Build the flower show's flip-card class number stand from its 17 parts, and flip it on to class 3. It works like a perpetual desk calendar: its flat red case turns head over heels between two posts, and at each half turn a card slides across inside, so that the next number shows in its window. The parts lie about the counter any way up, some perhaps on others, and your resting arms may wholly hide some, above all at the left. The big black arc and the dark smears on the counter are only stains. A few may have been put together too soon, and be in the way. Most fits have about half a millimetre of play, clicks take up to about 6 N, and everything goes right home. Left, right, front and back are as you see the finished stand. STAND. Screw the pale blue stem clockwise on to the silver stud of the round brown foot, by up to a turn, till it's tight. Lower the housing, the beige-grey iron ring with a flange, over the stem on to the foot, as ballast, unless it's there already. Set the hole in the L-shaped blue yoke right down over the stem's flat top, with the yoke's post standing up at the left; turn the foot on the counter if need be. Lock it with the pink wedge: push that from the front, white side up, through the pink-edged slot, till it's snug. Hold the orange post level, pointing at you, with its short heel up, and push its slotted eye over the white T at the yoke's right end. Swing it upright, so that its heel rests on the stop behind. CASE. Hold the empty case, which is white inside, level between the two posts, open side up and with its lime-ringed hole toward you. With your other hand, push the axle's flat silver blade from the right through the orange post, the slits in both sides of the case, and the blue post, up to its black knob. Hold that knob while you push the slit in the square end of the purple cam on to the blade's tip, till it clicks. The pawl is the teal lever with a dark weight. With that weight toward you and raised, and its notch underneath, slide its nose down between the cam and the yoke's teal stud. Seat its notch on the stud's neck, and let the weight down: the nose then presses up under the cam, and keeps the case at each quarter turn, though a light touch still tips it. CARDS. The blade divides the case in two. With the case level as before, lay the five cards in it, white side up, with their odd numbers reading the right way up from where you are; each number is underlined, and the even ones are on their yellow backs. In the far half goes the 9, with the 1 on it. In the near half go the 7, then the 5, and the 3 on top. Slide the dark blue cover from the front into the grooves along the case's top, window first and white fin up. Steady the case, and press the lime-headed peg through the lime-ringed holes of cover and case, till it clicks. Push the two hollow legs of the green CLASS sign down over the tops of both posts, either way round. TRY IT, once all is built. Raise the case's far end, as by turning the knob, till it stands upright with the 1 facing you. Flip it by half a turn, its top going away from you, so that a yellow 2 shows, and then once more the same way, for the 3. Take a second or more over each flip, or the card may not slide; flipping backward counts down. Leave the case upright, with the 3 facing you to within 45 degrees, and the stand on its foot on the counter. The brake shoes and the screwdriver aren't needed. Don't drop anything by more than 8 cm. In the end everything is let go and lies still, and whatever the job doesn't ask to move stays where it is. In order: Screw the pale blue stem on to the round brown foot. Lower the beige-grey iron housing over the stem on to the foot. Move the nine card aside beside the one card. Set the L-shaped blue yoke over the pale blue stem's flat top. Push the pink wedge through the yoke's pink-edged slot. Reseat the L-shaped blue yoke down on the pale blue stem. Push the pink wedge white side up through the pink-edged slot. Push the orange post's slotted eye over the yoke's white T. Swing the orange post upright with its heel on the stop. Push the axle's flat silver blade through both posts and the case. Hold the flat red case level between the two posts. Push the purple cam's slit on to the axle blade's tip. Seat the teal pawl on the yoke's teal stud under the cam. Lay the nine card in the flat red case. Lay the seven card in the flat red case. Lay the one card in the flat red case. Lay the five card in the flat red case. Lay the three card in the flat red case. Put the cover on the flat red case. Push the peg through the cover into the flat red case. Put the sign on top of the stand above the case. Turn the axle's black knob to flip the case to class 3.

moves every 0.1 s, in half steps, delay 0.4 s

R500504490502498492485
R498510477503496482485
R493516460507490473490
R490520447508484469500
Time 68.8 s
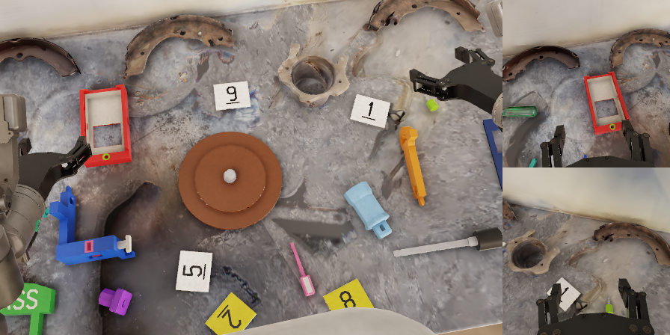C569 R563672358463556574589498546072e586665234 L428679330497560580600499504073e424666204

R486526436511480476500
R483528431514478482500
R490524447506486489500
R490522447506488499500
R483520440511486506500
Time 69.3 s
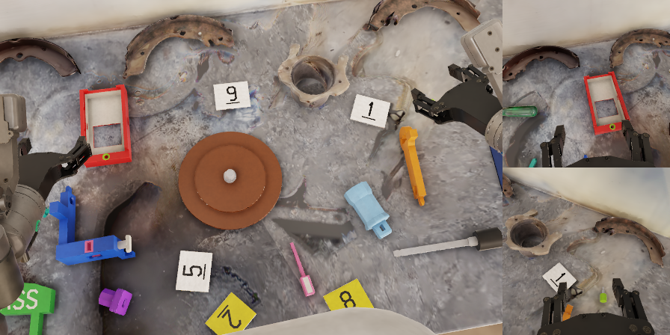C569 R561674349467557575581476554058e589663224 L428679330497560580600499504073e424666204

R485530432509486508500
R485532432508492514500
R487534432506498520500
R487536432504500521500
R491538433500506522500
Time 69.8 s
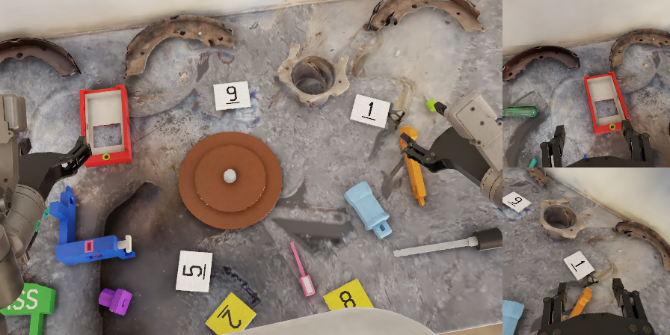C569 R556680333455548575572469562058e585657203 L428679330497560580600499504073e424666204

R493540433497510524500e484454438
R491538439496510522500e502452447
R491544439491510515500
R492540447489512512500
R493536454488512512500e512462470
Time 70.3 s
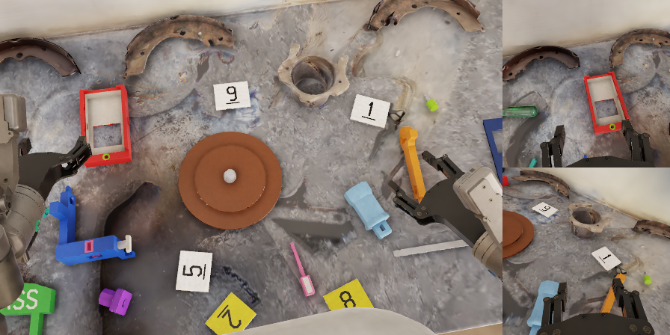C569 R553687317449535579579482558058e578649187 L428679330497560580600499504073e424666204

R493528464490508510500e532462480
R491522472493502505500
R496516479495502503500
R498514481494504501500e528478493
R497516483494504501500e535478497
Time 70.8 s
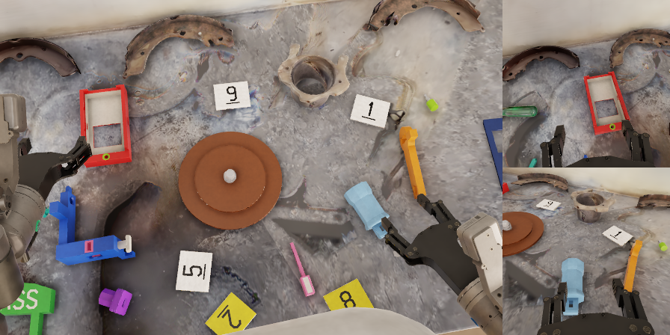C569 R552695306453536581585494552058e579640179 L428679330497560580600499504073e424666204

R491512482494500501500
R497510485
R498510487495502503500
R498510487495502503500e520488500
R498510487496502501500e524486501
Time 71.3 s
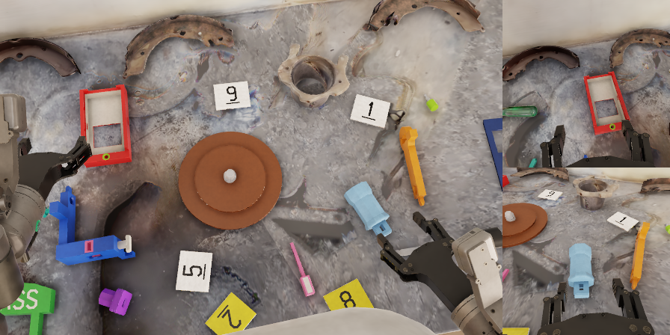C569 R551698303455539580586497550058e584636178 L428679330497560580600499504073e424666204

R496508489
R497504495
hold
hold
hold
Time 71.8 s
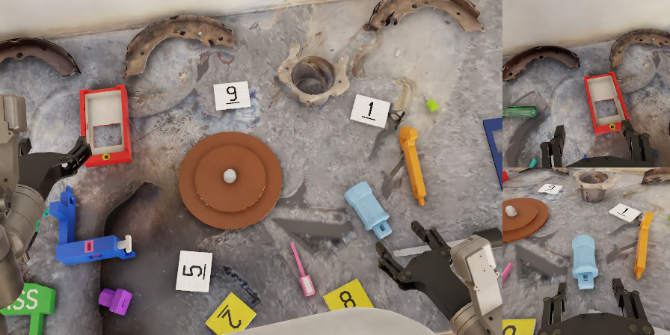C569 R551700300455541580587500549058e586635178 L428679330497560580600499504073e424666204

R489510512
R481518525
R475522536
R474522542
R479516537e508534532
R482510529e509526526
R489506514500498502460
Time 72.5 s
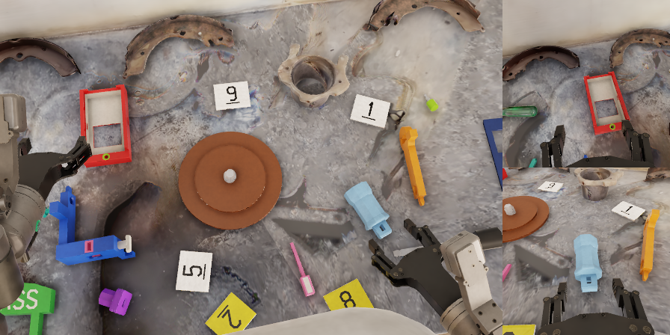C569 R547704305455541580587500549058e586638181 L428679330497560580600499504073e424666204

R495502507500500502460
R500502502500500500460
R500500500500500500462
R500500500500500500462
R500502500500500500462
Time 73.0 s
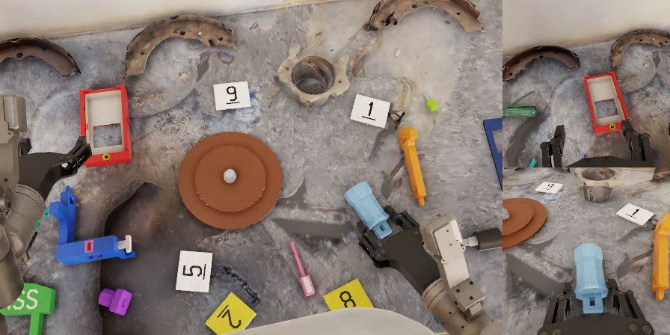C569 R544706310455540580587500549039e586644185 L428679330497560580600499504073e424666204

R500490500
R500480500
R500462500
R500452500
R500458500
R500468500
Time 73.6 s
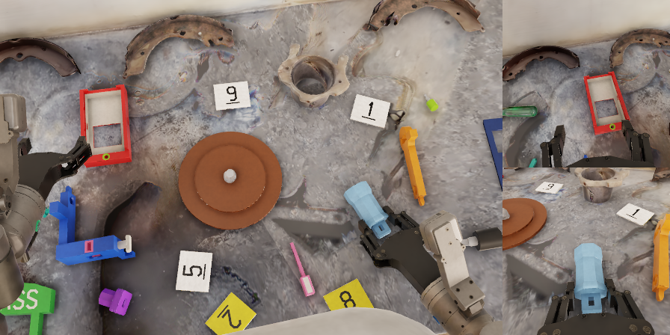C569 R544704310455541580587500549039e586643185 L428679330497560580600499504073e424666204

R500482500
R500492500
hold
hold
R494492501505492495490
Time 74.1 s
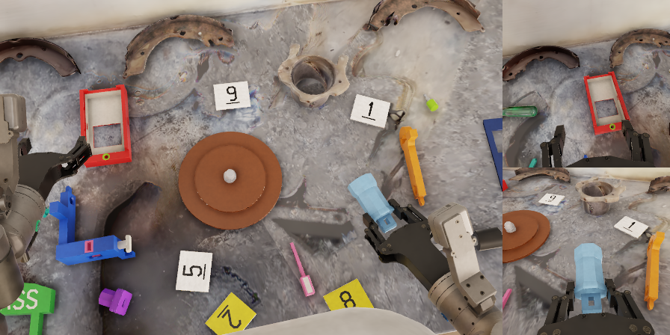C569 R544696310455540580587500549039e588640183 L428679330497560580600499504073e424666204

R487488504510484492490
R478482508515478487490
R476480510520474483490
R472478509521472484490
R474480509520472481490
R471482511520470481490
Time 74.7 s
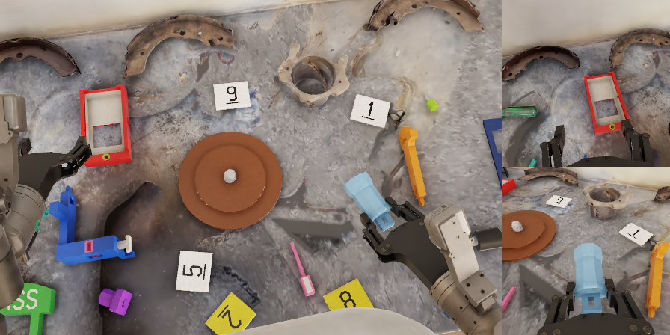C569 R542695310450539577582492557039e591641185 L428679330497560580600499504073e424666204

R471482511520470483490
R471484511520472483490
R471484511520472483490
R471484511520470483490
R473486511522470482490
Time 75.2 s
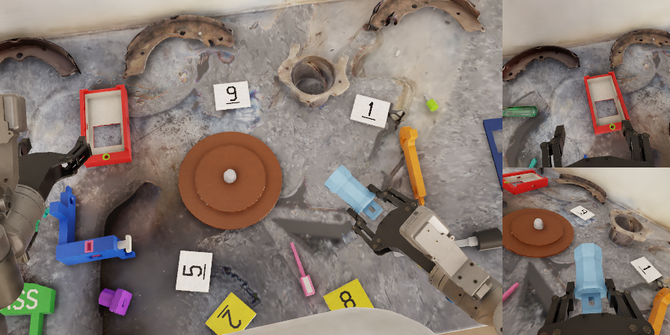C569 R535690312437535569562469572039e600642193 L428679330497560580600499504073e424666204

R473486511522472482490
R472486509520472483490
R471486511520470483490
R473488511520470483490
R473488513522472482490
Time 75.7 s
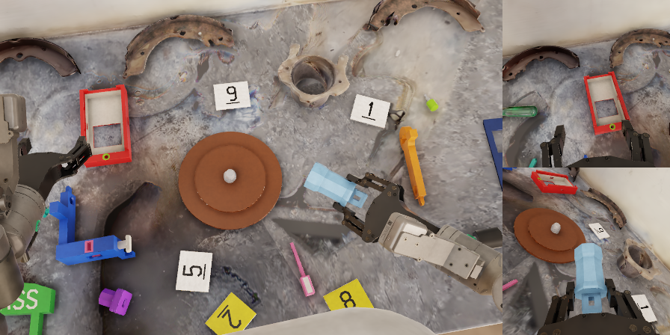C569 R529687314426535558535447577039e607644204 L428679330497560580600499504073e424666204

R473488511522472482490
R471488511520472483490
R473490513520472483490
R473490513520472481490
R473490511520472481490
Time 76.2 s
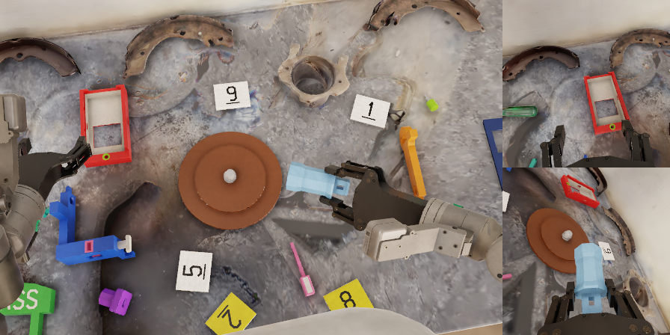C569 R522685316419539543506431572039e612646218 L428679330497560580600499504073e424666204

R475488512520474479490
R477492512521476478490
R476490510521476478490
R476488508521474478490
R476488510521474476490
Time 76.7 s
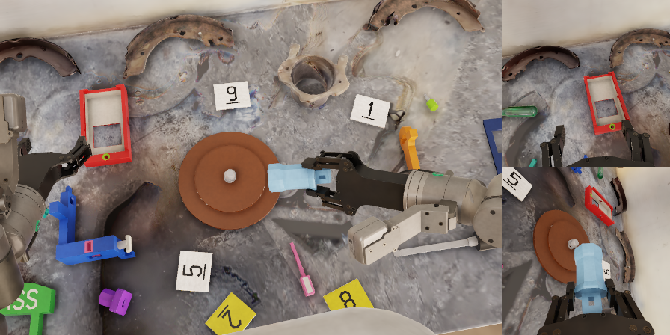C569 R516684319417547530476422558039e614647232 L428679330497560580600499504073e424666204

R475490512521476476490
R474488509521476478490
R474490509521476478490
R472490509521476478490
R472490509518476479490
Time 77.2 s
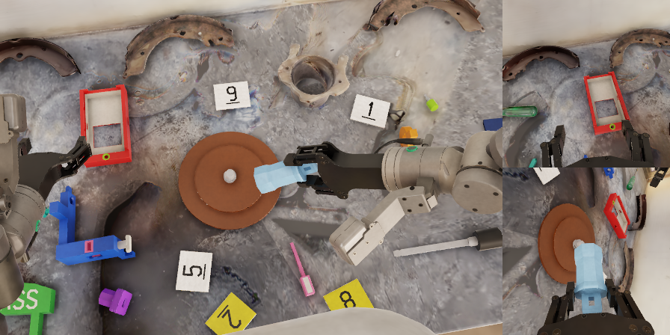C569 R510684321425563521445423533039e612648247 L428679330497560580600499504073e424666204

R474490509518476479490
R475492512521476478490
R473492511521476478490
R472494509519476477490
R472494509519476477490e476478563
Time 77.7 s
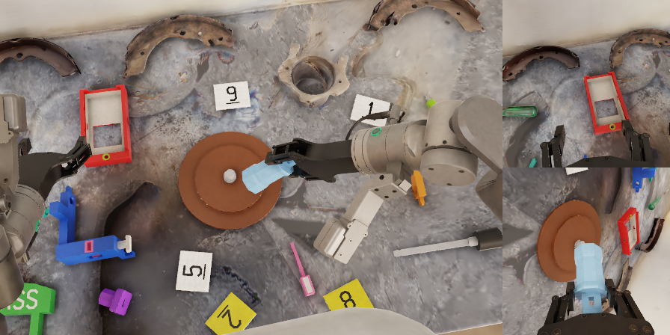C569 R505683322436575518425434507039e606648260 L428679330497560580600499504073e424666204

R472494509521474478490e479470565
R479496512521474476490
R475496512519476475490
R472498509519476475490
R472498507521476478490e473460558
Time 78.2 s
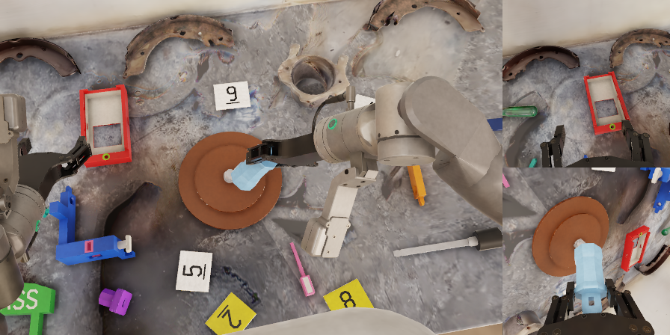C569 R499683324450584519414453480039e598645273 L428679330497560580600499504073e424666204

R474500507519476477490e476452561
R481502513519478475490
R484498509513486486490
R485498503510488490490e486466530
R489502506511486486490e487456536
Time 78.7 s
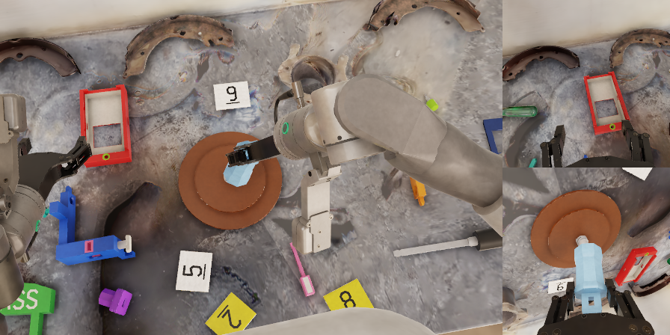C569 R494684326463590523413475458039e592640284 L428679330497560580600499504073e424666204

R488500508513486486490
R487500506508490489490
R487502504508488489490e483466527
R487500504511486488490e482454531
R493498507508490489490
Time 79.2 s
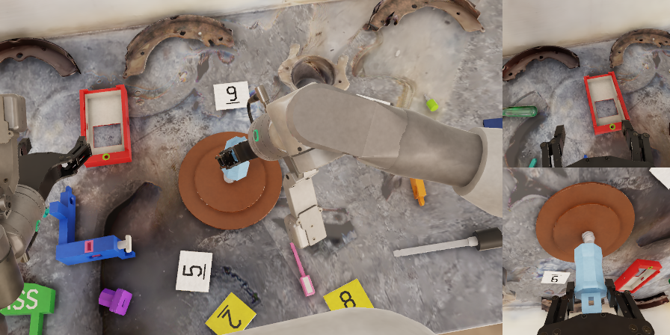C569 R491684328472592529417492445039e586631294 L428679330497560580600499504072e424666204

R493496503505496497490
Re499488506
Re501490504
hold
hold
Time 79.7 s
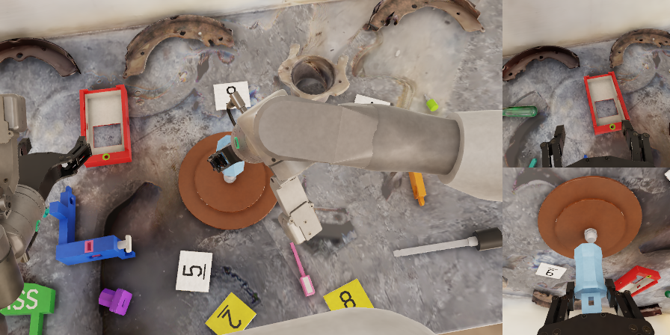C569 R489685328476592532421501439039e583626298 L428679330497560580600499504072e424666204

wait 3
R500504500
R500506498
R500508498e502476511
R499512496e502470513
R500508500
R498508498
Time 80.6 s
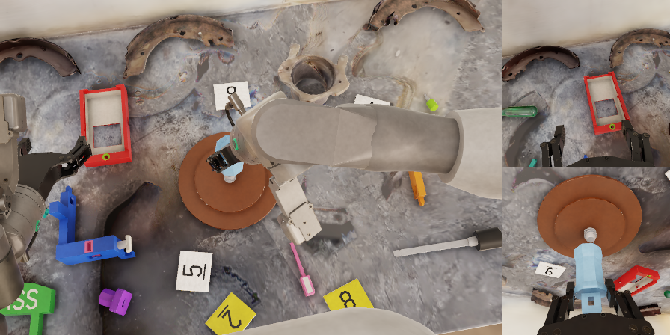C569 R489685328476591533421501439039e583625298 L428679330497560580600499504072e424666204

R499510496
R497512493e498480508
R497512493502500500490e498474510
R500506500
R498506500
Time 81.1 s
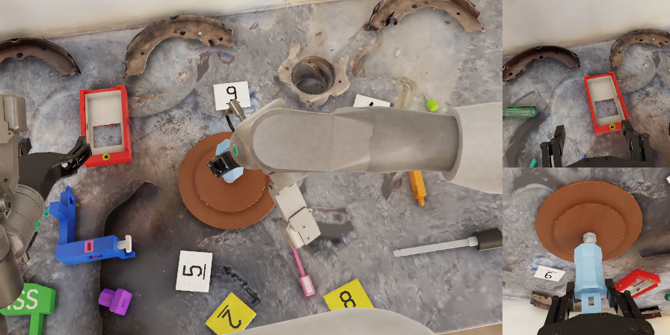C569 R489687327476591533421502439039e583622300 L428679330497560580600499504072e424666204

R496506499
R498506500e497484506
R498508498e497480507
R500504502
R498506502
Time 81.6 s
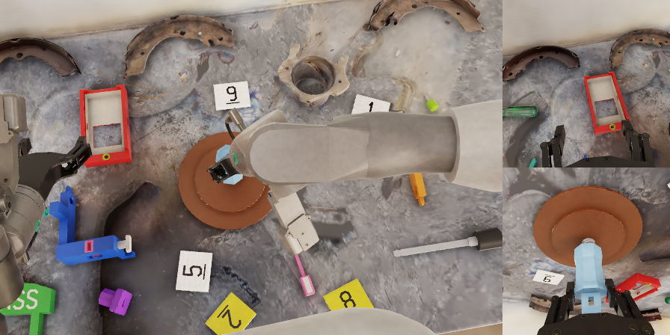C569 R489690326476591534421502439039e582619301 L428679330497560580600499504072e424666204

R496506501
R498506502
R498506500e497484506
R498506500e495482507
R500504502
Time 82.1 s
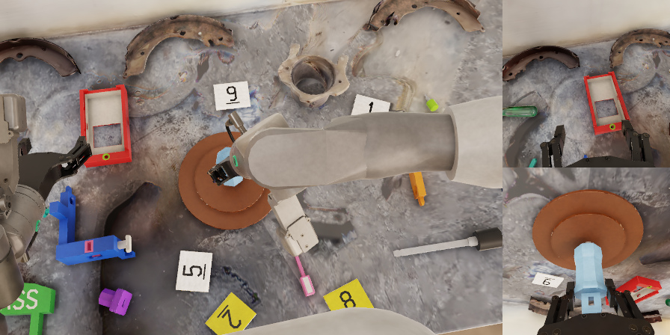C569 R489691326476591534421502439039e582617302 L428679330497560580600499504072e424666204

R500506500
R500506500
R500506500
R500508500
R500508500e495488505
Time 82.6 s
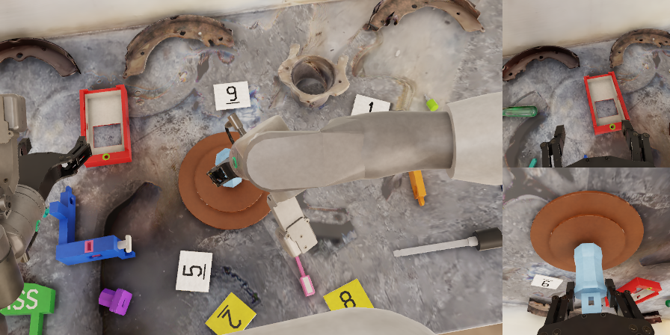C569 R488692326476591534421502439039e581615302 L428679330497560580600499504072e424666204

R500500500
R500500500
hold
hold
hold
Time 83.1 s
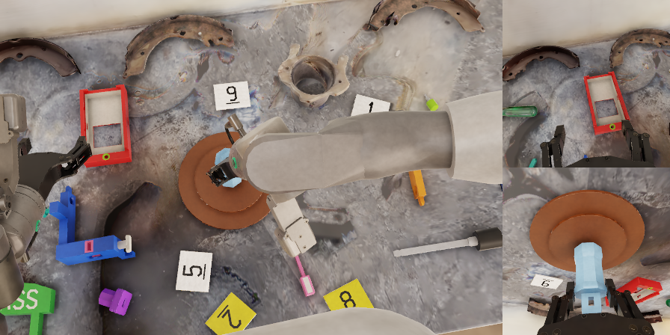C569 R488693326476591534421502439039e581614303 L428679330497560580600499504072e424666204

R500502500500500500526
R500500500500500500526
R500500500500500500522
R498500500500500502506
hold
hold
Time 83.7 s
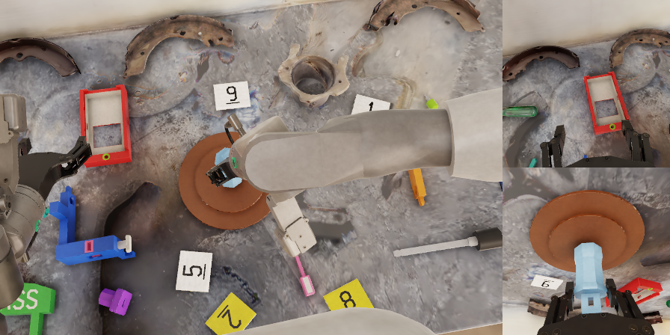C569 R488693326476591534421502439060e581613303 L428679330497560580600499504072e424666204

hold
R502490500502494500500
R502478498502486502500
R500468500501474504500
R499464504503466505500
R501470504502464500500
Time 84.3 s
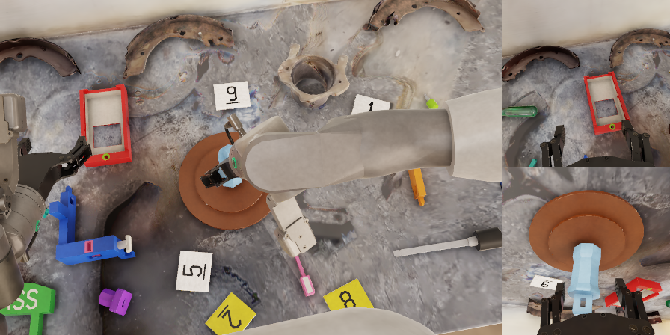C569 R488692326474591533423501436063e583612302 L428679330497560580600499504072e424666204

R501476504499462496500
R501480506497464493500
R504484509498466489500
R503490507497466485500
R499492504495468483500
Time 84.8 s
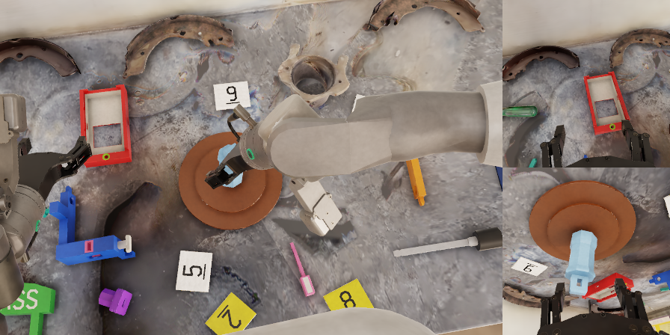C569 R487686325465591523445500416063e586607302 L428679330497560580600499504072e424666204

R497498506494472478500
R497504506493474474500e423436520
R497510506493480472500e411430515
R501510515499486473500
R500512508498490477500
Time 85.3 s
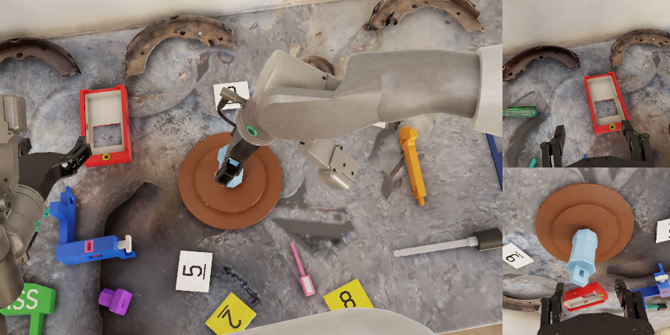C569 R488684325475597507475500403063e578598305 L428679330497560580600499504072e424666204

R499512504497494483500e437466498
R499512504498496487500e444462495
R502510509501496486500
R501512504498498487500
R500506502499498494500
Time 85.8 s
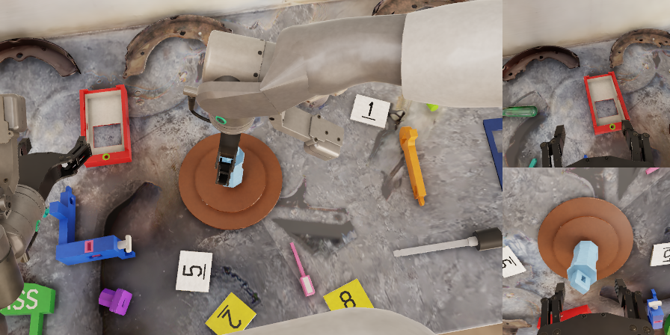C569 R488688325492600500485499401063e563590307 L428679330497560580600499504072e424666204

Re485484495
Re489484496
hold
hold
hold
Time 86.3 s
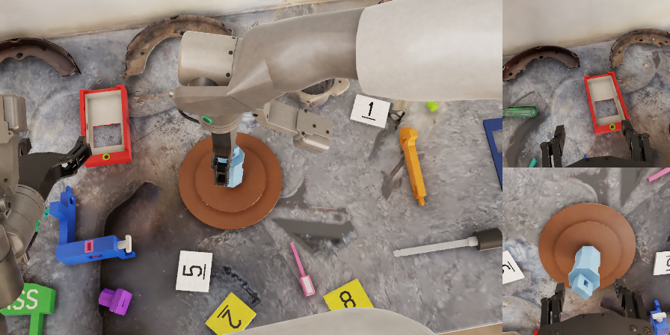C569 R488690326499600500487499401063e554586306 L428679330497560580600499504072e424666204

hold
R498504498
R499506496500502500500
R499508496
R499510496498502498500e479482494
R500508498498502498460e479480494
R503500507502500498460
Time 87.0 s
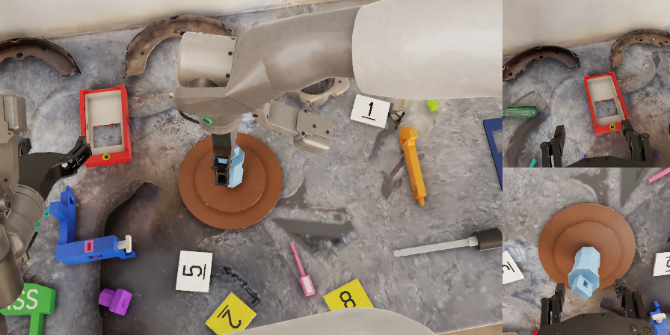C569 R488690326500600500487500401063e553584306 L428679330497560580600499504072e424666204

R503498505502500500460
R502500502500500500462
R502500502500500500462
R502500502500500500462
hold
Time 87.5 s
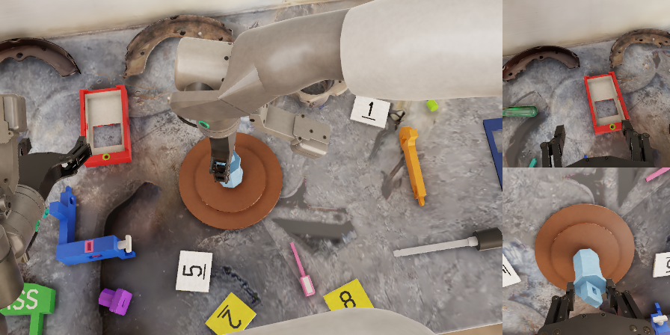C569 R488691325500600500486500401039e550583305 L428679330497560580600499504072e424666204

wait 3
R502500500500518500490
R502502500500536500490
R500508500500554500490
R500510500500564500490e490496498
R502508500500568500490e487486495
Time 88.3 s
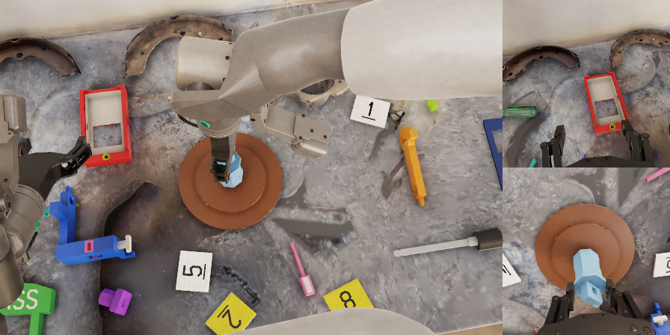C569 R488691326500600500481500402039e550583305 L428679330497560580600499504072e424666204

R504504499501568496490
R505502497501568496490
R505502497500566498490e513514505
R503502494498566500490e525526509
R502508492498568502490
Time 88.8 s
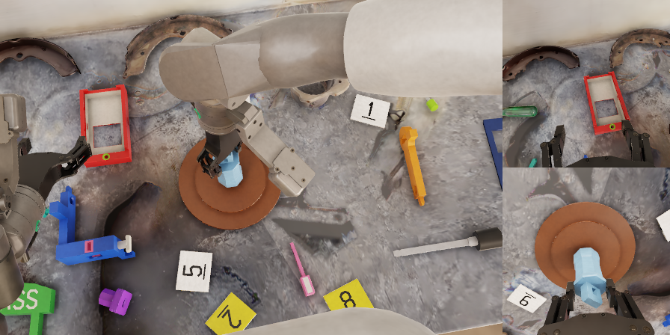C569 R487691327500600500425500434039e551583305 L428679330497560580600499504072e424666204

R501510494498568500490
R502508492498568500490
R500508492498568500490e517528505
R500506492498566500490e517528505
R498506491498568502490
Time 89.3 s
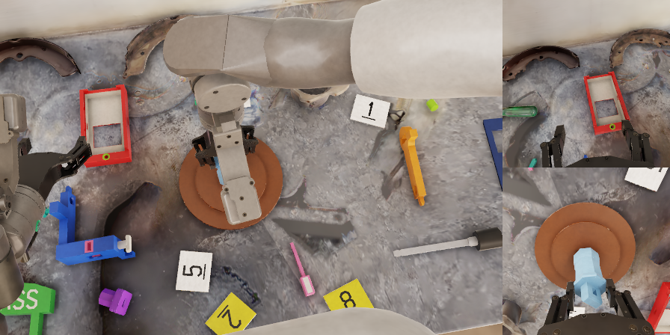C569 R488691327500600501400501492039e553585306 L428679330497560580600499504072e424666204

R498504491498568502490
R498504491498566502490
R496502491498566502490
R496502491498568502490
R496504491498568502490
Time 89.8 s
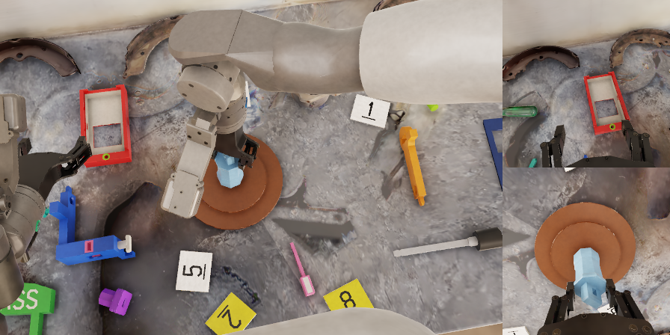C569 R488692327501600501412501548039e556589307 L428679330497560580600499504072e424666204

R493506493498566502490
R493510493500566502490
R495508493500568502490
R496504491498568502490
R498504491498568502490
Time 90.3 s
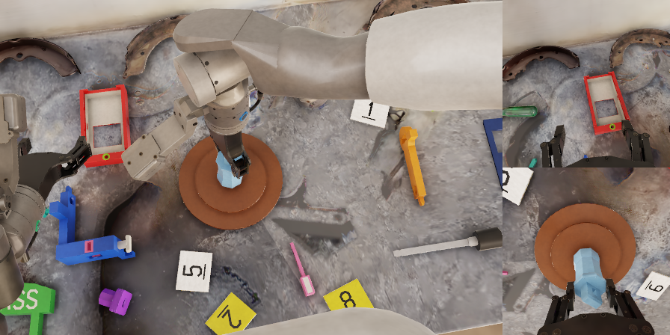C569 R489692327501600500464500593039e558594307 L428679330497560580600499504072e424666204

R501500496500572498490
R505498497501572496490e478450498
R509498496499574496490e478452496
R509498496499556496490e484464497
R509496496499538496490e488476498
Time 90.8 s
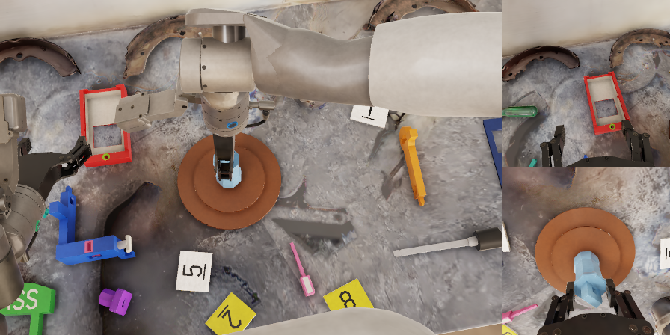C569 R487692327499600500512500599039e558595307 L428679330497560580600499504072e424666204

R509500496499518496490
R504506499
R500500500
hold
hold
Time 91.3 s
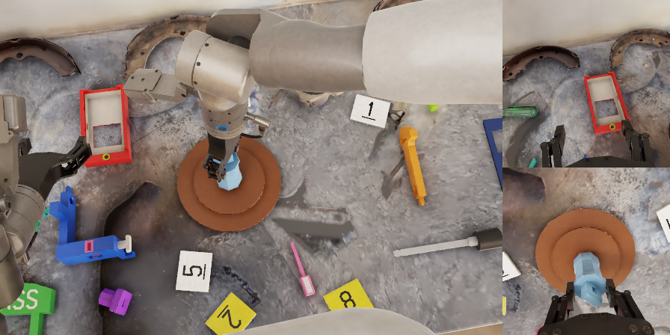C569 R488692326500600499540501592039e556590307 L428679330497560580600499504072e424666204

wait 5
R500502500500500500526
R500502500500500500526
R500502500500500500522
R500502500500500500506
hold
R498500498
hold
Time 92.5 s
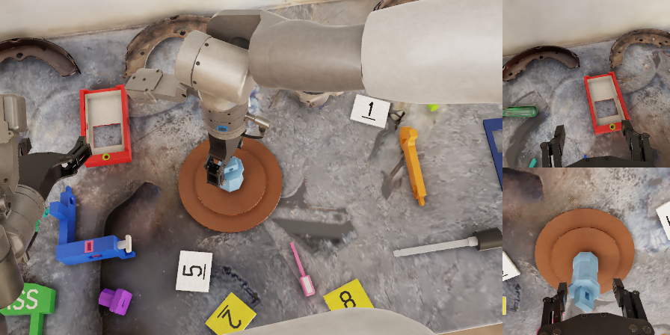C569 R488692326500600500540500592063e556589307 L428679330497560580600499504072e424666204

R498500498500474502500
R500500498500448502500
R499502494496420501500
R501500494498396500500e454426485
R511496498501376496500e454426483
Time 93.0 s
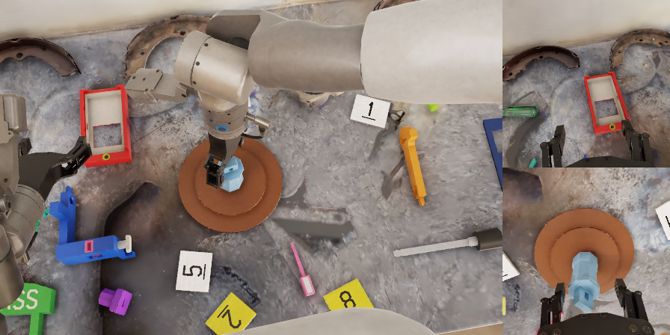C569 R488692327500600501533499594063e555588307 L428679330497560580600499504072e424666204

R523494498502368492500e470450486
R522496500502378492500
R510498500503396496500
R502496502502400500500e511514504
R502496500500398500500e522528510
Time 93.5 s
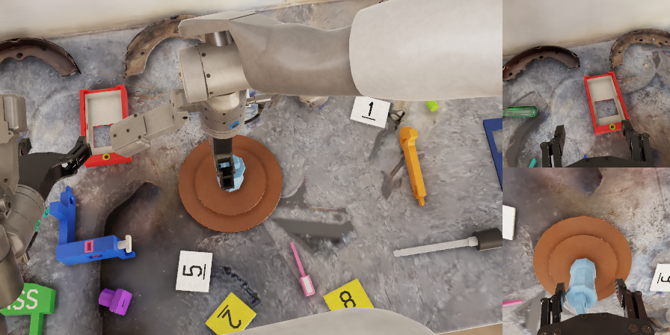C569 R487692326498600499450500587063e552583305 L428679330497560580600499504072e424666204

R495500493496402501500
R497500495498402502500
R498500500500400502500e509522506
R502498500500400500500e517530507
R495500493496402501500
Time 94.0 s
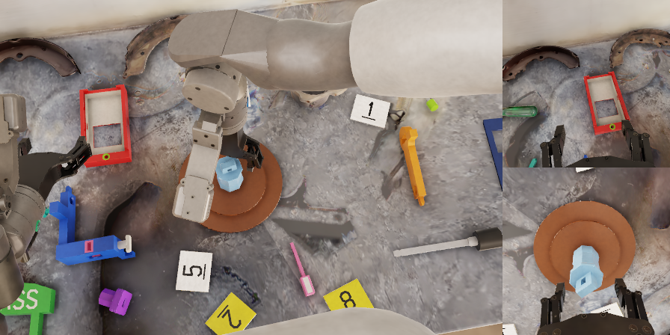C569 R488692326500600500400500497063e552583305 L428679330497560580600499504072e424666204

R497500493498400502500
R499500496498400502500
R500500492496398501500e517534505
R500500490496386499500e491482496
R508498491499370496500
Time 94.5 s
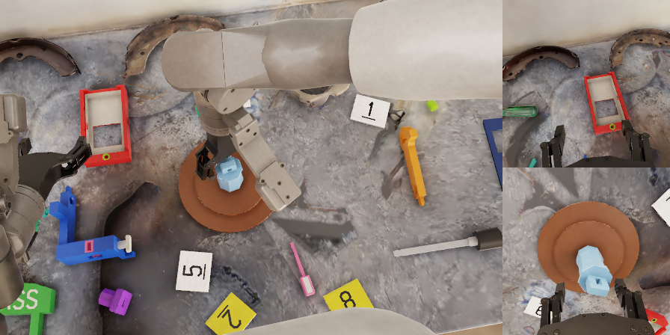C569 R488692327500600501442501418063e553586306 L428679330497560580600499504072e424666204

R518496493500370492500e468438486
R530496492500374488500e474446487
R536496491499412485500e483464491
R529496496498460487500
R510498502501494496500
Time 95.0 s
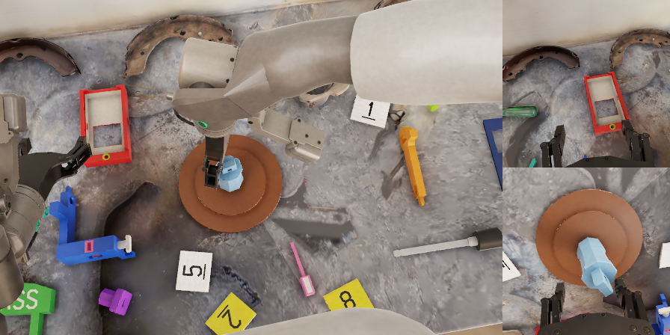C569 R483692327493600501500501400063e553586306 L428679330497560580600499504072e424666204

hold
hold
hold
hold
R501498494500502498500
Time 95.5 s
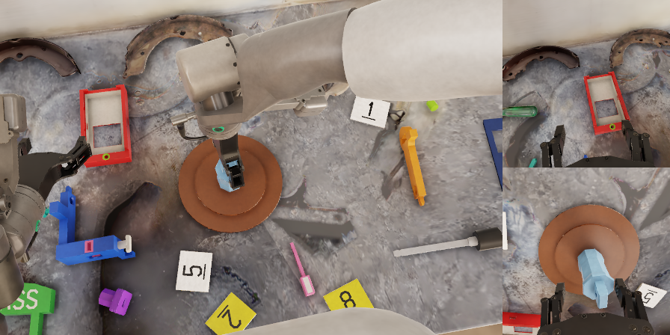C569 R488692326500600499537499407063e550581305 L428679330497560580600499504072e424666204

R502498490502504498500
R499498494502502500460
R499498496500500500460e507508503
R500498502500502500460e507508503
R498502498498502502462
R498500500498500502462
R498500500500500500462
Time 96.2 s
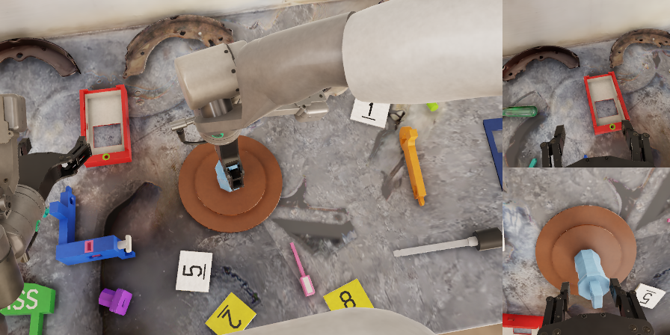C569 R488692325501600501535500407039e550581305 L428679330497560580600499504072e424666204

hold
hold
hold
hold
hold
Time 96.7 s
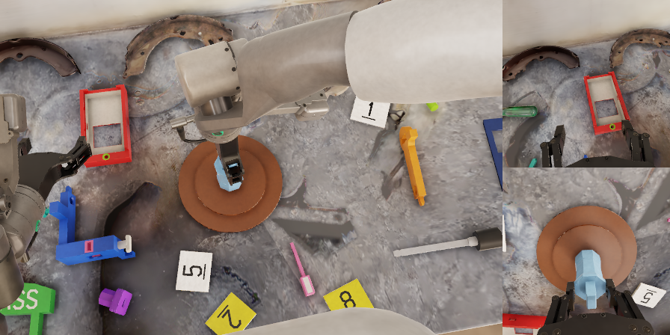C569 R488692325501600500535500406039e551583305 L428679330497560580600499504072e424666204

R500500500500518500490
R500504500500536500490
R500506500500552502490
R500506500500564502490
R500506498498568502490
R498504498498570502490e516538503
R498504498500570502490
R502502500500576500490
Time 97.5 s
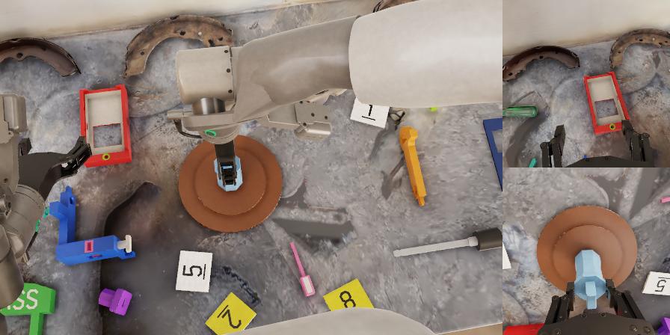C569 R488692325501600501493501400039e554589306 L428679330497560580600499504072e424666204

R506502501500584500490e485456495
R506500499500588498490e485458495
R508498500501588496490e493474497
R508498500501578496490
R507502503500570498490
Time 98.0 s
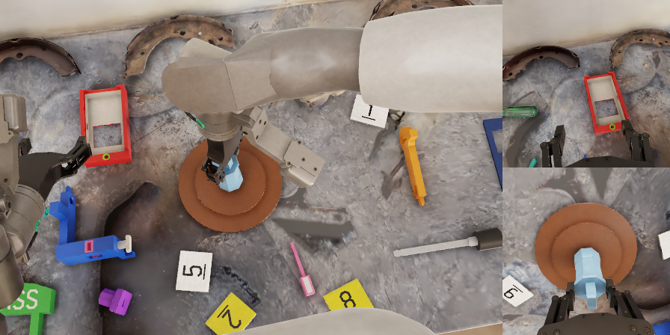C569 R487692325499600500439499421039e556592307 L428679330497560580600499504072e424666204

R507506505502568498490
R505508505502568498490
R506506503500568500490e514520503
R508506502500568500490e516518503
R508506500500570500490
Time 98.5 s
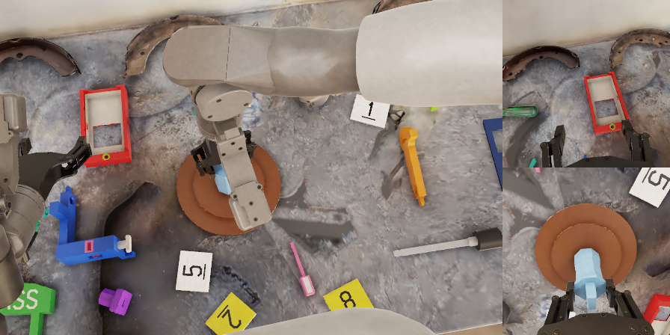C569 R487693325500600501402500480039e556590307 L428679330497560580600499504072e424666204

R508504500500568498490
R508504500498568500490
R506504501498568500490
R506508501500568500490
R506510501500570500490
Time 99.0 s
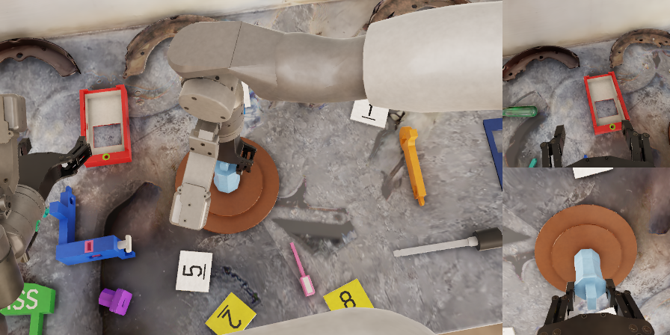C569 R487693325500600501407499536039e557593307 L428679330497560580600499504072e424666204

R506510499500570500490
R506506499500568500490
R506504501500568500490
R504504501500570500490
R504506501498570500490
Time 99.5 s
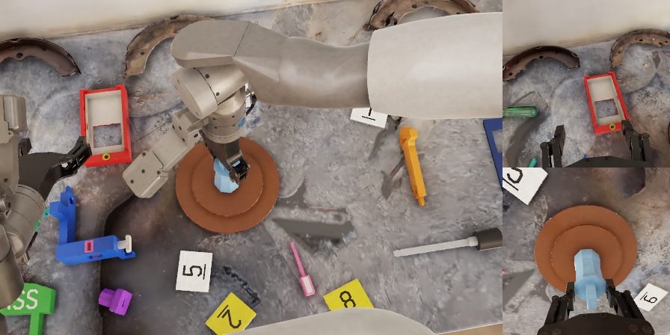C569 R487693325500600501453499588039e559598307 L428679330497560580600499504072e424666204

R506510501498556500490
R512508502501556496490e467424500
R512506502501542494490e476444499
R512502502501526494490e482464499
R512500502501512496490
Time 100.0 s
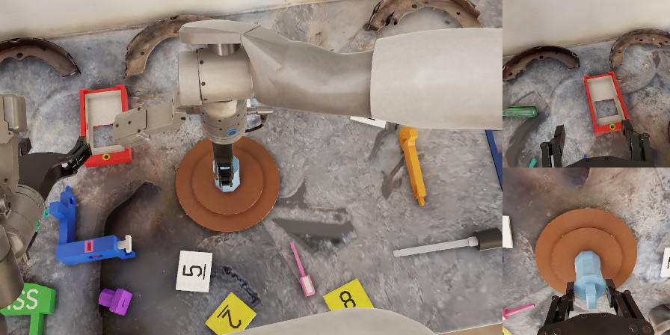C569 R487693325499600500501500600039e560599307 L428679330497560580600499504072e424666204

R510500500
R500500500500500500490
hold
hold
hold
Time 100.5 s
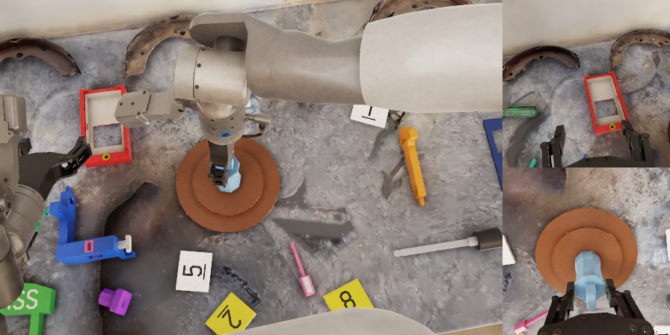C569 R487693325500600501516500599039e557593307 L428679330497560580600499504072e424666204

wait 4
R502500500500500500516
R502500500500500500516
R502500500500500500514
hold
hold
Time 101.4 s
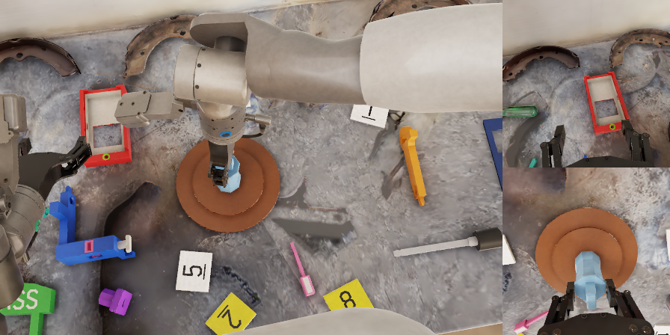C569 R487693325500600500516500599039e557593307 L428679330497560580600499504072e424666204

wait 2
R500486500
R500474500
R498458502
R498450500e493444493
R515448517504502499500e502436490
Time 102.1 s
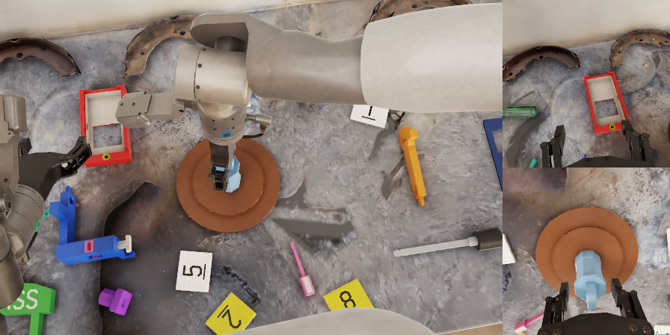C569 R487692325500600500516500599053e557590307 L428679330497560580600499504072e424666204

R528448532507502497500
R542462545509504498479
R549476550509504498479
R552486549506504499486e520460490
R530490532506504501500e502460488
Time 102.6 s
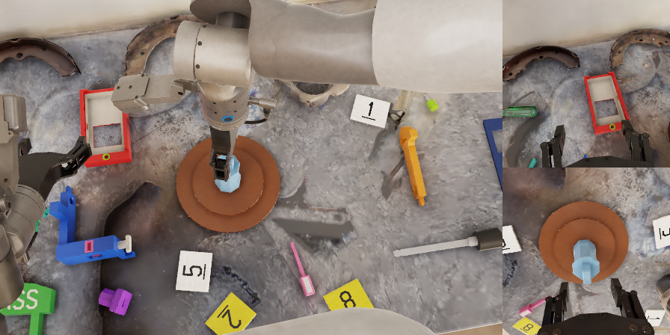C569 R490681327500600501517499599053e558581305 L428679330497560580600499504072e424666204

R536498535507504497500
R545506543507502497500
R553510551509506498500
R536506535506504499500
R532514533504504499500e504496499
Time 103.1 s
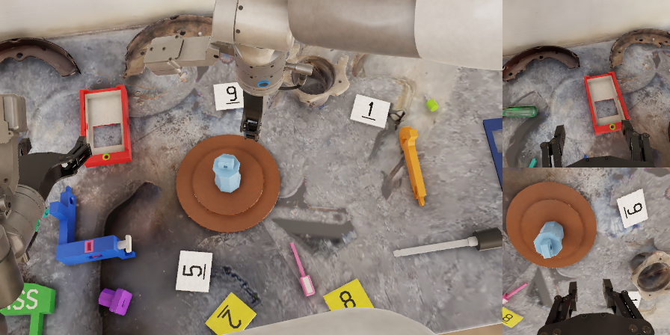C569 R500678337502600508520492598033e563573304 L428679330497560580600499504072e424666204

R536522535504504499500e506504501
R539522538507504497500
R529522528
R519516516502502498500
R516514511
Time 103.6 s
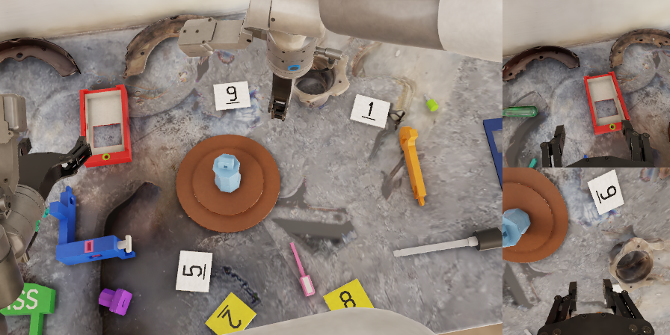C569 R511681348504599514523486596033e566573303 L428679330497560580600499504072e424666204

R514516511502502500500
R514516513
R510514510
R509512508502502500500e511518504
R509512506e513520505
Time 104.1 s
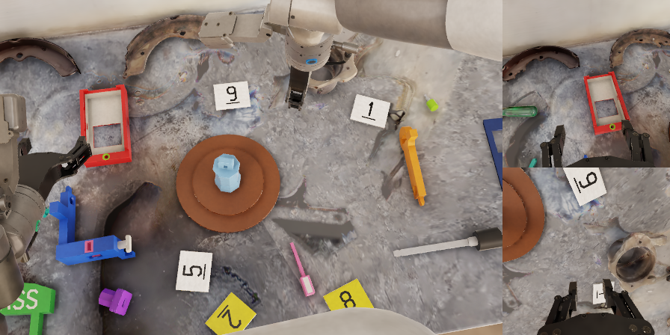C569 R516685353505599516524483596033e568576304 L428679330497560580600499504072e424666204

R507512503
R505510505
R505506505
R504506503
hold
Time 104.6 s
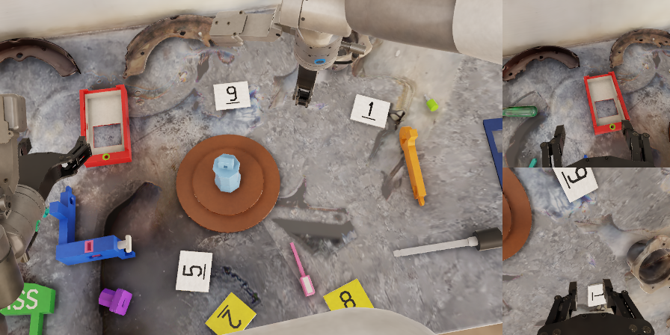C569 R518687355505598517525482595033e570578304 L428679330497560580600499504072e424666204

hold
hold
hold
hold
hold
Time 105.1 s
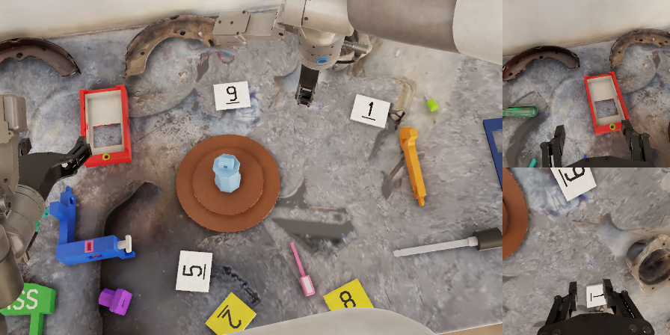C569 R519688356504598517525482595033e570579305 L428679330497560580600499504072e424666204

hold
R509500518500502498500
R517500538
R525498552502506500500
R525500550500506500500e503524505
R523500541e503526505
R515502529500506502500
R510500524
R508500520
R507500516
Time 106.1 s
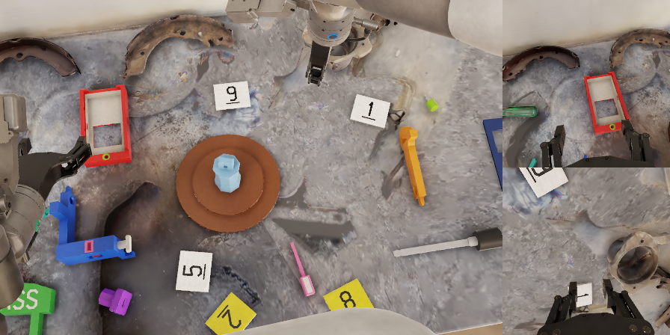C569 R525688367506598517528482594033e568582306 L428679330497560580600499504072e424666204

R507500516500502500500e504518503
R506500513e506520503
R504502509
R506500511
R506500513500502500500
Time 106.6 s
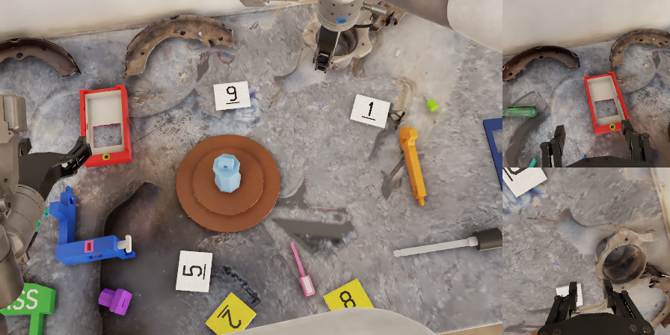C569 R527688372506598518529481594033e568584306 L428679330497560580600499504072e424666204

R503500507
hold
hold
hold
R499516504500496498500
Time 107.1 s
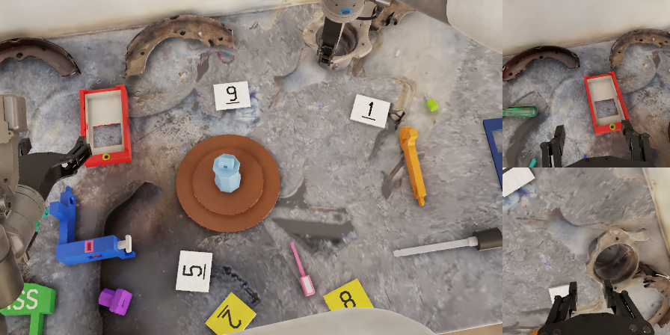C569 R528688374506598517531482593033e568587306 L428679330497560580600499504072e424666204

R501532506502492498500
R503544505500494498500
R507548507500496498500
R503542507e500544502
R503534505e504542501
R498520500497504504467
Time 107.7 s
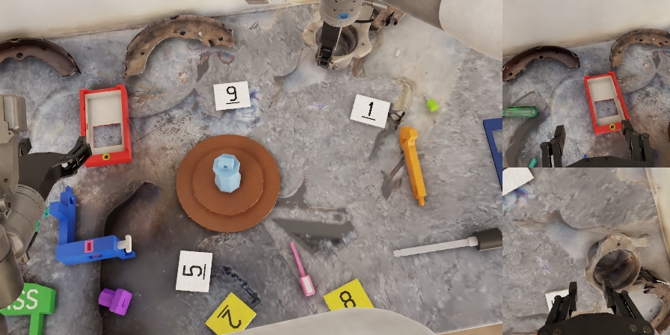C569 R528694376506598518527481594033e566591307 L428679330497560580600499504072e424666204

R500506500500502502467
R498500500500500500480
R496500497500500500483
R496500497500500500483
R496500497500500502483
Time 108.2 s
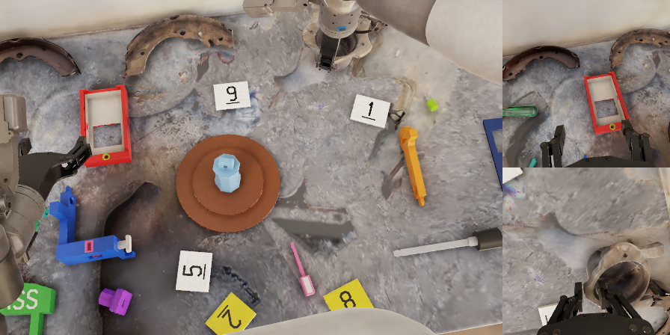C569 R529699377507598518526480595018e566596307 L428679330497560580600499504072e424666204

R498490498
R498480500
R498462502
R501450506
R502452509502500498486
R506460511502500498486
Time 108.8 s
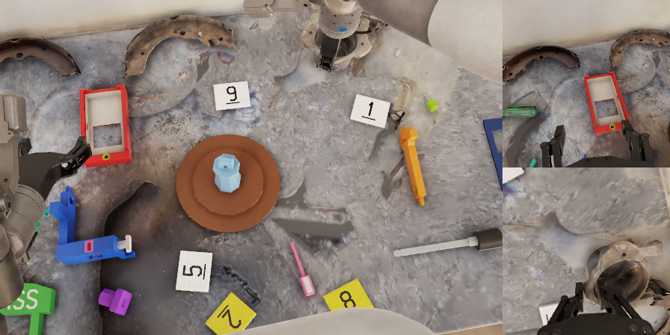C569 R529698376506598518526481595017e566595307 L428679330497560580600499504072e424666204

R506474509504502499486
R506486509
R504492509
R502490511
R502490511
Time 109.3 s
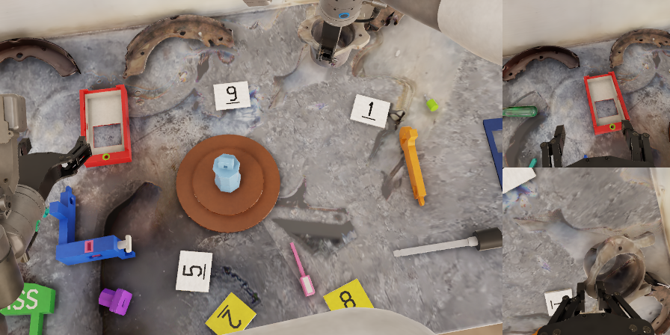C569 R528691375506598517525482595015e567591307 L428679330497560580600499504072e424666204

R502490511
R502492509
R503496505
R502498502
hold
hold
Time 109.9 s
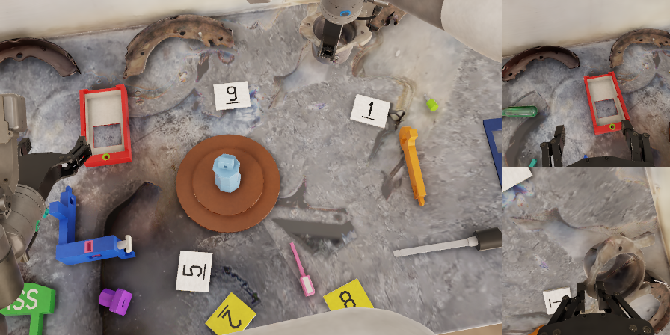C569 R529690376506598518526481595015e568590307 L428679330497560580600499504072e424666204

hold
R491498484500490500490
R484498468502482500490
R471498450504474503490
R467496441506468503490
R476496457502478502490
R476496455502480502490
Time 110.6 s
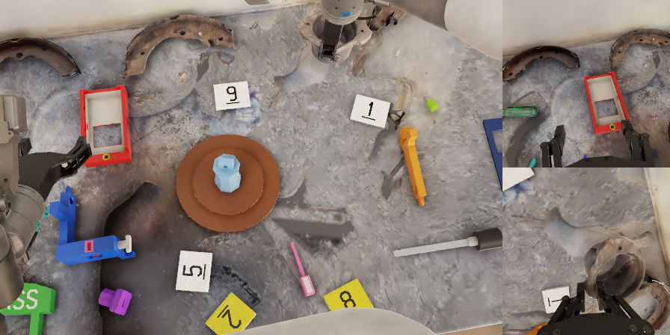C569 R527689372505598520518479596014e571588306 L428679330497560580600499504072e424666204

R471496448506472501490
R474498454502478502490
R476498455502478502490e521500496
R477496453504474501490e523500494
R475500452502480502490
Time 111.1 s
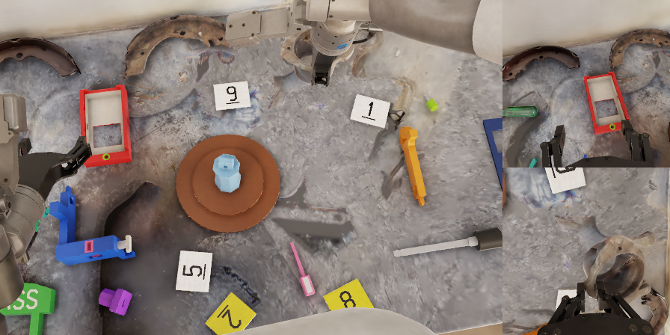C569 R520689360498597524496476597014e577584305 L428679330497560580600499504072e424666204

R477500461502482502490
R482496468504482501490
R482498466502484500490
R485500471502486502490
R491500482502490502490
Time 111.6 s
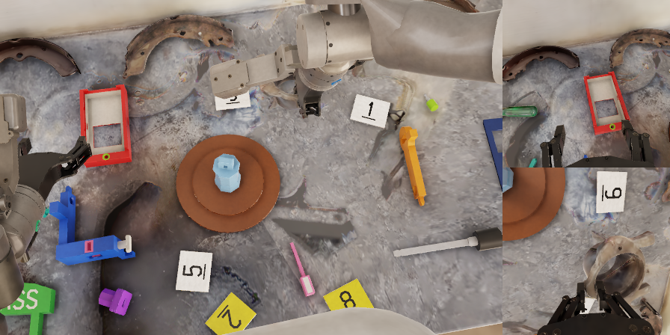C569 R515688351493596526481473594014e581583303 L428679330497560580600499504072e424666204

R493500484500492500490
R494500487500492500490
R493500484500492500490
R493502482500494500490
R493500484502494500490
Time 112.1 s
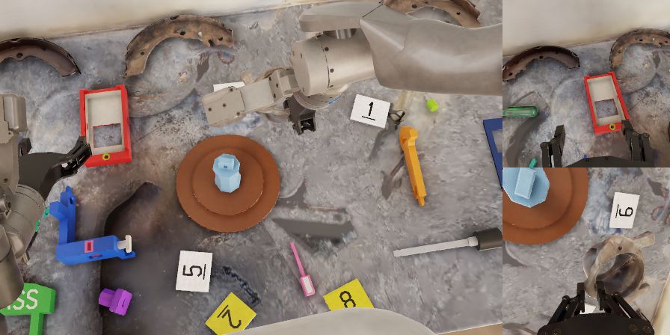C569 R512687345490596527471471591014e582582303 L428679330497560580600499504072e424666204

R492500486502494500490
R498500491
hold
hold
hold
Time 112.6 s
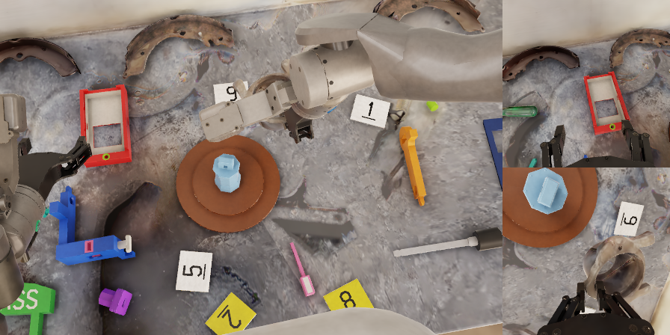C569 R510687341488596527465470589014e582581303 L428679330497560580600499504072e424666204

hold
R493484493
R487466485500498500490
R477448473
R472438466502496500490
R464444456
R459452449
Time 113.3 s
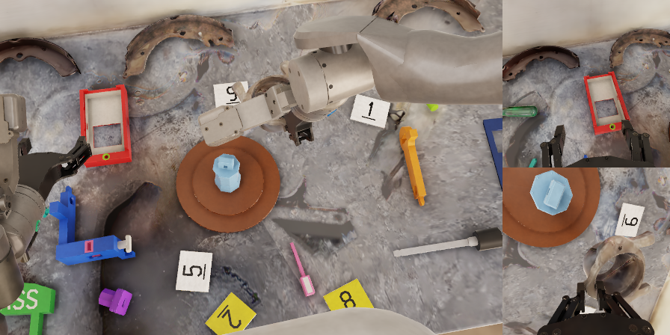C569 R508683339488595527465470589014e582579302 L428679330497560580600499504072e424666204

R455468440
R453480440
R455492438
R457500439
R466510453
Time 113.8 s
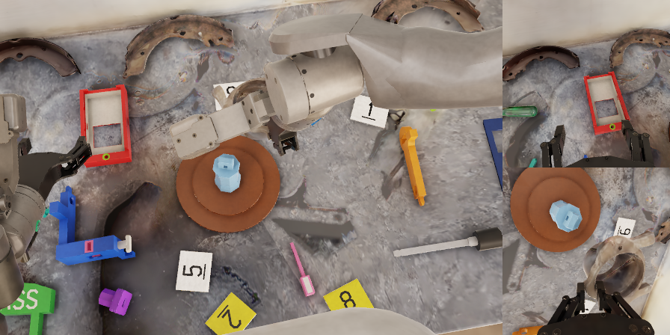C569 R501672329488595528464469588014e580575301 L428679330497560580600499504072e424666204

R474518464e466500506
R488530479e471492503
R495532493
R500536498
R499542494
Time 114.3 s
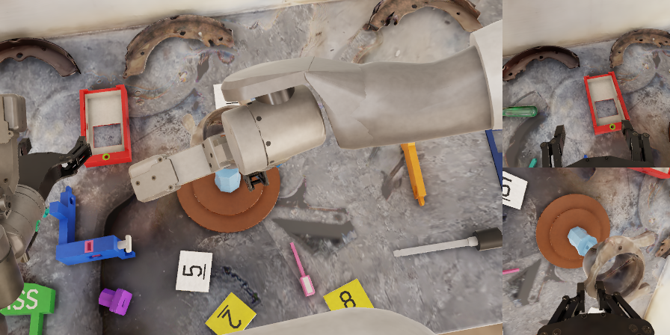C569 R492672317487595528464470588014e574578304 L428679330497560580600499504072e424666204

R499546494e477502504
R499548496e471498503
R500500500500500500490
R500500500500500500490
R505496495
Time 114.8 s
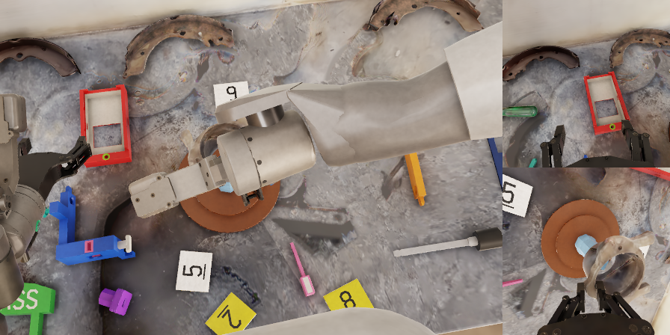C569 R491679317486595529464468588015e570579305 L428679330497560580600499504072e424666204

R498496498
R498498498
Re507514503
Re507514503
R499502496
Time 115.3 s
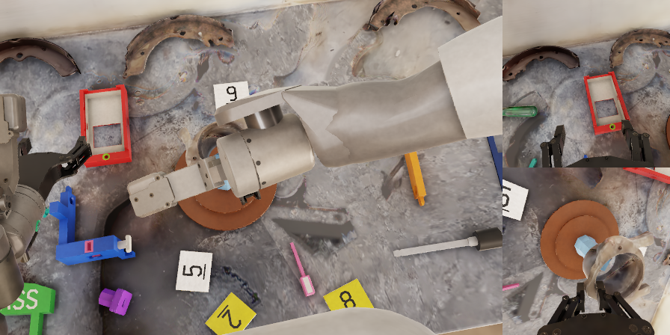C569 R491679317486594530464467587015e569577304 L428679330497560580600499504072e424666204

R499502496
hold
hold
hold
hold
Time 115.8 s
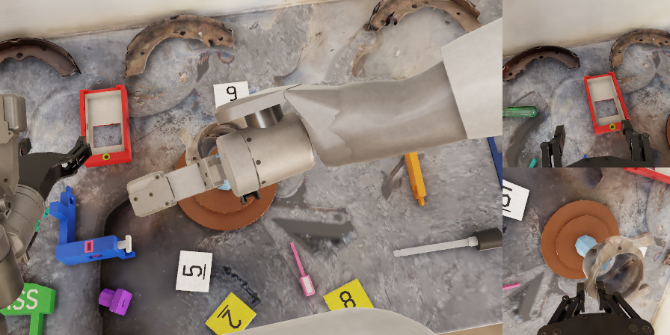C569 R491679317486595529464468588015e570578304 L428679330497560580600499504072e424666204

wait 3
R500498500498500502490
R496496497
R496498499497502504490
R496502497e489470492
R498508498e483466493
R501506504
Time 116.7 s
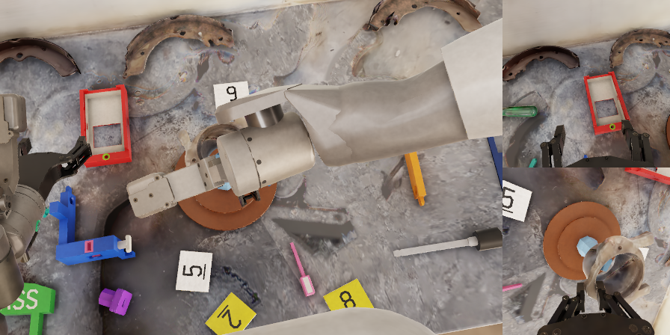C569 R490679317485595528464468588015e570577304 L428679330497560580600499504072e424666204

R501510504
R500514500
R500514498e484486497
R500514498e483482495
R502510502
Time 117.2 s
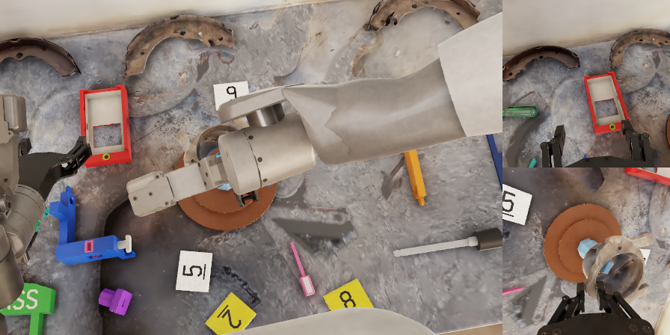C569 R490680317484595528466469589015e567574304 L428679330497560580600499504072e424666204

R500512502
R498514498
R501516496
R500516498e490496498
R500516498e488496500
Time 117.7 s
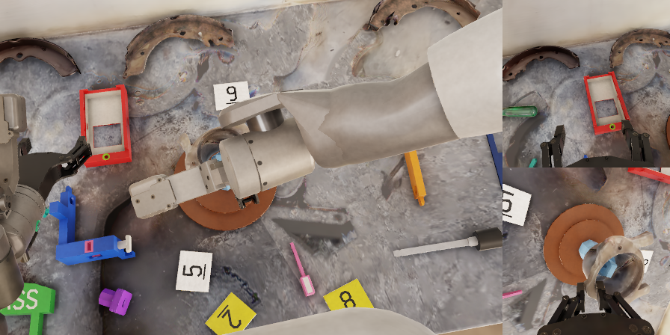C569 R490684317484595528466468588015e565574303 L428679330497560580600499504072e424666204

R502514500
R502512502
R500516498
R498516498
R498516498
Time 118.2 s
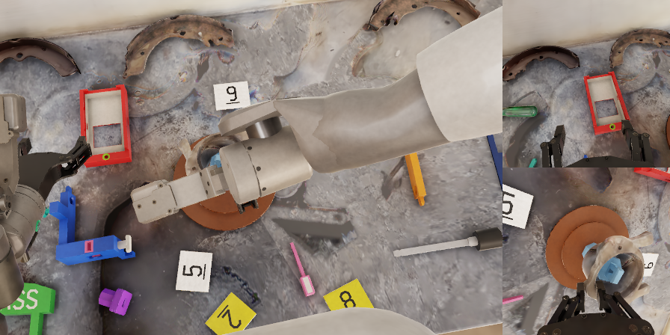C569 R490687317484595528466468588015e563575304 L428679330497560580600499504072e424666204

R500514498
R500516498
R500516500
R500516498
R500514498
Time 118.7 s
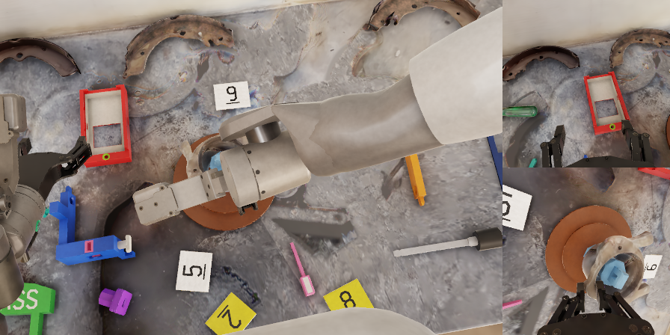C569 R490691317484595528466469589015e562577305 L428679330497560580600499504072e424666204

R500514498
R500514498
R500514498
R498514498
R500512498
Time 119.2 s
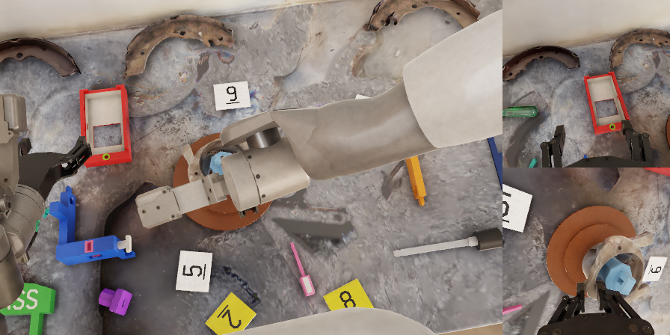C569 R490694317484595528466469589015e562579305 L428679330497560580600499504072e424666204

R500506498
hold
Re506508501
Re506508501
hold
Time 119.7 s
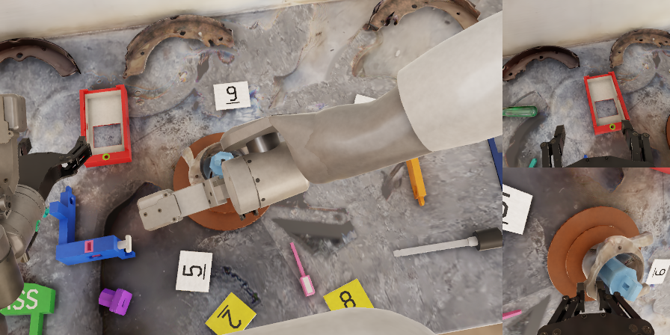C569 R490696317484595528466469589015e561581306 L428679330497560580600499504072e424666204

hold
hold
R500502498498500500514
R500502498498500500508
R500502500500500500505
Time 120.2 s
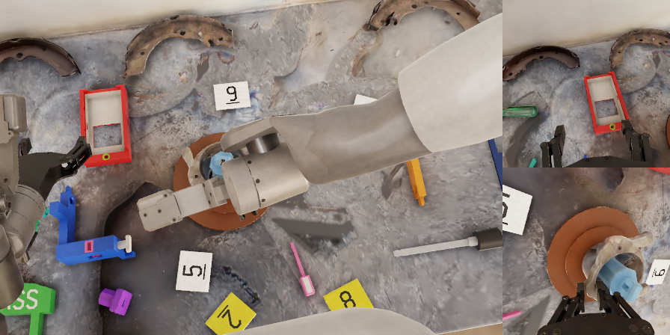C569 R490696317484595528466468588015e561581306 L428679330497560580600499504072e424666204

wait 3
R503488494
R506474491
R506458489
R508450489
R506446499499508504540
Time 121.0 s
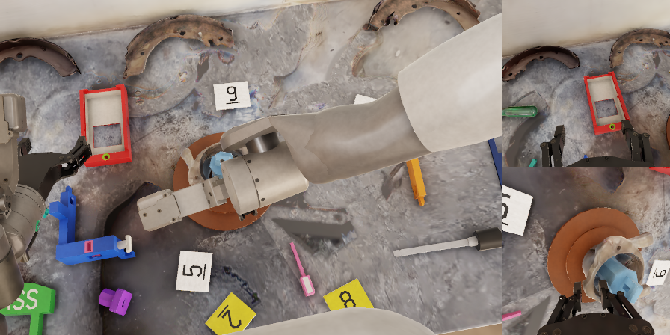C569 R490695316484595527465469589022e563580305 L428679330497560580600499504072e424666204

R502448511499518506540
R499450528500528508538
R495452536498534512518e516480491
R494462542498538512507e510480492
R497466546500538510500
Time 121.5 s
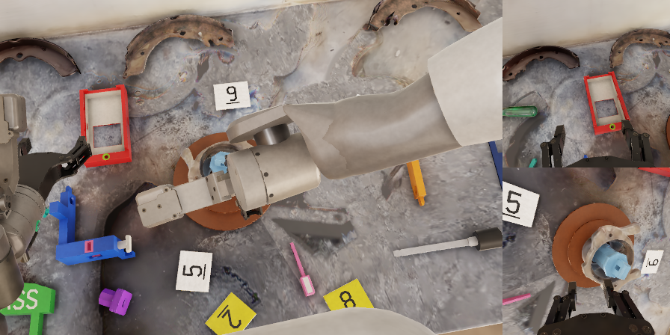C569 R492684315484595527472469591054e567575304 L428679330497560580600499504072e424666204

R498476542500538512500
R496482540498538512500
R497490538496536511500e493490497
R494490540498536512500e490488498
R500494543500538510500
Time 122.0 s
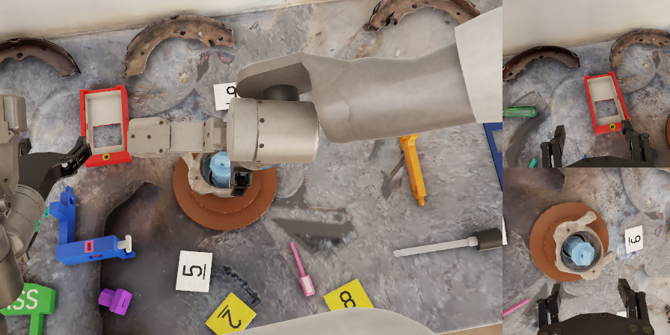C569 R491675325484594531507470595071e571573303 L428679330497560580600499504072e424666204

R498500540498538510500
R497506538498536510500
R497508538498536510500
R497514536496538509500
R497518536498538512500e500544512
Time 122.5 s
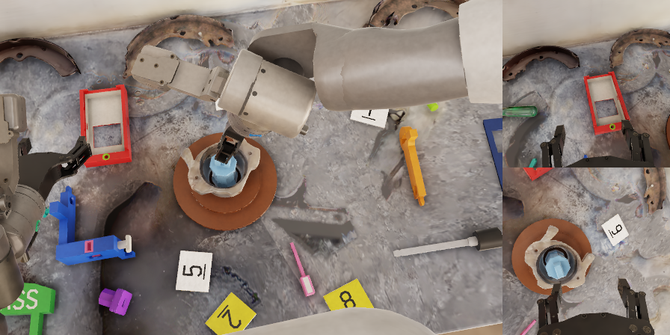C569 R490673335486593533542475587071e570574303 L428679330497560580600499504072e424666204

R499524536498536512500e506558513
R498530532494538511500
R497532534496538511500
R495534536498536512500e498568510
R497540534496538511500e500584508
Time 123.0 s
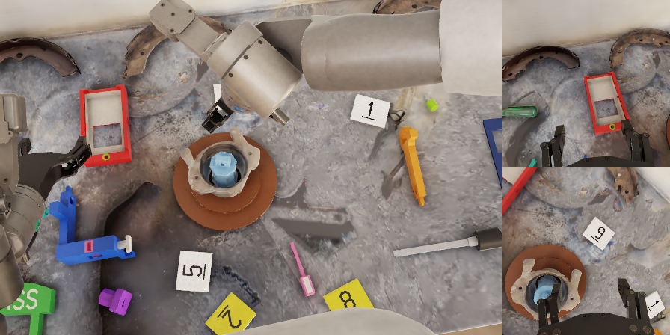C569 R490677346488592536574484565071e569583305 L428679330497560580600499504072e424666204

R496548530493540513500
R497548526494532511500
R494542519497524507500e490564498
R495534515497520506500e497568495
R495532507497516506500
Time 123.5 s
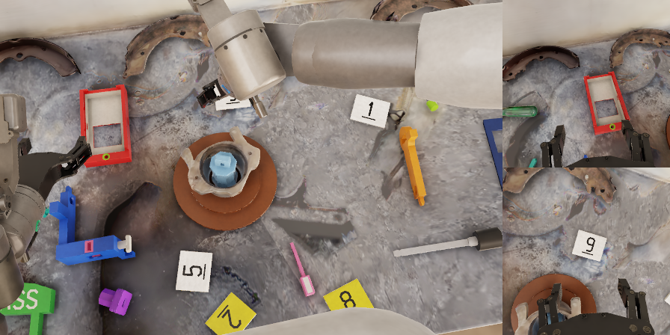C569 R489685355491592538592493539071e568596307 L428679330497560580600499504072e424666204

R495518503499508504500
R497514504500506502500e499536494
R497512506500506502500e500544492
R496518499495508503500
R496516501497508504500
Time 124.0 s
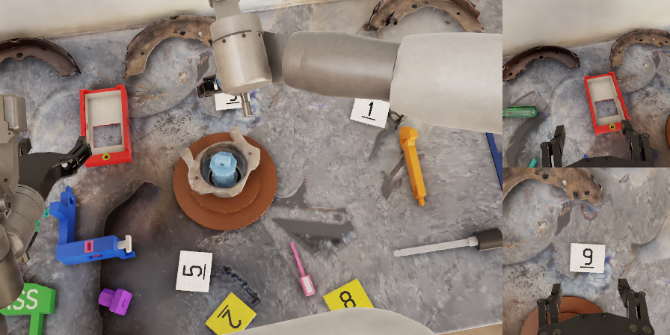C569 R489692359493592538597498524071e566608306 L428679330497560580600499504072e424666204

R495514503500506502500
R495514503500506502500e495530493
R495510503e496532491
R497510495
R496502497
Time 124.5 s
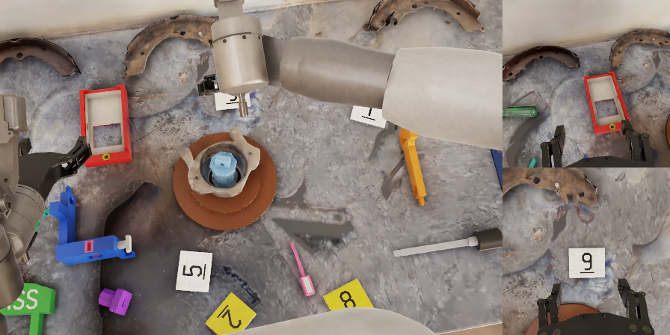C569 R489695361494592538599500517071e566614305 L428679330497560580600499504072e424666204

hold
hold
R496500497
hold
hold
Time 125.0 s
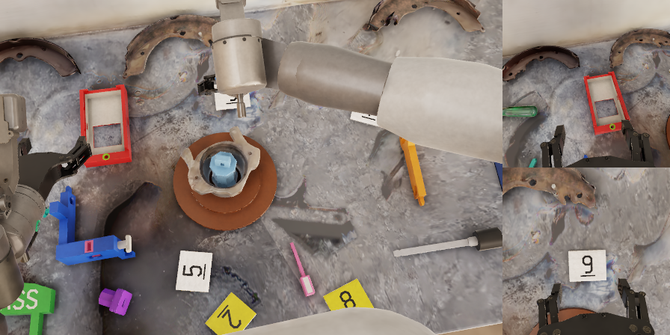C569 R489697361494592538599500515071e564618304 L428679330497560580600499504072e424666204

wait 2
R499518506498504500500
R496534511
R497548514498504500500
R499552514e474538487
R500534508e484532489
R498528502
R496526509
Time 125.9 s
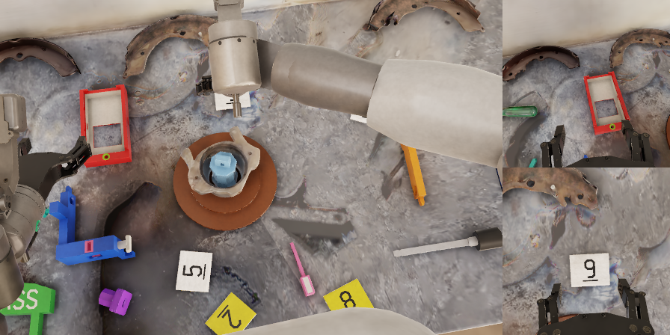C569 R488702363494593537599501513071e562620304 L428679330497560580600499504072e424666204

R501518506
R502508500
R500502500500500500460
R500502500500500500460
R500502500500500500460
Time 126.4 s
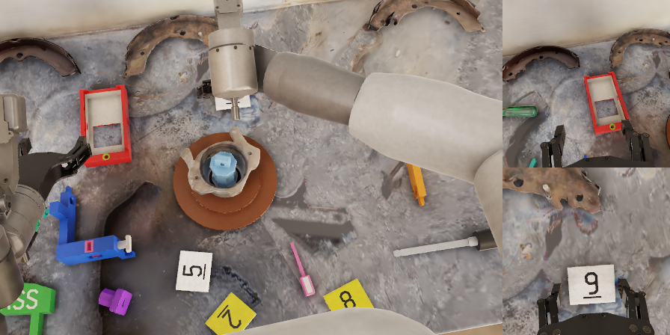C569 R488709366495593537599500513071e558624302 L428679330497560580600499504072e424666204

R500502500500500500460
R500502500500500500460
R500502498500500500460
R500486498
R500472498
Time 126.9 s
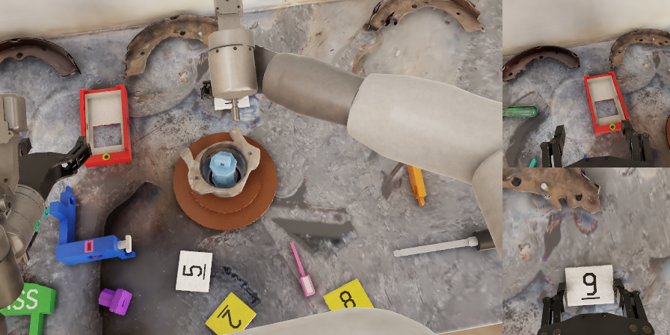C569 R488709366495593537599500513059e558624302 L428679330497560580600499504072e424666204

R501460504
R501456506e510496502
R501470506e506502499
R500488502
hold
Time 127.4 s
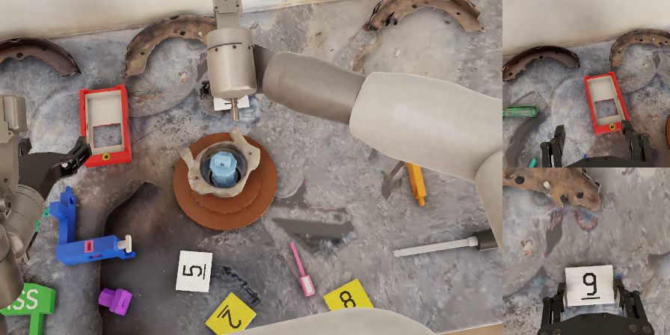C569 R488705365495593536599500513059e559624302 L428679330497560580600499504072e424666204

R502498502
R502498502
R504498503
hold
hold
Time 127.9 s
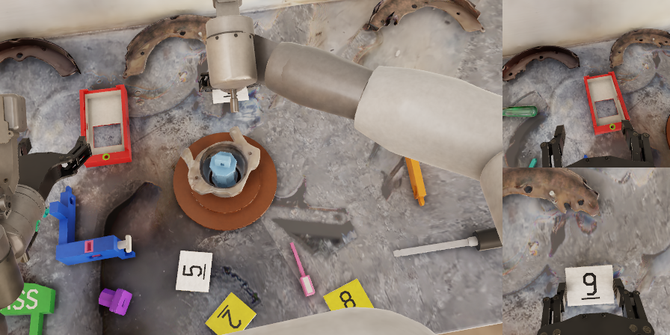C569 R487702365495593537599500513059e560624302 L428679330497560580600499504072e424666204

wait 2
R523498494502498500490
R547498487502494500490
R567500482502494498490
R569500481502492498490
R567500480502492500490
R567500480502492500490
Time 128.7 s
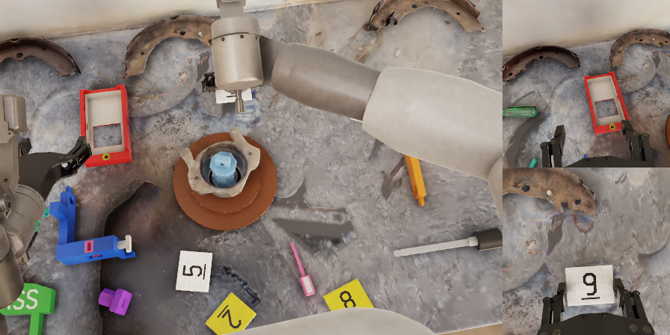C569 R494701364494592538599500515059e568623302 L428679330497560580600499504072e424666204

R568502476502492500490
R567502478502492500490
R563502480502492500490
R554504482502494500490
R544506484502494500490
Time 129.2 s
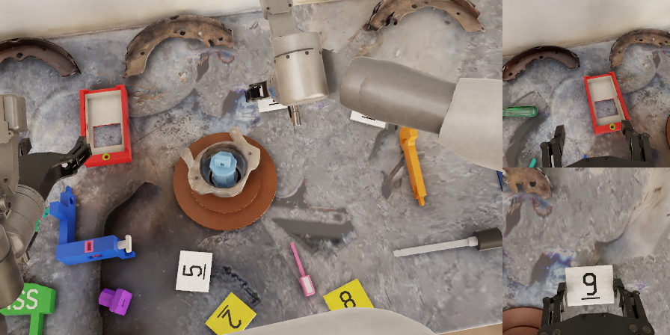C569 R509700360492591540598500521059e585622299 L428679330497560580600499504072e424666204

R531504488
R518512491
R507520495
R505518495
R502516498
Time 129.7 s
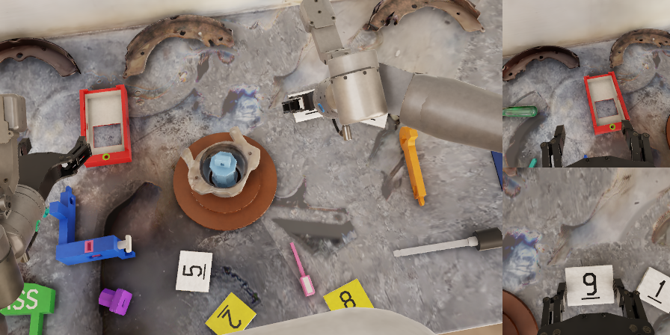C569 R522701356489590541596499526059e598620293 L428679330497560580600499504072e424666204

R500516500
R500516498
R496514497
R496514497
R496516497
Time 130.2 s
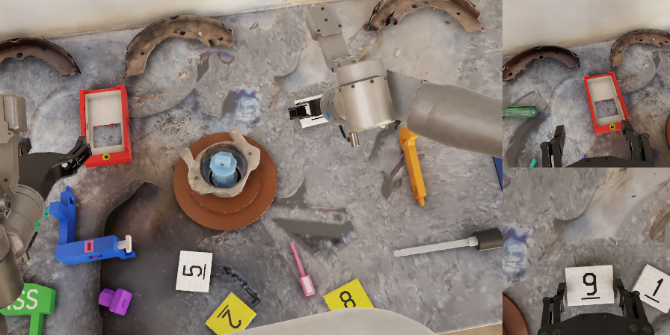C569 R524705356489591541596499527059e599621292 L428679330497560580600499504072e424666204

R498512500
R498506500
hold
R496502497
R496502497
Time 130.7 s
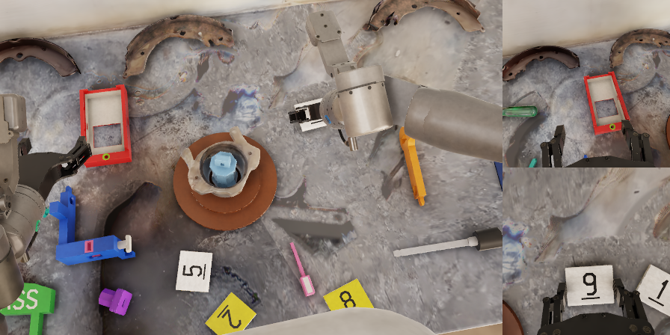C569 R524707356489591541596499527059e598622292 L428679330497560580600499504072e424666204

hold
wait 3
R501490494500498500514 L500482492500510498460
R504478491500498500512 L499466484498518498460
R509462487500500500509 L489456473498526500472
R509452485 L494454468498534498491e392424469
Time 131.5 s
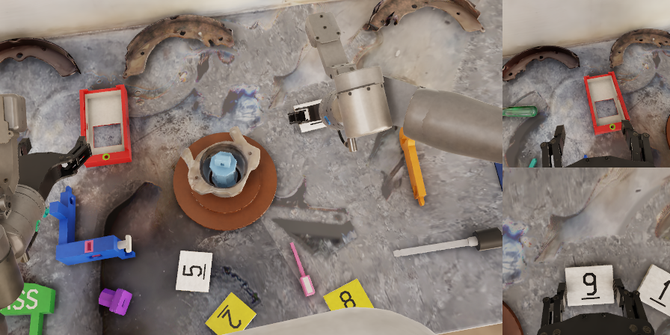C569 R523708356489591541596499527059e599621292 L428679330497560580600499504072e421664204

R507456487 L486468465498534498500e386404458
R506464491 L485484462498534500500
R505478497 L485502460496534499500
R502490502 L487510463494532499500
R504496503 L486520469484514499500
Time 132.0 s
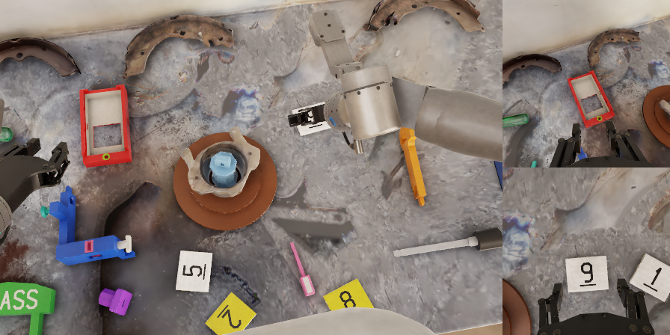C569 R524700352489591541596500527069e602619291 L429669324521560577597494477032e406653200

R504496503 L487522475475500501500e473466513
R504496503 L493516482471492503500e478480528
R504496503 L491518484469486504500
L497518485469486502500
L500520488469486500500e467456545
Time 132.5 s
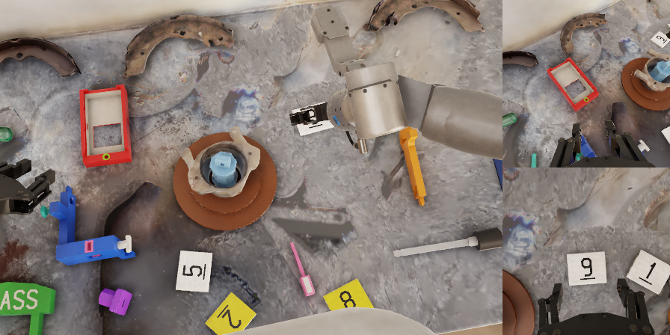C569 R524698351488591541596500528069e603618291 L428671315538566565591488460032e392637196

L492524486469484504500e459434545
L485530483466484508500
L491532484466486506500
L492534486469486504500e488472553
L490538486469484504500
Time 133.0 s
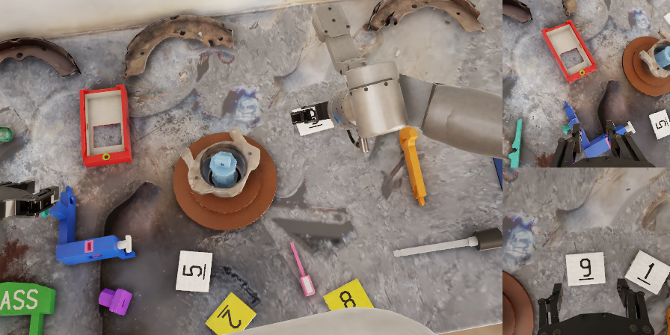C569 R525698351489591541596500527069e603618291 L427678309528585544596479481032e387631207

L489540484466484506500
L494538489473488503500
L495534495481490502500e497484536
L497528493484492501500e496480530
L495522493485494503500
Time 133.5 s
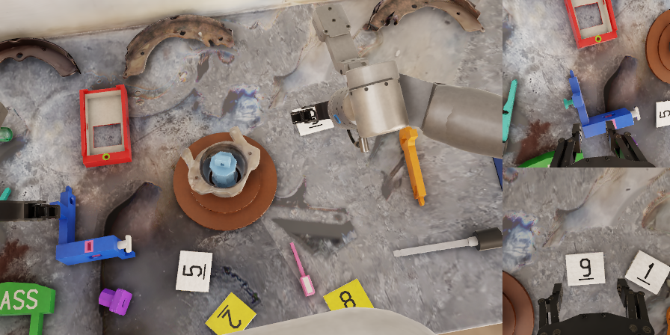C569 R525697351489591541596500527069e603618291 L425688304521596519598479501032e384625219

L496514497491496502500
Re499490506 L500512498494498501500
Re499488506 L498512498494496501500
L494512497494496501500
L495512495492496500500
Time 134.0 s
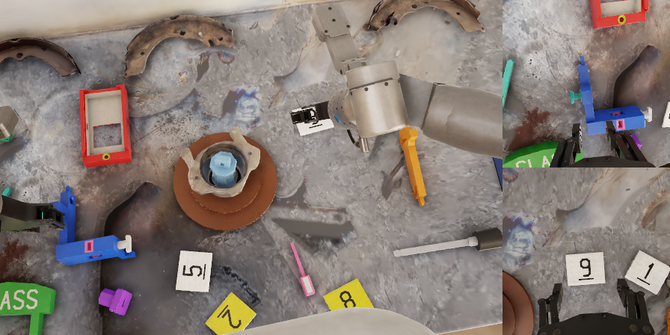C569 R525697351489591541596500527069e603618291 L425694303519598509598480508032e383622226

L495512495492496500500e493442527
L490506498493496503500
L489500502
L494498501
Le500508498
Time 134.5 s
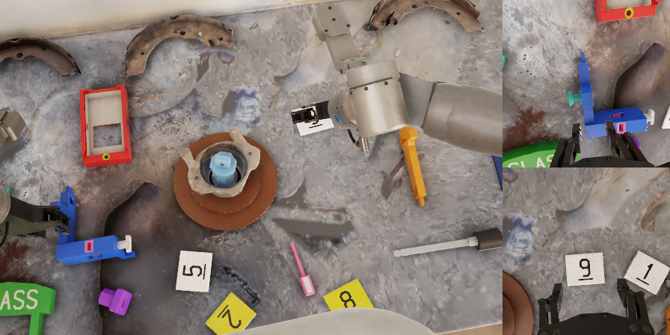C569 R525697351489591541596500527069e603616291 L425697301520598503597480513032e382614230

Le501516494
Le501520494
Le501518494
Le501518494
L506516501500502502500
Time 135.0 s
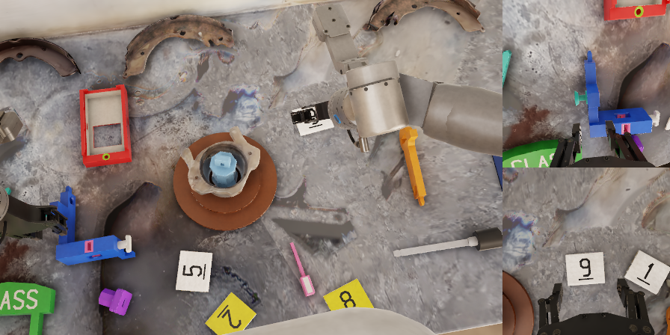C569 R525697351489591541596500527069e603616291 L424697301519598502597481514032e382608233

L509532504
L512546502
L508552500
L509544496
L507534495
L502520498498502500467
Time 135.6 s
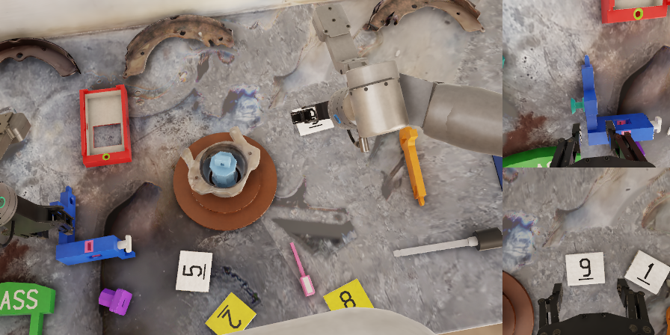C569 R525697351489591541596500527069e603616291 L426702303518598503598482513032e383610235

L498508498500502500467
L498502498500500500481
L498502498500500500487
L498502498500500500487
L498502498500500500487
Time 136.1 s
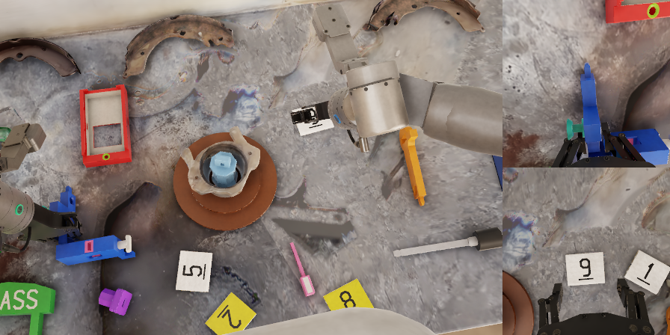C569 R525697351489591541596500527069e603616291 L427709303518598502598482512014e384613237

L498492498
L498482498
L502464502
L501452504
L501456506
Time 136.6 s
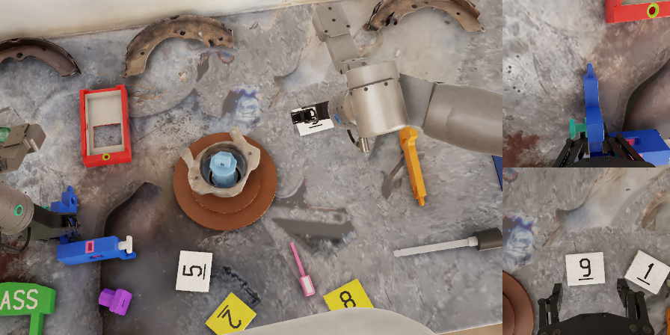C569 R525697351489591541596500527069e603616291 L427708302518598502598482512014e383612236

L500464508
L501480506
L499490506
L500494502
L501496504
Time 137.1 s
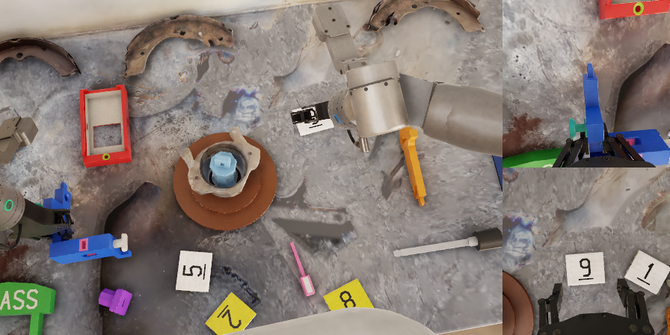C569 R525697351489591541596500527069e603616291 L427700302518598501598482513014e383609235

L501496504
L501496504
L501496504
hold
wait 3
R503492486506494503500 L508486520510500502490
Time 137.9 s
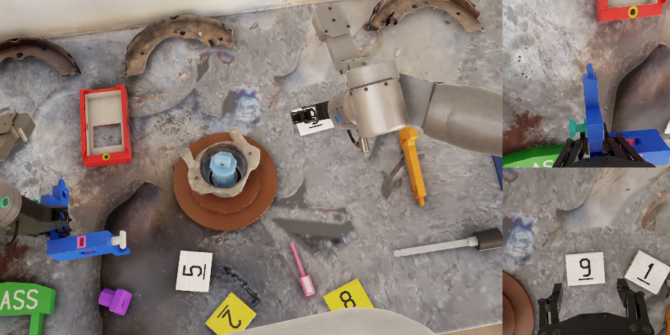C569 R525697351489591541596500527069e605616290 L427699302518598502598482512014e383609235

R505484473511488508500 L517474540520500502490
R512480460512484511500 L525464552528502501490
R513478454514482511500 L526464556530502502490
R512482460513486509500 L522470543524500501490
R513480454512484511500 L525470539528500501490
R513472445518478514500 L532468545534502503490
R513486462511488508500 L526480523520502500490
R514488460509488508500 L525482519520502500490
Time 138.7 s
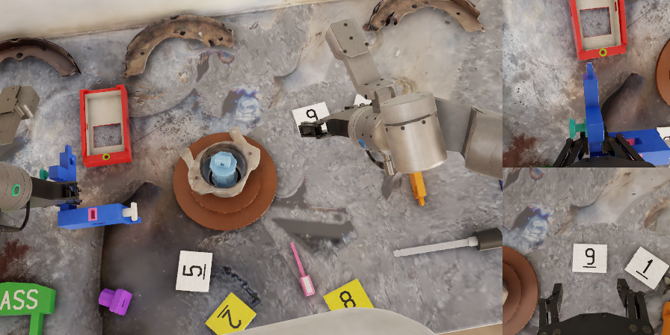C569 R526690342473582550591504542069e616612280 L433691316516595527598482507014e382608234

R511472451518480514500 L528474534534500503490
R522472439518478514500 L542472535538502501490
R520472437518478514500 L543476529536504501490
R520472439517478516500 L543480522536502501490
R520474439517478516500 L544482517535502501490e505530497
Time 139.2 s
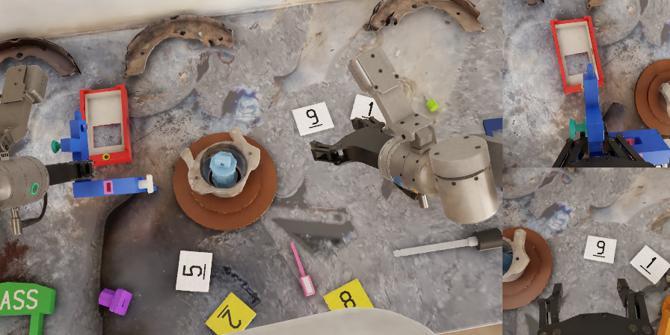C569 R529683331455569556581507558069e626605265 L440683327514583553598483500014e382610232

R522474441518480514500 L549486511534504503490e508534502
R522474441518480514500 L549486511536502501490
R522474441520478514500 L550492506535502501490
R522476441518478514500 L549498499534502503490
R522484451515484509500 L549498497535502501490
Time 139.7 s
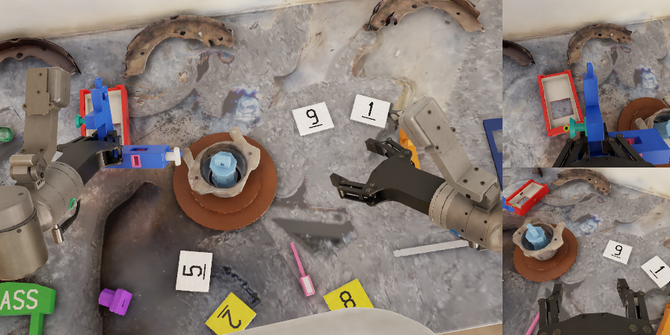C569 R532673316433550555566505575069e633595247 L450675335514559580599487493014e383615232

R517488463511488506500e498474491 L550502493535502501490
R510496480506494503500e498484502 L547506491534502503490
R505506493 L549508487532502502490
R502504500 L529512489516500501490
L523516486512502500490e518534499
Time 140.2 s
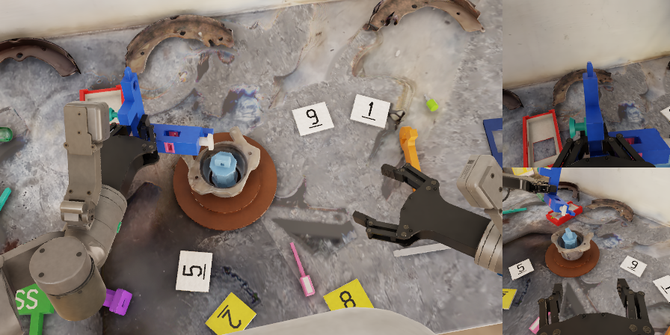C569 R535666305420534550553500585069e634587238 L462670337514526595599493487014e387624235

L523506486520500502490e519538498
L526512483516500499490
L521512486512500500490
L510512492506500501490
L510510492506500501490
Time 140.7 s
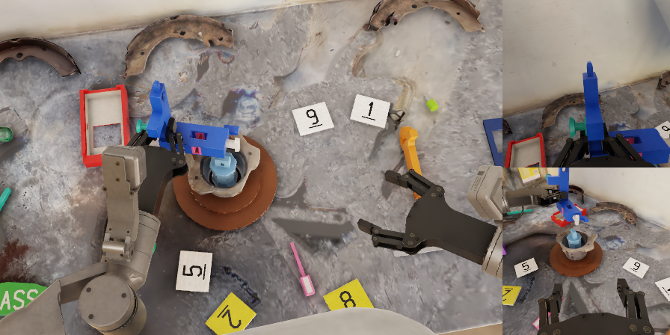C569 R536667304420534549552499585069e633586238 L470669334515508599599497485014e392633238

L510506492508500502490
L512510490506500499490
L510508490506500499490
L512508490508500502490e511524486
L510508492e509522483
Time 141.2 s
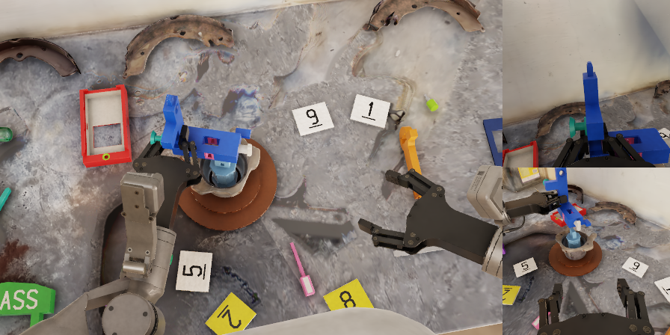C569 R536667304420534549552499585069e633586239 L474670332515498599599499484014e396639239

L503508494
hold
hold
hold
L500504500
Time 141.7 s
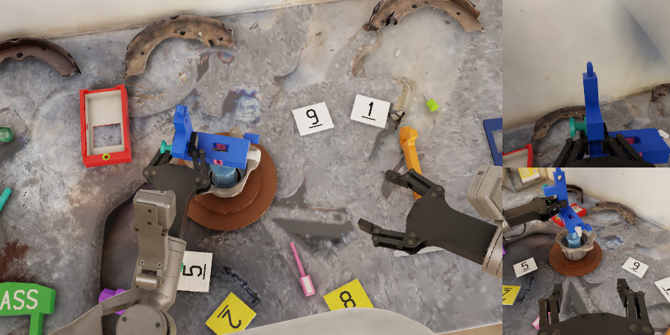C569 R536667304420534549552499585069e633586239 L476671331516493599599500484014e398642238

L500506500500502498490
L500510502
L498514502
L500516500
L502516500e506512489
L502514500e505512487
L500512500
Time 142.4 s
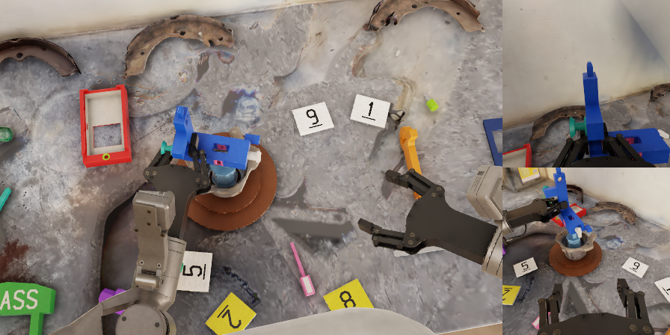C569 R536667304420534549552499585069e633586239 L476673331516493598599499484014e399643237

L500510500
L500508500
L500506500
L500506498
L500506498
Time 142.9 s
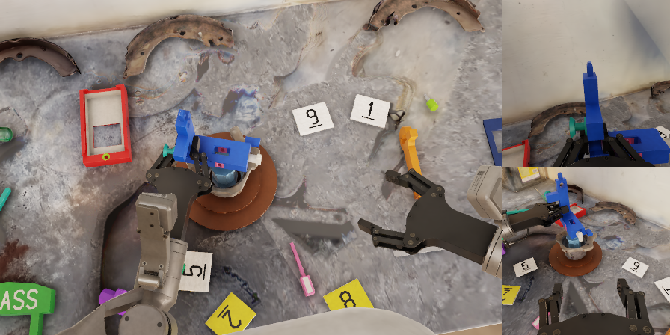C569 R536667304420534549552499585069e633586239 L476676331516493598599500484014e400645236

L500508498
L502510498
L500514498
L500516498
L500520498
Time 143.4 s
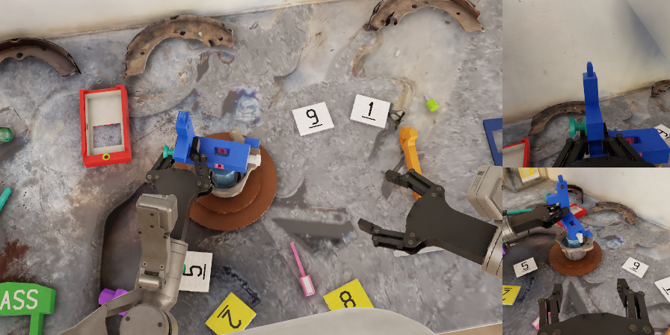C569 R536667304420534549552499585069e633586239 L476677331516493598599499484014e400646236

L500500500500500500490
L500500500
hold
L498504500
hold
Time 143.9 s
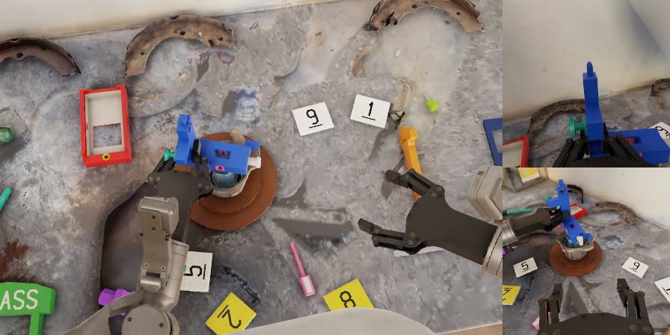C569 R536667304420534549552499585069e633586239 L476678331516492598599499484014e401647236

hold
L500502500498502502490
L500502500497502504490
L498502500
L500504500
L500506500
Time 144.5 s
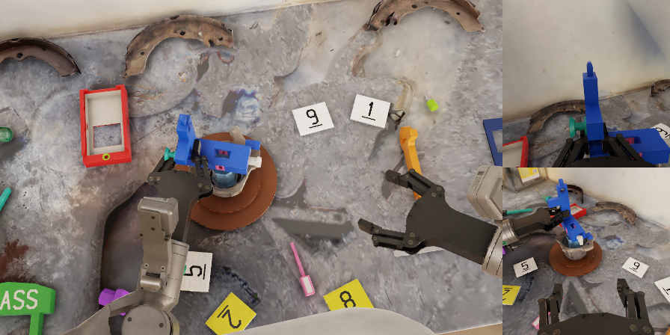C569 R536667304420534549552499585069e633586239 L476679331517493598599499483014e401646236

L500506500
L500506500
L500508500
L500508500
L500508500
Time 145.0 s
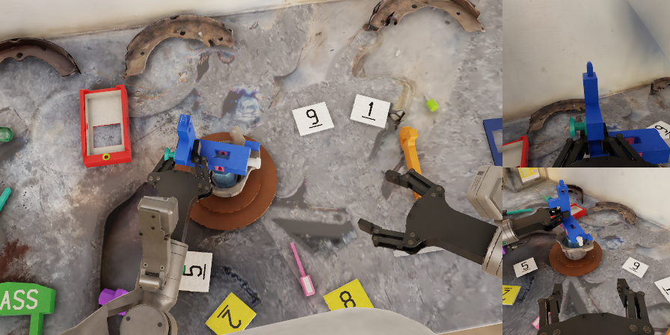C569 R536667304420534549552499585069e633586239 L476679332517493598599500483014e401646236

L500506500
L500504500
hold
hold
hold
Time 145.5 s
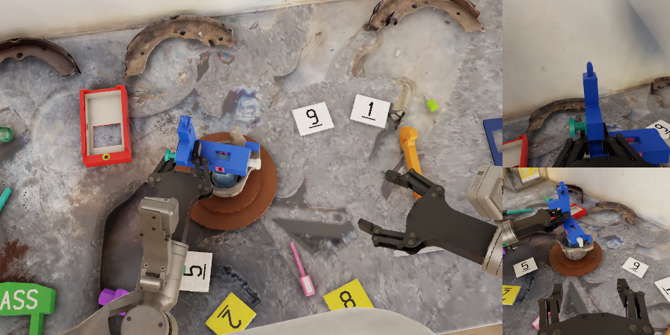C569 R536667304420534549552499585069e633586239 L476680332517493598599500483014e401646236

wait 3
L500502500500502502490
L500504500
L498506502
L500506502500502500490
L500506502
L500506500
L500506500
L500506500
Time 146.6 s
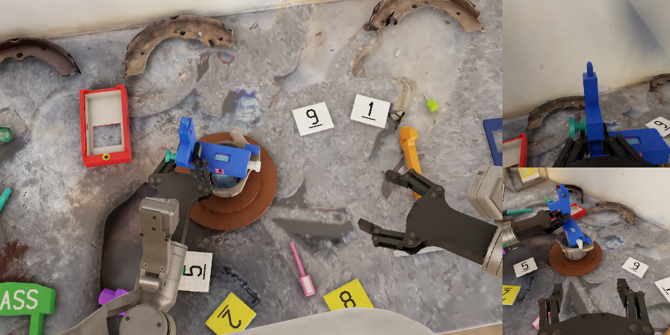C569 R536667304420534549552499585069e633586239 L476681332519494598598501481014e401646236

L500504500
L498504500
L498506500
L500504500
L500504500
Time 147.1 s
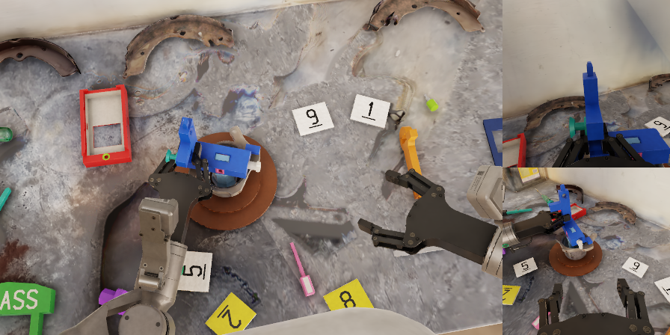C569 R536667304420534549552499585069e633586239 L476681332519493598598500481014e401646236

L500504500
L500500500
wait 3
R497504506503492494460 L500500500500500500514
R492508509506484489460 L500500500500500500512
R486508518513478486471 L498500487500500500509
R483510523518472483491 L494500477
R483512523518472481500 L493504460
R483510523518472481500 L493504452
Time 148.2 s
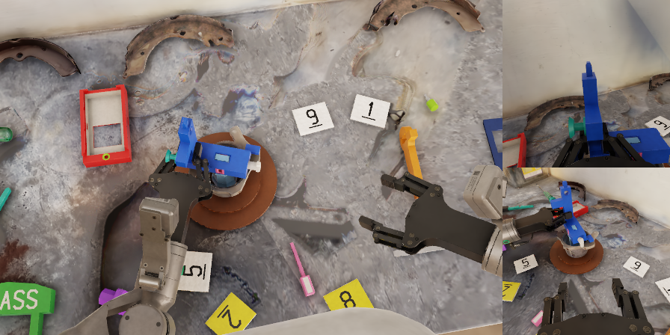C569 R535668305419537545547496588037e633587240 L476682332519494598598501481024e400646235

R485510515516472481500 L492504447498506502500
R485510513516472481500 L490500447497510506500
R486510510518472481500 L482496448491518513500
R486510510518472481500 L477496449486524518500e444430451
R486512508516472481500 L461492462486526520500e443416448
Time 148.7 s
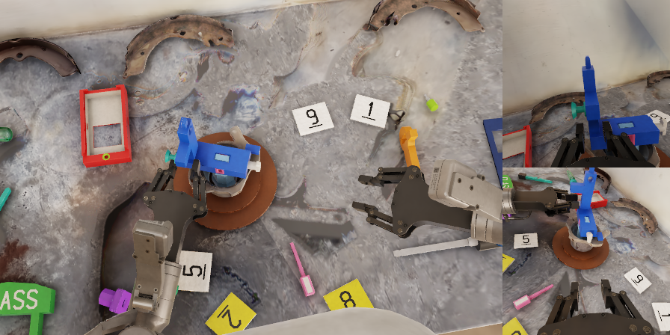C569 R531672308416546530521477595029e633593245 L474682323520494598598502480024e396643231

R485510505516472481500 L455494469487526516500
R485510503516472481500 L446490475487528514500
R485510503516470481500 L442488474485528513500
R487512502518470481500 L435480479486528511500
R486510499518472481500 L435474479484530507500
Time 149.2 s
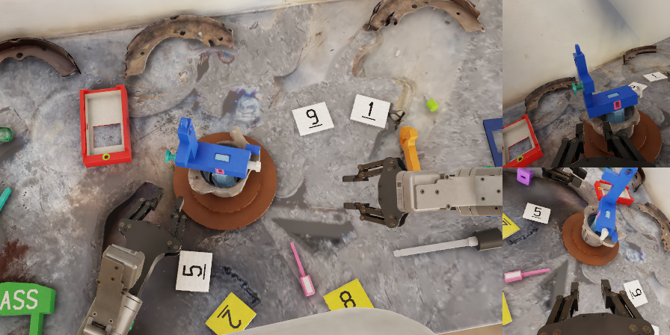C569 R528677309421560514487461591029e632598253 L466683310543512589589512456024e385625218

R487510495516472481500 L433464487487530506500
R485510495516472483500 L430458493489528506500
R490504498510484490500 L455470499495516505500
R491504496508484489500 L458466506495516503500
R492510490513476484500 L455458499490528498500
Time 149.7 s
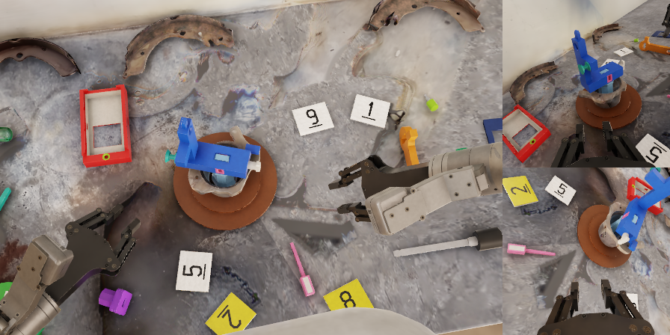C569 R525681308430571505459454579029e630602259 L453680303563527572573508433024e380607207

R489504494510482490500 L455464510498518502500
R491504492509482487500 L464472516498512502500
R492512488514474482500 L469472510494518499500
R485510483516470483500e483524527 L475478513500510502500
R487512481516470481500e481526527 L490490510
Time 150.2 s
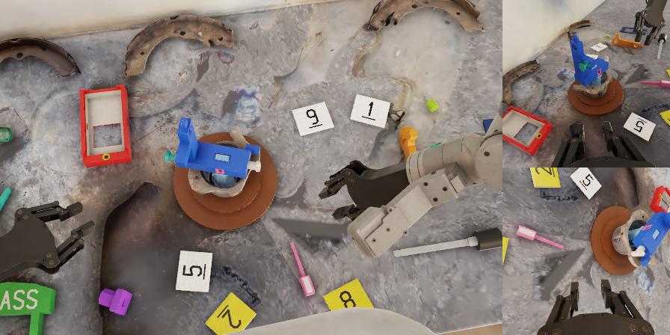C569 R523684307438579501441453565029e627606265 L442671302576533557559503419024e380600202

R488514477514472480500 L502496502
R488514475514472480500 L502496502
R488512477516470483500
R488512475516470483500
R491514472514470480500
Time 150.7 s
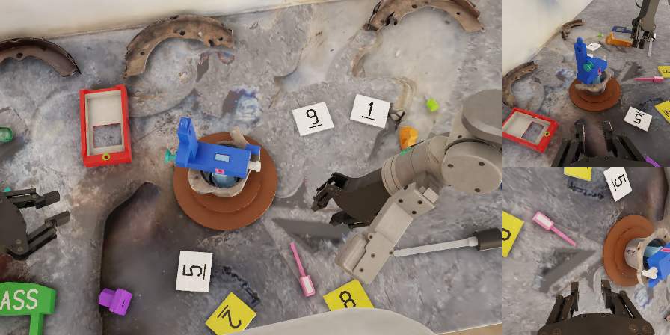C569 R522688303456590499417460539029e622610272 L438668303579535550553500415024e380601202

R490514469514470480500
R490514469514470480500
R490514468514470480500
R492514466516470481500
R493512462514470480500e452496546
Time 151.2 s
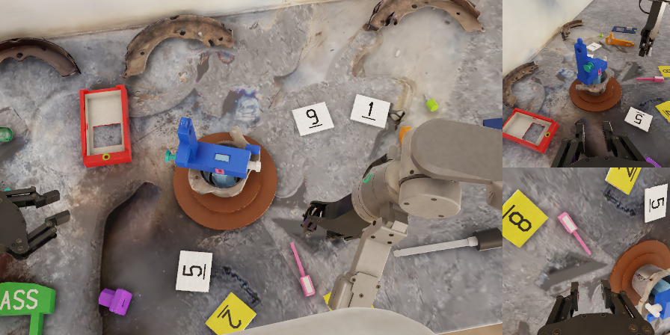C569 R520692297473596503404473511029e615614281 L438668303579535550553500415024e380601202

R495508473509482487500e466482536
R497504483508486489500
R500506480508484489500
R497506475508484491500
R500506480506488491500e465472532
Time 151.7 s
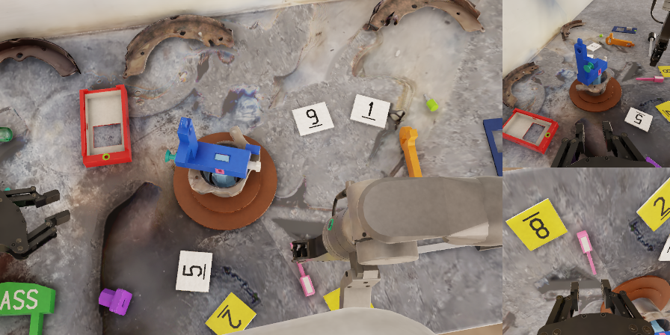C569 R519695290486599510402488487029e606616289 L438668303579535550553500415024e380601202

R501504486503492494500e470460531
R501500496505492495500
R502502492505492493500
R500504488505490493500e467476524
R501504486503490494500e463466525
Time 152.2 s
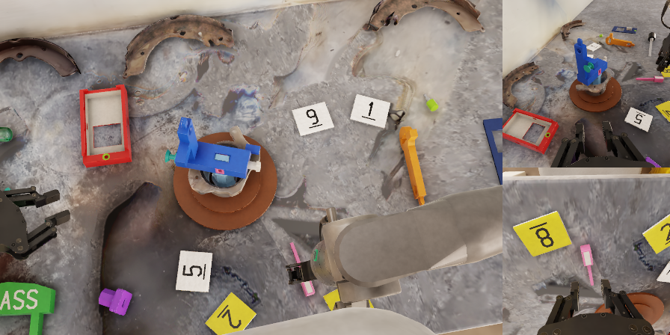C569 R518697286491599514403495477029e599613295 L438668303579535550553500415024e380601202

R501500494503492494500
hold
hold
R504500501
R504500501
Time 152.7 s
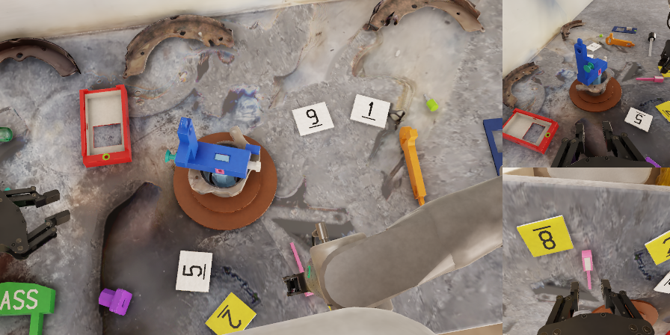C569 R518698283495599517404500470029e592608300 L438668303579535550553500415024e380601202

Re497490504
Re497490504
hold
hold
hold
R502514488
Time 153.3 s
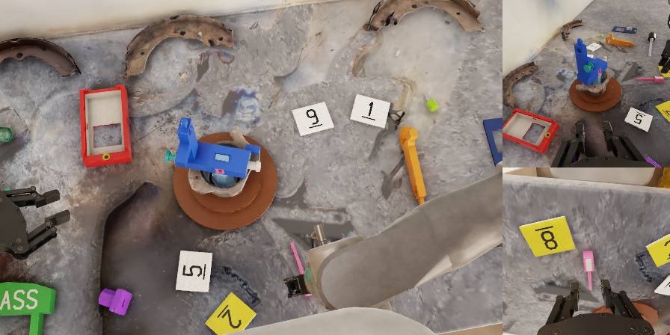C569 R518698283496598517405501470029e591607300 L438668303579535550553500415024e380601202

R508528479500498502500
R508542477e480498508
R509550485e471494513
R506542501
R503534507
R502518502500500498471
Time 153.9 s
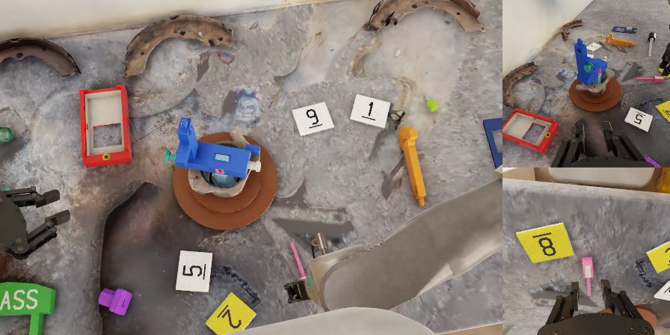C569 R519704280494599516405499469029e589608301 L438668303579535550553500415024e380601202

R502506500500500498471e489492506
R500502500500500500484e491490504
R502502502500500500488
R502502500500500500488
R502500500500500500488
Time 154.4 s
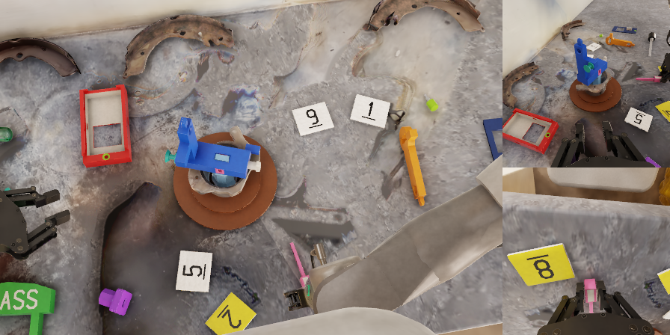C569 R519709280495598517405500469013e586608302 L438668303579535550553500415024e380601202

R501490504
R501480506
R498464512
R497454514e497448506
R497460514e493444507
R497468516
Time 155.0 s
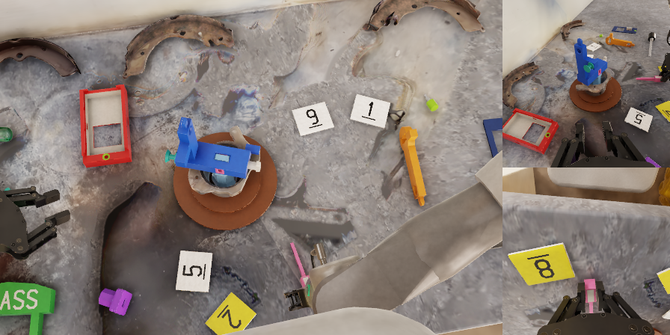C569 R519708281495599516405500469013e585605303 L438668303579535550553500415024e380601202

R500482508
R499492504
hold
hold
hold
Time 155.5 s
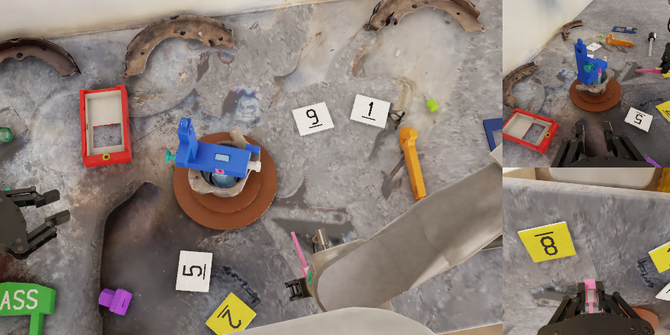C569 R519700283495598517405500469013e585598304 L438668303579535550553501415024e380601202

R480492508500508500490
R460488517500516500490
R440484527502520500490
R434482526502522500490e426480516
R436484524502520502490e426470514
R436480535504520501490
R434480534502524500490
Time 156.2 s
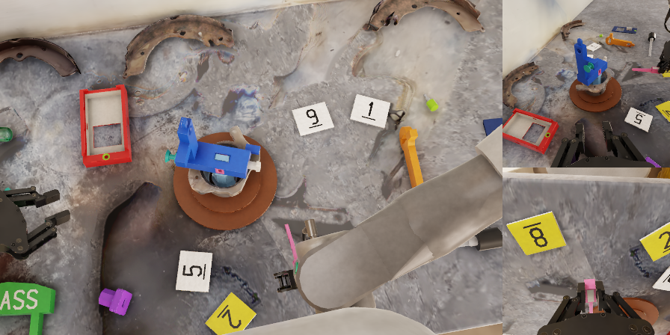C569 R511697286498599516402501481013e578597305 L438668303579535550553501415024e380601202

R435482528500522500490
R441486521500520500490e437474500
R445486520500518500490e438464496
R454484528504514501490
R463490523502512500490
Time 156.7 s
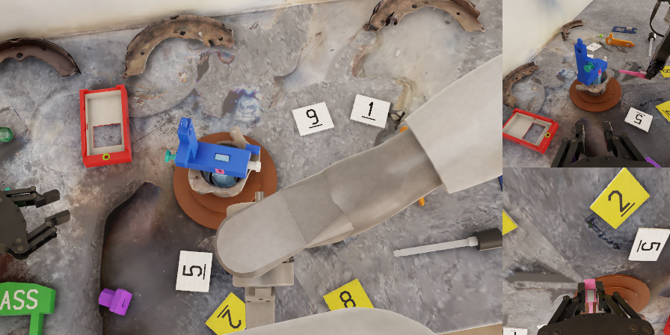C569 R497693292501599517400501499013e564594307 L438668303579535550553501415024e380601202

R475492512500510500490e469478494
R478494508500508500490e471474494
R483494515504506499490
R484496511502506500490
R486496508
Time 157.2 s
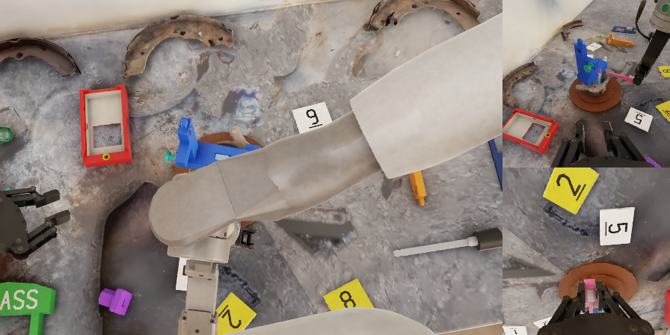C569 R487690295503599515401501512013e554591307 L438668303579535550553501415024e380601202

R487496506500504500490e481482494
R487498504500506500490e479480494
R486496511
R490496508
R495498503
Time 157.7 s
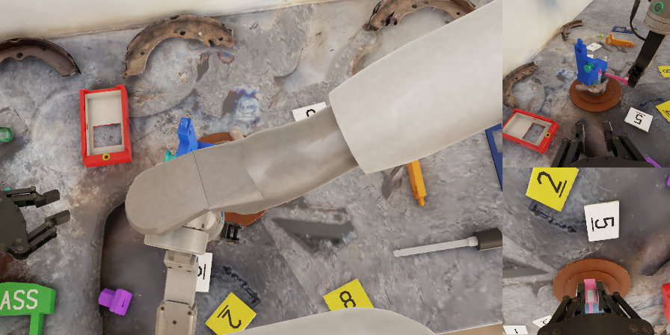C569 R483689297504599515401501517014e549588306 L438668303579535550553501415024e380601202

hold
hold
hold
R502500502
R501498504
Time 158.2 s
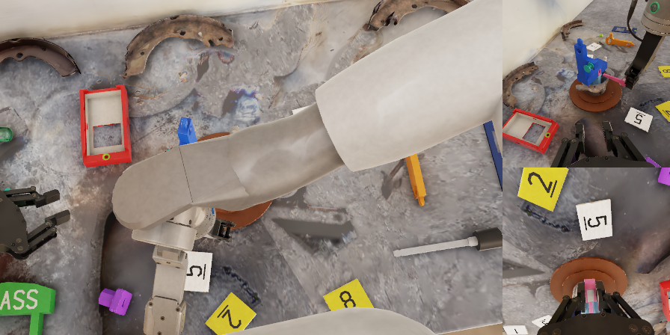C569 R481688299504599517402501518014e547586305 L438668303579535550553501415024e380601202

R502498509502502500490
R504498511
R504498513
R504500513502500502490e502486498
R504500511e500486498
R504500509
R503500507
R502502509
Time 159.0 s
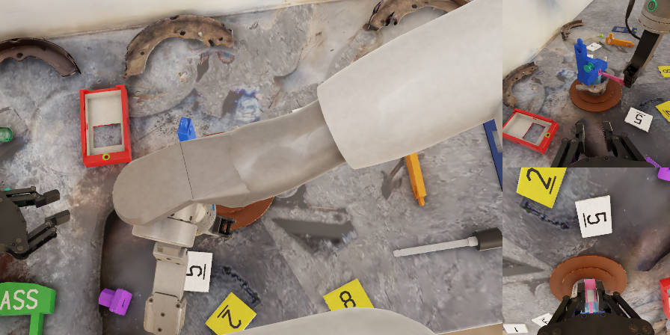C569 R481688301503598517402500519014e547585305 L438668303579535550553501415024e380601202

R502502511
R504502513
R503502515
R503500517
R504500513
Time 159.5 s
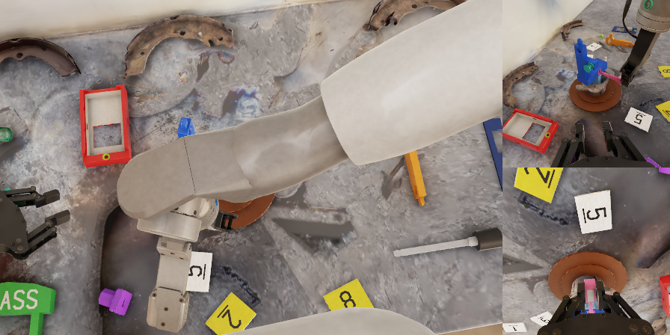C569 R482688302503598518402500519014e547583305 L438668303579535550553501415024e380601202

R503502515
R503502517
R503502515
R503502515
R505502517
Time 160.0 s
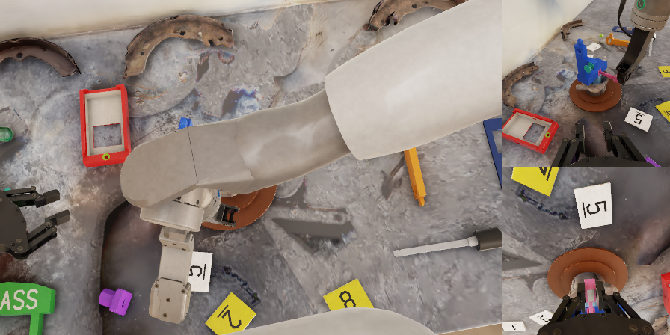C569 R482688304503598517402500519014e548583305 L438668303579535550553501415024e380601202

R503502515
R503502515
R503502515
R504502513
R504502513
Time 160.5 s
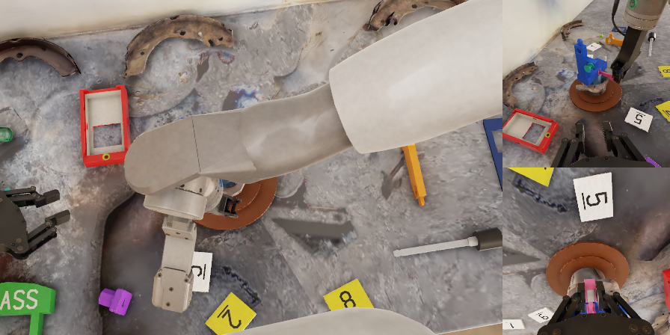C569 R483688307503598517402500519014e549583305 L438668303579535550553501415024e380601202

R503502517
R503502515e498492498
R504502513
R504500513
R502500513
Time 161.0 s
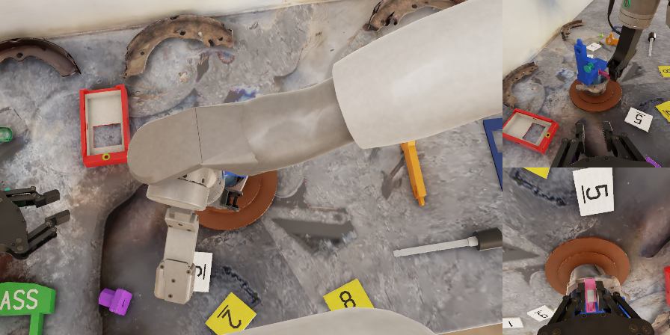C569 R483688310503598517402500518014e550583305 L438668303579535550553501415024e380601202

R502502511
R500500500
hold
hold
hold
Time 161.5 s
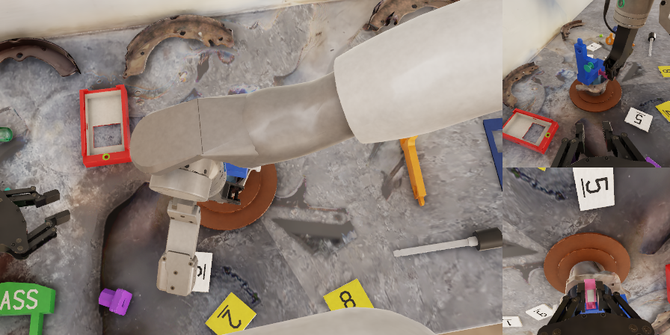C569 R484689311503598517402500518014e550582305 L438668303579535550553501415024e380601202

hold
R500500502496498499490
R501498504494498501490
R501500506
R502500509
R502500511
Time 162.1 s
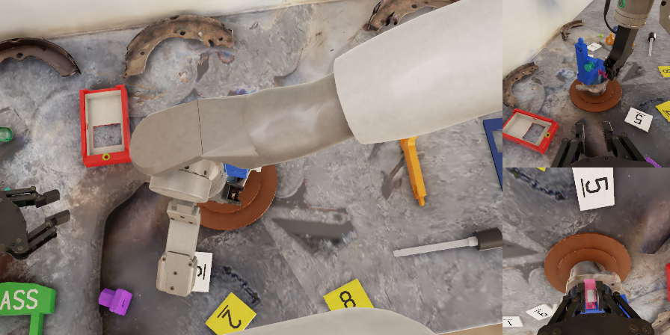C569 R484688311503599516402500518014e550582305 L438668303579535550553501415024e380601202

R502500513
R502500511
R502500511
R502500509
R502500509
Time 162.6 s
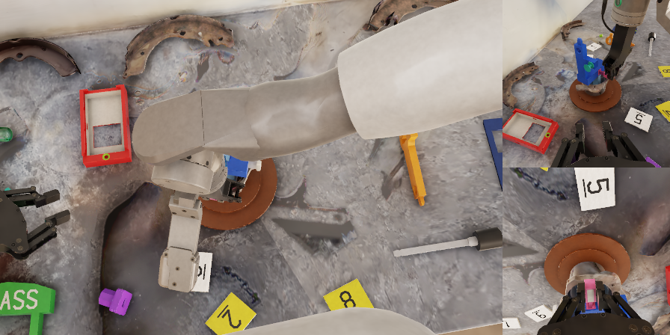C569 R484688312503599515402500517013e551582305 L438668303579535550553501415024e380601202

R502500509
R502500509
R501500506
hold
hold
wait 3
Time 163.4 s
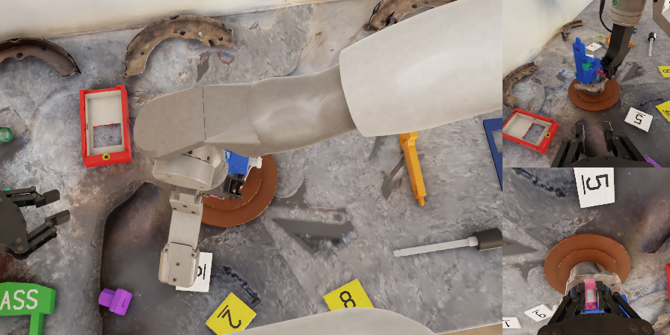C569 R484688313503599515402500518014e551583305 L438668303579535550553501415024e380601202

R500500498498500500490
R499500496
R499500494496500501490
R499500494
R498500491
R498500491
R497500493
R497500493
R498500491
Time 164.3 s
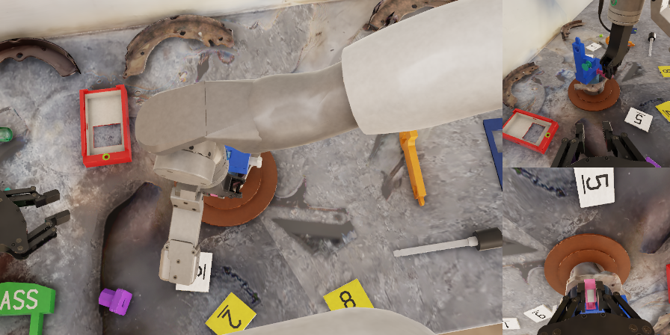C569 R484688313503599513402500518014e552583305 L438668303579535550553501415024e380601202

R499500494
R499500494
R499500494
R499500494
R499500496
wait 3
R500500500
R502500502496500499490
R501500506
R502502509
R502502511
R500500500
R500500500500500500490
hold
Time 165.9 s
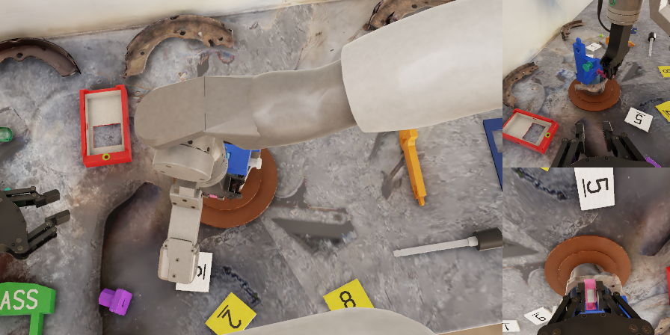C569 R484688312503599511402501518013e552583305 L438668303579535550553501415024e380601202

hold
hold
hold
R501500504
R501500504498500502490
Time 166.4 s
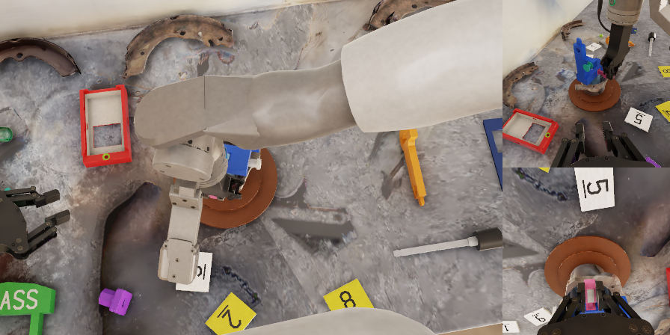C569 R484688312503599510402501517013e552583305 L438668303579535550553501415024e380601202

R502500509
R502500511
R502500511
R504500513
R504500513
R503500515
R501500515
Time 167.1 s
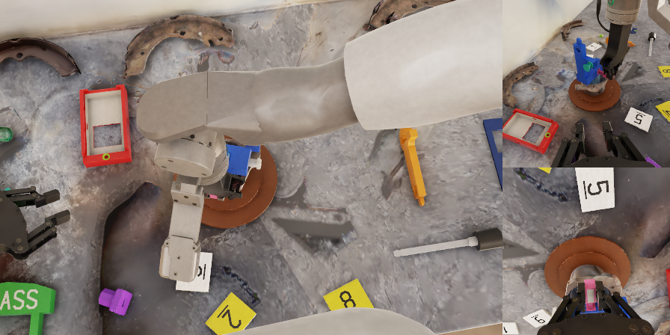C569 R484688312502600508401501517013e552584306 L438668303579535550553501415024e380601202

R502500513
R502500511
R502500511
R502500511
R502500509
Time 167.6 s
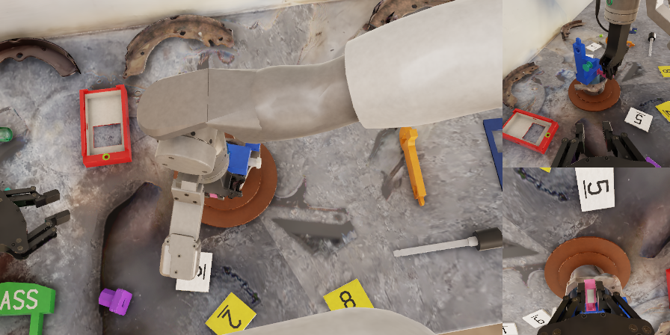C569 R484688312502600508401501517013e552584306 L438668303579535550553501415024e380601202

R503500505
hold
hold
hold
hold
R500500500498500500490
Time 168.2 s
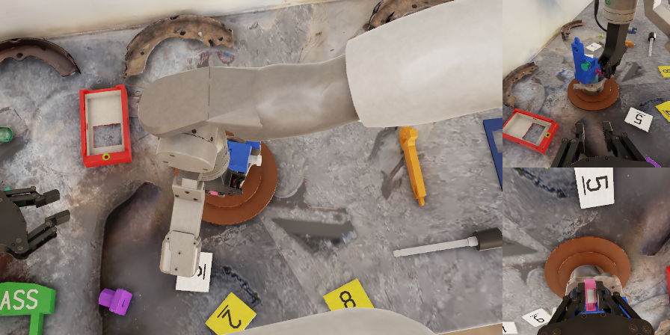C569 R484688314502600509401500517014e553584306 L438668303579535550553501415024e380601202

R500500498
R501498496498502502490
R500498492496500501490
R500500492
R499500494
R499500494
R499500494
R499500494
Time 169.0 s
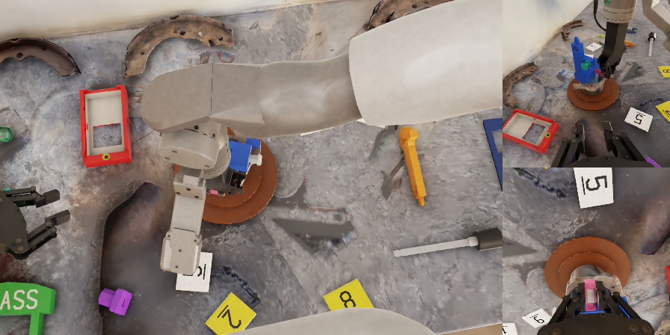C569 R484688314501600508402500517014e553584306 L438668303579535550553501415024e380601202

R499500494
R501500494
R501500494
R499500496
R499500496
R500500498
R502500500498500500490
R503500505
R502500509496502499490
R502502509
R504502511
R504500511
R504500513e498488498
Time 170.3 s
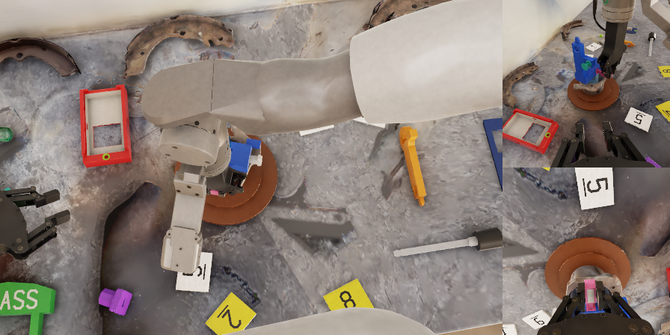C569 R484688313501600504402501517013e553584306 L438668303579535550553501415024e380601202

R503502515e496488497
R505500515
R506500513
R504500513
R504500513
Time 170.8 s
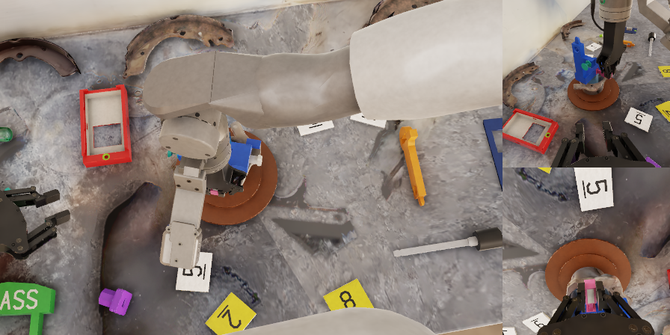C569 R484688313501600503402501517013e553584306 L438668303579535550553501415024e380601202

R504500513
R500500500500500500490
R500500500
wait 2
R502500502
R504500503498500502490
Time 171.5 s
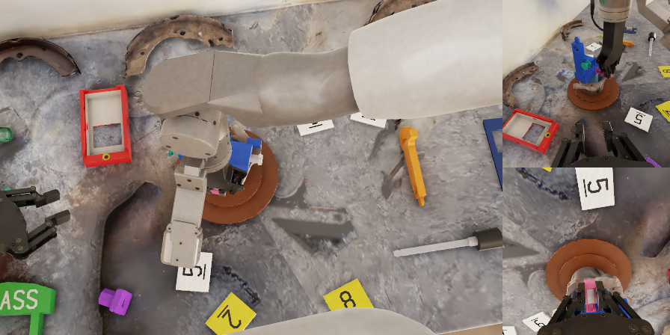C569 R484688314501600503401501517013e553583306 L438668303579535550553501415024e380601202

R503500507
R502500509
R502500509
R502500509
R502500509
R502500509
R502500509
R503500507
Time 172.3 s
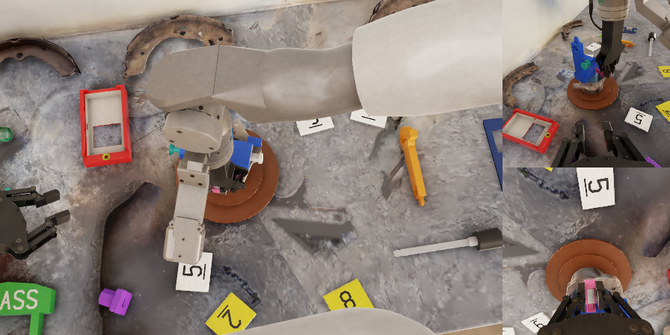C569 R485688314501600502401501517014e554584306 L438668303579535550553501415024e380601202

R501500506
R501500506
R501500504
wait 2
R500500500498500500490
hold
R501500496
R500500492498500502490
R500500492
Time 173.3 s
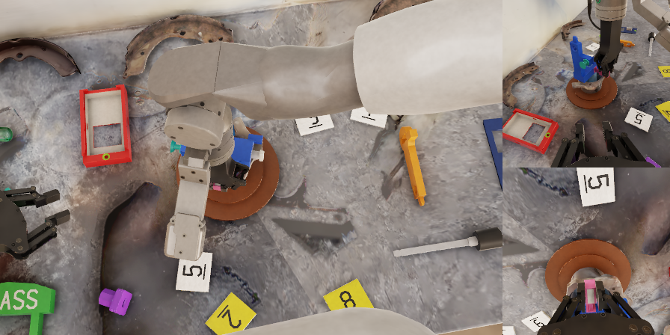C569 R485688315501600501401501517013e554584306 L438668303579535550553501415024e380601202

R500500490
R500500490
R500500492
R498500491
R498500491
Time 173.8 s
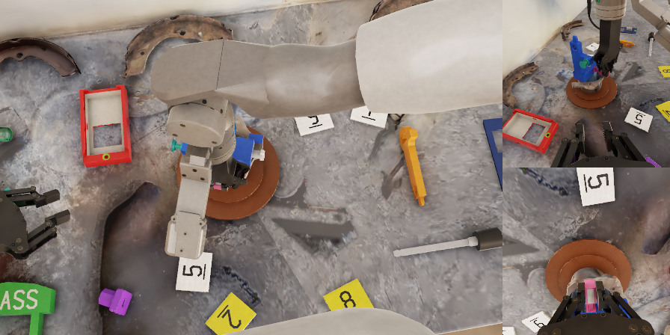C569 R485688315500600501402500518013e554584306 L438668303579535550553501415024e380601202

R500500492
R499500494
R499500494
R499500496
R499500496
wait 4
R500500502496498501490
R499500504
R500500508496500501490
R500500510
R500500512
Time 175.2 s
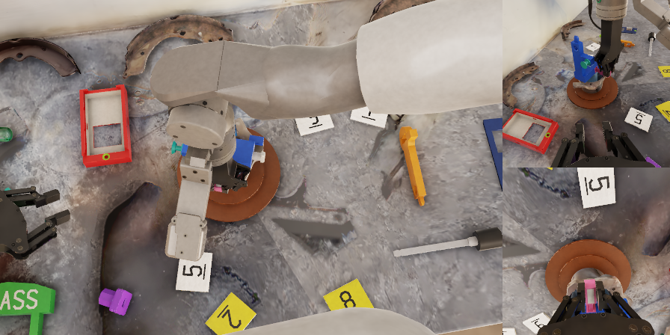C569 R485688314500600499401501516014e555584306 L438668303579535550553501415024e380601202

R501500515
R501500515
R501500516e494490497
R500500500500500500490
hold
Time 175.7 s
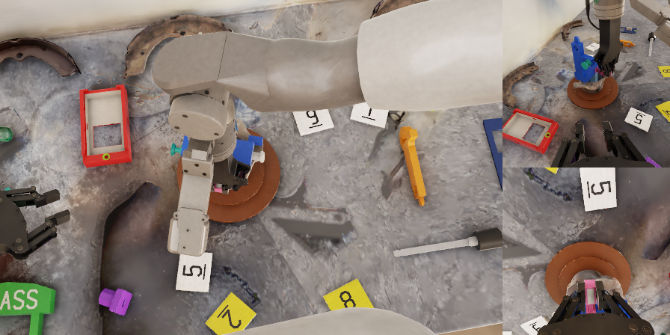C569 R485688314500600496401501515013e555584306 L438668303579535550553501415024e380601202

hold
hold
hold
R499500504498500502490
R499500504
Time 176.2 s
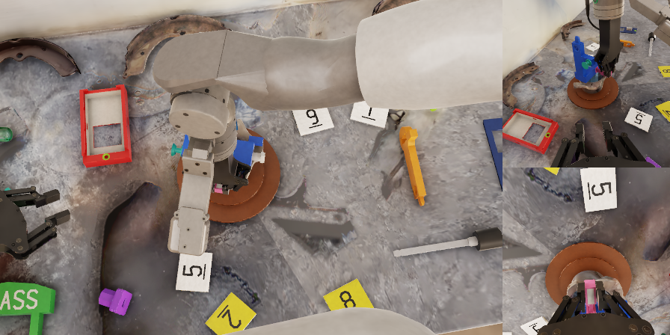C569 R485688314500600495401501515014e554584306 L438668303579535550553501415024e380601202

R500500508496500501490
R500502510
R500502512
R502500513
R502500511
R502500511
R502502511
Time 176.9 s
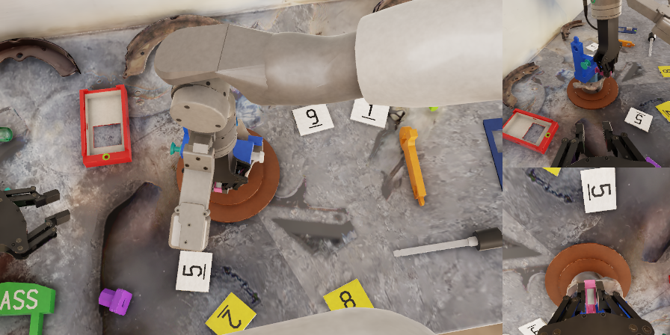C569 R485688314500600493401501514013e554584306 L438668303579535550553501415024e380601202

R502502511
R504500511
R504500511
R502500509
R502500509
R503500507
R503500505
hold
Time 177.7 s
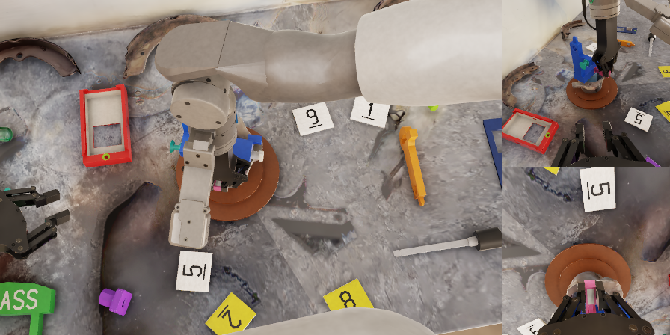C569 R485688315499600493401500514013e554584306 L438668303579535550553501415024e380601202

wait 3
R500500498498502502490
R498500498
R497500493496502501490
R496500491494504501490
R496500491
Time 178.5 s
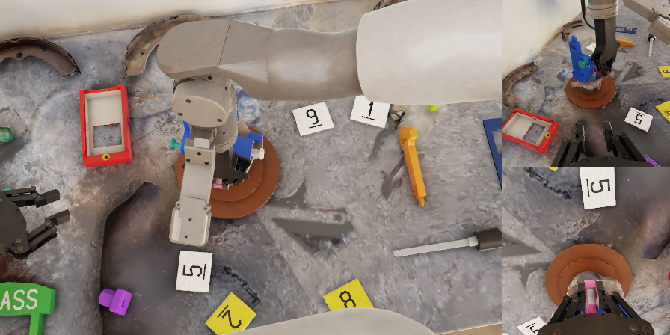C569 R485688316499600493401500515013e554585306 L438668303579535550553501415024e380601202

R498500491
R500500490
R500500490
R500500492
R500500492
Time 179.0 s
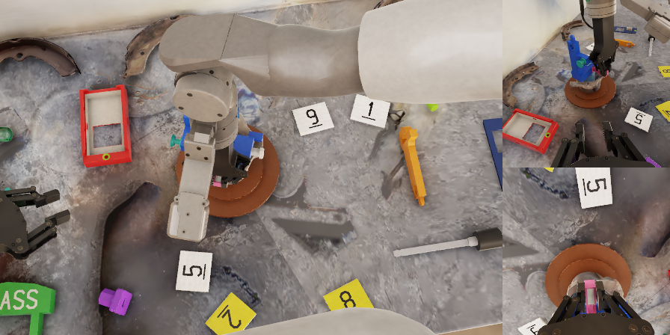C569 R485688316498600492401500517013e555585306 L438668303579535550553501415024e380601202

R499502494
R499502494
R499500494
R499500496
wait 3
R498500498500498500514 L514506513499508504525
R500500498500498500512 L528512524498518508525
R500502502511500498508 L541514541500524512516
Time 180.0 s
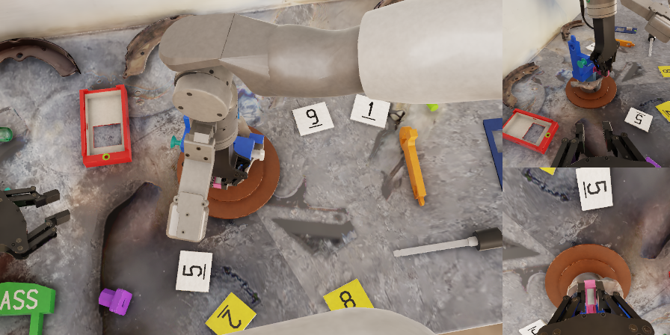C569 R485688316498600491402500517013e555585306 L438668303579535550553501415024e380602205

R500504512521502496500 L546518548499528516500
R498502508517500497500 L534508535500520510500
R500504510523500496500 L534508537500518510500
R499506514534502494500 L541520542497526514500
R499504506523500496500 L536508537500520508500
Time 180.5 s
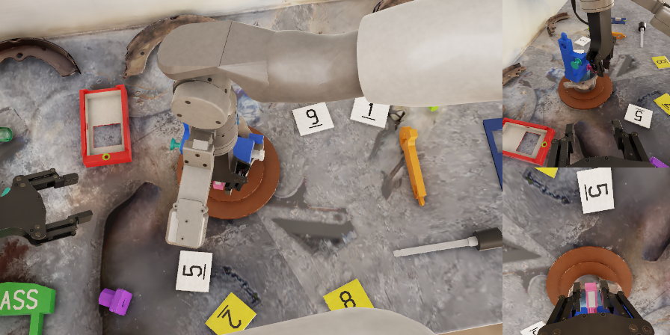C569 R485689314500600495402501518024e554584306 L446672309583543535538502407049e380607213

R498502508519498498500 L531508539500518510500
R501502516523500496500 L539520542497526516500
R498500508517500497500 L538510534498520510500
R498498508508500500500e500508502 L534512535498518510500
R498496512e507512503 L535522539497524516500
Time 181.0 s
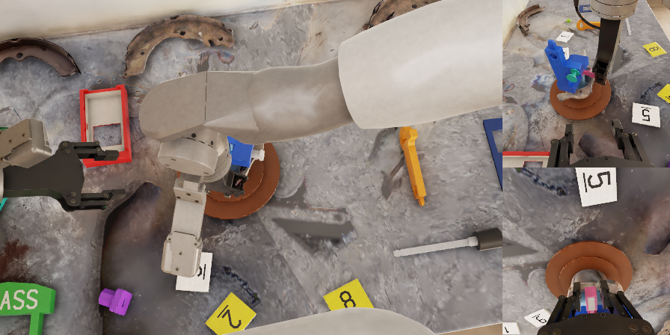C569 R485690315503599514402501520024e550582305 L454676317583552519520504402049e383613231

R499498506 L536512534500520510500
R498498508 L527510530498516508500
R498498510 L523516527498516510500
R498498508 L529512528498514510500
R499498506 L521510520498512508500
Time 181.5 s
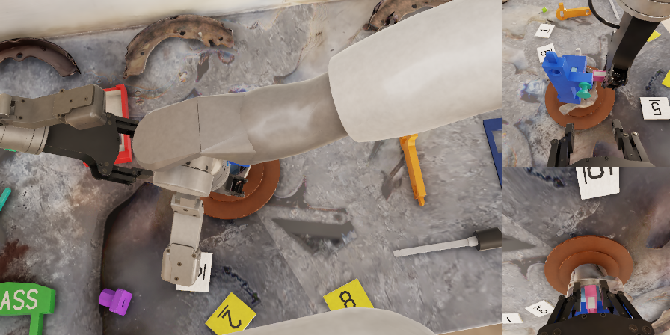C569 R485691315505598520402501520024e548582305 L464680327579561500498503400049e392617251

L511506514499508504500
L510506512499506504500e519482526
L508508510499506504500e519478526
L508506510501506506500
Re506510503 L506506509499506506500
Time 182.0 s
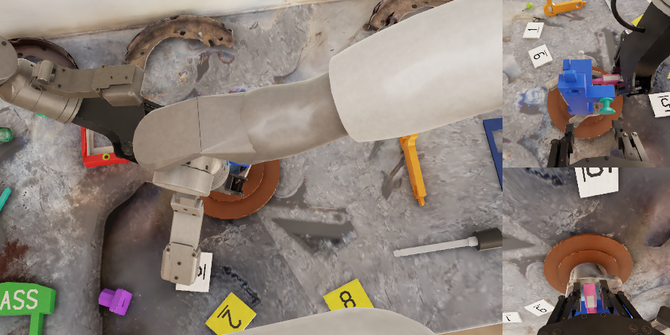C569 R485691316505598521402501520024e549582305 L470682332575566491487501401049e400616262

Re506510503 L508506510499506504500
R501504496 L508506510499506504500
L505504507e517482518
L503502505e508482512
L494504501
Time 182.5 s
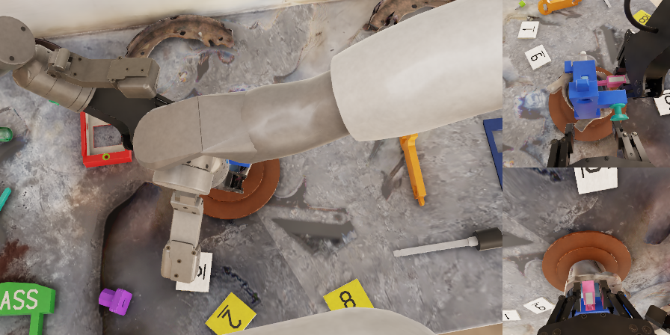C569 R485690317504598521402500520024e549583305 L472684334572568487481500402049e405614268

hold
hold
hold
R502498502
R502496502502498500500
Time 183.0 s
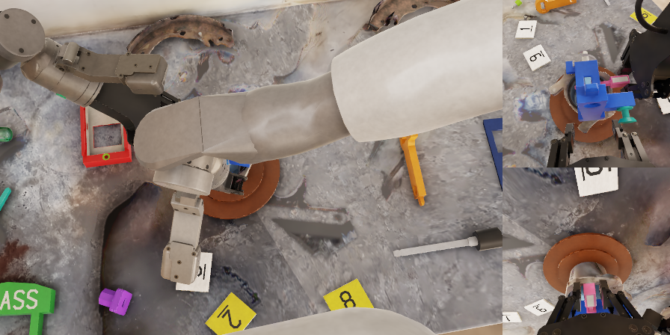C569 R485691316505598521402500520024e549583305 L473684335571569486480500402049e407612270

R502496502
R502496502
R502498502 Le503486505
Le503486505
hold
hold
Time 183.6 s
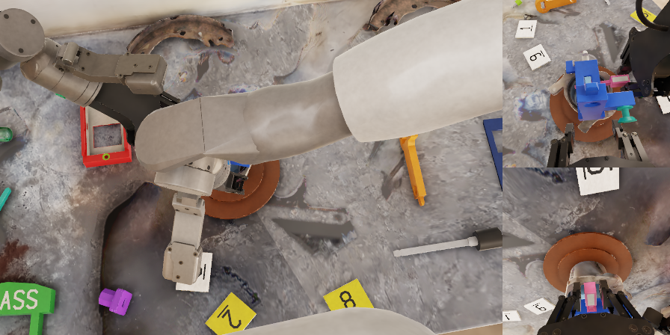C569 R485690317504598522402500519024e550583305 L473684335571569486481500402049e407612270

R500498502502500498485 L513508498
R500498502502500498485 L519516498
R500500500500500500491 L513516496
R500500500500500500495 L509514496
R500500500500500500495 L511514498e505488505
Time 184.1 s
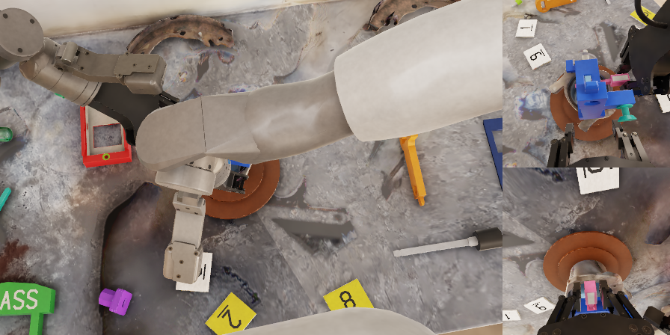C569 R485690317505597522402500519016e550583305 L474684335571569486480500402049e408611271

R500500500500500500495 L511514496e505486507
R500500500500500500504 L507512497
L504508499
L506508499
L508510500
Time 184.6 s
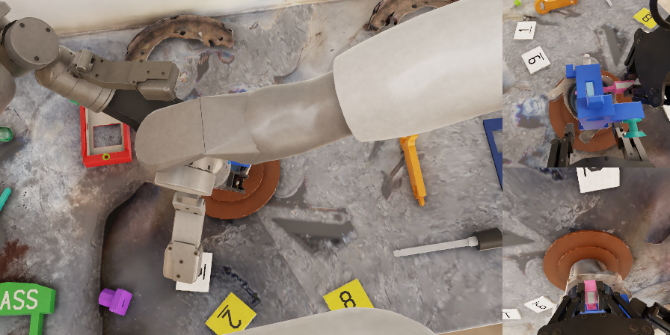C569 R485690317505597522402500519014e550583305 L477688334571569486480500402049e409611272

L507510497
L502508498502498500460e502488502
L498504500502498500460e500486502
L494500501500500502463
L496500501500500502464
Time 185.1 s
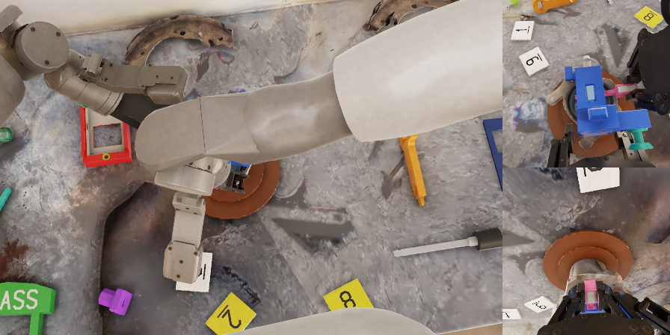C569 R485690317505597522402500519014e550583305 L479689334571569486480500402049e410611272

L496500501500500502464
L496500501
L496500501
L496500501
L496500501
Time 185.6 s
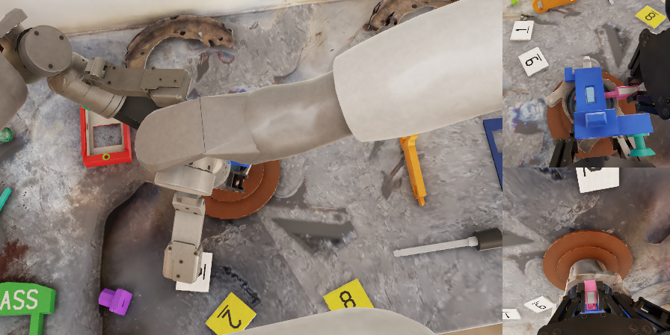C569 R485690317504597522402500519014e550583305 L479690334571569486480500402037e410610273

L496502501
L496502501
L496500501
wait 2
R500500502
R501500504
R501500506
R503500507
R502500509
R502500511
R504500513
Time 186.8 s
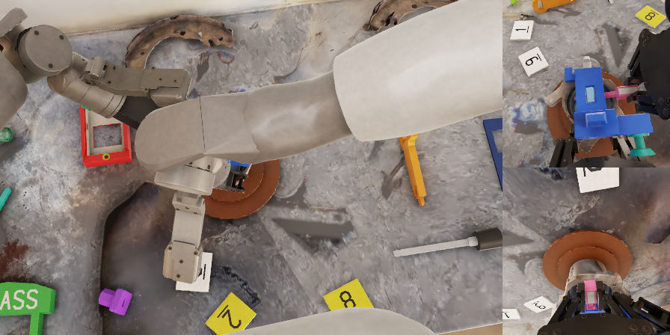C569 R485690317504597522402500518014e550583305 L479690334571569486480500402037e410610273

R503500515
R505500515
R505500517
R505500517
R505500517
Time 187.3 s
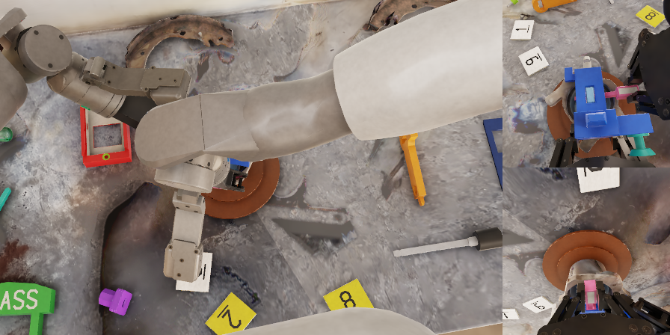C569 R485690317504598521402501518014e550583305 L479690334571569486481500402037e410609273

R505500515
R505500515
R505500515
R505500515
R505500515
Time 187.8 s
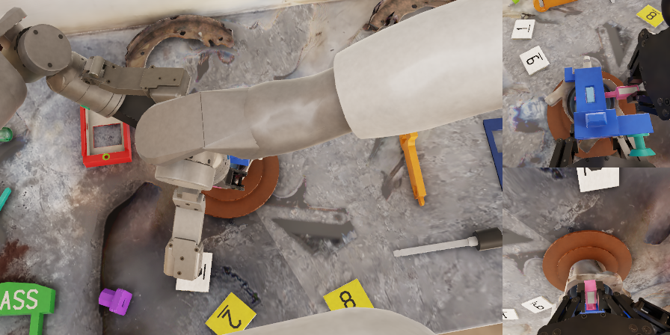C569 R485690318504598521402500517014e550583305 L479690334571569487481500402037e410609273

R505500515
R505500515
R505500515
R505500515
R505500517502504500490
R507500518 L499502496
R506500520 L499502494
R506500522 L498500491
R508500524 L498500491
R509500526 L498502489
R509500528 L498502487
R508500530504504499490 L499502485e498484502
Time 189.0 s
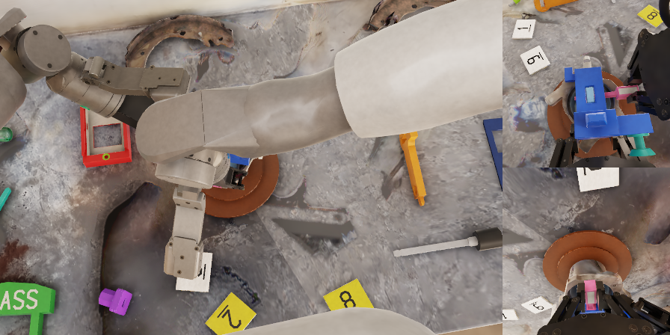C569 R485690318504598520401500517014e550583305 L479690334571569487482501402037e410609273

R510500531504504499490 L499502485e500482502
R510498531506504499490 L499502484
R510498531506504499490 L499502484
R511498529506506499490 L501502484
R511498529506506499490 L501502484
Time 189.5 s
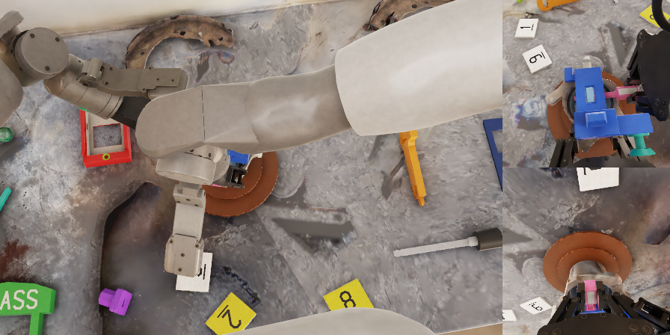C569 R484690318504598519401501516014e550583305 L478690334571569489483502401037e409608272

R510498531506506499490 L501502484
R510498531506504499490 L501502484
R511498529506504499490 L501502484
R511498529506506499490 L501502484
R510498531506506499490 L501502484
R510498531506504499490 L501502484
R511498529506504499490 L501502484
R510498524506506499490 L501502486
R509498518506506499490 L501502486
R508498510506504499490 L500502488
R506498503504504499490 L502502490
R505498497 L501502494
R504498491 L500502498
R503498486
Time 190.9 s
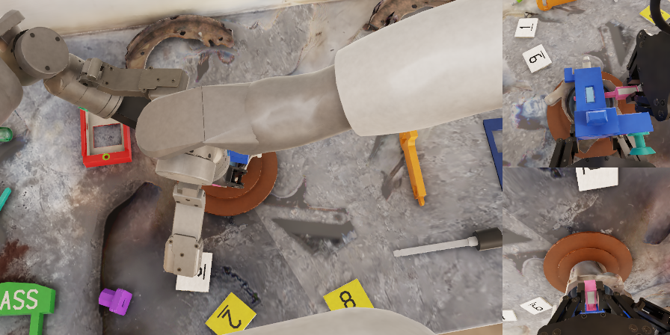C569 R485690318504598521402500518014e550583305 L478690334571570488482502402037e410607273

R499500482 L500502502
R498500477 Le507488505
R497500475 L499502504e505486505
R496500467 L497502506
R493500460 L497502507
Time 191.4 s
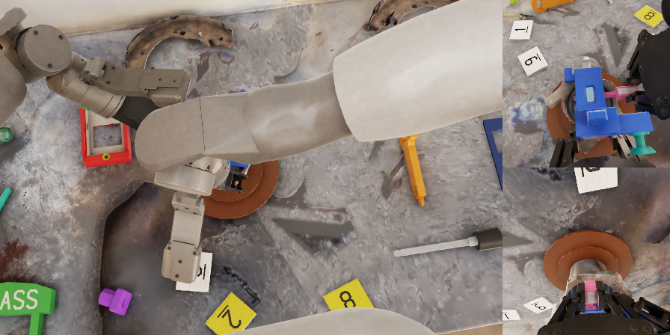C569 R485690317504597523402500520014e549583305 L479690333571569485480500402037e411607274

R491500449 L496500509
R493500464 L497500507
R495502473 L497502507
R496502479 L497502507
R496500479 L497500507
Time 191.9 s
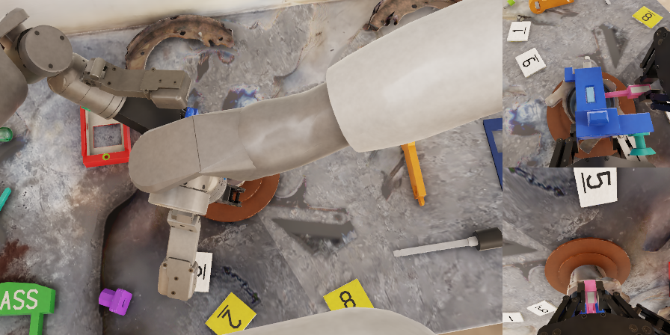C569 R484690310505597523402500520014e548583305 L479690333571569485479500402037e412606274

R496500477 L497500507e505488505
R496502479 L497502507e505486505
R494502487 L497502507
R496500487 L497502506
R495500485 L499500506
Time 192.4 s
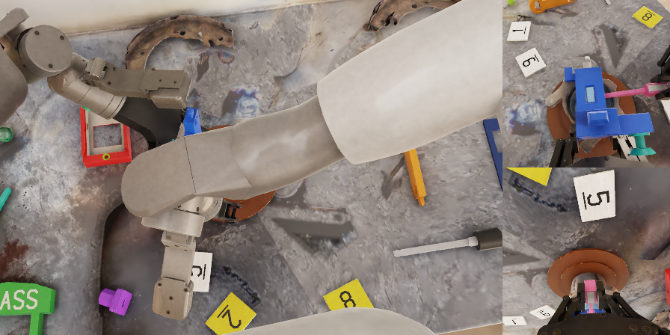C569 R483690306505597522402501520014e546583304 L479690333571569485480499402037e412606274

R494500480 L499500506
R494500487 L499502506
R498500491 L499500506
R497500495 L499500504
R497500495 L499500504
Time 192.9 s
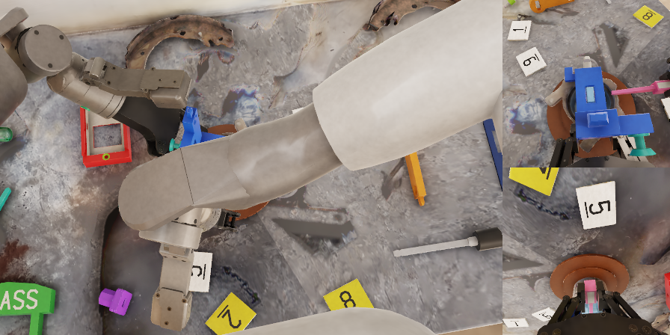C569 R483690303505597522402501520014e545583304 L479690333571569485480500402037e412604275

R496500497 L499500504
R496500497 L499500504
L499500504
L499500504
L499500504
L499500504
L500500502
hold
L498498500
L498494500
L500490500
L500486502
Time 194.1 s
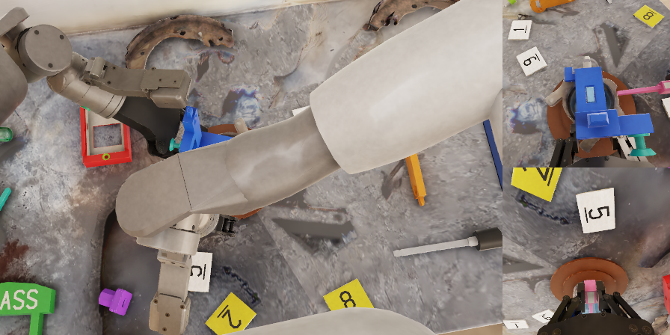C569 R482690302505597522402501519014e545583304 L479690333571569485480500402037e412604275

L500482502
L500480500
L502478500
L502478500
L502476500
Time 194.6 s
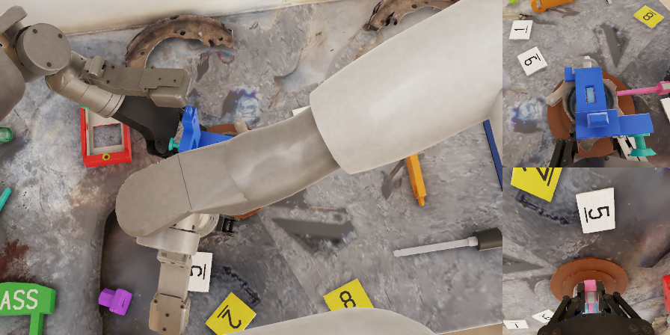C569 R482690302505597522402501519014e545583304 L478688333570570486480500402037e411603274

L502474500e500476500
R527510495 L504478501e502478500
R556518493 L505486497
R575524492500498498490 L507492493
R575524492 L505496495
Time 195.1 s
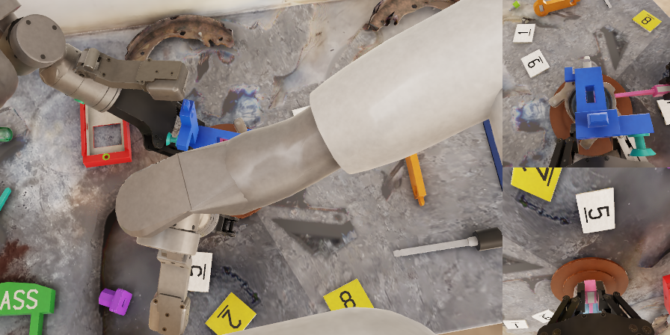C569 R483690302504597522402500519014e547583304 L478683334570570487481500402037e410600274

R575522492500498498490e559512509 L505498495
R550514495e544512506 L505498497
R551516489498496500490 L505498497
R563520492502492500490 L505498497
R577522490500492498490 L503498496
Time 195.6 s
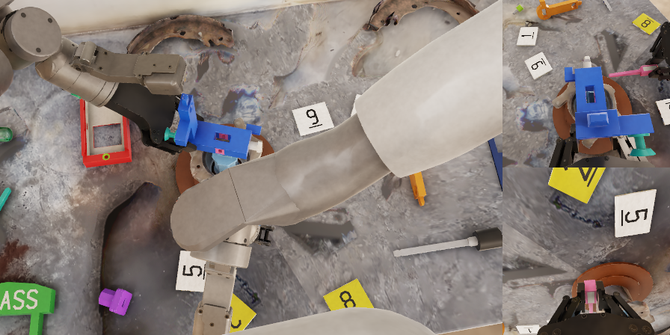C569 R498695300504597523402500517014e556583306 L478682334570570487481500402037e410598274

R552514494500494498490 L503498496
R550514495500494498490
R554516496502492500490e549512497
R556516493500494498490e556518497
R547516489498496498490
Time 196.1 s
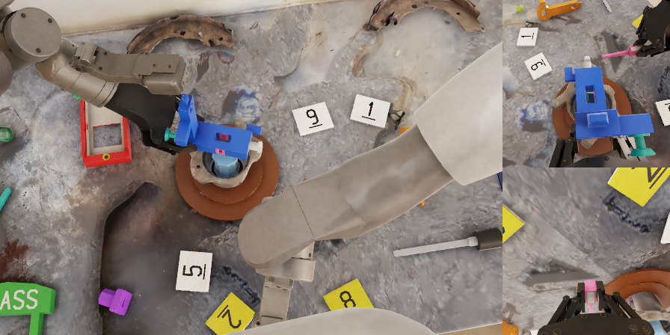C569 R512700298503597523401500511014e567585306 L478682333571570486481500402037e410598274

R528510493
R519514496
R515516499500498500490e527528499
R515516499e531534498
R509516496
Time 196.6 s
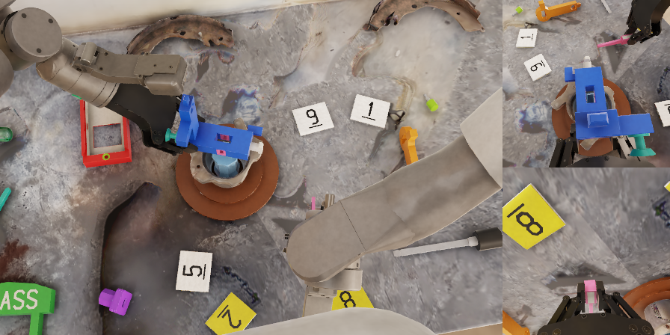C569 R521703297502597524400500506014e575587305 L479681333571569486481500402037e410598274

R502514498
R502514500
R502512500e517528497
R502512500e521532496
R503514496
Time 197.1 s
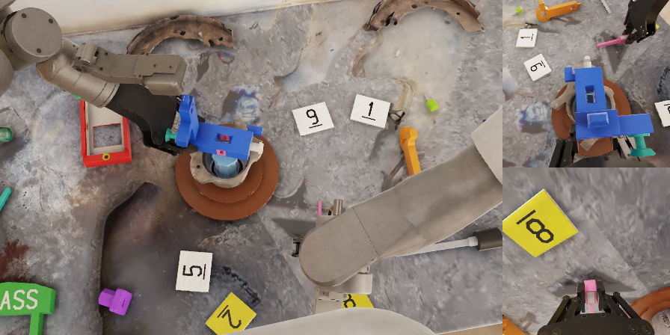C569 R523707296502597524400500506014e579592305 L479681333571569486481500402037e410598274

R502508498
hold
Re509508498
Re509508498
hold
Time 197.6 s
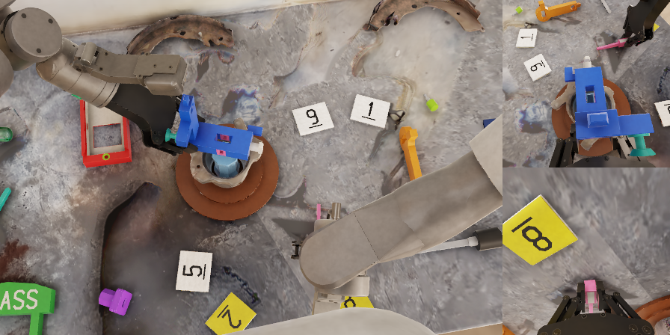C569 R523709296502597524400500506014e581596305 L479681333571569486481500402037e410598274

hold
hold
R502502502 L483500495
R500502502 L465498489
R500502500 L445500481
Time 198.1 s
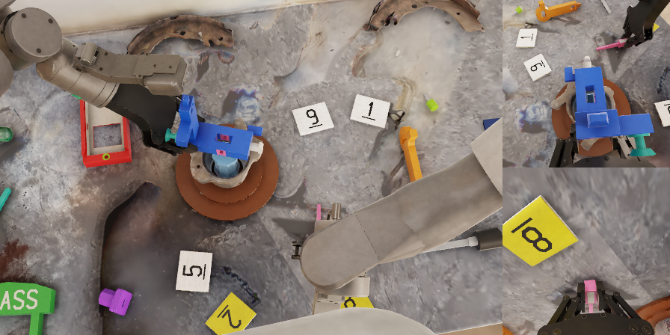C569 R523709296502597524400500506014e581597305 L479681333571569486481500402037e409598273

R500504500 L435498477
Re509514498 L456500485
R500502500500498500514e509514498 L456498485
R500502498500500500512 L443498477
R500500500500500500509 L452500485
R499488496 L456500485
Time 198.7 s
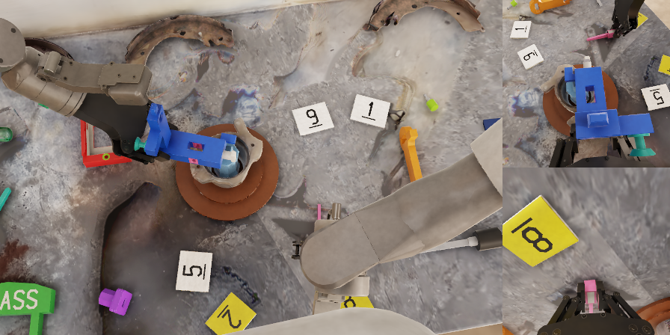C569 R523710297502597524400501506014e582598305 L467681329571569487481500402037e404597269

R498474491 L445498479
R499478496 L454500485
R499470496 L454498485
R500458492 L443496481
R497468495 L454500487
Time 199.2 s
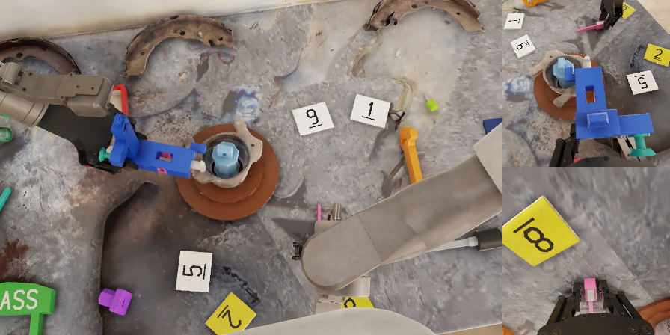C569 R523707295502597524400501505024e583598304 L453680324571569486481500402037e398596263

R493470505500490500532 L465500491
R490464508498482498532 L464500487
R482462519500472498520 L471500492
R479466526501464496500e490452498 L488502500
R478470530499462496500e488454498 L498500502
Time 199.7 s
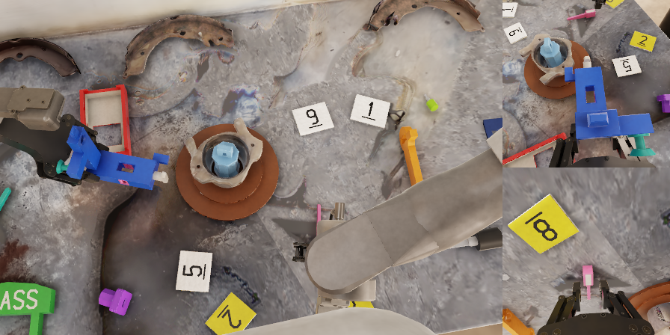C569 R522700294501597523400501500044e584592304 L443680320571569486480500402037e394596259

R477472532499460496500
R478476530501462496500
R475476532501462496500
R476478530499462496500
R475478532501462496500
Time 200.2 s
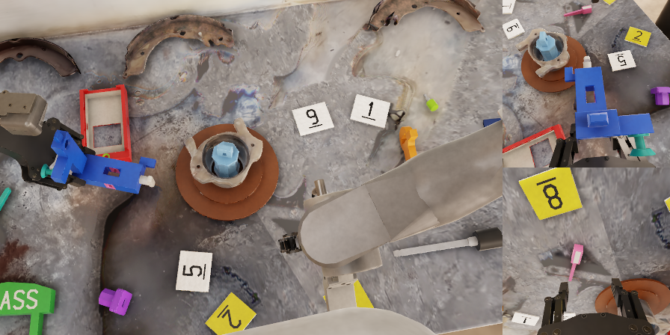C569 R518693298498598520405504470055e583584303 L440680320571569486481500402037e393596257

R475480532501460496500
R474482530499460496500e494494501
R475484532499462496500e494500501
R474486528498462498500
R477488526498462498500
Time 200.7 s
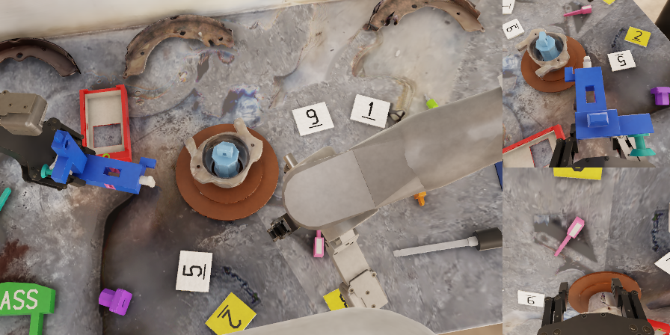C569 R512688304495598517422507438055e580578302 L440680320571569486481500402037e393596257

R476486528499462496500
R476488530499462496500
R474488530499462496500
R475492526499462496500
R475494524499462496500
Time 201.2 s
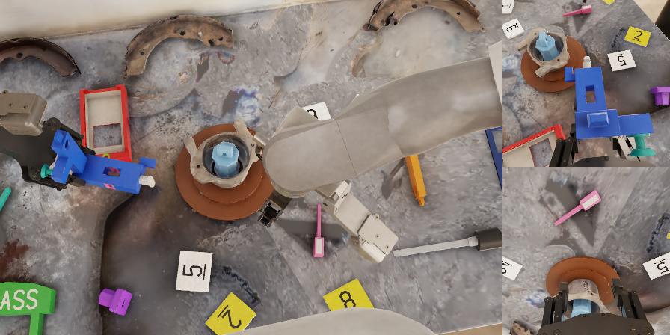C569 R506685311494599512449507414055e578578303 L440680320571569486481500402037e393596257

R475496524497464495500
R475498524497464495500e461482501
R475498524497462495500e450462496
R480494531501460494500
R479496533501462496500
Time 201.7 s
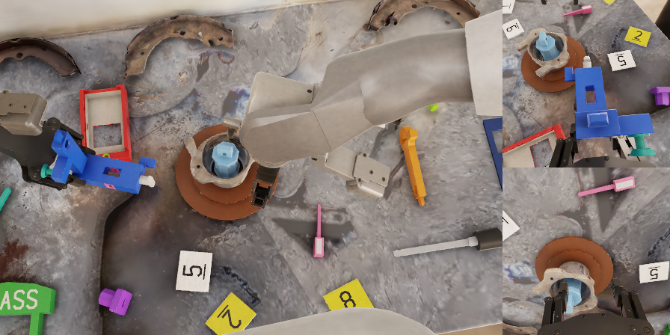C569 R500682318494599508483507402055e572578304 L440680320571569486481500402037e393596257

R478500528499462496500
R478502530499462494500e448484494
R478502528501464494500
R488500520501480496500
R491502517500484498500
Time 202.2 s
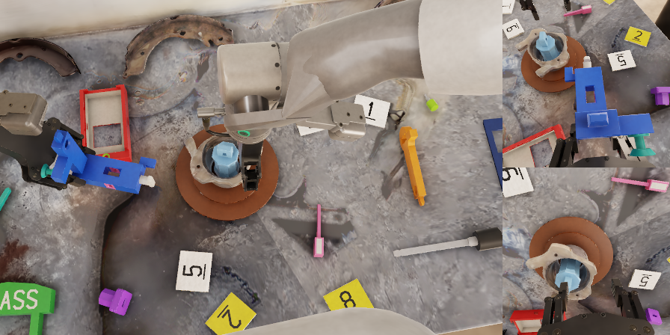C569 R493682323496600502523503403055e561573303 L440680320571569486481500402037e393596257

R488504518500480498500e491518506
R489506516500480498500e493524507
R486508508498484500500
R493504505500492498500
R495504507500490498500
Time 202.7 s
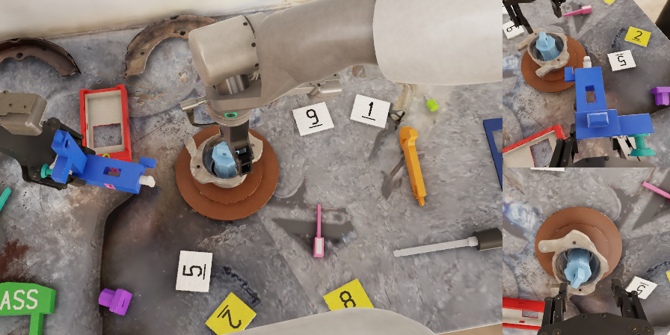C569 R490682328499600502542502409055e554572303 L440680320571569486481500402037e393596257

R492506509498486498500e497520506
R492506511500486498500e495522505
R489506502498490500500
R495502503
hold
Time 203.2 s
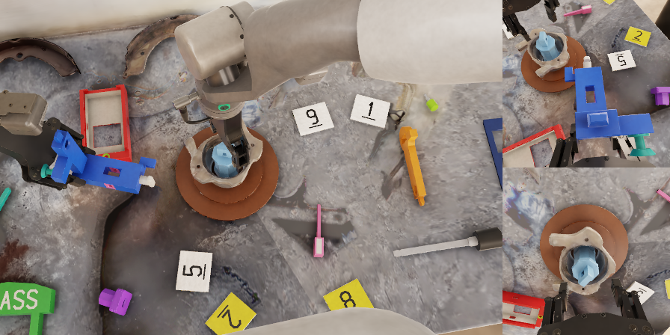C569 R488684330500600501554501416055e551575303 L440680320571569486481500402037e393596257

hold
hold
hold
hold
hold
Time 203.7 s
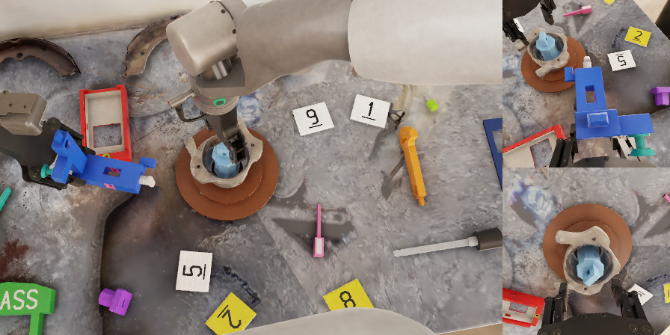C569 R487684331500600500557500418055e550577304 L440680320571569486481500402037e393596257

hold
R500510498
R500520498
R500526498
R500524498500502500500
R498520498
R498516498
R500512500
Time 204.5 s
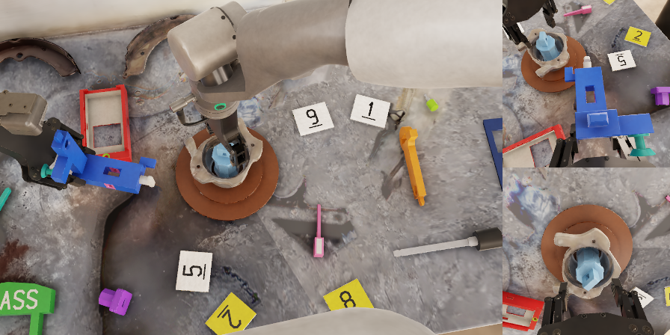C569 R487688330500600500557500418055e550579304 L440680320571569486481500402037e393596257

R500512500
R500512500
R500514500
R500512500
R500506500502502500460
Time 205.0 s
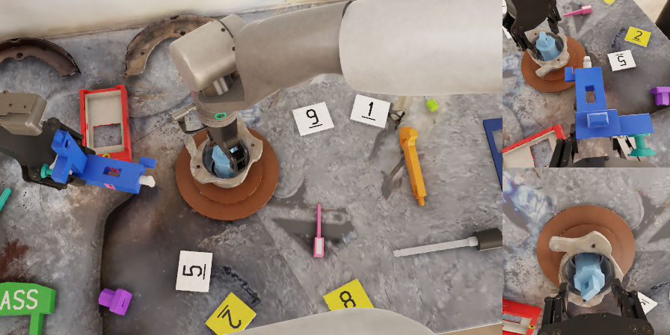C569 R487691330500600500556500417055e549581305 L440680320571569486481500402037e393596257

R500500502502502500460
R500500500500500500460
R500500500500500500462
R500500500500500500462
R500500500500500500462
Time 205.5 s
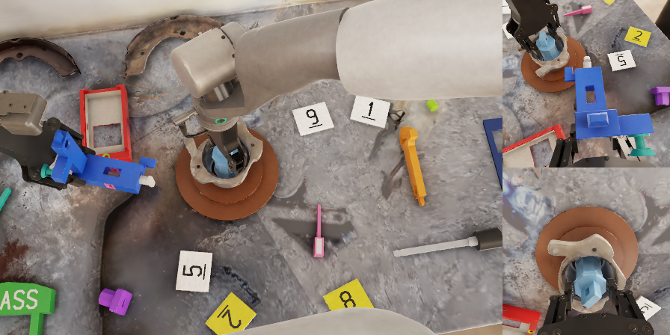C569 R487693330500600501556500417039e549583305 L440680320571569486481500402037e393596257

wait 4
R500500500500518500490
R500502500500536500490
R500506500500552500490
R500506500500564502490
R500504500500566502490
R501504496498566502490
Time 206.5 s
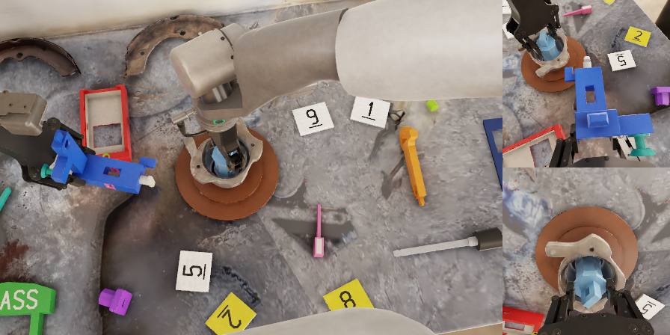C569 R487693330501600501540500408039e550586305 L440680320571569486481500402037e393596257

R499502496498568502490
R499504496498568502490
R501502496498568502490
R502504498500572500490
R506506499498580500490e486466497
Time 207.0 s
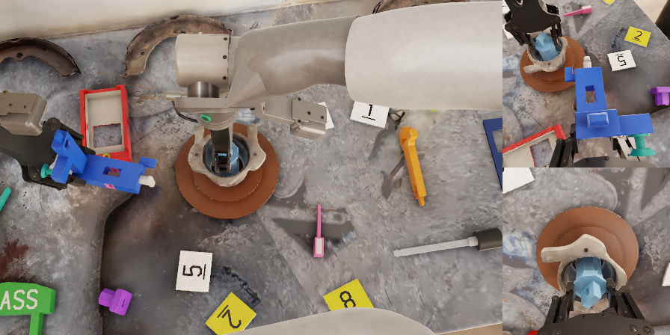C569 R487693330500600502485502401039e554593307 L440680320571569486481500402037e393596257

R510504502498588498490e482458497
R514500501499590494490e488468498
R517496505501586494490
R513498507501574496490
R509502508503568496490
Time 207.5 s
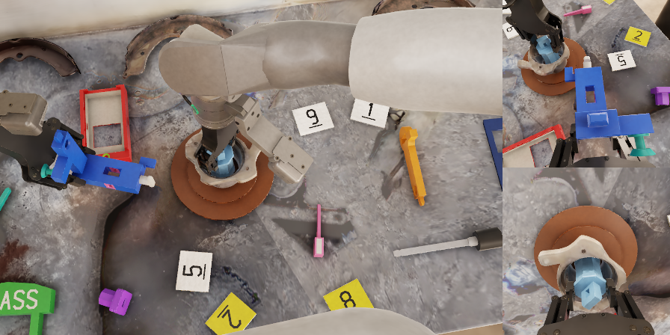C569 R485694330497600500436498423039e554595307 L440680320571569486481500402037e393596257

R505506507502568498490
R504508503500566500490e514520503
R504510499500566500490e514522503
R503508494498568500490
R503508493498568502490
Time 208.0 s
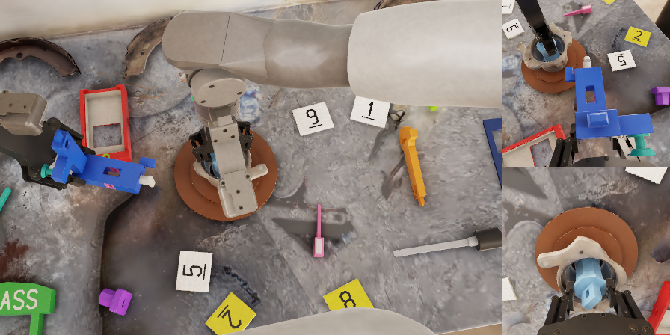C569 R486694330500600501401500490039e554593307 L440680320571569486481500402037e393596257

R503506494498566502490
R505508495500598502490e510512502
R505510495498590502490
R503508494498558500490
R503506494498544500490
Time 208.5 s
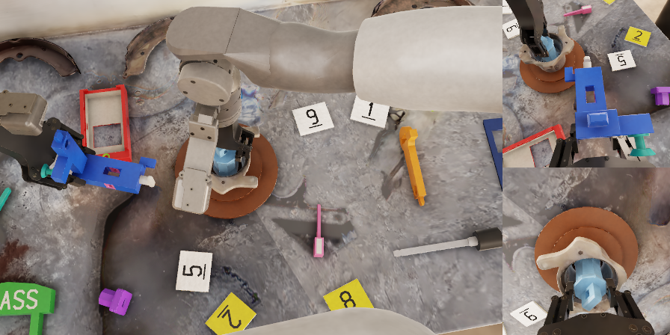C569 R486694331500600502407500536039e556595307 L440680320571569486481500402037e393596257

R505508495498524500490
R505510495498506500490
R505508495
R505506495
R500500500500500500490
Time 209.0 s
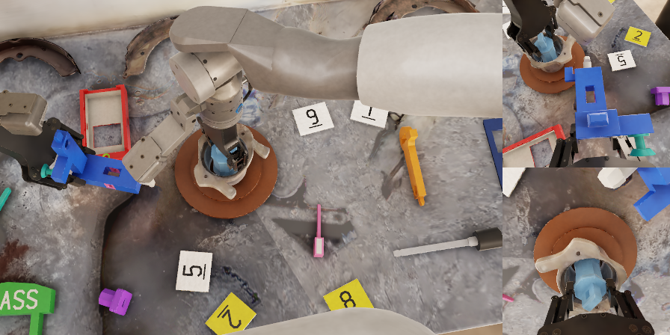C569 R486694330500600502438498579040e557597307 L440680320571569486481500402037e393596257

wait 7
R503500496
R505500493
R511500488
R513500484
R511500488
R510500490e502484500
R511500488e504482501
R512500488
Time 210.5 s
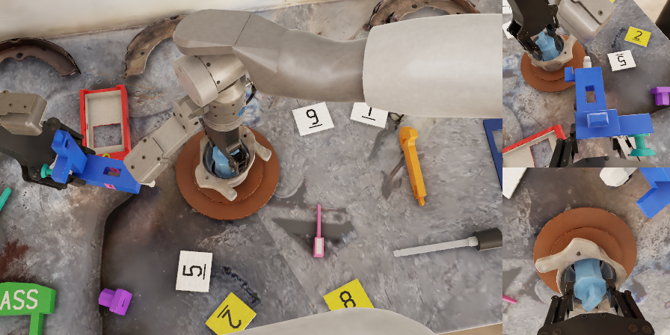C569 R487694329499600502439498579040e558597307 L440680320571569486481500402037e393596257

R511500488
R511500488
R508500491
R505500495
R503500494
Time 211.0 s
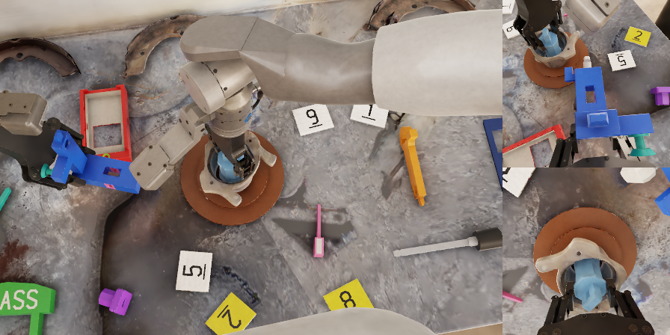C569 R489694327499600502438498579039e560595307 L440680320571569486481500402037e393596257

R503500494
R503500494
R503500496
R503500496
R503500496
R503500496
R503500496498500500514
R501500496498500500510
R500500498500500500508
R497500504
R497500504
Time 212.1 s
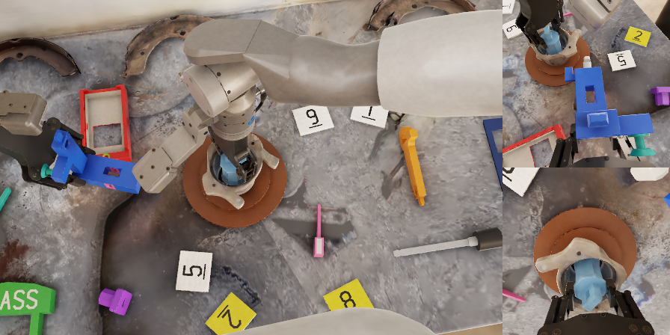C569 R490694326500600501439499579044e561595307 L440680320571569486481500402037e393596257

R497500504
R499486504
R499474504
R498456502
R498448502
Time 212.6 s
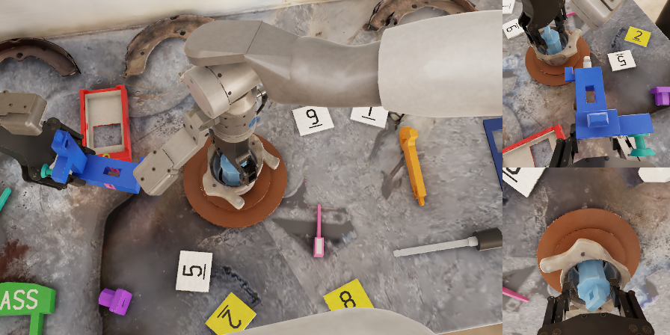C569 R490694326500600501438499579049e561594307 L440680320571569486481500402037e393596257

R507450493502492500500
R520456483504486499500
R535472468507474497483e528450491 L524502505500498498490
R549486459507464495483e533450488 L545502511
R550498461507466493489 L565502511500498500490
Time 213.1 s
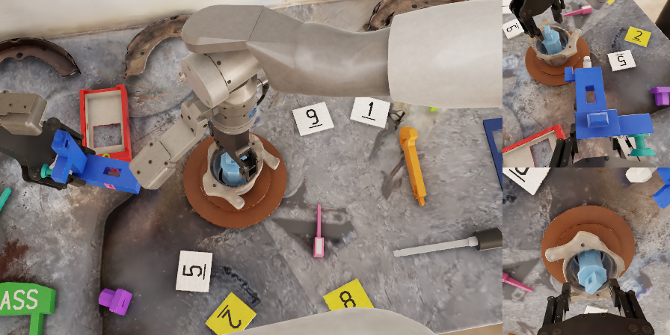C569 R491685325500600501437499578049e564589307 L440680320571569486481500402037e394596258

R543504466507472495500 L571500514500496500490
R535506468505476497500 L565498511500496498490
R534510470505476497500 L565498513500496498490
R537516468507474497500 L570500516500496498490
R535516468505476497500 L568498515500496498490
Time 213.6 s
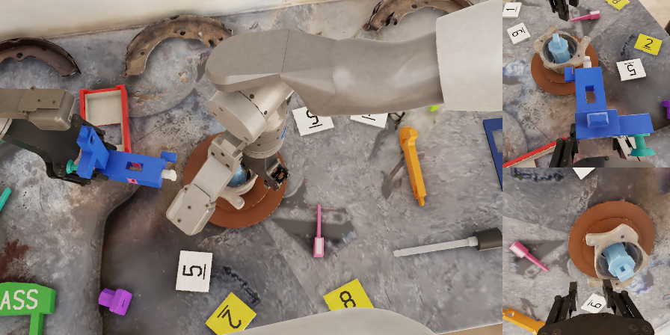C569 R501683315503600507419498558032e570580305 L451681322571569488484500401037e395595260

R535520468505476497500 L567500513
R537524468505474497500 L569502511500496500490
R535524466503476496500 L567500511e513510515
R532528470505476497500 L552500506500498498490e510512510
R532532472505476497500 L539498508
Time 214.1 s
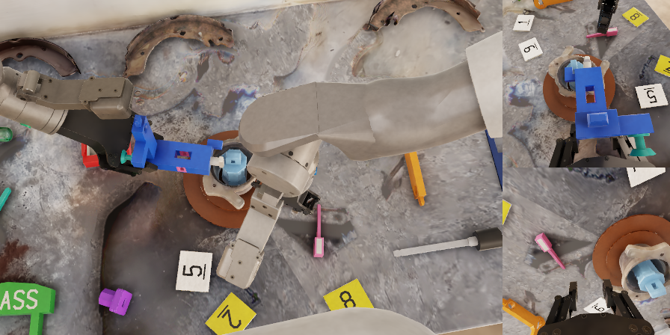C569 R510687308503599513408498539032e575578304 L467681326572569492488500401037e399595264

R530530471503480496500e514520503 L530500504500498500490
R523524478502486498500e516524503 L526500505
R514514482498494500500 L516498501
R510512490500494500500 L506498499
R508514491502492498500
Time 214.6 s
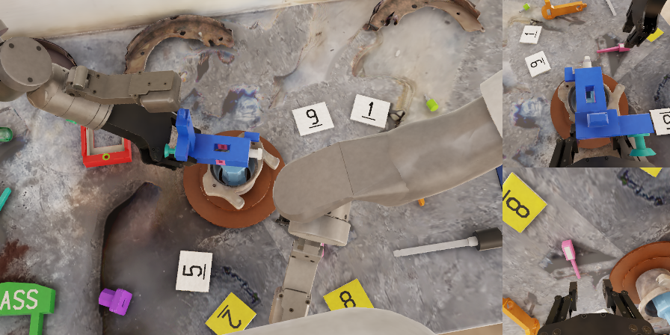C569 R519695300503598518401500517032e577579303 L480682329572569494491501400037e403596268

R511514488500494498500e512524502
R506512491500494500500e516528501
R506512489500496500500
R506510491500494500500
R508510491
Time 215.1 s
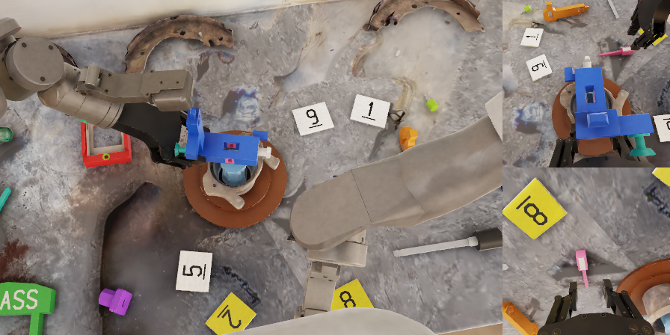C569 R522698298503598519401501511032e579582304 L481682329572569494491501400037e404596269

R505508493500496500500e515522499
R503504496e513520498
R499502494
hold
hold
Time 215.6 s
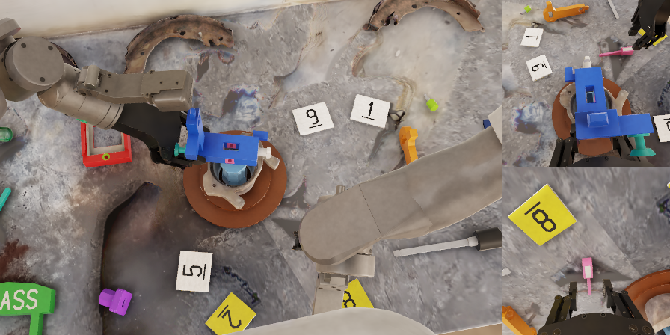C569 R523700296502598520400501507032e581585304 L481682329572569494491501400037e404596268

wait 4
L502502500
L502504500498498500490
L502508500
L502512500
L502510500
L502508500
L500508502
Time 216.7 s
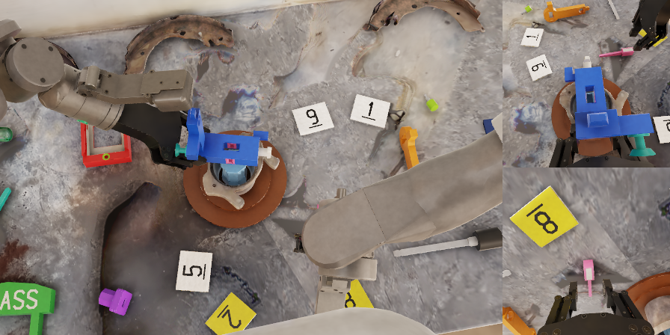C569 R523700296502598519400501507032e582587304 L481682329572569494492500400037e404597269

L500508500
L500508500
L500508500
L498508500
L498508500
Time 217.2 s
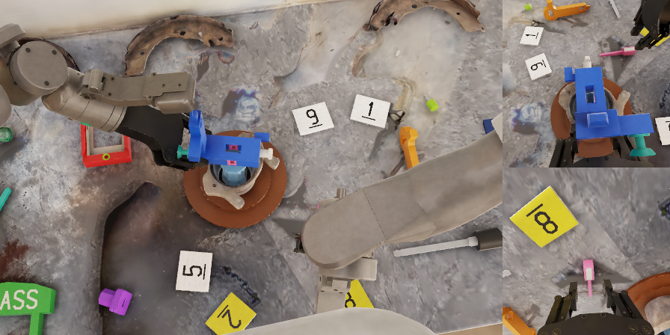C569 R523700296502598519400501507032e582587304 L482684329573569495492500400037e404598269

L498512500
L498516500
L498518500
L500500500
L500500500500500500490
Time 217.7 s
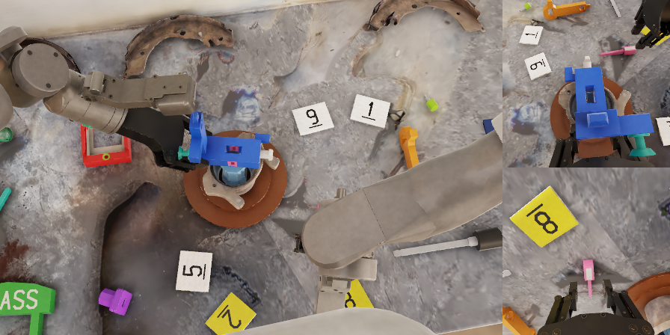C569 R523700296502598519400501507032e582587304 L482685329573568495492500400037e404598269

hold
hold
hold
hold
hold
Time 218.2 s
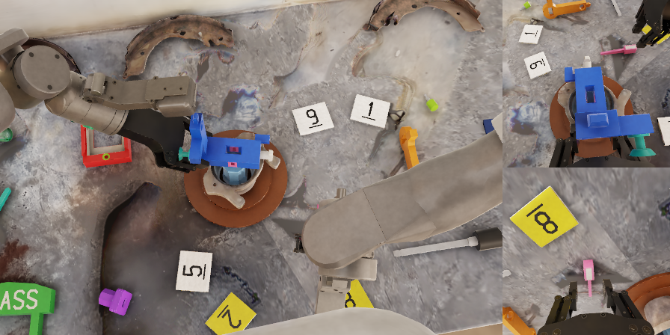C569 R523700296502598519400501507032e582587304 L482686329573568495492500400037e405599269

L498502500500498502490
hold
L500502500
L500504502
L498506500
L500508500
L500508500
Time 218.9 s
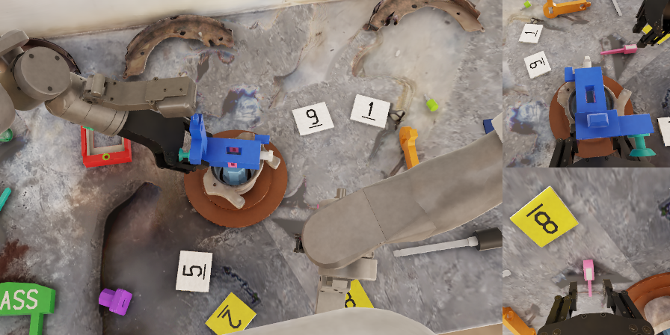C569 R523700296502598519400501507032e582587304 L482686329573568495493500400037e405599269

L500508500
L498506500
L498504500
hold
hold
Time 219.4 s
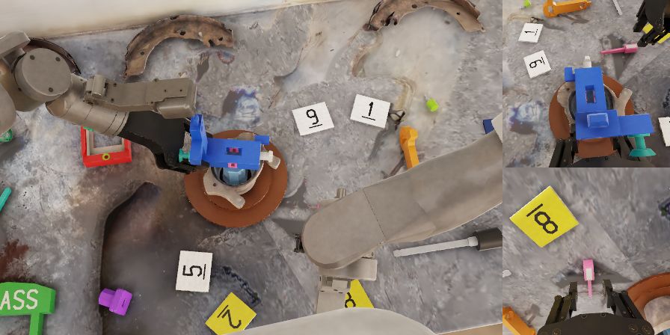C569 R523700296502598519400501507032e582587304 L482687329573568495493500400037e405599269

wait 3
L500506500
L500508500
L498510502
L498512502
L498510500
L498508500
L498506502
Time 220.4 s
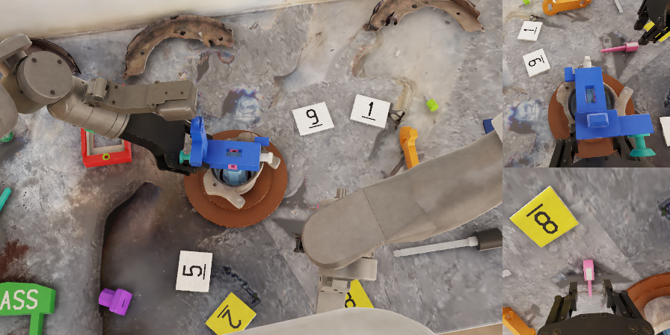C569 R523700296502598519400501507032e582587304 L482689329573568495493500400037e405600270

L498506502
hold
hold
hold
hold
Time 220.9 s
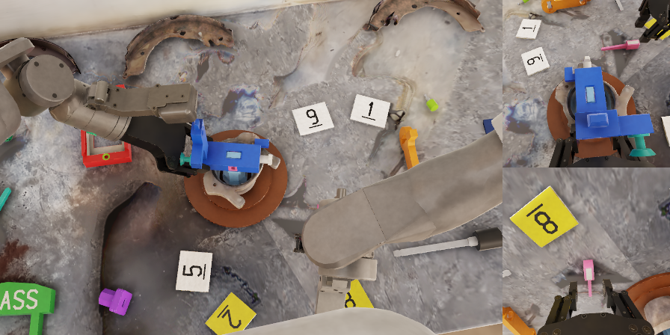C569 R523700296502598519400501507032e582587304 L482690329573568495493500400037e405601270

L500500500
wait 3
R500512498
R499526496500498500500
R500538498
R502542500e504548503
R502536502e510548500
R502528498
R500514502500500500468
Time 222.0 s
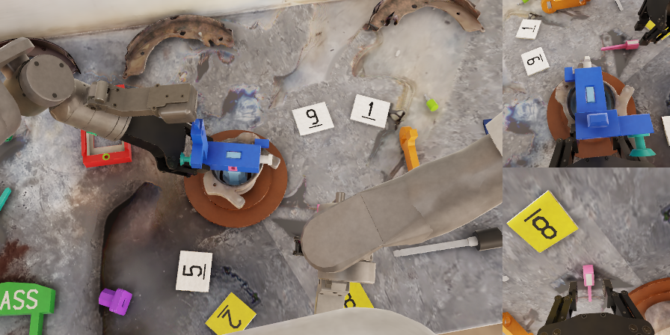C569 R523704295502598519400500506032e582590304 L482690329573568495493500400037e405601270

R500506502502500500468
R500502502502500500481
R500502500500498500487
R500502500500498500487
R500502502500500500487
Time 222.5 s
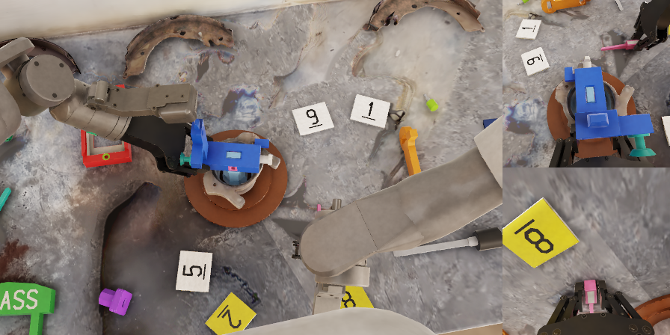C569 R523710296502598520400501506013e582596304 L482690329573568495493500400037e405601270

R500492502
R500480502
R500464502e522490494
R499454504e524484490
R497460504
R497468504
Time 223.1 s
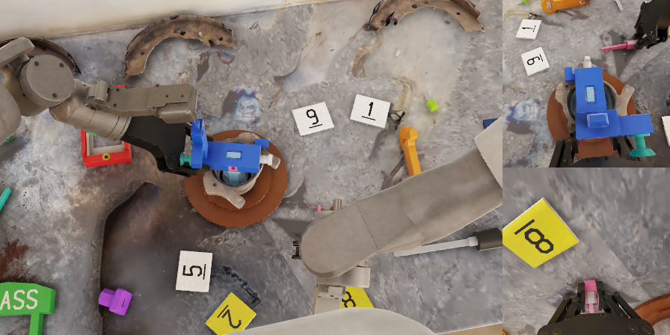C569 R523708295502598519400501506013e583596304 L482690329573568495493500400037e405601270

R500482502
R499494504
hold
hold
R475490505
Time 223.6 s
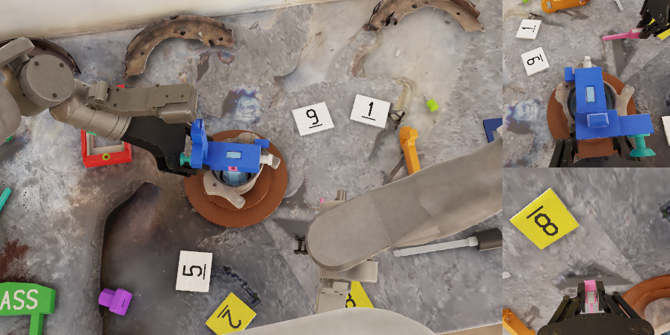C569 R523700295502598520400500506013e585593303 L482690329573568495493500400037e405601270

R449482511
R430478513
R428478513
R428478513e428478513
R456486508e448472506
R456484516
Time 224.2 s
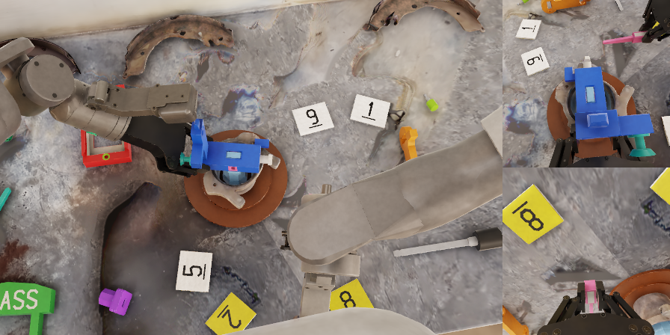C569 R515697297502598519400501506013e580592305 L482690329573568495493500400037e405601270

R451484513
R445482510
R456486508e453476499
R471490504e462470497
R477490512
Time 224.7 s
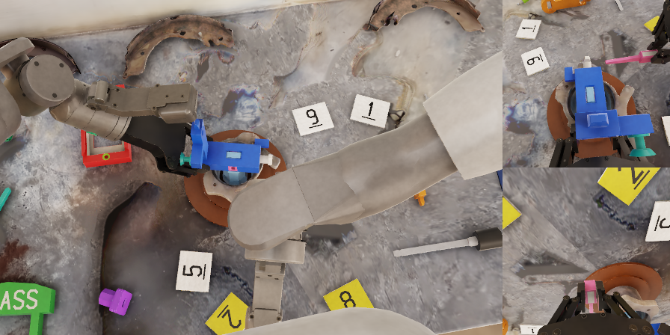C569 R500693299502598519400501507013e566588307 L482690329573568495493500400037e405601270

R480492508
R479492504
R483494503e476484495
R485494503e476482495
R486494508
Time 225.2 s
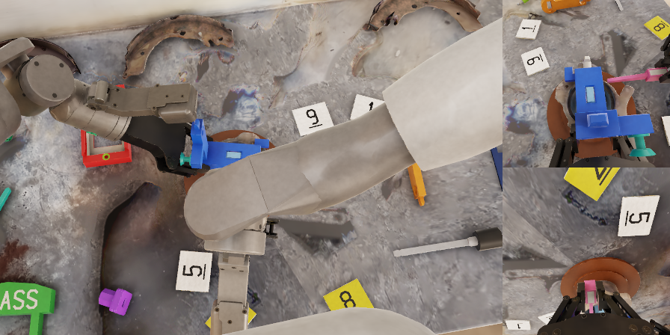C569 R494691300502598519400500506013e559585306 L482690329573568495493500400037e405601270

R485496505
R485496503
R491496502
hold
hold
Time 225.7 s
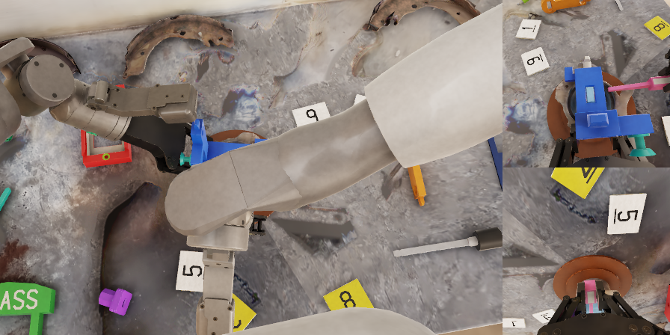C569 R490689301502598520400500506013e555583306 L482690329573568495493500400037e405601270

hold
R498498502502502500490
R498498502
R497498504
R497498506
R498498508e491488496
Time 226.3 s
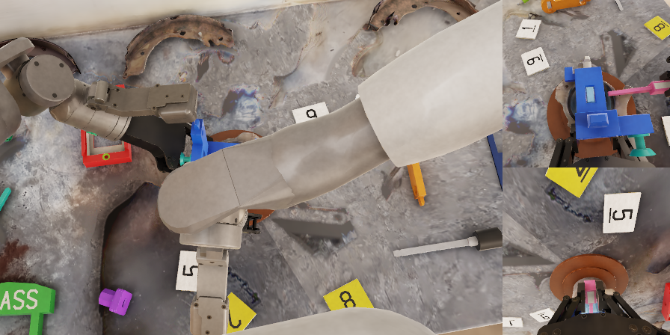C569 R489689301502598520400500507013e554583306 L482690329573568495493500400037e405601270

R499500506e491488496
R500500510
R500500508
R500500508
R500500508
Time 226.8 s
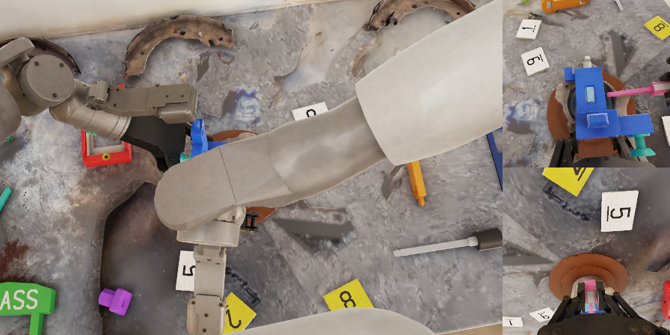C569 R489689302502598520400500507013e554582305 L482690329573568495493500400037e405601270

R502502513
R501502516
R501502518
R503502517
R501500515
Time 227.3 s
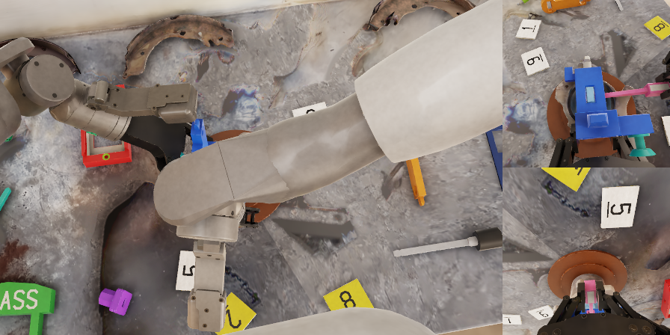C569 R489689303502598520400501507013e554581305 L482690329573568495493500400037e405601270

R501500515
R501502516
R501502516
R501502515
R501502515
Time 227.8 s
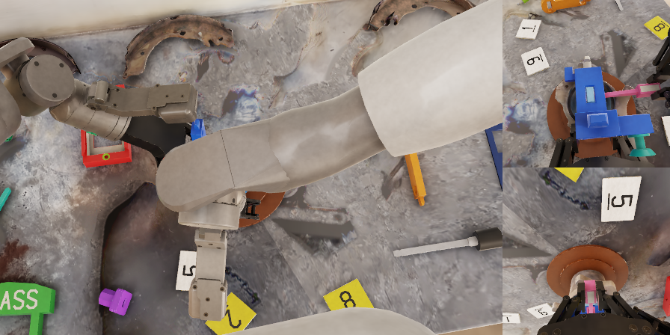C569 R489689306502598520400500507013e554581305 L482690329573568495493500400037e405601270

R501502515
R501502515
R501502516e496496499
R502502513
R502500513
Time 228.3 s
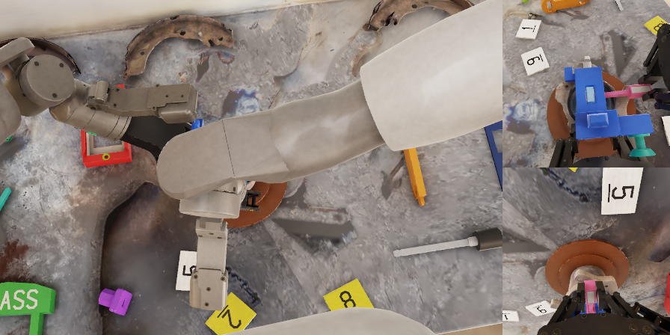C569 R489689309502598520400501507014e555581305 L482690329573568495493500400037e405601270

R502502513
R502502513
R500500510
R500500510
R502500511
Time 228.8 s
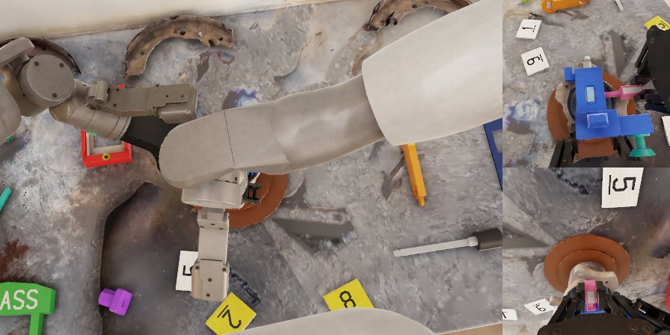C569 R489689312502598520400500507014e555580305 L482690329573568495493500400037e405601270

R502500511
R500502510
R500502510
R500500510
R500500508
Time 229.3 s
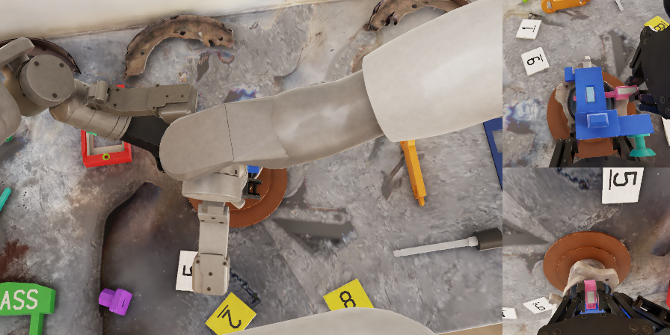C569 R489689313502598520400501507014e555581305 L482690329573568495493500400037e405601270

R500500508
R500500508
R501500506
R501500506
R501500506
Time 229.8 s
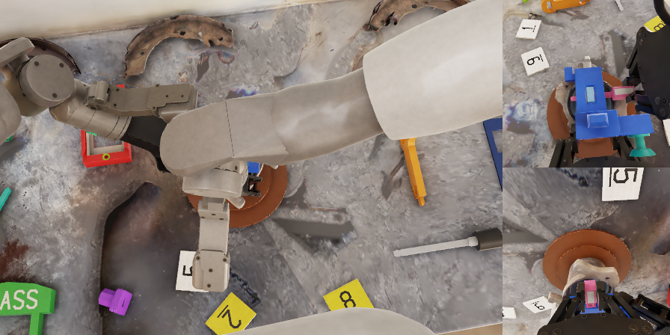C569 R489689314502598520400501507014e555581305 L482690329573568495493500400037e405601270

R501500506
R501500504
R500500500
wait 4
R500500502
R501500504
R501500506
R500500508
R500502510
R500502510
R500500500
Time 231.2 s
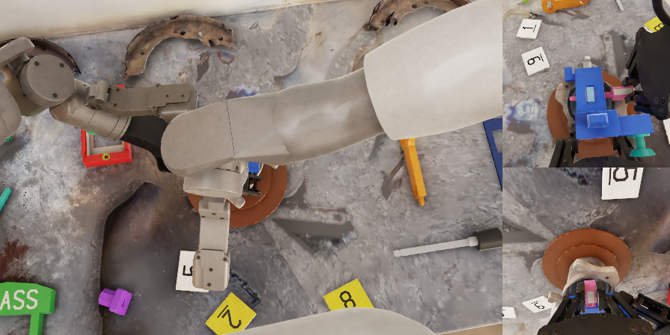C569 R490689314502598520400500507014e555581305 L482690329573569495493500400037e405601270

hold
hold
hold
hold
R500500500500500500514 L500500498500502500514
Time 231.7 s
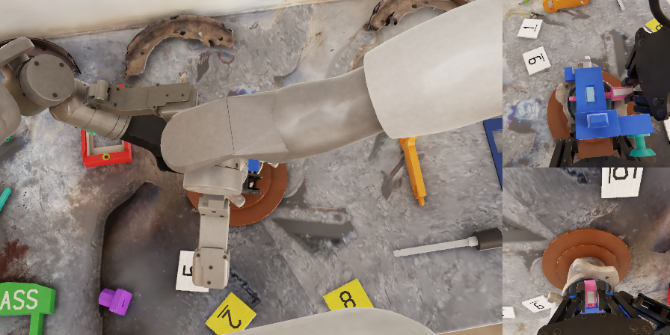C569 R489689315502598520400500507014e555581305 L482690330573569496493501400037e405601270

R500500500500500500510 L500500498500502500510
R500500500498500500507 L500500498500500500508
L501498504
hold
hold
L491490502
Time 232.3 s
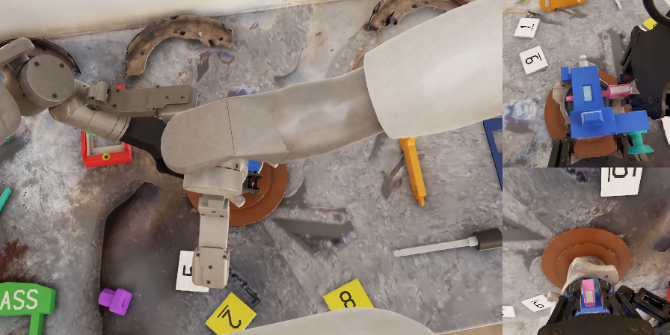C569 R489689316502598521400500507023e555581305 L482690329572569495492500400046e405601270

L483482503
L473472505
L467464504
R500488498 L471468504
R499478496 L477474504
R497462493 L489484502
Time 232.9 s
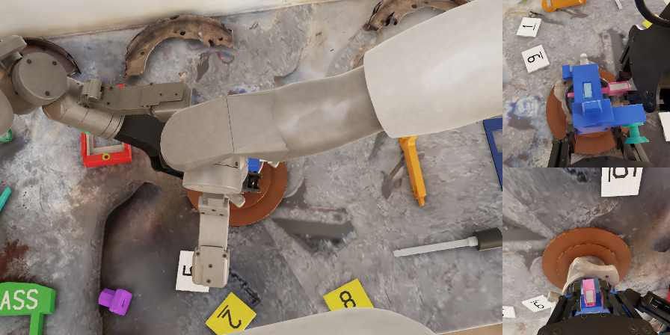C569 R489689315502598520400500507023e555580305 L478688329572569495493500400046e404600269

R498454491 L495492503
R513460498500496500500
R528470503
R551492512498496500507
R564508516496494499507
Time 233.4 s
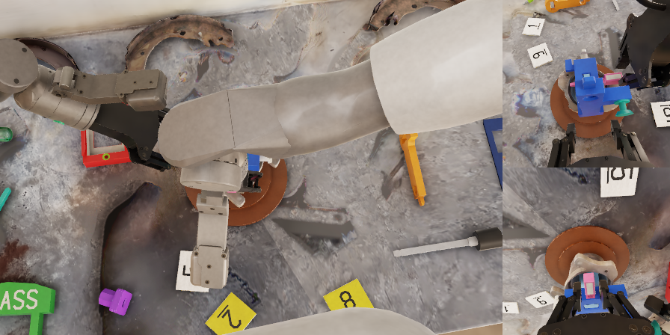C569 R490682314502598519400501507023e559577305 L473683329572569495493500400046e401597267

R570516520496496501505e556490493
R568516519496496501500
R571514522496494499500
R570514520496494499500
R570516520494496499500
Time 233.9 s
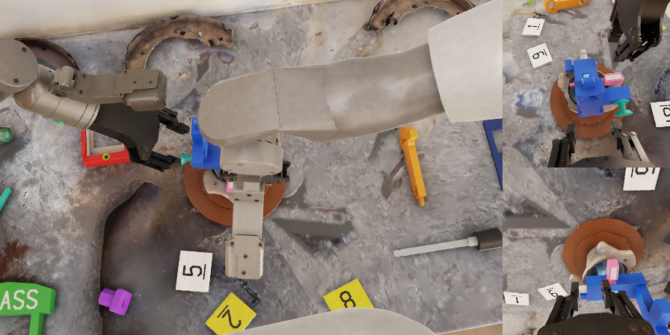C569 R503682317501599516400500502029e570574303 L473683330572569495493500400046e401597267

R570516520494496499500e567526489
R569516522496496499500e572534485
R568520515494496501500
R568518517494496501500
R570518520494496499500
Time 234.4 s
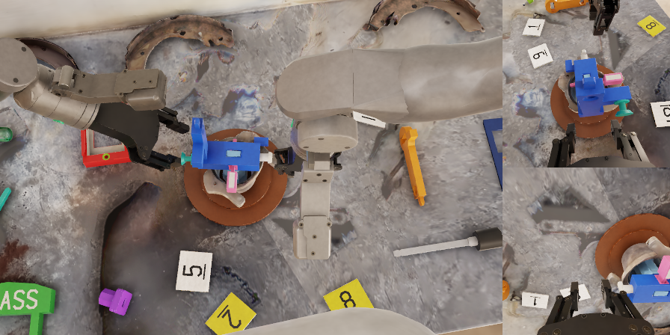C569 R521686322501599512400501496029e585575300 L473682330572569495493500400046e401597267

R569516522496496499500e558534476
R569516522496496501500e560540473
R566520515494498501500
R564518516494496501500
R560516516496496499500
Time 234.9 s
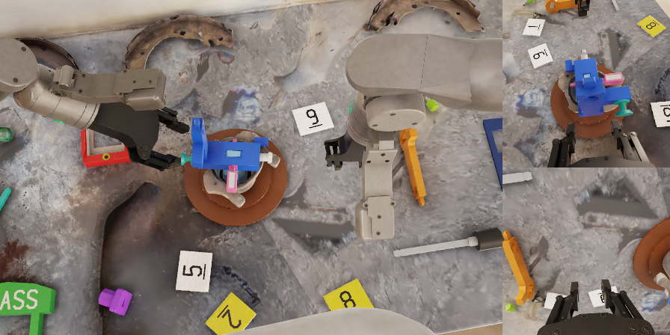C569 R539690327501600507400501491029e598581295 L473682330572569495493500400046e401597267

R554514515496498499500e530526479
R541512510e526528483
R525508507
R517506505498498500500
R519506508
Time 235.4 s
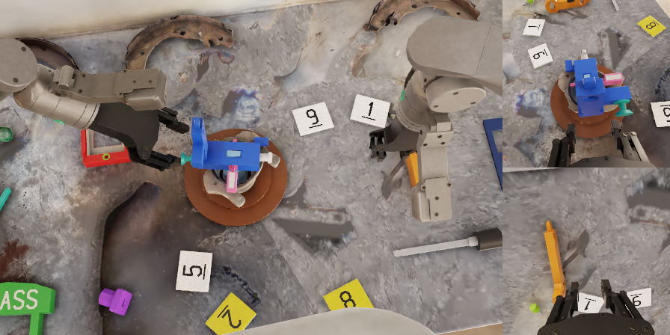C569 R553693330501600502401501487029e607585290 L473682330572569495493500400046e401597267

R519506508
R516506503
R514504503498498500500
R514504503
R516506503e509512494
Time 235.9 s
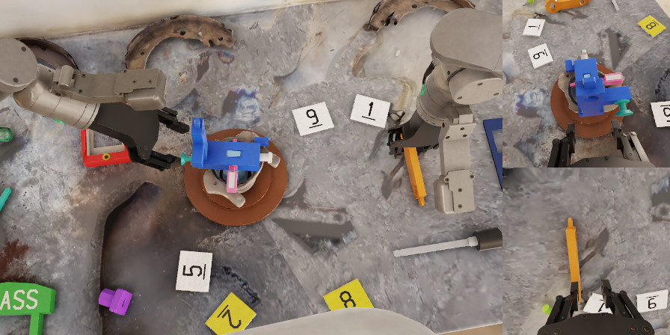C569 R559695332501600501401501486029e610589288 L473682330572569495493500400046e401597267

R514506501e509512494
R508504502
hold
hold
hold
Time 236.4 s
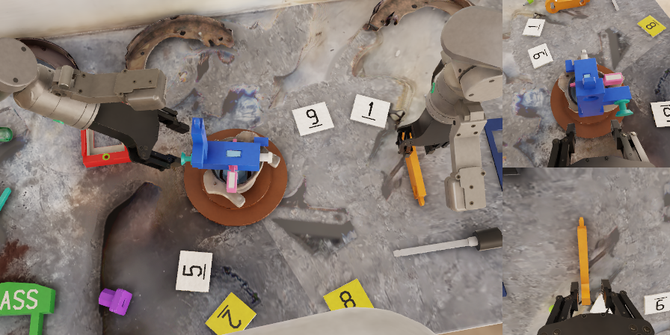C569 R562696333501600500401501486029e612590287 L473682330572569495493500400046e401597267

hold
R500518502
R502534502498500502500
R502546500
R502552500
R501546496
R501536496
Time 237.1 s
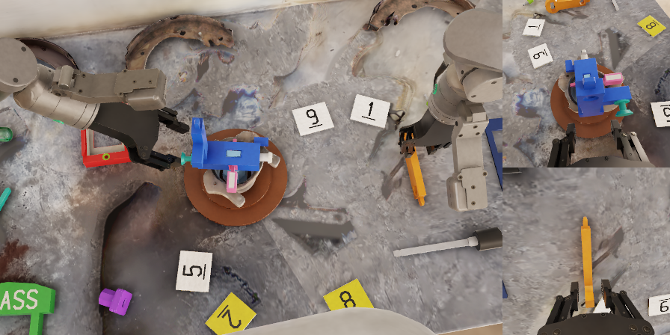C569 R562699333500600500401500486029e611591287 L473682330572569495493500400046e401597267

R500520498500500500471
R500508498500500500471
R500502500500500500483
R500500500500500500489
R500500500500500500489
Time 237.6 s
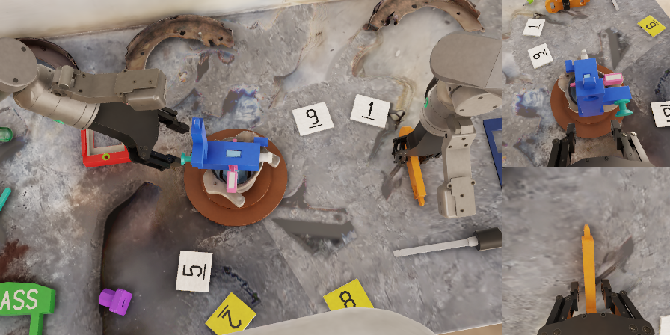C569 R562708333500600499401500486015e609595290 L473682330572569495493500400046e401597267

R500500500500500500489
R500490500
R500480500
R500464500
R500452502
R497458504
R497466506e512498488
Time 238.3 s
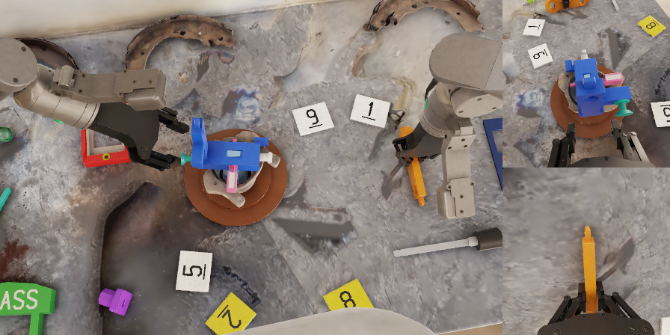C569 R563707333500600499401500486012e609595289 L473682330572569495493500400046e401597267

R498480502e510504492
R496494501
R498500498
hold
hold
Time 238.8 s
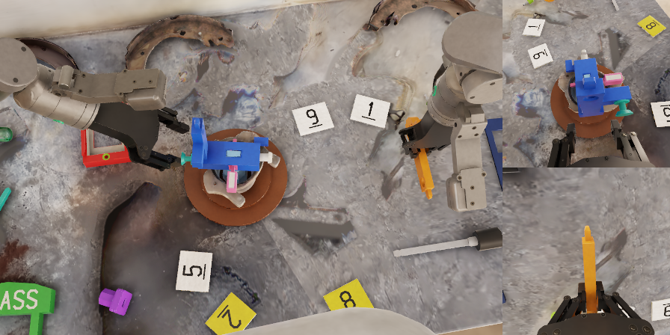C569 R563699334500600500401500486012e612592287 L473682330572569495493500400046e401597266

hold
R476488495498504502490 L487490491508502500496
R453480489497510504490 L474480485518502499500
R434472491499510506490 L469476480522502500500
R431472489497510506490 L470476476522502500500
R431472489497510506490 L472476476522502500500
R433470489497510506490 L478478477524502501500
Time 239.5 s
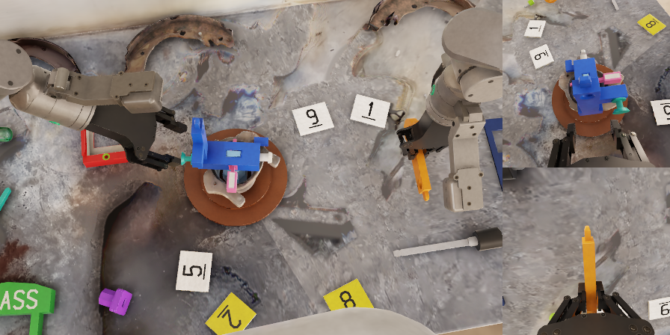C569 R557696331498600497400498491012e610592288 L470680328572569501492510401043e397595261

R433470489497510504490 L484480477524504501500
R433472489497508504490 L486480477522504500500
R431472489497508506490e476500518 L488482479522502500500
R433470489497510506490e477498516 L492484480524502501500
R432474485497512506490 L494486478524502501500
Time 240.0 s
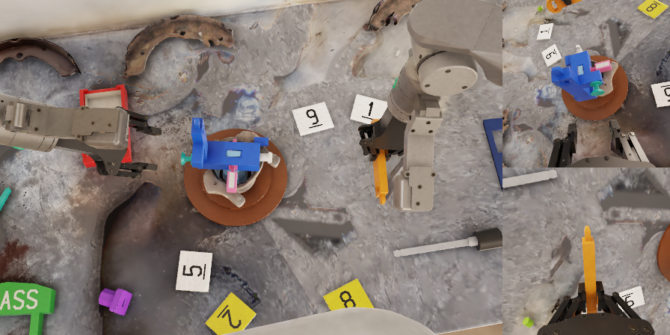C569 R541690328494600494400494501012e605590292 L464674324572568513490529405043e389592249

R434474485497510506490 L496486479522502500500e480516447
R431472487497510506490 L498486479522502500500e482518448
R433472489497510506490 L501484482522502500500
R433472489497510506490 L504488480522504500500
R433470489497512504490e460480517 L505488483525504499500
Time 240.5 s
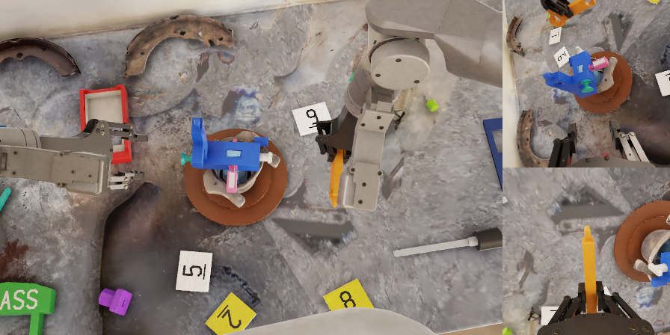C569 R524684324488599491401489512012e598589297 L461670320571565527487550414043e383592236

R433470487497510504490e459476514 L505490483522502500500
R434472491499510506490 L510494480522502500500
R432472491499512506490 L512494480522502500500
R431472489497512506490 L512498480520502500500
R435472487497510506490 L518496479527504499500
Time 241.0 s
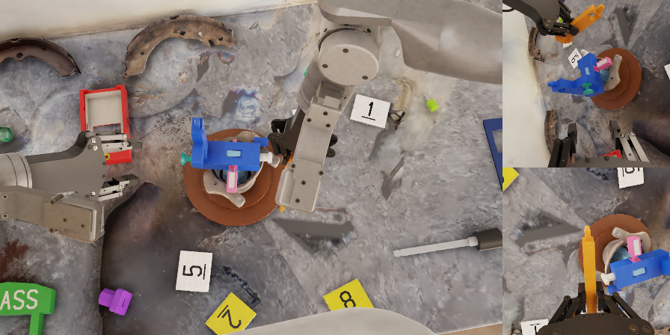C569 R506676320482598488404485524012e589586301 L461666317571557541485570430043e380596224

R441474489497510504490 L523496476533504500500
R465486493e473482503 L529500475533504500500
R488494500e486480499 L533502476533504500500
R501498506 L539504475533504500500
L545506476533504500500
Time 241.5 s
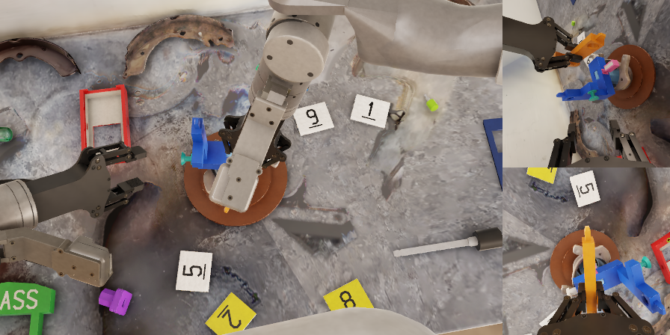C569 R491670316477596488407482533012e581584303 L464663314572546552482584449043e379598217

L549510479527504499500
L544514482518504499500e503524527
Re494484497 L538512485514504501500e502526523
Re494482497 L531506490513502498500
L522504492506502499500
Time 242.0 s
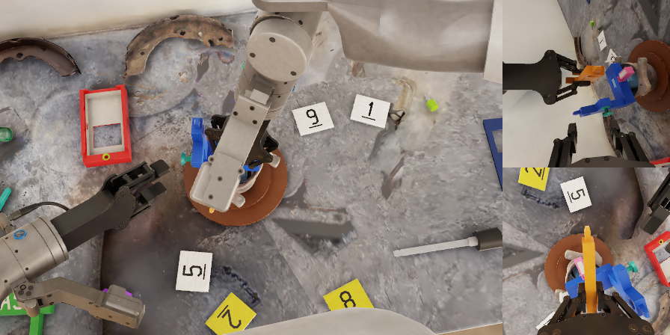C569 R490670316477596488408482534012e578582304 L474663310573528562480596481043e379601218

L518506493504502499500
L518504493506502499500
L518508493506502501500
L516508493506502501500
Re496484497 L516506493506502499500
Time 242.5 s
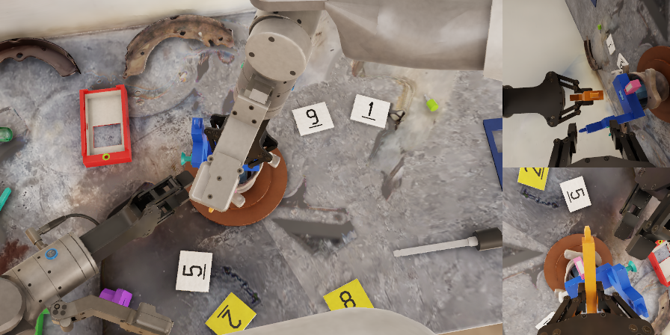C569 R490670317477596488408482534012e578580304 L479664309574522564480597490043e380604223

Re496484497 L515508495506502499500
L511506494
L505506495
L503504496
L503502496
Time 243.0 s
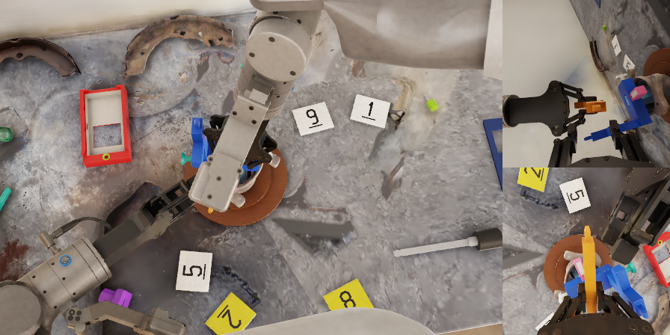C569 R490670317477597488408482534012e577579303 L483665308574518564479598497043e380606226

L503502496
L503502496
L503502496
hold
hold
hold
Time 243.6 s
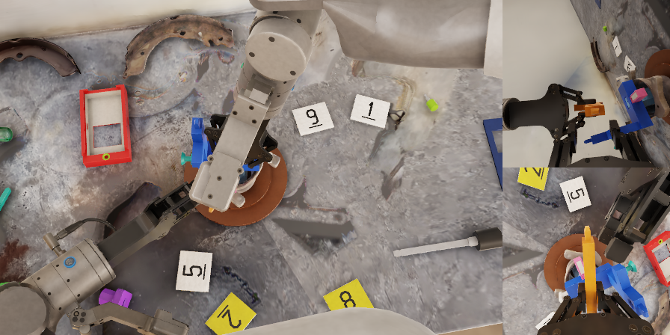C569 R490670317477596488408482534012e577579303 L483665308575518564479598497043e381607228

hold
L512504511
L522510521498498500500
L515506517
L513504515
L515506519
L517504518
L513504517
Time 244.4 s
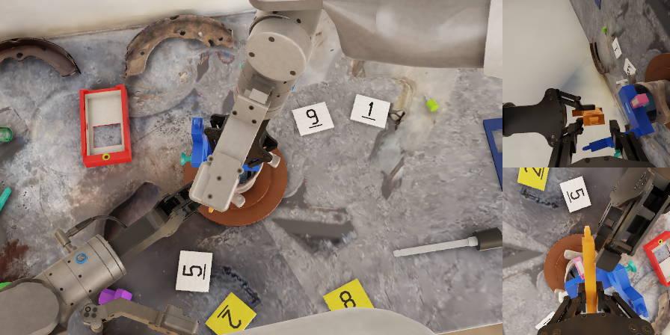C569 R490670317477596488408482534012e577578303 L486666310575518564480598496043e382608232

L508504514
L506502511
L508502512
L510502512
L508502512
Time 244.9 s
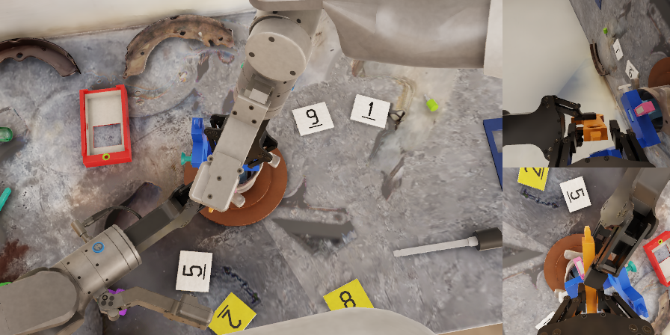C569 R490670317477596488408482534012e577578303 L490668313574518564480598496043e384610238

L502502509500500500460
L499500506500500500460
L497500504500500500471
L499498504500500500477
L499498504500500500477
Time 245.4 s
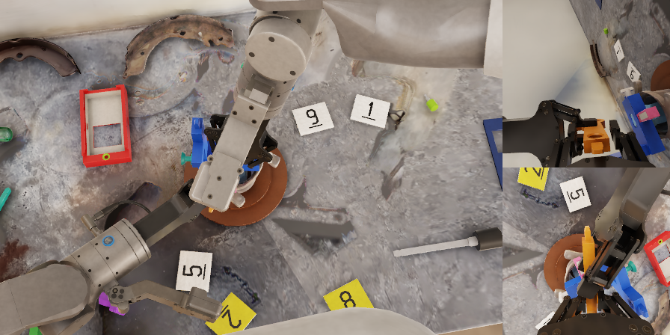C569 R490670317477596488408482534012e577578303 L492668315574518564480598496029e385611240

L497498504500500500477
L497498504
hold
hold
hold
R500500498500498500514
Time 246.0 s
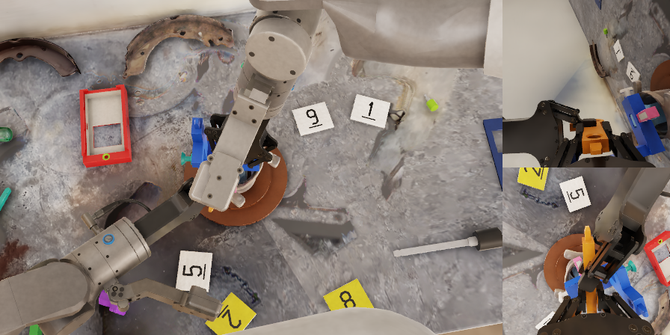C569 R490670317477596488408482534012e577578303 L492668315575518564480598495024e385611240

R500500498500498500512
R502502500500500500509
R502502500
hold
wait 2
R504488503
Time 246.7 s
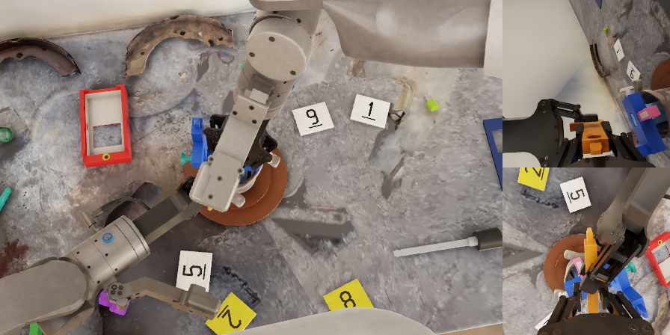C569 R490670316477596488407482533022e577578303 L492668315575518564480598496024e385611240

R506476503
R507460505
R509452506
R509456506
R507464503
R502480500
R498490500e499486496
Re496488497
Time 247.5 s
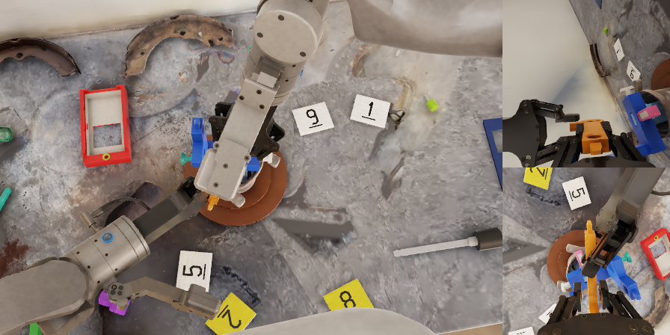C569 R492661318477597488408482534022e580575302 L492668315575518564480598496024e385611240

hold
hold
hold
hold
hold
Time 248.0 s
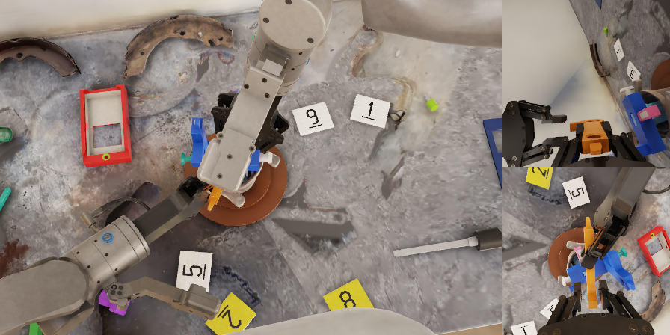C569 R492659318477597488408482534022e581573301 L492668315575518564480598496024e385611240

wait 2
R509496498497508506500
R517492495494516511500
R531488496491524517500
R536486493490530520500
R538488491490532520500 L527500507500494492490
R537492487488530520500 L552498514499488485490
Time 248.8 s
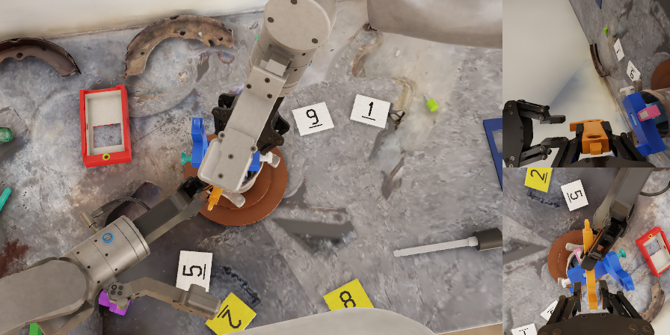C569 R493658317472595487410479539022e585574299 L492668315575518564480598496024e385611241

R535496488488528518500 L570512505498488479490
R532498490489526516500 L569528503496486477490
R526500491491520513500 L555536498494490480490
R524502492492518511500 L540546495498488487490
R524502492491520513500 L525562497503482493490
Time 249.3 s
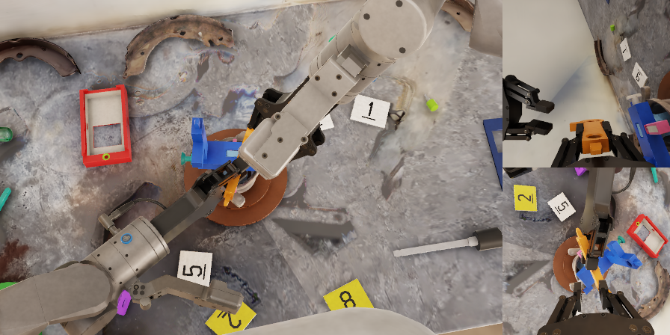C569 R502655315452587489429469563022e603578291 L499668318571512570489599495024e390618246

R526504493491522515500 L528574491503482493490
R532504490489526516500 L520570490507482497490
R537506487488530518500 L514566489510482502490
R539506487488530520500 L508538491506490501490
R537508487486530522500 L505514497
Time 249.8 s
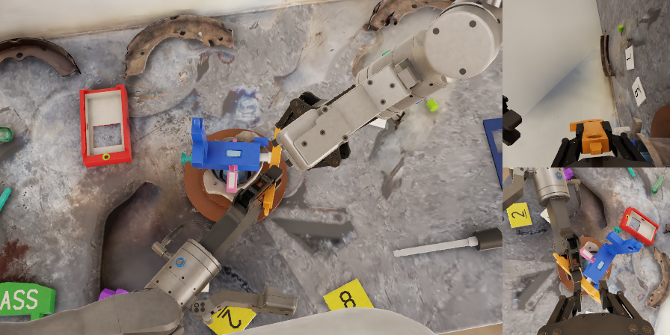C569 R508654314438578494448465578022e618585278 L509682317560502580501600496024e402637251

R537510487486532522500 L501498504
R538512485486532520500
R538512485488530520500
R537512487488530520500
R537514487486532522500
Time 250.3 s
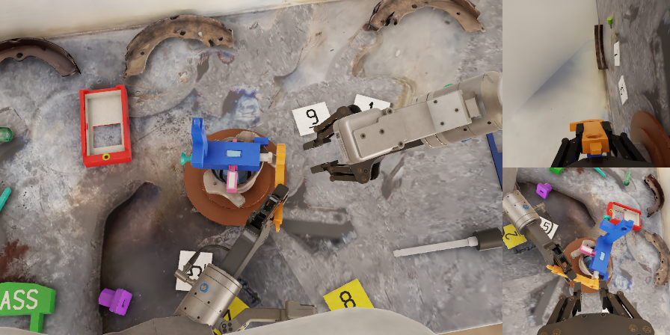C569 R517655312424565506479467592022e629593260 L510689316555500584500600500024e409646250

R537516487486532522500
R538520485486530520500
R538520485486530520500
R537522487486532522500e500486439
R537524487486530520500e497478453
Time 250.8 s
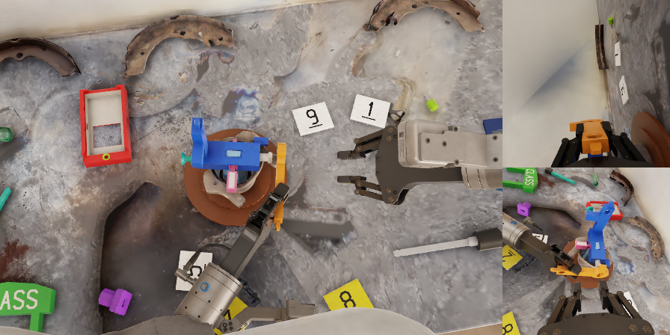C569 R526657310417552520508475596022e634598242 L510689316555500584501600500024e409646250

R525522485490518510500
R520518490492514509500
R518516491494516511500
R520520492492516509500
R518516493493512507500e500480502
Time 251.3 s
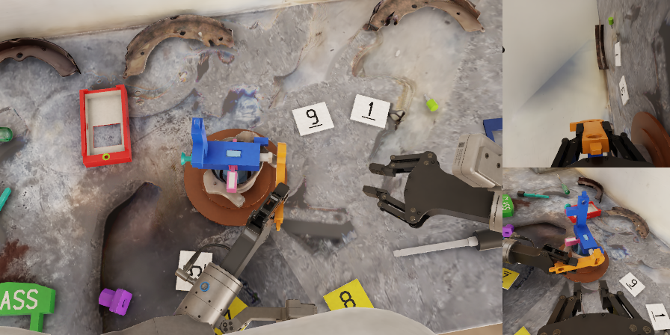C569 R534661308416541536534487593022e634598228 L510689316555500584501600500024e409646250

R511510496495508505500e500478510
R510514492495506503500
R509512494497508506500
R511512494495508505500
R513512494495508505500
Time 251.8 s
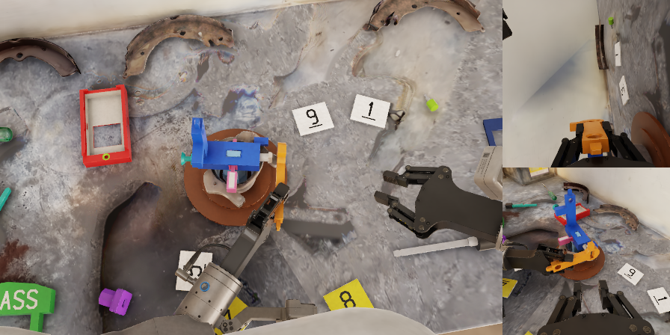C569 R538664307418536544545495589022e634596225 L510689316555500584501600500024e409646250

R511508496497508504500e500484512
R507508497e502484513
R500506492
R499502496
hold
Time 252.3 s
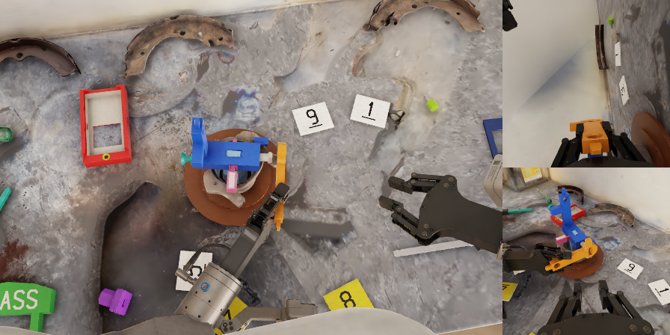C569 R540665307420533549552498585022e634594226 L510689316555500584501600500024e409646250

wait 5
L498500500
L496502497500498502490
L493502497
L493502497500498502490
L492502498
L494502497
L494502497
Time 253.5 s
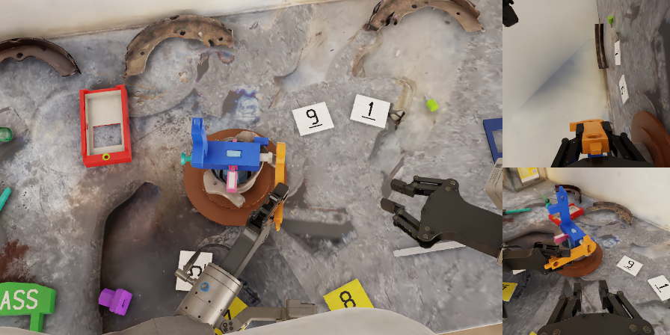C569 R540666306420534549552499586022e634592227 L510689316554500584500600500024e409646250

L494500497
L494500499
L492500498
L490500500
L490500500
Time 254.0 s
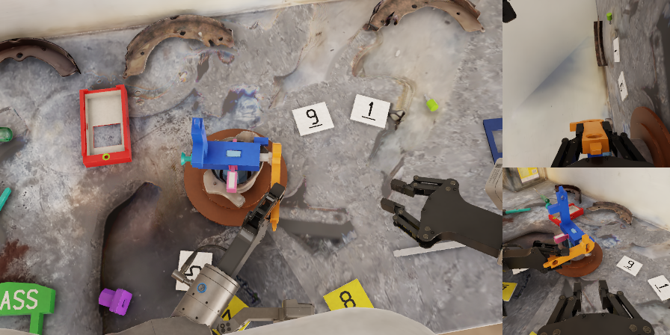C569 R540666306420534549552499586022e634592227 L509689316553500584500600500024e408646249

L488500500
L487500502
L487500502
L487500502
L490500500
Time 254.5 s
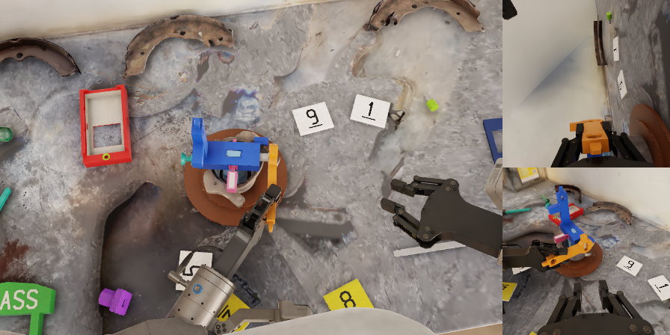C569 R540666306420534549552499586022e634592227 L507689316554500584500600500024e407645249

L492500500
L494500501
L494500501
L494500501
L496500501
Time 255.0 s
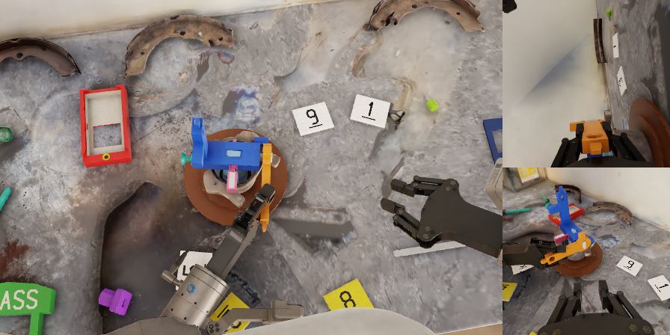C569 R540666306420534549552499586022e634592227 L505689316554500584500600500024e406644248

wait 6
L500496500490500500490
L500492500479500502490
L500488502473498501490
L500488502471498501490
L500488502475500501490
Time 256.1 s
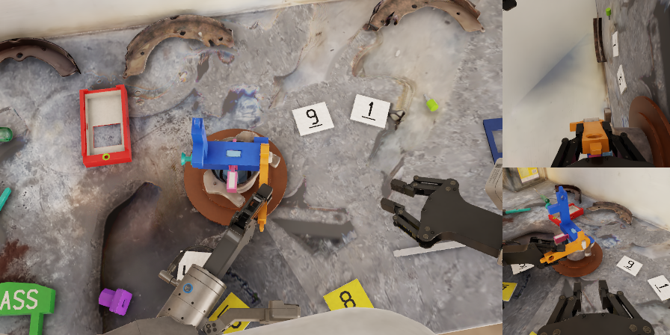C569 R540666306420534549552499586022e634592227 L504689316554505584499600495024e404642249

L500488502475500501490
L499488504473500501490
L499490504475500501490
L499490504475500501490
L501490506473500501490
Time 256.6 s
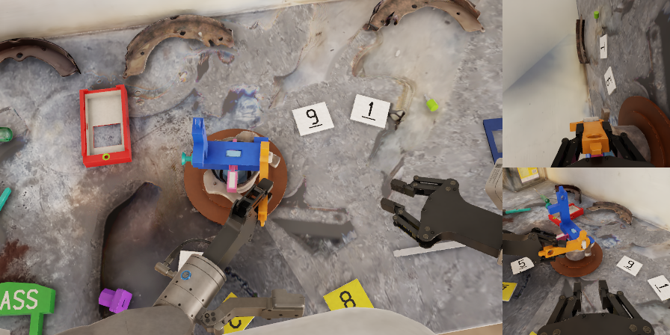C569 R540666306420534549552499586022e634592227 L504686316553525581498596471024e400635250

L501490504475500501490
L500500500500500500490
L500500500500500500490
L500504498494500501490
hold
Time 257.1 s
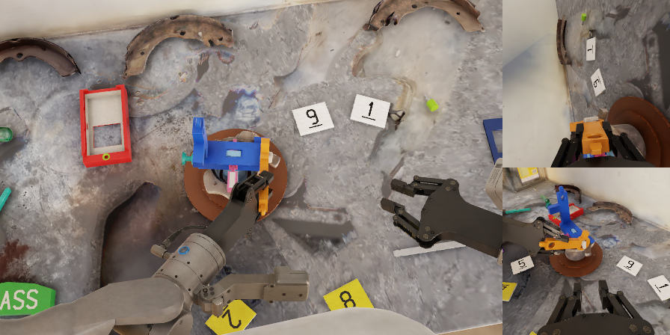C569 R540666306420534549552499586022e634592227 L504683317553541574497588453024e397629252

hold
hold
L500498502490500500490
L501496504482500501490
L501492506476498499490
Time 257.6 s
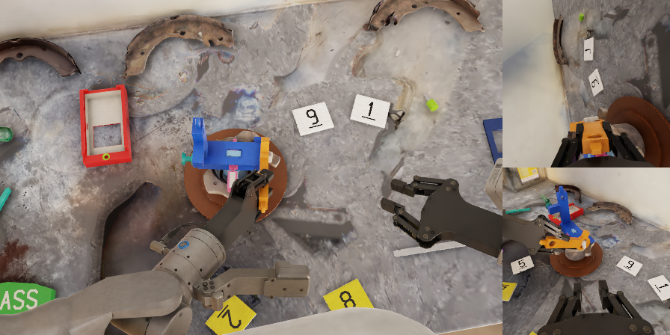C569 R540666306420534549552499586022e634592227 L504683317553543574497587451024e397627253

L500492508472498499490
L500500500500500500490
L500500500500500500490
L500504498492500500490
hold
hold
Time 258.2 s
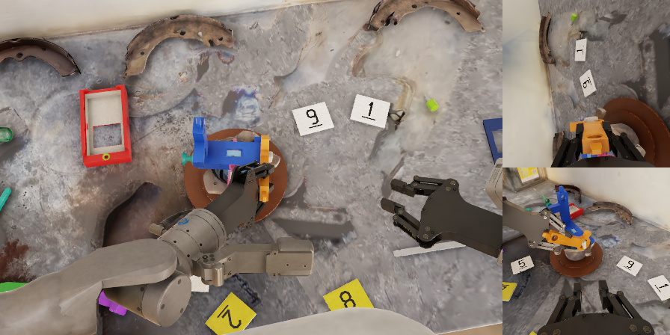C569 R540666306420534549552499586022e634592227 L505682319552552568498580441024e397624255

hold
L500500502492500500490
L501498504482500501490
L500494508475500501490
L500494508473500501490
L500496508478500500490
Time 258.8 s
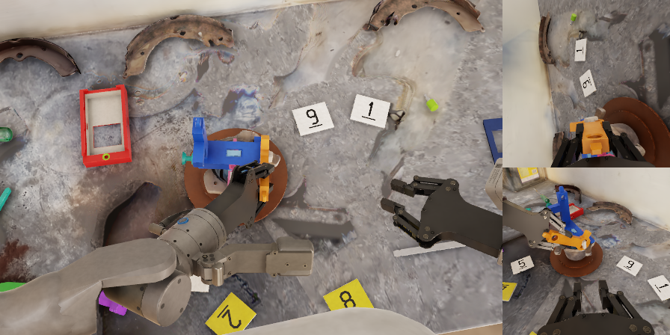C569 R540666306420534549552499586022e634592227 L505681319552555565498577437024e397623255

L500496508477500502490
L500496510473500503490
L500500500500500500490
L500500500500500500490
L501502496492500500490
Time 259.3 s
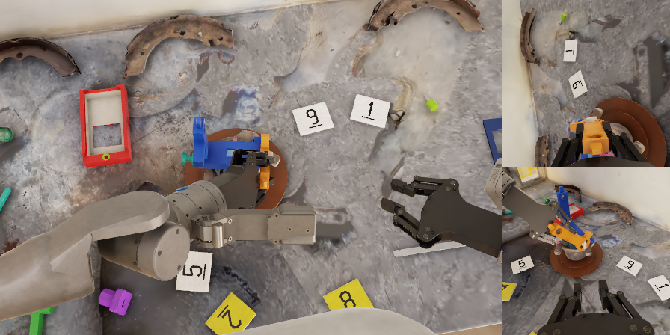C569 R540666306420534549552499586022e634592227 L505679321552570550498560420024e398619259

hold
hold
hold
L500500502492502500490
L501498504484502501490
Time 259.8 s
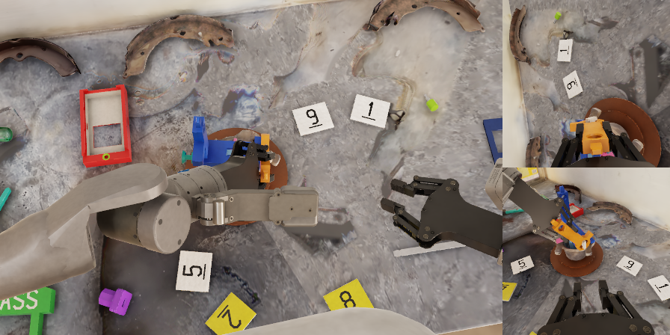C569 R540666306420534549552499586022e634592227 L505679321551571548498557418024e399617261

L500496508477502502490
L500496510473502501490
L500498508480502500490
L500498508479500502490
L500500510473500501490
L500500510479500502490
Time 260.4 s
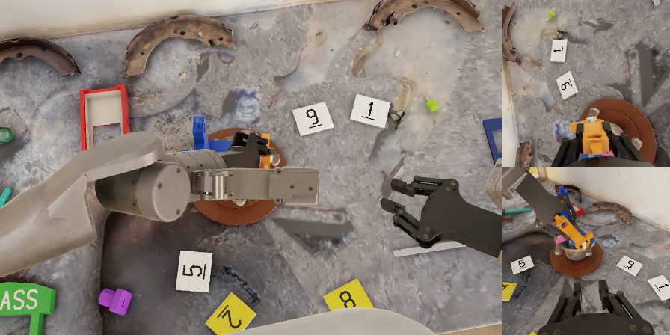C569 R540666306420534549552499586022e634592227 L505678323552578535496543410024e401614264

L500500510479500502490
L500502510475500501490
L500502508479500502490
L500502508479500502490
L500504510473500503490
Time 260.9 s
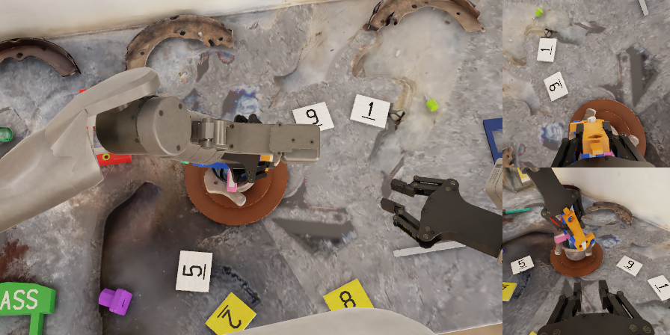C569 R540666306420534549552499586022e634592227 L505677325551584520495525403024e406610269

L500504510479500502490
L500504508484500501490
L501504506484500501490
L501506504489500502490
L500506500
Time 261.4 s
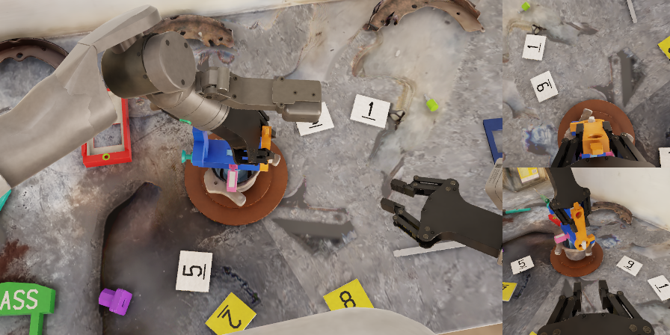C569 R540666306420534549552499586022e634592227 L505677328550587502495505400024e412607274

L500506498
L500506498
L500506498
L500506498
L500506498
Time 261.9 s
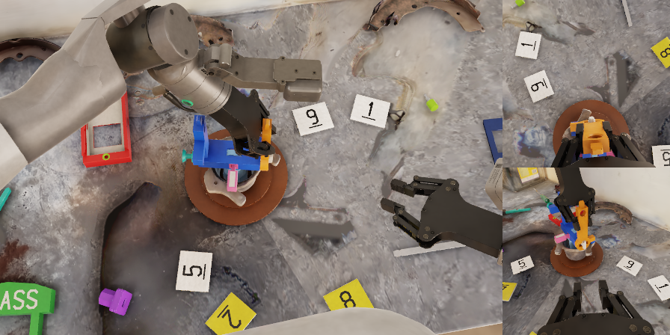C569 R540666306420534549552499586022e634592227 L505677329550587495496497400024e416606277

L500506498
L500506498
L501506496
R521512498499492496526 L500506498500502500514
R541524498498484491526 L500506498500502500512
R560534504497482485516 L494498497500500502509
R565536500497480483500 L492486500
R559532501498484487500 L489482502
R557532501498482487500e501494525 L487474504
R559536499497478485500e502496533 L483466503
R555536498497480485500 L485466505
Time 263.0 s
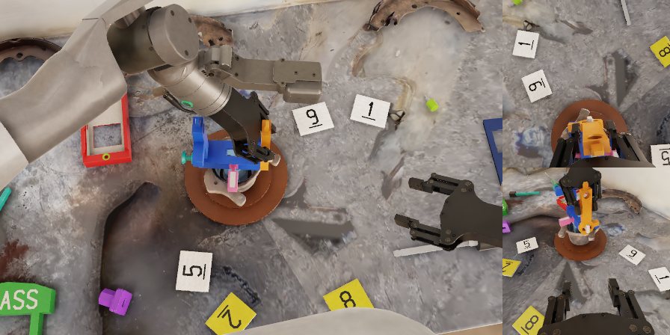C569 R550672304417542536539498592047e634592228 L504676328549587494495496400034e416606277

R555534498499482485500 L487472506
R559536499497480485500 L489476504
R555532500496482487500 L491480504
R555532500498480487500 L495488503
R559536499499478485500 L500494502
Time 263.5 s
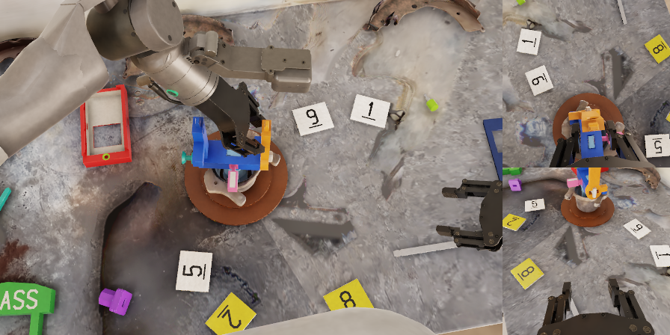C569 R566682303418554519520496598047e634592234 L500670329549587494495496400034e413603276

R553532502499482485500 L500496500e498484500
R549528501498482487500 L500496500e498482500
R547526499498482489500 L495500503
R540524502498486489500
R533522500498488491500
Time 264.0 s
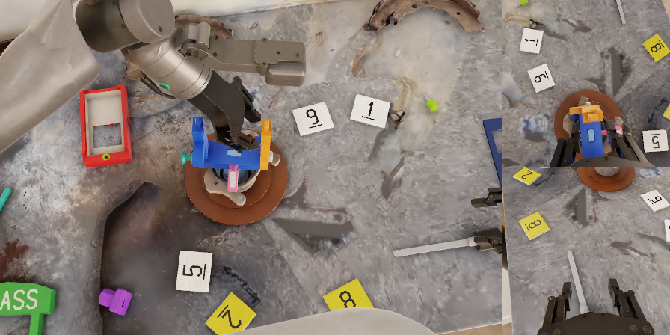C569 R580690302423564503502497600047e634595241 L500668329549587494495496400034e413601275

R520514500499492496500
R516512499499494496500
R517512495499494496500
R515510497499494496500
R513510498499494496500
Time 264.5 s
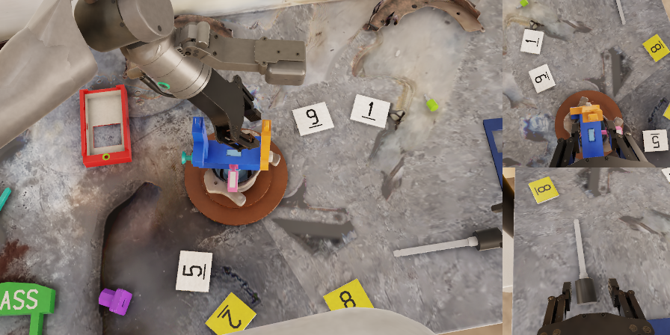C569 R589695302428569495491499600047e633596247 L500668329549587495495496400034e413599275

R510508500498494498500
R511508498 Le500486500
R513508498498496498500 Le502486500
R509506498
hold
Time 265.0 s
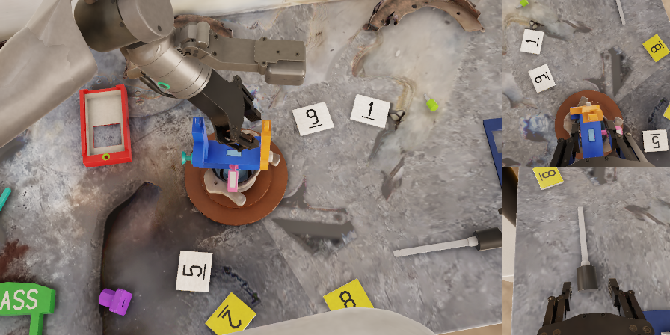C569 R592697302430571491487500599047e633597249 L499668329549587495495497400034e413599275

hold
hold
hold
hold
hold
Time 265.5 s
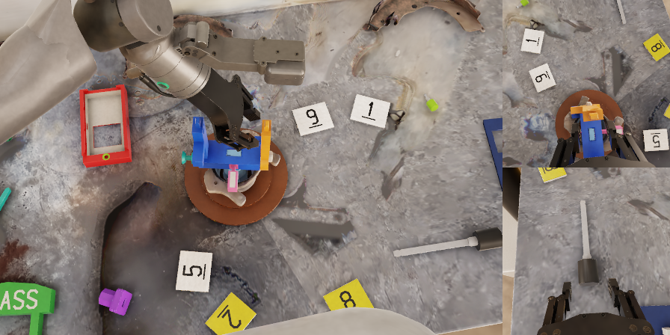C569 R594698302431572490486500599047e633597250 L499668329549587495495497400034e413598275

R490514498
R482528497
R473536495
R469538494
R471530492
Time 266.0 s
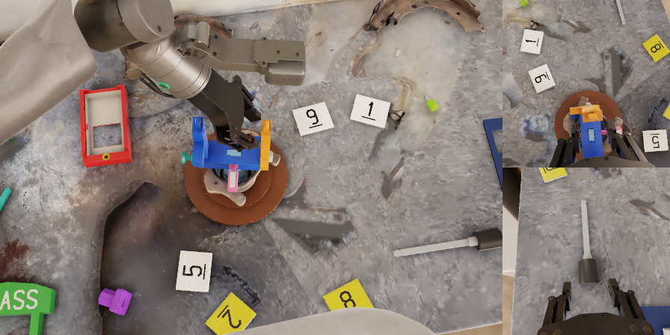C569 R593699301431572490485500599047e632598251 L499668329549587495495497400034e413597275

R477524493
R488512498500500498460
R494504499500500498460
R498498502500502500465
R499498504500502500471
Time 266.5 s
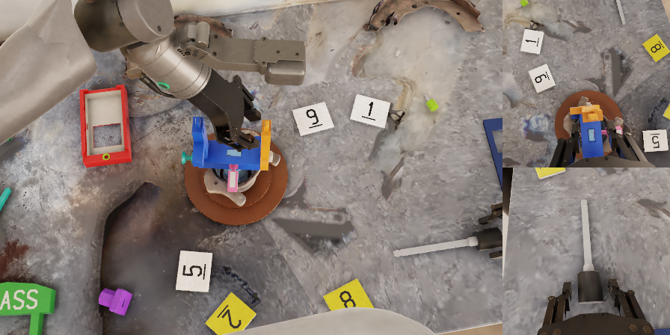C569 R587707300431572490485500599047e631599255 L499668329549587495495497400034e413597275

R499498504500502500471
R499498504500500500471
R502488502
R500478502
R499464504
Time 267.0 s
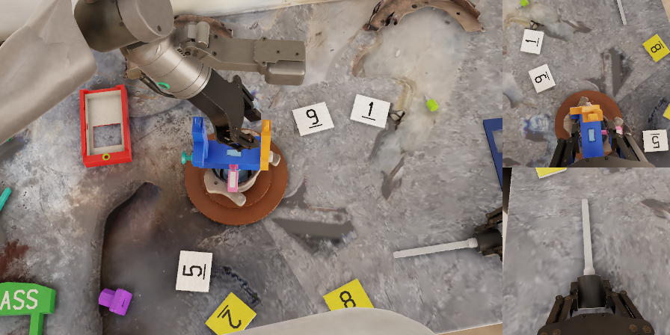C569 R586708300432572489485501599030e631600255 L499668329549587495495497400034e413597275

R497454504
R499458504
R497468504
R497484504
R498494502
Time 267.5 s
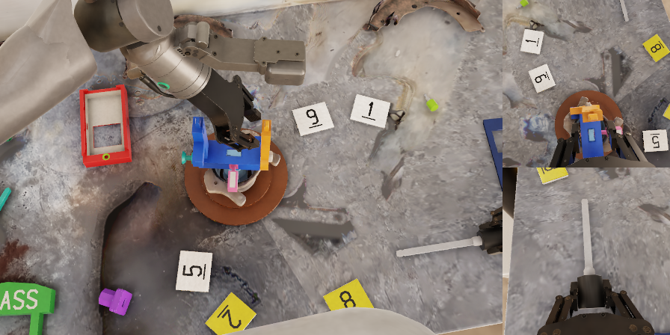C569 R586701300432573488485502599030e632598252 L499668329549587495495497400034e413597275

hold
hold
hold
R479484514502504502490 L483478493503496494500
R459470525502506502490 L466456487504490489500
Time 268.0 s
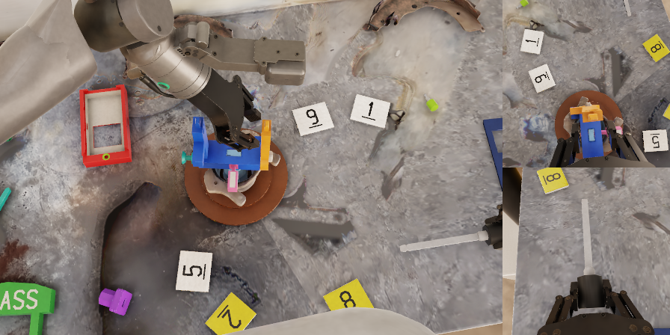C569 R586698300432572489485501599030e633597249 L499668329549587495495497400034e410597273

R445462532501504504490 L452448485505486485500
R443462534501504504490 L450450482505486483500
R443462534501504504490 L449454480505486483500
R461474521 L468472486504492489500
R461474523501504504490 L467480483504490489500
R452468529499506504490 L457478479505488485500
R441462533501504504490 L443476479506484481500
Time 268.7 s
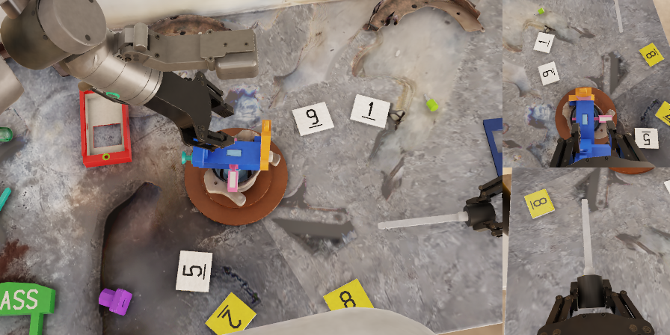C569 R574689307430571493490501600030e633597248 L488656325560580505507501400034e398597262

R461476521 L466486485502490488500
R461474521501502504490 L465494483502490490500
R452468529501506504490 L455492479505488485500
R441460533501504504490 L439494478506484481500
R462476519 L465496483502490488500
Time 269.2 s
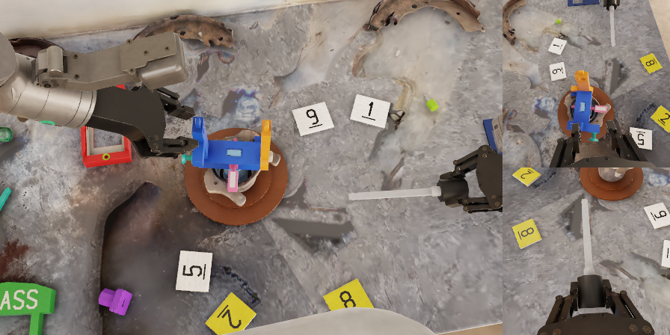C569 R563682313428569496494501600030e632597251 L478651321569571515517503402034e386600245

R461476521502502502490 L465504483502490490500
R452468529501506504490 L457506479505486485500
R439458533501504504490 L439514476505482483500e486514414
R462476519 L463512481502490490500
R468480516502502502490 L463518483502490488500
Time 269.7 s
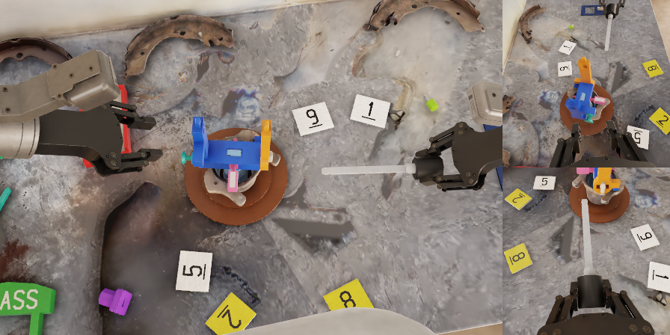C569 R553675320426567499499501600030e631597255 L467650317576560525528505404034e381602229

R468478520501504504490 L451524478505486483500
R462474519 L438536474501482482500
R478486510 L446544475501486484500
R491494504 L447552478503486486500
L445556477501484484500
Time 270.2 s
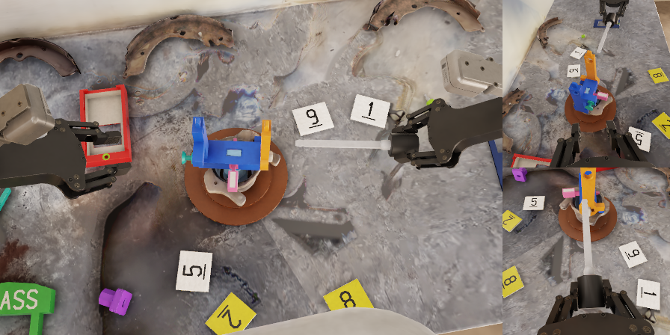C569 R543669326424565502502500600030e630597258 L455653313580547538540505409034e379603215

L465538483500490490500
L473542493495496503500
L475548503496498509500
L483548515492502521500
L495540524488508530500
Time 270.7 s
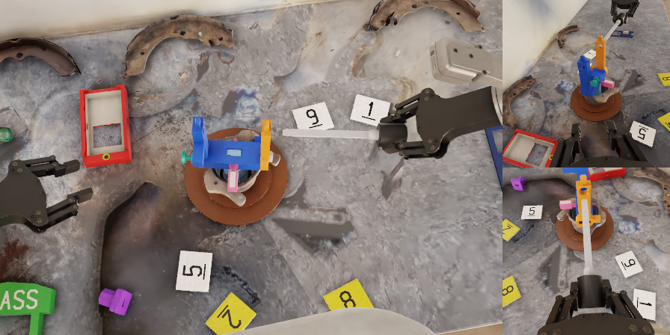C569 R541667326424565501502500600030e630598260 L444663309580537547550502413034e379602207

L501524535490510533500
L501524537490510533500
L503524537490512533500
L503524535490512533500
L503524535490510533500
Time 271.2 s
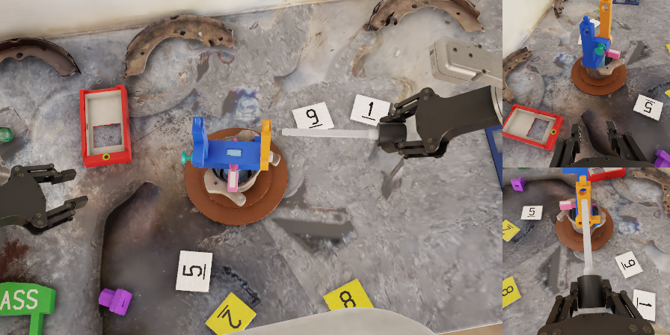C569 R541667326424565501502500600030e630598260 L441675313570560539545505411034e379604215

L501524535490510533500
L501526535488512532500e520516575
L502528533487512534500e526516578
L506528534488510532500
L504528533488510532500
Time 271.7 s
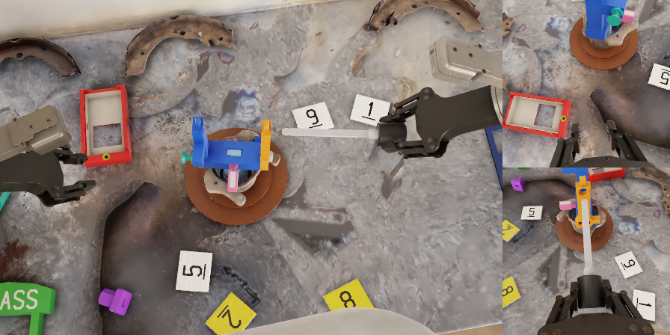C569 R541667326424565502502500600030e630598260 L440683321551582525534507406034e382607232

L500530533488510532500
L500528531490510531500
L500518520494506519500
L499514514493504517500
L495516515492504519500
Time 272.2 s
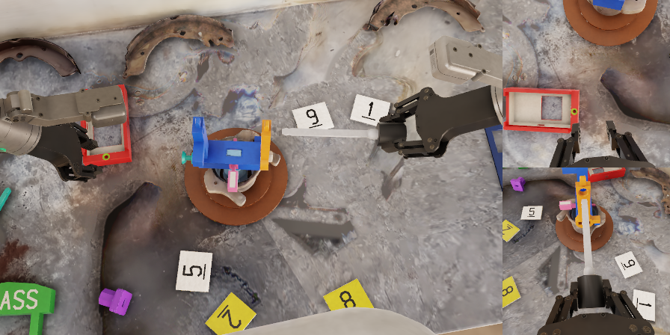C569 R541667326424565502502500600030e630598260 L440690329528595512524505403034e389608249

L501514516495506517500
L498514512495504513500
L498508508497502507500e520482522
L499508506497502507500e520478522
L494508511498504512500
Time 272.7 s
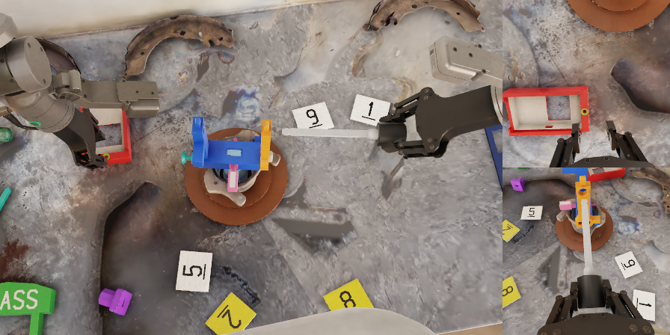C569 R541667326424565502502500600030e630598260 L440695333511599505518503402034e398606262

L498510510496504511500
L498508508496502511500
L497504506498500508500
hold
Le504490503
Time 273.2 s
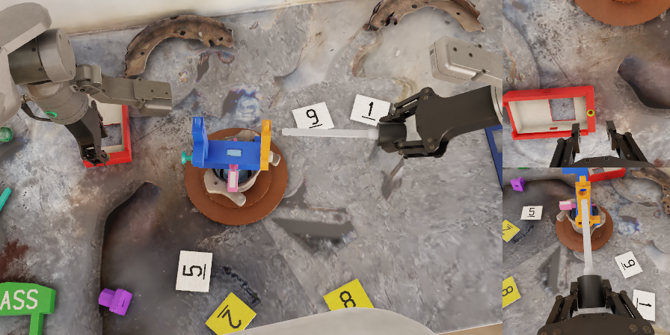C569 R541667326424565502502500600030e630598260 L440697336502600501515501401034e403604268

Le504490503
hold
hold
hold
hold
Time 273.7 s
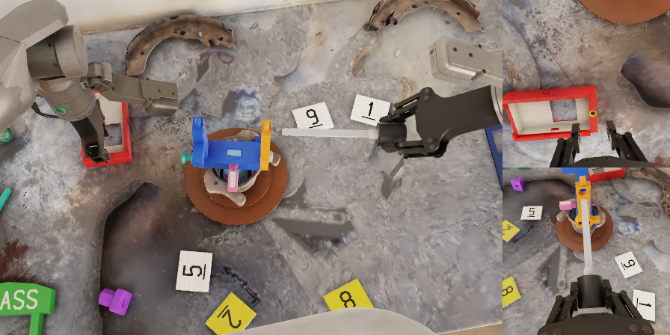C569 R541667326424565502502500600030e630598260 L439698336500600501515501401034e406603270

hold
hold
hold
hold
L498516498498502500500
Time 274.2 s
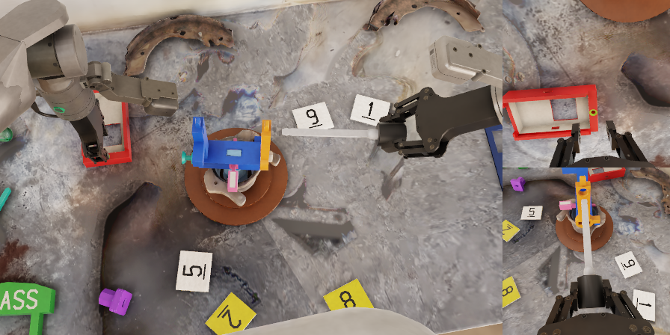C569 R541667326424565502502500600030e630598260 L440698336500600500516500401034e406603270

L495532493
L496548491
L495552493498502500500
L497544493
L499536496
L500520498498500500465
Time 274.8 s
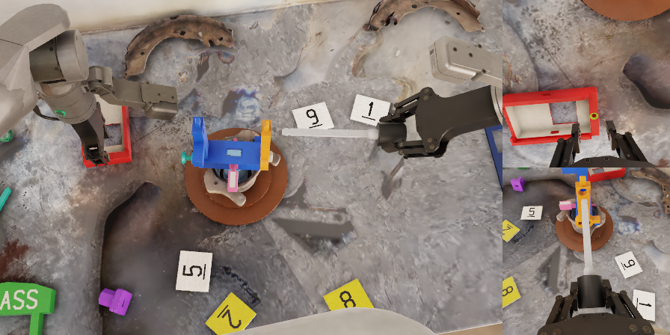C569 R541667326424565502502500600030e630598260 L439704336500600500514500401034e407605271

L498508498498500500465
L498502498500500500479
L501502496500500500488
L501502496500500500488
L498502498500500500488
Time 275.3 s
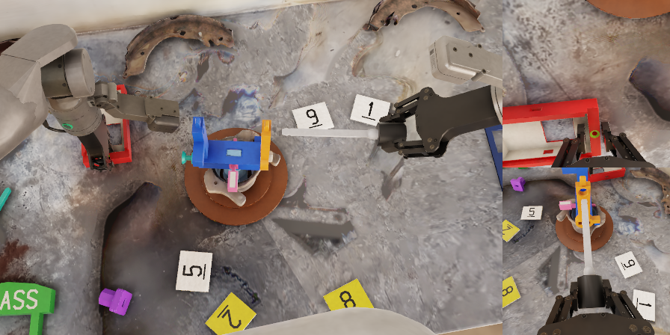C569 R541667326424565502502500600030e630598260 L439709336500600499514499401013e408609271

L498492498e500486502
L498482498e500478502
L498464502
L499452504
L499456504
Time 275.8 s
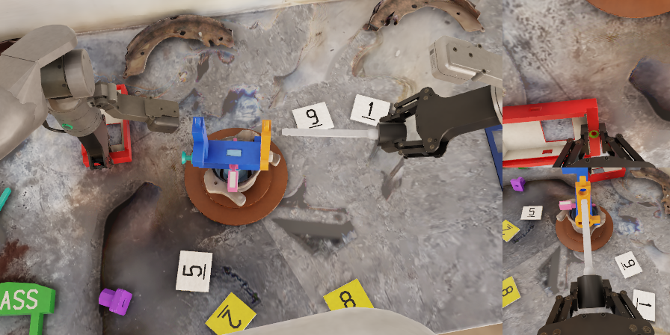C569 R541667326424565502502500600030e630598260 L439709335501600499514499401013e407607271

L499466504
L502482502
L502492502
hold
hold
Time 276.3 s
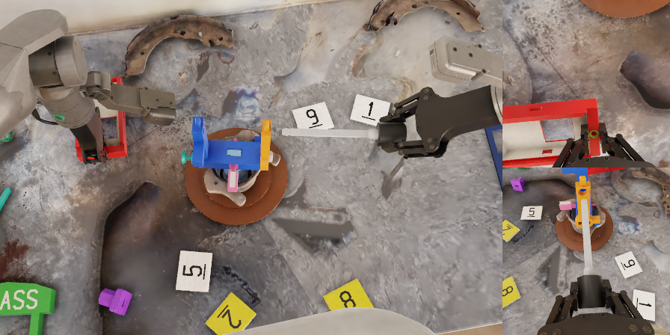C569 R541667326424565502502500600030e630598260 L439700335500600499513499401013e406602271

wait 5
L511476496
L522452490500502498490
L539424489503504494490
L545408486505504495490
L554404484505506495490
L559406481505506495490
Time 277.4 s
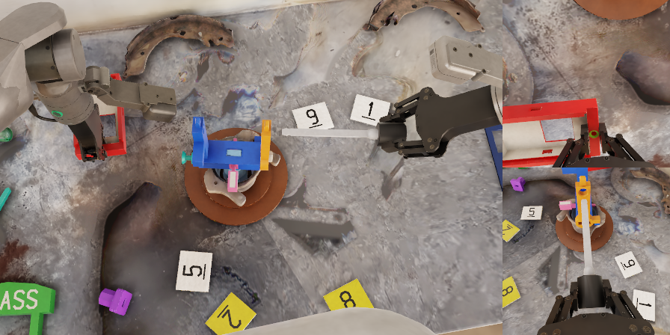C569 R541667326424565502502500600030e630598260 L441695334501600499513499401013e405599270

L563412478505506495490e509438496
L565414478503508496490e517434497
L566422476502510500490
L575428472502510500490
L572444473502510500490
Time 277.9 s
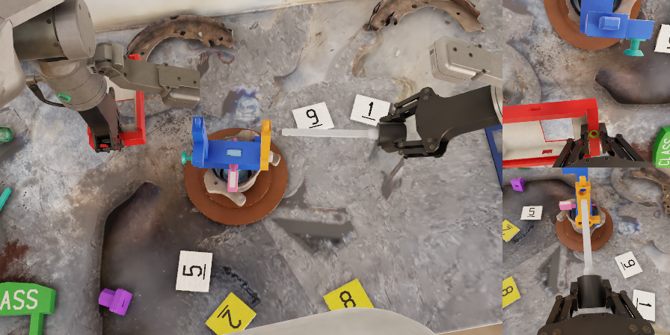C569 R541667326424565502502500600030e630598260 L457670328507600501509501400013e405587268

L565458478502508502490e541448510
L561466477500506502490e545446509
L555478480501506506490
L550492481501506506490
L549498481499506506490
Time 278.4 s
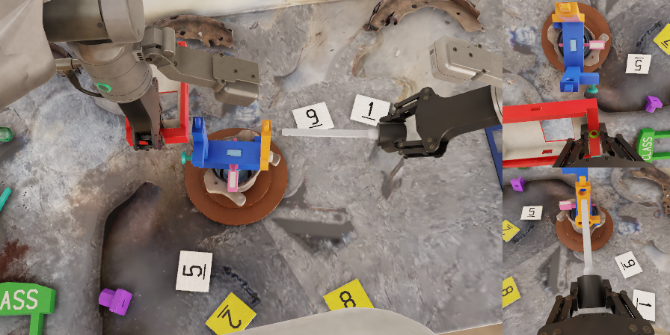C569 R541667326424565502502500600030e630598260 L474656320507600501503500400013e412576269

L541498486499506504490e544468506
L528498493e535464499
L512502500
L513508498501500504490
L515510495
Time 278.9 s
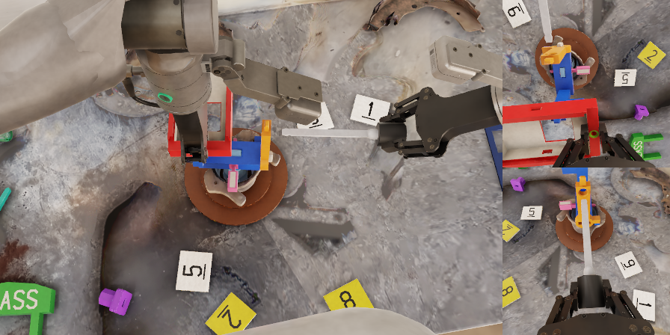C569 R541667326424565502502500600030e630598260 L486654315503600499498499400013e421569272

L517508495e526482501
L515506497500502502490e527478497
L506504501
L508506500
L509506498
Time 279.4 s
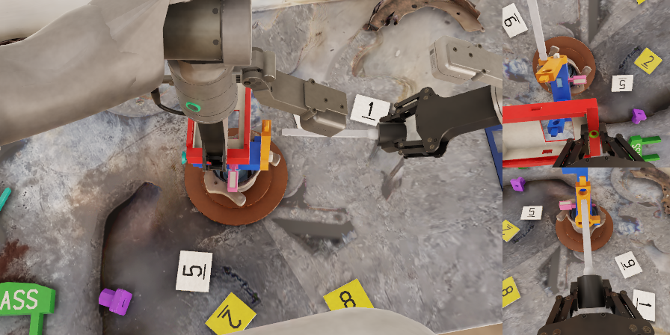C569 R541667326424565502502500600030e630598260 L490655314502600499497499400013e426566273

L509504498e515490499
L504502499e513488498
L497500504
L497502504
hold
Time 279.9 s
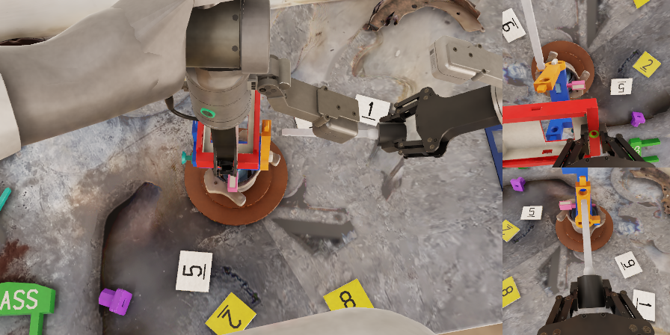C569 R541667326424565502502500600030e630598260 L492656313501600499497499400013e430563273

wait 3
L500504502
L500508502
L500516500500502502490
L500520500e510500502
L500520498
L496516499500502500490
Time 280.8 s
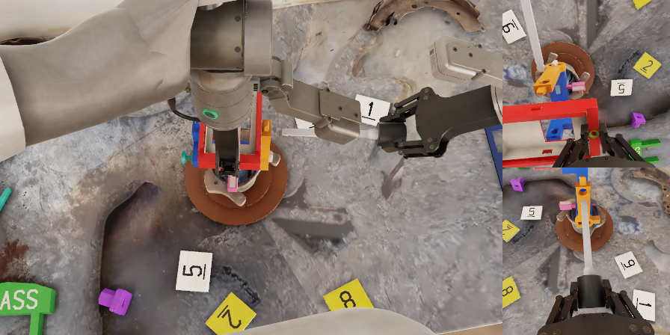C569 R541667326424565502502500600030e630598260 L492657313500600500497500400013e431563273

L498514498
L498514498
L498512498
L498512498e508496500
L500516498e510496500
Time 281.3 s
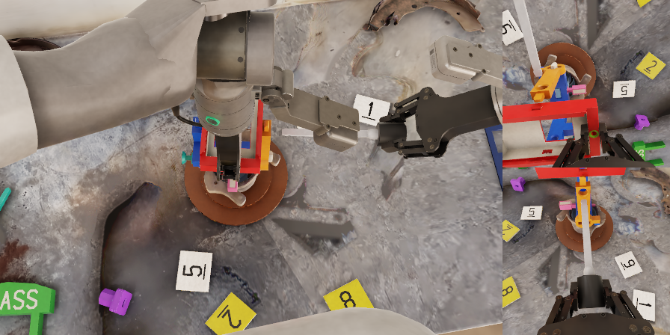C569 R541667326424565502502500600030e630598260 L492661314500600500495500400013e432563274

L498516500
L498510498
L501512496
L501514496
L499514496
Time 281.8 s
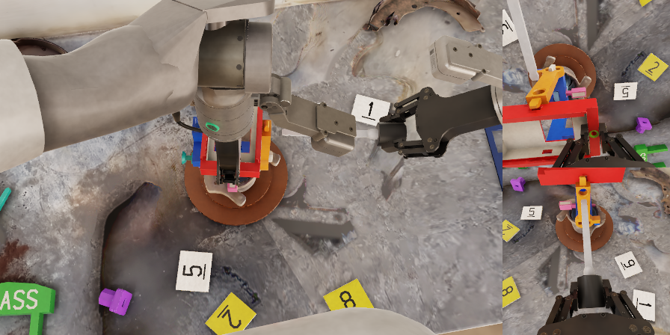C569 R541667326424565502502500600030e630598260 L491664314500600500495500400013e433564274

L499514496
L501514496
L501508496
L501504496
hold
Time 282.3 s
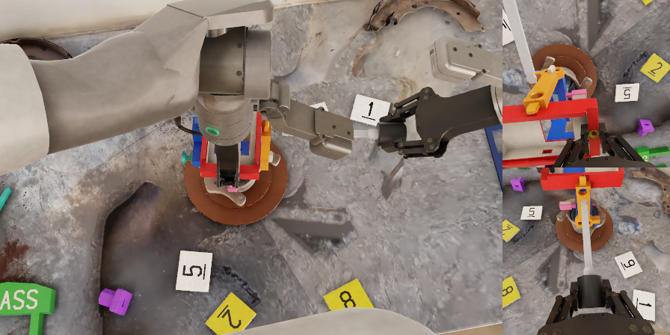C569 R541667326424565502502500600030e630598260 L491667314500600500495500400013e433565275

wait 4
L499502496
L499502496
L498502498
hold
hold
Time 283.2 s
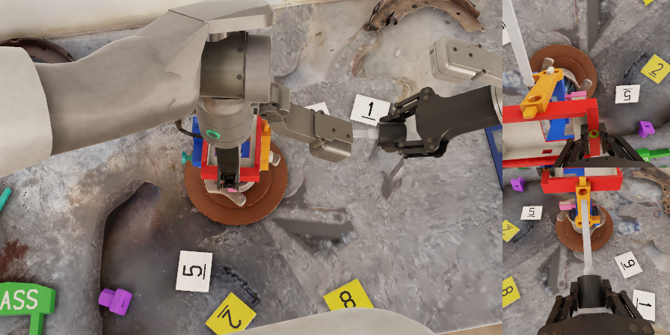C569 R541667326424565502502500600030e630598260 L492668313500600500495500400013e433566276

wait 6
L502498500
L502498500500498500490
hold
hold
hold
hold
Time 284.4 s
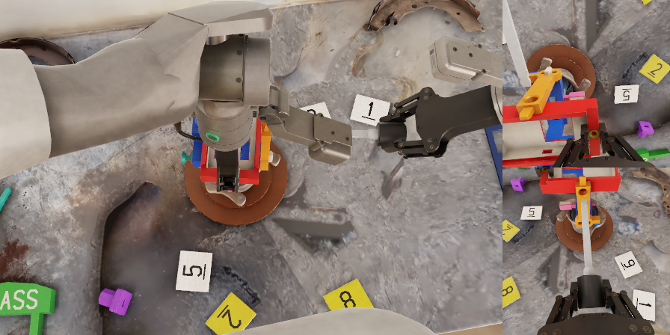C569 R541667326424565502502500600030e630598260 L491668313500600499495499400013e432566276

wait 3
R498502500
R496502497500502500490
R493502497
R491502494498502502490
R491504496
R491504494
R489504496498502500490
R489504496
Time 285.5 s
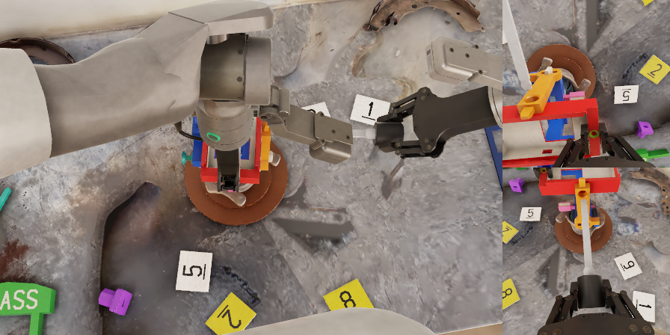C569 R539667327424564503503500600030e630598261 L492668313500600500496500400013e433566276

R487502495
R486502497
R486502497
R486502497
R490502498
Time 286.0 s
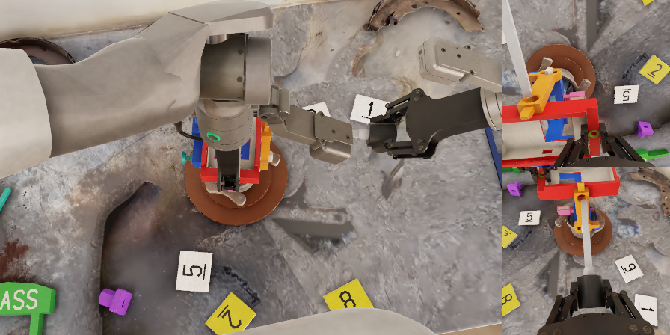C569 R537667326424565503505500600030e629598261 L492668313500600500496500400013e433566276

R493502497
R494502497
R493502497
R492502498
R494502499
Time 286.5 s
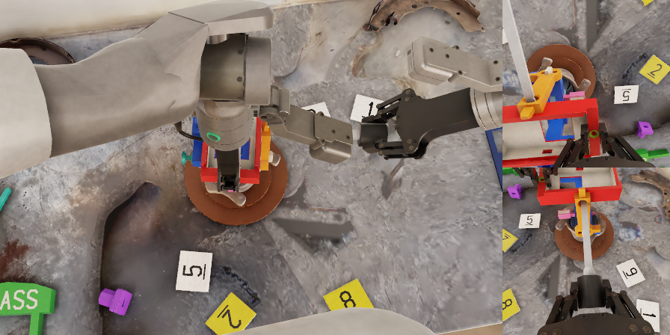C569 R535668326424565503505500600030e629598263 L492668313500600500496500400013e433566276

R494502499
R494500499
R492500498
R490502500
R486502499
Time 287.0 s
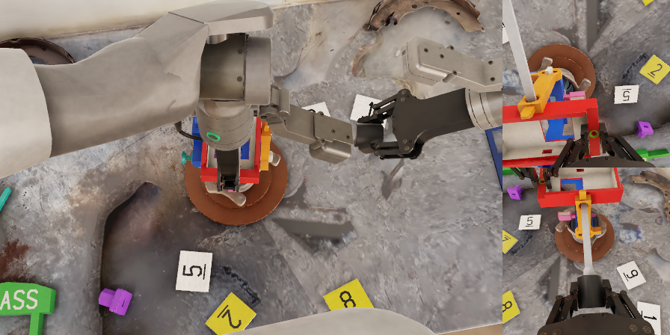C569 R533668326424565503504501600030e628598263 L491668313500600500496500400013e433566276

R486502499
R488500500
R488500500
R485500501
R485500501
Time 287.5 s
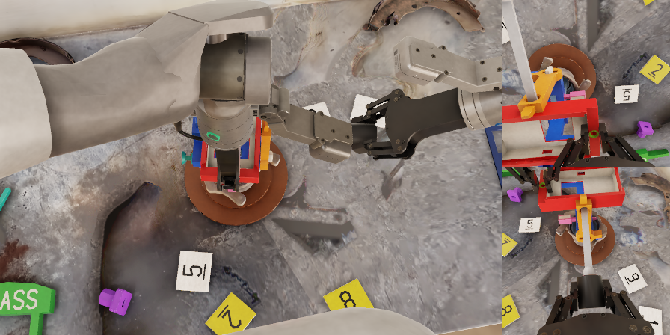C569 R530668326424565503504501600030e628598265 L491668313500600500496500400013e433566276

R485500501
R485500501
R486500499
R488500500
R487500502
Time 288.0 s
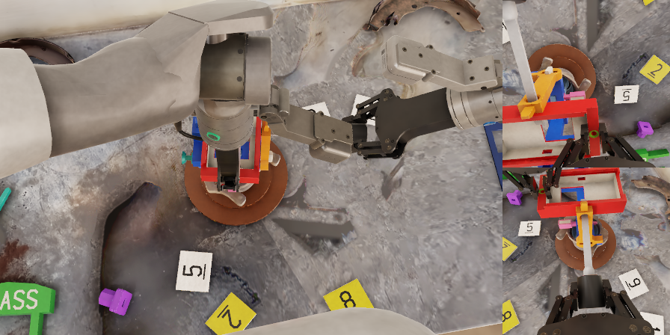C569 R527668326424565503504501600030e627598267 L491668313500600500496500400013e433566276

R485500501
R485500501
R485500501
R485500501
R488500500
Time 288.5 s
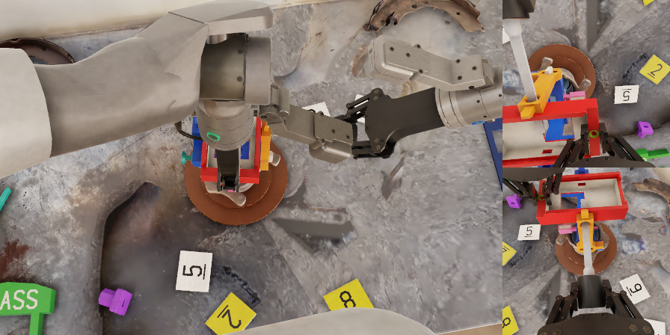C569 R524668326424565503504501600030e626599269 L491668313500600500496500400013e433566276

R488500500
R485500501
R485500501
R485500501
R487500502
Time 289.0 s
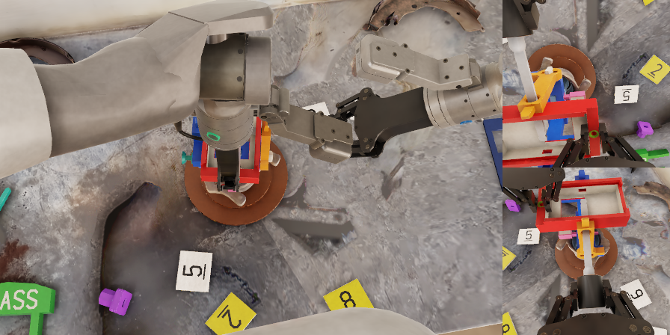C569 R521668327424565503504501600030e625599271 L491668313500600500496500400013e433566276

R492500500
hold
hold
hold
R496500501
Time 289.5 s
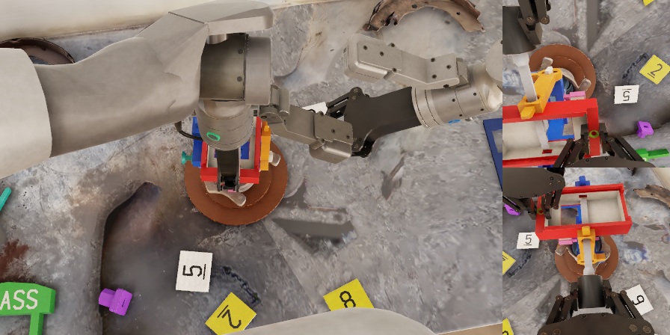C569 R518668327424565503504501600030e624599273 L491668313500600500496500400013e433566276

R494500501
R494500501
R494500501
R494500501
R494500501
R494500501
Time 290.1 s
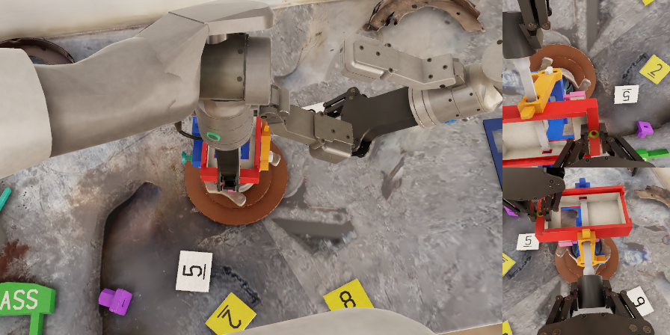C569 R517668327424565503504501600030e623599273 L491668313500600500496500400013e433566276

R494500501
R494500501
R494500501
R494500501
R492500500
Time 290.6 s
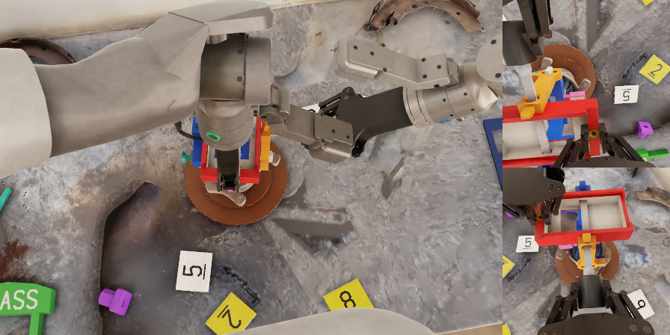C569 R515668327424565503504501600030e623599274 L491668313500600500496500400013e433566276

R490500500
R487500502
R487500502
R487500502
R492500500
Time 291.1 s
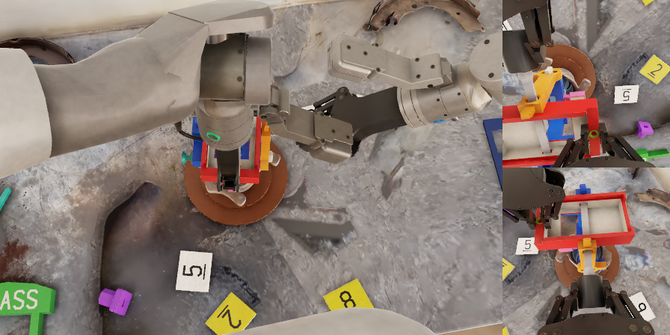C569 R513668327424565503504501600030e622599275 L491668313500600500496500400013e433566276

R492500500
R487500502
R489500502
R492500500
R494500501
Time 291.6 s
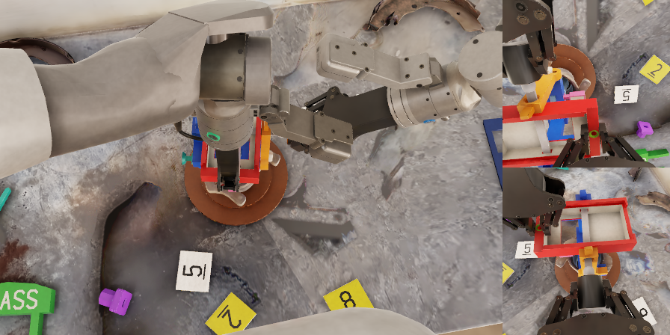C569 R511668327424565503504501600030e621600277 L491668313500600500496500400013e433566276

R494500501
R494500501
R494500501
R494500501
R494500501
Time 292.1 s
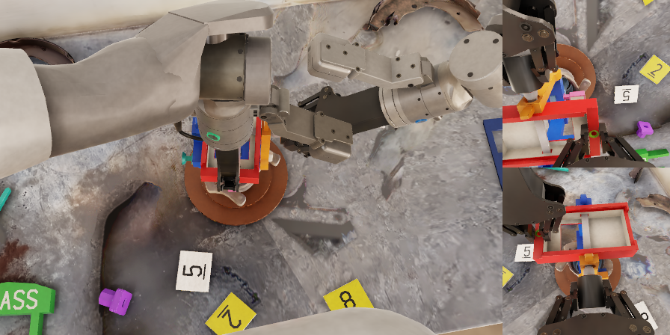C569 R508668327424565503504501600030e619600279 L491668313500600500496500400013e433566276

R494500501
R494500501
R494500501
R494500501
R494500501
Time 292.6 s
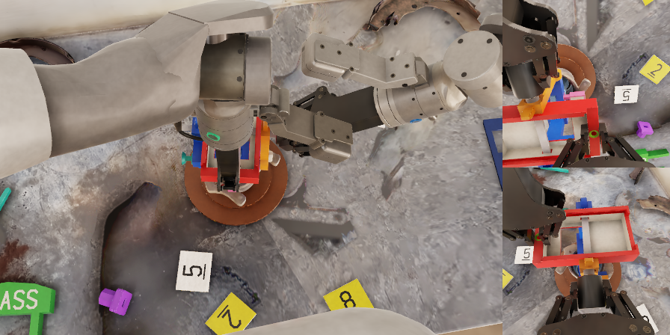C569 R507668327424565503504501600030e619600279 L491668313500600500496500400013e433566276

R494500501
R496500501
hold
hold
hold
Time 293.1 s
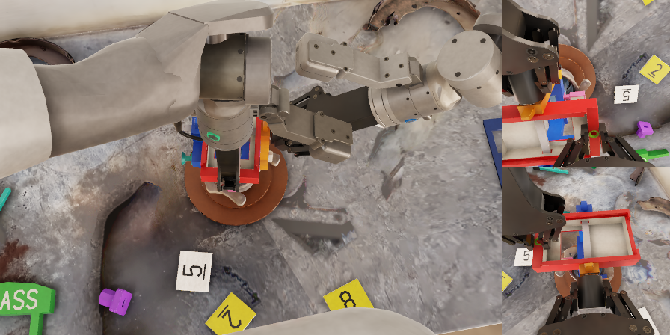C569 R505668327424565503504501600030e618600280 L491668313500600500496500400013e433566276

hold
hold
hold
L500500500500500500514
L500500500500500500512
L500500500500500500509
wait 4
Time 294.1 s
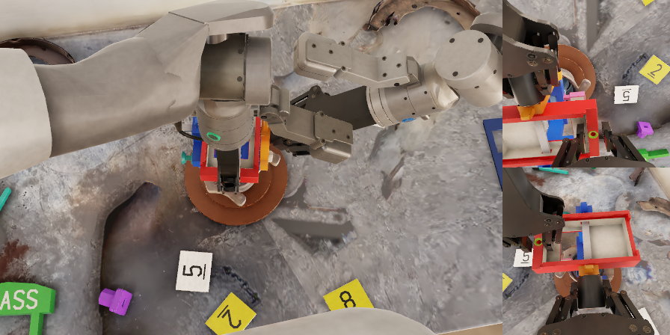C569 R505668327424565503504501600030e618600281 L492668313500600500496500400023e433566275

L498488500
L498474500
L500456502
L499448504
L479460492502500500518
L457476479502500498518
L443502467502500500511
L439520466
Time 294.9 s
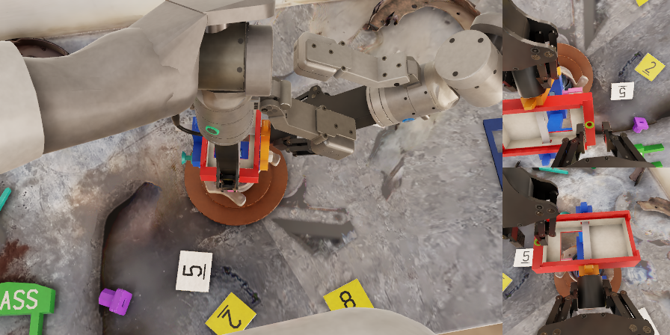C569 R505668327424565503504501600030e618600281 L491661312499600499496499400023e431563273

L440528462
L458518476e472492478
L460522476499502496500e466496475
L450530472500504492500
L442536462498504491500
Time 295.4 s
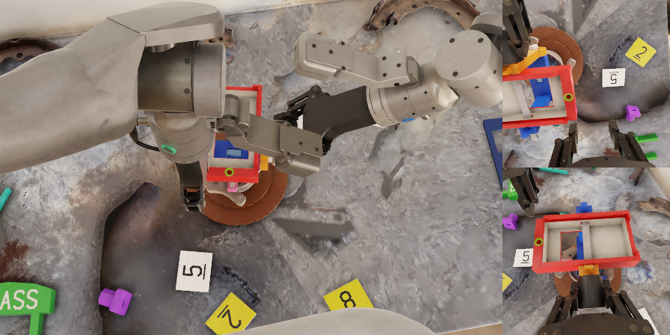C569 R505668327424565503504501600030e618600281 L479662305500600500495500400040e421560266

L461524472497502495500
L464528475498504491500
L456536473499510485500e428546460
L446544463495510483500e416560449
L467532469494504487500
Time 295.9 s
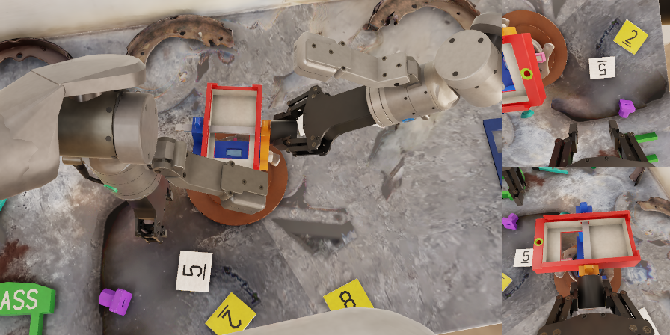C569 R505668327424565503504501600030e618600281 L468669298506600499491500400040e407564258

L469532472494504489500
L461540472497510485500
L450550464495508485500e439572437
L467536471496504491500e450570452
L477536473496502487500
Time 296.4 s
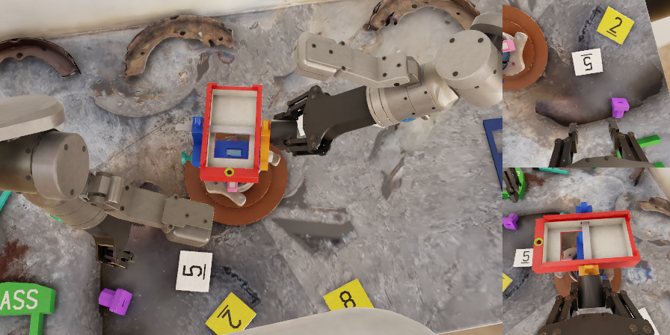C569 R505668327424565503504501600030e618600281 L459676292517599497483500401040e394572249

L470540476497508485500
L463544472494504489500
L469536480498502491500e478552457
L480524486499502494500e483550464
L488520489497500493500
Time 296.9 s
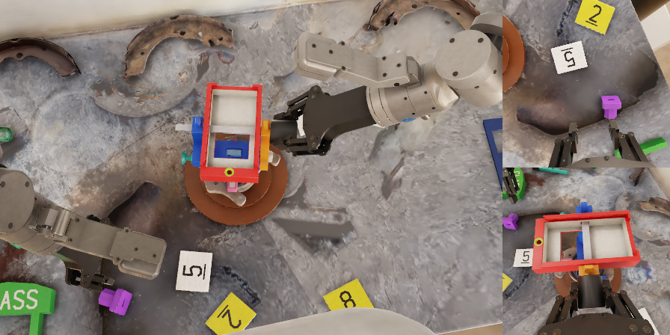C569 R505668327424565503504501600030e618600281 L449687285529596492474500403040e384585237

L487518493499502496500
L483518493498502498500
L487516491e493526482
L489514494498500498500e494526480
L493512495
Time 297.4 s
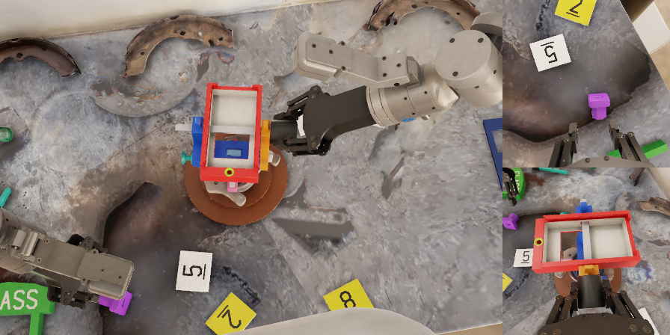C569 R505668327424565503504501600030e618600281 L445692282533594491472500404040e381592231

L489514494499500496500
L489514494
L491510496
L494504497
L496502499
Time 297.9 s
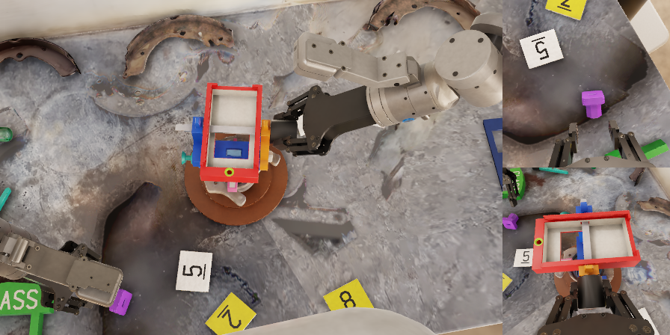C569 R505668327424565503504501600030e618600281 L443696280536593489470500405040e380596228

L496502499
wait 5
L504518499
L509536496
L516548491
L518550491498502500500
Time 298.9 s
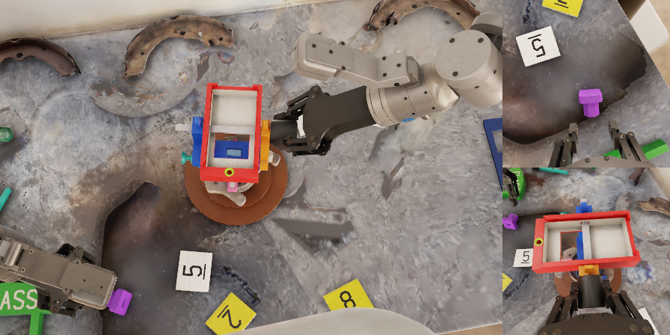C569 R505668327424565503504501600030e618600281 L442697280536593489471500404040e380596228

L516542491e504524519
L512534492e502524511
L509516498500500498460
L504504501500500500460
L504498503500500500473
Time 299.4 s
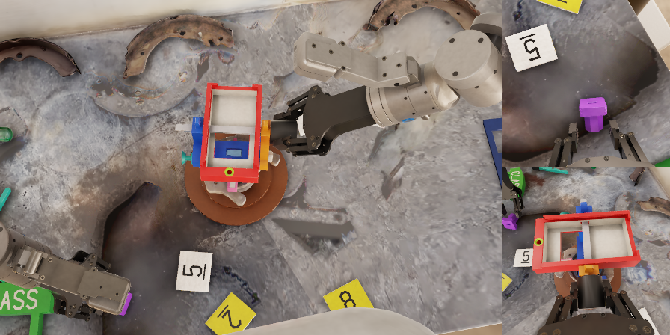C569 R505668327424565503504501600030e618600281 L445707279536593489470500405040e381599233

L504498503500500500477
L502498502500500500477
L502500502500500500477
L502490502
L502478500
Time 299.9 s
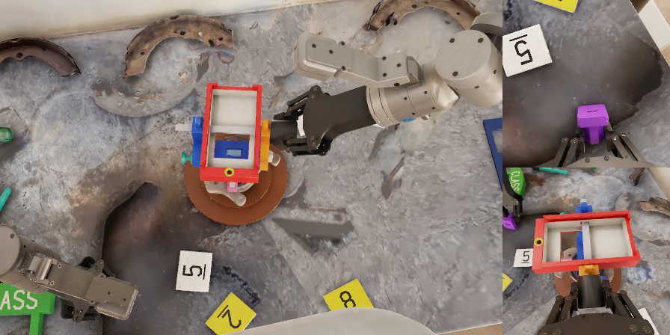C569 R505668327424565503504501600030e618600281 L446709278536593488470499405024e381601233

L502462502
L502454502
L501460504
L501468504
L502482502
L502492502
hold
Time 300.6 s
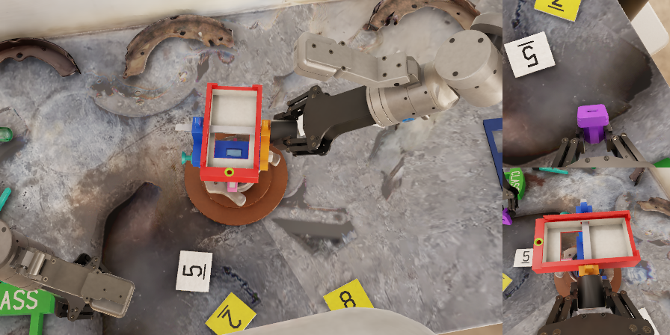C569 R505668327424565503504501600030e618600281 L446702278536593488470499405024e381599231

hold
L507484526502496502490
L517470550503494505490
L520464565505494507490
L520464565503492507490
L520464565503492507490
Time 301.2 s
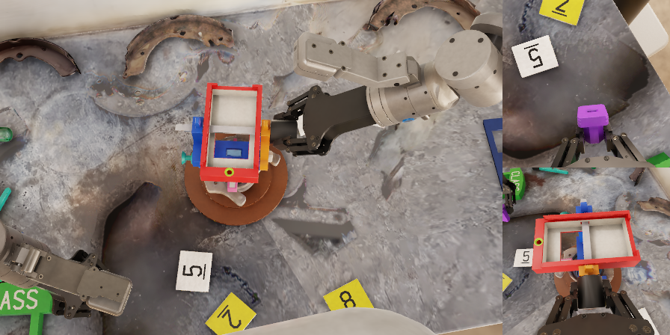C569 R505668327424565503504501600030e618600281 L447698281535593489472499404024e381597233

L512476545503496505490
L512476545501496504490
L516470554501492506490
L522464567505492507490
L514476545503496505490
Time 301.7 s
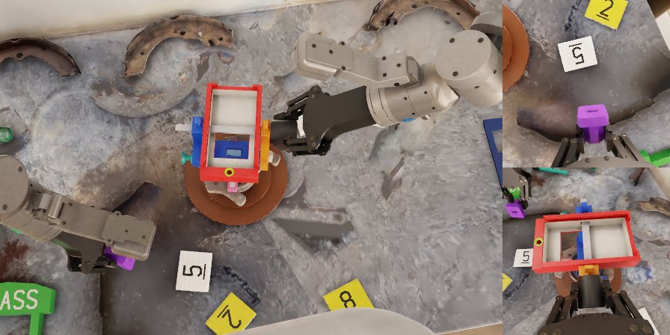C569 R505668327424565503504501600030e618600281 L451690295531595492478499402024e385595243

L512476545501496504490
L516470554501492506490
L522462567503492507490
L514474545503494505490
L514474545503494505490
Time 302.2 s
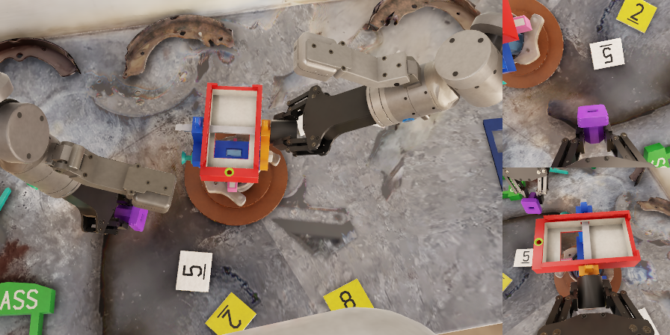C569 R505668327424565503504501600030e618600281 L455683307527596495484499401024e390592252

L515472550501494504490
L518470552503494505490
L512476543501494504490e533472529
L509484526e527474519
L501488525503498505490
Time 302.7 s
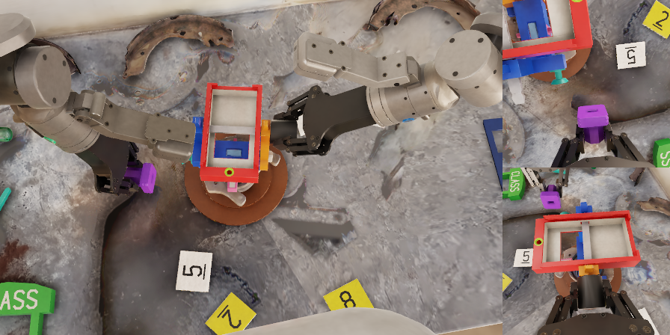C569 R505668327424565503504501600030e618600281 L459676319523597497490500401024e396589260

L502490523501496504490
L504490521
L505492517
L505492515502498502490
L506492513e518478510
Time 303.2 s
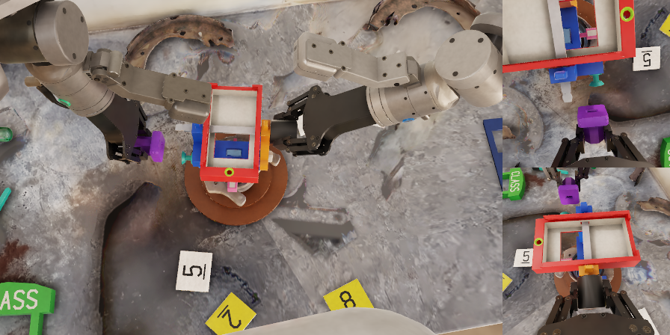C569 R505668327424565503504501600030e618600281 L462672326520598499493500400024e402584265

L506492513e519476508
L497492516501498504490
L498496510
L499500504
hold
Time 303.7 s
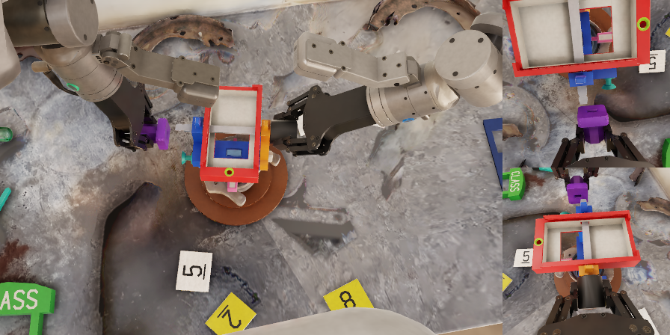C569 R505668327424565503504501600030e618600281 L463670330519598499495500400024e406582268

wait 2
L502502500
L504500501
L506500499498500500490
L508500500
L510500500498500498490
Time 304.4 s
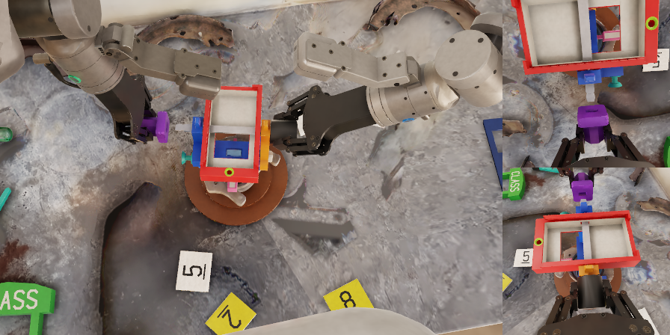C569 R505668327424565503504501600030e618600281 L463669331518598500495501400024e407581269

L510500500e511486504
L508500502e513482505
L501500504
L502500502
L504500501
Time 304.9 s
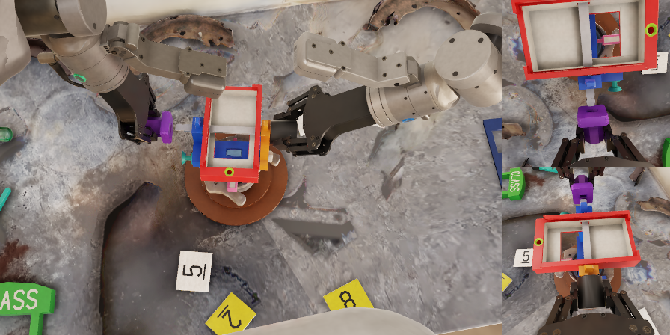C569 R505668327424565503504501600030e618600281 L466669330520598498496499400024e409580269

L504498501
L506498501
L506500501
L508500502e512486502
L508498500e512486502
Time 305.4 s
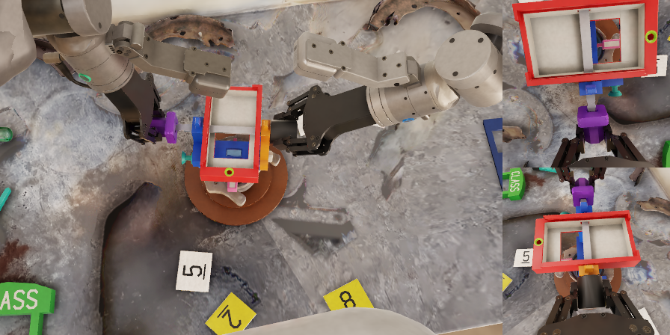C569 R505668327424565503504501600030e618600281 L466669330519598498496499400024e410578270

L504498501
L508500500
L510500500
L512500500
L512500500
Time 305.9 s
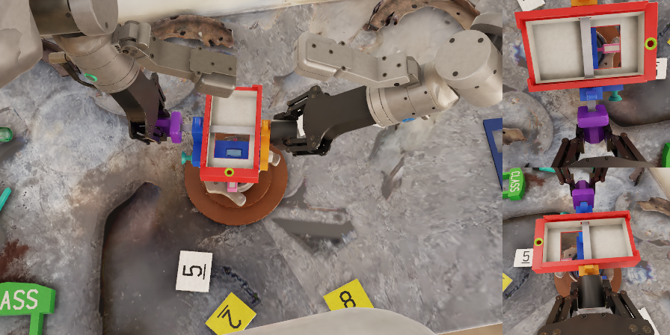C569 R505668327424565503504501600030e618600281 L468669330520598498496499400024e412577270

L510500500
L510500500
L510500500e511492504
L510500500e512490502
L504500501
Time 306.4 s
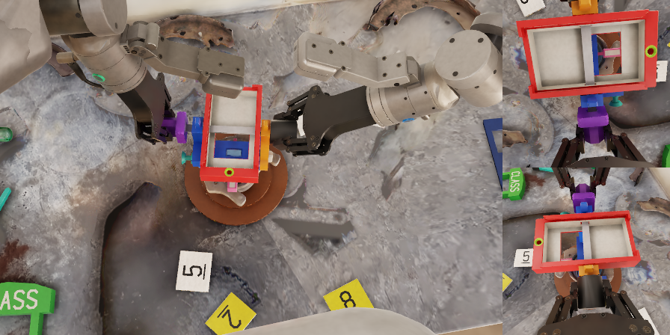C569 R505668327424565503504501600030e618600281 L470669330519598499496499400024e413576271

L502500500
L504500501
hold
hold
hold
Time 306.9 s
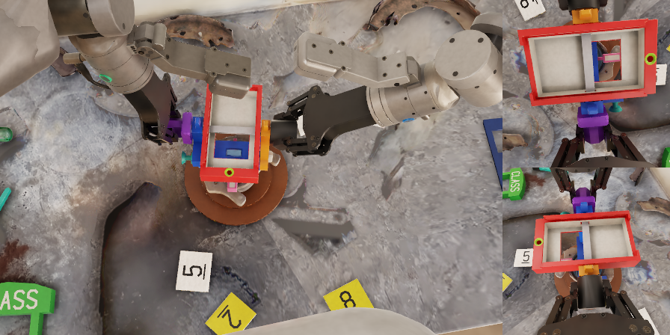C569 R505668327424565503504501600030e618600281 L472669330519598498496499400024e415575272

hold
hold
hold
hold
L502500500500500500514
L502500500500500500512
L500500500500502500509
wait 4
L496486499
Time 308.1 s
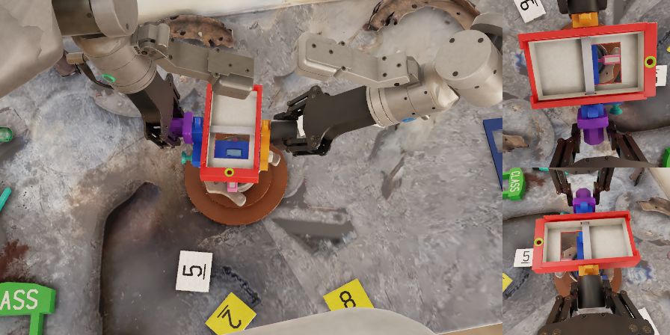C569 R505668327424565503504501600030e618600281 L472669330520598498495499400034e415575272

L494474501
L491460502
L491452502
L482462499504506501500
L473478491507514503500
L457504478509524506505
L447520469513532509505
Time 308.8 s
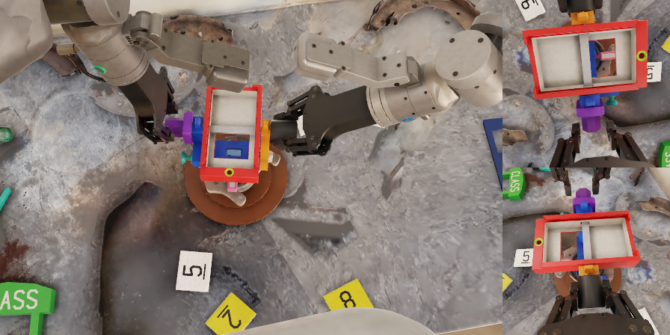C569 R505668327424565503504501600030e618600281 L470661330519598498494499400034e413572269

L442528464513532509500
L446528463513532509500
L444530463513534509500
L444530463513534509500
L444530463513532509500
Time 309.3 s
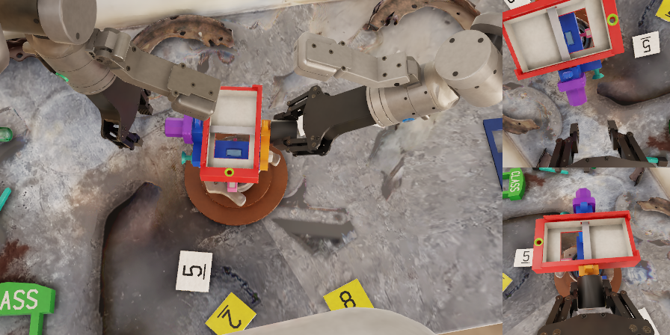C569 R505668327424565503504501600030e618600281 L458664325513599506469509405038e405569261

L446528463513532509500e445536447
L446528463513534509500e440550440
L453530460511534506500
L453532460511532506500
L448532461511532508500e454556424
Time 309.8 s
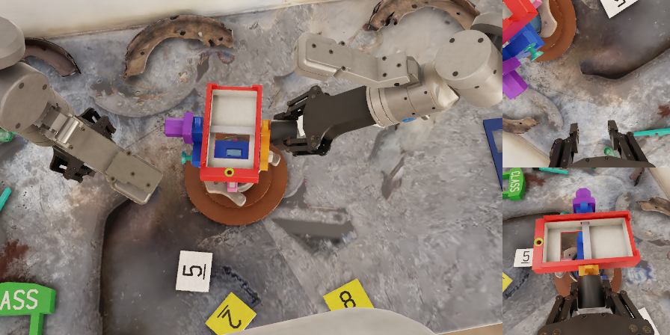C569 R505668327424565503504501600030e618600281 L442671318506598516440517422038e394573248

L446530461513532509500e454570414
L450532462511532504500
L450530462511532504500
L446532463513532507500
L448530463513532507500e490564402
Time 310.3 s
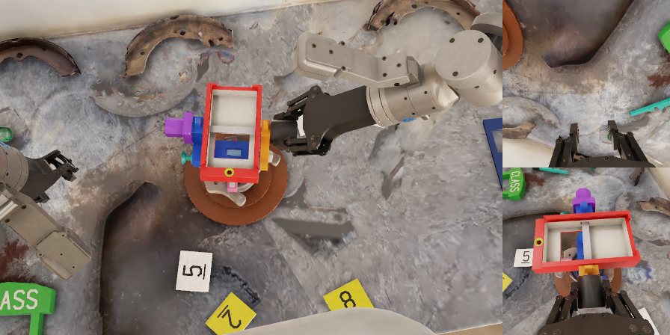C569 R505668327424565503504501600030e618600281 L429677310504597526419518444038e384583231

L448530461511530506500e500560404
L448532463511530506500
L446532463511532506500
L444532463513530507500
L442534460513528507500
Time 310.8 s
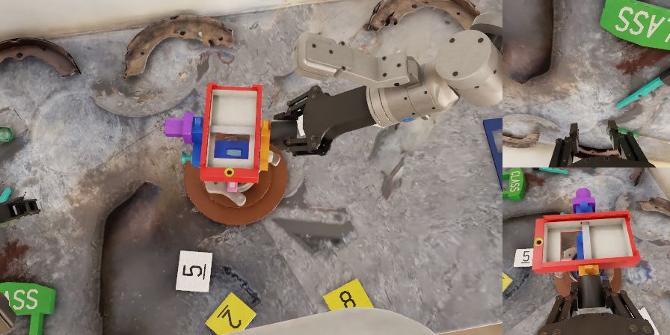C569 R505668327424565503504501600030e618600281 L413685302507592538404516479038e380598206

L444534461511530506500
L446532463509528508500e513494462
L464522477505516505500e505488483
L469518480504514503500
L471516482507518503500
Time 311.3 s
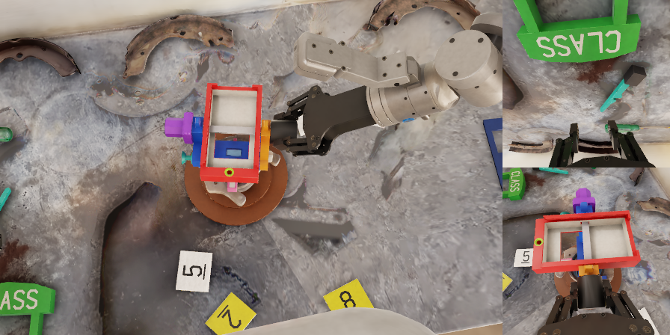C569 R505668327424565503504501600030e618600281 L401692295512588546401509508038e383604190

L467516481505514505500
L475514483504510503500
L483508491502506500500
L487508491502506502500
L489508492504508503500
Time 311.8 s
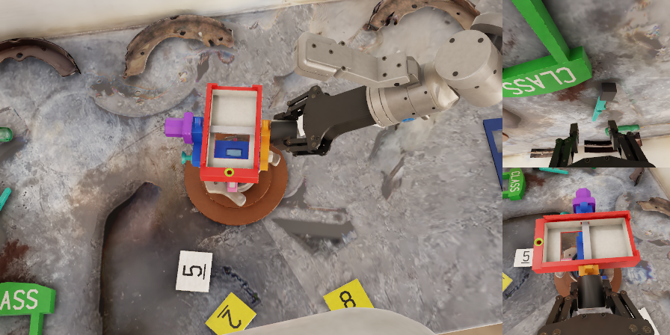C569 R505668327424565503504501600030e618600281 L392696290516586549403503525038e385603185

L488508489502506500500
L486510487502506500500
L488508489502506502500
L490510490500506502500
L495506495
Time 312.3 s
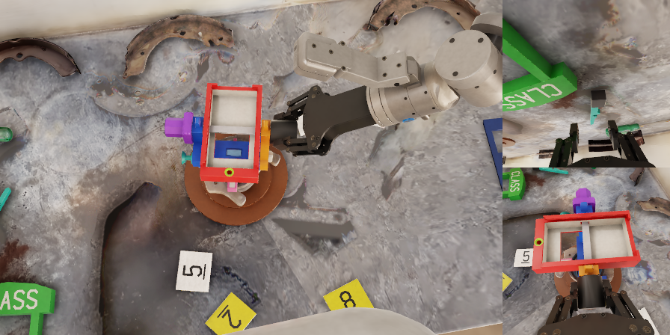C569 R505668327424565503504501600030e618600281 L388698288518584551405501532038e385603185

L499504496
L503502496
L503502496
hold
hold
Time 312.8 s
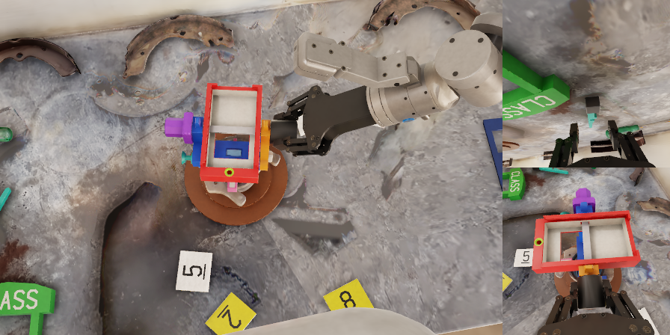C569 R505668327424565503504501600030e618600281 L386699287519584551407499536038e385602185

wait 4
L500508508
L502516519
L504526529
L506532534
L505534527
L504534521
L503528515
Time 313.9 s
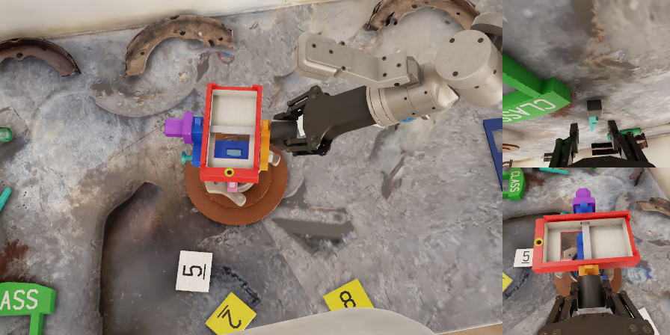C569 R505668327424565503504501600030e618600281 L387702290519584551407500536038e383602189

L502522511
L499512506500500500461
L498504500500500500461
L498500500500500500475
L498500500500500500479
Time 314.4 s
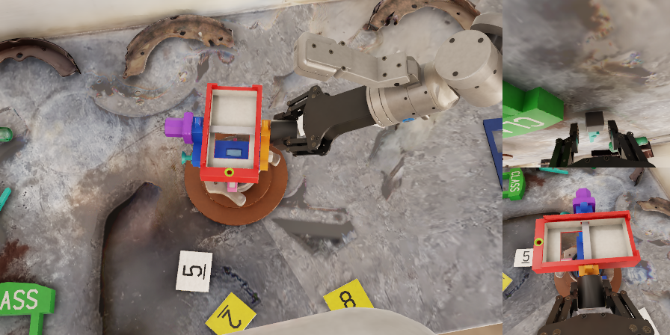C569 R505668327424565503504501600030e618600281 L389709296519584551407500536038e380601199

L498500500500500500479
L498500500500500500479
L498490502
L498480502
L501462504
L502450509
L502454511
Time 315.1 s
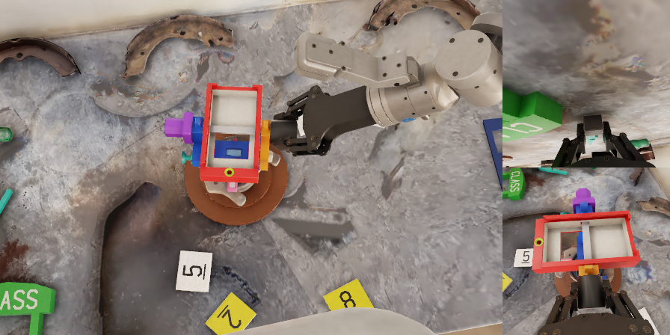C569 R505668327424565503504501600030e618600281 L388709295520584550407500536022e380601199

L500462510e503490484
L501478506e501490494
L502494500
hold
L504496503
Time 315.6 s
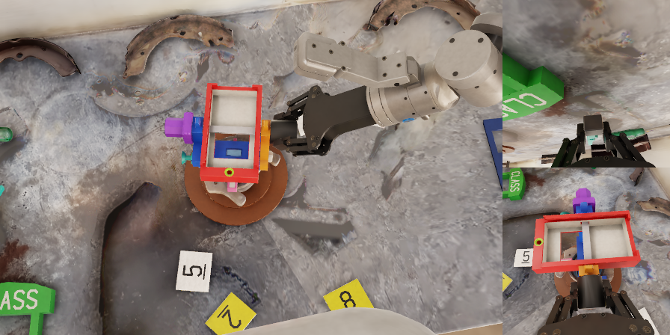C569 R505668327424565503504501600030e618600281 L388700296519584551407500536022e382601194

L504496503
hold
hold
hold
L516478501495494493490
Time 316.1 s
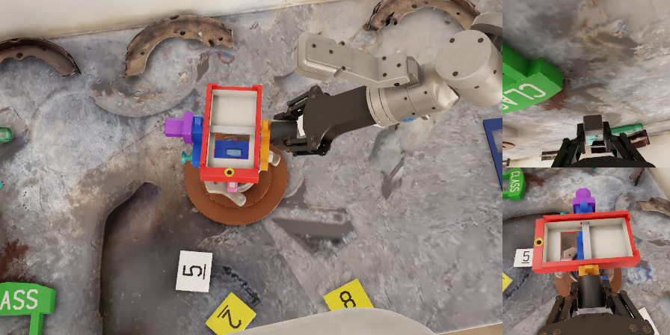C569 R505668327424565503504501600030e618600281 L389700295520584551407500536022e382601193

L532456502490490486490
L549428509488486479490
L559412511485482475490
L562414514487484475490
L560422514486484477490
L559432509483482474490
L561434510485484475490
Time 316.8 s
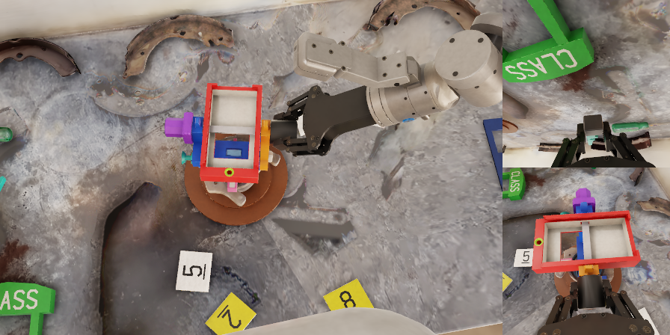C569 R505668327424565503504501600030e618600281 L400686295529586543405521522022e382601192

L559440509484484477490
L561442510482484476490
L562448508482484476490
L560452507484484477490
L560458506482484476490
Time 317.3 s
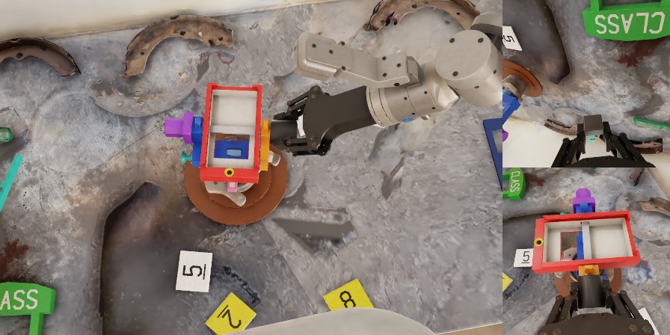C569 R505668327424565503504501600030e618600281 L414671296542584535410544502022e382601194

L560460506482482476490
L560466506482482476490
L560470504482484476490
L562474504481484474490
L562474504481482474490
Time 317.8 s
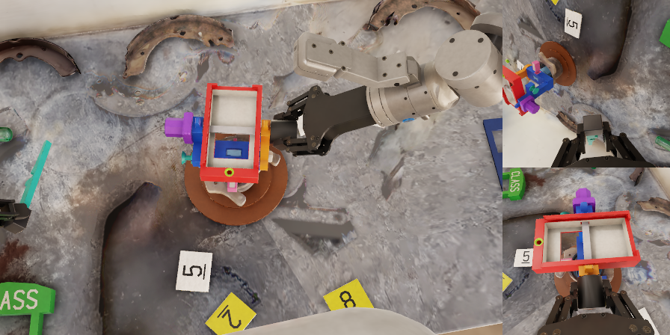C569 R505668327424565503504501600030e618600281 L433657298558576530427564476022e380600199

L562478504480482476490
L563482502481484474490
L563488500481484474490
L563492500481484474490
L567496501481484474490
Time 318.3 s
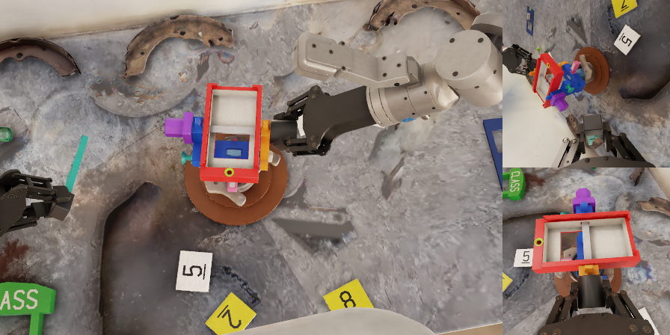C569 R505668327424565503504501600030e618600281 L447650299569566529448573455022e380600203

L561500502482484476490
L539502497489490486490
L531506496490492488490
L535508501489492486490
L535510499489494486490
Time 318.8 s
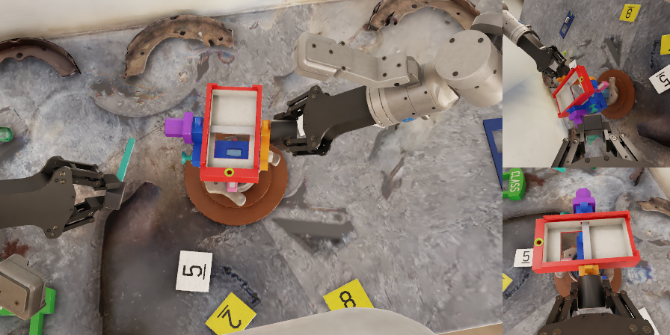C569 R505668327424565503504501600030e618600281 L464647301579553531476573436022e379599206

L527510499492494488490
L517508497495496493490e499510504
L515506497495496495490
L516504499495496495490
L516504499495498495490
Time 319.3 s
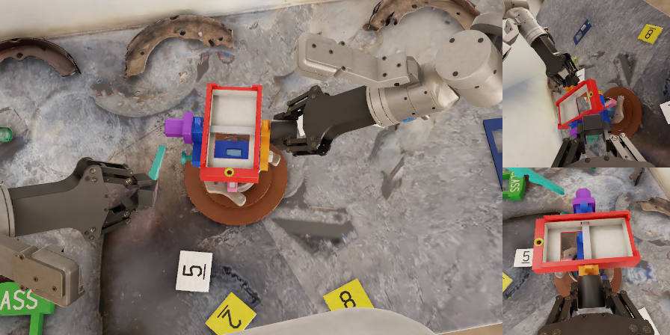C569 R505668327424565503504501600030e618600281 L471648301582546533489570429022e379600209

L516504499495498493490
L516506499495496493490
L513506498495496495490
L509504498
L504502499
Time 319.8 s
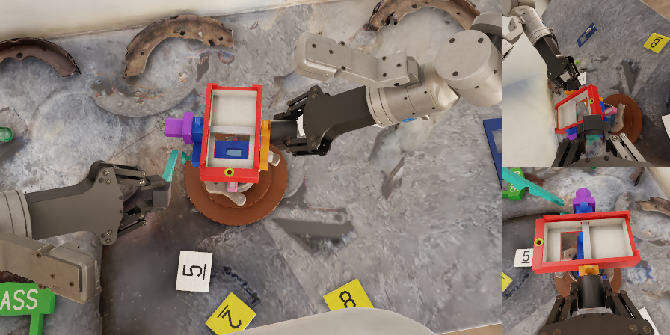C569 R505668327424565503504501600030e618600281 L474648301583544534494568427022e379601210

hold
hold
hold
hold
hold
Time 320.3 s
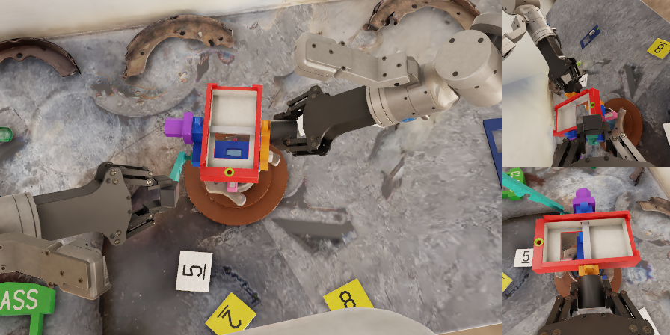C569 R505668327424565503504501600030e618600281 L475649301584543534497566425022e379601211

hold
L502502500
L502502502
L501504504500502498490
L500506508
L500508510
L502508509
L500510510
L498512510
L498512512
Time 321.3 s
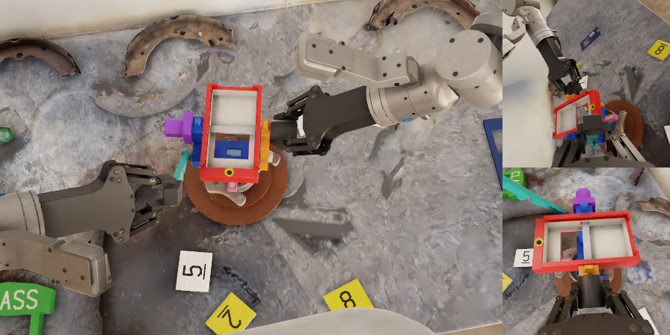C569 R505668327424565503504501600030e618600281 L476650302584541534497566425022e379601213

L498512510
L498512510
L498512510
L498510508
L498510508
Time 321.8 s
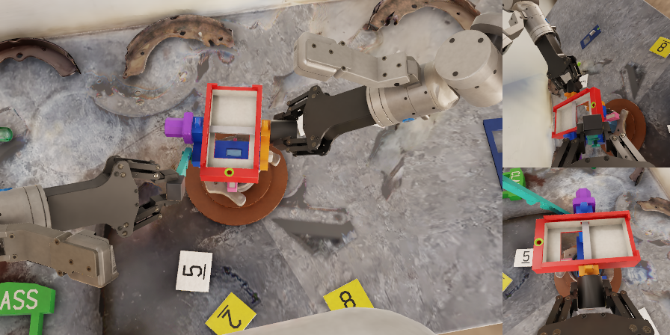C569 R505668327424565503504501600030e618600281 L476652305584542534497566425022e379602216

L498512510
L498510510
L498510510
L500512510
L498512510
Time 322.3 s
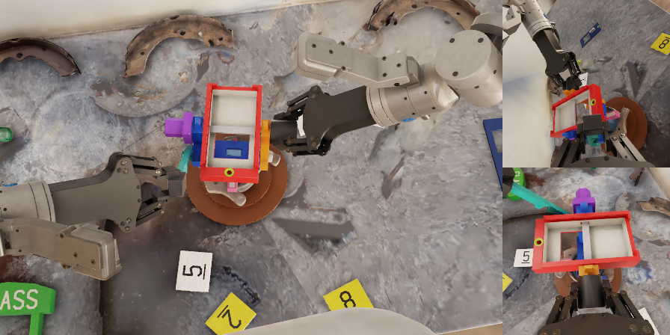C569 R505668327424565503504501600030e618600281 L476655307584542534497566425022e379602219

L498510510
L498510512
L498510510
L498510510
L500510512
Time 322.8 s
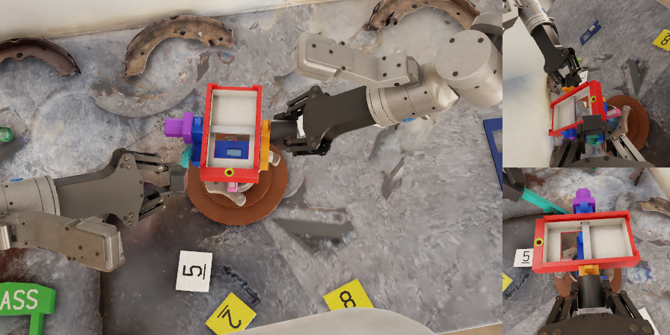C569 R505668327424565503504501600030e618600281 L477657309584541534497566425022e379603222

L500510510
L498510508
L498512508
L498510508
L498508508
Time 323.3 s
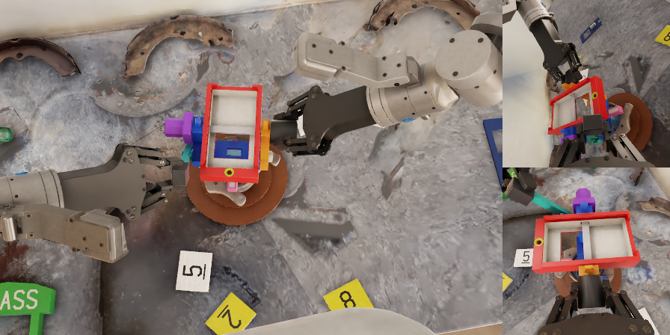C569 R505668327424565503504501600030e618600281 L477659311584542534497566425022e380604224

L498508508
L499506504
L498504502
hold
hold
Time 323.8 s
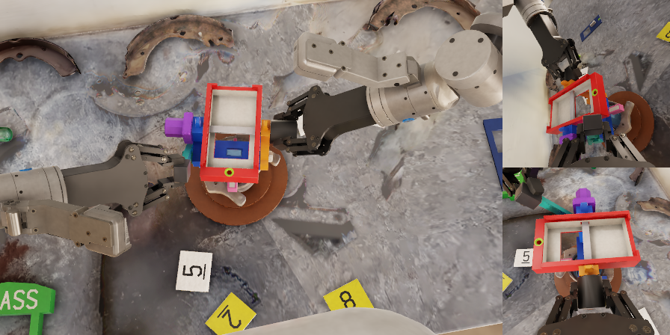C569 R505668327424565503504501600030e618600281 L477661313584542534497566425022e380604226

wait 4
L500502500
L500502498
L501504496
L501504496
L499504494
L500504492
L500506492504502499490
L500506492508502500490
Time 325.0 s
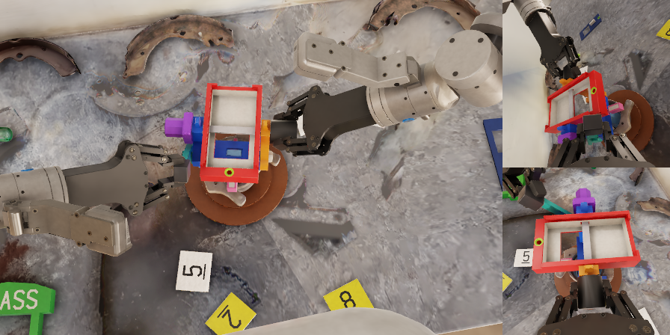C569 R505668327424565503504501600030e618600281 L477662313584542534497566425022e380605226

L500510490516500499490
L500510488523500498490
L501510486519500498490
L500510488521500498490
L500512490525500499490
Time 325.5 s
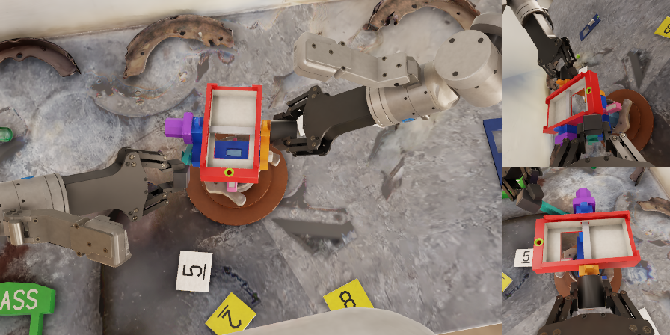C569 R505668327424565503504501600030e618600281 L476664312585538537497574433022e380605225

L500512488521500498490
L500512490521500498490
L500514492523498498490
L500514492520498500490
L502514492520500500490
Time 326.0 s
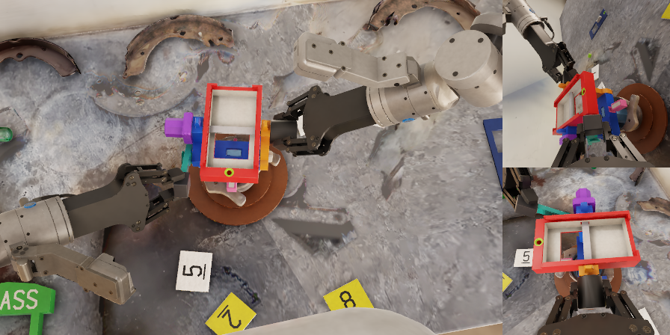C569 R505668327424565503504501600030e618600281 L476666310585529544497586448022e380607222

L501516494523500498490
L499516494521500498490
L499516494523500498490
L501516496525500499490
L501514496521500498490
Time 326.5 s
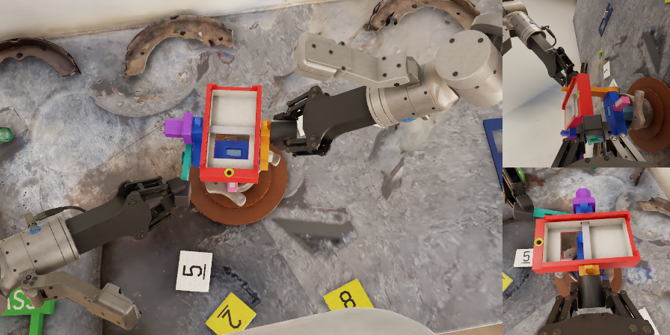C569 R505668327424565503504501600030e618600281 L476668308585517550499596471022e380610223

L500512498518500499490
L500512498520500500490
L500506498513500498490
hold
hold
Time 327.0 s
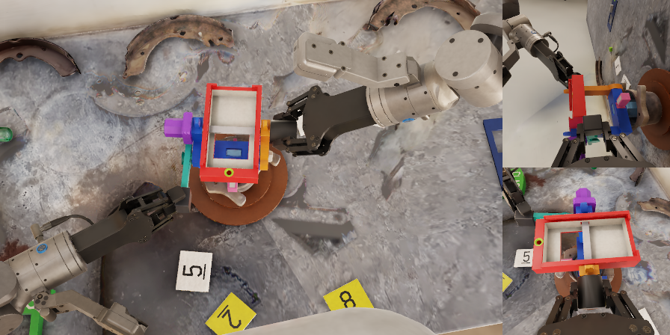C569 R505668327424564503504501600030e618600281 L476672307585506552499600491022e381614226

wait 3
R500500502500500500514 L502500500500500500514
R500500502500500500512 L502500500500500500512
R500500500500500500510 L500500500500500500509
L500500500
hold
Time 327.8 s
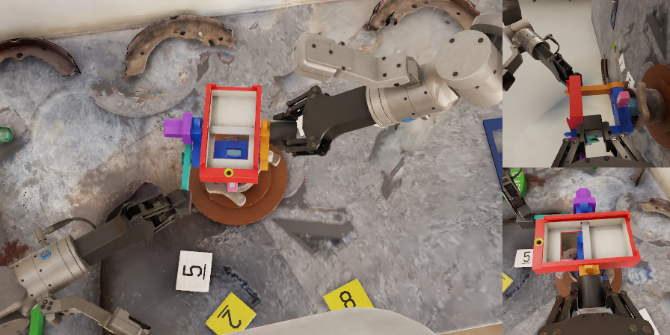C569 R505668327424564503504501600030e618600281 L476673307585503552499600494022e382616227

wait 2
R510492500 L491500494
R520482500 L480500486
R535472501 L465498479
R541468500 L458500476
R544482523502496492527 L461500478
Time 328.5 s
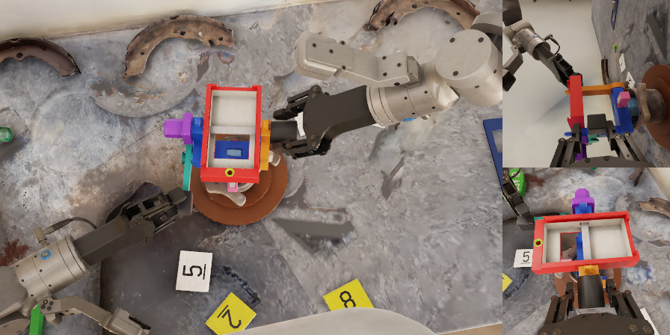C569 R505667327424564502504501600040e619600280 L476672307585503552500600495032e382615226

R544496545501490486527 L469502484
R534518557502488480517 L481502492
R525538558504488478500 L492504498
R524548554502488478500
R516530534500494488500
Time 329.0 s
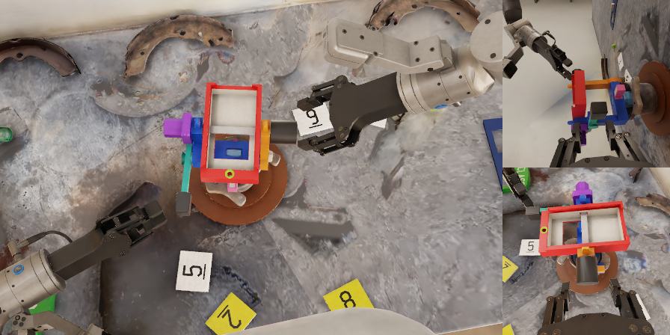C569 R516663332428570499499501600066e619598279 L467672301586503552500600495032e380613221

R512532531500492488500e475514526
R518550534501488482500
R517560540502488480500
R513542525501492486500
R513544525503494486500
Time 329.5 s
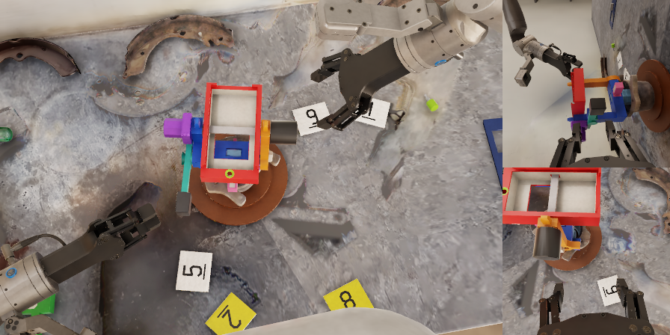C569 R521671342439579494490499600067e611597287 L467672301585503552500600494032e380612220

R517554528503492484500
R514556523501492484500
R513546519501494486500
R508530512500496492500
R507526507499496494500
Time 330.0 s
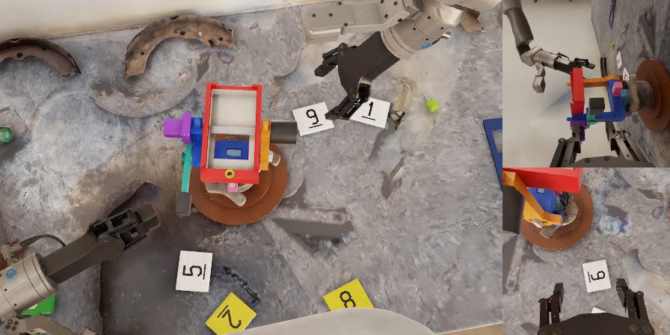C569 R524684350452587492481498598067e603600294 L467672301585503552500600494032e380612220

R509526508501496494500
R507524505501496494500
R507520505
R505518505499498496500
R506518503
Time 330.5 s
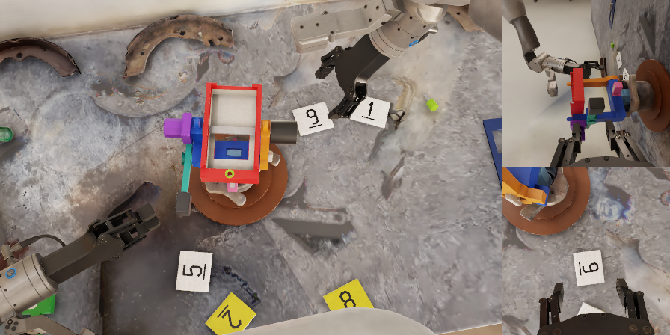C569 R526692354460591491477499597067e596602299 L467672301585503552500600494032e380612220

R504516503501498496500
R507518503501498494500
R506514503
R502508500
R502506498
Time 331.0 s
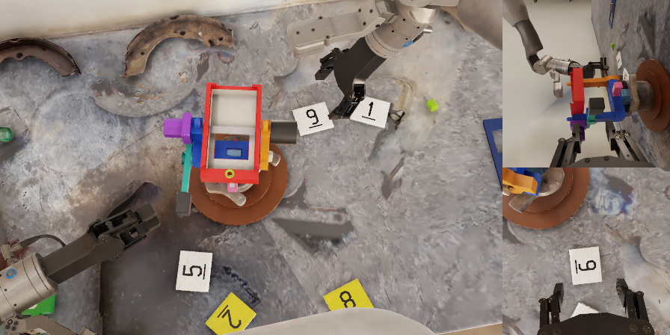C569 R527695356462592491475499597067e593603300 L467672301585503552500600494032e380612220

R502504498
R502504498
R502504498
R502504498
hold
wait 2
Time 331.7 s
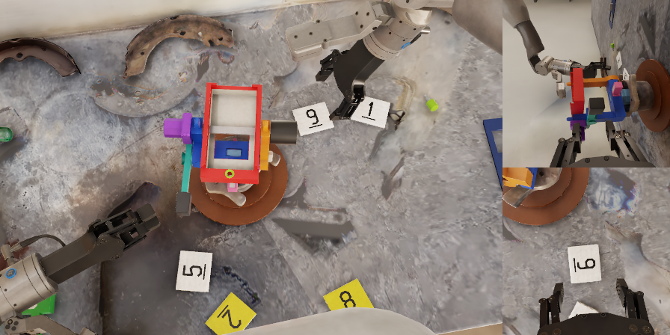C569 R527697356464593491475499597067e592604300 L467672301585503552500600494032e380612220

hold
R496510499
R491520496500496500500
R485532491
R482542490498496502500
R483542491
R487538493
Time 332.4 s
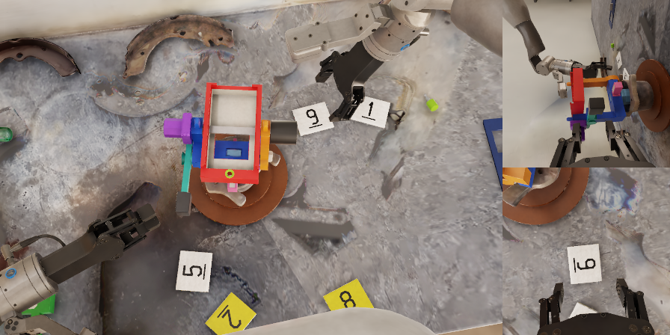C569 R526699356464593491474499596067e591605301 L467672301585503552500600494032e380612220

R491528494
R493522495
R494510499
R498502500
R500500500500500500460
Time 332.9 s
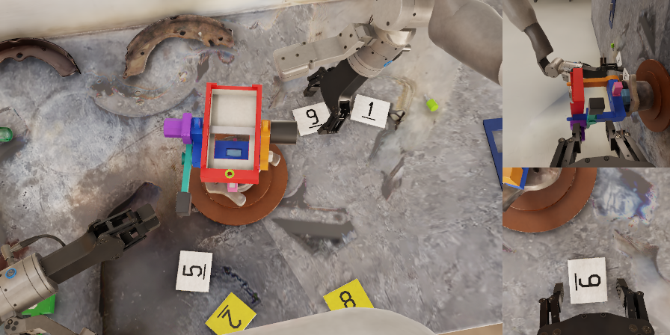C569 R523708354463592490472500596067e587610302 L467672301585503552500600494032e380612220

R500500500500500500460
R500500500500500500460
R500500500500500500460
R500500500500500500460
R500500500500500500460
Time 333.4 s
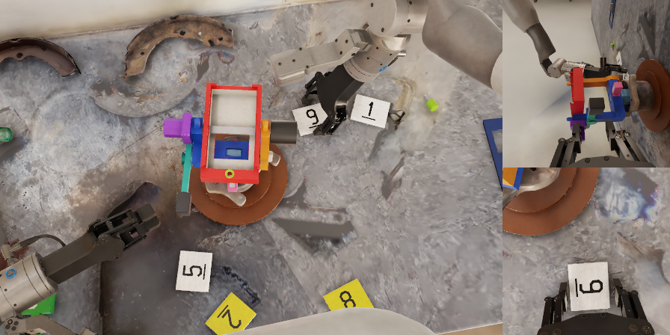C569 R522709354464593489472500596049e586611302 L467672301585503552500600494032e380612220

R500488500
R500478500
R500462502
R502452502
R500456502
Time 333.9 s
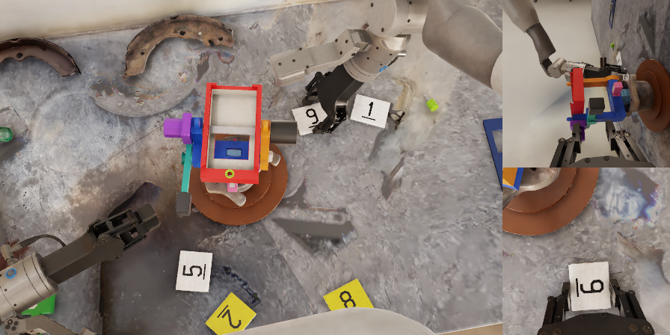C569 R522708354464593489472500596049e586609302 L467672301585503552500600494032e380612220

R499466504
R498480502
R500490502
R500496500
R500496500
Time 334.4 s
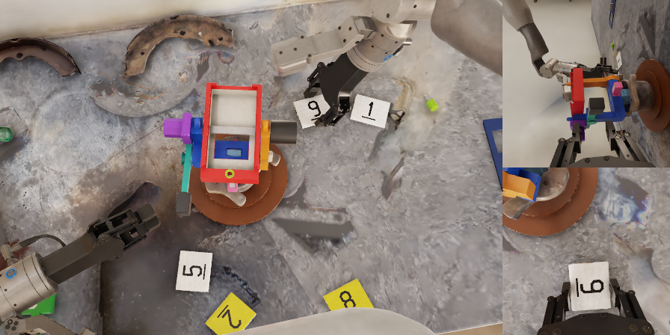C569 R522700354464593489471500596049e589606302 L467672301585503552500600494032e380612220

R500496500
R500496502
R500496502
hold
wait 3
R490474510500502500490 L494498501493498497500
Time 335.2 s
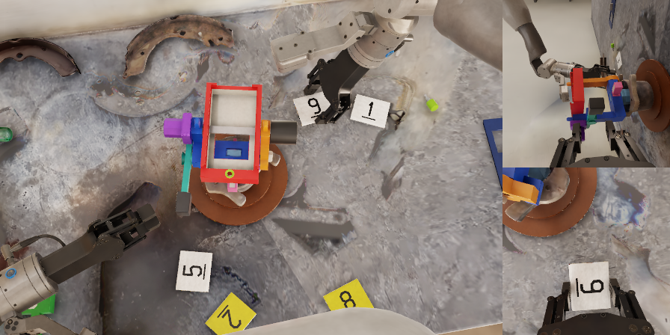C569 R522699354464593489472500596049e589605302 L467672301585503552500600494032e380612219

R480448521500504500490 L489496502483496493500
R470432527502504500490 L487496502479496492500
R469432523502506500490 L487496502479496492500
R469434523502506502490 L487496502479496492500
R477456514 L492496500487498495500
R476456510502504500490 L491494502487496495500
R470446506500506500490 L489494502481496492500
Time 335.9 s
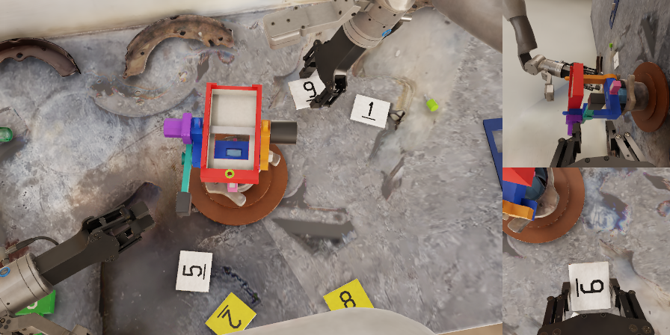C569 R517686358463593491477500597049e587600303 L464672302584506554506597478032e380610217

R460432508502506502490 L487494502480496490500
R472454507 L491496502487496493500
R472456499502504500490 L492496500487498495500
R465448491500508500490 L490496500481498492500
R453436489502508502490 L487494504481496492500
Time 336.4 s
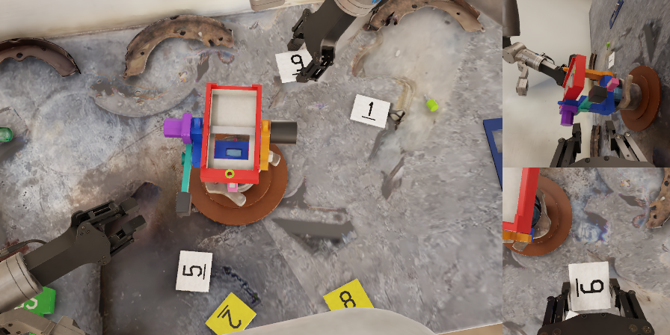C569 R512674361462592493482500598049e585595304 L461671302583510556513593464032e379608215

R469458492 L493496503489496496500
R469468480502504500490e501472496 L492494500487496493500
R462466466502510500490e505472495 L490496500479496492500
R457458459504510499490 L487496502479496492500
R472474474502506500490 L494494501489498494500
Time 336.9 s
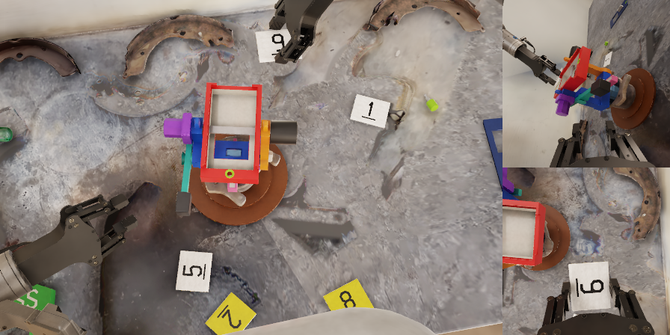C569 R504662360461592496488499599049e584590304 L459671303581513557519586453032e379607213

R477490463502504502490 L492494500489498494500
R476502446502510500490 L489496502481496492500
R467504428500508500490 L487496504479496492500
R479504453 L494494501489498496500
R486512457500502502490 L489494502483496493500
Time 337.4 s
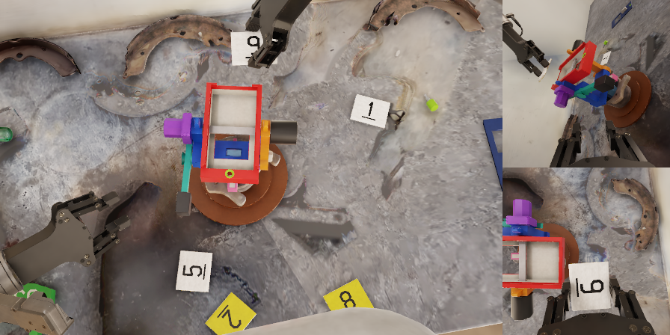C569 R496655352460592501497497600049e585586303 L456671303581516557527576441032e379605210

R489520453500508500490 L485494503474494489500
R488518455 L487494504483498493500
R494510478 L487492506481496492500
R498504498 L480492506472494488500
Re500480498 L478490506470494488500
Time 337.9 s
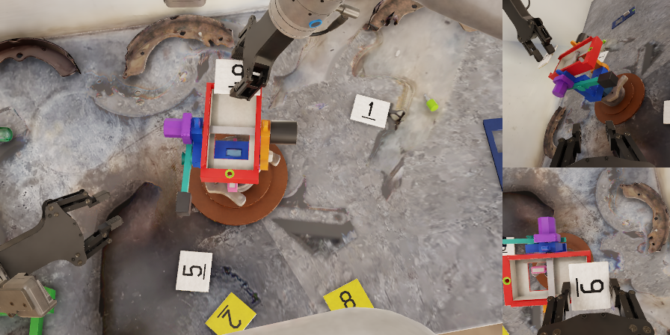C569 R491657338460592504504497600049e589589302 L452670303580522556535559427032e379603208

Re500474498 L476490508470492488500
L476492508468492488500
L478492506470494488500
L485492505483496495500
L487492506487496495500
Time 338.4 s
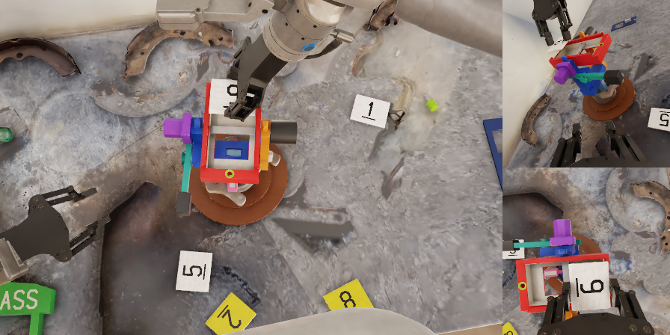C569 R490657336460592504504498600049e589590302 L448669304579527554544536418032e379602206

Re499474496 L487492504483496493500
Re499472496 L485494505483496493500
R503498505 L489494506489496496500
L489494504487496495500
L489494504483496493500
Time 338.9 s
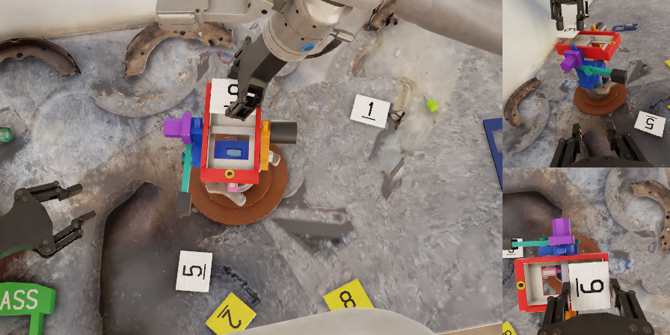C569 R490658336460592503504498600049e589588302 L445669305580532551550514414032e379601205

L491494504491498496500
Re499478496 L497496504
Re499480496 L500496502
L500496502
L502496502
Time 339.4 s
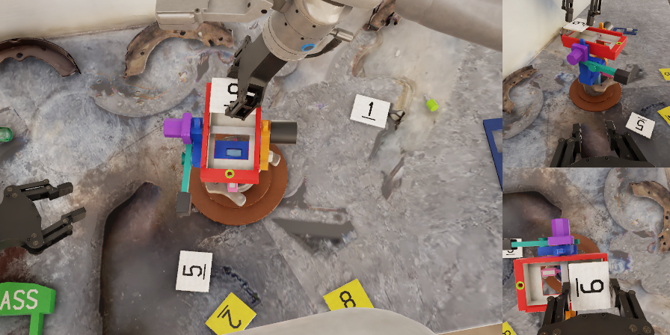C569 R490658336460592504504498600049e588585301 L442668305580535550553500415032e379601204

L502496502
hold
hold
hold
hold
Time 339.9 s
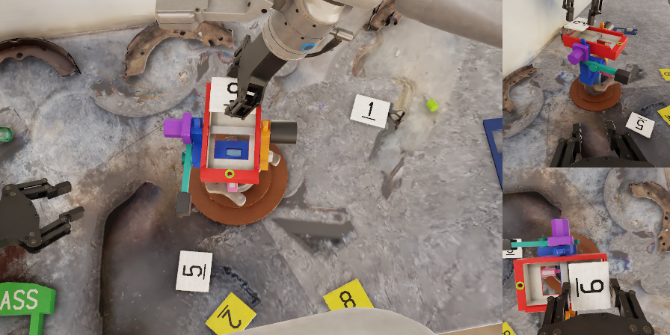C569 R490658336460592504504497600049e588583301 L442668305580535550553500415032e379601205

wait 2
R500504498
R499508496
R499514494
R500516492500498498490
R500512492e496490499
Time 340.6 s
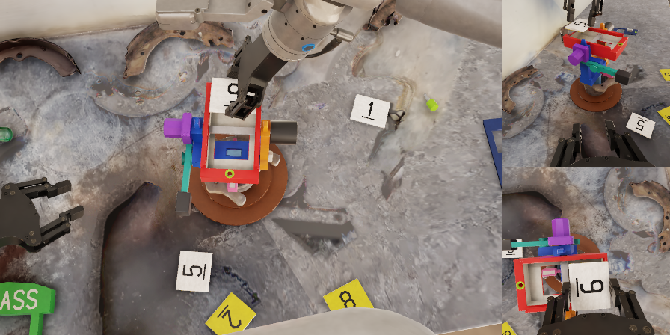C569 R490658337460592504504497600049e588583301 L442668306580535550553501415032e379601205

R499510494e494486499
R500510500
R500512500
R500512498
R502512498
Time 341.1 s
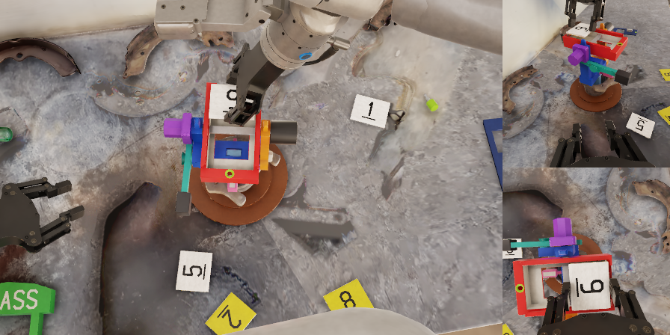C569 R490661335461592504504497600049e587583301 L442668306580535549553501415032e379601205

R500510498
R500506498
R500504498e498492500
Re498490500
hold
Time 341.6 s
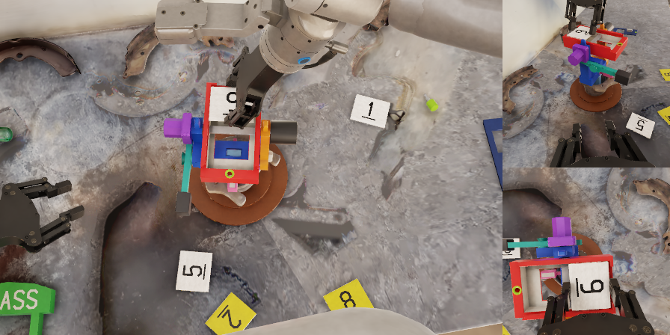C569 R490662335461592504504497600049e587583301 L442668306580535549553501415032e379601205

hold
hold
R500500500500500500514 L509506494501506506540
R500500500500500500509 L519512487501512515540
R504492499500500500506 L532516480502518521527
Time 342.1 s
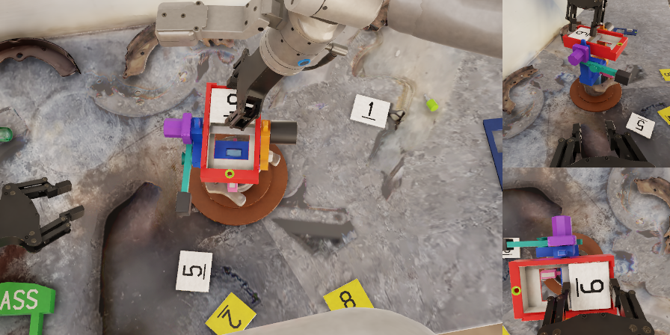C569 R490663335461592504503497600049e587582301 L442668306580535549553501415032e379601205

R506484499 L539518477503522525508
R513472498 L541520475503524527500
R518464499 L541518475503524527500
R516468501 L543518476503524527500
R512474502 L544520474503524527500
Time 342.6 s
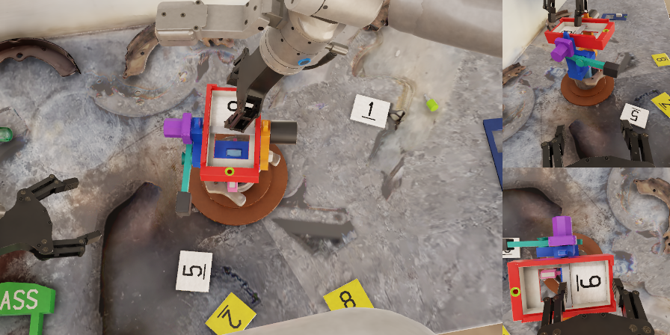C569 R490661335461592505503496600057e587581301 L447672301579546540541508409071e379601206

R508486500e503480493 L544520474501526527500
R504496501e499482494 L542518473501526527500
L542518473503524527500
L544520472503524527500
L544520472503526527500
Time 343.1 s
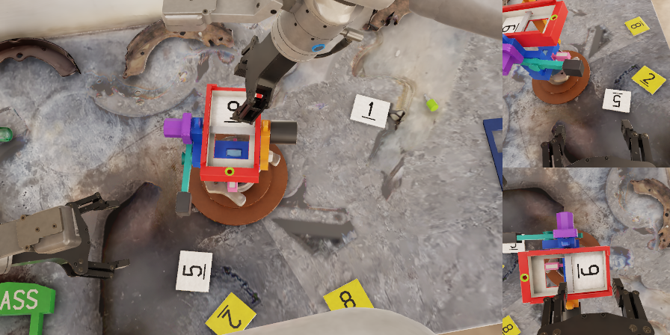C569 R493655335461592504503497600057e589578299 L458678295571566524517517403071e379602212

L544522472503526527500
L543522470501526527500
L543522468501526529500
Re496486497 L543524470501526529500e523520580
Re496484497 L545524470501526527500e530522585
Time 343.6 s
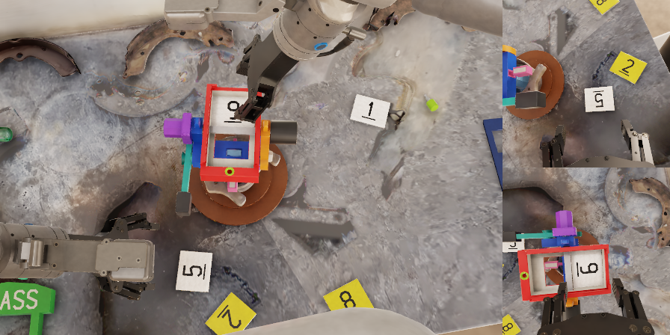C569 R493655335461592504504497600057e589575299 L469684288554584511488520403071e381604226

L545524470501524525500
L543524468501526527500
L541524467501526529500
L538522471501526527500
L524514482501516516500
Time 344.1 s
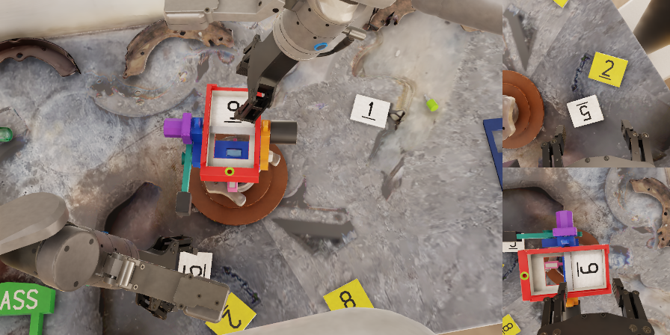C569 R493655335461592504503497600057e589574298 L478690281534594503465516408071e387606245

L516514489501512515500
L516516489501512516500
L519514487499512514500
Re496488497 L512510490500510510500
Re496488497 L507508495500506508500
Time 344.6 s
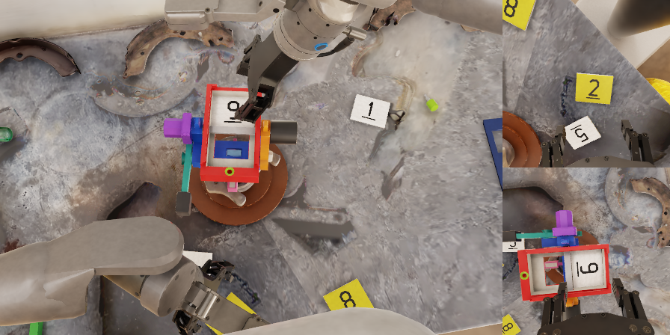C569 R493655335461592504504497600057e588574298 L486694275514599500446507416071e401607266

L505508497501506506500
L507508497500506508500
L505508493500506508500
L507508493500506508500
L505508495500506508500e533486521
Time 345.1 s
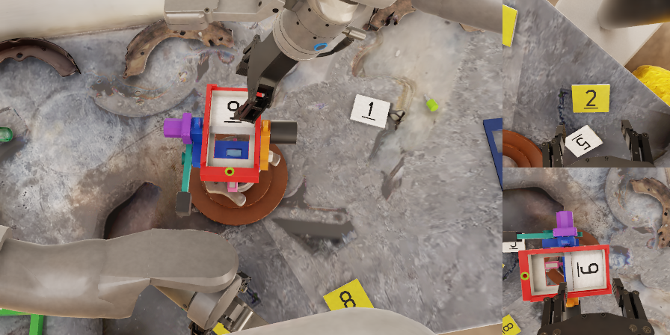C569 R493655335461592504503497600057e588573298 L489696273506600499439503420071e410606273

L502506500e520486512
L497502504
L498502502
hold
hold
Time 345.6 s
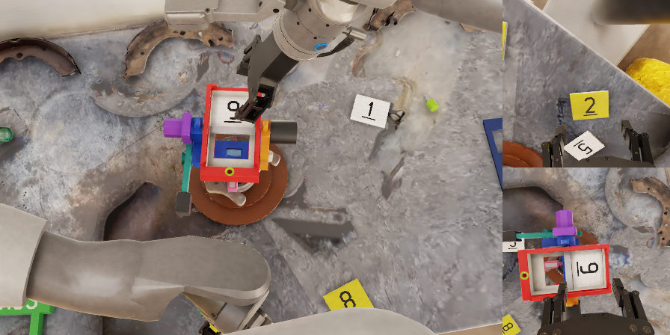C569 R493655335461592504504497600057e588573298 L491697271500600499435500424071e417606277

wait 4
L500518500
L500536500
L498548498
L499552496
L499544496
L501534496
L500518498
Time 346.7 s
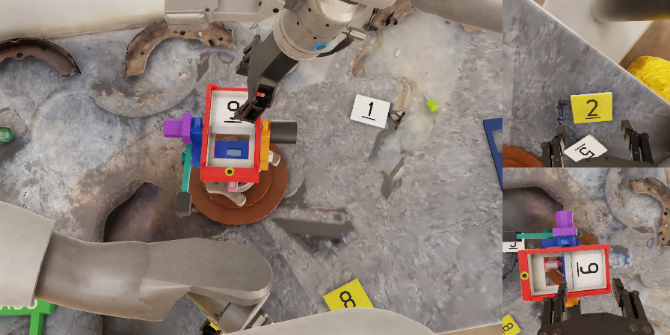C569 R493655335461592504503497600057e588572298 L491703272500600500436500423071e418608278

L501506496
L502500498502500498460
L502500498502500498460
L499500496500500500460
L498500498498500500460
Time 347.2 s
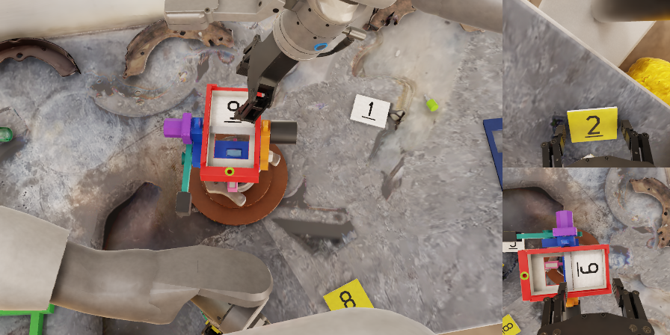C569 R493655335461592504503497600057e588572298 L491710272500600500436500423065e419612278

L498500498498500500460
L500490500
L500480500
L501464504
L501452504
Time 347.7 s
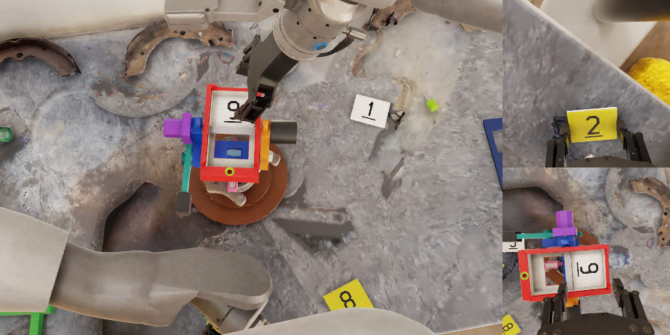C569 R493655335461592504503497600057e588572298 L491710271500600500436500423059e419611278

L503458505
L505466507
L503482505e503480505
L503492505
L501498504
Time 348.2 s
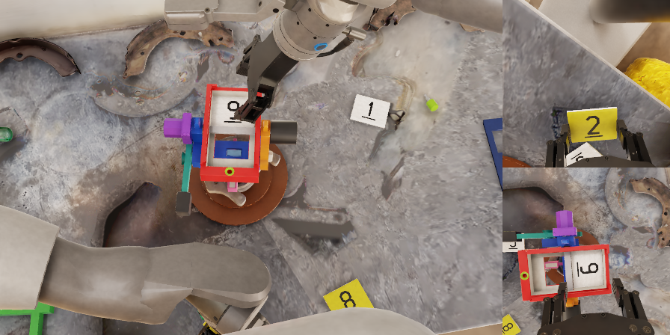C569 R493655335461592504503497600057e588572298 L490702271500600499436499423059e418608278

hold
hold
R499492514497500507511 L501476518506500491490
R497486528491500515511 L497456534509500483490
R501484535488502518507 L495444546510498478490
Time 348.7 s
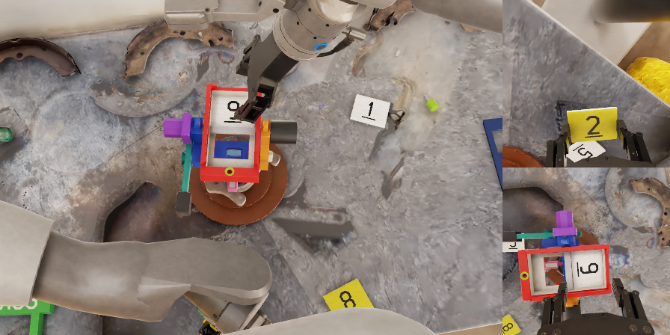C569 R493655335461592504503497600057e588573298 L491701271500600500436500423059e415604276

R504484529486502520500 L497440548511498476490
R505484527486502520500 L494440550511498476490
R506484522486502522500 L495440548513498476490
R506480511485502524500 L495440548513498474490
R507484507488502518500 L497452538510498478490
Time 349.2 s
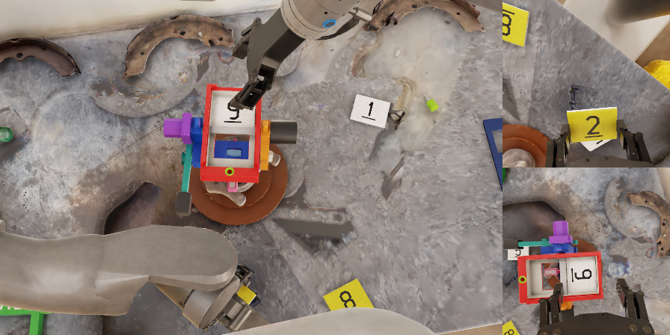C569 R492650340448585496502506600067e590575298 L490689280517598506437516424059e405601269

R508482500486502520500 L495452538511496476490
R507478493483500527500e530538494 L496444542512498470490
R509486498488502518500e523532494 L494460533508498479490
R511486488486502518500 L494460531510496478490
R509476473483500527500 L499448538514498470490
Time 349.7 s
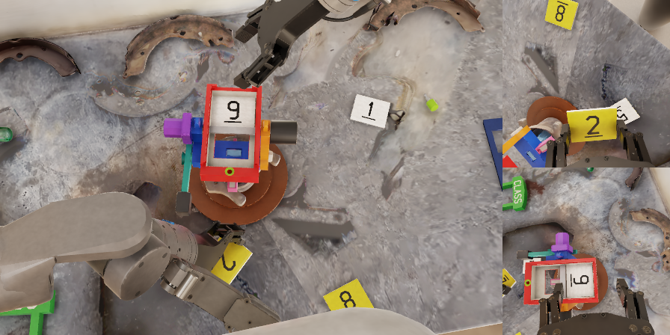C569 R492646342434574487500517598067e594580297 L490677289536592515442534426059e392598255

R517476463480500531500 L494444544515496466490
R520476451480500531500 L494446544513496464490
R520476441480500529500 L490454539512496468490
R521478435481500525500 L491460535512496470490
R516486450488498518500 L493474523508498479490
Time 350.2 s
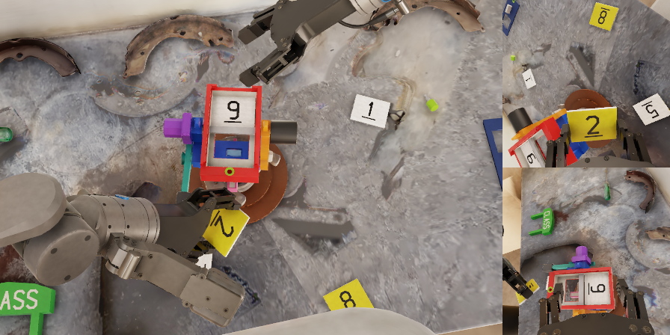C569 R494639337419555478495531595067e602586294 L490664298558578525454556431059e384599241

R513488454491498515500e534528472 L493472525508498477490
R514486448489500516500e537530466 L496460530512498470490
R511494465492500511500 L490462531513496466490
R504502489 L492466529515496466490
L493472527513496466490
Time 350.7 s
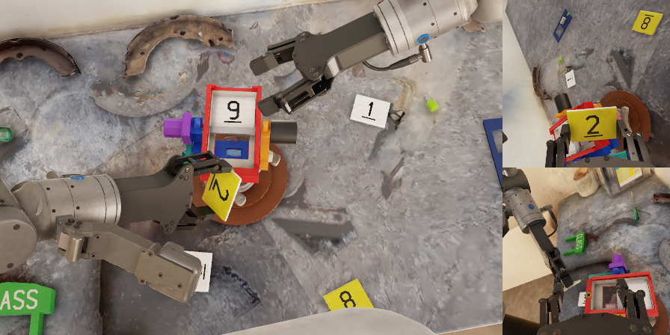C569 R498634323410534472487541590067e611592287 L489654306576557532472573438059e381601230

L493474523511498465490
L492480519512498468490
L495482517512498468490e503530505
L497484514511498465490e506536511
L497484516511498465490
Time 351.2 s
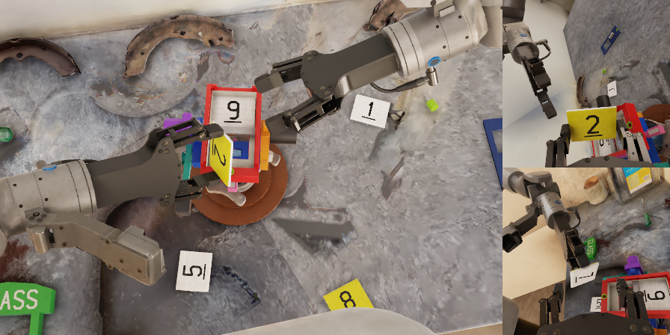C569 R499633319409529471485543589067e615595284 L488642313589522540501586450059e380606227

L498496510506498481490
L498496508508498481490
L498486508512498470490
L501494506511498465490
L501498504513498466490
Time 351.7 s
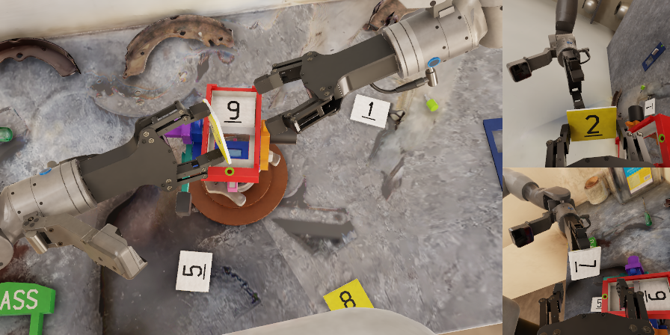C569 R499633319409529471485543589067e615595284 L488639316591497541522588457059e382612230

L500504498513500466490
L501510494510500467490
L501510496506498481490
L500508498505498485490
L498504498508498481490
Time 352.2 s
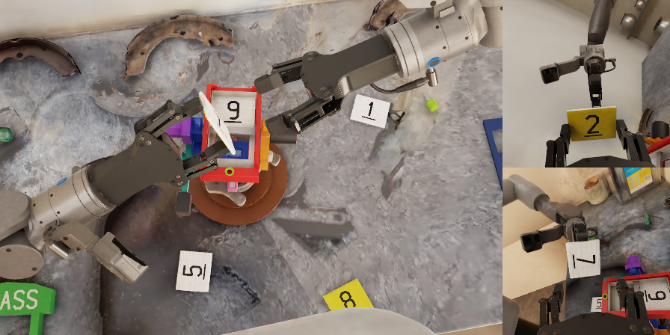C569 R499633319409529471485543589067e615595284 L488635316585465539548582470059e385621235

L502508498502500488490
L500504502
L497498504
Le501508494
Le501508494
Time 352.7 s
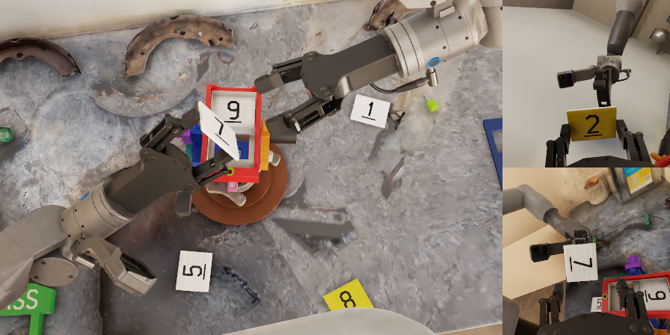C569 R499633319409529471485543589067e615595284 L489637314578450537561575474059e390629239

L496500501
hold
hold
hold
hold
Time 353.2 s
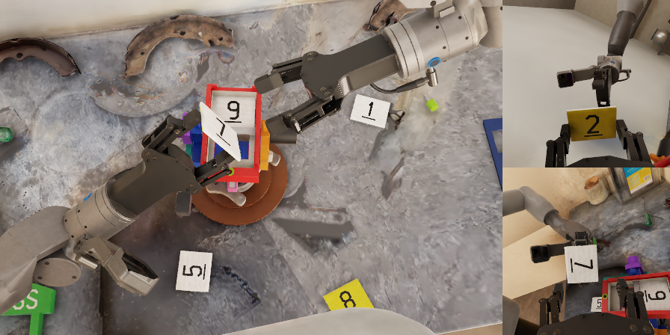C569 R499633319409529471485543589067e615595284 L489637315578449537561575474059e391631238

hold
hold
R485500491
R471500482
R477500483
R478502486
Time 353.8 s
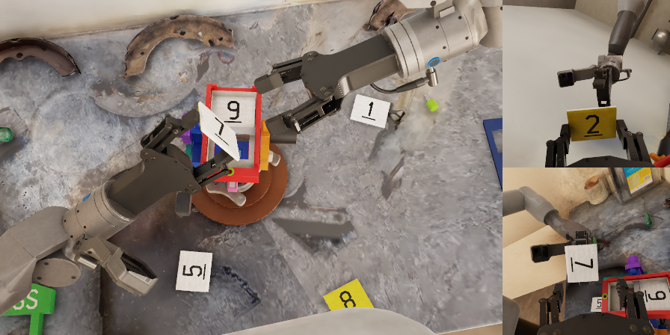C569 R499633319409529471485543589067e615595284 L489637315578450537561575474059e391631238

R475506491
R476506487
R480504490
R485502493
R487502495
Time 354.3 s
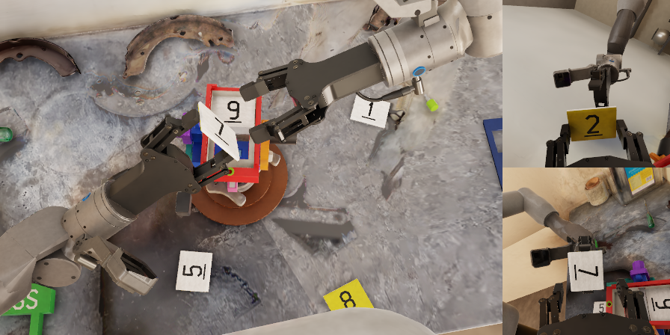C569 R494634316409529471485543589067e614595285 L489637315578450537561575474060e391631238

R486504497
R485504495
R485504493
R489504496
R492502498
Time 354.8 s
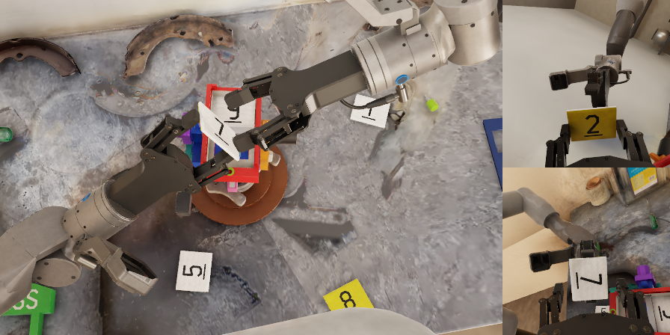C569 R490635314409529471485543589067e612596287 L489637315578450537561575474060e391631238

hold
R498500502498500500460
R498500502498500500460
R498502500500500500460
R499500496500498500464e502510498
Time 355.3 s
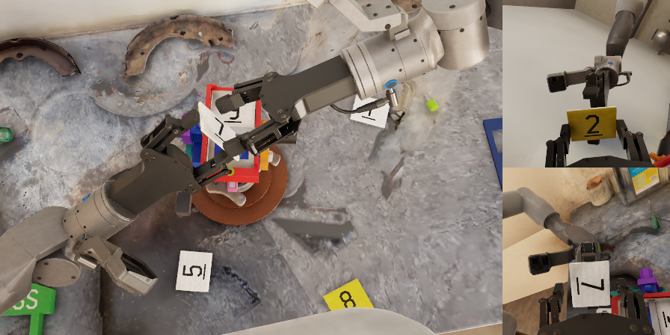C569 R488635313409529470485543589067e611596288 L489637315578450537561575474060e391631238

R500500498500500500476
R500500500500502502492
hold
hold
hold
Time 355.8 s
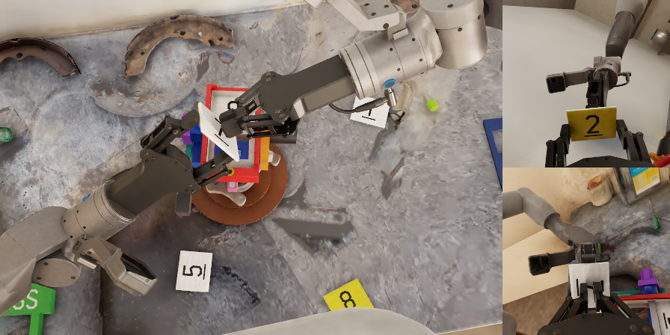C569 R488635313409529470484543589000e611597288 L489637315578450537561575474060e391631238

hold
hold
hold
hold
R504500503
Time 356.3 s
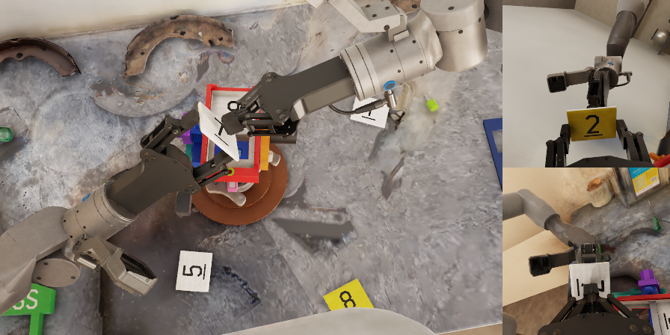C569 R488635314409528471485543589000e612597287 L489637315578450537561575474060e391631238

R509498504
R515496505
R517494507
R511494506
R509494506500500500540
R511494504500498500540
R513494507500500500540
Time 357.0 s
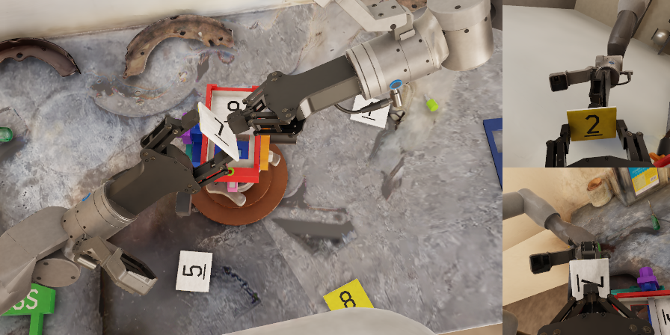C569 R490635314409528471485544589000e613597286 L489637315578450537561575474060e391631238

R511496506500500500539
R511496504500500500526
R507498503500500500513
R504498503
hold
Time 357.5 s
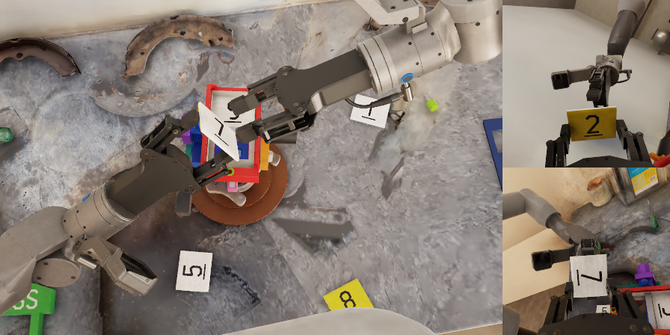C569 R493634315409528470484544588060e614597285 L489637315578450537561575474060e391631238

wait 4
R488504498
R481506494502500498500
R479506492
R485504493
R487504495
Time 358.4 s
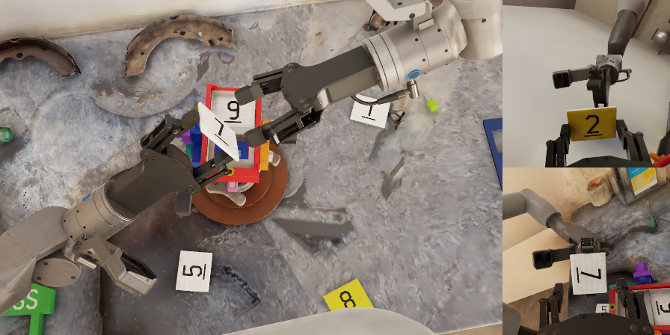C569 R493634315409528470485543589067e614597286 L489637315578450537561575474060e391631238

R487504495
R485502493
R485502493
R487502493
R493500497
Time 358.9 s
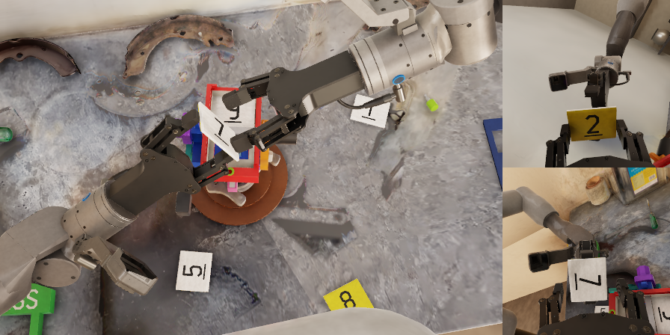C569 R489635315409529471485543589067e612597287 L489637315578450537561575474060e391631238

R496500497
R498498500500500502460
R498498500500500502460
R498498498500500502460
R498500500500502500460
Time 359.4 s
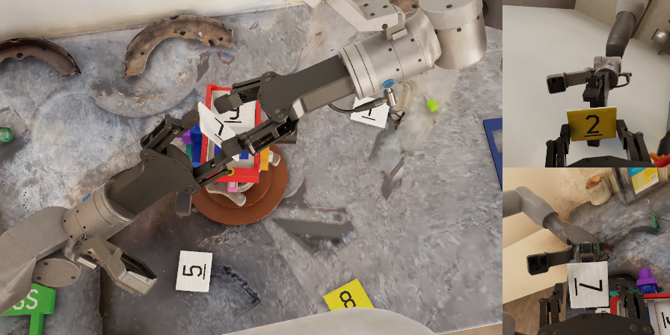C569 R488636314409529470485543589061e611597288 L489637315578450537561575474060e391631238

R498500500500502500460
R498500500500500500460
hold
hold
hold
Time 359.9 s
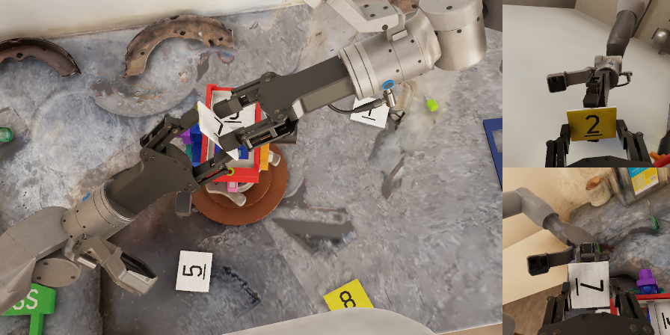C569 R488635314409529471485543589049e611597288 L488637315578450538561575474060e391631238

hold
L502500498500500500514
L502500498500500500512
L502500498500500500510
hold
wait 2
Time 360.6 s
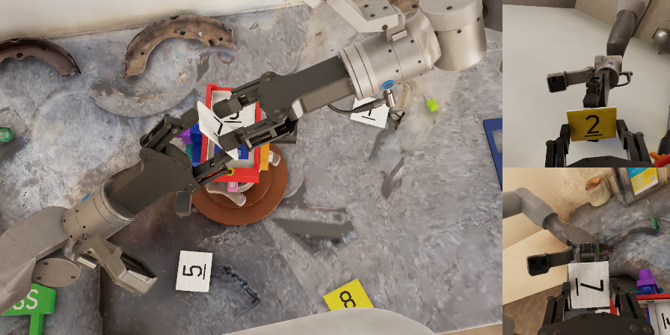C569 R487635314409529471485543589049e611597288 L489637315578449537561575474069e391631238

hold
L491506496
L479512492
L471518492
L473518493
L477514493
L481512494
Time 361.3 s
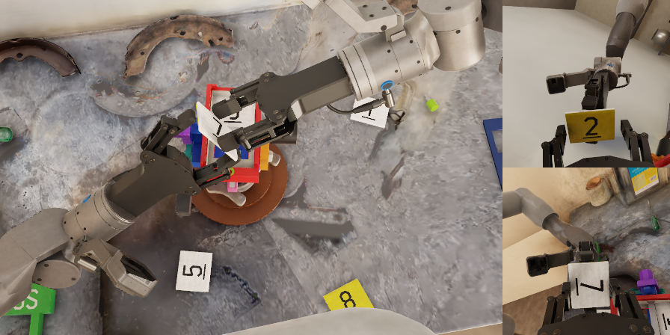C569 R487636314409529471485543589049e611597288 L487638314578449537561575474070e390631237

L486510497
L488508500
L486508497
L484508497
L484510497
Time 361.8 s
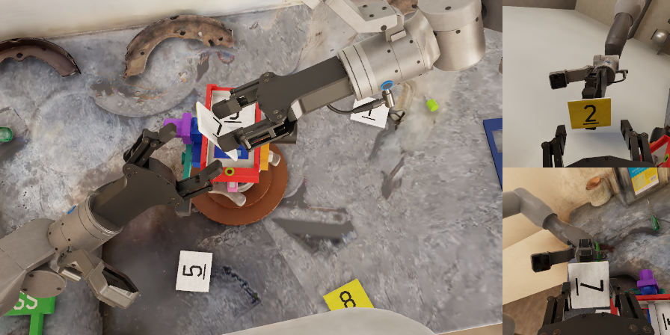C569 R487636314409529471485543589049e611597288 L483641312578449537561575474070e389630235

L488506500
L494504501
L496502501
L496500501
L495500503
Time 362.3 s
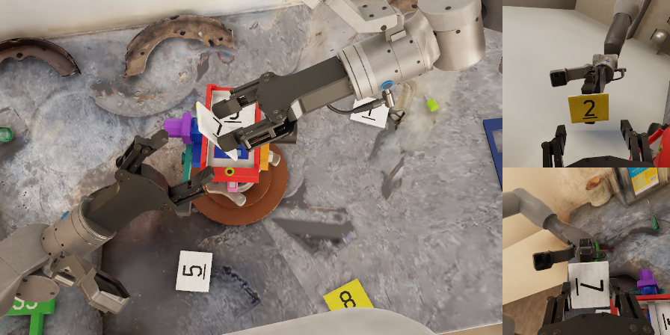C569 R487636314409529471485543589049e611597288 L481643310578450537561575474070e389630234

L495500503
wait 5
R502506502503500493490 L490506500492500500500
R501514504507498483490 L480512498481500502500
R499522506513498474490 L471520492471502504500
R498526508516496469490 L465522491464502505500
R499526506517496465490 L463524491462502507500
R498524508517496465490 L463522491462502507500
R498524508517496467490 L463522491462502505500
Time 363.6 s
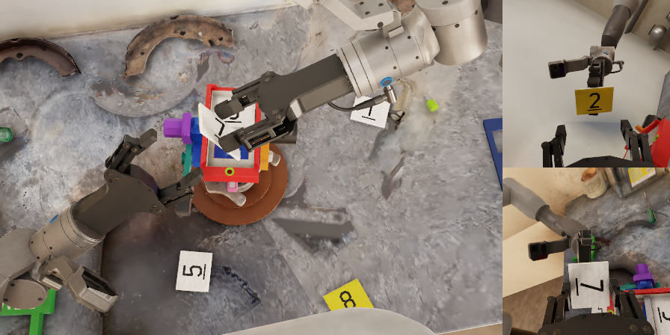C569 R488640315414543472491540591049e609594290 L475646311578458546560571462070e386625229

R498526510517496467490e467482522 L463522491462502505500
R500528510517496467490e463484523 L463522491462502507500
R496524509517496467490 L461522490464500507500
R498526510517496465490 L463522491464500505500
R500526510517496467490 L463524491462502505500
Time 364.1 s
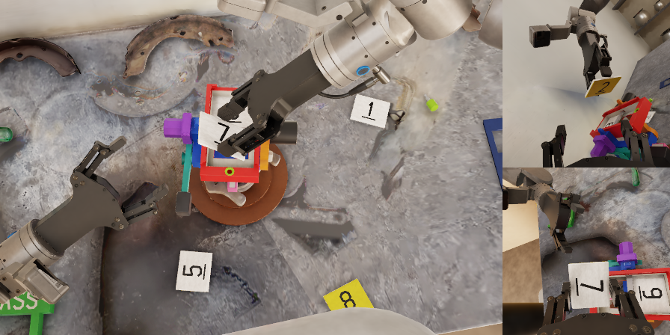C569 R488647317432569478498529596049e603588294 L465652310580478556557557441070e381614221

R502528511517496467490 L463524493462502507500
R502528513517496465490 L460522494464500507500
R500522510516496470490 L463520493464500505500
R498516508512498478490e448456504 L464518495466502506500
R501510506507500487490e464454497 L478508498479502502500
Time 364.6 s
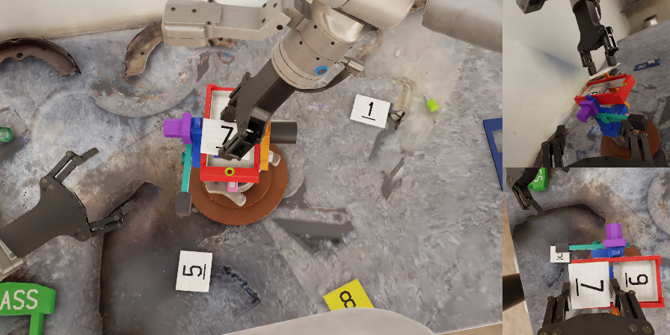C569 R489655320460591488503515599049e590581299 L453659309581506559554533423070e379605211

R503502507505498495490 L480508500483500503500
R503500507 L480514496481500504500
L480510500483500503500
Re487466491 L484508499485500501500
Re484460489 L490504500491500502500
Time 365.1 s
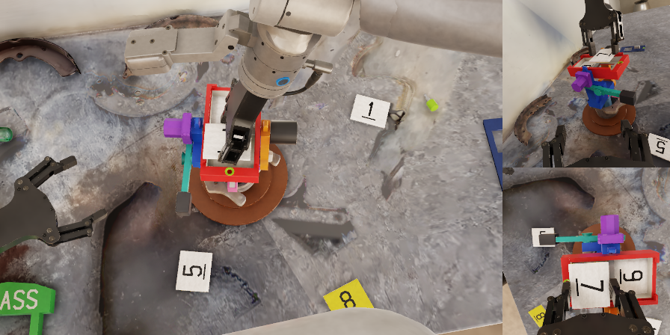C569 R489658321472596494503508600049e580574301 L446663307581523555553514416070e379602206

R505498507 L490504498493500503500
L490506498489500502500
L488506500489500502500
Re486468489 L488506500490502500500
Re484464489 L492504498492500500500
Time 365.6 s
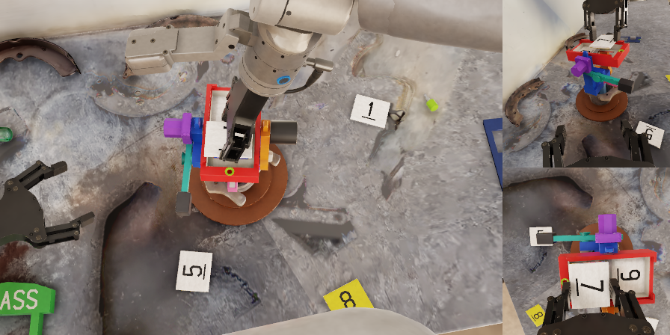C569 R489658321472596494503507600049e578569300 L443665307580530552553506415070e379601205

R503498505 L498502502
hold
hold
hold
hold
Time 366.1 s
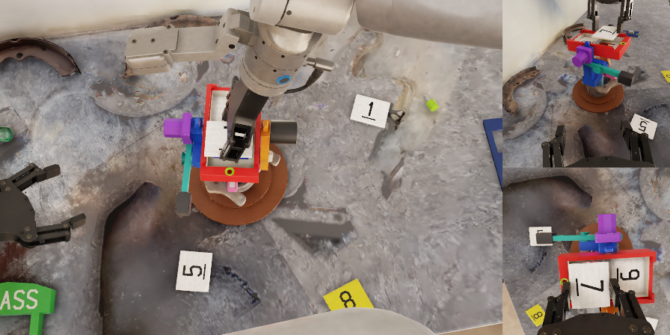C569 R489658321473596494503507600049e577567299 L441666307580534550553501415070e379601205

hold
hold
hold
hold
R500504498
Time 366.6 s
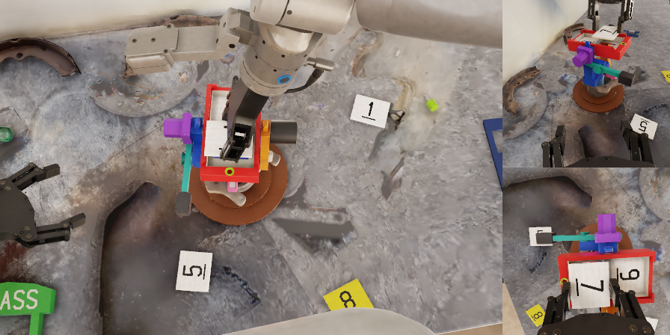C569 R489658321472596494503507600049e577566299 L441666307580534550553501415070e379601205

R501506496
R503510494500500502490
R503514493
R503514494e501494496
R503512496e494490497
R502510500
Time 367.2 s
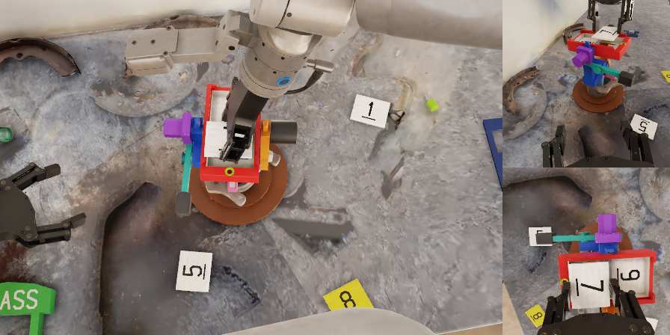C569 R489659321472596495503506600049e577566299 L441666307580534550553501415070e379601205

R502510500
R500510498
R500510498
R500506498
hold
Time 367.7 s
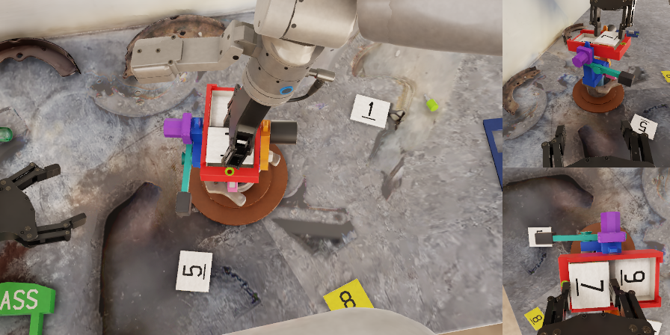C569 R489662320471596495503507600049e577565299 L441666307580534550553501415070e379601205

hold
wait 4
R500500500502500500514
R500500500502500500509
R500498498500500502507
hold
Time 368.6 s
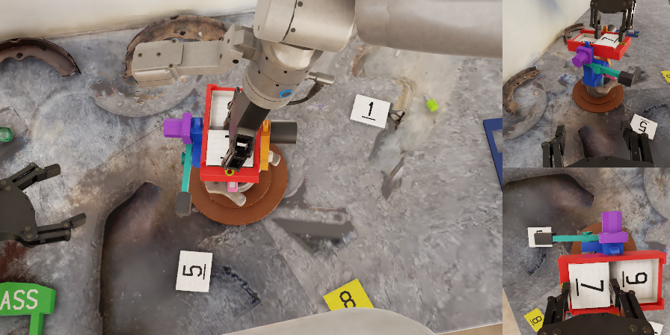C569 R489663320472596494503507600049e577566299 L441666307580534550553501415070e379601205

hold
hold
R502488500
R506476501
R513464507
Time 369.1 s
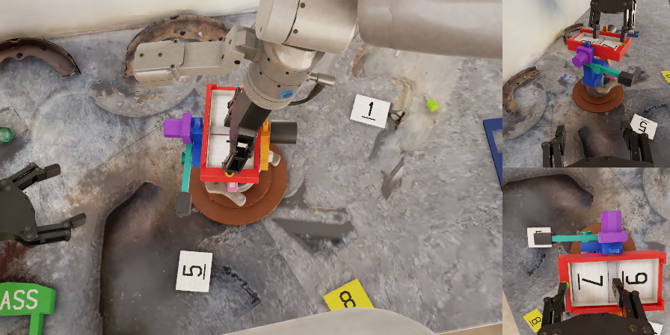C569 R489663320471596495503506600057e578565298 L441666307580534550553501415070e379601205

R519458508
R539480518503502496511
R560502526501504494511
R553510520499504496507
R551514522500504498500
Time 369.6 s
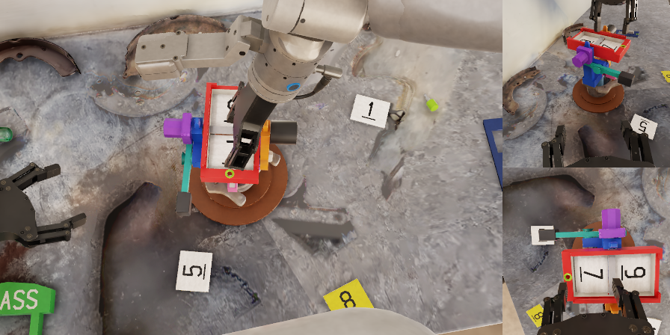C569 R491657320471595494503507600057e580564297 L441666307580534550553501415070e379601205

R558520526501504496500
R566524529501506496500
R563526531501506496500e537526497
R563528531501506494500e537532499
R560530526499506494500
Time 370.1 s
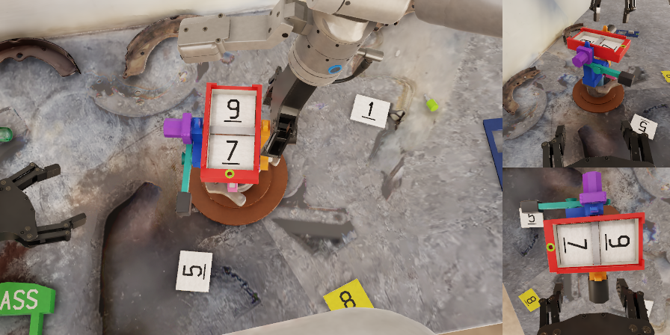C569 R507660326475597496506506600067e588564294 L441666307580534550553501415070e379601205

R558530527499506494500
R561534532499506494500
R561536532499506494500e528538501
R559538532499508494500e528546503
R553538531499510496500
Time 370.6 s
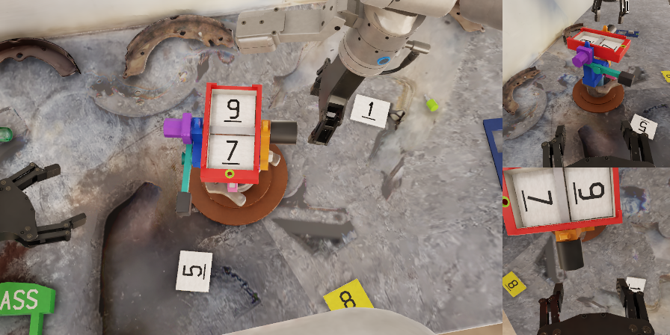C569 R522667334480598497510505599067e595569293 L441666307580534550553501415070e379601205

R553538533499508494500
R552544535500506492500
R550548534500508490500e504540511
R548548534500508490500e504546511
R534550533500510492500
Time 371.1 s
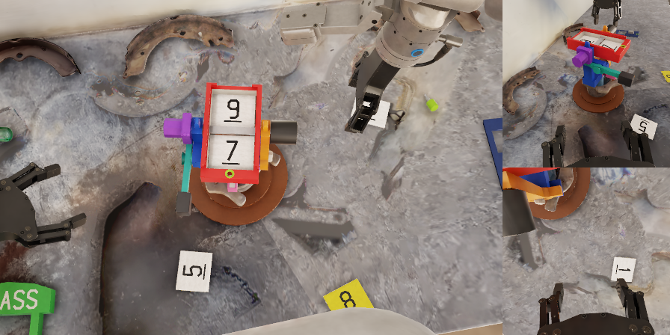C569 R535675342484599499516504599067e598576294 L441666307580534550553501415070e379601205

R526550532500508492500
R517544526500506492500
R516536521502506492500
R510524514501504494500e493524507
R502520511e493524507
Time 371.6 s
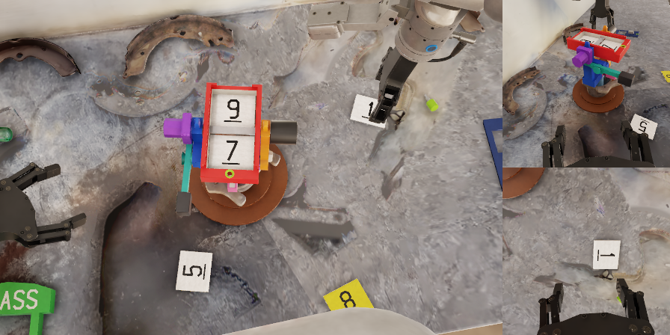C569 R545686351492600500523502597067e597583297 L441666307580534550553501415070e379601205

R496520509498502498500
R498518510
R497514507501502496500
R498514508
R497514506500502498500
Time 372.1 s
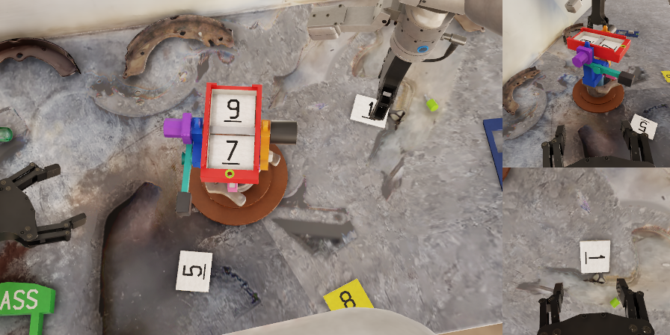C569 R547693355497600500527501596067e593588300 L441666307580534550553501415070e379601205

R497512507
R497512506500502498500
R497506504
hold
hold
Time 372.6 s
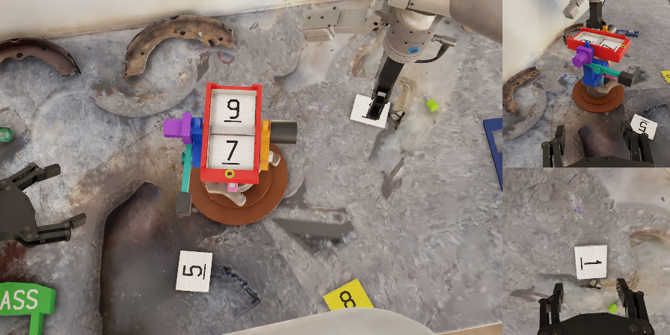C569 R547696357499600501528500596067e590590301 L441666307580534550553501415070e379601205

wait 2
R502512500
R506524501
R508538502
R507546503
R504546501
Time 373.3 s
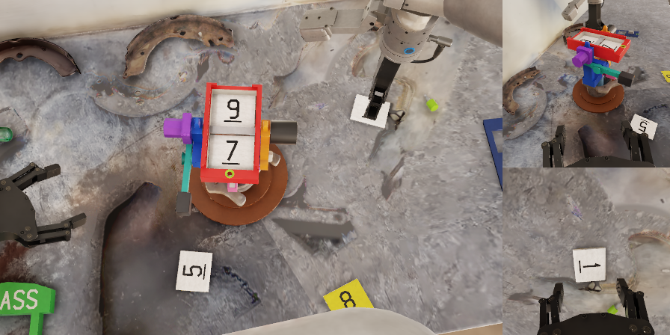C569 R547697357500600501529499596067e589592302 L441666307580534550553501415070e379601205

R500542498
R498532498
R500524498
R500512500
hold
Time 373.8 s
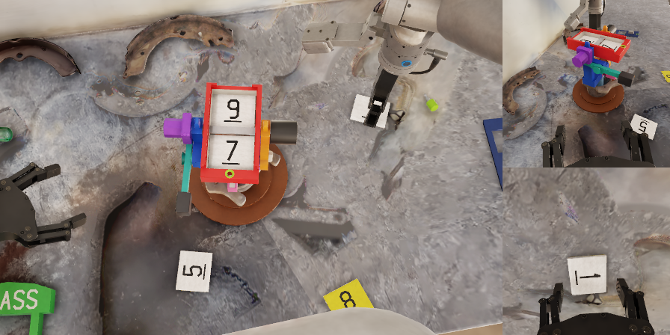C569 R548707358500600501529499596067e587597303 L441666307580534550553501415070e379601205

R498500502500500500460
R498500502500500500460
R500500500500500500460
R500500498498500500460
R500500498498500500460
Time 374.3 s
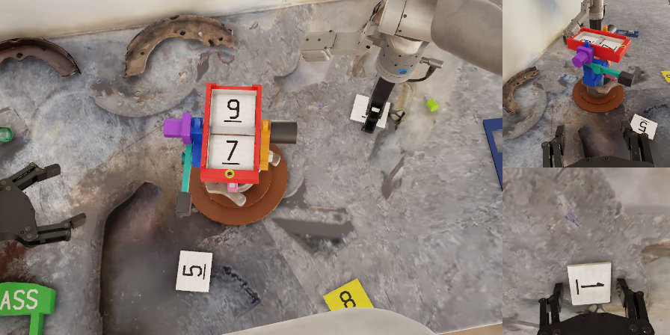C569 R548710358500600501529499596052e586599303 L441666307580534550553501415070e379601205

R500500500500500500460
R500490500
R500480500
R504464503
R504452503
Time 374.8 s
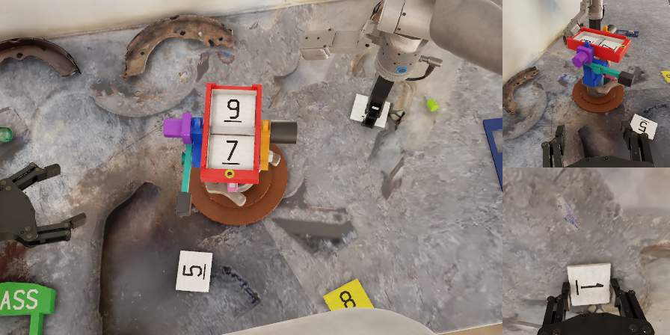C569 R548710358500600500529500596049e586598303 L441666307580534550553501415070e379601205

R503456505
R501464504
R504480503e509498496
R503492505e507506497
hold
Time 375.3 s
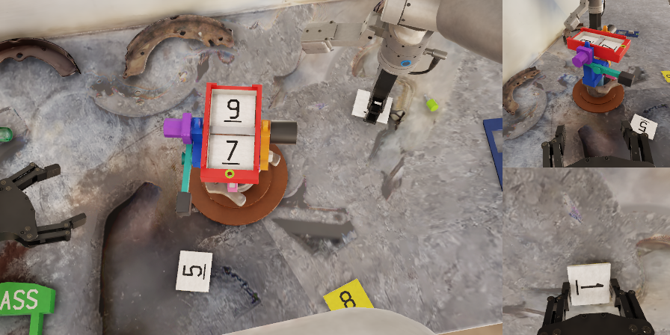C569 R548702357500600500529500596049e588595302 L441666307580534550553501415070e379601205

hold
hold
hold
hold
hold
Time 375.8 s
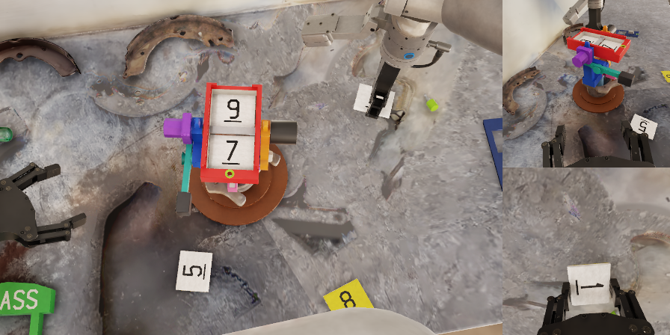C569 R548701358500600500528500596049e589593302 L441666307580534550553501415070e379601205

hold
R489474496500498500490
R478450490
R460422488502494500490
R448408484502492500490
R436402484504490501490
R432404481504490501490
R427410476502490502490
R423414475502490502490
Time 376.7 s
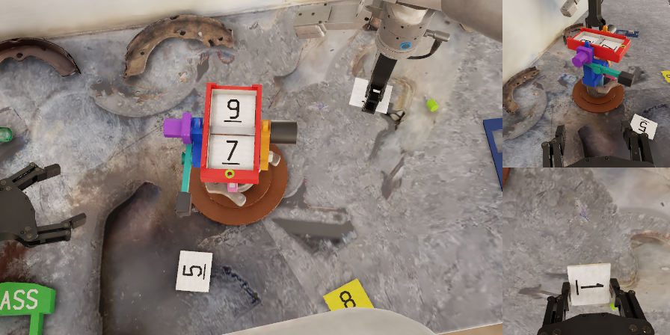C569 R542687355500600500527500596049e589587301 L441666307580534550553501415070e379601205

R418422472502488500490
R414426471504488501490
R420446472504488501490
R430462474502490500490
R434470473500490500490e451468499
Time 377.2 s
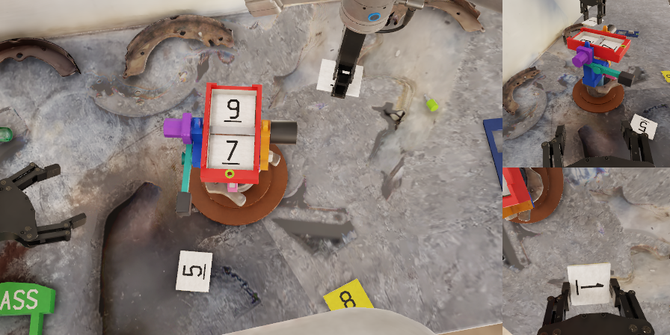C569 R522664348500600501518499598049e582575301 L441666307580534550553501415070e379601205

R458480486500494500490e464470495
R463490491504494499490
R454498485502494500490
R445498477500492500490
R456500483e460482496
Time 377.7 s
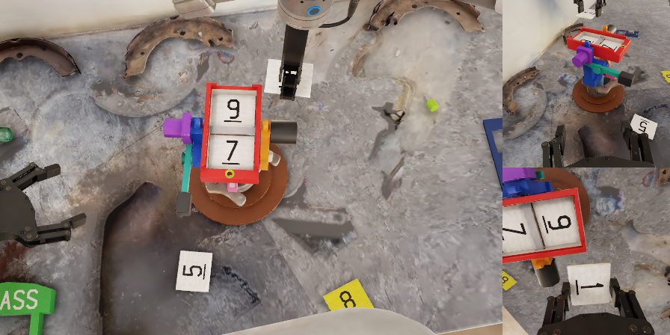C569 R507656342499600502511498599049e573569301 L441666307580534550553501415070e379601205

R472500488502496500490e469476492
R484502497504496499490
R485506495
R481510492500496500490
R483508493e473484493
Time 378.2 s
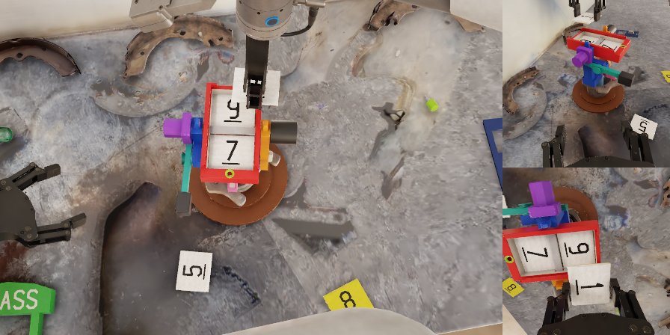C569 R497656338499600503507497600049e565567301 L441666307580534550553501415070e379601205

R485508493e472478488
R492504500
R490504500502498498490
R486504497
R491504496e483490493
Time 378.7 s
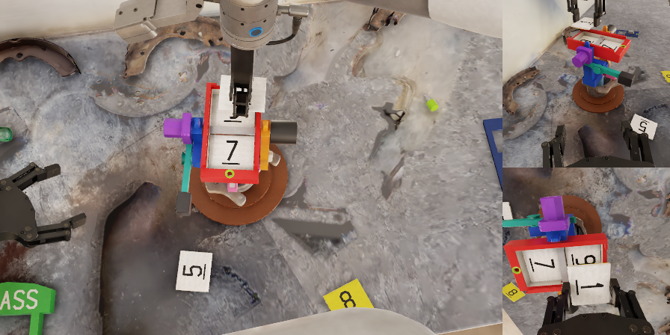C569 R493658336498600503505497600049e561565300 L441666307580534550553501415070e379601205

R496502497e489488494
R502498502
R500500502
hold
hold
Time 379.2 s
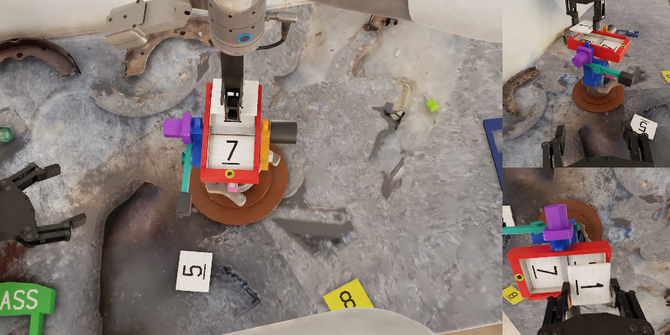C569 R492658336499600504505497600049e557563299 L441666307580534550553501415070e379601205

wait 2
R498504498
R498508498500498500490
R497514493
R495516493
R495512493e486496497
R497512493e487494495
R502510502
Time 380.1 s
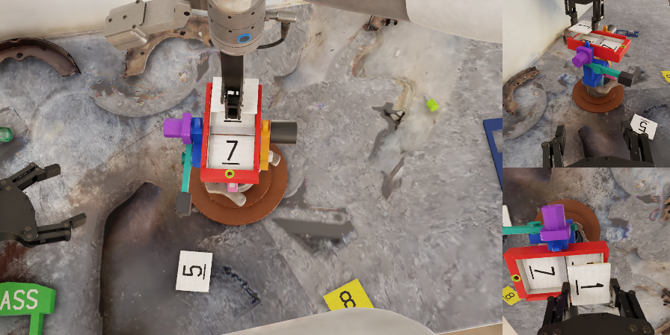C569 R491660336499600505504495600049e556562299 L441666307580534550553501415070e379601205

R500512500
R498514498
R500512498
R500510498
R500506498
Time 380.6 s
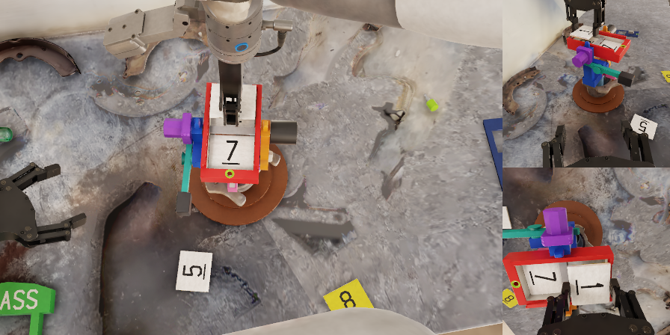C569 R491662336499600504504496600049e555563299 L441666307580534550553501415070e379601205

R500504498
hold
hold
hold
hold
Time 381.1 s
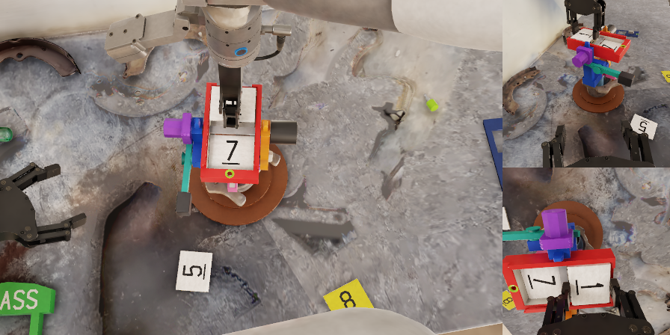C569 R491664336499600504504496600049e555564299 L441666307580534550553501415070e379601205

hold
R500500500500498500514 L497500495503508505500
R500500500500498500509 L492500490506516509500
R500490500500500500506 L483498491511522516500
R500482500 L480498488513526519500
R500468500 L482498488513528519500
R500458500 L484500489512528521500
R500462502 L492502490514528521500
R502470502 L496502491515528519500
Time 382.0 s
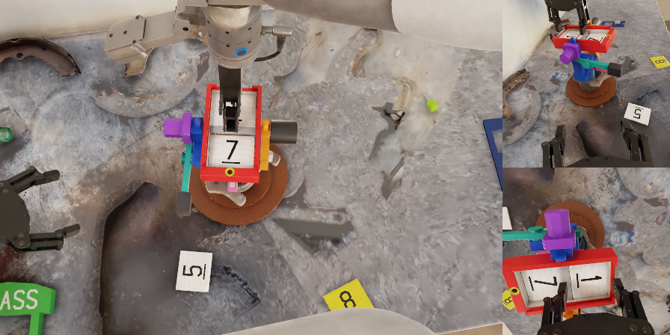C569 R490662335499600503503497600058e555562298 L439667303584541537535512407070e379602207

R502484502 L500504490513528519500
R502494502 L500506492513528519500
L504506491513528519500
L506508491513528519500
L510508490513530519500
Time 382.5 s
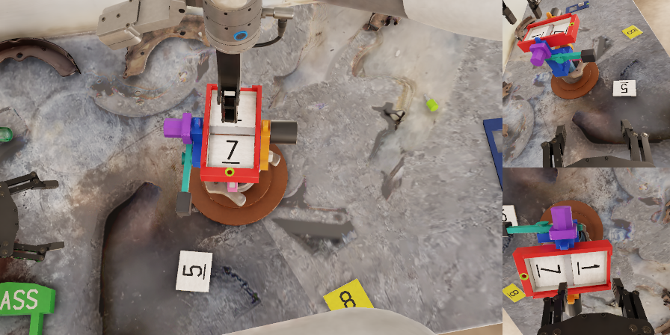C569 R490655335499600504503496600058e555559297 L437668299583552521509526404070e379602211

L512508490513530519500
L516510491513530519500
L518512489513530519500
L520512490513530519500
L520512490513530519500
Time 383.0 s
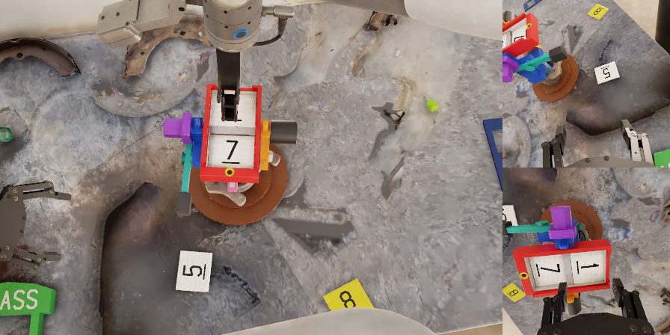C569 R490655335499600504503496600057e555559296 L439671296576565506478535409070e379602216

L522512490513530519500
L524514490513530519500
L528514491513530519500
L529516489511530518500
L531518490511530518500
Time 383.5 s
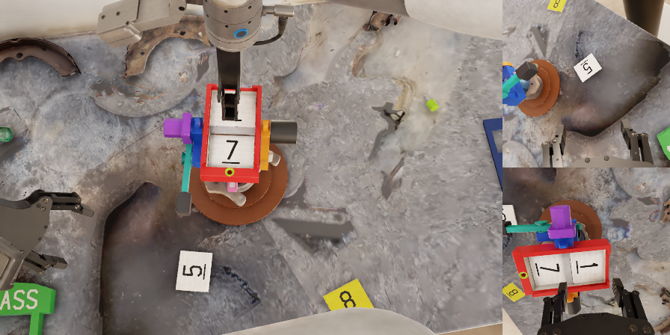C569 R490655335499600504503496600057e555559296 L443676293561579495445537425070e379603222

L532518492513530519500
L534520490513530519500
L536520491511530518500
L539522489511530518500
L541524490511532518500e518488554
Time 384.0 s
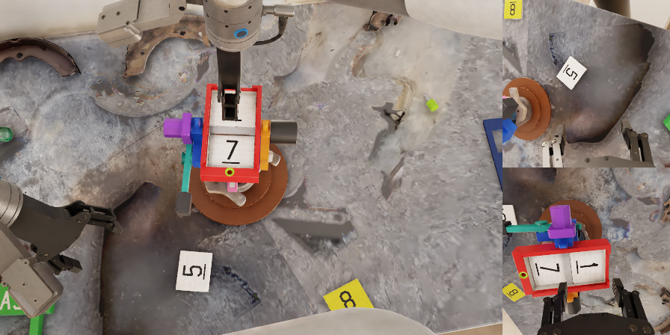C569 R491655335499600504503496600057e555559296 L450681291543590490421532448070e381603231

L543526488510532520500e523484561
L540526492510530520500
L547528491511530518500
L549532491511530518500
L533522488504518511500e531484551
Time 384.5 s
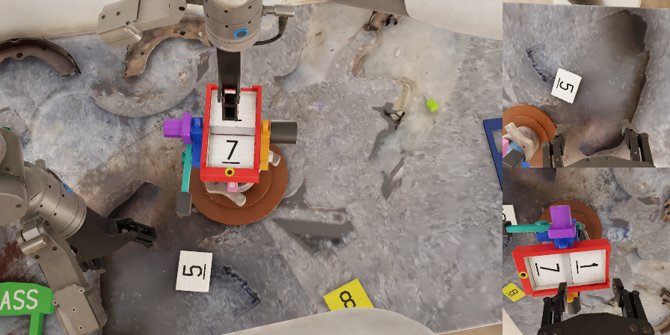C569 R491655335499600504503496600057e555559296 L458687290525596491407522472070e385603242

L527518489502514509500e530476546
L522516500506516511500
L529516496506516509500
L523516496504512509500
L516512493501508506500e528474532
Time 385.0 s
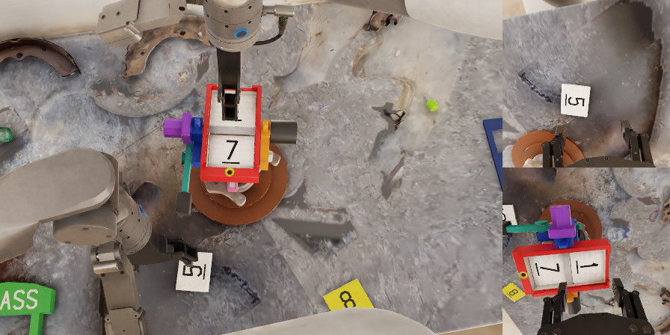C569 R491655335499600504503496600057e555559296 L467693289510599495401510492070e393601256

L511510496501506504500e527466528
L504508503503506507500
L508508502503506505500
L510508502503506505500
L509508498501506504500e528478522
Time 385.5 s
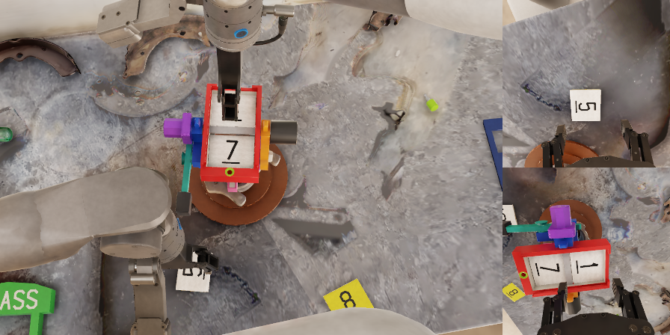C569 R491655335499600504503496600057e555559296 L474696288503600498400504504070e401598266

L509510498501506504500e530472522
L502504502
hold
hold
hold
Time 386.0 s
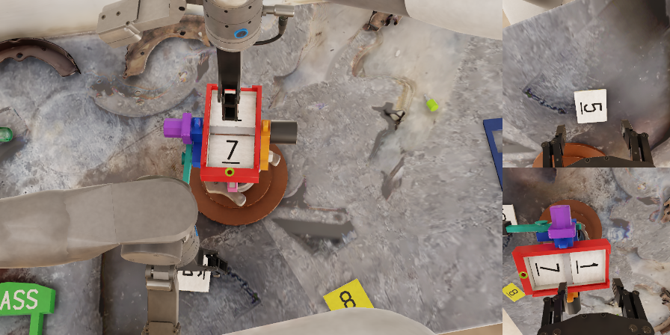C569 R491655335499600504503496600057e555559296 L476697288500600500400500509070e405595270

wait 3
L499512504
L499522506498498500500
L497538506
L497546506498498500500
L498546500e512516511
L500542498e513514509
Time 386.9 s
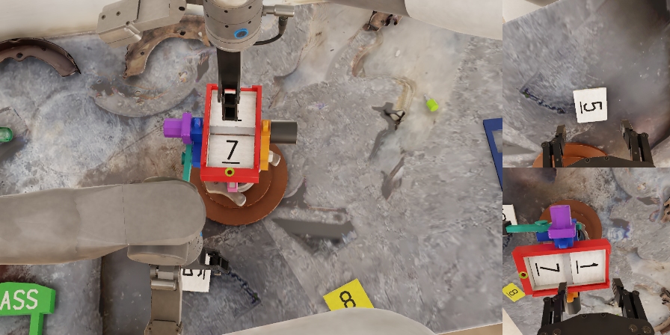C569 R491655335499600504503496600057e555559296 L476700289500600500400500508070e408595272

L498532498
L499524496
L497516495
L495512493
L494510491498500500460
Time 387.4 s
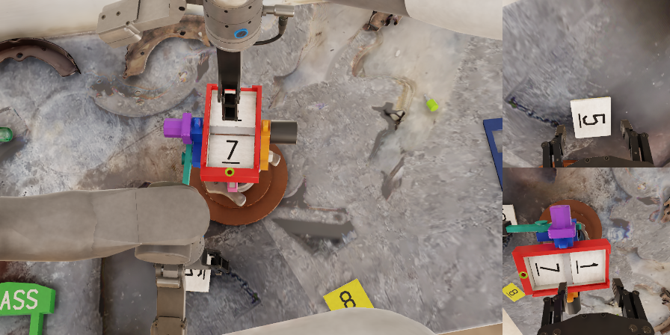C569 R491655335499600504503496600057e555559296 L476709290500600500400500508070e410598273

L494510491498500500460
L492510490496498501460
L492508488495498503461
L492506488498500502473
L494506491498500502490
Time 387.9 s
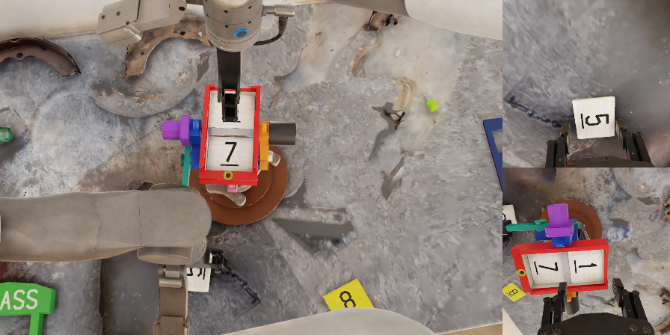C569 R491655335499600504503496600057e555559296 L477709291501600501400501508039e410599274

L494508491
L494508489
L494506491
L494496491
L494486491
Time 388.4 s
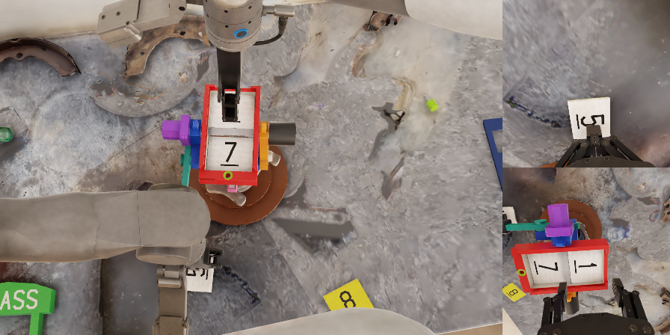C569 R491655335499600504503496600057e555559296 L477710291501600501400501508000e410598273

L495470493
L500456498
L504458503
L502468502
L500484500
L502494500
hold
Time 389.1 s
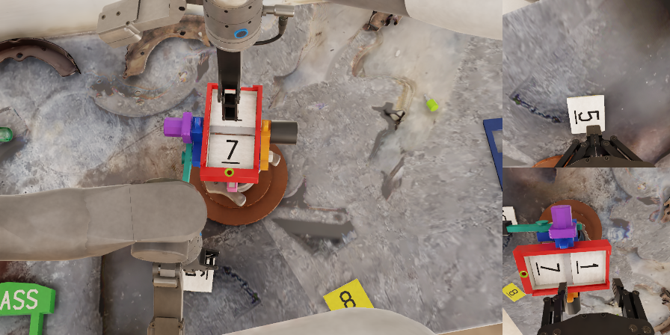C569 R491655335499600504503496600057e555559296 L476703290500600499400500507000e409595272

hold
L500498498500500500540
L500498498500500500540
L502498500500500500540
L500498500500500500538
L500500500500500500526
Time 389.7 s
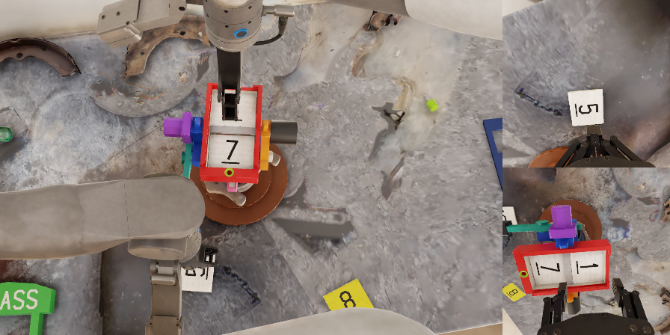C569 R491655335499600504503496600057e555559296 L476701290500600499400500507009e408594272

L500500502500500500513
hold
hold
hold
hold
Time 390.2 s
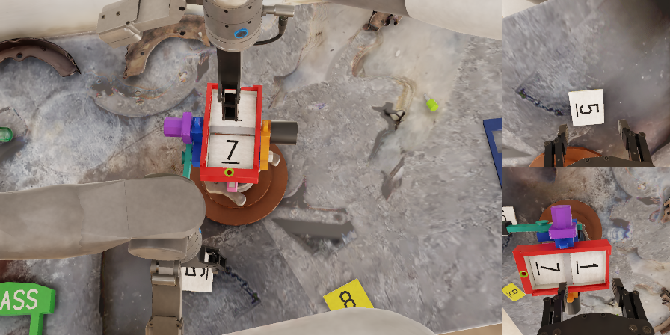C569 R491655335499600504503496600057e555559296 L476701290500600499400500507067e408594272

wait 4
L502494498
L505488497
L507484495
L509484496502502498500
L507490497
L500498498e506486501
Le506488503
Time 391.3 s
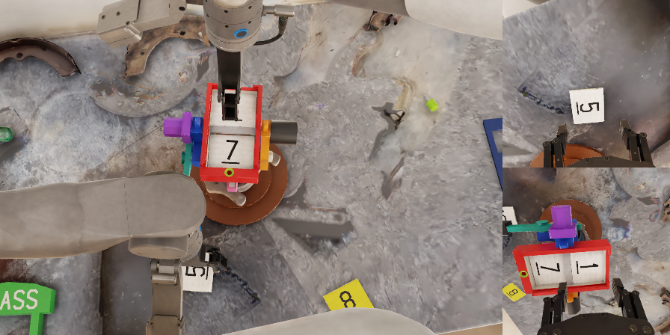C569 R491655335499600504503496600057e555559296 L477698289500600499400500507067e408592272

L496500497
L499500496
L501502496
hold
hold
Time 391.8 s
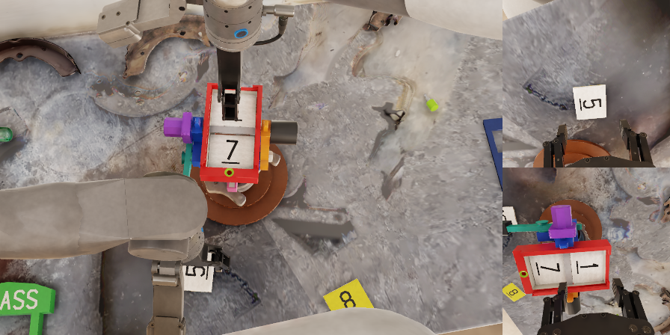C569 R491655335499600504503496600057e555559296 L477697290501600501400501508067e409591272

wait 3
L500512500
L500522500
L498538500498498502500
L498546502
L498546500
L498542500
L500532500
L500522500
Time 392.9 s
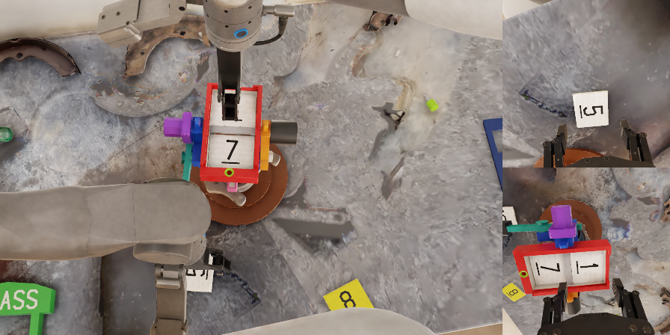C569 R491655335499600504503496600057e555559296 L477705289500600500400500508067e410595273

L496514499
L498504502
L500502502500500500460
L500502502500500500460
L498498502500500500460
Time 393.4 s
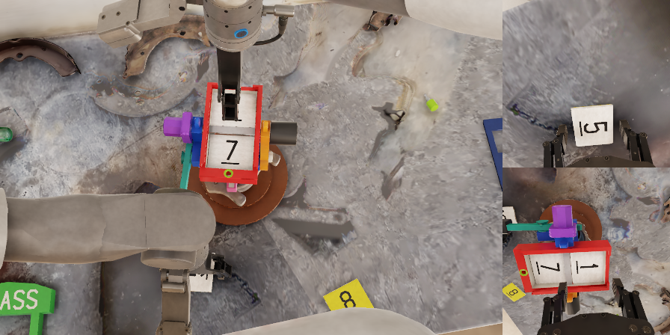C569 R491655335499600504503496600057e555559296 L477711289500600499400500507067e412598275

L498498502500500500460
L498498500500500500460
L498498502500500500460
L498488502
L498480502
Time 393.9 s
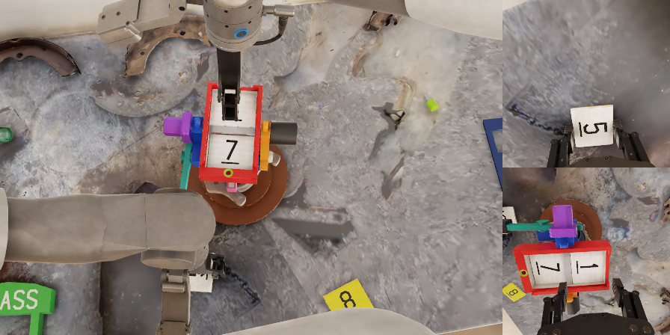C569 R491655335499600504503496600057e555559296 L477711289500600499400500508050e412598275

L499464504
L501452504
L503458507
L501468506
L501482504
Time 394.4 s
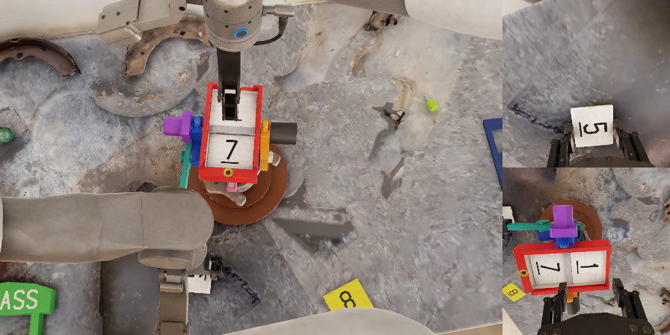C569 R491655335499600504503496600057e555559296 L477706288500600498400500507050e411596274

L501492504
L502496502
L500496502
L500498502
L500498502
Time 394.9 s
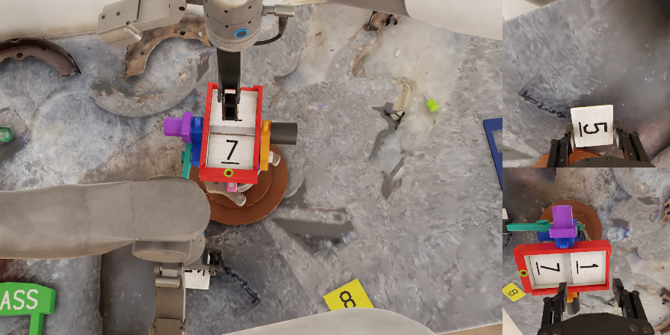C569 R491655335499600504503496600057e557559296 L477701289500600499400500507050e409592273

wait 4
R511494508502502509500 L505484495500510500490
R519490516505506517500 L508468489500520500490
R531486518507510528500 L513450484500530500490
R538486515508512534500 L514440480500536500490
R546490507507514536500 L515438485502538498490
R545496497507512536500e626524471 L514442489502538498490
R548502485507512536500e624534461 L514448492500538500490e511456494
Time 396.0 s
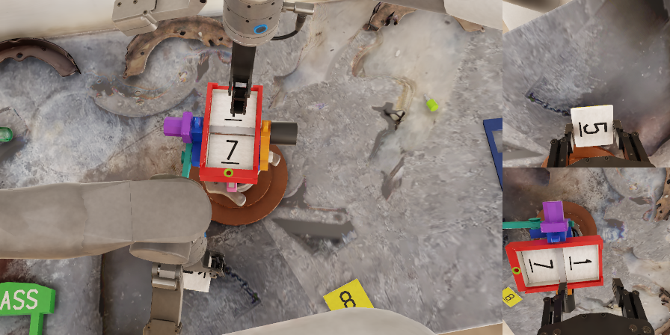C569 R494654338488599508508493599057e568560296 L478695287500600498402500521050e409588272

R552504482508512534500 L513452496500540500490e511460496
R552508473508512534500 L512456500502540500490
R552510471508514534500 L512458500502538500490
R554514464507514536500e613590412 L514460503500538500490
R555516460507512536500e604602396 L513462507500538500490
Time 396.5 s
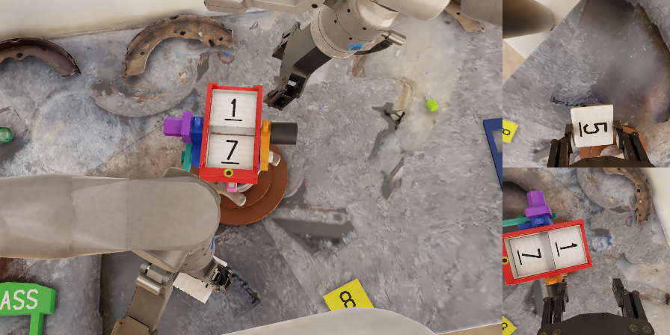C569 R508653338456587520523489597057e603571285 L482680283499600498418500557050e410579270

R552522451505512536500 L513466509500536498490
R551522449506512534500 L511468508500534498490
R536520462502510523500 L507480505500522498490
R534520462500510520500 L509484506498520500490
R539520455506508523500 L509482506498526500490e521462496
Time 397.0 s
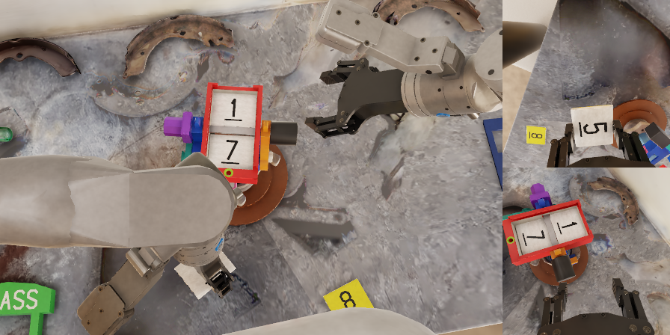C569 R520655331436569532535489593057e625587266 L484671284498600499441500580050e411575270

R539524455502510523500 L511482508500522498490e529434489
R536526452502510521500e504500415 L498482512502522502490
R539528446504508521500e500480425 L499482514500524502490
R546540440500508520500 L502484511500524502490e525456488
R544538441500510520500 L501482516500530502490e520468492
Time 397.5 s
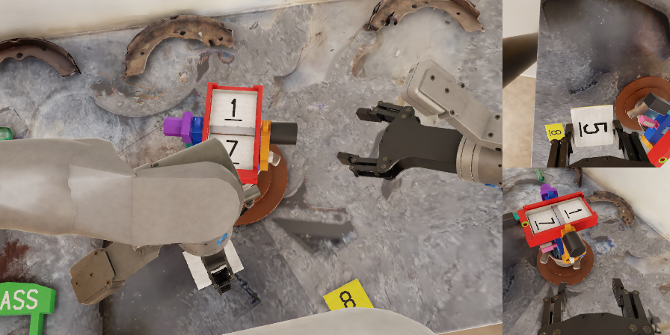C569 R530659320426553541545494589057e634600239 L486666285500600499461501592049e413572269

R542536443501510518500 L502480519500536502490
R525524464498506510500e500466500 L506480523500534500490
R512514488e504462529 L510480524498534500490
R499508494 L508482544498522502490e554444486
R500506498 L506482564500510502490e559450491
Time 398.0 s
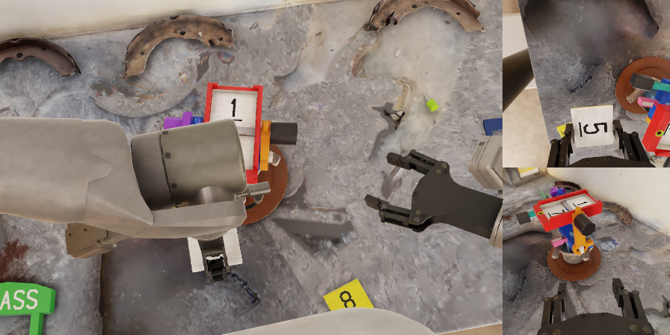C569 R539665307420535549551498586057e633598223 L486661289498600500488500599049e420561266

L502484565
Re502486519 L502496565
Re502484521 L502506564
R499504496 L501510557
L501508545
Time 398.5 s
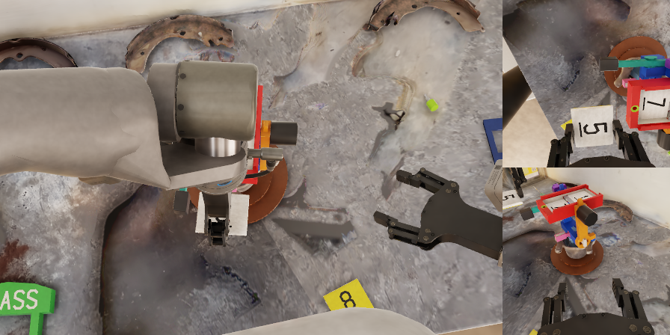C569 R540667305420535549552500585057e633594224 L489656300498600499506501600049e428555266

L501506529
L500508522
L498510522
Re502490513 L498510522
Re502490513 L499508518
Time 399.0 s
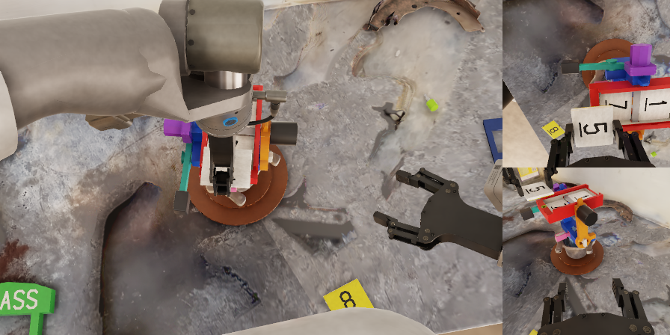C569 R540667305420535549552500585057e634592227 L490657313498600499506501600049e434556269

L499508514e496518511
L498508512e491520513
L504506511
L502506513
L502504509
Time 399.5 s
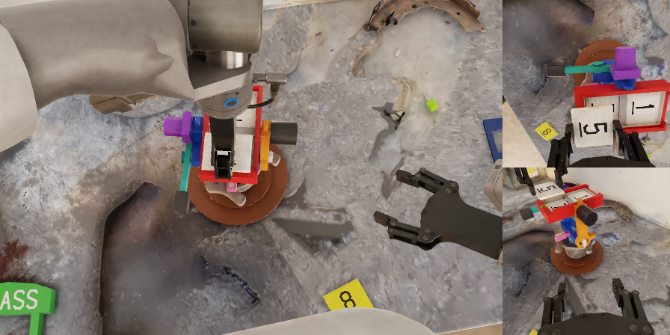C569 R540667305420535549552500585057e634591228 L489658318497600500506500600049e436558271

L500504502
L498504502
L498504500
hold
hold
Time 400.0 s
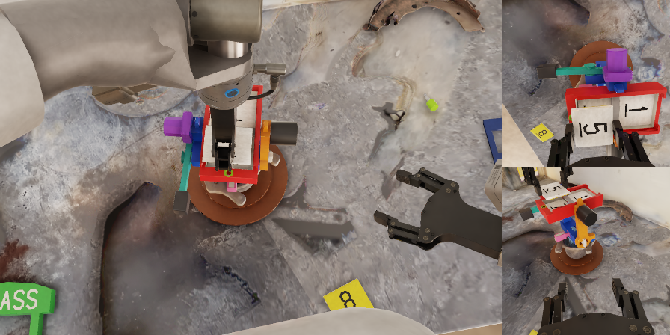C569 R540667305420535549552500585057e634591228 L490659320498600499505501600049e435560273

L500506500
L502508502500500498490
L503512505
L503514505
L501510504
L500510502e488518508
L500510502500500498490e486520508
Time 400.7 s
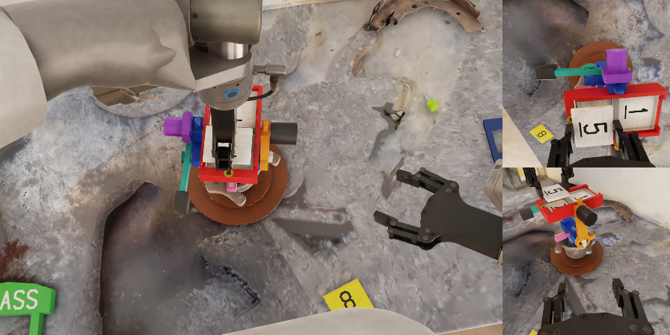C569 R540667305420535549552500585057e634591228 L490661321499600499505501600049e435562274

L505512497
L504510499
L504508499
L502508498
L502508498
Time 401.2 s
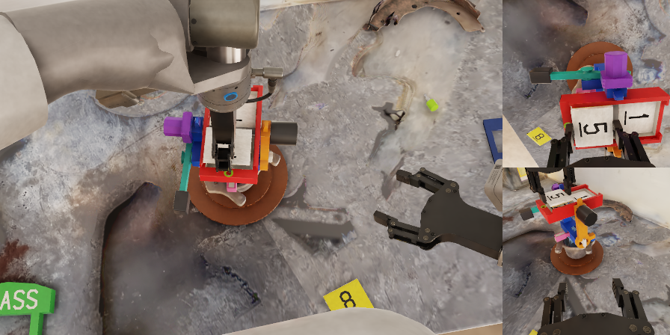C569 R540667305420535549552500585057e634591228 L490664322499600499505501600049e434565275

L502506498
L502504498
hold
hold
hold
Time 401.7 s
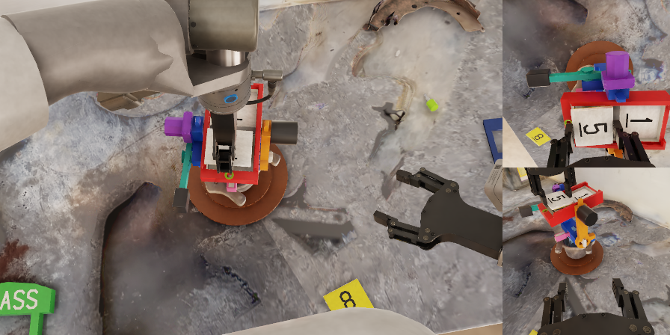C569 R540667305420535549552500585057e634591228 L490665322500600499505501600049e434565276

hold
L500500500498500498490
L502500500499500496490
L500498500497498493490
L500496500498498491490
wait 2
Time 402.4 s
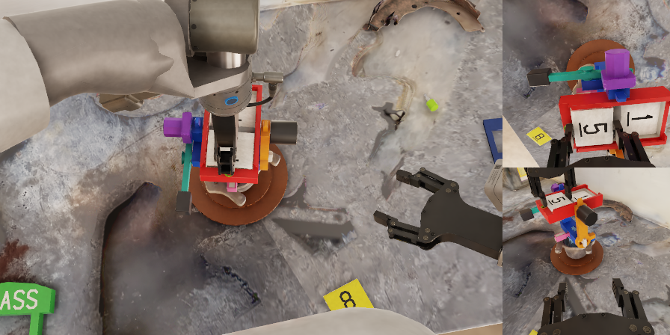C569 R540667305420535549552500585057e634591228 L490665321501600499506501600049e433566276

hold
hold
hold
hold
R499504496505490497515 L502500500500500500514
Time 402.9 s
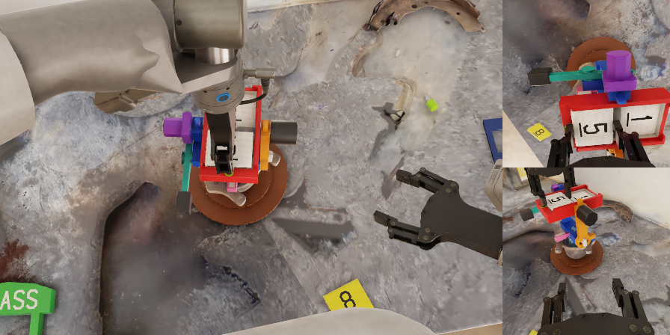C569 R540667305420535549552500585057e634591228 L490664321504600498505502600049e431566275

R498508491507482493515 L500500500500500500509
R498512489511474488510 L500492500500500500507
R496514489513468484500 L500482502
R496514491515466485500 L500468502
R494514489515466487500 L497458504
R496514489515466487500 L497462506
R496514489513466484500 L499470506
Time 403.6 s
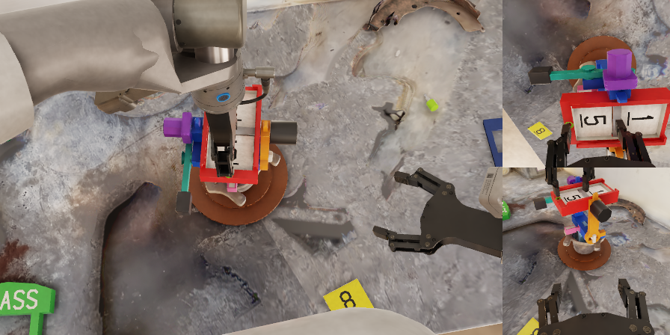C569 R539669303415538536535490593071e634592231 L491663321505600497505503600058e431565275

R496512491513466484500 L499484504
R494512491515466485500 L499492504
R496514489515466485500 L499498504
R496514489515466487500 L499498504
R496514491515466487500
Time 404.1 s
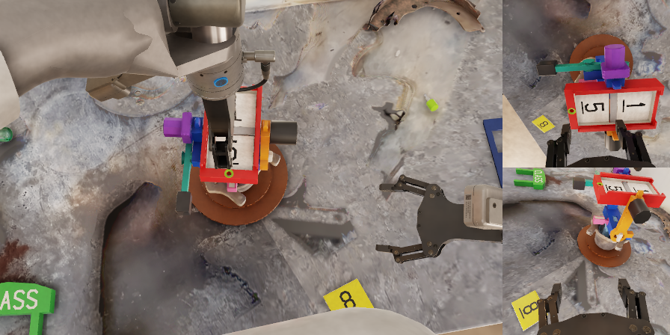C569 R538673299413547514503476597071e634594238 L490656321505600497505502600058e431562273

R496514489515466485500
R494512489515466485500
R494512489513466486500
R494512489513466486500
R496514491515466487500
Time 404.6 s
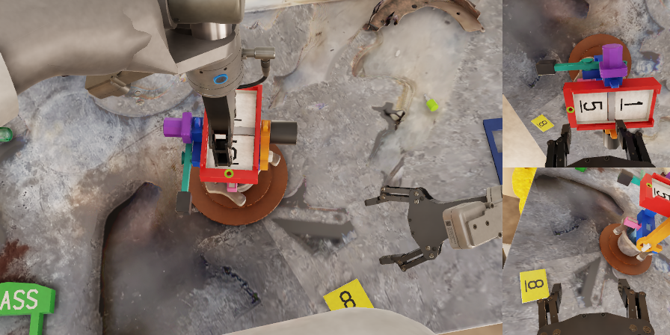C569 R537678294420559492466465587071e633596248 L490656321505600498505502600058e431562273

R496514489515466487500
R496514489515466485500
R494512489515464485500
R494512489515464487500
R494512489515466487500e485516534
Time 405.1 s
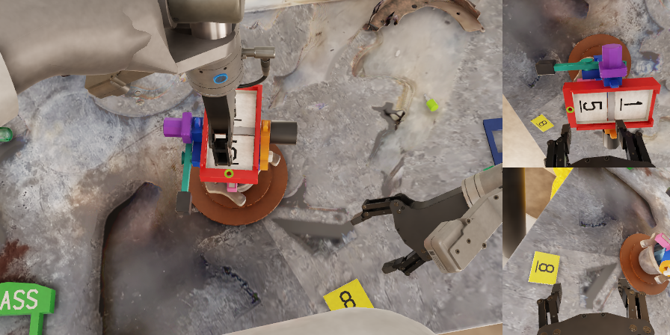C569 R536682291431569478440462570071e631598256 L490656321505600498505502600058e431562273

R494512487513466484500e483518533
R493516482511466486500
R495516485513466486500
R495514485515464487500
R494512487515464487500
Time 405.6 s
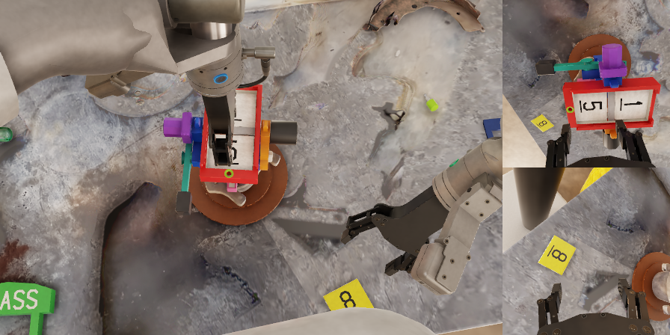C569 R535686288452582469415466539071e626600267 L490656321505600498505502600058e431562273

R494512487513464484500
R494514487513466484500
R494514487515466487500
R496514487515466487500
R496514487513464484500
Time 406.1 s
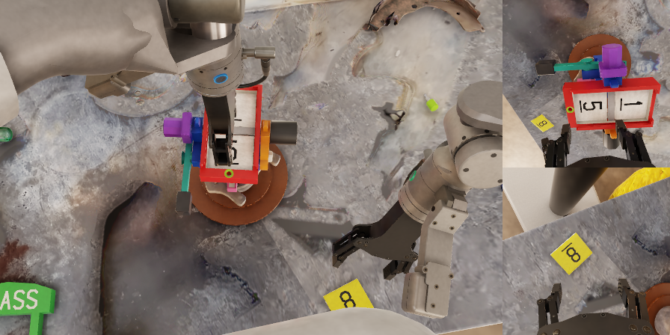C569 R534690284475591467403475506071e620603277 L490656321505600498505502600058e431562273

R496514487513466486500
R495508493508480491500
R499506494505484493500e470476531
R501508496510480492500e463468536
R500508498512476488500
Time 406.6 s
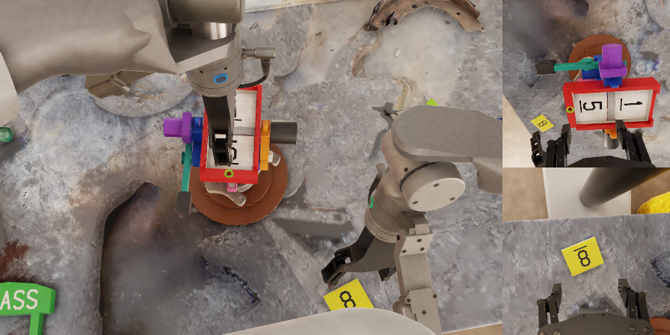C569 R533694281494596474404488475071e611604287 L490656321505600498505502600058e431562273

R499504496505486493500
R499504496505486495500
R503508496510482492500e458470529
R501506496505488493500e465470524
R503500505503496496500
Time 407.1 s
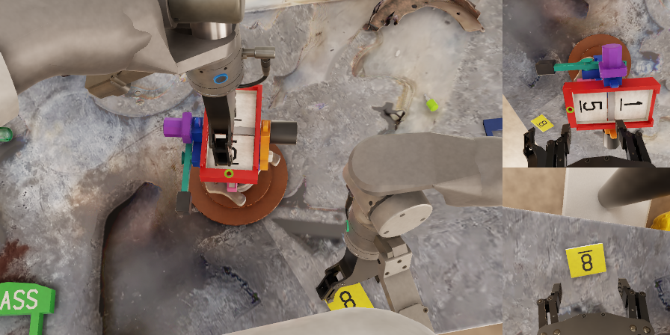C569 R533695279504598479408495462071e604601294 L490656321505600498505502600058e431562273

R503500505
R502500502
R502500502
R504500503
R502500502
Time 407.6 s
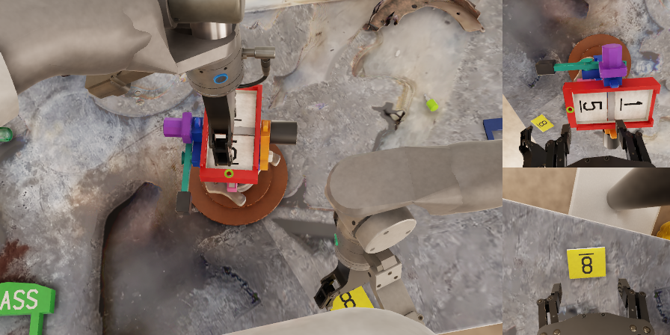C569 R533696279509598482411500455071e598599297 L490656321505600498505502600058e431562273

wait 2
R502518498
R505536495
R505548485
R505552483500500500500e477510512
R505546485e475504513
R505534493
R500518498
R501508494
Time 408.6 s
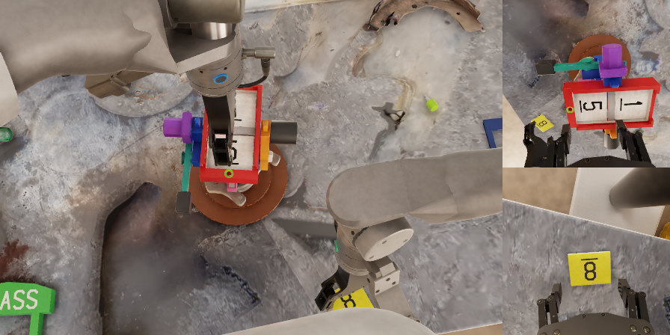C569 R533705277508598483411500455071e597601298 L490656321505600498505502600058e431562273

R499502496500500500460
R498502498498500500460
R498500498498500500460
R502502500500500500460
R502502498500500500471
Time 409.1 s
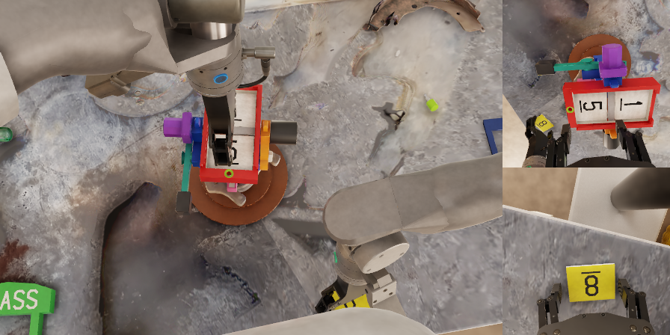C569 R534709277509598484411500455053e595602299 L490656321505600498505502600058e431562273

R501502496500500500485
R500500500
R500500500
hold
hold
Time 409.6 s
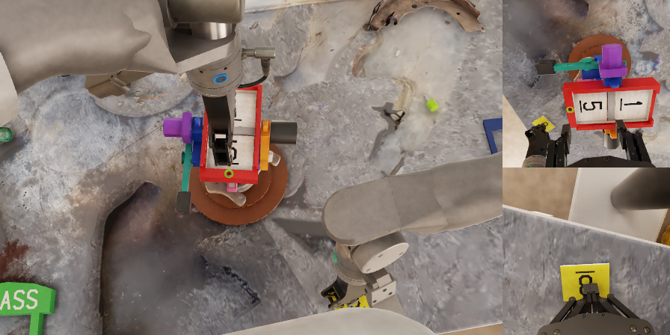C569 R534709277509598484411501455000e595602299 L490656321505600498505502600058e431562273

R500496500
R500492500
R500484502
R500480502
R499482504500500500540e495476503
R498486502500500500540e493476505
R499492504502500500540
R498498500502500500540
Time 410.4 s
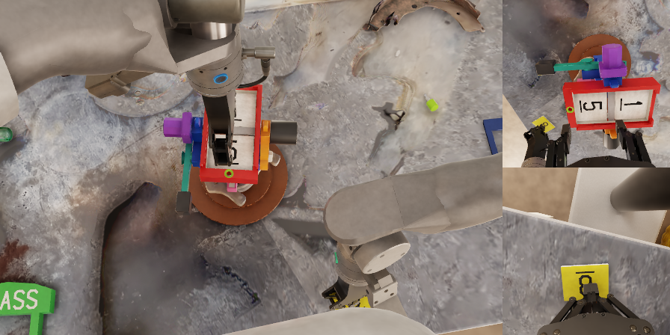C569 R534707276509598483411501455004e595600299 L490656321505600498505502600058e431562273

R498500500500500500530
R500500502500500500517
hold
hold
hold
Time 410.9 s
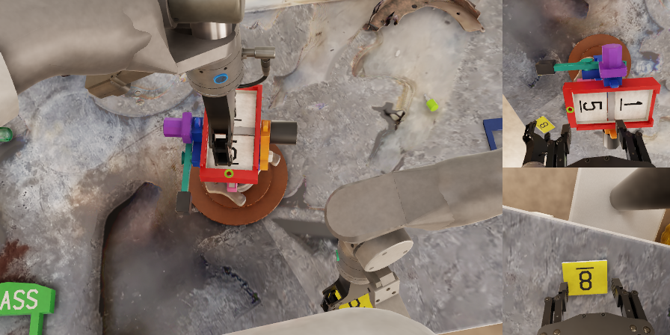C569 R534705277509598484411501455068e595598299 L490656321505600498505502600058e431562273

R502506500
R506512503498502500500
R508518502
R508522500
R505516495
R503512496
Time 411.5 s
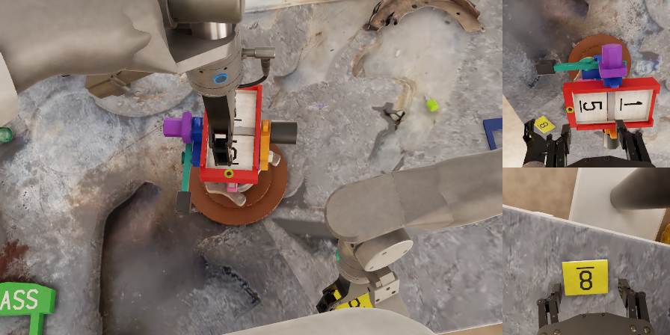C569 R535707277509598483410501455071e595599299 L490656321505600498505502600058e431562273

R500506498
hold
R500502498500500500460
R500502498500500500460
R500502498500500500460
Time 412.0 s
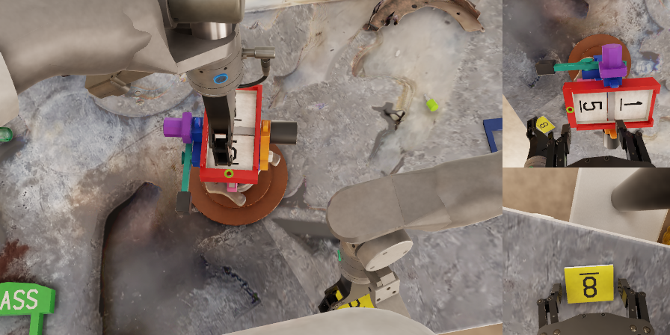C569 R536710277509598483410501456071e595600299 L490656321505600498505502600058e431562273

R500502498500500500460
R500502498500500500460
R500500498500500500460
R500490498
R500480498
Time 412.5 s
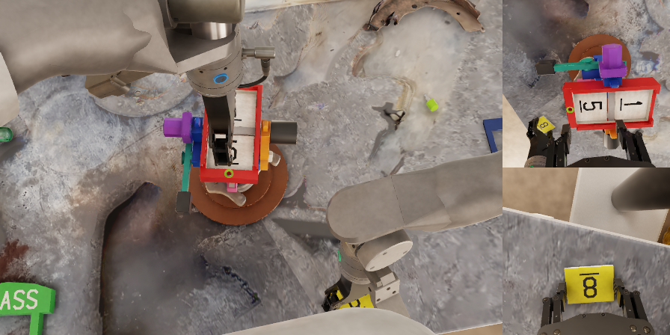C569 R536710277509598483410501456059e595600299 L490656321505600498505502600058e431562273

R500466502
R497454504
R497460504
R499468504
R500482502
R500494502
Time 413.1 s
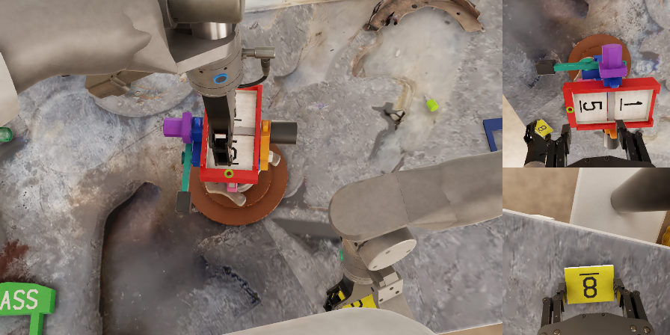C569 R536703276509598483410501456059e596597299 L490656321505600498505502600058e431562273

hold
hold
R490482520505494507490 L498498498495496495510
R480466539511490514490 L494494497490492488510
R472456552515488517490 L492494498487486483506
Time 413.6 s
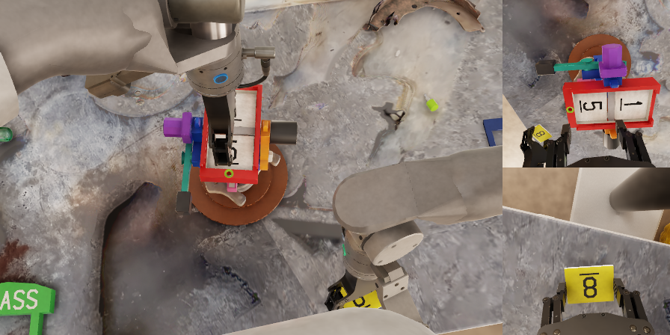C569 R536700277509598483410501456059e598594298 L490656321505600498505502600058e430562273

R470452551515484517490 L492494498485484483500
R472454550515486517490 L494496499485488483500
R470454547517486520490 L494494499483486480500
R469452547518482522490 L493494497482484478500
R477462534513486517490 L492496498487488485500e484506497
R477462536513488517490 L494496499487486483500e487506495
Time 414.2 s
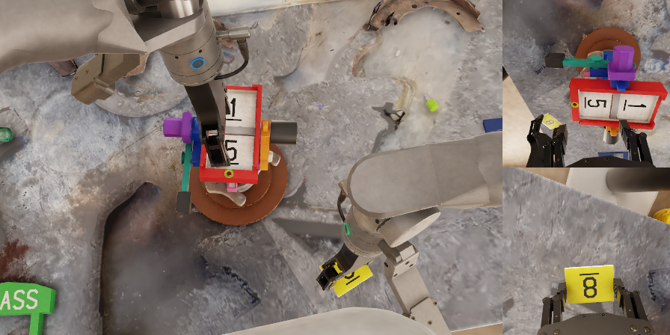C569 R529689289495600496418494444059e603589294 L489654320520597486495515599067e425565272

R469454543518482522490 L492492498483484480500
R478464530513488515490 L490496500487488485500
R478464528513488515490 L492498498487486485500
R468454537518480522490 L493492497480482478500
R481468527511488514490 L492496500487488485500
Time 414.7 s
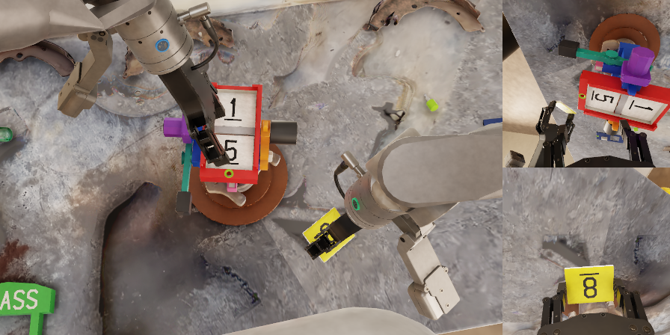C569 R522679299478597508428489431059e610587288 L488652320538590477487530595067e420569272

R481470523511490514490 L492498500489488486500
R470460531518482522490e528518473 L495492495482484478500
R469454535521480527490e531522467 L488492498478480475500
R470456529519480526490 L490490498478480475500
R470456527518480524490 L491490496479480473500
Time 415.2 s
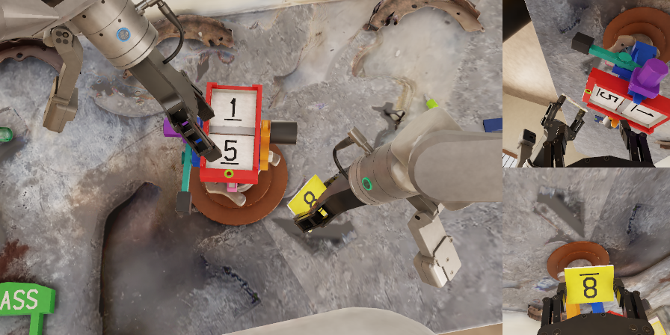C569 R516671305464592515439489422059e615588283 L487651319551581471482543589067e414574271

R469458525520480524490 L491492496479480473500
R471460525520480524490 L491492496478480475500
R473462521520480524490 L490492498478480475500
R473462521519480526490 L490492498478480475500
R472466517517480526490 L489492496478480475500
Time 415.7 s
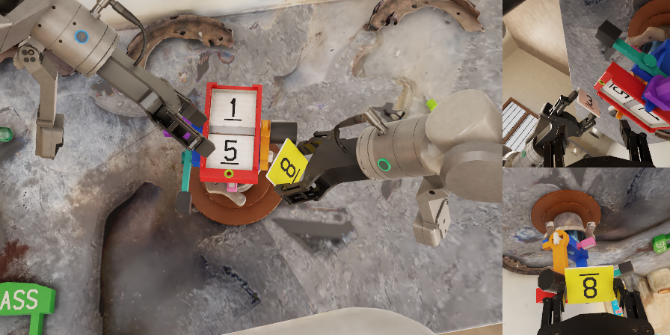C569 R507659313440577522459494409059e621591276 L484648318573560469480563575067e407582269

R475470513518480524490 L489490494478480475500
R476472510520480524490 L491492494476482475500
R476474508520482524490 L491492494477482473500
R479478504516482521490 L491492496480482476500
R487488502510488512490 L493498497487488485500
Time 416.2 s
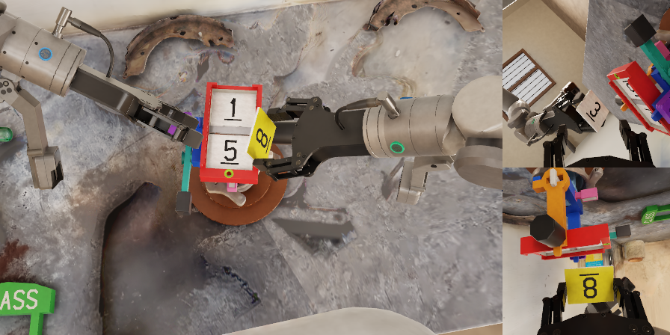C569 R499648317420557520479504402059e623593273 L482645317590536474484580558067e400590265

R489492496510490512490 L497496495488490488500
R483488491511486514490 L497494495487490485500
R485494491510488512490 L495496495489490486500e482534476
R491496496507492507490e497514504 L496498497492492490500e484532479
R493498495505494507490e500514502 L496494497490492488500
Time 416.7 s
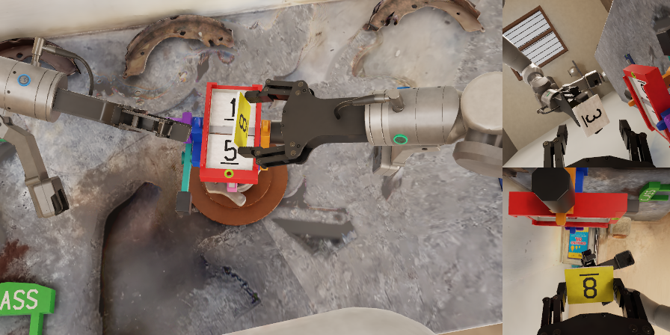C569 R493641318408537514492517402059e623595273 L480642317598514483494591542067e395597259

R491494494506494509490 L496492497487490485500
R491494492506492509490 L495496495487488485500
R494496497505494507490 L495498495490492490500
L495496495490492490500
L496492497489490486500e487530473
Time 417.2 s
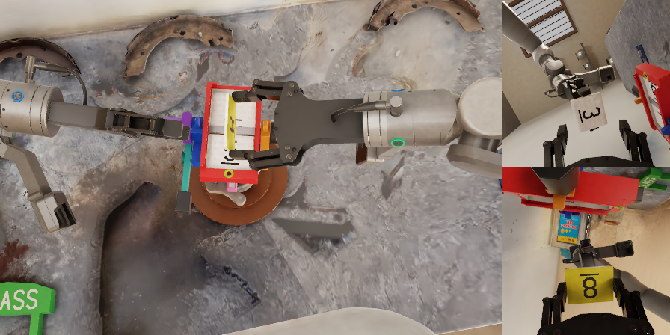C569 R491639316404528509498524403059e623597274 L479641316600502491501595532067e392602255

L496498497492494490500e490528480
hold
hold
hold
hold
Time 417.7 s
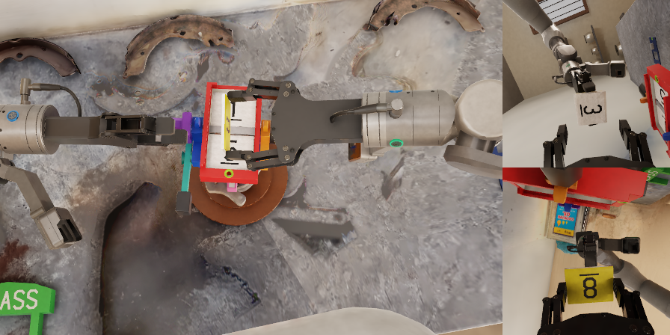C569 R490639316404526508499525403059e622598275 L478640316600493498508596525067e390606252

L518500503
L533500506500500498500
L528498501
L524498501
L526498501e506518503
L529498497e506520503
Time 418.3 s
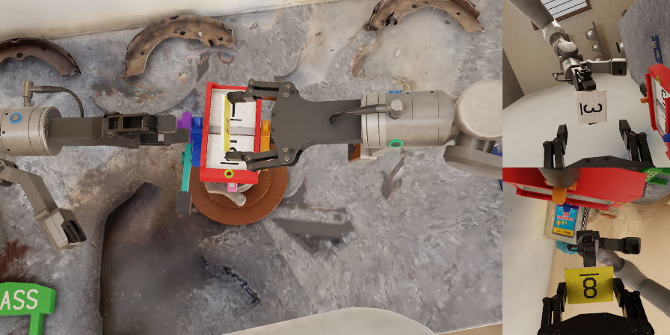C569 R490639316404526508499525403059e622598275 L481640317600492498508596525067e390608251

L523498498
L516498499
L516498499
L516498499
L517496497
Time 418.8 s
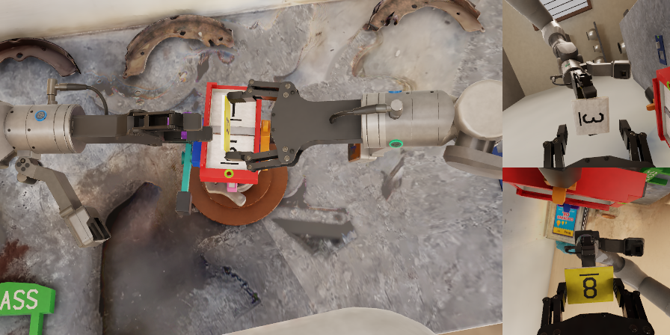C569 R490639316404526508499525403059e622598275 L487640317600492498508596525067e391610253

L517498497
L513498498e504514501
L507498497e502512498
hold
hold
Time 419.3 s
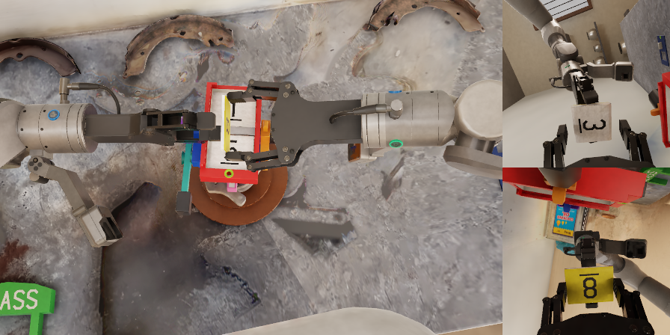C569 R490639316404526508499525403059e622598275 L490639317600492498509596525067e392610254

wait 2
L502502500
hold
L504502501
hold
L502500500500500498460
L502500500500500498460
L502500500500500500460
L500500500500500500460
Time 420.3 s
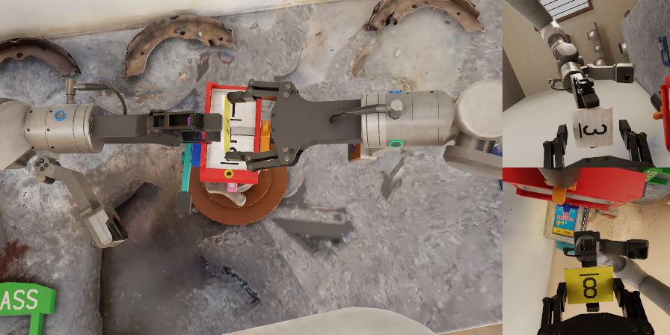C569 R490639316404526508499525403059e622598275 L491639317600491498509596525061e392612254

L500500500500500500460
L500500500500500500460
hold
hold
hold
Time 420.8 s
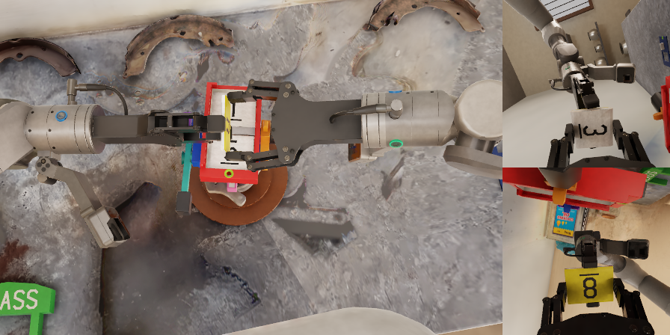C569 R490639316404526508499525403059e622598275 L491640317600491498509596525049e392612254

hold
R498500500500500500514
R498500500500500500512
R500500500500500500509
hold
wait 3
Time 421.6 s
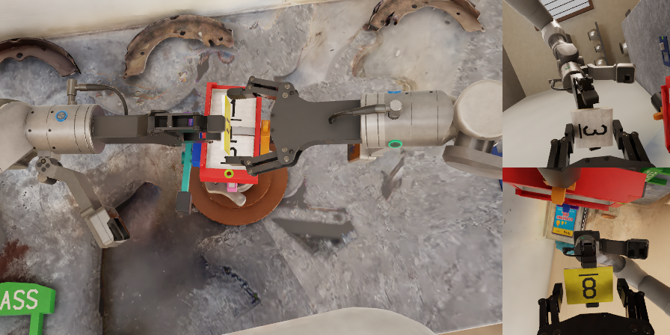C569 R490639316404526507499525403069e623598274 L491640317600491498509596525049e392612254

R515496499
R527494499
R539488499
R547484497
R543490498493502503500
R535496499485506505500
R525506497472508509500
R520512494465510512500
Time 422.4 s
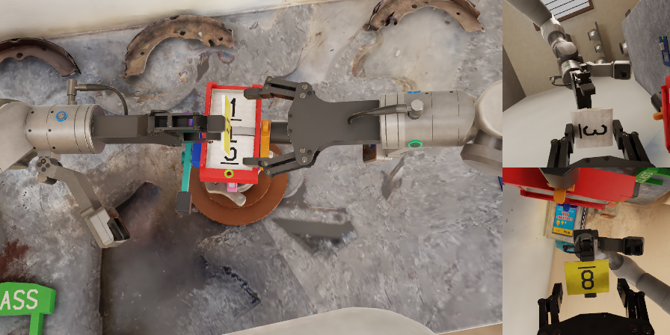C569 R497638315404526507500525403069e626597269 L491640317600491498509596525049e392612254

R517518495463510511500
R517518495463510511500
R517518495464510509500
R518516493464510509500
R517516495463512511500
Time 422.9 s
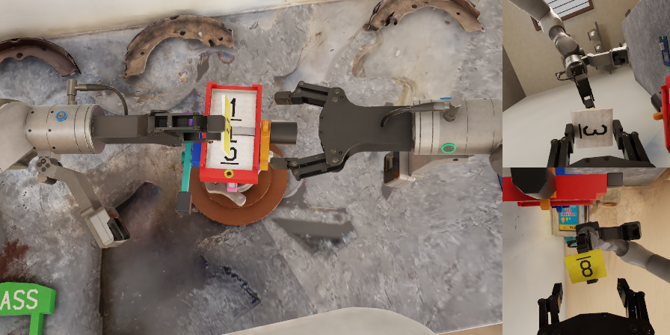C569 R503638314402520508492500400069e629597262 L491640317600491498509596525049e392612254

R518518493463512511500
R516518491463510511500
R516516493463510511500
R516516493463510511500
R516516493463510511500
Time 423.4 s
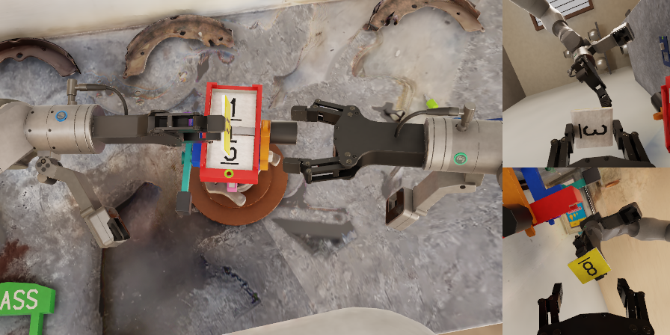C569 R507642313402513513483466407069e630598259 L491640317600491498509596525049e392612254

R516514491463508511500
R516514491463510511500
R518514493463510511500
R516514493463510511500
R509510496480506506500
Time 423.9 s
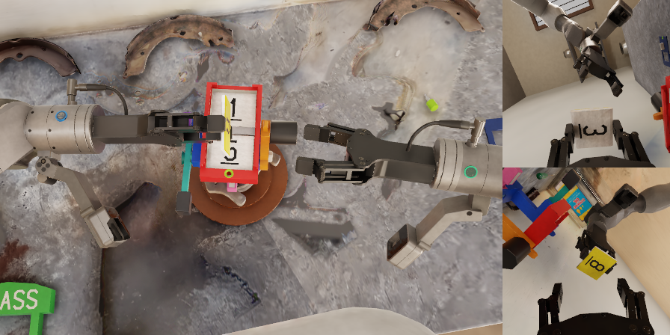C569 R511645312402507519481436426069e631598256 L491640317600491498509596525049e392612254

R507508493483504505500
R509508496476506508500
R511508496476506508500
R509508494478506508500
R511508496476508508500
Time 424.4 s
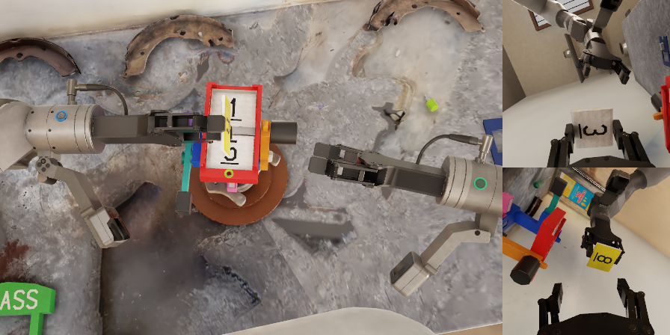C569 R515647311403504525483416448069e632598253 L491640317600491498509596525049e392612254

R509510494476506508500
R507506497487504504500
hold
hold
hold
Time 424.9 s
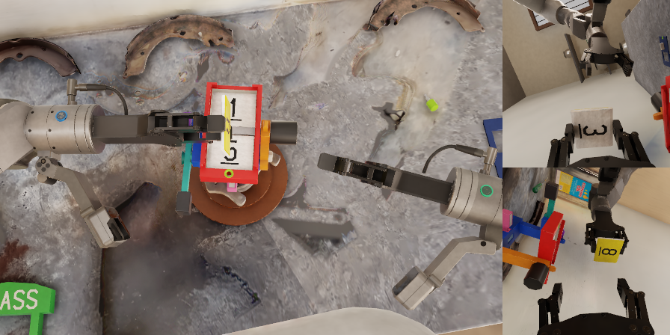C569 R517649310405504530486407466069e632598252 L491640317600491498509596525049e392612254

hold
R500502500498500500460 L500502500507506505490
R500502500498500500460 L500506500514510513490
R500500500500500500466 L500506502521512518490
R500500500500500500485 L498508500524514521490
R500500500500500500495 L498508502526516521490
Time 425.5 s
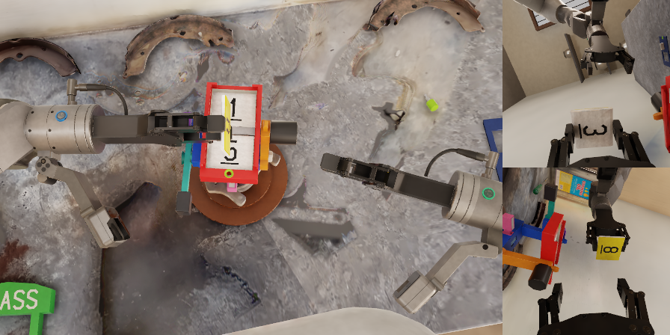C569 R517649310405504530486406468057e632598251 L492640316600493496508596527049e392611255

L498510502526516523490
L498508502526516523490
L498506502526516523490e508482512
L498508502526516523490e508482512
L500504502526516521490
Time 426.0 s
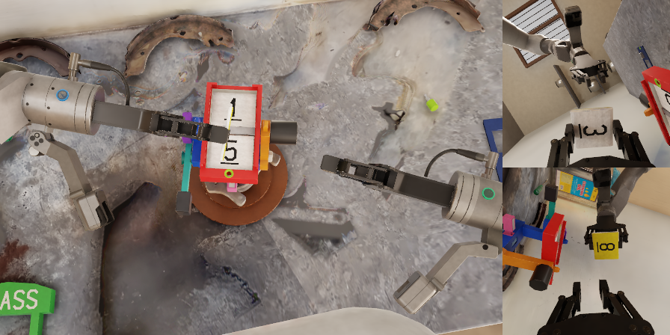C569 R517649310405504530486406468024e632598251 L491643316597517482494587549049e395606259

L500504502526516521490
L498508500526516521490
L499508496526516523490
L499508496526516523490
L500508498526518523490
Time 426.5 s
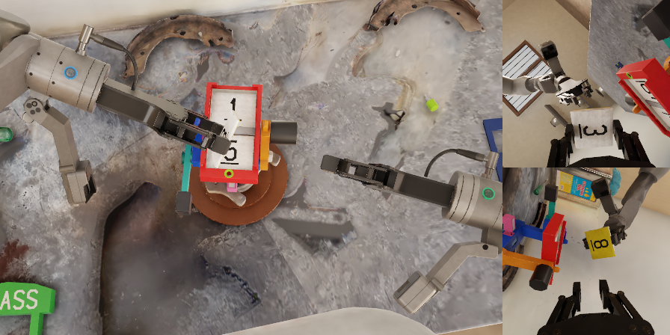C569 R517649310405504530486406468024e632598251 L490646316588540475486572568049e398600262

L500510498526518523490
L500510498526518523490
L498510498526516523490
L498508498526516523490
L499508496524518523490e514456503
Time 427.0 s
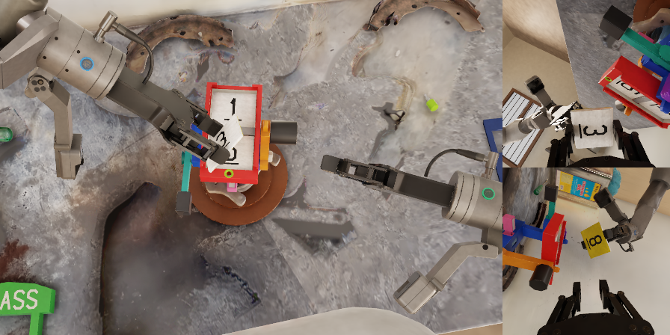C569 R517650310405504530486406468024e632598251 L490649316573564476484550585049e400592265

R487500502494496499500 L499510496524518523490e516456503
R475500505487492495500 L496512497526518525490
R459498510482486490500 L498510498526518523490
R455496514480484488500 L498508498524516521490
R468492510489488494500 L499506496516510513490
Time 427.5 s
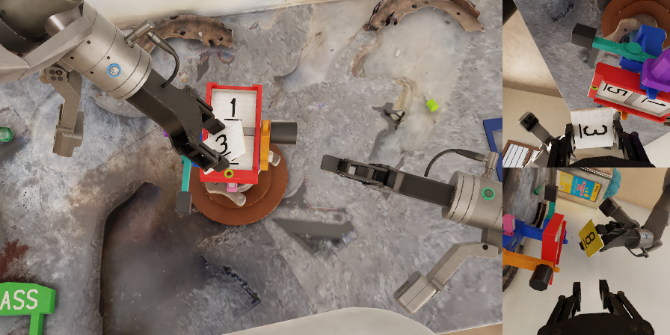C569 R516650310404506528485405472024e632598253 L489652316552584485491523597049e403583266

R472494509491492496500 L499506496512508512490
R474500509487492493500 L496508499512508512490
R472496507489490494500 L500504498512508512490
R478496508493492495500 L498504498510508510490
R484496507496496497500 L500504498507506505490
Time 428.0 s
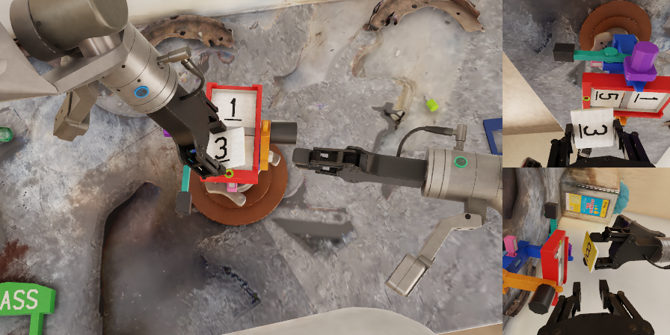C569 R508651312403516518481403485024e630599260 L488654316538592495498506600049e405577266

R487498506496496497500 L498504500505504505490
R487500504494496497500 L498504498507504507490
R485496505494496497500 L500504498507504507490
R485498505494496497500 L500504498507506507490
R487498506496496497500 L498504500505504505490
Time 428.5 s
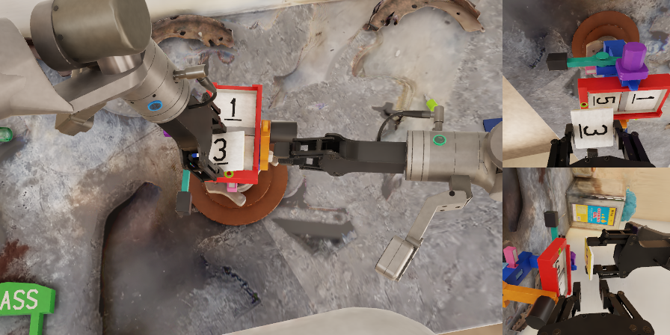C569 R504651312403522511477403491024e627599266 L488655316531595500504498600049e407575266

R493498503
R498496502
hold
hold
hold
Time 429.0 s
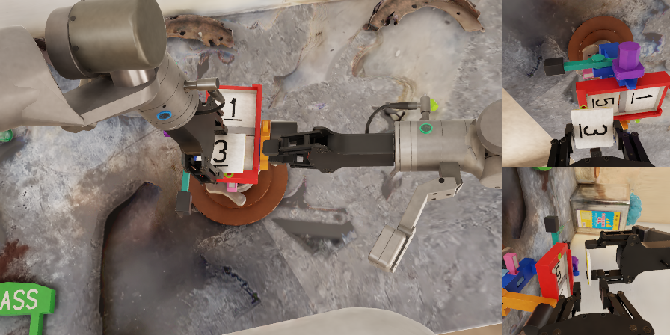C569 R501651313403525507475403495024e625599270 L488656315526596504507494600049e408573266

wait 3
R484504499
R470508498
R468510498500498502500
R474510499
R477508502
R482506501
R488506500
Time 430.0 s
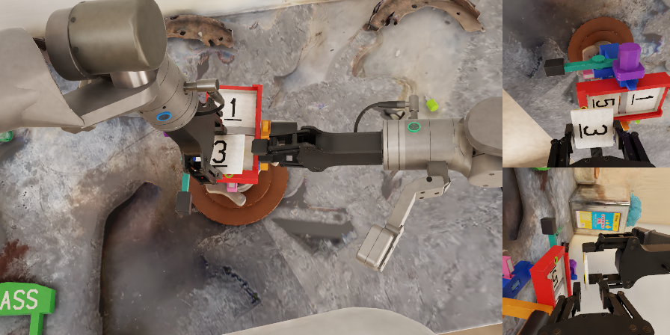C569 R496651313403524507476403494024e624600272 L488656316526596504507494600049e408573266

R490506500
R487506502
R487506502
R489506502
R494504501
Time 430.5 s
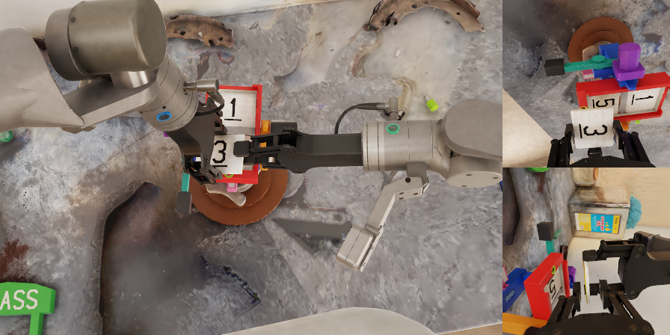C569 R492652313403524506476403494024e621601277 L488656316526596504507494600049e408573266

hold
R500502500500500500476
R500502500500500500476
R500502500500500500488
hold
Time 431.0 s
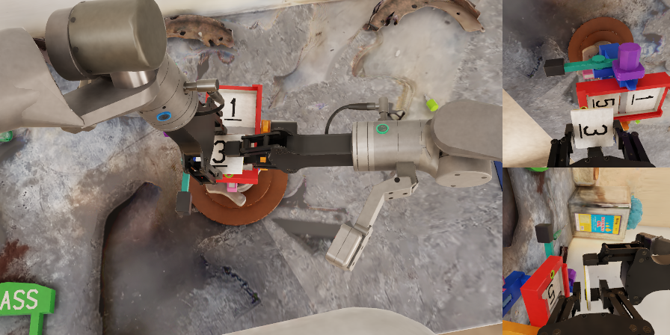C569 R490653314403524506476403494024e619602279 L488656316526596504507494600049e408573266

hold
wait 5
L500500500500500500514
L500500500500500500512
L500500500500500500509
R502506500
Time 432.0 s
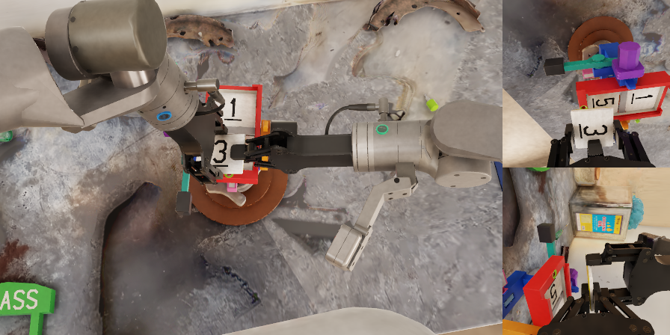C569 R490654314403524506476403494004e619602279 L488656316526596504507494600050e408573266

R502504500
R500504500
hold
L498488500
L494476499
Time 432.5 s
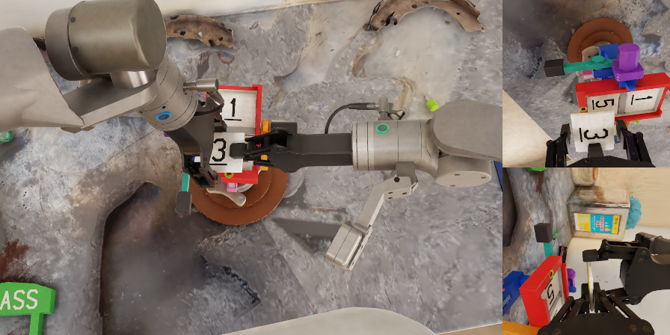C569 R490653314403523506476403494004e619602279 L488656316526597504507494600059e408573266

L490460500
L490450500
L491454502
L493462503
L495480503
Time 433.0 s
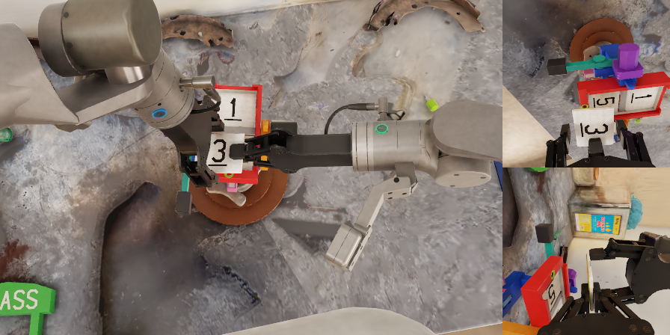C569 R490653314403524506476403494005e619602279 L486652315526597503507495600059e407572265

L499490504
L500496502
L500496502
hold
hold
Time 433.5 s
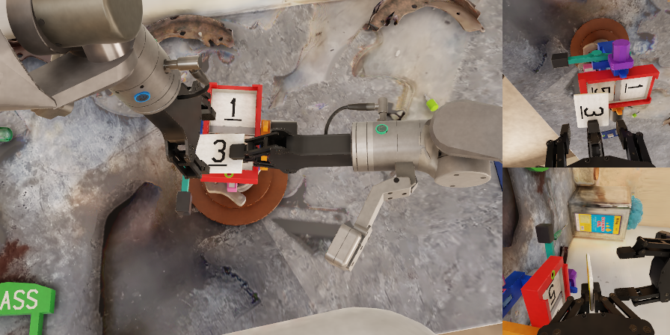C569 R490653314403524506476403494005e620602278 L485645315526596504507494600059e406569262

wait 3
R515500499508504502496 L504500501498490498508
R527500497516506503496 L506500499497480495508
R542502494523508507496 L509502496493472493505
R550504493529512508496 L512504492492466490500
R554508492531512508496 L512504492494464491500
R553506490531512508496 L512504492492464490500
R555506490529512508496 L514502492492464488500e487512493
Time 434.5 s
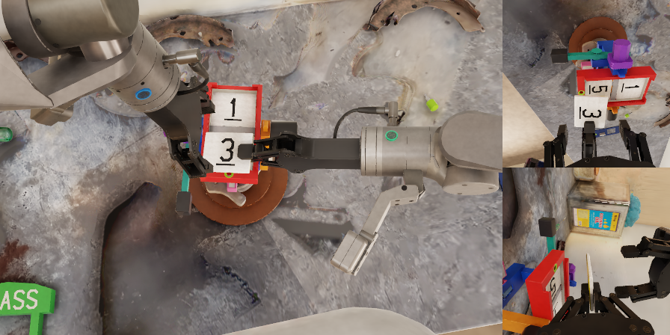C569 R494653314403520512478404483005e622601274 L486644315529596506494496600067e405570261

R555506488529512508496 L514504492492464488500e489504492
R546508493524510505496 L505504497493464493500
R536508493518508503496 L507504493493464493500
R519504496509504504496 L510504492493466493500
R509504498 L509504494494466491500e506456481
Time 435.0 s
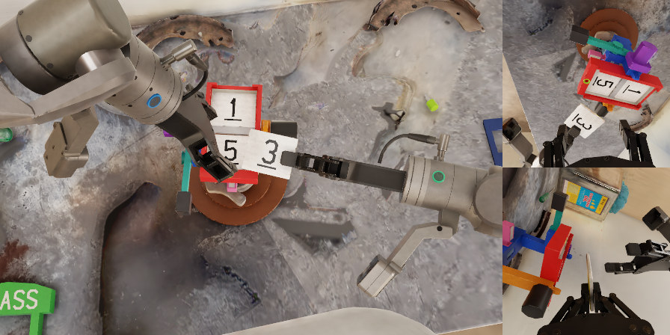C569 R509653312404505528482413455005e628601263 L489644314536593511456506590067e401575260

L507504497493464493500e508446477
L501504496493464495500
L505506493493464493500
L505506493493464493500
L505504493493464493500
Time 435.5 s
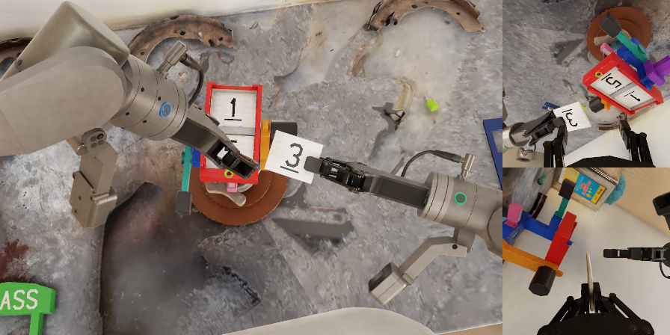C569 R512654312405502531482415450005e630601260 L493644313540590518430518569067e400572257

L508504491493464493500
L510506492491464492500
L510506490491466492500
L510506490491466492500
L510506490491464492500
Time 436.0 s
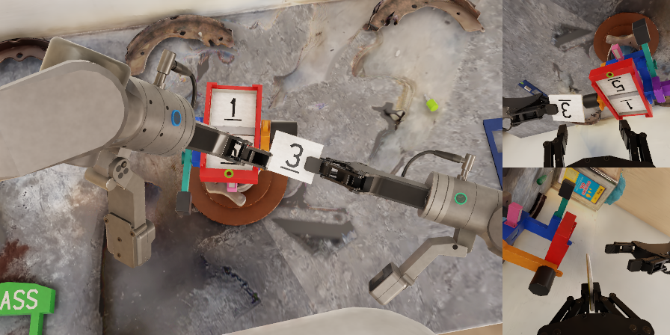C569 R512654312405502531482415450005e630601260 L495644313541588526414527543067e401566255

L510506492493464493500
L512504490493466493500
L514502489492466490500e506508513
L514502489494466491500e507510516
L515504487492466490500
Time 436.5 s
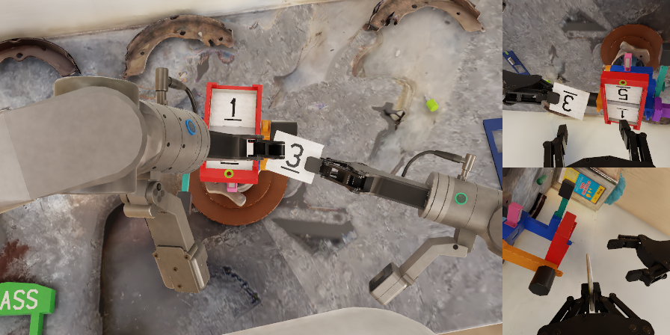C569 R512654312405502531482415450005e630601260 L498644312538586533408538508067e403565255

L515506487492466490500
L514504490492466490500
L516506489491466492500
L516504489491466492500
L517504487492466490500
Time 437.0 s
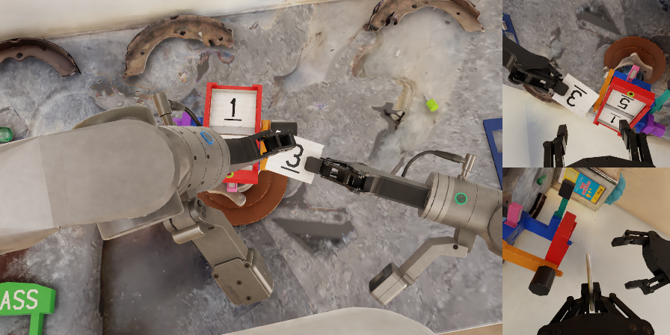C569 R512654312405502531482415450005e630601260 L500644311534585541415546475067e406565258

L516504489492466490500
L516504489492466490500
L518502491492464490500
L518502493492466490500
L513502494495482493500
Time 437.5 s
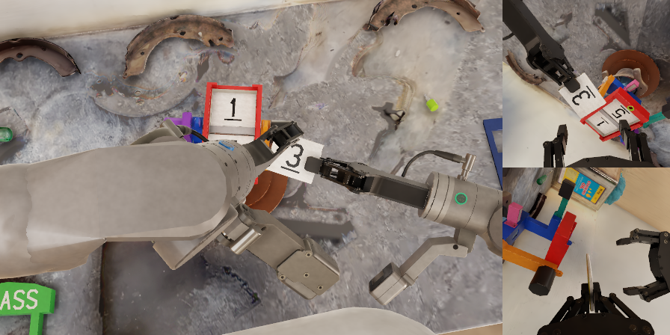C569 R512654312405502531482415450005e630601260 L504644309526585545435550442067e412566265

L513504494495480493500
L514504492493470493500
L514504492495482495500
L511502494495486495500
L509502496495480493500e531450490
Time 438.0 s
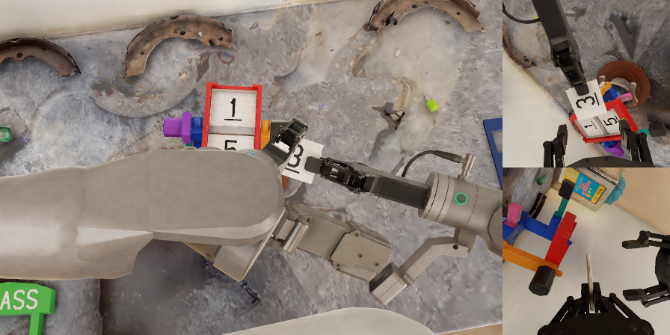C569 R512654312405502531482415450005e630601260 L506644309520586547455551427067e417569270

L504500501500488498500
L497498506
hold
hold
hold
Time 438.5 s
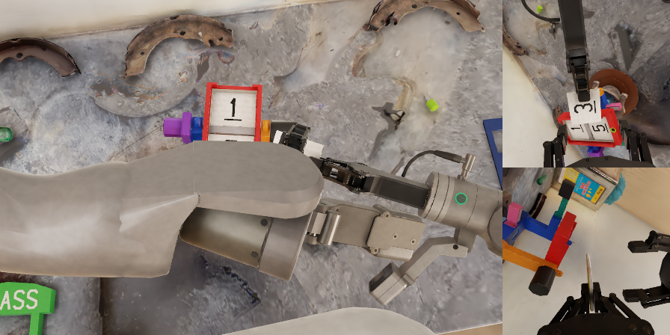C569 R512654312405502531482415450005e630601260 L509644308517586547471550419067e422568273

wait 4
L506512509
L510524520498500500500
L507518516
L504518513e515478495
L506520513e520472494
L501518518
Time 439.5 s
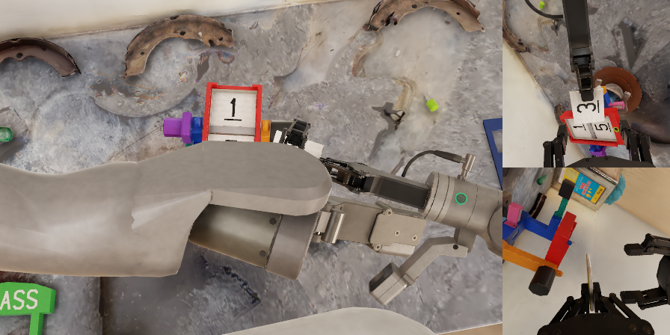C569 R512654312405502531482415450005e630601260 L510647310517587547470550418067e425567273

L502514513
L503512507e516480493
L505512507e518472489
L500508512
L500510510
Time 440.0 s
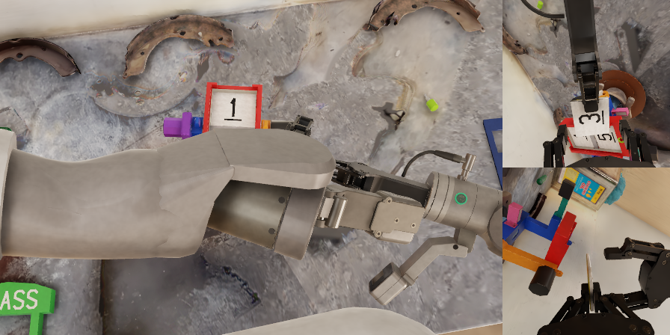C569 R512654312405502531482415450005e630601260 L511652312517587546471549418067e428564273

L502512509
L503508505e513484494
Le512482492
L499496506502500500460
L499498504500500500460
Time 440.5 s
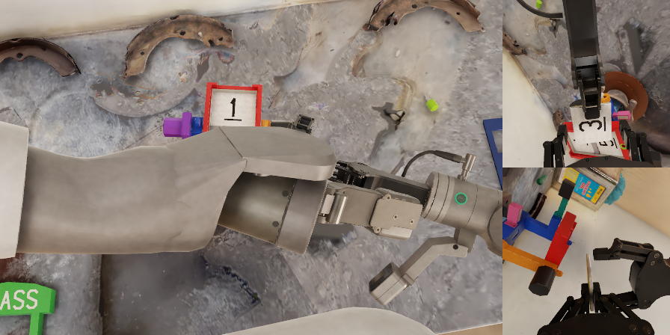C569 R512654312405502531482415450005e630601260 L511654314516587547471549418067e431562272

L500498502500500500460
L500500500500498500460
L500500500500500500460
L500500500500500500460
hold
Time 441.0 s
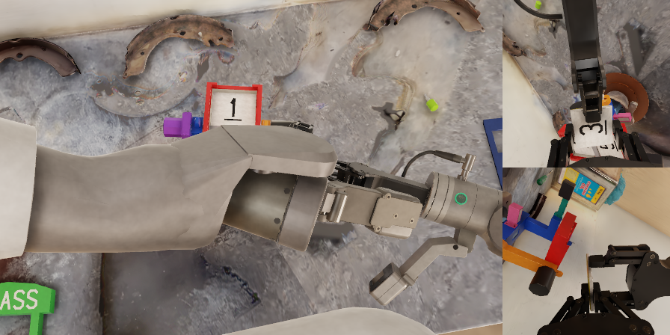C569 R512654312405502531482415450005e630601260 L512654314517587546471549418049e432560272

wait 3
R500500500500500500514
R500500500500500500512
R500500500500500500509
hold
hold
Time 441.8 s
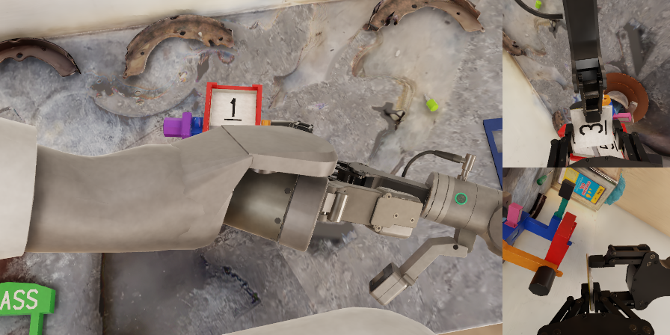C569 R512654312405502531482415450006e630601260 L511654314516587546471549418049e432560272

hold
R511500496
R522500492
R529502489
R529502489
R524502490
R518502491
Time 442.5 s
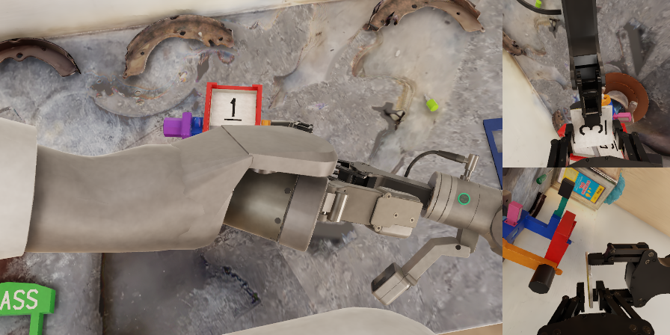C569 R514653311405501531482415450015e630600258 L511654314516587546471549418049e432560272

R511502494
R511502494
R511502494
R513502494
R513502494
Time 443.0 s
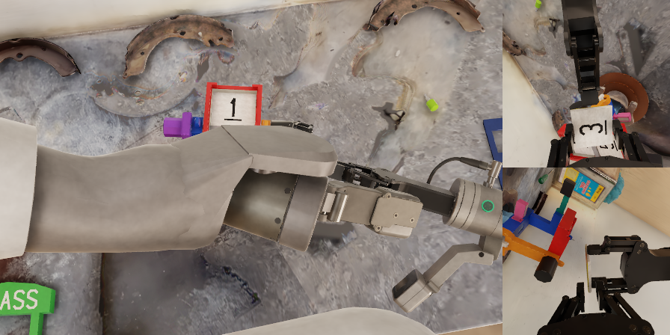C569 R520653309405501531482415450015e632598253 L511654314516587546471549418049e432560272

R511502494
R505504497
hold
hold
hold
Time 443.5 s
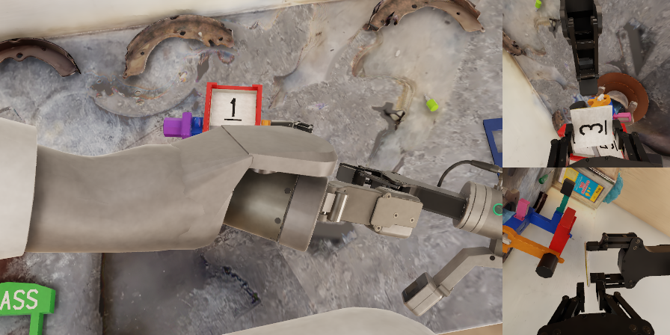C569 R523653309405501531482415450015e632598251 L511654314516587546471549418049e432560272

hold
R502502498491502502500 L489488504492496500490
R505504497482504507500 L478476510483490503490
R509506498472508509500 L463470523478484506490
R511508498465508512500 L454476526474482509490e517462475
R511506498465510512500 L452490529472480509490e523474486
R511506496465510512500 L452502529472480509490
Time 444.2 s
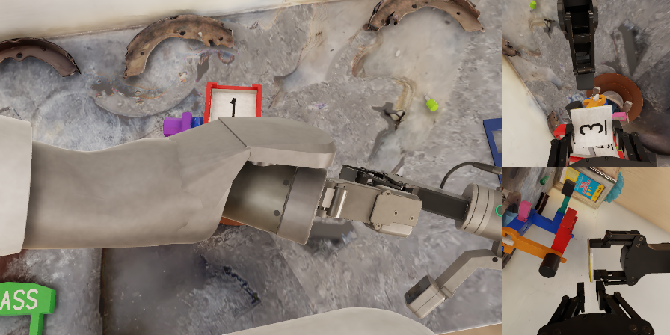C569 R524654308406502533484410459015e633597250 L509652314513592538474540412049e433558270

R511508496465508512500 L450524527470480508490
R511510498465508512500 L452536525469480510490
R511508498465510512500 L459546521474482509490
R511508496463510513500 L466546518480486506490e508546534
R511508496463510513500 L480530508489492504490e493536523
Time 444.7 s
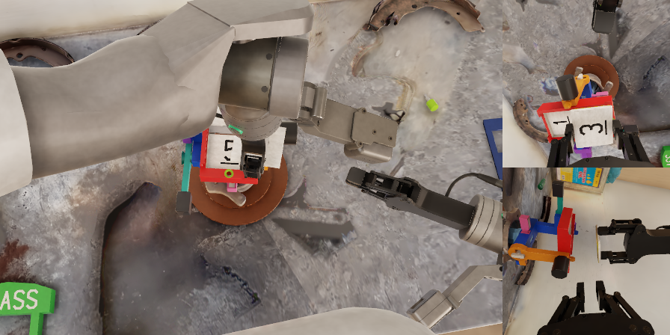C569 R526656308408503539492401487015e633597248 L498652318503599515486515402049e436555269

R513510498465508512500 L498512502
R513508498465508512500
R513508498465510512500
R511508496465510512500
R511508496465508512500 Le489510504
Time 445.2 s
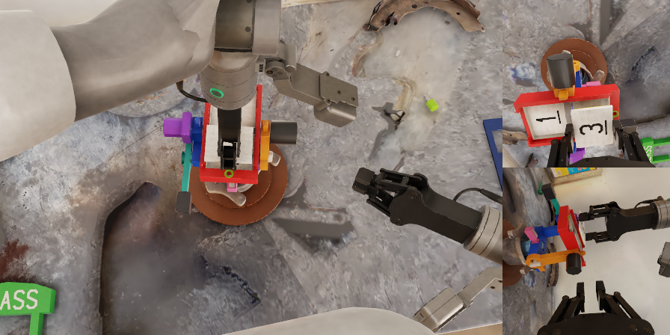C569 R529658308411507546505403524015e634595245 L492661321497600500495500400049e439561274

R511508498465508512500 Le487512504
R511506498465510512500
R511506498465510514500
R511506498465508514500
R511506498465508512500
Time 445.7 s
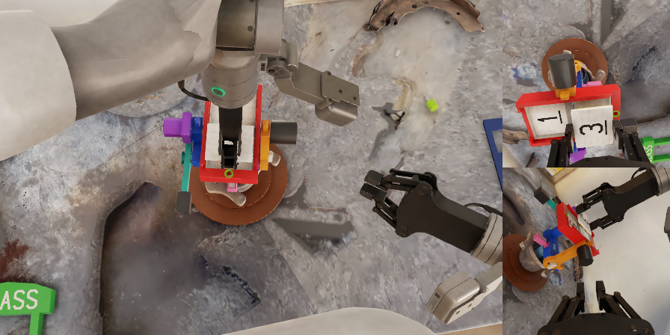C569 R532660308415513550519417553015e634594241 L492661321497600500495500400049e439562275

R511504498467508512500
R511506498467508512500e498486498
R511506498465510512500e498484498
R509510494465508512500
R511508496465508512500
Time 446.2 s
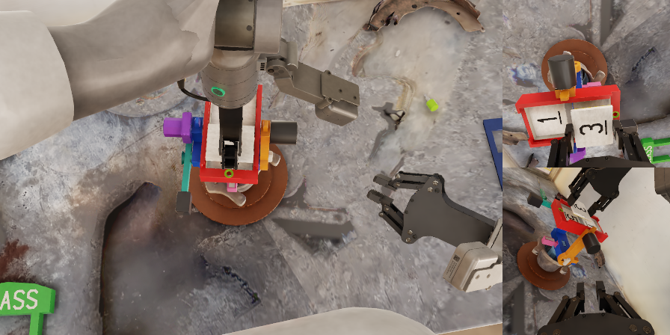C569 R535662307417520552533441574015e634592238 L492660321497600500495500400049e438563275

R513506498465508512500
R511504498467508512500
R506504499482506507500 Le491506502
R506504499482506507500 Le491508502
R508506500471508511500
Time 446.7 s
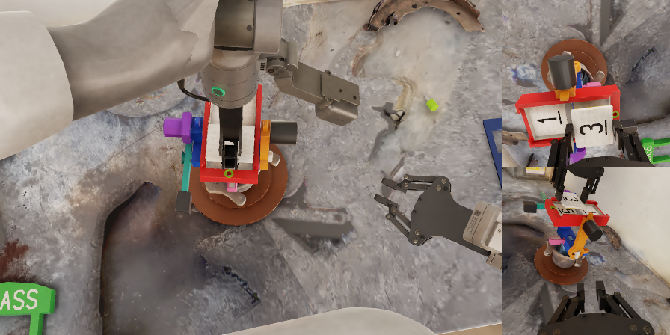C569 R538665307419528551544473585015e634589237 L492660321497600500495500400049e438563275

R506504499480504506500
R504502499485504505500
R506504499480506506500
R504502499489502504500
hold
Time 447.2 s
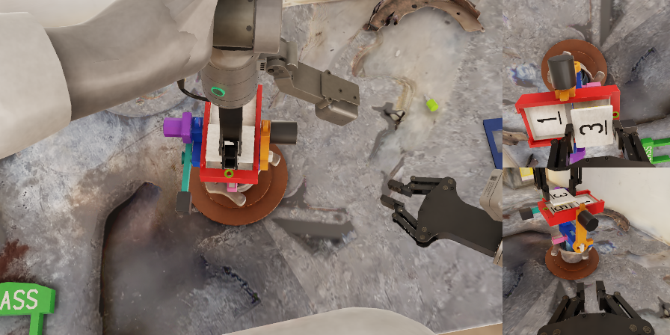C569 R540666307419532550550493586015e634588235 L492660321497600500495500400049e437564276

hold
hold
hold
L498504498502502498490
L498508498
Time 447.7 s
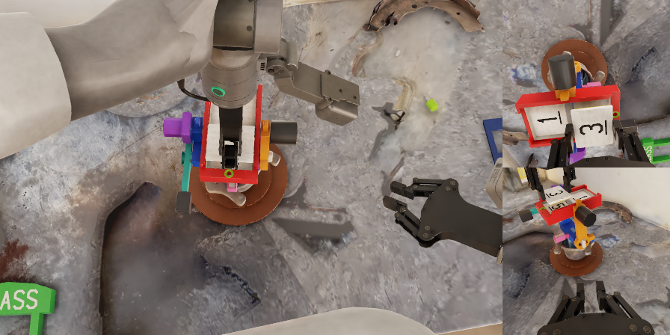C569 R540667306419533549552500586015e634588235 L492660321497600500495500400049e437564276

L499512496
L500514498
L500514500
L500512500
L498510500
L498510500
L498508500
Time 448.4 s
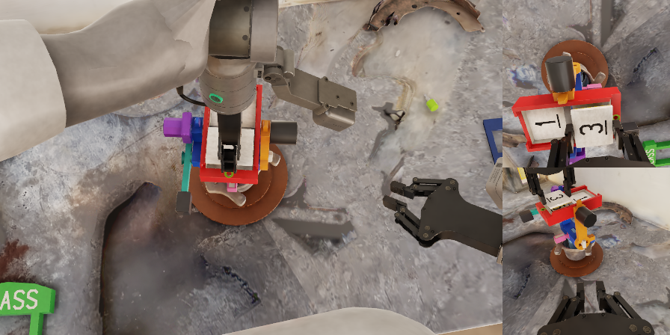C569 R540667306419533549552500586015e634588235 L492663321498600501495501400049e436565276

L498504500
hold
hold
hold
hold
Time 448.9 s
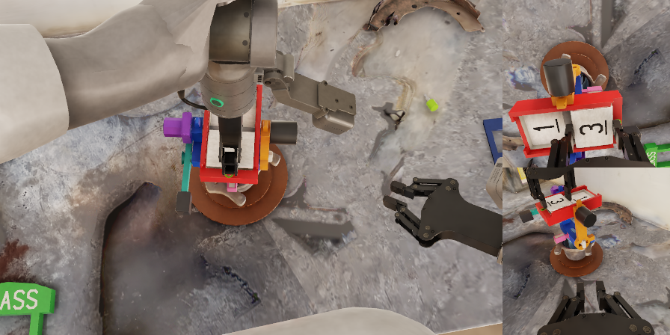C569 R540667306419533549552500586015e634587234 L492664321499600501494501400049e436566277

hold
R523510508498494491530 L500500500502500500514
R547520519495488483530 L500500500502500500509
R563522531498488479519 L500494498500500500506
R565522533498486479500 L502486500
R561522530498486479500 L502482502
R561522532498486477500 L502476502
R561524530496484477500 L502470502
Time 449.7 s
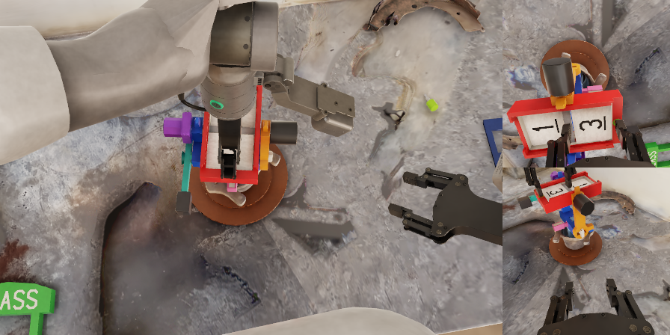C569 R548670308419542541545498589044e634587234 L491665321498600501494501400058e436566276

R559520532498486479500 L504468503
R559522532498486479500 L503474505
R559524530496484479500 L502480502
R557522531498486479500 L502482502
R559522532498486479500 L502488502
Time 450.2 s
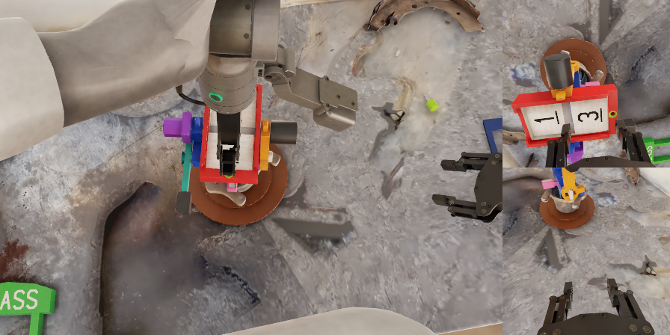C569 R566678315425561527530494595044e634589237 L491659321497600501495501400057e436563275

R561524530496484479500 L502494502
R557524531496486479500 L502496502
R557522531498486479500 L502496502
R559522530498484479500
R557522529496486481500
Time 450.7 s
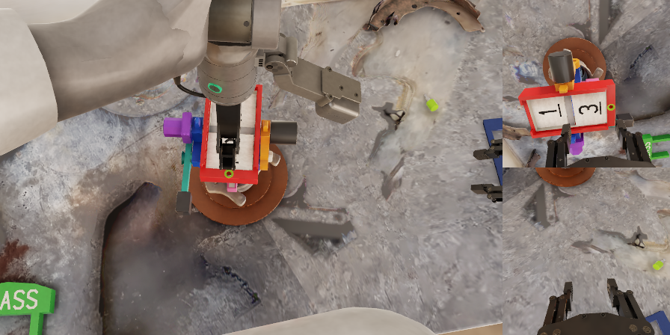C569 R580684320434574515516494599044e633593243 L491656321497600501495501400057e436561274

R553522531496486481500
R549520530498486481500
R540516526499490485500
R533512521500492490500
R520508514499494494500
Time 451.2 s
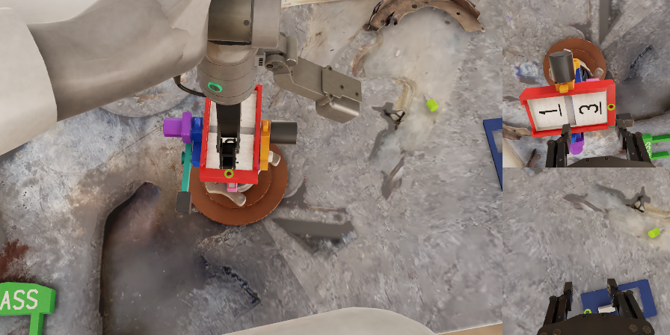C569 R596690326448586503501497600044e632598253 L491656321498600501495501400057e436561274

R514506511499494494500
R514506511500494492500
R514506511499496494500
R510504510499496496500
R511504508
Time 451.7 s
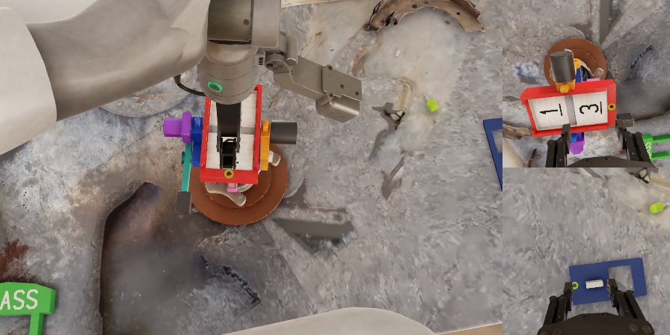C569 R604693330457590498494499600044e630601259 L492656321498600501495501400057e436561274

R509504508501496496500
R511506508501496494500
R507506507499496496500
R503504505
hold
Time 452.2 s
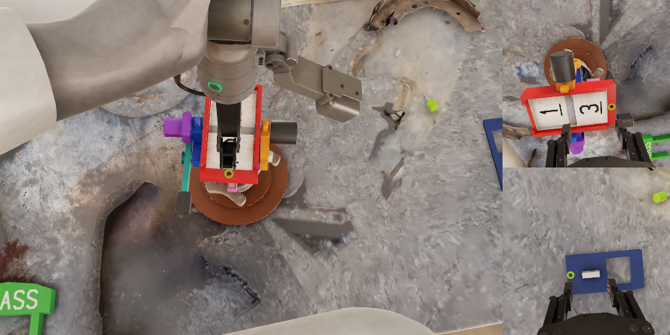C569 R608695332461592496491500600044e629602262 L492656321498600501495501400057e436561274

hold
hold
hold
hold
hold
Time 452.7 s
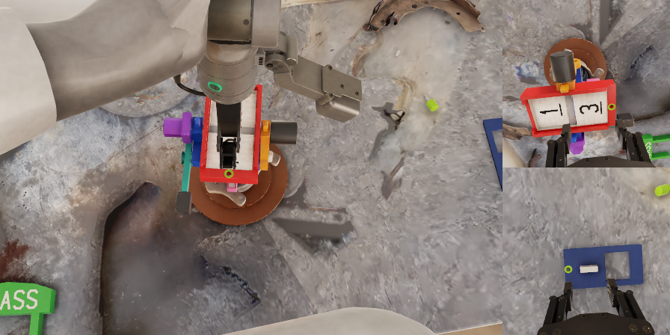C569 R609696333462593495489501599044e628603264 L492656321498600501495501400057e436561274

hold
R498516502
R494534501
R488548498
R487554495
R487546493
R489534494
R494518497500500498460
R496508497500500498460
R498502498500500500469
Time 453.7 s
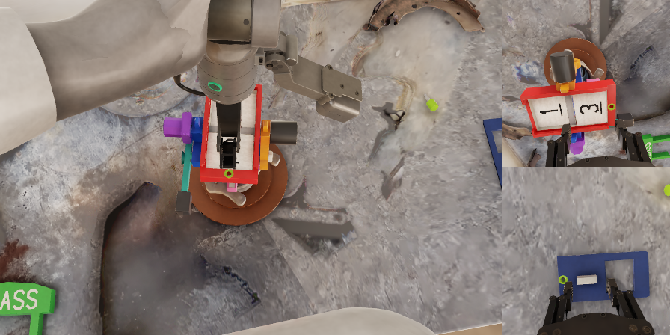C569 R606706333463593495489501599044e626605266 L492656321498600501495501400057e436561274

R500502498500502500474
R502502498500502500474
R502502498500500500474
R502492498
R502480498
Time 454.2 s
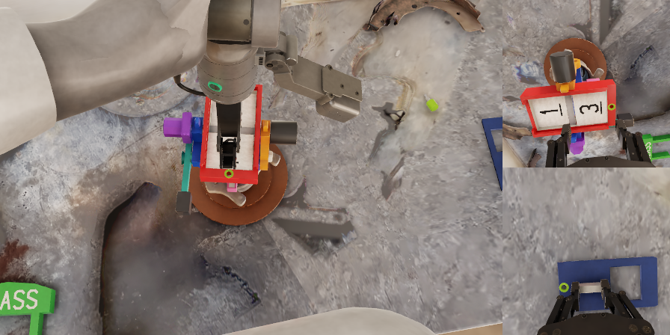C569 R605708333463593495489500599027e626606267 L492656321498600501495501400057e436561274

R500464500
R499452506
R499456506
R499464506
R499480504
R499492504
R500496502
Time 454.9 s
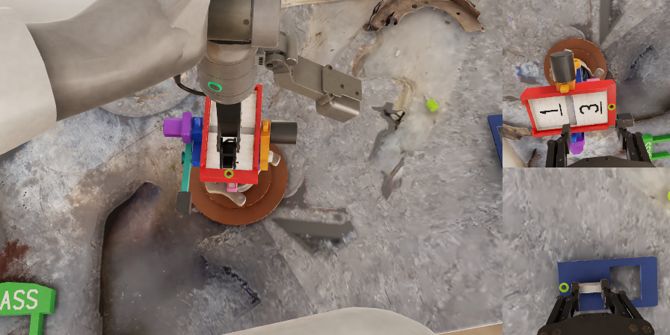C569 R606700332463593495489501599027e627604265 L492656321498600502495501400057e436561274

R500496502
R502496502
R500496502
hold
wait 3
R479490492502506509490 L494496501506504491484
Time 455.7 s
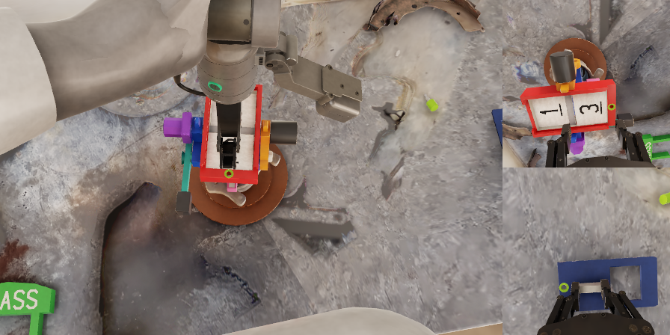C569 R605698332463593495489501599027e628603263 L492656321498600502495501400057e435561273

R456480483503512517490 L487488504511508484484
R444474473504516521490 L480486500512508480490
R439474470504516521490 L480488500512510480500
R447476469504514519490 L480490500512508482500
R445478471504514519490 L482492501512508480500
R443476469502516521490 L482496501514510478500
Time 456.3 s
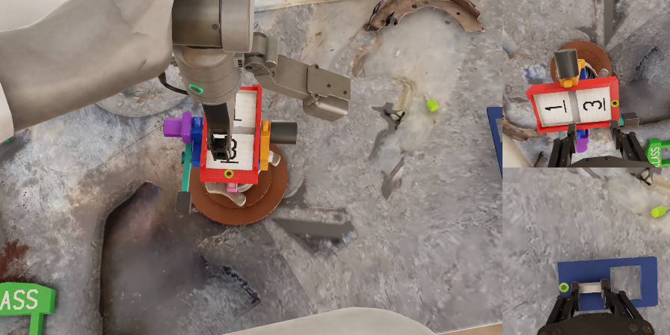C569 R598694330454589501497497600027e630600258 L489654322508599508491509401042e426562270

R445478469502514521490 L480498498512508482500
R445478469504514521490 L481502494510510482500
R441476468504516521490 L478504498512510480500
R445478469502514519490 L476508497512508482500
R443478469502514521490 L478510498512508482500
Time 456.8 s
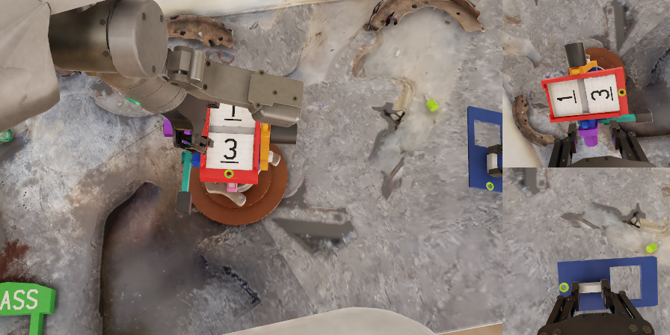C569 R583687324439578512512493599027e633595247 L485651324527594519486524404042e409566262

R439476468504516523490 L478510498512508480500e449548460
R445478467502514521490 L478512498510508482500e455546461
R445478469502514521490 L482512497510508480500
R441474470504516521490e496476487 L482512499512508478500
R441476468502514521490e498476491 L478516496510508482500
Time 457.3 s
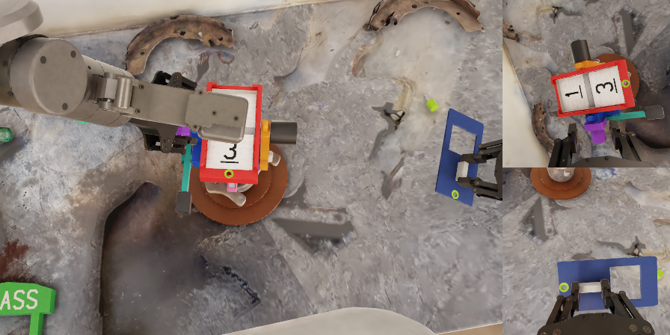C569 R568680318428564526527492596027e634590239 L479651325545585528483539409042e396573252

R441478466502514521490 L478518498510508482500
R441476468502516523490 L478518500512508480500
R443478467502514521490 L476520499510506482500
R448480472502514519490 L474524499510508478500
R454482475501512516490 L473526503512510478500
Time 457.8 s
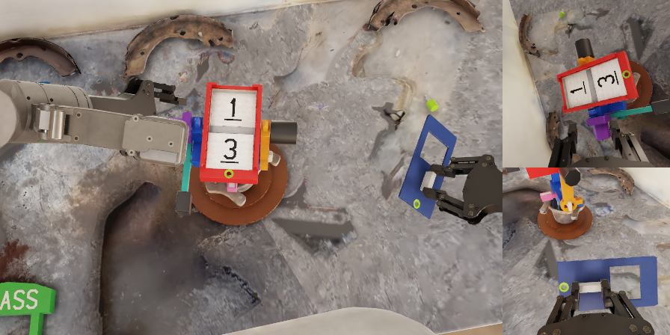C569 R554672312422549539541494591027e633586235 L475652325562571533484553416042e387583242

R465488479500508512490 L473528501507506483500
R482496486499502506490 L480526500509506485500
R495502493 L480528500509506483500
R498502498 L480530498507504485500
L484526499504504489500
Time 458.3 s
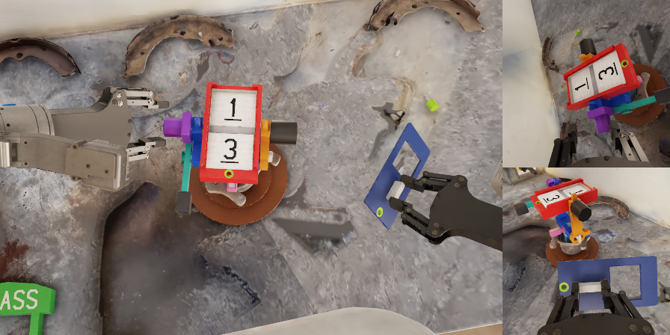C569 R542667306420535549552499585027e633585234 L470656326577554535489565425042e383591236

L492518498501502494500
L494516499501502496500e500516500
L494514497503504494500
L492516498505504493500
L492516498503502493500
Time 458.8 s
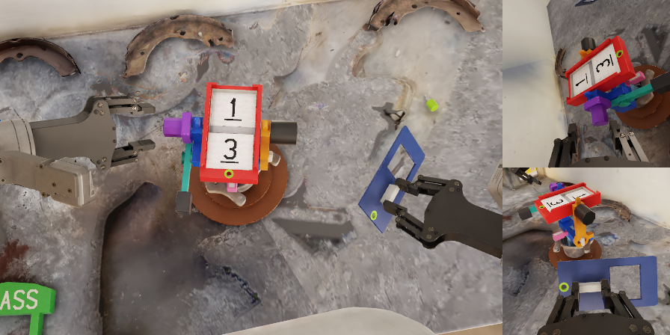C569 R541667306420535549552499585027e633585234 L466660327584542535494571430042e382596236

L494516499503502494500
L498510500
L500506498
L502502498
L502504498
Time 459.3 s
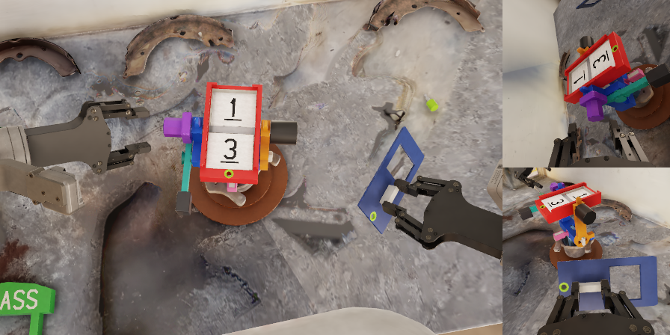C569 R541667306420535549552499585027e633585235 L464662327587535535496575433042e383599237

L502504498
L503502496
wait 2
L514508503498502498500
L525516509
L528516512498502498500
L523512508
L519510508
L515508507
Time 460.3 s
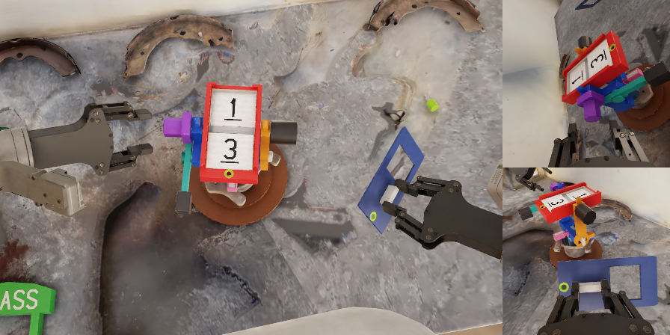C569 R541667306420535549552500585027e633585235 L466664328588534534496574433042e384600240

L511506506
L509506506
L511506506
L511506506
L509504506
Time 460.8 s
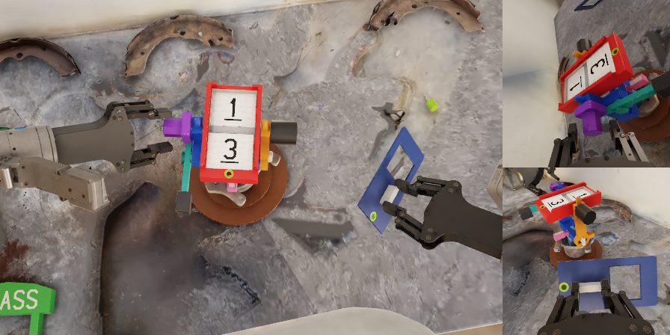C569 R541667306420535549552500585027e633585235 L471666329588534533496574433042e385601244

L504502503500500498460
L500502502500500498460
L500502502500500500472
L500502500500500500477
L500502500500500500477
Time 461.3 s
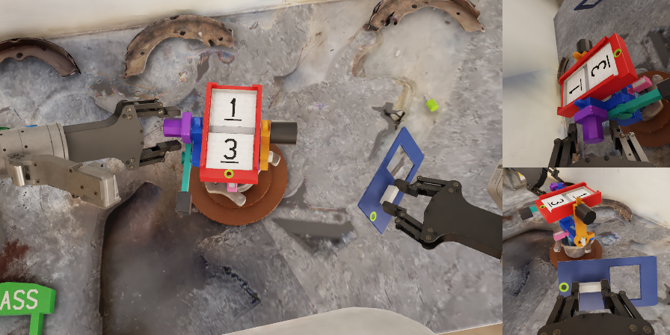C569 R541667306420535549552500585027e633585235 L473667330588533533497574433026e386602246

L498502500500500502477
hold
hold
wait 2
R499476516498502502490
R498452532493504503490
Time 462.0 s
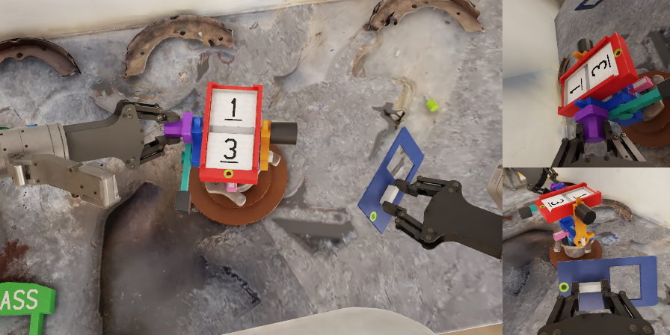C569 R541667306420535549552500585027e633585234 L473667331588533533497574433024e386602246

R494422554493504503490
R487406565493504503490
R469402563492502500490
R450406558488498500490
R425414539487492495490
R412420524487486491490
R414440502490482488490
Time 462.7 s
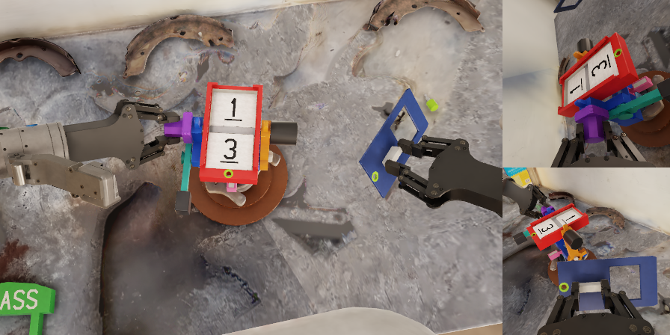C569 R537649319422540547556513582027e633587234 L473667330588534533497574433024e386602246

R424458491495482485490
R432470485495484485490
R436480475497482485490
R437490465498480481490
R447494469497484483490
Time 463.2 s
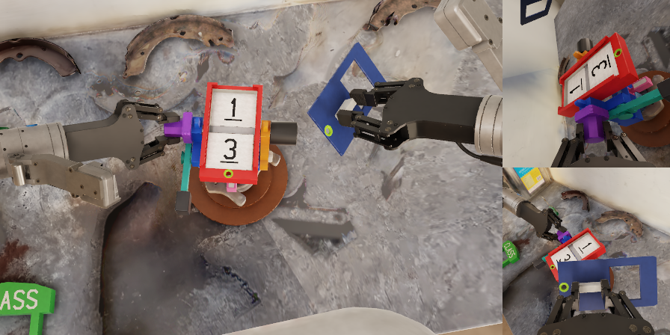C569 R520637321422553533548519585027e632594247 L473667330588534533497574433024e386602246

R450502466501482482490
R453514458502480478490e457526577
R462508464501484484490e462520562
R466516463501484484490
R467530459503480476490
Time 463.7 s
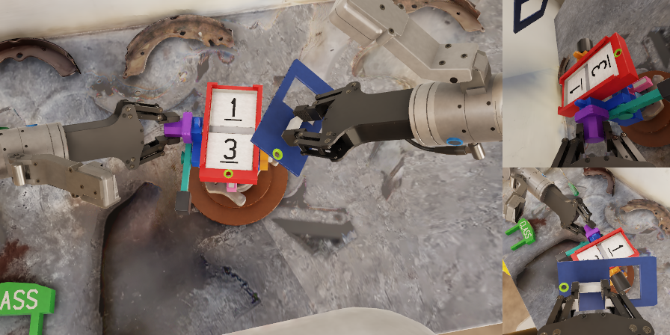C569 R506636313428567519538515591027e626600268 L473667330588534533497574433024e386602246

R470522464503482482490
R475526469505484483490e461474545
R475540463507482477490e449464551
R479532470506486481490
R482532476507488483490
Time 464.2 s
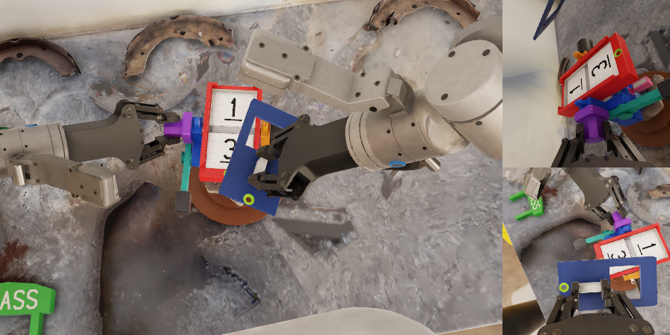C569 R496642302438578508525509596027e615603284 L473667330588534533497574433024e386602246

R486538479507488483490
R485538475505486485490e455462530
R487530483504490489490e463454523
R495516495506494491490
R494514497503496493490
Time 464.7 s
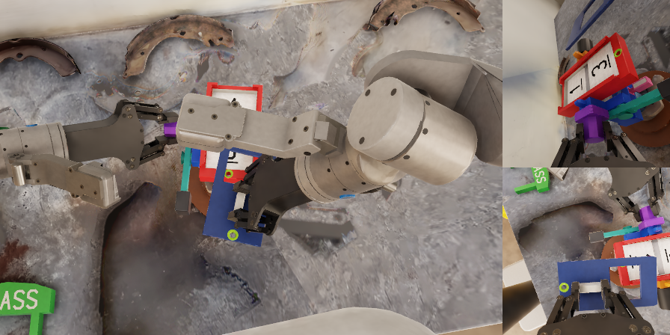C569 R491653293452588505513502599027e603597294 L473667330588534533497574433024e386602246

R495514495503496494490
R495514493503496494490e478458506
R497512495503496494490e479448504
R500510502505496495490
R496508499505498495490
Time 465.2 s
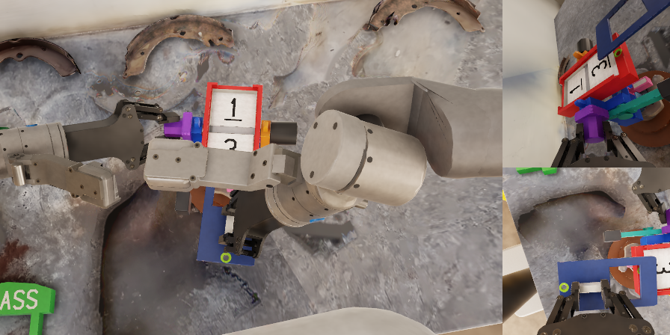C569 R489658290458591504507499600027e595591299 L473667330588534533497574433024e386602246

R495510495503498496490e479468504
R496508497503496496490e482464501
R501502506
R499498506
R499498504
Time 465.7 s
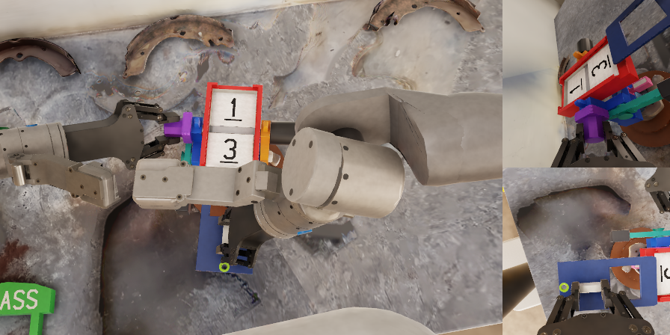C569 R488661288461592504505498600027e591585300 L473667330588534533497574433024e386602246

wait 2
R500500502
R500502502
R500506502502502500490
R498508502e493478497
R498510498e491474496
R500508502502500500490
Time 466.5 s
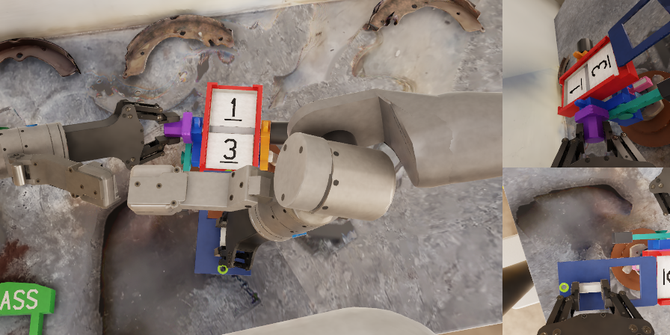C569 R488661289462593505504496600027e589581300 L473667330588534533497574433024e386602246

R499506504
R500506502
R500504500e494488499
Re494488499
hold
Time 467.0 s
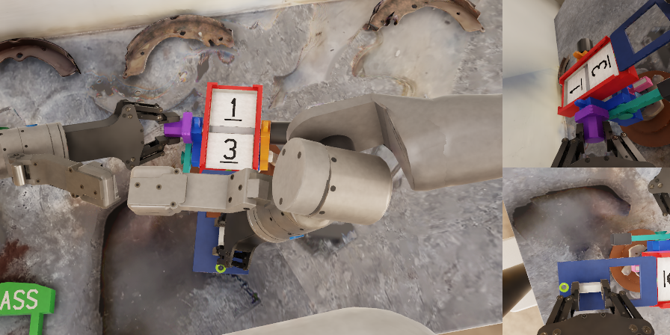C569 R487663290462592506505495600027e588578300 L473667330588534533497574433024e386602246

hold
hold
hold
R502502500
R502502502502502500490
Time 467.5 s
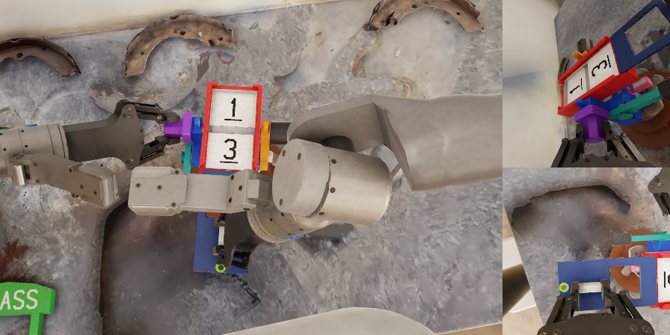C569 R487663290462592507505495600027e588577300 L473667330588534533497574433024e386602246

R501502504
R501502504
R501500506e496484497
R502500509e497482495
R502498513
R500500510
R500500512
R501500515
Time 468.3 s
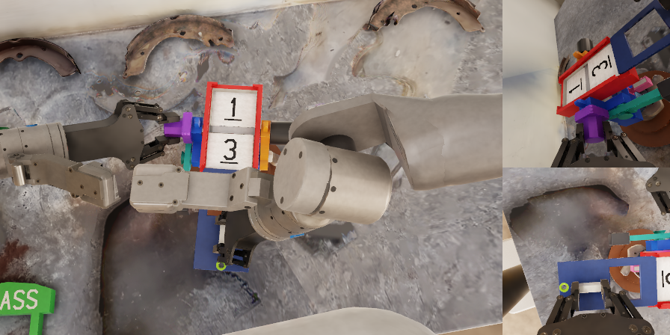C569 R487664291462592507506495600027e587576299 L473667330588534533497574433024e386602246

R504500513
R503500515e499488496
R501498516e497486495
R501498518
R501498516
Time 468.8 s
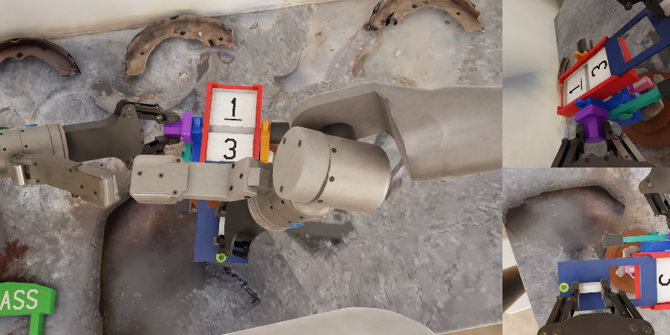C569 R487663294462592507505495600027e588575299 L473667330588534533497574433024e386602246

R501500515
R501500515
R503498517
R503498517e499488496
R503500517e496486497
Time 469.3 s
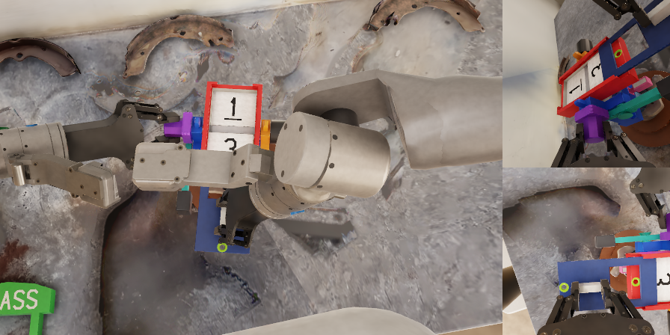C569 R487663297462592507505495600027e588573298 L473667330588534533497574433024e386602246

R501500516
R501500515
R502498513
R501498515
R502500519
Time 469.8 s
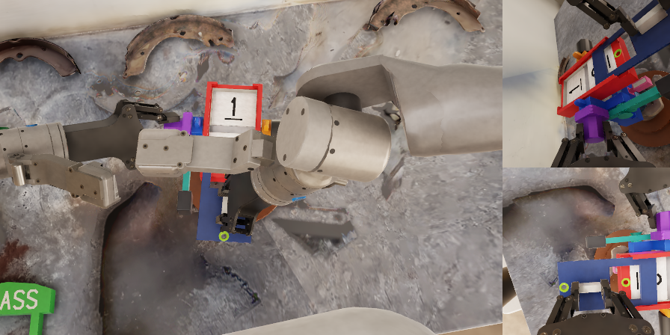C569 R488663300462592507506495600027e588572298 L473667330588534533497574433024e386602246

R503500517
R503500517e496490497
R501500515e494488497
R503500515
R501500515
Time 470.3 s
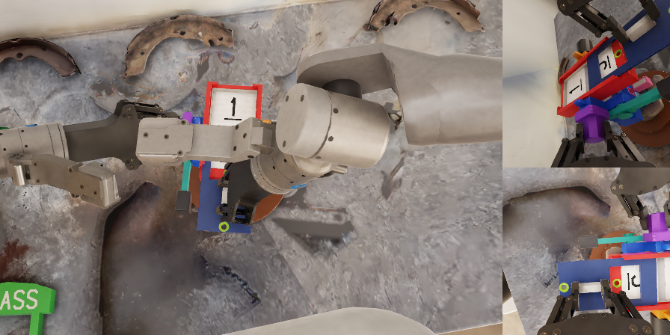C569 R488663303462592507505495600027e588572298 L473667330588534533497574433024e386602246

R501498515
R501500515
R502500513
R501500515
R502500513
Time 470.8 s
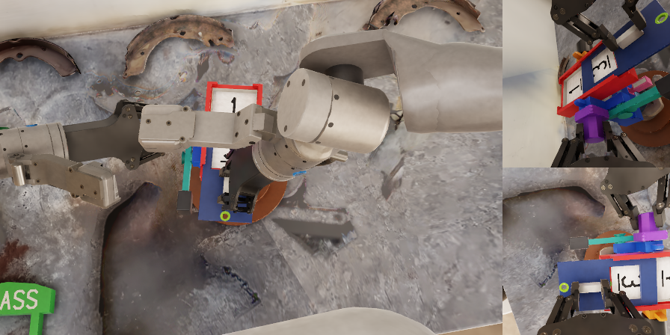C569 R488663307461592507506495600027e588571297 L473668330588534533496574433024e386602246

R504500513
R501500515
R501500515
R502500513
R502500513
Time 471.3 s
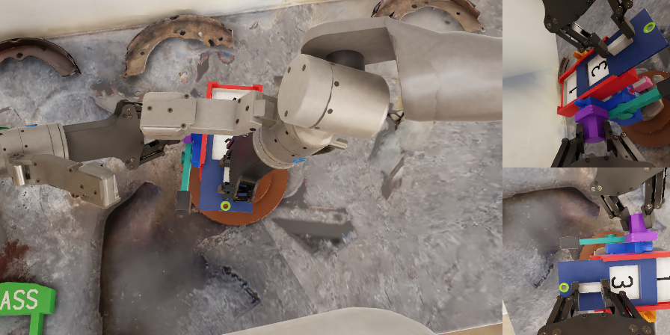C569 R488663310461592507506494600027e588571297 L473668330588534533496574433024e386602246

R502500513e494490499
R501500515e492490498
R503500515
R503500517
R501500516
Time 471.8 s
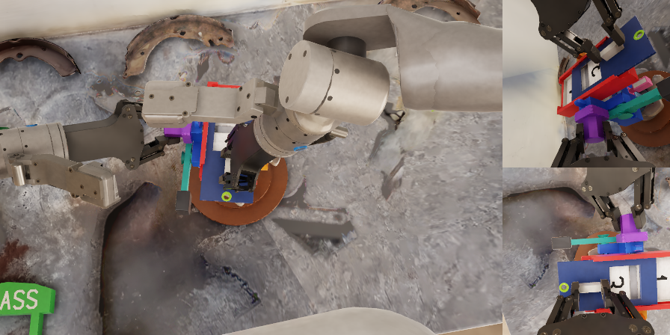C569 R488663313461592507506495600027e587570297 L473667330588534533497574433024e386602246

R501500516
R502500513
R502500513
R502500513
R502500513
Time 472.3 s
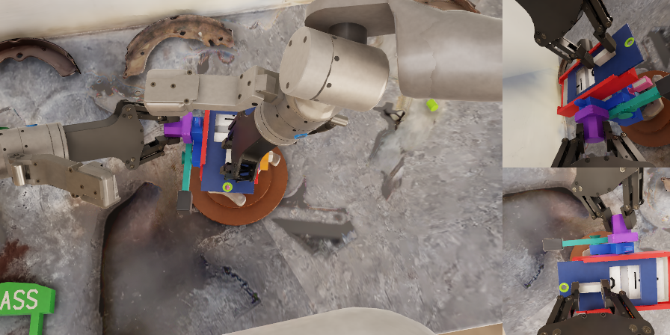C569 R489662316462592507506495600027e587570297 L473667330588534533497574433024e386602246

R500502508
R500502508
R501502506
R501502506
hold
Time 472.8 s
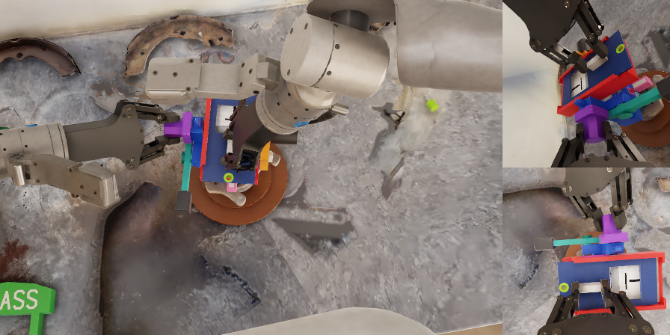C569 R489662319462592508506494600027e586570297 L473667330588534533497574433024e386602246

hold
hold
hold
hold
hold
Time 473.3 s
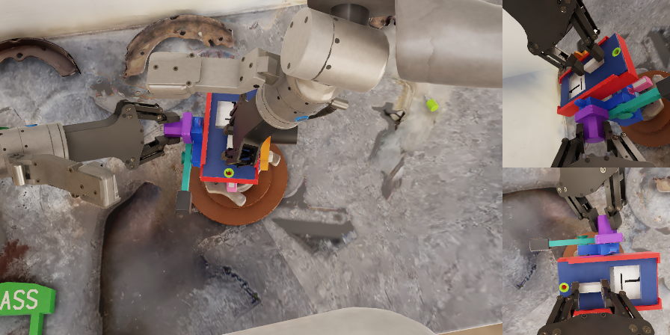C569 R489662320461592507506494600027e586570297 L473667330588534533497574433024e386602246

hold
R502500500500500498514
R502500500500500498512
R500500500500500500509
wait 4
R504486499
R511474498
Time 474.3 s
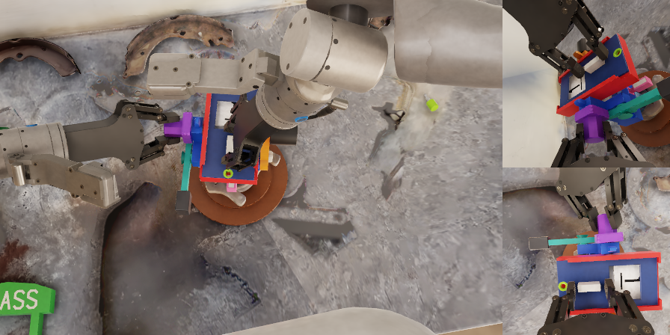C569 R489662320462592507506494600038e587569297 L473668330588534533497574433024e386602246

R515460499
R518452499
R533462506504506503500
R548476513505514507500
R562500518504522509494
R565514521506524509494
R560518518504522509500
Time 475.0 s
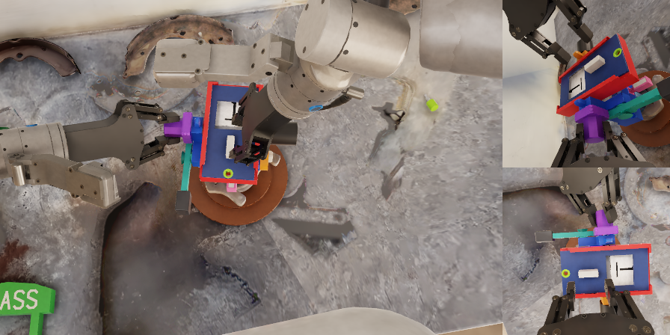C569 R494654320461592509507494600038e593567293 L473668330588534533497574433024e386602246

R558520515504522511500
R562524518506524511500
R562528516504522511500e562554455
R560530516504522511500e558558452
R562532518504524511500
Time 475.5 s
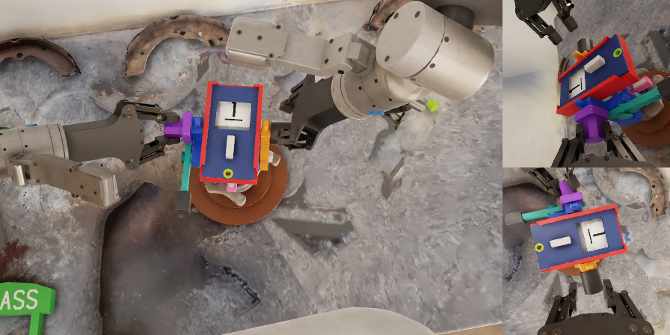C569 R509656326456587522527489596033e609573284 L473668330588534533497574433024e386602246

R560532516504522511500
R560536516504522511500
R562538516504524511500
R562538516504524509500
R562540516504524509500
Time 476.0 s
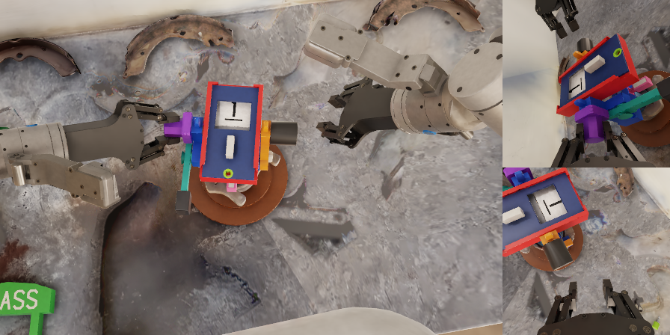C569 R525663332454581536547487587033e623585272 L473668330588534533497574433024e386602246

R560540516504522511500e520534451
R562542516502522511500
R541530508501516506500
R541532510501514504500
R550536516504518509500
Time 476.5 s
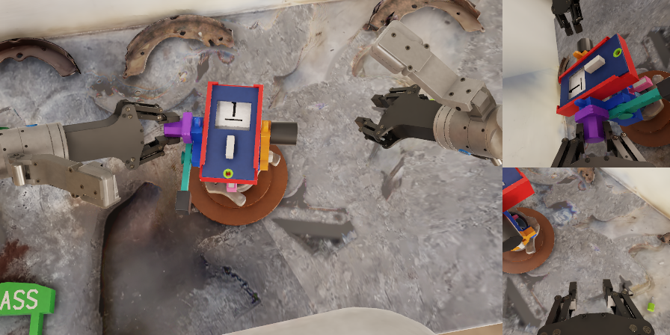C569 R541672338455573551566489574033e630593259 L473668330588534533497574433024e386602246

R564546516504524509500
R544534506501516504500
R541536508501514504500
R550538516504518509500
R562550516502520509500
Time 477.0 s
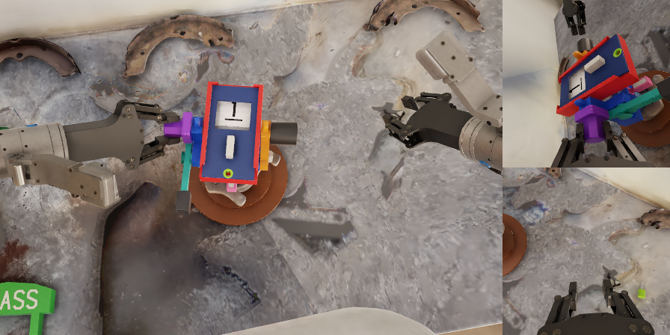C569 R552679342459568561577491563033e632596253 L473668330588534533497574433024e386602246

R541536508501514504500
R539538508501514504500
R540540512503516507500
R547546509501516504500
R533538506501512504500
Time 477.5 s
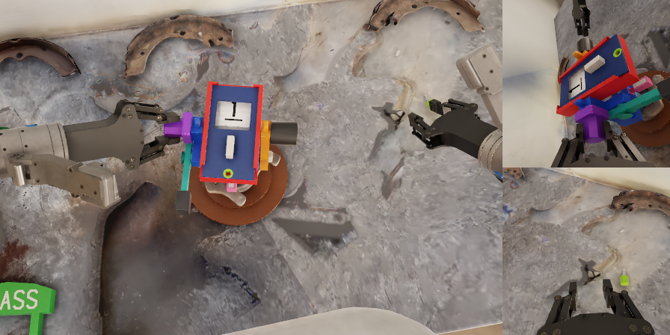C569 R563687346464564568586494551033e632597253 L473668330588534533497574433024e386602246

R522526502500508502500e499512504
R518522501500506502500e500514500
R520522500500506502500
R518522499500506502500
R510514502
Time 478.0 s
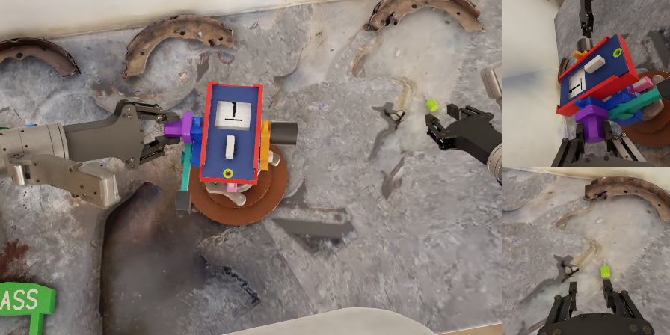C569 R571694349468559574591497541032e631598257 L473668330588534533497574433024e386602246

R510514502500504502500
R510514502
R510514500500504500500
R510512500
R506510499500502502500
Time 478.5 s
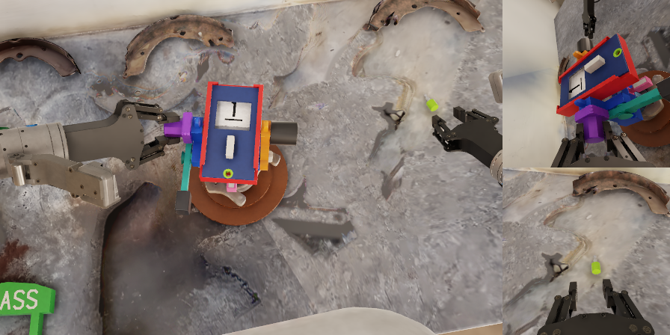C569 R576698350471558576593499536032e630600258 L473668330588534533497574433024e386602246

R502506500
R500506498
R498504498
hold
hold
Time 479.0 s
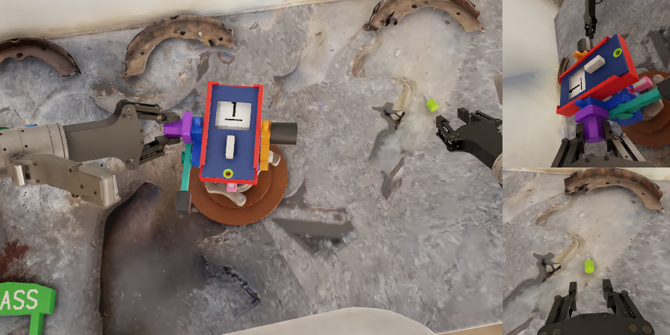C569 R577700351472557577594499534032e630600260 L473668330588534533497574433024e386602246

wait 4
R497510514
R495520527
R489526535
R487528538
R485524534
R489518526
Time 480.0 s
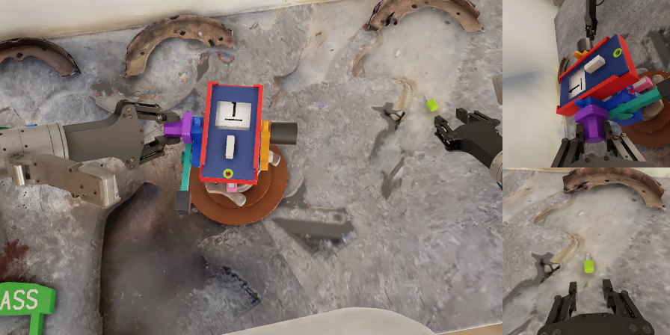C569 R577702353472558577594500534032e628602263 L473668330588534533497574433024e386602246

R495510513500498500467
R499502504500498500467
R502498502500500500481
R500498502500500500488
R500498502500500500488
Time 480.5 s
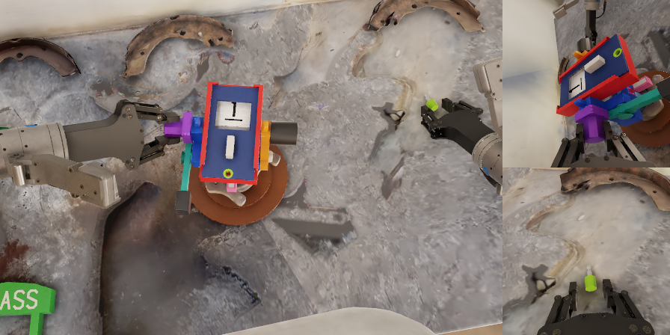C569 R574708360471558576594500535020e624605271 L473668330588534533497574433024e386602246

R500498502500500500488
R500488502
R500478502
R502462502
R500452502
R499456504
R499464504e513496474
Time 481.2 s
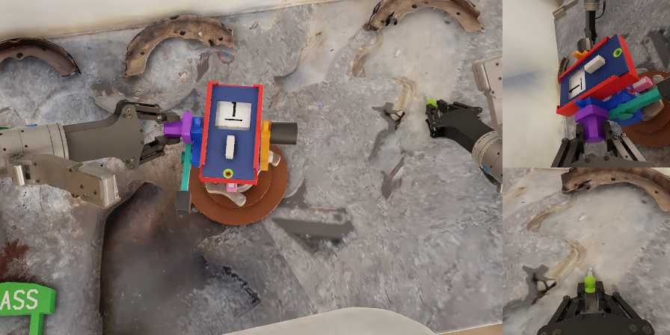C569 R574706360471558576594500535013e625604270 L473668330588534533497574433024e386602246

R502480502e508500481
R502494498
hold
hold
hold
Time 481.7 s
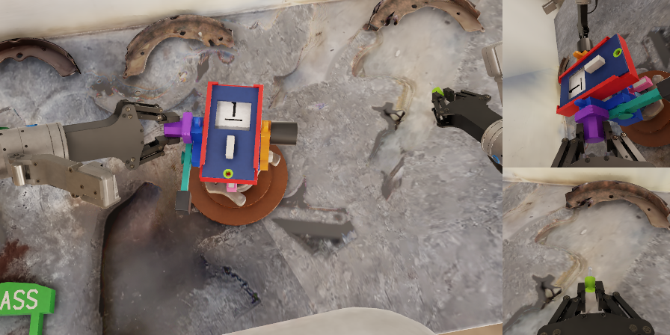C569 R574697360471558577594500535013e628602265 L473668330588534533497574433024e386602246

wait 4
R485480491497496495490
R469458484496490491490
R445426479494484489490
R434412473490480486490
R422404471492478486490
R420408470493476484490
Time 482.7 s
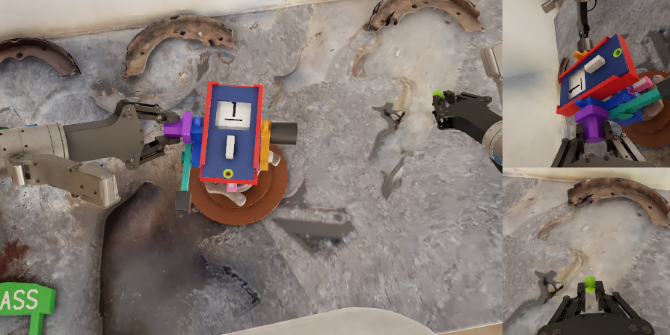C569 R570693356471563572592496540013e629600261 L473668330588534533497574433024e386602246

R415416465491474484490
R415418465489474482490
R407424464489474482490
R405428463489472482490
R417444466491474484490
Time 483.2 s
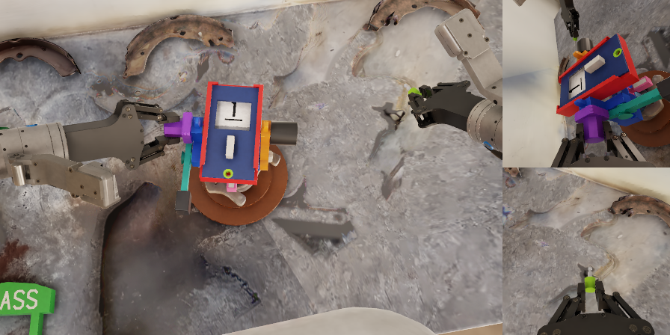C569 R554676347469574559582489557013e630596259 L473668330588534533497574433024e386602246

R430454474492478486490e466494561
R436462473492480486490e462494560
R434470471490480486490
R437474469490480486490
R437470476492482486490
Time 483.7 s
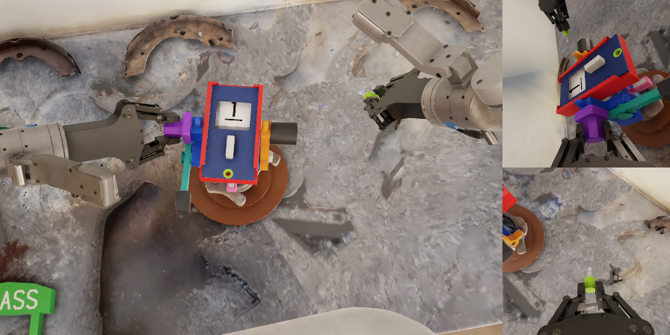C569 R533661337472586542564484575013e622592274 L473668330588534533497574433024e386602246

R438476474492482486490
R436480473493480484490
R442484473492480486490e429430541
R440486474492480486490e422424534
R442488474493482482490
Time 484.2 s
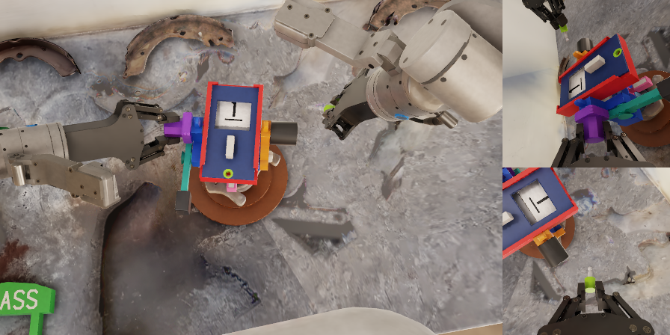C569 R517655328478593529548484586013e608585288 L473668330588534533497574433024e386602246

R444492473491482484490
R446498475492482486490
R451504478492486486490
R457506479494488489490
R468504488496490491490
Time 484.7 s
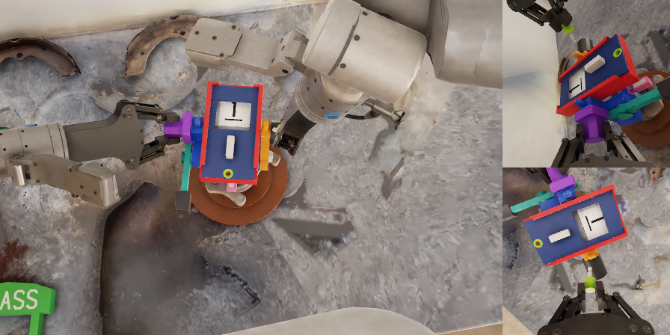C569 R503653320486597517531488594013e589572296 L473668330588534533497574433024e386602246

R479502492497494493490e455464491
R485504495499494494490e461468490
R484504497499494496490
R483504495499496496490
R485504493499496496490e467478490
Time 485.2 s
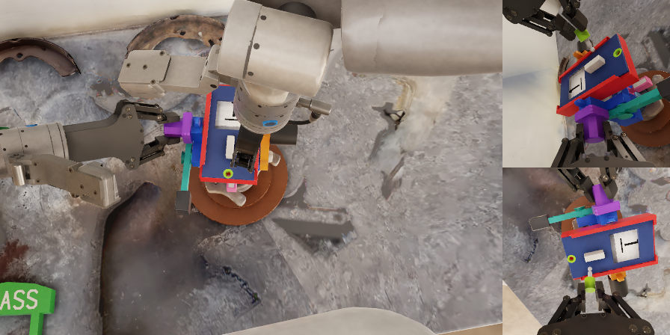C569 R494655315493599511521491597013e574564298 L473668330588534533497574433024e386602246

R485504491496496497490e466472485
R490502500499496496490
R490502498
R489504494498498498490e470476484
R493502497e476476485
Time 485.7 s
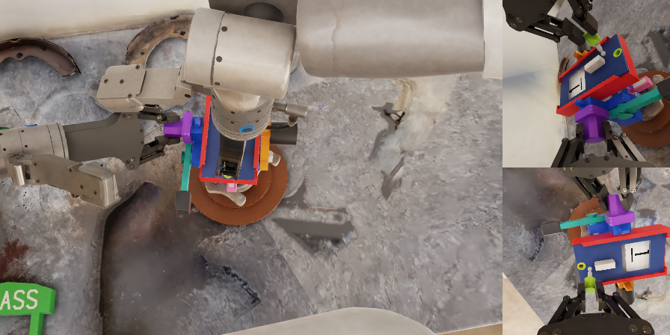C569 R491656313495600508516493598013e567559297 L473668330588534533497574433024e386602246

R499496506
R499498504
hold
hold
hold
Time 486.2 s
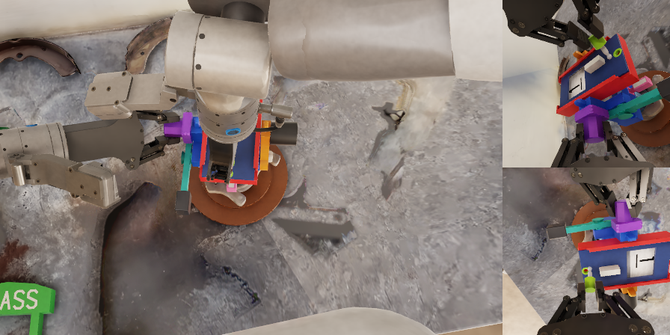C569 R489656312497600508515493599013e562556295 L473668330588534533497574433024e386602246

hold
R500500500504490501490
R500500500506480503490
R500502492505470505490
R502502492507464505490e513482486
R500502488505462505490e505464474
R508498500510464502490
R506500499510464502490
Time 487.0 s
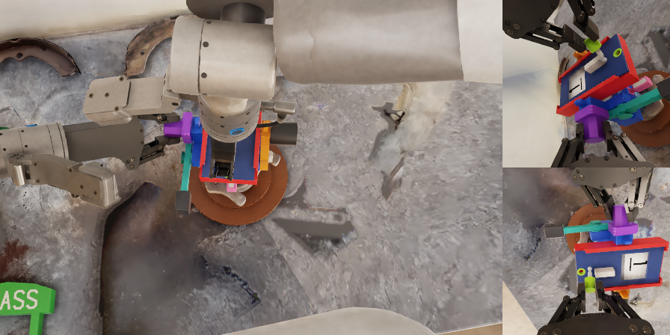C569 R488656313492599512498488599013e564555294 L473668330588534533497574433024e386602246

R505500497509464504490
R505500497509464506490
R505500497509464504490
R507500497509464504490
R505500497509464504490
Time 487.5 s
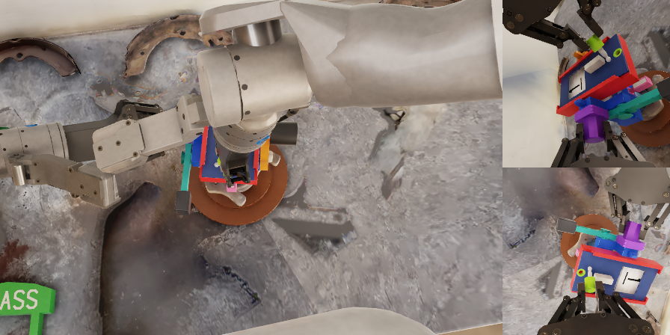C569 R488656312485597516467479592013e567552291 L473668330588534533497574433024e386602246

R506502499509464504490
R505502497509462504490e534512503
R505502497507464505490e537518507
R501502494505464507490
R505502497507464503490
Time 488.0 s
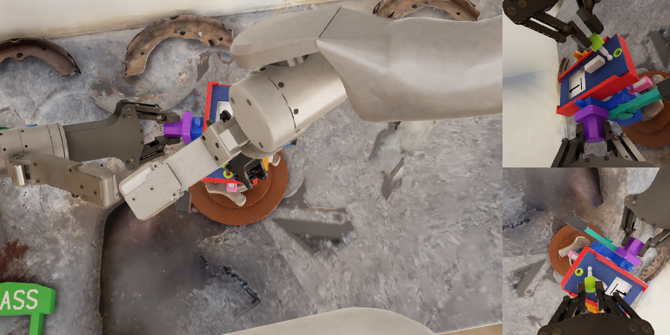C569 R489656312474595519436468570013e573550289 L473668330588534533497574433024e386602246

R504502499509464504490
R504500499509464506490e537526507
R504500499509466506490e542534512
R501502494505466505490
R499504494507464505490
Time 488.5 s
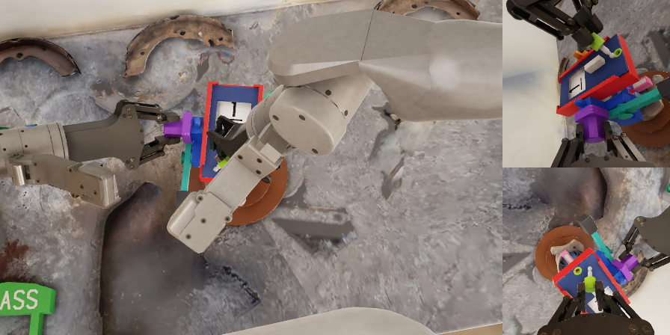C569 R489656312464592516418461541013e580553289 L473668330588534533497574433024e386602246

R502502500509464506490
R502502500507464505490e533536510
R502502502507464505490e534542513
R500502500507466505490
R498500500509466506490
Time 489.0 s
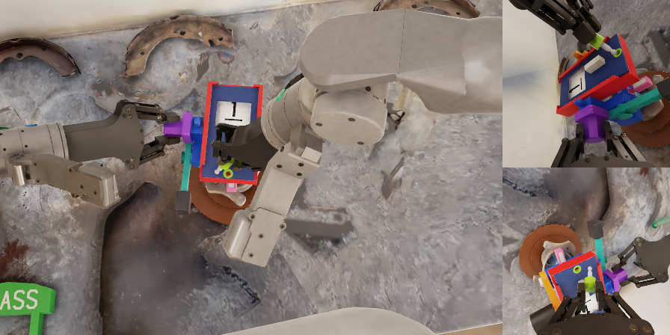C569 R489656312456589510411455510013e586557290 L473667330588534533497574433024e386602246

R498500500509464506490
R502502500507464505490e520534510
R502502502507464505490e520538512
R498500502507466507490
R498498500507464507490
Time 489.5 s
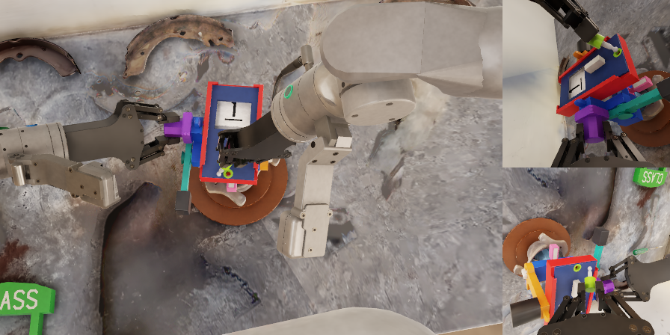C569 R490656312451587501417453471013e591563292 L473667330588534533497574433024e386602246

R498498500507464505490
R498500502507466505490
R498500502503480505490
hold
hold
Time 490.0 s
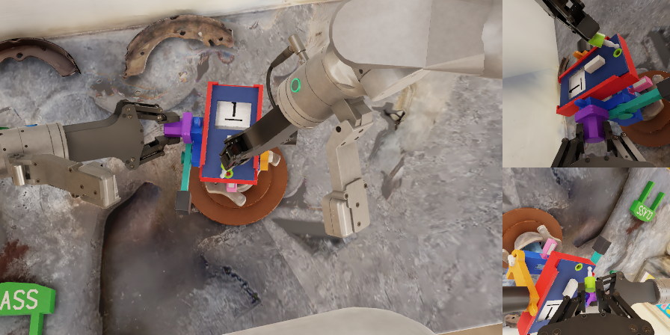C569 R490656312448585490434453441013e593568294 L473667330588534533497574433024e386602246

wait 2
R498500498504484503490
R498500498509470504490
R498500500509466504490
R498500500509464506490
R496500499509462506490
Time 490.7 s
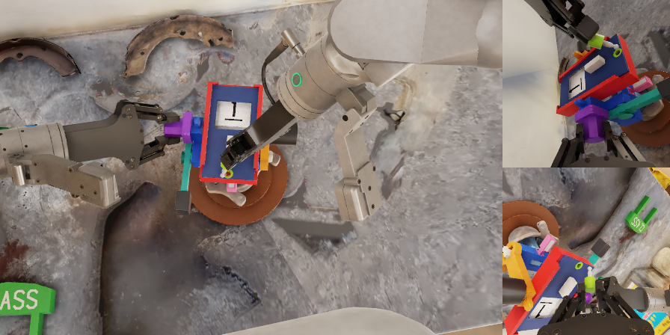C569 R490657312448584486444454431013e593571295 L473667330588534533497574433024e386602246

R496500497507462503490
R496500499507464503490
R496500501509464506490
R496500499509464506490
R496500499509464504490
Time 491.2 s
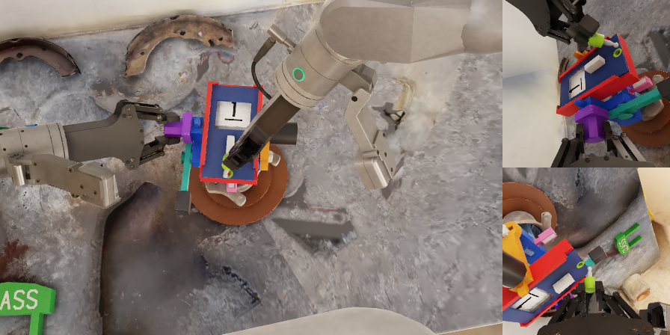C569 R490656312452584476474460412013e591575298 L473667330588534533497574433024e386602246

R498502500509462504490
R498500502509462504490
R499500504509464504490
R499500504509464504490
R500500502509462504490
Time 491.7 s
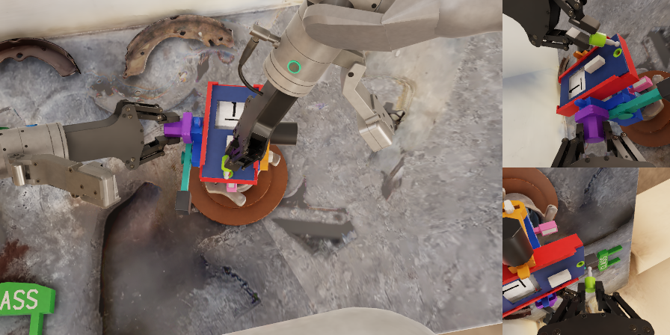C569 R490657312458584467508467406013e585575300 L473667330588534533497574433024e386602246

R498500502511462504490
R498500502511462504490
R498498502509462504490
R498500502509464504490
R498500502511464504490
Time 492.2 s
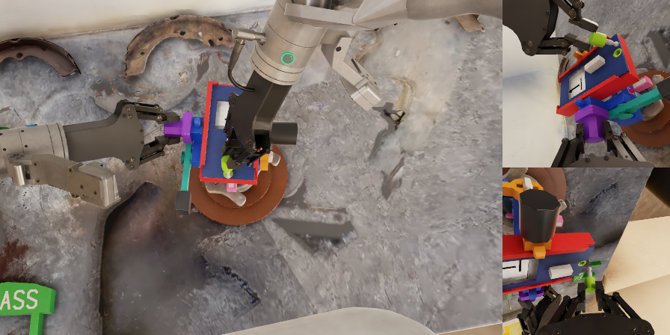C569 R490657312466586462541477412013e578573301 L473667330588534533497574433024e386602246

R498500502511462504490
R498498502509462504490
R498500502509462504490
R498500500509462504490e468480496
R498500500509462506490e467476494
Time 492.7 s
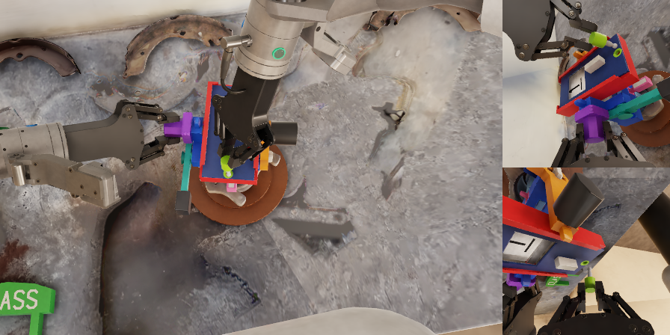C569 R490657312477588460570486430013e571571302 L473667330588534533497574433024e386602246

R500498502511462504490
R502500502512462502490
R498498500511462504490
R496498499509462506490e468474488
R496498499509462504490e464468485
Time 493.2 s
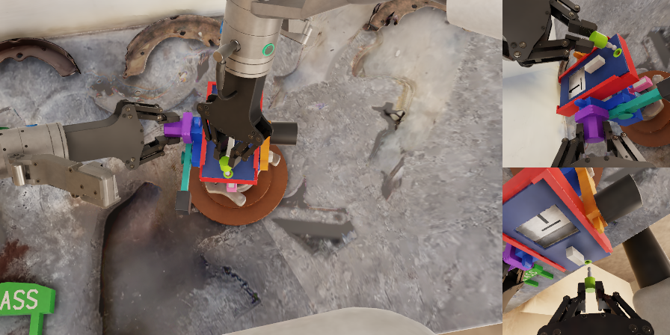C569 R490657312487591461590495458013e564568301 L473667330588534533497574433024e386602246

R499498504514464503490
R498498502511462504490
R498498498507468503490
R497498495506474503490e475474483
R498498498504486503490e479474484
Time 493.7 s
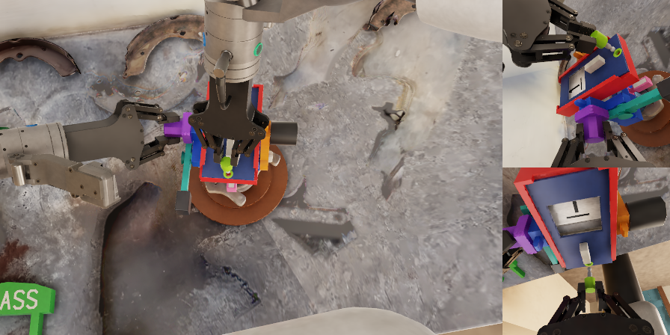C569 R489657313495594467600502491013e558564299 L473667330588534533497574433024e386602246

hold
hold
hold
hold
R500502498
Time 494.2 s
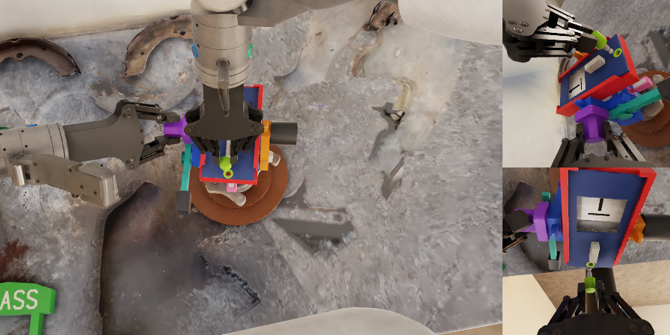C569 R489656313498595470600504506013e555561298 L473667330588534533497574433024e386602246

R501504496
R501506494502500498490
R501506494e491488492
R501506496
R502506500
R500506500
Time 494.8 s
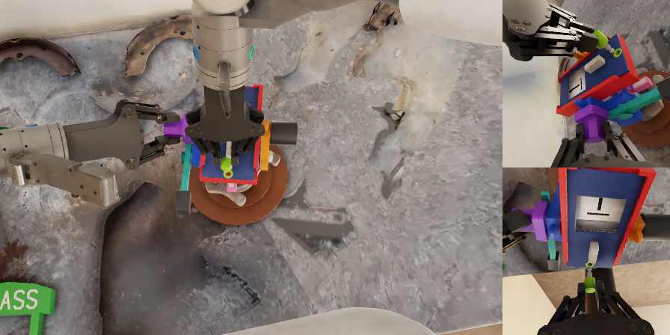C569 R489657312498596471600504506013e555560297 L473667330588534533497574433024e386602246

R500506500
R500508500
R500510500
R500510500
R500508500
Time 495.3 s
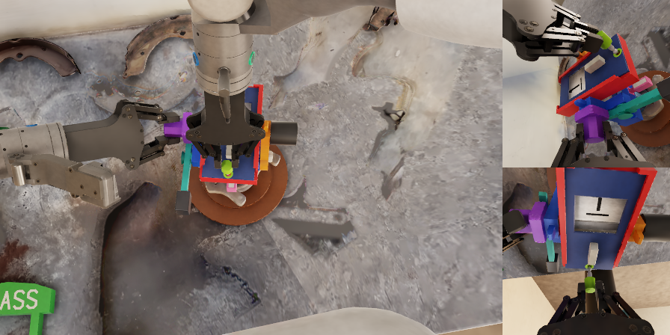C569 R489658312499596471600503506013e554559297 L473667330588534533497574433024e386602246

R500508500
R500508500
R500510500
R500510500
R500510500
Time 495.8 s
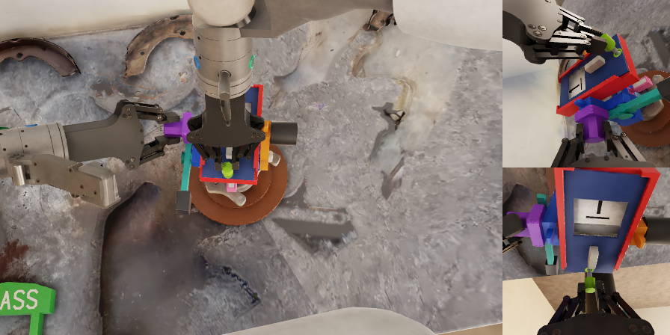C569 R489660312499596471600503506013e554560297 L473667330588534533497574433024e386602246

R500510500
R500510500
R500510500
R498510500
R498510502
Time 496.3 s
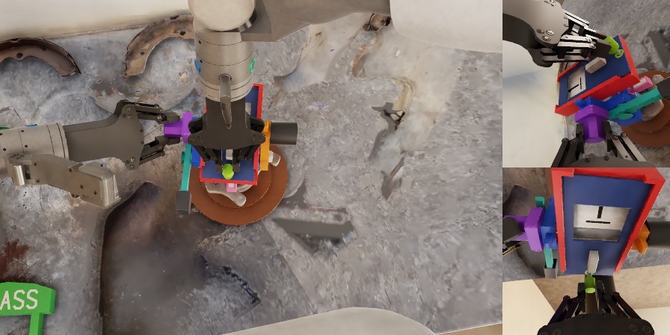C569 R489661312499596471600503506013e553561297 L473667330588534533497574433024e386602246

R500508502
R500506500
R500504500
hold
hold
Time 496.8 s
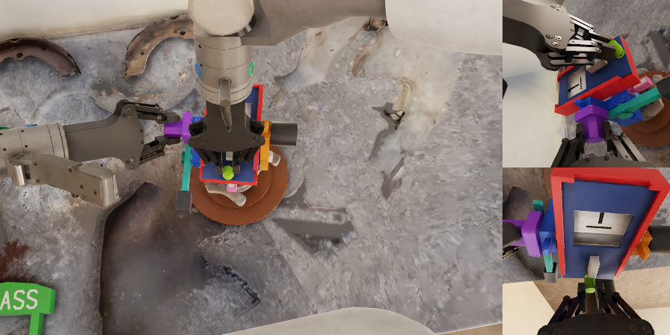C569 R489663312499596471600503506013e553562298 L473667330588534533497574433024e386602246

hold
hold
hold
hold
R500500500500500500514 L500500500500500500514
R500500500500500500512 L500500500500500500512
R500500500500500500509 L500500500500500500509
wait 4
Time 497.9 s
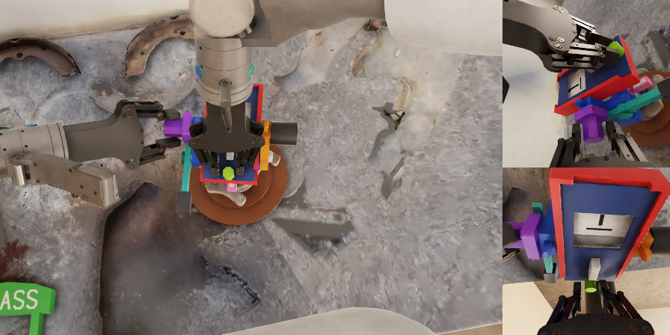C569 R489664312499596471600503506023e553562298 L473668330588534533496574433034e386602245

R499488504 L489496496
R500478508 L477492492
R498460512 L463484489
R499450516 L456480485
R497456516 L448494476494496501530
R498466512 L443508467487496504530
R499478506 L458510474489498502519
R499488504 L460512476489496502500
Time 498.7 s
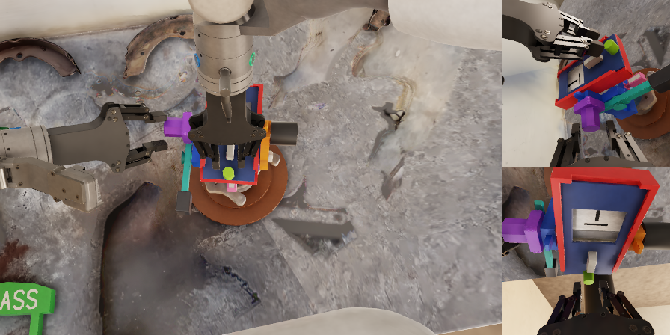C569 R490658314499596471600503506023e553561297 L467665328588534533496574433034e384601242

R500494502 L454524467483494505500
R500496502 L446528461480494506500
R498496502 L465518473489496504500e494506470
R498496500 L464518475489496504500e494508470
L455524467483496505500
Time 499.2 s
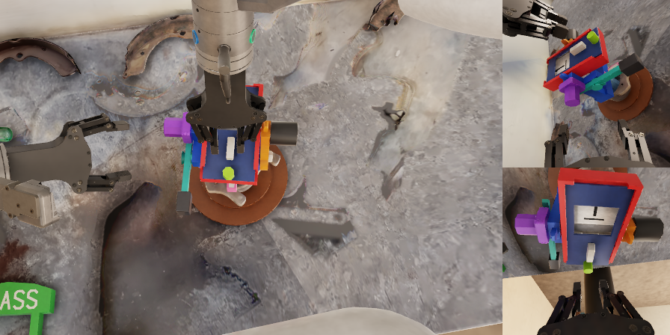C569 R490654315499596471600503506023e554559296 L454670320586541531496565424063e381600233

L446528463481494504500
L460518476487496504500
L462518476487496506500
L453524469485494505500
L444530463482492507500
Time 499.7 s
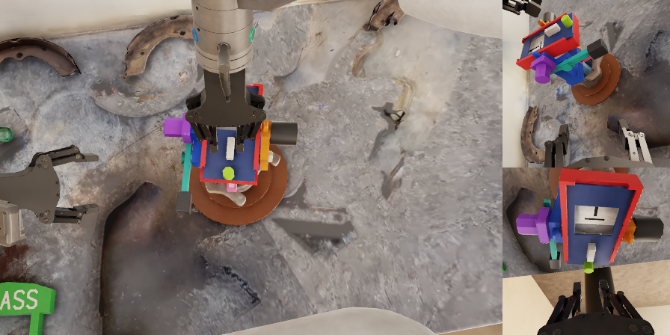C569 R489653315499596471600503506023e554559296 L443676311583549527496553415063e380600225

L460520474487496504500
L462516476487496504500
L453524469485494505500
L444530463482494507500
L460520474487496504500
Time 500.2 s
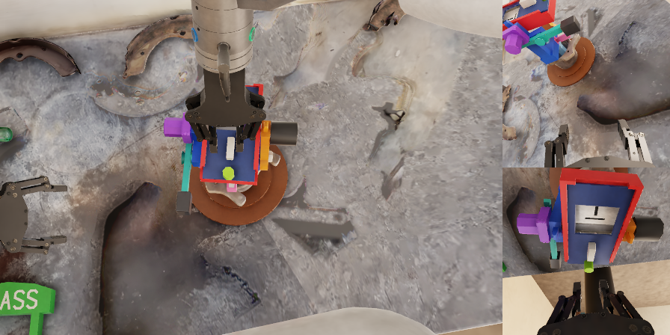C569 R489653315499596471600503506023e554559296 L432682303579556523497541409063e379600220

L462518476487496504500
L454526467482494507500
L444530463480492506500e499510485
L462518474487496504500
L462520476489496504500
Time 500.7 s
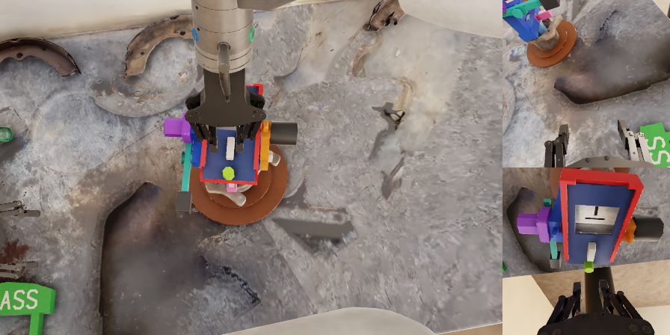C569 R489653315499596471600503506023e554559296 L422688295576562517499528404063e379600217

L457524469485496505500
L455524469485494505500
L464520475487496504500
L477514483491498502500
L482512486493498503500
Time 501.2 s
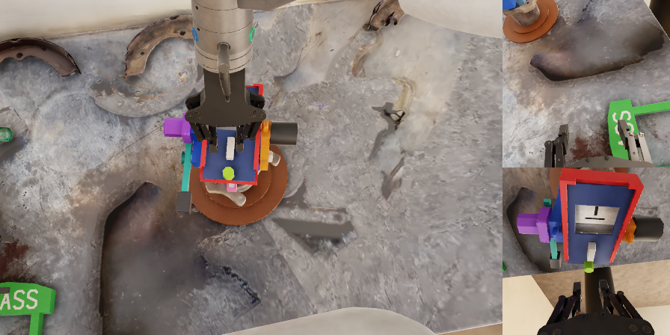C569 R489653315499596471600503506023e554559296 L410694286572568511502514401063e379601216

L484510487493498503500
L484510489494498501500
L485508491496498501500
L490508490
L490508490496500501500
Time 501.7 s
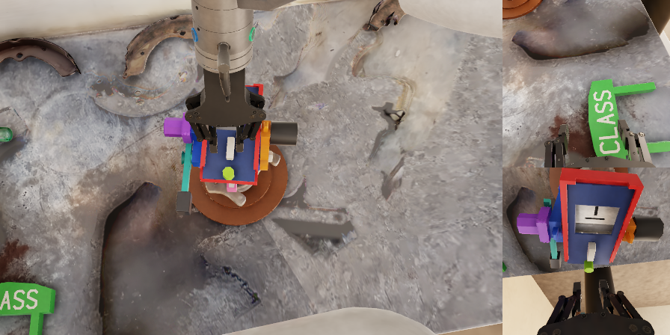C569 R489653315499596471600503506023e554559296 L404697282570571507504506400063e379602216

L487508491
L491506494496498501500
L493504495
L496502497
hold
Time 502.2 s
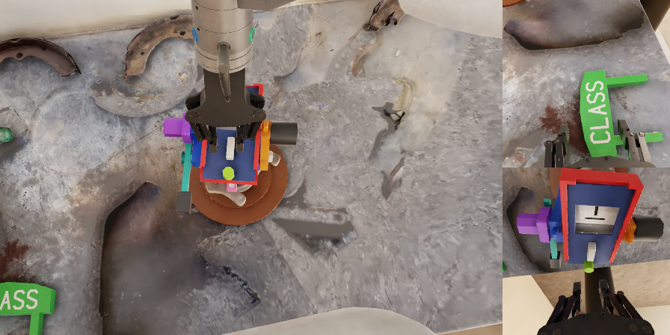C569 R489653315499596471600503506023e554559296 L400699279569572505505502400063e379602217

hold
hold
L513512498
L525522497
L538532495
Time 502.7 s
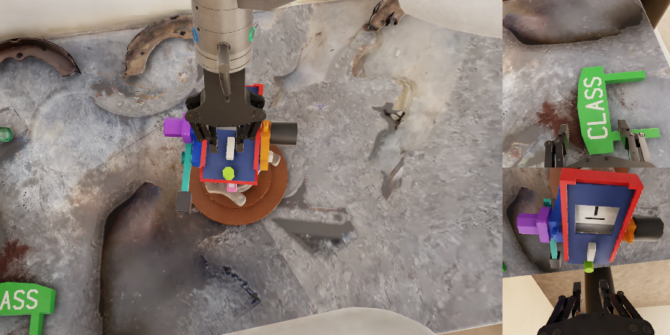C569 R489653315499596471600503506023e554559296 L400700279569572505506501400063e379602218

L539534497
L533530498
L525524499
L515512497498502500460
L507504497498502500460
L502500500500502500460
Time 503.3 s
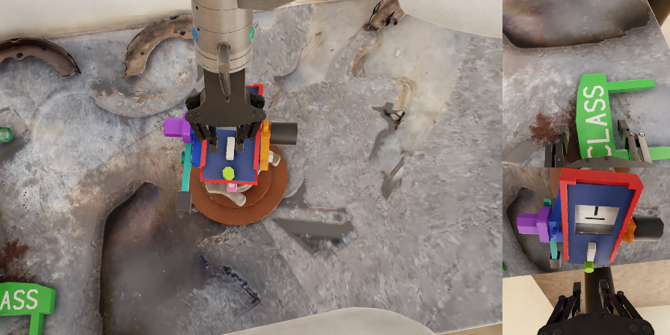C569 R489653315499596471600503506023e554559296 L407707279569572505506501400063e379603219

L502500500500500500460
L502500500500500500460
L502500500500500500460
L500490500
L500480500
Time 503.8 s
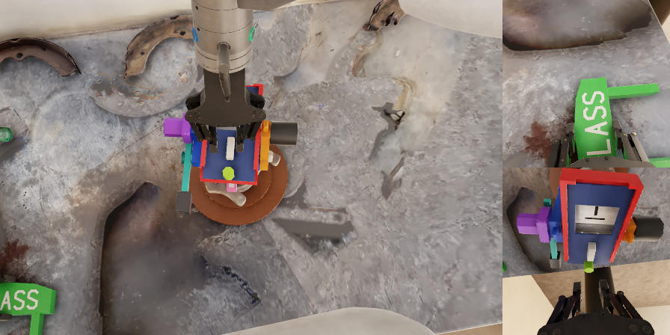C569 R489653315499596471600503506023e554559296 L408708279569572504505501400047e379604220

L499464504
L501452506
L500456508
L500466508
L501480506
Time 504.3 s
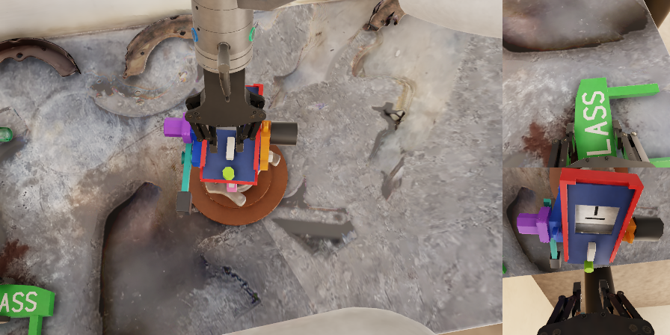C569 R489653315499596471600503506023e554559296 L408704277569572503505499400047e379603218

L499492504
L500496502
L499496504
L499496504
L499496504
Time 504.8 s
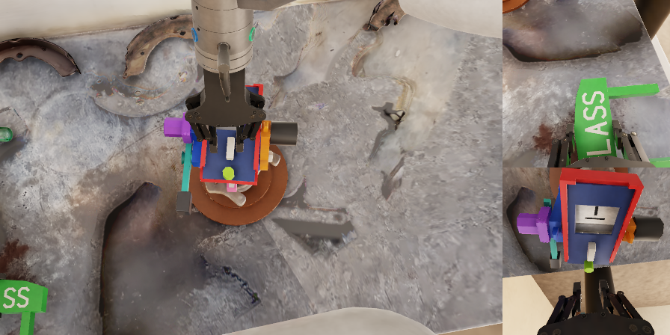C569 R489653315499596471600503506023e554559296 L409699278569572503505500400047e379601214

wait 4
R507498497496508501523
R513496494489516504523
R523496494482524507514
R528496491478528508500
R530498492476530508500 L511480516506500499490
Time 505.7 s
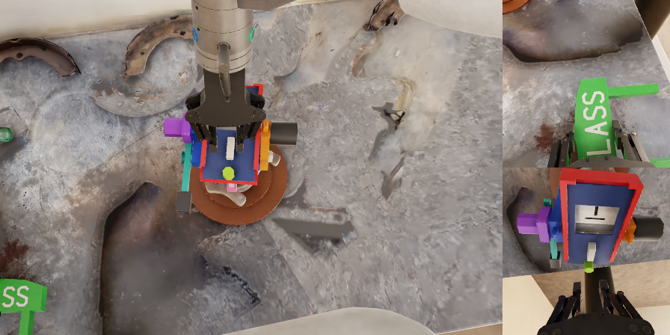C569 R489653315498595470600504504031e556559297 L408698278569572504505500400047e379601214

R528498491476530508500 L522462533514500501490
R522500494481526504500 L528450544518502501490
R517500495483522503500 L528446544518502499490
R513500494483520503500e537524507 L528446546518502499490
R511504498490512500500e529522508 L517468528510500500490
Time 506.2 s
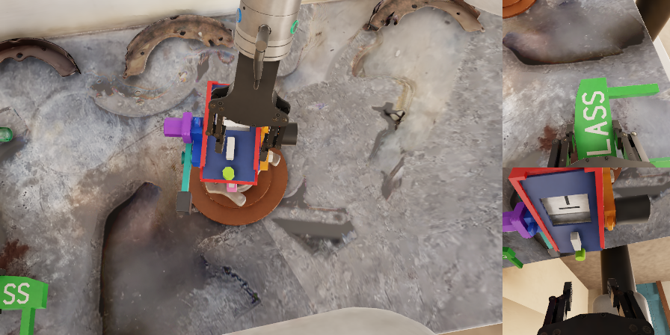C569 R495650312481587455597510479045e566561298 L410695281569572507505505400047e379601212

R505502497489512502500 L521466527512500500490
R507498497487518504500 L528458534518500499490
R513498498483520503500 L536448544522502500490
R508502500489512502500 L522468525512502500490
R508504500490512500500 L524468525512502500490
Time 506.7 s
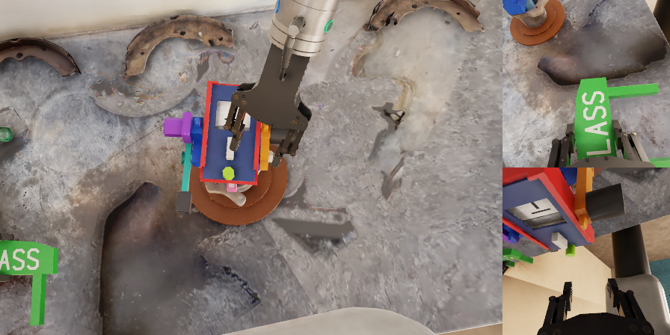C569 R498650311470580448592509461045e575565299 L417683292569570517504519402047e379600209

R508500500485518501500e530524502 L532460535518500499490
R512502500483520503500e538530501 L541450541522502500490
R506502499489512502500 L524470523514502501490
R506502499490512500500 L526468523514500501490
R506498499485516501500 L535462531520500500490
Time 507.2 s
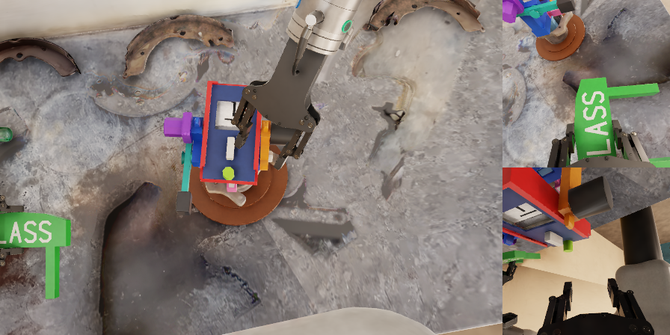C569 R500649311462574444586505449045e580568299 L424673299569567526504533406047e379600207

R512502502482520501500 L546452537525502499490
R508504502488512500500 L526472521514502501490
R508504502490512500500e522524500 L528470522514502501490
R509500504485518501500e529528497 L539462530522502500490
R512500502481520502500 L550456534526502501490
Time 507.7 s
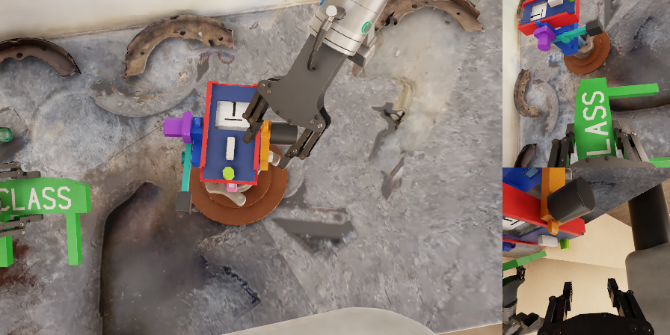C569 R501648311452565441577500436045e587573299 L433663308569562537503549413047e379600206

R510502502480518500500 L551458532524502501490
R511504504480520500500 L555458531527504499490
R511504506482520499500 L550462528524502501490
R513506509482520499500 L552466524524502501490
R511506508480520500500e526530493 L558464526529502499490
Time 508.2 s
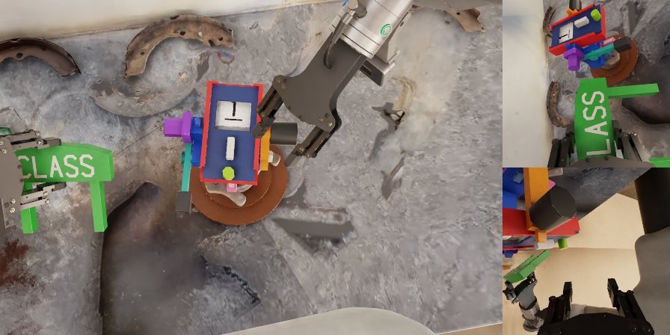C569 R503647312442556441567490426045e592577298 L443653316569553549502566425047e379599207

R513508509482518501500e526532493 L551470520522504500490
R511504508482518501500 L554476517522504500490
R513502509478522500500 L559472522529502499490
R511506508482518499500 L553482510520502500490
R513510507480518498500 L553486508520502500490e501512527
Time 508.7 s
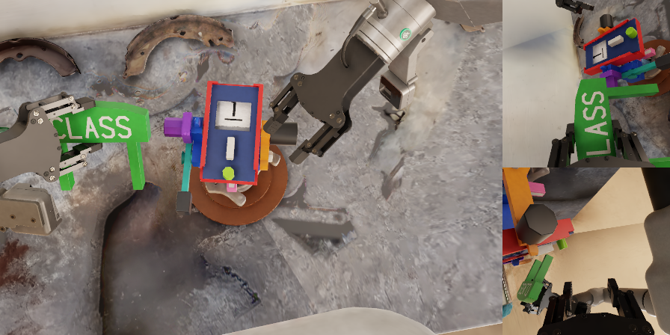C569 R506648314433547443555479419045e597581296 L454645322570542558501580440047e379599210

R513508509476520499500 L562482514529502499490e501516537
R515512509482516499500e520526490 L553486508521504498490
R514512511482516499500e522528490 L555492502520504500490
R514510513476522499500 L564486508530502502490
R512510511482516499500 L555496500518504499490
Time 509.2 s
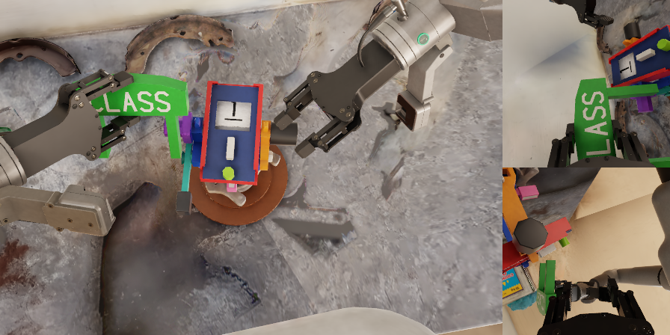C569 R509648316423536447539462416045e602586294 L469637328570525567501593464047e379600218

R513512509482516499500 L554506494518504499490
R514512511476522499500 L564506496529502499490
R515514507480516498500 L557510489518504499490
R515516507480514498500 L547514489515504499490
R516518511472520499500 L546508493518502499490
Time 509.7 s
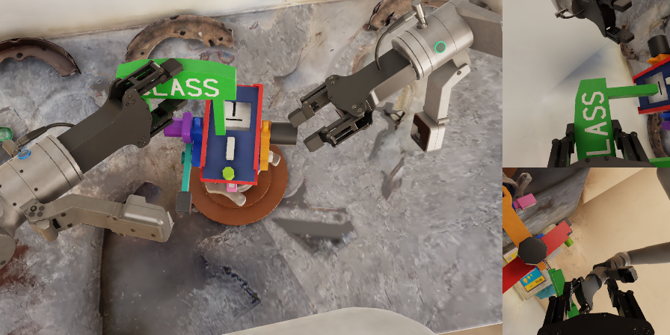C569 R511648319416528454528449418045e606590292 L480634330570512570500599484047e380602228

R524524513468524498500e524532480 L532514492510502500490
R524524513468524498500e527532477 L511508494e503516505
R522522512469526500500 L500506500e499512496
R522524510469524500500
R523528507467522500500
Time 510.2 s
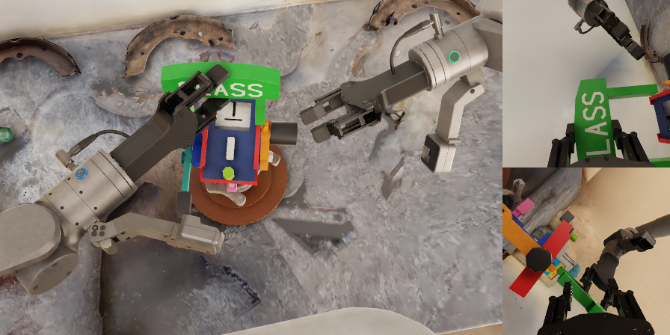C569 R516652322408518465513429430045e611594288 L492635328572500569500600500047e383606237

R525532507465522499500
R525532507465522499500
R524532505467522500500
R520534502467522502500e517524477
R519536498469520502500e516526479
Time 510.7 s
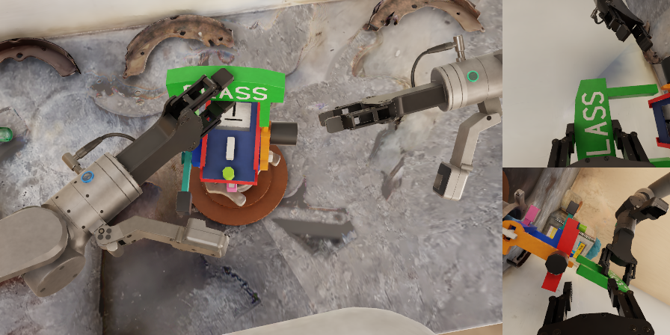C569 R521656325403510480502414449045e615599284 L492635328572500570500600501047e383608238

R511524496481512502500
R509522496484508501500
R508520500482510501500
R509524498484510501500
R507520495485510501500
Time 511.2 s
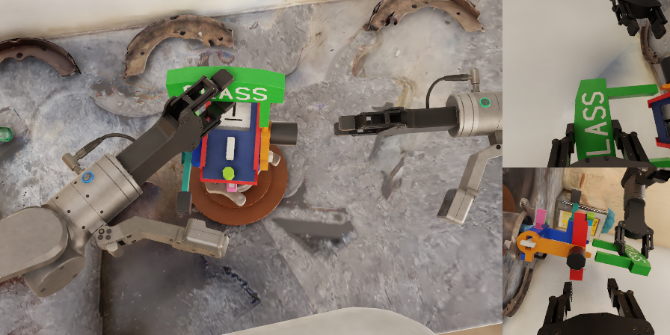C569 R525663327400504496497404474045e619603279 L492636328572500570500600500047e383608238

R505516495490506500500
R505514495490504500500
R507516497488506500500
R507520497486508499500e509514485
R505514497490506500500e507512487
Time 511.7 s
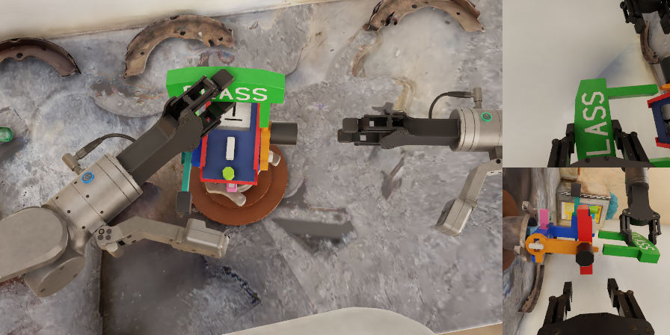C569 R527666327400503503497401484045e620605278 L492636328572500570500600500047e383608238

R503506496
R501504496
R500506498
R500506498
R500504498
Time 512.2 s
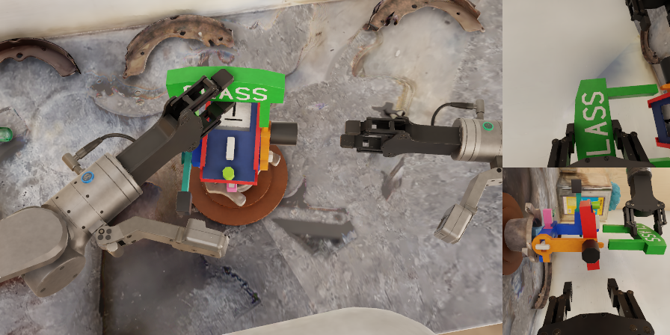C569 R528668327400502508497400492045e621606276 L492636328572500570500600500047e383608238

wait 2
L502502500
L502504500
L502508500498502500490
L502510502
L504510503
L504510501500502500490
L502510500
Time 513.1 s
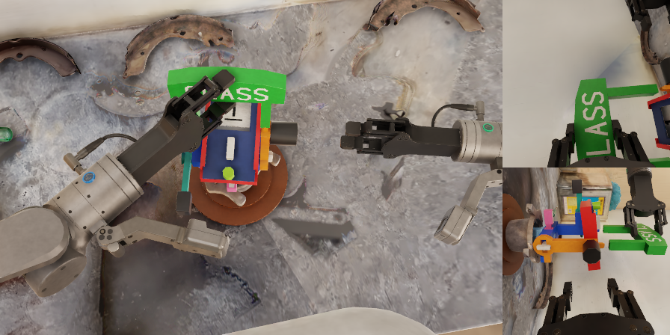C569 R528668327400503508497400493045e621606276 L492636328572500569500600500047e384608238

L500510500
L500510498
L500508498
L500508500
L500508500
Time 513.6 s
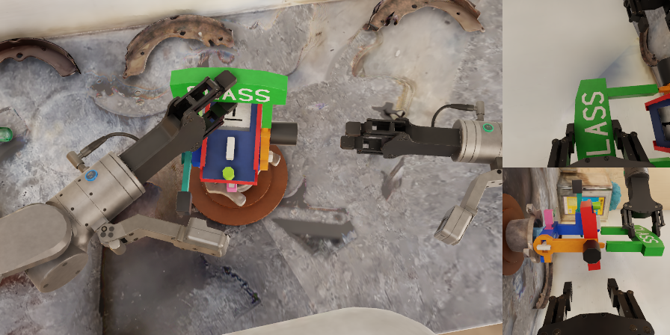C569 R528668327400503508497400493045e621606276 L493638329573499568500600501047e384609239

L500510498
L500512498
L500512498
L500512500
L500512498
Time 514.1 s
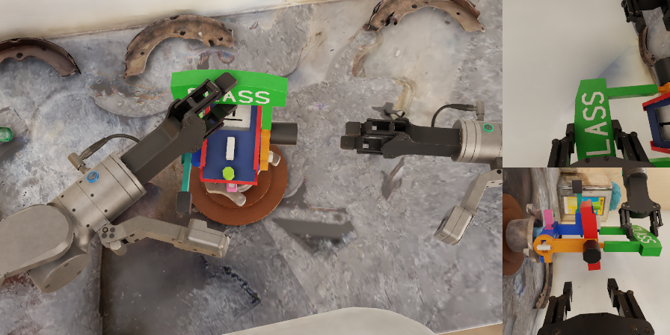C569 R528668327400503508497400493045e621606276 L493639329573499568500600501047e384609239

L500510498
L500510498
L500510500
L500508500
L500504498
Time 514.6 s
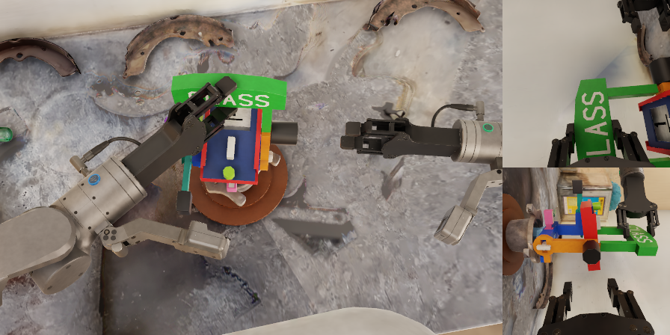C569 R528668327400503508497400493045e621606276 L493641329573499568500600501047e384610240

hold
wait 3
R478500500504498501500 L500502500498500502514
R458498498508496502500 L500502500498500502512
R446494496509494504500 L489502492500500500509
R445494498507496503500 L481500484
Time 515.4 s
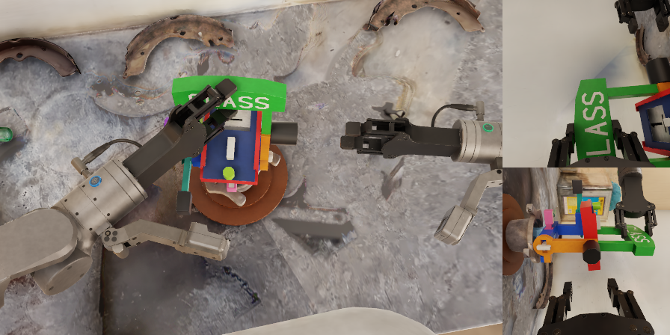C569 R528668327400503508497400493045e620607277 L493642329573500568500600500047e384610240

R468496498 L470502474
R490496498 L464500466
L459506470491498496500
L460510476485498493500
L463514483476498489500
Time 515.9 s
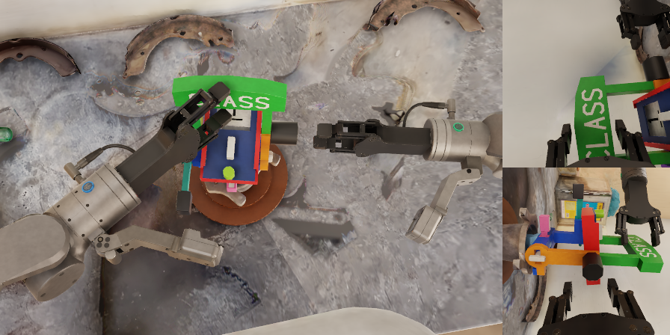C569 R517668326400501505499401487045e617608280 L490642325573500568500600501057e383609235

L461520488468496486500
L461520490469496484500
L461522488467496483500
Re503510494 L459522490467496483500
Re503510494 L459520490469496484500
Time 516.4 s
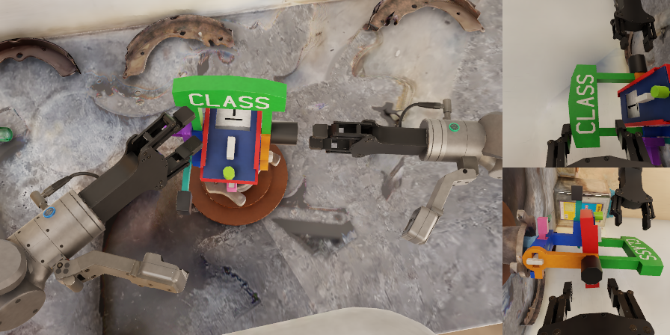C569 R517668326400501505499401487045e617608280 L480645319572506569509598483057e380606223

L459520492468496486500
L459522490466496485500
L459520492469496484500
L459520492469496484500
L457522492468496486500
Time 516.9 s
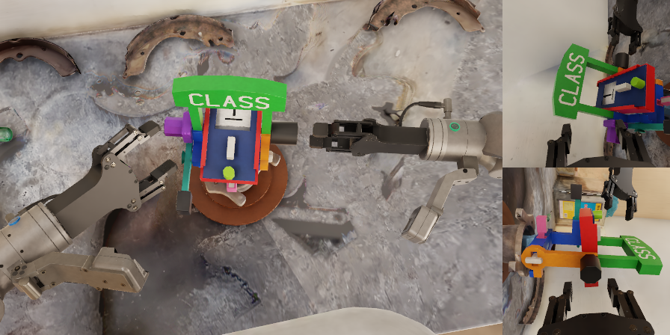C569 R517668326400501505499401487045e617609280 L470652315572516567526583451057e379603213

L457520490468498486500
L459518492469498484500
L458518494469496484500
L459520492469496484500
L459518492469496484500
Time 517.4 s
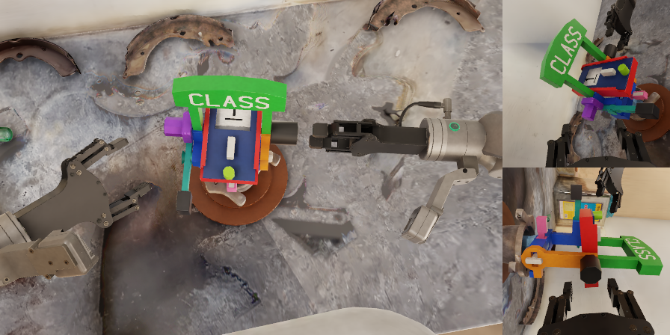C569 R517668326400500505499401487045e617609279 L461657312574525563538562431057e379602208

L459518492468496486500
L461518492470496486500
L472510497483498493500
L476508499485498493500
L478506498483498491500
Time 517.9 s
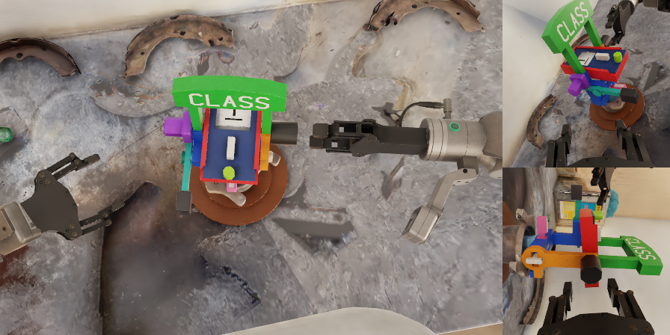C569 R517668326400501505499401487045e618609279 L451663308577531556549528417057e379601205

L478508498485498493500
L484506499489500494500
L490502500493500497500
L492502500493500497500
L490502498491500494500
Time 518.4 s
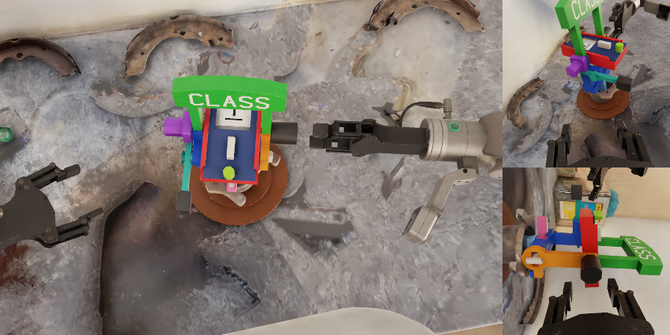C569 R517668326400501505499401487045e618609279 L445666307579534552552511415057e379601205

L486504499491500496500
L488504500491500496500
L492500500
L497498504
L500496502
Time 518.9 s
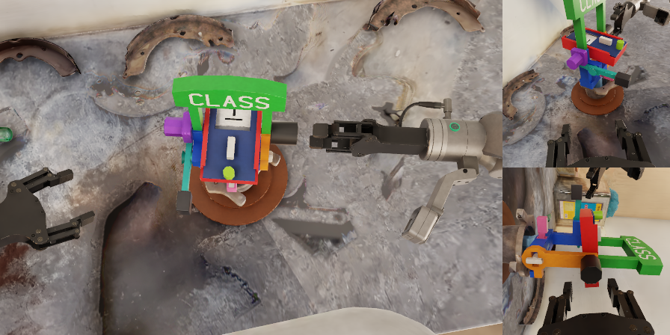C569 R517668326400501505499401487045e618609279 L443668306580535549552501415057e379601205

L500496502
L500496502
L500496502
L500496502
hold
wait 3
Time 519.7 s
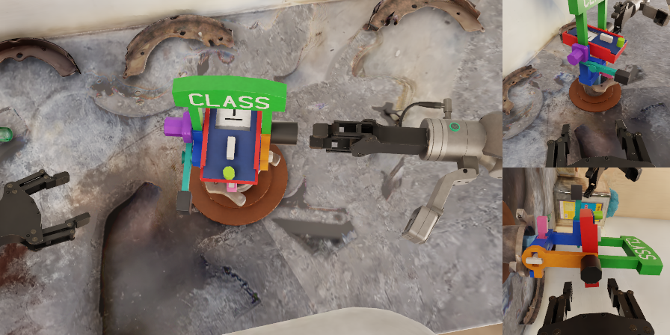C569 R517668326400501505499401487045e617609280 L442668306580535549552500415057e379601206

R488498500493498503500
R475496501487498506500
R465494501489498504500
R469498500493498503500
R476496499
R480498500
R484496499498500502500
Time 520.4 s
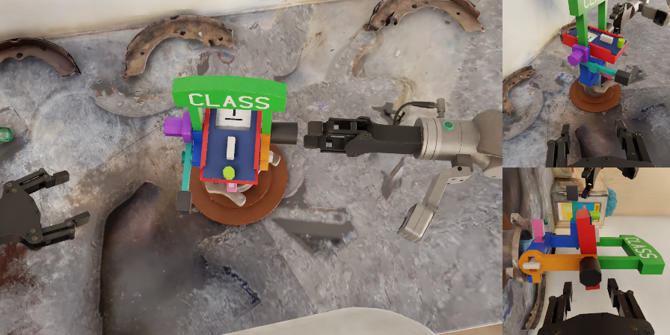C569 R513667327400499504501400494045e616610281 L442668306580535549552500415057e379601206

R484496499
R484498499
R482498499
R484498499
R488496498500500500460
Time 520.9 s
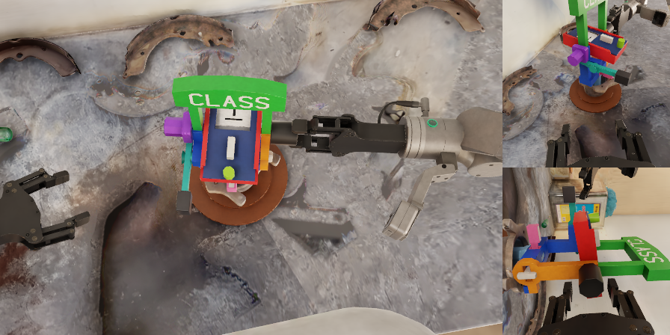C569 R510667327400498504501400495045e614611283 L442668306580535549552500415057e379601206

R494498499500500500460
R498496500500500502468
R498498500500500500471
R498498500500500500471
R498500500500500500471
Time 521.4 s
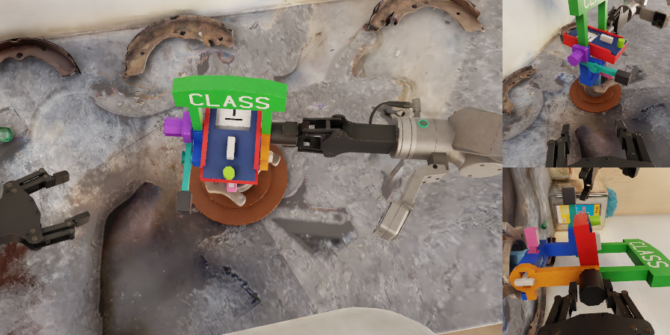C569 R507667327400498504502400496030e613612284 L442668306580535549552500415057e379601206

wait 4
R498500500510500500490
R498500500518500499490
R500500500529500499490
R500500500535500499490
R500500500535500499490
R500500500535500499490
R500500500537500499490
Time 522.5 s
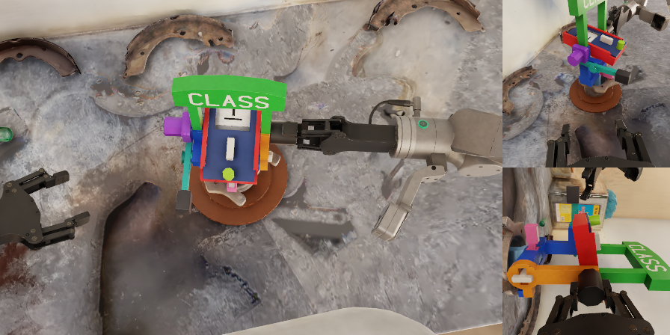C569 R507667327400498504501402479030e613612284 L442668306580535549552500415057e379601206

R500502500537500499490
R500502500535500499490
R500502500535500499490
R500502500535500499490
R500502500535500499490
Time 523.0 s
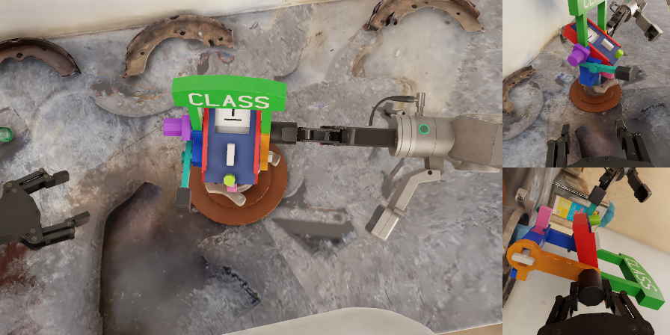C569 R507667327400498503500415448030e614612283 L442668306580535549552500415057e379601206

R500502500535500499490e506510491
R500502500535500499490e506510489
R500502500535502499490
R500502500537502497490
R500502500535500497490
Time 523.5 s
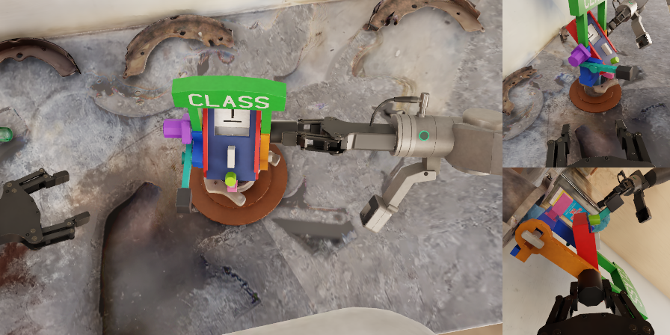C569 R507667327400499503499435424030e614612283 L442668306580535549552500415057e379601206

R500502500535500499490
R500502502535500499490
R500504502535500499490
R500502500529500497490
R500502500523500498490
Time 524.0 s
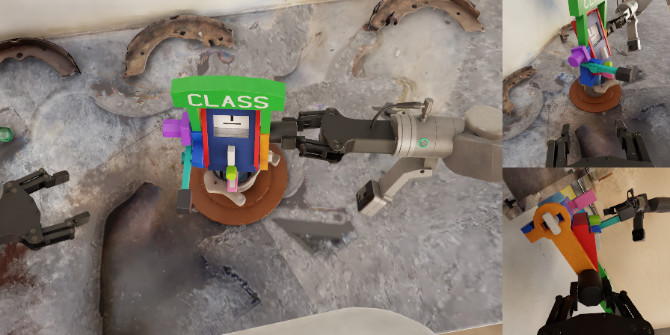C569 R507667327400499503497467406030e614613282 L442668306580535549552500415057e379601206

R502502500513500498490
hold
hold
hold
hold
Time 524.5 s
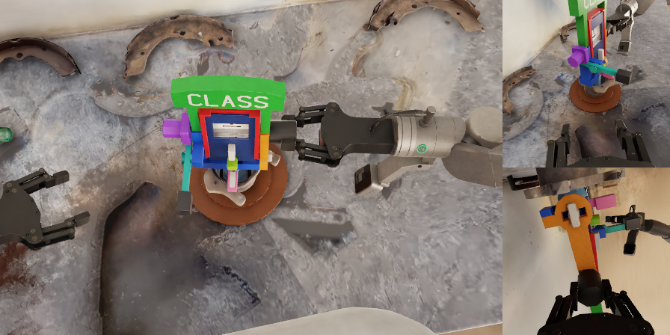C569 R507667327400499503497487401030e614613282 L442668306580535549552500415057e379601206

R500502500490500500490
R500502500480500500490
R500502500471500501490
R500502500465500501490
R500502500461500501490
R500500500461500501490
R500500500461500501490
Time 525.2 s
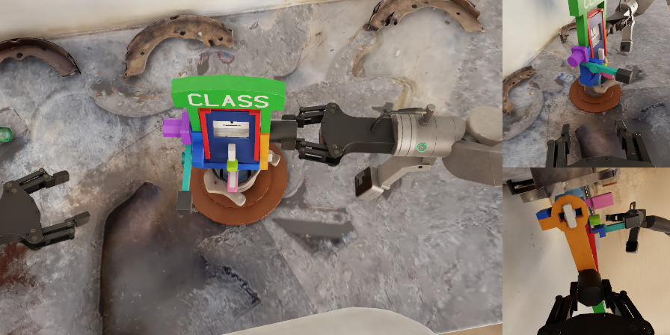C569 R507667328400499503497471404030e614613282 L442668306580535549552500415057e379601206

R500500500463500501490
R500500500463500501490
R500500500463500501490
R500500502463500501490
R500500502463500501490
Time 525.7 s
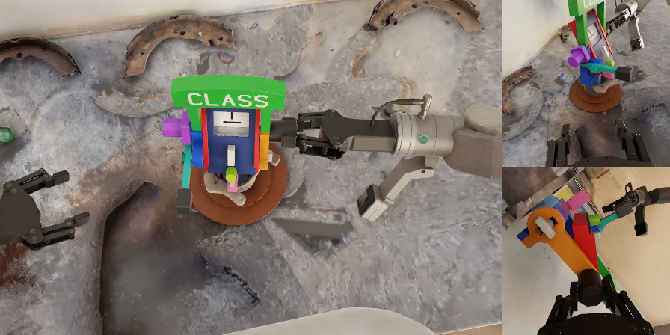C569 R507667327400499503498439420030e614613282 L442668306580535549552500415057e379601206

R500500502463500501490
R500500502463500501490
R500500502463500501490
R499500504463500501490e501508494
R499500504463500501490e501508494
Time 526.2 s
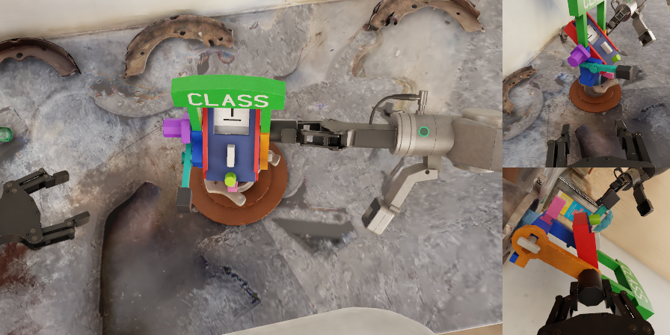C569 R507667327400499503499416446030e614613282 L442668306580535549552500415057e379601206

R502500502461502501490
R502502502463502501490
R501502504463500501490
R501502504463500501490
R501502504464500499490
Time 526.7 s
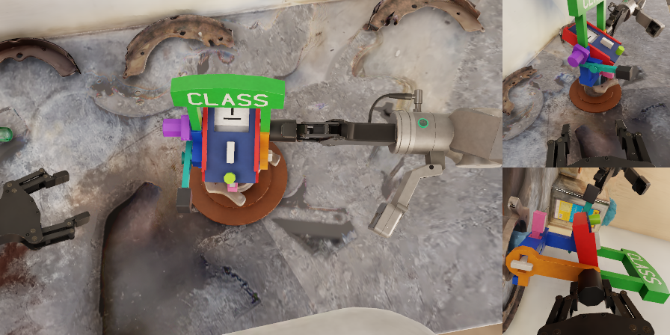C569 R507667328400499503500403476030e614614282 L442668306580535549552500415057e379601206

R501502504464502499490
R499502504463502501490
R499502504463500501490
R501502504463500501490
R501502504465500499490
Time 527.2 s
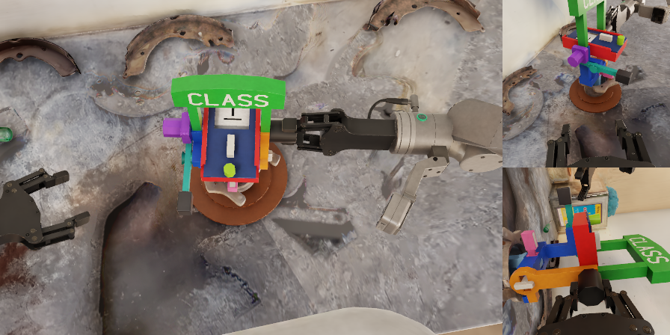C569 R507667328400500503501401511030e614614283 L442668306580535549552500415057e379601206

R499502504465500499490
R499504504463500501490e498504502
R501504504463502501490e498504502
R501504504463502501490
R499504504464500499490
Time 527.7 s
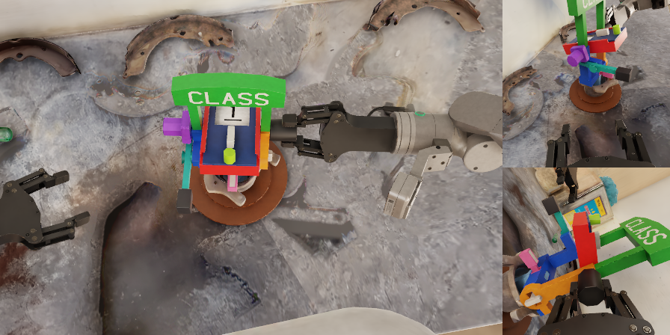C569 R507667328400500503502410544030e613613284 L442668306580535549552500415057e379601206

R499504504465500499490
R499504504465500499490
R499506504464500499490
R499506504464500499490
R499506504464500499490e497498504
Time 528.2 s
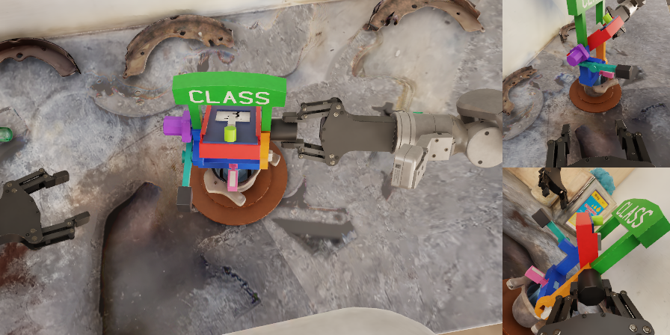C569 R507667328400499503503433575030e611611286 L442668306580535549552500415057e379601206

R500506502464500499490e503506496
R502506502464502499490
R500508502462502499490
R499508504462502499490
R500508502462502499490e511514488
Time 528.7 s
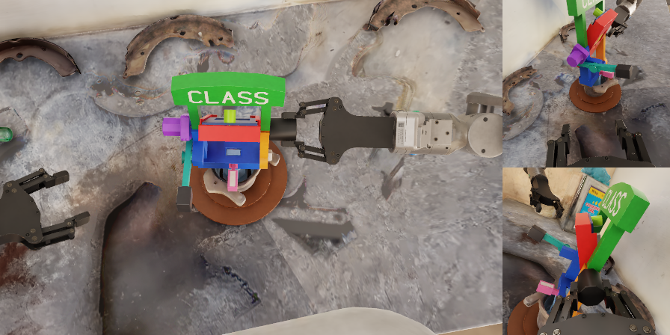C569 R507666328400499502503463593030e609609288 L442668306580535549552500415057e379601206

R500508502462500499490e513518484
R502508502461502501490
R502510502467502500490
R502510502472502499490
R502510502484502499490
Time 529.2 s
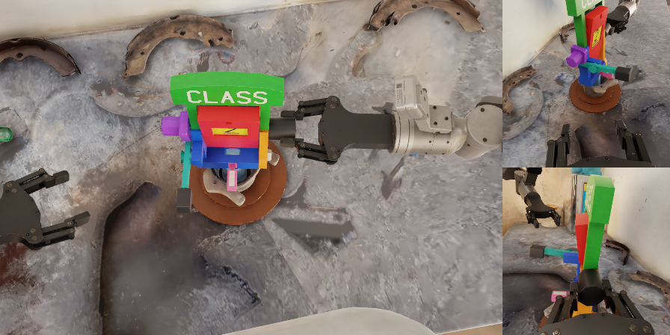C569 R506666328400499502502493600030e610610288 L442668306580535549552500415057e379601206

R502510500
R502508502
R502508502
R502510502
R502510502
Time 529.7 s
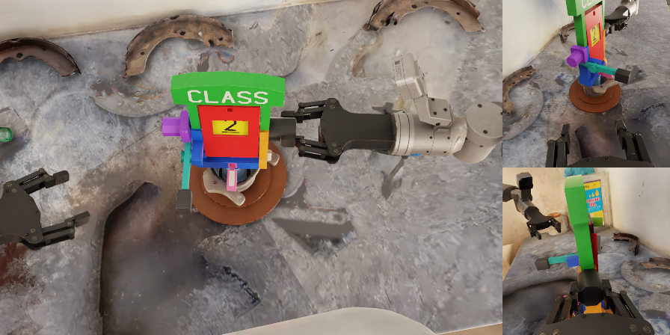C569 R507666328400499503502510599030e611611287 L442668306580535549552500415057e379601206

R502508502
R502508502
R502510502498502498523
R502510502498502498523
R502508500498502498519
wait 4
R500500500516500499500
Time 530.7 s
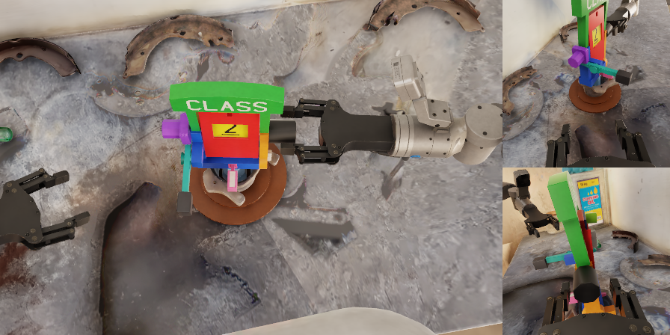C569 R507668328400500503503511599051e611611286 L442668306580535549552500415057e379601206

R500500500535500499500
R500498502551500500500
R499496504563500500500
R497496504567500501500e507520487
R498496502565500500500e515530476
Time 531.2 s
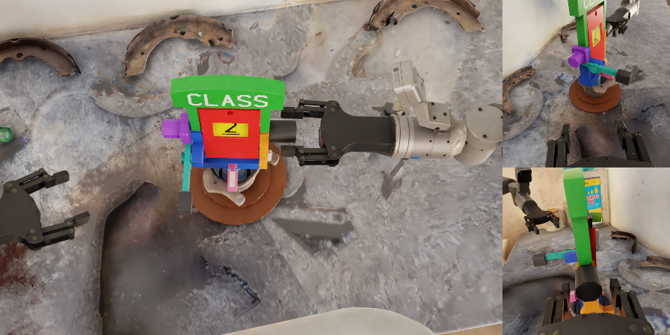C569 R507668328400501504504493600051e611612286 L442668306580535549552500415057e379601206

R503494507565504500500
R503494507565504500500
R501494504567502501500
R502496502567502501500
R501496504565502502500
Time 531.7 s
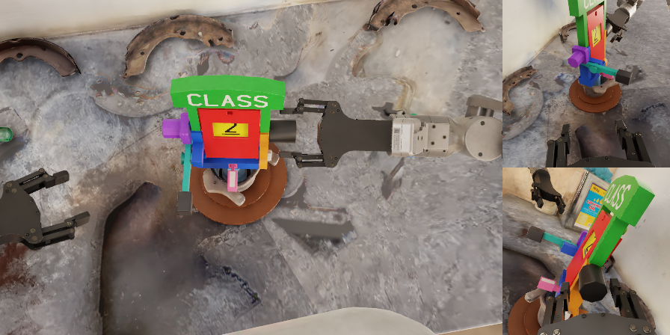C569 R507668328400500503502436577051e612616283 L442668306580535549552500415057e379601206

R500496502565502502500
R500496502553502500500e505520483
R500494500543500500500e505516485
R502496502522502502500
hold
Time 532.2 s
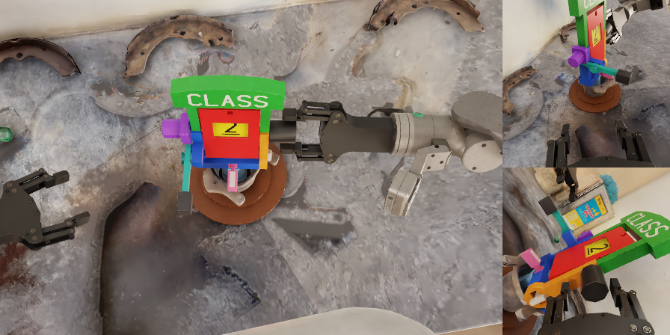C569 R507668328400499503502403525051e614621278 L442668306580535549552500415057e379601206

hold
R500496502
R500496502
hold
hold
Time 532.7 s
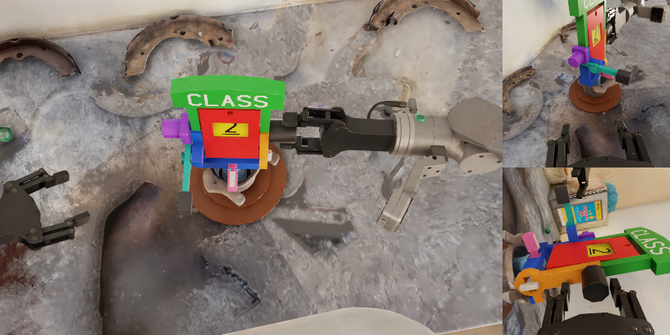C569 R507668328400498504502401512051e615623277 L442668306580535549552500415057e379601206

hold
R498498498506498499500
R496496497511496498500
R496494497513496498500
R494492497513496498500
R496496497508498500460
R498496502504500501460
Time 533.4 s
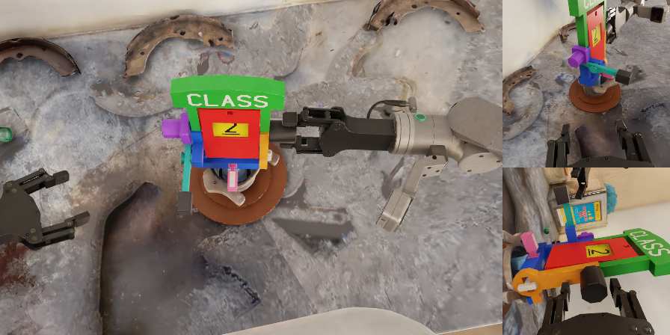C569 R507668328400499502502400508051e615623277 L442668306580535549552500415057e379601206

R500500500500500498461
R500500500500500498471
R500500500500500500471
R500500502500500500471
hold
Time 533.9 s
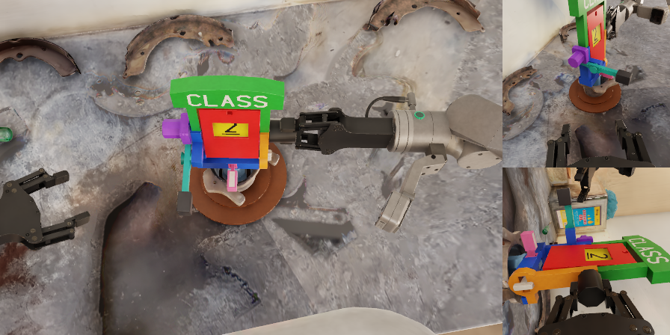C569 R506667328400499501501400503030e615623277 L442668306580535549552500415057e379601206

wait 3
R500500500490500500490
R500500500480500500490
R500500500469500500490
R500500500463498501490
R500500500461498501490
R500498500461500501490
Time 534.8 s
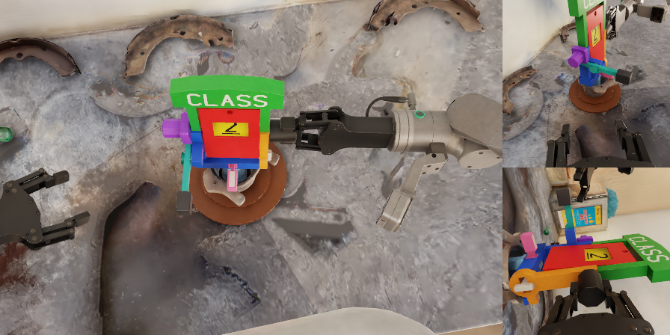C569 R506667328400499501501401510030e615622277 L442668306580535549552500415057e379601206

R500498498463500501490
R500498498463500501490
R500498500461500501490
R500498500461498501490
R500498500463498501490
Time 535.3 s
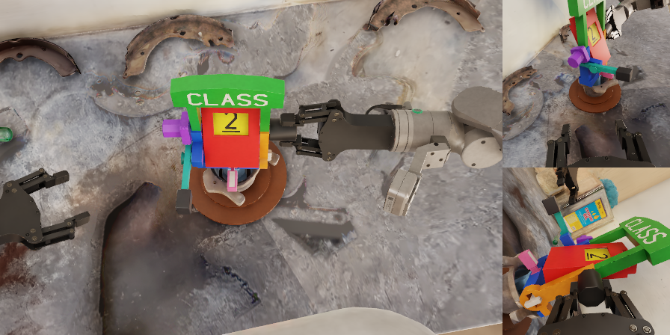C569 R506667328400499501502412548030e614621279 L442668306580535549552500415057e379601206

R500498500464500499490
R500498500462500499490
R500498500461498501490e499496504
R500498500463498501490e500500500
R500498500463500501490
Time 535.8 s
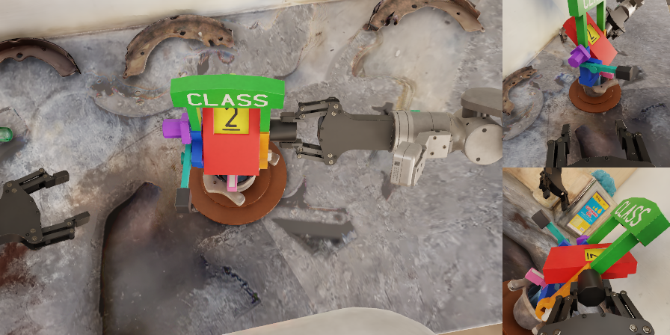C569 R506666328400499502502435576030e613618281 L442668306580535549552500415057e379601206

R500498500461500501490
R498498500461500501490
R498498500461500501490
R500498500461500501490e503506493
R500498500463500501490e506510491
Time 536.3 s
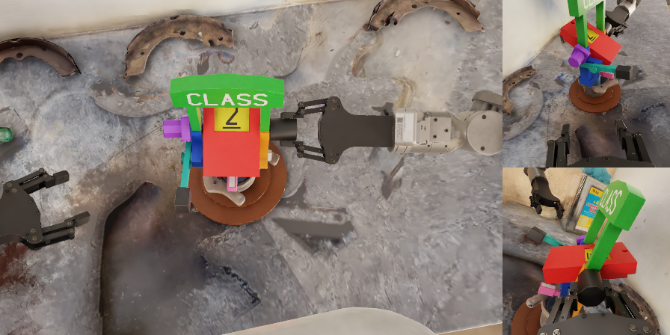C569 R506666328400500501501463593030e613617282 L442668306580535549552500415057e379601206

R502498500461502503490
R502498502461502503490
R502498502461500501490
R502498502461500501490
R502498502463500501490
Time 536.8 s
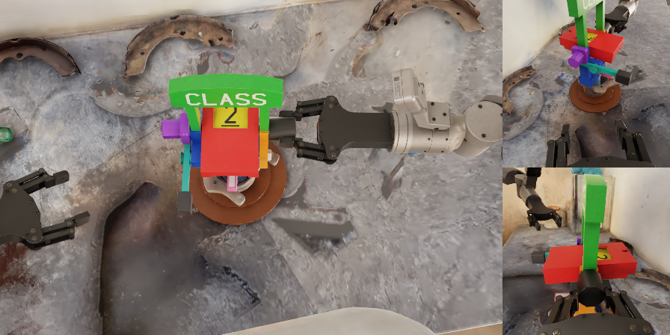C569 R506666328400500502502502600030e613617282 L442668306580535549552500415057e379601206

R502498502463500501490
R502498502461500501490
R502498502461502501490
R502498502461502501490
R502498502461500501490
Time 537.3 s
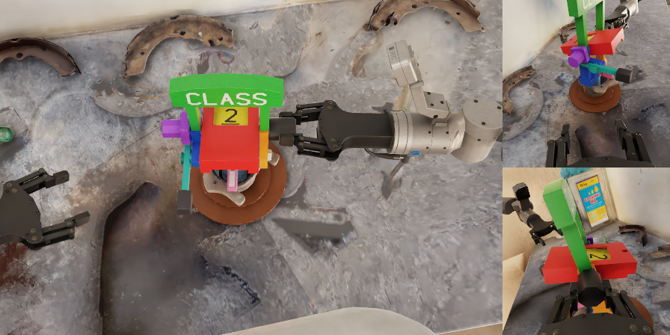C569 R506666329400500501501538593030e614617282 L442668306580535549552500415057e379601206

R502498502461500501490e503508493
R502498502461500501490e504510491
R502498502461502503490
R502500502463502503490
R502500502461500501490
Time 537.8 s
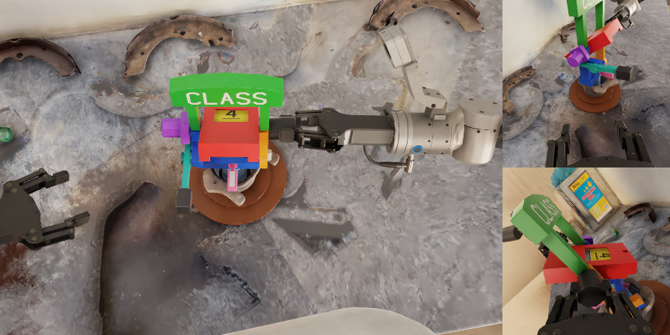C569 R506666329400500501501566575030e614617281 L442668306580535549552500415057e379601206

R502500502461500501490
R502500502463500501490
R502500502461500501490
R500500502461502501490
R500500502461502501490
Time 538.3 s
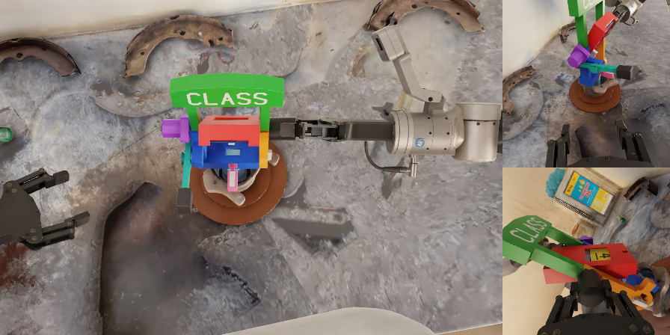C569 R506666329400500501501589547030e614617280 L442668306580535549552500415057e379601206

R502500502461500501490
R502500502469500500490
R502500502476500499490e502510492
R500500502486500499490e503510493
hold
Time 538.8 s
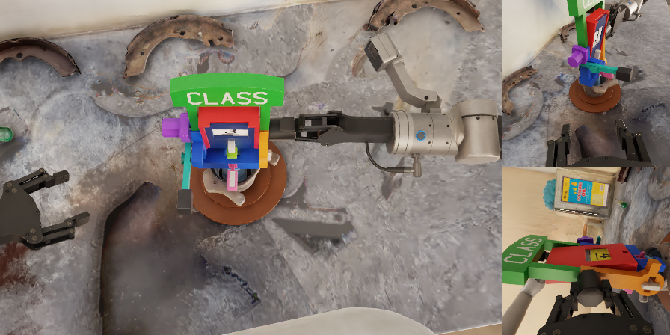C569 R506667329400500501500599511030e614617281 L442668306580535549552500415057e379601206

hold
hold
R502500502500502500516
R502500502500502500516
R502500502500502500513
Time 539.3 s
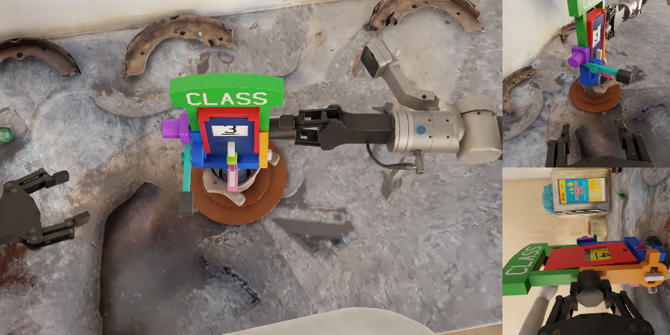C569 R506667329400500501500600501030e614618280 L442668306580535549552500415057e379601206

hold
hold
hold
hold
R515500499
R527500499
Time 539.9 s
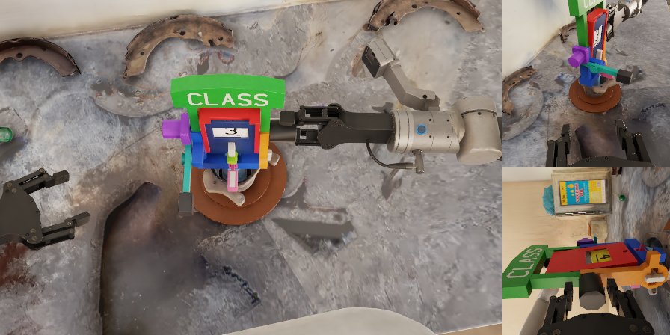C569 R506666329400500502500600501044e615618280 L442668306580535549552500415057e379601206

R541502498
R547504499
R535504501
R526502501
R527502499
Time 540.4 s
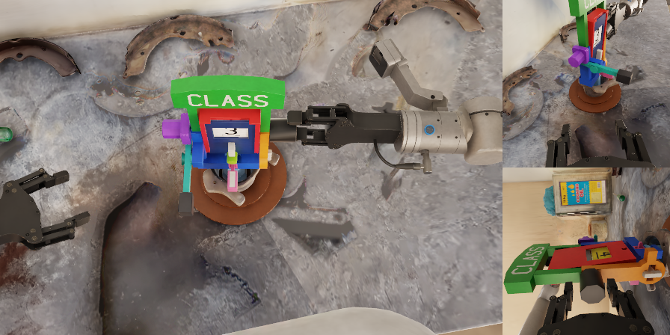C569 R512666329400500502500600501044e616617278 L442668306580535549552500415057e379601206

R528504501
R523502498
R515502499
R513502498
R513502498
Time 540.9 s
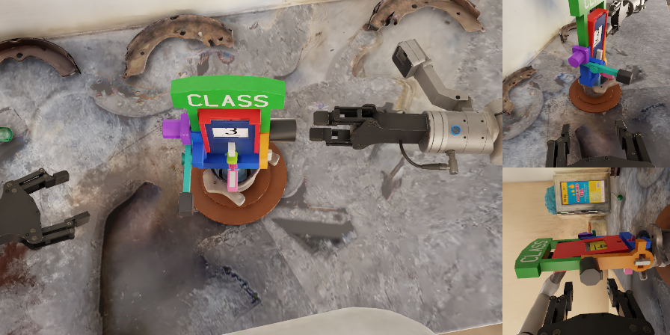C569 R518666329400500502500600501044e618616276 L442668306580535549552500415057e379601206

R516502499
R516502499
R514502501
R508502500
R502502498e501510496
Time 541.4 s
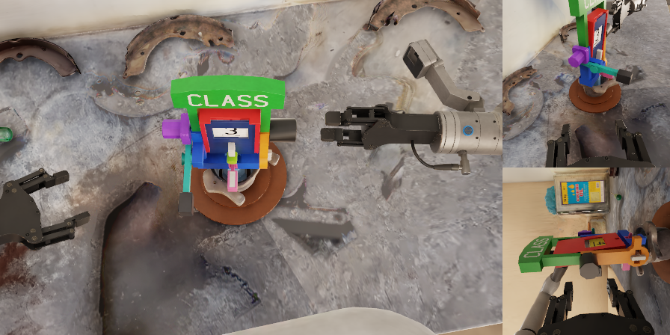C569 R522666329400500502500600501044e619615275 L442668306580535549552500415057e379601206

Re501510496
hold
hold
hold
hold
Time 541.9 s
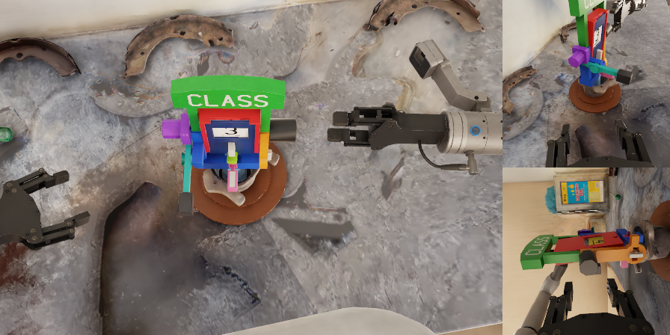C569 R523666329400500502500600501044e620615274 L442668306580535549552500415057e379601206

hold
hold
hold
hold
hold
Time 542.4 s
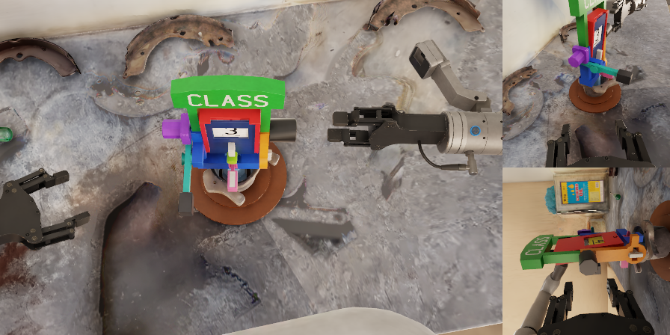C569 R523666329400500502500600501044e620615274 L442668306580535549552500415057e379601206

hold
hold
hold
hold
hold
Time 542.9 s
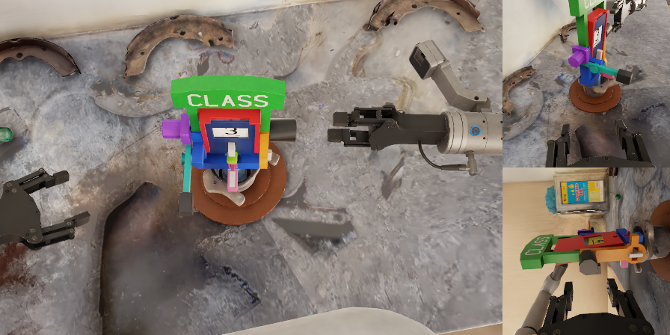C569 R523666329400500502500600501044e620616274 L442668306580535549552500415057e379601206

done
